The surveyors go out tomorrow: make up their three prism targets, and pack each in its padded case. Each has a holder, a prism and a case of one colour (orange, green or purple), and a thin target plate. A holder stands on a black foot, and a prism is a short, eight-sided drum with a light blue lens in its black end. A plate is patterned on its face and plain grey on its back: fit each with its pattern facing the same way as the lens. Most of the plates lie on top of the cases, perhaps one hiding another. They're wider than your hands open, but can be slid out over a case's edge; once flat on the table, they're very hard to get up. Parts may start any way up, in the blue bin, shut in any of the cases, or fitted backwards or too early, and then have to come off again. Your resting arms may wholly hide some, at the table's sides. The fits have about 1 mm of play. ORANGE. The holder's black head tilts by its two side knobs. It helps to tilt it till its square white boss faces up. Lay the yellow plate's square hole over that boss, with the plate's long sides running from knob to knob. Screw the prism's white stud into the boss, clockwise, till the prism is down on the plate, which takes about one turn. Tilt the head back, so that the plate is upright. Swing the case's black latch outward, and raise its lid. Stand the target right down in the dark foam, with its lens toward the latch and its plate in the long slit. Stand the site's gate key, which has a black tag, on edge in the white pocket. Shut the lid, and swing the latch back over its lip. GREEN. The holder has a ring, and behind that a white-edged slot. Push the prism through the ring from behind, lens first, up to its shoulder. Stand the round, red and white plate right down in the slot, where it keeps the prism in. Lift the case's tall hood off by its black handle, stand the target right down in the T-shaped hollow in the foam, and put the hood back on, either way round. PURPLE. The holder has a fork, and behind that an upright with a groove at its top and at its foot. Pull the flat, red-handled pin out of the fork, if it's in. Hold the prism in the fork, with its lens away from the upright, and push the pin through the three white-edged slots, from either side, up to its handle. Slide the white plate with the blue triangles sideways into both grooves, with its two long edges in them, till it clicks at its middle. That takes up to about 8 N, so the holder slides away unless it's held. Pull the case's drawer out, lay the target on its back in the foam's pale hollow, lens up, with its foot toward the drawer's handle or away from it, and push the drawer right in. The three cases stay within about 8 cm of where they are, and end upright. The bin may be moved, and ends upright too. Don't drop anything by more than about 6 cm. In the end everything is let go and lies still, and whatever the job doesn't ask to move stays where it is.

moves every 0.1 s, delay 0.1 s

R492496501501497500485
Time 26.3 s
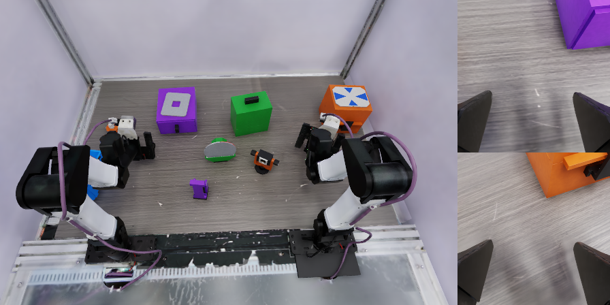C558 R583699391536536586592498462089 L420700386507540591600496494090

R483492503503495500485
R471484505505491500489
R461477507508488500500
R462473507509488500500
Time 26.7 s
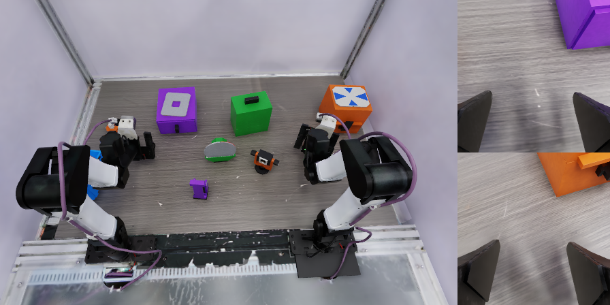C558 R576697392530535589595499469074 L420700386507540591600496494090

R463472507510489499500
R463473507510489499500
R464473507510489499500
R464468509511489500500
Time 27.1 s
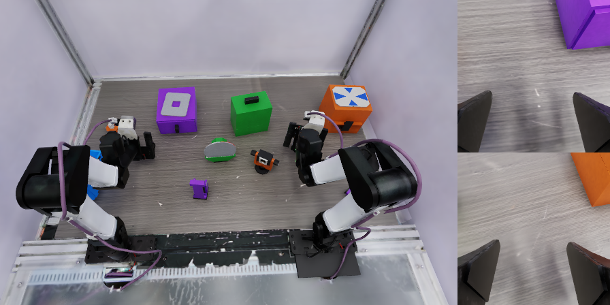C558 R564693392517530594598500482074 L420700386507540591600496494090

R463463511513489500500
R463461512513489500500
R459458515514488501500
R458456516515488501500
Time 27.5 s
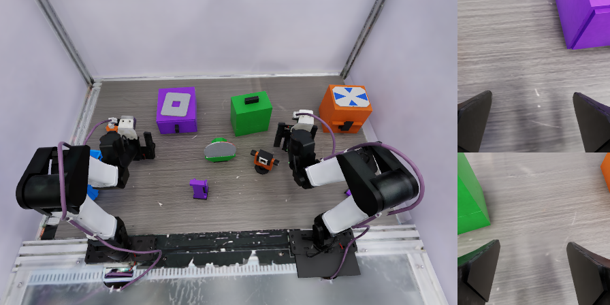C558 R554688393506525597600500493074 L420700386507540591600496494090

R460456515515488502500
R457457514515487502500
R458459513515487502500
R459462513514488502500
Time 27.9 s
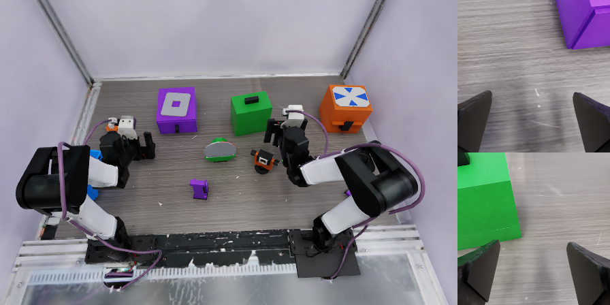C558 R542680395495516599600501505074 L420700386507540591600496494090

R468469511511491501500
R473475510510492501500
R475477509509492501500
R475479508509492502500
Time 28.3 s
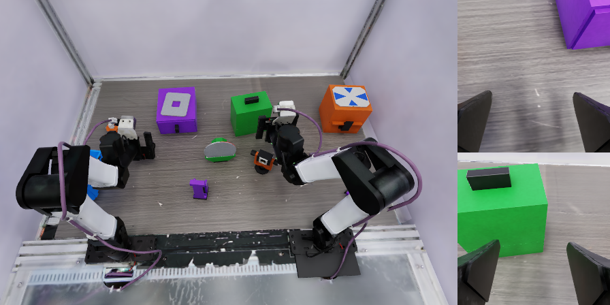C558 R535676396487510599599500513074 L420700386507540591600496494090

R476479508509493502500
R478479507509494502500
R480479507508494502500
R482480507508495502500
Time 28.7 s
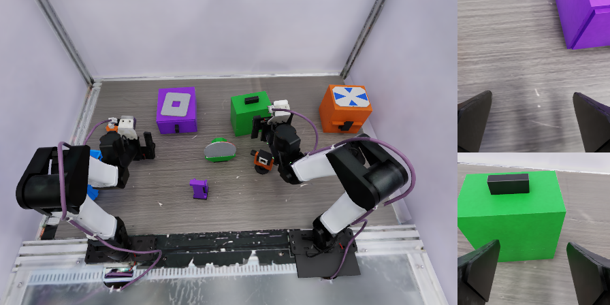C558 R530675397482508598598499518074 L420700386507540591600496494090

R483480507508495502500
R482481506507495502500
R484482505507495502500
R487482505506496503500
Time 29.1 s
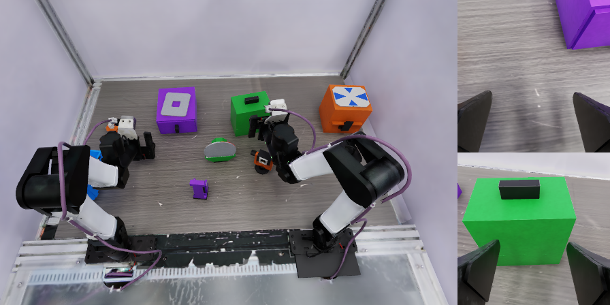C558 R527674398479506598598499521074 L420700386507540591600496494090

R490483505506497503500
R491485504505498502500
R492485504505498502500
R492485504505498502500
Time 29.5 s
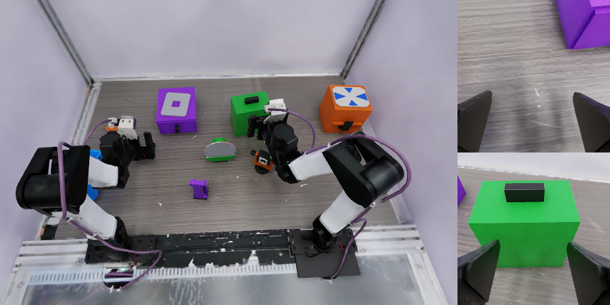C558 R527673398478505597598499522074 L420700386507540591600496494090

R493487504505498502500
R495491502503499501500
R497496501
hold
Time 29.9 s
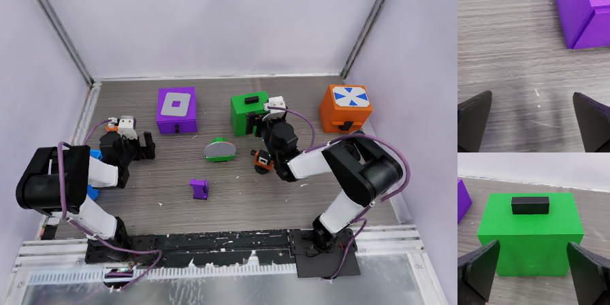C558 R525670399476500597597500524074 L420700386507540591600496494090

hold
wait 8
R501501505
R501501510
R499501521
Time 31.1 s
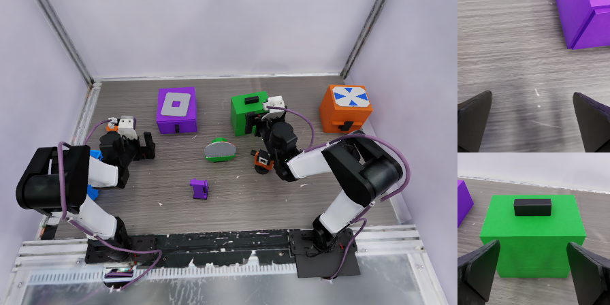C558 R524669400476499597597500524074 L420700386507540591600496494090

R496505527
R498509524
R498510520
R498508516
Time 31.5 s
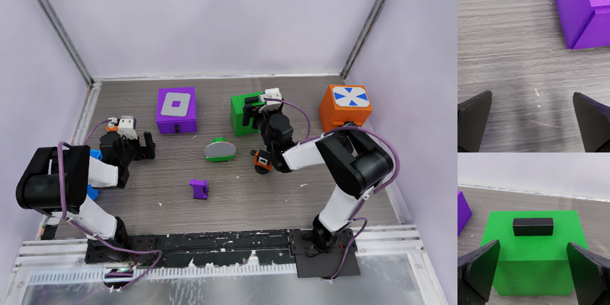C558 R522668407477499597597500523074 L420700386507540591600496494090

R498506517
R499507516
R500509513
R501510508
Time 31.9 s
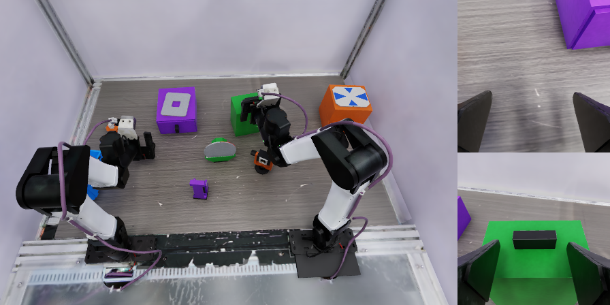C558 R521668411476498597597501524074 L420700386507540591600496494090

R501509508
R501508509
R501508511
R502508510
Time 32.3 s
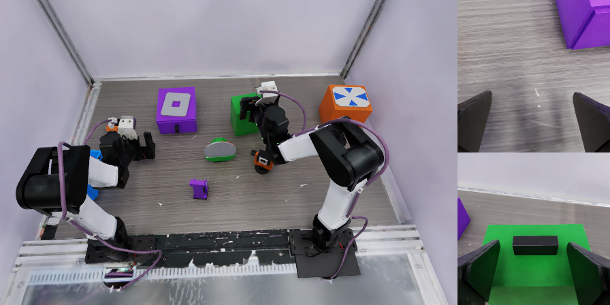C558 R520668413476498597597501524074 L420700386507541591600496494090

R502509507
R503509504
R503508503498500499460
R503508502498500499460
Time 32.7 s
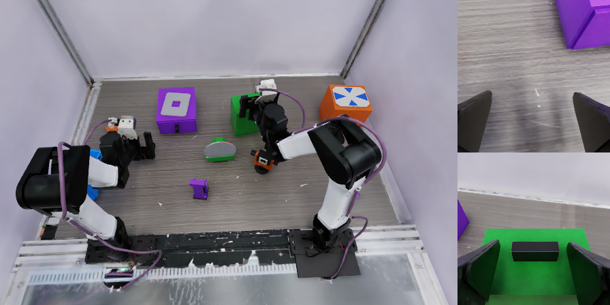C558 R520668415476499597597500524064 L420700386507541591600496494090

R503508502498500499460
R503508502498500499460
R502508502498500499460
R502508502498501499460
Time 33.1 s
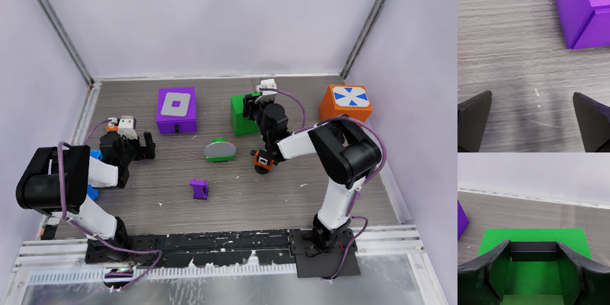C558 R520668415476499597597500524050 L420700386507541591600496494090

R502508501
R502508500
R502508499
R502508499
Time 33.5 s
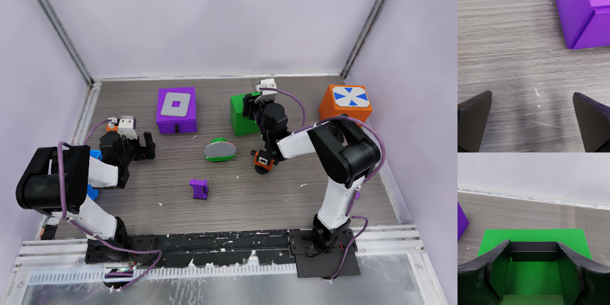C558 R520668415476498597597500524050 L420700386507541591600496494090

R502507499
R502507499
R502507499
R501507499
R501507499
R501507499
R501507499
R501507499
R501507499
R501507499
R501503499
R501499499
R501491499
R501482499
R501475499
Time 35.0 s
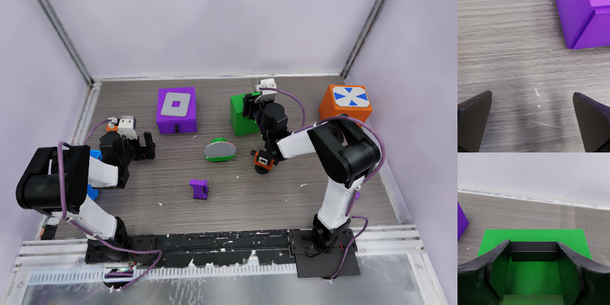C558 R520668416476500597597500524050 L420700386507541591600496494090

R501468499
R501462499
R501455499504500501490
R501447499506500502490
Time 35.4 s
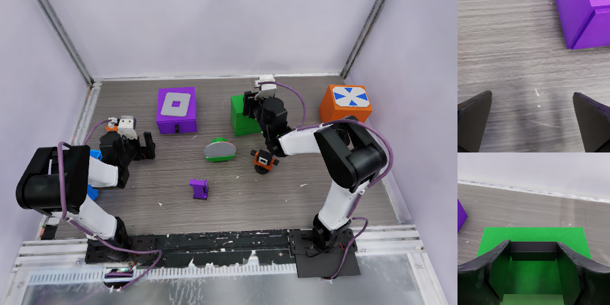C558 R520668415476508597597499524050 L420700386507541591600496494090

R500439499508500503490
R500432500511500504490
R500425502513500505490
R500427502515500506490
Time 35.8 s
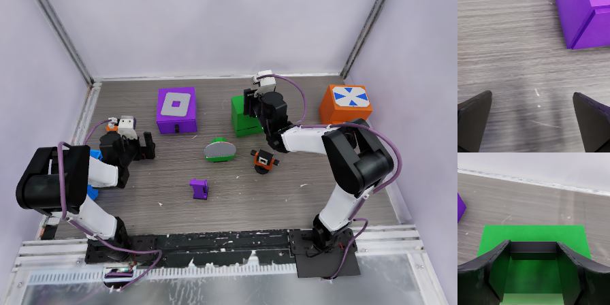C558 R520667414476516596597497525050 L420700386507541591600496494090

R506417509516501507490
R506419510518501508490
R505421509519501508490
R503424506520501508490
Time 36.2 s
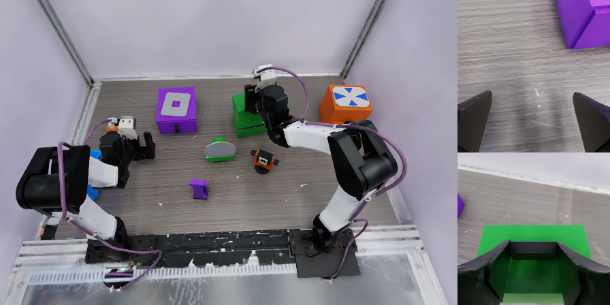C558 R522665416477519595597497525050 L420700386507541591600496494090

R499425503520500508490
R499423504521500509490
R499422505522501509490
R500425505522501509490
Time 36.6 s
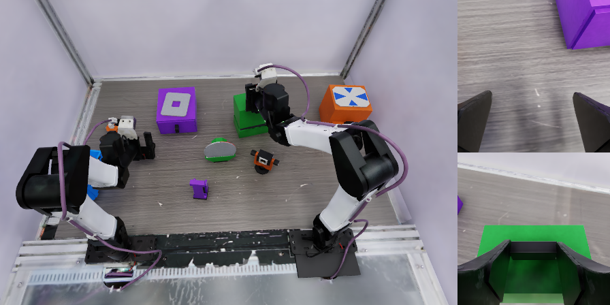C558 R522662416476518595597496525050 L420700386507541591600496494090

R504425510519500508490
R513440520515500507490
R521457530510500505490
R524477533505498503490
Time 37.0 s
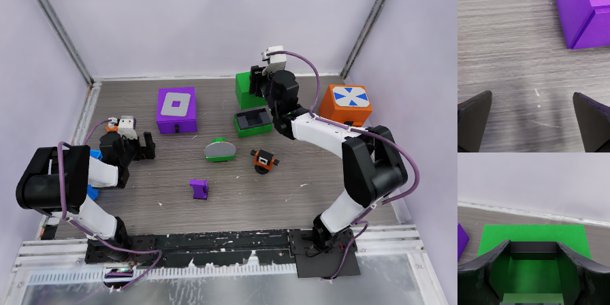C558 R527641421480501598598499520050 L420700386507541591600496494090

R520496534502496501490
R515511536499494500490
R513519537498493500490
R514522538498493500490
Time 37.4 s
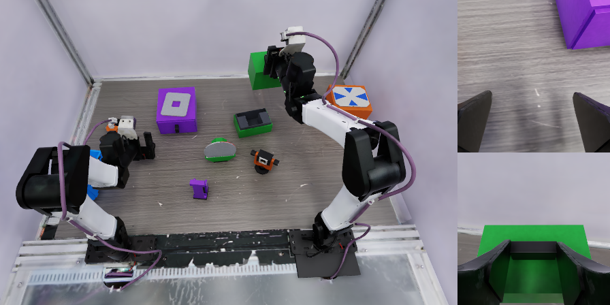C558 R538636432482498598598500518050 L420700386507541591600496494090

R515520537500493500490
R514518536501493501490
R510527531502494501490
R506535527503494501490
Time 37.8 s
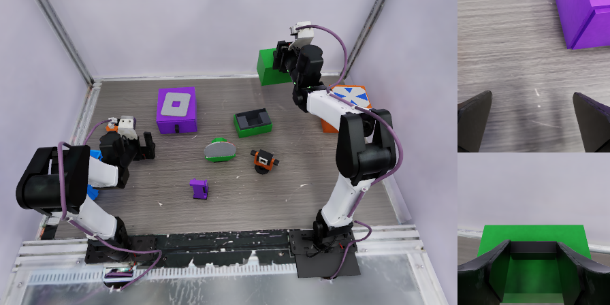C558 R547641443482500598598500518050 L420700386507541591600496494090

R502539524503494502490
R499542519504494502490
R498542515505494502490
R498541512506495502490
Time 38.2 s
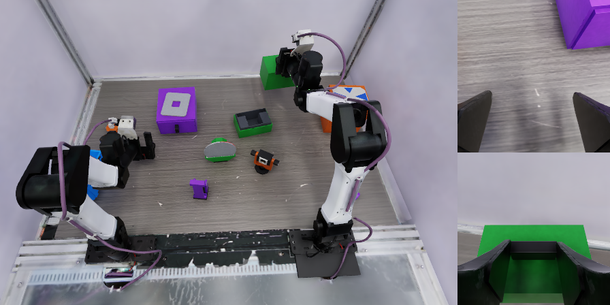C558 R550654449480503598598500520050 L420700386507541591600496494090

R497545509506495502490
R497550506505496502490
R497549504504496502490
R496540501503496502490
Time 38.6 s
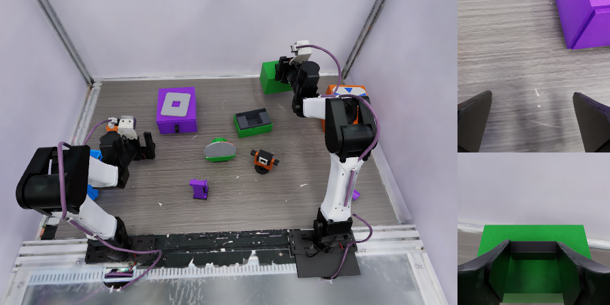C558 R551666453480500598598500520050 L420700386507541591600496494090

R495530499504496502490
R495524498504496502490
R494522497504496501490
R494526496502496501490
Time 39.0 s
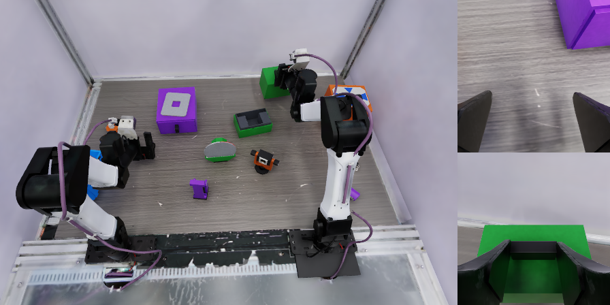C558 R551671454479498598598500521050 L420700386507541591600496494090

R493527495501497501490
R493527494501497501490
R494526494501497501490
R494526494501497501490
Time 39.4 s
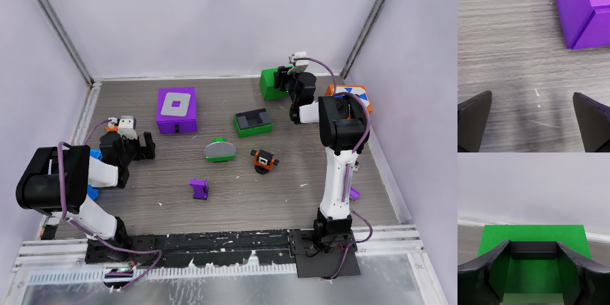C558 R551674454479498598598500521050 L420700386507541591600496494090

R494526494500497501490
R494525494500497501490
R494522494500497501490
R494520494500497501490
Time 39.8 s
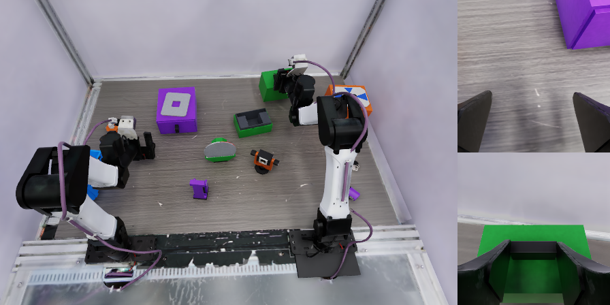C558 R551676454479497598598500521050 L420700386507541591600496494090

R494519494500497501490
R494519494500497501490
R494517495500497501490
R495510496
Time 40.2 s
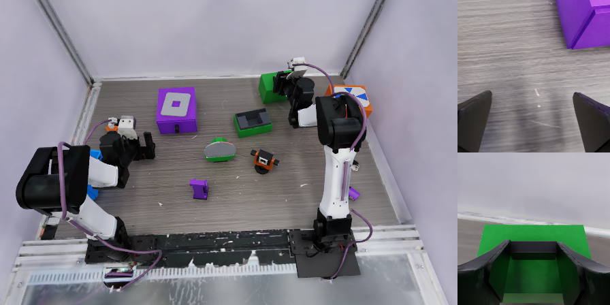C558 R551678453478496598598499522050 L420700386507541591600496494090

R496509497
R496510498498498501490
R497510499497499501490
R498510499496499501490
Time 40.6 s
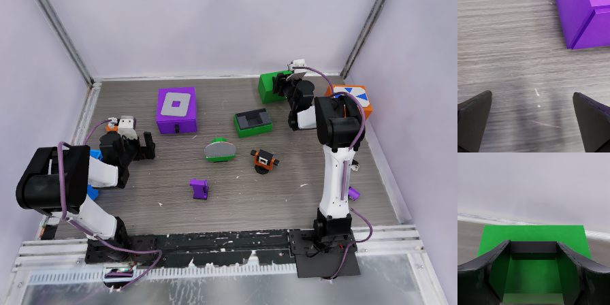C558 R550678453477493597597499523050 L420700386507541591600496494090

R498509499496499500490
R499509499496500500490
R499509499496500500490
R499509499496500500490
R500509499496500500490
R500509499496500500490
R500509499496500500490
R500509499496500500490
R500509499496500500490
R500508499496500500490
R500507499497500500490
R500506499
R500506499
R500506499
R500506499
R500506499
R500506499
R500506499
R500506499
R500506499
R500506499
R501504500
R502503500499500500490
R502503500
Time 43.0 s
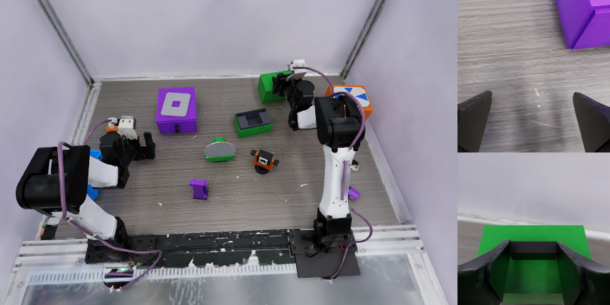C558 R550678453477494597597500523050 L420700386507541591600496494090

R501503499
R500503499500500500526
R500503499500500500526
R500503499500500500525
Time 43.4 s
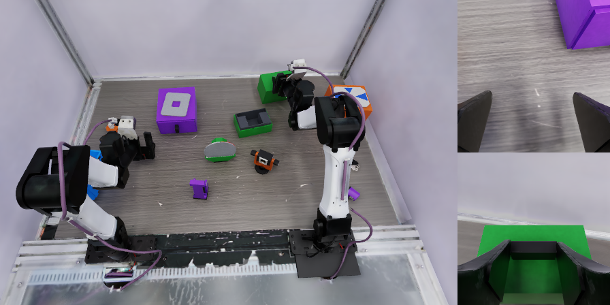C558 R550682452475500597597501525072 L420700386507541591600496494090

R502488502506501500500
R504488503506502500500
R503488503506502500500
R503488503506502500500
R506489489505502500500
R509490476505502500500
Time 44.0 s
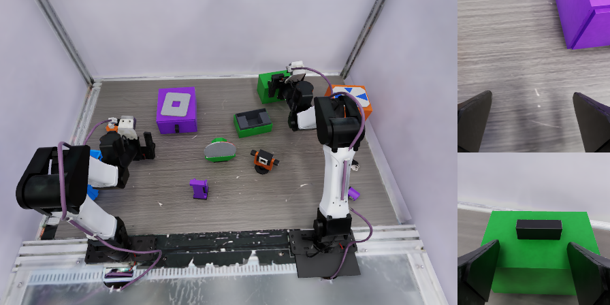C558 R549682452475499597597501525075 L420700386507541591600496494090

R512490464504501499514
R515489460501501497514
R521482467497500490510
R528475475494500484500
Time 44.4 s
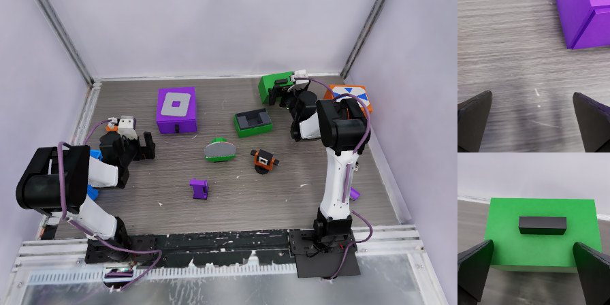C558 R552683439474500597597499526088 L420700386507541591600496494090

R531464483493499479500
R528452486495497475500
R523443487498494474500
R520441487499493473500
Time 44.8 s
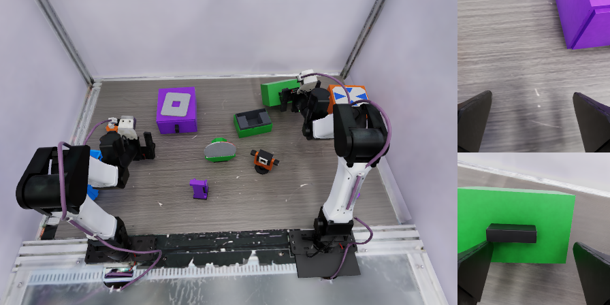C558 R563682433478521595596486525088 L420700386507541591600496494090

R521441488499492473500
R522440490500492472500
R523440491500492472500
R523442490500492472500
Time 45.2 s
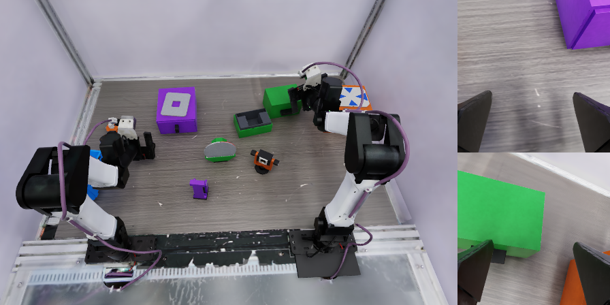C558 R570676427480537591589468532088 L420700386507541591600496494090

R523445489499492472500
R524447489499492472500
R526450489499492472500
R528451489500493472500
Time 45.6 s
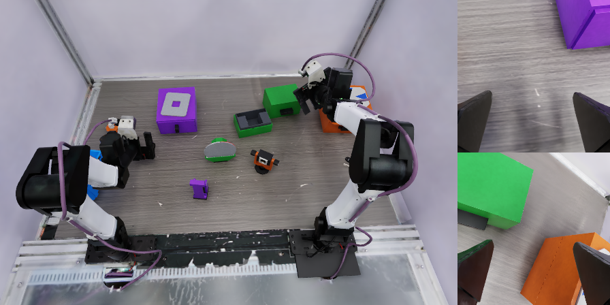C558 R577673422483552584578454544088 L420700386507541591600496494090

R529453489500493472500
R530454489501494471500
R530455490501493471500
R531456491501493471500
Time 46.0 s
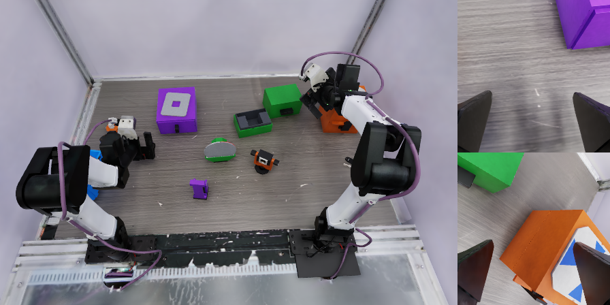C558 R585673416491565576563445554088 L420700386507541591600496494090

R532456492502494471500
R532457493502494470500
R531457494503494472500
R528456496504494474500
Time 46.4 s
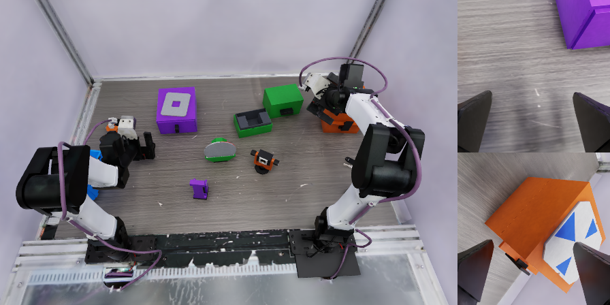C558 R592674410503574567546439565088 L420700386507541591600496494090

R526456499506495477500
R519455504509496482500
R516456506509496485500
R514458506509497487500
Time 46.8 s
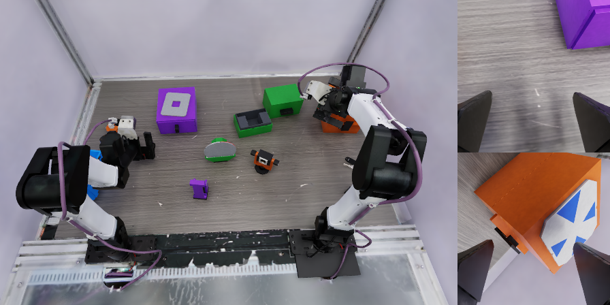C558 R598673407511576564534437570088 L420700386507541591600496494090

R514460506509497487500
R514460506509497487500
R514460506510497487500
R514461505509497487500
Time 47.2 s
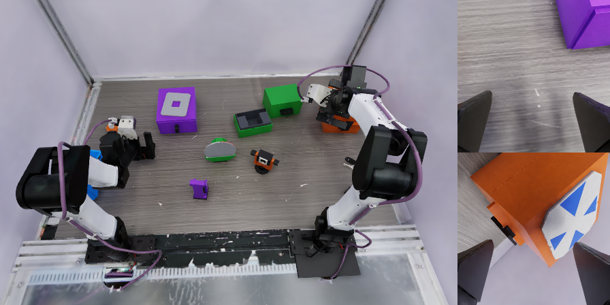C558 R600673405515578561528437573088 L420700386507541591600496494090

R512461506510498489500
R509463507510498491500
R507464508511498493500
R506465508511499495500
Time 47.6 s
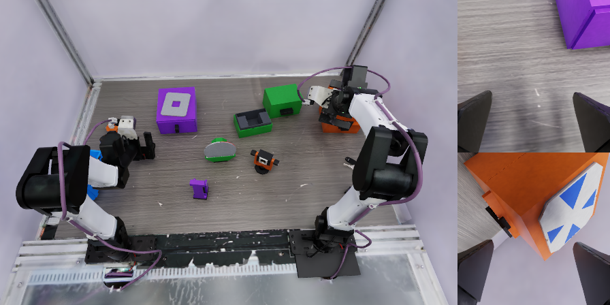C558 R602672405519577561523437574088 L420700386507541591600496494090

R505465509512499495500
R505465509512499495500
R504467509511499496500
R504475509509499497500
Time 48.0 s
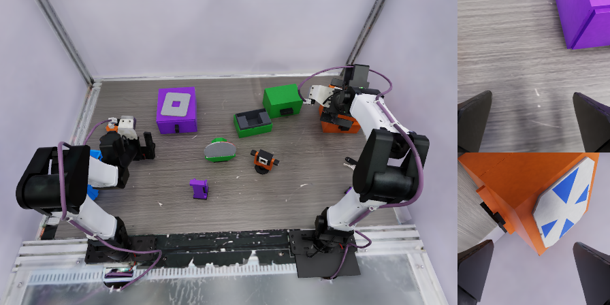C558 R603667405520574565521432571088 L420700386507541591600496494090

R503486508506500498500
R501494507503500499500
R500497505
R500498503
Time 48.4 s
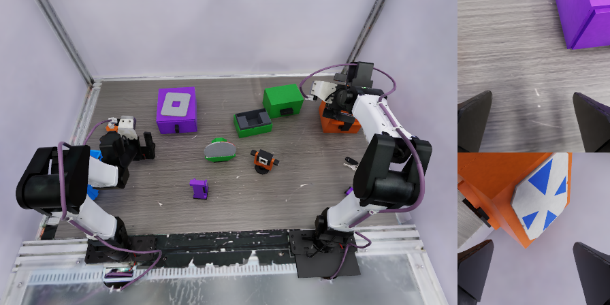C558 R604664406521570568520429567088 L420700386507541591600496494090

R499499502
R499500502
R499501502
R499503501
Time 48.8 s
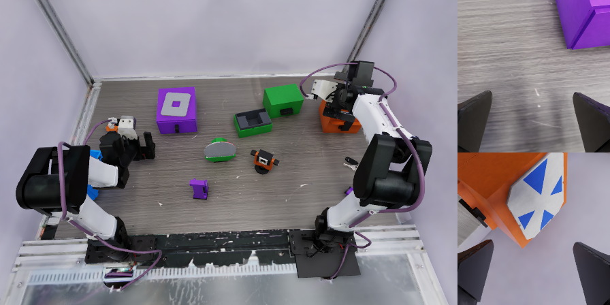C558 R604663407521569569520428566088 L420700386507541591600496494090

R499503500
R500504500
R500504500
R500504499
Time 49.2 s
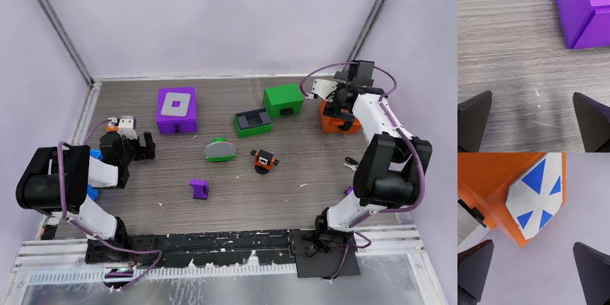C558 R604663407521570569520428567088 L420700386507541591600496494090

R499502499
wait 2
R498502499
R496504500500499500500
R496508500
R495512500
R495518500
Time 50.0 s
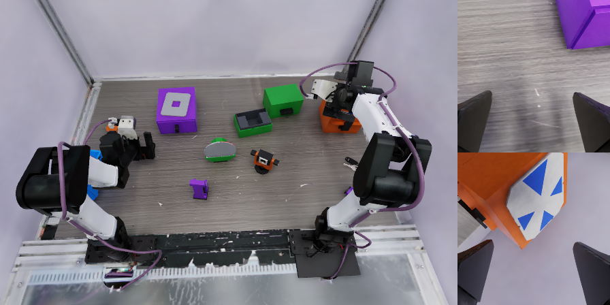C558 R604663408522569569520428566088 L420700386507541591600496494090

R495524499
R496528499
R496530499
R497532500
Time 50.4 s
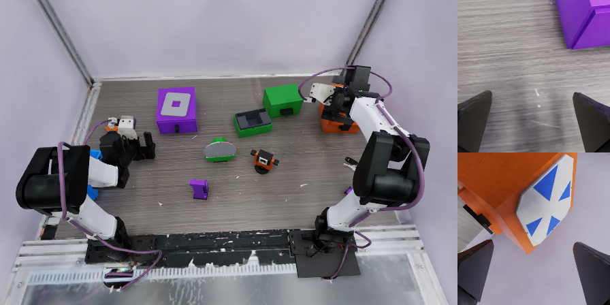C558 R603669407521570568520428567088 L420700386507541591600496494090

R497530500
R497525501
R497521501
R497517501
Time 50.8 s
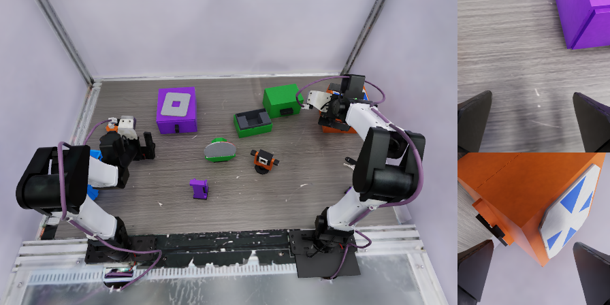C558 R603676407521570568520429567088 L420700386507541591600496494090

R497517500
R497518499
R497515498
R497515497
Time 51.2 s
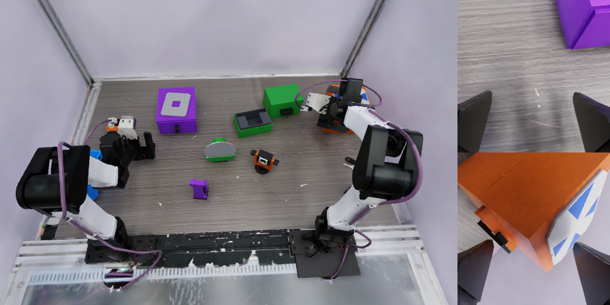C558 R603679408521569569520428566088 L420700386507541591600496494090

R497515497
R496516497
R496515497
R497512497
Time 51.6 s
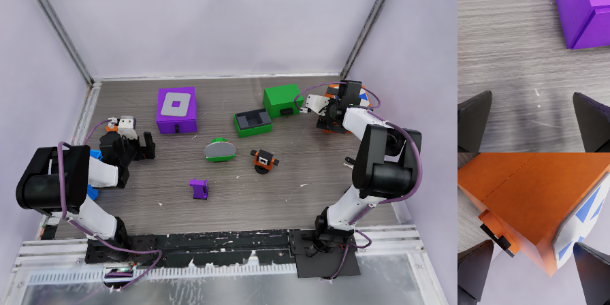C558 R603681408521569569520428566088 L420700386507541591600496494090

R497510497
R496509496
R497509496
R497505498
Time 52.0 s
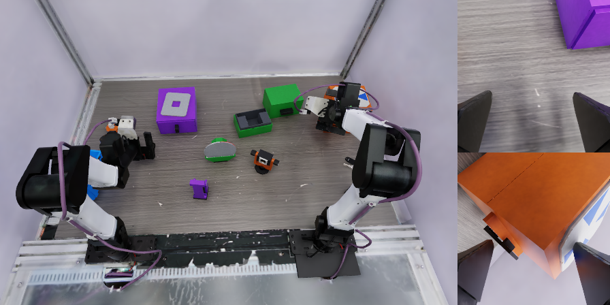C558 R603682408522569569520427566088 L420700386507541591600496494090

R497505498
R497505498
R497505497
R497505497
R498505497
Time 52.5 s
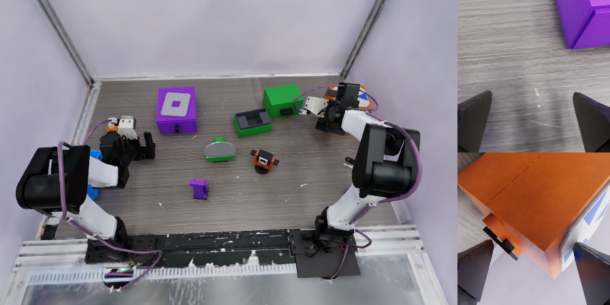C558 R603682408522568570519427565088 L420700386507541591600496494090

R498504497
R498504497
R498504497
R498504497
R498504497
R498504497
R498504497
R498504498
R499504498
R499504498
R497504498
R495503498
R491503498
R487503499
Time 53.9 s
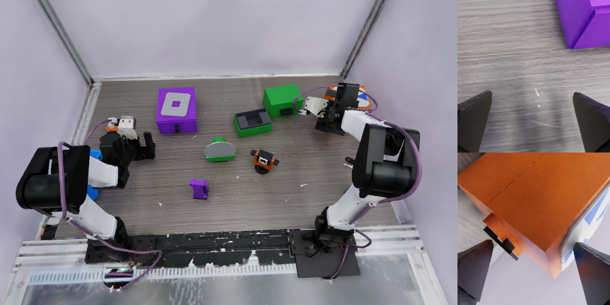C558 R603682408523568569519427566089 L420700386507541591600496494090

R485503499
R484503499
R484503498
R483503498
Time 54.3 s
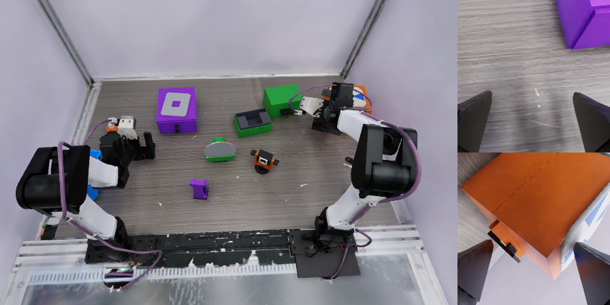C558 R599682408523568569518427566089 L420700386507541591600496494090

R484503498
R485503498
R487503498
R488503498
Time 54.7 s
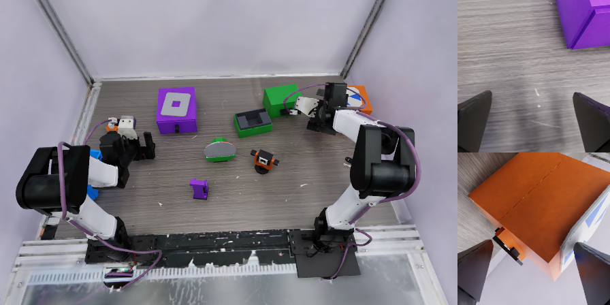C558 R595682408523568569518427566089 L420700386507541591600496494090

R488503498
R488503498
R490503498
R493503498
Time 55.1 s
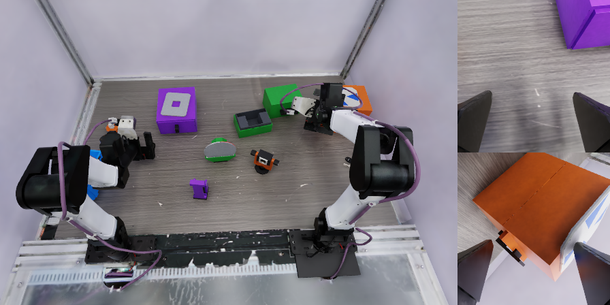C558 R593682408524568569518427566089 L420700386507541591600496494090

R495503498
R496503498
R496503498
R496503498
R496503499
R496502499
R496502499
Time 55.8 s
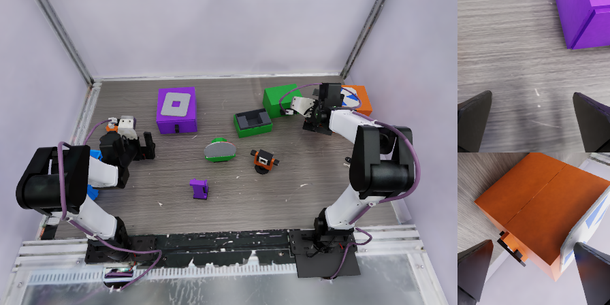C558 R593682408524568569519427566089 L420700386507541591600496494090

R497502500
R497502500
R498502500
R498502500
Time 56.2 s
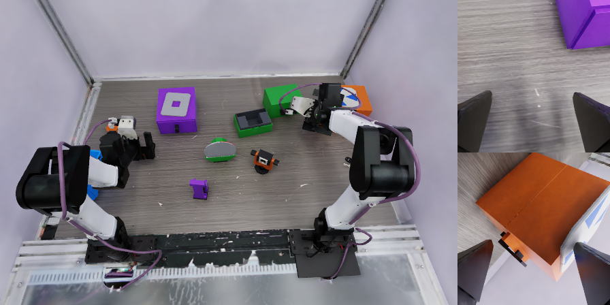C558 R592682408523568569519427566089 L420700386507541591600496494090

R498502500
R499501500
R499501500
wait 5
R500483506505500500500
R500465511510500500500
R501465511509500499500
R503467511509502498500
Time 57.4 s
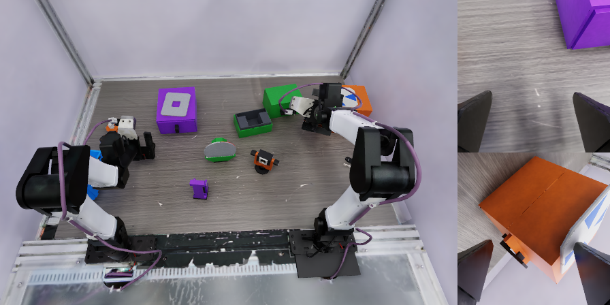C558 R590682407518570569520428567089 L420700386507541591600496494090

R507468509507503497500
R509468507505504496500
R509468504503504496500
R510468503502504495500
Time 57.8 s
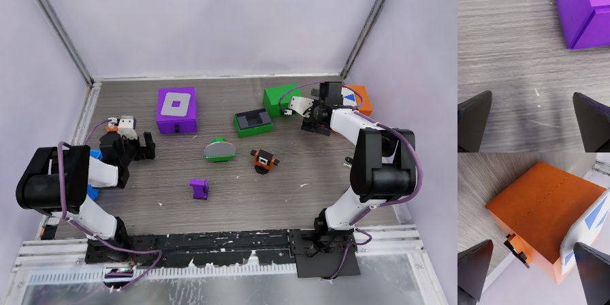C558 R589681406516573567520431570089 L420700386507541591600496494090

R511469504504505495500
R512469506506505494500
R513469508508506494500
R514470509509506494500
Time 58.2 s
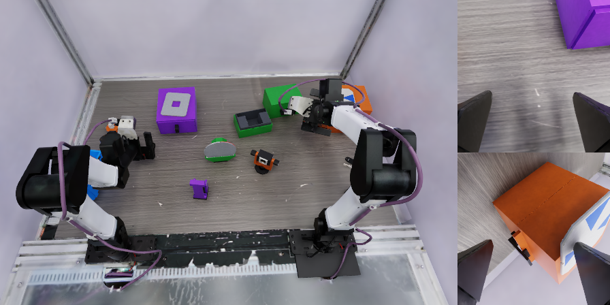C558 R588681405515575564520434573089 L420700386507541591600496494090

R514470510509506494500
R515470510509506494500
R514470510509506494500
R514471511510505494500
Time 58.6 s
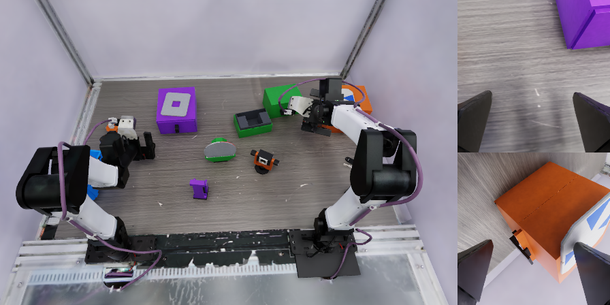C558 R588680404515576563520435574089 L420700386507541591600496494090

R513473511510505494500
R512478509509504495500
R509485508507503496500
R506492506504502497500
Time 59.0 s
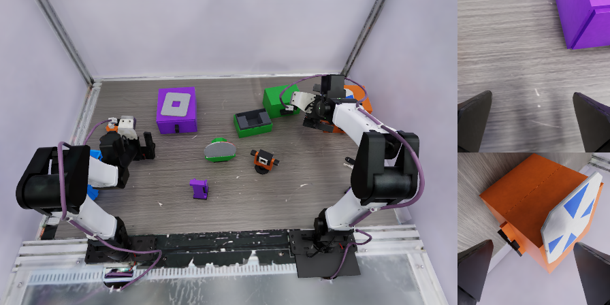C558 R590675406520571568520430568089 L420700386507541591600496494090

R503497504
R501499502
hold
R499503500
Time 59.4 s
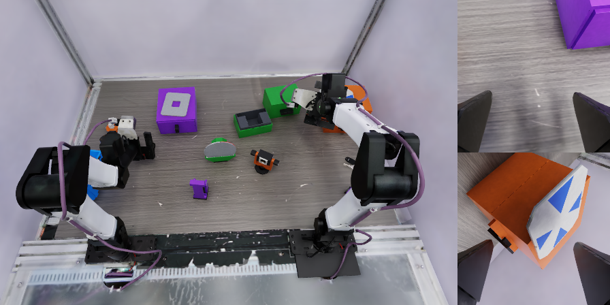C558 R591673407522569569520427566089 L420700386507541591600496494090

R499503500
R499503500
R499503500
R499503500
R500503500
R499503499
R499503499
R498504500500501500500
R498504501501503499500
R496504503504506497500
R494504505507509495500
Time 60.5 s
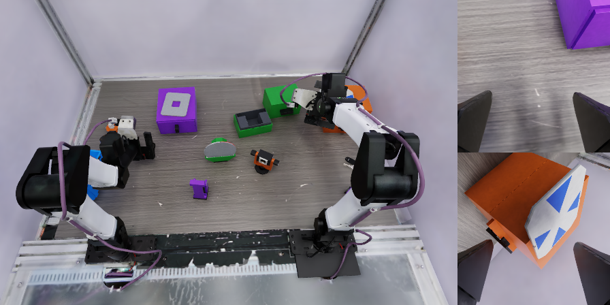C558 R591672408523568570519427565089 L420700386507541591600496494090

R493505505508511494500
R495507503509513494500
R498509501509514493500
R499509500509515493500
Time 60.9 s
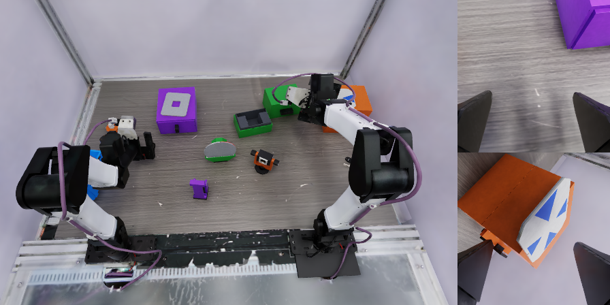C558 R587672411532560573518420558089 L420700386507541591600496494090

R499508500510515493500
R498506500510516493500
R498506499510516493500
R499505498510516493500
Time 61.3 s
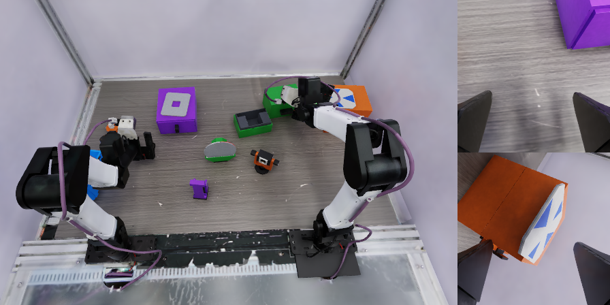C558 R585673413543551574518415549089 L420700386507541591600496494090

R499503498511516493500
R499501499512516493500
R499500500513515493500
R498499501513515493500
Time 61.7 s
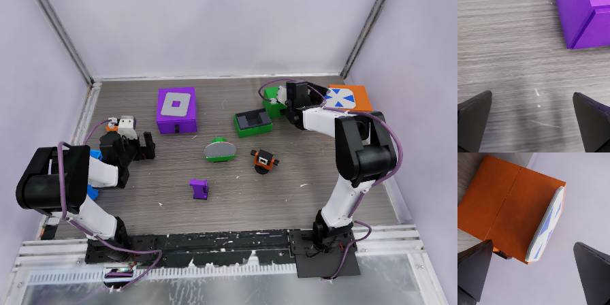C558 R583675414554542572516410541089 L420700386507541591600496494090

R497496502514515493500
R497494502514515493500
R496492502514515493500
R496493501514515493500
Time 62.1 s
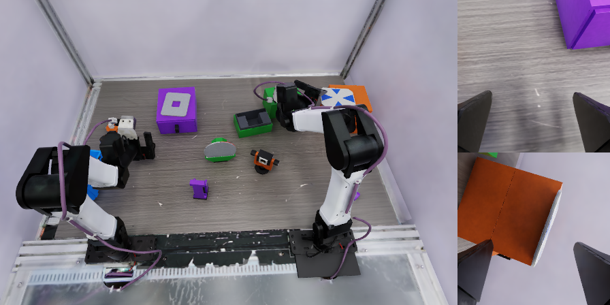C558 R581676416564532570513406531089 L420700386507541591600496494090

R496494500514515493500
R496495500514515493500
R495495499513515492500
R495494499512515492500
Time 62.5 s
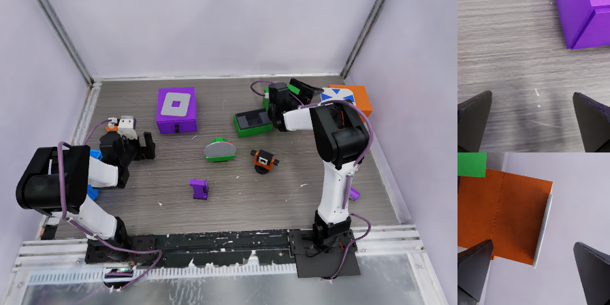C558 R579676419573520565510402519089 L420700386507541591600496494090

R494494498512515492460
R494495498511514492460
R496496496509511494460
R496496496508511494479
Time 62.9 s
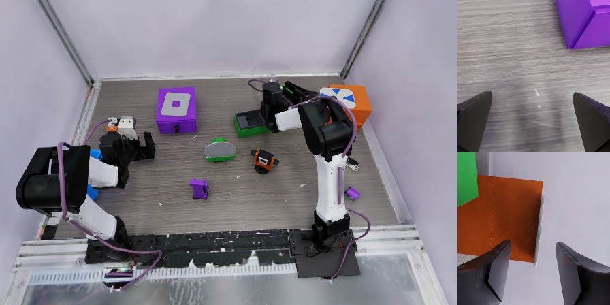C558 R577676421581508559504400509046 L420700386507541591600496494090

R496495496508511494483
R495495497508509496493
R496498495505506497500
R498497493502504499500
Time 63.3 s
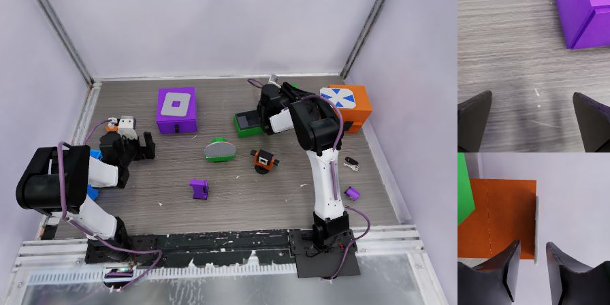C558 R577675421585501553499400502030 L420700386507541591600496494090

R498496494502503500500
R498499496
R498500497
R498501498
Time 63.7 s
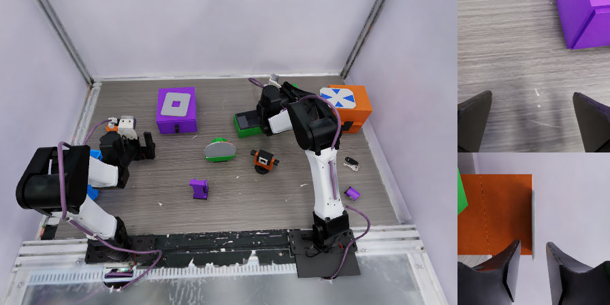C558 R577674420586499550499400500030 L420700386507541591600496494090

R498502499
R499502500
hold
hold
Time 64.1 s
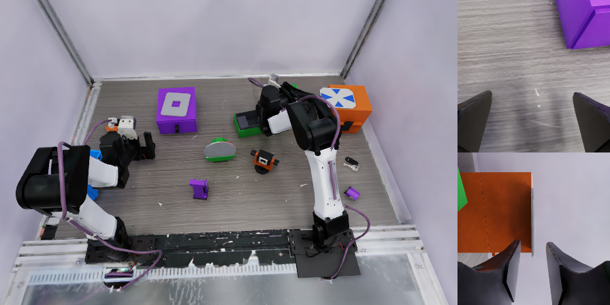C558 R576674420586499550499400500030 L420700386507541591600496494090

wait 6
R505502502
R511501504
R520501510
R526501513
R525500514
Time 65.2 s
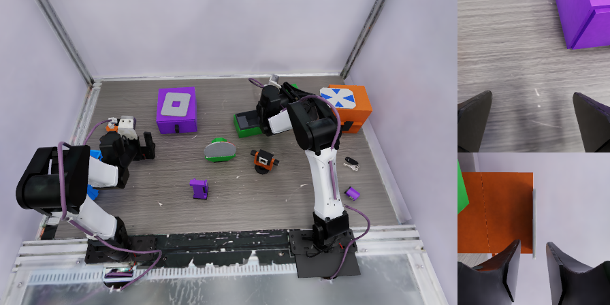C558 R579674421587500549499400501030 L420700386507541591600496494090

R523500514
R517500513
R515499513
R513499512
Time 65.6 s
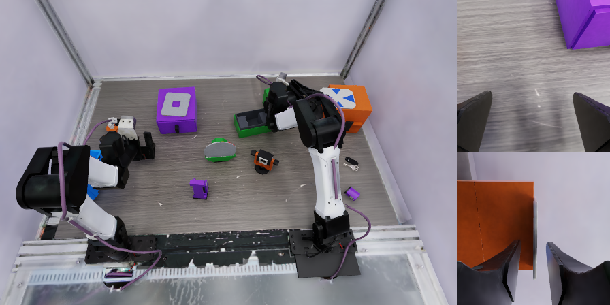C558 R584675424587500549499400501030 L420700386507541591600496494090

R514499510
R511499508
R510499508
R510499508
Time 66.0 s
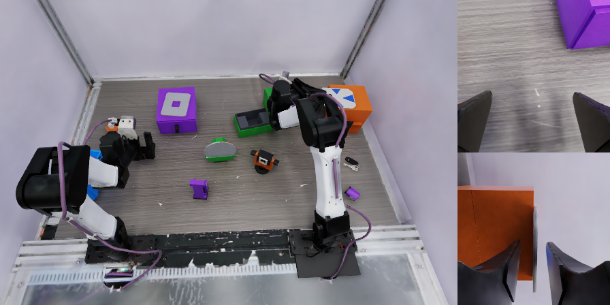C558 R587675425587500549499400502030 L420700386507541591600496494090

R511499508
R511499507
R509499506
R506499505
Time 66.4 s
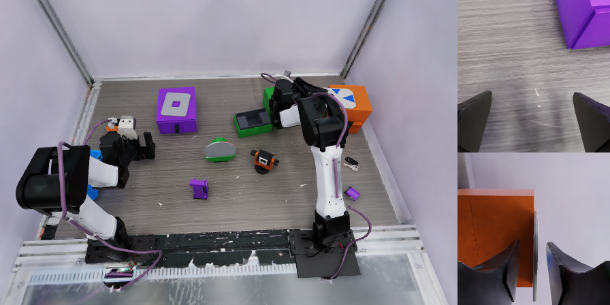C558 R589675427587500549499400502030 L420700386507541591600496494090

R504499504
R504499504
R504499504
R504499503
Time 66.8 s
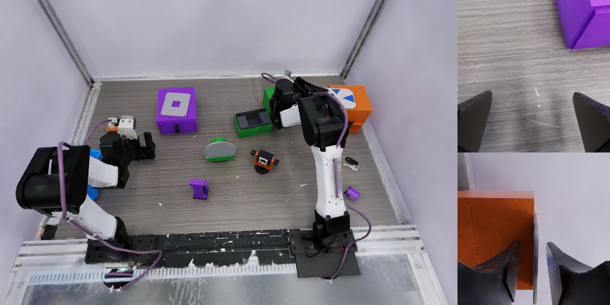C558 R589675427587500550499400501030 L420700386507541591600496494090

R503499502
hold
hold
hold
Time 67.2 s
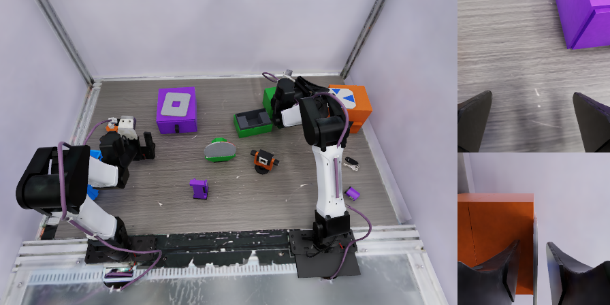C558 R590675428586500550500400501030 L420700386507541591600496494090

hold
R500500499500500500470
R500500499500500500470
R500500499500500500481
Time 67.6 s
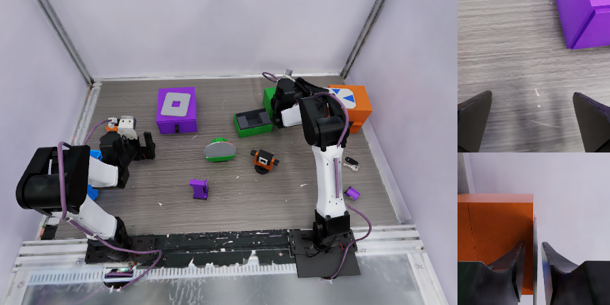C558 R590674428586500550499400501004 L420700386507541591600496494090

hold
hold
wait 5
R500489499 L503498496500503500460
R500478499 L506497493501507500460
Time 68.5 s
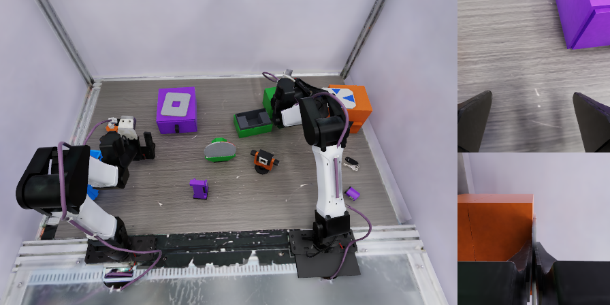C558 R590674428586500550499400500004 L420700386507541591600496494079

R500467499 L513494485501514499463
R500456499 L519491477502520499489
R500458499 L524488472502525499493
R500464499504500500496 L528489470502528500500
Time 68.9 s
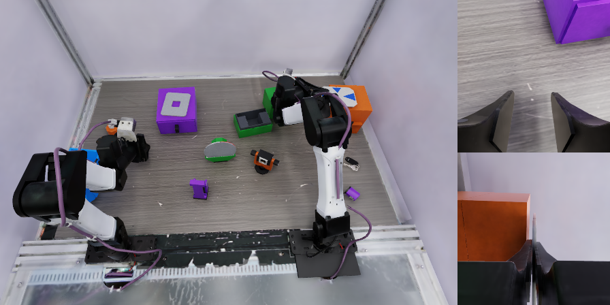C558 R590670428586501550499400504004 L423697382519538591598494482042

R499474500504500500496 L530492469501529500500
R499480501 L531495466500530500500
R499481501 L532497464499530499500
R499481501 L532497463499531499500
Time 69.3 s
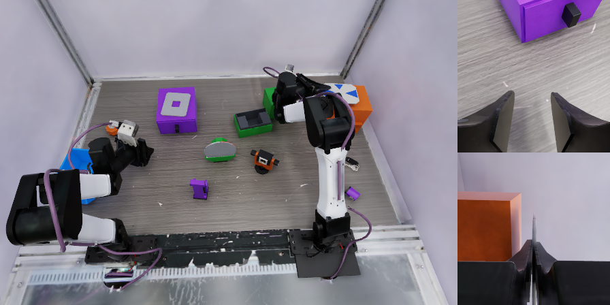C558 R590668427586501550499400503004 L431692376540534585591496459042

R499481501 L532498462499531499500
R499482501 L531499461499531499500
R500486500 L532497461499531499500
R500494500 L532495461499531498500
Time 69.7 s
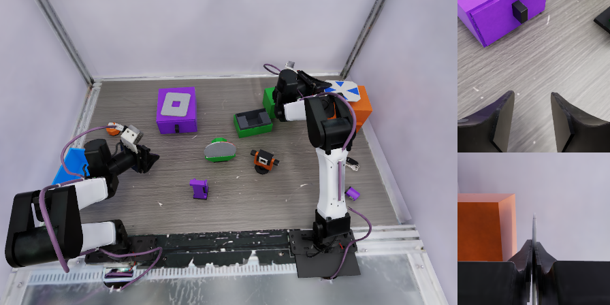C558 R590663428586499550500400499004 L438690368561533572578496437042

L531492462500531498500
R500505500 L531489464501531497500
R500505500 L531488464501531497500
R500505500 L530488463501531497500
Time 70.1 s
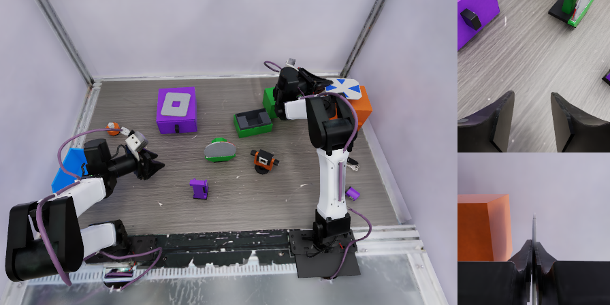C558 R590662428586499550499400499004 L445687361576532556560497420042

R500505500 L531488461501532497500
R500505500 L531487459500532496500
R500504500 L531487457500531495500
R500504500 L530488456498531495500
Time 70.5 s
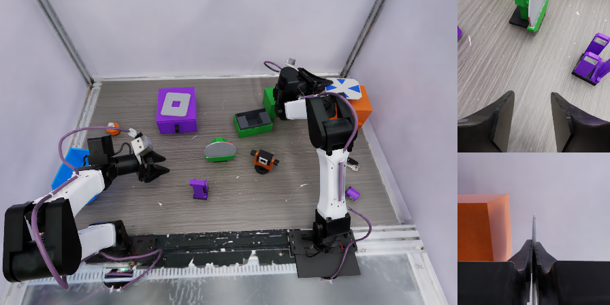C558 R590662428586499550499400499004 L453683354588531535537501407042

R500504500 L528490457497529495500
R500504500 L524490461497526494500
R500504500 L520490464497522494500
R500504500 L515492471496516494500
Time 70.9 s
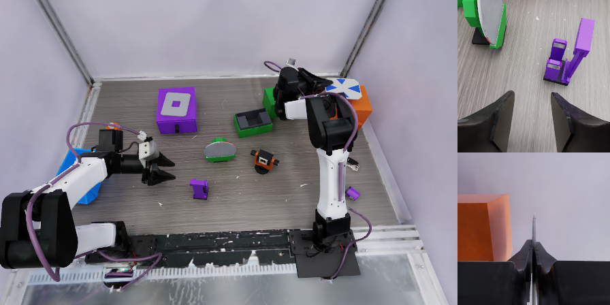C558 R590662428586499550499400499004 L460682346594531514514502401042

R500504500 L513491474496513494500
R500504500 L512490477496512494500
R500504500 L512489479496511494500
R500504500 L512488481496511494500
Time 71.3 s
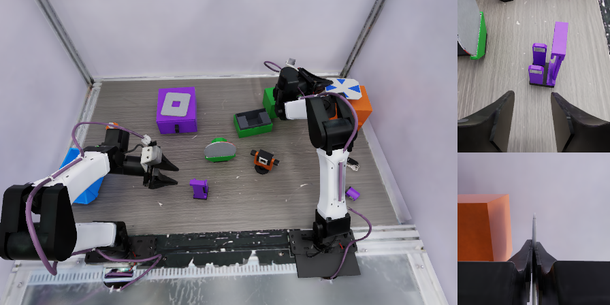C558 R590662428586499550499400499004 L462681343595531504504503400042

R500504500 L511489481496510494500
R500503500 L511488481496510494500
R500502500 L511489482495509494500
L509489484495507494500
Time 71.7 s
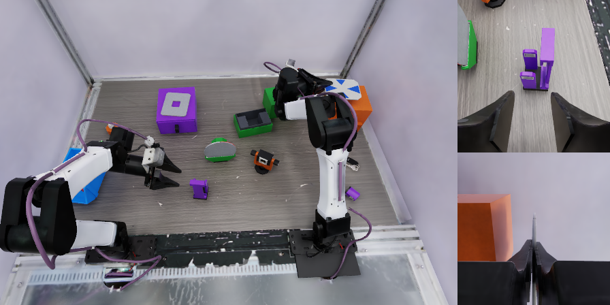C558 R590663428586499550499400500004 L464680340595532497496504400042

L507490487494505494500
L506490489494503494500
L505490490494502494500
L505490490495502494500
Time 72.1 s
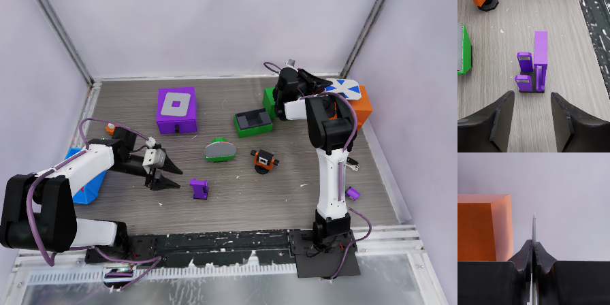C558 R590663428586499550499400500004 L464680339595532495494504400042

L506490490495502494500
L505491491495502494500
L504493494496501496500
L502496496497501497500
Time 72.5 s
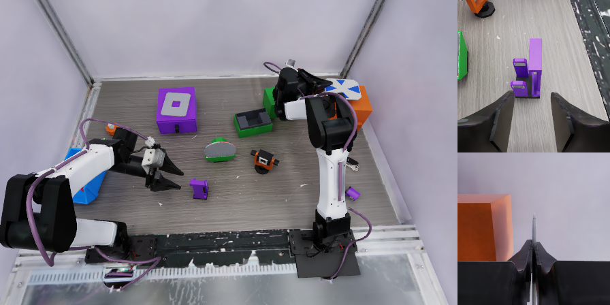C558 R590663428586499550499400500004 L466678337596527493492501400042

L501499499
hold
hold
hold
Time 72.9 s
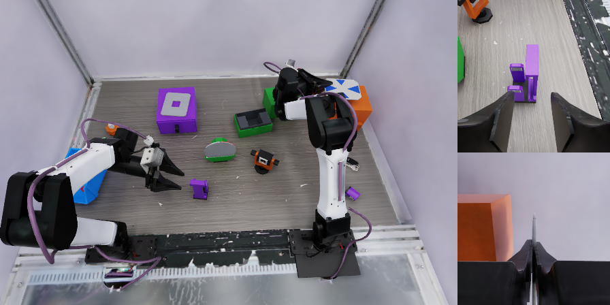C558 R590663428586499550499400500004 L466678337596525492492499400042

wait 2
L503503500
L507505500501500501500
L517508499
L523510497
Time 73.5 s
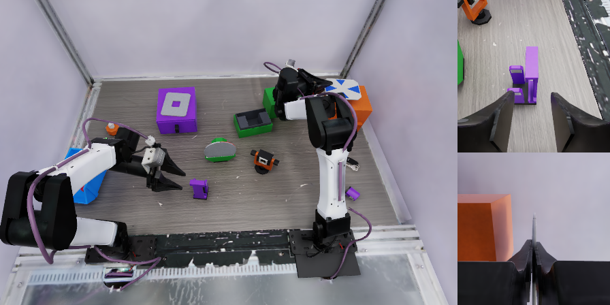C558 R590663428586499550499400500004 L468678336596525490490499401042

L520508500501498502500
L518506508502496502500
L515506513502494503500
L513509509501494503500
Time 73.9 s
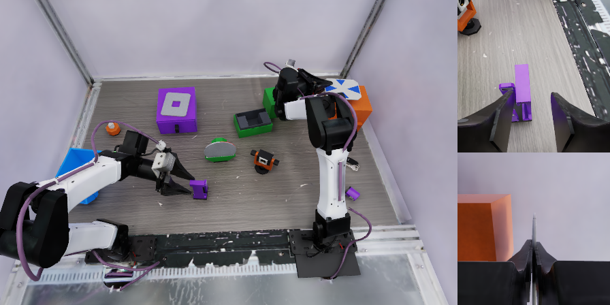C558 R590663428586499550499400500004 L475680334596524486486499401042

L512508508502494503500
L510506510503493502500
L506504510503493502500
L505504510503493502500
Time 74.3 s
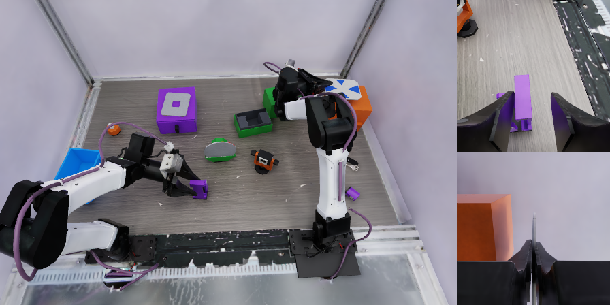C558 R590663428586499550499400500004 L479681334596524486486498401042

L506504509503494502500
L507506507503495502500
L506506507503495502500
L503507508502494502500
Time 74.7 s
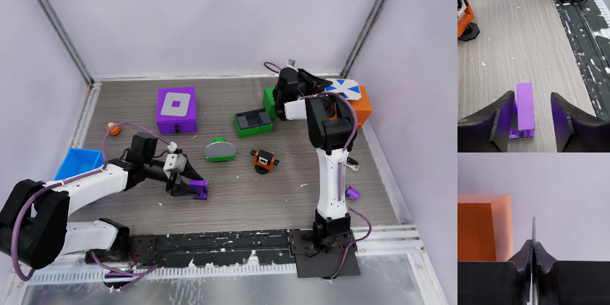C558 R590663428586499550499400500004 L481681334596524486486499401042

L500507508502494503500
L499507508501494503460
L499508507501494503460
L499507506501495503472
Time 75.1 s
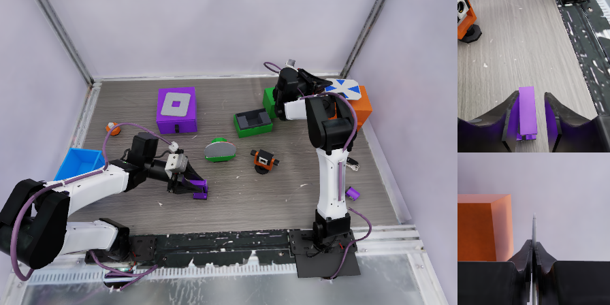C558 R590663428586499550499400500004 L482681335596524488488500401015

L498507505501495502486
L498507504501496502486
L498506504501497502486
L498506503500497503490
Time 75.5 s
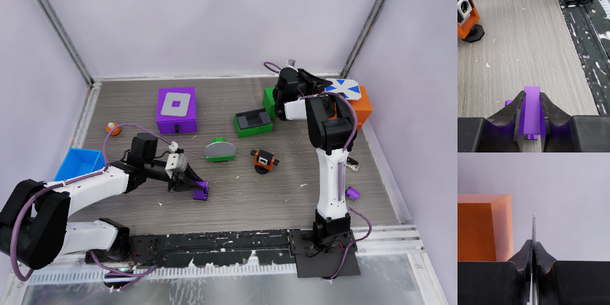C558 R590663428586499550499400500004 L482681335597524489489500401015

L498506503500498503490
L498506503500498503490
L498506503500498503490
L498506503500498503490
L498506502500498503490
L498506502500498503490
L498506502500498503490
L498506502500498503490
L498506503500498503490
L498506502500498503490
L498506503500498503490
L498506503500498503490
R500489500 L498500502500498503490
R500478499 L498493502500498503490
R498463498501499501496 L498489502500498503490
R496448497504498502496 L498485502
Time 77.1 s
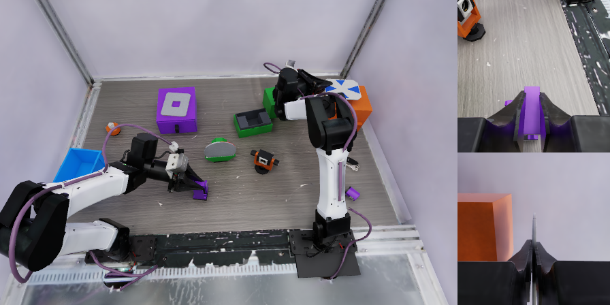C558 R590664428586501550499400504004 L481681336596526492492500400015

R494435496508496503496 L499482501
R490436493515493507496 L502476502493500498490
R485445492519488510496 L504469504486498495490
R480460490520485512496 L506463506480497493490
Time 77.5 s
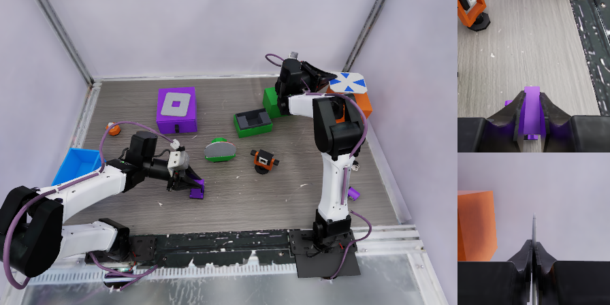C558 R590650426585500553503400495004 L480680337595530495496495400015

R479473488520483512496 L508458506476497491490
R480483488519483513496 L509455508475497490490
R480487489520482514496 L509453507475498489490
R480486490521482515496 L510451506476499488490
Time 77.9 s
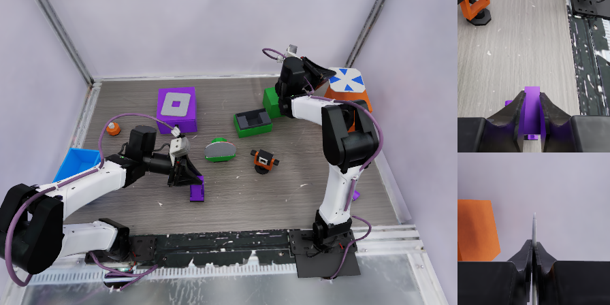C558 R585647421576501565516403482004 L481676339596529498507471404015

R479484489522482516496 L510449505476500487490
R479482489523482518496 L509449504476500487490
R478482489523482519496 L509448503476500487490
R478481489523482519496 L508448503476500487490
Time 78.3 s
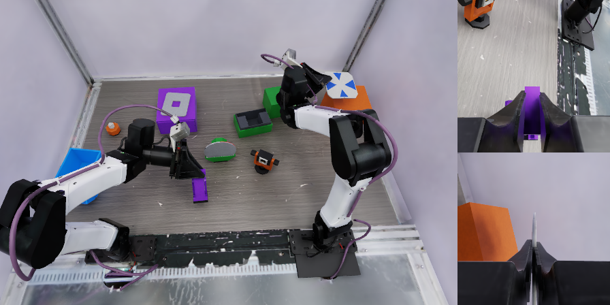C558 R580647416565502576533409473004 L483670342597523502514448416015

R478482490522482520496 L508448504477501487490
R477483490521482520496 L507448504477501487490
R477483489521481521496 L506448504477501488490
R477483489520481521496 L505448503478501488490
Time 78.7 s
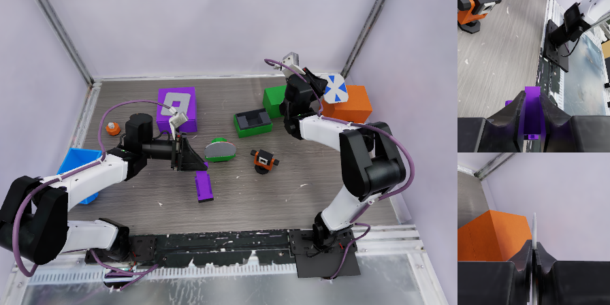C558 R576647412554501584552421468004 L485663344598517505516428433015

R476483489519481522496 L505448503478501489490
R476482489519481522496 L505450503478501489490
R475483489518481523496 L505451503478501490490
R476485488516481523496 L505452504478500491490
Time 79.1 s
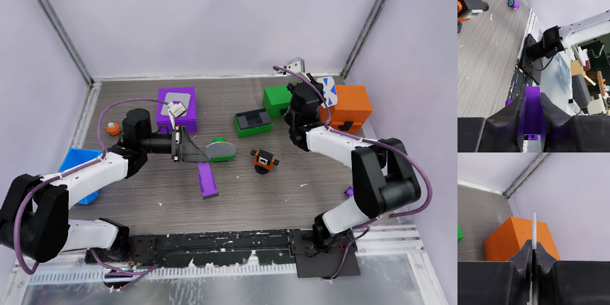C558 R571646407540499592571437468004 L487656346599512507514412454015

R476484489515481523496 L505452504478499491490
R476485488513480523496 L505453505479498492490
R476488488512480522496 L505454505478498492490
R476491487510480522496 L503460504486500493490
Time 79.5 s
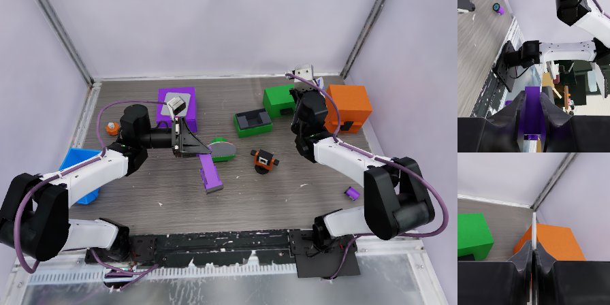C558 R566644403526496597587457475004 L488649349599510512512403478015

R476492487509480522496 L502465500493502493490
R477492488507481521496 L501471497500504494490
R480491489506483519496 L500473496503505495490
R483491491505485516496 L500475495505506495490
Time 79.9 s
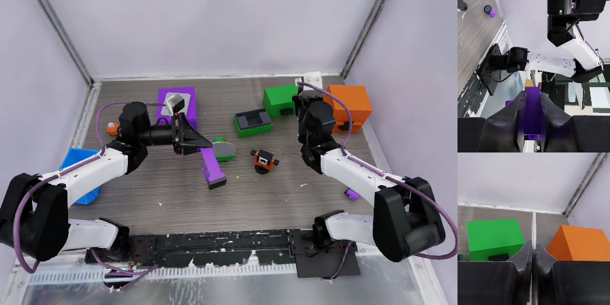C558 R560644398510494599597476489004 L489647350598509515511401489015

R487493494504489511496 L500475495505506495490
R489494495503491509496 L500478494505506495490
R490494495503491509496 L499485493504505497490
R491492493503491510496 L499492494502504498490
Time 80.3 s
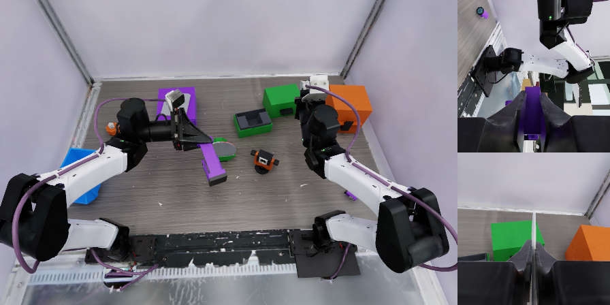C558 R557645397502494600599486497004 L489642350599505512507401485015

R491490492504491510496 L499496496501503499490
R492489493504492509496 L499498498
R493491495504494506496
R496492497503496504496
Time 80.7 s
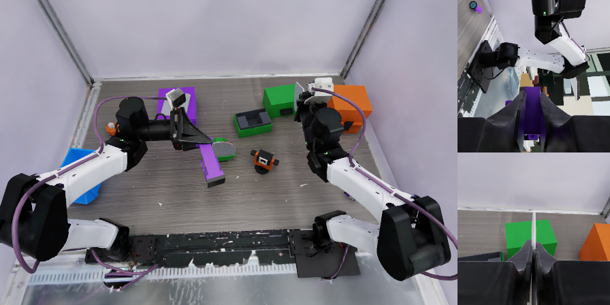C558 R555644395496493600600495504004 L489641348600504509505401484015

R498492498503497502496
R499490499503498501496
R500490499503499501496
R500490499503499501496
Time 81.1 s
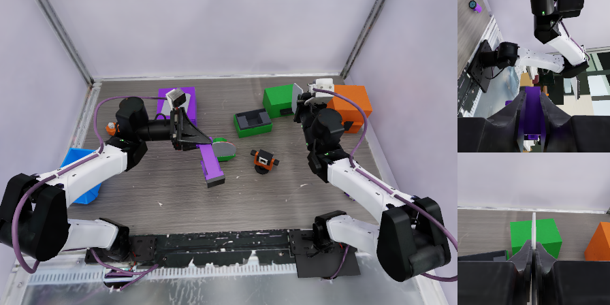C558 R555645395494494600600496505004 L489641348600504509505401484015

R500490499503499501496
R500492500
R500494500
R500496501
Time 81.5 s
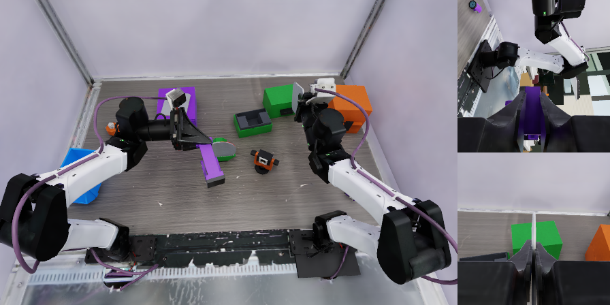C558 R555643394494492599600497506004 L489641348600504509505401484015

R500496501
R500496501
R500496501
R500496501
R500496501
R500496501
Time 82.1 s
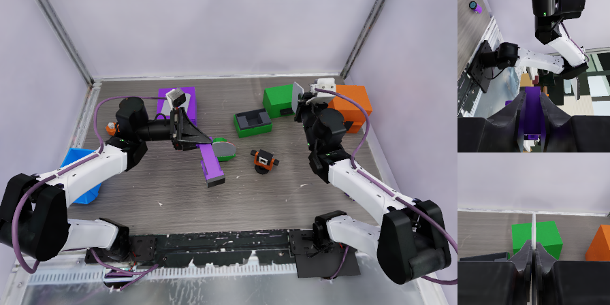C558 R555643394493492599600497506004 L489641349600504509505401484015

R500496501
R500496501
R500496501
R500497500
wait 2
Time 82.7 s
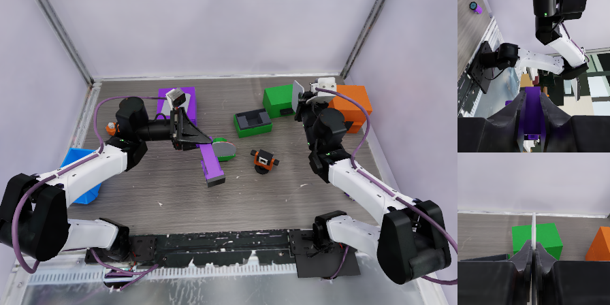C558 R555642394493491599600497506004 L489641349599504509505401484015

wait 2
R495500495500495505496
R489500490500490511496
R485501486500486516496
R482504483498483518496
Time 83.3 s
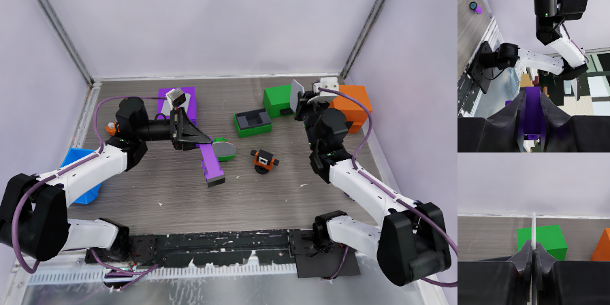C558 R553639393489487599599505511004 L489641349599504509505401484015

R479514481495480519496
R477520481492479519496
R475523481490478518496
R475522481490477518496
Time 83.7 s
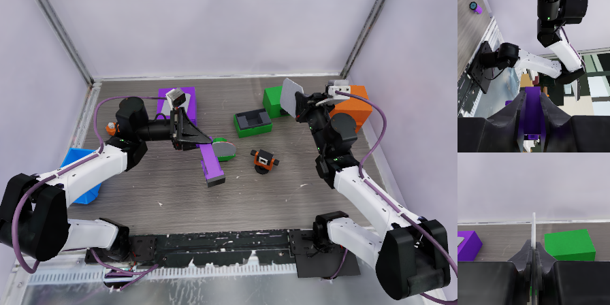C558 R549636388476483596593523527004 L489641349599504509505401484015

R475522480489477518496
R475523479487477518496
R474520478487477518496
R475517478487477518496
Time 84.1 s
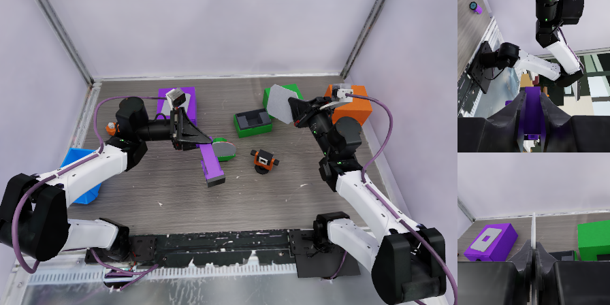C558 R544637384460484590581540543004 L489641349599504509505401484015

R476519478486478517496
R477518478486478517496
R476516477486478517496
R477515477485478517496
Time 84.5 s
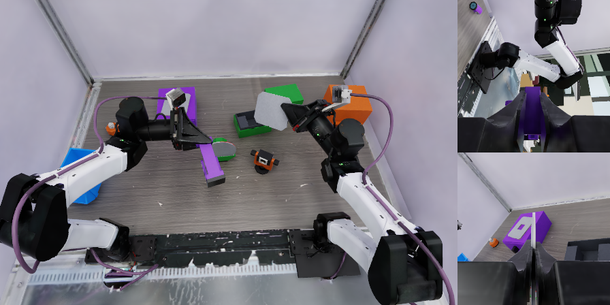C558 R538638378446485583564556552004 L489641349599504509505401484015

R478516478484478516496
R479517479483478515496
R478517478482478514496
R478516477482478514496
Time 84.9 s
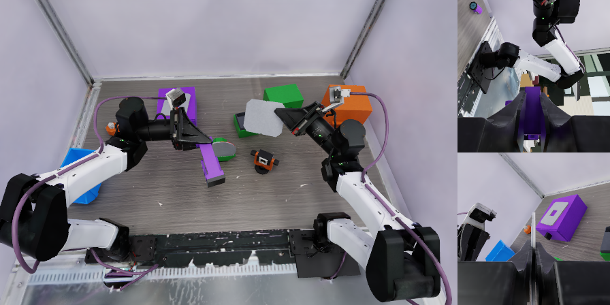C558 R533638373433485573544571555004 L489641349599504509505401484015

R478515476481478513496
R478515476480478512496
R479515476479478511496
R479514476479479511496
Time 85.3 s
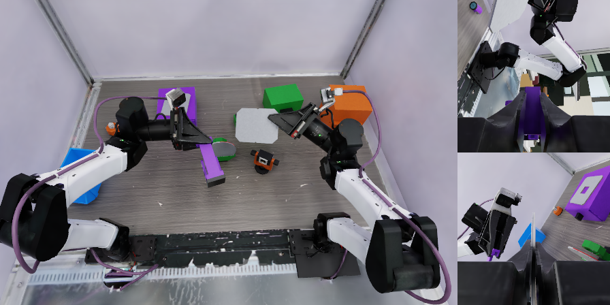C558 R528639368422486561524583551004 L489641349599504509505401484015

R479513476478479510496
R478512475478479509496
R480512477478480507496
R483511480480482506496
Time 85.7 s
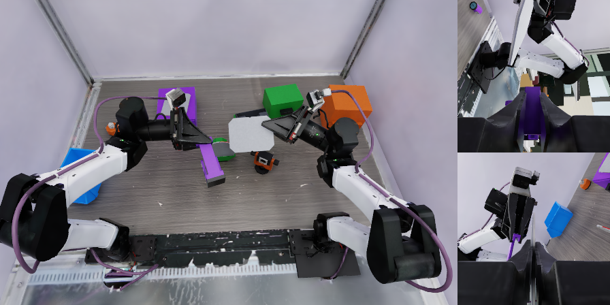C558 R522640362413488547508592539004 L489641349599504509505401484015

R485509483483485505496
R490507488488489503496
R491505489490491503496
R492505490490491502496
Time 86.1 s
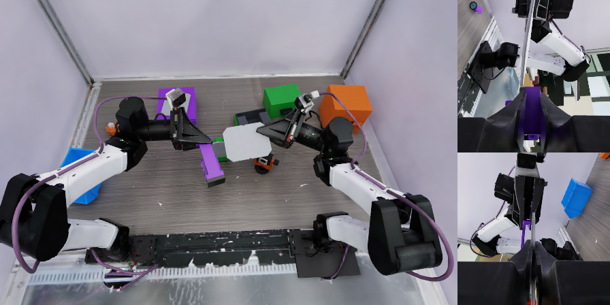C558 R520641358408490538501596528004 L489641349599504509505401484015

R491505490489491502496
R490506490489491502496
R491505490490491502496
R493505493492493501496
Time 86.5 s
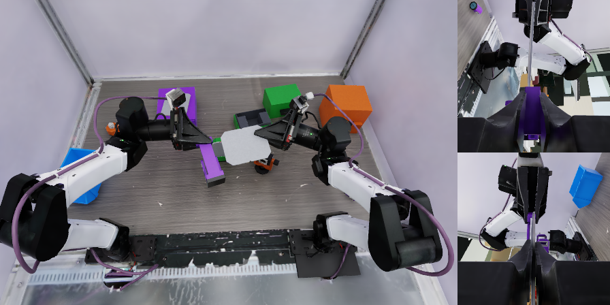C558 R517641356406490532496598520004 L489641349599504509505401484015

R495504495494496500496
R497504497496497500496
R497504497497498500496
R498505498497498500496
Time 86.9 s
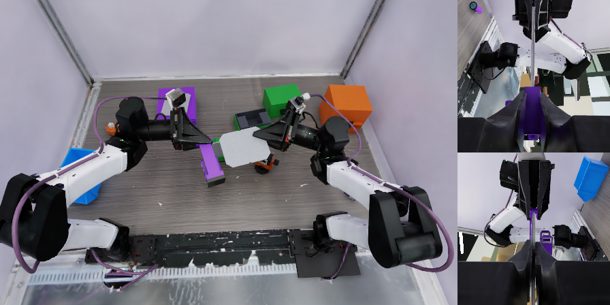C558 R517641355405490530495598518004 L489641349599504509505401484015

R498505498497499499496
R498506499497499499496
R498505499497499499496
R499504500
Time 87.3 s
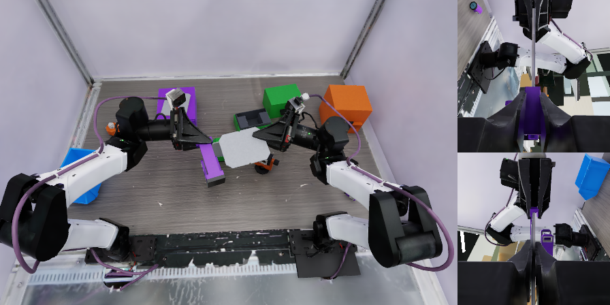C558 R516641355405490529495598517004 L489641349599504509505401484015

R500504500
R500503500
R500502500
hold
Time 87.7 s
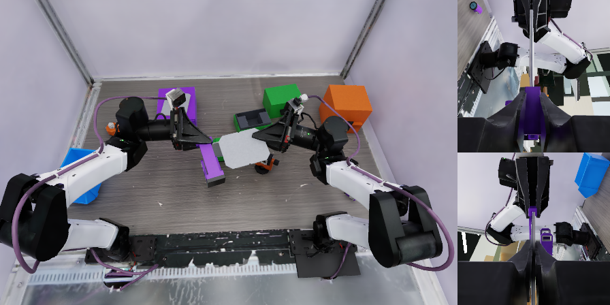C558 R516642355404492528495599514004 L489641349599504509505401484015

hold
hold
hold
R498500498
R495500497
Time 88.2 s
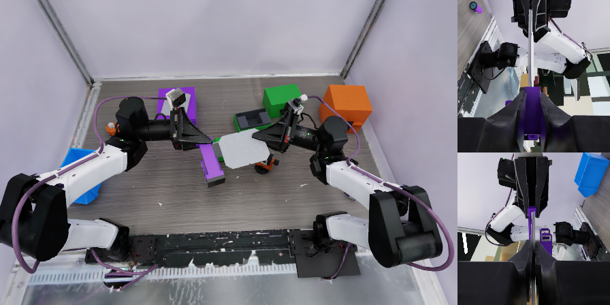C558 R516642355404492528496599514004 L489641349599504509505401484015

R494500496501499500496
R493499497
R494498498
R495498499
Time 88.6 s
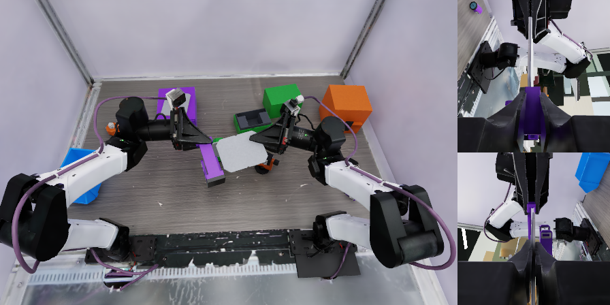C558 R514642352403492525496599514004 L489641349599504509505401484015

R497498501
R500498503501503501496
R501499504501503501496
R501499504
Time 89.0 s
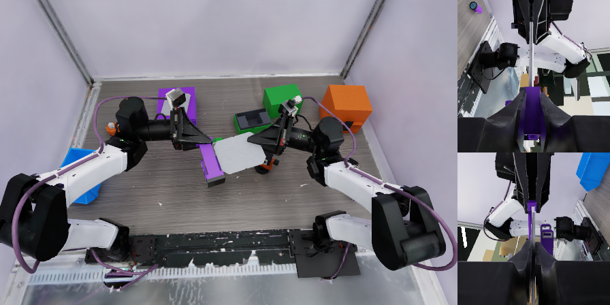C558 R513642352403492525496599515004 L489641349599504509505401484015

R501499504
R501499503
R501499502
hold
hold
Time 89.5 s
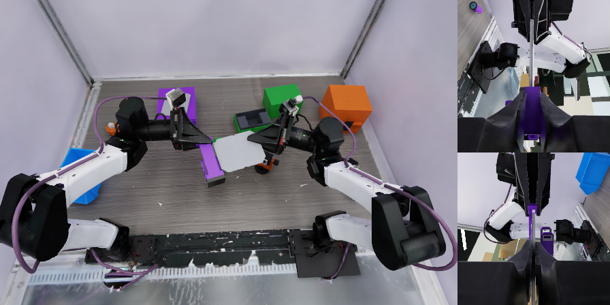C558 R513641353404491527495599516004 L489641349599504509505401484015

hold
hold
R500502499
hold
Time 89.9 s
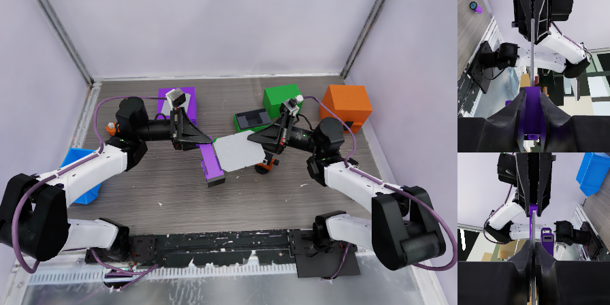C558 R513641353404491527495599516004 L489641349599504509505401484015

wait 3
R499500500
R497500499
R495500498
R492500497
R493500498
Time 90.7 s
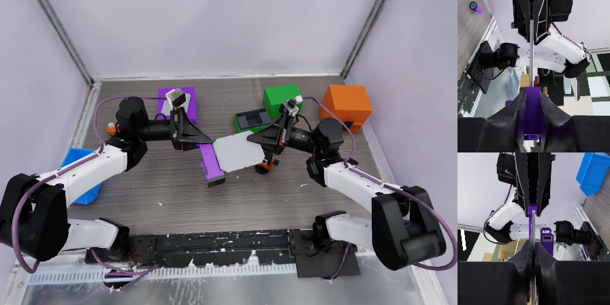C558 R512642352404491526495599516004 L489641349599504509505401484015

R493500498
R493501499
R494501499
R496501499
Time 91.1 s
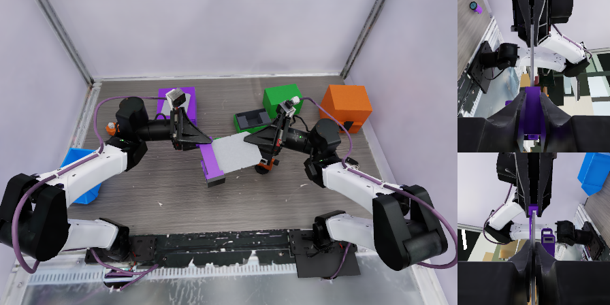C558 R510642351404490526494599516004 L489641349599504509505401484015

R498501500
hold
hold
R498501499
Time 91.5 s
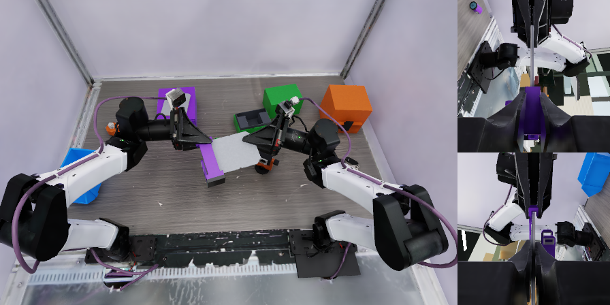C558 R510642352404490527495599516004 L489641349599504509505401484015

hold
hold
hold
hold
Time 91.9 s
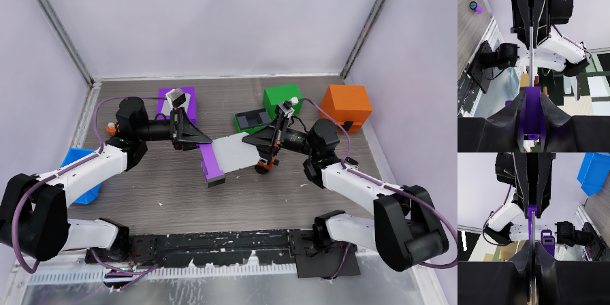C558 R510642351404491527495599515004 L489641349599504509505401484015

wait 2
R498500499
R495500499
R490500497
R485499496
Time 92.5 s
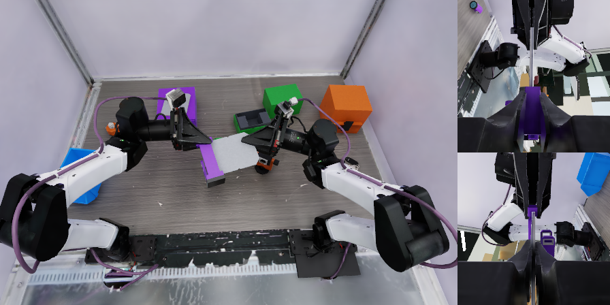C558 R508642351404491527495599516004 L489641349599504509506401484015

R483499495
R482499496
R482499497
R481499497 L500498501
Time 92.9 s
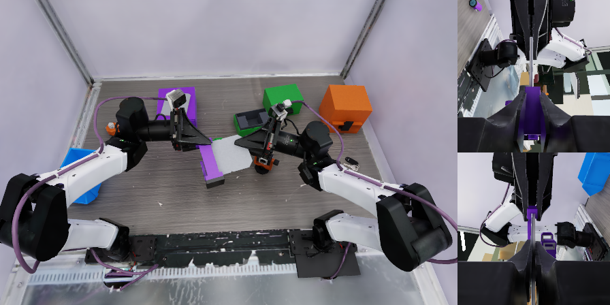C558 R503642349404491527495599516004 L489641348600504508505401484015

R482499497 L500498502
R484499498 L500498502
R486499499499499500496 L500498502
R490499501 L500498501
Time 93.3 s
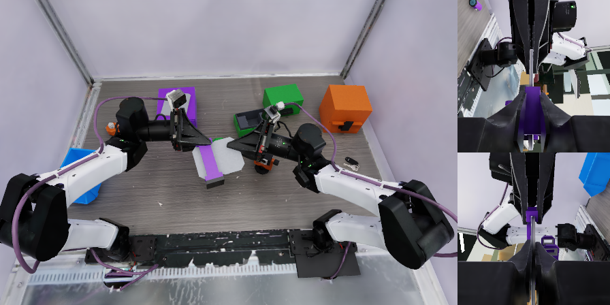C558 R499642347404491527495599516004 L489641348600504508505401484015

R490499500 L500498501
R490499500 L500498501
R489499499 L500498501
R488499499
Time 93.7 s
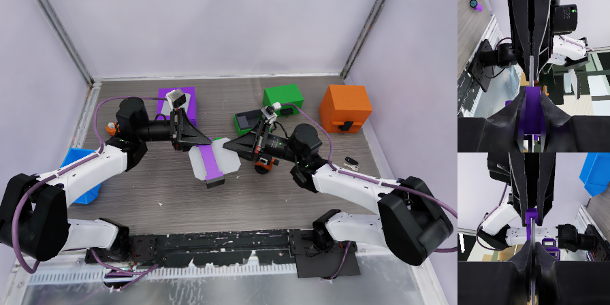C558 R496642347404491527496599516004 L489641348600504509506401484015

R491499499
R494499500
R496499500
R497499500
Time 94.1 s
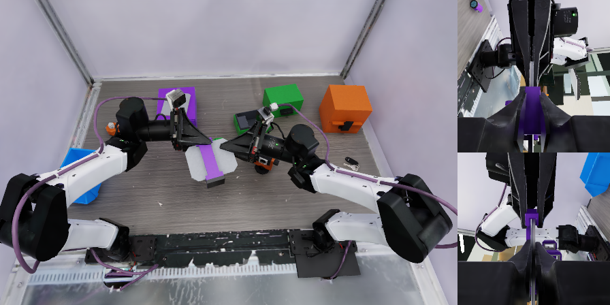C558 R495642346404491527496599516004 L489641348600504509506401484015

R497499500
R497499500
R497499500
R498499500
hold
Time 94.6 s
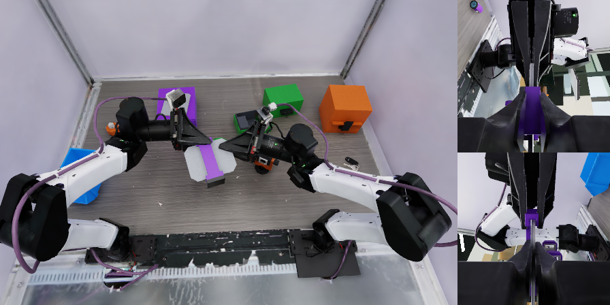C558 R494642346404492526496599515004 L489641349599504509506401484015

hold
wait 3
R501499501500500501536
R501499501500500501536
R501499501500500501531
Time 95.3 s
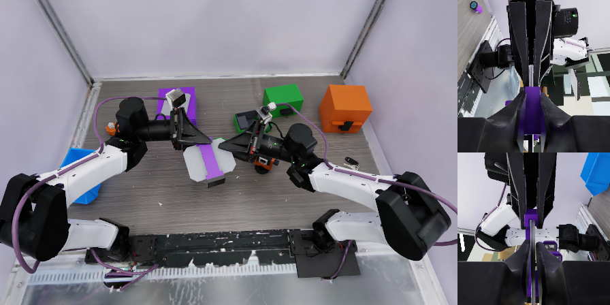C558 R494643346404492526496599515037 L489641349599504510506401484015

R501497500
R501497499
R501497499
R501497499
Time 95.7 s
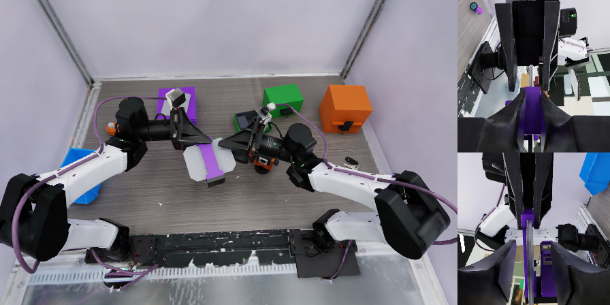C558 R494643346404492526496599514039 L489641349599504510505402483015

R511498497
R522501494501501500500
R521502495
R523505491
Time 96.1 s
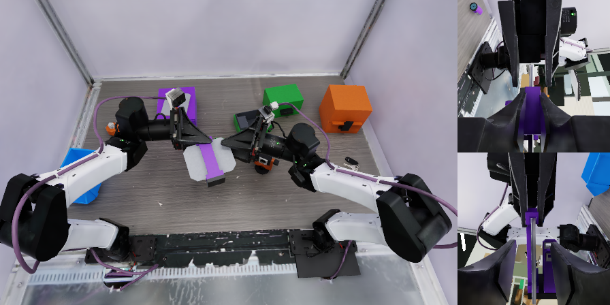C558 R498640346405489528494598518039 L489641349599504510505402483015

R519509490498499498500
R520516492495499497500
R515514494495499497500
R512514493495498498500
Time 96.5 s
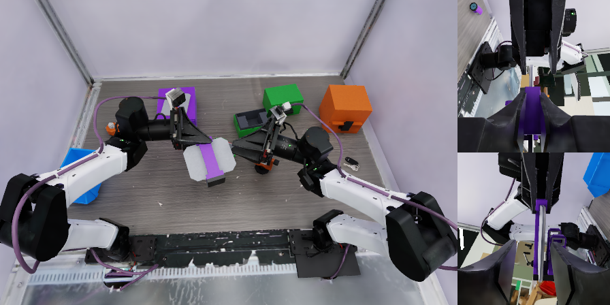C558 R504640345405488528493598520039 L489641349599504510505402483015

R510514493495499497500
R511515494495499497500
R511512494496500498500
R511512495496500498500
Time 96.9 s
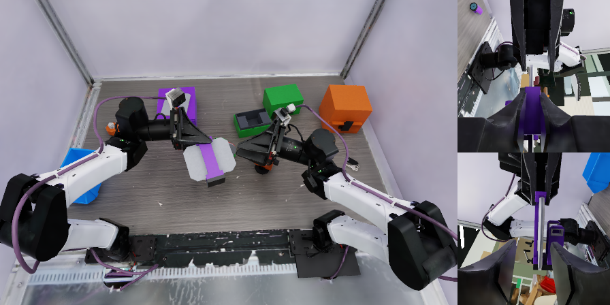C558 R507640343404488526493598520039 L489641349599504510505402483015

R510515496495500498500
R509513496495500498500
R506513497495500498500
R503512498495500498500
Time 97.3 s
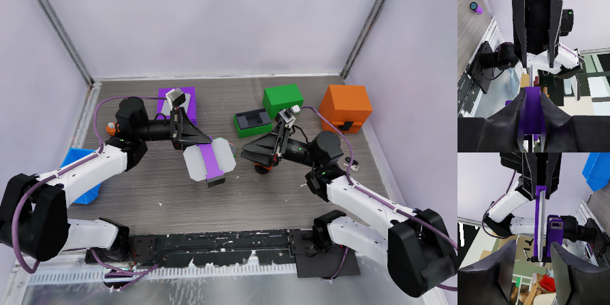C558 R509641342404488526493598520039 L489641349599504510506401484015

R502512499495500498500
R502512500494500498500
R502512500495500498500
R501511500495501498500
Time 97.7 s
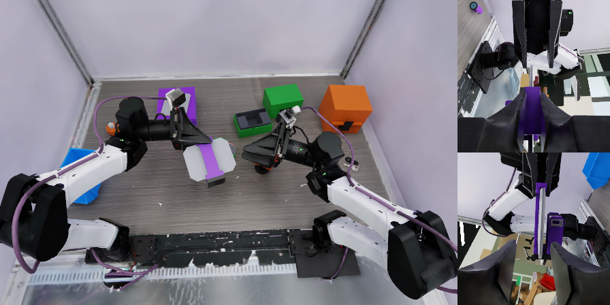C558 R510642342404489526494598518039 L489641349599504509506401484015

R500507500497500499500
R500503500
hold
hold
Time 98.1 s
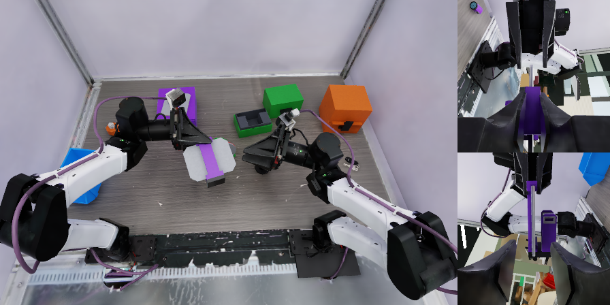C558 R510643342404491526495599515039 L489641349599504509506401484015

R508503505501502496508
R516506509501503493508
R527510515503505487506
R533510516505505484500
R529508513506502484500
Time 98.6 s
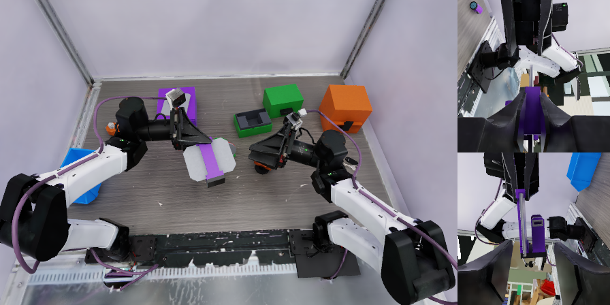C558 R517647348406499534505599514047 L489641349599504509506401484015

R530511511505501483500
R531515510504500482500
R529514510504500483500
R531515511504501482500
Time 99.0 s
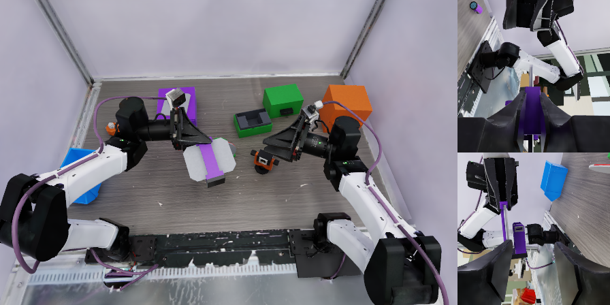C558 R528649355410513542522596517047 L489641349599504509506401484015

R531517509503500482500
R530515507503500483500
R532514509504501483500
R532514508505500482500
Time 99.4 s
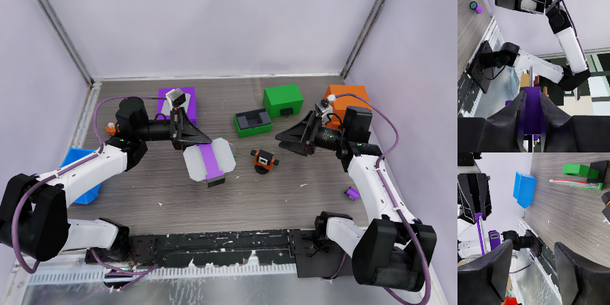C558 R538654360416527547538591516047 L489641349599504509506401484015

R530512509505501483500
R533512512505502482500
R534514513505503481500
R532511514505503482500
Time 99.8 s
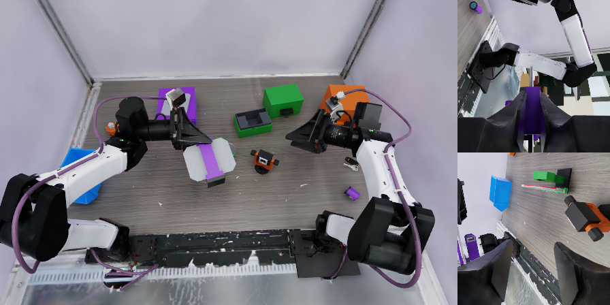C558 R548659364423538551552584517047 L489641349599504509506401484015

R535512516505503481500
R537511517505503480500
R536509517505504481500
R538510519505504480500
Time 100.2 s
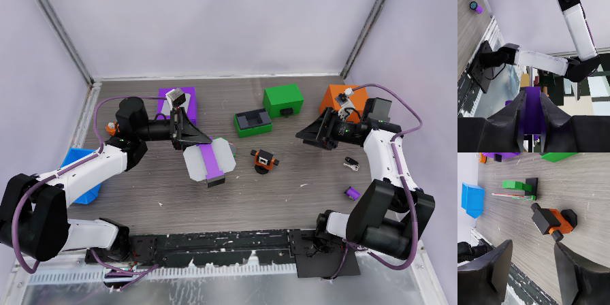C558 R558663370433548556566574516047 L489641349599504509506401484015

R538510519505504480500
R537508520505504481500
R539509521505505480500
R542508523506505479500
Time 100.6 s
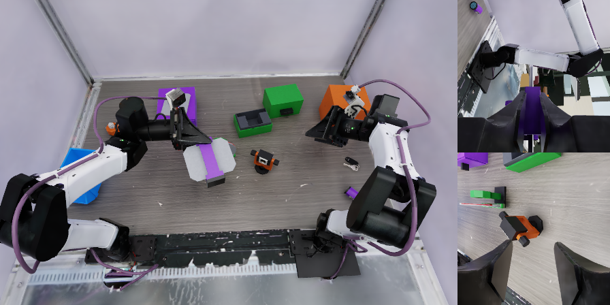C558 R568668374444557560577562512047 L489641349599504509506401484015

R540505524507505480500
R544505527508505479500
R545505528508505478500
R543503527508505479500
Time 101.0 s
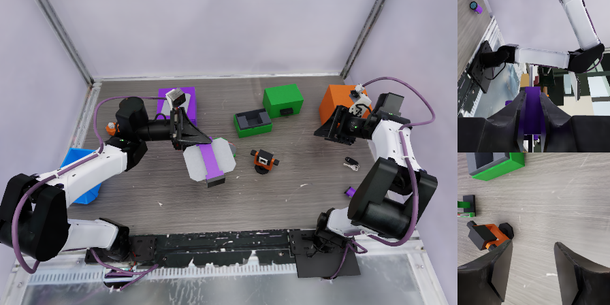C558 R578673379457564564587549509047 L489641349599504509506401484015

R545503529508505478500
R548502530508506477500
R545501529508505479500
R548501530508506478500
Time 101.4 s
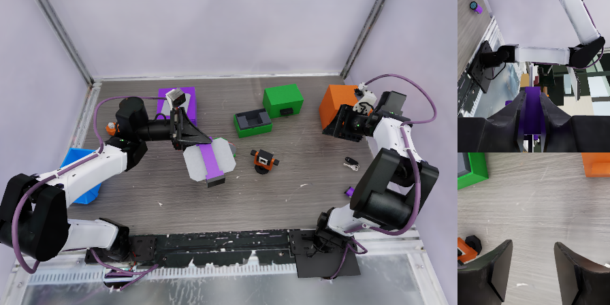C558 R588677385472568568594534505047 L489641349599504509506401484015

R547499529508505478500
R546498529508505478500
R536493524508504483500
R532491523508503484500
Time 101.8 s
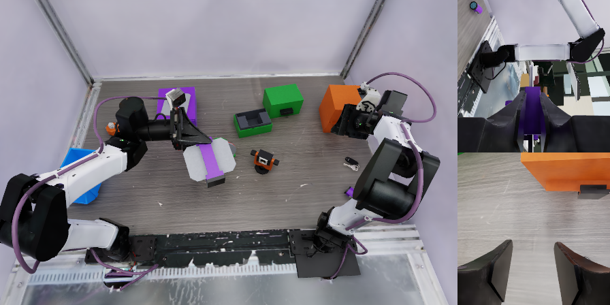C558 R598681390485570570598520501047 L489641349599504509506401484015

R529490521508503486500
R528492520507503487500
R526493518506503488500
R523493517505502489500
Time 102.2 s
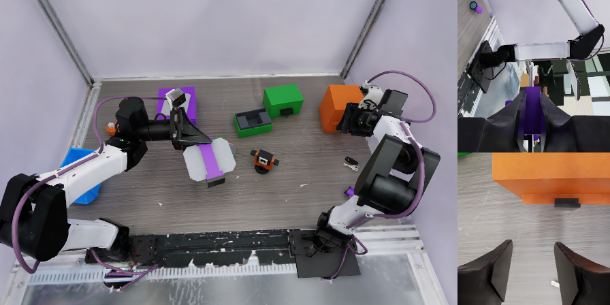C558 R603682393493568573599512499047 L489641349599504509506401484015

R521492516505502490500
R520492515505501490500
R519491515505501491500
R519490515505501491500
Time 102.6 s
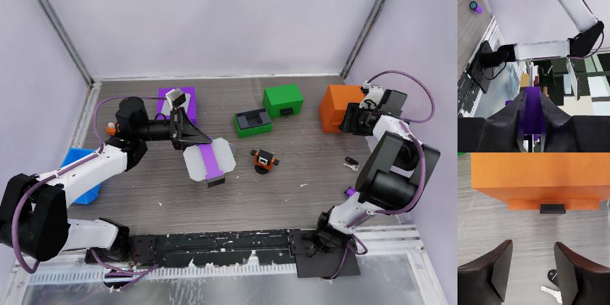C558 R606683394497568573600507497047 L489641349599504509506401484015

R517490514505501492500
R515489513505501493500
R512487512505500494500
R511487511505500495500
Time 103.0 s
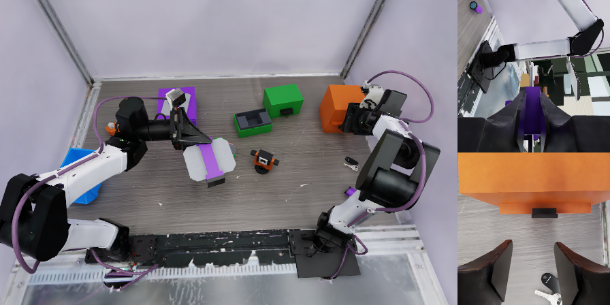C558 R608684395500568574600504496047 L489641349599504509506401484015

R510488510505500495500
R510488510505500495500
R509489509504500496500
R506491507503500497500
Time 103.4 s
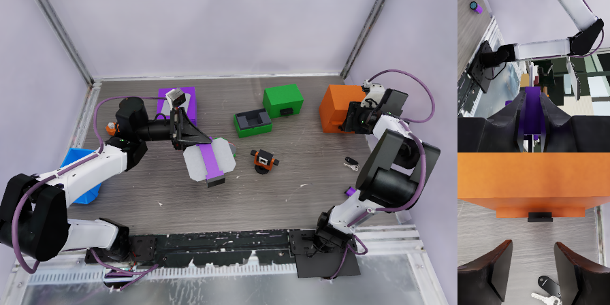C558 R609682397502566576600502497047 L489641349599504509506401484015

R503495504
hold
hold
R499502499
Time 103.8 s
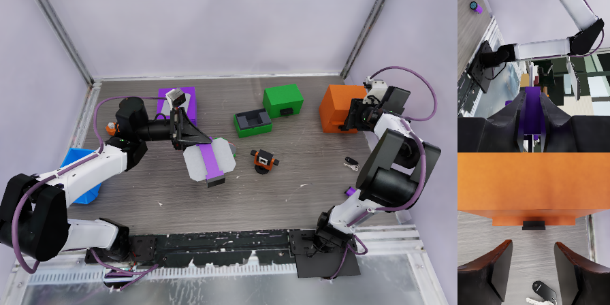C558 R610681398503564577600500496047 L489641349599504509505401484015

R499502499
R499501499
R499501499
R499501499
R499501499
R499501499
R499501499
R498503502
R497506505
R497509510
R499509513
R500506515501499499500
R499500513
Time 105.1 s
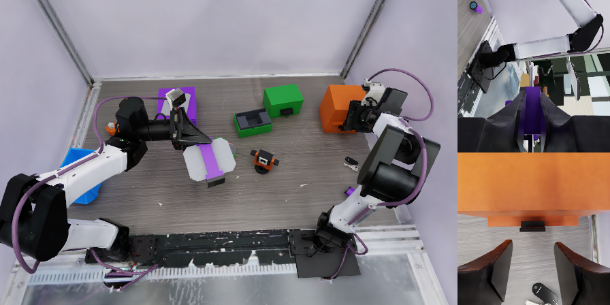C558 R611686399502567574600501496047 L489641349599504509505401484015

R499497513503499499500
R499497513503500499500
R499499514503500499500
R499501514
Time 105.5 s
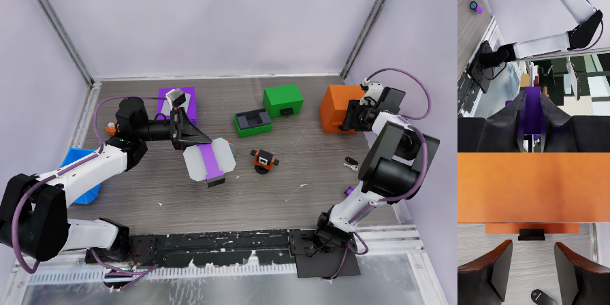C558 R611686402502566575600500497047 L489641349599504509505401484015

R499500512
R498497511
R498495509503500500500
R498494508
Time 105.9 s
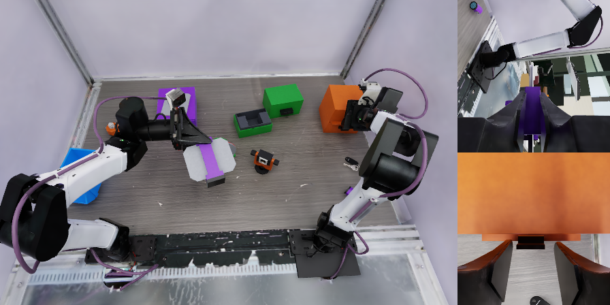C558 R611688403503566575600500497047 L489641349599504509505401484015

R498495507
R497495506
R497495506
R497496505
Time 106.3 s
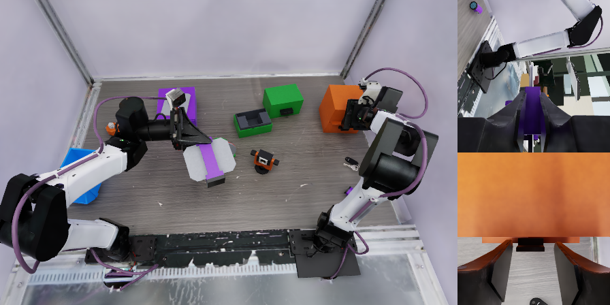C558 R611687404503566576600500497047 L489641349599504509505401484015

R498496504
R499498502
hold
hold
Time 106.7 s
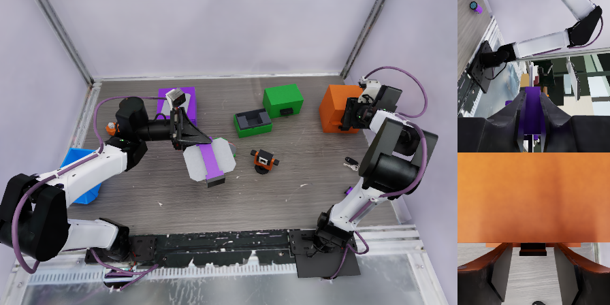C558 R611686405503564576600500497047 L489641349599504509505401484015

hold
R499500500500500500495
R499500500500500500495
R500500500500500500494
R500500499500500500494
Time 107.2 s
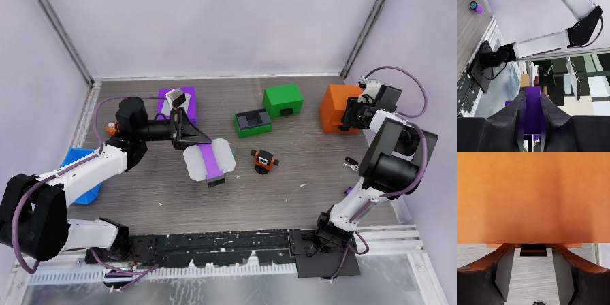C558 R610686405502564577600500497042 L489641349599504509505401484015

R500500499500500499495
R500501499500500500494
R500501499500500500494
R500501499500500500494
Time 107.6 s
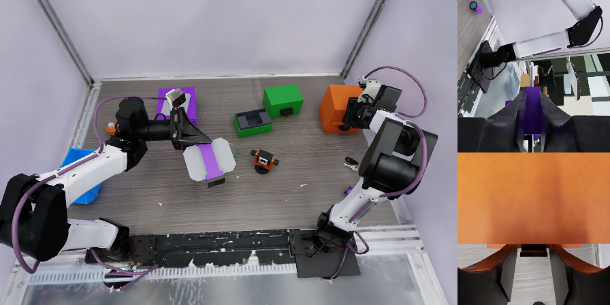C558 R610686405503564577600500497033 L489641349599504509505401484015

R500501499499500500494
R500501499499500500494
R500501499499500500494
R500501499499500500494
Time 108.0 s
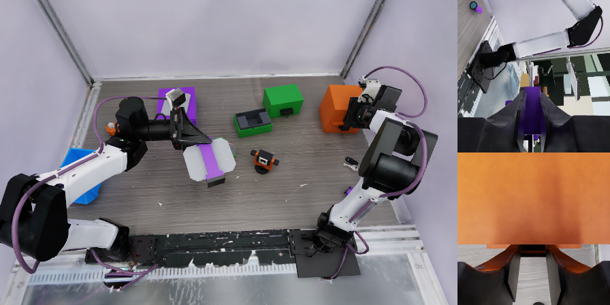C558 R610686405503564577600500497028 L489641349599504509505401484015

R500501499499500500495
R500501499499500500495
R500501499500500500507
hold
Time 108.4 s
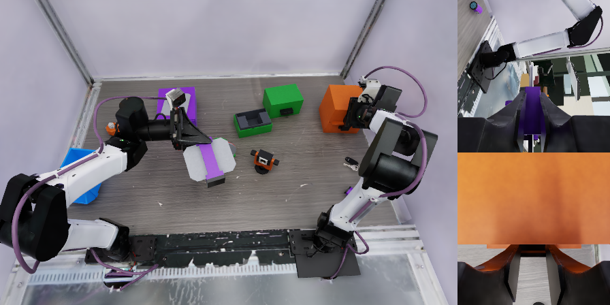C558 R610686405503564577600500497028 L489641349599504509505401484015

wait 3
R501501497502500500500
R502501495505501499500
R502502491512500499500
R499502488517500499500
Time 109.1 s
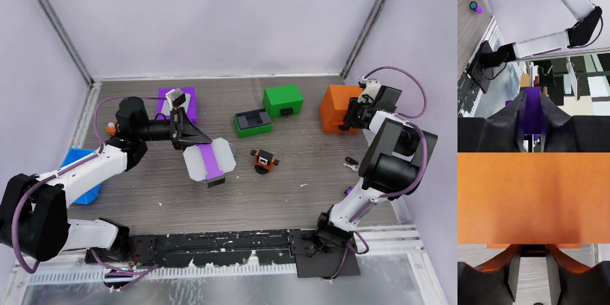C558 R610686405503561579600499497028 L489641349599504509505401484015

R499503486521500499500
R499504485521500500500
R499505486520499500500
R499506487518499500500
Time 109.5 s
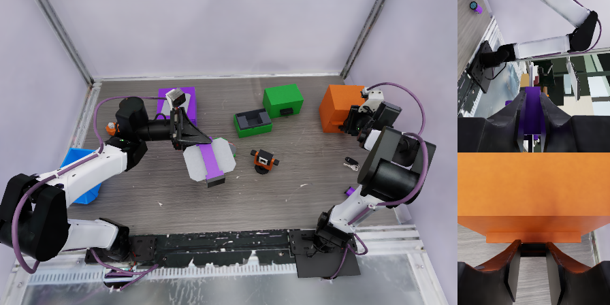C558 R610687402504542591600499497028 L489641349599504509505401484015

R499505489515499500500
R499505490515499500500
R499505491516499500500
R499505491516499500500
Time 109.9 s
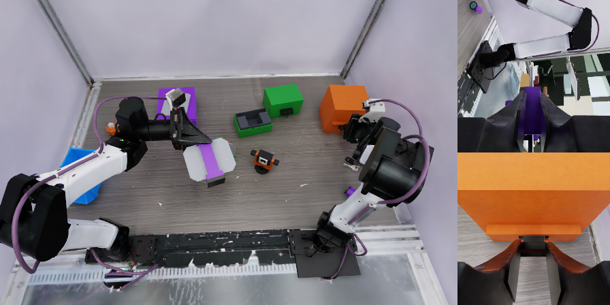C558 R610688399503528596600499497028 L489641349599504509505401484015

R499504492511500500500
R499503495506500501500
R499503496
R500503496
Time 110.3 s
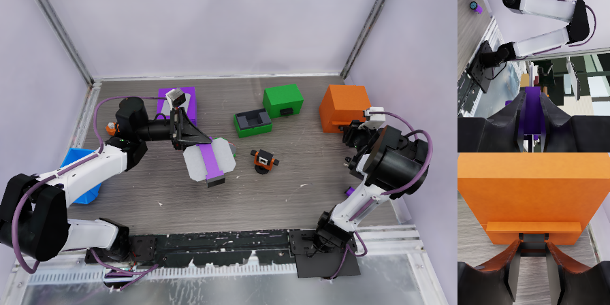C558 R610688398503519598600499497028 L489641349599504509505401484015

R500503496
R500503496
R500503496
R500503497
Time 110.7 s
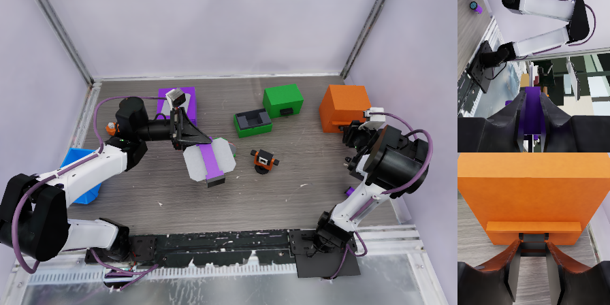C558 R610688398503518598600499497028 L489641349599504509505401484015

R500503497
R500502497
R500502498
R499502499
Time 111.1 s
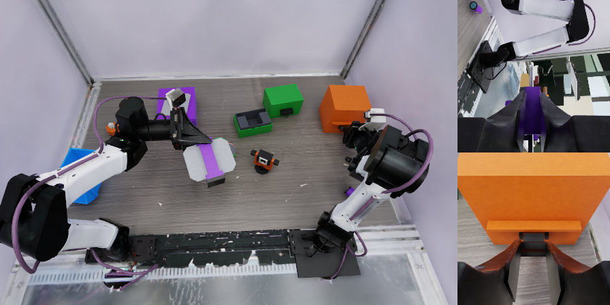C558 R610688398503518598600500497028 L489641349599504509505401484015

R500502499
R500502499
R500502499
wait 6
R500501499499500500516
R500501499499500500516
R500499501500500499513
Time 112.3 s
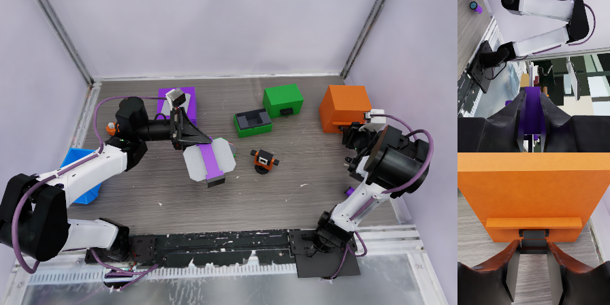C558 R610691396503521598600502496043 L489641349599504509505401484015

R500493505503499497500
R500491505503499497500
R500491505503499497500
R501491505503500497500
R502480505503500497500
R501470505503500497500
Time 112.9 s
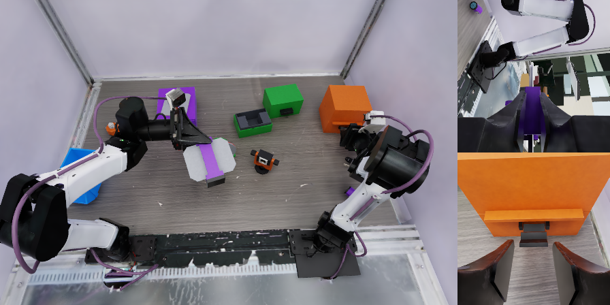C558 R610691396503521598600502496043 L489641349599504509505401484015

R506467508497503499500
R512471511491506500500
R513487510487507502500
R511507504484508504500
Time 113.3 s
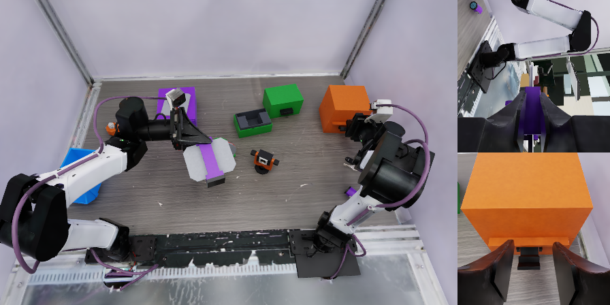C558 R613676400507518598600497494043 L489641349599504509505401484015

R508520498482508506500
R507520498484507505500
R508511501486506503500
R507506501490505502500
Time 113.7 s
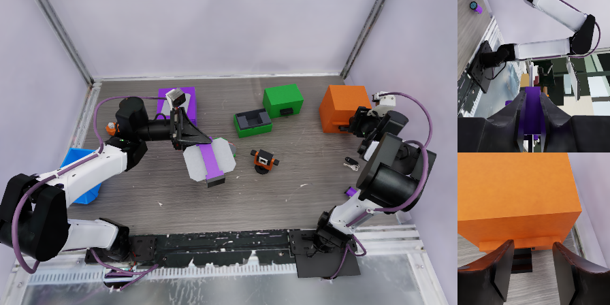C558 R616680401512531594599500487043 L489641349599504509505401484015

R504506500492503502500
R501507499494502501500
R500506499496501501500
R500503501
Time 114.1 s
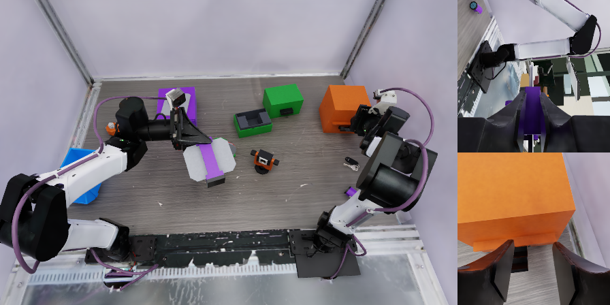C558 R617681400514536592599501485043 L489641349599504509505401484015

hold
hold
hold
hold
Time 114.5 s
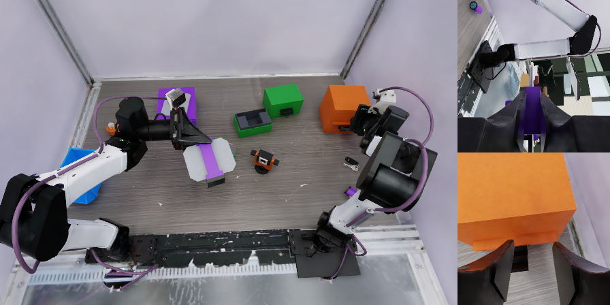C558 R616681401514537592599500485043 L489641349599504509505401484015

hold
hold
hold
hold
hold
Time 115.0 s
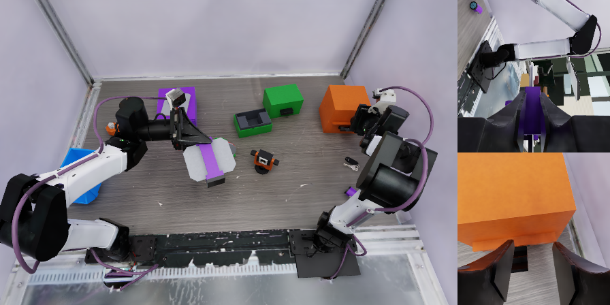C558 R617681401514538592599500484043 L489641349599504509505401484015

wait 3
R501499504
R502499508
R502499511
R502499512
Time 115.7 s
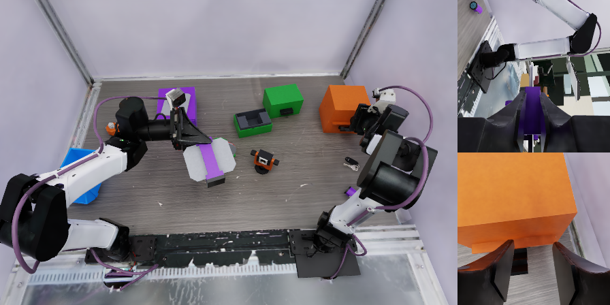C558 R617681403514538592599500485043 L489641349599504509505401484015

R502499508
R502498504
R502489505499502500500
R502480510
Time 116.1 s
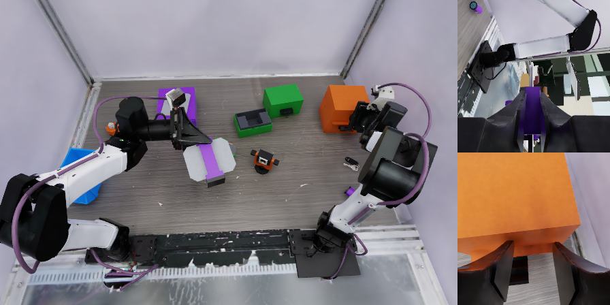C558 R617682404513539591599500485043 L489641349599504509505401484015

R502473515498502500500
R502465519499502499500
R503463521500502500500
R503466520499503500500
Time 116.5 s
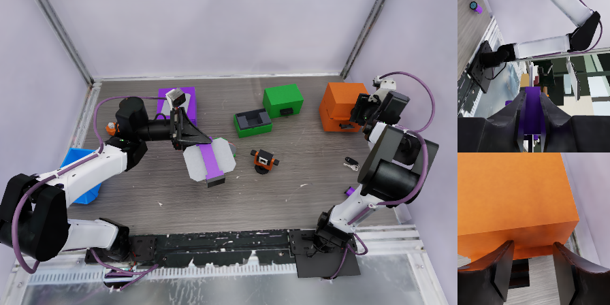C558 R617674409514541590599499485043 L489641349599504509505401484015

R503473520498504501500
R503483519495504502500
R503494519493505504500
R502497519492505505500
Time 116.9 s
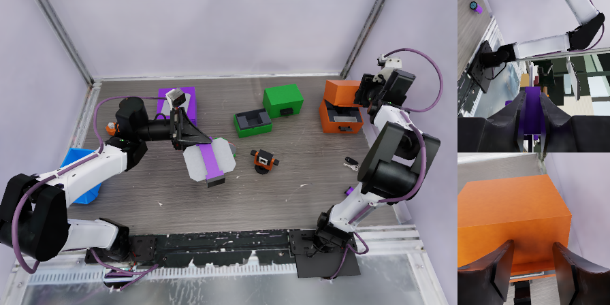C558 R617662418515540590599497485043 L489641349599504509505401484015

R503500520492505505500
R503502520491505505500
R503505521491505505500
R503508521491505505500
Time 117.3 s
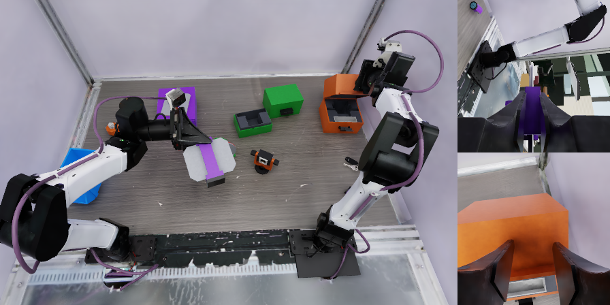C558 R618658427516544589599498483043 L489641349599504509505401484015

R503511521492505504500
R503513521492505504500
R503516521491505504500
R503518522491505505500
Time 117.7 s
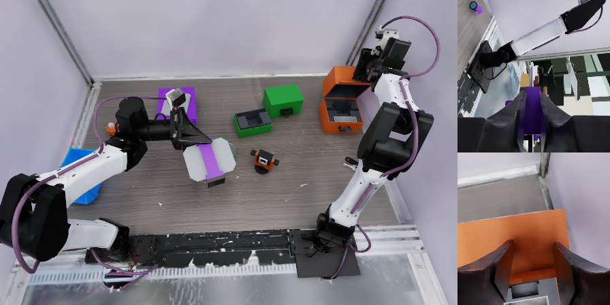C558 R618657437517546587598498482043 L489641349599504509505401484015

R497519519491505505500
R491519516491505505500
R482519511491504504500
R476517510492504504500
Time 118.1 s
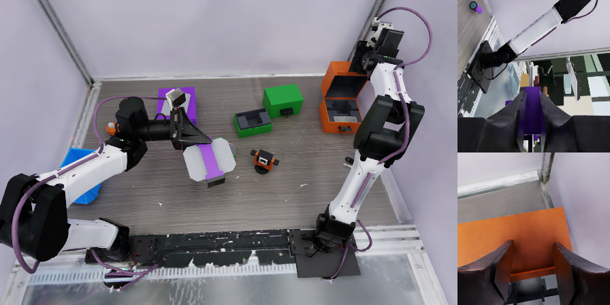C558 R616658446519549585598498480043 L489641349599504509505401484015

R473517509493503504500
R473517509493504504500
R482515513494504504500
R489514516494505504500
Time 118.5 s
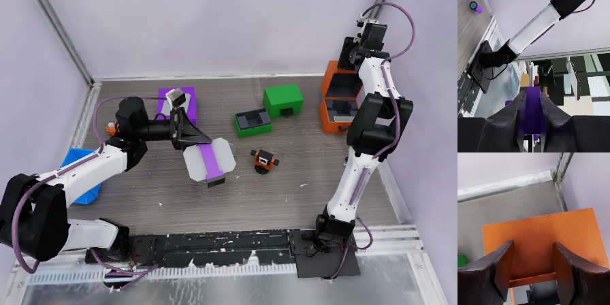C558 R607659451518552584598498480043 L489641349599504509505401484015

R497514511494505504500
R502508504497504503500
R503500499499504502500
R504493500502503501500
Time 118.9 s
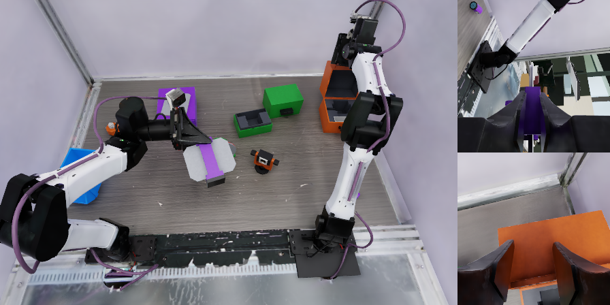C558 R605660456518553583598498479043 L489641349599504509505401484015

R505488502504503501500
R505484505506503500500
R505480507508503500500
R505481506507503500500
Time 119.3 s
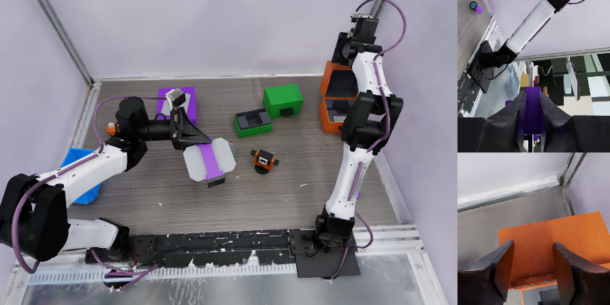C558 R606659456519552583598498479043 L489641349599504509505401484015

R505484505506503500500
R504487504505503500500
R504490503505502500500
R504491503504502500500
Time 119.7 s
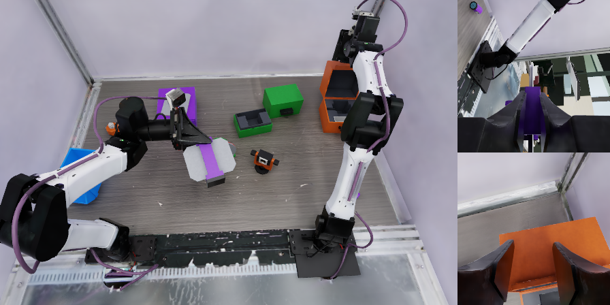C558 R606657457520550584598498478043 L489641349599504509505401484015

R503492503504502501500
R503494501503502501500
R503495500
R503496500
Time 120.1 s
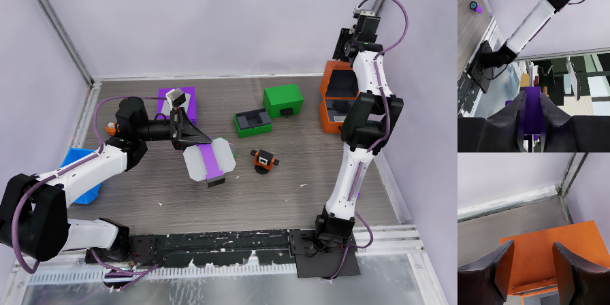C558 R606655458520548586597500477043 L489641349599504509505401484015

R502498499
R501499498
R501499498
R500500498
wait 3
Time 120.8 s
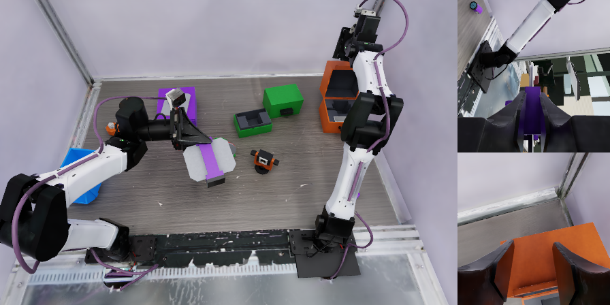C558 R606655458521547586597500477043 L489641349599504509505401484015

R500499499
R500497499
R500497499
R500497499
R499497499 L501502499504500501490
R500497499 L502504498507500503490
R499497499 L504507497514501505490
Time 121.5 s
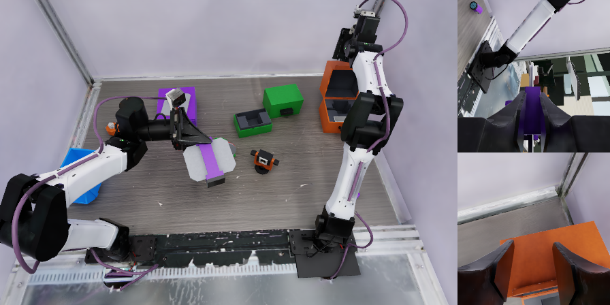C558 R606656458520548586597500477043 L489641349599504509506402482015

R500496499 L506510496519502507490
R494490494499499500526 L508510495524503508490
R489483490497498500526 L509512494526503509490
R480475482494497501519 L507513495525502509490
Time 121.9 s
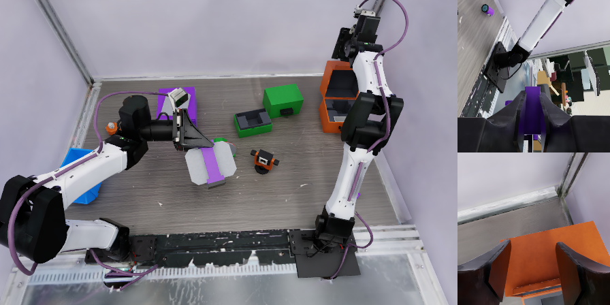C558 R606655457520548585597500477069 L491643347599510508512407465015

R473470477492496501500 L506514496523501508490
R468466475492495501500 L505512497521501508490
R463474470490494502500 L505511498520501507490
R462485466488494502500 L505509498520502507490
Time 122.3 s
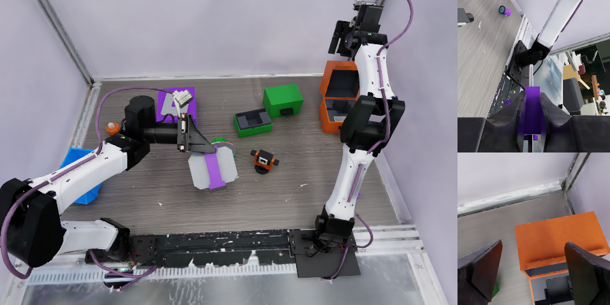C558 R599644451517552584598500481069 L492647346598516508518416449015

R463496464486495502500 L505508498520502507490
R462504464485495502500 L505508497520502507490
R461510463484495503500 L505507497520502507490
R462515463484495503500 L504507497520502506490
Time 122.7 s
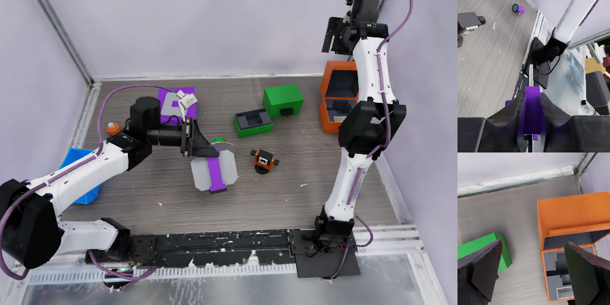C558 R588640441511559580599499487069 L494650345597522509522426436015

R463520462483495503500 L504507498520502506490
R463523462484495503500 L504506498520502506490
R463522464484495503500 L505506498520502506490
R463522464484496503500 L505506498520502506490
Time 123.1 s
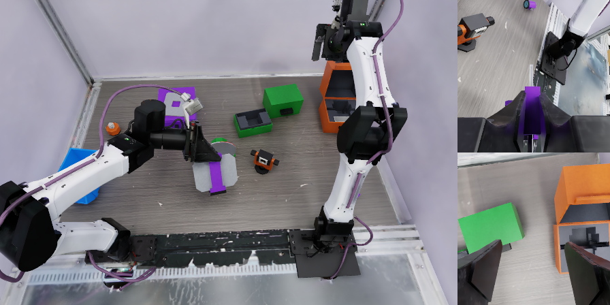C558 R577643431505569573600500493069 L495653344596527510525439425015

R463520465485496503500 L505505499521502506490
R464522464485496502500 L505505500521502506490
R464522462484496502500 L504505500521502506490
R465520462484496502500 L504505500521502506490
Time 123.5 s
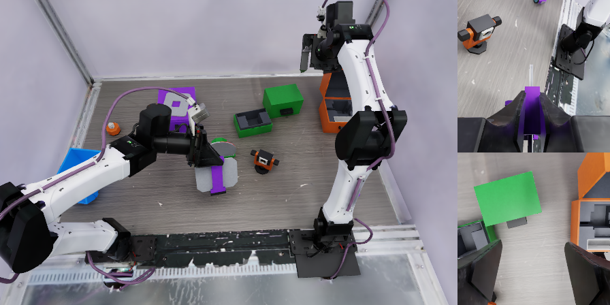C558 R566646421500576565600501499069 L497656343594531512526453416015

R466520463484496502500 L504505500521502506490
R466521462484496502500 L504506499521502506490
R465522461483496502500 L504507499521502506490
R465521461483497502500 L504508500521502506490
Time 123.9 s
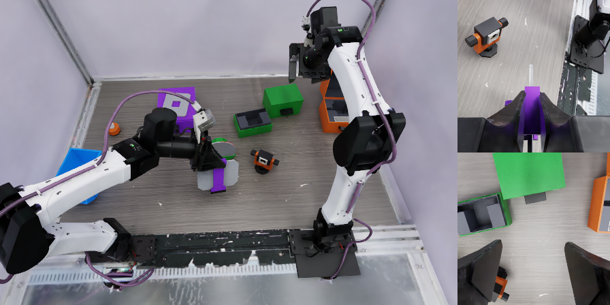C558 R556649411495582557600503505069 L499657342593534515526469409015

R465521461483497502500 L503510500521502507490
R465521459483497502500 L502512500520501507490
R467521459483496502500 L501514499520501508490
R466520459483496502500 L501514499520501508490
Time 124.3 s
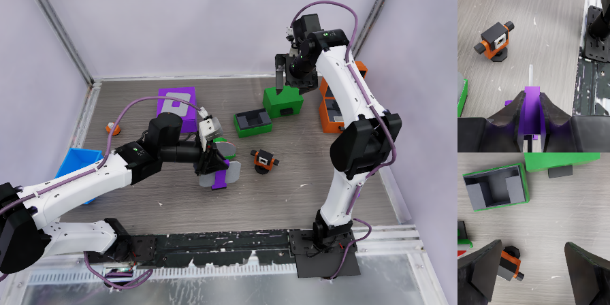C558 R545652402491587548599505509069 L500659341591537518525486404015

R465518459483496502500 L502513500520501507490
R464519459483496502500 L502512501520501507490
R464519457482496502500 L502511501520501507490
R465519456482496502500 L503508502522502506490
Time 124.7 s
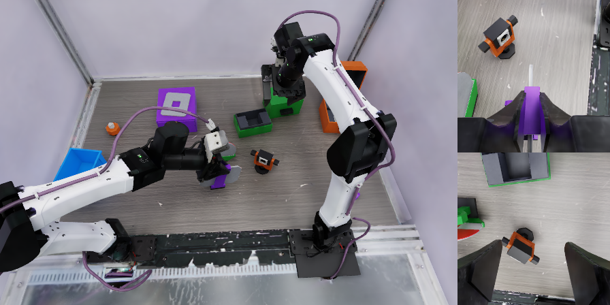C558 R535655392489591539599506514069 L501663339588542522523502403015

R466518457482496502500 L503507502522502505490
R465518456482496502500 L503508502522502505490
R465518456481496502500 L504505503523501504490
R465519456481496502500 L505502504523501504490
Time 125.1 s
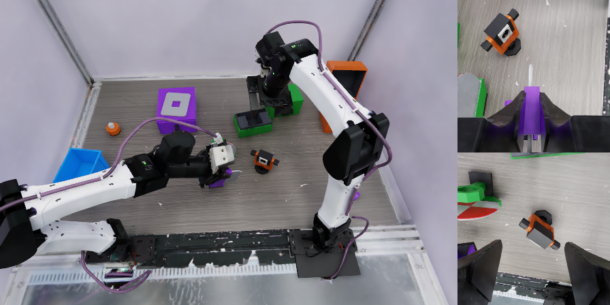C558 R524657382485594529598510519069 L502667338586545525519518403015

R466519456480496501500 L506501505523501503490
R466522456480496500500 L505501505523501503490
R466523456479496500500 L505503505523501503490
R465525457479496499500 L504502505518501502490
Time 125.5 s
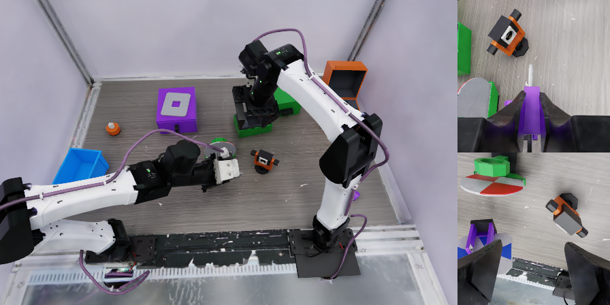C558 R514658372480596520596515524069 L503668337584545530515534407015

R466528457478496498500 L503499507513500501490
R468528459478496497500 L503497508510499500490
R477524467481497497500 L503497507507499499490
R482521471482498497500 L503498505506500499490
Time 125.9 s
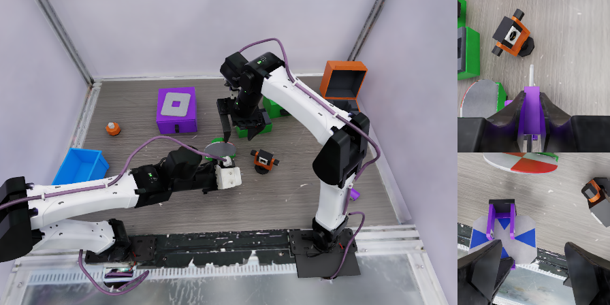C558 R504662362478597508594519527069 L503669337583545533514541410015

R485518475484499497500 L504498503505500499490
R485517475485498497500 L503500503505500499490
R485517476485498497500 L502502501
R487516478486498497500 L500503501
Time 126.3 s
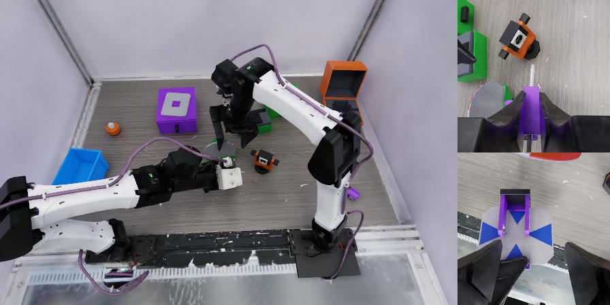C558 R500664358477597502594522528069 L504668338584542535514545412015

R490514481487499496500
R491513483488499496500
R491512483489499496500
R491512483489499496500
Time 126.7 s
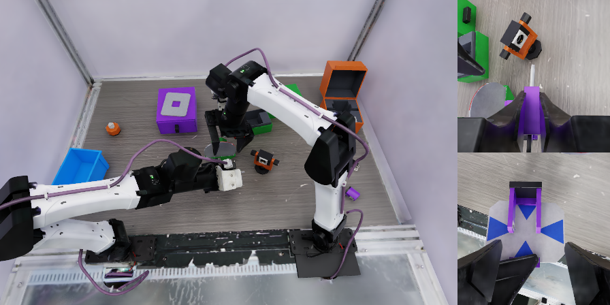C558 R497665355476597499593523528069 L504668338584542535514546412015

R492512483489499496500
R494512486489499496500
R496511488490499496500
R498511490490500496500
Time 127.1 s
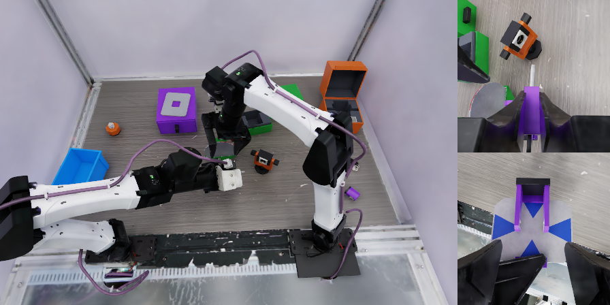C558 R496665354476597497593524528069 L504668338584542535514546412015

R499510490491500496500
R499510490491500496500
R499510490491500496500
R499510491492499496500
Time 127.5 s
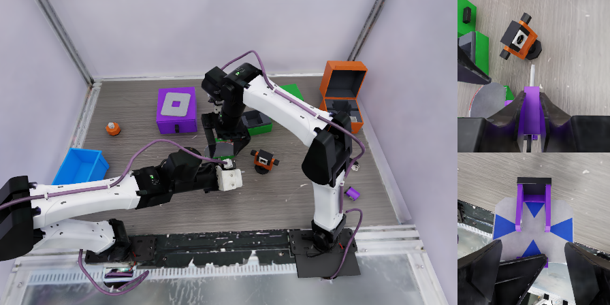C558 R495666353477597494593524527069 L504668338584542535514546412015

R500507492494499497500
R501502495497499498500
R501498498
R501497500
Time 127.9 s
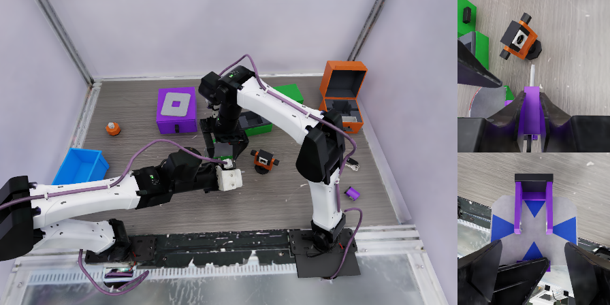C558 R495668351480597489594522527069 L504668338584542535514546412015

hold
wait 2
R499506499501501500500
R498512498501501499500
R497520497
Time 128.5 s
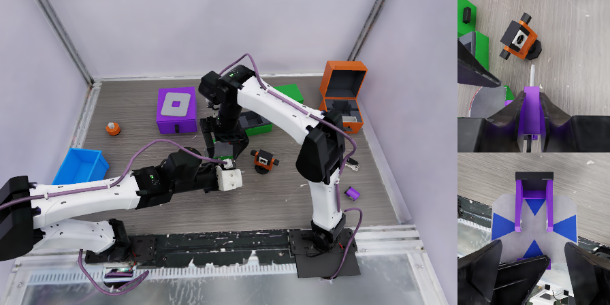C558 R495669350481597488594522527069 L504668338584542535514546412015

R496522498
R496521500
R495517502503502501500
R496513503503502501500
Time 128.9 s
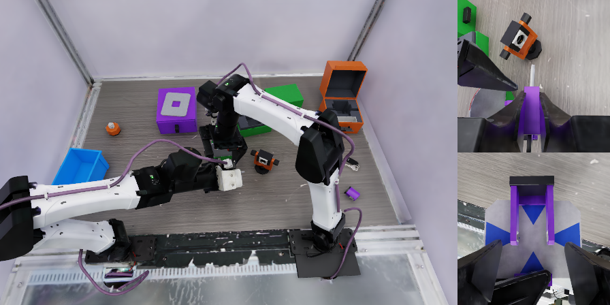C558 R495675348483598486594520526069 L504668338584542535514546412015

R496510504504501501500
R497510504503501501500
R498511503503501501500
R498512502
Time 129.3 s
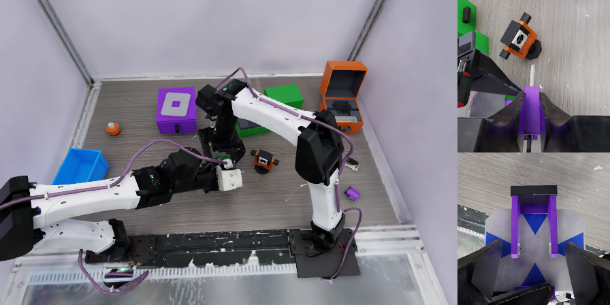C558 R493678349482597487594521526069 L504668338584542535514546412015

R499510502
R499506502
R499503503
R500503502503500500460
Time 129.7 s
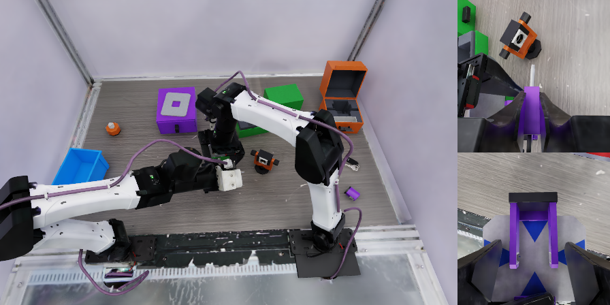C558 R493680349481597488594521526069 L504668338584542535514546412015

R501502502502500500460
R501502502502500500460
R501501501502501500460
R501501501502501500460 L501498500
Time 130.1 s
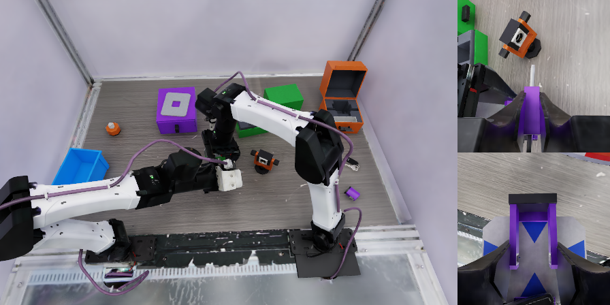C558 R492680349481597488594522526044 L504669338583543535514546412015

R502500501502501500460 L501497500
R502498502 L502496501
R502498502 L502495501
R502498502 L502495501
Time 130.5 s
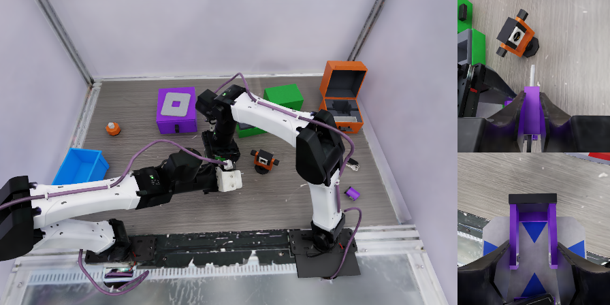C558 R492681348480597488594522525044 L504669338583543535513545412015

R502498502 L502495501
R502498502 L502495501
R502499502 L502496501
L502496501
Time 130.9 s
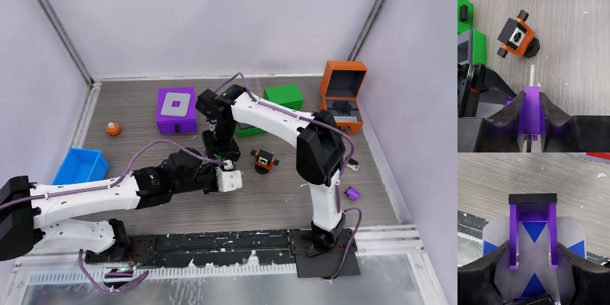C558 R493680348481597489594522525044 L504669338583543535513546412015

L501497501
L501497501
L501498500
L501498500
L501498501
L501498500
L501498501
L501498501
L501498501
L501498500
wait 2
L501498501499500500515
L501498500499500500515
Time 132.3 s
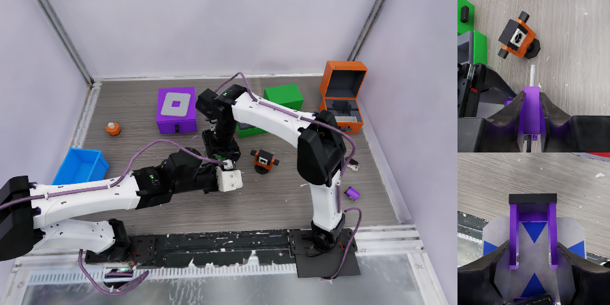C558 R493680349481598490594521526044 L504669338583543535513546412015

L500499500500500500514
R498499499 L497507499
R497498498 L496510498500501503500
R497498498 L496511498500501503500
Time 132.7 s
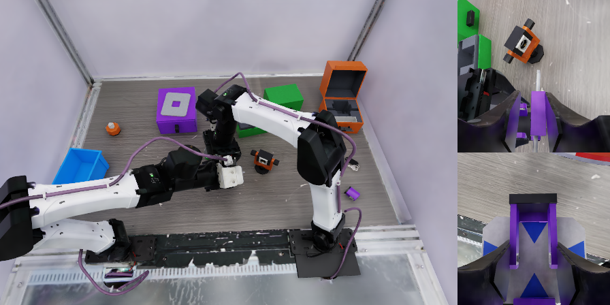C558 R493681349482598491595520526044 L505666339584540536516545412028

R497499498 L496510498500501503500
R498499499 L487506496500501503500
R498499499 L477501494500500503500
R498499499 L470494491
R498499499 L467490489
R498499499 L474498492499501504500
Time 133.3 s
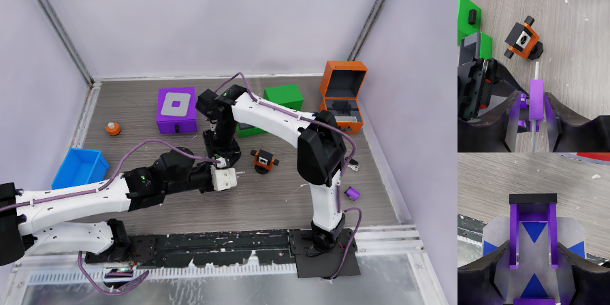C558 R493681349482598491595520526044 L500661336585537537517546413028

R498499500 L475507492498501507500
L477513491497501508500
L476512490497502508500
L481510492498502506500
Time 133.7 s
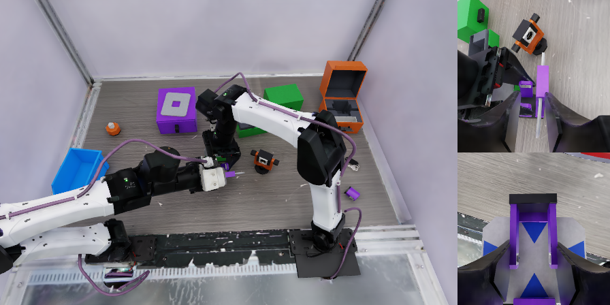C558 R493680349481598490594521526044 L494659335585537538518546413028

L484509493498502506500
L486511492498502506500
L486511492497503506500
R501502499 L486508492498503505500
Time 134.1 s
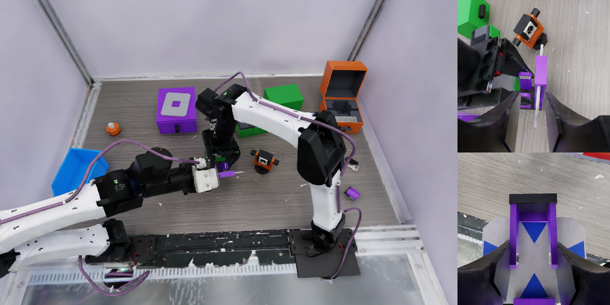C558 R493680349480598491594521526044 L491658333584538538518546413028

R501502499 L486508493498503505500
R501502499 L487509492498502506500
R501502499 L489509493498502506500
R501502499 L491510494498502505500
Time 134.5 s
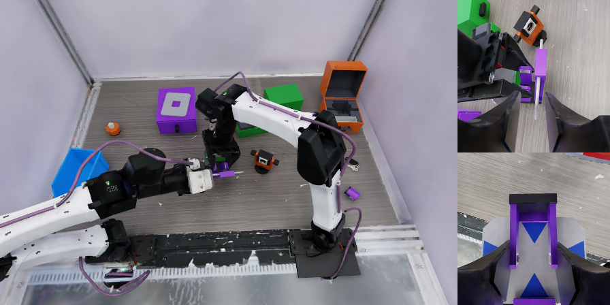C558 R493680349481598491594521526044 L488657332584538538518546413028

L494509496498502505500
L495508496499502504500
L496508496499502504500
L496507497499502504500
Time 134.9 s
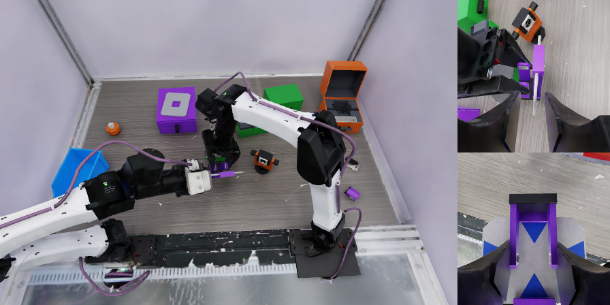C558 R493680349481598490594521526044 L487658332584539538517546413028

L497507497499502503500
L498505498499502502500
L499502499
hold
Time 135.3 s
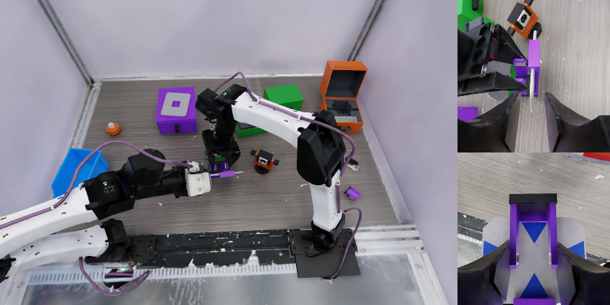C558 R493680349481598490594521526044 L487659331583542536515546412028

hold
hold
hold
hold
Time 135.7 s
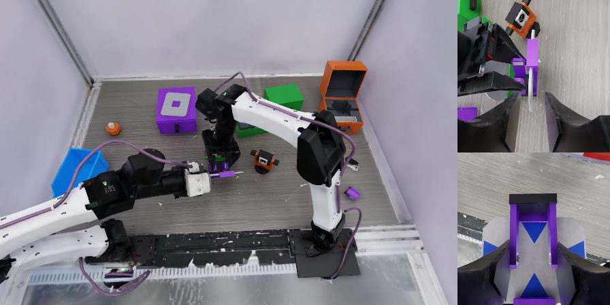C558 R493680349481598490594521526044 L487659331584542535514545412028

R501502500502499500490 L490490495
R501503500505499500490 L480480489
R501503500506499501490 L475475487
R499502502513498503490 L472468485
R496498504520497506490 L470470484499500502500
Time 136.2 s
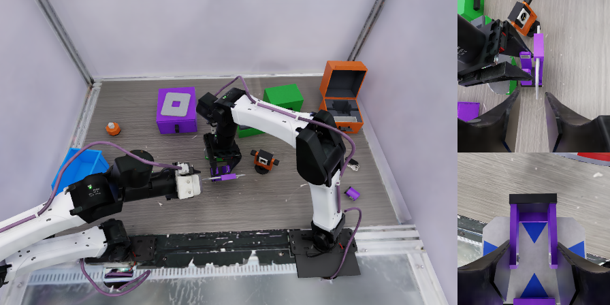C558 R494684347484598489595519526044 L481652328585539536515547413028

R495493506521497507490 L473479486498499504500
R492489509526497509490 L482490490497500505500
R490491514529498510490 L490500495497499505500
R492496513531498510490 L495505498497499504500
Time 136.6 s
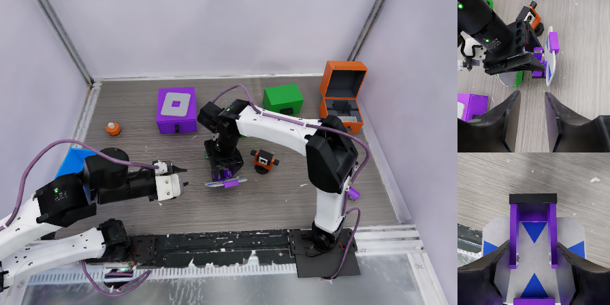C558 R496687345481598503593517533044 L474647324584541536515546413028

R491496514532498510490 L498501499
R488494517534498512490 L500497500
R486493520535498513490 L501496500
R485491521535498513490 L501495500
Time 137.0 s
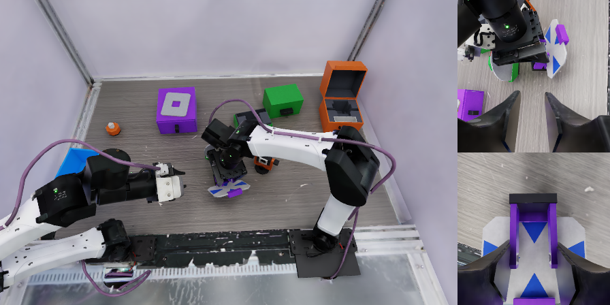C558 R498691343476594523590513541044 L474648323583543535514545412028

R484489522536499513490 L501496501
R483487523536499514490 L500498502
R483486522537499514490
R483483522537499514490
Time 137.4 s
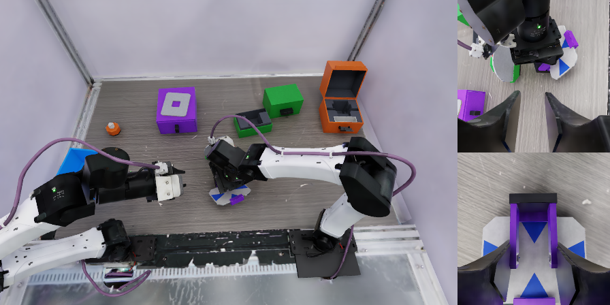C558 R498696342469585543587508549044 L474647324583543535514545412028

R482481523537499515490
R482480523537499516490
R484481522537500516490
R485485521530501514490
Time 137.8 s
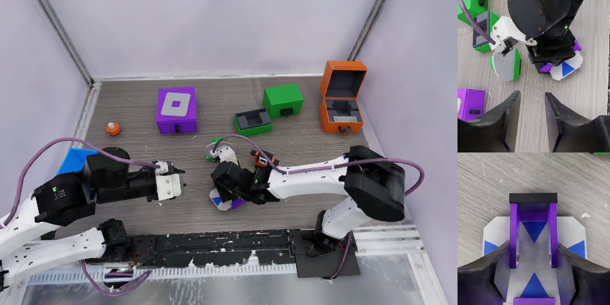C558 R498700342460569560583500555044 L474647324583543536515545412028

R486487519523503513490
R487488519517504511490
R488490516513504509490
R491492513510503507490
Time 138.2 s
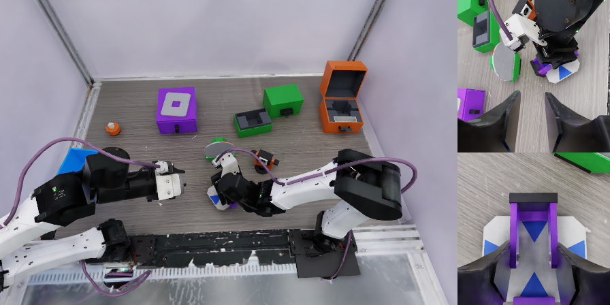C558 R496701345455558568583499556044 L474647324583543536515545412028

R493494511508503506490
R495495509507503505490
R496497508507503504490
R498499507506503503490
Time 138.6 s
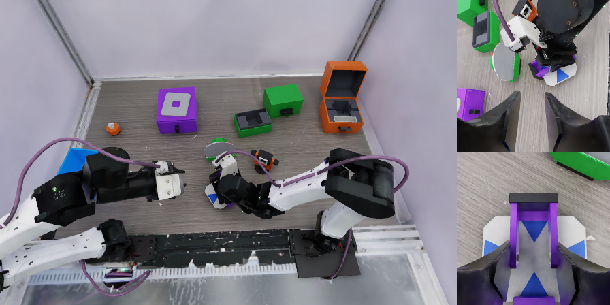C558 R494702346454554570583500555044 L474647324583543536515545412028

R499500506505502502490
R500499505504502501490
R501499504504502501490
R501499504503502501490
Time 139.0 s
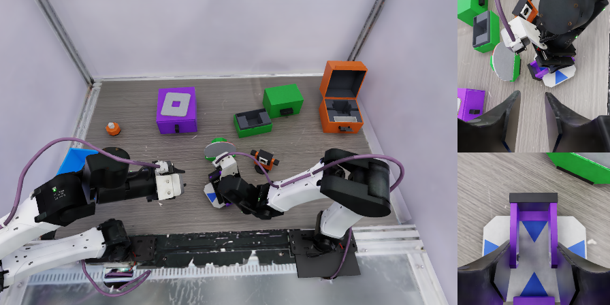C558 R494702346453553571584500555044 L474647324583543536515545412028

R501499504503502501490
R501499504503502501490
R501499504503502500490
R501499503502502500490
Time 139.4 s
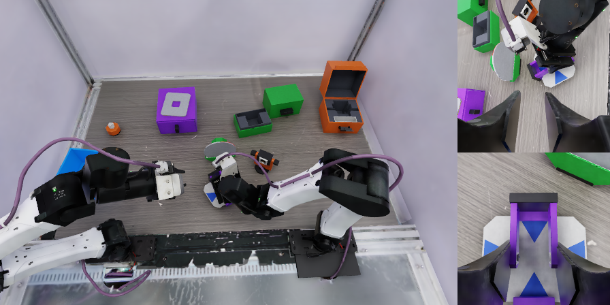C558 R493702347453551572584500555044 L474647324583543536515545412028

R501499502
R501499501
hold
hold
hold
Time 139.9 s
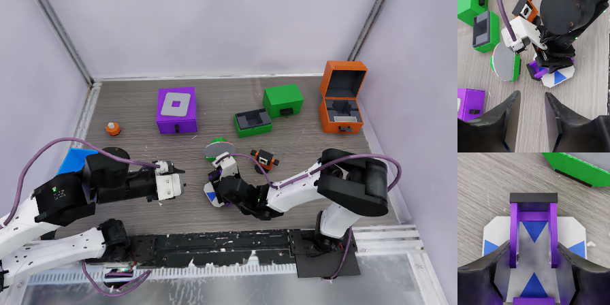C558 R493702347454551573584499554044 L474647324583543536515545412028

hold
hold
R501500501501500500526
R501500500500500500526
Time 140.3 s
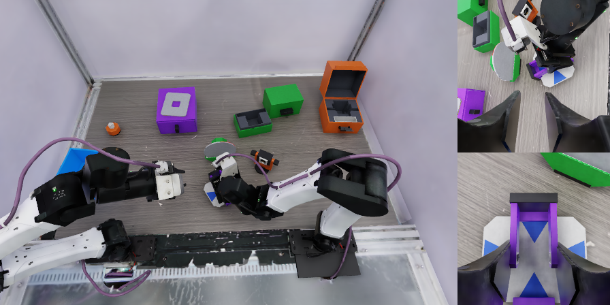C558 R494702347454550573584499554044 L474647324583543536515545412028

R500500500500500500525
R498498500
R497498500
R497498500
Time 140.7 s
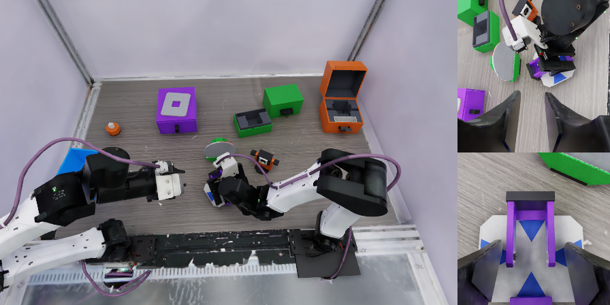C558 R494702347455551574585498553069 L474647324583543536515545412028

R497498499
R497484499 L498504508500496499511
R497470499 L496507516499492498511
R506459499497498499500 L494512526497487497508
R513450499494498499500 L494517533496483495500
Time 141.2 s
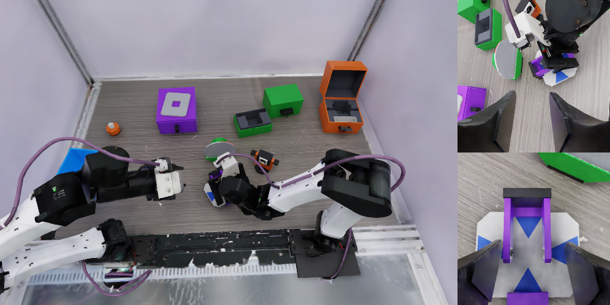C558 R495698347456551574585497553069 L472647327581542541521545413039

R518461498493498497500 L496518528496485495500
R532480496488497491500 L498517527496486494500
R541496493484496486500 L498514529496486493500
R543501491483495485500 L497514531496485493500
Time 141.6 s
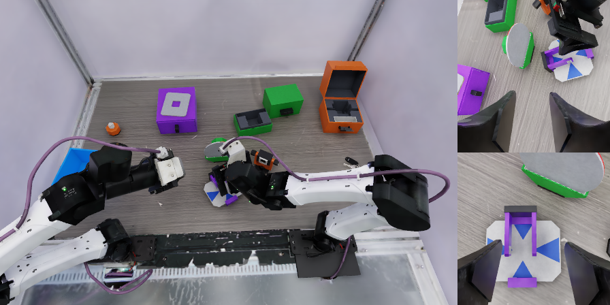C558 R502687348458557570585498553069 L469652336575541552536541416039

R544500489482494487500 L497516532496484493500
R543500487482493488500 L498516531496484493500
R541502488483493489500 L497514530497484493500
R541504487482493489500 L495514533497482493500
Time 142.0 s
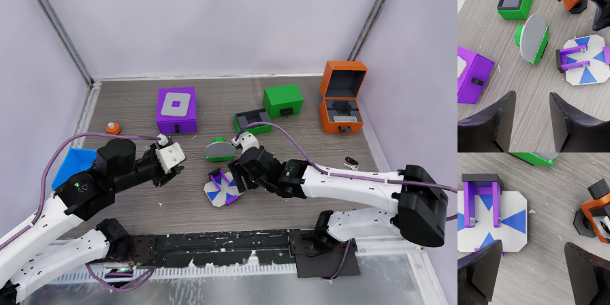C558 R517687348466571561585495553069 L467656344568540561550535421039

R541504487482492489500 L494515535497482493500
R538503488483492490500 L493515534497482493500
R539502487483492491500 L492516535497482493500
R539501487482491491500 L492515534498481493500
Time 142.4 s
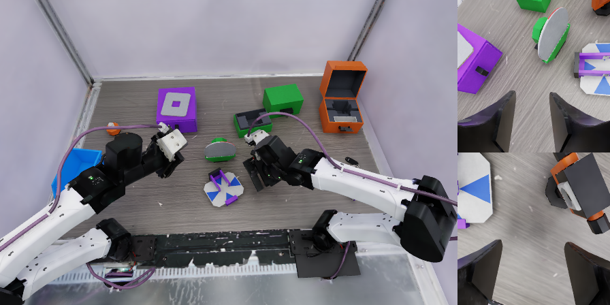C558 R531690348475583549583493555069 L465661353559541570564529429039

R537500488483492492500 L492513533498482493500
R538500488483491492486 L492514533498481493500
R538502487482491492486 L490514534498480493500
R537503487483491492490 L490513532499481493500
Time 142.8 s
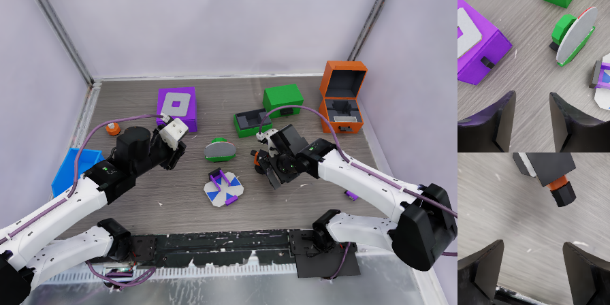C558 R545690347484592536582492557056 L463665363548542577576523439039

R538503487482491492500 L489514533499480493500
R539502487482491492500 L488514534499480493500
R537501489483492493500 L489513532499480493500
R538501489483492493500 L488512533499480493500
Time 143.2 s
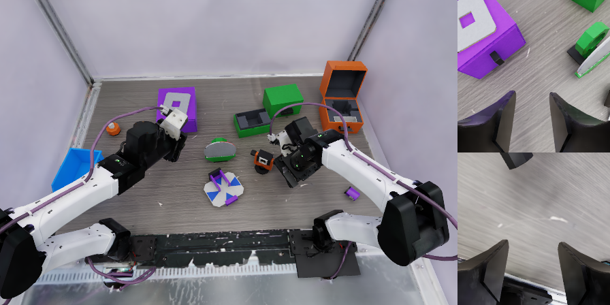C558 R558692346494598521580492559055 L461672371536545582586518452039

R539501489482492493500 L489508535500480492500
R537500490483492493500 L489503535501480492500
R539500491483493493500 L490500537501480492500
R541500490483492492500 L490500537502479492500
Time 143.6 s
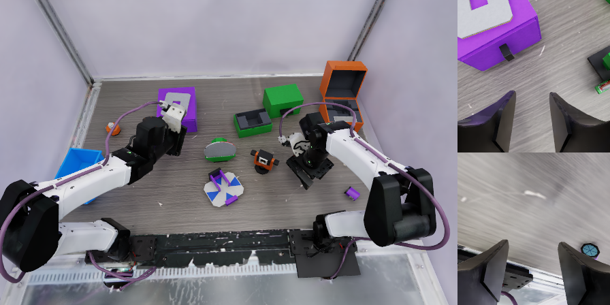C558 R570694345502600506577495563055 L458677380524548585593513467039

R541499491484493492500 L490501535501480493500
R544499491483493491500 L489505535501479493500
R543499491483494490500 L488505534500480493500
R542498492484494491500 L488504533501480493500
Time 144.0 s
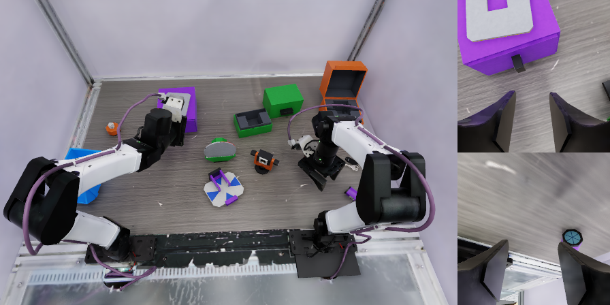C558 R583696344512599493575496566055 L456681389511550586598508483039

R530497492488495493500 L489501524501484495500
R526496493489495494500 L490501520502486496500
R522495493490496495500 L491500517502488496500
R521496494490497496500 L491502517501488497500
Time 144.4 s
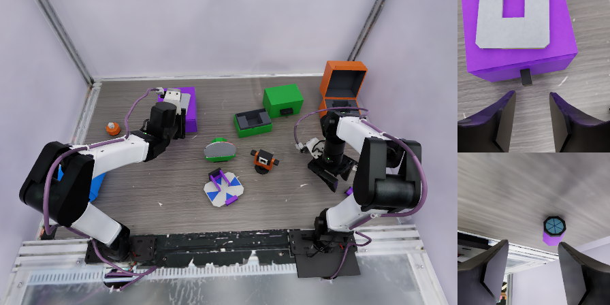C558 R592697344520597485573496568055 L454682395503550586600504494039

R519496493491498497500 L491503515501489497500
R516495493492498497500 L491501513501491498500
R513495494492498498500 L491501511501492498500
R512495494493498498500 L491501510501492499500
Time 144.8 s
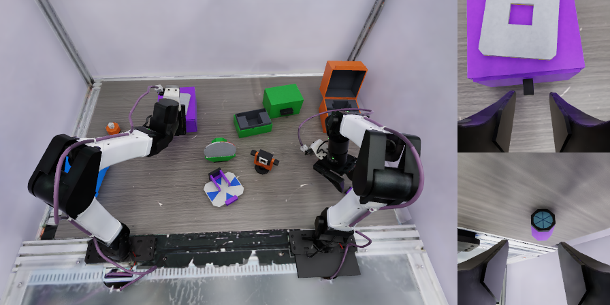C558 R597697344524595480572496569055 L453683399498551586600502501039

R511496494493499498500 L492502509500492499500
R511496493493499498500 L492504508500493499500
R509496494493499499500 L492504507500493500500
R506496495494499500500 L491504504499494500500
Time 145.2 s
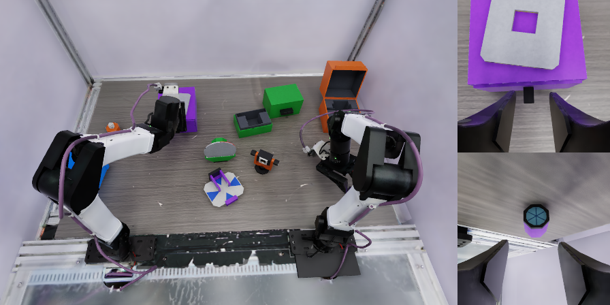C558 R600697343526594477571497570055 L453684401496550586600500505039

R504495496496500500500 L492502503500495501500
R502495495496500500500 L493501501500496501500
R501495495496500501500 L492502501500496501500
R501495495496500501500 L493502500500497501500
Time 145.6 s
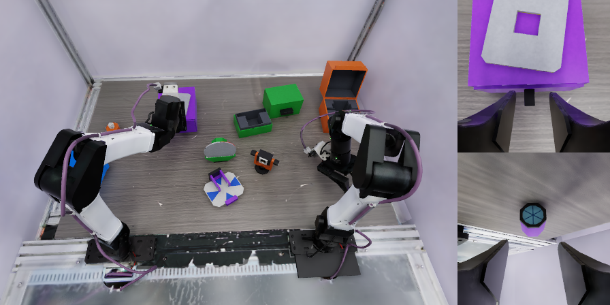C558 R601697343527593476571497571055 L453684402494550586600500507039

R501495495497500501500 L494502500499497501500
R501496495497500501500 L495502500
R500497495497500501500 L497502499
R499498496 L499502500
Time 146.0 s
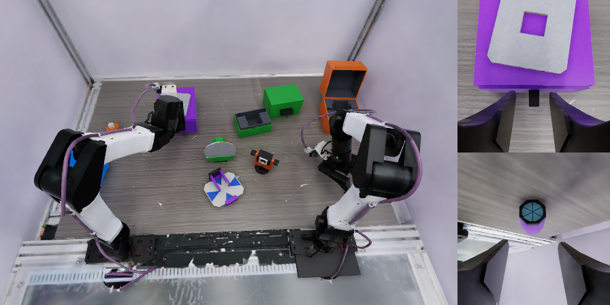C558 R601696343527593475571499571055 L451684402492551586600500509039

R499499498
hold
hold
hold
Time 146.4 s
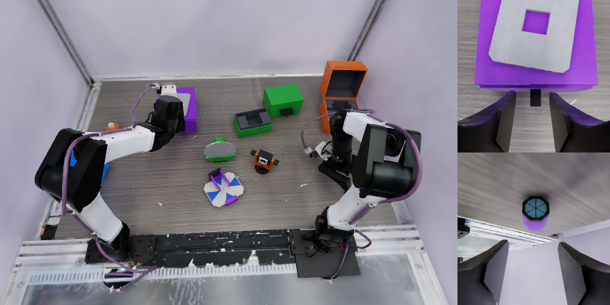C558 R601696342527593473571500571055 L451685402491551586600501509039

hold
L503502499
L505506498501501500500
L506516498
L506522498
L504522498
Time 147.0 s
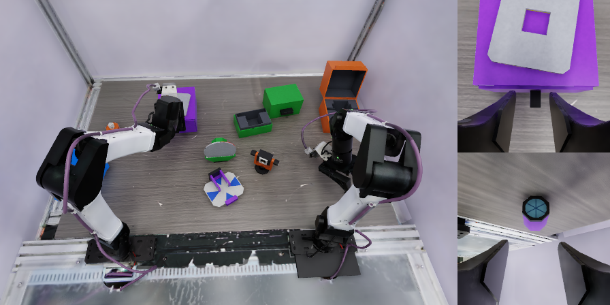C558 R601696342527593473571500571055 L451687402491551586599501510039

L503522497
L504516498
L504514498503501498500
L504514497
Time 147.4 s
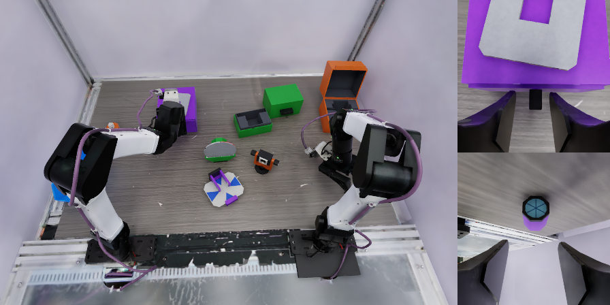C558 R601696342527593473571500571055 L451693402491552585599501510039

L504513497
L504509497
L504509497
L503510496
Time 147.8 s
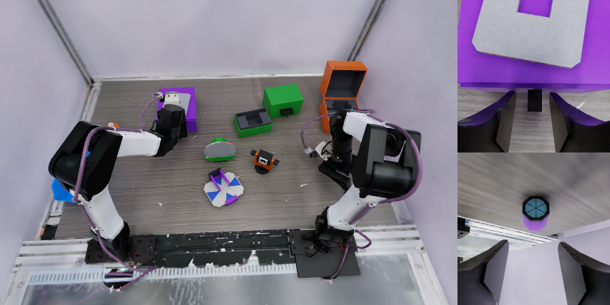C558 R601696342527593473571500571055 L451695403491551586599501510039

L503511495
L502510495
L503507495
L503504496501501499461
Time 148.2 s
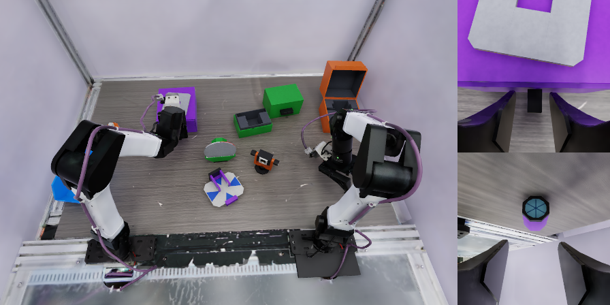C558 R601696342527593473571500571055 L451697403491551586599500510039

L503504495500501500461
L503505495500502500475
L501505495500501500487
L501505495500501500487
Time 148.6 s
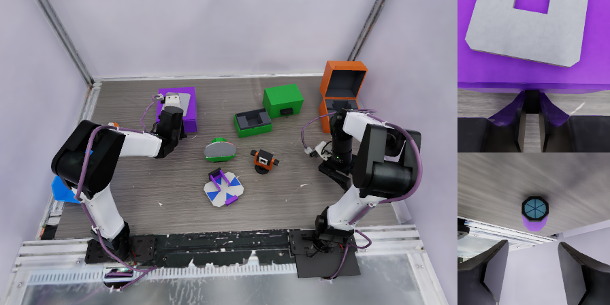C558 R601696342527593474571500571055 L451697403492550586600500510014

L501505495500501500487
L501505495
L501505495
L501505496
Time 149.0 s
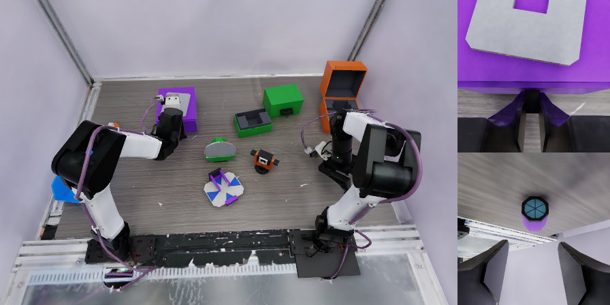C558 R601696342527593474571500571055 L451697403492548587600500509014

L501505496
L501505496
L501505496
L500505496
L500504496
L501504496
L500505496
L500504497
L500504497
L500504497
L500504497
L500504497
L499504497
L500503498
L500503498
L500503498
L500503498
L500503498
L500503498
L500503498
L500503498
L500503498
L500503499
L500502499
L500503491
L501503483
L501503469
L501503460
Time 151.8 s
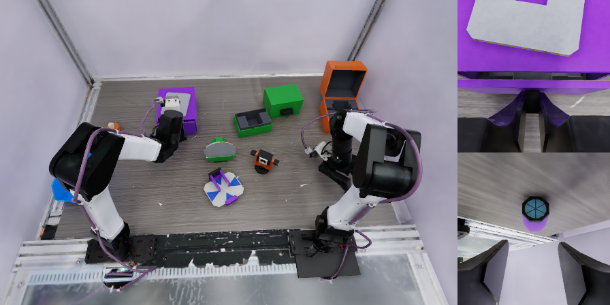C558 R601696342527593474571500571055 L452697398492548587600500509014

L501503469
L501503468
L501503467
L501503471
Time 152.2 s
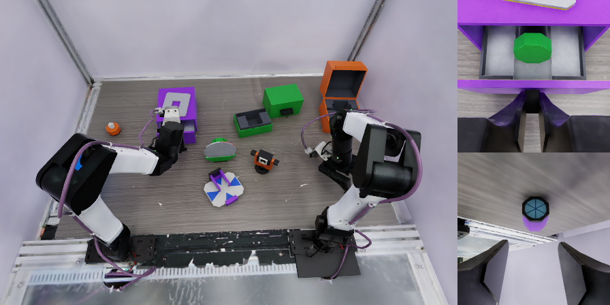C558 R601696342527593474571500571055 L453697387492548587600500509014

L501503470
L501503473
L501503472
L500502480
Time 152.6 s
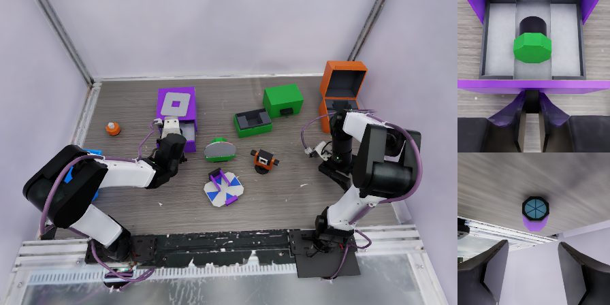C558 R601696342527593474571500571055 L454697377492548587600500509014

L500502485
L500502487
L500502486
L500501488
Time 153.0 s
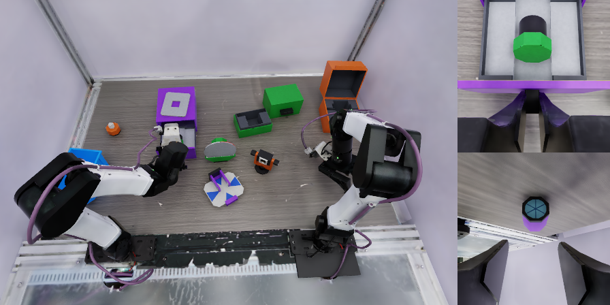C558 R601696342527593474571500571055 L454698371492549587600500509014

L500499491
L500499493
L500498494
L500497494
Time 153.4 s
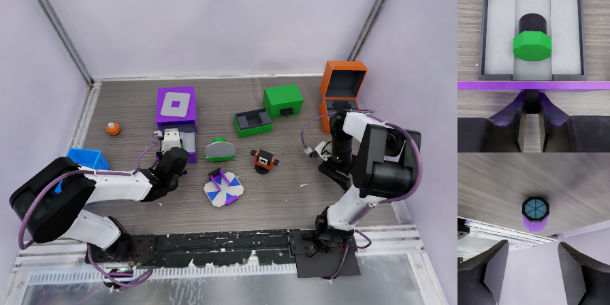C558 R601696342527593474571500571055 L455698368492550586600500509014

L499497496
L499497497
L499497498
L499497500
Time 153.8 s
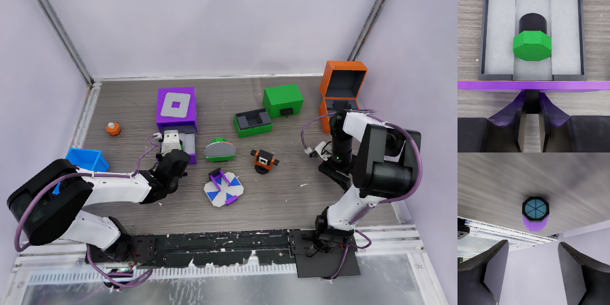C558 R601696342527593474571500571055 L455698367492550586600500509014

L499497500
L499497500
L499497500
L499497500
L499497500
L500497500
L499497500
L499497500
L499497501
L499497500
R501505500500501500500 L500498500
R501511501 L500499500
R501523501500502500500
R502533502
R502533503502502499500 L500499501501500500526
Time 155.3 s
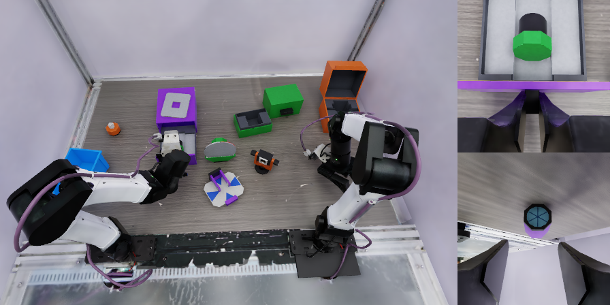C558 R601701341526592471571503570055 L455698366492550586600500510014

R503528506504502499500 L500499501501500500526
R503516509505502498500 L501492489501500500523
R503508509505502498500 L508471489506500498500
R502503506504502499460 L503457487507500496500
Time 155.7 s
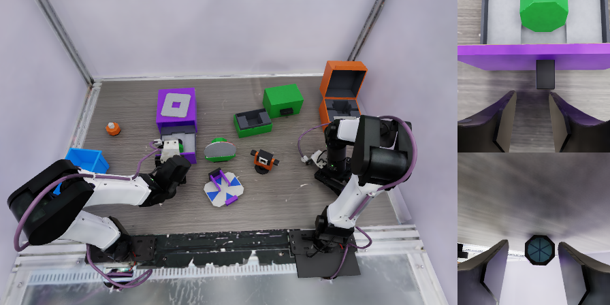C558 R601708342526592471571502570055 L454704358492558581600504507038

R502501503503502499460 L490451487507499496500
R501500502502501499460 L472456496503497498500
R501500501502501499471 L462465501499498500500
R501500501502501499470 L456474504495500502500
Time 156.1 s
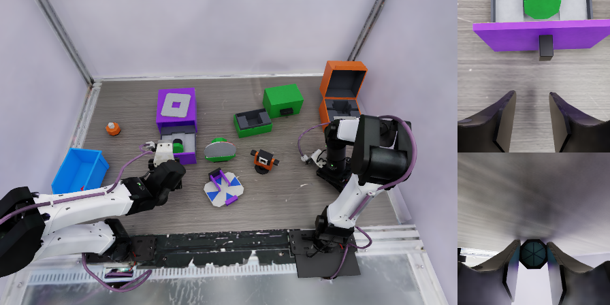C558 R601708342526592472571501570030 L449694352495559581600499508038

R501500501502501499470 L468480506497502503500
L473478505497507503500
L474476506497510503500
L467471508496510502500
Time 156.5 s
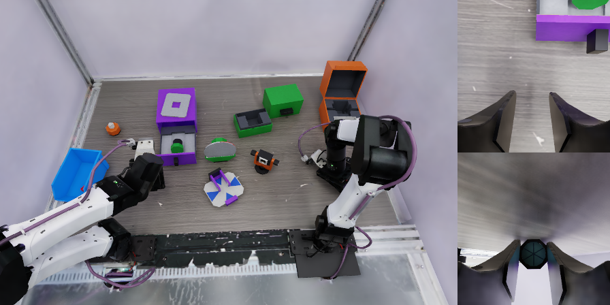C558 R601708342527592472572500570030 L436695348492569572599501511038

L477468513501509501500
L481465514502512501500
L478466513501514502500
L467463514501513502500
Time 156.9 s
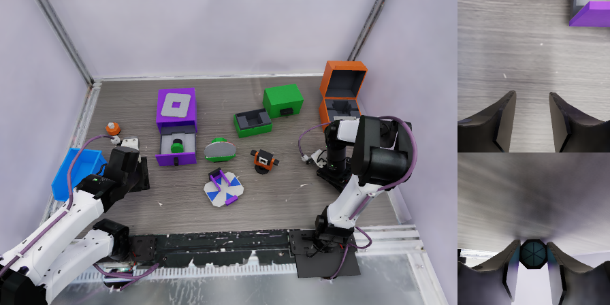C558 R601708342527592473572499570030 L426693344494578562599500510038

L475463518505512502500
L475464518505515503500
L472466517504517504500
L460463517503515504500
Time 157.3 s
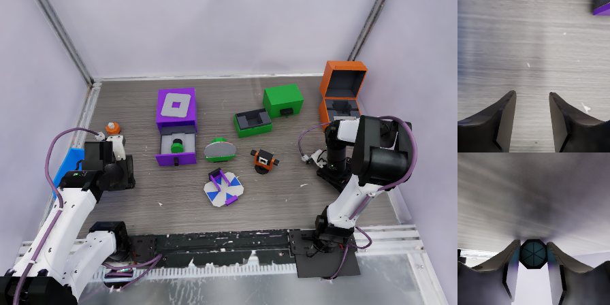C558 R601708342527592473572499570030 L417689342498583555600497509038

L468467520506513506500
L468469519505516507500
L465470517504517507500
L452466517503515508500
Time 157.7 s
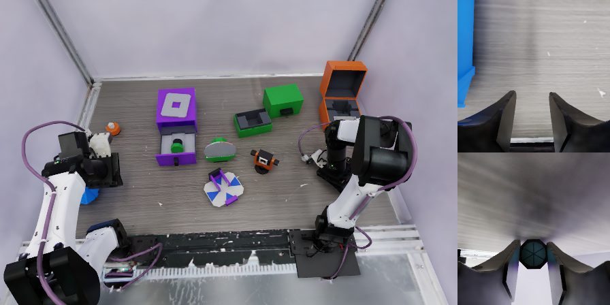C558 R601708342527592473572499570030 L409686340502589546600494506038

L458469520507513509500
L459475517505516509491
L456477514504516509491
L448475515503514509493
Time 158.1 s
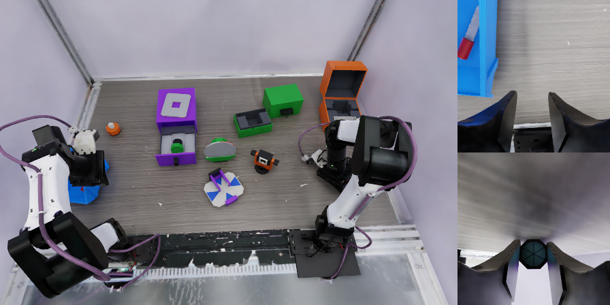C558 R601708342527593473572499569030 L400683338506592539600492503030

L451478517505512510500
L459485515506513510500
L464490515506513510500
L463493516507511510500
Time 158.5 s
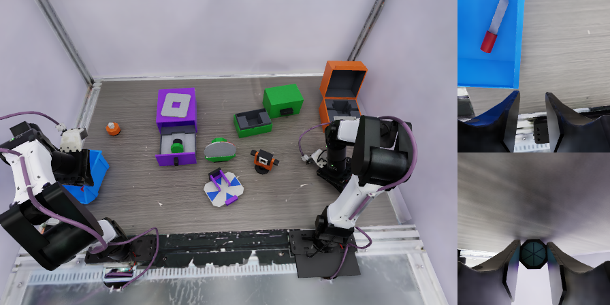C558 R601708342527593473572499569030 L392682337509594532600490499030

L463493517507510511500
L464491518508509511500
L465489519509509512500
L465488519509508512500
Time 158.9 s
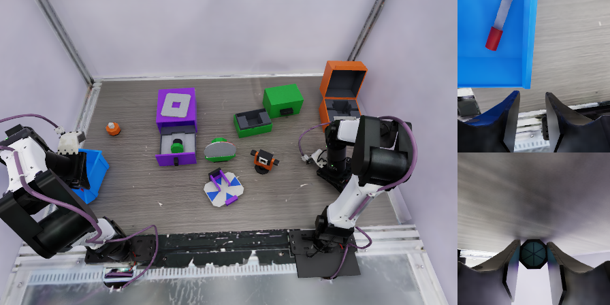C558 R601708342527593473572499569030 L388685336512595528599489497030

L465489518509508512500
L465490518509507512500
L465490518509507512500
L467489518509507512500
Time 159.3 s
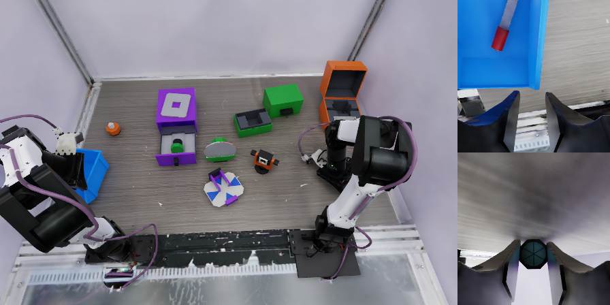C558 R601708342527593473572499569030 L386686336513596527599488495030

L469487519510507513500
L470486519510506513500
L471486519510506513500
L471486519510506513500
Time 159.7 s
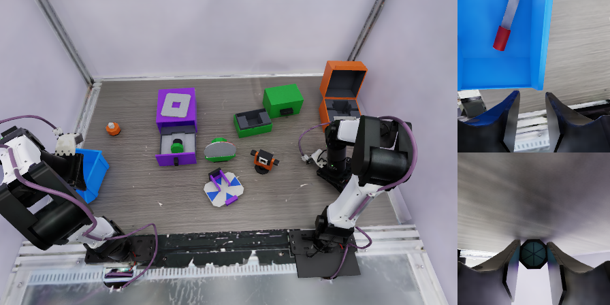C558 R601708342527593473572499569030 L386686336513596526599488495030

L471486519510506513500
L473487518509505512500
L479492514507504509500
L486496509505503506500
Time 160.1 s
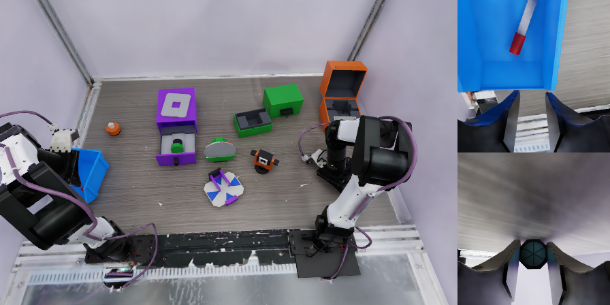C558 R601708342527593473572499569030 L380683339507595532599496491030

L492499505503502504500
L497500502
hold
L502500499
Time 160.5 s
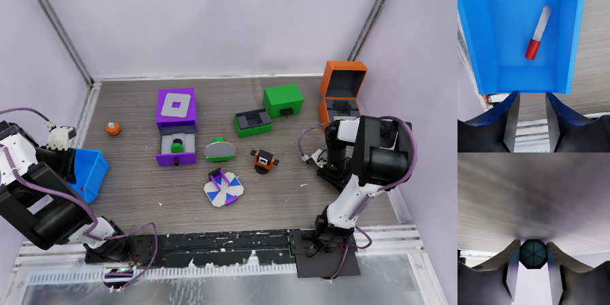C558 R601708342527593473572499569030 L378683340503594534599500489030

L503501499
L503501498
L503501498
L503501498
L503501498
L503501498
L502501498
L502501499502500498500
L502502501504500497500
L502504504511501496500
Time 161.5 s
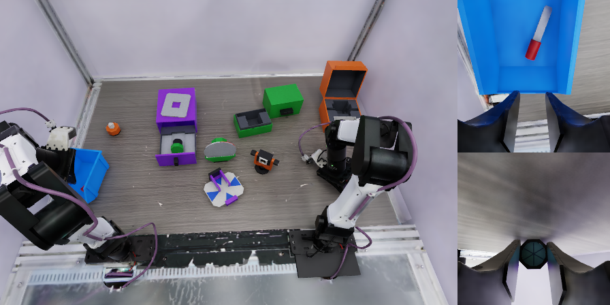C558 R601708342527593473572499569030 L378683340504594534599500489030

L501505509517503495500
L500505513522505494500
L499503519525507494500
L499503522527508495500
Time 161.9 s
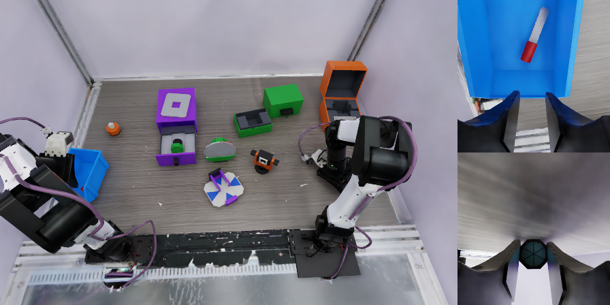C558 R601708342527593473572499569030 L378686339508588546599496491030

L500504522528509495500
L500507521525508496500
L499507520521508498500
L499508518517507499500
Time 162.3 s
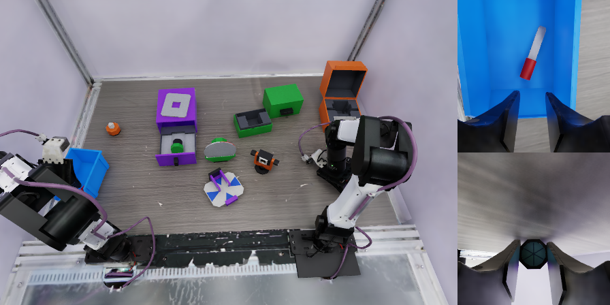C558 R601708342527593473572499569030 L379690341513578562599494487030

L499505515513506499500
L498506512509504499500
L498506510507504499500
L499508509506503499500
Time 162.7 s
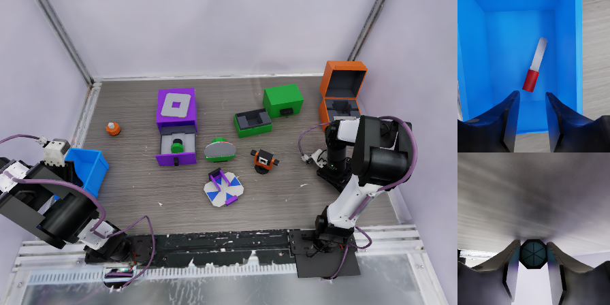C558 R601708342527593473572499569030 L378692344514573566599496484030

L501510507505503499500
L501510506505502499500
L500508506504502499500
L499505507504502498500
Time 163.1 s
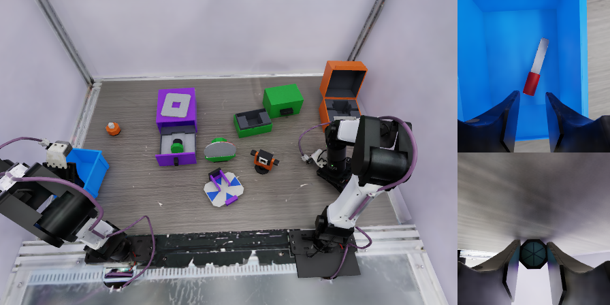C558 R601708342527593473572499569030 L378695344514573567599496483030

L499502507504502498500
L500501506504502498500
L501500506504502498500
L501500506504502498500
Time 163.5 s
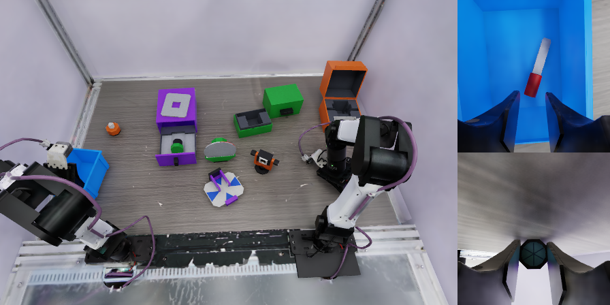C558 R601708342527593473572499569030 L378696344514573567598496483030

L501500505503502498500
L501500503502502499500
L500499502
L499498501
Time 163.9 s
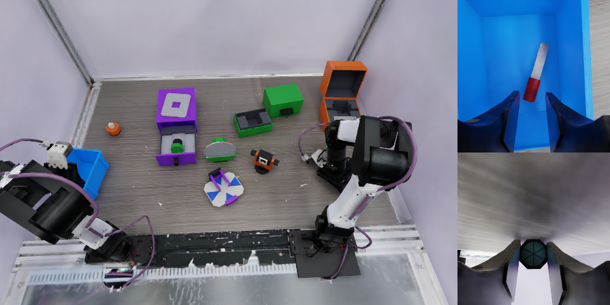C558 R601708342527593473572499569030 L378696345517571569598495481030

L499498500
L498499500
hold
L500501501
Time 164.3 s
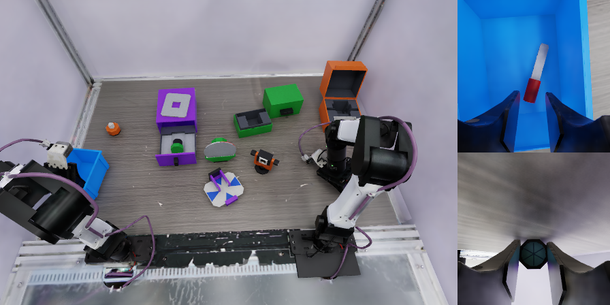C558 R601708342527593474572499569030 L378696345517570569598495481030

L500503502
L500509502
L501514502499501500500
L502514501
L503515499
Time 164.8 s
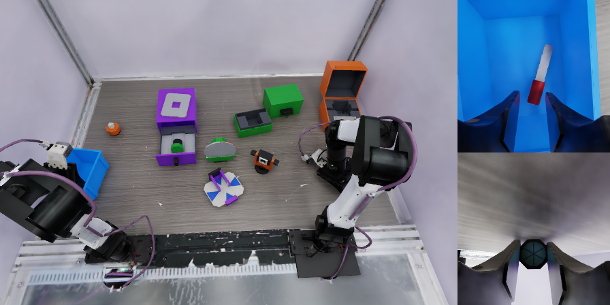C558 R601708342527593474572499569030 L377698346517570569598496481030

L503514499
L503514499
L504515498
L503514498
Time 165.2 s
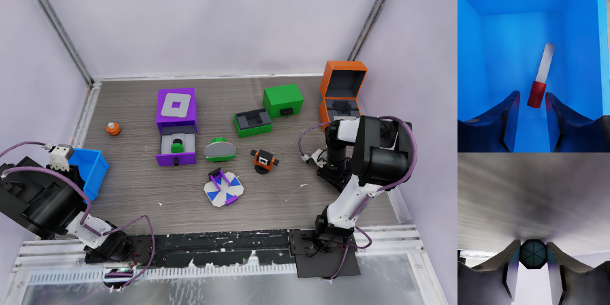C558 R601708342527593474572499569030 L377701346517570569598495481030

L503514499
L503512499
L503509499
L503506498
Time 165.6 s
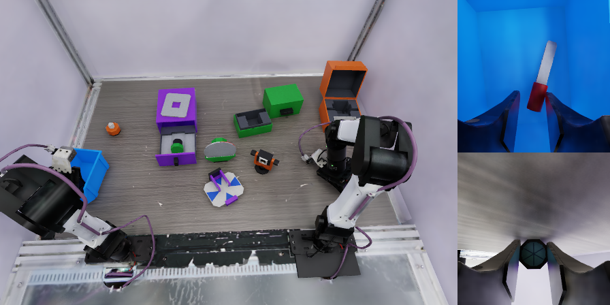C558 R601708342527593474572499569030 L377704346517570569598495481030

L503504498
L504505498
L505505498
L504504498
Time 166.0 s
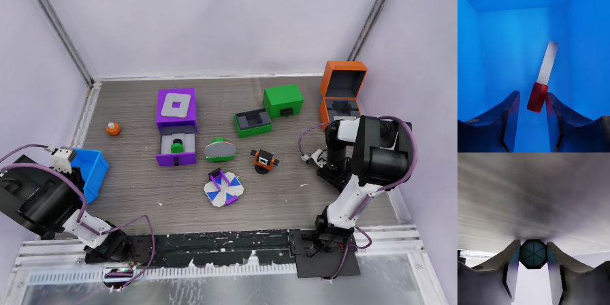C558 R601708342527593474572499569030 L377704346517570569598496481030

L503503498
hold
hold
L501501500500500500470
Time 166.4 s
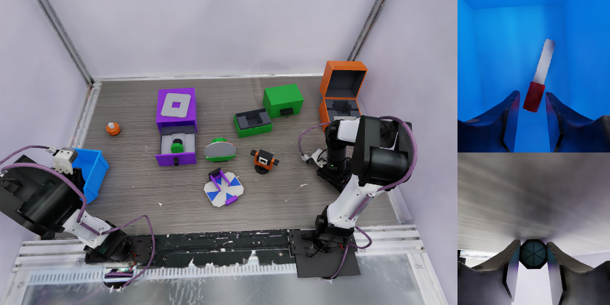C558 R601708342527593474572499569030 L378705346517570569598495481030

L500500500500500501470
L500500500500500501481
L500500500500500500485
L499499500500500501485
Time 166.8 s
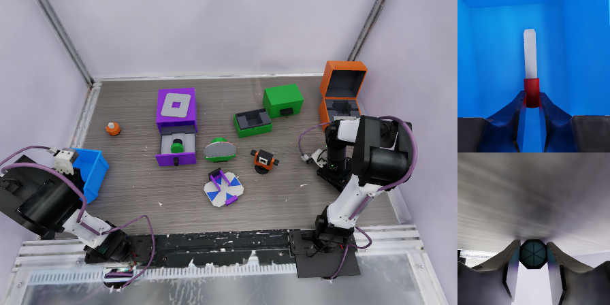C558 R601708342527593474572499569030 L378705345517570569598495480015

L499499500500500501486
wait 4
R500500500500501500526
R500500500500500500526
R500500500500500500525
hold
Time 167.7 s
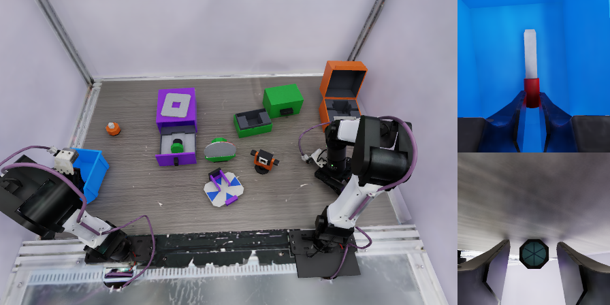C558 R601708343526593474572499569055 L378705345517571569598495481015

hold
hold
hold
R501487500 L500496500
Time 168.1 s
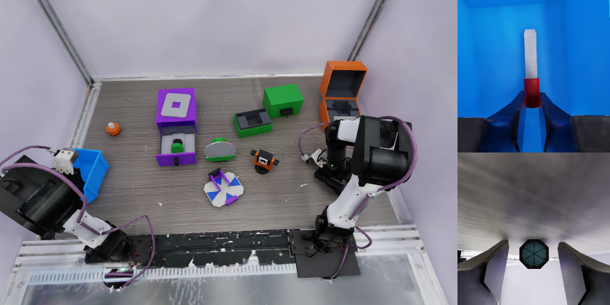C558 R601709343526593474572499569055 L378705345517571569598496481015

R501474499 L500492500
R496463500500502501500 L501485500
R491458497499503502500 L502479500
R476466495496508507500 L503470500
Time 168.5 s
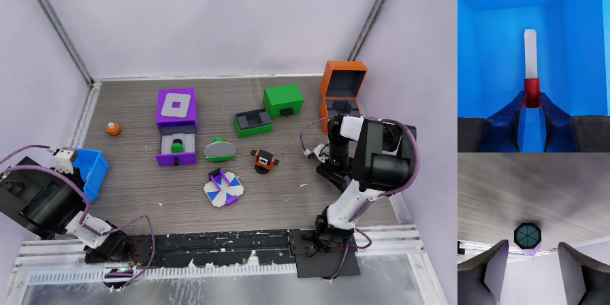C558 R602700346526594478572496569055 L378702345516570569598497480015

R462476492495512512500 L503463501
R463487490494512511500 L503470499499499497490
R459490490495514513500 L507467498498499496490
R456490491495517513500 L510465496497498494490
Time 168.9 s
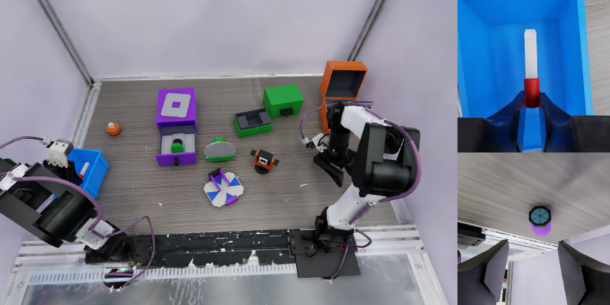C558 R593693346517596476578502563055 L378692346515570570598500479015

R463491494496515511500 L509469497497498495490
R461491495496515512500 L516466497498498495490
R460491494495516512500 L525469496497498494490
R461491495495515512500 L528471496497498494490
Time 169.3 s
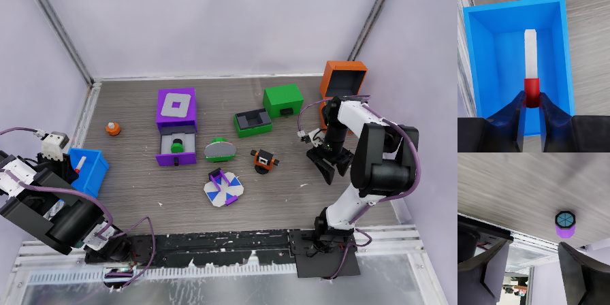C558 R584690346504597475584510553055 L381683346515570570598501478015

R460491497496515512475 L533471496497497494490
R461491496496515512475 L537476496497496493490
R460491496496515512481 L542479495496496491490
R459490498496515512500 L545488493496495489490
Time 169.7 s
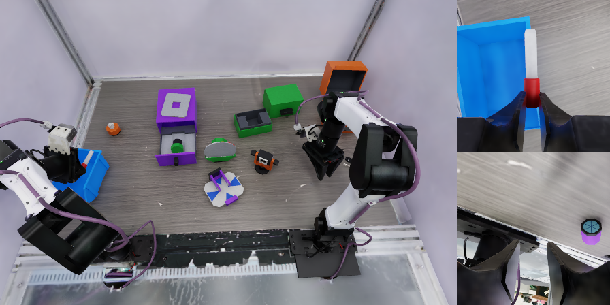C558 R574688347491597475588519543030 L392674347517569571597501476015

R459489499497515513500 L547497491495494486490
R459488499497516513500 L548506489495494484490
R468490498497513510500 L534509491494494486490
R468489498497513510500 L533508492494493486490
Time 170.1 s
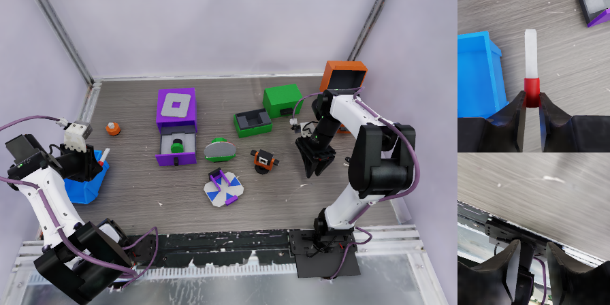C558 R564686347479595476591528532030 L407673346523567571597494475015

R466488500498513510500 L534506494495493486490
R462486501499514512500 L542507493495494485490
R469488501499511510500 L530503497497494489490
R468488502499512510500 L528503499497493489490
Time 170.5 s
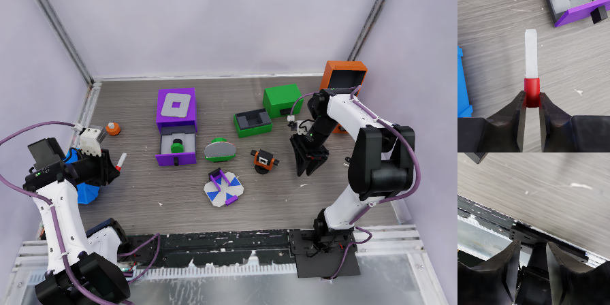C558 R556683347470593478591535523030 L419674343530566569595483474015

R467489504500513511500 L529504501497492489490
R462488505500514512500 L538507500496493487490
R469490506501511510500 L527503502497492490490
R468490505500511511500 L525500504498490490490
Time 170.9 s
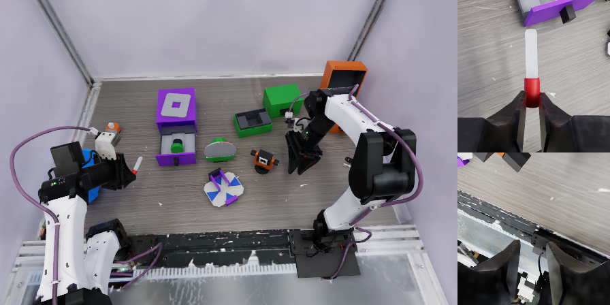C558 R549680347461590482590541514030 L431676341538564567593475472015

R467491506500512511500 L527499506498489489490
R462490506500513513500 L535502504498491488490
R469492504500511511500 L526499506499491490490
R478495502499508508500 L525498509500488490490
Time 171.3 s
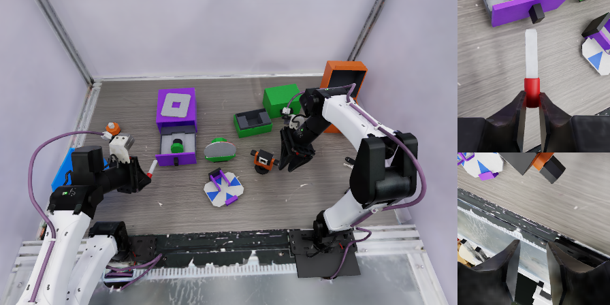C558 R541677349453587487587548507030 L443678338544563564590466471015

R487499500498505506500 L528497511500487490490
R491502499497503504500 L538498509501489489490
R492502498498502504500 L528495510501489490490
R493503498498501503500 L526493514502486489490
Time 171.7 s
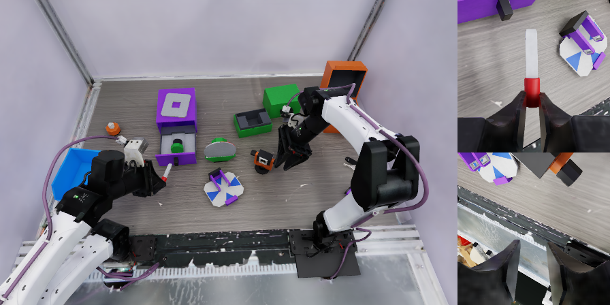C558 R539676349451586488587550503030 L454680336549561563587460471015

R494503498498501503500 L529493515502486488490
R496501499 L539495512502488487490
R498501500 L531495511501490489490
L530493515502488488490
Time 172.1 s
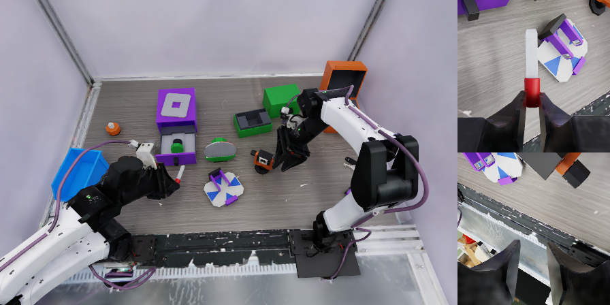C558 R537677349448585488585552501030 L464681335552558563585454474015

L534490515503488486490
L543492512503489485490
L535492510502491488490
L535490513502489486490
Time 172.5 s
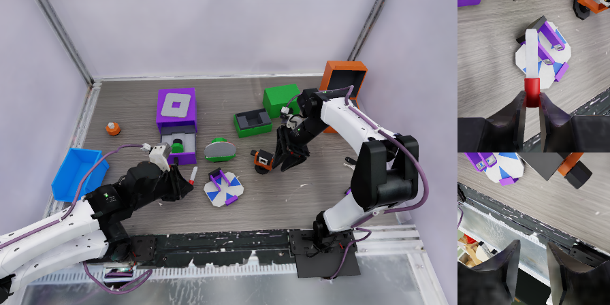C558 R537677349448584488585553501030 L474683335554556563582448476015

L537488514503489485490
L546488511503490483490
L537489509503492486490
L537488511502491485490
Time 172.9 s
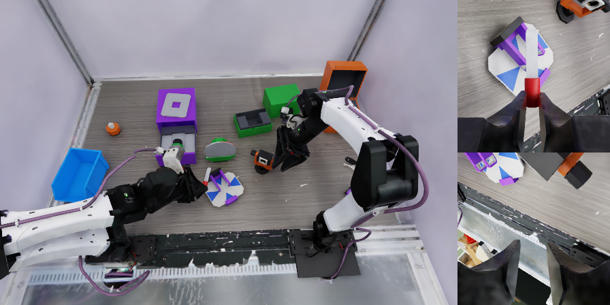C558 R537677349448584488585553501030 L485685335555553564580444478015

L540483511503491483490
L550484509503492482490
L540484509502493484490
L543477511503492482490
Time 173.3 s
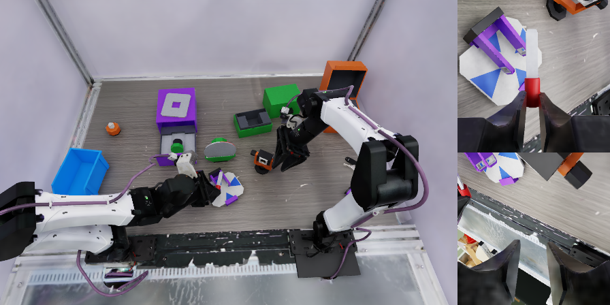C558 R537677349448584488585553501030 L494689333557551564577440480015

L548471512504491479490
L556475509503492479490
L544480508502493483490
L542479509502493482490
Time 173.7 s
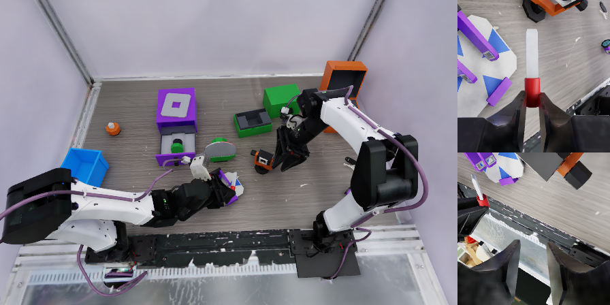C558 R537677349448584488585553501030 L506688333560545566572433480015

L545477509502492481490
L551480507502493481490
L542483507501494484490
L536482508501494484490
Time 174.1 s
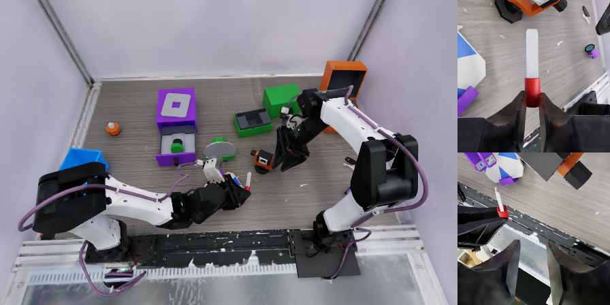C558 R537677349448584488585553501030 L517688333563539567566427480015

L531481509501493485490
L531483507501494486490
L528486506500494488490
L523487507500494489490
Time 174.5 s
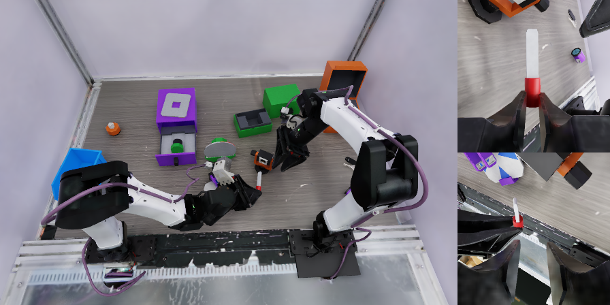C558 R537677349448584488585553501030 L524687333565534568560423481015

L520487508500494490490
L518488507500495491490
L517489507500495491490
L517490507501495491490
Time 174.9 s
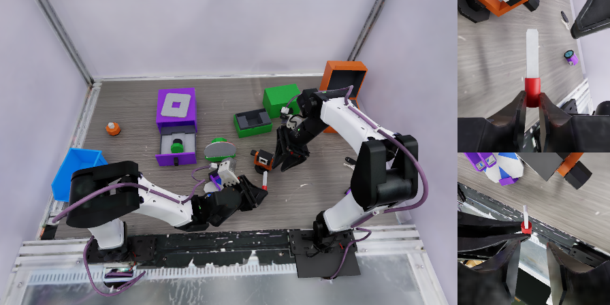C558 R537677349448584488585553501030 L528686333566532569558421481015

L517491506501495492490
L514491506500495493490
L511489507500495493490
L508489508500495493490
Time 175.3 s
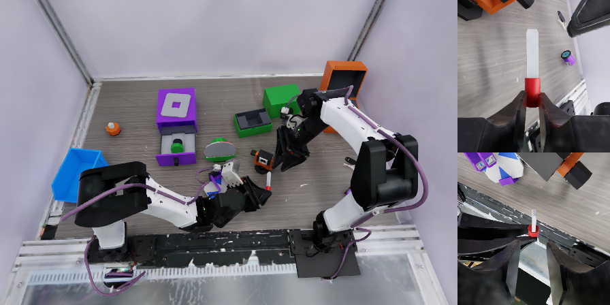C558 R537677349448584488585553501030 L531686333566530569556420481015

L507491508500496494490
L507491508500496494490
L507492508500496494490
L506493507500496495490
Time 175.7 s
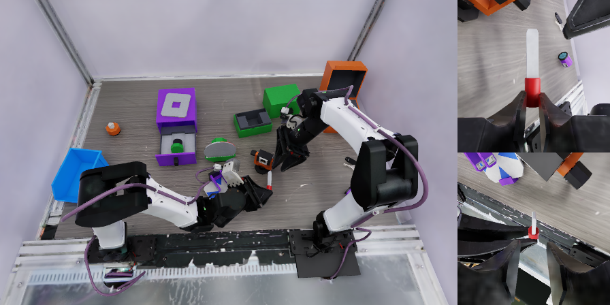C558 R537677349448584488585553501030 L532685334566529570555418482015

L503495506500497496490
L501496504
L500498503
hold
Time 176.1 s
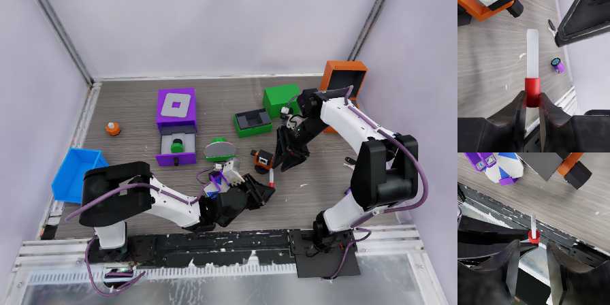C558 R537677349448585488585553501030 L533683335565526571552416483015

hold
hold
L500502499
L500502499
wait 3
R496506499501500500500
R493511498502500499500
R491514498
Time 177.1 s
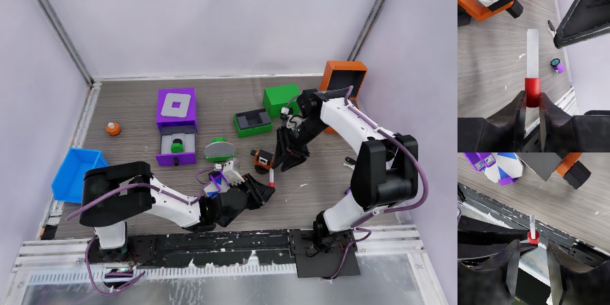C558 R537679348449585487585552501030 L533684335565526571552416483015

R490511501504501499500
R491506504505502500500
R492505505505502500500
R492503504505501500500
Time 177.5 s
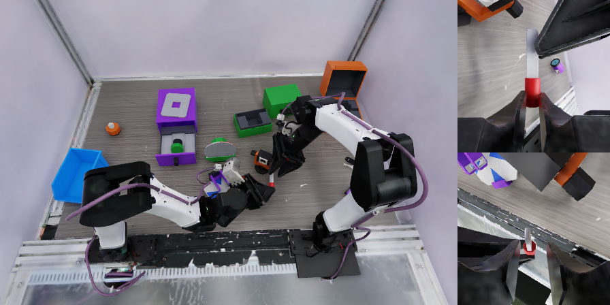C558 R535683347450585486586551501030 L533684335565526571552416483015

R492503504504501501500
R492503503504501501500
R494501503504501501500
R495499503503501501500
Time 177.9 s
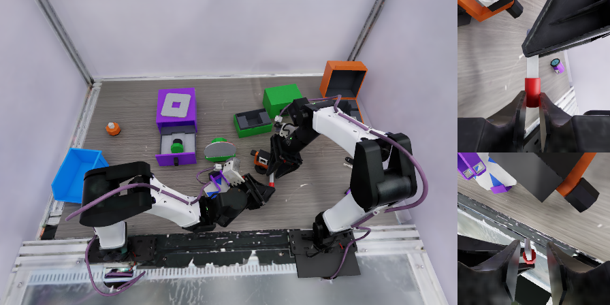C558 R534685346450586487586551501030 L533684335565526571552416483015

R496496504503501501500
R497495504503501501500
R497496503503501501500
R497496503503501501500
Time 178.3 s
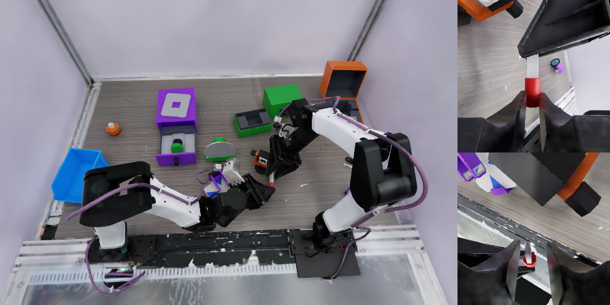C558 R533686347450586488586551501030 L533684335565526571552416483015

R498496502
R498496501
R499497500
hold
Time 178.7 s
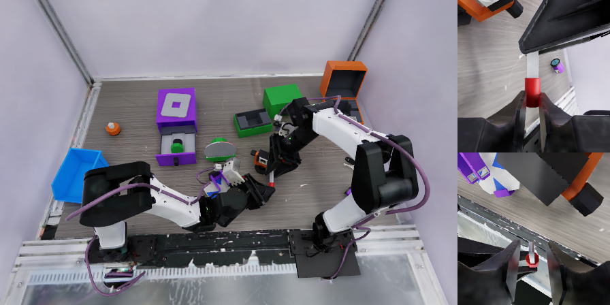C558 R533684347449585490586551502030 L533684335565526571552416483015

hold
hold
R500501500500500500469
R500501500500500500469
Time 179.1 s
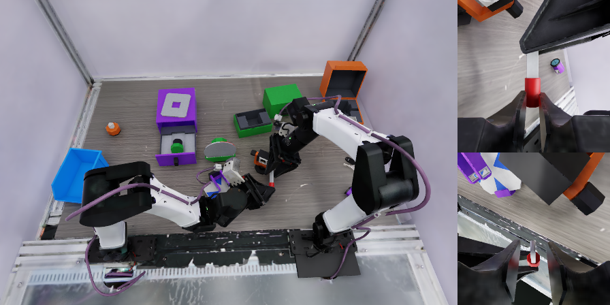C558 R533684347449585490586551502019 L533684335565526571552416483015

R500500500500500500480
hold
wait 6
L500500500500500501518
L500500500500500501518
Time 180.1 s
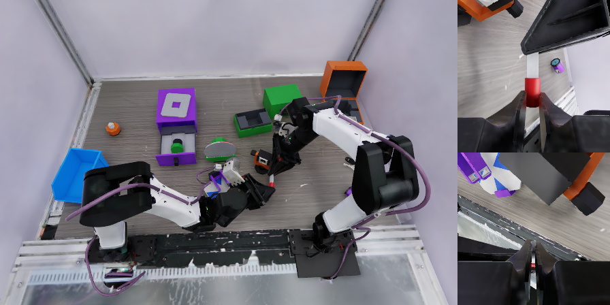C558 R533684347449585490586551502005 L533684335565526571552416483015

L500500500500500501516
hold
hold
L500498500
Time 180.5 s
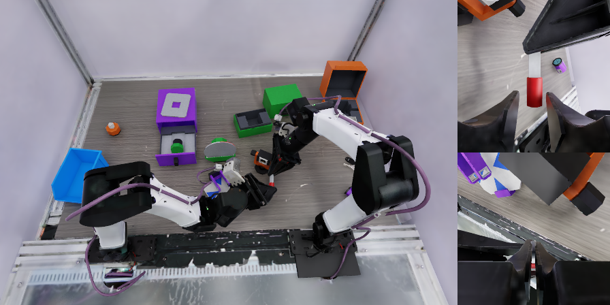C558 R533684347449585490586551502005 L533684335565527571553417483032

L500498500
L500498500502498506500
L500497500503496513500
L500497501504494520500
L497497500505492523500
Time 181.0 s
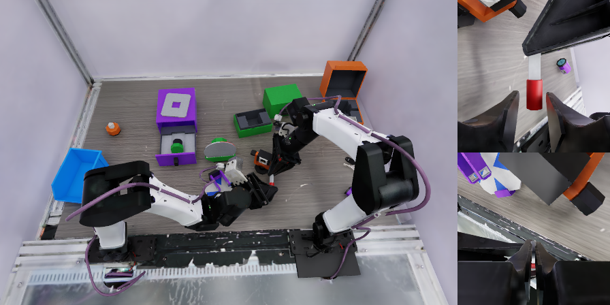C558 R533684347449585490586551502005 L535684335561531572560421484032

L492499499506492526500
L488501501507491528500
L488500501507491528500
L489500502507491527500
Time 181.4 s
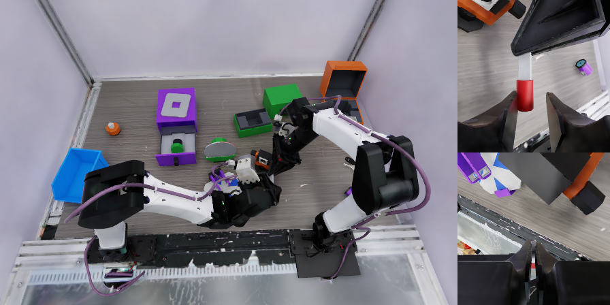C558 R533684347449585490586552501005 L535683335549543576578439485032

L490502502508491527500
L491502502508491526500
L490501502509491526500
L490500502509491526500
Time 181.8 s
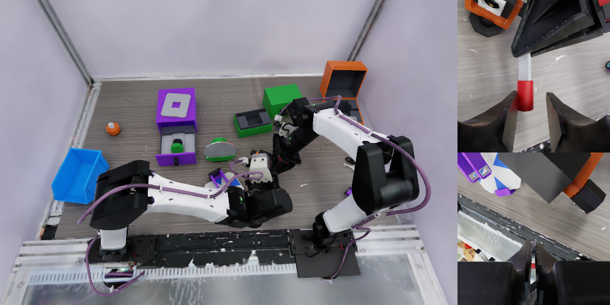C558 R533684347449585490586551501005 L535683335533550580592462486032

L490499501508492518500
L489499501506494511500
L489498501505495504500
L490499502504496502500
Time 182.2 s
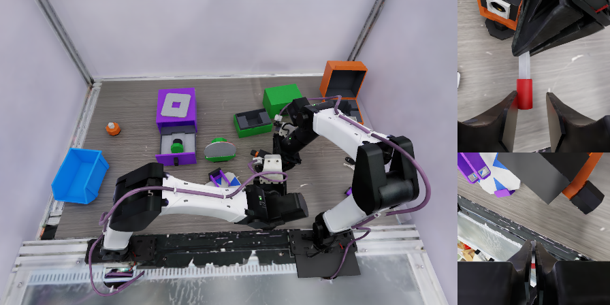C558 R533684347449586491586551502005 L535684334523552582596477488032

L492498502504496501500
L493498502504496500500
L494498502504497500500
L496499501503498500500
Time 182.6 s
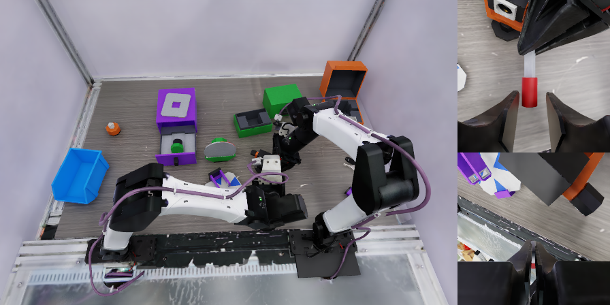C558 R533684348449586491586551502005 L534683335521551584597477490032

L497500501
L497501501
L498502500
L498503500
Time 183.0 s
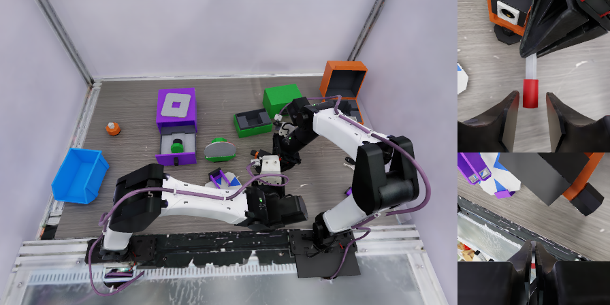C558 R533684348449586491586551502005 L534682335520549585597477491032

L498503500
L499502499
L500501499
hold
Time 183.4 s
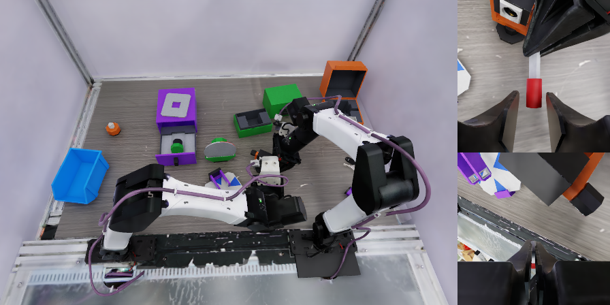C558 R533684348449586491586551502005 L533683335519549585597478491032

hold
L501500500499500500468
L501499500499500500468
L501499500499500500480
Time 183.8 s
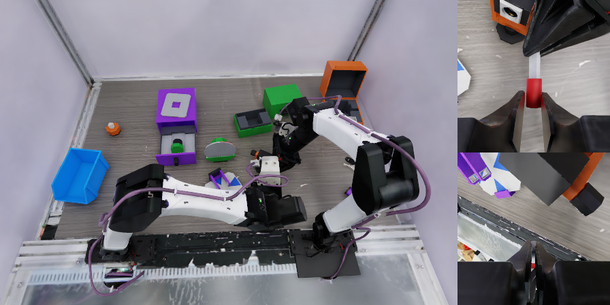C558 R533684348449585491586552502005 L533683335520549585597477491015

L500500500499500501486
L500500500499500501486
L500500500499500501486
hold
hold
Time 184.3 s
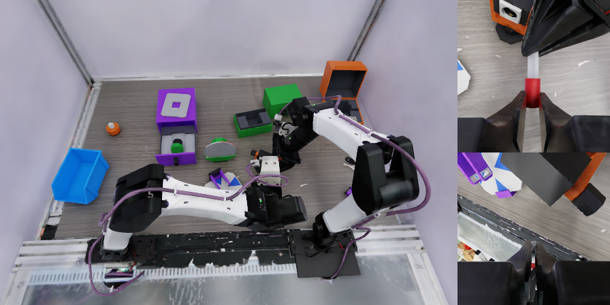C558 R532684348448585491585552502005 L533683335519549585597478491015

hold
R501501500
R502501501
R502501500
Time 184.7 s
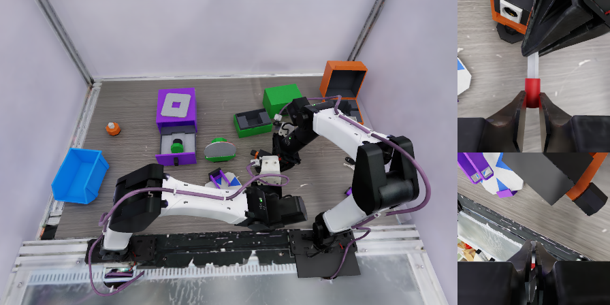C558 R532684347448585491585552502004 L533683335519550585597478491015

R501501500
R501501501
R501501501
R501501500
R501501500
hold
R501501500500500499526
R501501500500500499526
R500500500499500500523
hold
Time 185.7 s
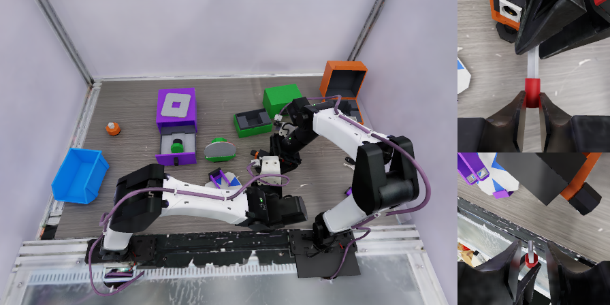C558 R533685348450586491586550502030 L533683335519550585597479491015

R498499499
R498499500
R498499500
R505487502
R513475503
R527476501500496498526
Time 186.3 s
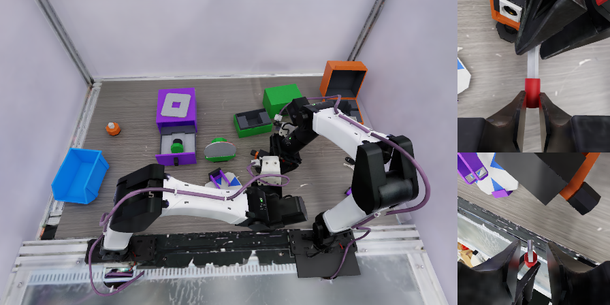C558 R534683348450586491586550503030 L533683335519550585597479491015

R539484496499491494526
R531494490497491494519
R535505486496487490500
R540511486496484488500
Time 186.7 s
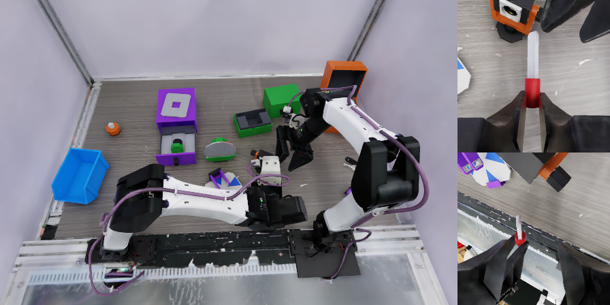C558 R542679349454588488588547508056 L533683335519550585597478491015

R538510489497486489500
R543511491498485487500
R545512491498483486500
R540510492498485487500
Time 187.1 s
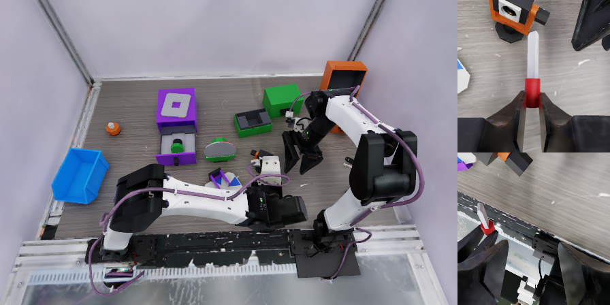C558 R553682348465592481590539520056 L533683335519550585597478491015

R544511491498484487500
R547512490498483486500
R541510490498485487500
R544512488497484486500
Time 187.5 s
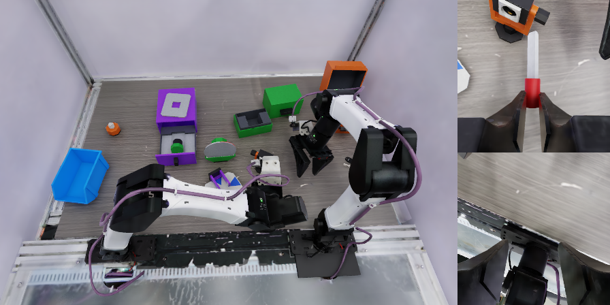C558 R564685348478595479590528533056 L533683335519550585597478491015

R546514486495483485500
R542513485495486487500
R545514486495485486500
R547515487496483485500
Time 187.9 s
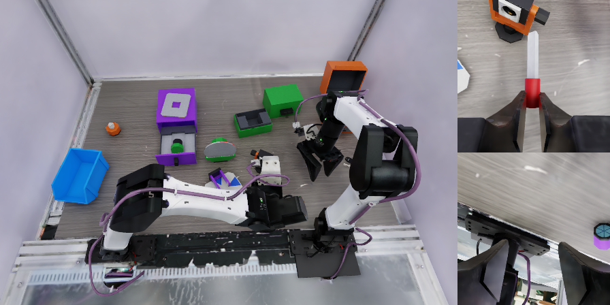C558 R574688346491596475588520544056 L533683335519550585597478491015

R542513489496485486500
R544514490496485486500
R543513492497485486500
R542513491497486486500
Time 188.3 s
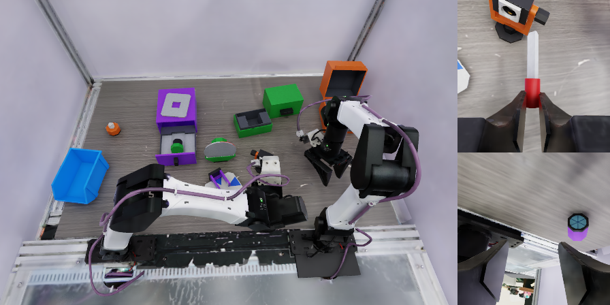C558 R585692345504596474582511556056 L533683335519550585597478491015

R532510492497489489500
R528507493498490490500
R526506494498491491500
R525506492497492491500
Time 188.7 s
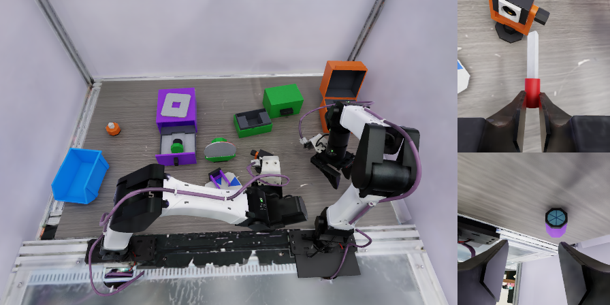C558 R593694344514596474577506564056 L533683335519550585597478491015

R523505492498493492500
R520504493498494492500
R518504492498495493500
R518502493498496493500
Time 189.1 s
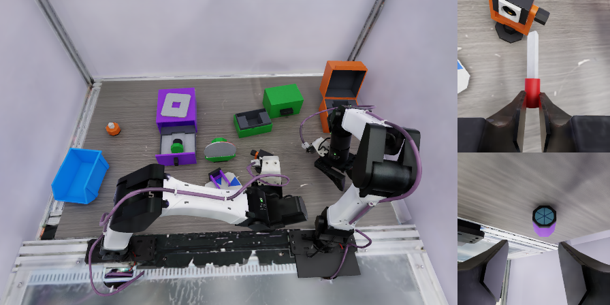C558 R597696344520595475573503568056 L533683335519550585597478491015

R517502492498496493500
R516502492498497493500
R512501492498497494500
R510500492498499495500
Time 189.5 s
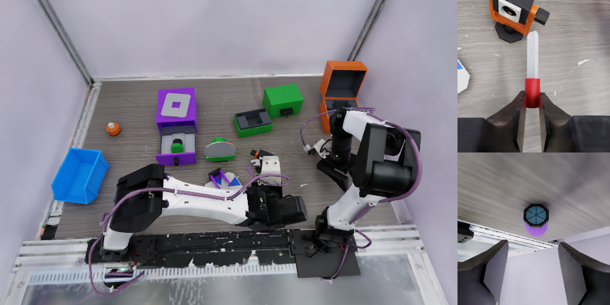C558 R600697344523594475571501571056 L533683335519550585597478491015

R508499493499500496500
R507499492498500496500
R507499492498500496500
R506499492498500496500
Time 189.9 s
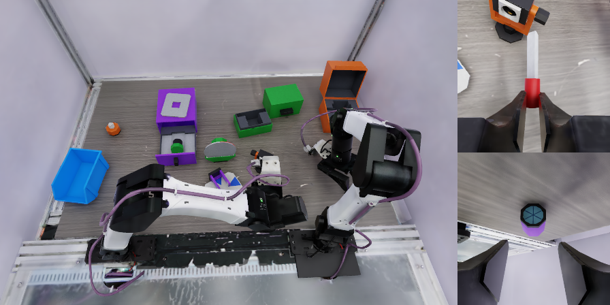C558 R600697344524594475570501571056 L533683335519550585597478491015

R506499493499500496500
R504499495
R503498498
R501498500
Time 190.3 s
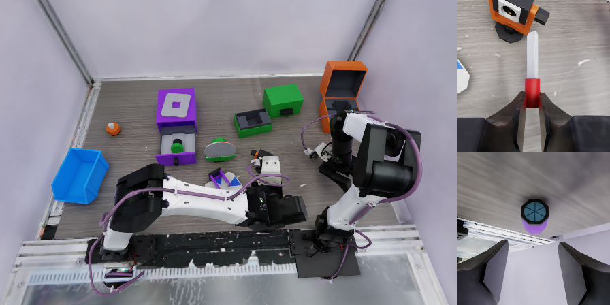C558 R602697342527593474570500571056 L533683335519550585597478491015

hold
hold
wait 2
R499506500
R500512500
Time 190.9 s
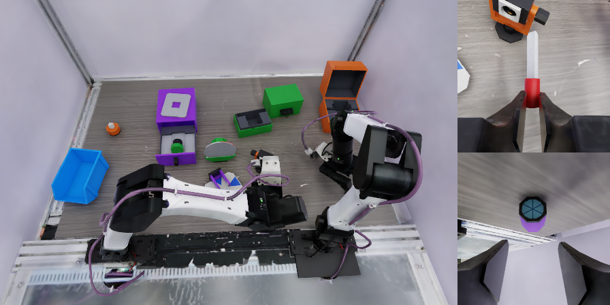C558 R602697342528593475570498571056 L533683335519550585597478491015

R500518500
R500522500
R500523501
R500521501
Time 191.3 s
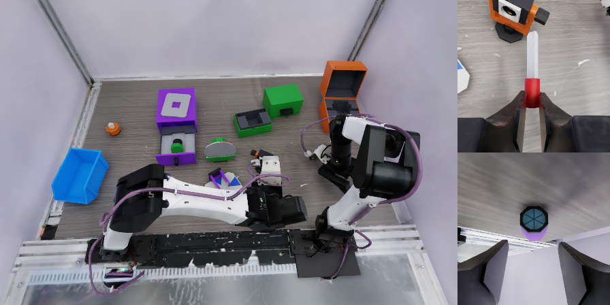C558 R602701341528593475570498571056 L533683335519550585597478491015

R500517502
R500515502
R500514501
R500515500
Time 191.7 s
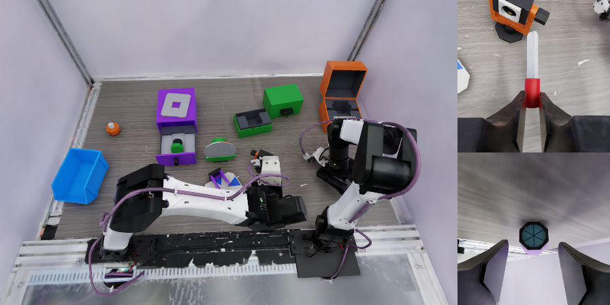C558 R602705342528593476570497571056 L533683335519550585597478491015

R500515500
R500512500
R500509500
R500506499
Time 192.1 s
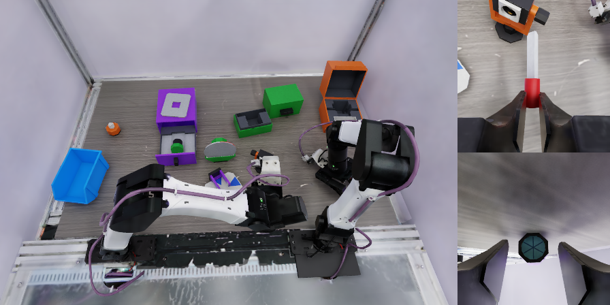C558 R602707342528593476570497571056 L533683335519550585597478491015

R500505498497500501460
R500505497497500501460
R499505497497500501460
R499504498498500501471
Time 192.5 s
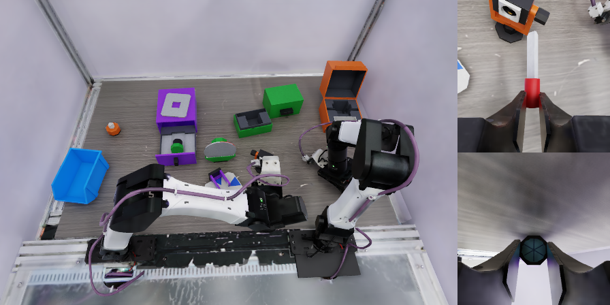C558 R602708342529593476570497571030 L533683335519550585597478491015

R498504499498500502470
R498504499499500502470
R498504499
R497504499
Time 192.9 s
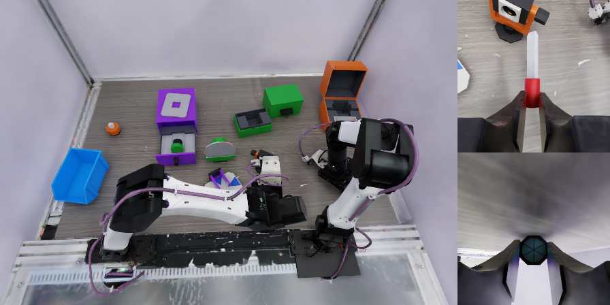C558 R603708342529592475570497572030 L533683335519550585597478491015

R497504500
R497504499
R497504500
R497504500
R497504500
R497504500
R497504500
R497504500
R497504500
R497504500
R497504500
R497498499 L494500500499503499490
R497492499 L488500501498506497490
R487484500503501505490 L477498500496512495490
R476475500506501507490 L474487500494516490490
R463473502512502510490 L477480502493519486490
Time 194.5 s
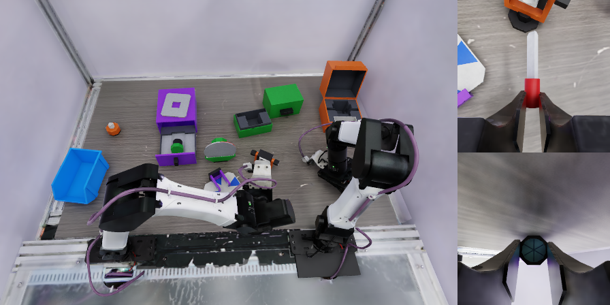C558 R601707341526593475570499571030 L523689333524554581597480485015

R454474503516503512490 L483478502493520484490
R457482501514503512490 L494482499494518486490
R454488496512504513490 L494487497495519488490
R451491493512505514490 L492489496495520489490
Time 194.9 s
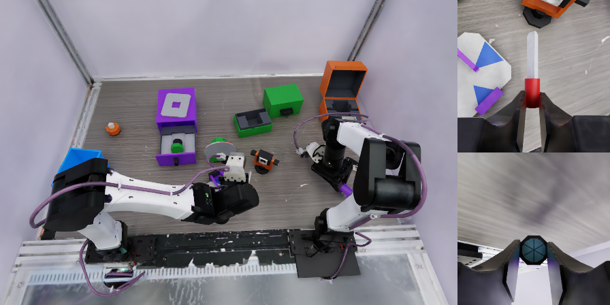C558 R591700343518598490570494571030 L513686334540556572591468474015

R455492495511505513490 L491490496495518490490
R453489497514506514490 L489487497495519489490
R452489498515506515490 L490485496495520488490
R456491497513505513490 L490489495496519489490
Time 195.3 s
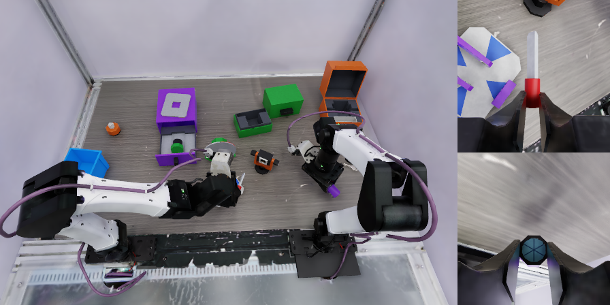C558 R579698342507600502572493570030 L505686334553558562585460465015

R453490499514505514490 L487489495496520489490
R452490501515506515490 L488488493496522489490
R456492500513506514490 L489489494497520490490
R454490502515507515490 L487489493497521489490
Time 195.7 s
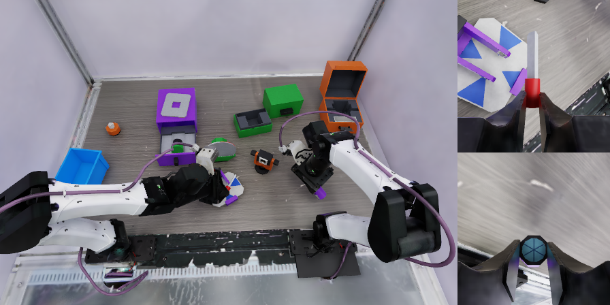C558 R567696340497599514572493569030 L496686334563558552578452459015

R452488505516507516490 L486490490497523489490
R456490506515506515490 L487492491497522490490
R453488507516507516490 L486493491497523489490
R451487508517508517490 L484496488497525489490
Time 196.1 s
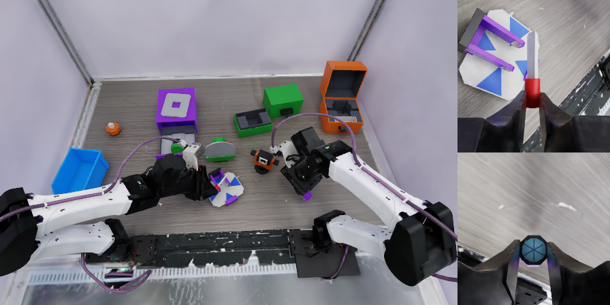C558 R556694339487596526575492566030 L489686334573555540568444453015

R455488508516507515490 L484499488497523491490
R454486510518508516490 L483503487498524490490
R454484512519510517490 L483507485498527489490
R458484512518509515490 L484510485498525490490
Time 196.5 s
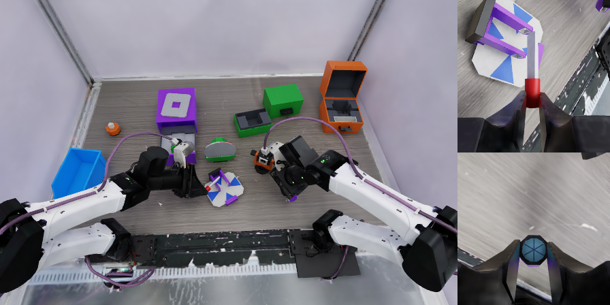C558 R543692337476590537576493565030 L481689334581552527558437449015

R457482513518509516490 L487519487498522490490
R457481515519510517490 L492524487500521490490
R457481514519509517490 L494528488501519490490
R451479513520509519490 L498515494504515490490
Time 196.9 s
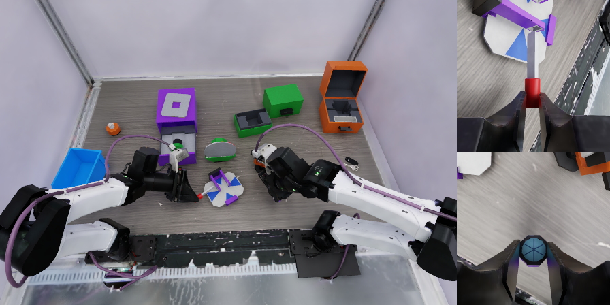C558 R532691337469582548577493564030 L474700330585552512550430449015

R448477514521510520490 L504498499508512490490
R454478514519510519490 L508487502509510490490
R452476514519510520490 L507488501507508492490
R451473515520510522490 L506490500505506493490
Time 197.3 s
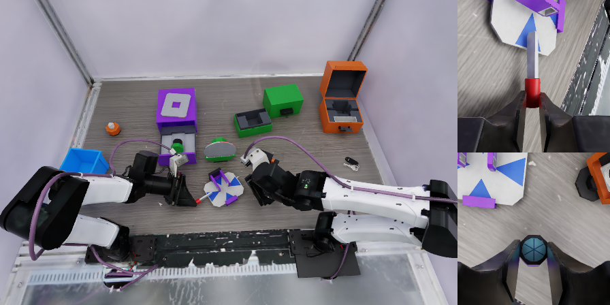C558 R521689337462572559579492561030 L474702330587549508545430445015

R455473513519509521490 L505491500504506494490
R451473511519508522490 L504492500503505495490
R451470511520509523490 L503495500502503496490
R454471511518508522490 L502496501
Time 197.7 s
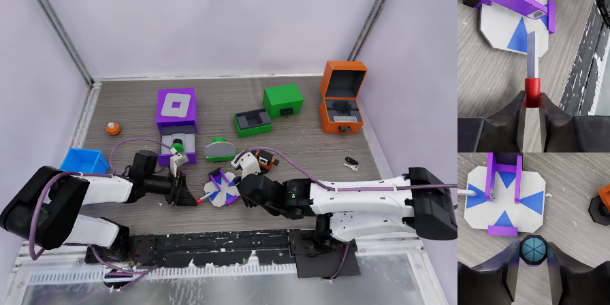C558 R509688337457558569581491558030 L475701330589545506539430440015

R462482509515507520490 L502498502
R472489509512507519490
R478496507509506517490
R482496505507505515490
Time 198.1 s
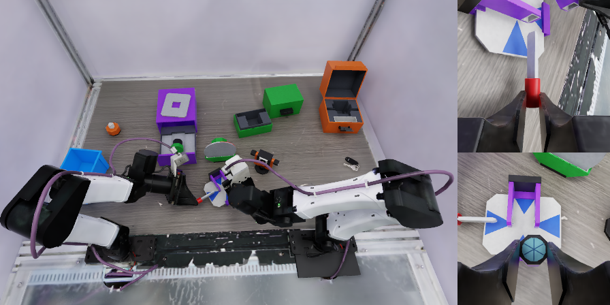C558 R502691338456548575583491555030 L476700330590543506537430439015

R484492504506504515490
R486489504505503514490
R488490503504502513490
R488491502503502511490
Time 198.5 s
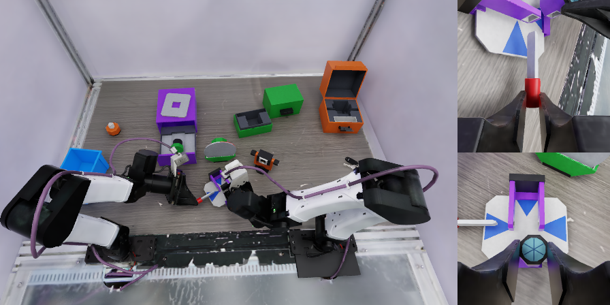C558 R501694339455545577584493554030 L476700330590543506537430439015

R489492502503502510490
R490493502503502509490
R491492502503502509490
R492489502503502509490
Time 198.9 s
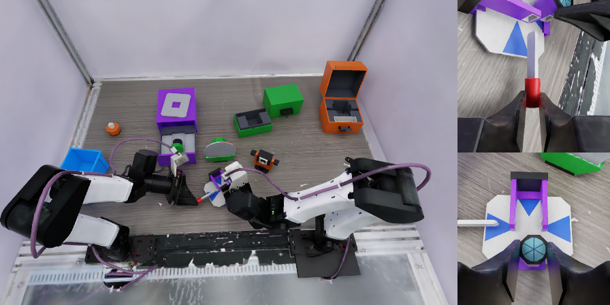C558 R500695339454544577584495553030 L476700330590543506537430439015

R493489501502502508490
R493489500502502507490
R493489500502502507490
R494489501502502507490
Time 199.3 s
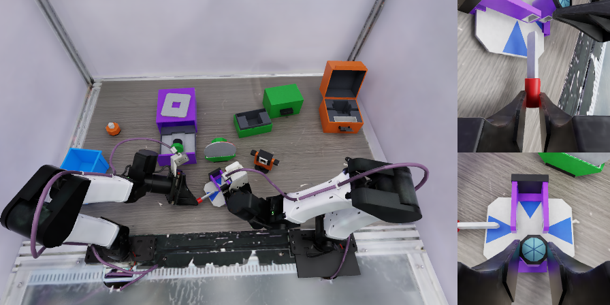C558 R500695339454543578585495553030 L476700330590543506537430440015

R494489501502501507490
R495491501502501505490
R497493500501501504490
R498496500
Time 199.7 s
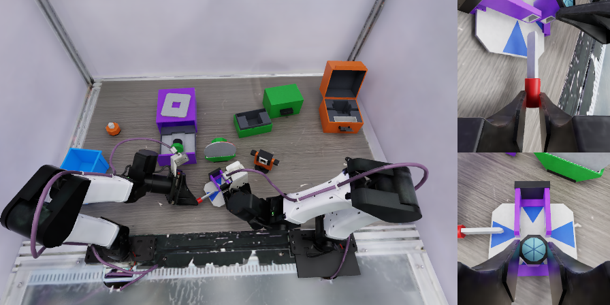C558 R498693339453539579585498552030 L475700330590543506538430440015

R499497500
R499498500
hold
hold
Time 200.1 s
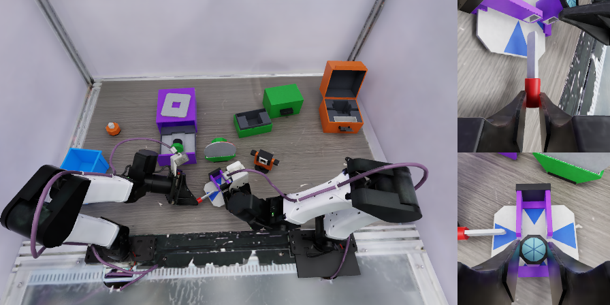C558 R498693339453539579586499552030 L475700330590543506538430440015

R499500503500500500504
R498501505
R497502508
R497502506
R498504505
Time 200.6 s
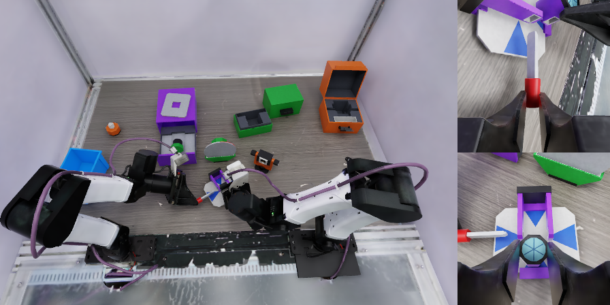C558 R498692340453538580586501551030 L475700330590543506538430440015

R498504502500498497500
R498504502500498497500
R498505501500498496500
R498505501500498497500
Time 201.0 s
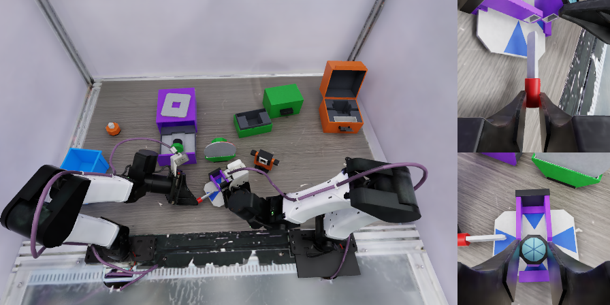C558 R498692341453537580586501551030 L475700330590543506538430440015

R498504501500498497500
R497501501
R497499500
R497498500
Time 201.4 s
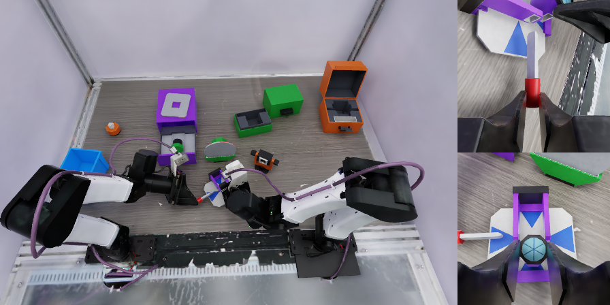C558 R498694341453539579586498552030 L475700330590543506538430440015

R497498500
R497498500
R498498500
hold
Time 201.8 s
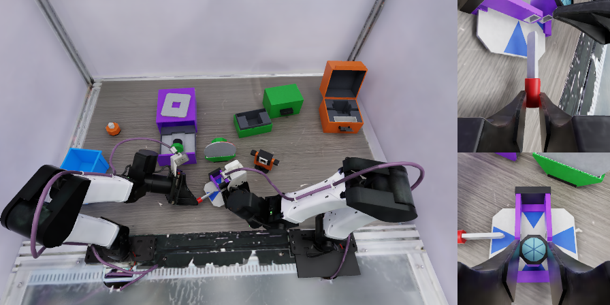C558 R497694341452539579585498552030 L475700330590543506538430440015

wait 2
R499500501
R499500503
R497500506
R496500508
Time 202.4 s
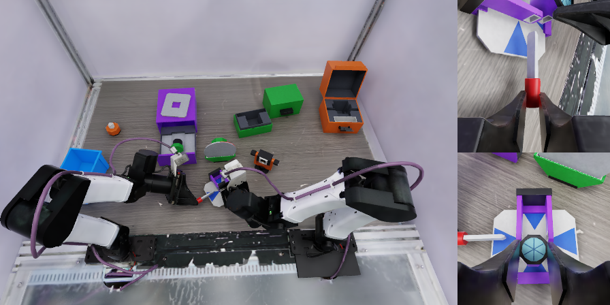C558 R497694341453539579585498552030 L475700330590543506538430440015

R496500506
R496499505
R496499506502499501500
R495499508503499502500
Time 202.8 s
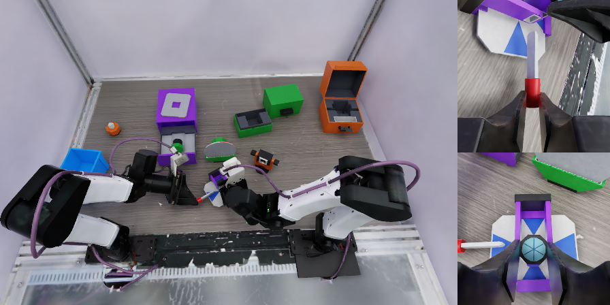C558 R496693343453538579586499552030 L475700330590543506538430440015

R495499507503499502500
R497499504
R498498502
R500499500
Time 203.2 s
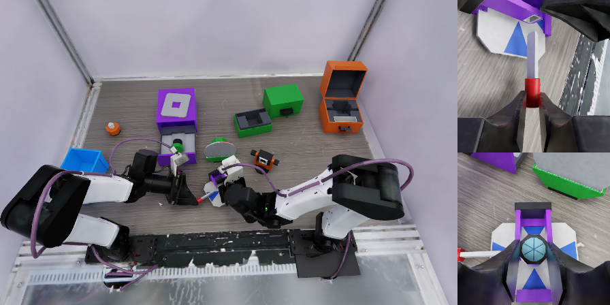C558 R495693345452536580586499552030 L475700330590543506538430440015

hold
R501502499
R501502499
R501502499
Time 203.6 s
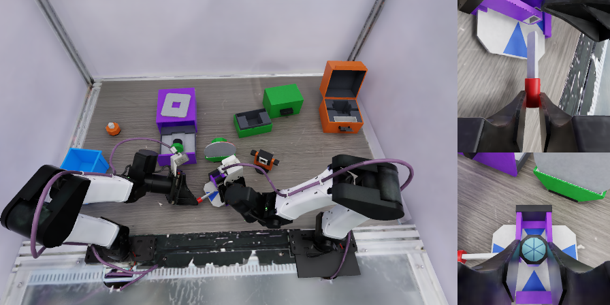C558 R494693345452535580586499552030 L475700330590543506538430440015

R502503499
R502503499
R503503499
R503503499
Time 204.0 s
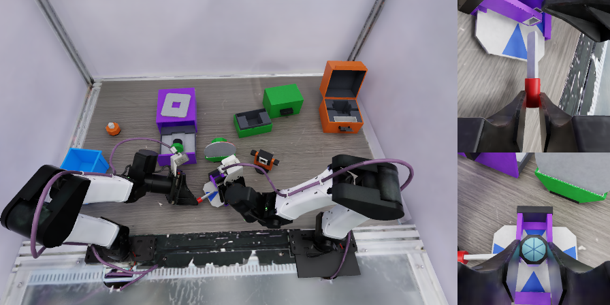C558 R494693345451535580585499552030 L475700330590543506538430440015

R503503500
R502502500
R502501500
hold
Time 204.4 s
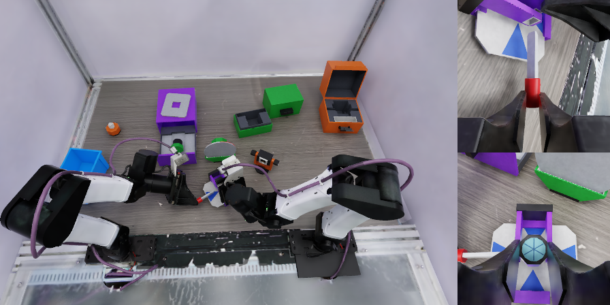C558 R495693345451536580585499553030 L475700330590543506538430440015

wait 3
R501501500
hold
R500501500499500499500
R500502499
L501500502499502500490
L502500504499504500490
L503500506499505501490
L503500504500507500490
L502500500500506499490
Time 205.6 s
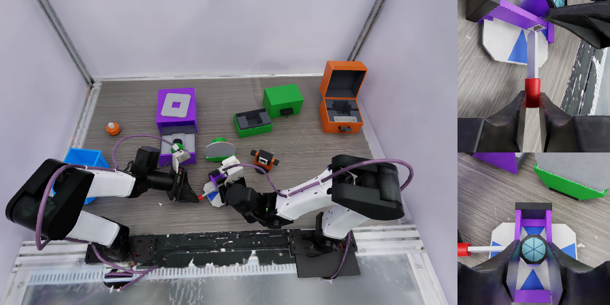C558 R495694345451536580585498553030 L476700333589545505538430440015

L500501496500505499490
R498499500 L499500494500504499490
R498498500 L499499494500504498490
R497498500 L500499495500504498490
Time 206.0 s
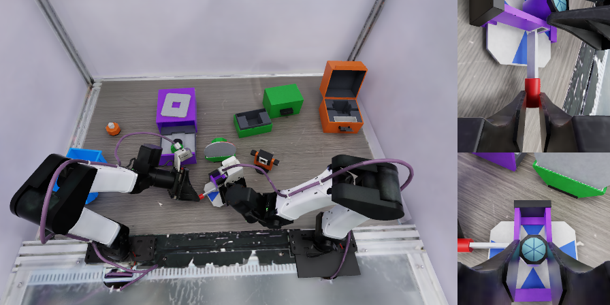C558 R495694345452537579585498553030 L477701333589546503538430440015

R497497501 L500498496500504498490
R497497501 L500498497500503498490
R497497501 L500499498
R497497501
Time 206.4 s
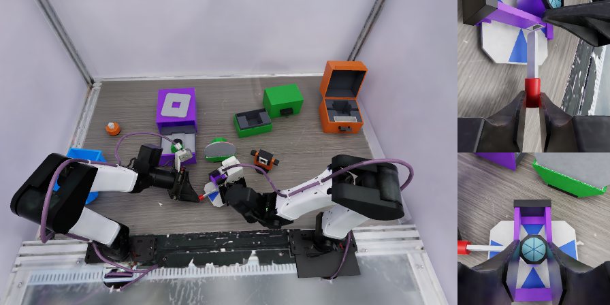C558 R495694345452537579585498553030 L477700333590544500535429438015

R498498500
R498499500
hold
hold
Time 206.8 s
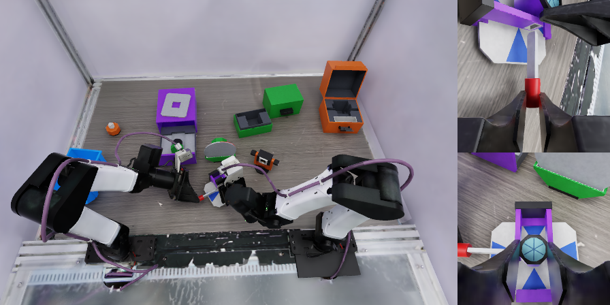C558 R495694345452537579585498553030 L477700332590543500534429438015

L501500500
L503500500
L506500501500498501490
L509500502
L510500505500497501490
L511501505501496501490
L509502506501496502490
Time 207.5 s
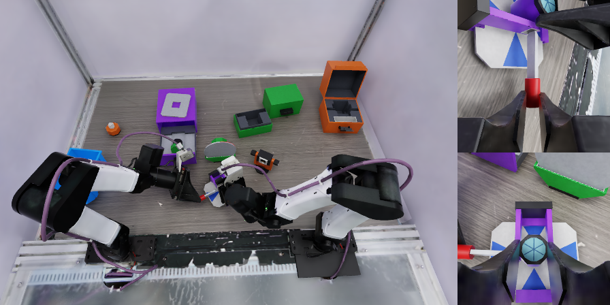C558 R495694345452537580585498552030 L478700333590543499533428439015

L509501507501495501490
L510501506501496501490
L509500506502496501490
L507500505502497501490
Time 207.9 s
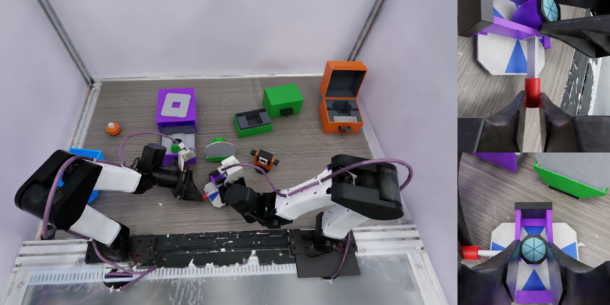C558 R495694345452537579585498552030 L480700334590543501535428440015

L505500504501497501490
L504500503
L504500503
L504500503
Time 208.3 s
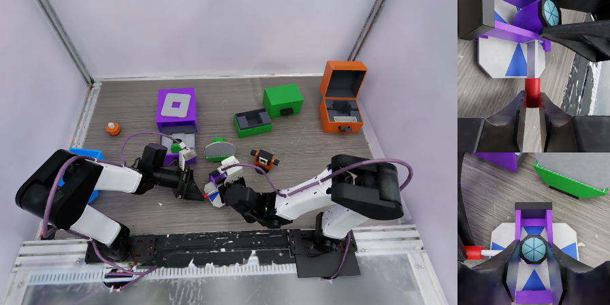C558 R495694345452537579585498552030 L481700334590544502536428440015

L503500503
L502500502
L500501501
L500501500
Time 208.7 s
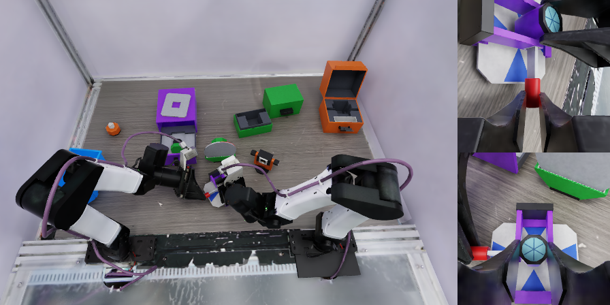C558 R494694345451536580585499553030 L482700335590544504537429440015

hold
hold
L499501499
hold
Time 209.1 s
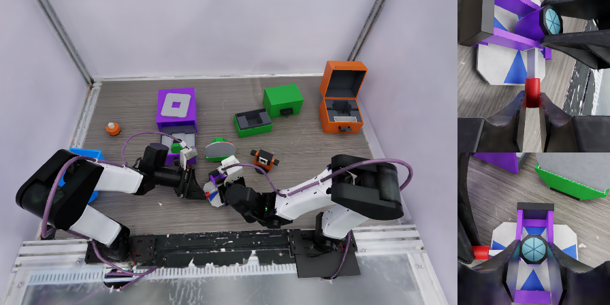C558 R494694345451536579585499553030 L482700335590544504537429440015

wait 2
L501501500
L503501501500501500490
L507500504
L511500506500502501490
L514499509500503501490
L514499509
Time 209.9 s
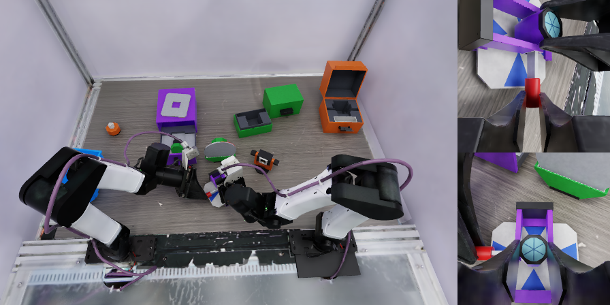C558 R494694345452537579585498553030 L484700336590544503536430439015

L512498508
L510499506499501501490
L510499506
L510499507499502501490
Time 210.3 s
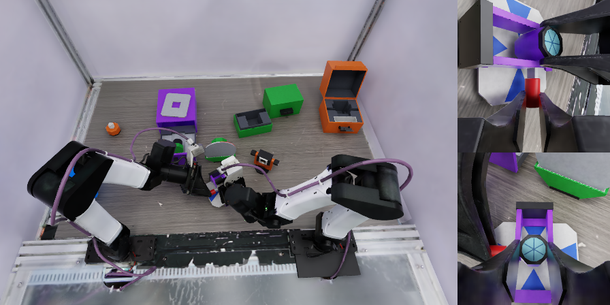C558 R494694345452537579585498553030 L487700338590544501535430438015

L509499506
L506499504
L503499502
L502499502
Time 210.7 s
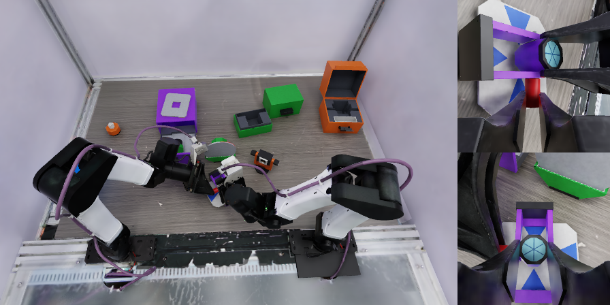C558 R495694345452537579585498552030 L488700339590544500535430438015

L502499502
L502499502
L502499502
L502499501
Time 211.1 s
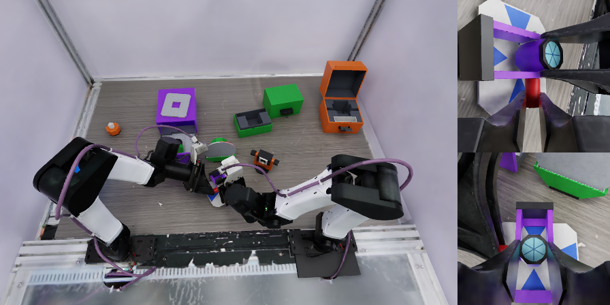C558 R495694345452537580585498552030 L489700339589545500535429439015

L502499501
hold
hold
L501499501501500500515
L501499501501500500515
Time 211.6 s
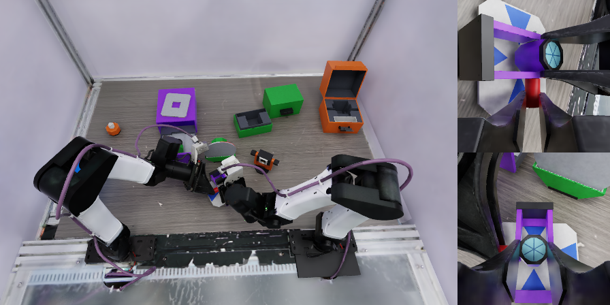C558 R495694345452537580585498552030 L489700339589545500535429439015

L501499501501500500514
hold
L497501501
L497501500
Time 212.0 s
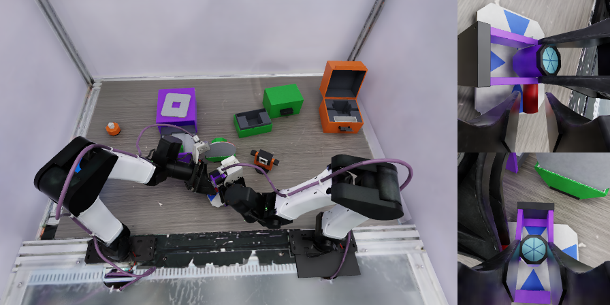C558 R494694345451537579585499553030 L490700339589545499535430438029

L497501500
L485495501
L473489502
L467479508500495504540
L468468511501492506540
L475462513501490510529
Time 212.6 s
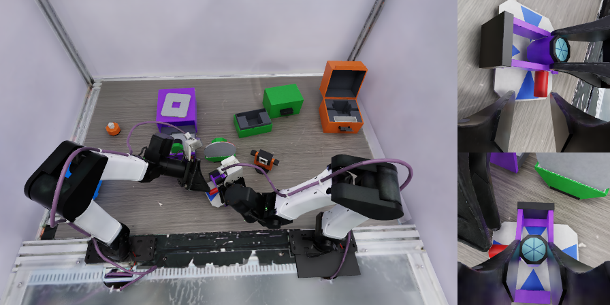C558 R494694345451537579585499553030 L482695343588548506541432439067

L478463518501486514500
L477469521499483518500
L476474521498480519500
L475479521497479520500
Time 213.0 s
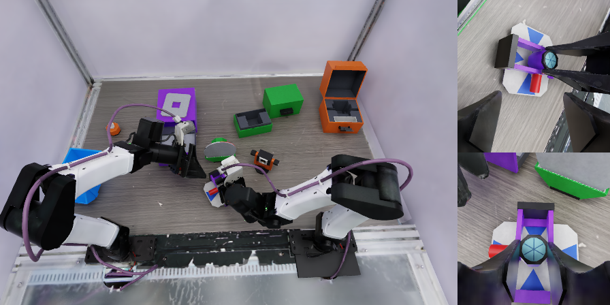C558 R494694345451537579585499553030 L478682351580556520555441441069

L474481520497477520500
L474485521497476520500
L474488522498476519500
L474494524499476519500
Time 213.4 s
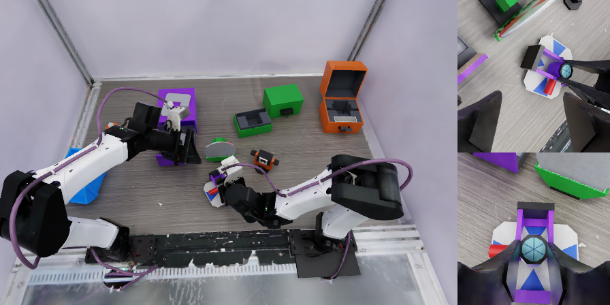C558 R494694345451537579585499553030 L471676359564569535575454454069

L475499524500476518500
L477507525500476518500
L477514526500476518500
L477519527501476518500
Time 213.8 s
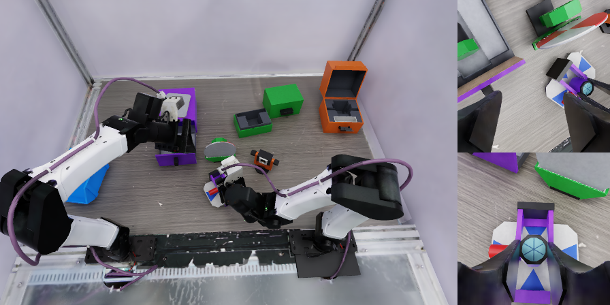C558 R494694345451537579585499553030 L465676367543577547590468469069

L477521529502476518500
L478520528503477517500
L481516528505479515500
L485511526506481512500
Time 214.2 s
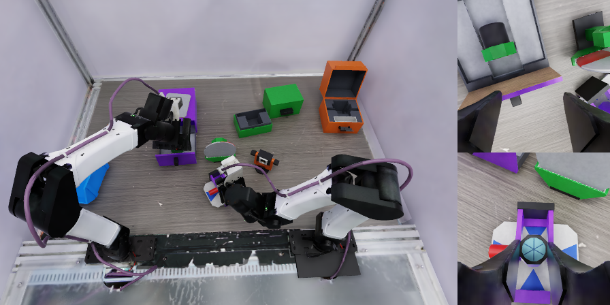C558 R494694345451537579585499553030 L459685372520584550598485487069

L491503521507486507500
L493500520507488505500
L495499518506489504500
L496501517505490504500
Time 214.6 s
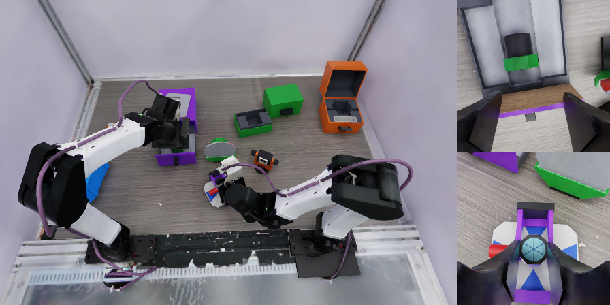C558 R494694345451537579585499553030 L455687376507584554600494496069

L496502516505490504500
L496501514505491504500
L497500514505491503500
L497500514505492503500
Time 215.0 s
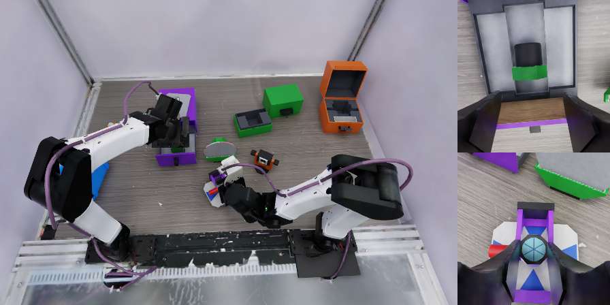C558 R494694345451537579585499553030 L454690379500584555600499502069

L498499513504493502500
L499497510504494502500
L500495508504495501500
L501495507504496500500
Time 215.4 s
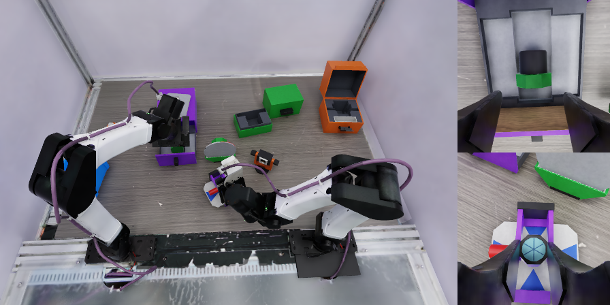C558 R494694345451537579585499553030 L453691380497583556600501504069

L501496506503496500500
L501496506503496499500
L501496505503497500500
L501497503502498500500
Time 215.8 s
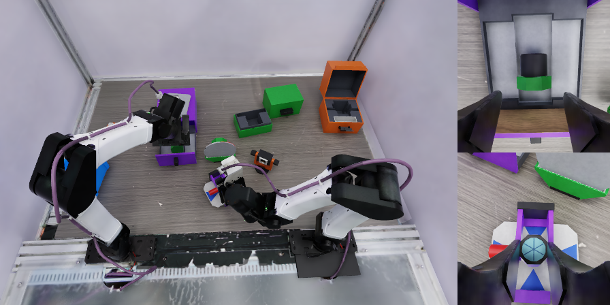C558 R494694345451537579585499553030 L453690381495582557600501507069

L501499501
hold
hold
hold
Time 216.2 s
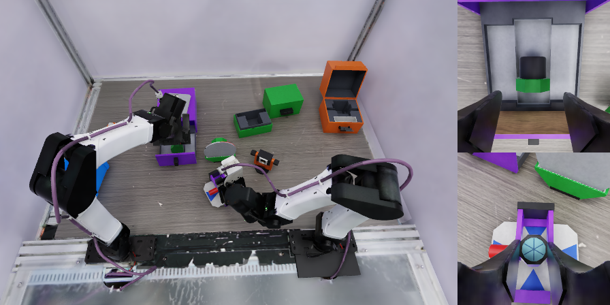C558 R494694345451537579585499553030 L453689382494581558600501508069

hold
L499505501
L498510501500499499500
L498517501
L497521500
L496525497
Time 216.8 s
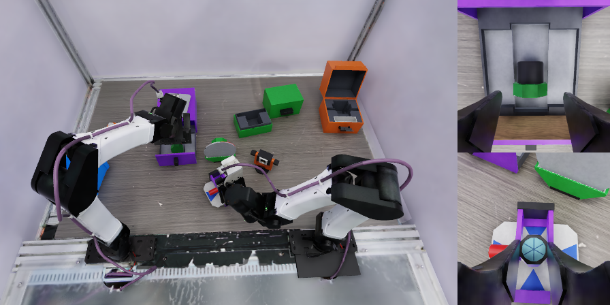C558 R494694345451537579585499553030 L454691383495580560600500508069

L495524496
L496520496
L496514496
L496513496
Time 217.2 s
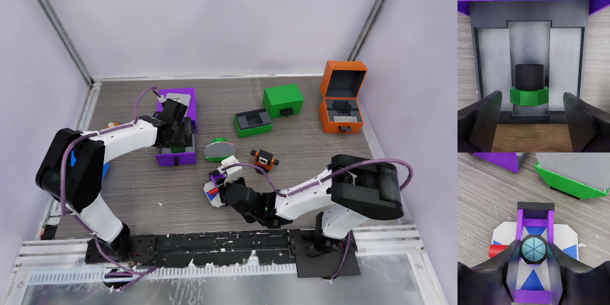C558 R494694345451537579585499553030 L454696383495580559600500508069

L495514495
L494517495
L494519493497499501500
L494515494497499501500
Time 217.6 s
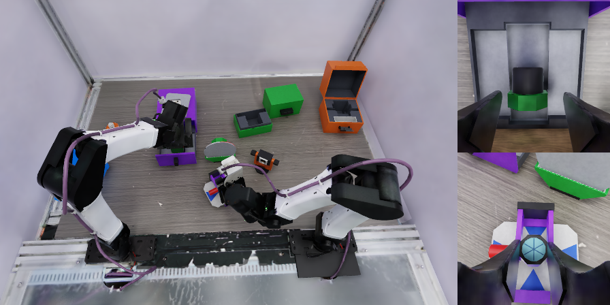C558 R494694345451537579585499553030 L454698384495580560600500508069

L494511494
L494508494498500500460
L494508494498500500460
L494508494498500500460
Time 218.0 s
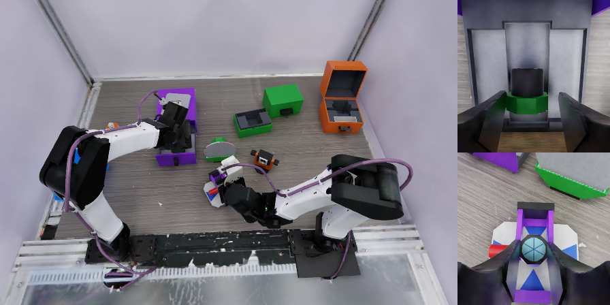C558 R494694345451537579585499553030 L454699384495580560600500509043

L495508493497500500460
L495508492497500500460
L496508491496501500460
L496507491496501501490
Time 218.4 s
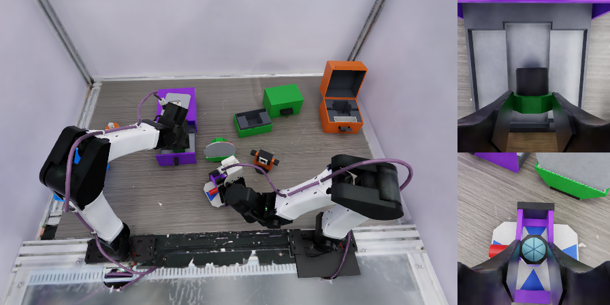C558 R494694345451537579585499553030 L454699384495579561600499509043

L496507491496501501490
L496506491496501501490
L496506491496500501490
L496506492495500502490
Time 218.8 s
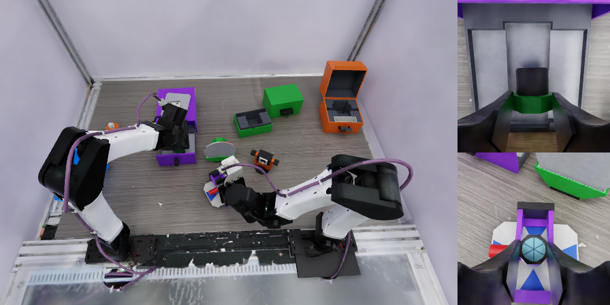C558 R494694345451537579585499553030 L454699384496579561600498509043

L497505493496500502490
L497505493496500502490
L497505494496500502490
L497505494496500502490
L497505494496500502490
L497504495497500502490
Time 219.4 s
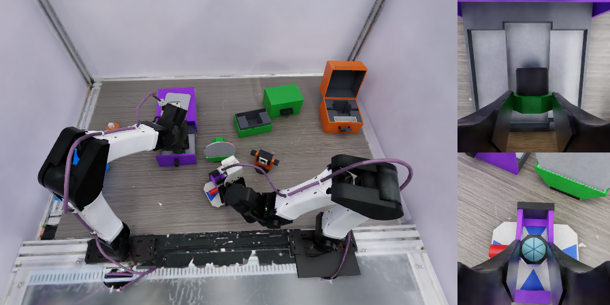C558 R494694345451537579585499553030 L454699384496579561600498509043

L497504495497500502490
L497504495497500502490
L497504495497500502490
L497504495497500502490
L497504495497500502490
L497504495497500502490
L497504495497500502490
L497504495497500502490
L497504495497500502490
R501494500500500500490 L497499495497500502490
R501488500 L497493495497500502490
R499473502 L497482496497500502490
R497458503 L497472495497500502490
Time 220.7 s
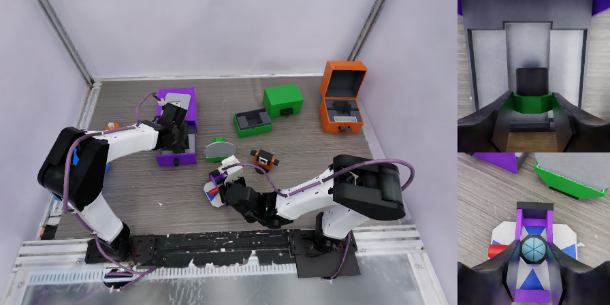C558 R495693345452537579585498553030 L454699383496581559600499509043

R493448506500501501490 L489468499499497501490
R492445507 L483462507503494500490
R495451508500502499490 L479458517508492498490
R497456508499502497490 L472456523511489498490
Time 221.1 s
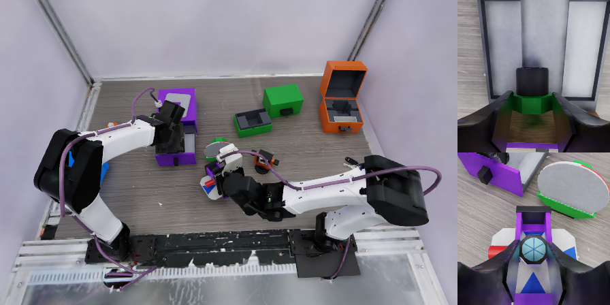C558 R492676346451534580585501552030 L449696377492587549599502511043

R498456508499502497490 L464458525512487499490
R498453508499503498490 L462458529514485499490
R497451509500503499490 L462456533516485498490
R496450511500504499490 L462455535517485499490
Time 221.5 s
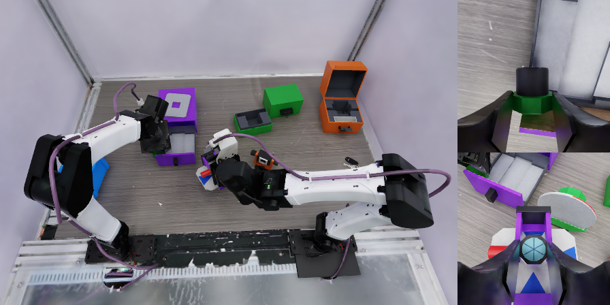C558 R489663348453536581586499551030 L436694375485589543597505525043

R496451513500505499490 L462454537517486499490
R489460520500507499490 L461453538518486500490
R483472525500508499490 L460453538518486500490
R479483529499509498490 L460453537518486501490
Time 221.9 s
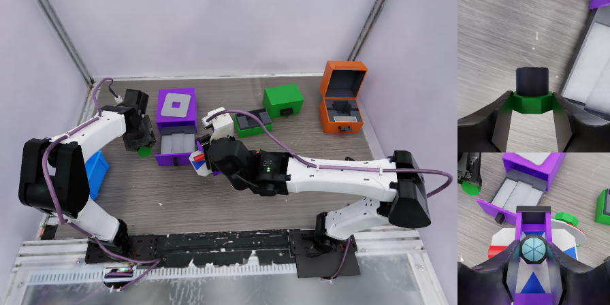C558 R485648353456534583588500547030 L422690377478589540592505540043

R476491532499510498490 L458453536517486502490
R474491534500511500490 L457454536517486502490
R472491535500512502490 L456455535517486503490
R472493536501512502490 L469462532516491503490
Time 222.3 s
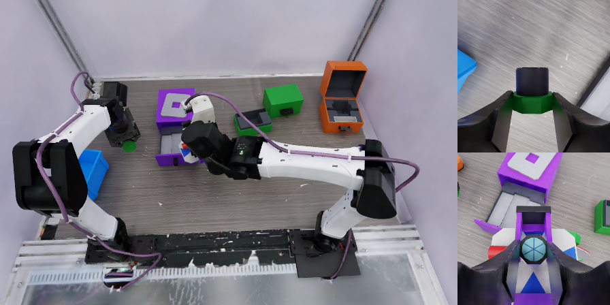C558 R475648362465536586592497539030 L409685379472588538584504553043

R473493536501512503490 L483468530515495504490
R474493536501512503490 L493473529514499504490
R475499535501512503490 L496473530514500504490
R476505535501512502490 L496473531515499504490
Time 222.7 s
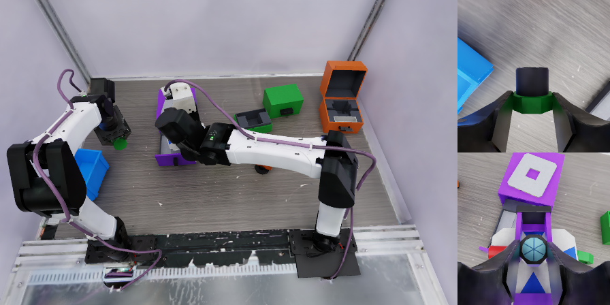C558 R464648373473536589595498530030 L405683378470588537582504557043

R478511533501512502490 L496473531515500504490
R483522528501511501490 L496475529514499504490
R487528523501510502490 L496481524512500503490
R491529519501508502490 L498487518509500503490
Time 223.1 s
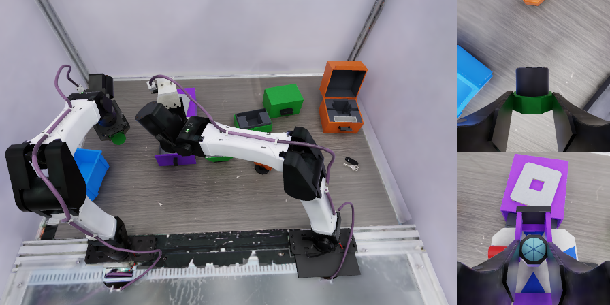C558 R457657381481536591598496522030 L404679383468585543581502558043

R493516515502507504490 L499492513507500502490
R492508515503506506490 L500494508504500501490
R493501514504505507490 L501496505
R493500513504505508490 L500498501
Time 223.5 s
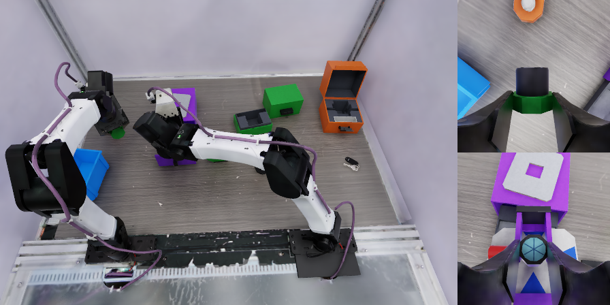C558 R455666383485538591598493519030 L404677386466582547581500558043

R494502513504505507490
R495503511503505506490
R496503510503504505490
R497502510503504504490
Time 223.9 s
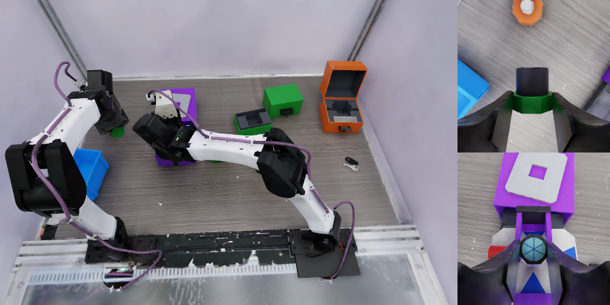C558 R453670384486537592598495517030 L404677386466581547581500558043

R497500510503504505490
R497501510503504504490
R498501509502504504490
R499499509502504504490
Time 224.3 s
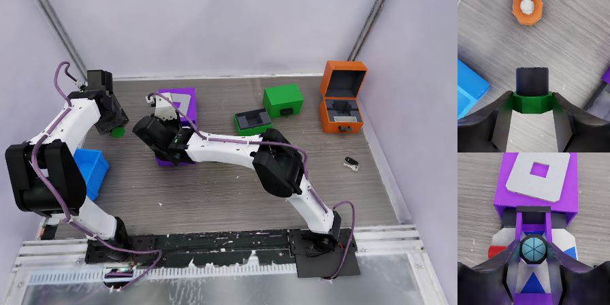C558 R453672385486537592599495516030 L404677386466581547581500558043

R499495508502503504490
R499491507503503505490
R499490507503503505490
R499491507503503504490
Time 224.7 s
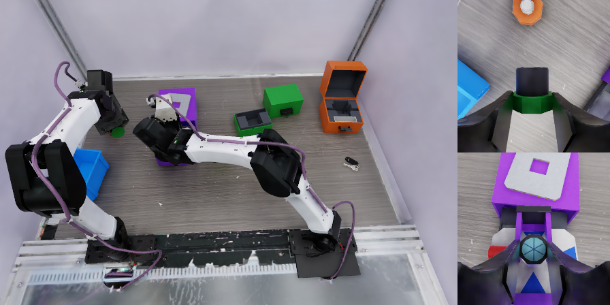C558 R452673385487537592599496516030 L404677386466581547581500558043

R500491506502503504490
R500492506502503503490
R500493505502502503490
R500496503
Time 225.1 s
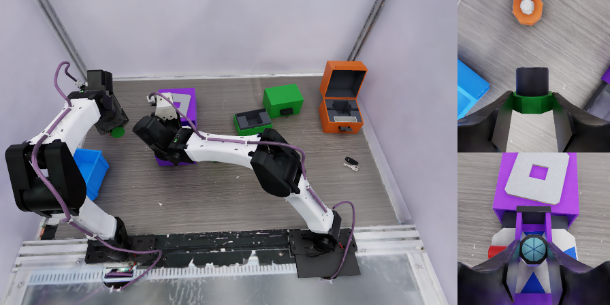C558 R452671387488535593599498514030 L404677386466581547581500558043

R499500500
R499502499
R500503499
R500503499
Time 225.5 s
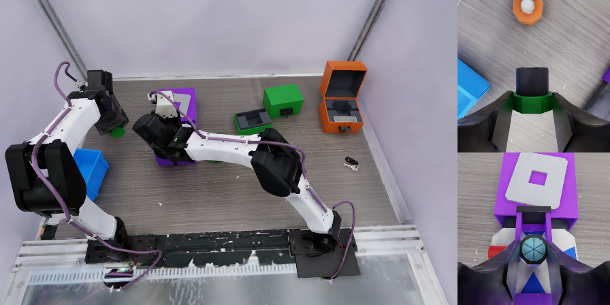C558 R452670387488534593599500513030 L404677386466582547581500558043

R500503499
R500503498
R500503499
R500503498
R500503498
R500503499
R500503497503500499490
R500502496507500499490
R501502495511501499490
R501496494514501500490
R498487495512500502490
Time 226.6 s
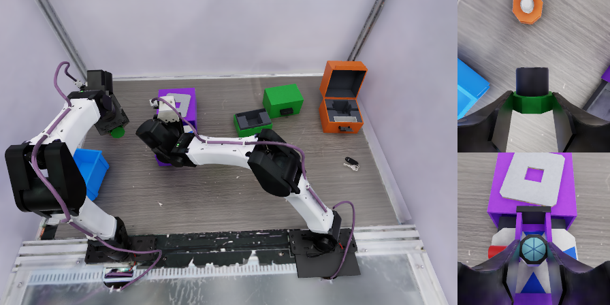C558 R454676387490529595599496512030 L404677386466582547581500558043

R496481496509500503490
R496478499506500503490
R498480499504500503490
R499484498
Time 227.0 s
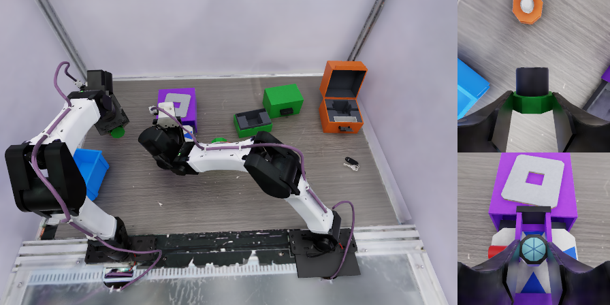C558 R453675387489522597599498511030 L404677386466582547581500558043

R499486498
R499487497
R499489497
R500489497
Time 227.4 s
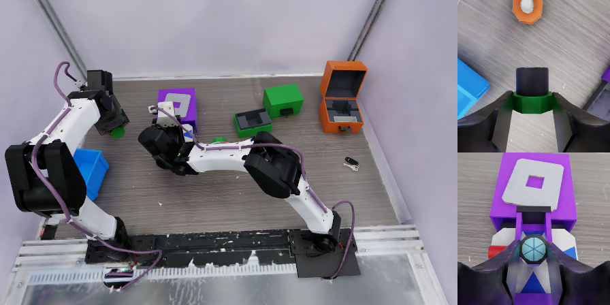C558 R453674387489522597599497512030 L404677386466582547581500558043

R500490498
R501490500
R501494500
hold
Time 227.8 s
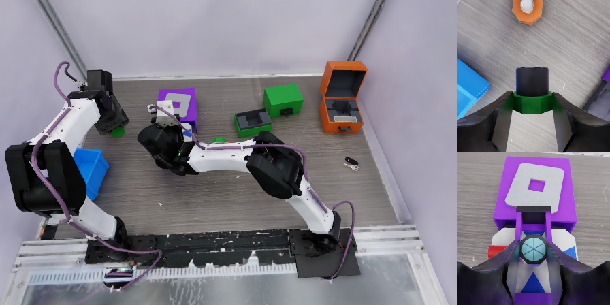C558 R453670386488520597599499512030 L404677386466582547581500558043

R500504501
R500505501
R500505501
R500505501
R500505501
R500505501
R500505500
R500504500
R500504500
R500506500
R500508500500501499490
R500512499
R500516499501502499490
R499520498501503499490
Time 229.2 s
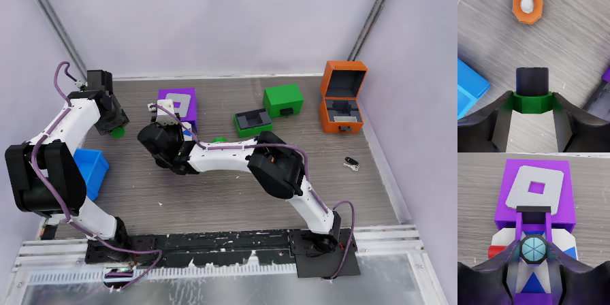C558 R453671386489520597599499512030 L404677386466582547581500558043

R498523498501503499490
R498528500498503499490
R498531502496502499490
R499526502496501499490
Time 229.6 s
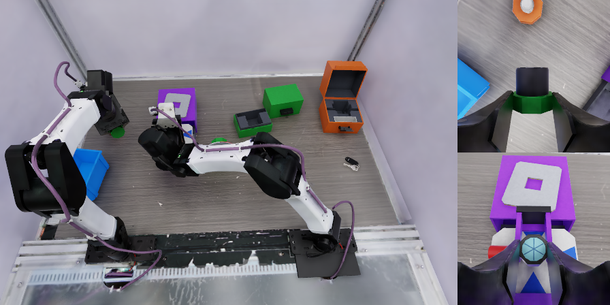C558 R453675386491520598600499509030 L404677386466582547581500558043

R499524503494501499490
R497521503494500499490
R496520503493500500490
R495518504494499500490
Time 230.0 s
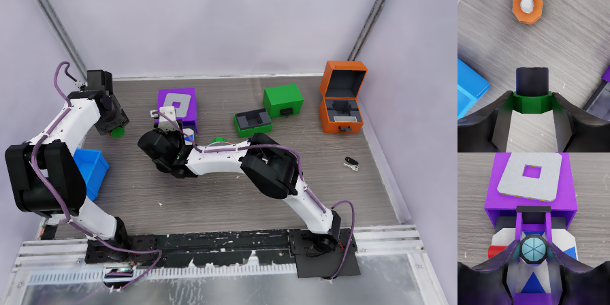C558 R453679386492524597600498509030 L404677386466582547581500558043

R496518505494499500490
R496518506494499500490
R495518507493499500490
R495518507493499500490
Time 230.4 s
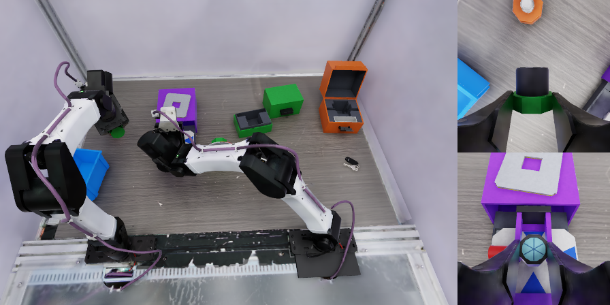C558 R453682386492527596600498508030 L404677386466582547581500558043

R496516505494499500490
R496513503496499500490
R496511502497499500490
R495510502
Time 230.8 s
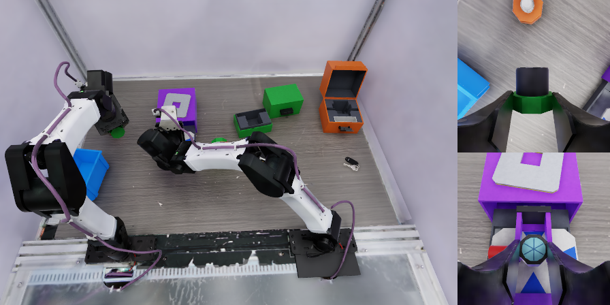C558 R453683387492530595600498508030 L404677386466582547581500558043

R496510502
R496510502
R496509502
R498505502
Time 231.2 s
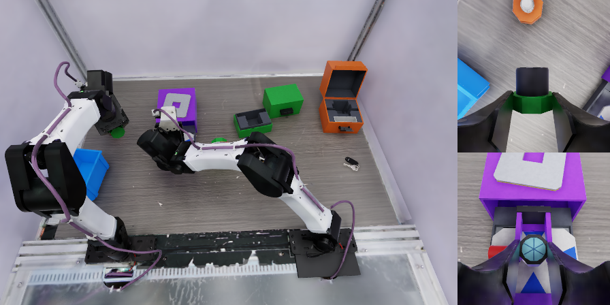C558 R453685387492532595600498509030 L404677386466582547581500558043

R499501502
R500497501
R500496501
R500497500
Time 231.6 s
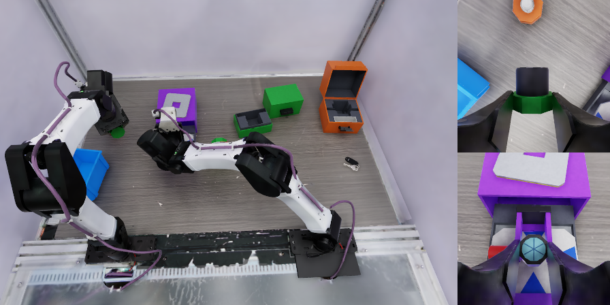C558 R452686388492532594600498509030 L404677386466582547581500558043

R500497500
R500498500
R500498500
R500497500
R500497500
R500498500
R500499500
R500501501499500500490
R500504501
R500507502497500500490
R500511502497500500490
R500513501497500500490
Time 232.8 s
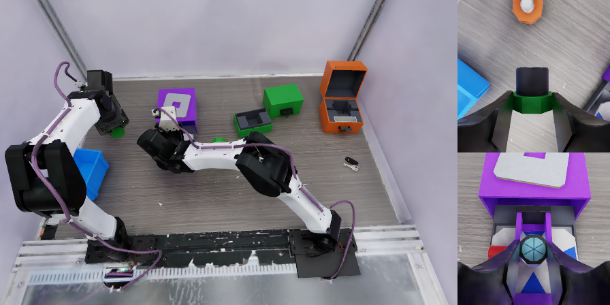C558 R452686388492533594600499509030 L404677386466582547581500558043

R500517499
R500520496497500498490
R500521496498499498490
R500521495498499498490
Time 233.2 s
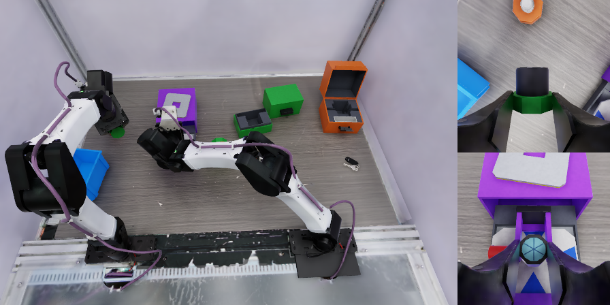C558 R452687388492534594600500509030 L404677386466582547581500558043

R500518495
R500516496
R500516496
R500516496
R500516496
R500516496
R500515496
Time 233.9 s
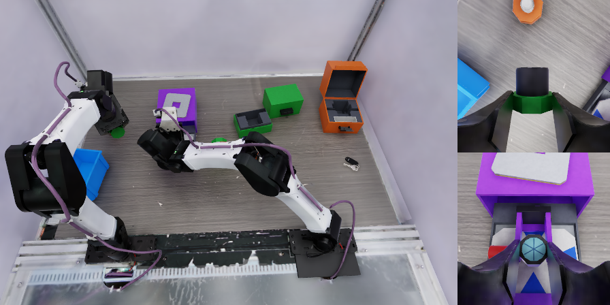C558 R452689388492534594600499509030 L404677386466582547581500558043

R501512497
R501507498
R501503499
hold
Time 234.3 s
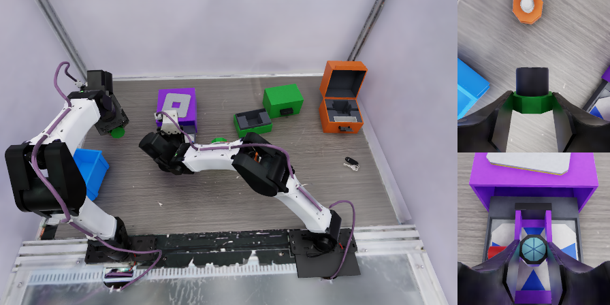C558 R452692388492535593600499509030 L404677386466582547581500558043

hold
R500501499500500499518
R500501500500500499518
R501501500500500499516
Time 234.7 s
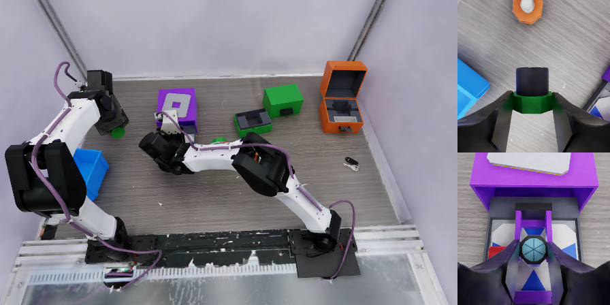C558 R452691388492535593600499509046 L404677386466582547581500558043

R501501499
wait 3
R501491499
R501480499
R502466495498500499500
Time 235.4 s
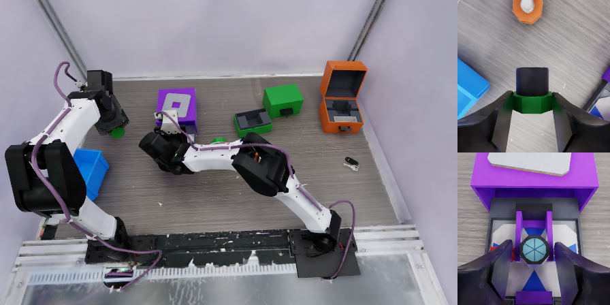C558 R453692388492535593600498509047 L404677386466582547581500558043

R501451492
R504447479495500502500
R509446467492500503500
R510450463491500504500
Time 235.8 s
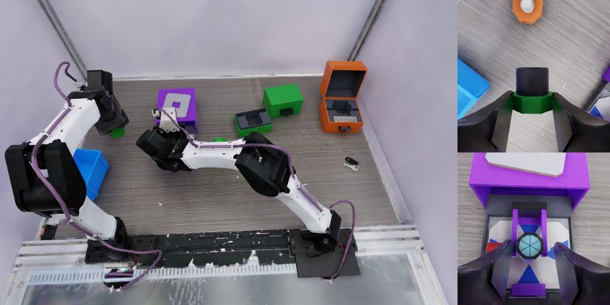C558 R454686384494540591599494509047 L404677386466582547581500558043

R512462458489500504500
R515477456487501504500
R517489457486501502500
R516504463488501502500
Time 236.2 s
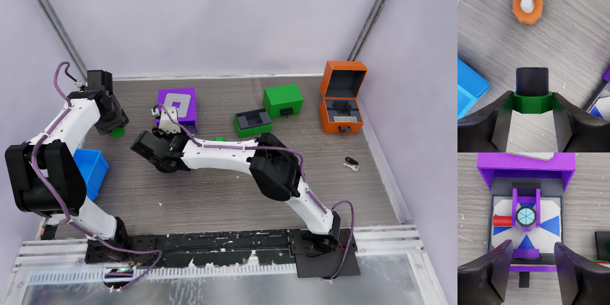C558 R457681373494549587600497509047 L404677386466582547581500558043

R515515470490501502500
R514521476492501502500
R509512484494501502500
R503506490497500504460
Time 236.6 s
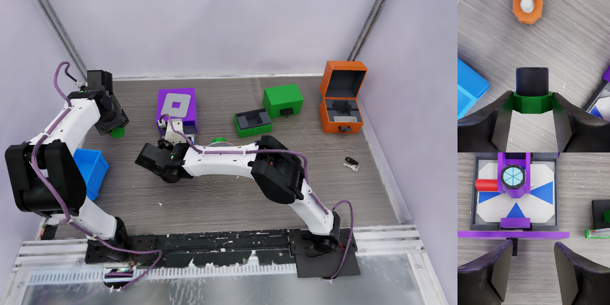C558 R462690366496556582600495508047 L404677386466582547581500558043

R498503495499500505460
R499506496500500504464
R497504497500500504493
R496503497500500504500
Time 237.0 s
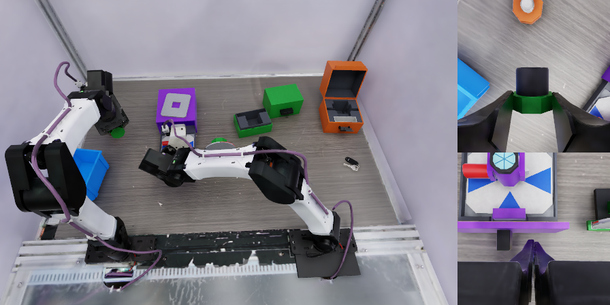C558 R462693365496557582600496508000 L404677386466582547581500558043

R496504497500499504500
R497507497
R498508497
R497507497
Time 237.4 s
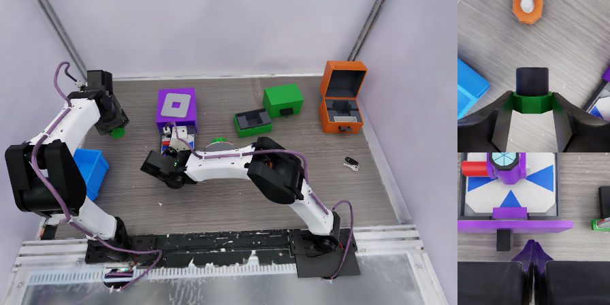C558 R462695365495557582600498508000 L404677386466582547581500558043

R497506497
R498505497
R499504497
R499504497
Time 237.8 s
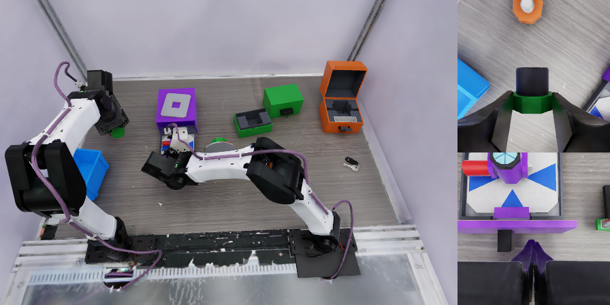C558 R461696365494556583600500508000 L404677386466582547581500558043

R500503497
R500503497
R500503497
R500503497
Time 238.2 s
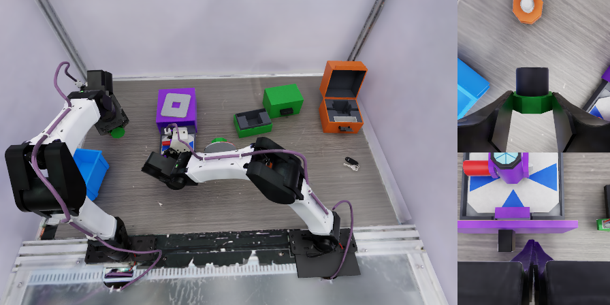C558 R461696365493556582600500508000 L404677386466582547581500558043

R500502497
R500501498
hold
hold
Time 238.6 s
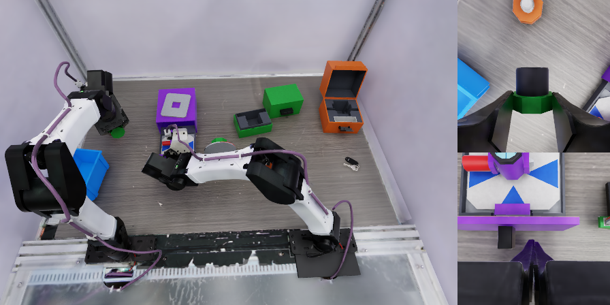C558 R461697364493557582600500509000 L404677386466582547581500558043

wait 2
R501500505
R501500509
R501501517500501499500
R500501523
R499500535
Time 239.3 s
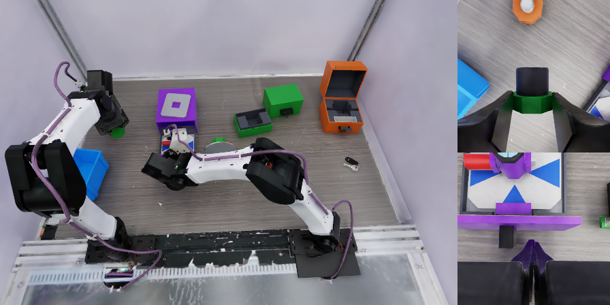C558 R461698365493558582600498510000 L404677386466582547581500558043

R497496544
R494491549
R493489552501500503500
R493489554502500503500
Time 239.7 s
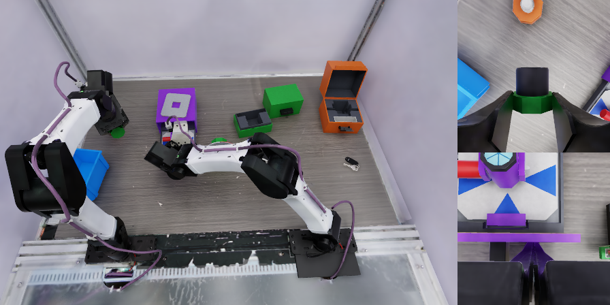C558 R461700376495559581600497509000 L404677386466582547581500558043

R493489554502500503500
R493489551502500503500
R493489546502499503500
R494490539502499503500
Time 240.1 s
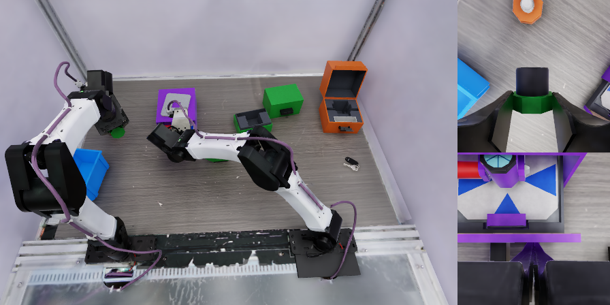C558 R460700390495559581600497508000 L404677386466582547581500558043

R495490532502499502500
R495490528502499502500
R496490525502500502500
R498490523502500502500
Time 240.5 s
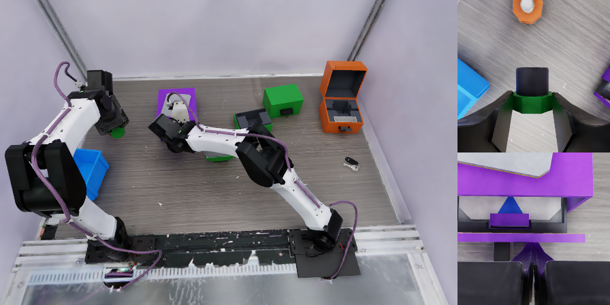C558 R458700396494559581600497509000 L404677386466582547581500558043

R499490521502501502500
R500490520502501502500
R500490520502501502500
R501490520502501502500
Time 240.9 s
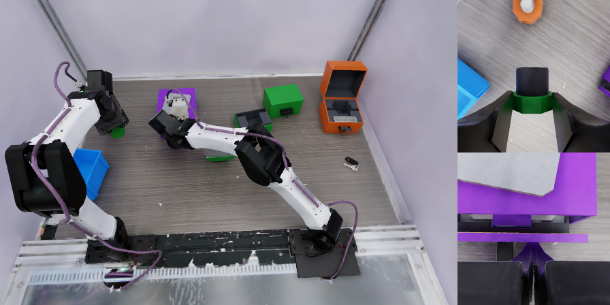C558 R458700399494559581600497509000 L404677386466582547581500558043

R501490518
R501490515502501502500
R501490513
R501490512
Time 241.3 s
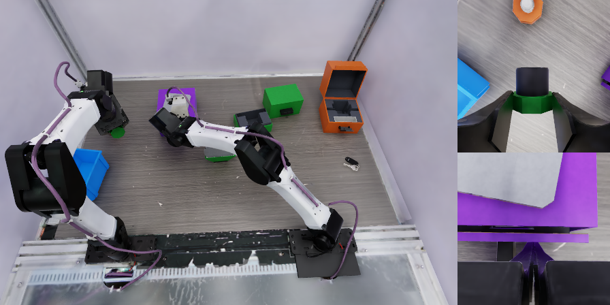C558 R458700401494559581599497510000 L404677386466582547581500558043

R501490512501501502500
R501490512501501503500
R501491511502501503500
R502493507
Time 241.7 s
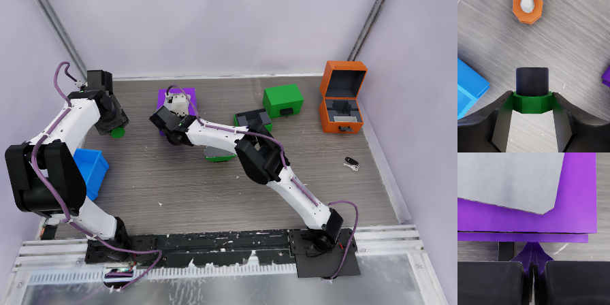C558 R458699403494559581600498509000 L404677386466582547581500558043

R500494504
R499494503
R499494503
R499495503
R500495503
R499495503
R499495503
R499495503
R499495503
R500495503
R499495503
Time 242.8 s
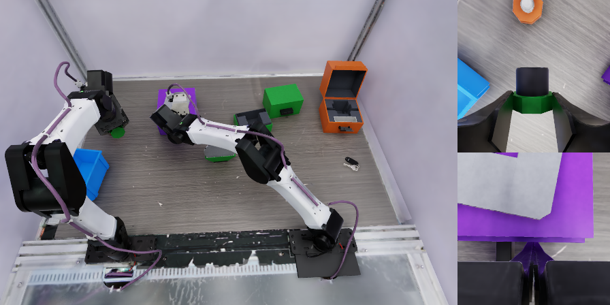C558 R458699403493559581599498510000 L404677386466582547581500558043

R499491497
R499487491
R501478481501498501519
R504470471500496499519
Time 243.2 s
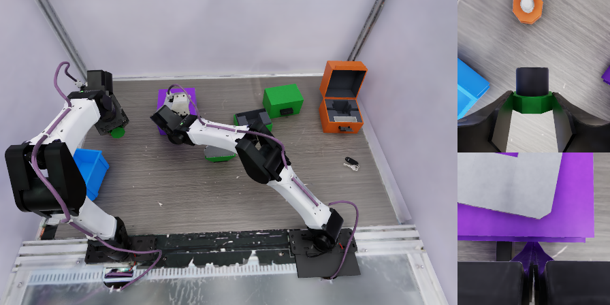C558 R458699403493558581600499510001 L404677386466582547581500558043

R510463469498489497517
R513459472496482495500
R513464472494476493500
R511472472492472492500
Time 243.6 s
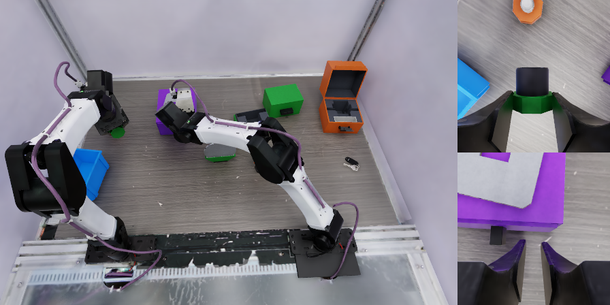C558 R463686398486557581598498519018 L404677386466582547581500558043

R512480473491470490500
R514485473490469489500
R514486471490469489500
R513487468490468489500
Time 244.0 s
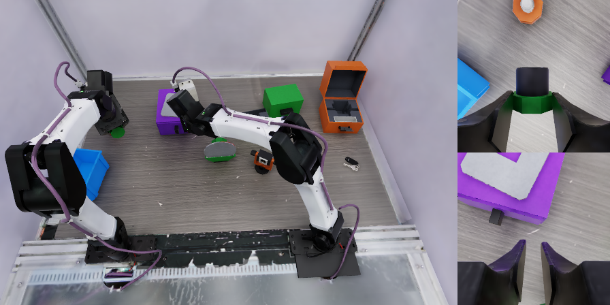C558 R468677396471560574591494540018 L404677386466582547581500558043

R514489466489467488500
R516493464488467487500
R517499463488467487500
R519504461487467486500
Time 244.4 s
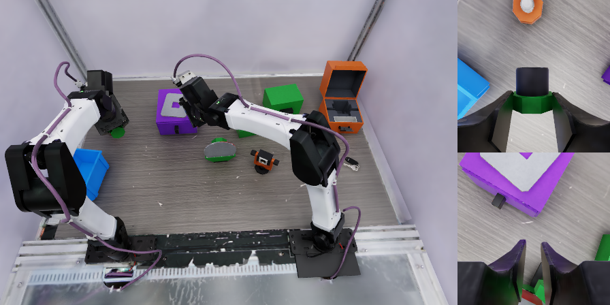C558 R472669393458564564578490561018 L404677386466582547581500558043

R519507459487467486500
R518508459486466487500
R519509458486466487500
R520510458486466488500
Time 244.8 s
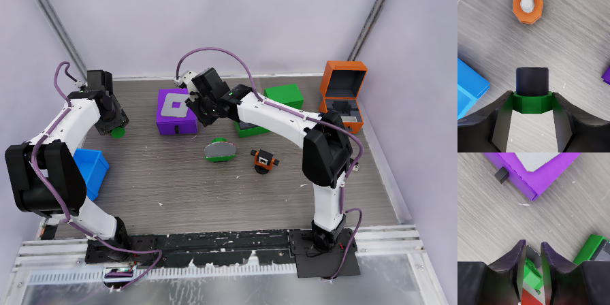C558 R478668390450571550560486579018 L404677386466582547581500558043

R520511458486467489500
R519510457487467490500
R518510457487467490500
R518510456486466490500
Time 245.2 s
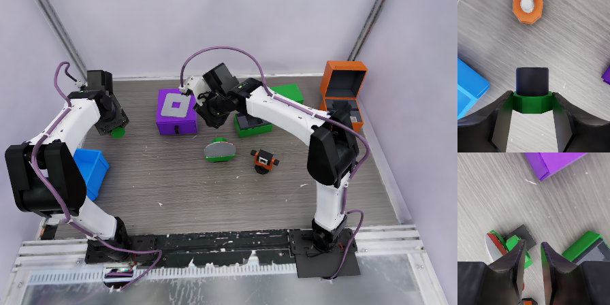C558 R485670386447577534538486592018 L404677386466582547581500558043

R517509457486468491500
R515506460487471492500
R512506462487475494500
R508506465488480495500
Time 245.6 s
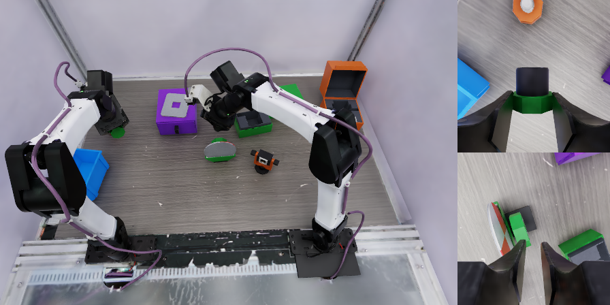C558 R490671382447582519515486598018 L404677386466582547581500558043

R506507466487483496500
R506506468487484496500
R506506469487484496500
R507507469487484495500
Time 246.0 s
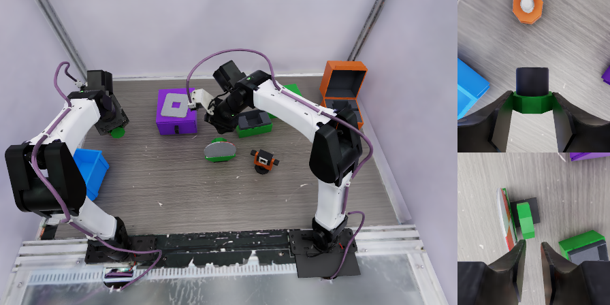C558 R492671380447584513503487599018 L404677386466582547581500558043

R507510468486485495500
R505511469486488495500
R503512471485491496500
R501512473486493497500
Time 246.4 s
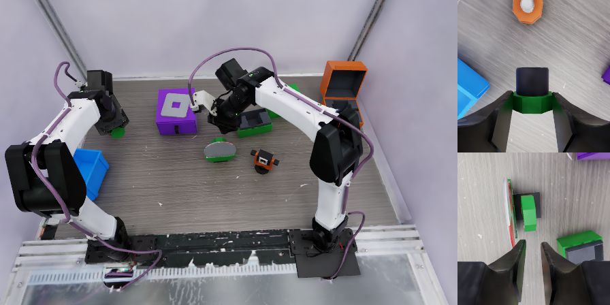C558 R494670379449585508495487599018 L404677386466582547581500558043

R500512474486494497500
R500511474486495498500
R499511474486495498500
R500511475487496497500
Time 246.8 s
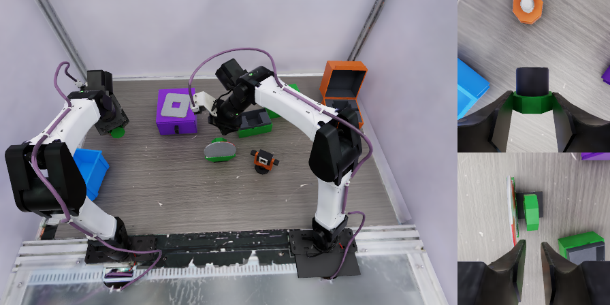C558 R494671378449586504492490599018 L404677386466582547581500558043

R501507479490497497500
R503504484493498498500
R503501488495499498500
R501500492
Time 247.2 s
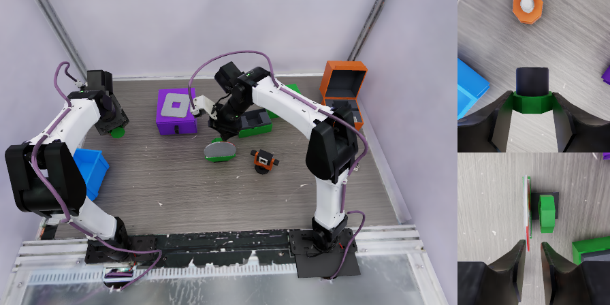C558 R495673374450587496490499600018 L404677386466582547581500558043

R500499496
hold
hold
hold
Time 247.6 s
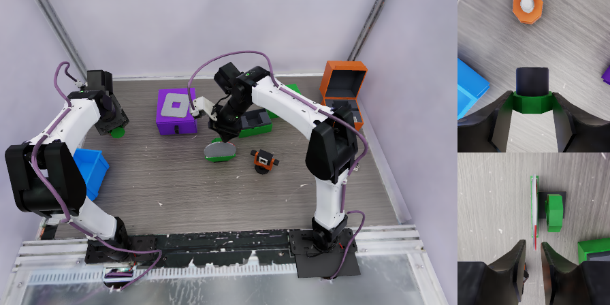C558 R495673372451587495490500599018 L404677386466582547581500558043

R500501502
R500501502
R500501502
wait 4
R499505501
R497510500501499501500
R497518500
R498524498
R500524497
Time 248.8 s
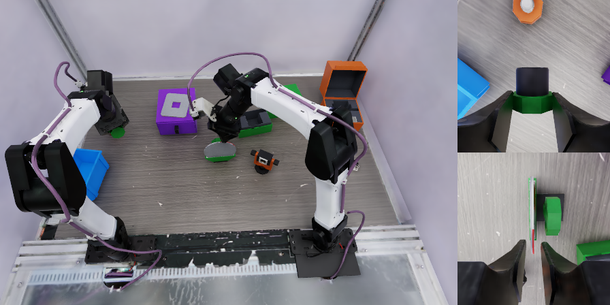C558 R494676372451587495489500599018 L404677386467582547581500558043

R499519499
R498515500
R499514500
R499514499
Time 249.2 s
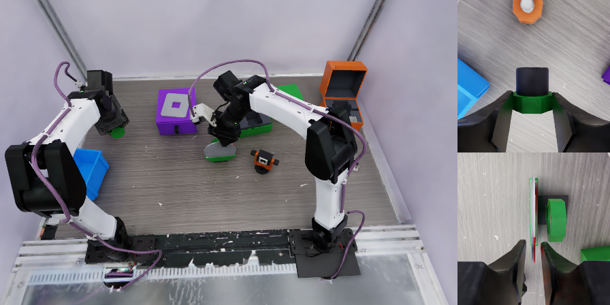C558 R494680373450587495489499599018 L404677386467582547581500558043

R500516498
R501515498
R501513497
R501511497
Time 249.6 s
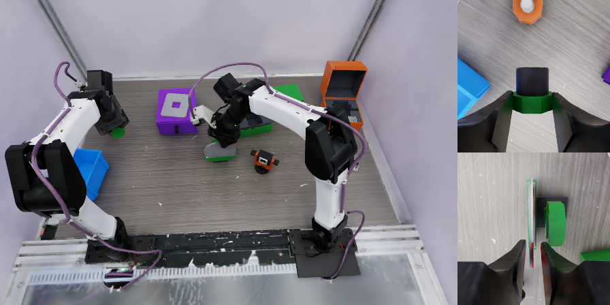C558 R494682373450587496489499599018 L404677386467582547581500558043

R501509497
R501508496
R502509496
R502509496
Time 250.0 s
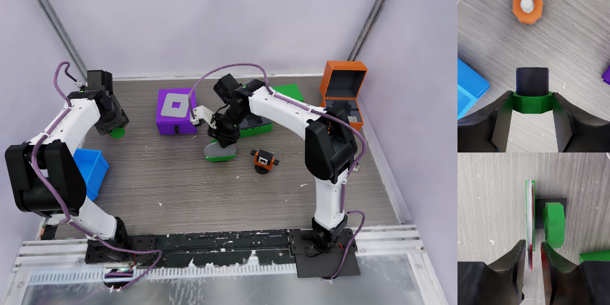C558 R493683373450586496489498599018 L404677386467582547581500558043

R502507496
R500503498
hold
hold
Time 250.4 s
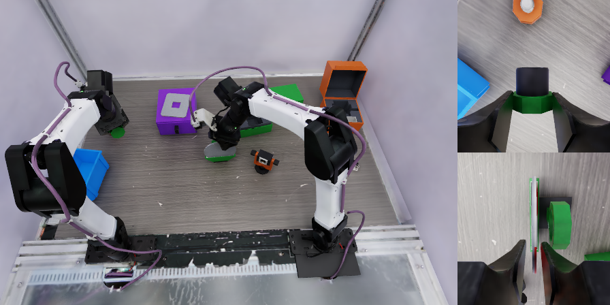C558 R494685372451587495489499599018 L404677386467582547581500558043

hold
hold
R501500499500500500481
R501500499499500500481
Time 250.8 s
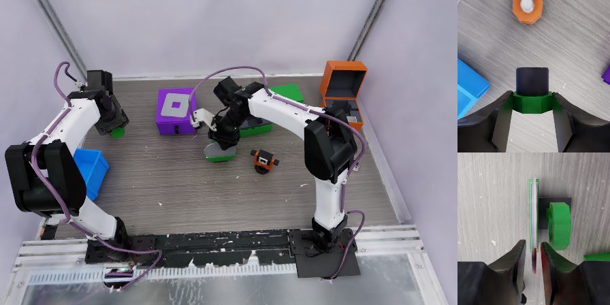C558 R494685372451587495489499599011 L404677386467582547581500558043

R501500500500500500489
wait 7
R500499499500504500496
R499499499499507500496
R497499499500514500496
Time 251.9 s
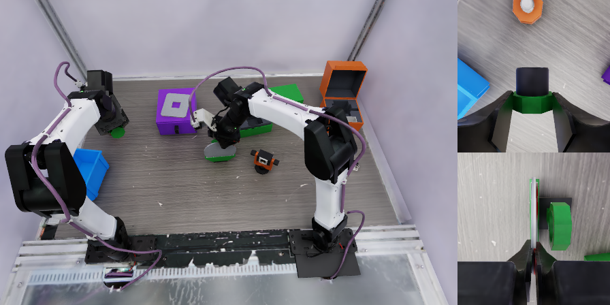C558 R494685372450587495490499599004 L404677386467582547581500558043

R496499499499521500496
R495499499500526500496
R494499499500528500496
R494499501500529499496
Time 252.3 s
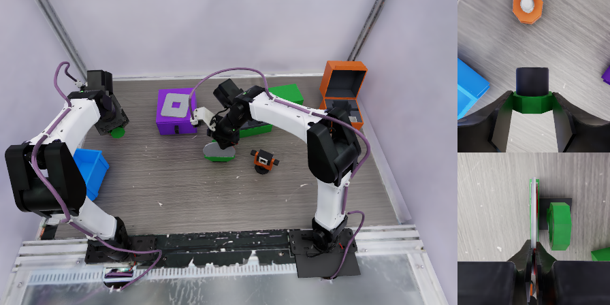C558 R493685372450586504508500600004 L404677386467582547581500558043

R494499502500530499496
R495499504500531500496
R496499505501532500496
R497499506501532500496
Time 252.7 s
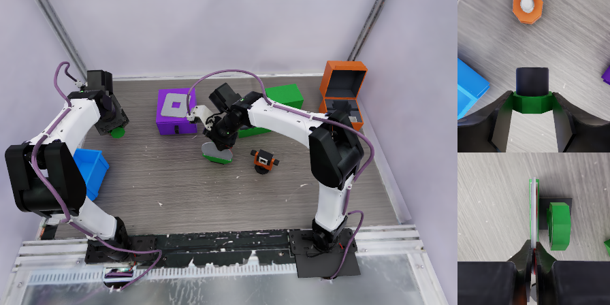C558 R491685371452587514531501595004 L404677386467582547581500558043

R497499506501533499496
R497499507501533499496
R498499508502533499496
R499499509502533499496
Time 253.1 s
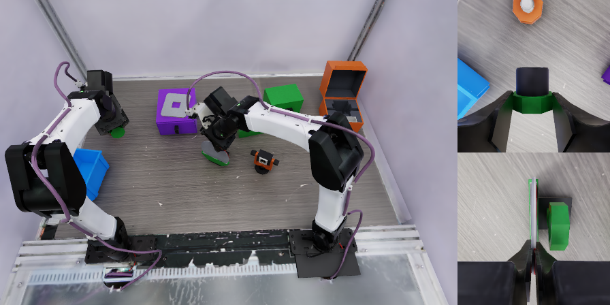C558 R489685370457587525554502584004 L404677386467582547581500558043

R499499511503533499496
R500499512503534499496
R500499514503534499496
R500499516503534499496
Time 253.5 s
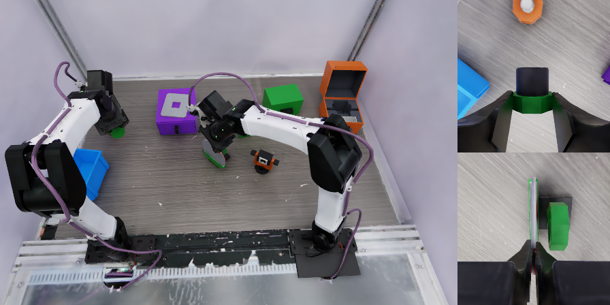C558 R488685370465587534573503568004 L404677386467582547581500558043

R500499516503534498496
R501499515503534497496
R503499514503534497496
R504499512503532497496
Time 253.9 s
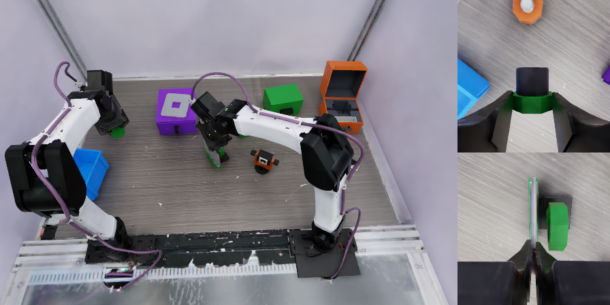C558 R486685372475587542588503547004 L404677386467582547581500558043

R506499511503530497496
R507494510503523497496
R508488509503516496496
R509483508504511496496
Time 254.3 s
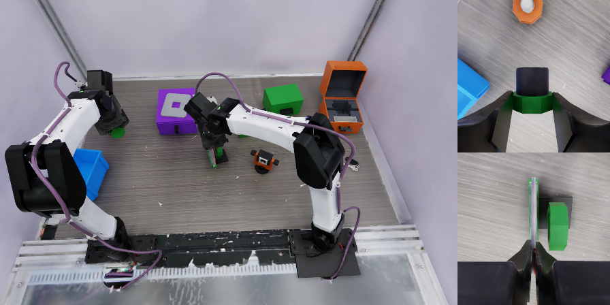C558 R485685373483588545596503529004 L404677386467582547581500558043

R507478508504508496496
R506474508505506497496
R505473509505506498496
R505473508505505498496
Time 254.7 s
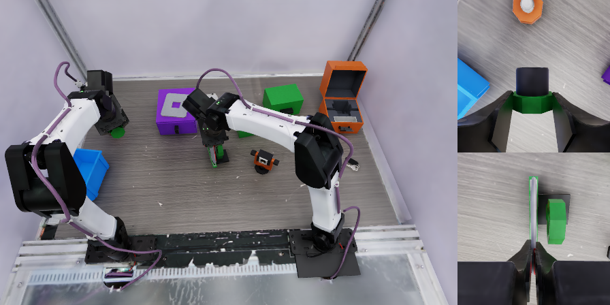C558 R486680373486588544596502527004 L404677386467582547581500558043

R505474508505505498496
R504478508505505498496
R504484508505505498496
R504489508505505498496
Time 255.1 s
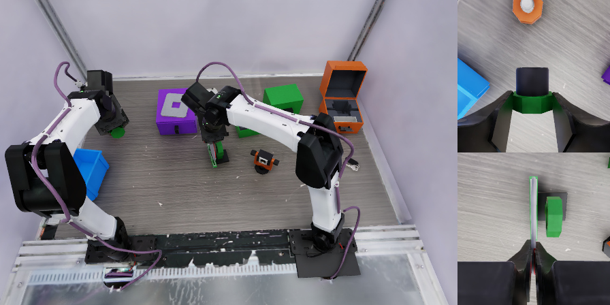C558 R486676373486589544596502526004 L404677386467582547581500558043

R504491508505505498496
R503491509506505498496
R502491510506505499496
R501492509505504499496
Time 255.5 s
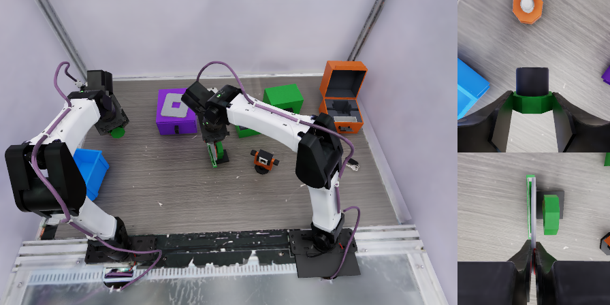C558 R487675373488588546597501525004 L404677386467582547581500558043

R501495506504503499496
R501498503
hold
hold
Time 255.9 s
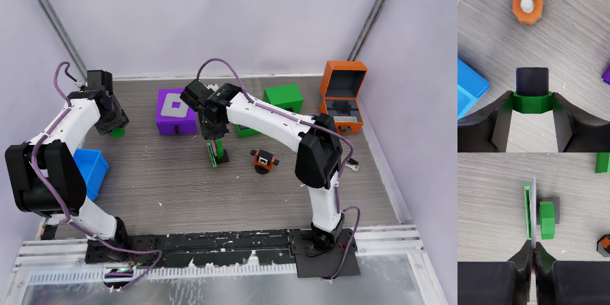C558 R487673375490586549598499522004 L404677386467582547581500558043

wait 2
R500491499501499502496 L506501500501504500490
R499480499502499503496 L513502499501508499490
R499465500504499506496 L519503497501513498490
R499451500507499508496 L526502497501517497490
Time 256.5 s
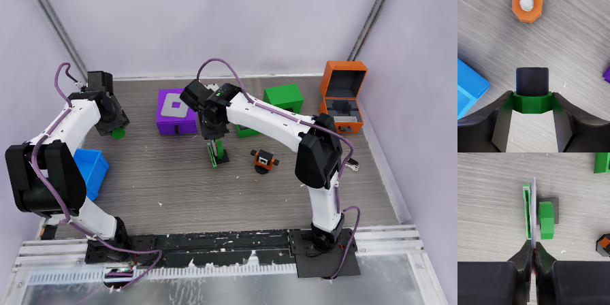C558 R487672375489586550598499522004 L405678385468582547583500555043

R500443499508499510496 L528500499503519497490
R502436498509499510496 L529499500503520497490
R503431497510499511496 L530500500503521497490
R503432498510499511496 L529501500503521497490
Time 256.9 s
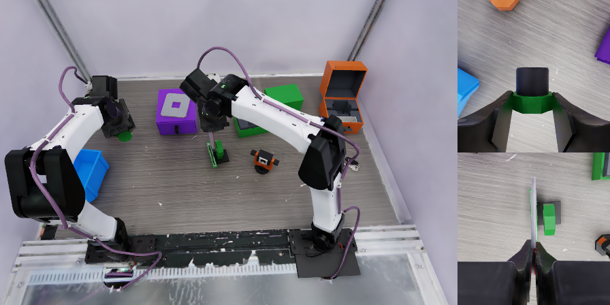C558 R486659376483582555597506522004 L412679384479583552591497542043

R512438494507499508496 L530501499503521496490
R520442492505499505496 L531501499503522496490
R526447490503500503496 L530500499503521496490
R537459486500500499496 L531500500504521496490
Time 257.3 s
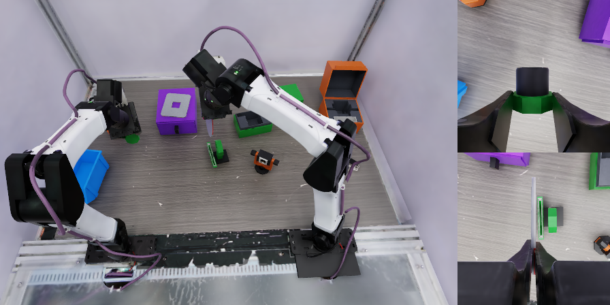C558 R487644375478578559597511522004 L419680383490583555597495525043

R546470482496499495496 L531501499504521496490
R553480481493499492496 L531501499504521496490
R555491481492499491496 L531500498504522496490
R552501479491498492496 L532499498504522495490
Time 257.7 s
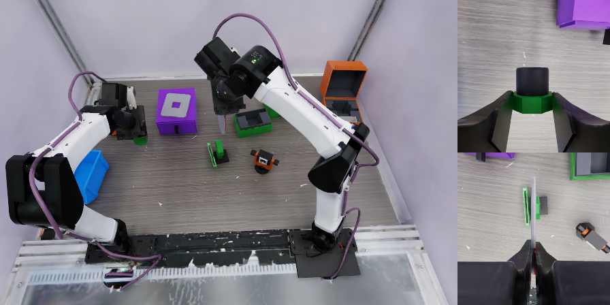C558 R499639372485581556598504520004 L426682382502583556599492509043

R548508477491496493496 L531499498504522495490
R538521480493496496496 L532499498504522495490
R527530485495496499496 L533500498503522495490
R517535490498496501496 L533500497503522495490
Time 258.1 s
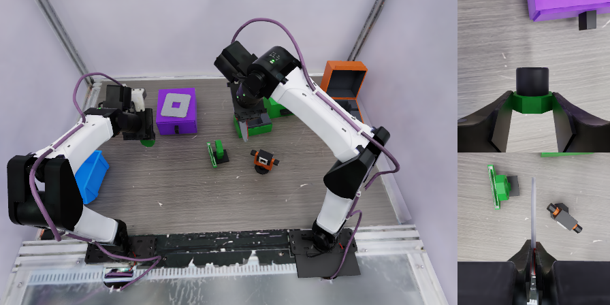C558 R514646367494587549598495519004 L433683381514582556599488492043

R504520498501496505496 L536502496503524494490
R496505504503497507496 L539504495503527494490
R493494506504497508496 L542506493503529494490
R495493504503497507496 L545508492502530494490
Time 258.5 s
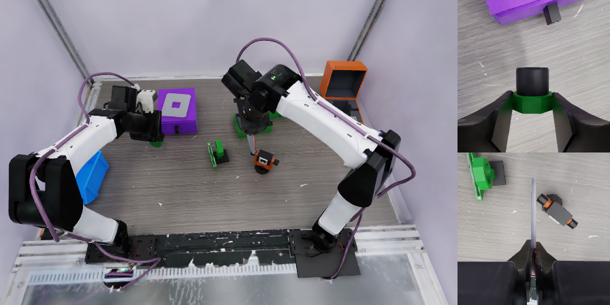C558 R515652366495588548598495521004 L441682380528579554595485471043

R498494501502498506496 L545510492501531493490
R499495500501498505496 L545512491500531493490
R500495499501498504496 L544510491501531493490
R499496500500498503496 L545506492502531493490
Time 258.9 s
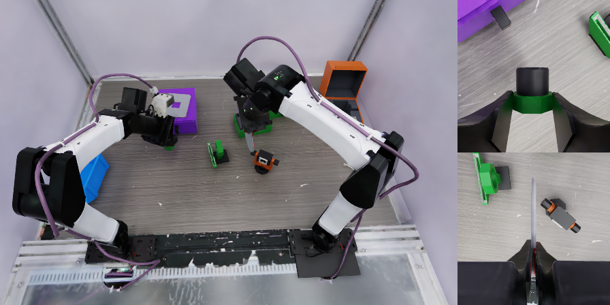C558 R515651366490586549598499521004 L452686378544579544584482449043

L546503493503531492490
R499502500 L546501495503531491490
R499503500 L546500495503531491490
R499502500 L546499494503531491490
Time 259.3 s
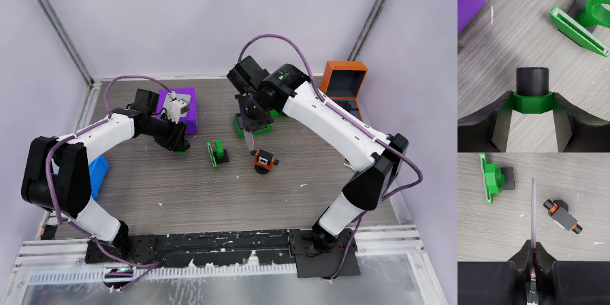C558 R515650366488586549597500523004 L462688376557576531567479429043

R500502500 L536498494502524492490
R500502500 L533499492501523492490
R500502500 L529500491500521493490
R500502500 L529501490499521493490
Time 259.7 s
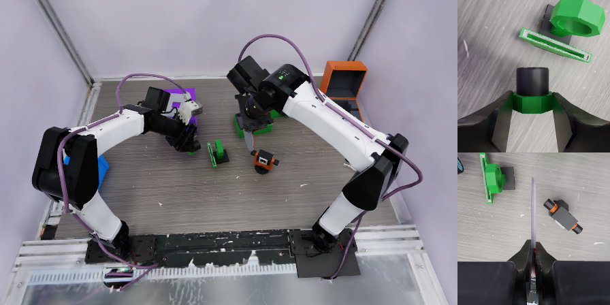C558 R515650366488586549597501523004 L470688376565573522552480417043

R500502500 L524501490498517494490
R500502500 L521501489498515495490
L519500489498514495490
R500502500 L520500490497514495490
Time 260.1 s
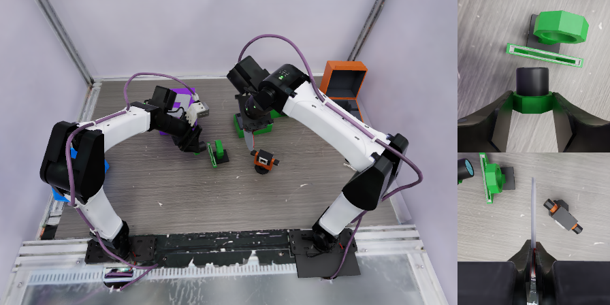C558 R515650366488586549597501523004 L475689376568571516541480411043

L520501489497513495490
L519501489496513495490
L519501488496513495490
L518500489496512495490
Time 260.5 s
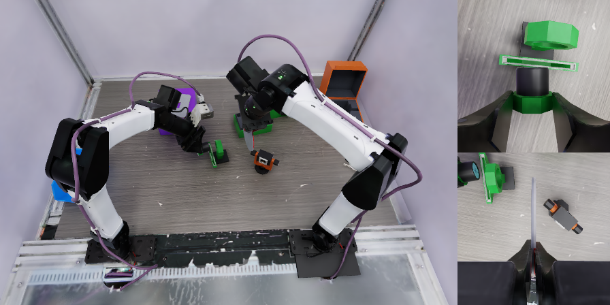C558 R515651366488587549597500523004 L478689376570571510534480408043

L515500490496509495490
L511500489496507496490
L509500490496506496490
L509500491496506496490
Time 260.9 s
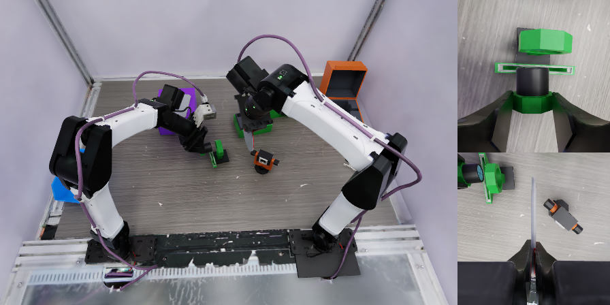C558 R515651366488587549597500523004 L479689375571570508530480407043

L509500491496505496490
L508500492496505496490
L506499494497503497490
L504499497
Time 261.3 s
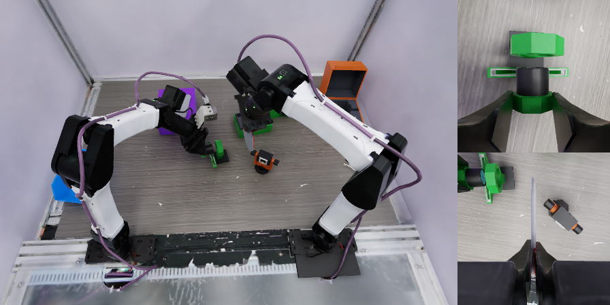C558 R515651366488587549597500523004 L481690373573568503526476406043

L501499499
hold
hold
hold
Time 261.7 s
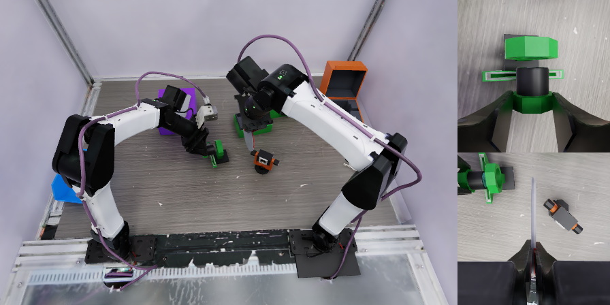C558 R515651366488587549597500523004 L482689373574567502525475406043

L502500502
L505500502501499501490
L505500502
L503501502
L501501504
L499501505
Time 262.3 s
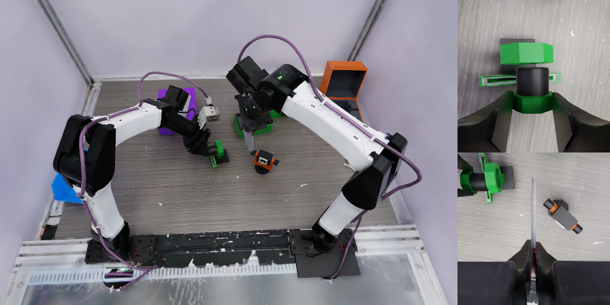C558 R515651366489587548597500523004 L484689372574567501523476406043

L499501505
L499501505
L499501505
L499501505
L499501505
L499501504
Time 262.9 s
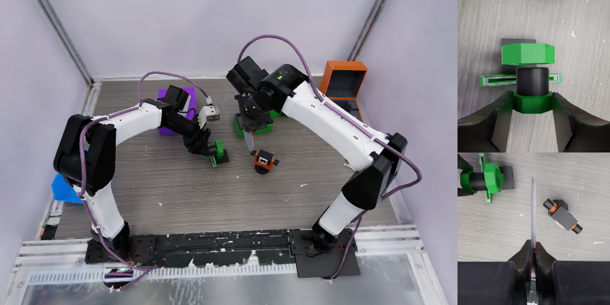C558 R515651366489587549597500523004 L484689373574567502525476406043

L499501503
hold
hold
hold
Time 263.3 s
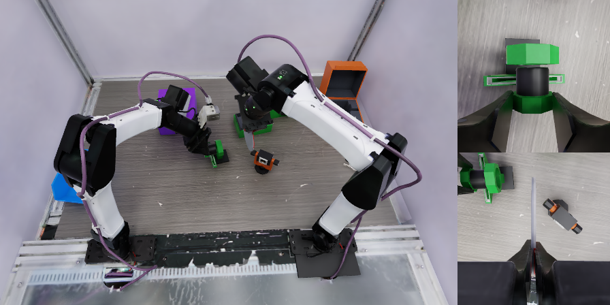C558 R515651366489587549597500523004 L483689374573568503526477406043

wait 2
L501500500
L503500500
L506500501
L510499502
L513499502
L514498502
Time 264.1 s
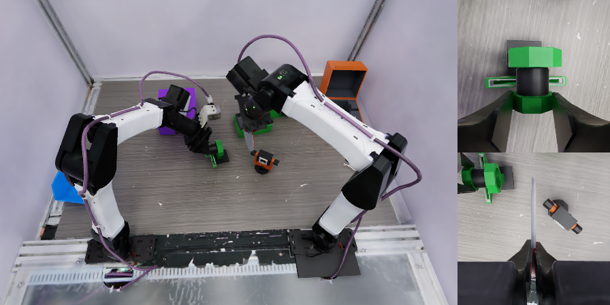C558 R515651366489587549597500523004 L485689375573568503526476406043

L513499501
L511499502
L511499501
L511499501
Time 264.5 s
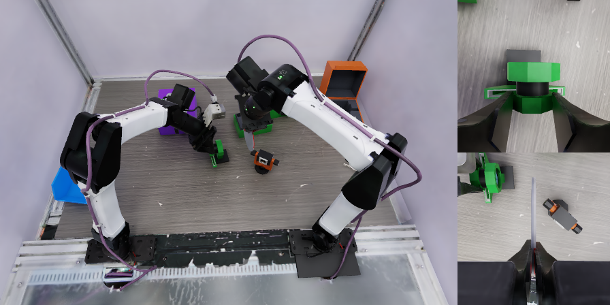C558 R515651366489587549597500523004 L488689375573568503526476406043

L509499501
L507499500
L504499500
L503499500
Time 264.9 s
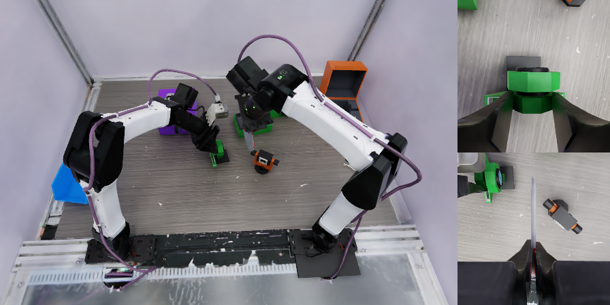C558 R515651366489587549597500523004 L490689376573568503526476406043

L503499500
L503500499
L502500499
hold
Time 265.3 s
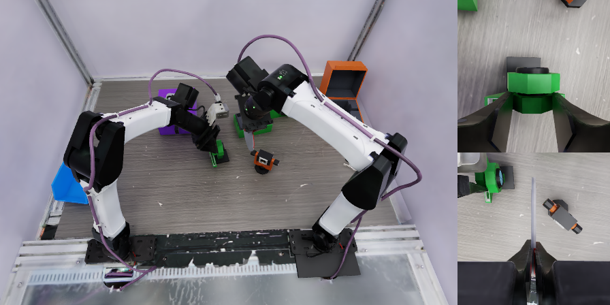C558 R515651366489587549597500523004 L490689376573568503526477406043

hold
hold
L500500500500500500526
L500500500500500500526
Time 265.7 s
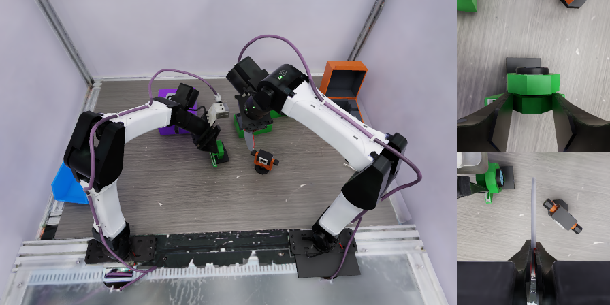C558 R515651366489587549597500523004 L490689376573568503526477406044

L500500500500500500525
hold
hold
hold
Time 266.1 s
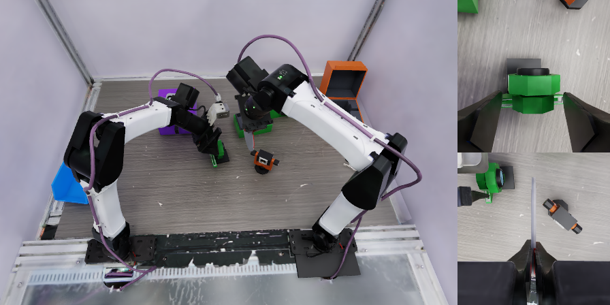C558 R515651366489587549597500523004 L491689376573568503526477406068

hold
L489492499
L479483500
L466477502499499502500
L457470505500500504500
L465471504
R493500501 L463476504502502505500
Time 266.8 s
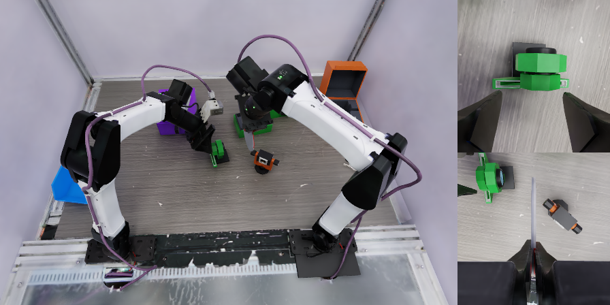C558 R515651366489587549597500523004 L482685379571570504530476408068

R486501502 L460484502501502507500
R481501503 L455488504500501510500
R468500505501499500496 L448489509500500512500
R460497506501498501496 L445492510499500513500
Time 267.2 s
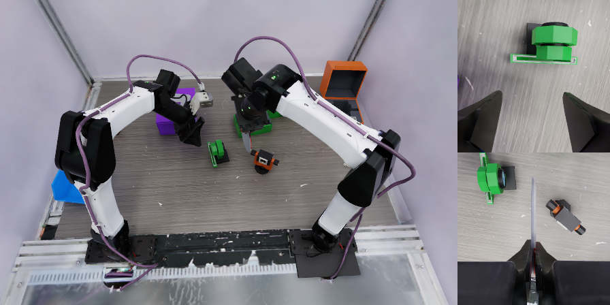C558 R511653367490587547597499523004 L472681382567574506531479407068

R456496507 L447497507497501514500
R456498507 L447504505495501515500
R457499506500500501496 L446507503494501516500
R459498506 L447506502494501515500
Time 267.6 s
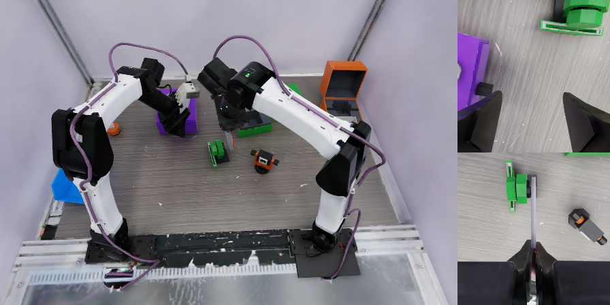C558 R496653369488587548597500525004 L459678387558581508535484408068

R460502505500500500496 L446504503495501515500
R463507504 L445504504495501515500
R466510503500499499496 L447505503495501514500
R477516502 L446508503494501514500
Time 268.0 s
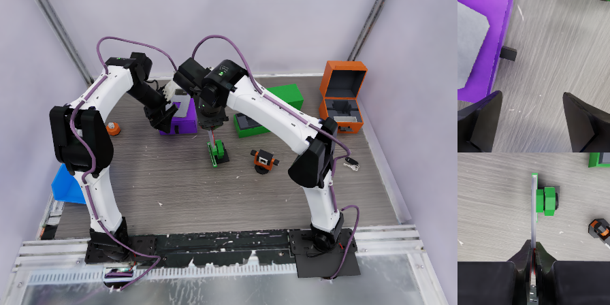C558 R483656371487587547597500526004 L445678392547588508539488409068

R488520502 L446509503494501514500
R495520502 L447509503494501514500
R497520504502500502496 L447510503494501514500
R497514506504500505496 L447511502494501515500
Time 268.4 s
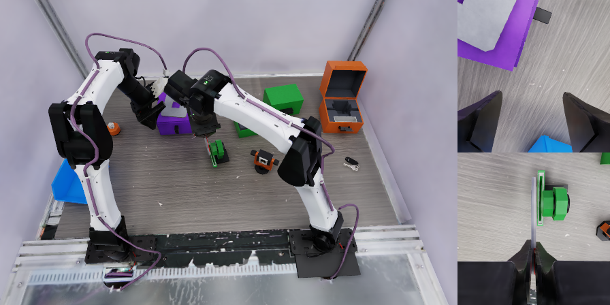C558 R482667370493590544596495527004 L431680397537593508542491410068

R498509507505501507496 L448512502494501514500
R497500507506500508496 L447513502494500514500
R495494508506500509496 L447514502494500514500
R495493509506500508496 L448514502494500513500
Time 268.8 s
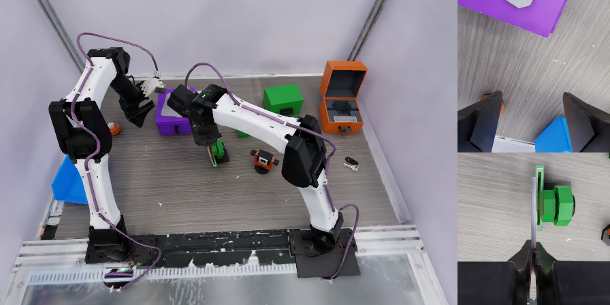C558 R482675369493590543596495527004 L418683401525596508545495411068

R497495509505500507496 L448514502494501513500
R499497508505500506496 L449514502494501513500
R500496507504500506496 L451513501493501513500
R499492506504499506496 L462510496493501510500
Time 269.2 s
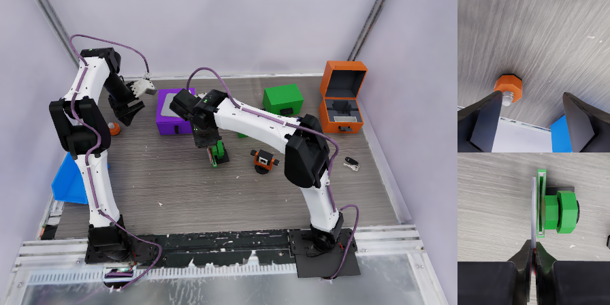C558 R483680370492589544596495526004 L405687405514599507547500412068

R498486507505499506496 L467508495493501509500
R497483506504499506496 L471507492493501508500
R497482505504499505496 L472505493494501507500
R498482504504499505496 L473506492494501506500
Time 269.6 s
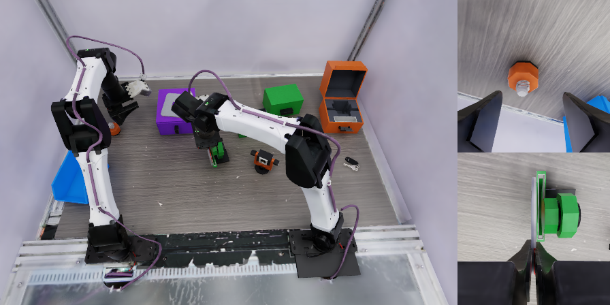C558 R483681371491589545597497526004 L398689408507600507547502412068

R498483504503499504496 L475506491493501505500
R499484504503499504496 L478505491494501504500
R500489503502499503496 L481505490494501504500
R499495502 L482505488493501504500
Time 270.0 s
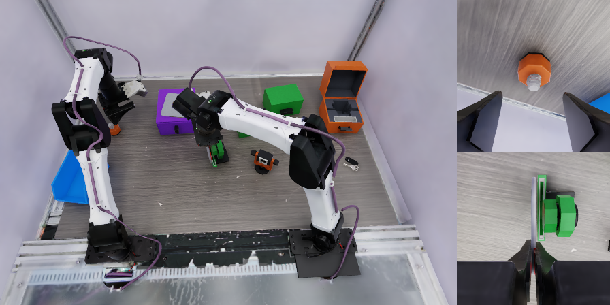C558 R483676372488587547597499526004 L394690409504600506548504412068

L482505490493501504500
R499504498 L483505490494501503500
R499504498 L485505488493501502500
R499504498 L488503486493501502500
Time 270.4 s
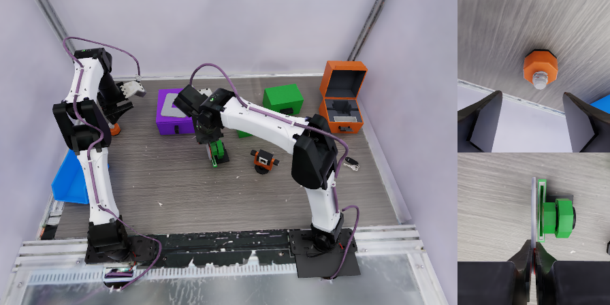C558 R482675372487587548597500526004 L391691410501600506548505412068

R499504498 L489503486494501502500
R499504498 L491503486494501501500
R499504498 L491503486494501501500
R499504498 L492502487494501501500
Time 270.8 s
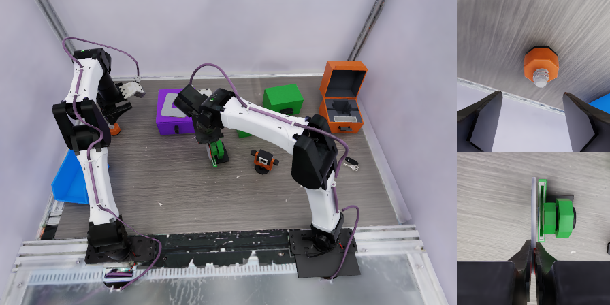C558 R482675372487587548596500526004 L390691409500600505548504412068

R500504498 L494502489495501501500
R500503499 L498502493496501500500
R500503499 L501502497
L502502499
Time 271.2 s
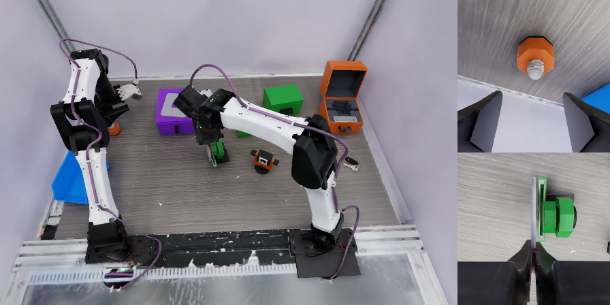C558 R483676372487587548596500526004 L388691406500600500547500412068

L501501501
L501500503
L501499503
L501499503
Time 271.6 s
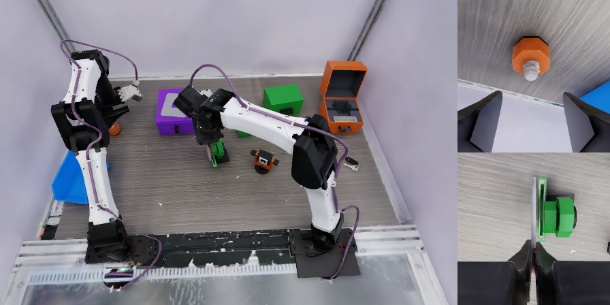C558 R483676372487587548596500526004 L388692406500600499547499412068

L501499503
L501499503
L501499503
L501500502
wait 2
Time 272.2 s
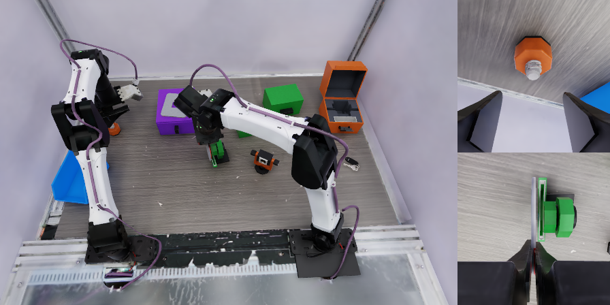C558 R483676372487587548596500526004 L388691406500600500547500412068

hold
R501502501
R503502501
R505503501
R508503501
R510502502
R511498504
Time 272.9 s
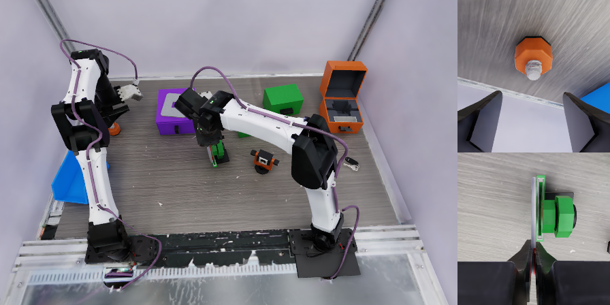C558 R484679371488588546596499526004 L388691406500600500547500412068

R508493504
R507489503
R506486502
R505486502
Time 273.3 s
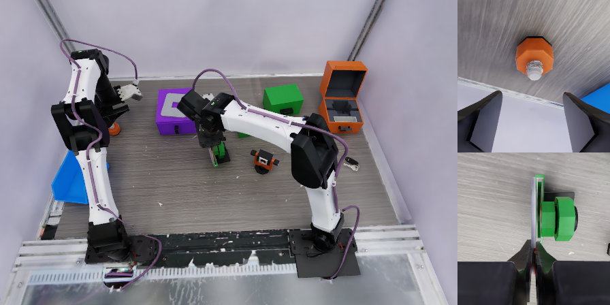C558 R484681372488588545596499526004 L388691406500600500547500412068

R505486502
R505486502
R505487502
R504489502
R503494501
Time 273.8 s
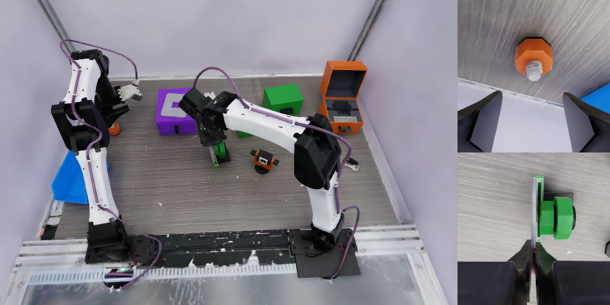C558 R485677372486587547596501527004 L388692406500600500547500412068

hold
R500504499
R500504499
R500503500
R500503500
R500503500
R500503500
R500503500
R500503500
R500503500
R500503500
R501503500
R501504500501500499496
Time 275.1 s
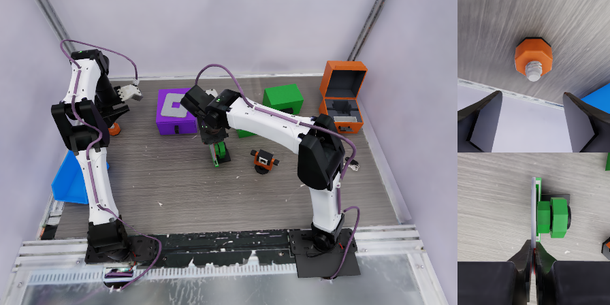C558 R486677373487587548596500526004 L388692406500600500547500412068

R502505500502499499496
R501505500
R500503502
R498500503503499502496
R499501503503499501497
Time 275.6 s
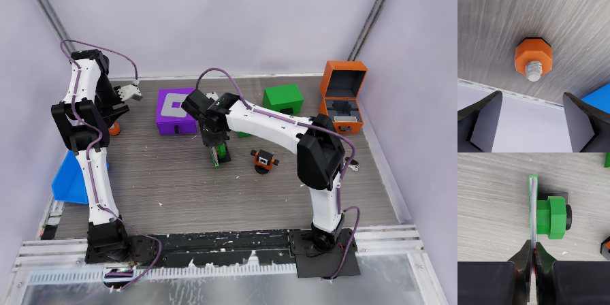C558 R487680372488587547596498526004 L388692406500600500547500412068

R499500503503500502496
R499500503503500502496
R498498503502500502496
R498495502502500502496
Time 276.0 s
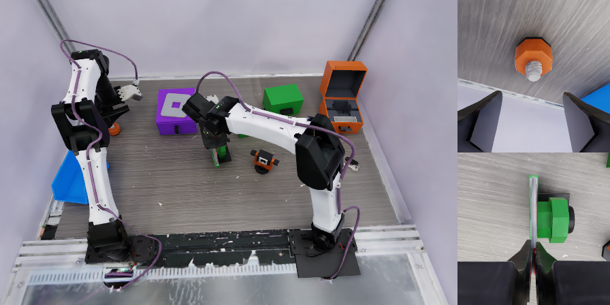C558 R488683372489587548596498526004 L388692406500600500547500412068

R498492503502499502496
R497492502502499502496
R498492502502499502496
R497492502502499502496
R498493502502500502496
R498493502502500502496
R498493502
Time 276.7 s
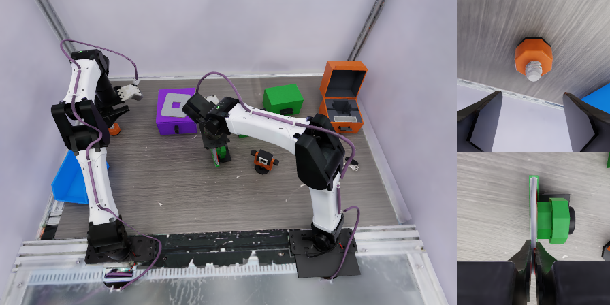C558 R487683373489587548596498527004 L388692406500600500547500412068

R498493502
R499494501
R499494501
R499496501
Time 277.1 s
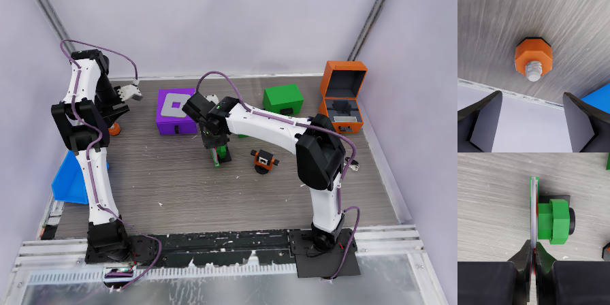C558 R487681373488586549596499527004 L388692406500600500547500412068

R499498500
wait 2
R499504501
R499507500
R499509500
R499512500
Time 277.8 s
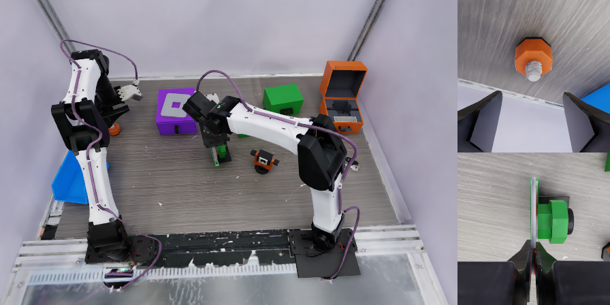C558 R487681373487586550596499526004 L388692406500600500547500412068

R500514499
R500515499
R500513498
R500511498
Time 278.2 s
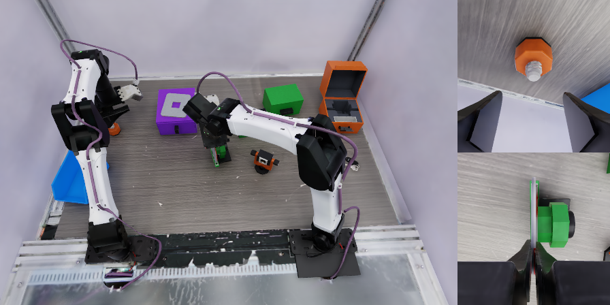C558 R487683374487585551596499526004 L388692406500600500547500412068

R500509498
R500509498
R500508497
R500507497
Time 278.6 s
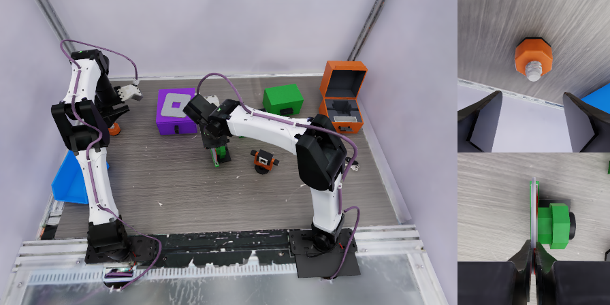C558 R487683374487585551596499526004 L388692406500600500547500412068

R501506498
R501505498
R501505498
R500504498
R500504498
R500504498
R500503499
R500503499
R500503499
R500502499
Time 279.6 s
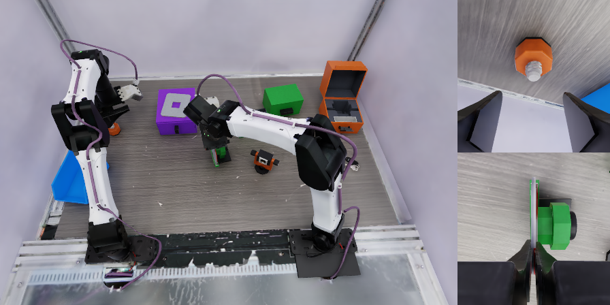C558 R487685373487586550596499527004 L388692406500600500547500412068

hold
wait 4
R501500499500500500515
R501500499500500500515
R500500499500500500513
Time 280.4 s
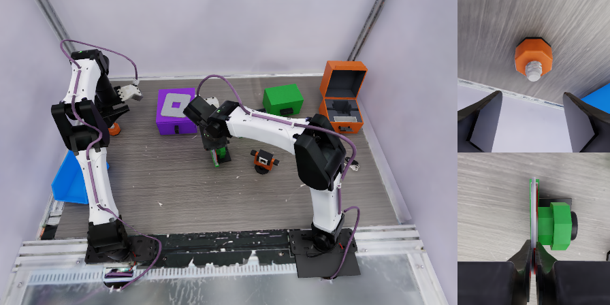C558 R487685373487586550596499527017 L388692406500600500547500412068

hold
hold
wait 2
R501486500
R501472500
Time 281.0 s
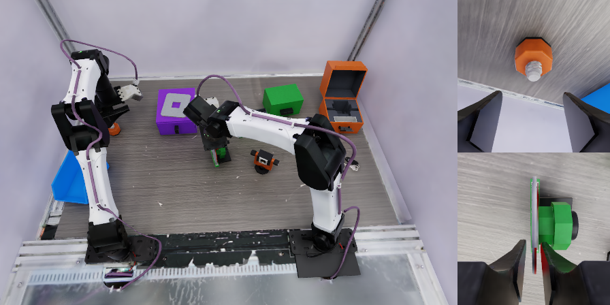C558 R487685373487586549596499527018 L388692406500600500547500412068

R501462501501496500540
R499456504502491501540
R501468502501484501540
R503478500500478500523
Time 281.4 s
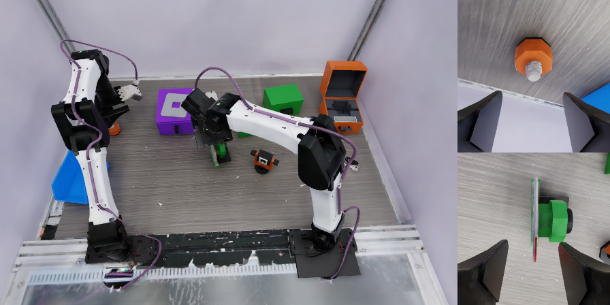C558 R486678373485587548595498532060 L388692406500600500547500412068

R504482502501474501519
R503481504502472502509
R502482504503471503500
R498482504503470505500
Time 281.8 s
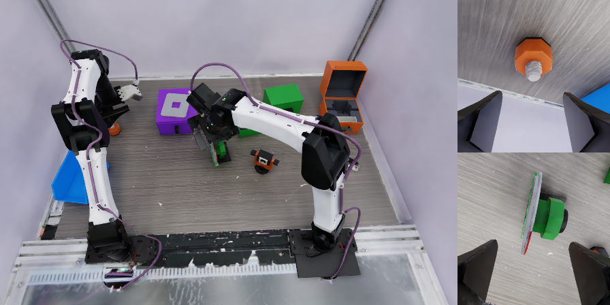C558 R489677373478589540585497553079 L388692406500600500547500412068

R496484504503469505500
R496484504503469506500
R495484504504469506500
R496484504504469506500
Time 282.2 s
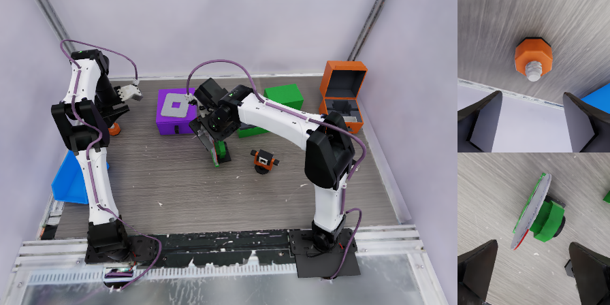C558 R490677374468590531568499573079 L388692406500600500547500412068

R496483504504469506500
R496482504504468506500
R497482504504468506500
R496483503503468506500
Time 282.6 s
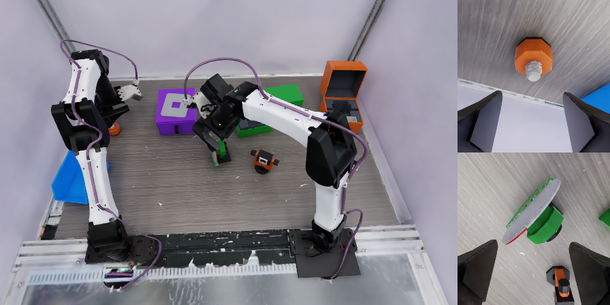C558 R491677374460589521546500589079 L388692406500600500547500412068

R496483503502468505500
R496486502502469505500
R497492501501469504500
R498496499499469503500
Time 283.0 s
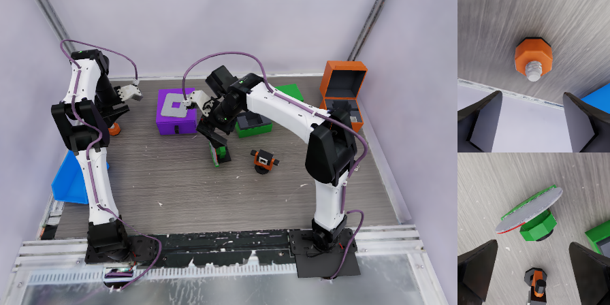C558 R491674376453588511521499598079 L388692406500600500547500412068

R498496499499468502500
R498494499499468503500
R500494497499468503500
R501494496498468503500
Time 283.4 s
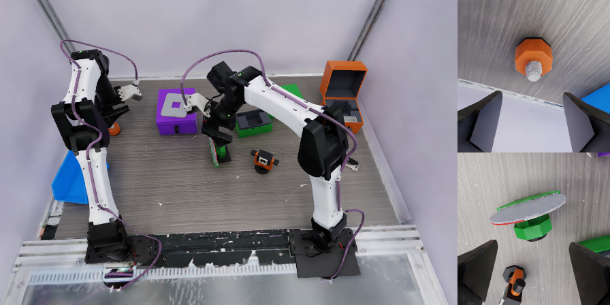C558 R491674377453588498494499600079 L388692406500600500547500412068

R500495495498476503500
R499496494498484503500
R500496492498491503500
R498494494498495504500
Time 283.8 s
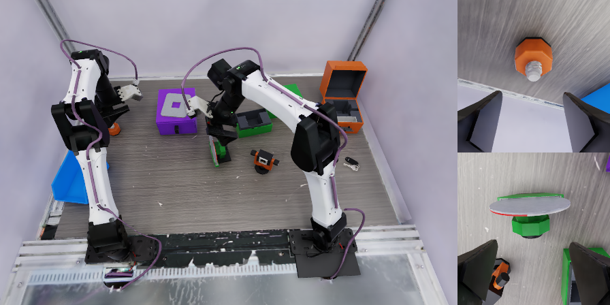C558 R492675377455589489476500597079 L388692406500600500547500412068

R497494496498497504500
R497494497498498504500
R497494498498498503500
R498494499
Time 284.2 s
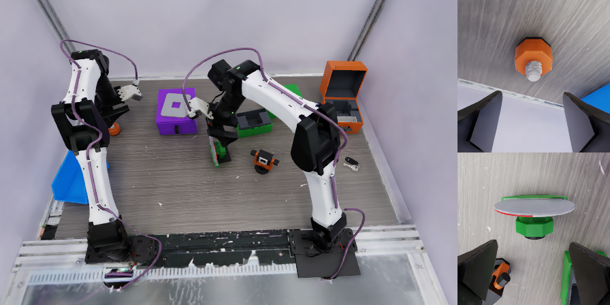C558 R492674376454588486474501596079 L388692406500600500547500412068

R498495501
hold
hold
R500503501
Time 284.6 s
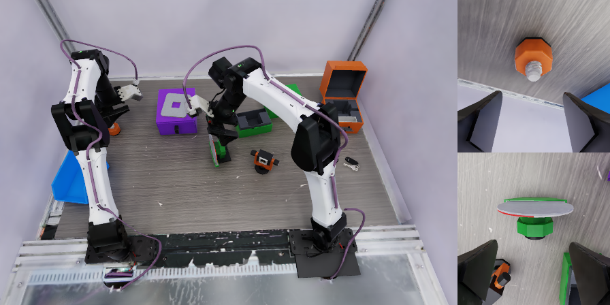C558 R491672375452587486473501596079 L388692406500600500547500412068

R500503501
R500502501
hold
hold
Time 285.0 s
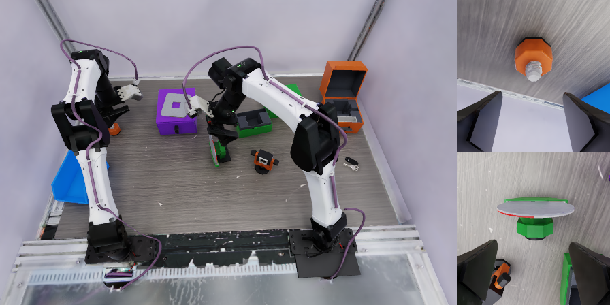C558 R491673375453587485473502596079 L388692406500600500547500412068

hold
R500504501
R500508501501501500500
R501519502
R501529501
R501533501
R499528504504501502500
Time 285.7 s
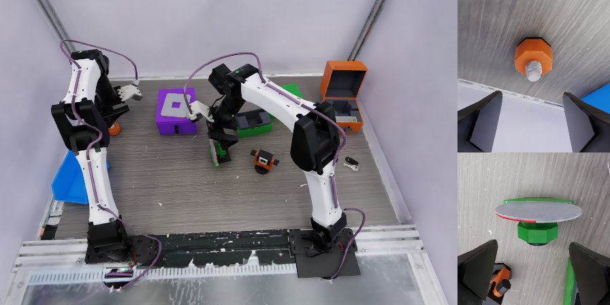C558 R492681374455587483473505596079 L388692406500600500547500412068

R497518506505501503500
R497512506505501503500
R497507507505501503500
R498508505504501502500
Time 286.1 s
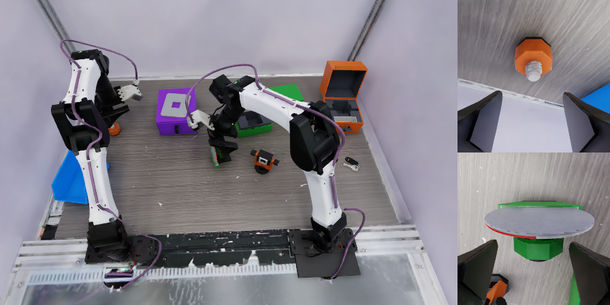C558 R492688375454587484473503596079 L388692406500600500547500412068

R499508503503500501500
R500508502503500501500
R501506501
R501508500
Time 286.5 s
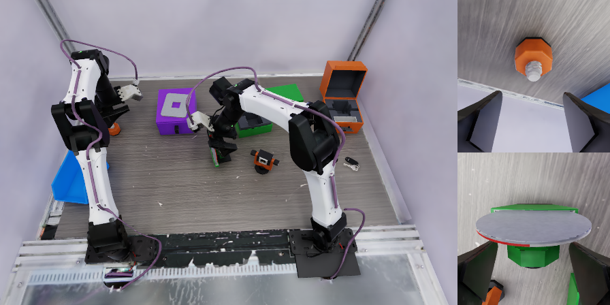C558 R491691376453587485473502596079 L388692406500600500547500412068

R501507500
R501509501
R501507500
R501504500
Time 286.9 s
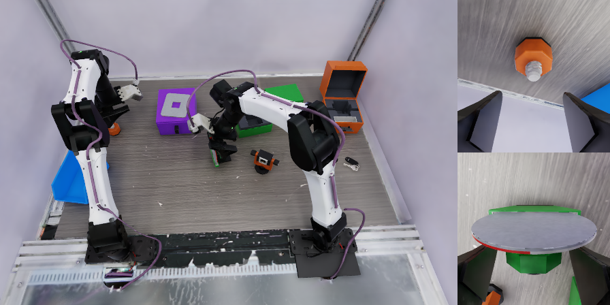C558 R491693375453587485473502596079 L388692406500600500547500412068

R501502501
R502502500501501500460
R502503499501501500460
R502503499501501500460
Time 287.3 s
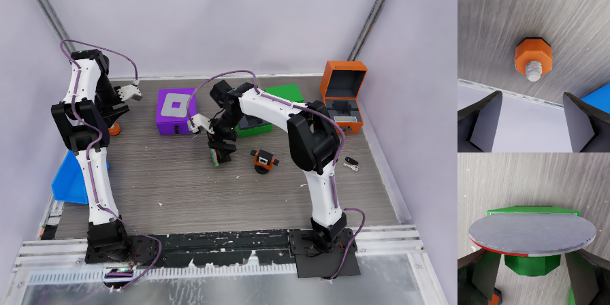C558 R491693376452587486473501596054 L388692406500600500547500412068

R502503500501500499460
R502502500501500499460
R502502500501500499460
R502502500
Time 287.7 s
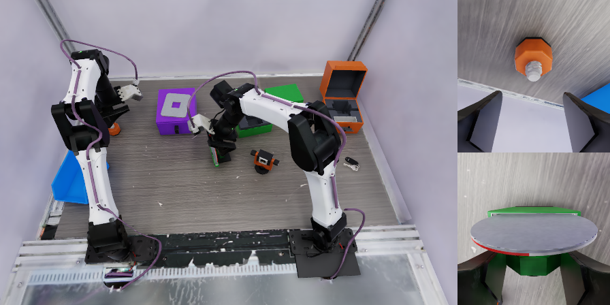C558 R491693376451586486473500596054 L388692406500600500547500412068

R502502500
R502502500
R502502500
R502502500
R502502500
R502502500
R502502500
R501502500
R501502500
R501502500
R501502500
R501502500
hold
R501496500
R501491500
R504481503500504499490
R507471506499508499490
R511466513500515500490
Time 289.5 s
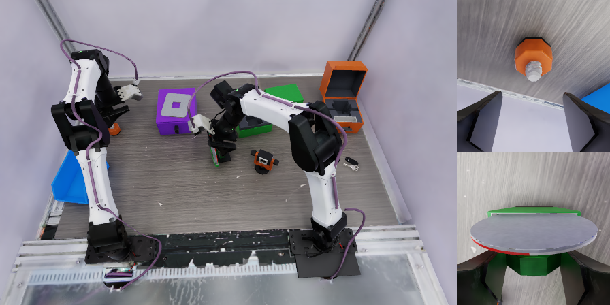C558 R492693376453588487475500597054 L388692406500600500547500412068

R512462518500521502490
R510458522502525505490
R509453524503527507490
R508449526505527508490
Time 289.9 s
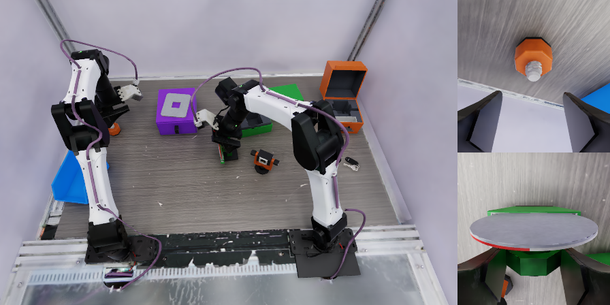C558 R499692380458591493494505600054 L388692406500600500547500412068

R506445527506527509490
R505444528507527510490
R504445529508527510490
R503445530509528511490
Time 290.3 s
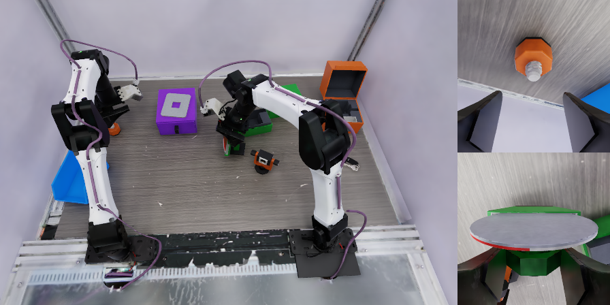C558 R505688385460592503519505598054 L388692406500600500547500412068

R503445531510528511490
R503446532510528511490
R503447533511527511490
R505449534511528510490
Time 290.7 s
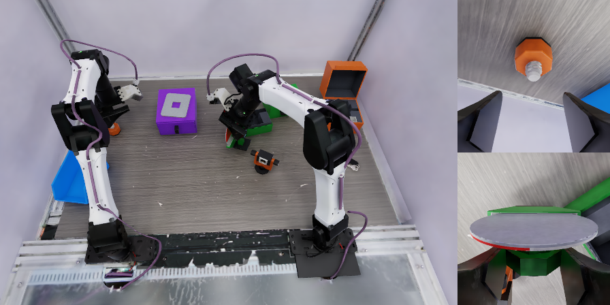C558 R508685389462591513542505591054 L388692406500600500547500412068

R511451537512529509490
R516453540513530507490
R520456541513531505490
R523459543513532504490
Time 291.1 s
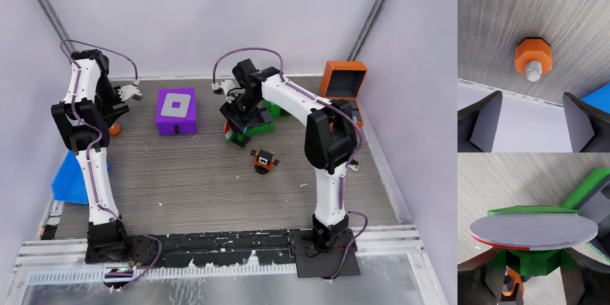C558 R509683393463590521561507579054 L388692406500600500547500412068

R526463544514533502490
R528467545513534501490
R531471546513534500490
R530472542513528498490
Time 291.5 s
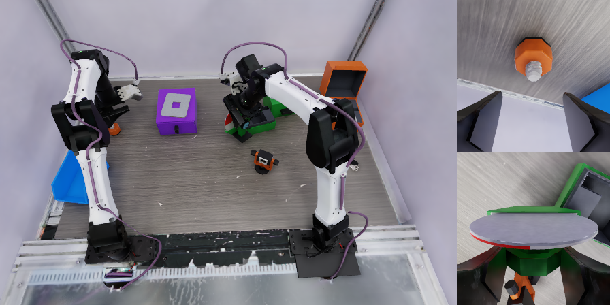C558 R511681398467590529577508563054 L388692406500600500547500412068

R531476542513526497490
R530479541513525497490
R529480541513524497490
R526480538512520496490
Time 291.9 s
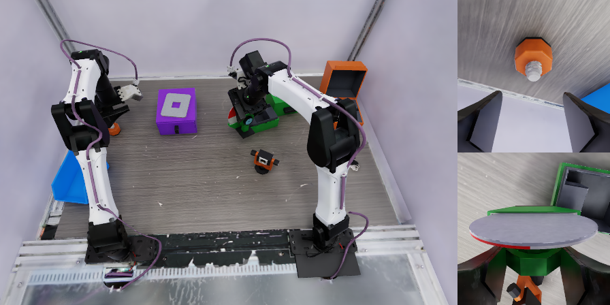C558 R514680401472590535587509549054 L388692406500600500547500412068

R527482539513519495490
R528483539513518495490
R530484540513518494490
R532484541513519494490
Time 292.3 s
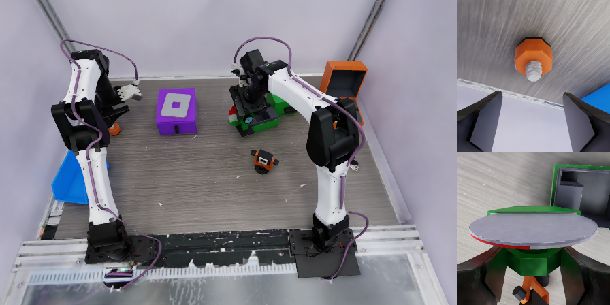C558 R514679402474589536591510541054 L388692406500600500547500412068

R534485543513520493490
R534486541512519493490
R534487539512516492490
R533487536512514492490
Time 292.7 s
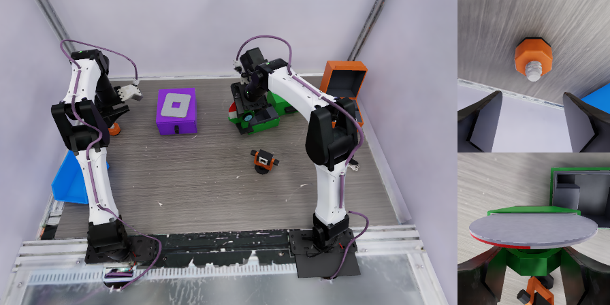C558 R515679405476589538593510534054 L388692406500600500547500412068

R533487533512512492490
R533487533512512491490
R533487533512512491490
R531487530511511491490
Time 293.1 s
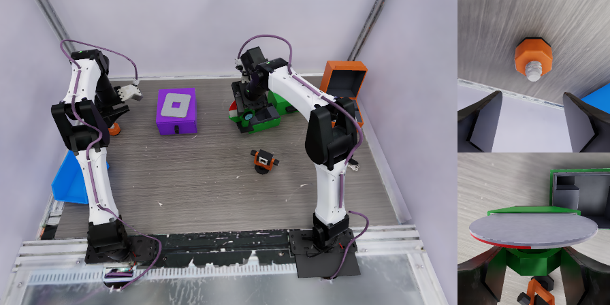C558 R517679408479588542595508530054 L388692406500600500547500412068

R522488520509507493490
R508489508506503495490
R496490501504499498490
R493491498503498499490
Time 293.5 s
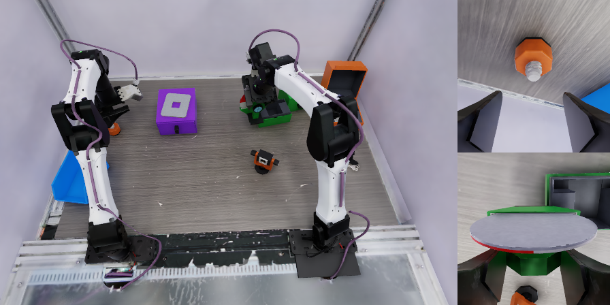C558 R525678414488587549597500522054 L388692406500600500547500412068

R493491498502498500490
R486492496500496504490
R483492495500495507490
R484493495499496507490
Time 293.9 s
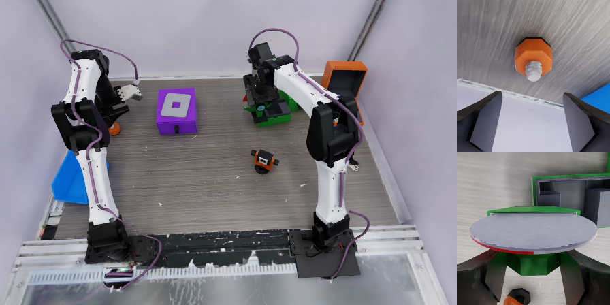C558 R528678416495586552598494520054 L388692406500600500547500412068

R485495494499496507490
R486495494499496506490
R489495495499497505490
R494495497500498503490
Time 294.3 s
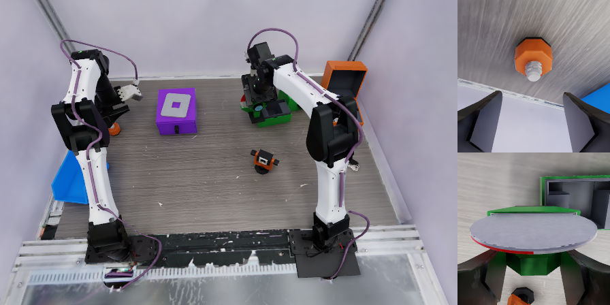C558 R524678415490586550597498524054 L388692406500600500547500412068

R498495498
R501495500
R502495500
R502498500
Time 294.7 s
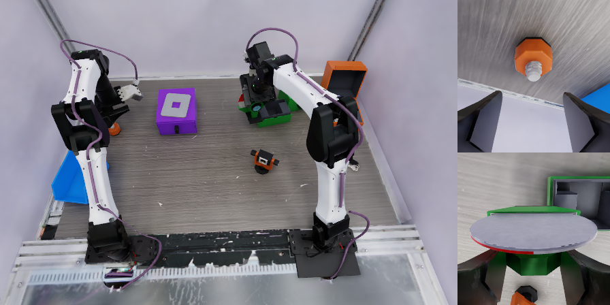C558 R523676414487586550597500525054 L388692406500600500547500412068

R502500500
R502502500
R502502500
R502502500
R502502500
R502502500
R502502500
R502502500
R502502500
R502502495
R501501491
R502502488
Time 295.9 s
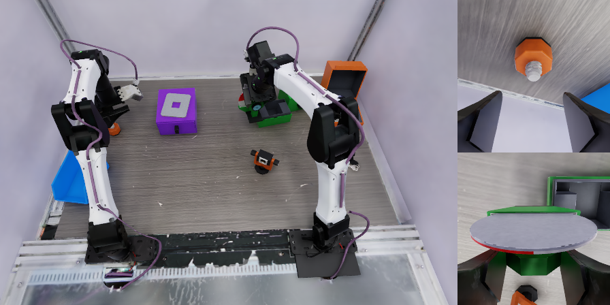C558 R524676414487586550597500525054 L388692406500600500547500412068

R501501487
R499501488
R498501490
R497502491502500501490
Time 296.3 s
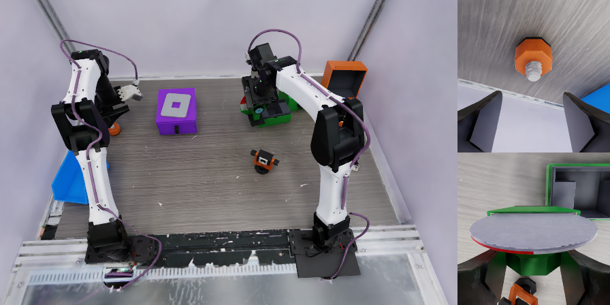C558 R525676409488586549597499525054 L388692406500600500547500412068

R497502494
R497502497
R496501500
R496502501
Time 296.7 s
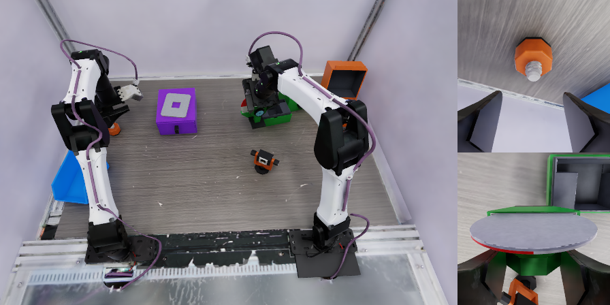C558 R525675408487586549597500525054 L388692406500600500547500412068

R496503501
R496503500
R496503500
R497502500
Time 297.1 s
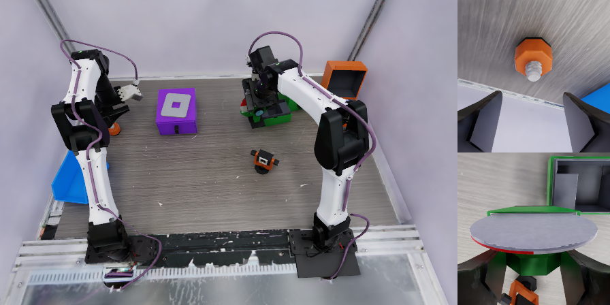C558 R525676408487586550597500525054 L388692406500600500547500412068

R498501501
hold
R500499502
hold
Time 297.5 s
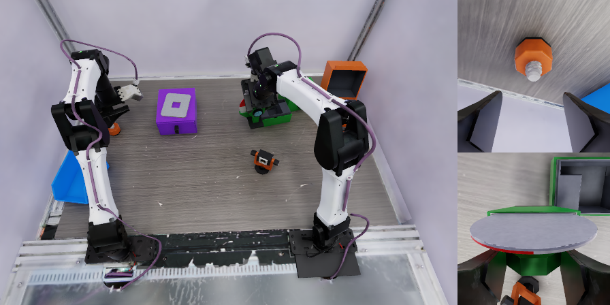C558 R524676408487585551597500525054 L388692406500600500547500412068

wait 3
R502500495
R503500491
R504500489500501500490
R504499490
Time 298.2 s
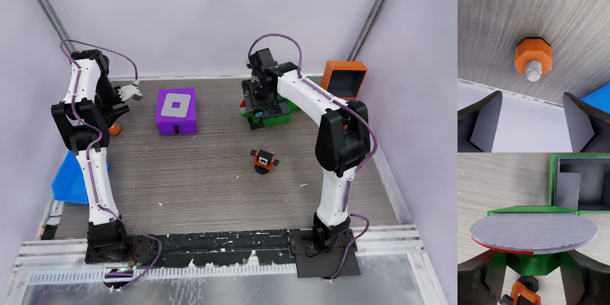C558 R525676406487586550597500525054 L388692406500600500547500412068

R503500492
R502501493
R502502492500501500490
R501502495
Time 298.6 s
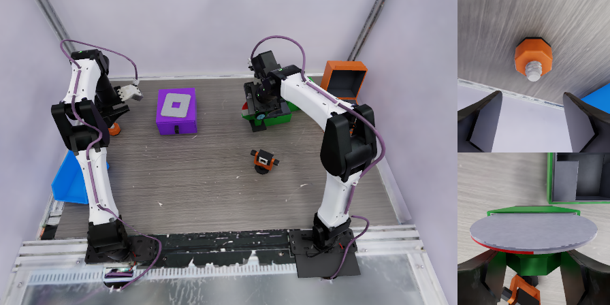C558 R526676403488585551597500524054 L388692406500600500547500412068

R500502497
hold
R500503500
R500503500
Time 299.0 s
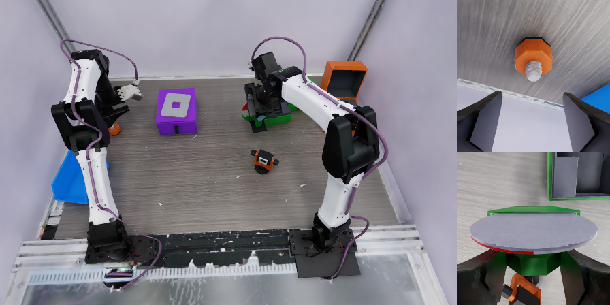C558 R526675402488585551597500523054 L388692406500600500547500412068

R500503500
R500502500
R500502500
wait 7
R500502495
R499502491
R499501488
R499496488
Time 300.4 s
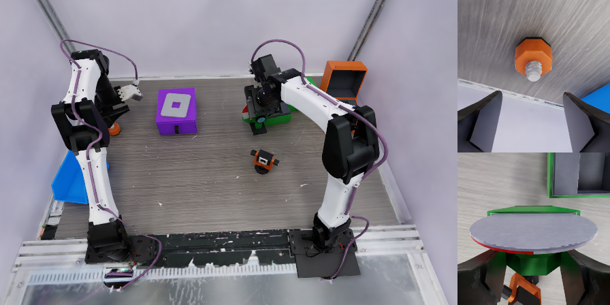C558 R527678400489586549597499523054 L388692406500600500547500412068

R499491491
R500491492502500501490
R500492492
R500495494
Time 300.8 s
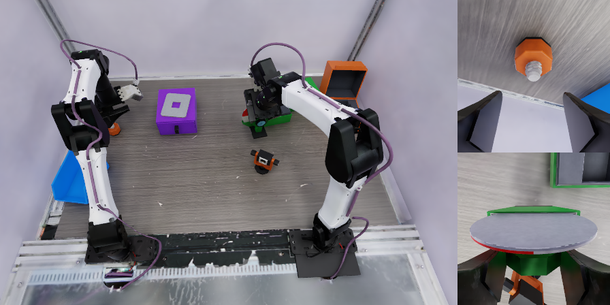C558 R526677397488586550597500524054 L388692406500600500547500412068

R500496496
R500496498
R501496499
R501495499
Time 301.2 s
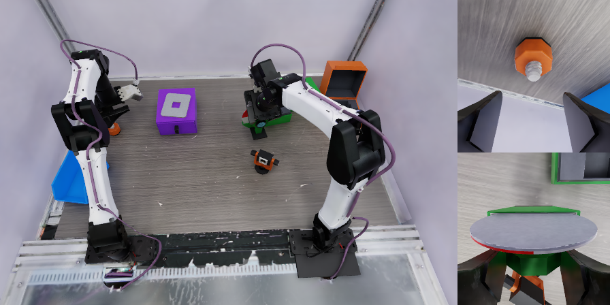C558 R526677396488586550597500524054 L388692406500600500547500412068

R500495500
R500496500
hold
hold
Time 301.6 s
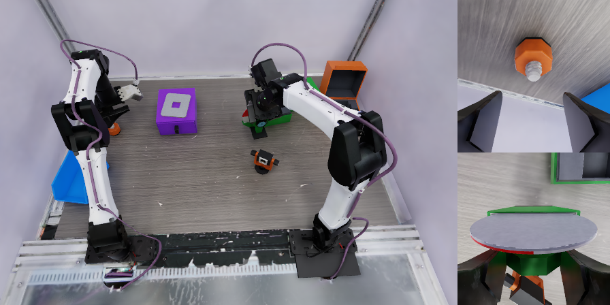C558 R526676396488585551597500524054 L388692406500600500547500412068

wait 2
R502494503
R504487506
R509476514
R513467521
R519475531
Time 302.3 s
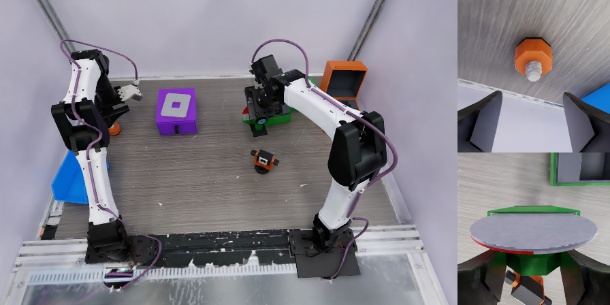C558 R527668399487583554597501523054 L388692406500600500547500412068

R525493535496498498490
R522512526492497497490
R521522525491496497490
R519520527492495498490
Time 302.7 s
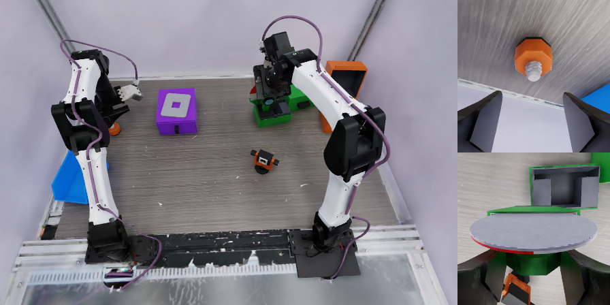C558 R534664410490583555598499520054 L388692406500600500547500412068

R515513527495495499490
R518511532496496500490
R518512529496496500490
R516513528496496500490
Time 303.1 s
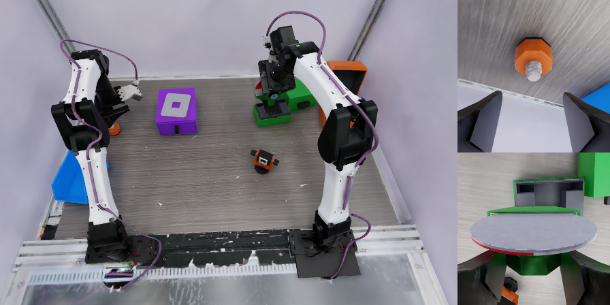C558 R539664419490583555598498520054 L388692406500600500547500412068

R512515519495496500490
R509520512495496500490
R505523508495495501490
R504523508495496501490
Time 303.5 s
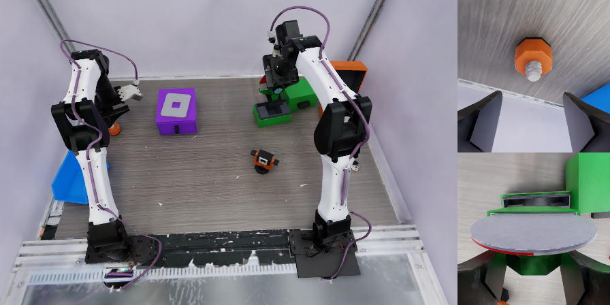C558 R542665424491583555598497521054 L388692406500600500547500412068

R504523509496496501490
R503524509496497501490
R502522508497497502490
R501521507498497502490
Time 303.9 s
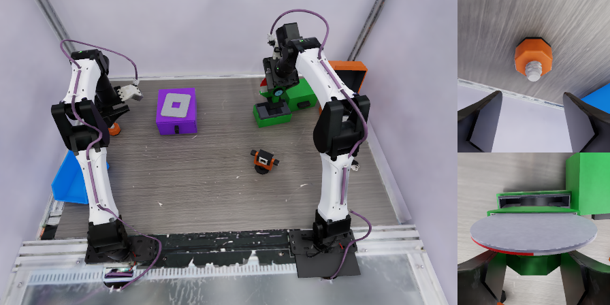C558 R543669425491585552598497521054 L388692406500600500547500412068

R501522507498497502490
R501526505498497501490
R501523504498497501490
R502519504498497501490
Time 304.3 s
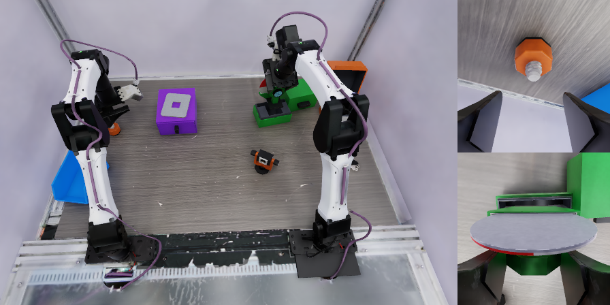C558 R543672426491585552598498522054 L388692406500600500547500412068

R501512505499497502490
R501510506499498502490
R501510505499498502490
R502510504498498502490
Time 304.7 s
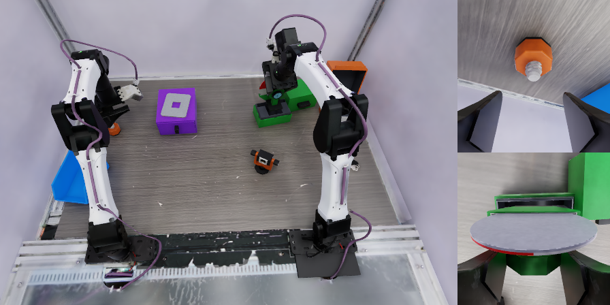C558 R542672426490585552598498522054 L388692406500600500547500412068

R502510503498498501490
R501510502
R499509502
R498504501
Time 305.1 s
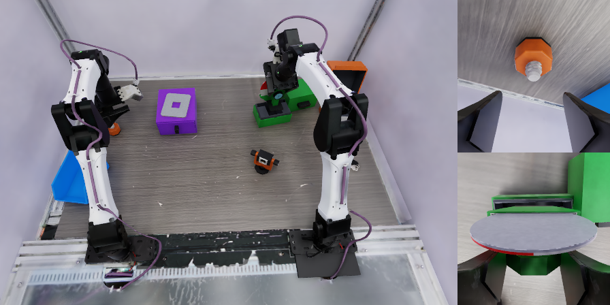C558 R543675427489586551597499523054 L388692406500600500547500412068

R498499501
R499495501
R499495501
R499495501
R499495501
R499495501
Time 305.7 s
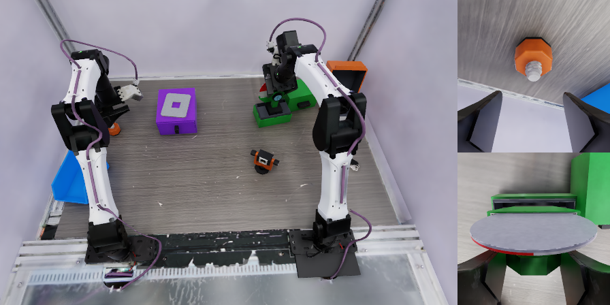C558 R543676427488586550597499524054 L388692406500600500547500412068

R500496500
R500498500
hold
hold
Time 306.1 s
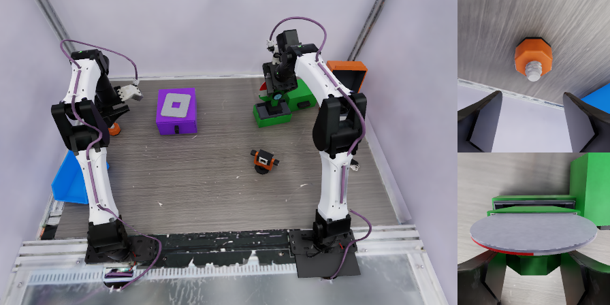C558 R543675427488585551597499524054 L388692406500600500547500412068

R501501499
R501503499
R501506499
R500509499
R500513498
R500516497
R500517498
R499516500
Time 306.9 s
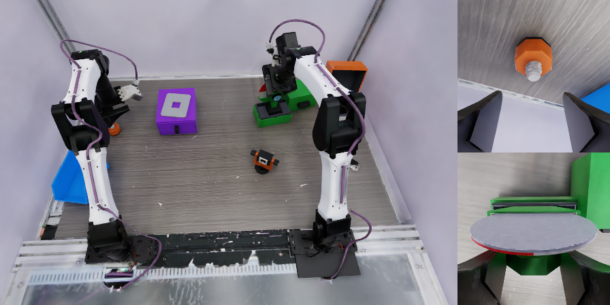C558 R543678427488585551597499524054 L388692406500600500547500412068

R499518501
R500522500
R500527499
R500527498
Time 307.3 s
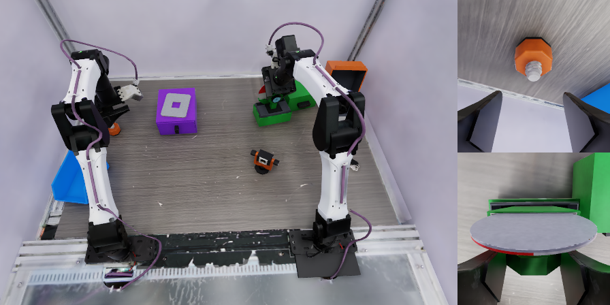C558 R543682427488586550597499524054 L388692406500600500547500412068

R500520502
R500517502
R500516500
R500516500
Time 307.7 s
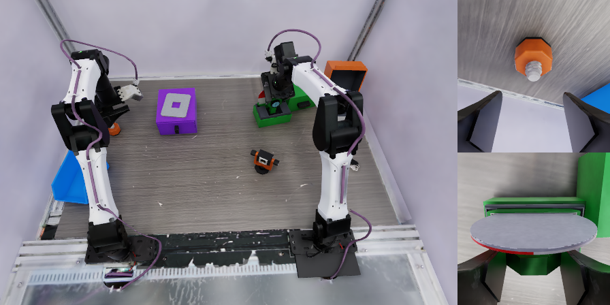C558 R543686427488586550597499524054 L388692406500600500547500412068

R500517500
R500516499
R500516499
R500513499
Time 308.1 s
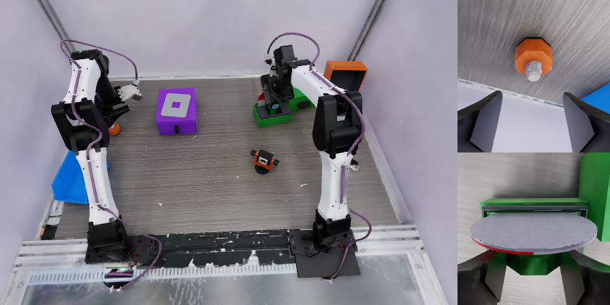C558 R543689427488585551597499524054 L388692406500600500547500412068

R500510499
R500509499
R500508499
R500507499
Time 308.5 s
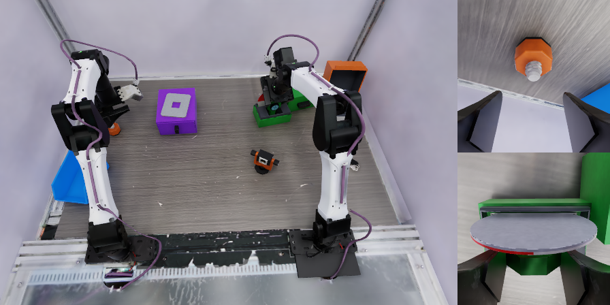C558 R543691427488585551597499524054 L388692406500600500547500412068

R500504499
R500502499
R500502499
R501502499
R501502499
R500502499
R500502498
R500502499
R500502499
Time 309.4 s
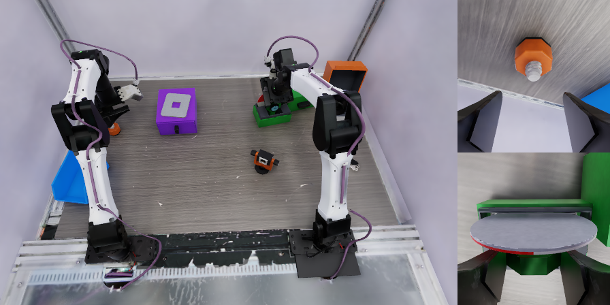C558 R543691427488585551597499524054 L388692406500600500547500412068

R500502499
R500502499
R498502498
R496501497
R493500495
R490500493
R485499490
R479499487
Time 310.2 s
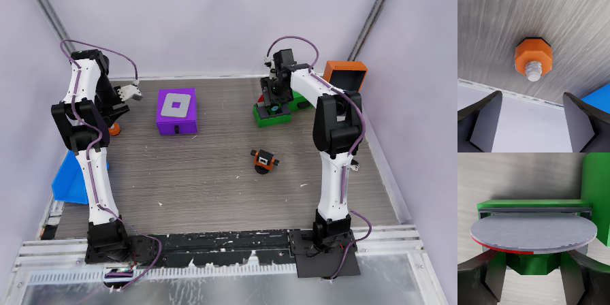C558 R543691427489585552597498524054 L388692406500600500547500412068

R474500484
R468500481497499502490
R463501478496499504490
R457501475495498506490
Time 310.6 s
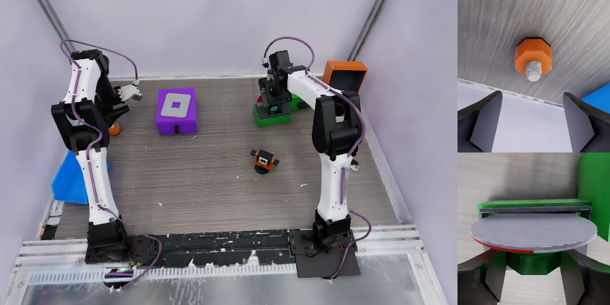C558 R542691427495583555597492522054 L388692406500600500547500412068

R452501472494498507490
R449502470494497508490
R452502470493497509490
R456502470493496509490
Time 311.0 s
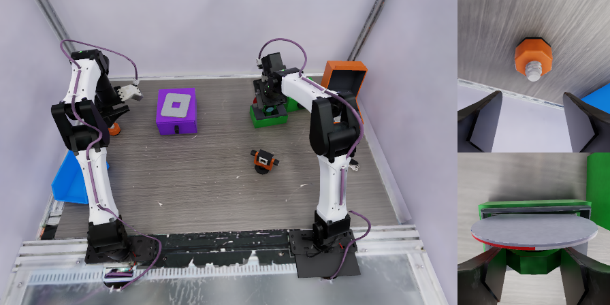C558 R536690425496582557598490520054 L388692406500600500547500412068

R461503471492496508490
R463503471491496508490
R462503471491495508490
R462504470491495507490
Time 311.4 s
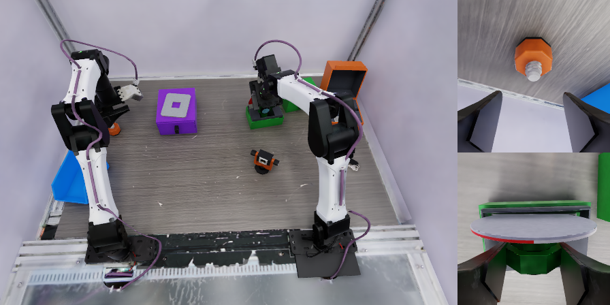C558 R533690423496581558598491519054 L388692406500600500547500412068

R463504470491495507490
R465505471491495507490
R467505472491495507490
R469505472491495507490
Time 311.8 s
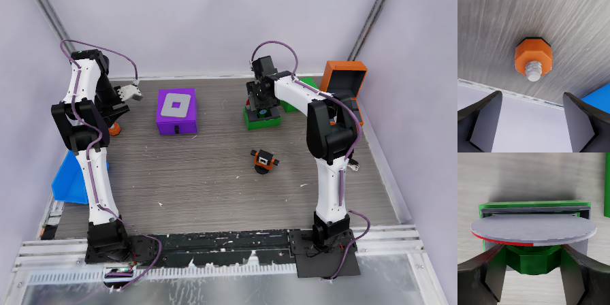C558 R531690422496581558598491518054 L388692406500600500547500412068

R470505473491494507490
R470505473490494507490
R470505473490494507490
R470505473490494507490
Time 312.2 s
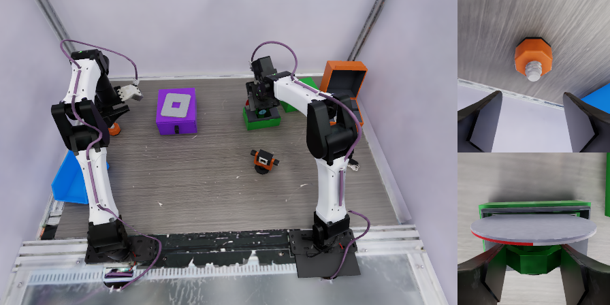C558 R530690422496581558598491518054 L388692406500600500547500412068

R473505474491494507490
R480504478491495506490
R484504480492496506490
R485504481492496505490
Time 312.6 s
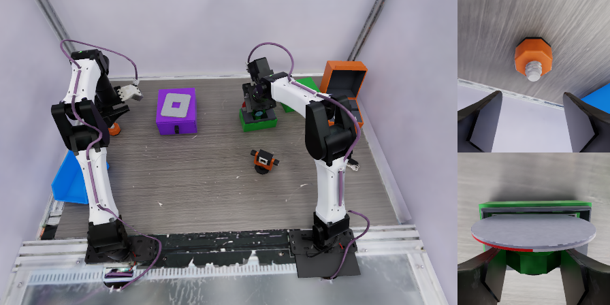C558 R527691420494582557598493520054 L388692406500600500547500412068

R486504482492496505490
R490504485493497504490
R495503490495498502490
R498502494497498501490
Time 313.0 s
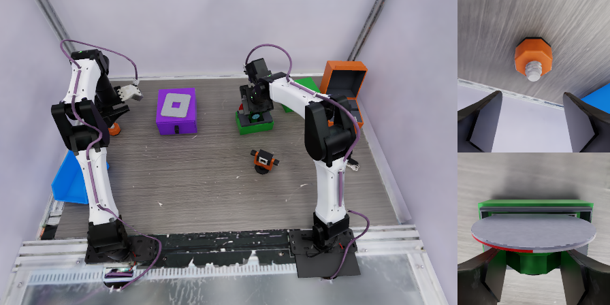C558 R524691417489584553597498522054 L388692406500600500547500412068

R500502497
hold
hold
hold
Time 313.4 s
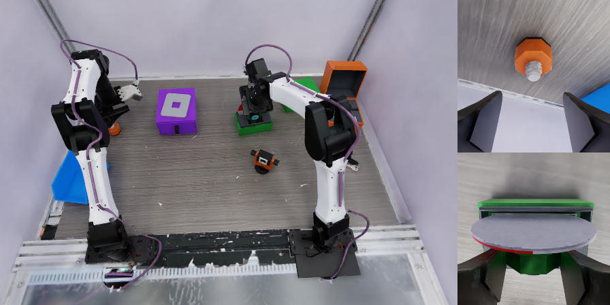C558 R523691416488585552597499523054 L388692406500600500547500412068

hold
R501501500500499499526
R501501500500499499526
R501501500500499499524
R510497511504503497500
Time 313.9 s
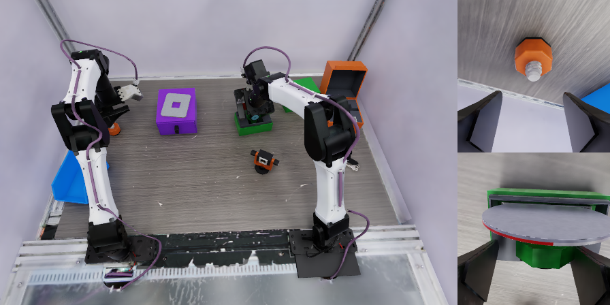C558 R521692412484587546596503527080 L388692406500600500547500412068

R512497513505504497500
R512497514505504497500
R512497513505504497500
R512484510505504497500
R511472505505504497500
R509460501505504498500
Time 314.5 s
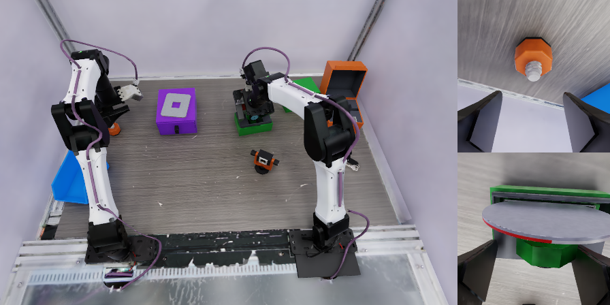C558 R521692412485587546596503527079 L388692406500600500547500412068

R509448499505504498500
R521443504508504500500
R534445508511504500500
R535460507509503499500
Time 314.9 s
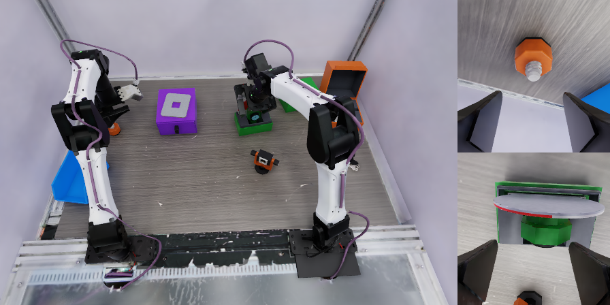C558 R523681411484586549596503526079 L388692406500600500547500412068

R544474510509502499500
R546486511508500499500
R546492511508499499500
R547489517512498500500
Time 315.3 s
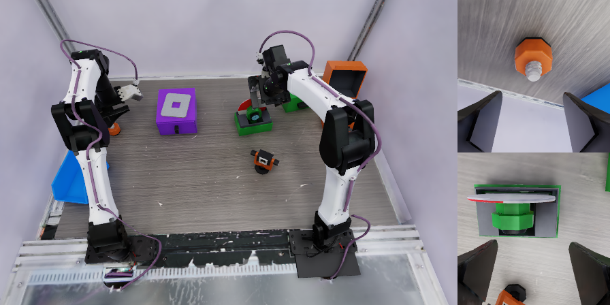C558 R536678413486584553597502523079 L388692406500600500547500412068

R546486521515497500500
R543485521516497501500
R543490523516497501500
R542496523516497501500
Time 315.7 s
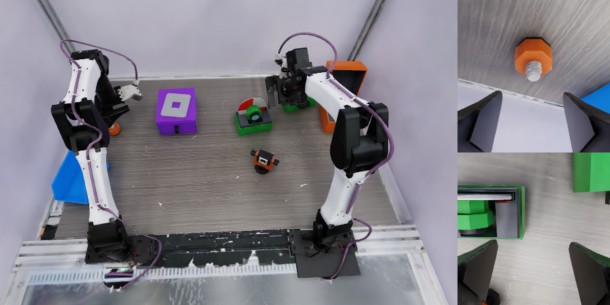C558 R549678416484579559597503523079 L388692406500600500547500412068

R540499522515496500500
R540503522515496500486
R538503523516496500486
R536505522516496499490
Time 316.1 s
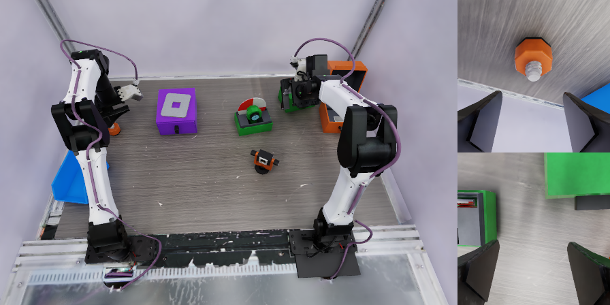C558 R561683420481574564597504524066 L388692406500600500547500412068

R526502519513497499500
R521501519512497499500
R518502518511497499500
R520507515509498499500
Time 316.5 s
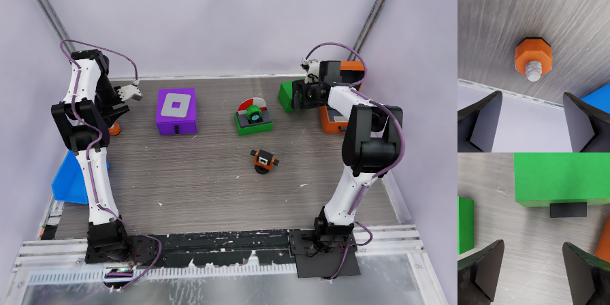C558 R568684423479568570596503526065 L388692406500600500547500412068

R521511512507499498500
R519511511505499498500
R515510510505499498500
R513509510505499499500
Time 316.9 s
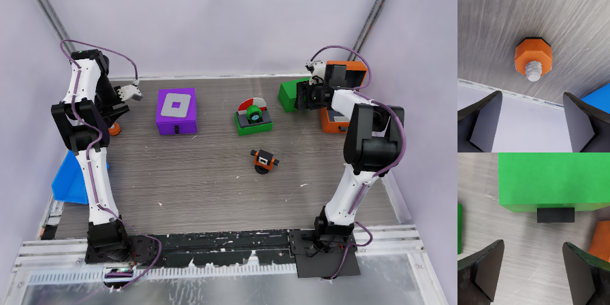C558 R572686425478565572596502527065 L388692406500600500547500412068

R514509509504499499500
R515509509504499499500
R514509508503500498500
R511506507503500498500
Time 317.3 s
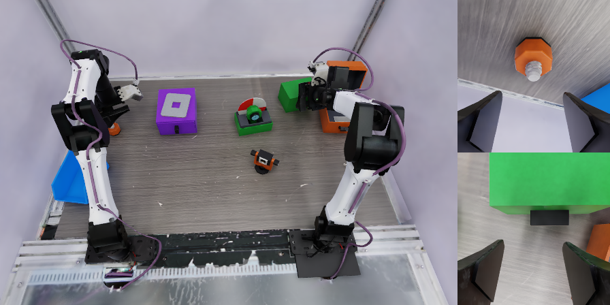C558 R574688426477564574596503527065 L388692406500600500547500412068

R508505506503500498500
R507505505502500498500
R507506505
R508505505
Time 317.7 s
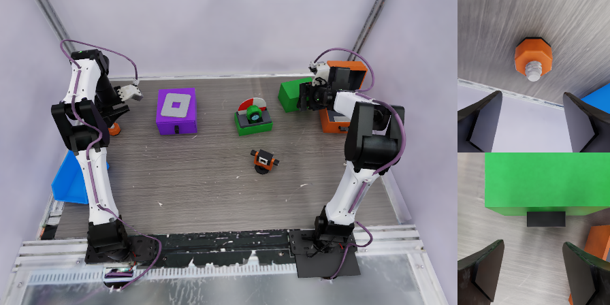C558 R574688426477563574596502528065 L388692406500600500547500412068

R507505504
R506503503
R503500502
hold
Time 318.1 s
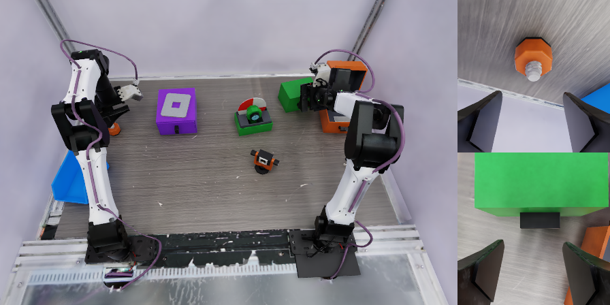C558 R576689427478563575596500528065 L388692406500600500547500412068

hold
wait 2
R499503501
R498506504
R499512509
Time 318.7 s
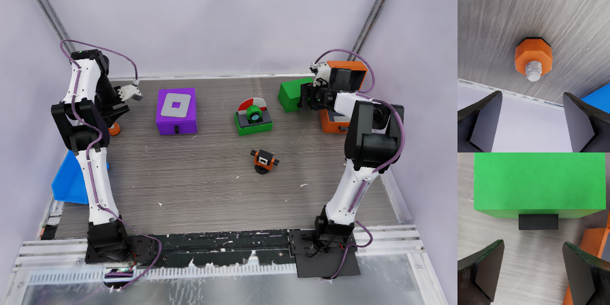C558 R576690428478562575596500528065 L388692406500600500547500412068

R499515513501500500500
R500512514
R500504516503500499500
R499497517504500499500
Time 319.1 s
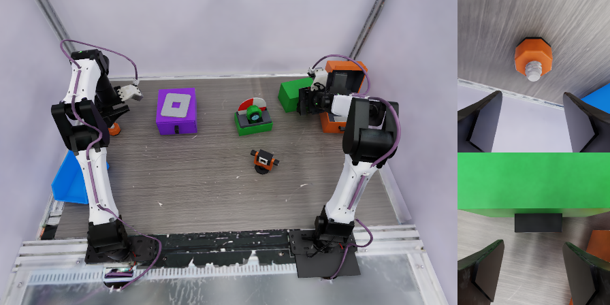C558 R576698429478565573596502528065 L388692406500600500547500412068

R500494518505500499500
R500494518505500499500
R499495517504500499500
R498494517503500499500
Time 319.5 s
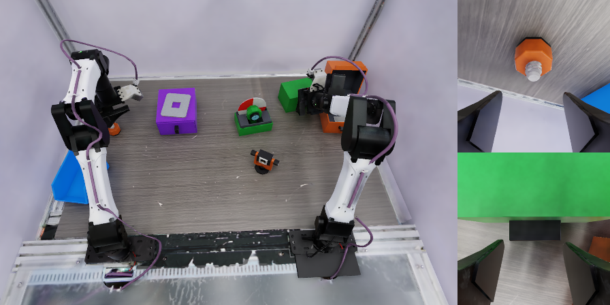C558 R577700431478564574596501528065 L388692406500600500547500412068

R498493517503500499500
R498493514503500499500
R497494510
R498493508502501499494
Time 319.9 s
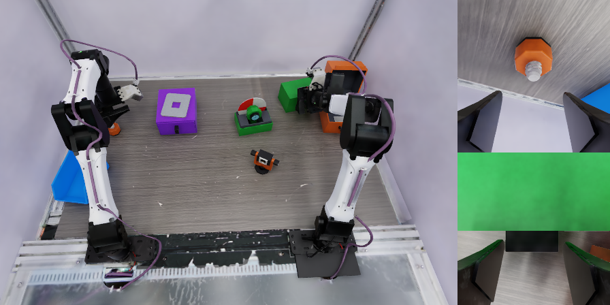C558 R576700433478563574596501528065 L388692406500600500547500412068

R498493508502501499494
R498493508502501499489
R498493508502501499489
R498493507502500499489
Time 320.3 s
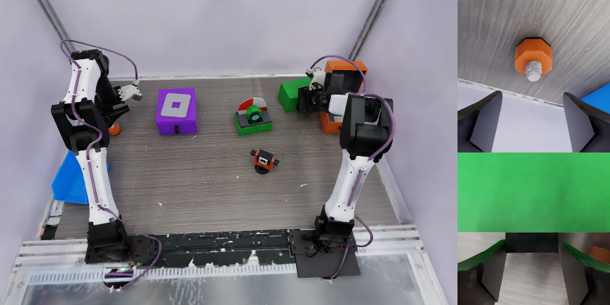C558 R576700434478563574596500528052 L388692406500600500547500412068

R499494505502500499489
R500495503501501500489
R501495502501501500494
R500495502501500500494
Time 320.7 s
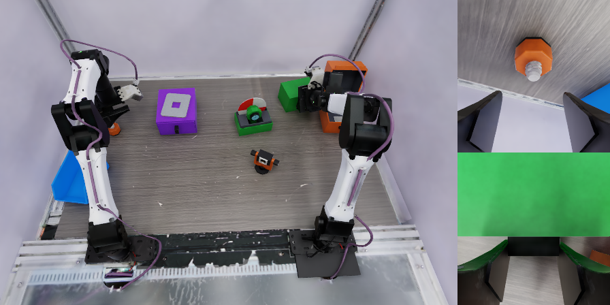C558 R576699435479563575596499528050 L388692406500600500547500412068

R500496502501500500494
R499497501501500501504
R499498500
R499498500
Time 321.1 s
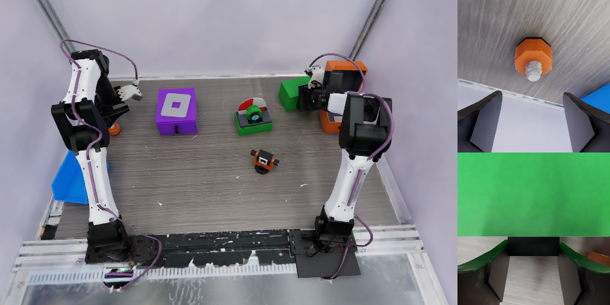C558 R576699435479562575596499527050 L388692406500600500547500412068

R499498500
R499498500
hold
hold
R499498500
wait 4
R499498497499500500500
R498497493498500499500
R496496487496501499500
R494495480493502499500
R492491469487504498500
R491486460483506496500
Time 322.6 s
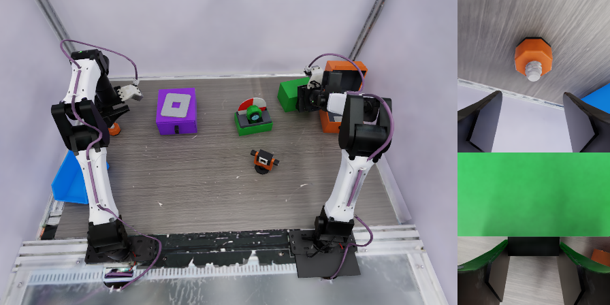C558 R574698433479565573596501527050 L388692406500600500547500412068

R491484453479508495500
R491483450476510494500
R494485448473511494500
R496485448472512494500
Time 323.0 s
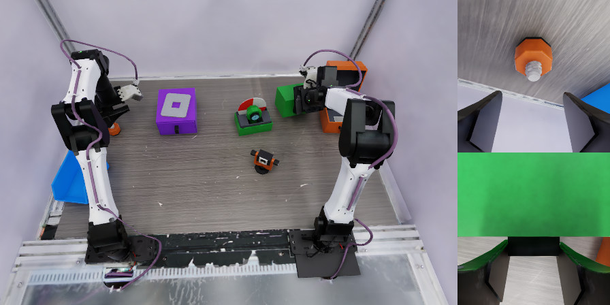C558 R569693422484577562597502523050 L388692406500600500547500412068

R498485446470512494500
R499486442469512494500
R502486440468511494500
R504489439467510494500
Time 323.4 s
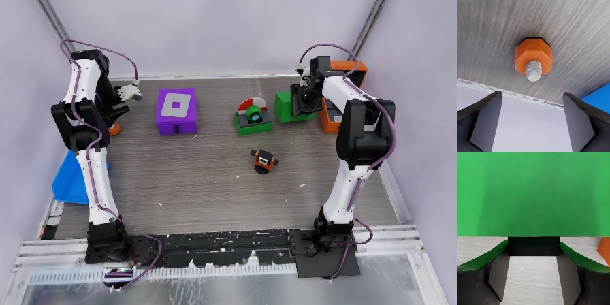C558 R566687412491589544599503514050 L388692406500600500547500412068

R506493437465508494500
R507496437463507495500
R508504436462506495500
R510509434462504495500
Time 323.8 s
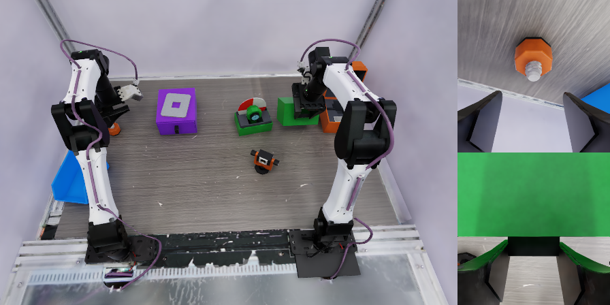C558 R566682402495597525600504507050 L388692406500600500547500412068

R511508434463503495500
R512504436465501495500
R512502451469501495500
R511502462472500495500
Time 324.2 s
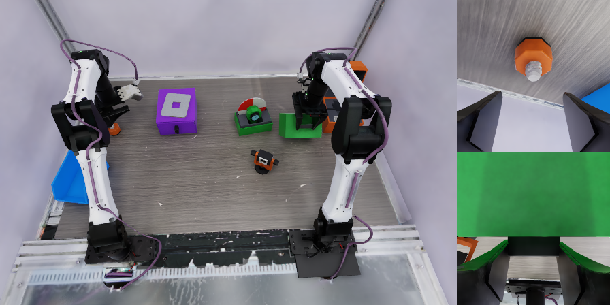C558 R567683391496600502600503505050 L388692406500600500547500412068

R510503478477500496500
R509504486481500496500
R509503484484500496500
R509504487486500496500
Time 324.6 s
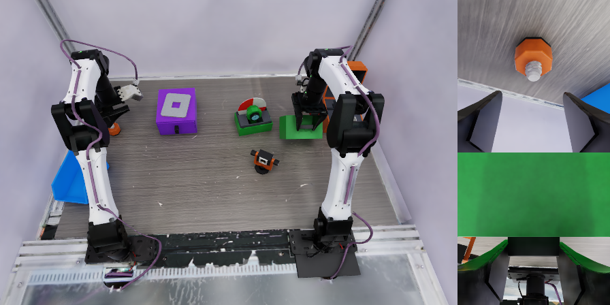C558 R567683392497600494600503505050 L388692406500600500547500412068

R509505489487499496500
R509505492488499496500
R509505488488499496500
R509506486488499496500
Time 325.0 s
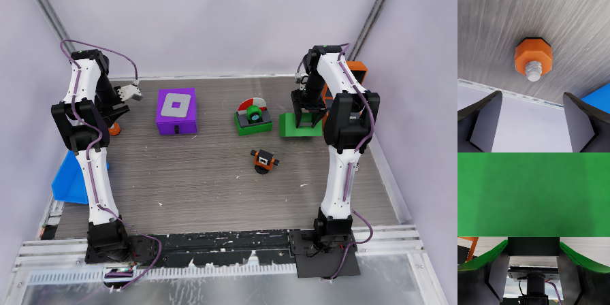C558 R567683395497600493600503505050 L388692406500600500547500412068

R509507488488499496500
R508507491488499496500
R508508491488499496500
R508508489488499496500
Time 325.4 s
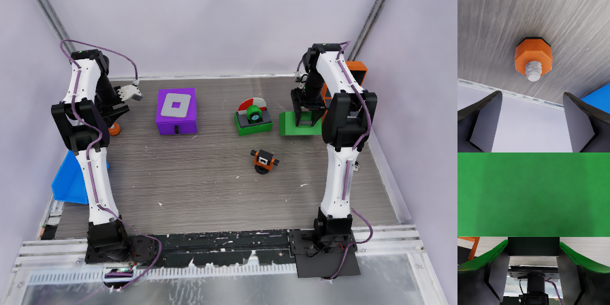C558 R567683397497600492600503504050 L388692406500600500547500412068

R509508487489499496500
R509508486489499496500
R510508486490499496500
R509508486490499496500
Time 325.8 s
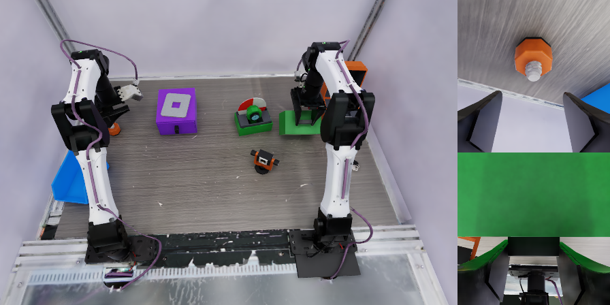C558 R567683397497600491600503504050 L388692406500600500547500412068

R509508486490499496500
R509508485490499496500
R509508486490499496500
R508508487491499496500
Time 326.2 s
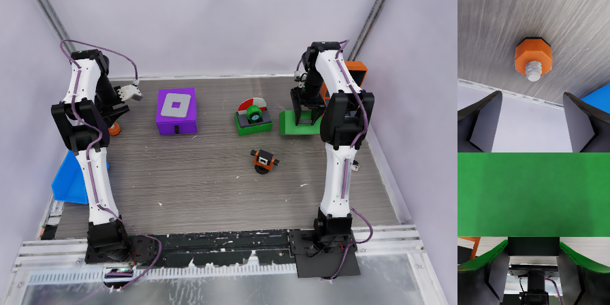C558 R567683397498599490600503504050 L388692406500600500547500412068

R508508488492499497500
R507507491494499497500
R506505495497499498500
R505504497
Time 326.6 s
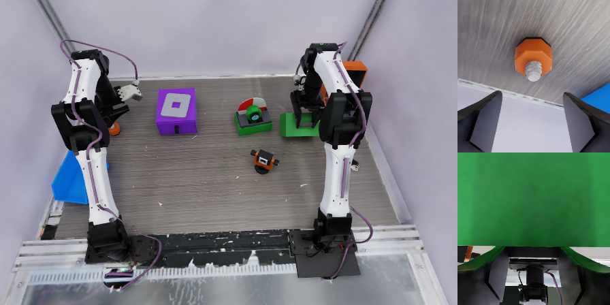C558 R568684394500599484600501505050 L388692406500600500547500412068

R504503498
R503503499
R503502500
R502502501
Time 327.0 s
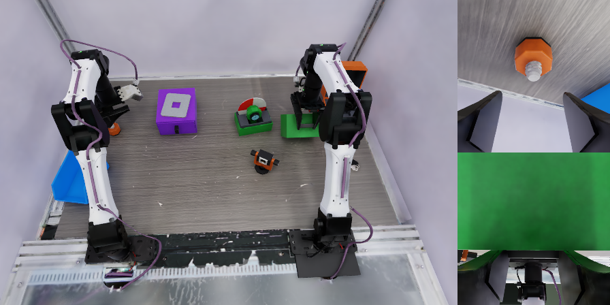C558 R568685393501598482600500506050 L388692406500600500547500412068

R502501502
R502501503
R501501503
R501500503
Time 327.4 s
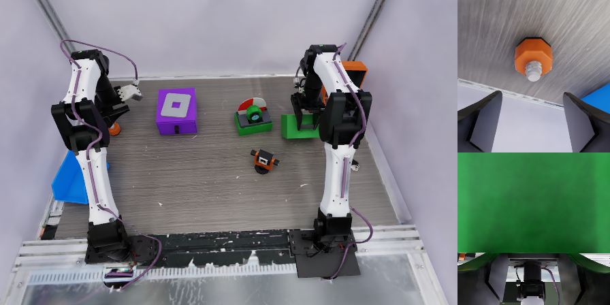C558 R569685393501598481600500506050 L388692406500600500547500412068

R499500503
R498500503
R497500503
R497500503
R498494503506500500508
R499488504512500500500
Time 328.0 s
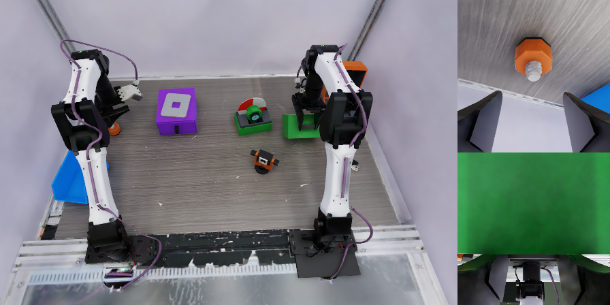C558 R570685393501598481600500506050 L388692406500600500547500412068

R499482505517500500500
R500475509522500501500
R499474511519500501500
R498473509515500501500
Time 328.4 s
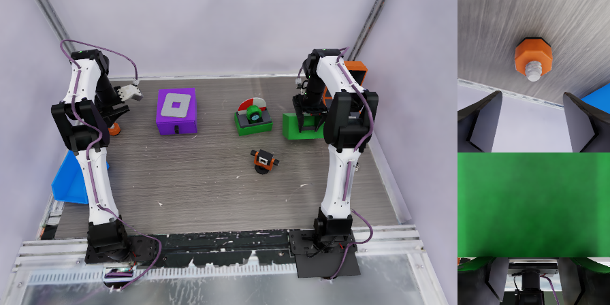C558 R571686394502600493600499505050 L388692406500600500547500412068

R496473503509500501500
R495476497505499502500
R494476493504499502500
R494475492503499502500
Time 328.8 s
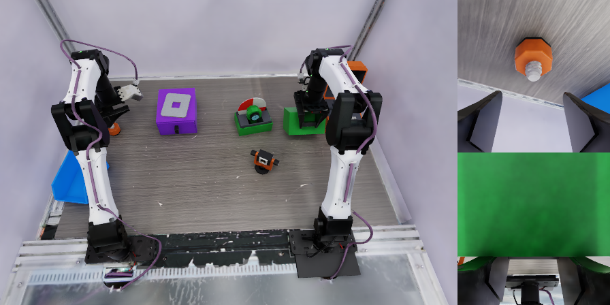C558 R571686396502600498600498505050 L388692406500600500547500412068

R494476492503499502500
R495480494502499502500
R495488495
R497496497
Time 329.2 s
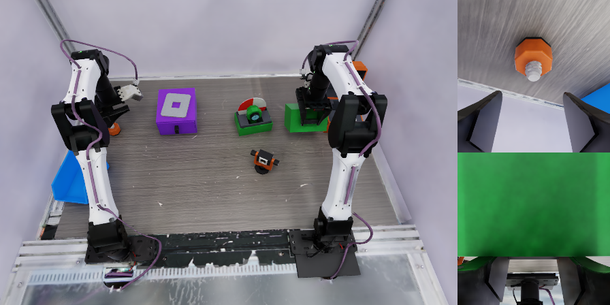C558 R571680395502600502600498505050 L388692406500600500547500412068

R497501500
R498501503
R498502504
R499503503
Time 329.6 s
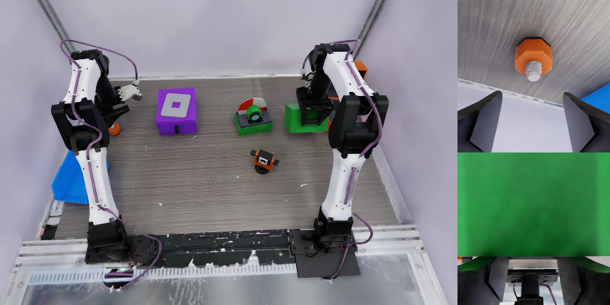C558 R571679394501600501600499505050 L388692406500600500547500412068

R499504502
R499505501
R500505501
R500505501
R500505501
R500504501
R500503500
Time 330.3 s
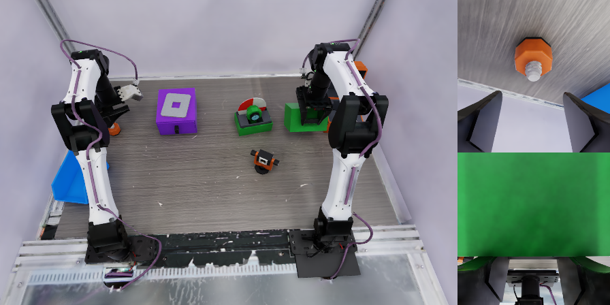C558 R571679394501600500600499505050 L388692406500600500547500412068

hold
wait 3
R499499490498500500500
R499498481494499499500
R499497465490498499500
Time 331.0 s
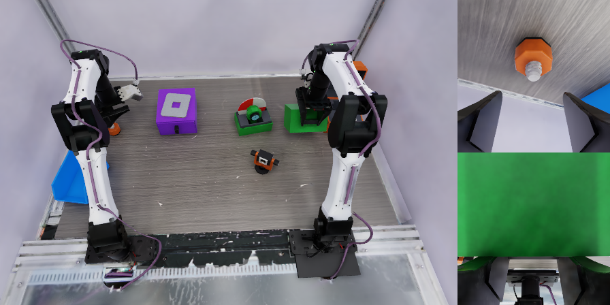C558 R571680394501600499600499505050 L388692406500600500547500412068

R499494454486498499500
R499490450486498499500
R500484448486498498500
R500483446486497498500
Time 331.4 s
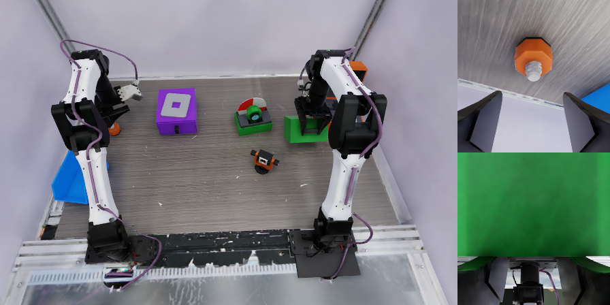C558 R570682383501599485600500507050 L388692406500600500547500412068

R500485448486497498500
R501487444485497498500
R503489443484497498500
R503489450485498498500
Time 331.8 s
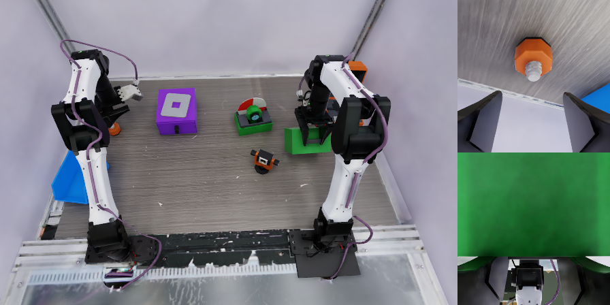C558 R570681370502596473600500509050 L388692406500600500547500412068

R503489449485497497500
R503491447484497497500
R503492453486497497500
R504491451485497497500
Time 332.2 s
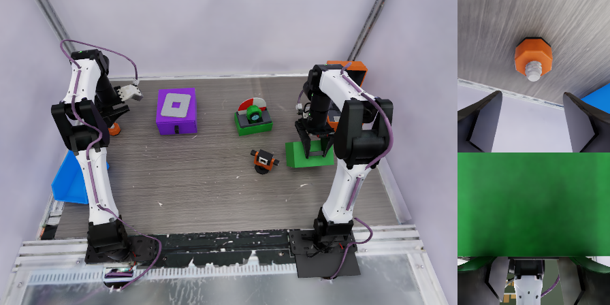C558 R570681358503592461599501511050 L388692406500600500547500412068

R505491450485497497500
R505492455486497497500
R505491452485496497500
R505491452485496497500
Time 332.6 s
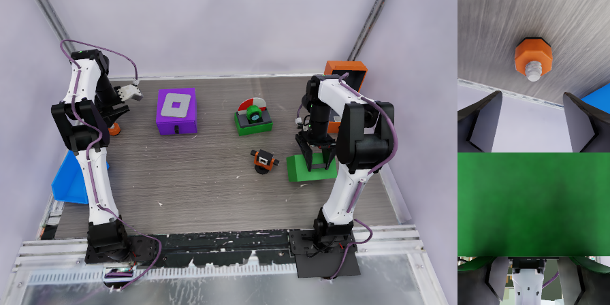C558 R570682349505588452599502512050 L388692406500600500547500412068

R505491455485496497500
R505494464488497497500
R505498473491498497500
R505502479492498497500
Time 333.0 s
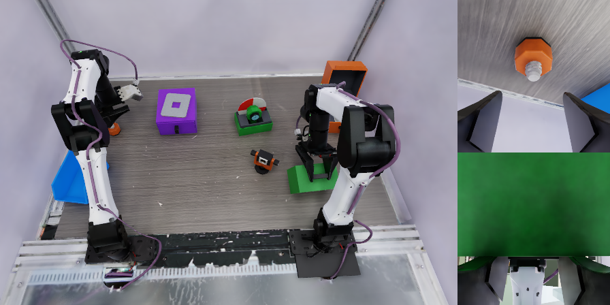C558 R570683340506583444599502514050 L388692406500600500547500412068

R504504485495498497500
R504504494496498497500
R503506499497499497500
R503505499497499498500
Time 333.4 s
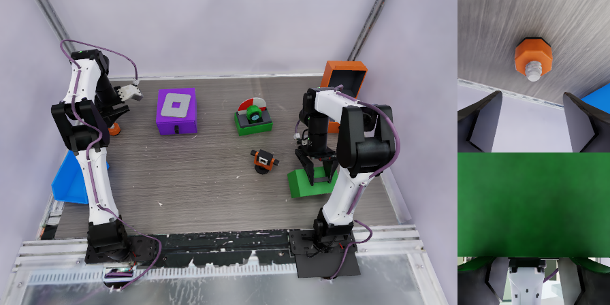C558 R571683339507581442599502515050 L388692406500600500547500412068

R503507503497499498500
R503507505497499498500
R502508507498500498500
R502509509
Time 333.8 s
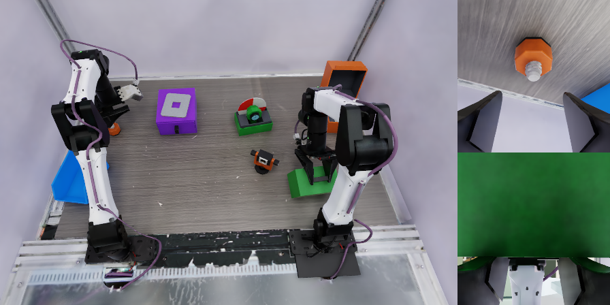C558 R570683339508580440599502515050 L388692406500600500547500412068

R502510511
R502510512
R502510511
R503509507
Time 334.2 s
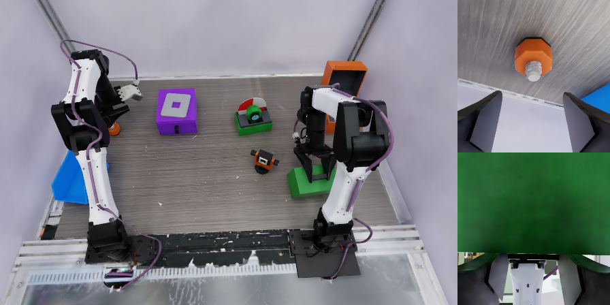C558 R570684342507579440599502515050 L388692406500600500547500412068

R503508505
R503508503
R503508503
R503508503
R503508503
R503507503
R503507503
R503507503
R503507503
R503507503
R503507503
R503507503
R503507503501499498519
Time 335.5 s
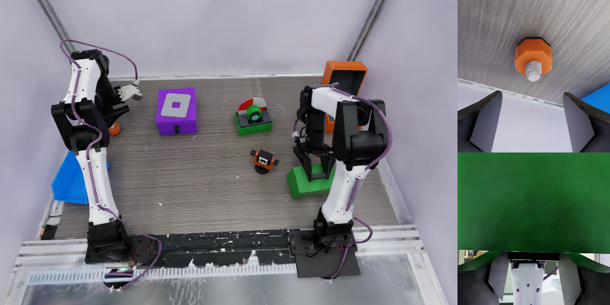C558 R570684342507579439599502515050 L388692406500600500547500412068

R503507503501499498519
R503504500499499498515
R502498496
R502498496
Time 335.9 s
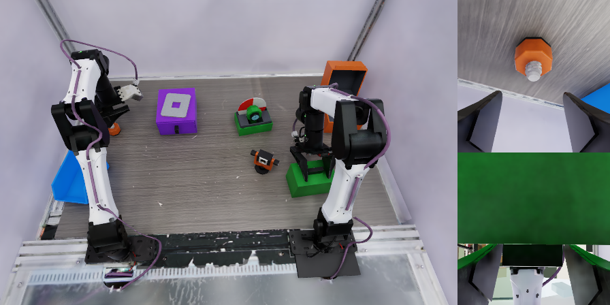C558 R570686344509581441599501515068 L388692406500600500547500412068

R502498496
R501498496
R500492498506500501500
R498486500514500502500
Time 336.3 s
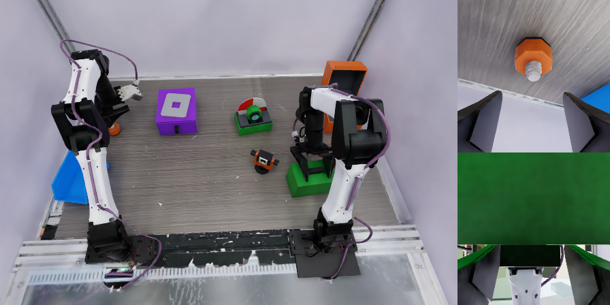C558 R571687344510580441599499516068 L388692406500600500547500412068

R497481503521500503500
R496477506527501504500
R496478505528501504500
R496482502526501505500
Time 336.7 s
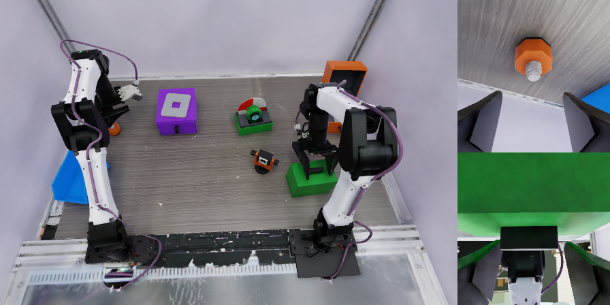C558 R571682345508592462599498515068 L388692406500600500547500412068

R496488501526500505500
R496491502526500506500
R495494504527500506500
R495494505528500507500
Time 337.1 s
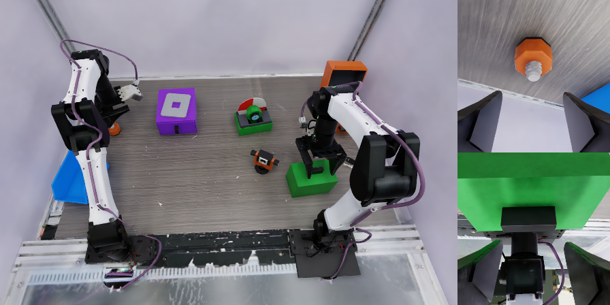C558 R571680344506599485599497516068 L388692406500600500547500412068

R494495507529500507500
R494495508529500507500
R494494509529500507500
R494494511530500508500
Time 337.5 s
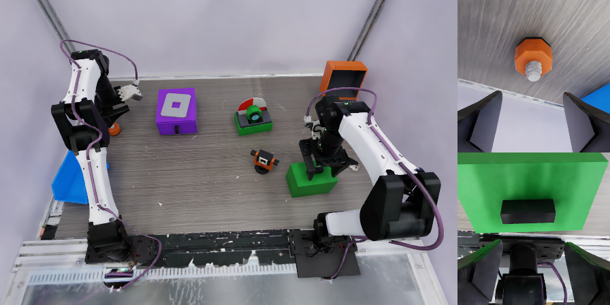C558 R571680343503599510599495515068 L388692406500600500547500412068

R494493512530499508500
R494492512530499508500
R493491513531498508500
R493491513531498507500
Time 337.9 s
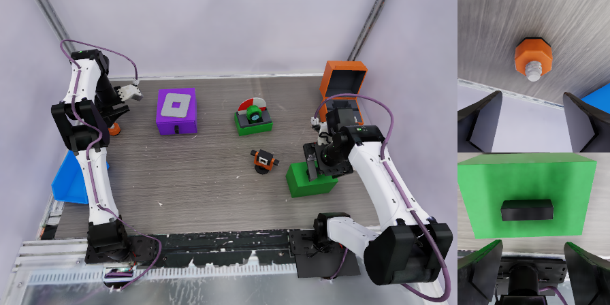C558 R571680343499594535599496514068 L388692406500600500547500412068

R493491514531497507500
R493490515530497507500
R493490515523497506500
R492489515516497505500
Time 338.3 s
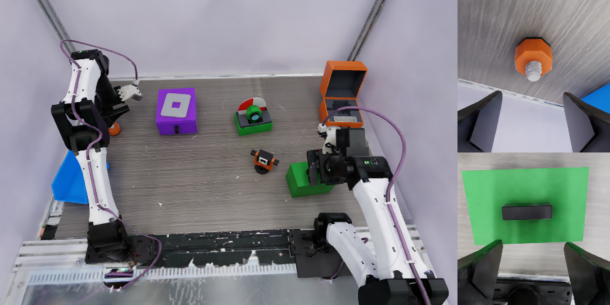C558 R572680343496582557599496512068 L388692406500600500547500412068

R492489514510496504500
R493490512507496504500
R493491510506497504500
R493492510506497504500
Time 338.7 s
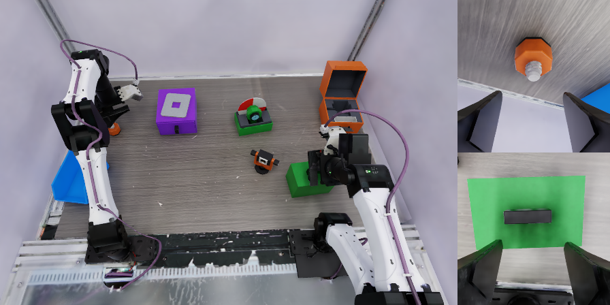C558 R571679344494580560599497513068 L388692406500600500547500412068

R494492509506498503500
R496494507504499502500
R498495504503499501500
R499497501
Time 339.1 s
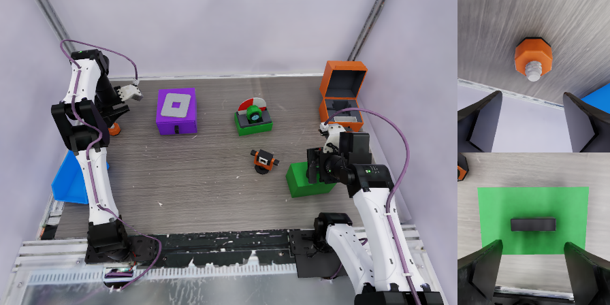C558 R569678346491577563599499515068 L388692406500600500547500412068

R500498500
hold
hold
hold
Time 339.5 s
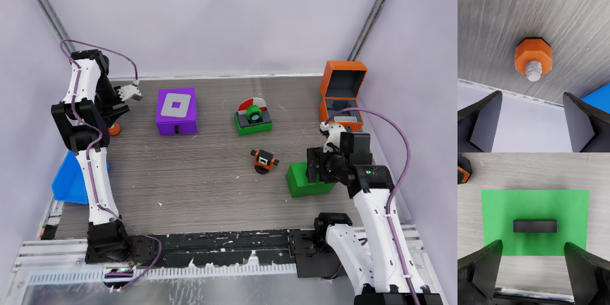C558 R569677347490576564599500515068 L388692406500600500547500412068

hold
R500503505
R499507509501500500500
R499509512502500500500
R499511511
R499511510502500500500
R499507508
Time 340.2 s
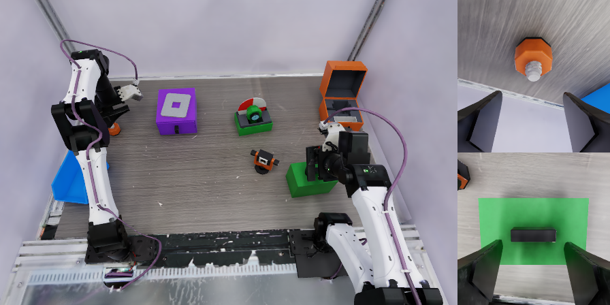C558 R569679350490575565599499515068 L388692406500600500547500412068

R499508506
R499509504
R498513503
R498513502
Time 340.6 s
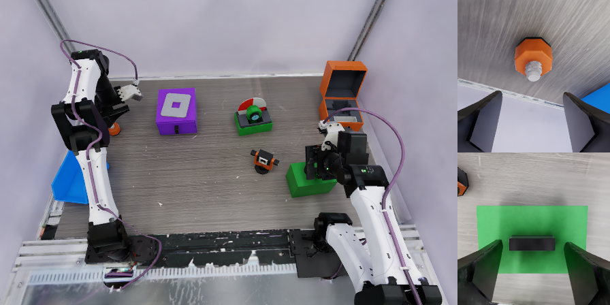C558 R569680351490574567599499515068 L388692406500600500547500412068

R498509502
R499506501
R499505501500500500460
R499505500500500500460
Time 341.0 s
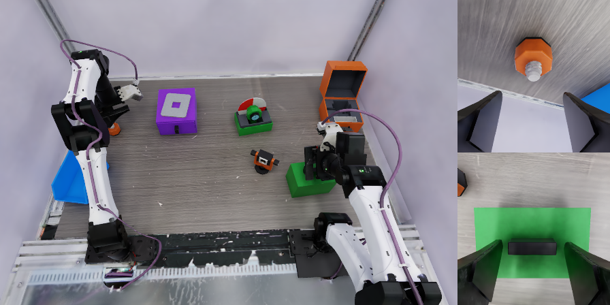C558 R569682352490574567599499516058 L388692406500600500547500412068

R499505499499500500460
R499505499499501500460
R499505499499501500460
R499505498499501500460
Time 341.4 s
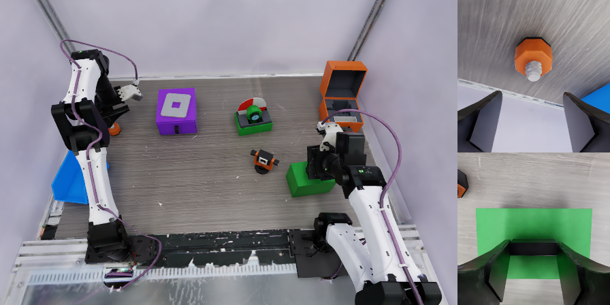C558 R568682352489573568599499516050 L388692406500600500547500412068

R500505497
R501505496
R501505496497501500490
R501505496497501500490
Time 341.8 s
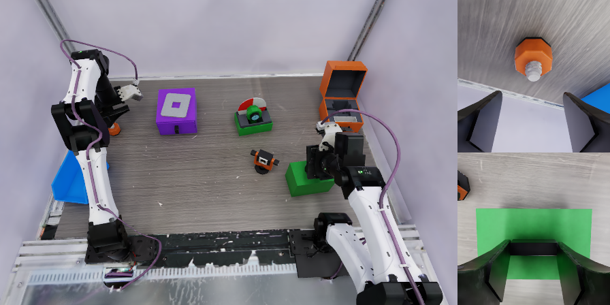C558 R568682353489572568599499516050 L388692406500600500547500412068

R501505496
R501505496
R501505496
R501504496
R501504496
R501504496
R501504496
R501504496
R501504496
R501497496
R501489496
R500470501
R499451505
R496432516501499500490
R494416529507498501490
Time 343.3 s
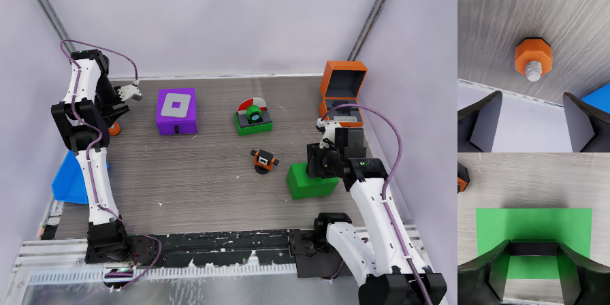C558 R568676352491579560599500515050 L388692406500600500547500412068

R495432526510499501490
R495433526510499501490
R493432525508499500490
R486424537509498500490
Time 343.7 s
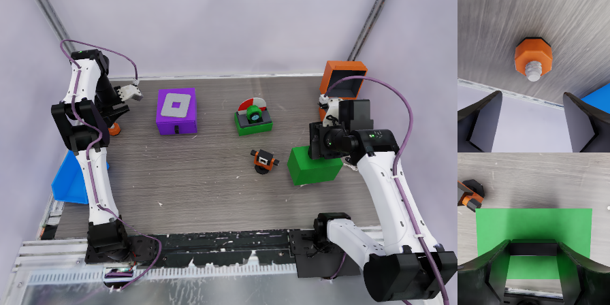C558 R567661358490579560599500516050 L388692406500600500547500412068

R487436534511499501490
R484445536509499501490
R482457532508500501490
R476454542510500501490
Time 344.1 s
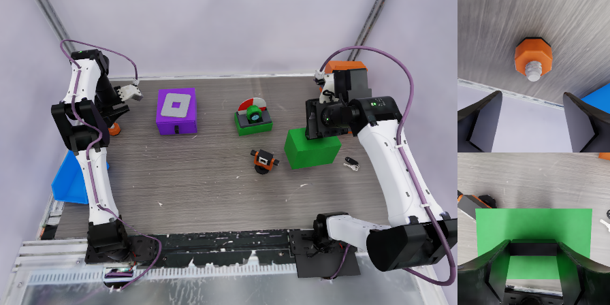C558 R561650368489580559598500518050 L388692406500600500547500412068

R473461545512499502490
R473466544512500502490
R473466546513501502490
R471464550514501503490
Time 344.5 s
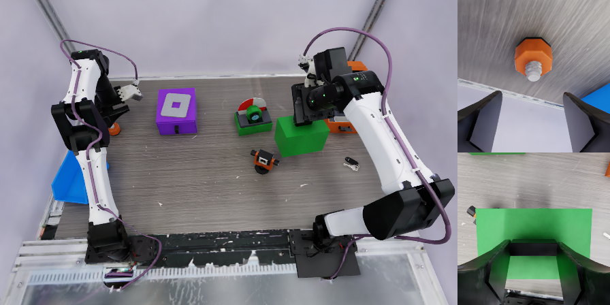C558 R552649377489582556598499521050 L388692406500600500547500412068

R479464541515501503490
R479464542515501504490
R478463542515501504490
R471461549516500504490
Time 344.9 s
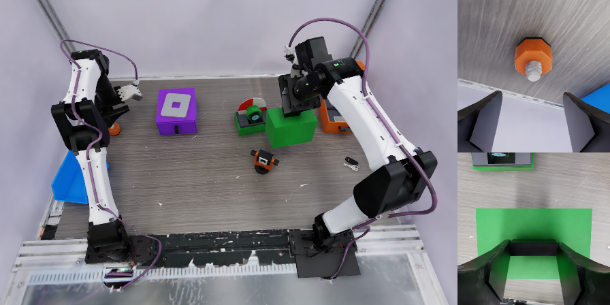C558 R546648386490582557598498520050 L388692406500600500547500412068

R477465539514500504490
R477467539514500504490
R477465540514500504490
R472462548515499505490
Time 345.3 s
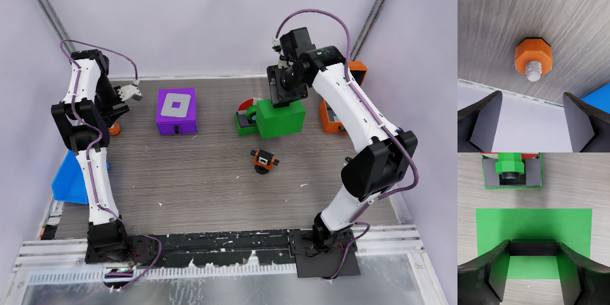C558 R538648396489581558598498521050 L388692406500600500547500412068

R477465537513499504490
R480472533512499504490
R484474529511500504490
R483472531512500504490
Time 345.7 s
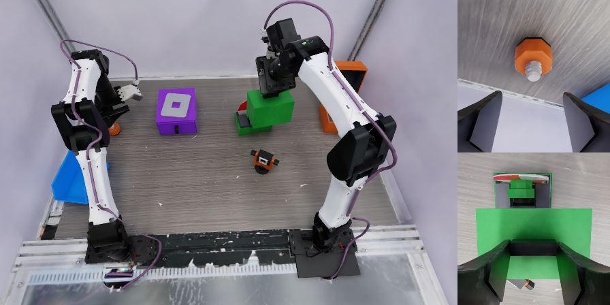C558 R532649404488580559597498522050 L388692406500600500547500412068

R485472528512500504490
R488473524511500504490
R490472521512500504490
R490469522513500504490
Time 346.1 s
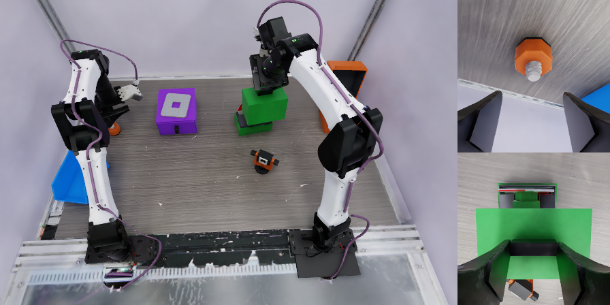C558 R528652409488581558597498522050 L388692406500600500547500412068

R490470520512499504490
R489469522513499505490
R490469521513499505490
R490468521513499505490
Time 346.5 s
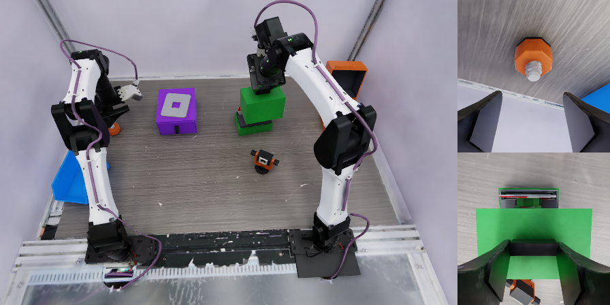C558 R527654411489581557597497522050 L388692406500600500547500412068

R489467522514499505490
R490465521514499505490
R492465518514499505490
R493463516514500505490
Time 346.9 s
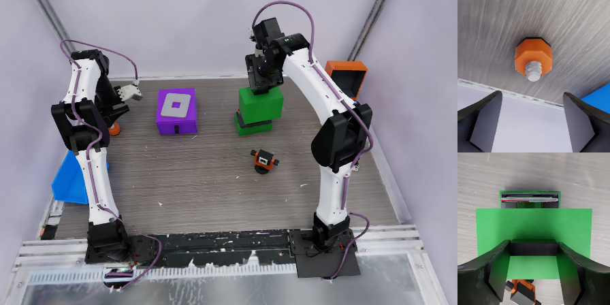C558 R526655412489581557597497523050 L388692406500600500547500412068

R494462516514500505490
R494463516514500505490
R494462516514500505490
R494465514513500505490
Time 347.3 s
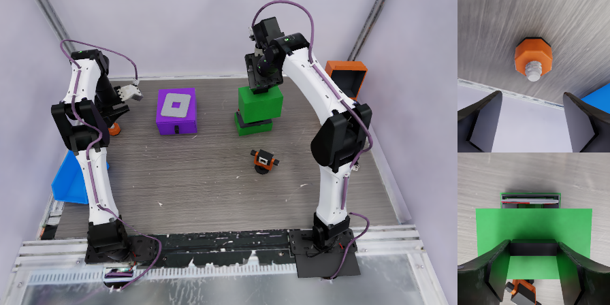C558 R525652414488579560597498522050 L388692406500600500547500412068

R496473510510499504490
R498484504505499502490
R500489500503499501490
R501491498
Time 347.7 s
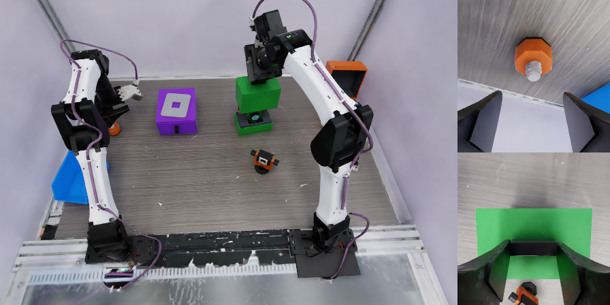C558 R524647417485574566597499522050 L388692406500600500547500412068

R502495497
R502496497
R502496497
R501499497
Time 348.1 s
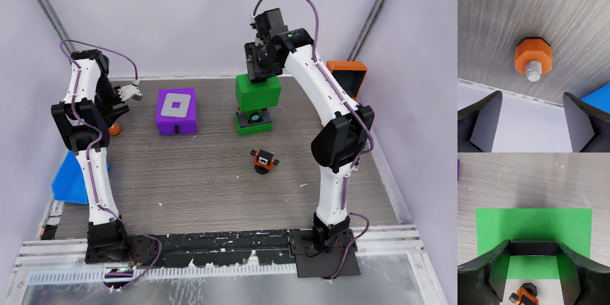C558 R524645417485573567597500522050 L388692406500600500547500412068

R501502498
R500504499
R500506499
R500506499
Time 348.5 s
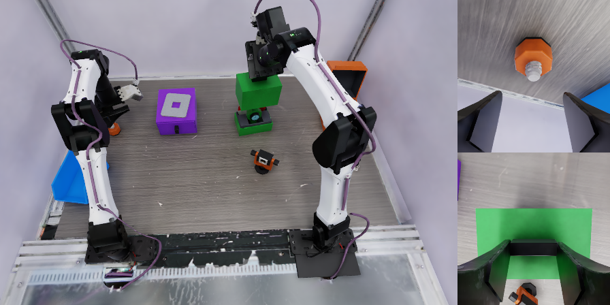C558 R524644417485572567597499523050 L388692406500600500547500412068

R500506499
R500505500
R500504500
R500503500
R500503500
R499507500
R499512500
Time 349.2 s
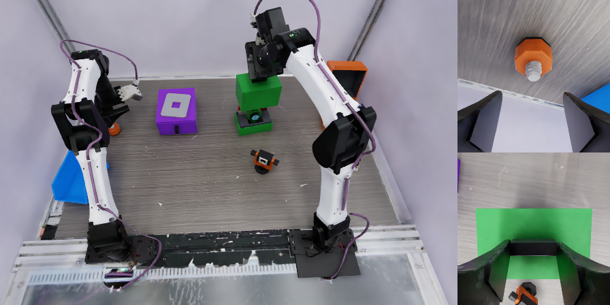C558 R524645416485573567597499523050 L388692406500600500547500412068

R499520500
R499521502
R499518503503500502490
R498513505505501503490
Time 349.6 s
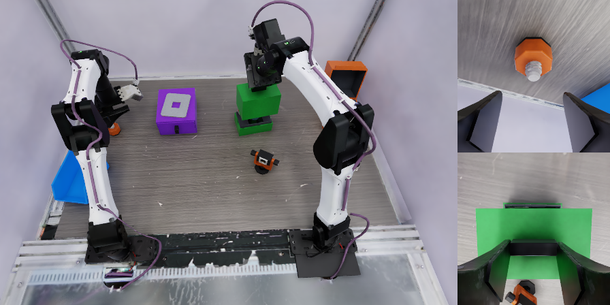C558 R524656415486577563597498523050 L388692406500600500547500412068

R498504505505500503490
R497503505505500502490
R498504505505500502490
R498506504504500502490
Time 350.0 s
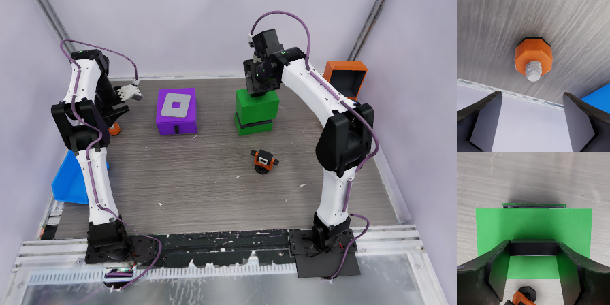C558 R524661415486576563597499523050 L388692406500600500547500412068

R499501505504501502490
R498498506504501502490
R498498505504501502490
R499501504504501502490
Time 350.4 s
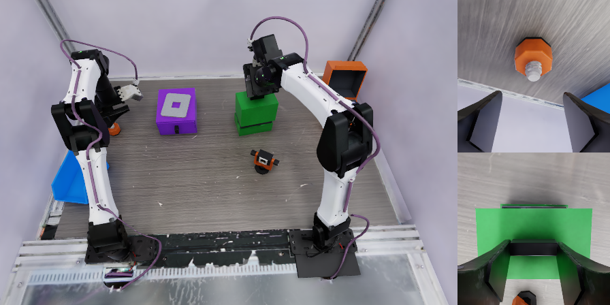C558 R524664416485575564597499523050 L388692406500600500547500412068

R499503503503501501490
R499500503503501501490
R499498504504501502490
R500498503503501502490
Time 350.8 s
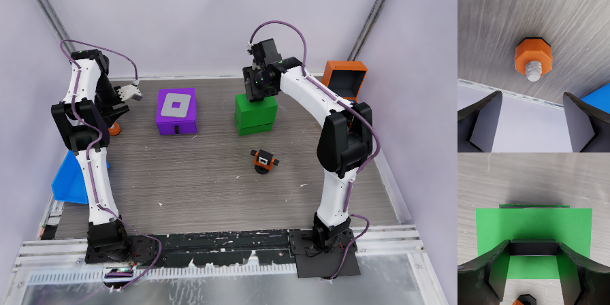C558 R524667416485575564597499523050 L388692406500600500547500412068

R500497503503501501490
R500497503
R499497503
R500497503
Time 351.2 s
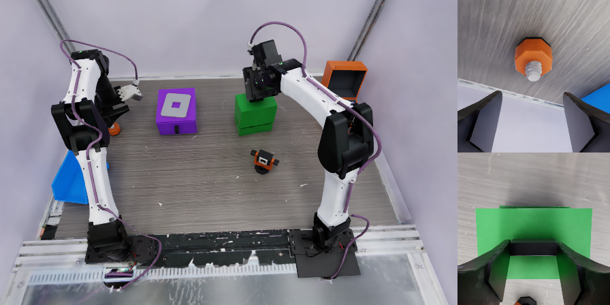C558 R524667416485574565597499523050 L388692406500600500547500412068

R500497502
R501497502
R501497501
R501497501
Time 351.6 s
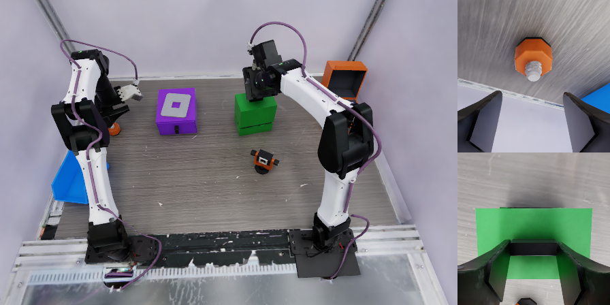C558 R523667416485574565597499523050 L388692406500600500547500412068

R501497501
R501497500
R501498500
R501498500
R501498500
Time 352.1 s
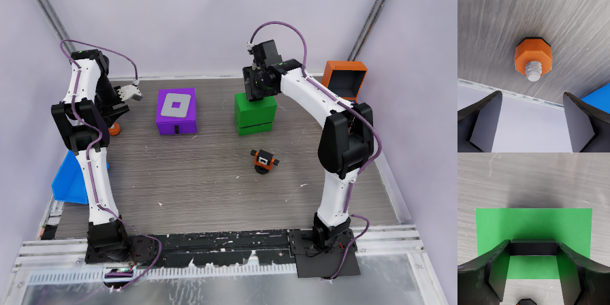C558 R523667416484574566597500523050 L388692406500600500547500412068

hold
hold
hold
hold
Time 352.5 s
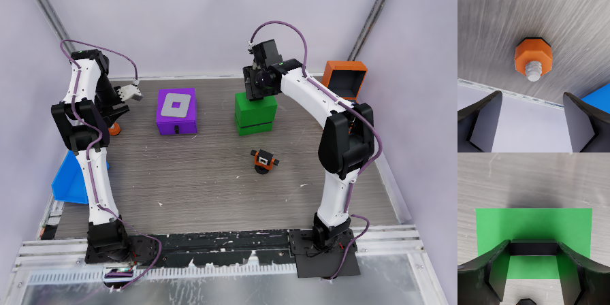C558 R524666416485573566597499523050 L388692406500600500547500412068

hold
R500504500
R500507500
R500507500
R500508500
R499509500
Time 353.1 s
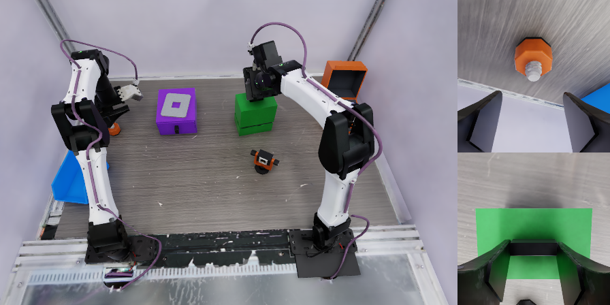C558 R524668416485573566597499523050 L388692406500600500547500412068

R500512500
R500510500
R500507499
R499504499
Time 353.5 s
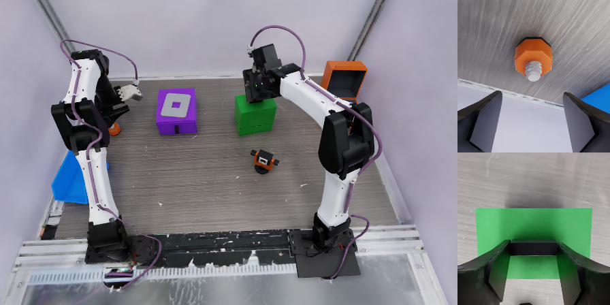C558 R524670416485573567597499523050 L388692406500600500547500412068

R499504499
R500504499
R500504499
R500503499
R500502499
R500502499
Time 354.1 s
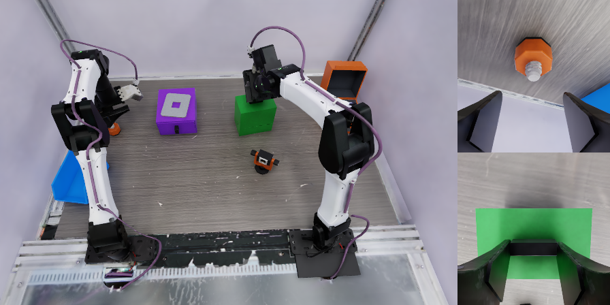C558 R524670416485573567597499523050 L388692406500600500547500412068

R500502499
R500502499
hold
hold
R499502499
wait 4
R500501499499500501526
R500501499499500501526
R500501499499500501525
R499501499
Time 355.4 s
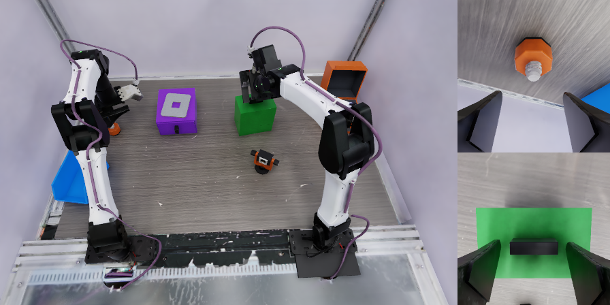C558 R524670416485573567597499523075 L388692406500600500547500412068

R499501499
R499501499
R499501499
R499488499 L500502500
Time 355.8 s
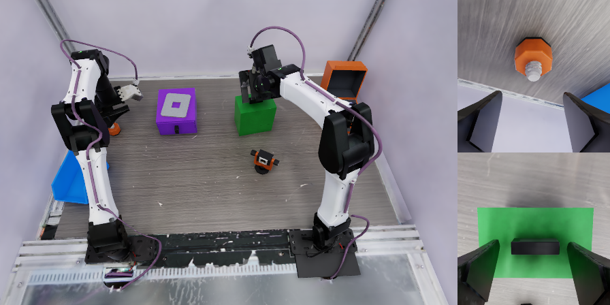C558 R523670416484573566597500523075 L388692406500600500547500412068

R500475499 L501504500
R503465490502496497500 L501510499
R506457482506492494500 L502514499
R507471480504493493500 L501510501
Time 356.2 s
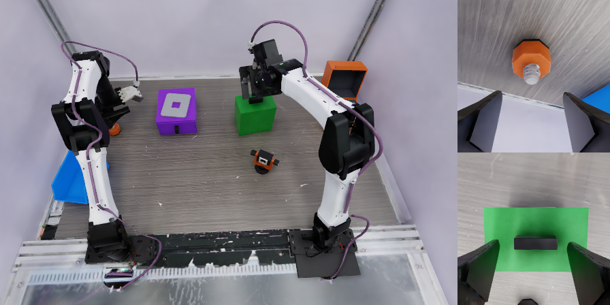C558 R524663415484572567597500524075 L389696405501600496547496412068

R509473473506490490500 L500506505503500501500
R508480468506487488500 L499504508505500501500
R508492471504488487500 L500504506504500501500
R509486471507487486500 L499507504504500501500
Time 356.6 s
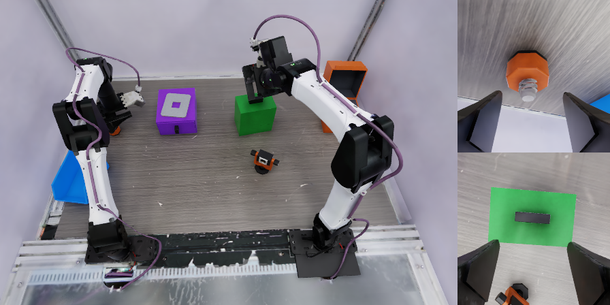C558 R526655405481569570594493533075 L389700404501600496547495412068

R510481471509486486500 L499508506504500501500
R509487477507489487500 L499505506504500501500
R510485475509487486500 L499504507505500501500
R511487473510486485500 L499508507505500501500
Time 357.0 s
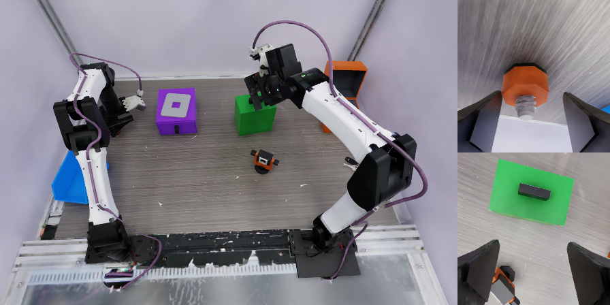C558 R529649397477565572589483543075 L389704405501600496547496412068

R513499465510484482468 L499510504503500501500
R513499463513483482468 L499506506504500501500
R512506467514483483477 L499500508505500501500
R511513470514483484500 L499499506504500501500
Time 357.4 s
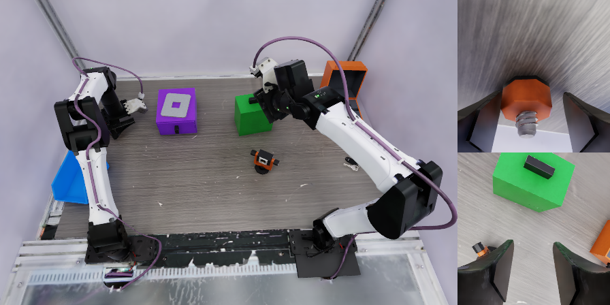C558 R533650382473562574577468555043 L389708405501600497547497412068

R507512483511488487500 L499496504503500501500
R505517486511489487500 L499496503
R504520488511489488500 L499496503
R505527485510489488500 L499496503
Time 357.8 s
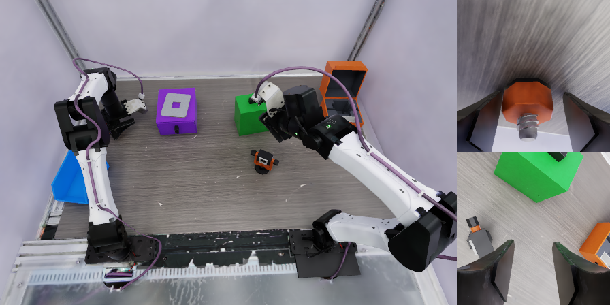C558 R536657373470559575566456561043 L389708405501600497547497412068

R506528484510490489500 L499496503
R504525486512490490500 L499496503
R504527487511490490500 L500496502
R505528486511490490500 L500496501
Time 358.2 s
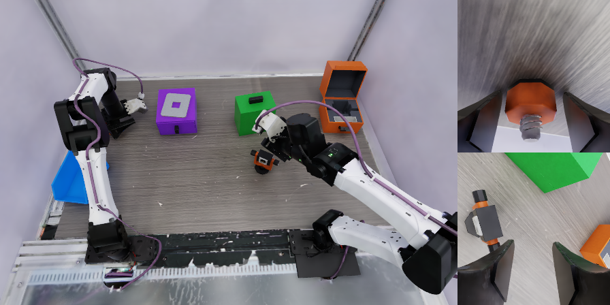C558 R539668365466557575554447565043 L389709406500600499547499412068

R505527487511490490500 L500496500
R504526487511491490500 L500496499
R502517493509494492500 L500497499
R502513496508495493500
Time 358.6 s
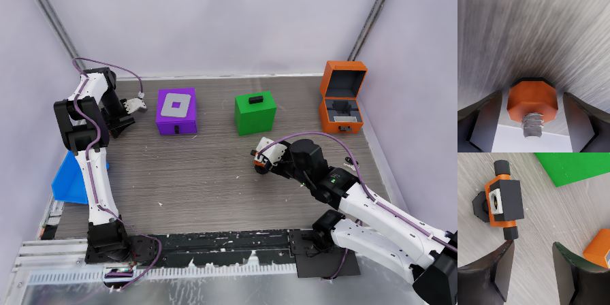C558 R541678358461554575543439566043 L389708406500600500547500412068

R503510498507496494500
R503513496506496493500 L500501499
R503514495504497493500 L501502499
R502509497504497494500 L500502499
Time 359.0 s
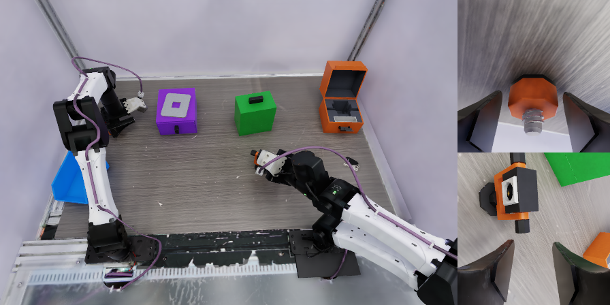C558 R541682356459551575538434565043 L388707406500600500547500412068

R503508499504498495500 L500502499
R503508500503499495500 L501501499
R503508499503499495500
R502507499503499495500 L501501499
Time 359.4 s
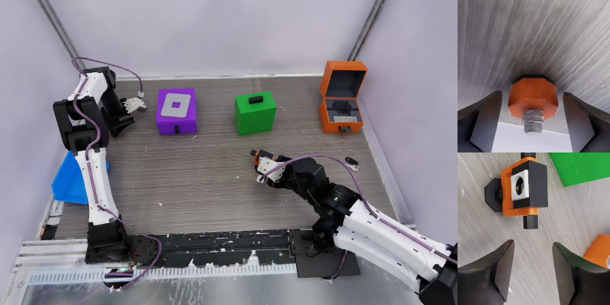C558 R542685354458551575535433565043 L388707406500600500547500412068

R502506499503499495500 L500501499
R502505501503500495500
R502503502502500496500
R502501503502501496500
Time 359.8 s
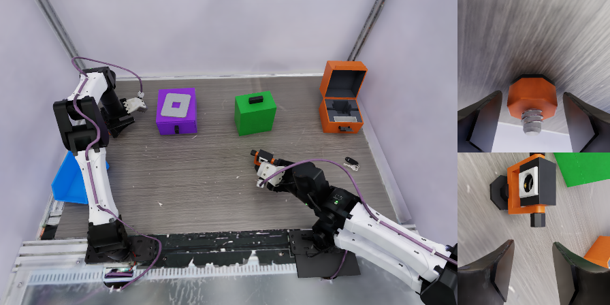C558 R542686353458550575533431565043 L388707406500600500547500412068

R502500504502501497500
R502500504502501497500
R502500504502501497500
R502501503501501497500
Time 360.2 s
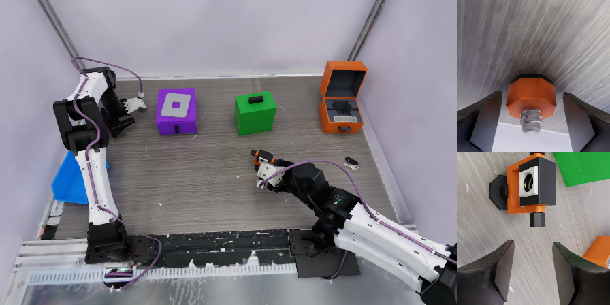C558 R542686353458550576533430564043 L389707406500600499547499412068

R501502502
hold
hold
hold
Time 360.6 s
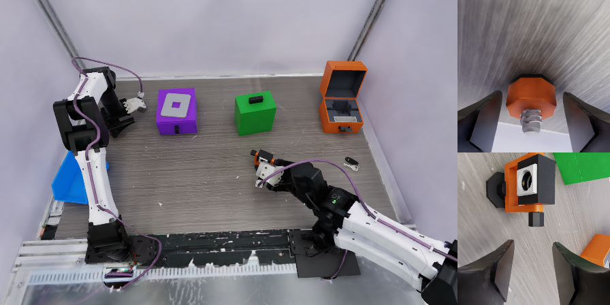C558 R543686354460550577532429563043 L388707406500600499547499412068

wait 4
R498502503
R497504507
R494507512
R493507514501499501500
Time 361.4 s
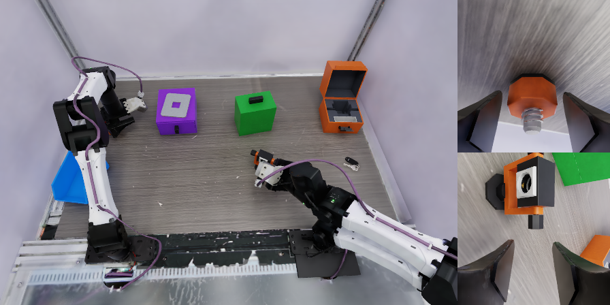C558 R542688355461551577531429563043 L388707406500600500547500412068

R492504514502499502500
R491500513503498504500
R490496512503498504500
R491497511502498504500
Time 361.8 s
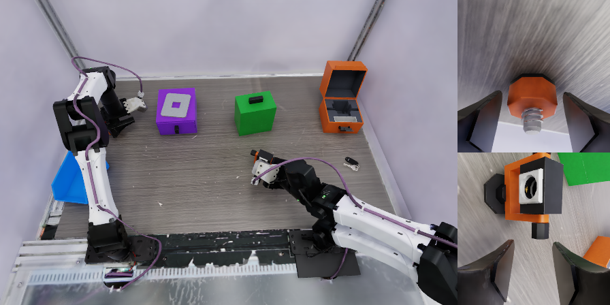C558 R541690358462551577531429563043 L388707406500600500547500412068

R492499510501498503500
R492500510501498503500
R493499509501498503500
R494497506502498503500
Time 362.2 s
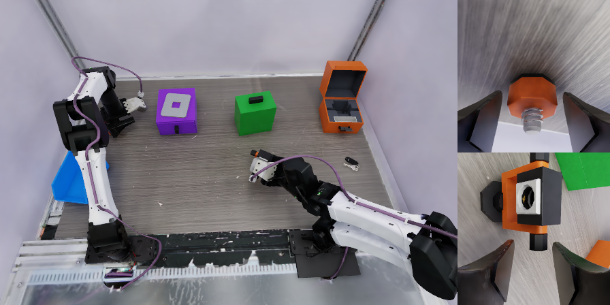C558 R539692361462552576530429564043 L388707406500600500547500412068

R496495504502499503500
R496495503501499503460 L500501500500500500460
R497497502500499502460 L500501500500500500460
R497498501500499502468 L500501500500500500460
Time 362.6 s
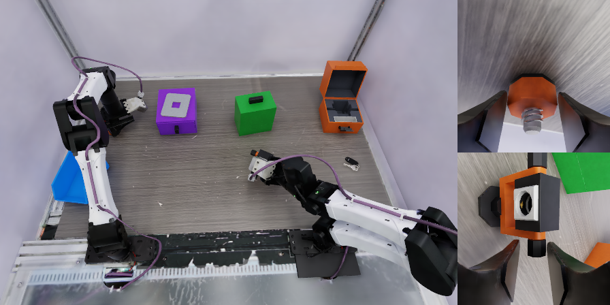C558 R539691362461550578531428562017 L388707406500600500547500412045

R498500500499498502483 L500501500500500500460
R498500500499499502482 L500501500500500500460
R498500500499499501482 L500501500500500500460
R498500499
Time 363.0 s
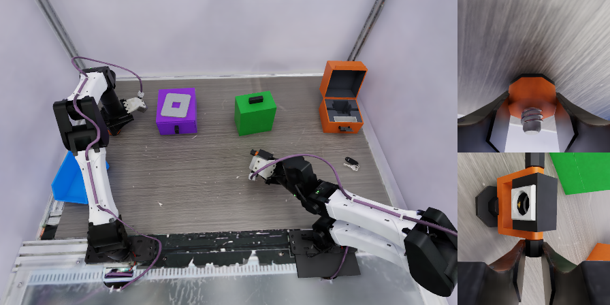C558 R539691362460550577532429562018 L388707406500600500547500412046

R498500499
R498500499
hold
R499500500497500502490 L500496500
R500500500495500503490 L500490500
R500501500490500506490 L500479500
R500502499485500508490 L501468499
R499502498482500509490 L509463493500501497490
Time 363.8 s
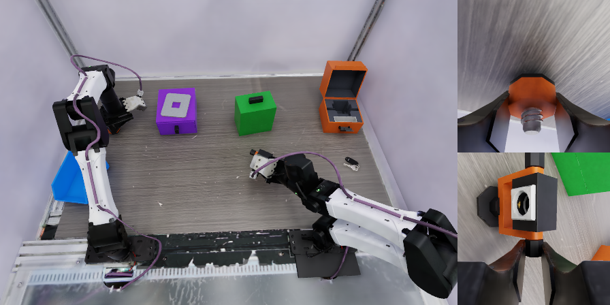C558 R539691362458553574534434567018 L388703407500600501547501412046

R498503497480499510490 L517463485499502494490
R497504496481499509490 L530468476499503488490
R497504494482498509490 L540465473502504484490
R496504493484498508490 L546463474505504482490
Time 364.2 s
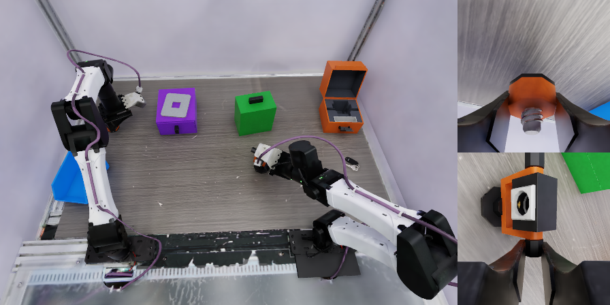C558 R539691364454560565540448576018 L392699402506600498546495411046

R496505492484498508490 L549463477508505481490
R497504492483498508490 L549467481510505480490
R497504493484499507490 L548472483509505480490
R498504492483499507490 L548473485510505480490
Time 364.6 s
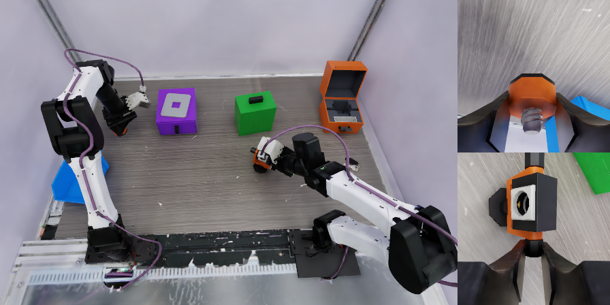C558 R539691364449564557542461582018 L405692394521598500543491410046

R498504492483499507490 L549473486510505479490
R498504492484499507490 L549474484510505480490
R498504491484499507490 L550471484510505479490
R498505490483498508490 L551471483511505478490
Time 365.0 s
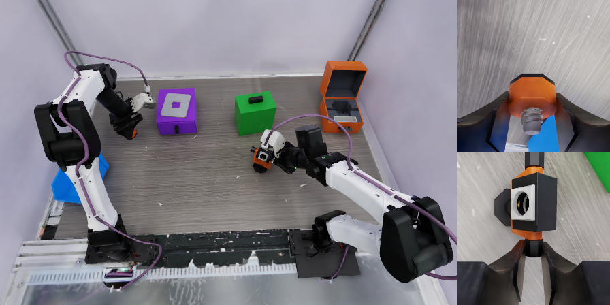C558 R539691364445567550544473586018 L416689388535594503538489408046

R498505490483499507490 L549472484510505478490
R498504491483499508490 L550472482510504478490
R498505489483498507490 L551472483510504477490
R498505488483499507490 L550473482509504478490
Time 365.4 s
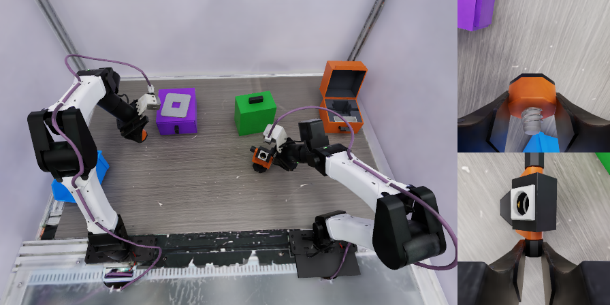C558 R538691364440569541545487588018 L428684382549587507533489406046

R499505488482499507490 L551471482509504477490
R499505487482499507490 L551470481509504476490
R499505488482499507490 L549471481508504477490
R499505487482499507490 L550471480508504476490
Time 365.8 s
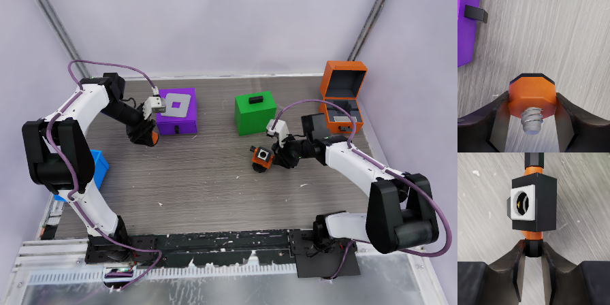C558 R538691364436569533546500589018 L440680376563577509528488405046

R499505487481498507490 L551470480508504476490
R499505486482498507490 L549472480508504476490
R500505486482498507490 L549470480508504476490
R500505485482498507490 L550468481509504475490
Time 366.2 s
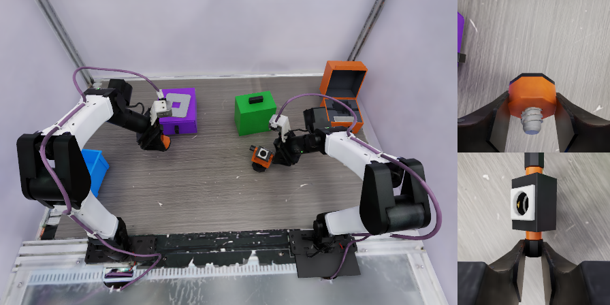C558 R538691364431568524545515588018 L452676369574566510524488404046

R500505486482498506490 L548469481508505475490
R500505487482498506490 L549468480508505475490
R501505486483498506490 L548467481508505475490
R501505486483498505490 L546468481508505475490
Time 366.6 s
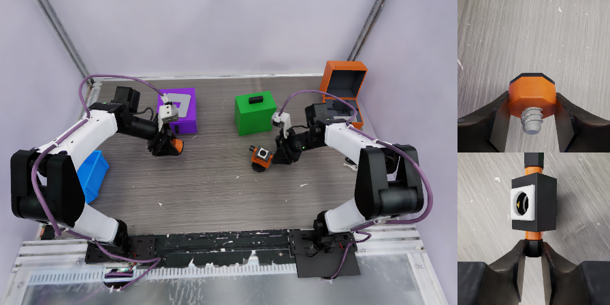C558 R537691364426565514543530585018 L464673363584553511520489403046

R502504487483498505490 L547465480508506475490
R502504487483498505490 L547464481509506474490
R503505488484498505490 L545464481509506475490
R503505487484498505490 L545463480509506475490
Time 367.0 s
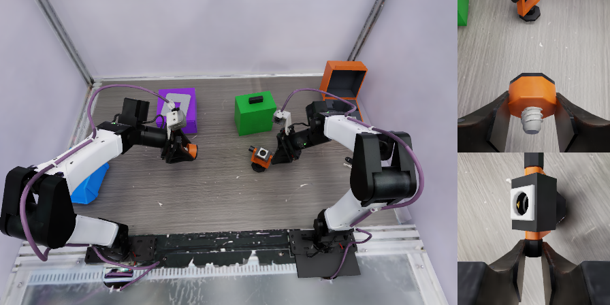C558 R537691364421562506540544580018 L477670357592538510515489402046

R503505488484498505490 L543461481510506476490
R503504489485498504490 L541460482510506477490
R503504489488499502490 L530464487510504481490
R504504490490498501490 L524465491510503482490
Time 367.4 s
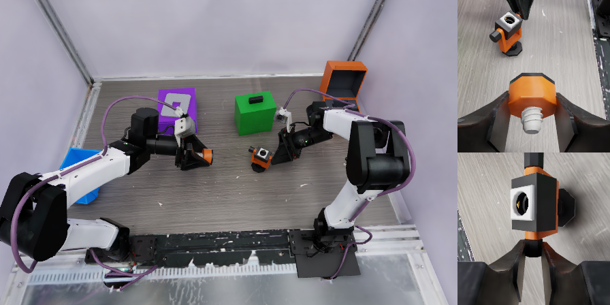C558 R537691363418557498537556574018 L489665351597522506509490401046

R504504491491498501490 L520469493510501484490
R505504492491499501490 L519472492509501486490
R504504492491499501490 L517476492508501488490
R504504491492499500490 L514479495507500489490
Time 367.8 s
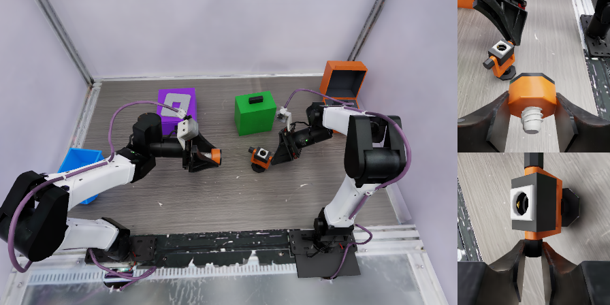C558 R537691363416554495535561571018 L494660348599512505506493400046

R505504493493499499490 L511483496507500491490
R505504493494499499490 L510487496506500492490
R505504494494499499490 L509487496506500492490
R505504493494498499490 L509488495505500492490
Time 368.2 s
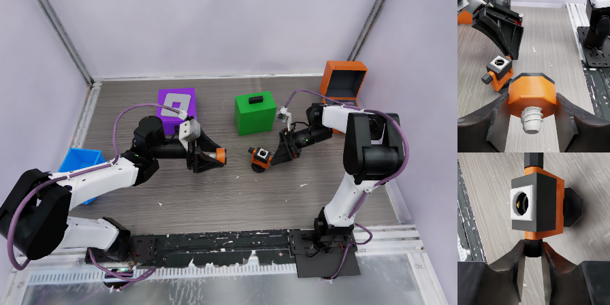C558 R536691362415552493534563570018 L497658347600506505505496400046

R505504493494498499490 L507489496505500493490
R505504493490499501490 L505490497505500494490
R504504493486499503490 L503490499505500495490
R504504494487499503490 L501492499504500496490
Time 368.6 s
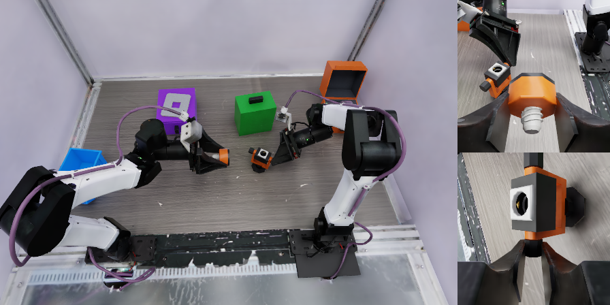C558 R537691362413549489531569566018 L499657346600503504504497400046

R503504494491499501490 L501493499504500497490
R503503495496499498490 L501493499504500497490
R503503495498499497490 L501494499503500497490
R503504495498499497490 L501495499503500498490
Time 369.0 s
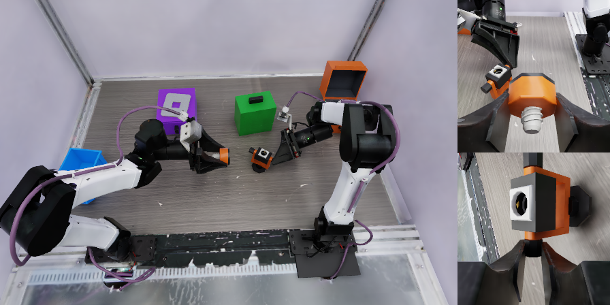C558 R537691362412545487529574561018 L499656346600502504504498400046

R503504495498499497490 L500497499
R503503495498499497490 L500498500
R502503496498499497490
R502503496498499498490
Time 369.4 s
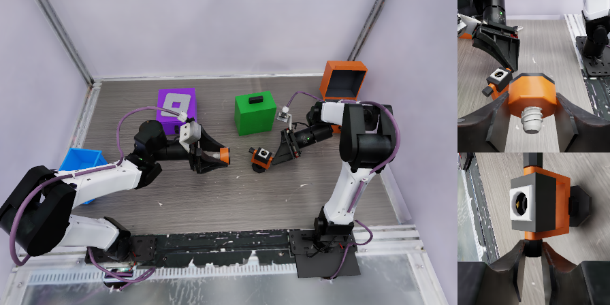C558 R537691362412545487529574561018 L500656346600501504504499400046

R502503496498499498490
R502503496
R502503497
R502503497
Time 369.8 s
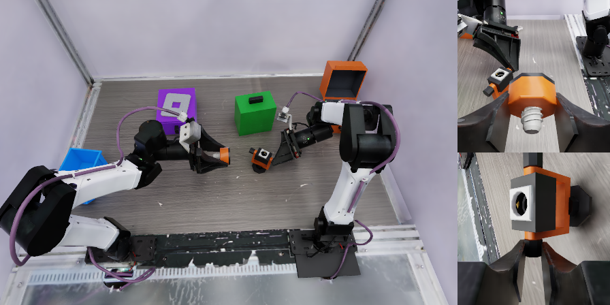C558 R537691361412546486529574561018 L500656346600501504504499400046

R501502498
R501502498
R501502499
R501502499
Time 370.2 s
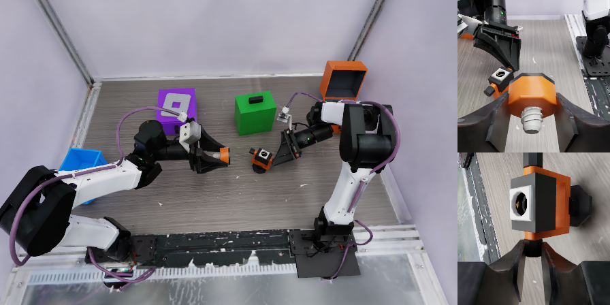C558 R537691361412546486529574560018 L500656346600500504504500400046

R501502499
R501502500
R501502500
R501502500
R501502500
R500502500
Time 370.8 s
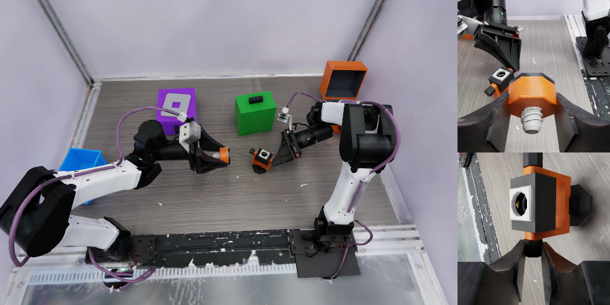C558 R537691361413546485529574560018 L499656346600501504504499400046

R500502500
R501502500
R501502500500500499526
R500502500500500499526
R500502501501500499524
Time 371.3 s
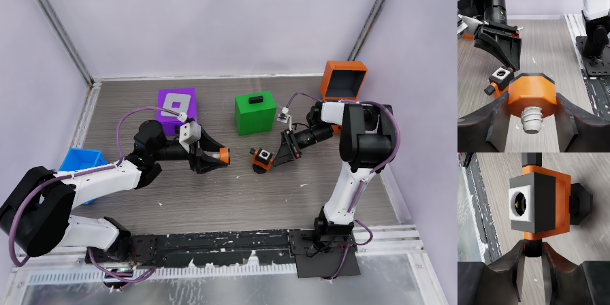C558 R539694360416552482533574559041 L499656346600501504504499400046

R494492505503502506500
R490486508504503509500
R490485508504503509500
R490485507504503509500
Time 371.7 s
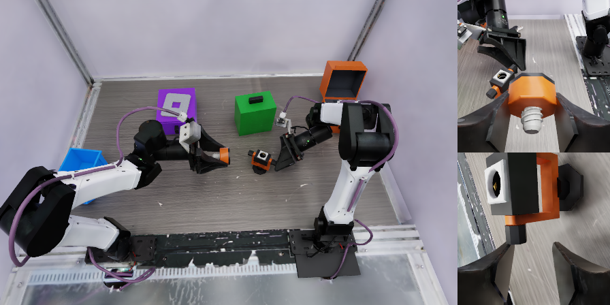C558 R540696359418554481535573559043 L499656346600501504504500400046

R502479509504503509500
R514473510503503508500
R518467504499507509528
R516465497494509510528
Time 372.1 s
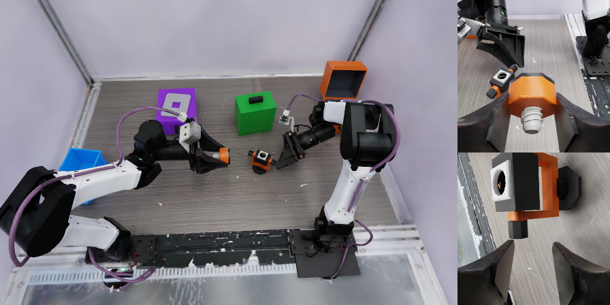C558 R544692362416552486534573560050 L499656346600501504504500400046

R504467484487511512521
R494466479484513512500
R488466477483515513500
R486465476481517513500
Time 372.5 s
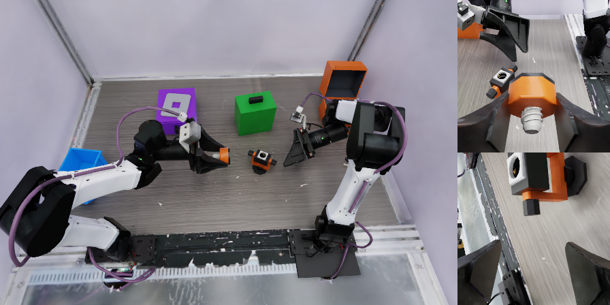C558 R546686357411545488535581547071 L499656346600501504504500400046

R484465479480518514500
R482465481478518515500
R472461483478516517500
R463458485478515518500
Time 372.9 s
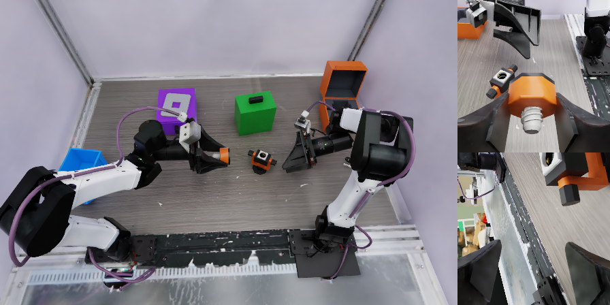C558 R543679349407536494534590526071 L499656346600501504504500400046

R456458490482511519500
R452461496486507518500
R455464503489506518500
R456467508491504517500
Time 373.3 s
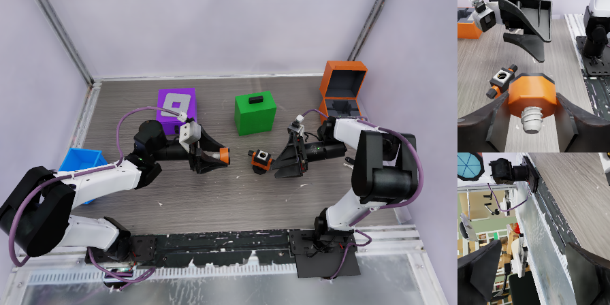C558 R530671343403526497525596510071 L499656346600501504504500400046

R457467511492502517500
R456466513494500517500
R462468511496498515500
R462466508497497515500
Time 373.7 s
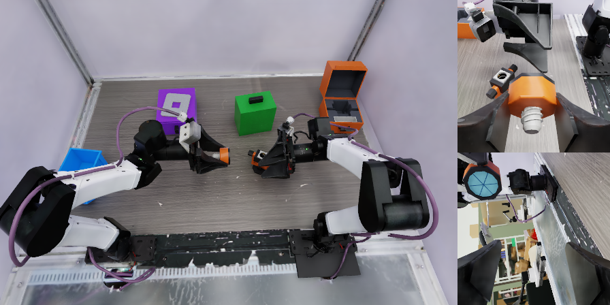C558 R521669344402519499519598501071 L499656346600501504504500400046

R464463505499497514500
R467464503501497513500
R471467503503498511500
R477473505503500509500
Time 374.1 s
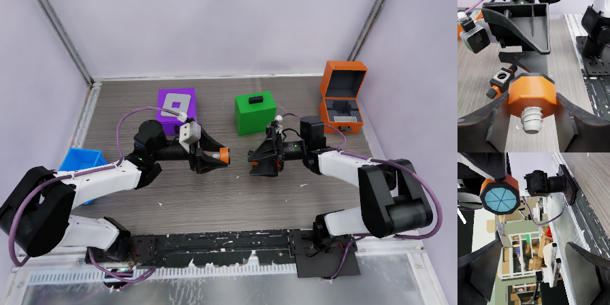C558 R512663343401509495509600497071 L499656346600501504504500400046

R484480508503501507500
R488486507502502505500
R489490506502502504500
R488492504502501504500
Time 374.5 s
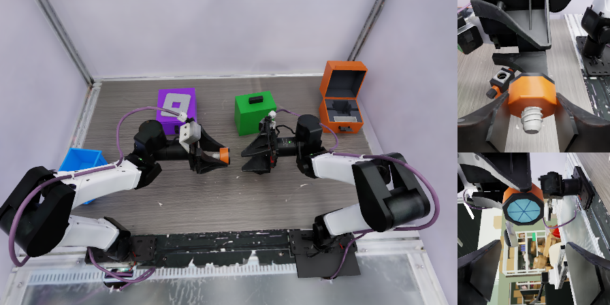C558 R509658344400504494504600497071 L499656346600501504504500400046

R489494503502501503500
R492496503502501503500
R495497503503501502500
R496498503503501502500
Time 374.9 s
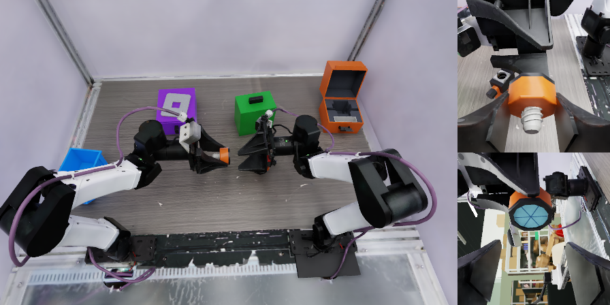C558 R507657344400502494502600497071 L499656346600501504504500400046

R497499503
R497500503
R497500502
R498500501
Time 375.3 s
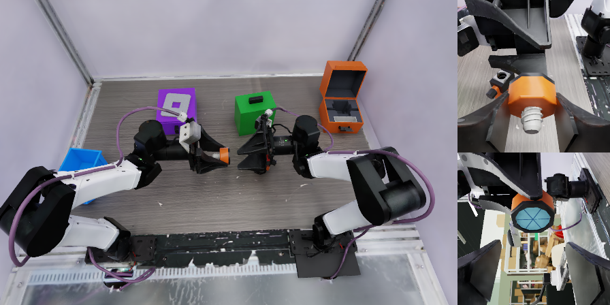C558 R506657345400501494501600498071 L499656346600501504504500400046

hold
hold
hold
hold
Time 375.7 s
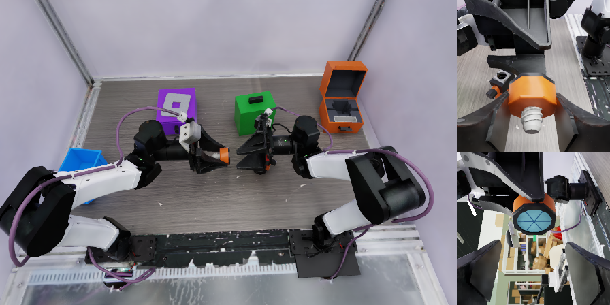C558 R506657345400501495501600499071 L499656346600501504504500400046

R498501500
R495501501
R488500501500501500500
R484499502
R484497503
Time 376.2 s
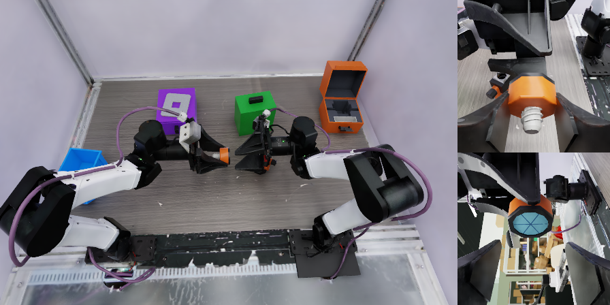C558 R503658344400501494502600498071 L499656346600501504504500400046

R486496505503502501500
R488494507503502501500
R488492507504502501500
R488490506504501501500
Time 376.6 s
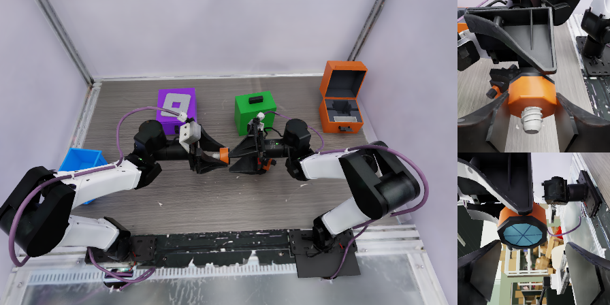C558 R499659343400502495502600496071 L499656346600501504504500400046

R491490506504501502500
R492492506503501501500
R491493506
R492492506503501501500
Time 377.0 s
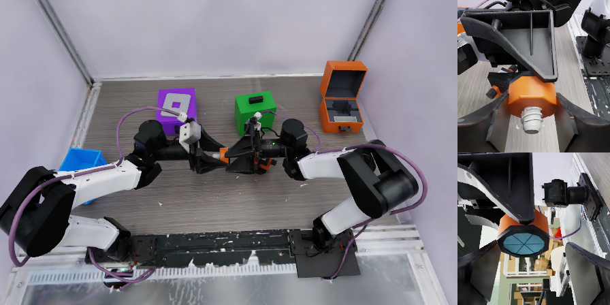C558 R497659344400502496502600497071 L499656346600501504504500400046

R494491506503500501500
R497492506
R498492506
R498493505
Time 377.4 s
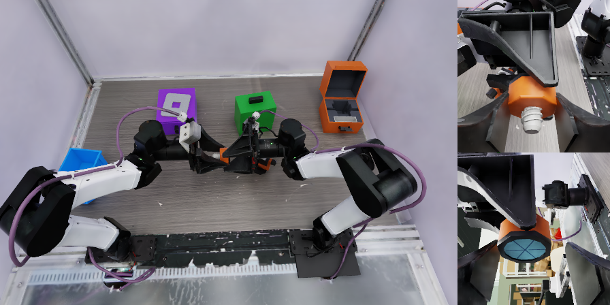C558 R496659344400502495502600498071 L499656346600501504504500400046

R498493505502500501460
R498494505502500501460
R499497503501500501460
R500499502500501500460
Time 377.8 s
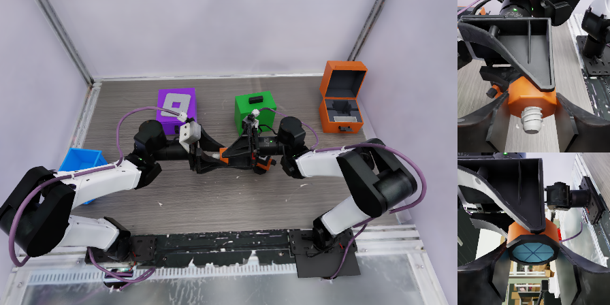C558 R496657345400501495501600499046 L499656346600501505505499400046

R500499501500501500460
R500499501500501500460
hold
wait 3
L500499499500500499526
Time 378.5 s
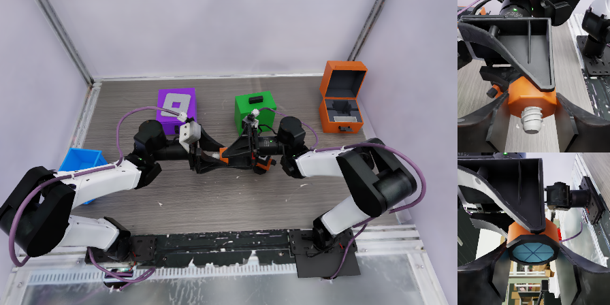C558 R496657345400501495501600499046 L499656346600501505505499400046

L500499499500500499526
L500499499500500499525
hold
R501498498 L500503499
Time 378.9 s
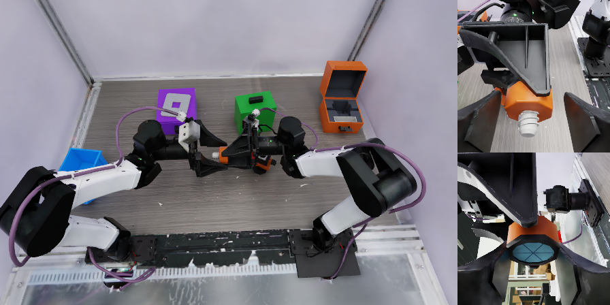C558 R495657346400502497502600498046 L499655346600499505505502400070

R501498497 L500504499
R501498497 L500504499
R501498497 L486504499
R501498498 L472504500
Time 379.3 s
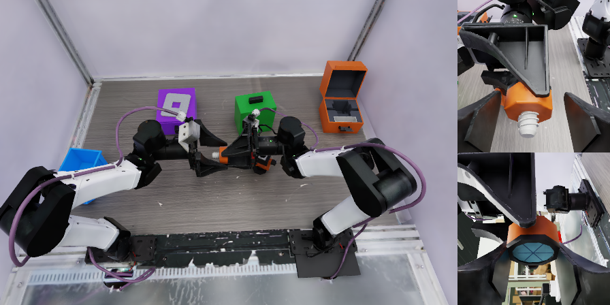C558 R495657346400502497502600498046 L499655346600499505505501400070

R500498498 L460505500498499502500
R500498498 L454504499
R500498498 L459506503492499503518
R500499498 L464511509485497504518
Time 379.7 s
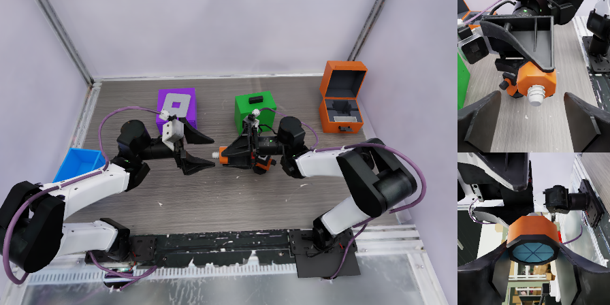C558 R495657346400502497502600498046 L487652348600498509509504401075

R500499499 L471514517477494504513
L476514521473493504500
L479510525472491503500
L480507529472490503500
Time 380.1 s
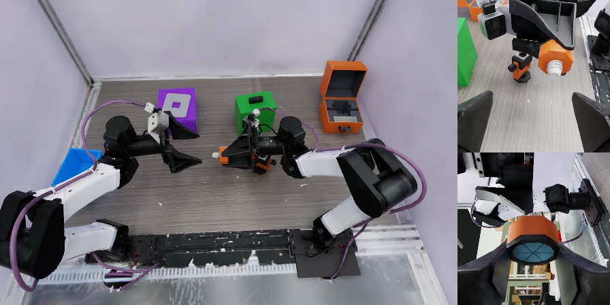C558 R496657345400501497501600499046 L479654354598502518518487403088

L479508530472489503500
L478508530471488503500
L478510530471488503500
L478511531470487503500
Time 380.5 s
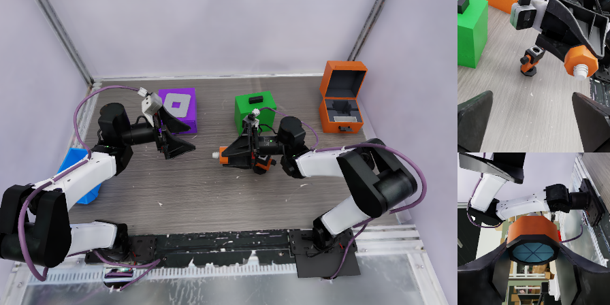C558 R496657345400501497501600499046 L473653363596507528529467410088

L477511532470486503500
L477512532470486502500
L476512531471485502500
L476512530471485502500
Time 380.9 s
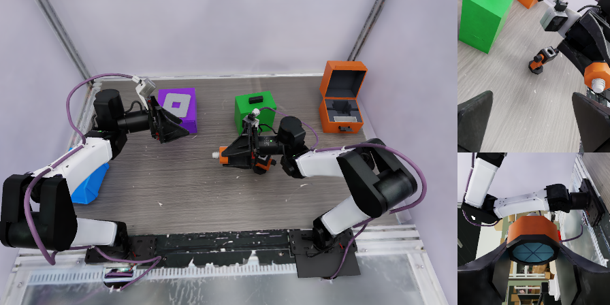C558 R496657345400501497501600499046 L466653373591515538540449424088

L476511530471485502500
L476510530471485502500
L475511530471485502500
L475512529470485502500
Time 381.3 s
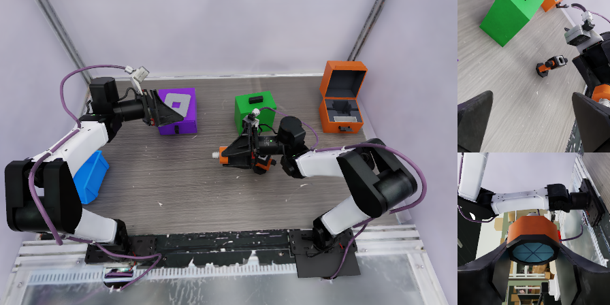C558 R496657345400501497501600499046 L460653383585525546550434443088

L475513528470485502500
L475512527470485502500
L474513526470485502500
L474513525470485502500
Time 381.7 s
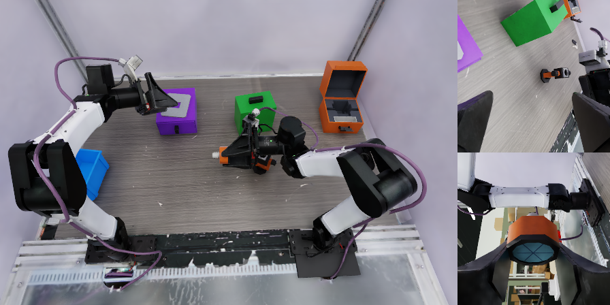C558 R496657345400501497501600499046 L454653394578537550557425467088

L473516525470485502500
L474518523470485502500
L474524523470485501500
L474528522470485501500
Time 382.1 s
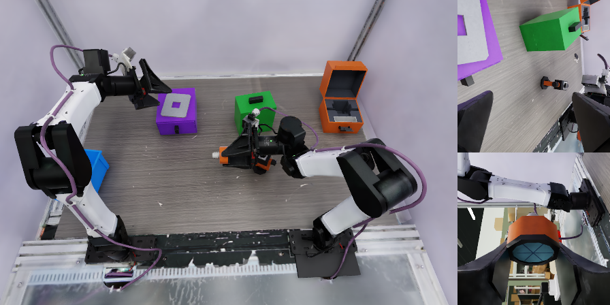C558 R496657345400501497501600499046 L447655404571549551561421492088

L475536520471485501500
L476540518473486501500
L479538512477489501500
L482534509481491500500
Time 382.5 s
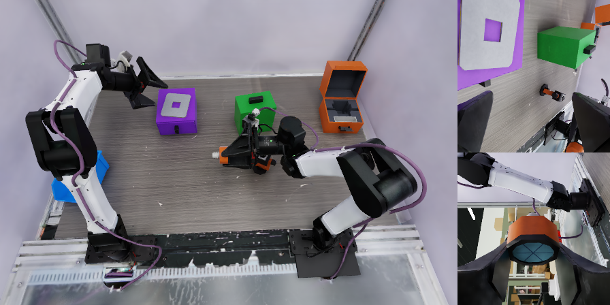C558 R496657345400501497501600499046 L441665411564561547560422518088

L485529507485492500500
L487524505487493500500
L488521505489495500500
L488518504491496500500
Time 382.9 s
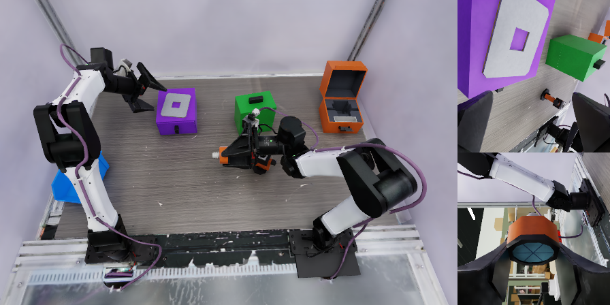C558 R496657345400501497501600499046 L439671414561566545559425529088

L489516503492496500500
L489515501492496500500
L490514501492496499500
L490514501493497499500
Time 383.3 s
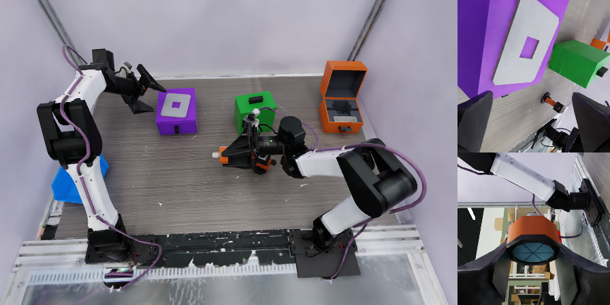C558 R496657345400501497501600499046 L437674416559568544559426534088

L490514501493497499500
L491512499493498499500
L492508499494498499500
L493506497495498499500
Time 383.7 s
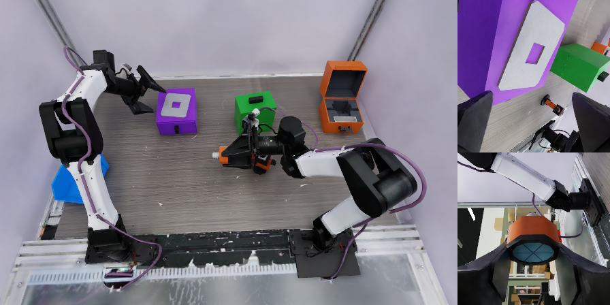C558 R496657345400501497501600499046 L437676417559568543558427536088

L493506497495499499500
L493506496496499499500
L493506496496499500500
L494506497496499500500
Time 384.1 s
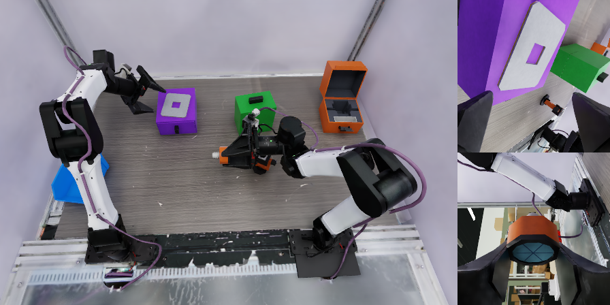C558 R496657345400501497501600499046 L436676417559569543558428538088

L496505497497500500500
L499504498
hold
hold
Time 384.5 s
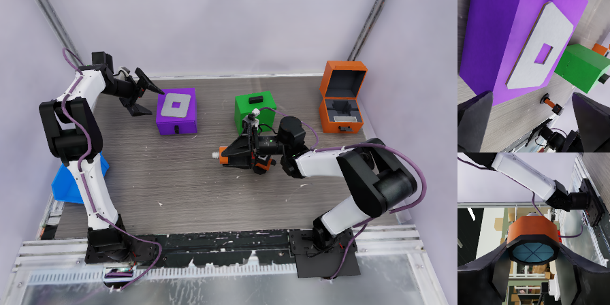C558 R496657345400501497501600499046 L435678416559570540557429541088

L501498501
L501498501
L501498501
L501498501
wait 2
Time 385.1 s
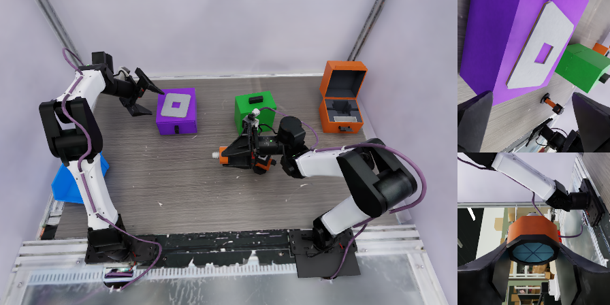C558 R496657345400501497501600499046 L435678416559570541557429540088

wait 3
L501501500
L502502500
L502507499
L502512499
L501517499
L501521499
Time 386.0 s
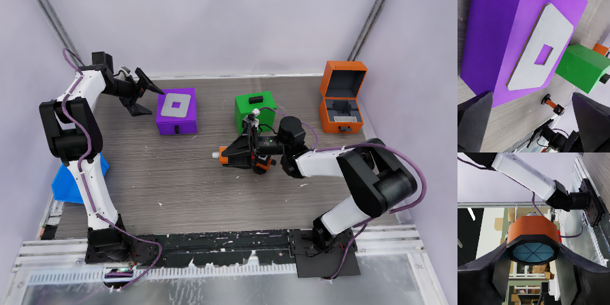C558 R496657345400501497501600499046 L435680416559570541558429540088

L501524500
L500527500
L500532500
L500533500
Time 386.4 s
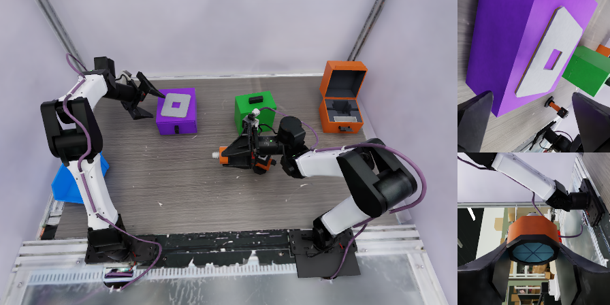C558 R496657345400501497501600499046 L435684416559570541558428539088

L501530501
L500526501
L500522500
L500521499
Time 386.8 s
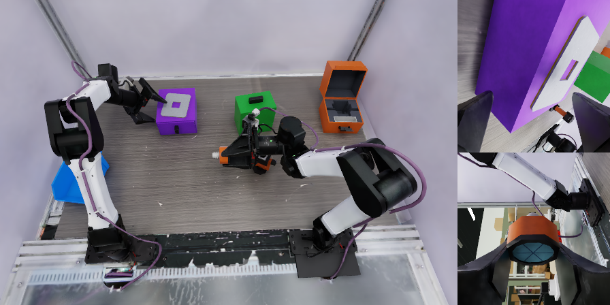C558 R496657345400501497501600499046 L435690416559570542558428539088

L501521498
L501518498
L500518498
L500518498
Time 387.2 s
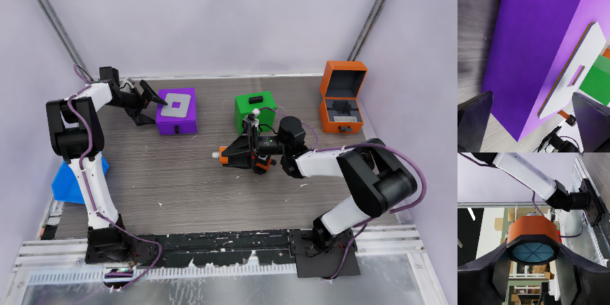C558 R496657345400501497501600499046 L435693416558569542558428539088

L501519497
L501517496
L501515496
L500512497
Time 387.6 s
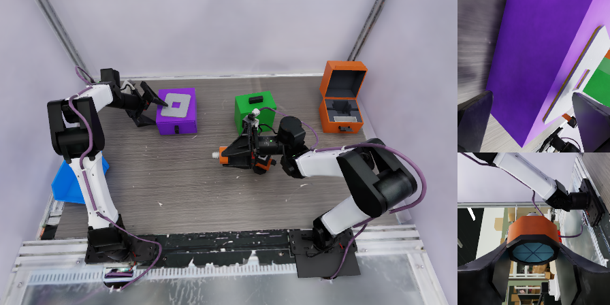C558 R496657345400501497501600499046 L435694416558569542558428539088

L500511497
L501511497
L501511496
L501510496
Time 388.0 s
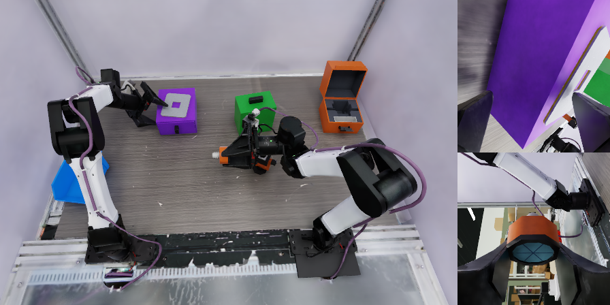C558 R496657345400501497501600499046 L435695416558569542558428539088

L500508497
L500505498
L500505498
L500505498
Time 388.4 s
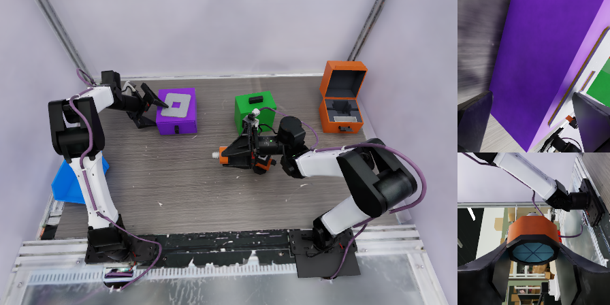C558 R496657345400501497501600499046 L435696416559569542557427538088

L500504498
L499504498
L499504498
L500504498
L500504498
L499504498
L499504498
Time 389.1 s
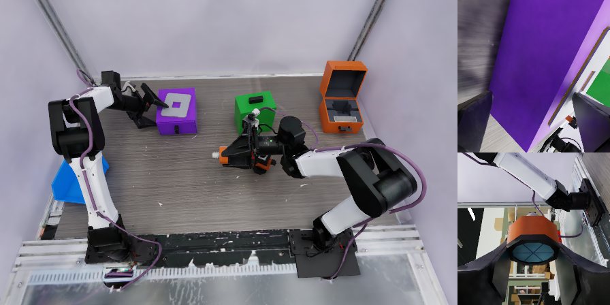C558 R496657345400501497501600499046 L435696416559569542557427539088

L500503498
L500503498
L500503498
L500503498
L500503498
L500503498
L500503498
L500503498
L500503498
L500503498
L499503496
L499502495
L499503490
L499502486
L498502483
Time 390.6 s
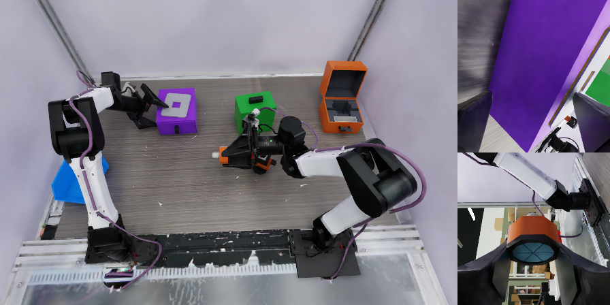C558 R496657345400501497501600499046 L435696416560567543555426539089

L498501479498501503500
L498501476498502503500
L498501475498502503500
L497501476498502503500
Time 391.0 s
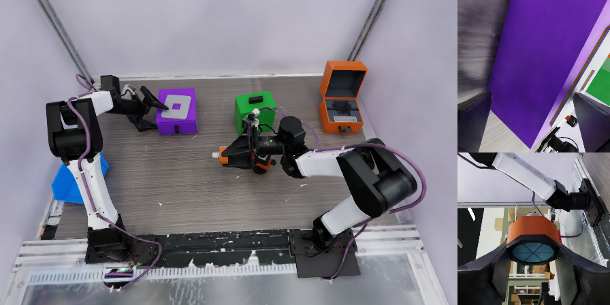C558 R496657345400501497501600499046 L436696412561566544554425539090

L497501478498502504500
L496501480498502504500
L496501480498502504500
L497501480498502504500
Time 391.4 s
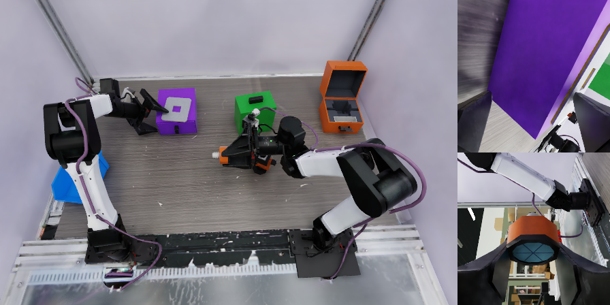C558 R496657345400501497501600499046 L436696409561566544554425539090

L496501479498502504500
L496501482498502504500
L496501485498502504500
L496501488498502504500
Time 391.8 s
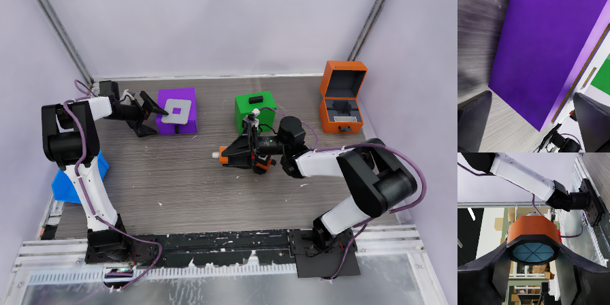C558 R496657345400501497501600499046 L436696407561566544554425539090

L496501488498502504500
L496501488498502504500
L496501488498502504500
L496501488498502504500
L496501488498502504500
L496501488498502504500
L496501488498502504500
L496501488498502504500
L496501488498502504500
L496501488498502504500
L496501486498502504500
L496501485498502504500
L496501481498502504500
L497501480498502503500
L497501479498502503500
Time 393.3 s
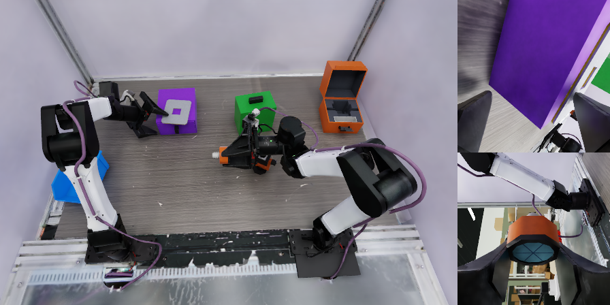C558 R496657345400501497501600499046 L437696406561566544554425539090

L496501480498502504500
L496501480498501504500
L496501481498501504500
L496501483498501504500
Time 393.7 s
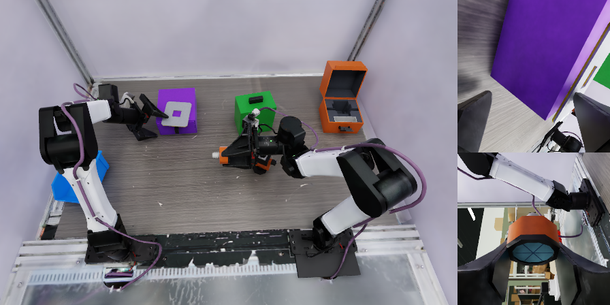C558 R496657345400501497501600499046 L437696403561566544554425539090

L496501487498502504500
L496501488498502504500
L496501489498502504500
L496501489498502504500
L496501489498502504500
L496501489498502504500
L496501489498502504500
L496501489498502504500
L496501489498502504500
L496501490498502504500
L496501490498502504500
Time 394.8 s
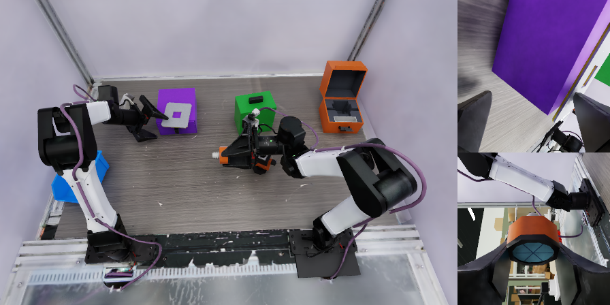C558 R496657345400501497501600499046 L437696402561566544554425539090

L496501490498502504500
L496501490498502504500
L496501490498502504500
L498486502504501502500
L499471515510500501500
L499471515509500501500
L499472514509500501500
L496468506506499500500
L493463498502497499500
L495462496504493498500
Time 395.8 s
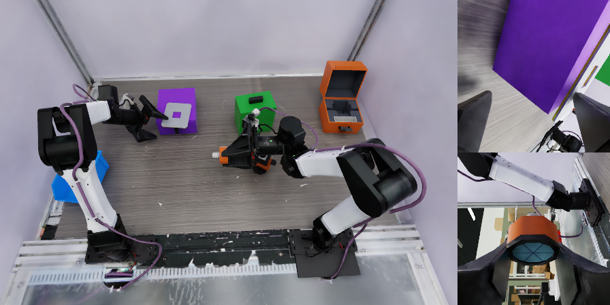C558 R496657345400501497501600499046 L437696401560568542554427541090

L498462495506489497500
L501463500511487495500
L502462508515485494500
L502461516519484494500
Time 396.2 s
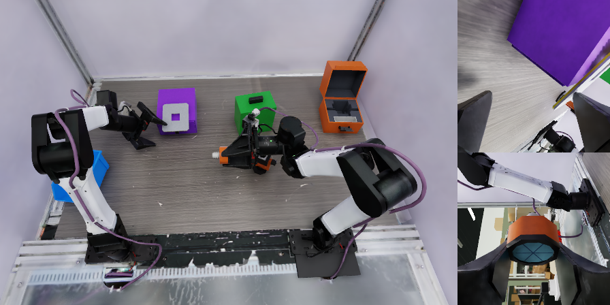C558 R496657345400501497501600499046 L437697392555572542550431553089

L503456521522484493500
L503451525524484493500
L504448527526484493500
L506448527526485493500
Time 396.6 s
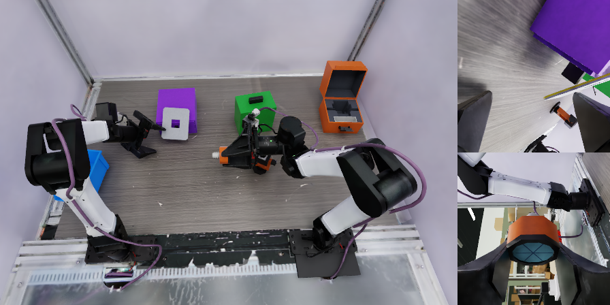C558 R496657345400501497501600499046 L436699389547571553540430558089

L507448525526485493500
L507447525526486493500
L507446525526486493500
L506445525526485493500
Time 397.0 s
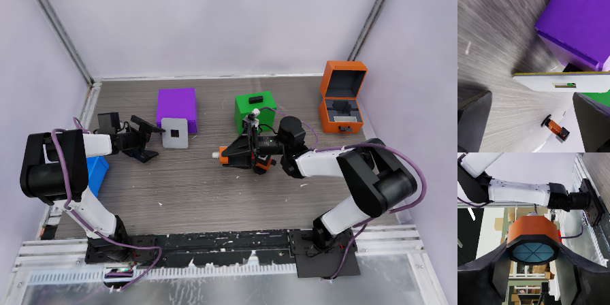C558 R496657345400501497501600499046 L437699387538568563531426560089

L507445524526485493500
L506445523526485493460
L506444523526485492460
L506443523526485492464
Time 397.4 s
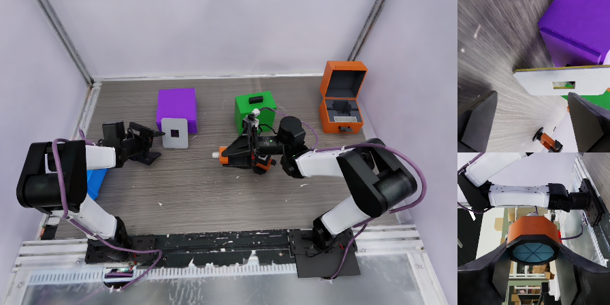C558 R496657345400501497501600499046 L438699385527564572523423560051

L506442522526485492490
L507442521526485492494
L507442521527485491500
L506443523525489491500
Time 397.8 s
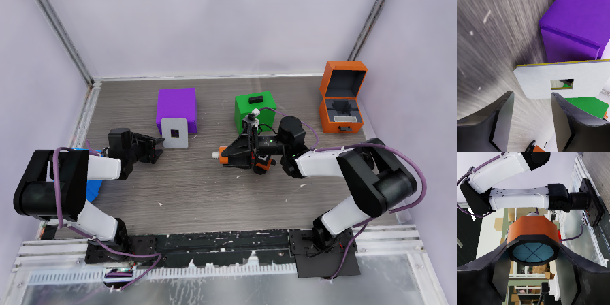C558 R496657345400501497501600499046 L439699383516560579515420558042

L505444525523493491500
L504442526522497492500
L507444524521500492500
L509446522520501493500
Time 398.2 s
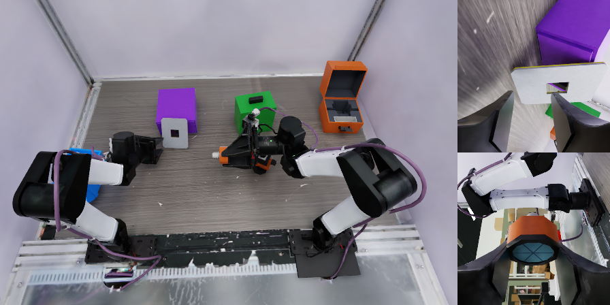C558 R496657345400501497501600499046 L438698384510557582511418556042

L509447521520502493500
L509451520518502494500
L508461516515502495500
L507473513510502497500
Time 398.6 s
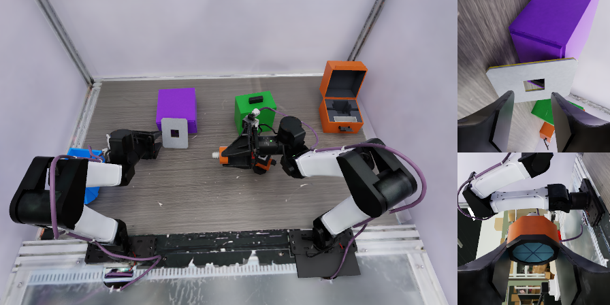C558 R496657345400501497501600499046 L438689388511547588507412546042

L506484508506502498500
L504492504503502499500
L502498501
hold
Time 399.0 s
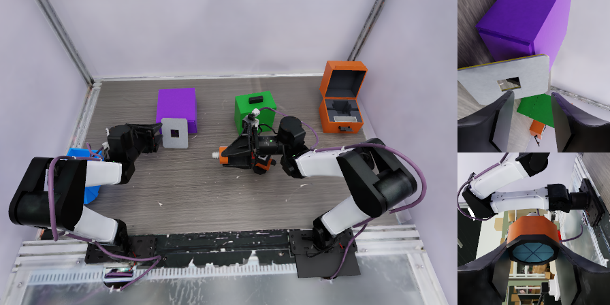C558 R496657345400501497501600499046 L439684390513541590506409540042

L499503499
L499503499
L499503499
L499503499
L499503499
L499503499
L499503499
L499503499
R502501501503501499490 L499496499
R504501503507503497490 L499489499
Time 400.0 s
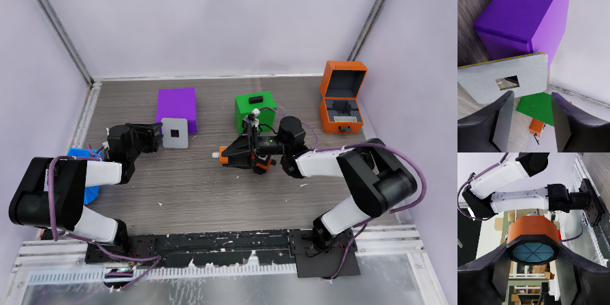C558 R496657345400501497501600499046 L440684390514541590506409540042

R508502505513505495490 L499475499
R511500507520507493490 L499462500500501502500
R513498509524508491490 L498459497498504509500
R513501512526508488490 L498463492494507515500
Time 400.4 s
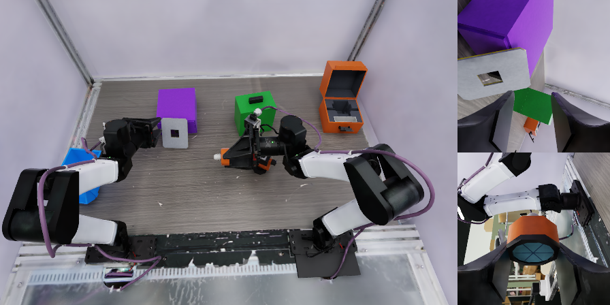C558 R498658345400506500506599511046 L440672391514537592507407536042

R513504513525507486490 L499477487490511522500
R513508512524507484490 L500490484487514526500
R514511511523505483490 L501503484486516529508
R515511510523504482490 L502510484486518531508
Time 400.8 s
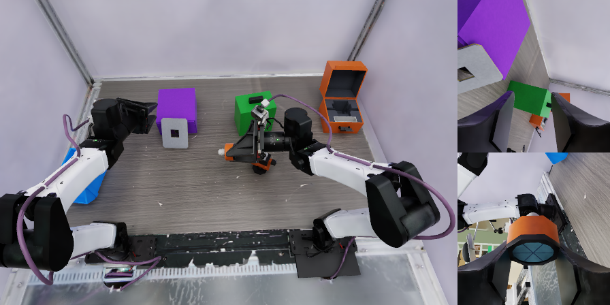C558 R500657348402517509519593532046 L440659391515542589528412537044

R515509510523502481490 L504514486487520532506
R515509509523501481490 L507516489487521532500
R515508508523499480490 L508521492487523532500
R515508507522498480490 L507523493488523532500
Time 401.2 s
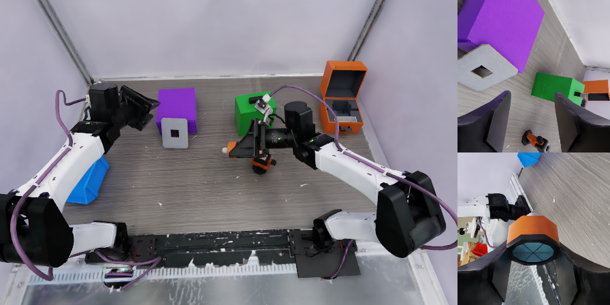C558 R503659351406530514533580550046 L442657390517554583557426536049

R515507507522496480490 L505522493489523531500
R515506506522495480490 L505519494490524531500
R516506505521494479490 L504517495491524530500
R515506504520493479490 L503516496492525530500
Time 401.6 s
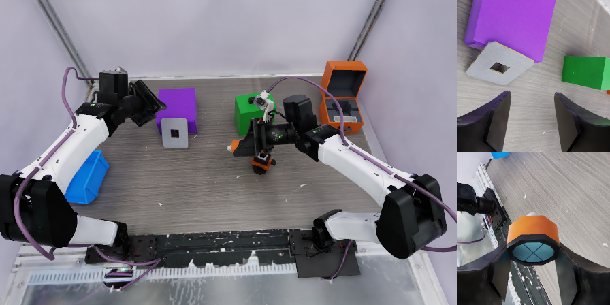C558 R507660354412543519544562565046 L446658390520564574581446525049

R514506504519491479490 L502516495492525529500
R514507504518489479490 L501516495492525529500
R513508504517488478490 L501515495492526529500
R513509504516488478490 L500515495492526529500
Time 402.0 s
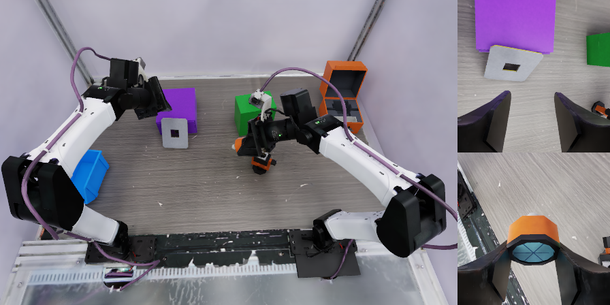C558 R510661356419555520547541578046 L448659392521572566594468506049

R513509503516487478490 L500515494492527528500
R514508504516486479490 L500515494492527527500
R515507504515485479490 L499514494492528527500
R514506505514484479490 L500514494492528526500
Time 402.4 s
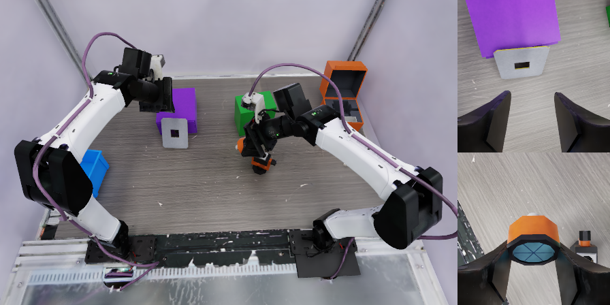C558 R513663357428566520543521588046 L450660393520579558598489482049

R514505504513483479490 L500513494491529526500
R514505504512482479490 L499513493491530525500
R514506503511482480490 L499513493491530525500
R514505502511481480490 L498514493491530524500
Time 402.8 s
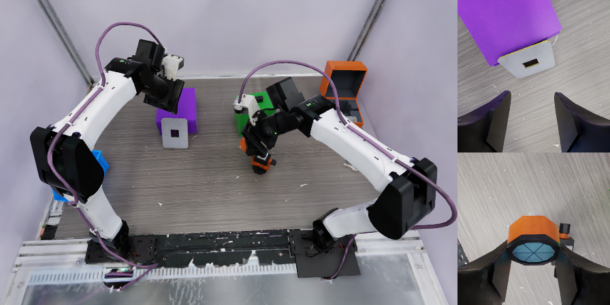C558 R516663359438576518531503595046 L453661394518585549589506456049

R514505502510480480490 L499516493491530523500
R514504502509480480490 L500517495490530522500
R514504503508479481490 L499519495490528520500
R514504502508479481490 L499519496491526518500
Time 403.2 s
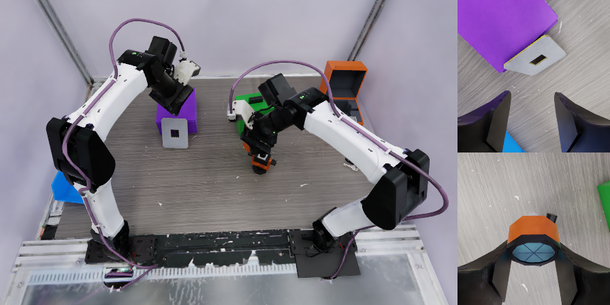C558 R518664361449584516513490599046 L455662395515590540572518433049

R514504501507478481490 L498520495491524517500
R514503501506477481490 L499519496492523516500
R514503501505477482490 L501520497492522515500
R514503501504477482490 L502521498492522515500
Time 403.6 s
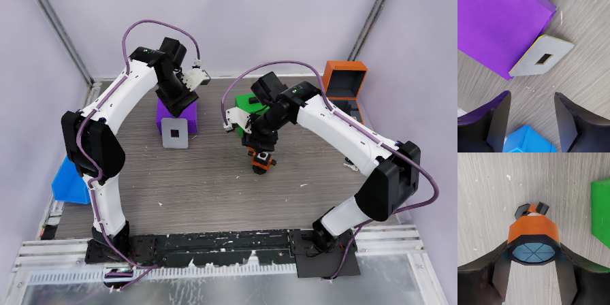C558 R521665362460591513492483598046 L457666397512593533554522418049

R515504500503476482490 L501522498491522515500
R514503500503476482490 L501522499491523514500
R514503500502475482490 L501521498491523514500
R514502499501475482490 L500521497491523514500
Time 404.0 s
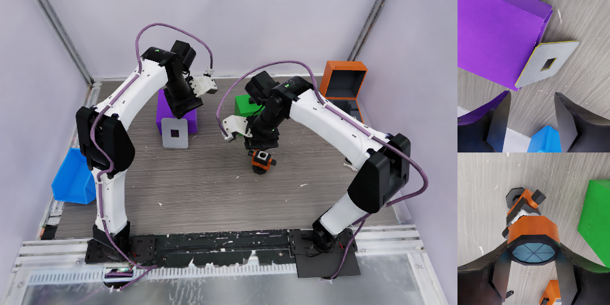C558 R523666364472595509469482593046 L459670399509596527534523409049

R514502499500475483490 L501521497491523513500
R515502499499475483490 L501521497490523513500
R515502498498474483490 L501522497490523513500
R515502498497474483490 L501522497490523513500
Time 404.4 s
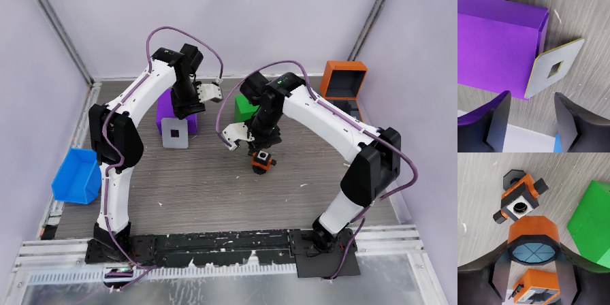C558 R526667366483598506447486584046 L461674402507597522513521403049

R515502498497474483490 L498518493491517511500
R515502497496474483490 L496513491492511509500
R513501496496480487490 L493509490493506507500
R510500494496486491490 L493507490494504506500
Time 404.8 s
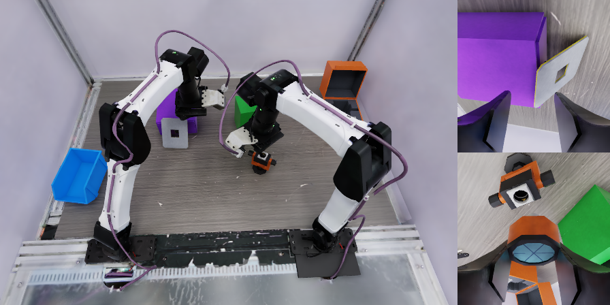C558 R527667367494600503429493570046 L462677402505598518499518402049

R509500494497492494490 L494509490494503505500
R507499493497495495490 L494509490494502505500
R507499494498497496490 L494509491495501504500
R506499494498498496490 L496508493496501503500
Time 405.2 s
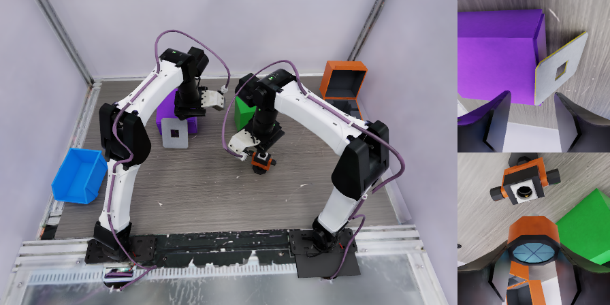C558 R528667367496600503425496566046 L462677401503599516497516401049

R505499494498498497490 L498505495497501502500
R503499496 L499504497
R502499497 L499503497
L500502499
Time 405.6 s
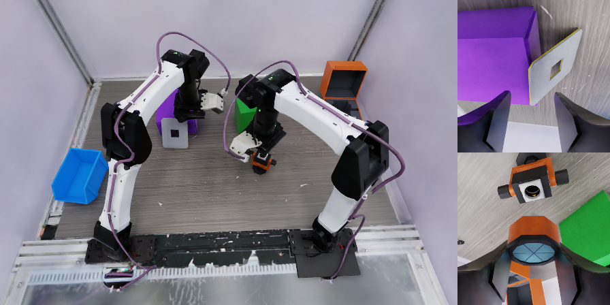C558 R530667366499600501424499565046 L461679400501599513496513401049

hold
hold
hold
L499503501500499500490
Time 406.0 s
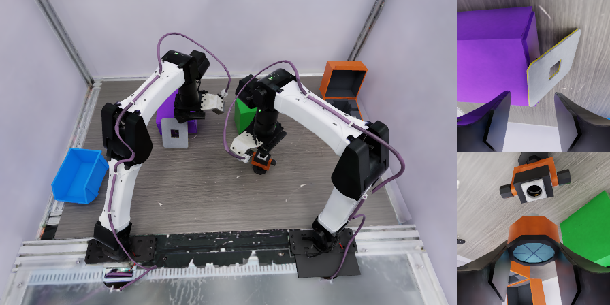C558 R530667366500600501424499565046 L461679400501599513496513401049

L498505502499499500490
L498511503497499500493
L498515504495499500500
L499513505496499500500
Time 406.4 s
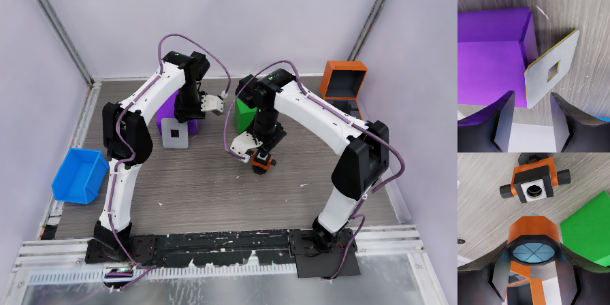C558 R530667366500600501424499565046 L461682400499599510496510401040

L499510505497499499500
L500505504498499498500
L500501504498499497500
L501503504498500497500
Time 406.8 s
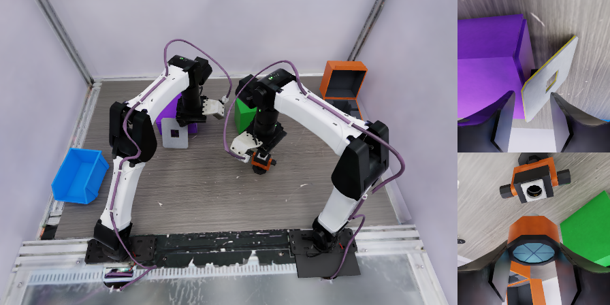C558 R530667366500600501424499565046 L461686400498600507495506400040

L501505503497500497500
L500503502498499498500
L499503502498499497500
L499503503498499497500
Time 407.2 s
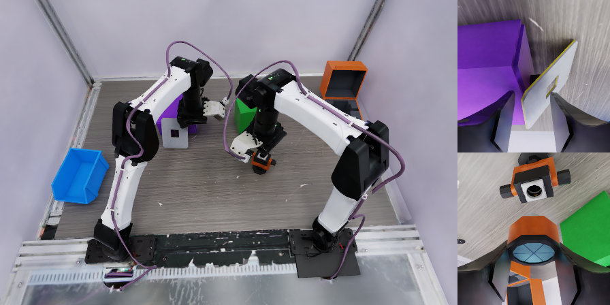C558 R530667366500600501424499565046 L461688400497600504494504400040

L499502503498499497500
L499501503499498497500
L499499503499498497500
L499499503500498497500
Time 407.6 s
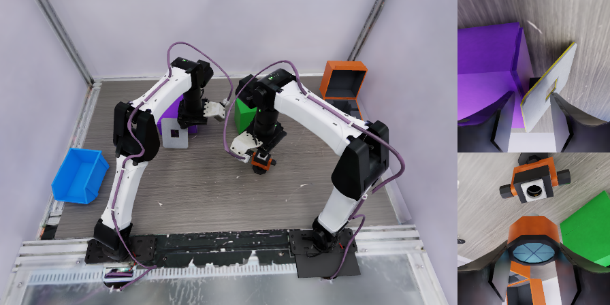C558 R530667366499600501424499565046 L462689400498600503494503400040

L499498503500498497500
L498499503500498497500
L499499503500498497500
L499499503
L499499503
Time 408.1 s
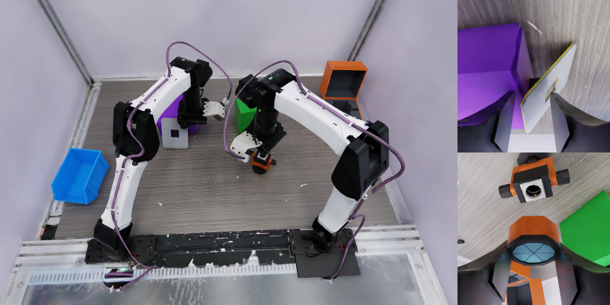C558 R530667366499600501424499565046 L461689400500600502495502400040

L499499502
L500499502
L502499501
L502499501
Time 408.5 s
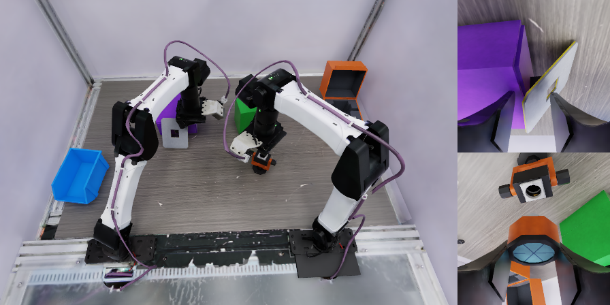C558 R530667366499600501424499565046 L461689400500600502496502400040

L502499501
L502499501
L502499501
hold
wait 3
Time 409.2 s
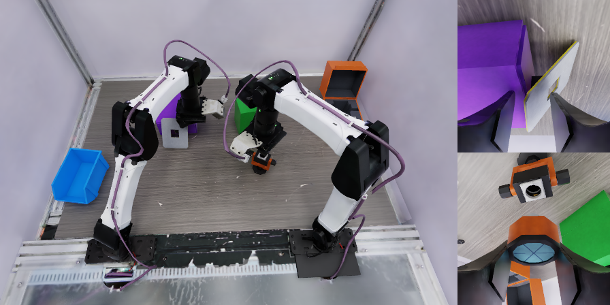C558 R530667366499600501424499565046 L461689401500600503496503400040

L499501500500500501473
L499501500500500501473
L500500500500500501481
hold
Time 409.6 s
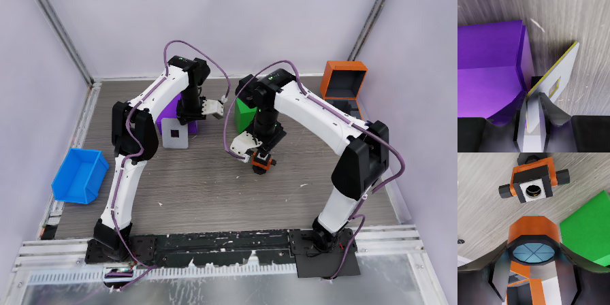C558 R530667366499600501424499565046 L461689401500600503496503400015

hold
L498501499
L499498496
L501495493
L501493489501500502495
L500491486501500503495
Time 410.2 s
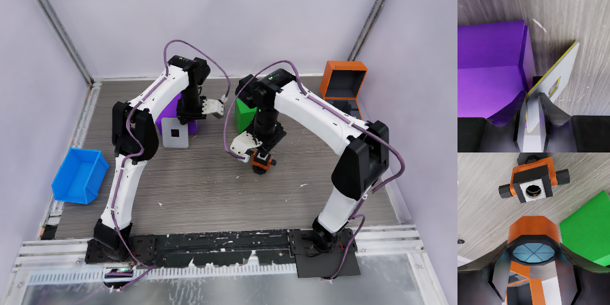C558 R530667366499600501424499565046 L461689401500600504497504400015

L500490482501501503494
L499489480501500503504
L499490478
L499490477499500502500
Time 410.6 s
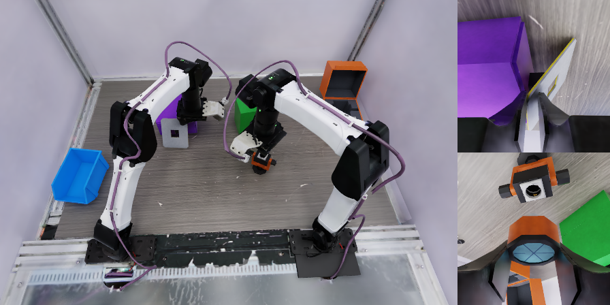C558 R530667366499600501424499565046 L461687398497600506496506400013

L499492477
L499493477497499502500
L498494476497499502500
L498495475496499502500
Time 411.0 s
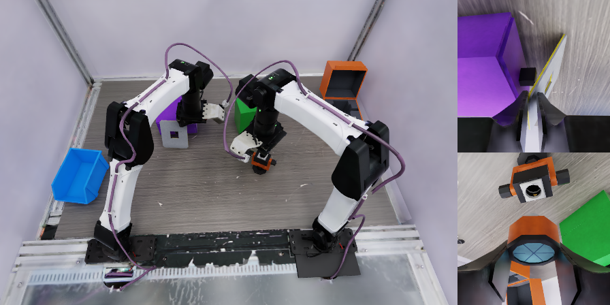C558 R530667366499600501424499565046 L461686396495600507495507400011

L498496477496499502500
L499497478496499502500
L498498478496499502500
L498498477495500501500
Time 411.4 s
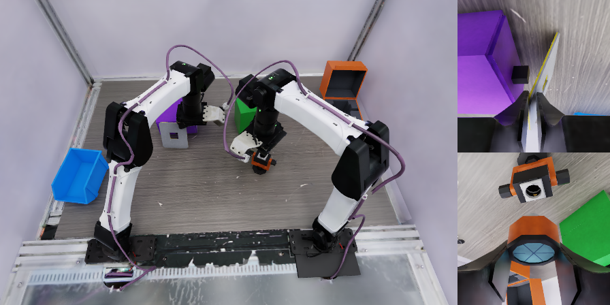C558 R530667366499600501424499565046 L460686393493600506496506400010

L498498477495500501500
L498496479497500501500
L499493480
L500500500
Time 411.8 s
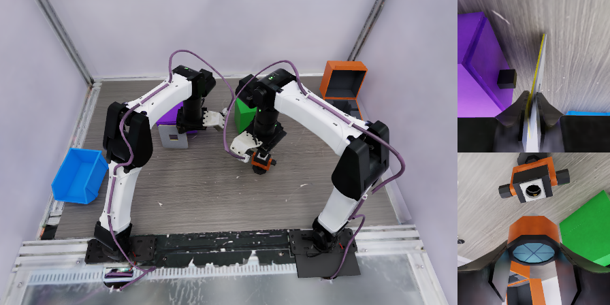C558 R530667366499600501424499565046 L459689388489599501496500400009

L500500500500500500500
L500498502
L500500498
L499501498
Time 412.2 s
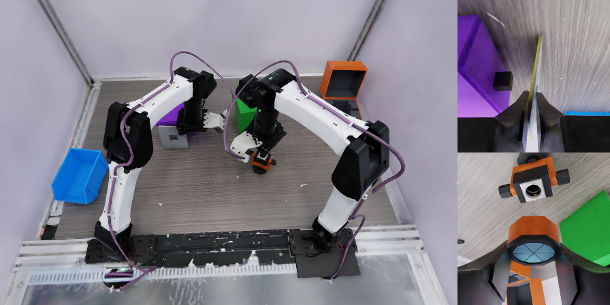C558 R530667366499600501424499565046 L460689388490599501496501400009

L499501498
L499500497499500500514
L500499496
L500497494499500500496
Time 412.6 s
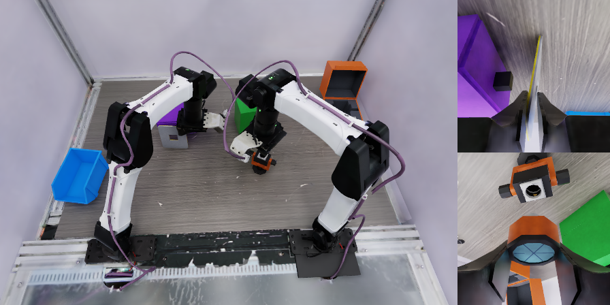C558 R530667366499600501424499565046 L460689388490599501496501400022

L500495491498500500489
L500494490498500500492
L500492488
L500492488
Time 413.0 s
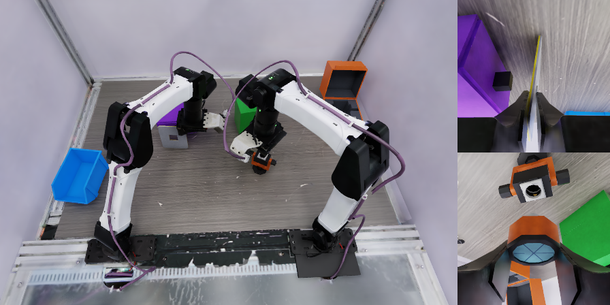C558 R530667366499600501424499565046 L460689388490599501496501400010

L500492489
L501491490
L501490491
L501490491499500499490
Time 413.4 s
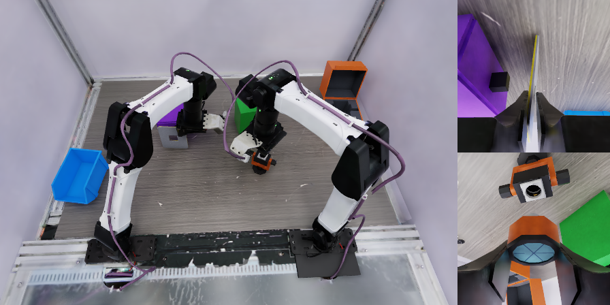C558 R530667366499600501424499565046 L459689387489599500496499400010

L501490492499500498490
L502490495500500498495
L501492497
L501496499
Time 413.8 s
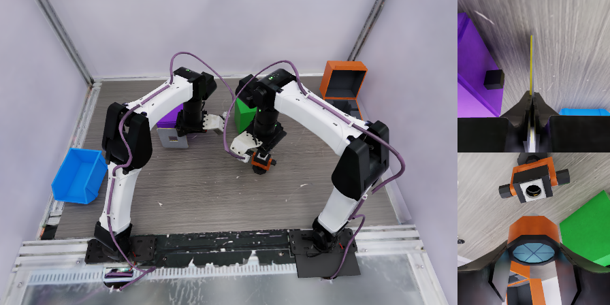C558 R530667366499600501424499565046 L460687385490599499496499400004

hold
L501502500
L501502501
L500502501
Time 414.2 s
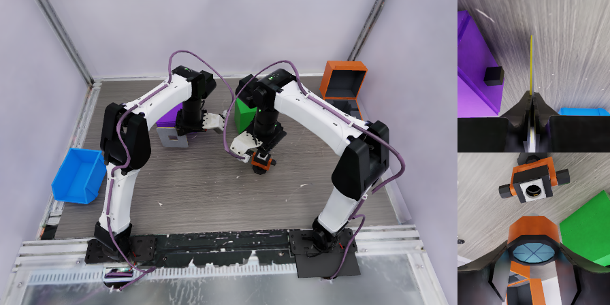C558 R530667366499600501424499565046 L460686385490600499496499400004

L500502501
L500502501
L500502501
L500502501
L500502501
L500502501
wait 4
L500495500501501499497
L500488498
L501475496502503497497
L501462493503504496497
L504454491507508491497
L508450489510512486497
L512461487513517483497
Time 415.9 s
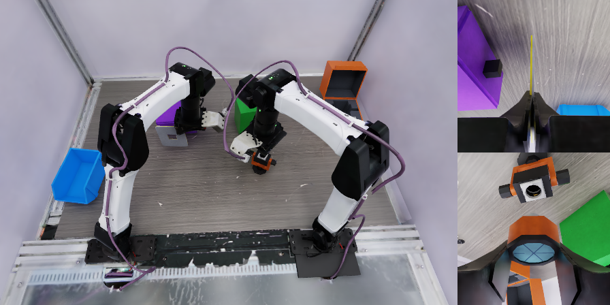C558 R530667366499600501424499565046 L460679383495600502493502400004

L516477489514519481497
L520492494514521480497
L525498500516521478497
L528497504518521477497
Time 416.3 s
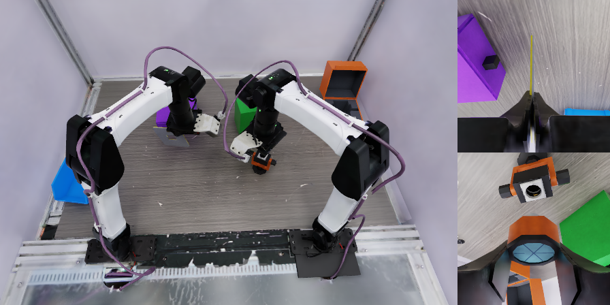C558 R530667366499600501424499565046 L461675375510599510479512403004

L529493505519521475497
L531489507520521474497
L531489507520522474497
L531489507521521474497
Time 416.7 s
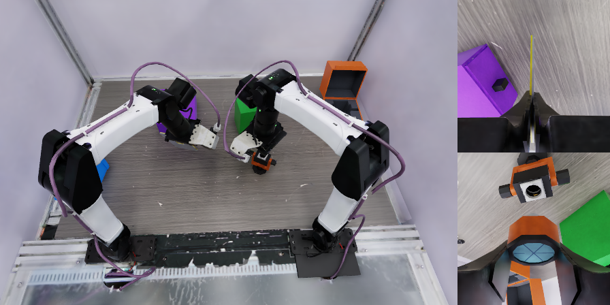C558 R530667366499600501424499565046 L466677371531593518466528410004

L530489506521521475497
L529486506521521474497
L529484507521521474497
L529482507521521473497
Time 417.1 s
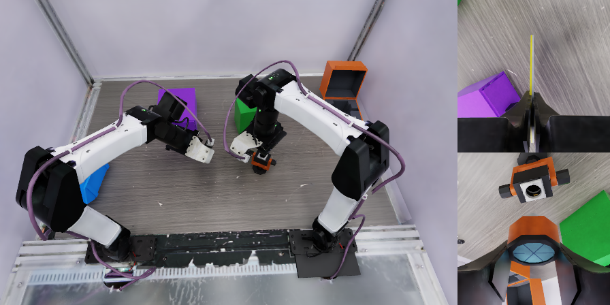C558 R530667366499600501424499565046 L471679368551583521459546421004

L529482505522521474497
L528481504522521473497
L528480503523521473497
L528478502523521473497
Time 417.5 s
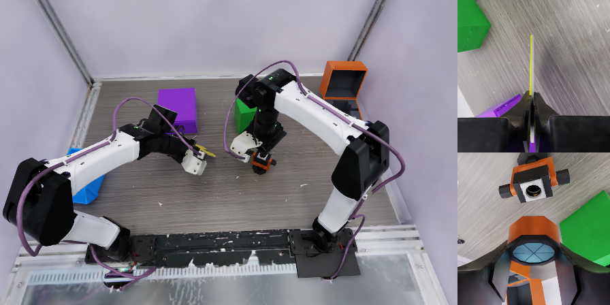C558 R530667366499600501424499565046 L476682365569569521457562434004

L527476501523522473497
L527474500523522473497
L525474499524522472497
L525476497524522472497
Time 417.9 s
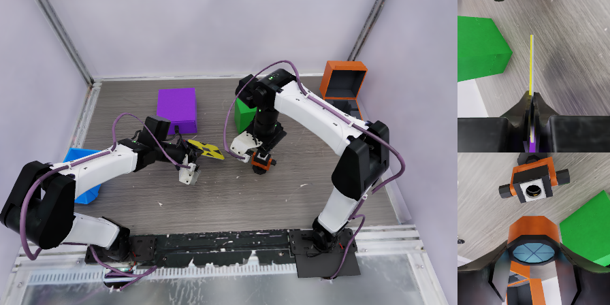C558 R530667366499600501424499565046 L481681363584551516462578451004

L524479495523522473497
L522481495522522474497
L521479494523521474497
L520478492523521473497
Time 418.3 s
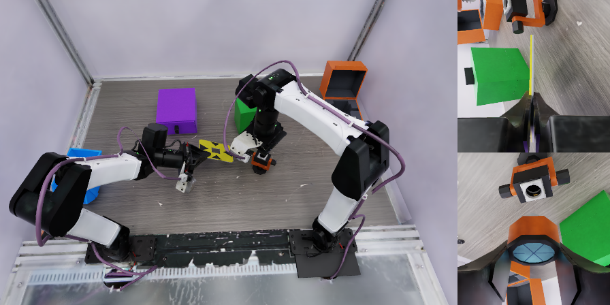C558 R530667366499600501424499565046 L487682361595532505472590466004

L520478489524522473497
L521478490522521475497
L522477491520520477497
L527478492517519481497
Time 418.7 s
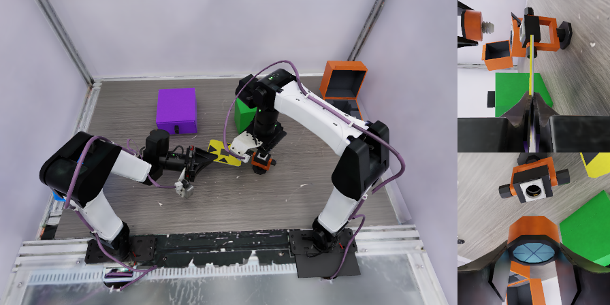C558 R530667366499600501424499565046 L492684359599514492485597482004

L533479494515519485497
L538479496513519487497
L539484497510519490497
L535492496507516492497
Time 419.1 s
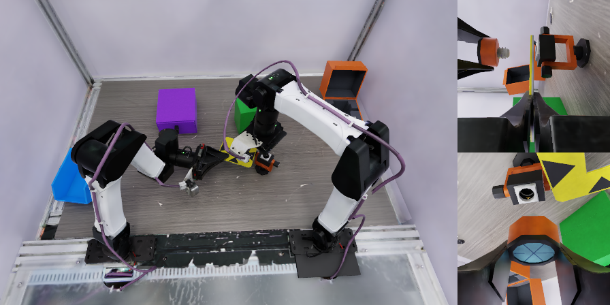C558 R530667366499600501424499565046 L503681359597504476494600494004

L530496497505513494497
L523497497504510496497
L519497498503506497497
L516496500503504497497
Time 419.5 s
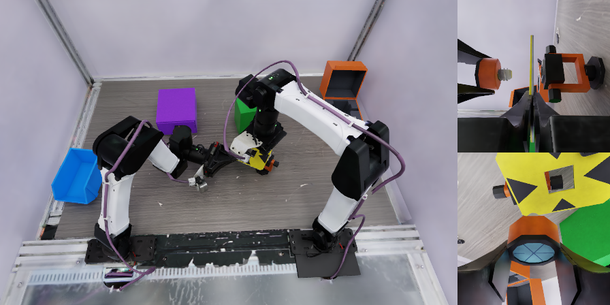C558 R530667366499600501424499565046 L512681358594502466497600497004

L514500500501502498497
L510501501
L509500502
L510497504502499498497
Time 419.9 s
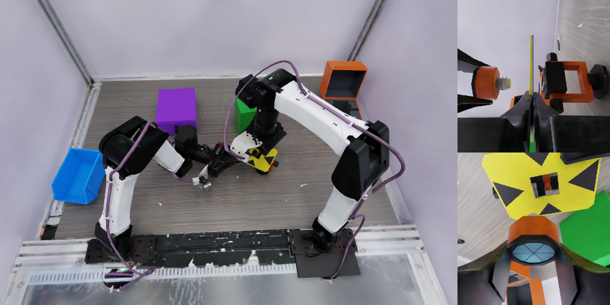C558 R530667366499600501424499565046 L515682357593501463497600496004

L512497505503499498497
L513498505503499498497
L512500505
L508502506
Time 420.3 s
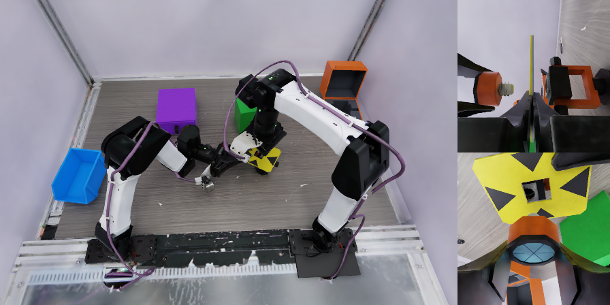C558 R530667366499600501424499565046 L517680357592501461498600498004

L506503506
L504502506
L504501506
L504501506
L504501506
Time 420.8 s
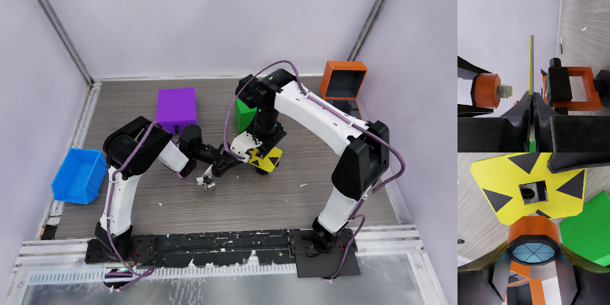C558 R530667366499600501424499565046 L518681357592501461498600498004

L503501505
L502500503
hold
hold
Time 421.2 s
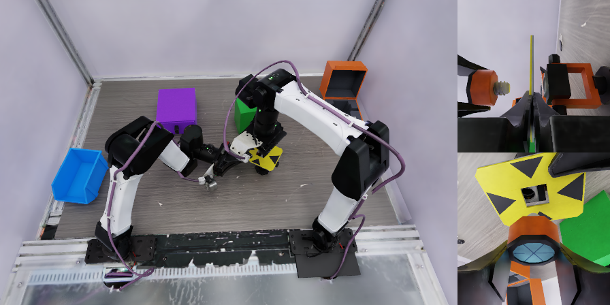C558 R530667366499600501424499565046 L519681358593501463498600498004

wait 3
L500499501
L500498502
L500498502
hold
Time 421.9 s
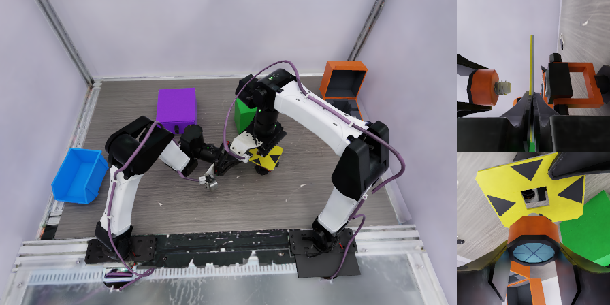C558 R530667366499600501424499565046 L519681359593501463499600499004

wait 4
L502501501
L504502501501501499497
L506503501501502499497
L508503499501504499497
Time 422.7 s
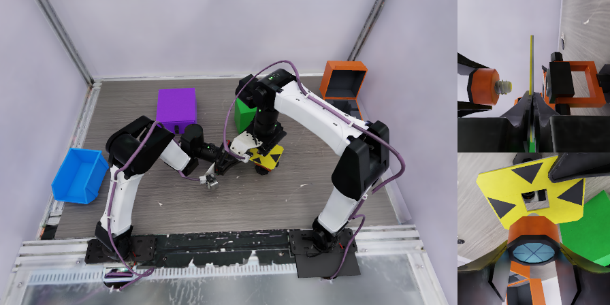C558 R530667366499600501424499565046 L520681360593500463499600499004

L509502497501505499497
L507503495501505499497
L505506494500504500497
L502507493499503500497
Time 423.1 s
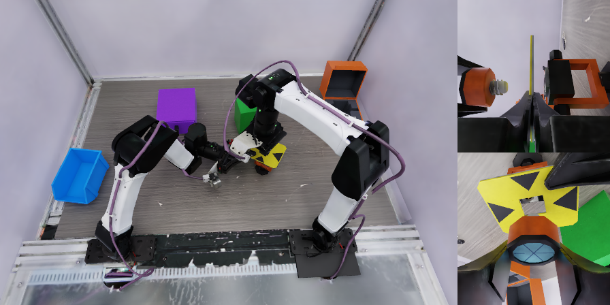C558 R530667366499600501424499565046 L522683361592500462500600501004

L501505494500503500497
L501501494
L501499495
L501498495
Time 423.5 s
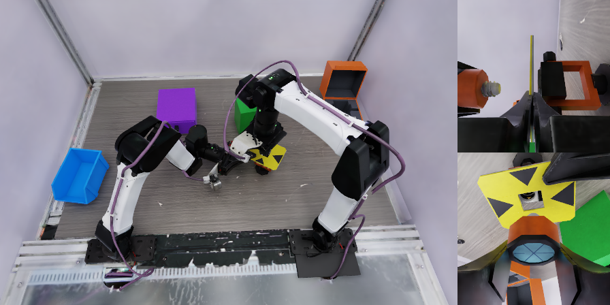C558 R530667366499600501424499565046 L522684361592500461500600500004

L501499494
L500499495
L500499496
L500499498
hold
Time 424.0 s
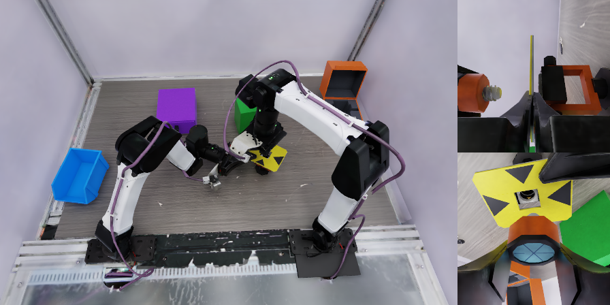C558 R530667366499600501424499565046 L522684359591500459500600500004

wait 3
L500502500
L500505500
L500505500
L500508500
L500511500
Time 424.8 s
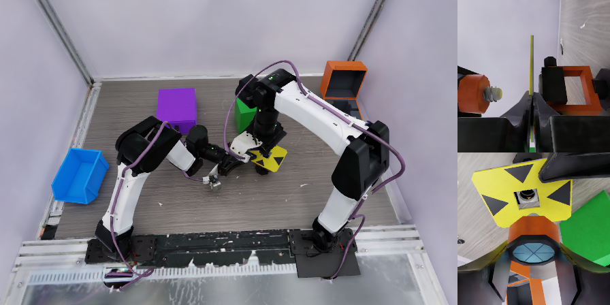C558 R530667366499600501424499565046 L522684359591500459500600501004

L500510500
L500508500
L500504501
L500503501
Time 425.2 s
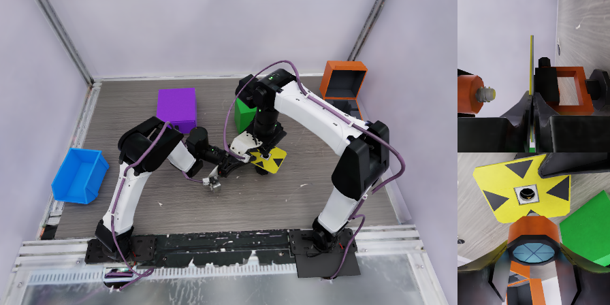C558 R530667366499600501424499565046 L522686359591500459500600501004

L500503501
L500503501
L500503501
L500502501
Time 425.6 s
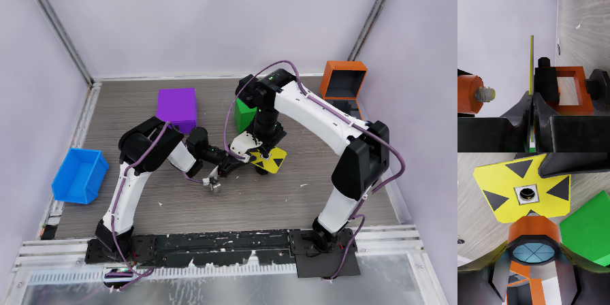C558 R530667366499600501424499565046 L522686359591500459500600501004

hold
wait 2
R501504500500498500490
R503507500500496500490
R504513500500492500490
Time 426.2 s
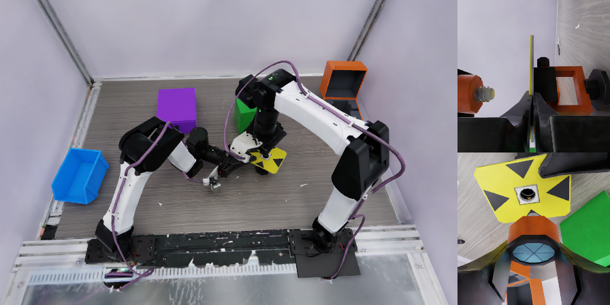C558 R530668365500600500423500564046 L522687359591500459500600501004

R505515502501489501490
R503512504502489501490
R502510506502491502490
R501508508502493502490
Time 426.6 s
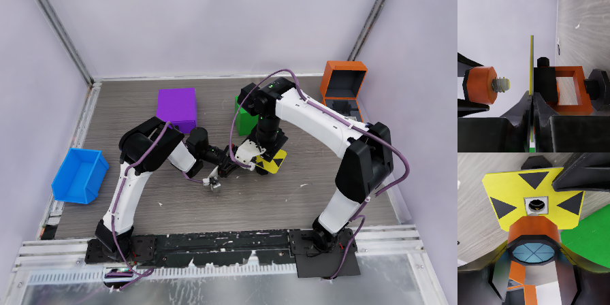C558 R531673364501600499417501556046 L522687359591500459500600501004

R502509507502494502490
R502508506502495501490
R501507505502496501490
R500507505502498501490
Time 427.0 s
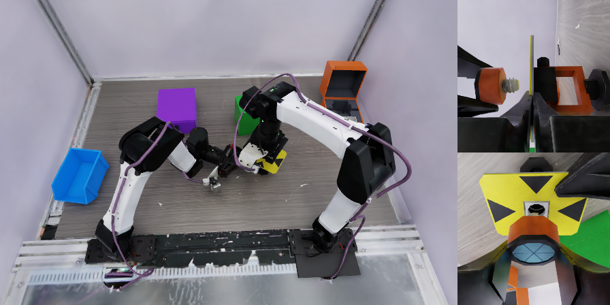C558 R532676364501600499415501552046 L522687359591500459500600501004

R500507505
R501505505
R500502505
R500500505
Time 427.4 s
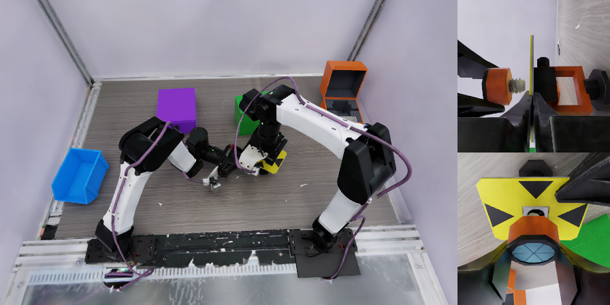C558 R532677364500600500414500551046 L522687359591500459500600501004

R501500504
R501500503
R501500503
R502500503
R502500502
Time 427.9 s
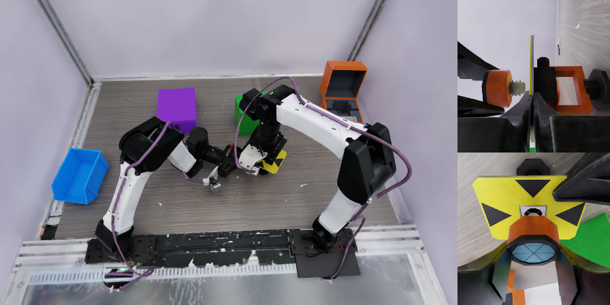C558 R532677365500600500414500551046 L522687359591500459500600501004

hold
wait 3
R500502500
R500504500
R500507500
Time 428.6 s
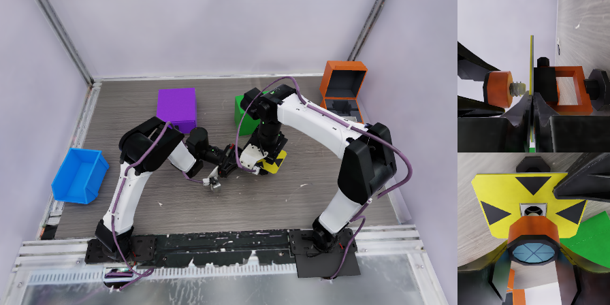C558 R532678365500600501414499551046 L522687359591500459500600501004

R500508501
R500508501
R499508502
R499509502
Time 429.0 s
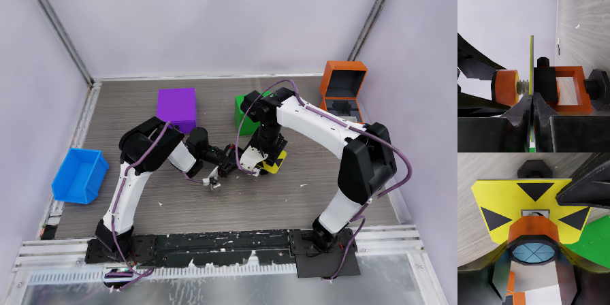C558 R532680365500600501414500551046 L522687359591500459500600501004

R500508501
R500506501
R500507501
R500507500
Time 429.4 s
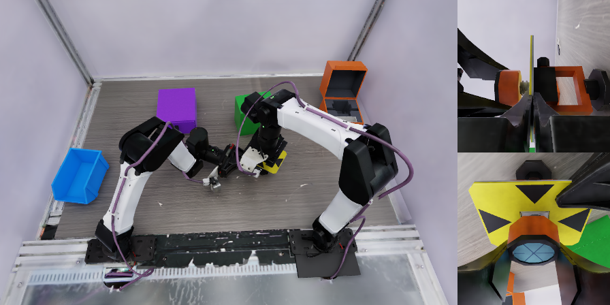C558 R532681365499600501414499551046 L522687359591500459500600501004

R501507500
R501507500
R501507500
R501507500
R501506500
R500506500
R501506500
R501506500
R501506500
R501506500
R500506500499504499490
R500505500498507499490
R500504500498515499490
R500503501498521499490
R500504501498528499490
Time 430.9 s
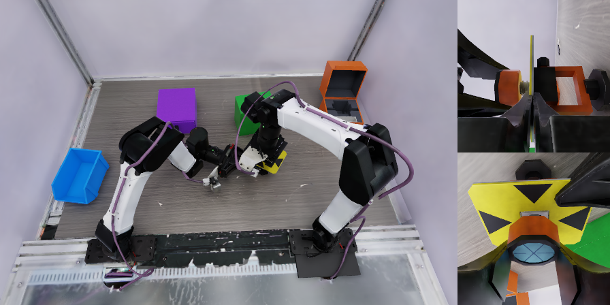C558 R532681365499600502418498558046 L522687359591500459500600501004

R499505500498532499490
R499505500498535500490
R499506500498537500490
R499507499498537500490
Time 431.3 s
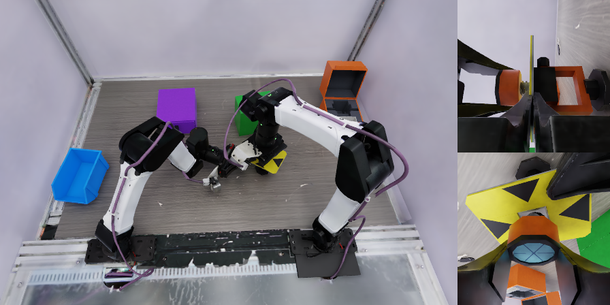C558 R533681365500600502438498579046 L522687359591500459500600501004

R499507498498538500490
R499506498498529500490
R500504499498520499490
R499502499498511500490
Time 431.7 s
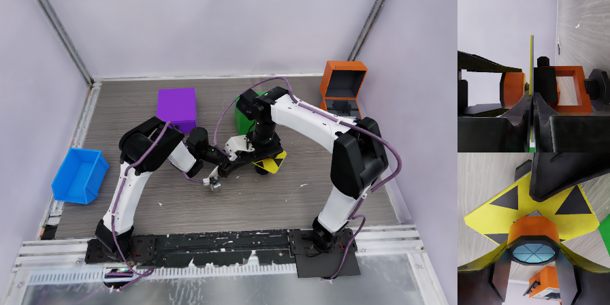C558 R533682365499600502461498592046 L522687359591500459500600501004

R499502499498507499490
R499502500498505499490
R499502500498504499490
R499502500498503499490
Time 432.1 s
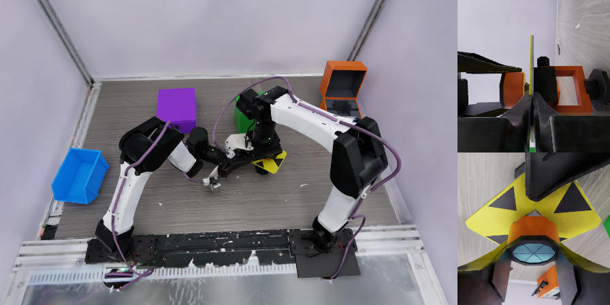C558 R533682365500600502466498594046 L522687359591500459500600501004

R500502499
R500502499
R500502499
hold
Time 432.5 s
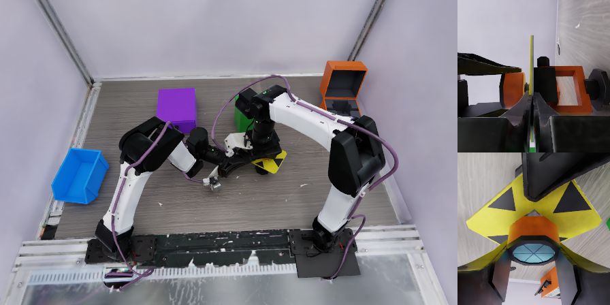C558 R533682365500600501467499594046 L522687359591500459500600501004

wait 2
R499502499499507500490
R500502499499515500490
R500502498499529501490
R500503496499540501490
R500503496499548501490
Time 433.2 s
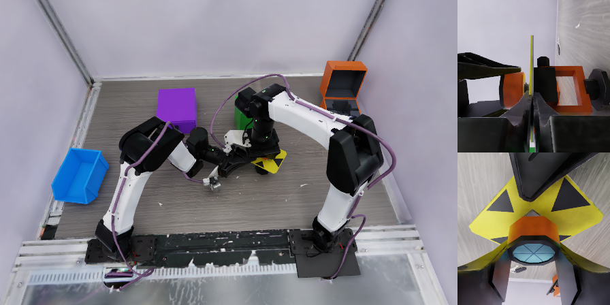C558 R533682365501600501486499599046 L522687359591500459500600501004

R500503496498552501490
R499504495498554501490
R499504496498555500490
R498504496499555500490
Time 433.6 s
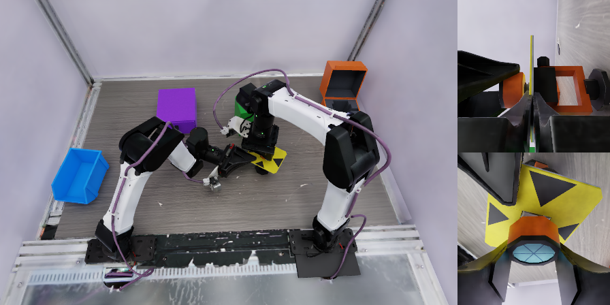C558 R533682364500600500535500594046 L522687359591500459500600501004

R498504496499555500490
R498504496499555500490
R498504497499555499490
R497504497499554499490
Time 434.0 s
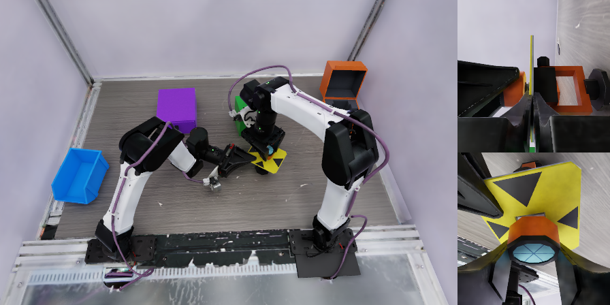C558 R532682363499600500578501563046 L522687359591500459500600501004

R496503497499554499490
R497504498499554499490
R497504498499555499490
R497503499499555499490
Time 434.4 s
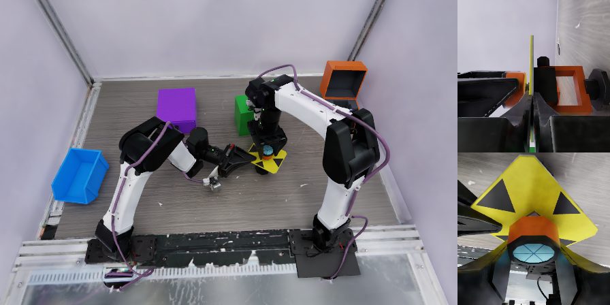C558 R532683363500600499599500516046 L522687359591500459500600501004

R497503499500555499490
R497504499500555499490
R497504500501555499490
R498503500501555499490
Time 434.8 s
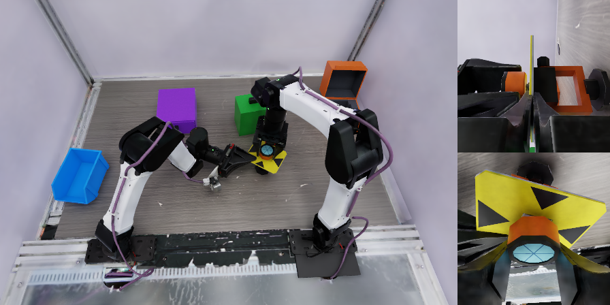C558 R531683363500600498594500465046 L522687359591500459500600501004

R498503501501555499490
R499503501500554499490
R499503501500553499490
R499503501500547499490
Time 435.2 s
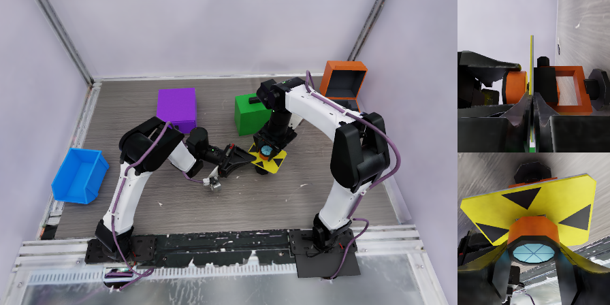C558 R530683364499600498564499423046 L522687359591500459500600501004

R499503501501541499490
R500503500501537499490
R500503500501535499490
R500503500501534499490
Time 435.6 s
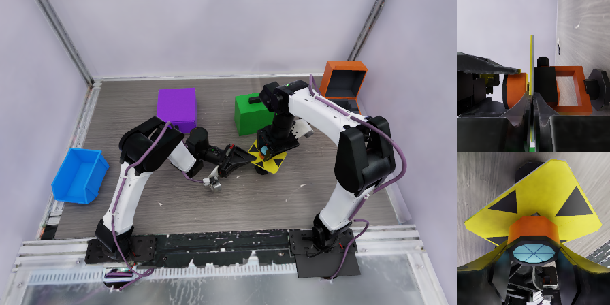C558 R530683364499600498530499405046 L522687359591500459500600501004

R500503500500533498490
R501503500500524498490
R501503499501515498490
R501503499502507498490
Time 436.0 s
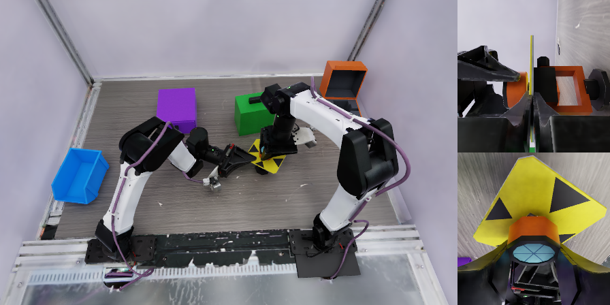C558 R530683365499600497504497400046 L522687359591500459500600501004

R501503498502503498490
R501503498
R501503498
R501503498
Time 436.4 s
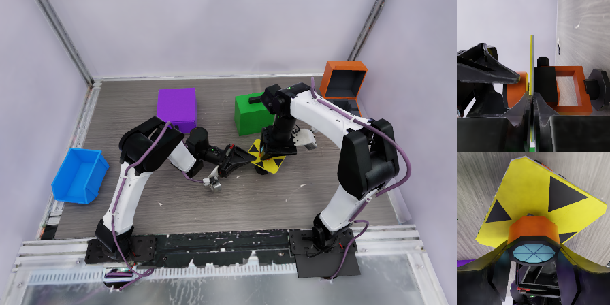C558 R530683365498600497500497400046 L522687359591500459500600501004

R501503498502499498490
R501503498502499498490
R501503498502499498490
R501503498502498498490
R501502498502498498490
R501503498502498498490
R501501499501499499490
R500500499500500500490
R500500499500500500530
R499500499500500500530
R498500499500499500529
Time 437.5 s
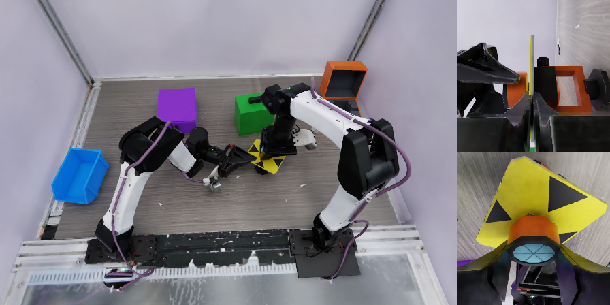C558 R530684365499600497500497400072 L522687359591500459500600501004

R499497498
R499495498
R499495498
R500495499
R502492499503488500500
R504488498504477499500
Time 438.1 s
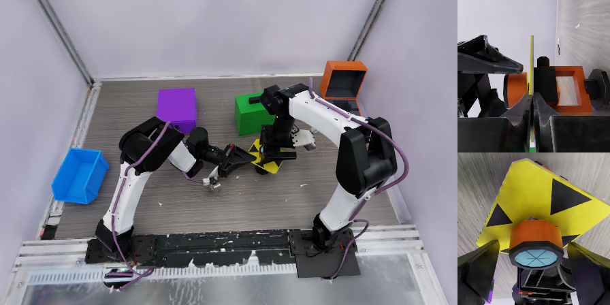C558 R529684365499600496500496400075 L522687359591500459500600501004

R504489498504462499500
R504489499504452499500
R503491501504445499500
R504495501503441498500
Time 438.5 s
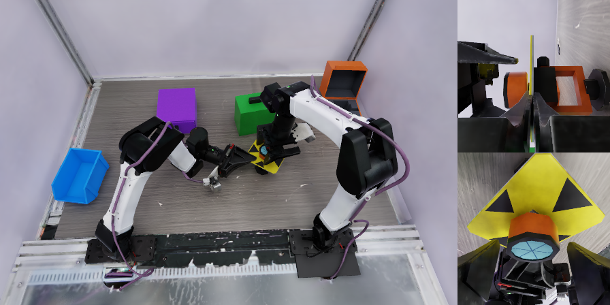C558 R529681364497600500536501407075 L522687359591500459500600501004

R505500500501440497500
R506502500501439496500
R506501500501438496500
R506500501502438497500
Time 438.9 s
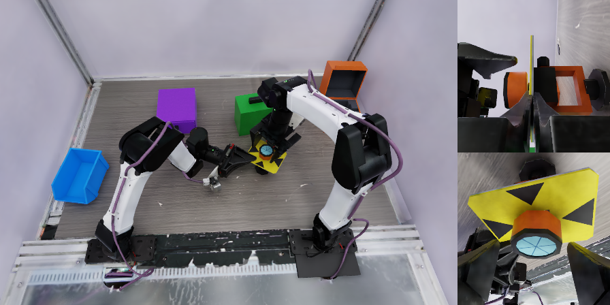C558 R530681364498600500579502438075 L522687359591500459500600501004

R504499501502437497500
R504500502501437497500
R504500503501437497500
R504500504501438497500
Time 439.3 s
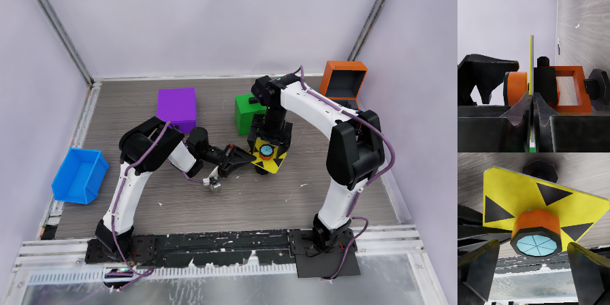C558 R530681364498600500600502490075 L522687359591500459500600501004

R505500503502438497500
R505500504502438498500
R504500505502438498500
R503499507502438498500
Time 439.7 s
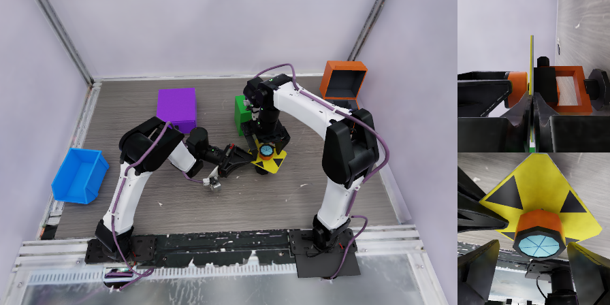C558 R531682363498600499589502545075 L522687359591500459500600501004

R502499507502438498500
R502499508502438499500
R502499507502438499500
R502499507502438499500
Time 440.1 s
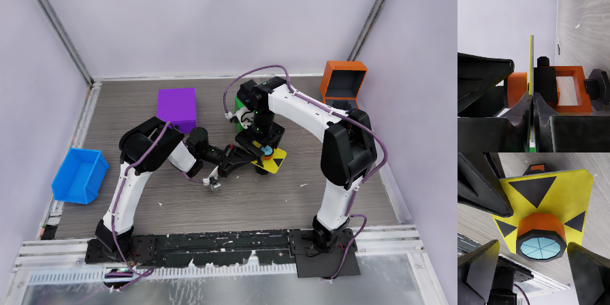C558 R531682363499600499552501586075 L522687359591500459500600501004

R502499505502438499500
R501497505502437500500
R500495506503437501500
R499494507504437501500
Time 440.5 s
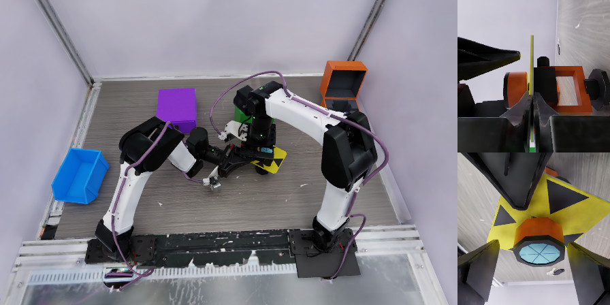C558 R532683363500600497498503600075 L522687359591500459500600501004

R498495506503438501500
R496496506503438501500
R496499507503449501500
R496503506503460501500
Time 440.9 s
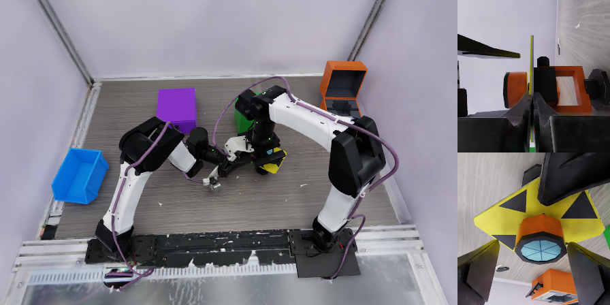C558 R532682364500600497447502585075 L522687359591500459500600501004

R496503506503474501500
R495501506503484501500
R495498506503491501500
R496497505503494501500
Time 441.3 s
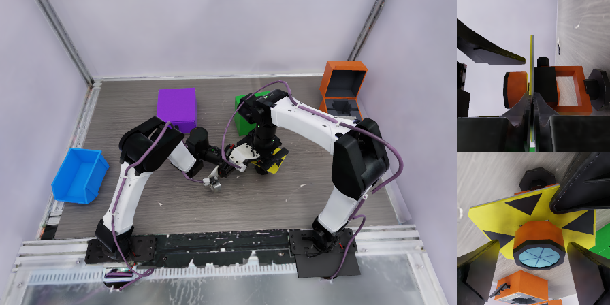C558 R532684364500600498432502573075 L522687359591500459500600501004

R497497503502496501500
R498497503502497501500
R498497502502498501500
R498497502
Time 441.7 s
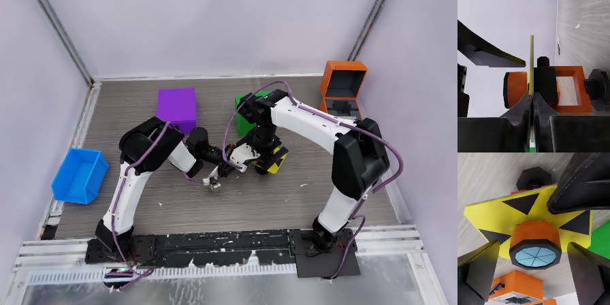C558 R532683365500600499430501571075 L522687359591500459500600501004

R499498501
hold
hold
hold
R500500499500500499460
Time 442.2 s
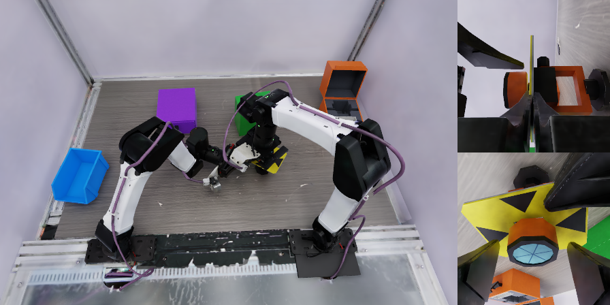C558 R531683365499600500429499571075 L522687359591500459500600501004

R500500499500500499460
R500500499500500500460
R500501500500500500460
R500501500500501500460
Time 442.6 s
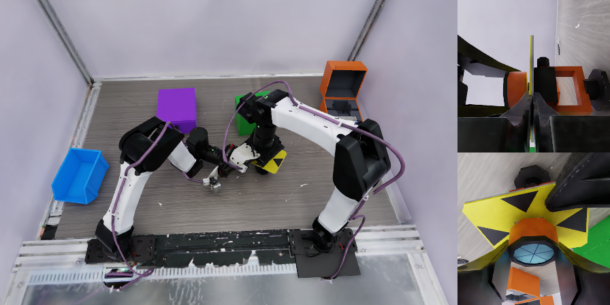C558 R531683365500600500429500570046 L522687359591500459500600501004

R500501500500501500460
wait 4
R501501500499507500490
R501501499499514500490
R501501499499528500490
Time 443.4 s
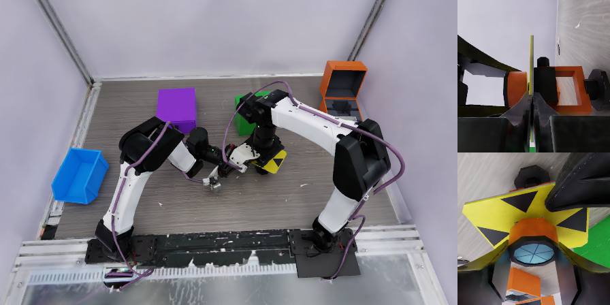C558 R531683365500600500431499573046 L522687359591500459500600501004

R501502500499539500490
R501502500499548499490
R501502500498552499490
R501502500498554499490
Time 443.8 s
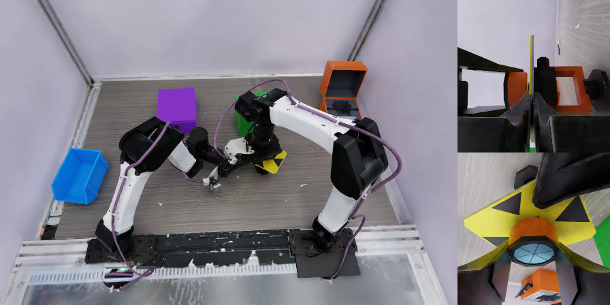C558 R532683365500600502462498593046 L522687359591500459500600501004

R501502500498555500490
R500502500498556501490
R500502499498556501490
R500502499498556501490
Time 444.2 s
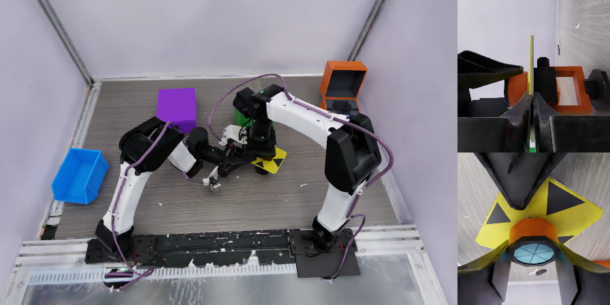C558 R532683365500600503511497599046 L522687359591500459500600501004

R499502499497556501490
R499502500497556501490
R499502500497556500490
R499502500497556500490
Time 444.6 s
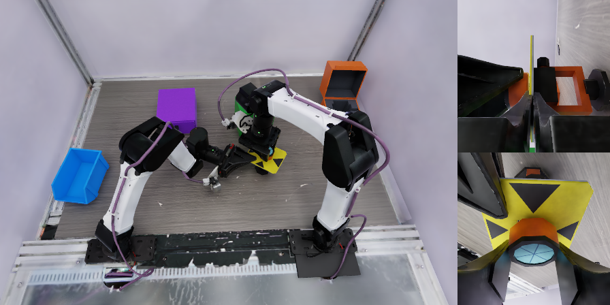C558 R532683365500600503558498582046 L522687359591500459500600501004

R498502500497556500490
R499502500497556500490
R498502500497556500490
R498502501497556500490
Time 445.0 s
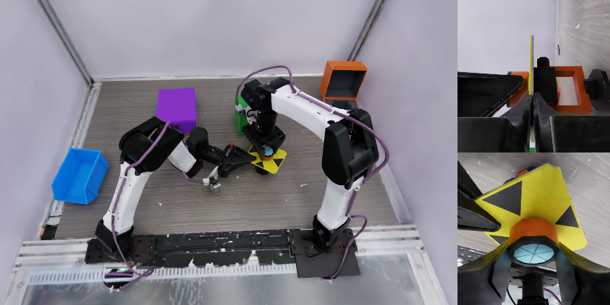C558 R532683364500600503590499543046 L522687359591500459500600501004

R498502501497556501490
R498502501498556501490
R499502501498557501490
R499502500498557501490
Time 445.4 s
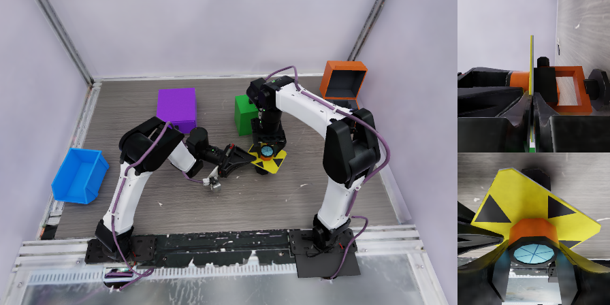C558 R531684364501600501600499496046 L522687359591500459500600501004

R500502499498558501490
R500502500498558501490
R500502501499559501490
R500502502499558501490
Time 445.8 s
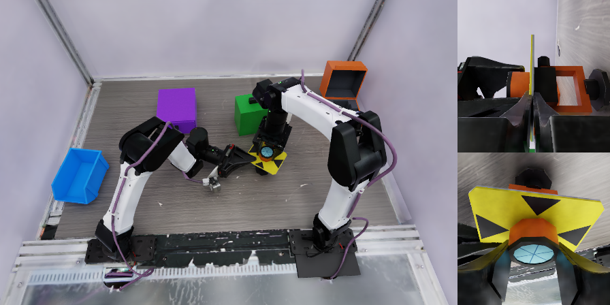C558 R531684363502600501587499450046 L522686359591500458501600501004

R500502503499558501490
R499502507500554502490
R499502510501550502490
R499502512501547502490
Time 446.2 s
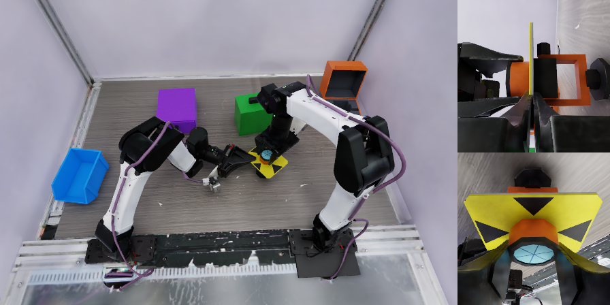C558 R531684361502600498559498419046 L522687360591500460500600501004

R499502513501545501490 L501500498
R500502514502544501490 L501500496
R501502514502544500490 L501500494500503500497
R502502515502536500490 L500500492500504500497
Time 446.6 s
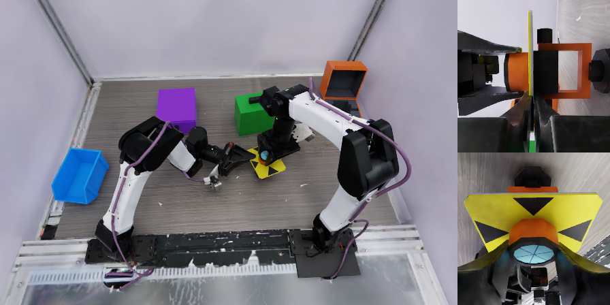C558 R530684360500600497532497405046 L522687362593500463500600500004

R503502516503528499490 L500500491500505500497
R503502518503521499490 L500500491501505500497
R504502518504517499490 L500500490501505500497
R504502518504515499490 L500500490501505500497
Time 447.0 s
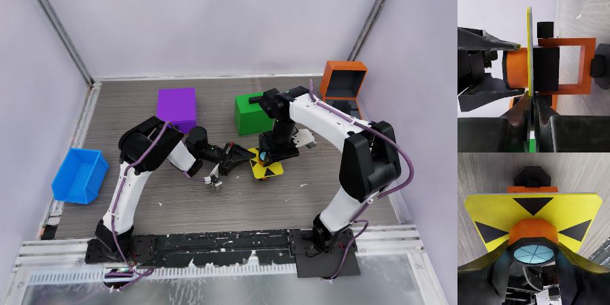C558 R530684359500600495520495402046 L522687362593500463500600499004

R505502518505514499490 L500501490501505500497
R504502518505513499490 L499501489501505500497
R504502518505511499490 L499501489501505500497
R505502518505510499490 L499501489501506500497
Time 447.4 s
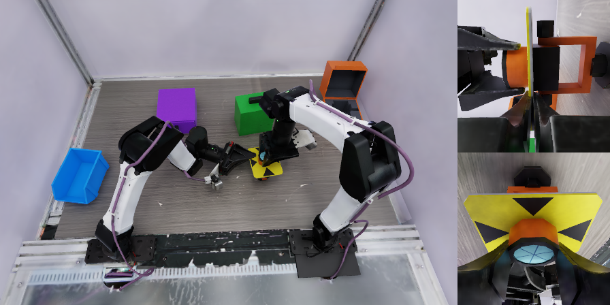C558 R530684359500600495517495402046 L522687362593500464500600499004

R505502517505510499490 L499500488501506500497
R505502517505509499490 L499500488501506500497
R505502517505509499490 L499501488501506500497
R505502517505509499490 L499501488501506500497
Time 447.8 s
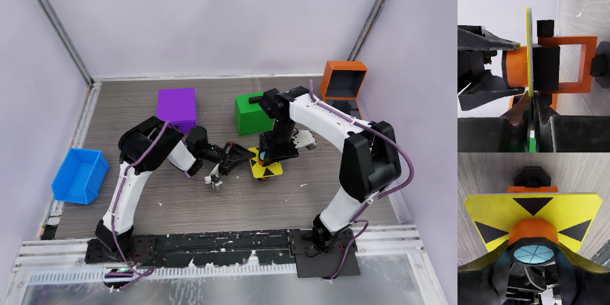C558 R530684359500600495516495401046 L522687362593500464500600499004

R503501511503506499490 L499500492501504500497
R502501507502504499490 L499500496500502500497
R501500503501502500490 L499500498500501500497
R500500500500501500490 L499500500500500500497
R500499500 L499500501
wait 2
R500499500500500500526
R500500500500500500526
R500500500500500500525
R501500497
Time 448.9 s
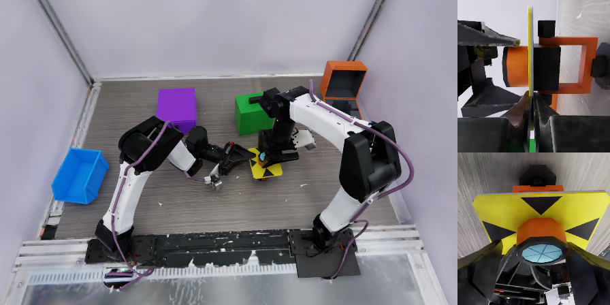C558 R529684362498600497513498401071 L522687362593500463500600499004

R502500494498497499500
R502500493498497499500
R502500493498497499500
R503500494497497505500
R503499494497497511500
R502499495497498517500
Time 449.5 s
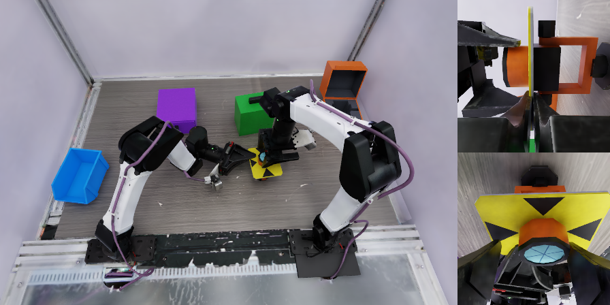C558 R531684361497600495514496401071 L522687362593500463500600499004

R497497497498498521500
R491496500500497524500
R489496501500497525500
R488497501501497526500
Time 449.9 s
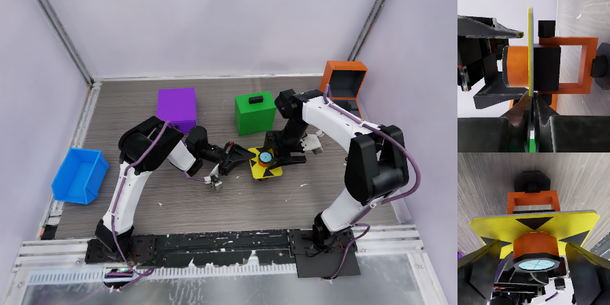C558 R533685360482598492513494401071 L522687362593500463500600499004

R488497502501497526500
R488496502502497527500
R488496502501497527500
R488496502502497521500
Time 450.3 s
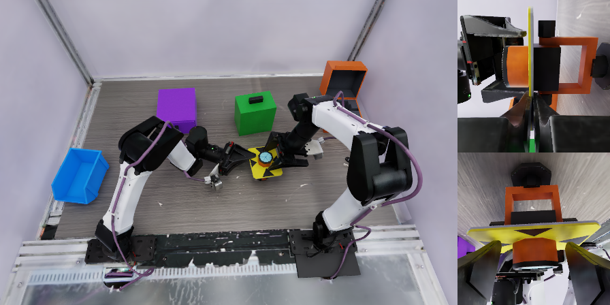C558 R534686360463592490514495401071 L522687362593500463500600499004

R488496502502496515500
R488496502502497510500
R489497502501498508500
R491498502500498507500
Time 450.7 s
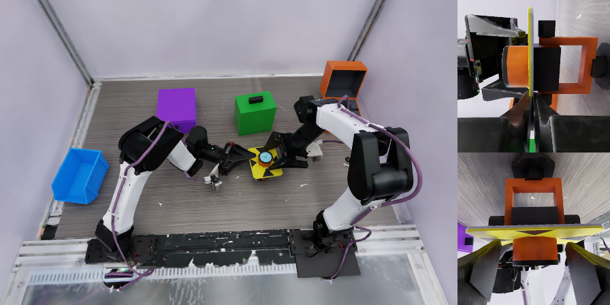C558 R533685360456589490516497401071 L522687362593500463500600499004

R492498501500499506500
R493499501500499505500
R495500501499500503500
R497501500
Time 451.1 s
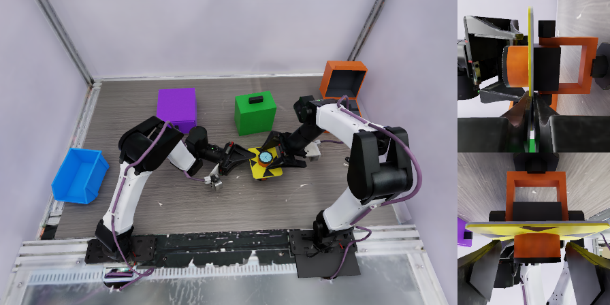C558 R531685360452587490517498401071 L522686362593500463500600499004

hold
hold
hold
hold
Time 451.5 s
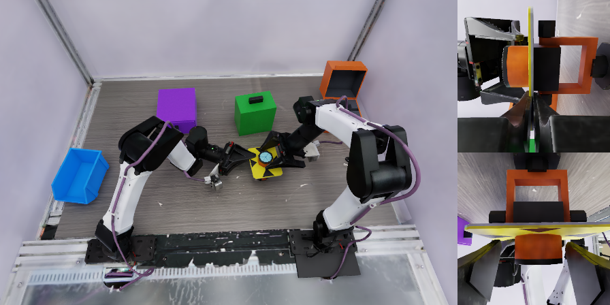C558 R531685360451587490517498401071 L522686362593500463500600499004

R500500498501500500500
R499500497
R498500496
R498498496
R498497498
R498495498503500501500
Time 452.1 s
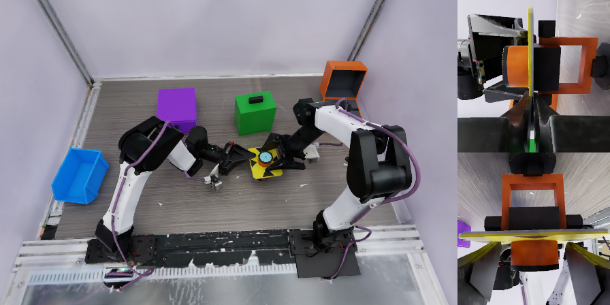C558 R531686359451587489517497401071 L522686362593500463500600499004

R498495499
R498495499
R499495499502500500460
R499495499502500500460
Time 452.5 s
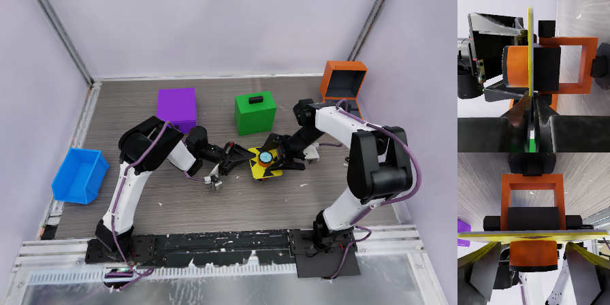C558 R531686359451586490517498401061 L522686362593500463500600499004

R499496499502500500460
R499496500502500500460
R499496500501500500460
R499496500501499500460
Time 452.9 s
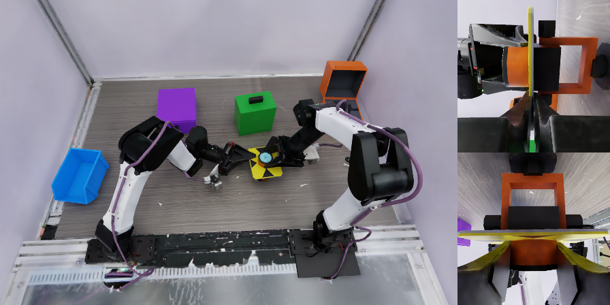C558 R530686359451587490516498401046 L522686362593500463500600500004

R499496501
R499496501
R499496501
R499497501
R499497501
R499497501
R499497501
R499497501
R499497501
R499497500
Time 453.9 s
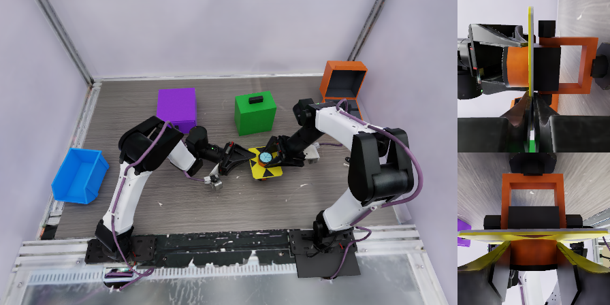C558 R531686359452587491517498401046 L522686362593500463500600500004

R499498500
R499498500
R499498500
R499498500
R499498500
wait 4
L500501499500500500527
L500501499500500500527
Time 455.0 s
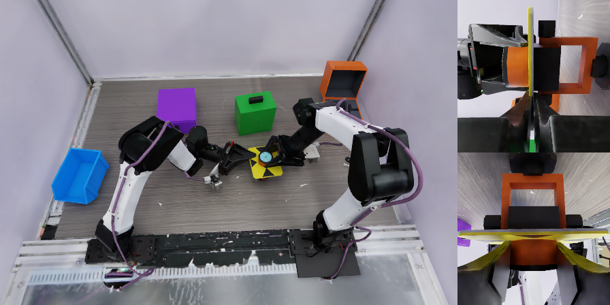C558 R531685359452587491517499401046 L522686362593500463500600500006

L500501499500500500523
R501504500 L499496498
R501504500 L499496498
R501504500 L499496498
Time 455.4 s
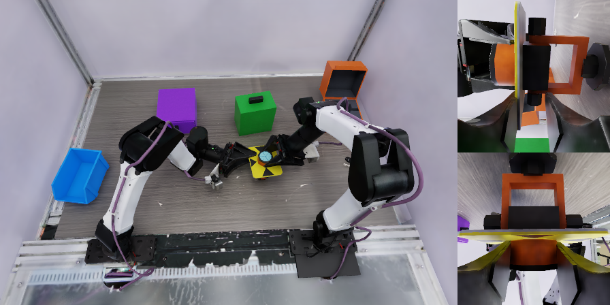C558 R530684359450586490518499402046 L522688362593500464498600497029

R501504500 L500496498
R501504500 L491495502
R501504500 L483495506
R501504500 L475494510502500499500
R501504501 L468492513502499499500
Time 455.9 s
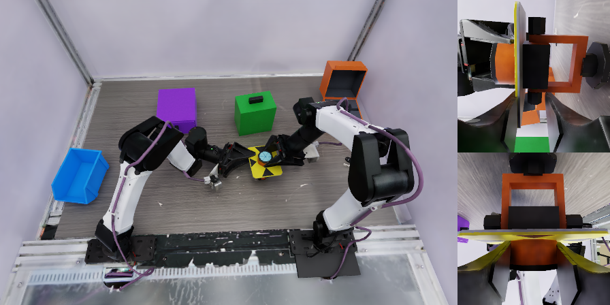C558 R530685359450586490518499402046 L520688363593500464499600498029

R501503501 L463490516502496499500
R501502501 L461486517502493499500
L460480520503489498500
L462471522506487497500
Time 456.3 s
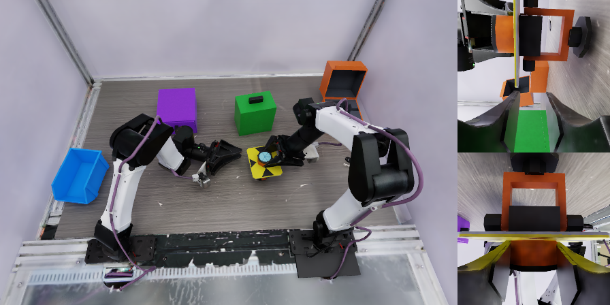C558 R530685359450586491518499402046 L507691368596502473496600492030

L475468517508490496500
L477465522509487496500
L476466526508484497500
L480471521507486497500
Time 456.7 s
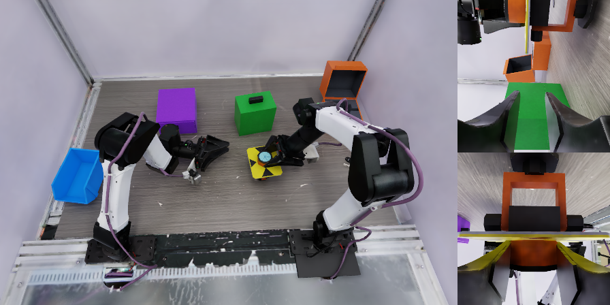C558 R530685359450586491517499402046 L499687373599502485497600493030

L475468526507483497500
L474468528507482498500
L479472522506485498500
L475469527506483498500
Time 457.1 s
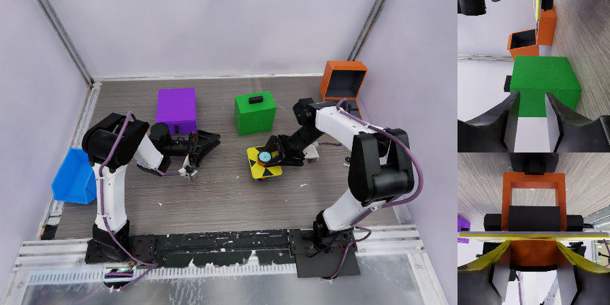C558 R530685359450586491517499401046 L491682379600502502498600495030

L473471528505482498500
L477476523504485499500
L475474524504484499500
L477474522504485499500
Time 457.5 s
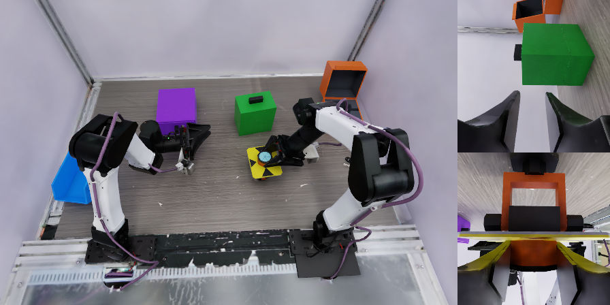C558 R530685359450586491517499401046 L484678385598502517499600496030

L477475521504485499500
L483478517505489499500
L485479515504490499500
L487480513504491499500
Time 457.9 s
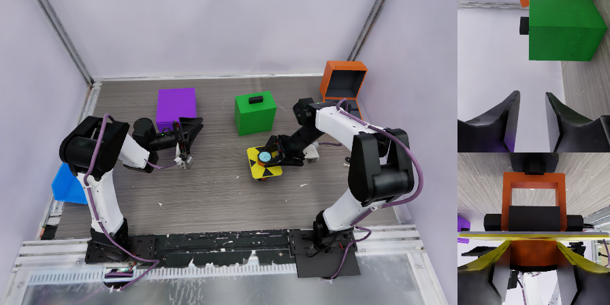C558 R530685359450586491517499401046 L478676390596502529499600495030

L486479512504491499500
L487477511505492499500
L488479510505493499500
L490480509505494499500
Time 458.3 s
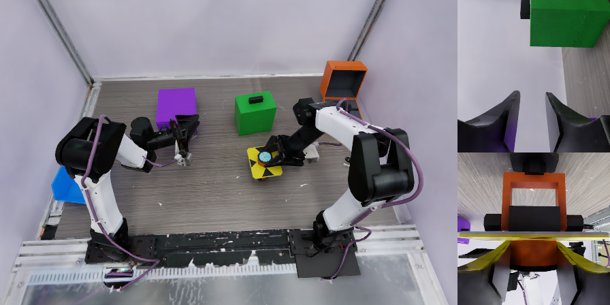C558 R530685359451587491517499401046 L475674393593503536499600495030

L490480509505494499500
L490479508505495499500
L491479507505496499500
L493479505506497499500
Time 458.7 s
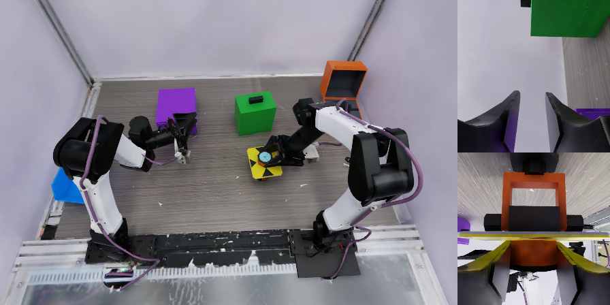C558 R530685359451587490517499401046 L473674395591503541499600494030

L496481503506498499500
L498481502506499499500
L498481501506499499500
L498481501506500499500
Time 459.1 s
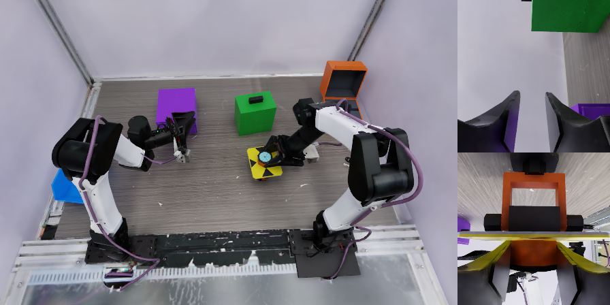C558 R530685359451587490517499401046 L472674395591503542499600494030

L498483501505500499500
L499488501504500499500
L499494501
L500497501
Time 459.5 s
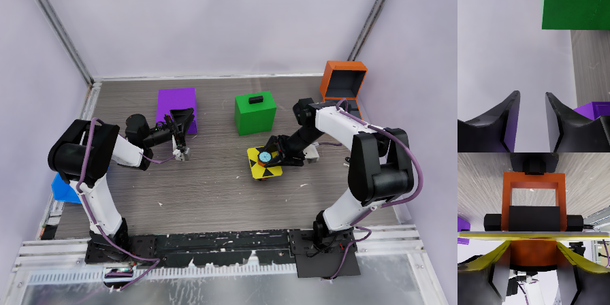C558 R530685359451587490517499401046 L471670395591501542500600498030

L500497501
L500497501
L500497501
L501497501
L501498501
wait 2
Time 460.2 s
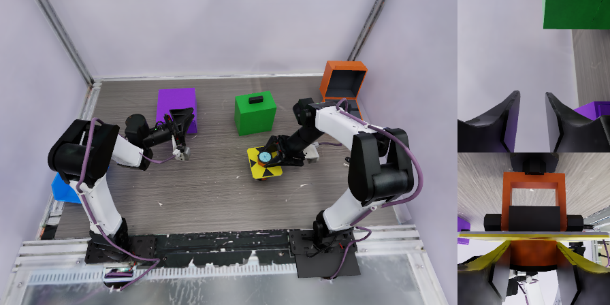C558 R530685359451587490517499401046 L471669395590500543500600499030

hold
hold
hold
L500502500
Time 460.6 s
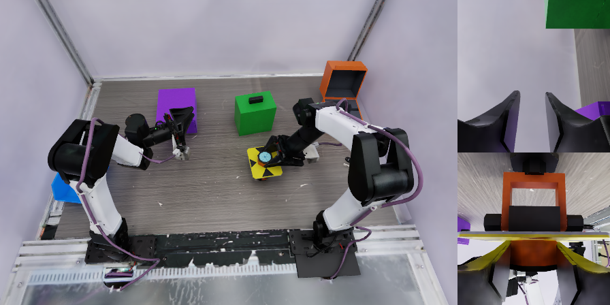C558 R530685359451587491517499401046 L471669396590500543500600500030

L500502500
R500501500 L500502500
R501502500 L500502500
R500505499501499499490 L500502500
R499507499501498497490 L500502500
R498507498502494492490 L500502500
R498506497502490487490 L500502500
R497503497503487483490 L500502500
R500504497504486479490 L500502500
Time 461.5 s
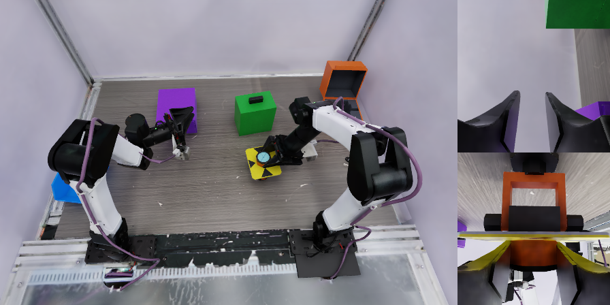C558 R528686359457590490524501403046 L471669396590500543500600500030

R503505496505486478490 L500502500
R506506496505486477490 L500502500
R509507497506487476490 L500502500
R510507497506487475490 L500502500
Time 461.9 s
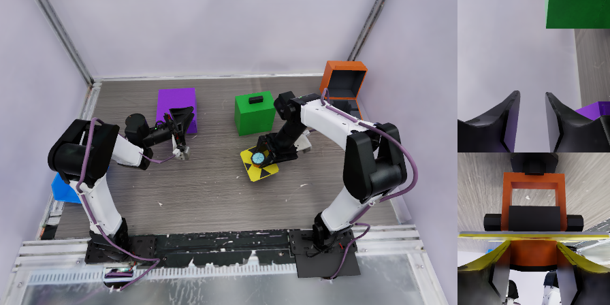C558 R525685359473596491537502407046 L471669396590500543500600500030

R511507497507486475490
R513507497508486474490
R514508497509486474490
R515508498510486474490
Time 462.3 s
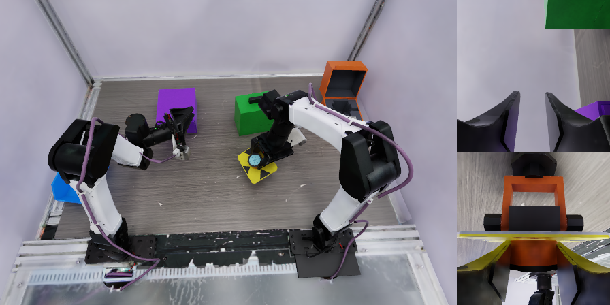C558 R524685358490599497549502413046 L471669396590500543500600500030

R516508498510487474490
R517509498511487474490
R518509499512487474490
R519509499512487473490
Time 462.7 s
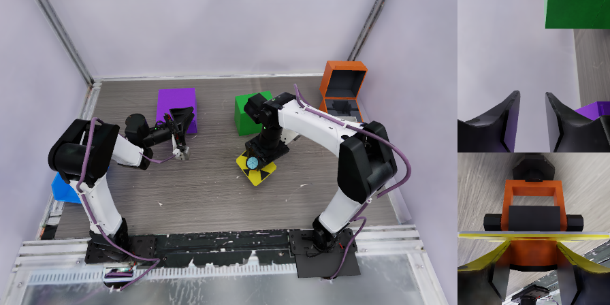C558 R522686356504600507560504420046 L471669396591500542500600500030

R520509500514487474490
R520509500514487474490
R521510500515487474490
R521510500516487475490
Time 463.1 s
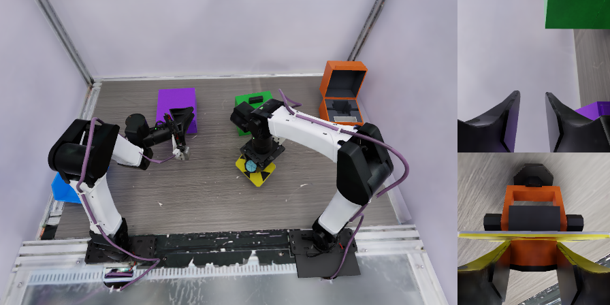C558 R522686356517596522570504429046 L471669396591500542500600500030

R521510500517487476490
R521510499516487477490
R519509498516487478490
R518509497515487479490
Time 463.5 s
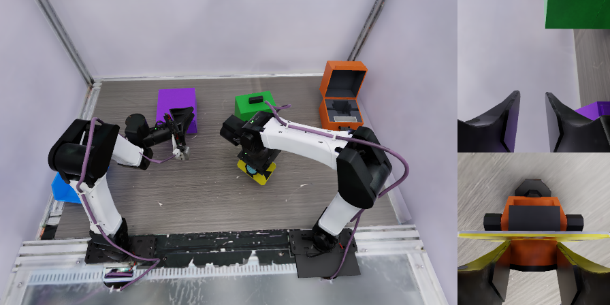C558 R523687356527587541579504439046 L471669396591500542500600500030

R518509496516487480490
R518509495516486481490
R517508494516486481490
R517508494515486481490
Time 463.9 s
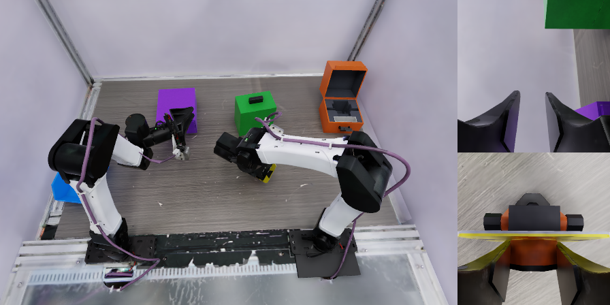C558 R523688356530574560586506449046 L471669396591500542500600499030

R517508494515486482490
R518508495515486483490
R518508494516486483490
R517508495516486483490
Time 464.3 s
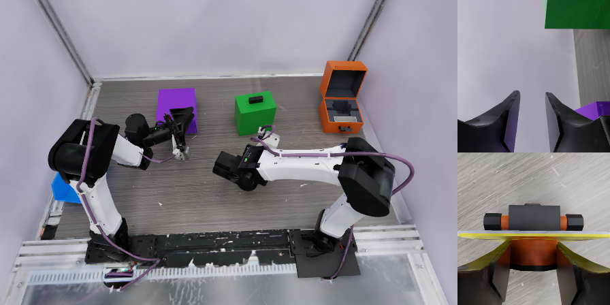C558 R524689355527559576592506462046 L471669396591500542500600499030

R516507496511490485490
R515506497506494488490
R515505498502497490490
R515505497501498491490
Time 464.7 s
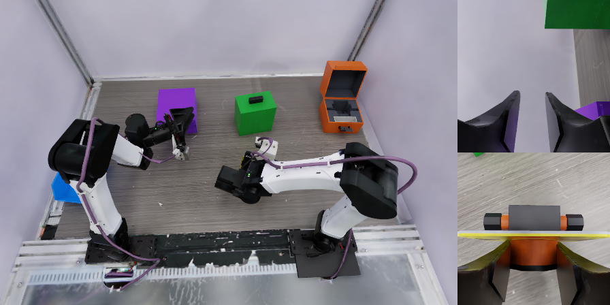C558 R524689355524550583595505469046 L471669396591500542500600499030

R515505497500499491490
R515505497500499491490
R513504496499499492490
R511504496499499493490
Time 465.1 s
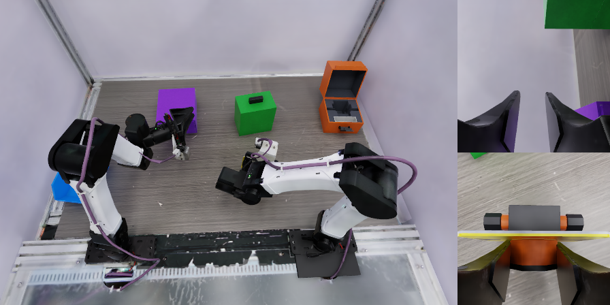C558 R526690355526548584595502470046 L471669396591500542500600499030

R508504497498500495490
R508504497498500496490
R507504497498500496490
R507503497498500496490
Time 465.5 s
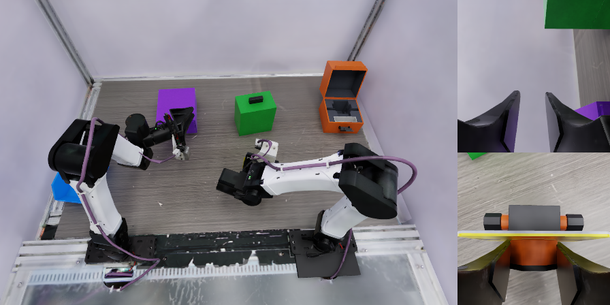C558 R526690355526547585595501470046 L471669396591500542500600499030

R505503497497500497490
R503503497497500498490
R500503498
R499503498
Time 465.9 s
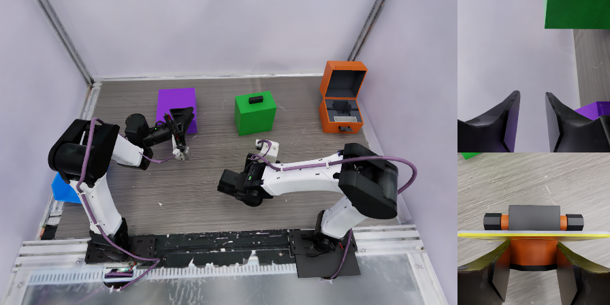C558 R528690355528546584595498470046 L471669396591500542500600499030

R498503499
R498503499
R497502500
R497502500
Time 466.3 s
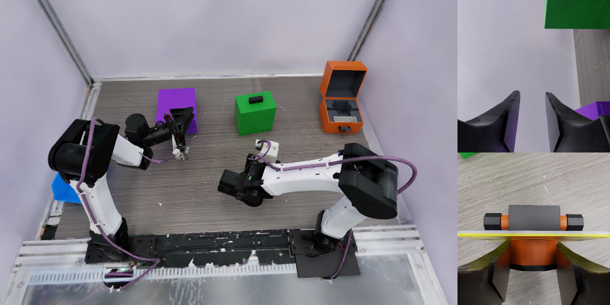C558 R528690354528546584595497470046 L471669396591500542500600499030

R497502500
R497502500
R497502499
R497502499
R497496499
R498490500
R503477501
R506465503501500501490
R516459509502499502490
R524453518506498504490
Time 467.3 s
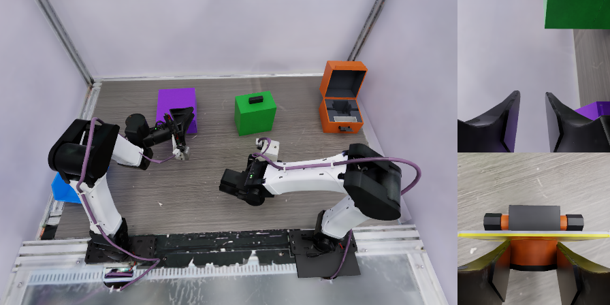C558 R532689351529554579595489472046 L471669396591500542500600499030

R527449527510498506490
R530450530513498505490
R528453532513497504490
R526455533514497504490
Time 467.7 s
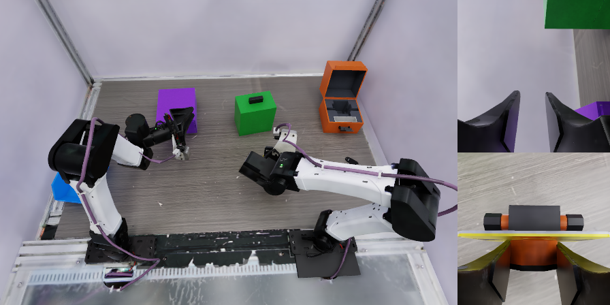C558 R544682354527558577596488475046 L471669396591500542500600499030

R527453534514497505490
R527450536515497505490
R526449536515497506490
R527449537516496505490
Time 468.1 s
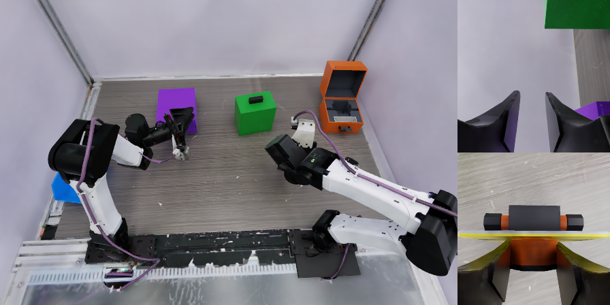C558 R556677359525561575597488478046 L471669396591500542500600499030

R528449538516496505490
R528448539517496504490
R529447543518495504490
R528444547520495504490
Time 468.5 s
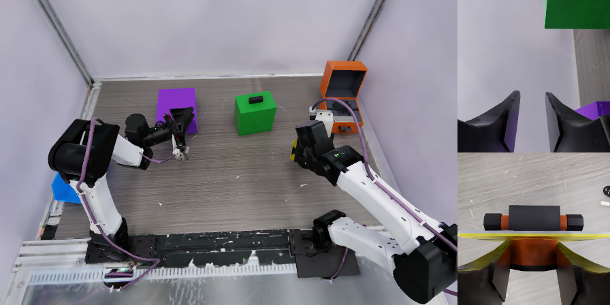C558 R567676362522567571597488481046 L471669396591500542500600499030

R517442545523496504490
R506440543526496502490
R508437545527496501490
R509438543527499501490
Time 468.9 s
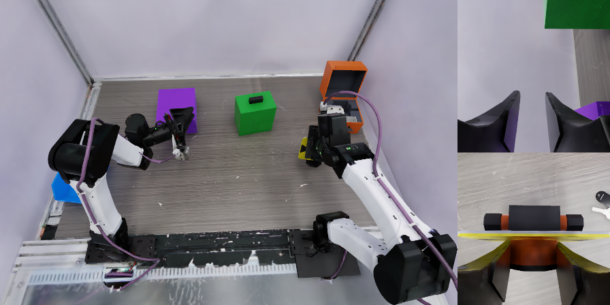C558 R571676365515570570599491488046 L471669396591500542500600499030

R511438541527503501490
R519438548527502500490
R516439546527502500490
R516439544527504499490
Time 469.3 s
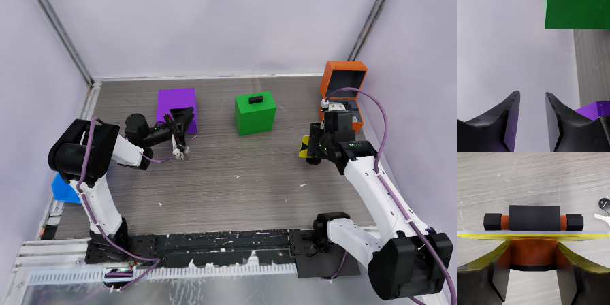C558 R575676368512571569599494489046 L471669396591500542500600499030

R510438539528504497490
R506437537528503497490
R507437537528504497490
R507438537528504498490
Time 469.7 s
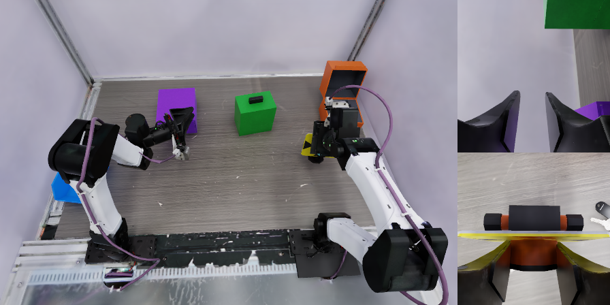C558 R576675369512571569599494489046 L471669396591500542500600499030

R519440544527503498490
R528449547524502498490
R536463549518501498490
R537477551513498498490
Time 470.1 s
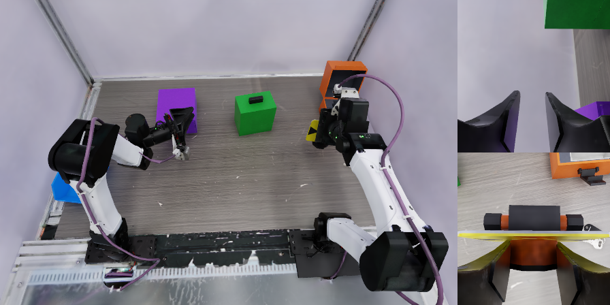C558 R582665377515561578599495485046 L471669396591500542500600499030

R532483550511495499490
R530481552513493499490
R531477553514492498490
R531475553515492497490
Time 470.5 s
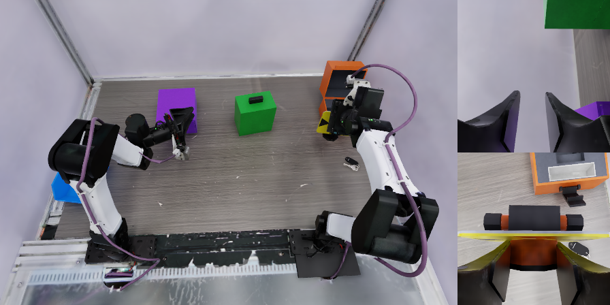C558 R591667387513564576599497487046 L471669396591500542500600499030

R533475554515492497490
R534477552515493497490
R533478551514493497490
R533480551513493497490
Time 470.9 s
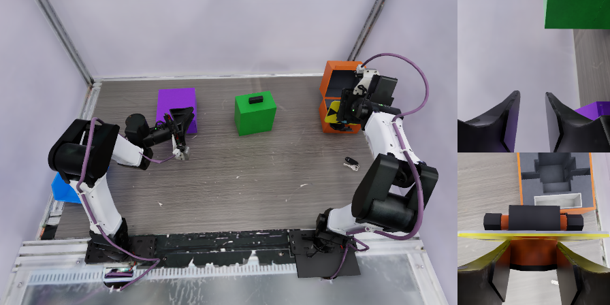C558 R600667398509562578600498490046 L471669396591500542500600499030

R532482550513493497490
R530483548513494497490
R523483538513495496490
R516486534512496496490
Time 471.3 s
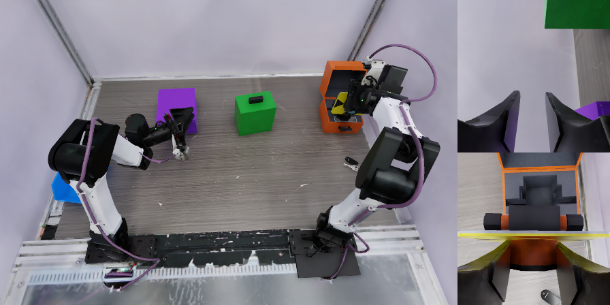C558 R608669409506562578600498494046 L471669396591500542500600499030

R511487532512496496490
R510488533512497497490
R509486529512497497490
R508486526512498497490
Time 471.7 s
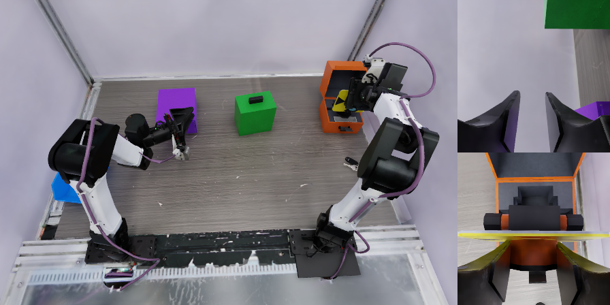C558 R610672413505562578600498495046 L471669396591500542500600499030

R507484524512498497490
R506484526513498497490
R507485526513498497490
R506486526512498497490
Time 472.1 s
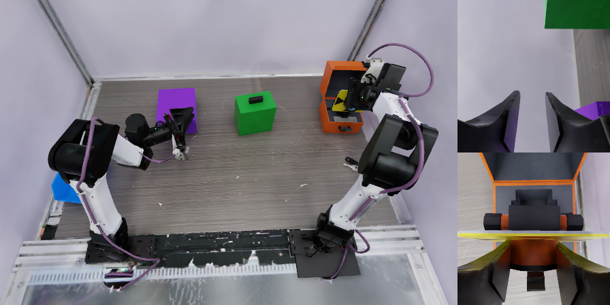C558 R610673415505561579600498496046 L471669396591500542500600499030

R505487525511498497490
R504488523511498497490
R503487521510499497490
R503487518510499497490
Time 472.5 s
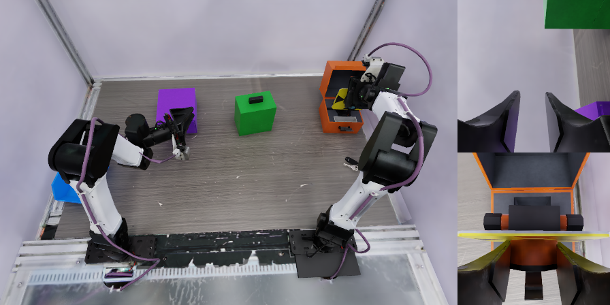C558 R611673417505560580600498496046 L471669396591500542500600499030

R503487517510499498490
R504487516509499498490
R504487516509499498490
R504487515509499498490
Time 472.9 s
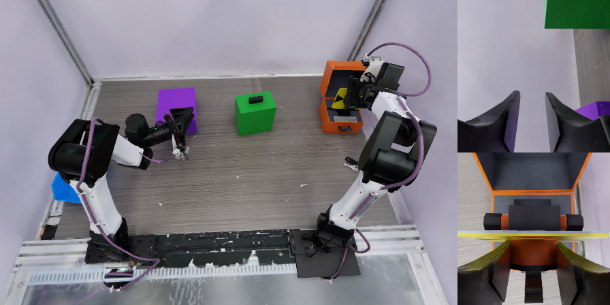C558 R611673418504559581600497496046 L471669396591500542500600499030

R503487513508499498490
R503487511507499498490
R502488508506499498490
R501490506505500499490
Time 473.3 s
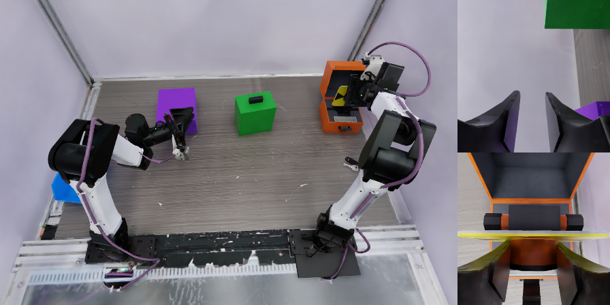C558 R611672420505555583600496497046 L471669396591500542500600499030

R500493503503500499490
R500496501
hold
hold
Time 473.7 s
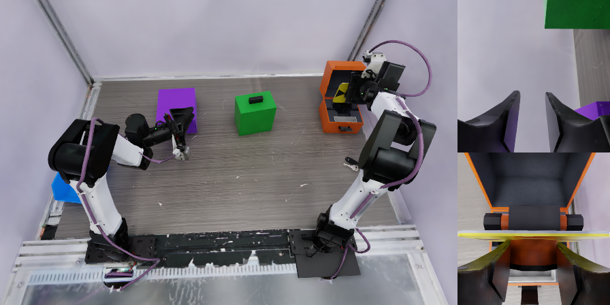C558 R612670422505553585600496497046 L471669396591500542500600499030

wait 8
R499503498
R498506498499500500490
R498508498
R498508498
R499508498
R500508498
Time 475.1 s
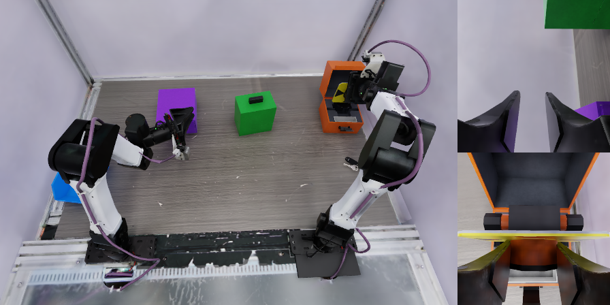C558 R611670422504553585600496498046 L471669396591500542500600499030

R500508498
R500508498
R500508497
R500507498
R501505499
R501501500
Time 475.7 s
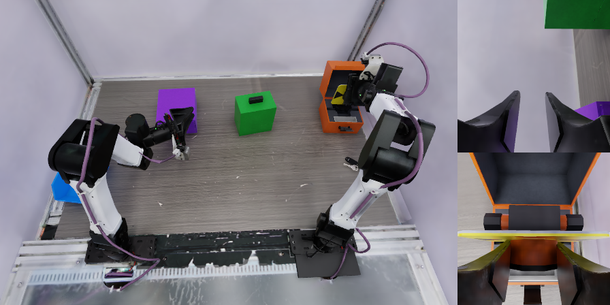C558 R611672421504554584600496498046 L471669396591500542500600499030

hold
hold
hold
hold
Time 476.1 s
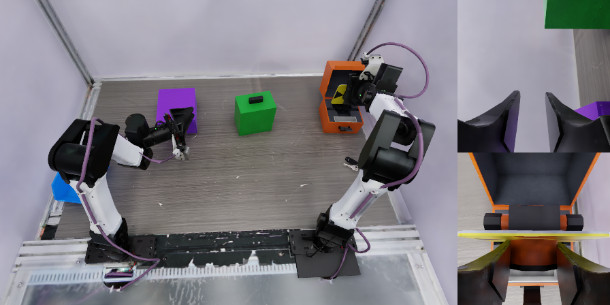C558 R611672421505553585600496497046 L471669396591500542500600499030

R500502500
R500504500
R500507500
R500509500
R500512502
R501513505499499501490
R501516505
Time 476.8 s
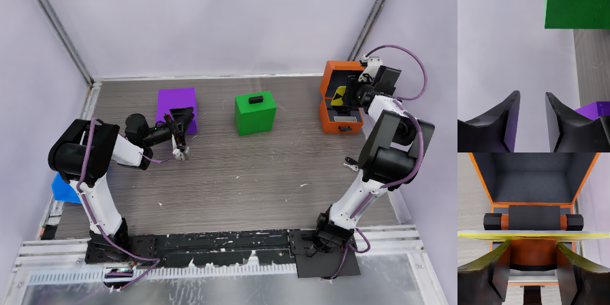C558 R611674421505553585600495497046 L471669396591500542500600499030

R501520505
R501525503
R501527501
R501523501
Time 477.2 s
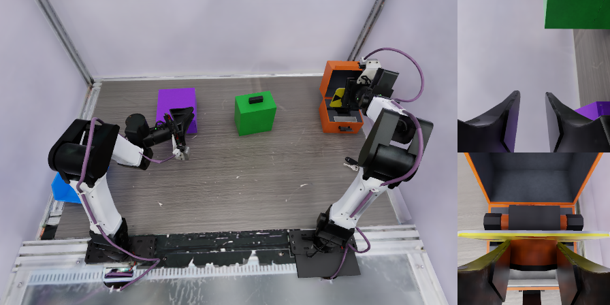C558 R611678422505553584600496497046 L471669396591500542500600499030

R501521501
R501518501
R502518501
R501516500
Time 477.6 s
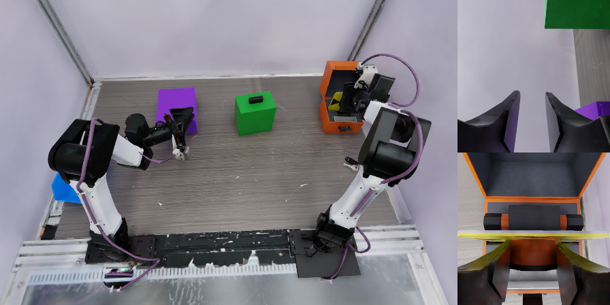C558 R611682421505553585600496497046 L471669396591500542500600499030

R501516500
R502516500
R502517500
R502519500
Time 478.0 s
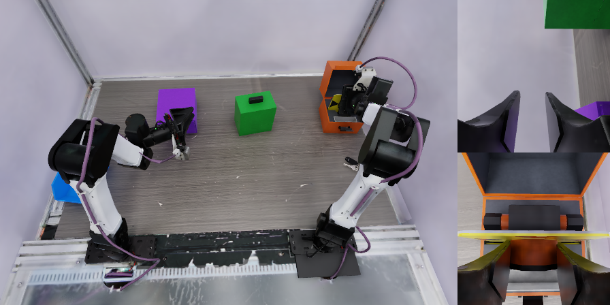C558 R611684421505553585600495497046 L471669396591500542500600499030

R501518499
R501514500
R501510500
R502508500
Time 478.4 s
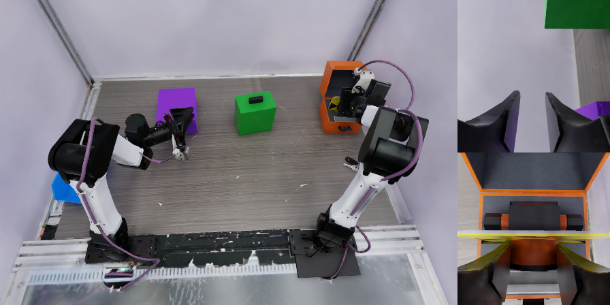C558 R611687421505553585600496497046 L471669396591500542500600499030

R502509500
R501509500
R500509500
R499506500
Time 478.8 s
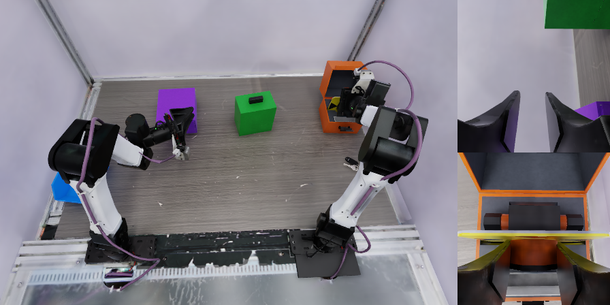C558 R611688422504553584600496497046 L471669396591500542500600499030

R499502500
R499502499
R499502499
R499502499
R499502499
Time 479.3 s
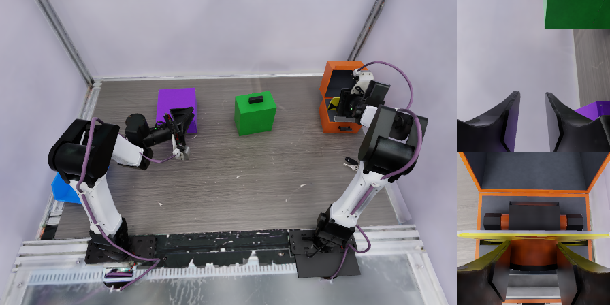C558 R611688422504553585600496498046 L471669396591500542500600499030

R499502499
R499502499
R499502499
R499502499
R500502499
R499502499499501500515
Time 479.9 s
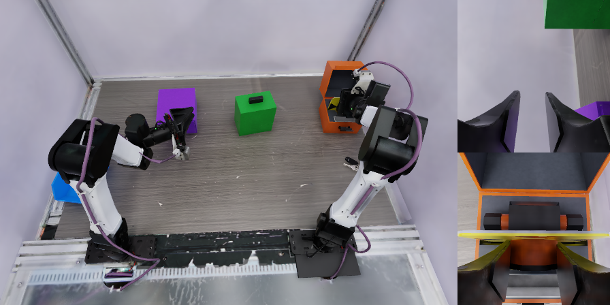C558 R611688422504553585600496498046 L471669396591500542500600499030

R499502499499501500515
R499502499499501500514
R501502498
R502502498
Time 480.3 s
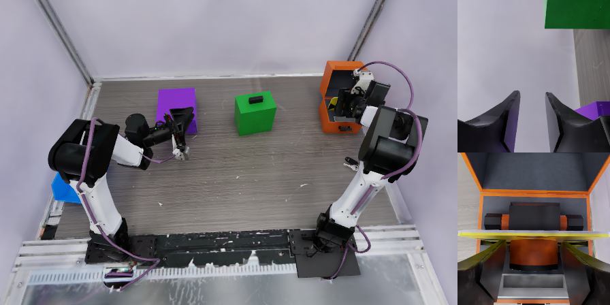C558 R610688422503553585600496499060 L471669396591500542500600499030

R502502498
R501502498
R501493493
R501484488
R501476480497502501500
R499467475496502501500
R501465467490505502500
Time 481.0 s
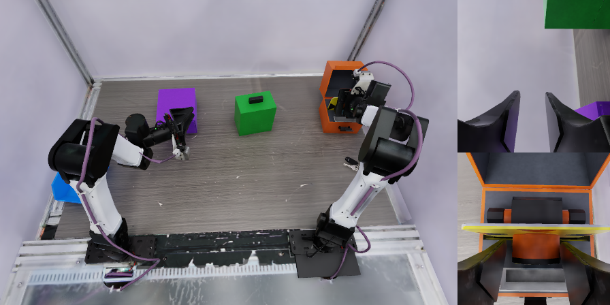C558 R610686419503555583600497498060 L471669396591500542500600499030

R503471461484507503500
R503479457479508505500
R502487451475509506500
R501495447473510507500
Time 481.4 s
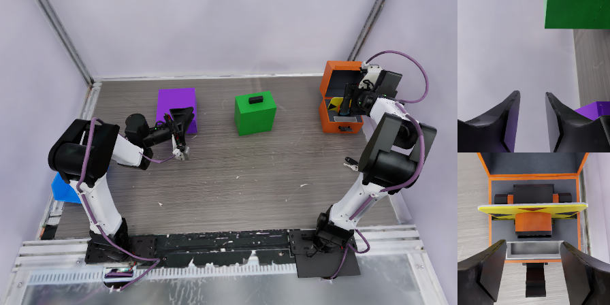C558 R611677411505565575600500494060 L471669396591500542500600499030

R500498445472511507500
R499505447472511508500
R499511449472511508500
R499521452472511508460
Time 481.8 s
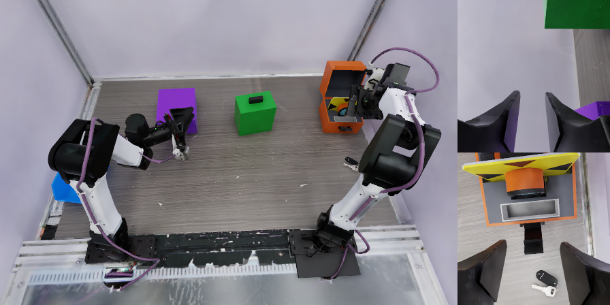C558 R612676400507581558599502486060 L471669396591500542500600499030

R500532454470511508460
R499539454469512509460
R500539455470512508478
R500524465478509506483
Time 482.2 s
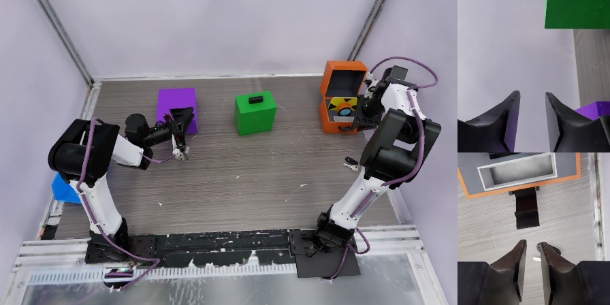C558 R612687391505593535597504477004 L471669396591500542500600499030

R500518468480509505500
R501514472482508504500
R501515472482508504500
R500513475485506503500
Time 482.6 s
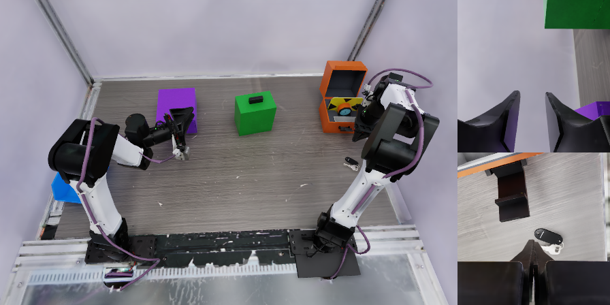C558 R613692385503598521596503471000 L471669396591500542500600499030

R499511475486506503500
R500507478488505502500
R500507479488505502500
R500508479488505502500
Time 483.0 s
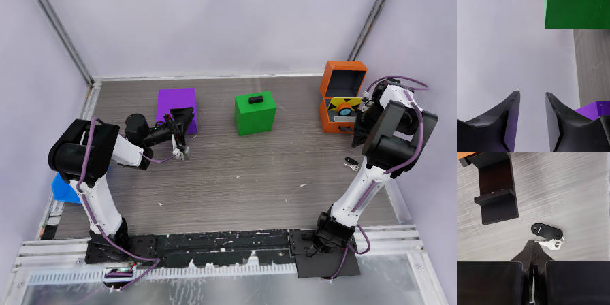C558 R613696382502599513595502468000 L471669396591500542500600499030

R500507480488505502500
R500506480488505502500
R500505481489504502500
R500503482490504502500
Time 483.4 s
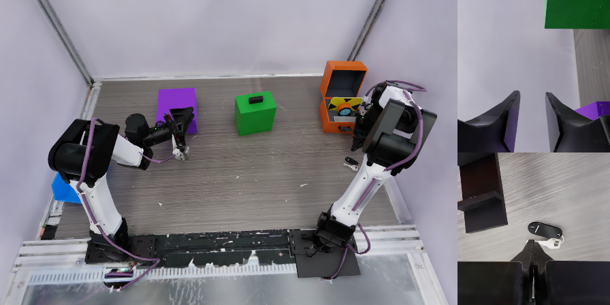C558 R613699380501600507594501465000 L471669396591500542500600499030

R499501483491503502500
R499499485493503501500
R499498486493503501500
R499498486494502501500
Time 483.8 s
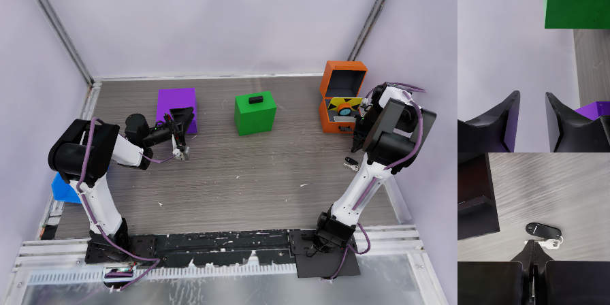C558 R613700380501600506594501465000 L471669396591500542500600499030

R499498486494502501500
R499498488494502501500
R499499491496501501500
R499499495
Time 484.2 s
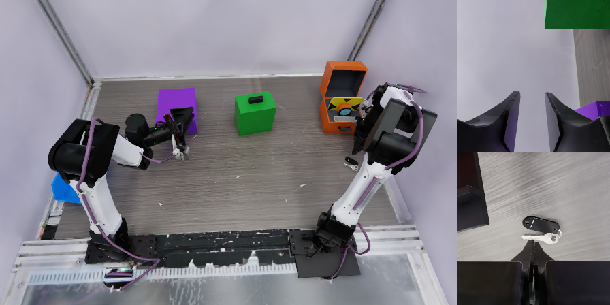C558 R613699377500600501593500463000 L471669396591500542500600499030

hold
hold
hold
hold
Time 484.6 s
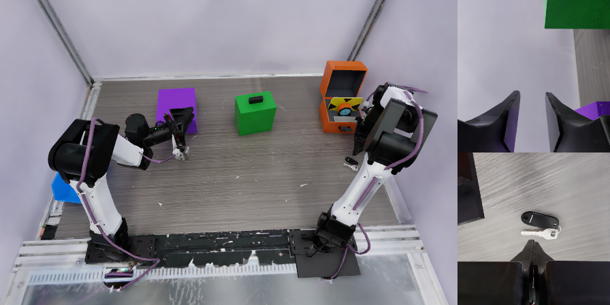C558 R613699376500600500593500463000 L471669396591500542500600499030

hold
R500502501502501499500
R501503501505502497500
R501506501510505495500
R502507500515507492500
R505502504520508489500
R509497512525509486500
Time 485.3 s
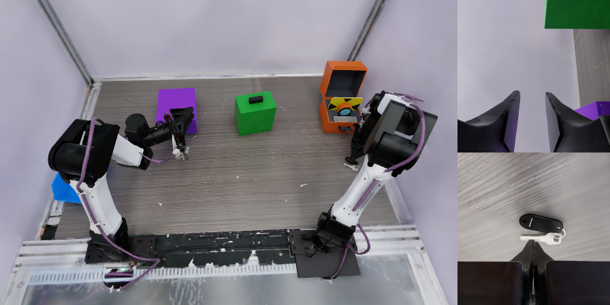C558 R612704371502600503591500458000 L471669396591500542500600499030

R510498517524508487500
R510502517521507488500
R510504517515504491500
R509504515511503494500
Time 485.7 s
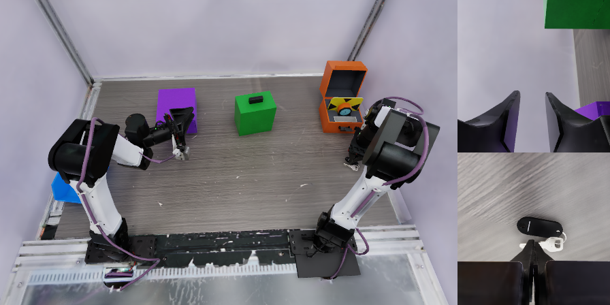C558 R612707372511598519588499453000 L471669396591500542500600499030

R509503513509502495500
R507504510507501496500
R504504506505501497500
R503504505504500498500
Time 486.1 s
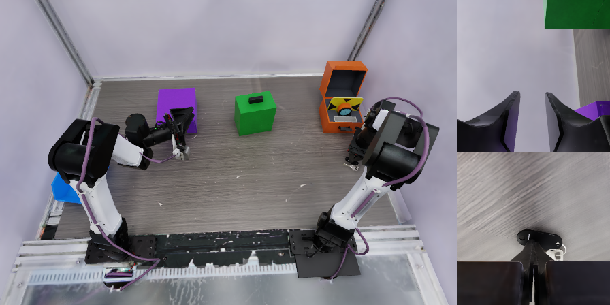C558 R613707374513597523588500452000 L471669396591500542500600499030

R492504502504500498500
R482504499504500498500
R473504495504500498500
R464505491
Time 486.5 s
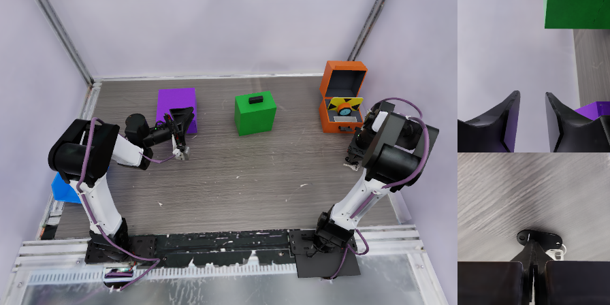C558 R612707374516595526587498451000 L471669396591500542500600499030

R459505488
R462502490
R461502489
R462502488
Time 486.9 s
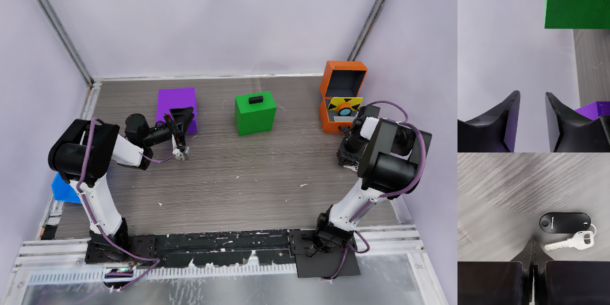C558 R601708371516595526588499452000 L471669396591500542500600499030

R462502487
R463502486
R464502486
R464501486
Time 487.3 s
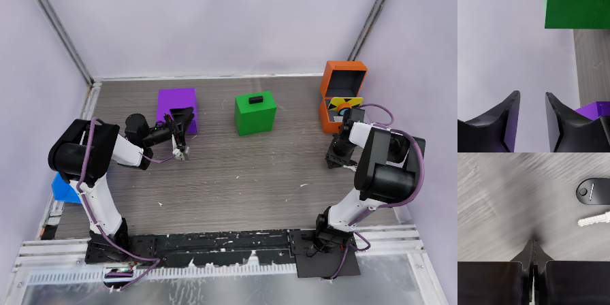C558 R591708367515595527588499453000 L471669396591500542500600499030

R474501488
R485501490
R494489493499502500540
R497476494500502499540
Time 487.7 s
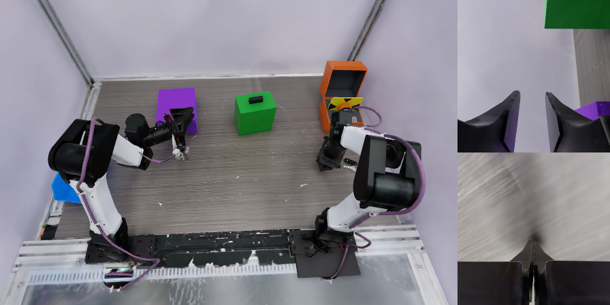C558 R585708365514595526588500452006 L471669396591500542500600499030

R498466495500501499540
R499458502502500498531
R500468504503500499527
R499482500501500499516
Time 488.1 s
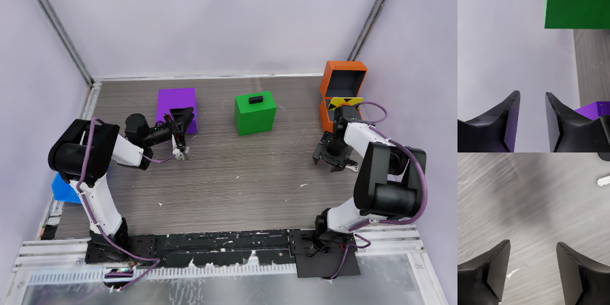C558 R585698365515595526587500451067 L471669396591500542500600499030

R498493497
R498495498
R499494502
R499494503
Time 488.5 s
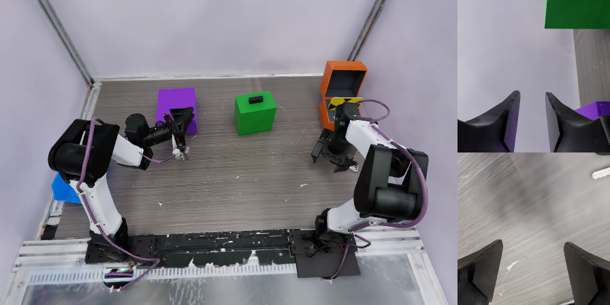C558 R585698363515596523587499450068 L471669396591500542500600499030

R499494504503499499500
R499495504503499499500
R500496504
R500499503
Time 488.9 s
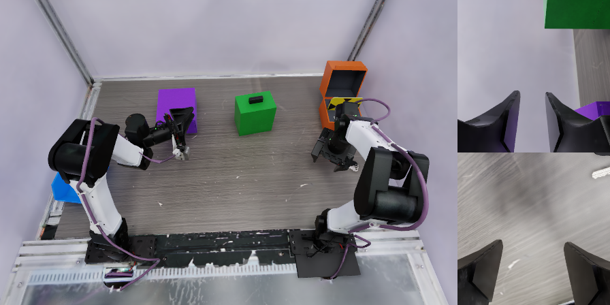C558 R585697364515596526587499451068 L471669396591500542500600499030

R501500502
R500500502
R500500502
hold
R501500502
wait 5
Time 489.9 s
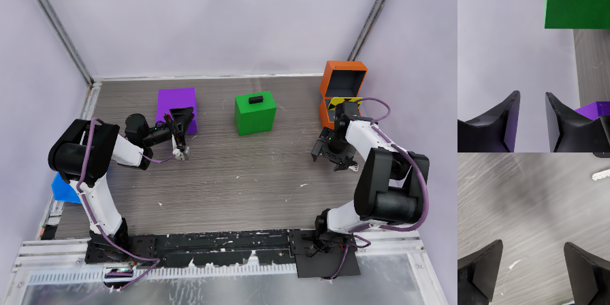C558 R585696364515595526587500451068 L471669396591500542500600499030

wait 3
R508502502499500500509
R516503504499500500509
R529505507498499501507
R538508509497498501500
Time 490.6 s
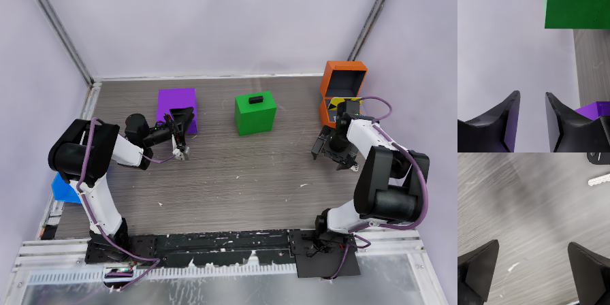C558 R589696366517595526587499450077 L471669396591500542500600499030

R534508508498497502500
R533508510498495503500
R533507510499494504500
R530507511499495504500
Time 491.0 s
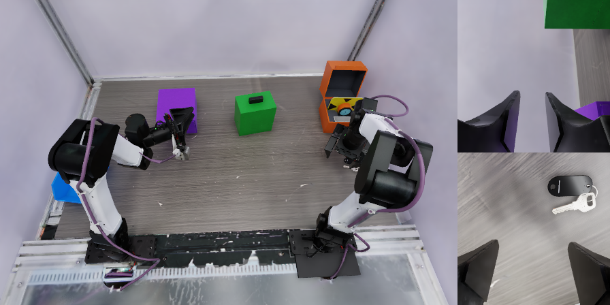C558 R601698369517596524586497449077 L471669396591500542500600499030

R529509509499495504500
R523510507498495504500
R520509507499495504500
R515508504499496504500
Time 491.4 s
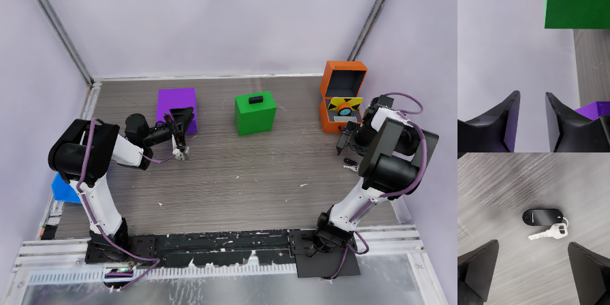C558 R612700373516596522587497450077 L471669396591500542500600499030

R506512502499496503500
R501514501500497503500
R498514501500498503500
R497515499500498504500
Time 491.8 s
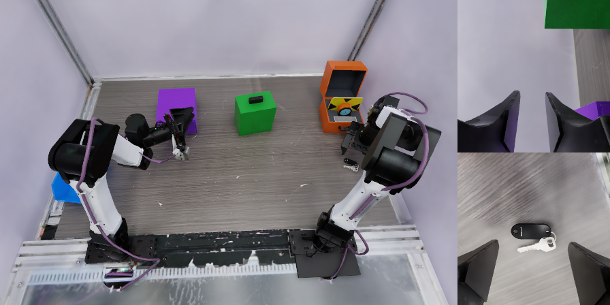C558 R615702374516596522588496452077 L471669396591500542500600499030

R495516497500499504500
R494517496499499504500
R493519494499499504500
R492520493498499505500
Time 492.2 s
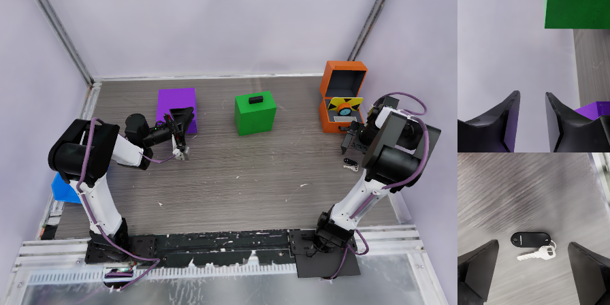C558 R616703375517596524588496452077 L471669396591500542500600499030

R492520492498499505500
R492516493498499505500
R492514492498499505500
R492512492498499505500
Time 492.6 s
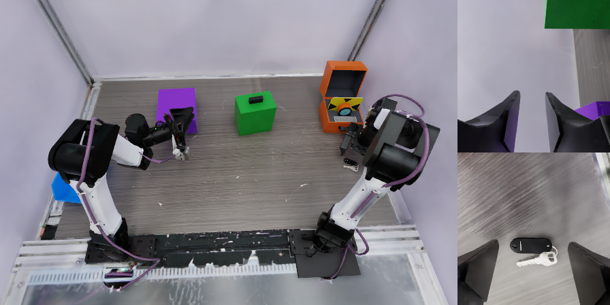C558 R616705375517596524588496452077 L471669396591500542500600499030

R492512492498499505500
R491512491498499505500
R491512491498499505500
R492510492498499504500
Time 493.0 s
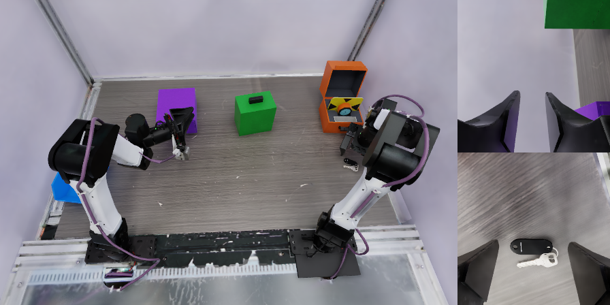C558 R615707374515596523588498453077 L471669396591500542500600499030

R495506495498500503500
R498502499
R498501499
R498501499
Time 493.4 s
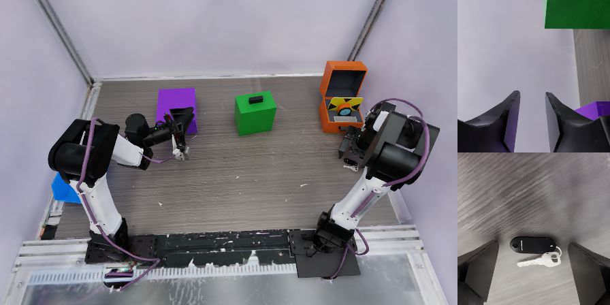C558 R614708373513597523588499453077 L471669396591500542500600499030

R498501499
R499501499
R499501499
R499501499
R499501499
R499501499
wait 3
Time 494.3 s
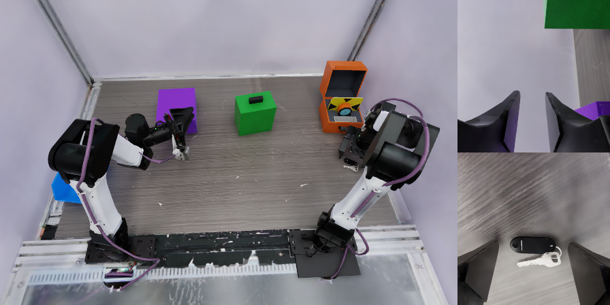C558 R614708374513597522588499453077 L471669396591500542500600499030

hold
R499501499500500500465
R499501499500500500465
R500501498500500500474
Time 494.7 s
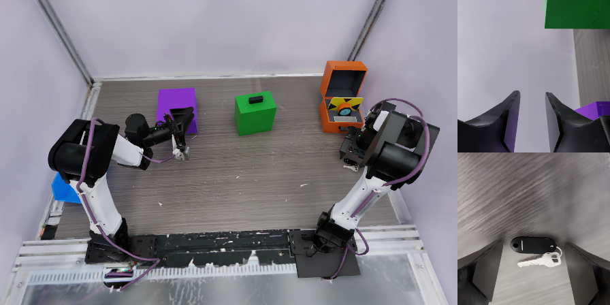C558 R614708374513597522588499453054 L471669396591500542500600499030

R499498498500500500489
R499498499500500500489
R499498499500500500489
R490498494500498500490
R481497489500496500490
R474497483500494500490
R467496479499492500490
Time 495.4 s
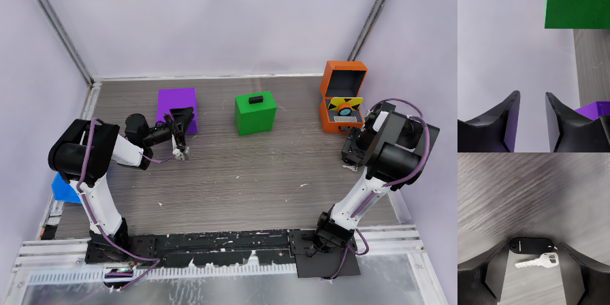C558 R612708372513596523589499454054 L471669396591500542500600499030

R465496480499490500490
R466496482500488500490
R465496484500484500490
R464496487501479500490
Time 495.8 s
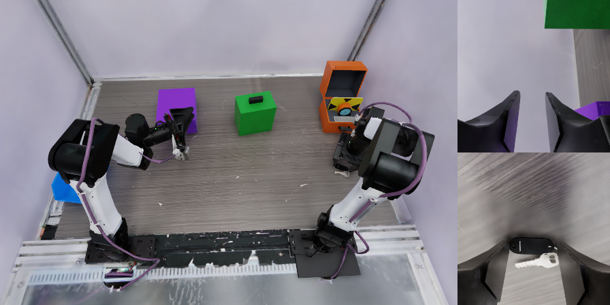C558 R602708366510597523593499463054 L471669396591500542500600499030

R464496491501475500490
R464496493501473500490
R467496494501474500490
R470496494501476500490
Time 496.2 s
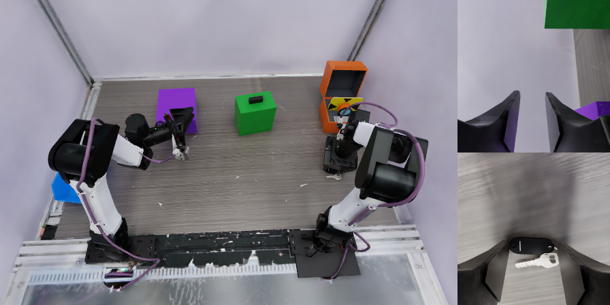C558 R592708364505597524599499485054 L471669396591500542500600499030

R474497494501479500490
R483496495502485500490
R485496495502488500490
R487497495502489501490
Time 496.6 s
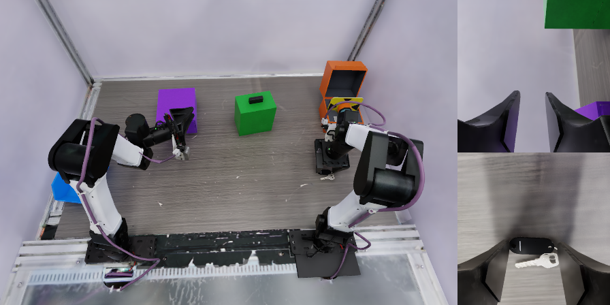C558 R587708363501597524600499501054 L471669396591500542500600499030

R486497496501489500490
R486497496501489500490
R485497495501489501490
R485497495501489501490
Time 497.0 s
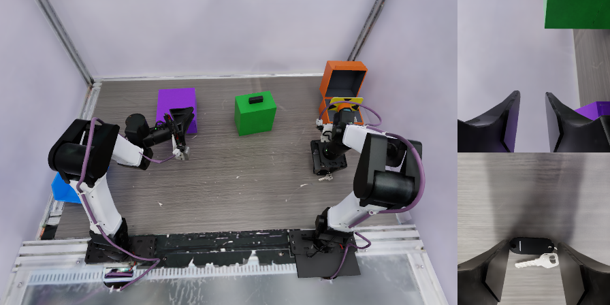C558 R584708363499597524600499509053 L471669396591500542500600499030

R487497495501491501490
R490497495501493501490
R493497495501496501490
R494497495501497501490
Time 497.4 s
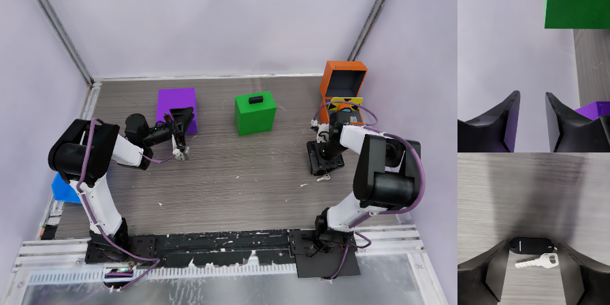C558 R582708363498597524599499515053 L471669396591500542500600499030

R495497495501497501490
R495497495501497501490
R496497496
R497497499
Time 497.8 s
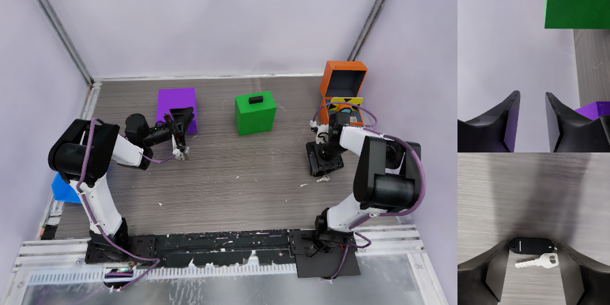C558 R581708361496597523599500517053 L471669396591500542500600499030

R499497502
R501497504
R502497505
R502497505
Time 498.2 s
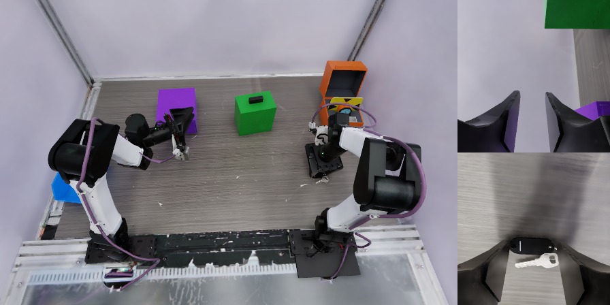C558 R580708360495597523598501518053 L471669396591500542500600499030

R502497505
R502497505
R502498504
R502498504
R502498504
R502499504502501499517
R502499504502501499517
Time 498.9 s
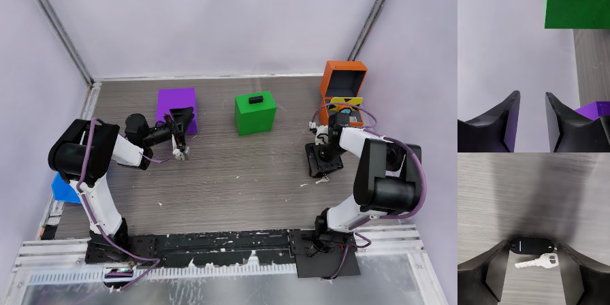C558 R580708361495597523598501518054 L471669396591500542500600499030

R502499504502501499515
R501499503
hold
hold
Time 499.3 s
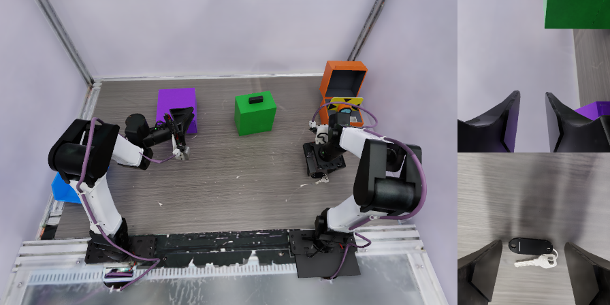C558 R580707361496597525598500518069 L471669396591500542500600499030

hold
R501489500
R500478500
R502475498497509502500
R503478495493518504500
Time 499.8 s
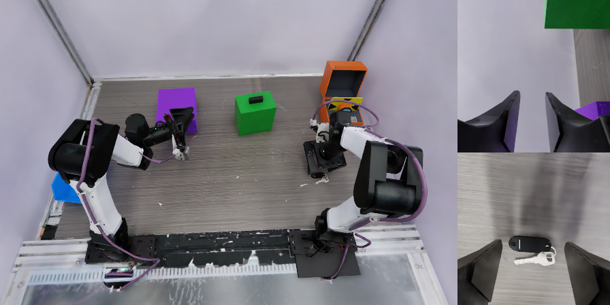C558 R581703363496596528599499517069 L471669396591500542500600499030

R503490489488526507500
R503500483485531509500
R503506482483534510500
R502508482482535510500
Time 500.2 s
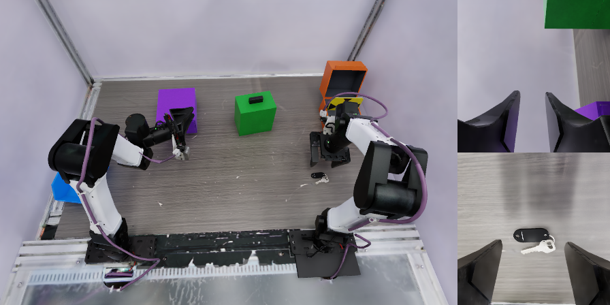C558 R582699363496597523600506493069 L471669396591500542500600499030

R501506485483535510500
R501505486484535510500
R501504486484535510500
R500504485484535510500
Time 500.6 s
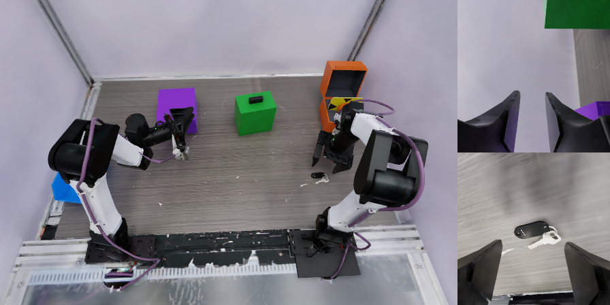C558 R584700361495599513591509460069 L471669396591500542500600499030

R499504486484535510500
R498504486484535511500
R497503487485536512500
R496503487485536512500
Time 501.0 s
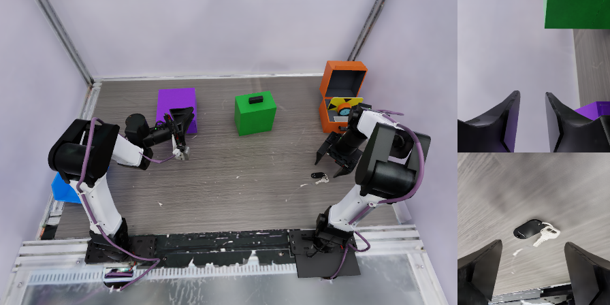C558 R586701360492600505573509432069 L471669396591500542500600499030

R496502487485536513500
R495502488484535513500
R495502489484535513500
R495501488484535513500
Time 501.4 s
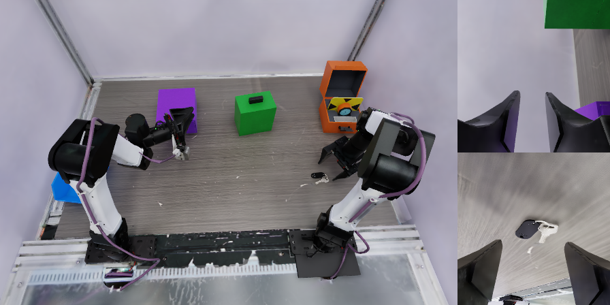C558 R588702359485599500546507412069 L471669396591500542500600499030

R493500489487526511500
R492499491490517509500
R491499493492509507500
R492500493494505506500
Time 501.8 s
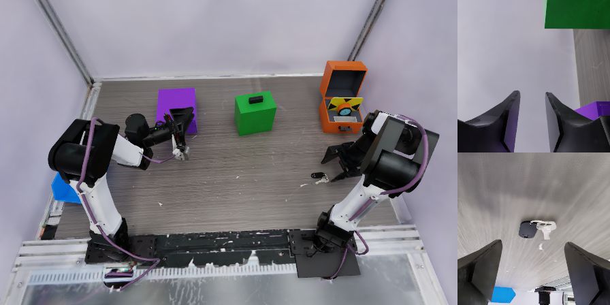C558 R588702358480598498528503404069 L471669396591500542500600499030

R492500492494503506500
R492501492494502506500
R494501492494502505500
R496500494496501503500
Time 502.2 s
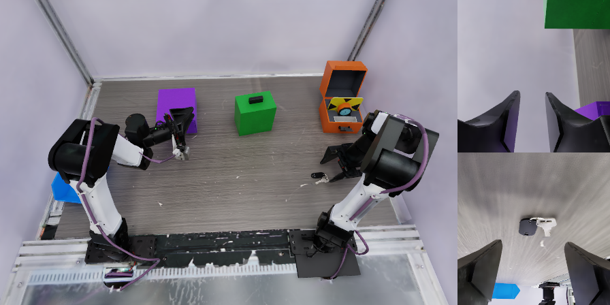C558 R586702357477597494526500403069 L471669396591500542500600499030

R498499497
hold
hold
hold
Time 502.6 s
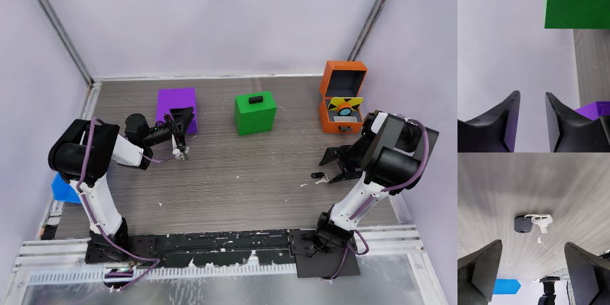C558 R586702356475597492525499403069 L471669396591500542500600499030

hold
R501502500
R501504500
R500509500501501500500
R499512500
R499514499
R498516498
R498516497
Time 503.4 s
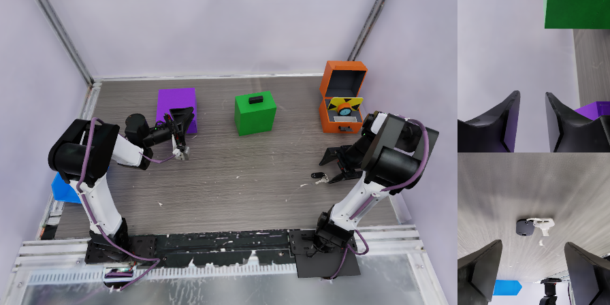C558 R586703356475597493524499403069 L471669396591500542500600499030

R498515498
R498515498
R498516498
R498514498
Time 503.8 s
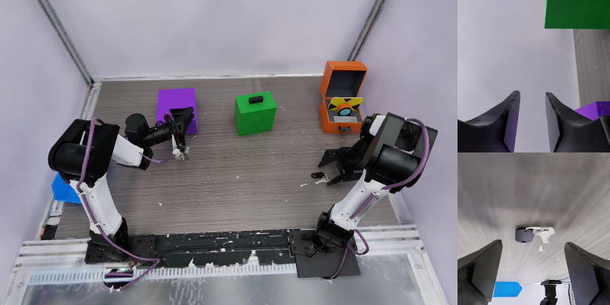C558 R586706356475597494524500403069 L471669396591500542500600499030

R498511498
R498508498
R498507498
R498506497
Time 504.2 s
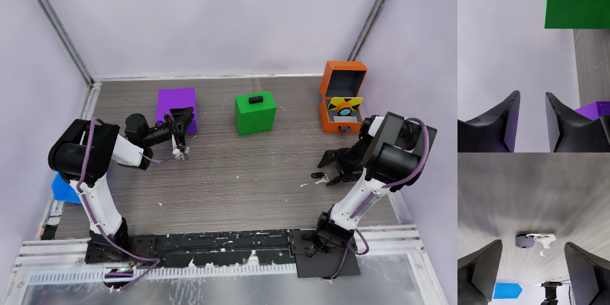C558 R586707357475597494524500403069 L471669396591500542500600499030

R498506497
R498505497
R499504498
R499502499
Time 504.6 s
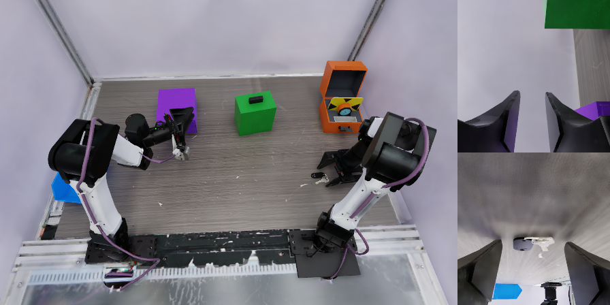C558 R585708356475597493524499403069 L471669396591500542500600499030

hold
hold
hold
hold
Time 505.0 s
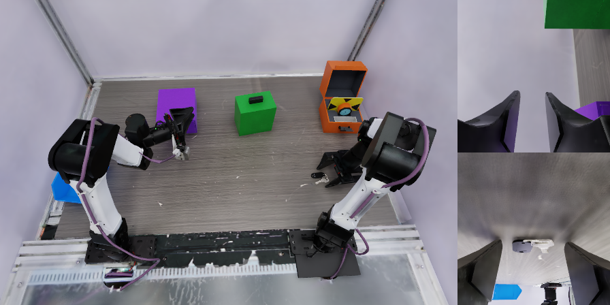C558 R585709356475597494524500403069 L471669396591500542500600499030

hold
hold
hold
R500499500500499499500
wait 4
R501499500500500499467
R501499500500500499467
R501499500500500499476
R501499500500500499494
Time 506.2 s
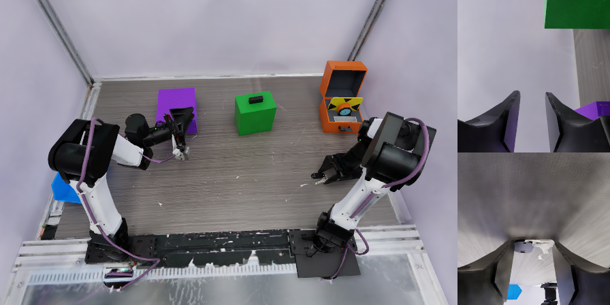C558 R585709356475597494524500403043 L471669396591500542500600499030

R500499500500500500494
R500499500500500500494
R500499500500500500504
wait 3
R500496500
R500493500
R500485499
R501478500
R501473501
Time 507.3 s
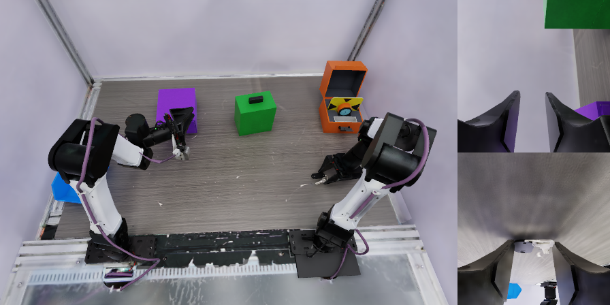C558 R585707355475597493524499403043 L471669396591500542500600499030

R502471502
R501479500
R500487499
R500494499
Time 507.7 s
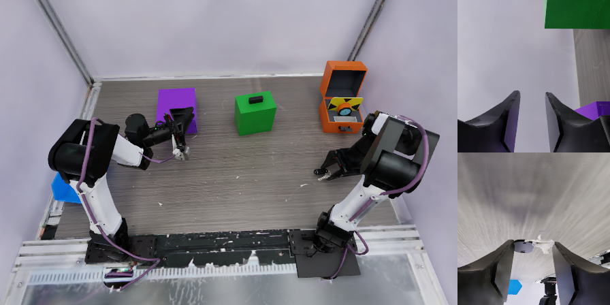C558 R585700355475597494524500403043 L471669396591500542500600499030

R501496501
R502497502
R503497503
R503498503
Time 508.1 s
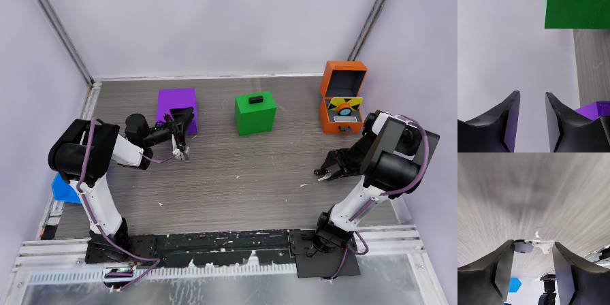C558 R585699355475597493524499403043 L471669396591500542500600499030

R502499502
hold
hold
hold
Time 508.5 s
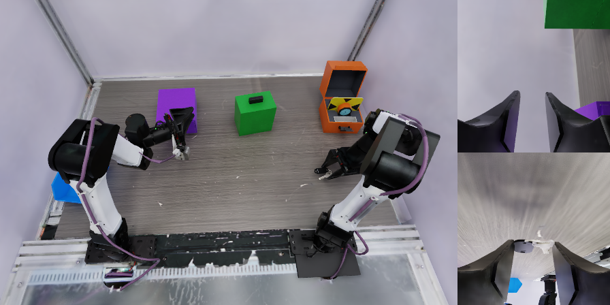C558 R585699355475597494524500403043 L471669396591500542500600499030

R501499502502498498500
R502496504504496496500
R505491508509492492500
R508486512513488488500
R510482516517485484500
R512482518518484483500
R514484518518485482500
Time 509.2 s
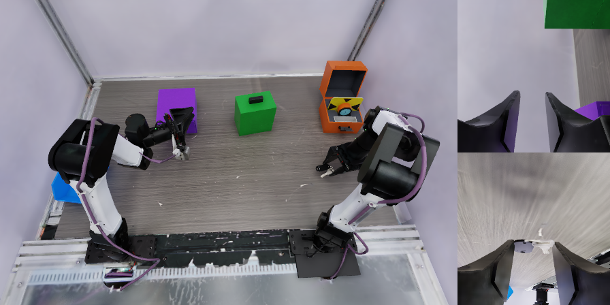C558 R586694358485599504534509407043 L471669396591500542500600499030

R515485518518485482500
R515486519518485482500
R514486518518484482500
R513488518518484482500
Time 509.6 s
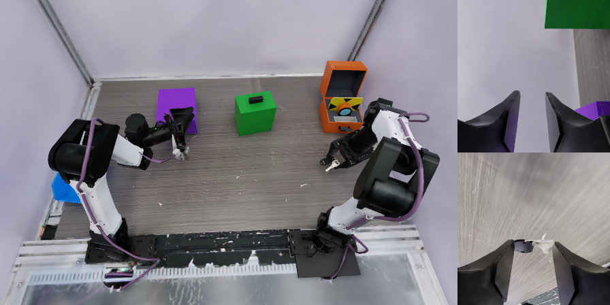C558 R589687362498598519548518414043 L471669396591500542500600499030

R513488517518484482500
R514488519518484482500
R515486521519484481500
R515486523519484481500
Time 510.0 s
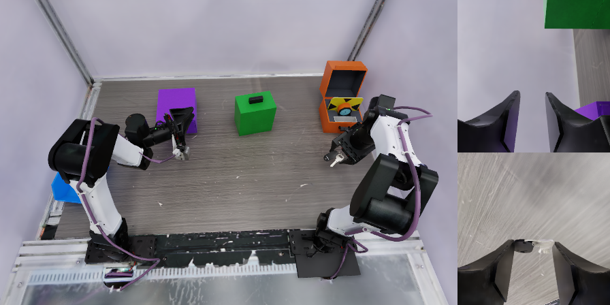C558 R591683365506594535562523425043 L471669396591500542500600499030

R515486524519484481500
R516485526520484480500
R517485527520484480500
R517485529521484480500
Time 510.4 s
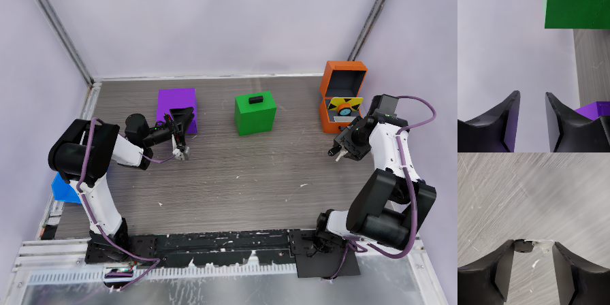C558 R594679369513586549575524438043 L471669396591500542500600499030

R517483532521484480500
R518483535522484480500
R519483537523484480500
R518483539524483481500
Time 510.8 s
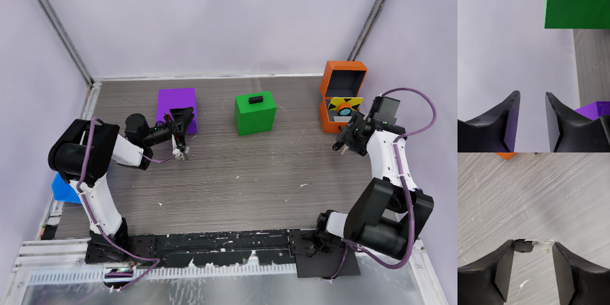C558 R597677375517576563586520452043 L471669396591500542500600499030

R519482540525483481500
R520481542525483480500
R520481544526482480500
R520484545525482480500
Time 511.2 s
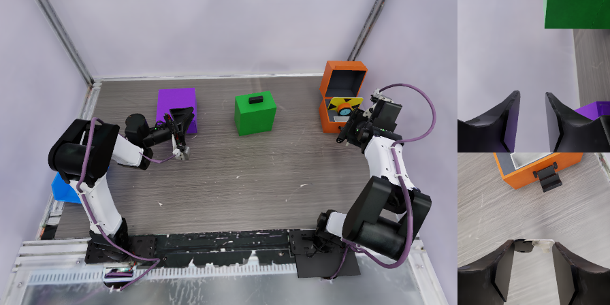C558 R601676383517562577593515468043 L471669396591500542500600499030

R520485545525482480500
R520483545525482479500
R519481545526482479500
R517482544525483480500
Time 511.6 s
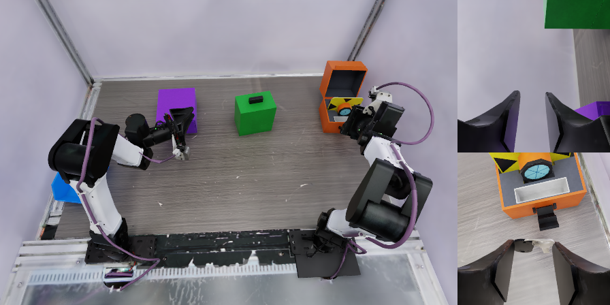C558 R606677393512548587598507483043 L471669396591500542500600499030

R514483541523485482500
R510483532520488485500
R506484527517491488500
R505485523514493490500
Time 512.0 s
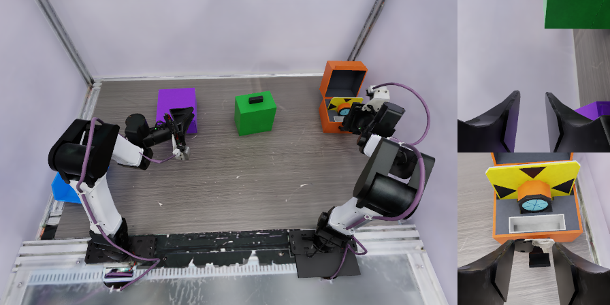C558 R609678402506537593600500493043 L471669396591500542500600499030

R504488521512495491500
R503488517510496493500
R503486517510497493500
R503484517510497494500
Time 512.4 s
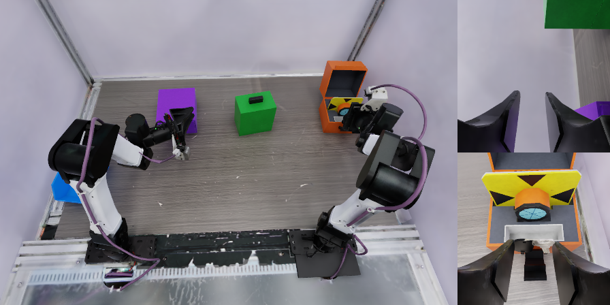C558 R610680404506535594600498495043 L471669396591500542500600499030

R503485518510497494500
R503486519509497494500
R502486519510497494500
R501484518510497494500
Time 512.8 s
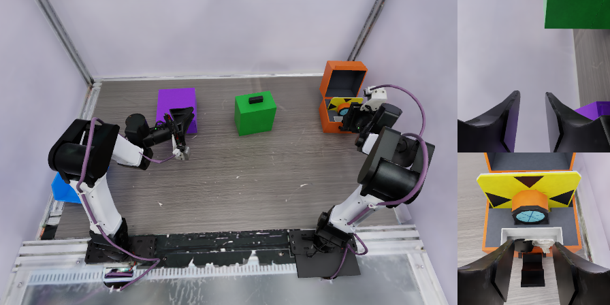C558 R611682406505535594600498495043 L471669396591500542500600499030

R501482515510497494500
R501482514509498494500
R501483513509498494500
R501483513509498494500
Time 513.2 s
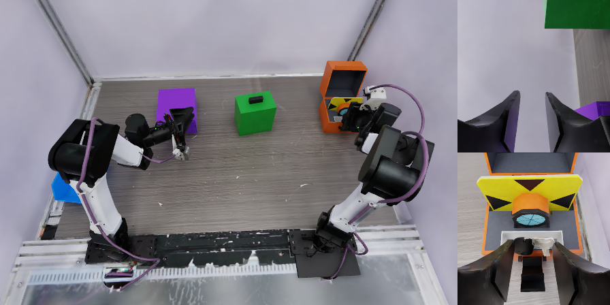C558 R611682407505534594600498496043 L471669396591500542500600499030

R501483513509498494500
R501483512508498495500
R502483510508499495500
R503485506506499496514
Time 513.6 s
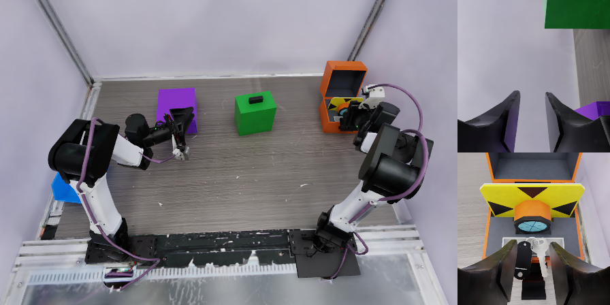C558 R610680409504530595600495497037 L471669396591500542500600499030

R503491502504500498500
R500500500500500500496
R500500500500500500487
R500502499499500500490
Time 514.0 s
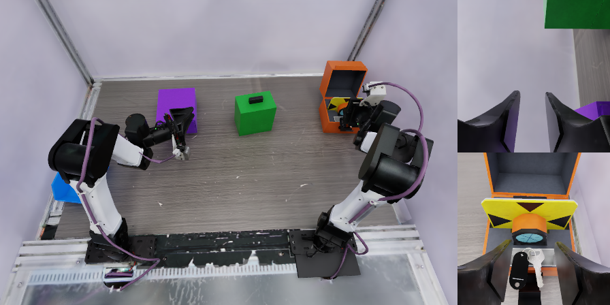C558 R611677410505526597600493497037 L471669396591500542500600499030

hold
R500502499
R499502499
R499504495500501501526
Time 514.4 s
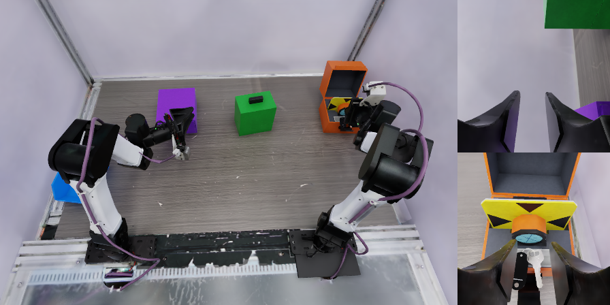C558 R611677410505525597600492497037 L471669396591500542500600499030

R499506491501501502526
R497509483503502502519
R495515474505503503500
R493520471506503505500
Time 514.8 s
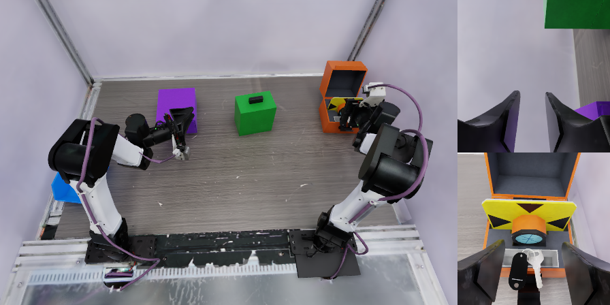C558 R610680408505524597600492497063 L471669396591500542500600499030

R496514472510504505500
R498510483513504504500
R498513491513504504500
R498512496510503504500
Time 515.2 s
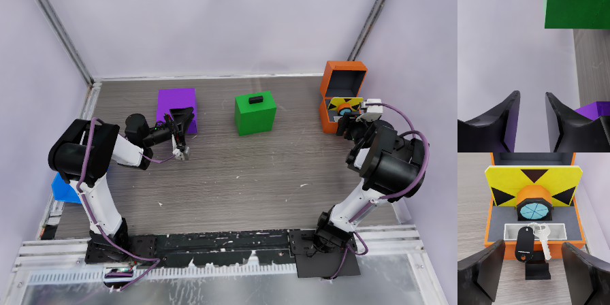C558 R609686402508516598600495493063 L471669396591500542500600499030

R499508498508503503500
R501501498508503502500
R502503498506503502500
R500509496504503503500
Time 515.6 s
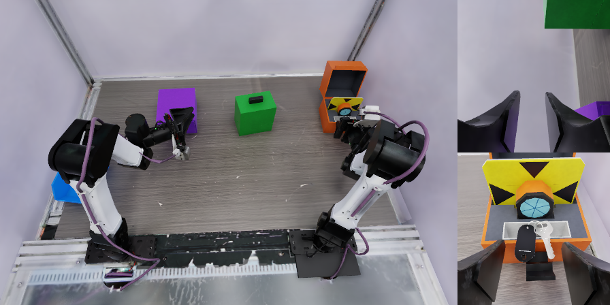C558 R609687404508509599600496492063 L471669396591500542500600499030

R500511496502503504500
R499511496501502503500
R499513496500502503500
R499511496499502503500
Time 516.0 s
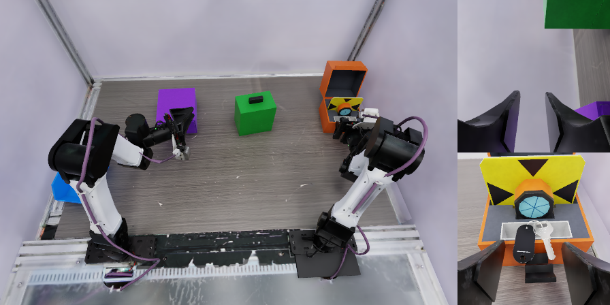C558 R609689404508506599600497492063 L471669396591500542500600499030

R499509496499502504500
R499506496499502503500
R499505496499502503500
R499506496498502503500
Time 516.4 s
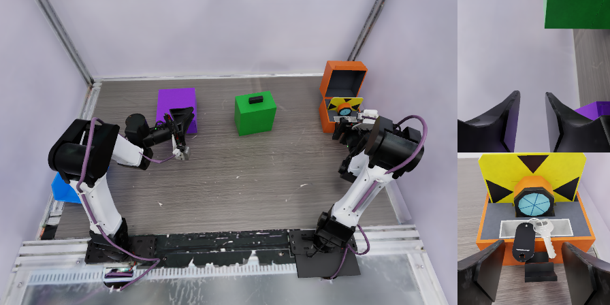C558 R609690404508505600600497492063 L471669396591500542500600499030

R499507495498502504500
R499507495498502504500
R499507495498502503500
R499505496498502502500
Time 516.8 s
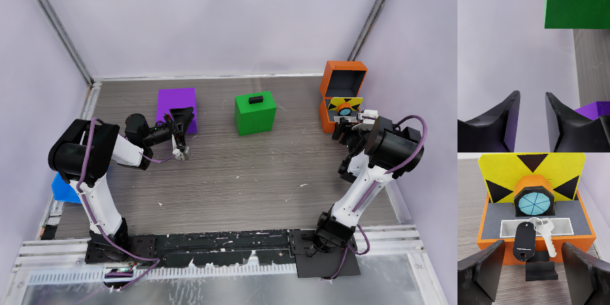C558 R609691403509506599600499491063 L471669396591500542500600499030

R500503498
hold
hold
hold
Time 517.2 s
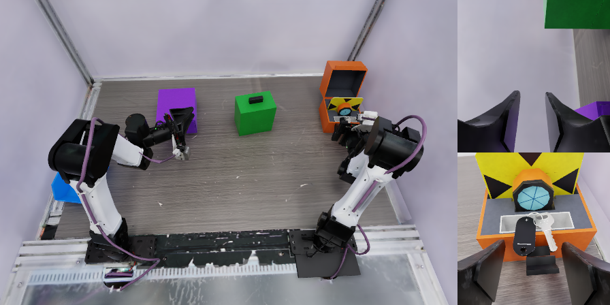C558 R609691403511507599599500489063 L471669396591500542500600499030

hold
R500499501
R500498501500500499500
R500498501
R501497502
R501497501
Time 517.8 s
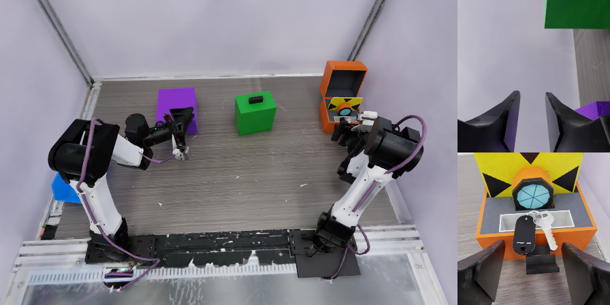C558 R609692403511508599599499489063 L471669396591500542500600499030

R501497501
R501497501
R501497501
R501497501
R501497501
R501497501
R500497501
R500497501
R501497501
R500497501
R500497501
R501496504501499500492
R502494507501499500492
R502494507501499500494
R501495505
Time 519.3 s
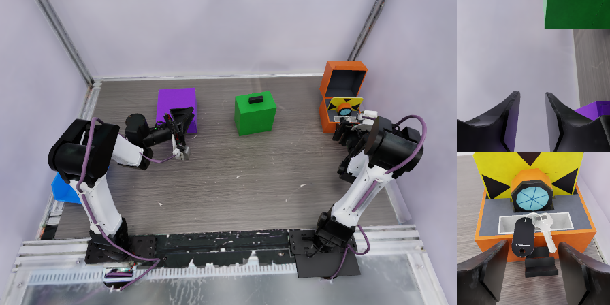C558 R610691404511507599599499489055 L471669396591500542500600499030

R499497502
R499497502
R499497502
R499497502
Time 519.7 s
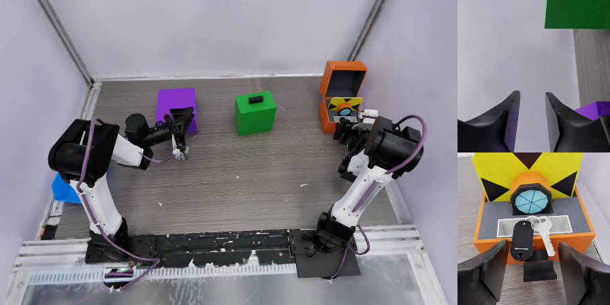C558 R610691404511508599599499489055 L471669396591500542500600499030

R499497502
R500498502
R500498502
R500498502
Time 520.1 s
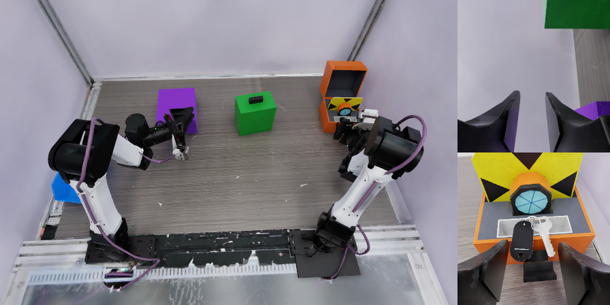C558 R610691404511508599599499489055 L471669396591500542500600499030

R500498502
R500498501
R500498501
R500498501501500500479
R500498501501500500479
R501498501501501500485
R502498500501501500492
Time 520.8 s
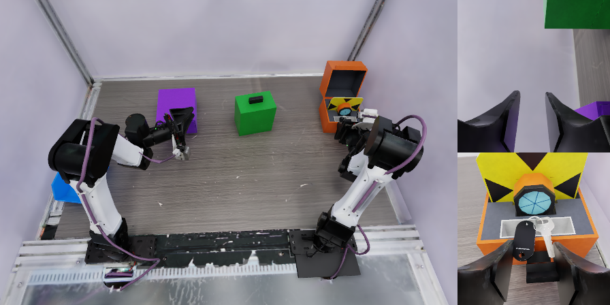C558 R609691405509508599600500491043 L471669396591500542500600499030

R502498500501501500492
R502498500501501500492
R502498500
R502498500
R502498500
R502498500
R502499500
R502498500
R502498500
R502498500
R502498500
R502498500
R502499500
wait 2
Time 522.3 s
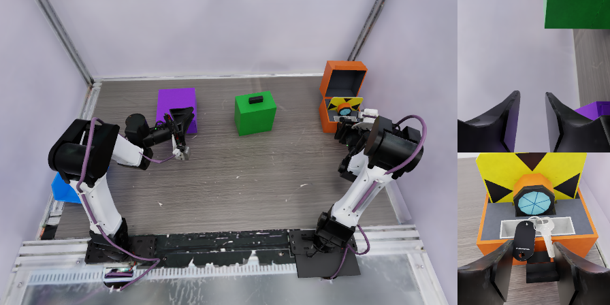C558 R609690405510507599600500490043 L471669396591500542500600499030

hold
hold
hold
R500502500
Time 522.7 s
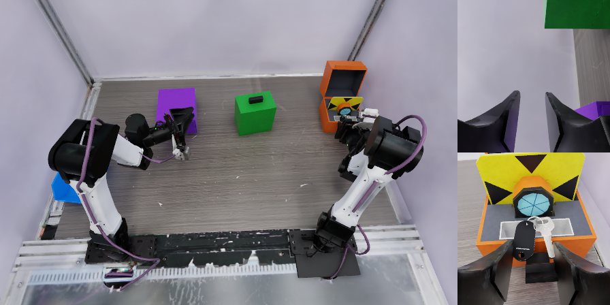C558 R609690405510506599600500490043 L471669396591500542500600499030

R500499499498500500490
R501497499
R501492497494499501490
R500487496491498501490
R500486497486497501490
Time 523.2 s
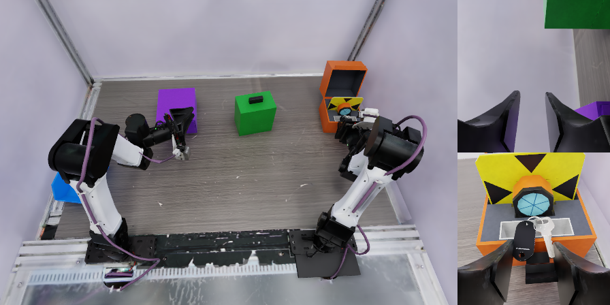C558 R610688405510508599600500490043 L471669396591500542500600499030

R498492496482496502490
R494515490474496505490
R491533485468496508490
R489539483466496509490
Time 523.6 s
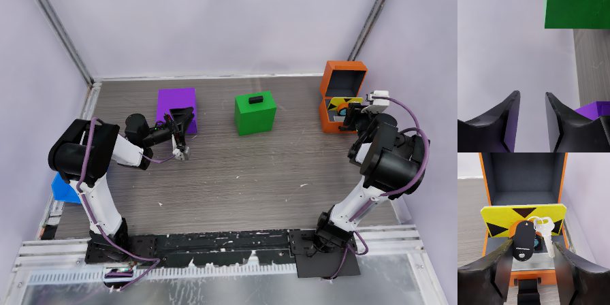C558 R612675408510512599599495491043 L471669396591500542500600499030

R489535482467496509490
R488531482468496509490
R487529481468496508490
R486528481468495508490
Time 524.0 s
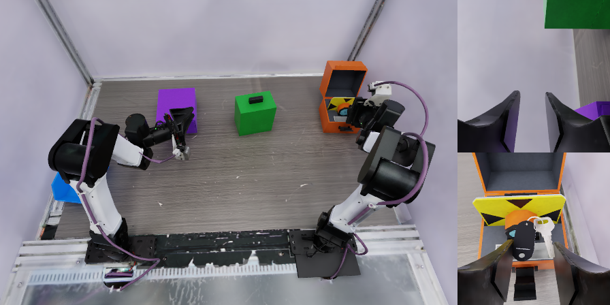C558 R614676408509532594600496492043 L471669396591500542500600499030

R483528481469495508490
R481527481469495508490
R481530480469495508490
R481532480468495508490
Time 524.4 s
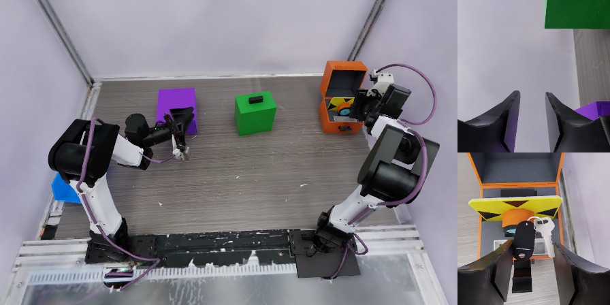C558 R615673410509547588600495493043 L471669396591500542500600499030

R482536479467495509490
R481537478466495509490
R480534477466495509490
R480532476467495509490
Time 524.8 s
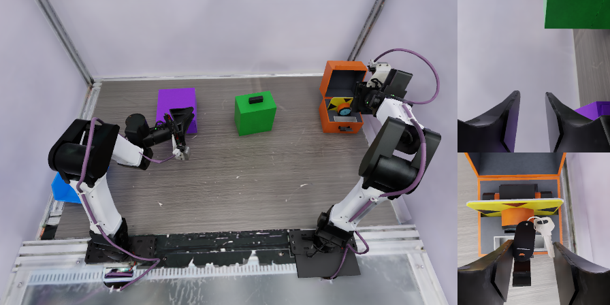C558 R615674412508563577600495494043 L471669396591500542500600499030

R480531475467496509490
R480531474468496509490
R480531474468496509490
R480530473468496509490
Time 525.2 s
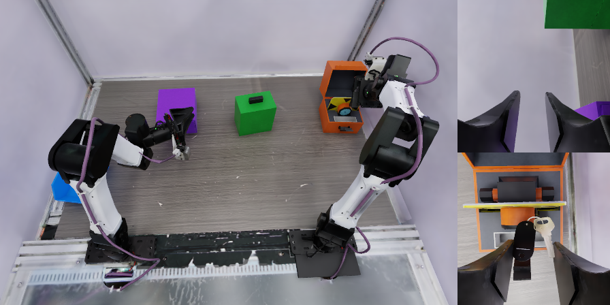C558 R615674413507576565600495495043 L471669396591500542500600499030

R480528473468497509490
R480526472468497509490
R479525471468497509490
R479524470467497509490
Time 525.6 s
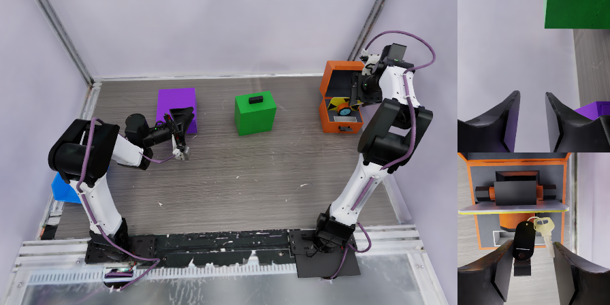C558 R615676416506586551600495496043 L471669396591500542500600499030

R479523469467498509490
R479522466472498509490
R479521463476498509490
R478521461479498509490
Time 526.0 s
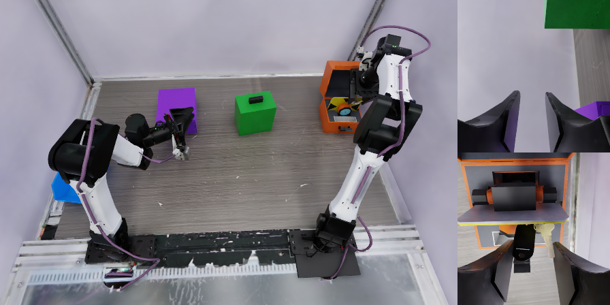C558 R615676417507591540600494496043 L471669396591500542500600499030

R479521464481498509490
R479521468483497509490
R479521470484497509490
R480520470484497509490
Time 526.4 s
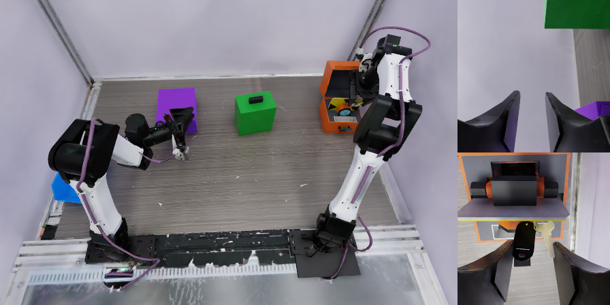C558 R615676415507592538600494496043 L471669396591500542500600499030

R481520471484498508490
R482519472485498508490
R482519472485498508490
R482519472485498508490
R482519472485498508490
R482519472485498508490
R482519472485498508490
R482519473485498508490
R482519473485499508490
R482519473485499508490
R482519473485499508490
R482519473485499508490
R500500500500500500490
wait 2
R499501497
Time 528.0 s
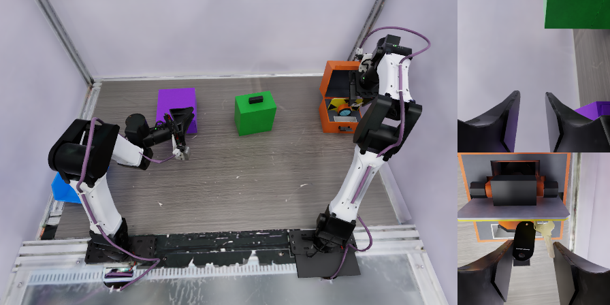C558 R615676415507592538600494497043 L471669396591500542500600499030

R498501497
R498501496
R499499495
R499497494
R499493492
R499488491
R496488487497501501490
R493487484496501502490
R492488483496501502490
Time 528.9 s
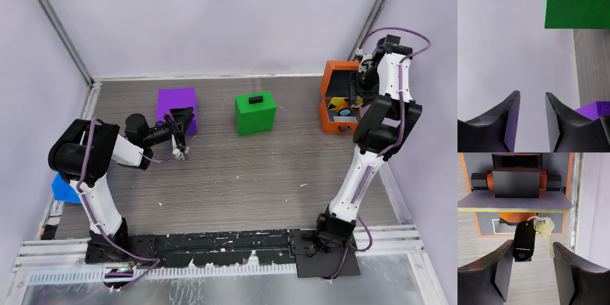C558 R614676413506594535600495497043 L471669396591500542500600499030

R490488482496502502490
R489490480496502502490
R487493478495502503490
R488498478495502503490
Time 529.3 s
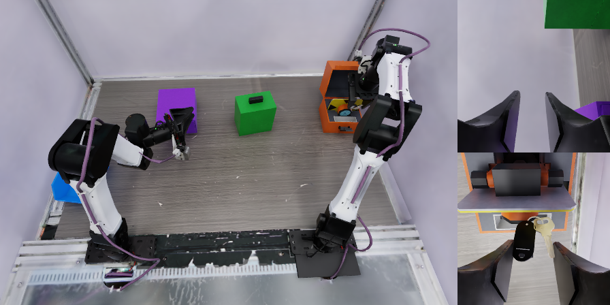C558 R614676412506594533600495497043 L471669396591500542500600499030

R488502480496502503490
R488505483497502503490
R494497493
R499488501506502499490
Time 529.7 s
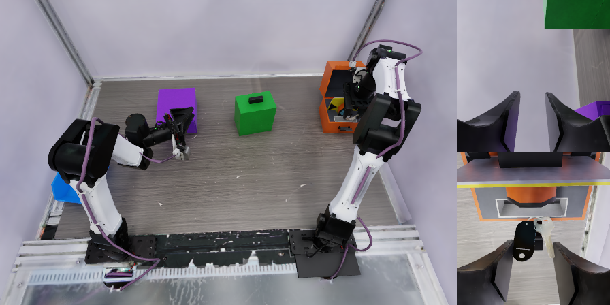C558 R610684404502598521600499497043 L471669396591500542500600499030

R502484506509502498490
R503487506508502498490
R503490506508502498490
R502491506507502499490
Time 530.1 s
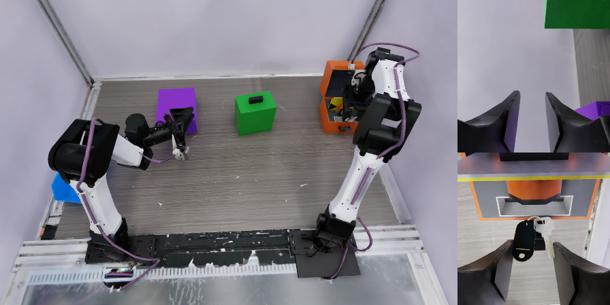C558 R610684404503597523600498497043 L471669396591500542500600499030

R503491507507502499490
R503491507507502499490
R503490507507502499490
R503491507507502499490
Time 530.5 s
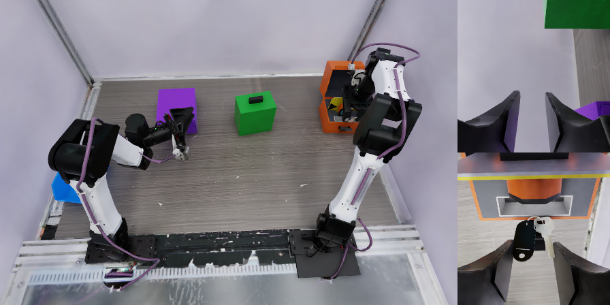C558 R610684404503597523600498497043 L471669396591500542500600499030

R503491507506502499490
R503491507506502499490
R503491507506501499490
R502491506506501499490
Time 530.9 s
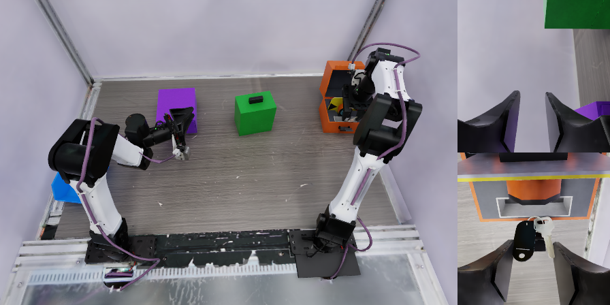C558 R610684405503597525600498495043 L471669396591500542500600499030

R502491504504500499490
R501490501
R501489499
R500490498
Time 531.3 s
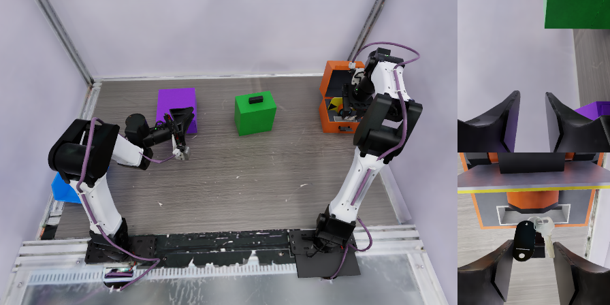C558 R610684406504596528600498495043 L471669396591500542500600499030

R500492498
R500495498
R500497498
R500500498
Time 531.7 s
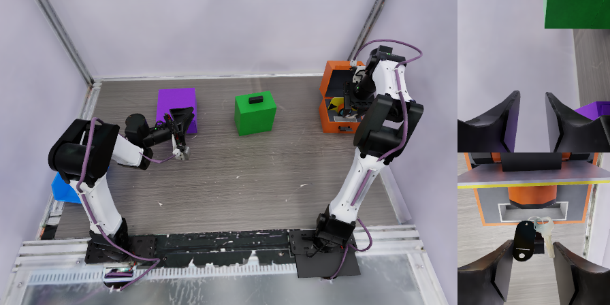C558 R610682407504596529600497495043 L471669396591500542500600499030

R499501498
R500502499
R500502499
hold
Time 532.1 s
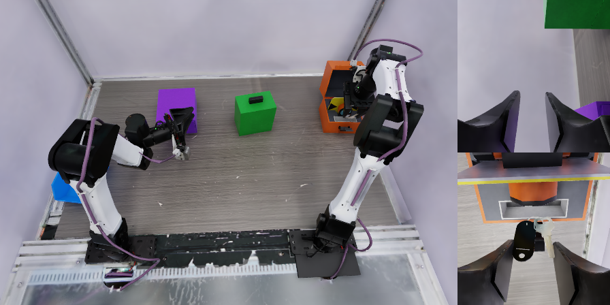C558 R610682406504596528600497495043 L471669396591500542500600499030

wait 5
R501501502
R502501503501500500490
R502501504502500499490
R502502504
R501502504
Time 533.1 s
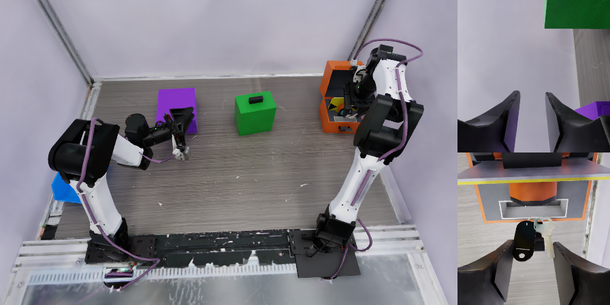C558 R610681406504596529600497495043 L471669396591500542500600499030

R501502503
R501502502
R501502502
R501502501
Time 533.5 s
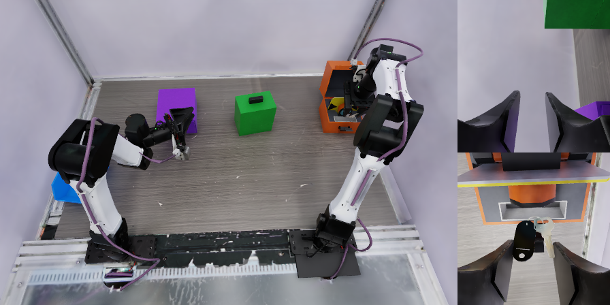C558 R610681407504595530600497495043 L471669396591500542500600499030

R501502500
R500502499
hold
hold
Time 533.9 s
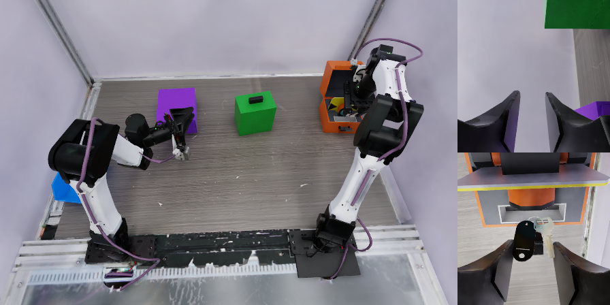C558 R611682407505595530600497495043 L471669396591500542500600499030

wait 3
R500502500
R500504500
R501509501
R501512503
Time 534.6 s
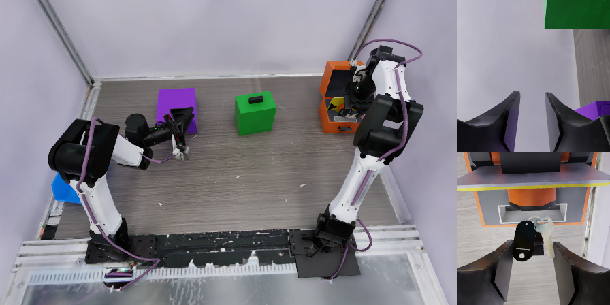C558 R610683407504595530600497495043 L471669396591500542500600499030

R501513504
R501513505
R501510505
R502510505
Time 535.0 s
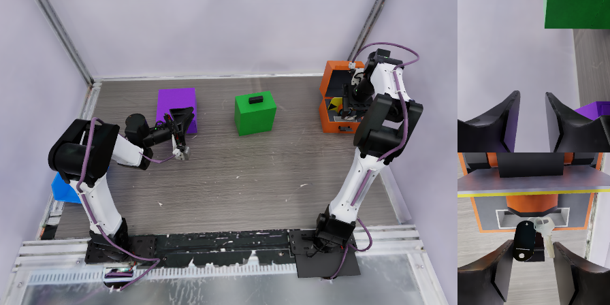C558 R611686407504595530600497495043 L471669396591500542500600499030

R502512505
R502513504
R501516503
R501517503
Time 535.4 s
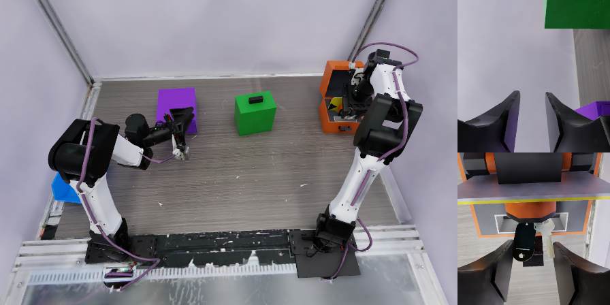C558 R611686408505595532600496495043 L471669396591500542500600499030

R501518503
R500517502
R500516502497501501490
R500516500497501501490
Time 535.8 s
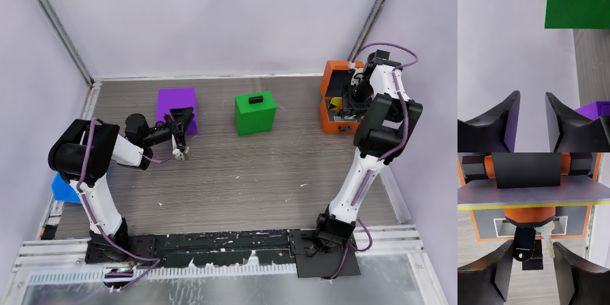C558 R611687409505594533600496495043 L471669396591500542500600499030

R500515500497501501490
R500515500497501501490
R500515500497500501490
R500514500497500501490
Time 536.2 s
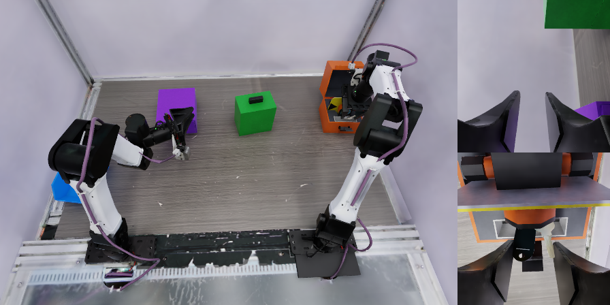C558 R611688409505595532600496495043 L471669396591500542500600499030

R499511500
R499505500
hold
R500498500
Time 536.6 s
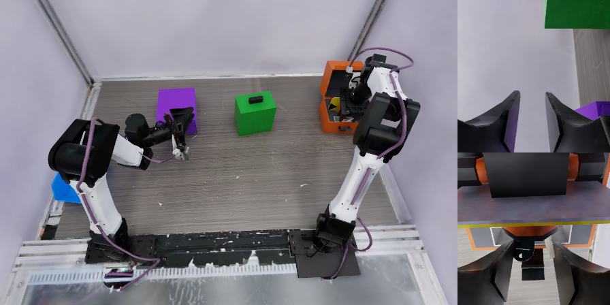C558 R611691409504595530600497495043 L471669396591500542500600499030

R499498500
R499498501
R499498500
R500498500
R500498500
R500498500
R500498500
hold
R500496502
R500495503
R499492505502500500490
R499488507
R500486510503499500490
R500483511503499499490
R500485513503499500490
R500486515504499500490
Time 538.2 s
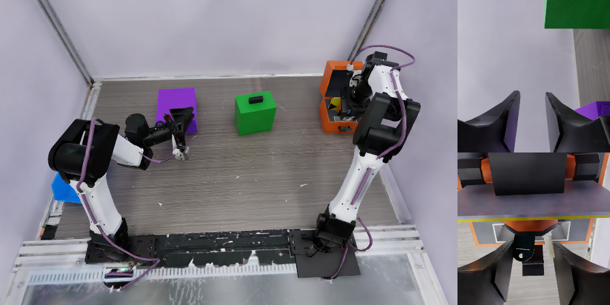C558 R611688409504595530600497495043 L471669396591500542500600499030

R500488517504499500490
R501490520505499499490
R501490523506499499490
R501490525507499499490
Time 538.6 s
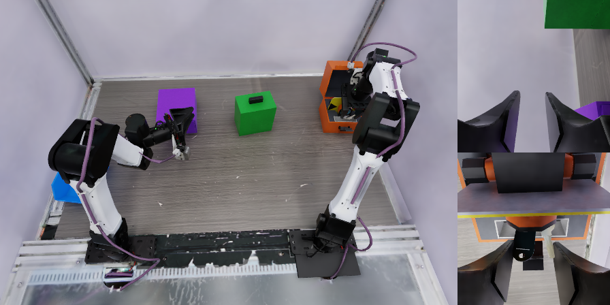C558 R611687410504596528600497496043 L471669396591500542500600499030

R501490525508499499490
R501490524508499499490
R501490524509499499490
R501490524509499499490
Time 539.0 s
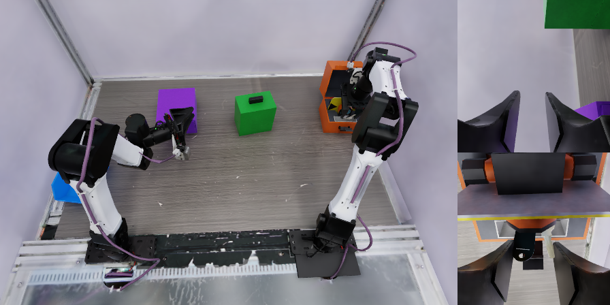C558 R611687410504596526600497496043 L471669396591500542500600499030

R501490524509499498490
R501490524510499498490
R501491523509500498490
R501492521509500499490
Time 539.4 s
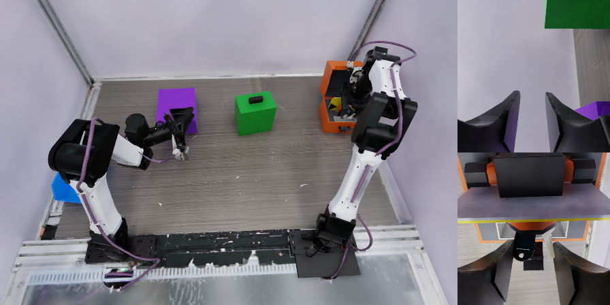C558 R611686411504596528600497496043 L471669396591500542500600499030

R502493518508500499490
R502495513506500499490
R502498507504500500490
R502499504
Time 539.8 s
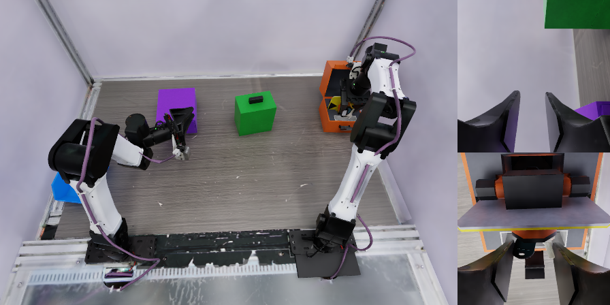C558 R610685415505594533600496496043 L471669396591500542500600499030

R502499503
R502500501
R502500500
R502500499
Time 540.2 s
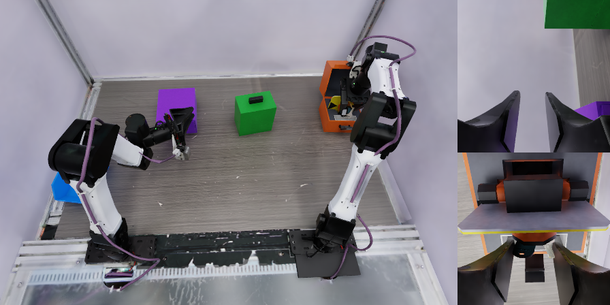C558 R610685416504594534600497496043 L471669396591500542500600499030

R502500498
R502500498
R501500498
R501500498
R501500498
R501500498
hold
R500500497498500500490
R501500495
R502501492495500500490
R502503488493501500490
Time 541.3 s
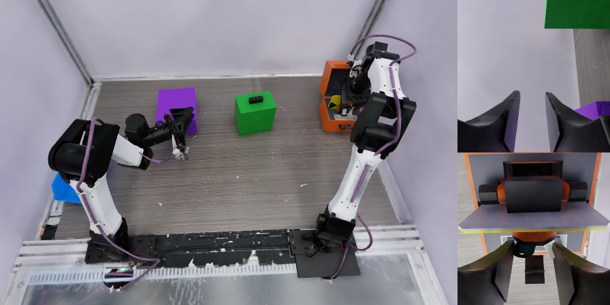C558 R611684417504594535600497496043 L471669396591500542500600499030

R502507487493501500490
R501514484492500500490
R500516482491500501490
R500519482491500501490
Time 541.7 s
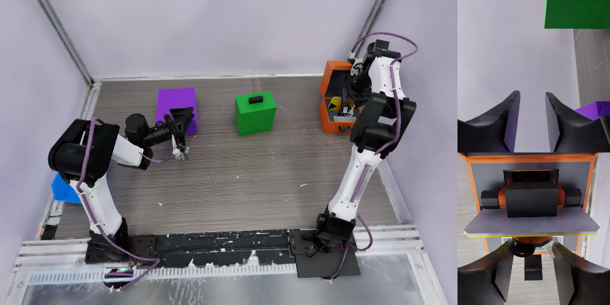C558 R611683418505593536600496496043 L471669396591500542500600499030

R500521482491500501490
R500522482491500501490
R500524483491500500490
R499525483491500500490
R499526483491500500490
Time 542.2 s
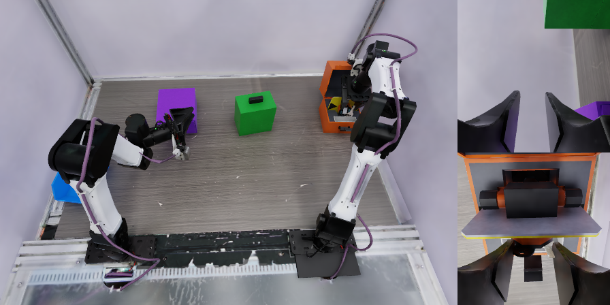C558 R611684417505593536600497496043 L471669396591500542500600499030

R500526483491500500490
R500525483490500501490
R499525483490500501490
R499526483490500501490
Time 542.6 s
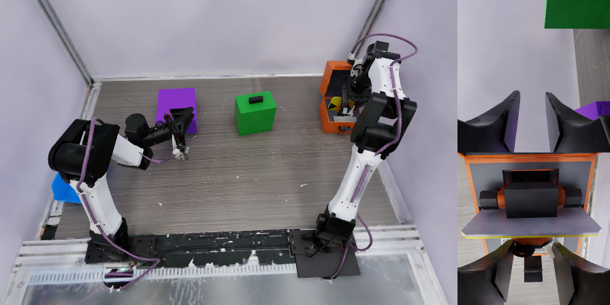C558 R611684417505593537600496496043 L471669396591500542500600499030

R499525483490500501490
R499525483490500501490
R499525483490500501490
R500525483490500501490
R500525483490500501490
R499525483490500501490
R499525483490500501490
R499525483490500501490
R499525483490500501490
R500500500500500500490
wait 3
R500499499
R500497498
R499493496499500500490
R499490495498500500490
R499488491497501500490
R499487488495501500490
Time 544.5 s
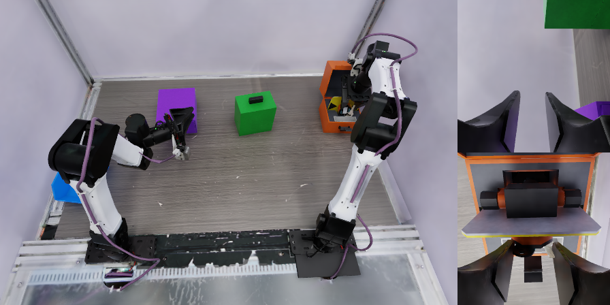C558 R611682418505592538600496496043 L471669396591500542500600499030

R498492482493501501490
R498494478491501501490
R498498477491501501490
R497501476490501501490
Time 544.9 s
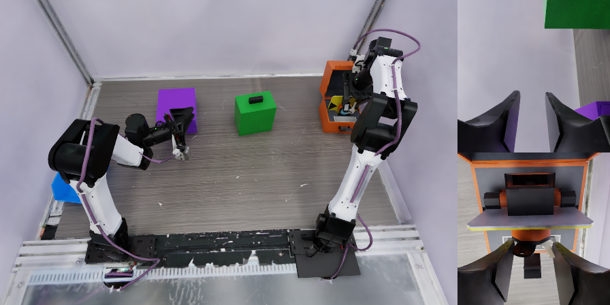C558 R611680418505592539600496496043 L471669396591500542500600499030

R497505475489501501490
R497506475488501501490
R497505475489501501490
R497505475489501501490
R497505475489501501490
R497505475489501501490
R497505475489501501490
R497505475489501502490
R496505476489500502490
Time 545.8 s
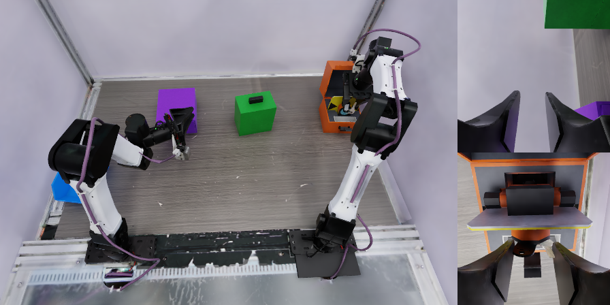C558 R611680418505592538600496496043 L471669396591500542500600499030

R496504478490500502490
R497503483492500501490
R498502488495500501490
R499501493497500501490
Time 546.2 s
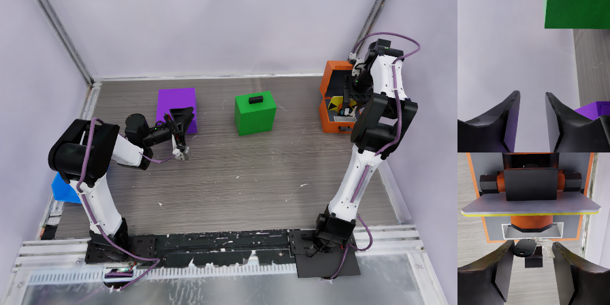C558 R611681413505595531600497496043 L471669396591500542500600499030

R499500497
hold
hold
R500499503
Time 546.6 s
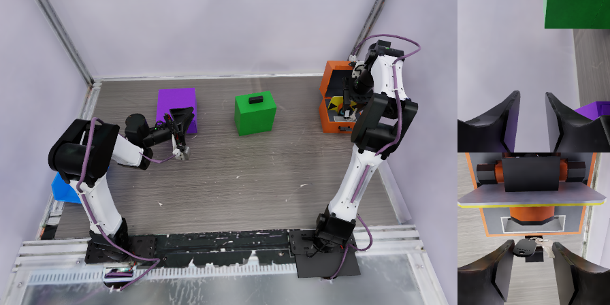C558 R611681412504596529600497495043 L471669396591500542500600499030

R500499503
R500499503
R500499503
R500499503
R500499502
R500500502
hold
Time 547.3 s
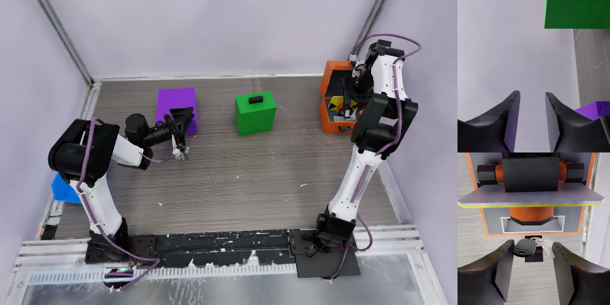C558 R611681412504595529600497496043 L471669396591500542500600499030

hold
hold
R500500501
R500500502
R500500502
R500500501
R500501501
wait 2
R500501500501500500490
hold
R500500501503500500490
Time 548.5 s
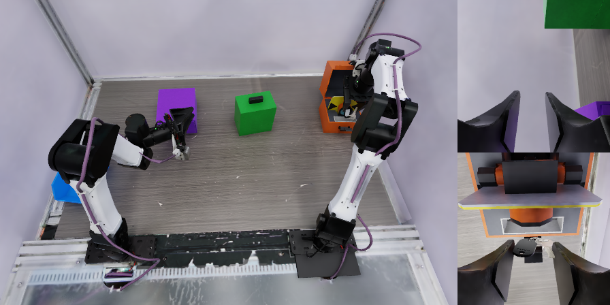C558 R611680413505595531600496496043 L471669396591500542500600499030

R499500499503500500490
R498499498504500500490
R499493499506500499490
R499487500509500499490
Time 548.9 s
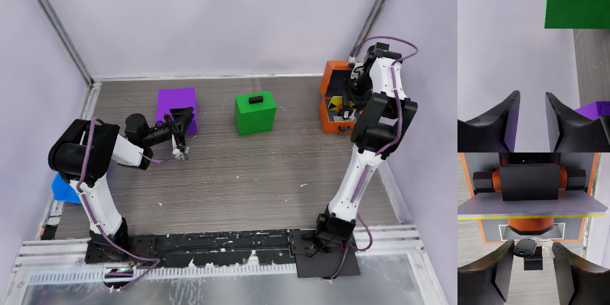C558 R611685413505595531600497496043 L471669396591500542500600499030

R499483501510500499490
R499483501510500499490
R500483502510500500490
R500484502510500500490
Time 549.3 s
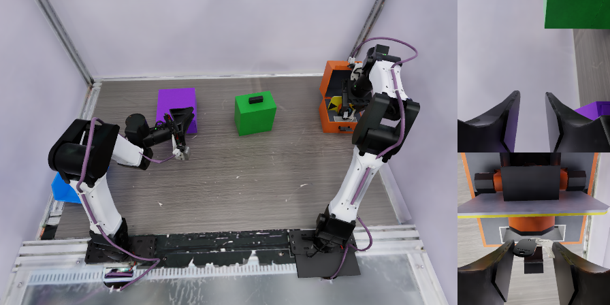C558 R611684413506593536600496496043 L471669396591500542500600499030

R500484502510500500490
R499485502510499500490
R499485503510499500490
R499488503509499500490
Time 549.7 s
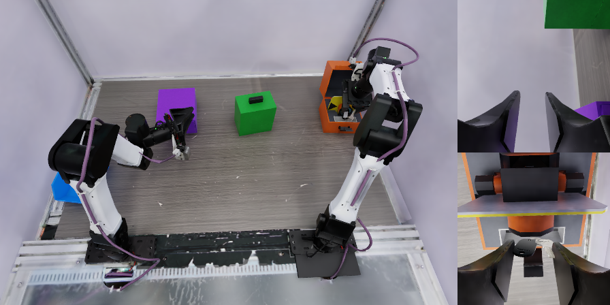C558 R611684413505591540600496495043 L471669396591500542500600499030

R499491503507500500490
R499491501506500500490
R499489500505500500490
R499487500504500500490
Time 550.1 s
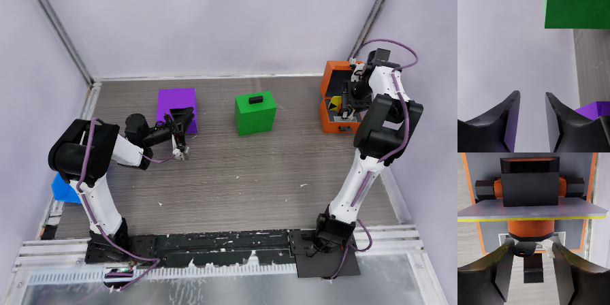C558 R611686414506590543600496495043 L471669396591500542500600499030

R498485499504500500490
R498485499504500500490
R498485499504500500490
R498487499504500500490
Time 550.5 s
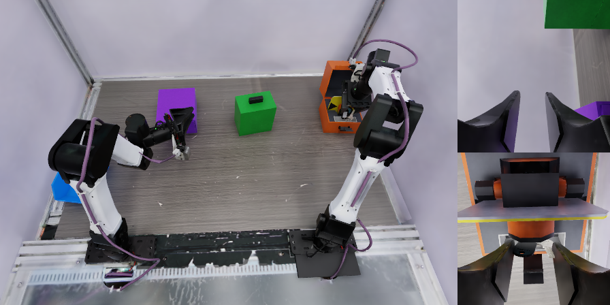C558 R611684414506590544600496495043 L471669396591500542500600499030

R499491499503500501490
R499497499
R500503500
R500505499
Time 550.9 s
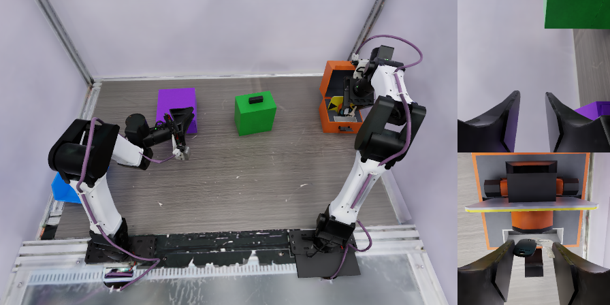C558 R611681414506588547600496496043 L471669396591500542500600499030

R500505500
R500505499
R500505499
R500504500
R500503500
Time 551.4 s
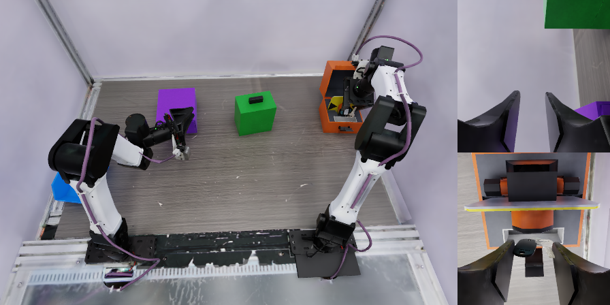C558 R611681414505588547600496496042 L471669396591500542500600499030

R500503501
R500503500
R500505500
R500506500
R500510500
R500513499
R500516499
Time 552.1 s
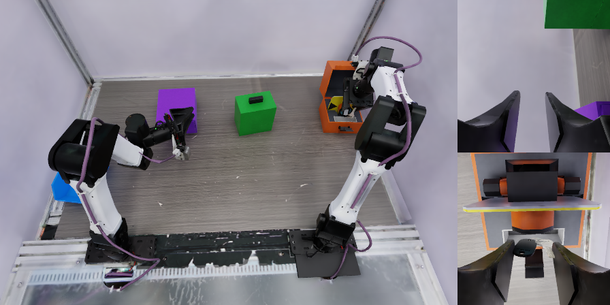C558 R610683414505588546600497496042 L471669396591500542500600499030

R500516499
R501514500
R501512501
R502509501
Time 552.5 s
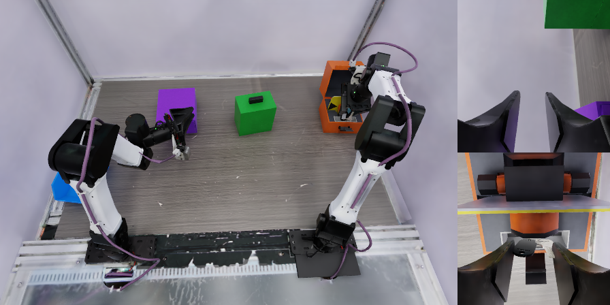C558 R610687413505589546600497496042 L471669396591500542500600499030

R501509501
R501510500
R501510500
R500507500
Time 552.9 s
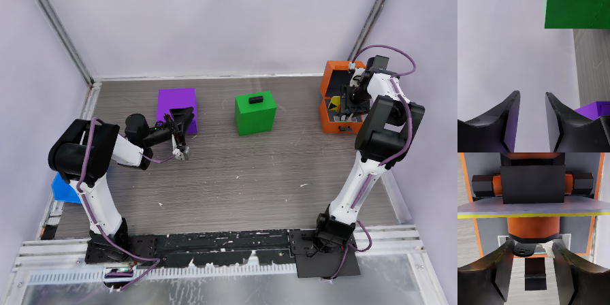C558 R610689413505589546600497495042 L471669396591500542500600499030

R501504501
R501503501
R500503500
R500503500
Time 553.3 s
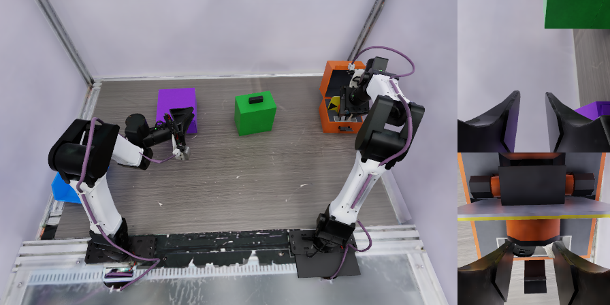C558 R611690413505588547600497495042 L471669396591500542500600499030

R500503499
R500502499
R500502499
hold
hold
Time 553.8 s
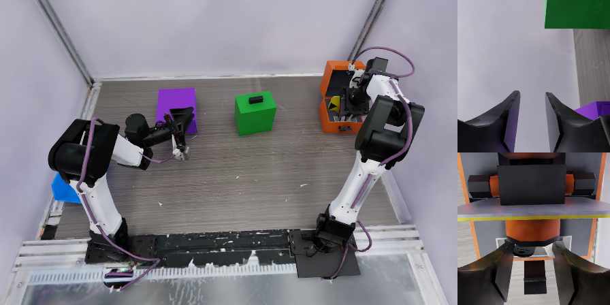C558 R611690413505588546600497495042 L471669396591500542500600499030

hold
R500501500500499500516
R500501500500499500516
R500501500500500500513
hold
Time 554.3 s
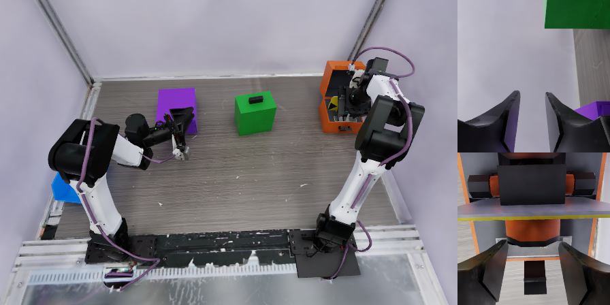C558 R611690413505588546600497495058 L471669396591500542500600499030

hold
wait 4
R500494499
R500487498
R499481497
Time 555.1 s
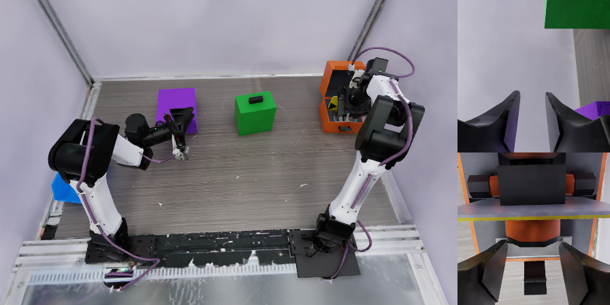C558 R611690413505588546600497495057 L471669396591500542500600499030

R499475495
R500466493502500499500
R500459490504500499500
R500453486505500498500
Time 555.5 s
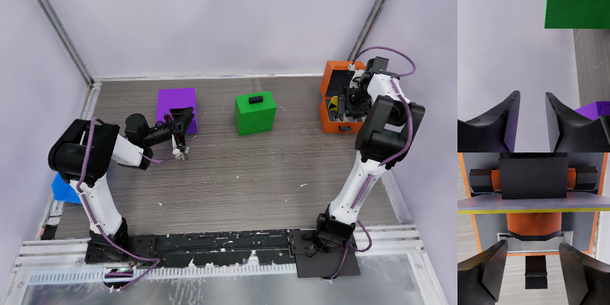C558 R610689411504590544600498495057 L471669396591500542500600499030

R499447483507500498500
R498456487506499498500
R497470490504499499500
R496484492
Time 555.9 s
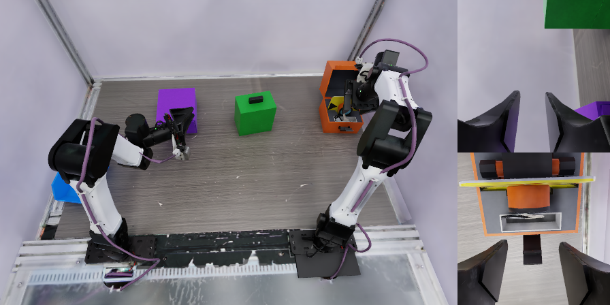C558 R611678409506586550600496494057 L471669396591500542500600499030

R496492493
R497492493
R497492494
R498492495
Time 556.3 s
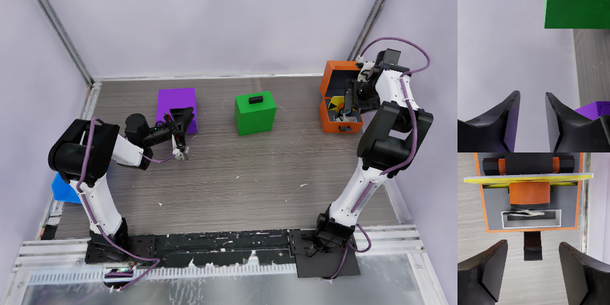C558 R611678408506587549600497495057 L471669396591500542500600499030

R499491497
R499491498
R500494499
R500498501
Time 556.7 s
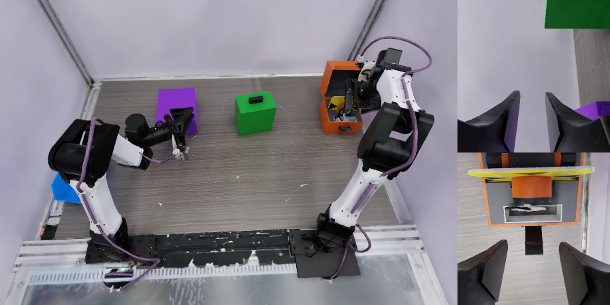C558 R610675407505587550600497495057 L471669396591500542500600499030

hold
R500502501
R501502501
R501502501
R500502501
R500502501
R501502501
R500502501
R500502501
R500501504500500500460
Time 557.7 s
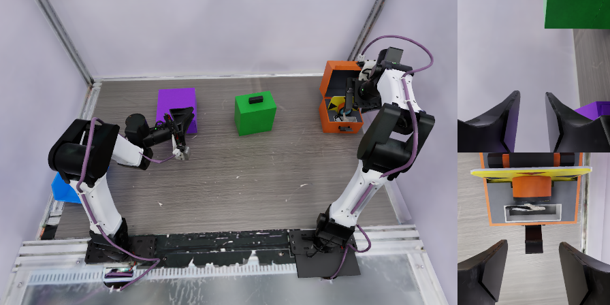C558 R610675407506586550600496495057 L471669396591500542500600499030

R500501508501499501460
R500499516503499501460
R501497524504498502480
R501497523504499501486
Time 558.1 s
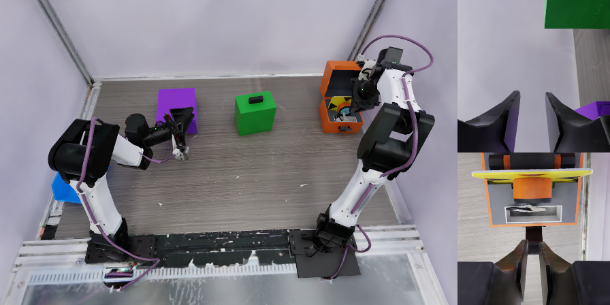C558 R610675409505586551600497496000 L471669396591500542500600499030

R500497524504498501500
R499498521504498501500
R500497523505499502500
R499498518504499501500
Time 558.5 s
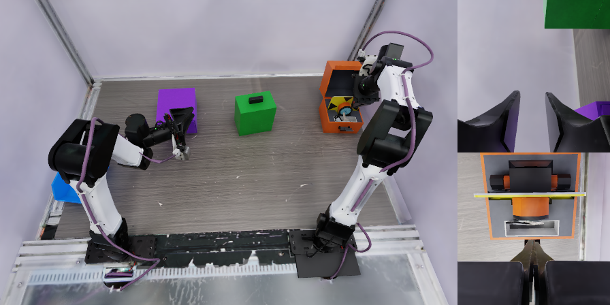C558 R611674413503585553600498497000 L471669396591500542500600499030

R499501516503499501500
R499503515503500501500
R499503516503500501500
R499505516503500500500
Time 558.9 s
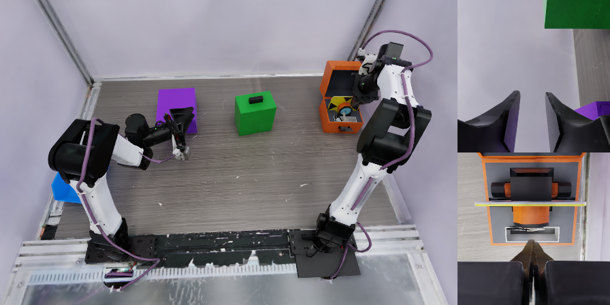C558 R611676415502585553600499497000 L471669396591500542500600499030

R499505516503500500500
R499504516504500500500
R498503515503500500500
R497502513
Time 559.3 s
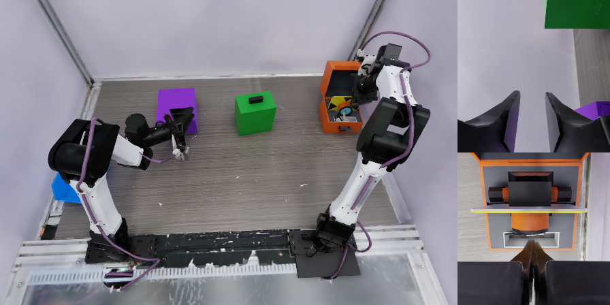C558 R612677416502584554600499497000 L471669396591500542500600499030

R497502512
R497501511
R497500511
R497499511
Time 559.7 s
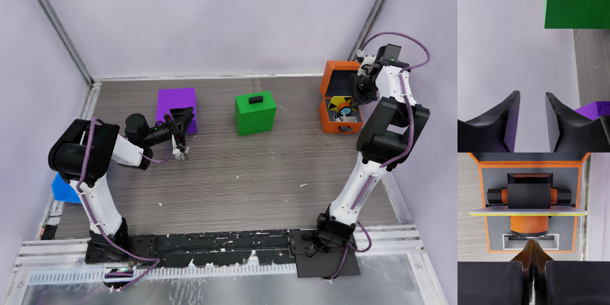C558 R612678417502584554600499497000 L471669396591500542500600499030

R497499510
R498498507
R499498504
R500498501
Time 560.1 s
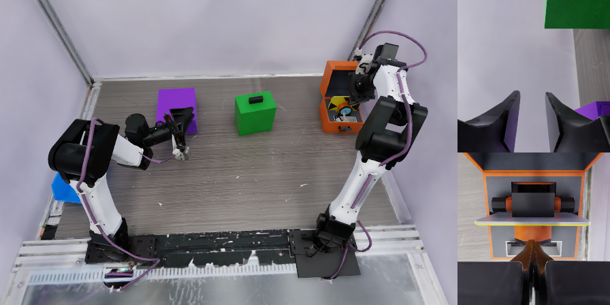C558 R611678419502583555600499497000 L471669396591500542500600499030

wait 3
R500501499
R500502499
R500505499
R500508499
R500511498
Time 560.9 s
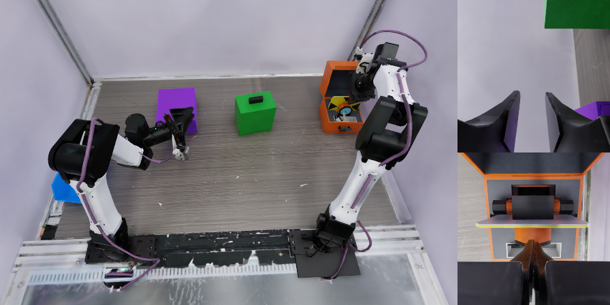C558 R611677420502583556600499497000 L471669396591500542500600499030

R499514497
R498517495
R498517495
R498514496
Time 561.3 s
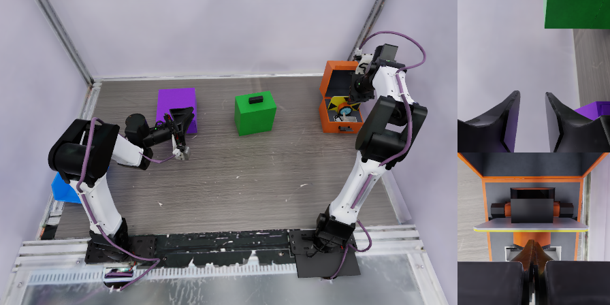C558 R611679420503582557600499497000 L471669396591500542500600499030

R498512496
R498510496
R498510495
R498510494
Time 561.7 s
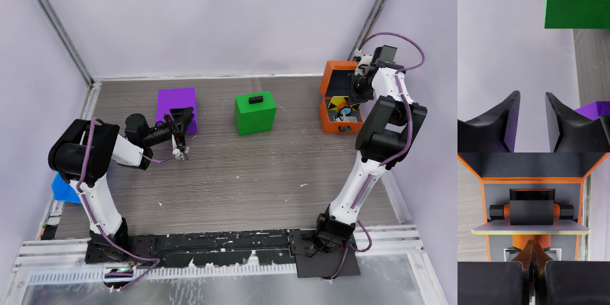C558 R611680421503582557600499497000 L471669396591500542500600499030

R498510494
R498508495
R498506496
R499504496
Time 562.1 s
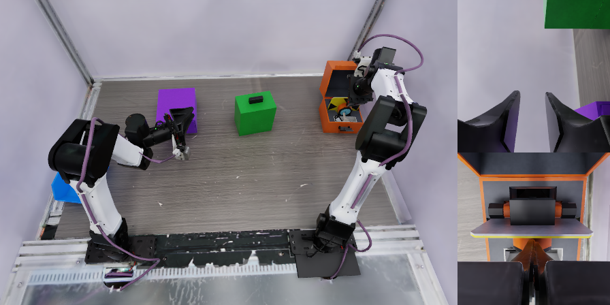C558 R611681420503582557600499497000 L471669396591500542500600499030

R499504496
R499504497
R499504497
R499504497
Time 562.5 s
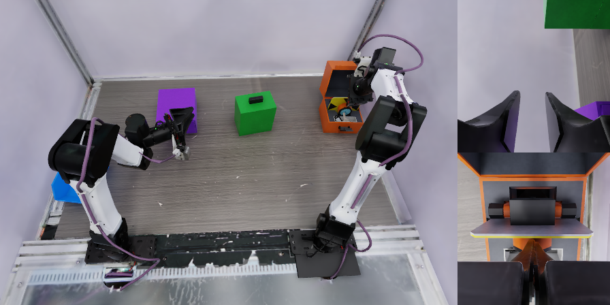C558 R611681420503582557600499497000 L471669396591500542500600499030

R499504497
R499504497
R499504497
R499504497
R499504497
R499498497
R499491497499500501500
R499478497500501500500
R499465497501501500500
R499452499503502500500
R500440504507502499500
R501431512513504497500
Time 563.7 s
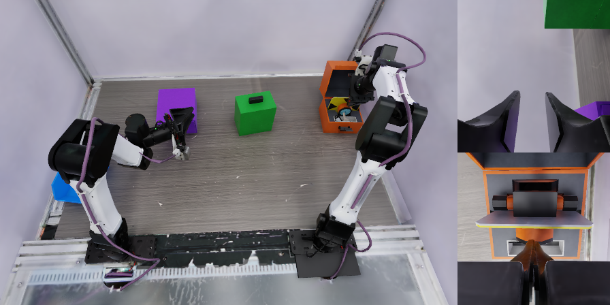C558 R611676419502583555600500496000 L471669396591500542500600499030

R501427516517506496500
R501423523522508495500
R503417529526510494500
R506426525524509494500
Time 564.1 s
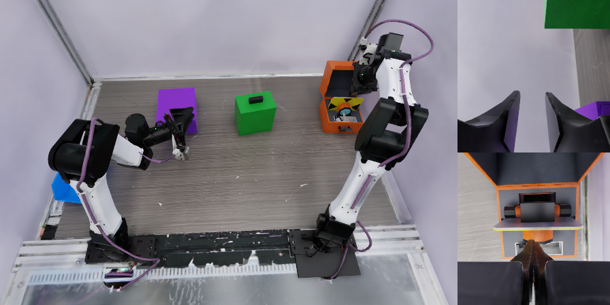C558 R609666423503578562600502492000 L471669396591500542500600499030

R509429533525510493500
R511434539525510493500
R512438538524509492500
R512448546523509493500
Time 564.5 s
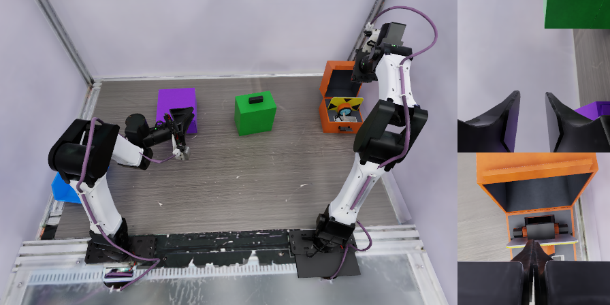C558 R608655431509567573599501486000 L471669396591500542500600499030

R513464550520509494500
R513473545516508495500
R512479546515508495500
R512478544515507495500
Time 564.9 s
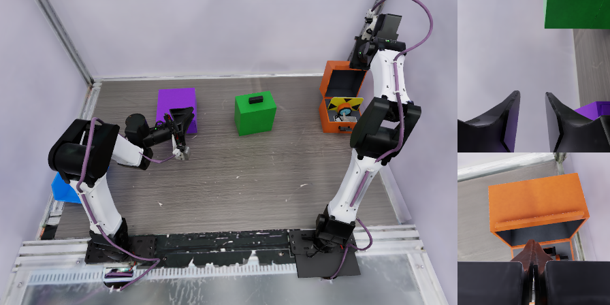C558 R609655442513561578598501482000 L471669396591500542500600499030

R513472543516507494500
R512476537515506495500
R511480529512505495500
R510482524511505496500
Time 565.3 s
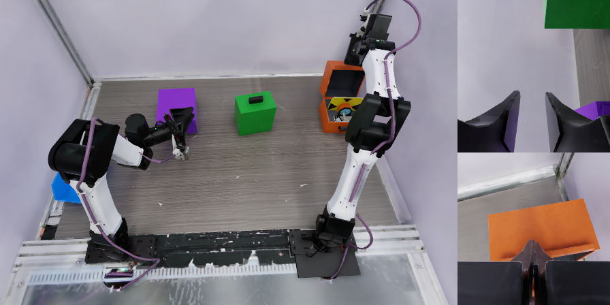C558 R609658451516557581598501480000 L471669396591500542500600499030

R510480522511504496500
R509478520511504496500
R509477518510504496500
R509477517509504496500
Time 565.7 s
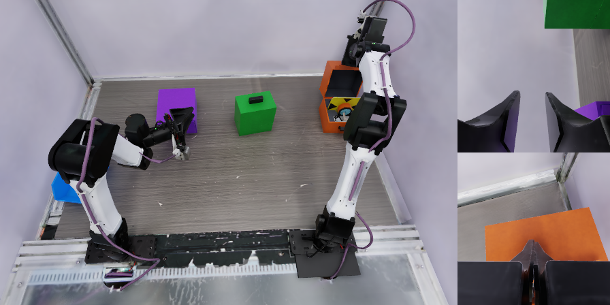C558 R610661455516555582598502479000 L471669396591500542500600499030

R509478516509504496500
R508479515509503496500
R508479514509503496500
R508478513508503496500
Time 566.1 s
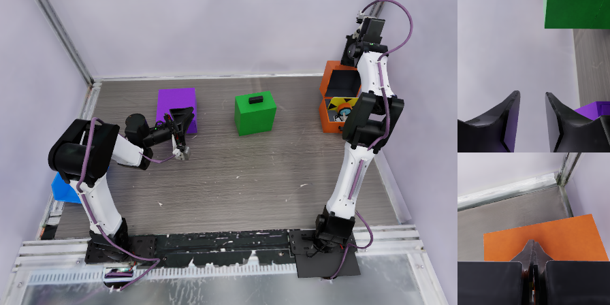C558 R610662457517554582598501479000 L471669396591500542500600499030

R507477511508503496500
R507476510507503496500
R507476508507503496500
R507476508507504496500
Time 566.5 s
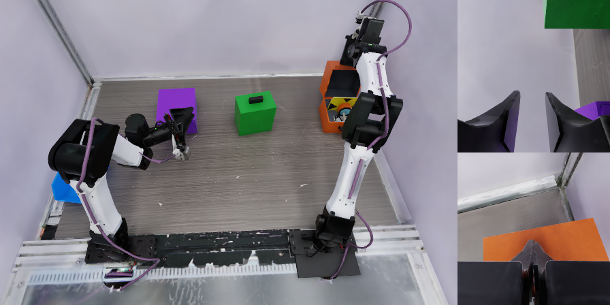C558 R610662458517554583598501479000 L471669396591500542500600499030

R507475507507504496500
R506476507507503497500
R505482505506502498500
R504490503504501499500
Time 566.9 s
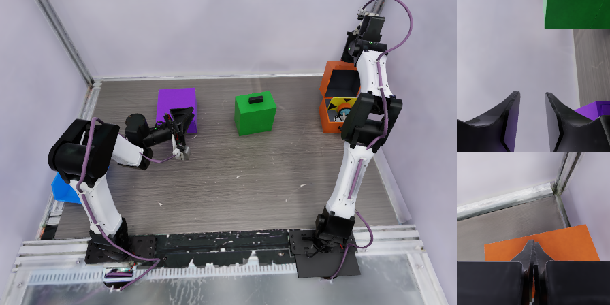C558 R611657460520549585597500477000 L471669396591500542500600499030

R502497501
hold
hold
hold
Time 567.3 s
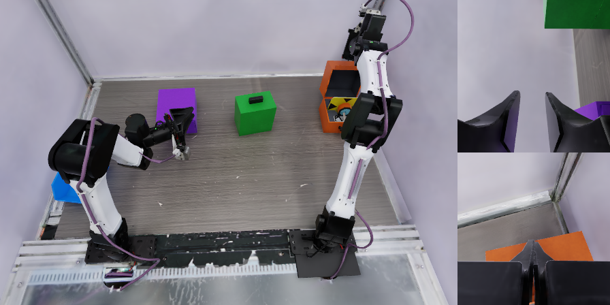C558 R612656460521547586597500476000 L471669396591500542500600499030

R500501498
R500501498
R500501498
R500501498
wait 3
R499498499
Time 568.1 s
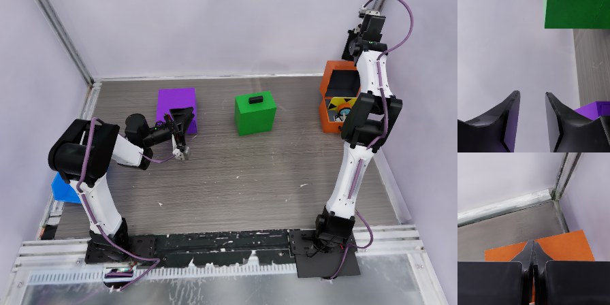C558 R612657460521548585597500476000 L471669396591500542500600499030

R499497499
R499497500
R500496500
R500495500
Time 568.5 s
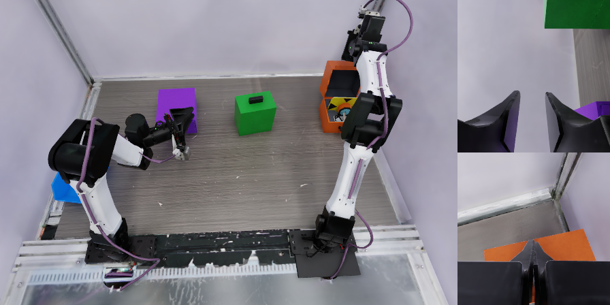C558 R611658460521549585597500476000 L471669396591500542500600499030

R500497499500500500500
R499499498499500500500
R500503495497500501500
R500508493495500501500
R500512491494500502500
R499514490493500502500
R499517489492500502500
R499520488491501502500
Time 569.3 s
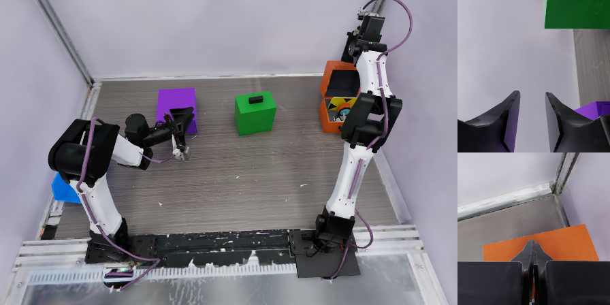C558 R611660458520552583597500476000 L471669396591500542500600499030

R500517490492501502500
R500514492494501501500
R500512494495500501500
R501510495496500501500
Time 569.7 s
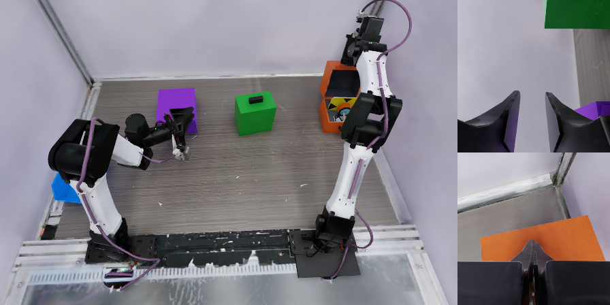C558 R611661457520555581597500476000 L471669396591500542500600499030

R500506486497500501500
R500502477498500500500
R501498469499500500500
R502497464499499500500
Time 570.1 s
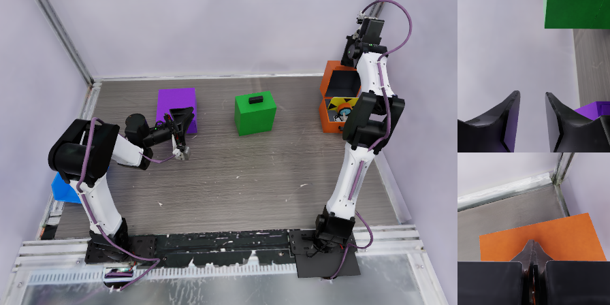C558 R610660453520554582597500476000 L471669396591500542500600499030

R505499465
R508500467500498499500
R507501467500498499500
R505502467501498498500
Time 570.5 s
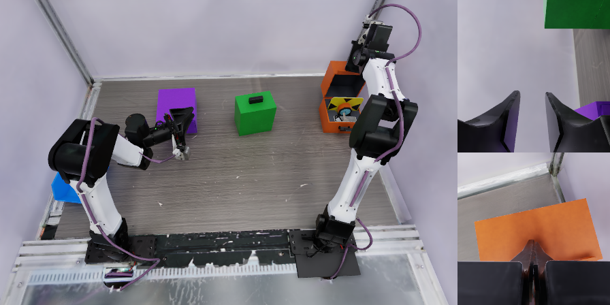C558 R611658443519553583597502477000 L471669396591500542500600499030

R504504466501498497500
R503505467502498497500
R503506469502497497500
R502507471503497497500
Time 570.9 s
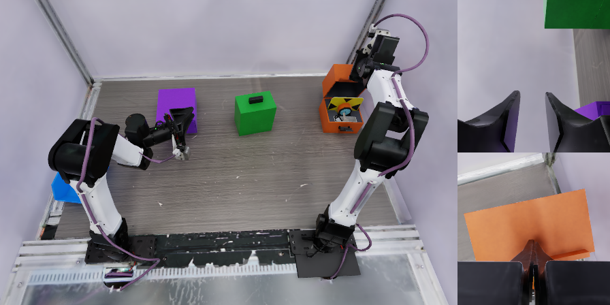C558 R612659432519551584597501477000 L471669396591500542500600499030

R502508472503497497500
R501509473504497497500
R501511475505497497500
R500511477506496497500
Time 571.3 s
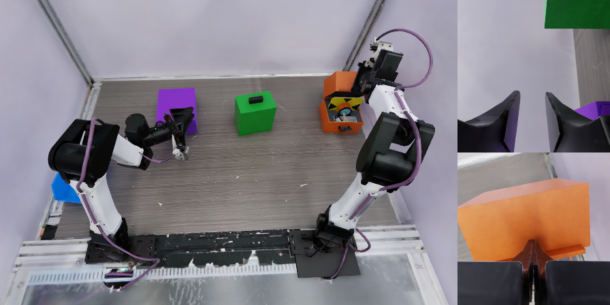C558 R612663421519549585597501478000 L471669396591500542500600499030

R500512479506496496500
R500512481507496496500
R500512484507496496500
R500513486508496496500
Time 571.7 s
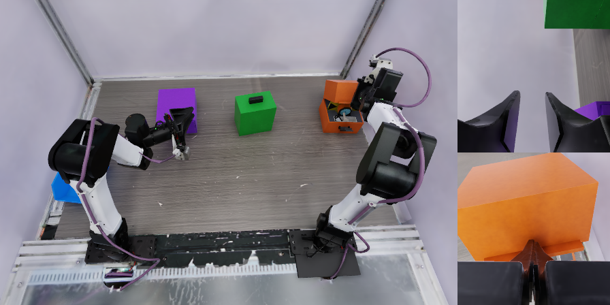C558 R611670413518548586598502479000 L471669396591500542500600499030

R501513489508496496500
R501514490508496496500
R501514492508496495500
R501514492509495495500
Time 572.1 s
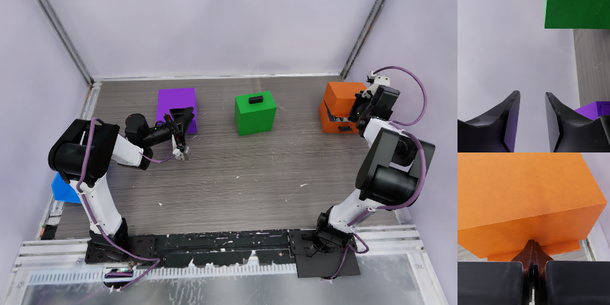C558 R611678407517546587598502480000 L471669396591500542500600499030

R500510489509496495500
R499505485509496495500
R498500479507496495500
R497495476506496495500
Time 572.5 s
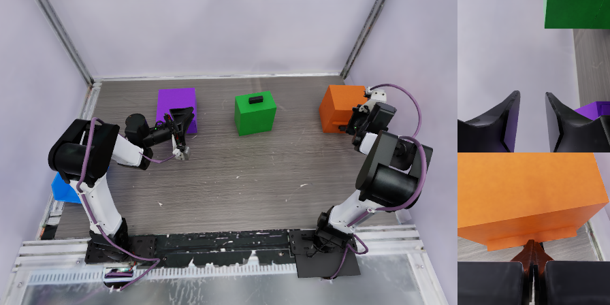C558 R611685400516543589598503481000 L471669396591500542500600499030

R499492483506497496500
R498498487504497496500
R497506490503497497500
R497512488501497498500
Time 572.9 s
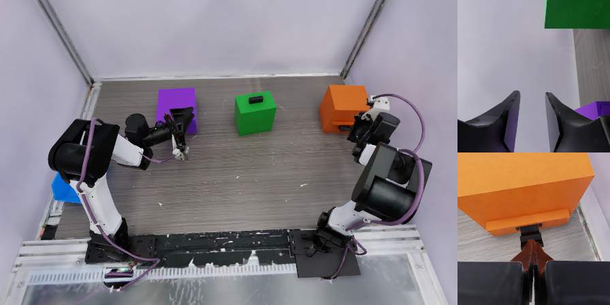C558 R611684394517539591598501481000 L471669396591500542500600499030

R498509492501497498500
R500505498502497497500
R500503502503497497500
R500506502502497497500
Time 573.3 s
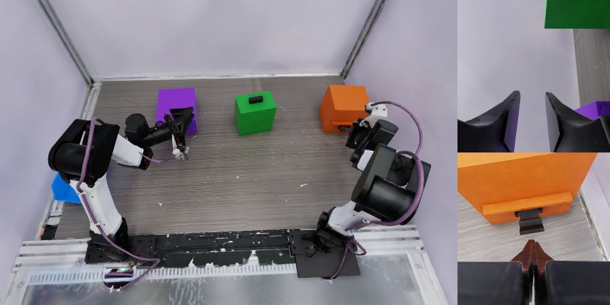C558 R610687391517539591598501481000 L471669396591500542500600499030

R500511501501497498500
R500514501
R500517501
R500514501
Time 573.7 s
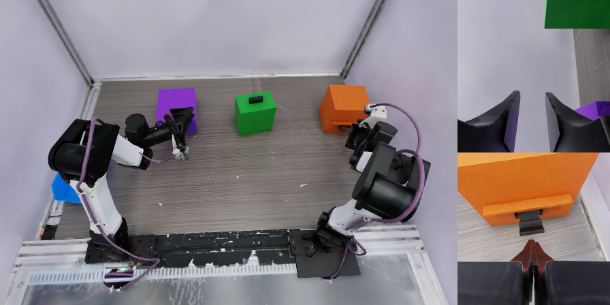C558 R610689391516538591598501482000 L471669396591500542500600499030

R500510501
R500507501
R500507500
R500508500
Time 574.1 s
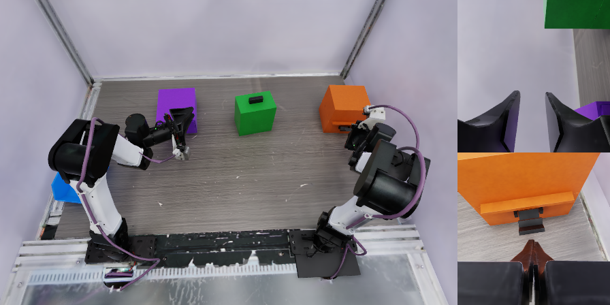C558 R610689392516537592598501482000 L471669396591500542500600499030

R499508500
R499508500
R499504500
hold
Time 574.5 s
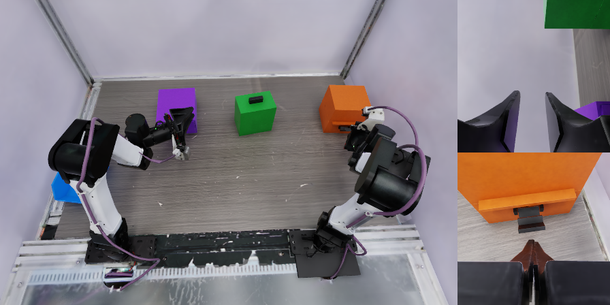C558 R610691392515538591599500484000 L471669396591500542500600499030

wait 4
R500500502
R499500505
R500498510
R500495515
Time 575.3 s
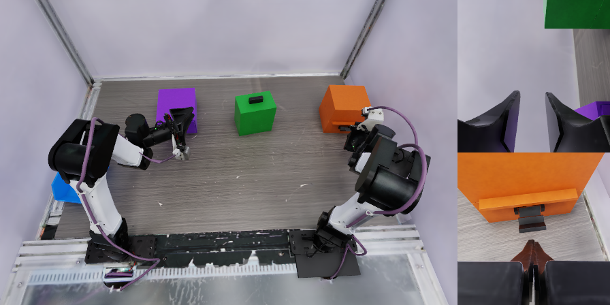C558 R610692392515538591599500484000 L471669396591500542500600499030

R502488519
R503481521
R503482520
R503485518
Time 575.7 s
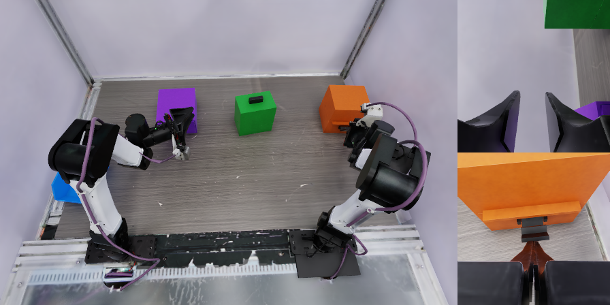C558 R610689396513537592599499486000 L471669396591500542500600499030

R502487517
R502489516
R502491514
R502493511
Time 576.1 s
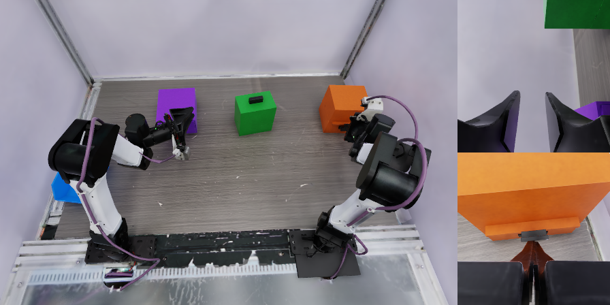C558 R610687399513537592599499486000 L471669396591500542500600499030

R502494509
R501494507
R501494507
R501494507
R501494507
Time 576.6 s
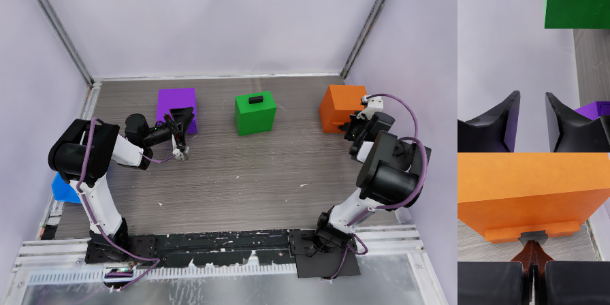C558 R610687400514538592599499486000 L471669396591500542500600499030

R501495506
R501496503
R501496503
R500496503
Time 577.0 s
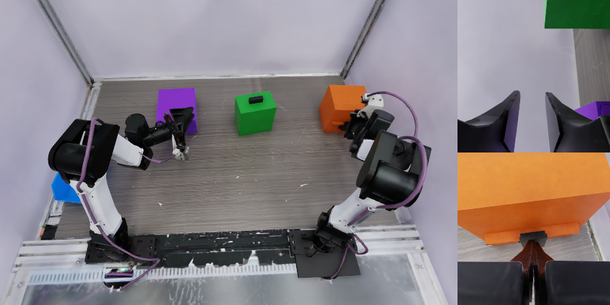C558 R610687401515539591599500484000 L471669396591500542500600499030

R500496503
R500496503
R500495503
R500496503
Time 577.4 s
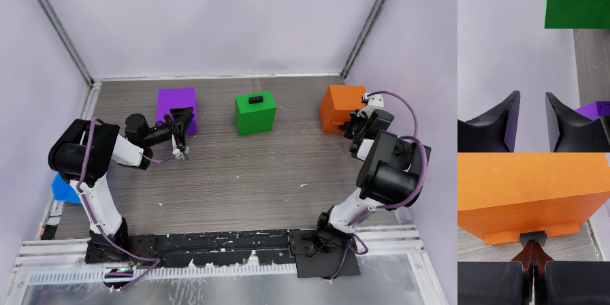C558 R610687401515539591599500483000 L471669396591500542500600499030

R500495503
R500495502
R501496502
R501494498
R500492493
R499487484502500499540
R497482475502500499540
R494477466501500499540
R490483460499499501522
R490505463493499503518
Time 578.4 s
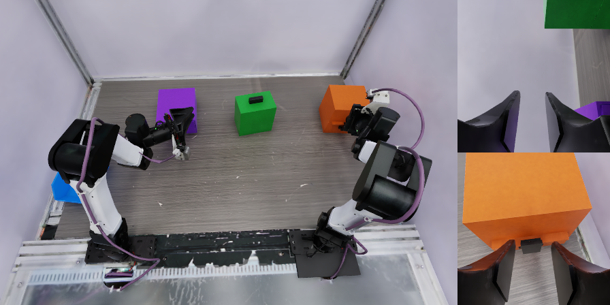C558 R610672398517528594599497483049 L471669396591500542500600499030

R492525469489499505510
R492537477487499506500
R493539479487499507500
R494536480489499506500
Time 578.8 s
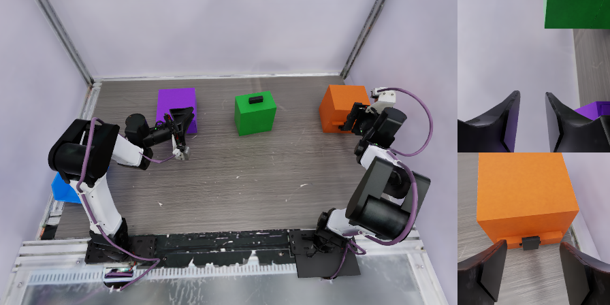C558 R610670395517528594599497483059 L471669396591500542500600499030

R495534481490499505500
R495529483491500505500
R496517490494500503500
R498506496
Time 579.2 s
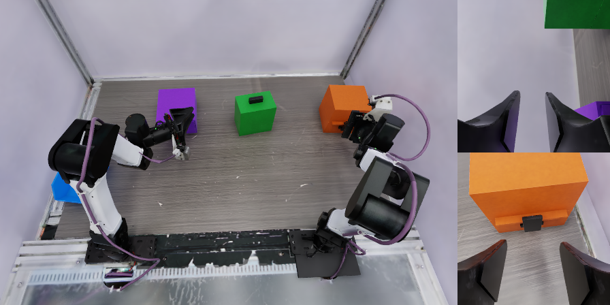C558 R609679390515537592599500484059 L471669396591500542500600499030

hold
hold
R500497500
R501497500
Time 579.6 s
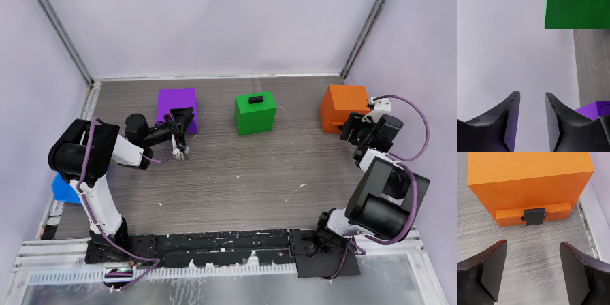C558 R608679390515538591599500484059 L471669396591500542500600499030

R501497500
R501497501
R500497501
R500498501
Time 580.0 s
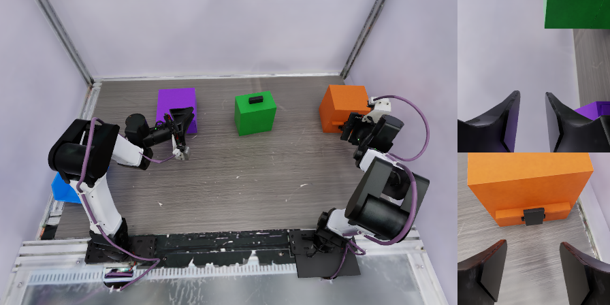C558 R609679390515538591599500484059 L471669396591500542500600499030

R500498501
hold
hold
hold
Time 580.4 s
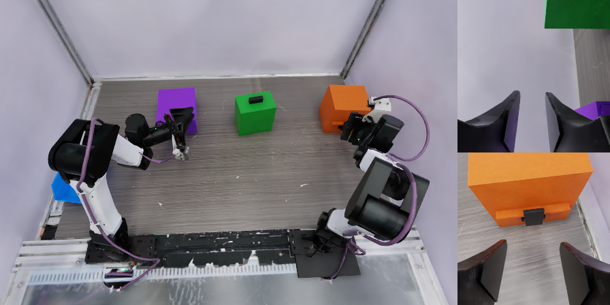C558 R609679390515538591599500484059 L471669396591500542500600499030

hold
hold
hold
hold
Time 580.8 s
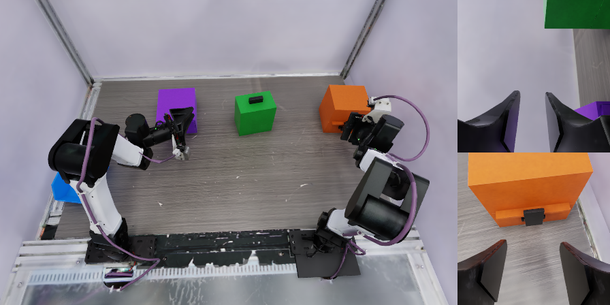C558 R609679390515538591599500484059 L471669396591500542500600499030

done
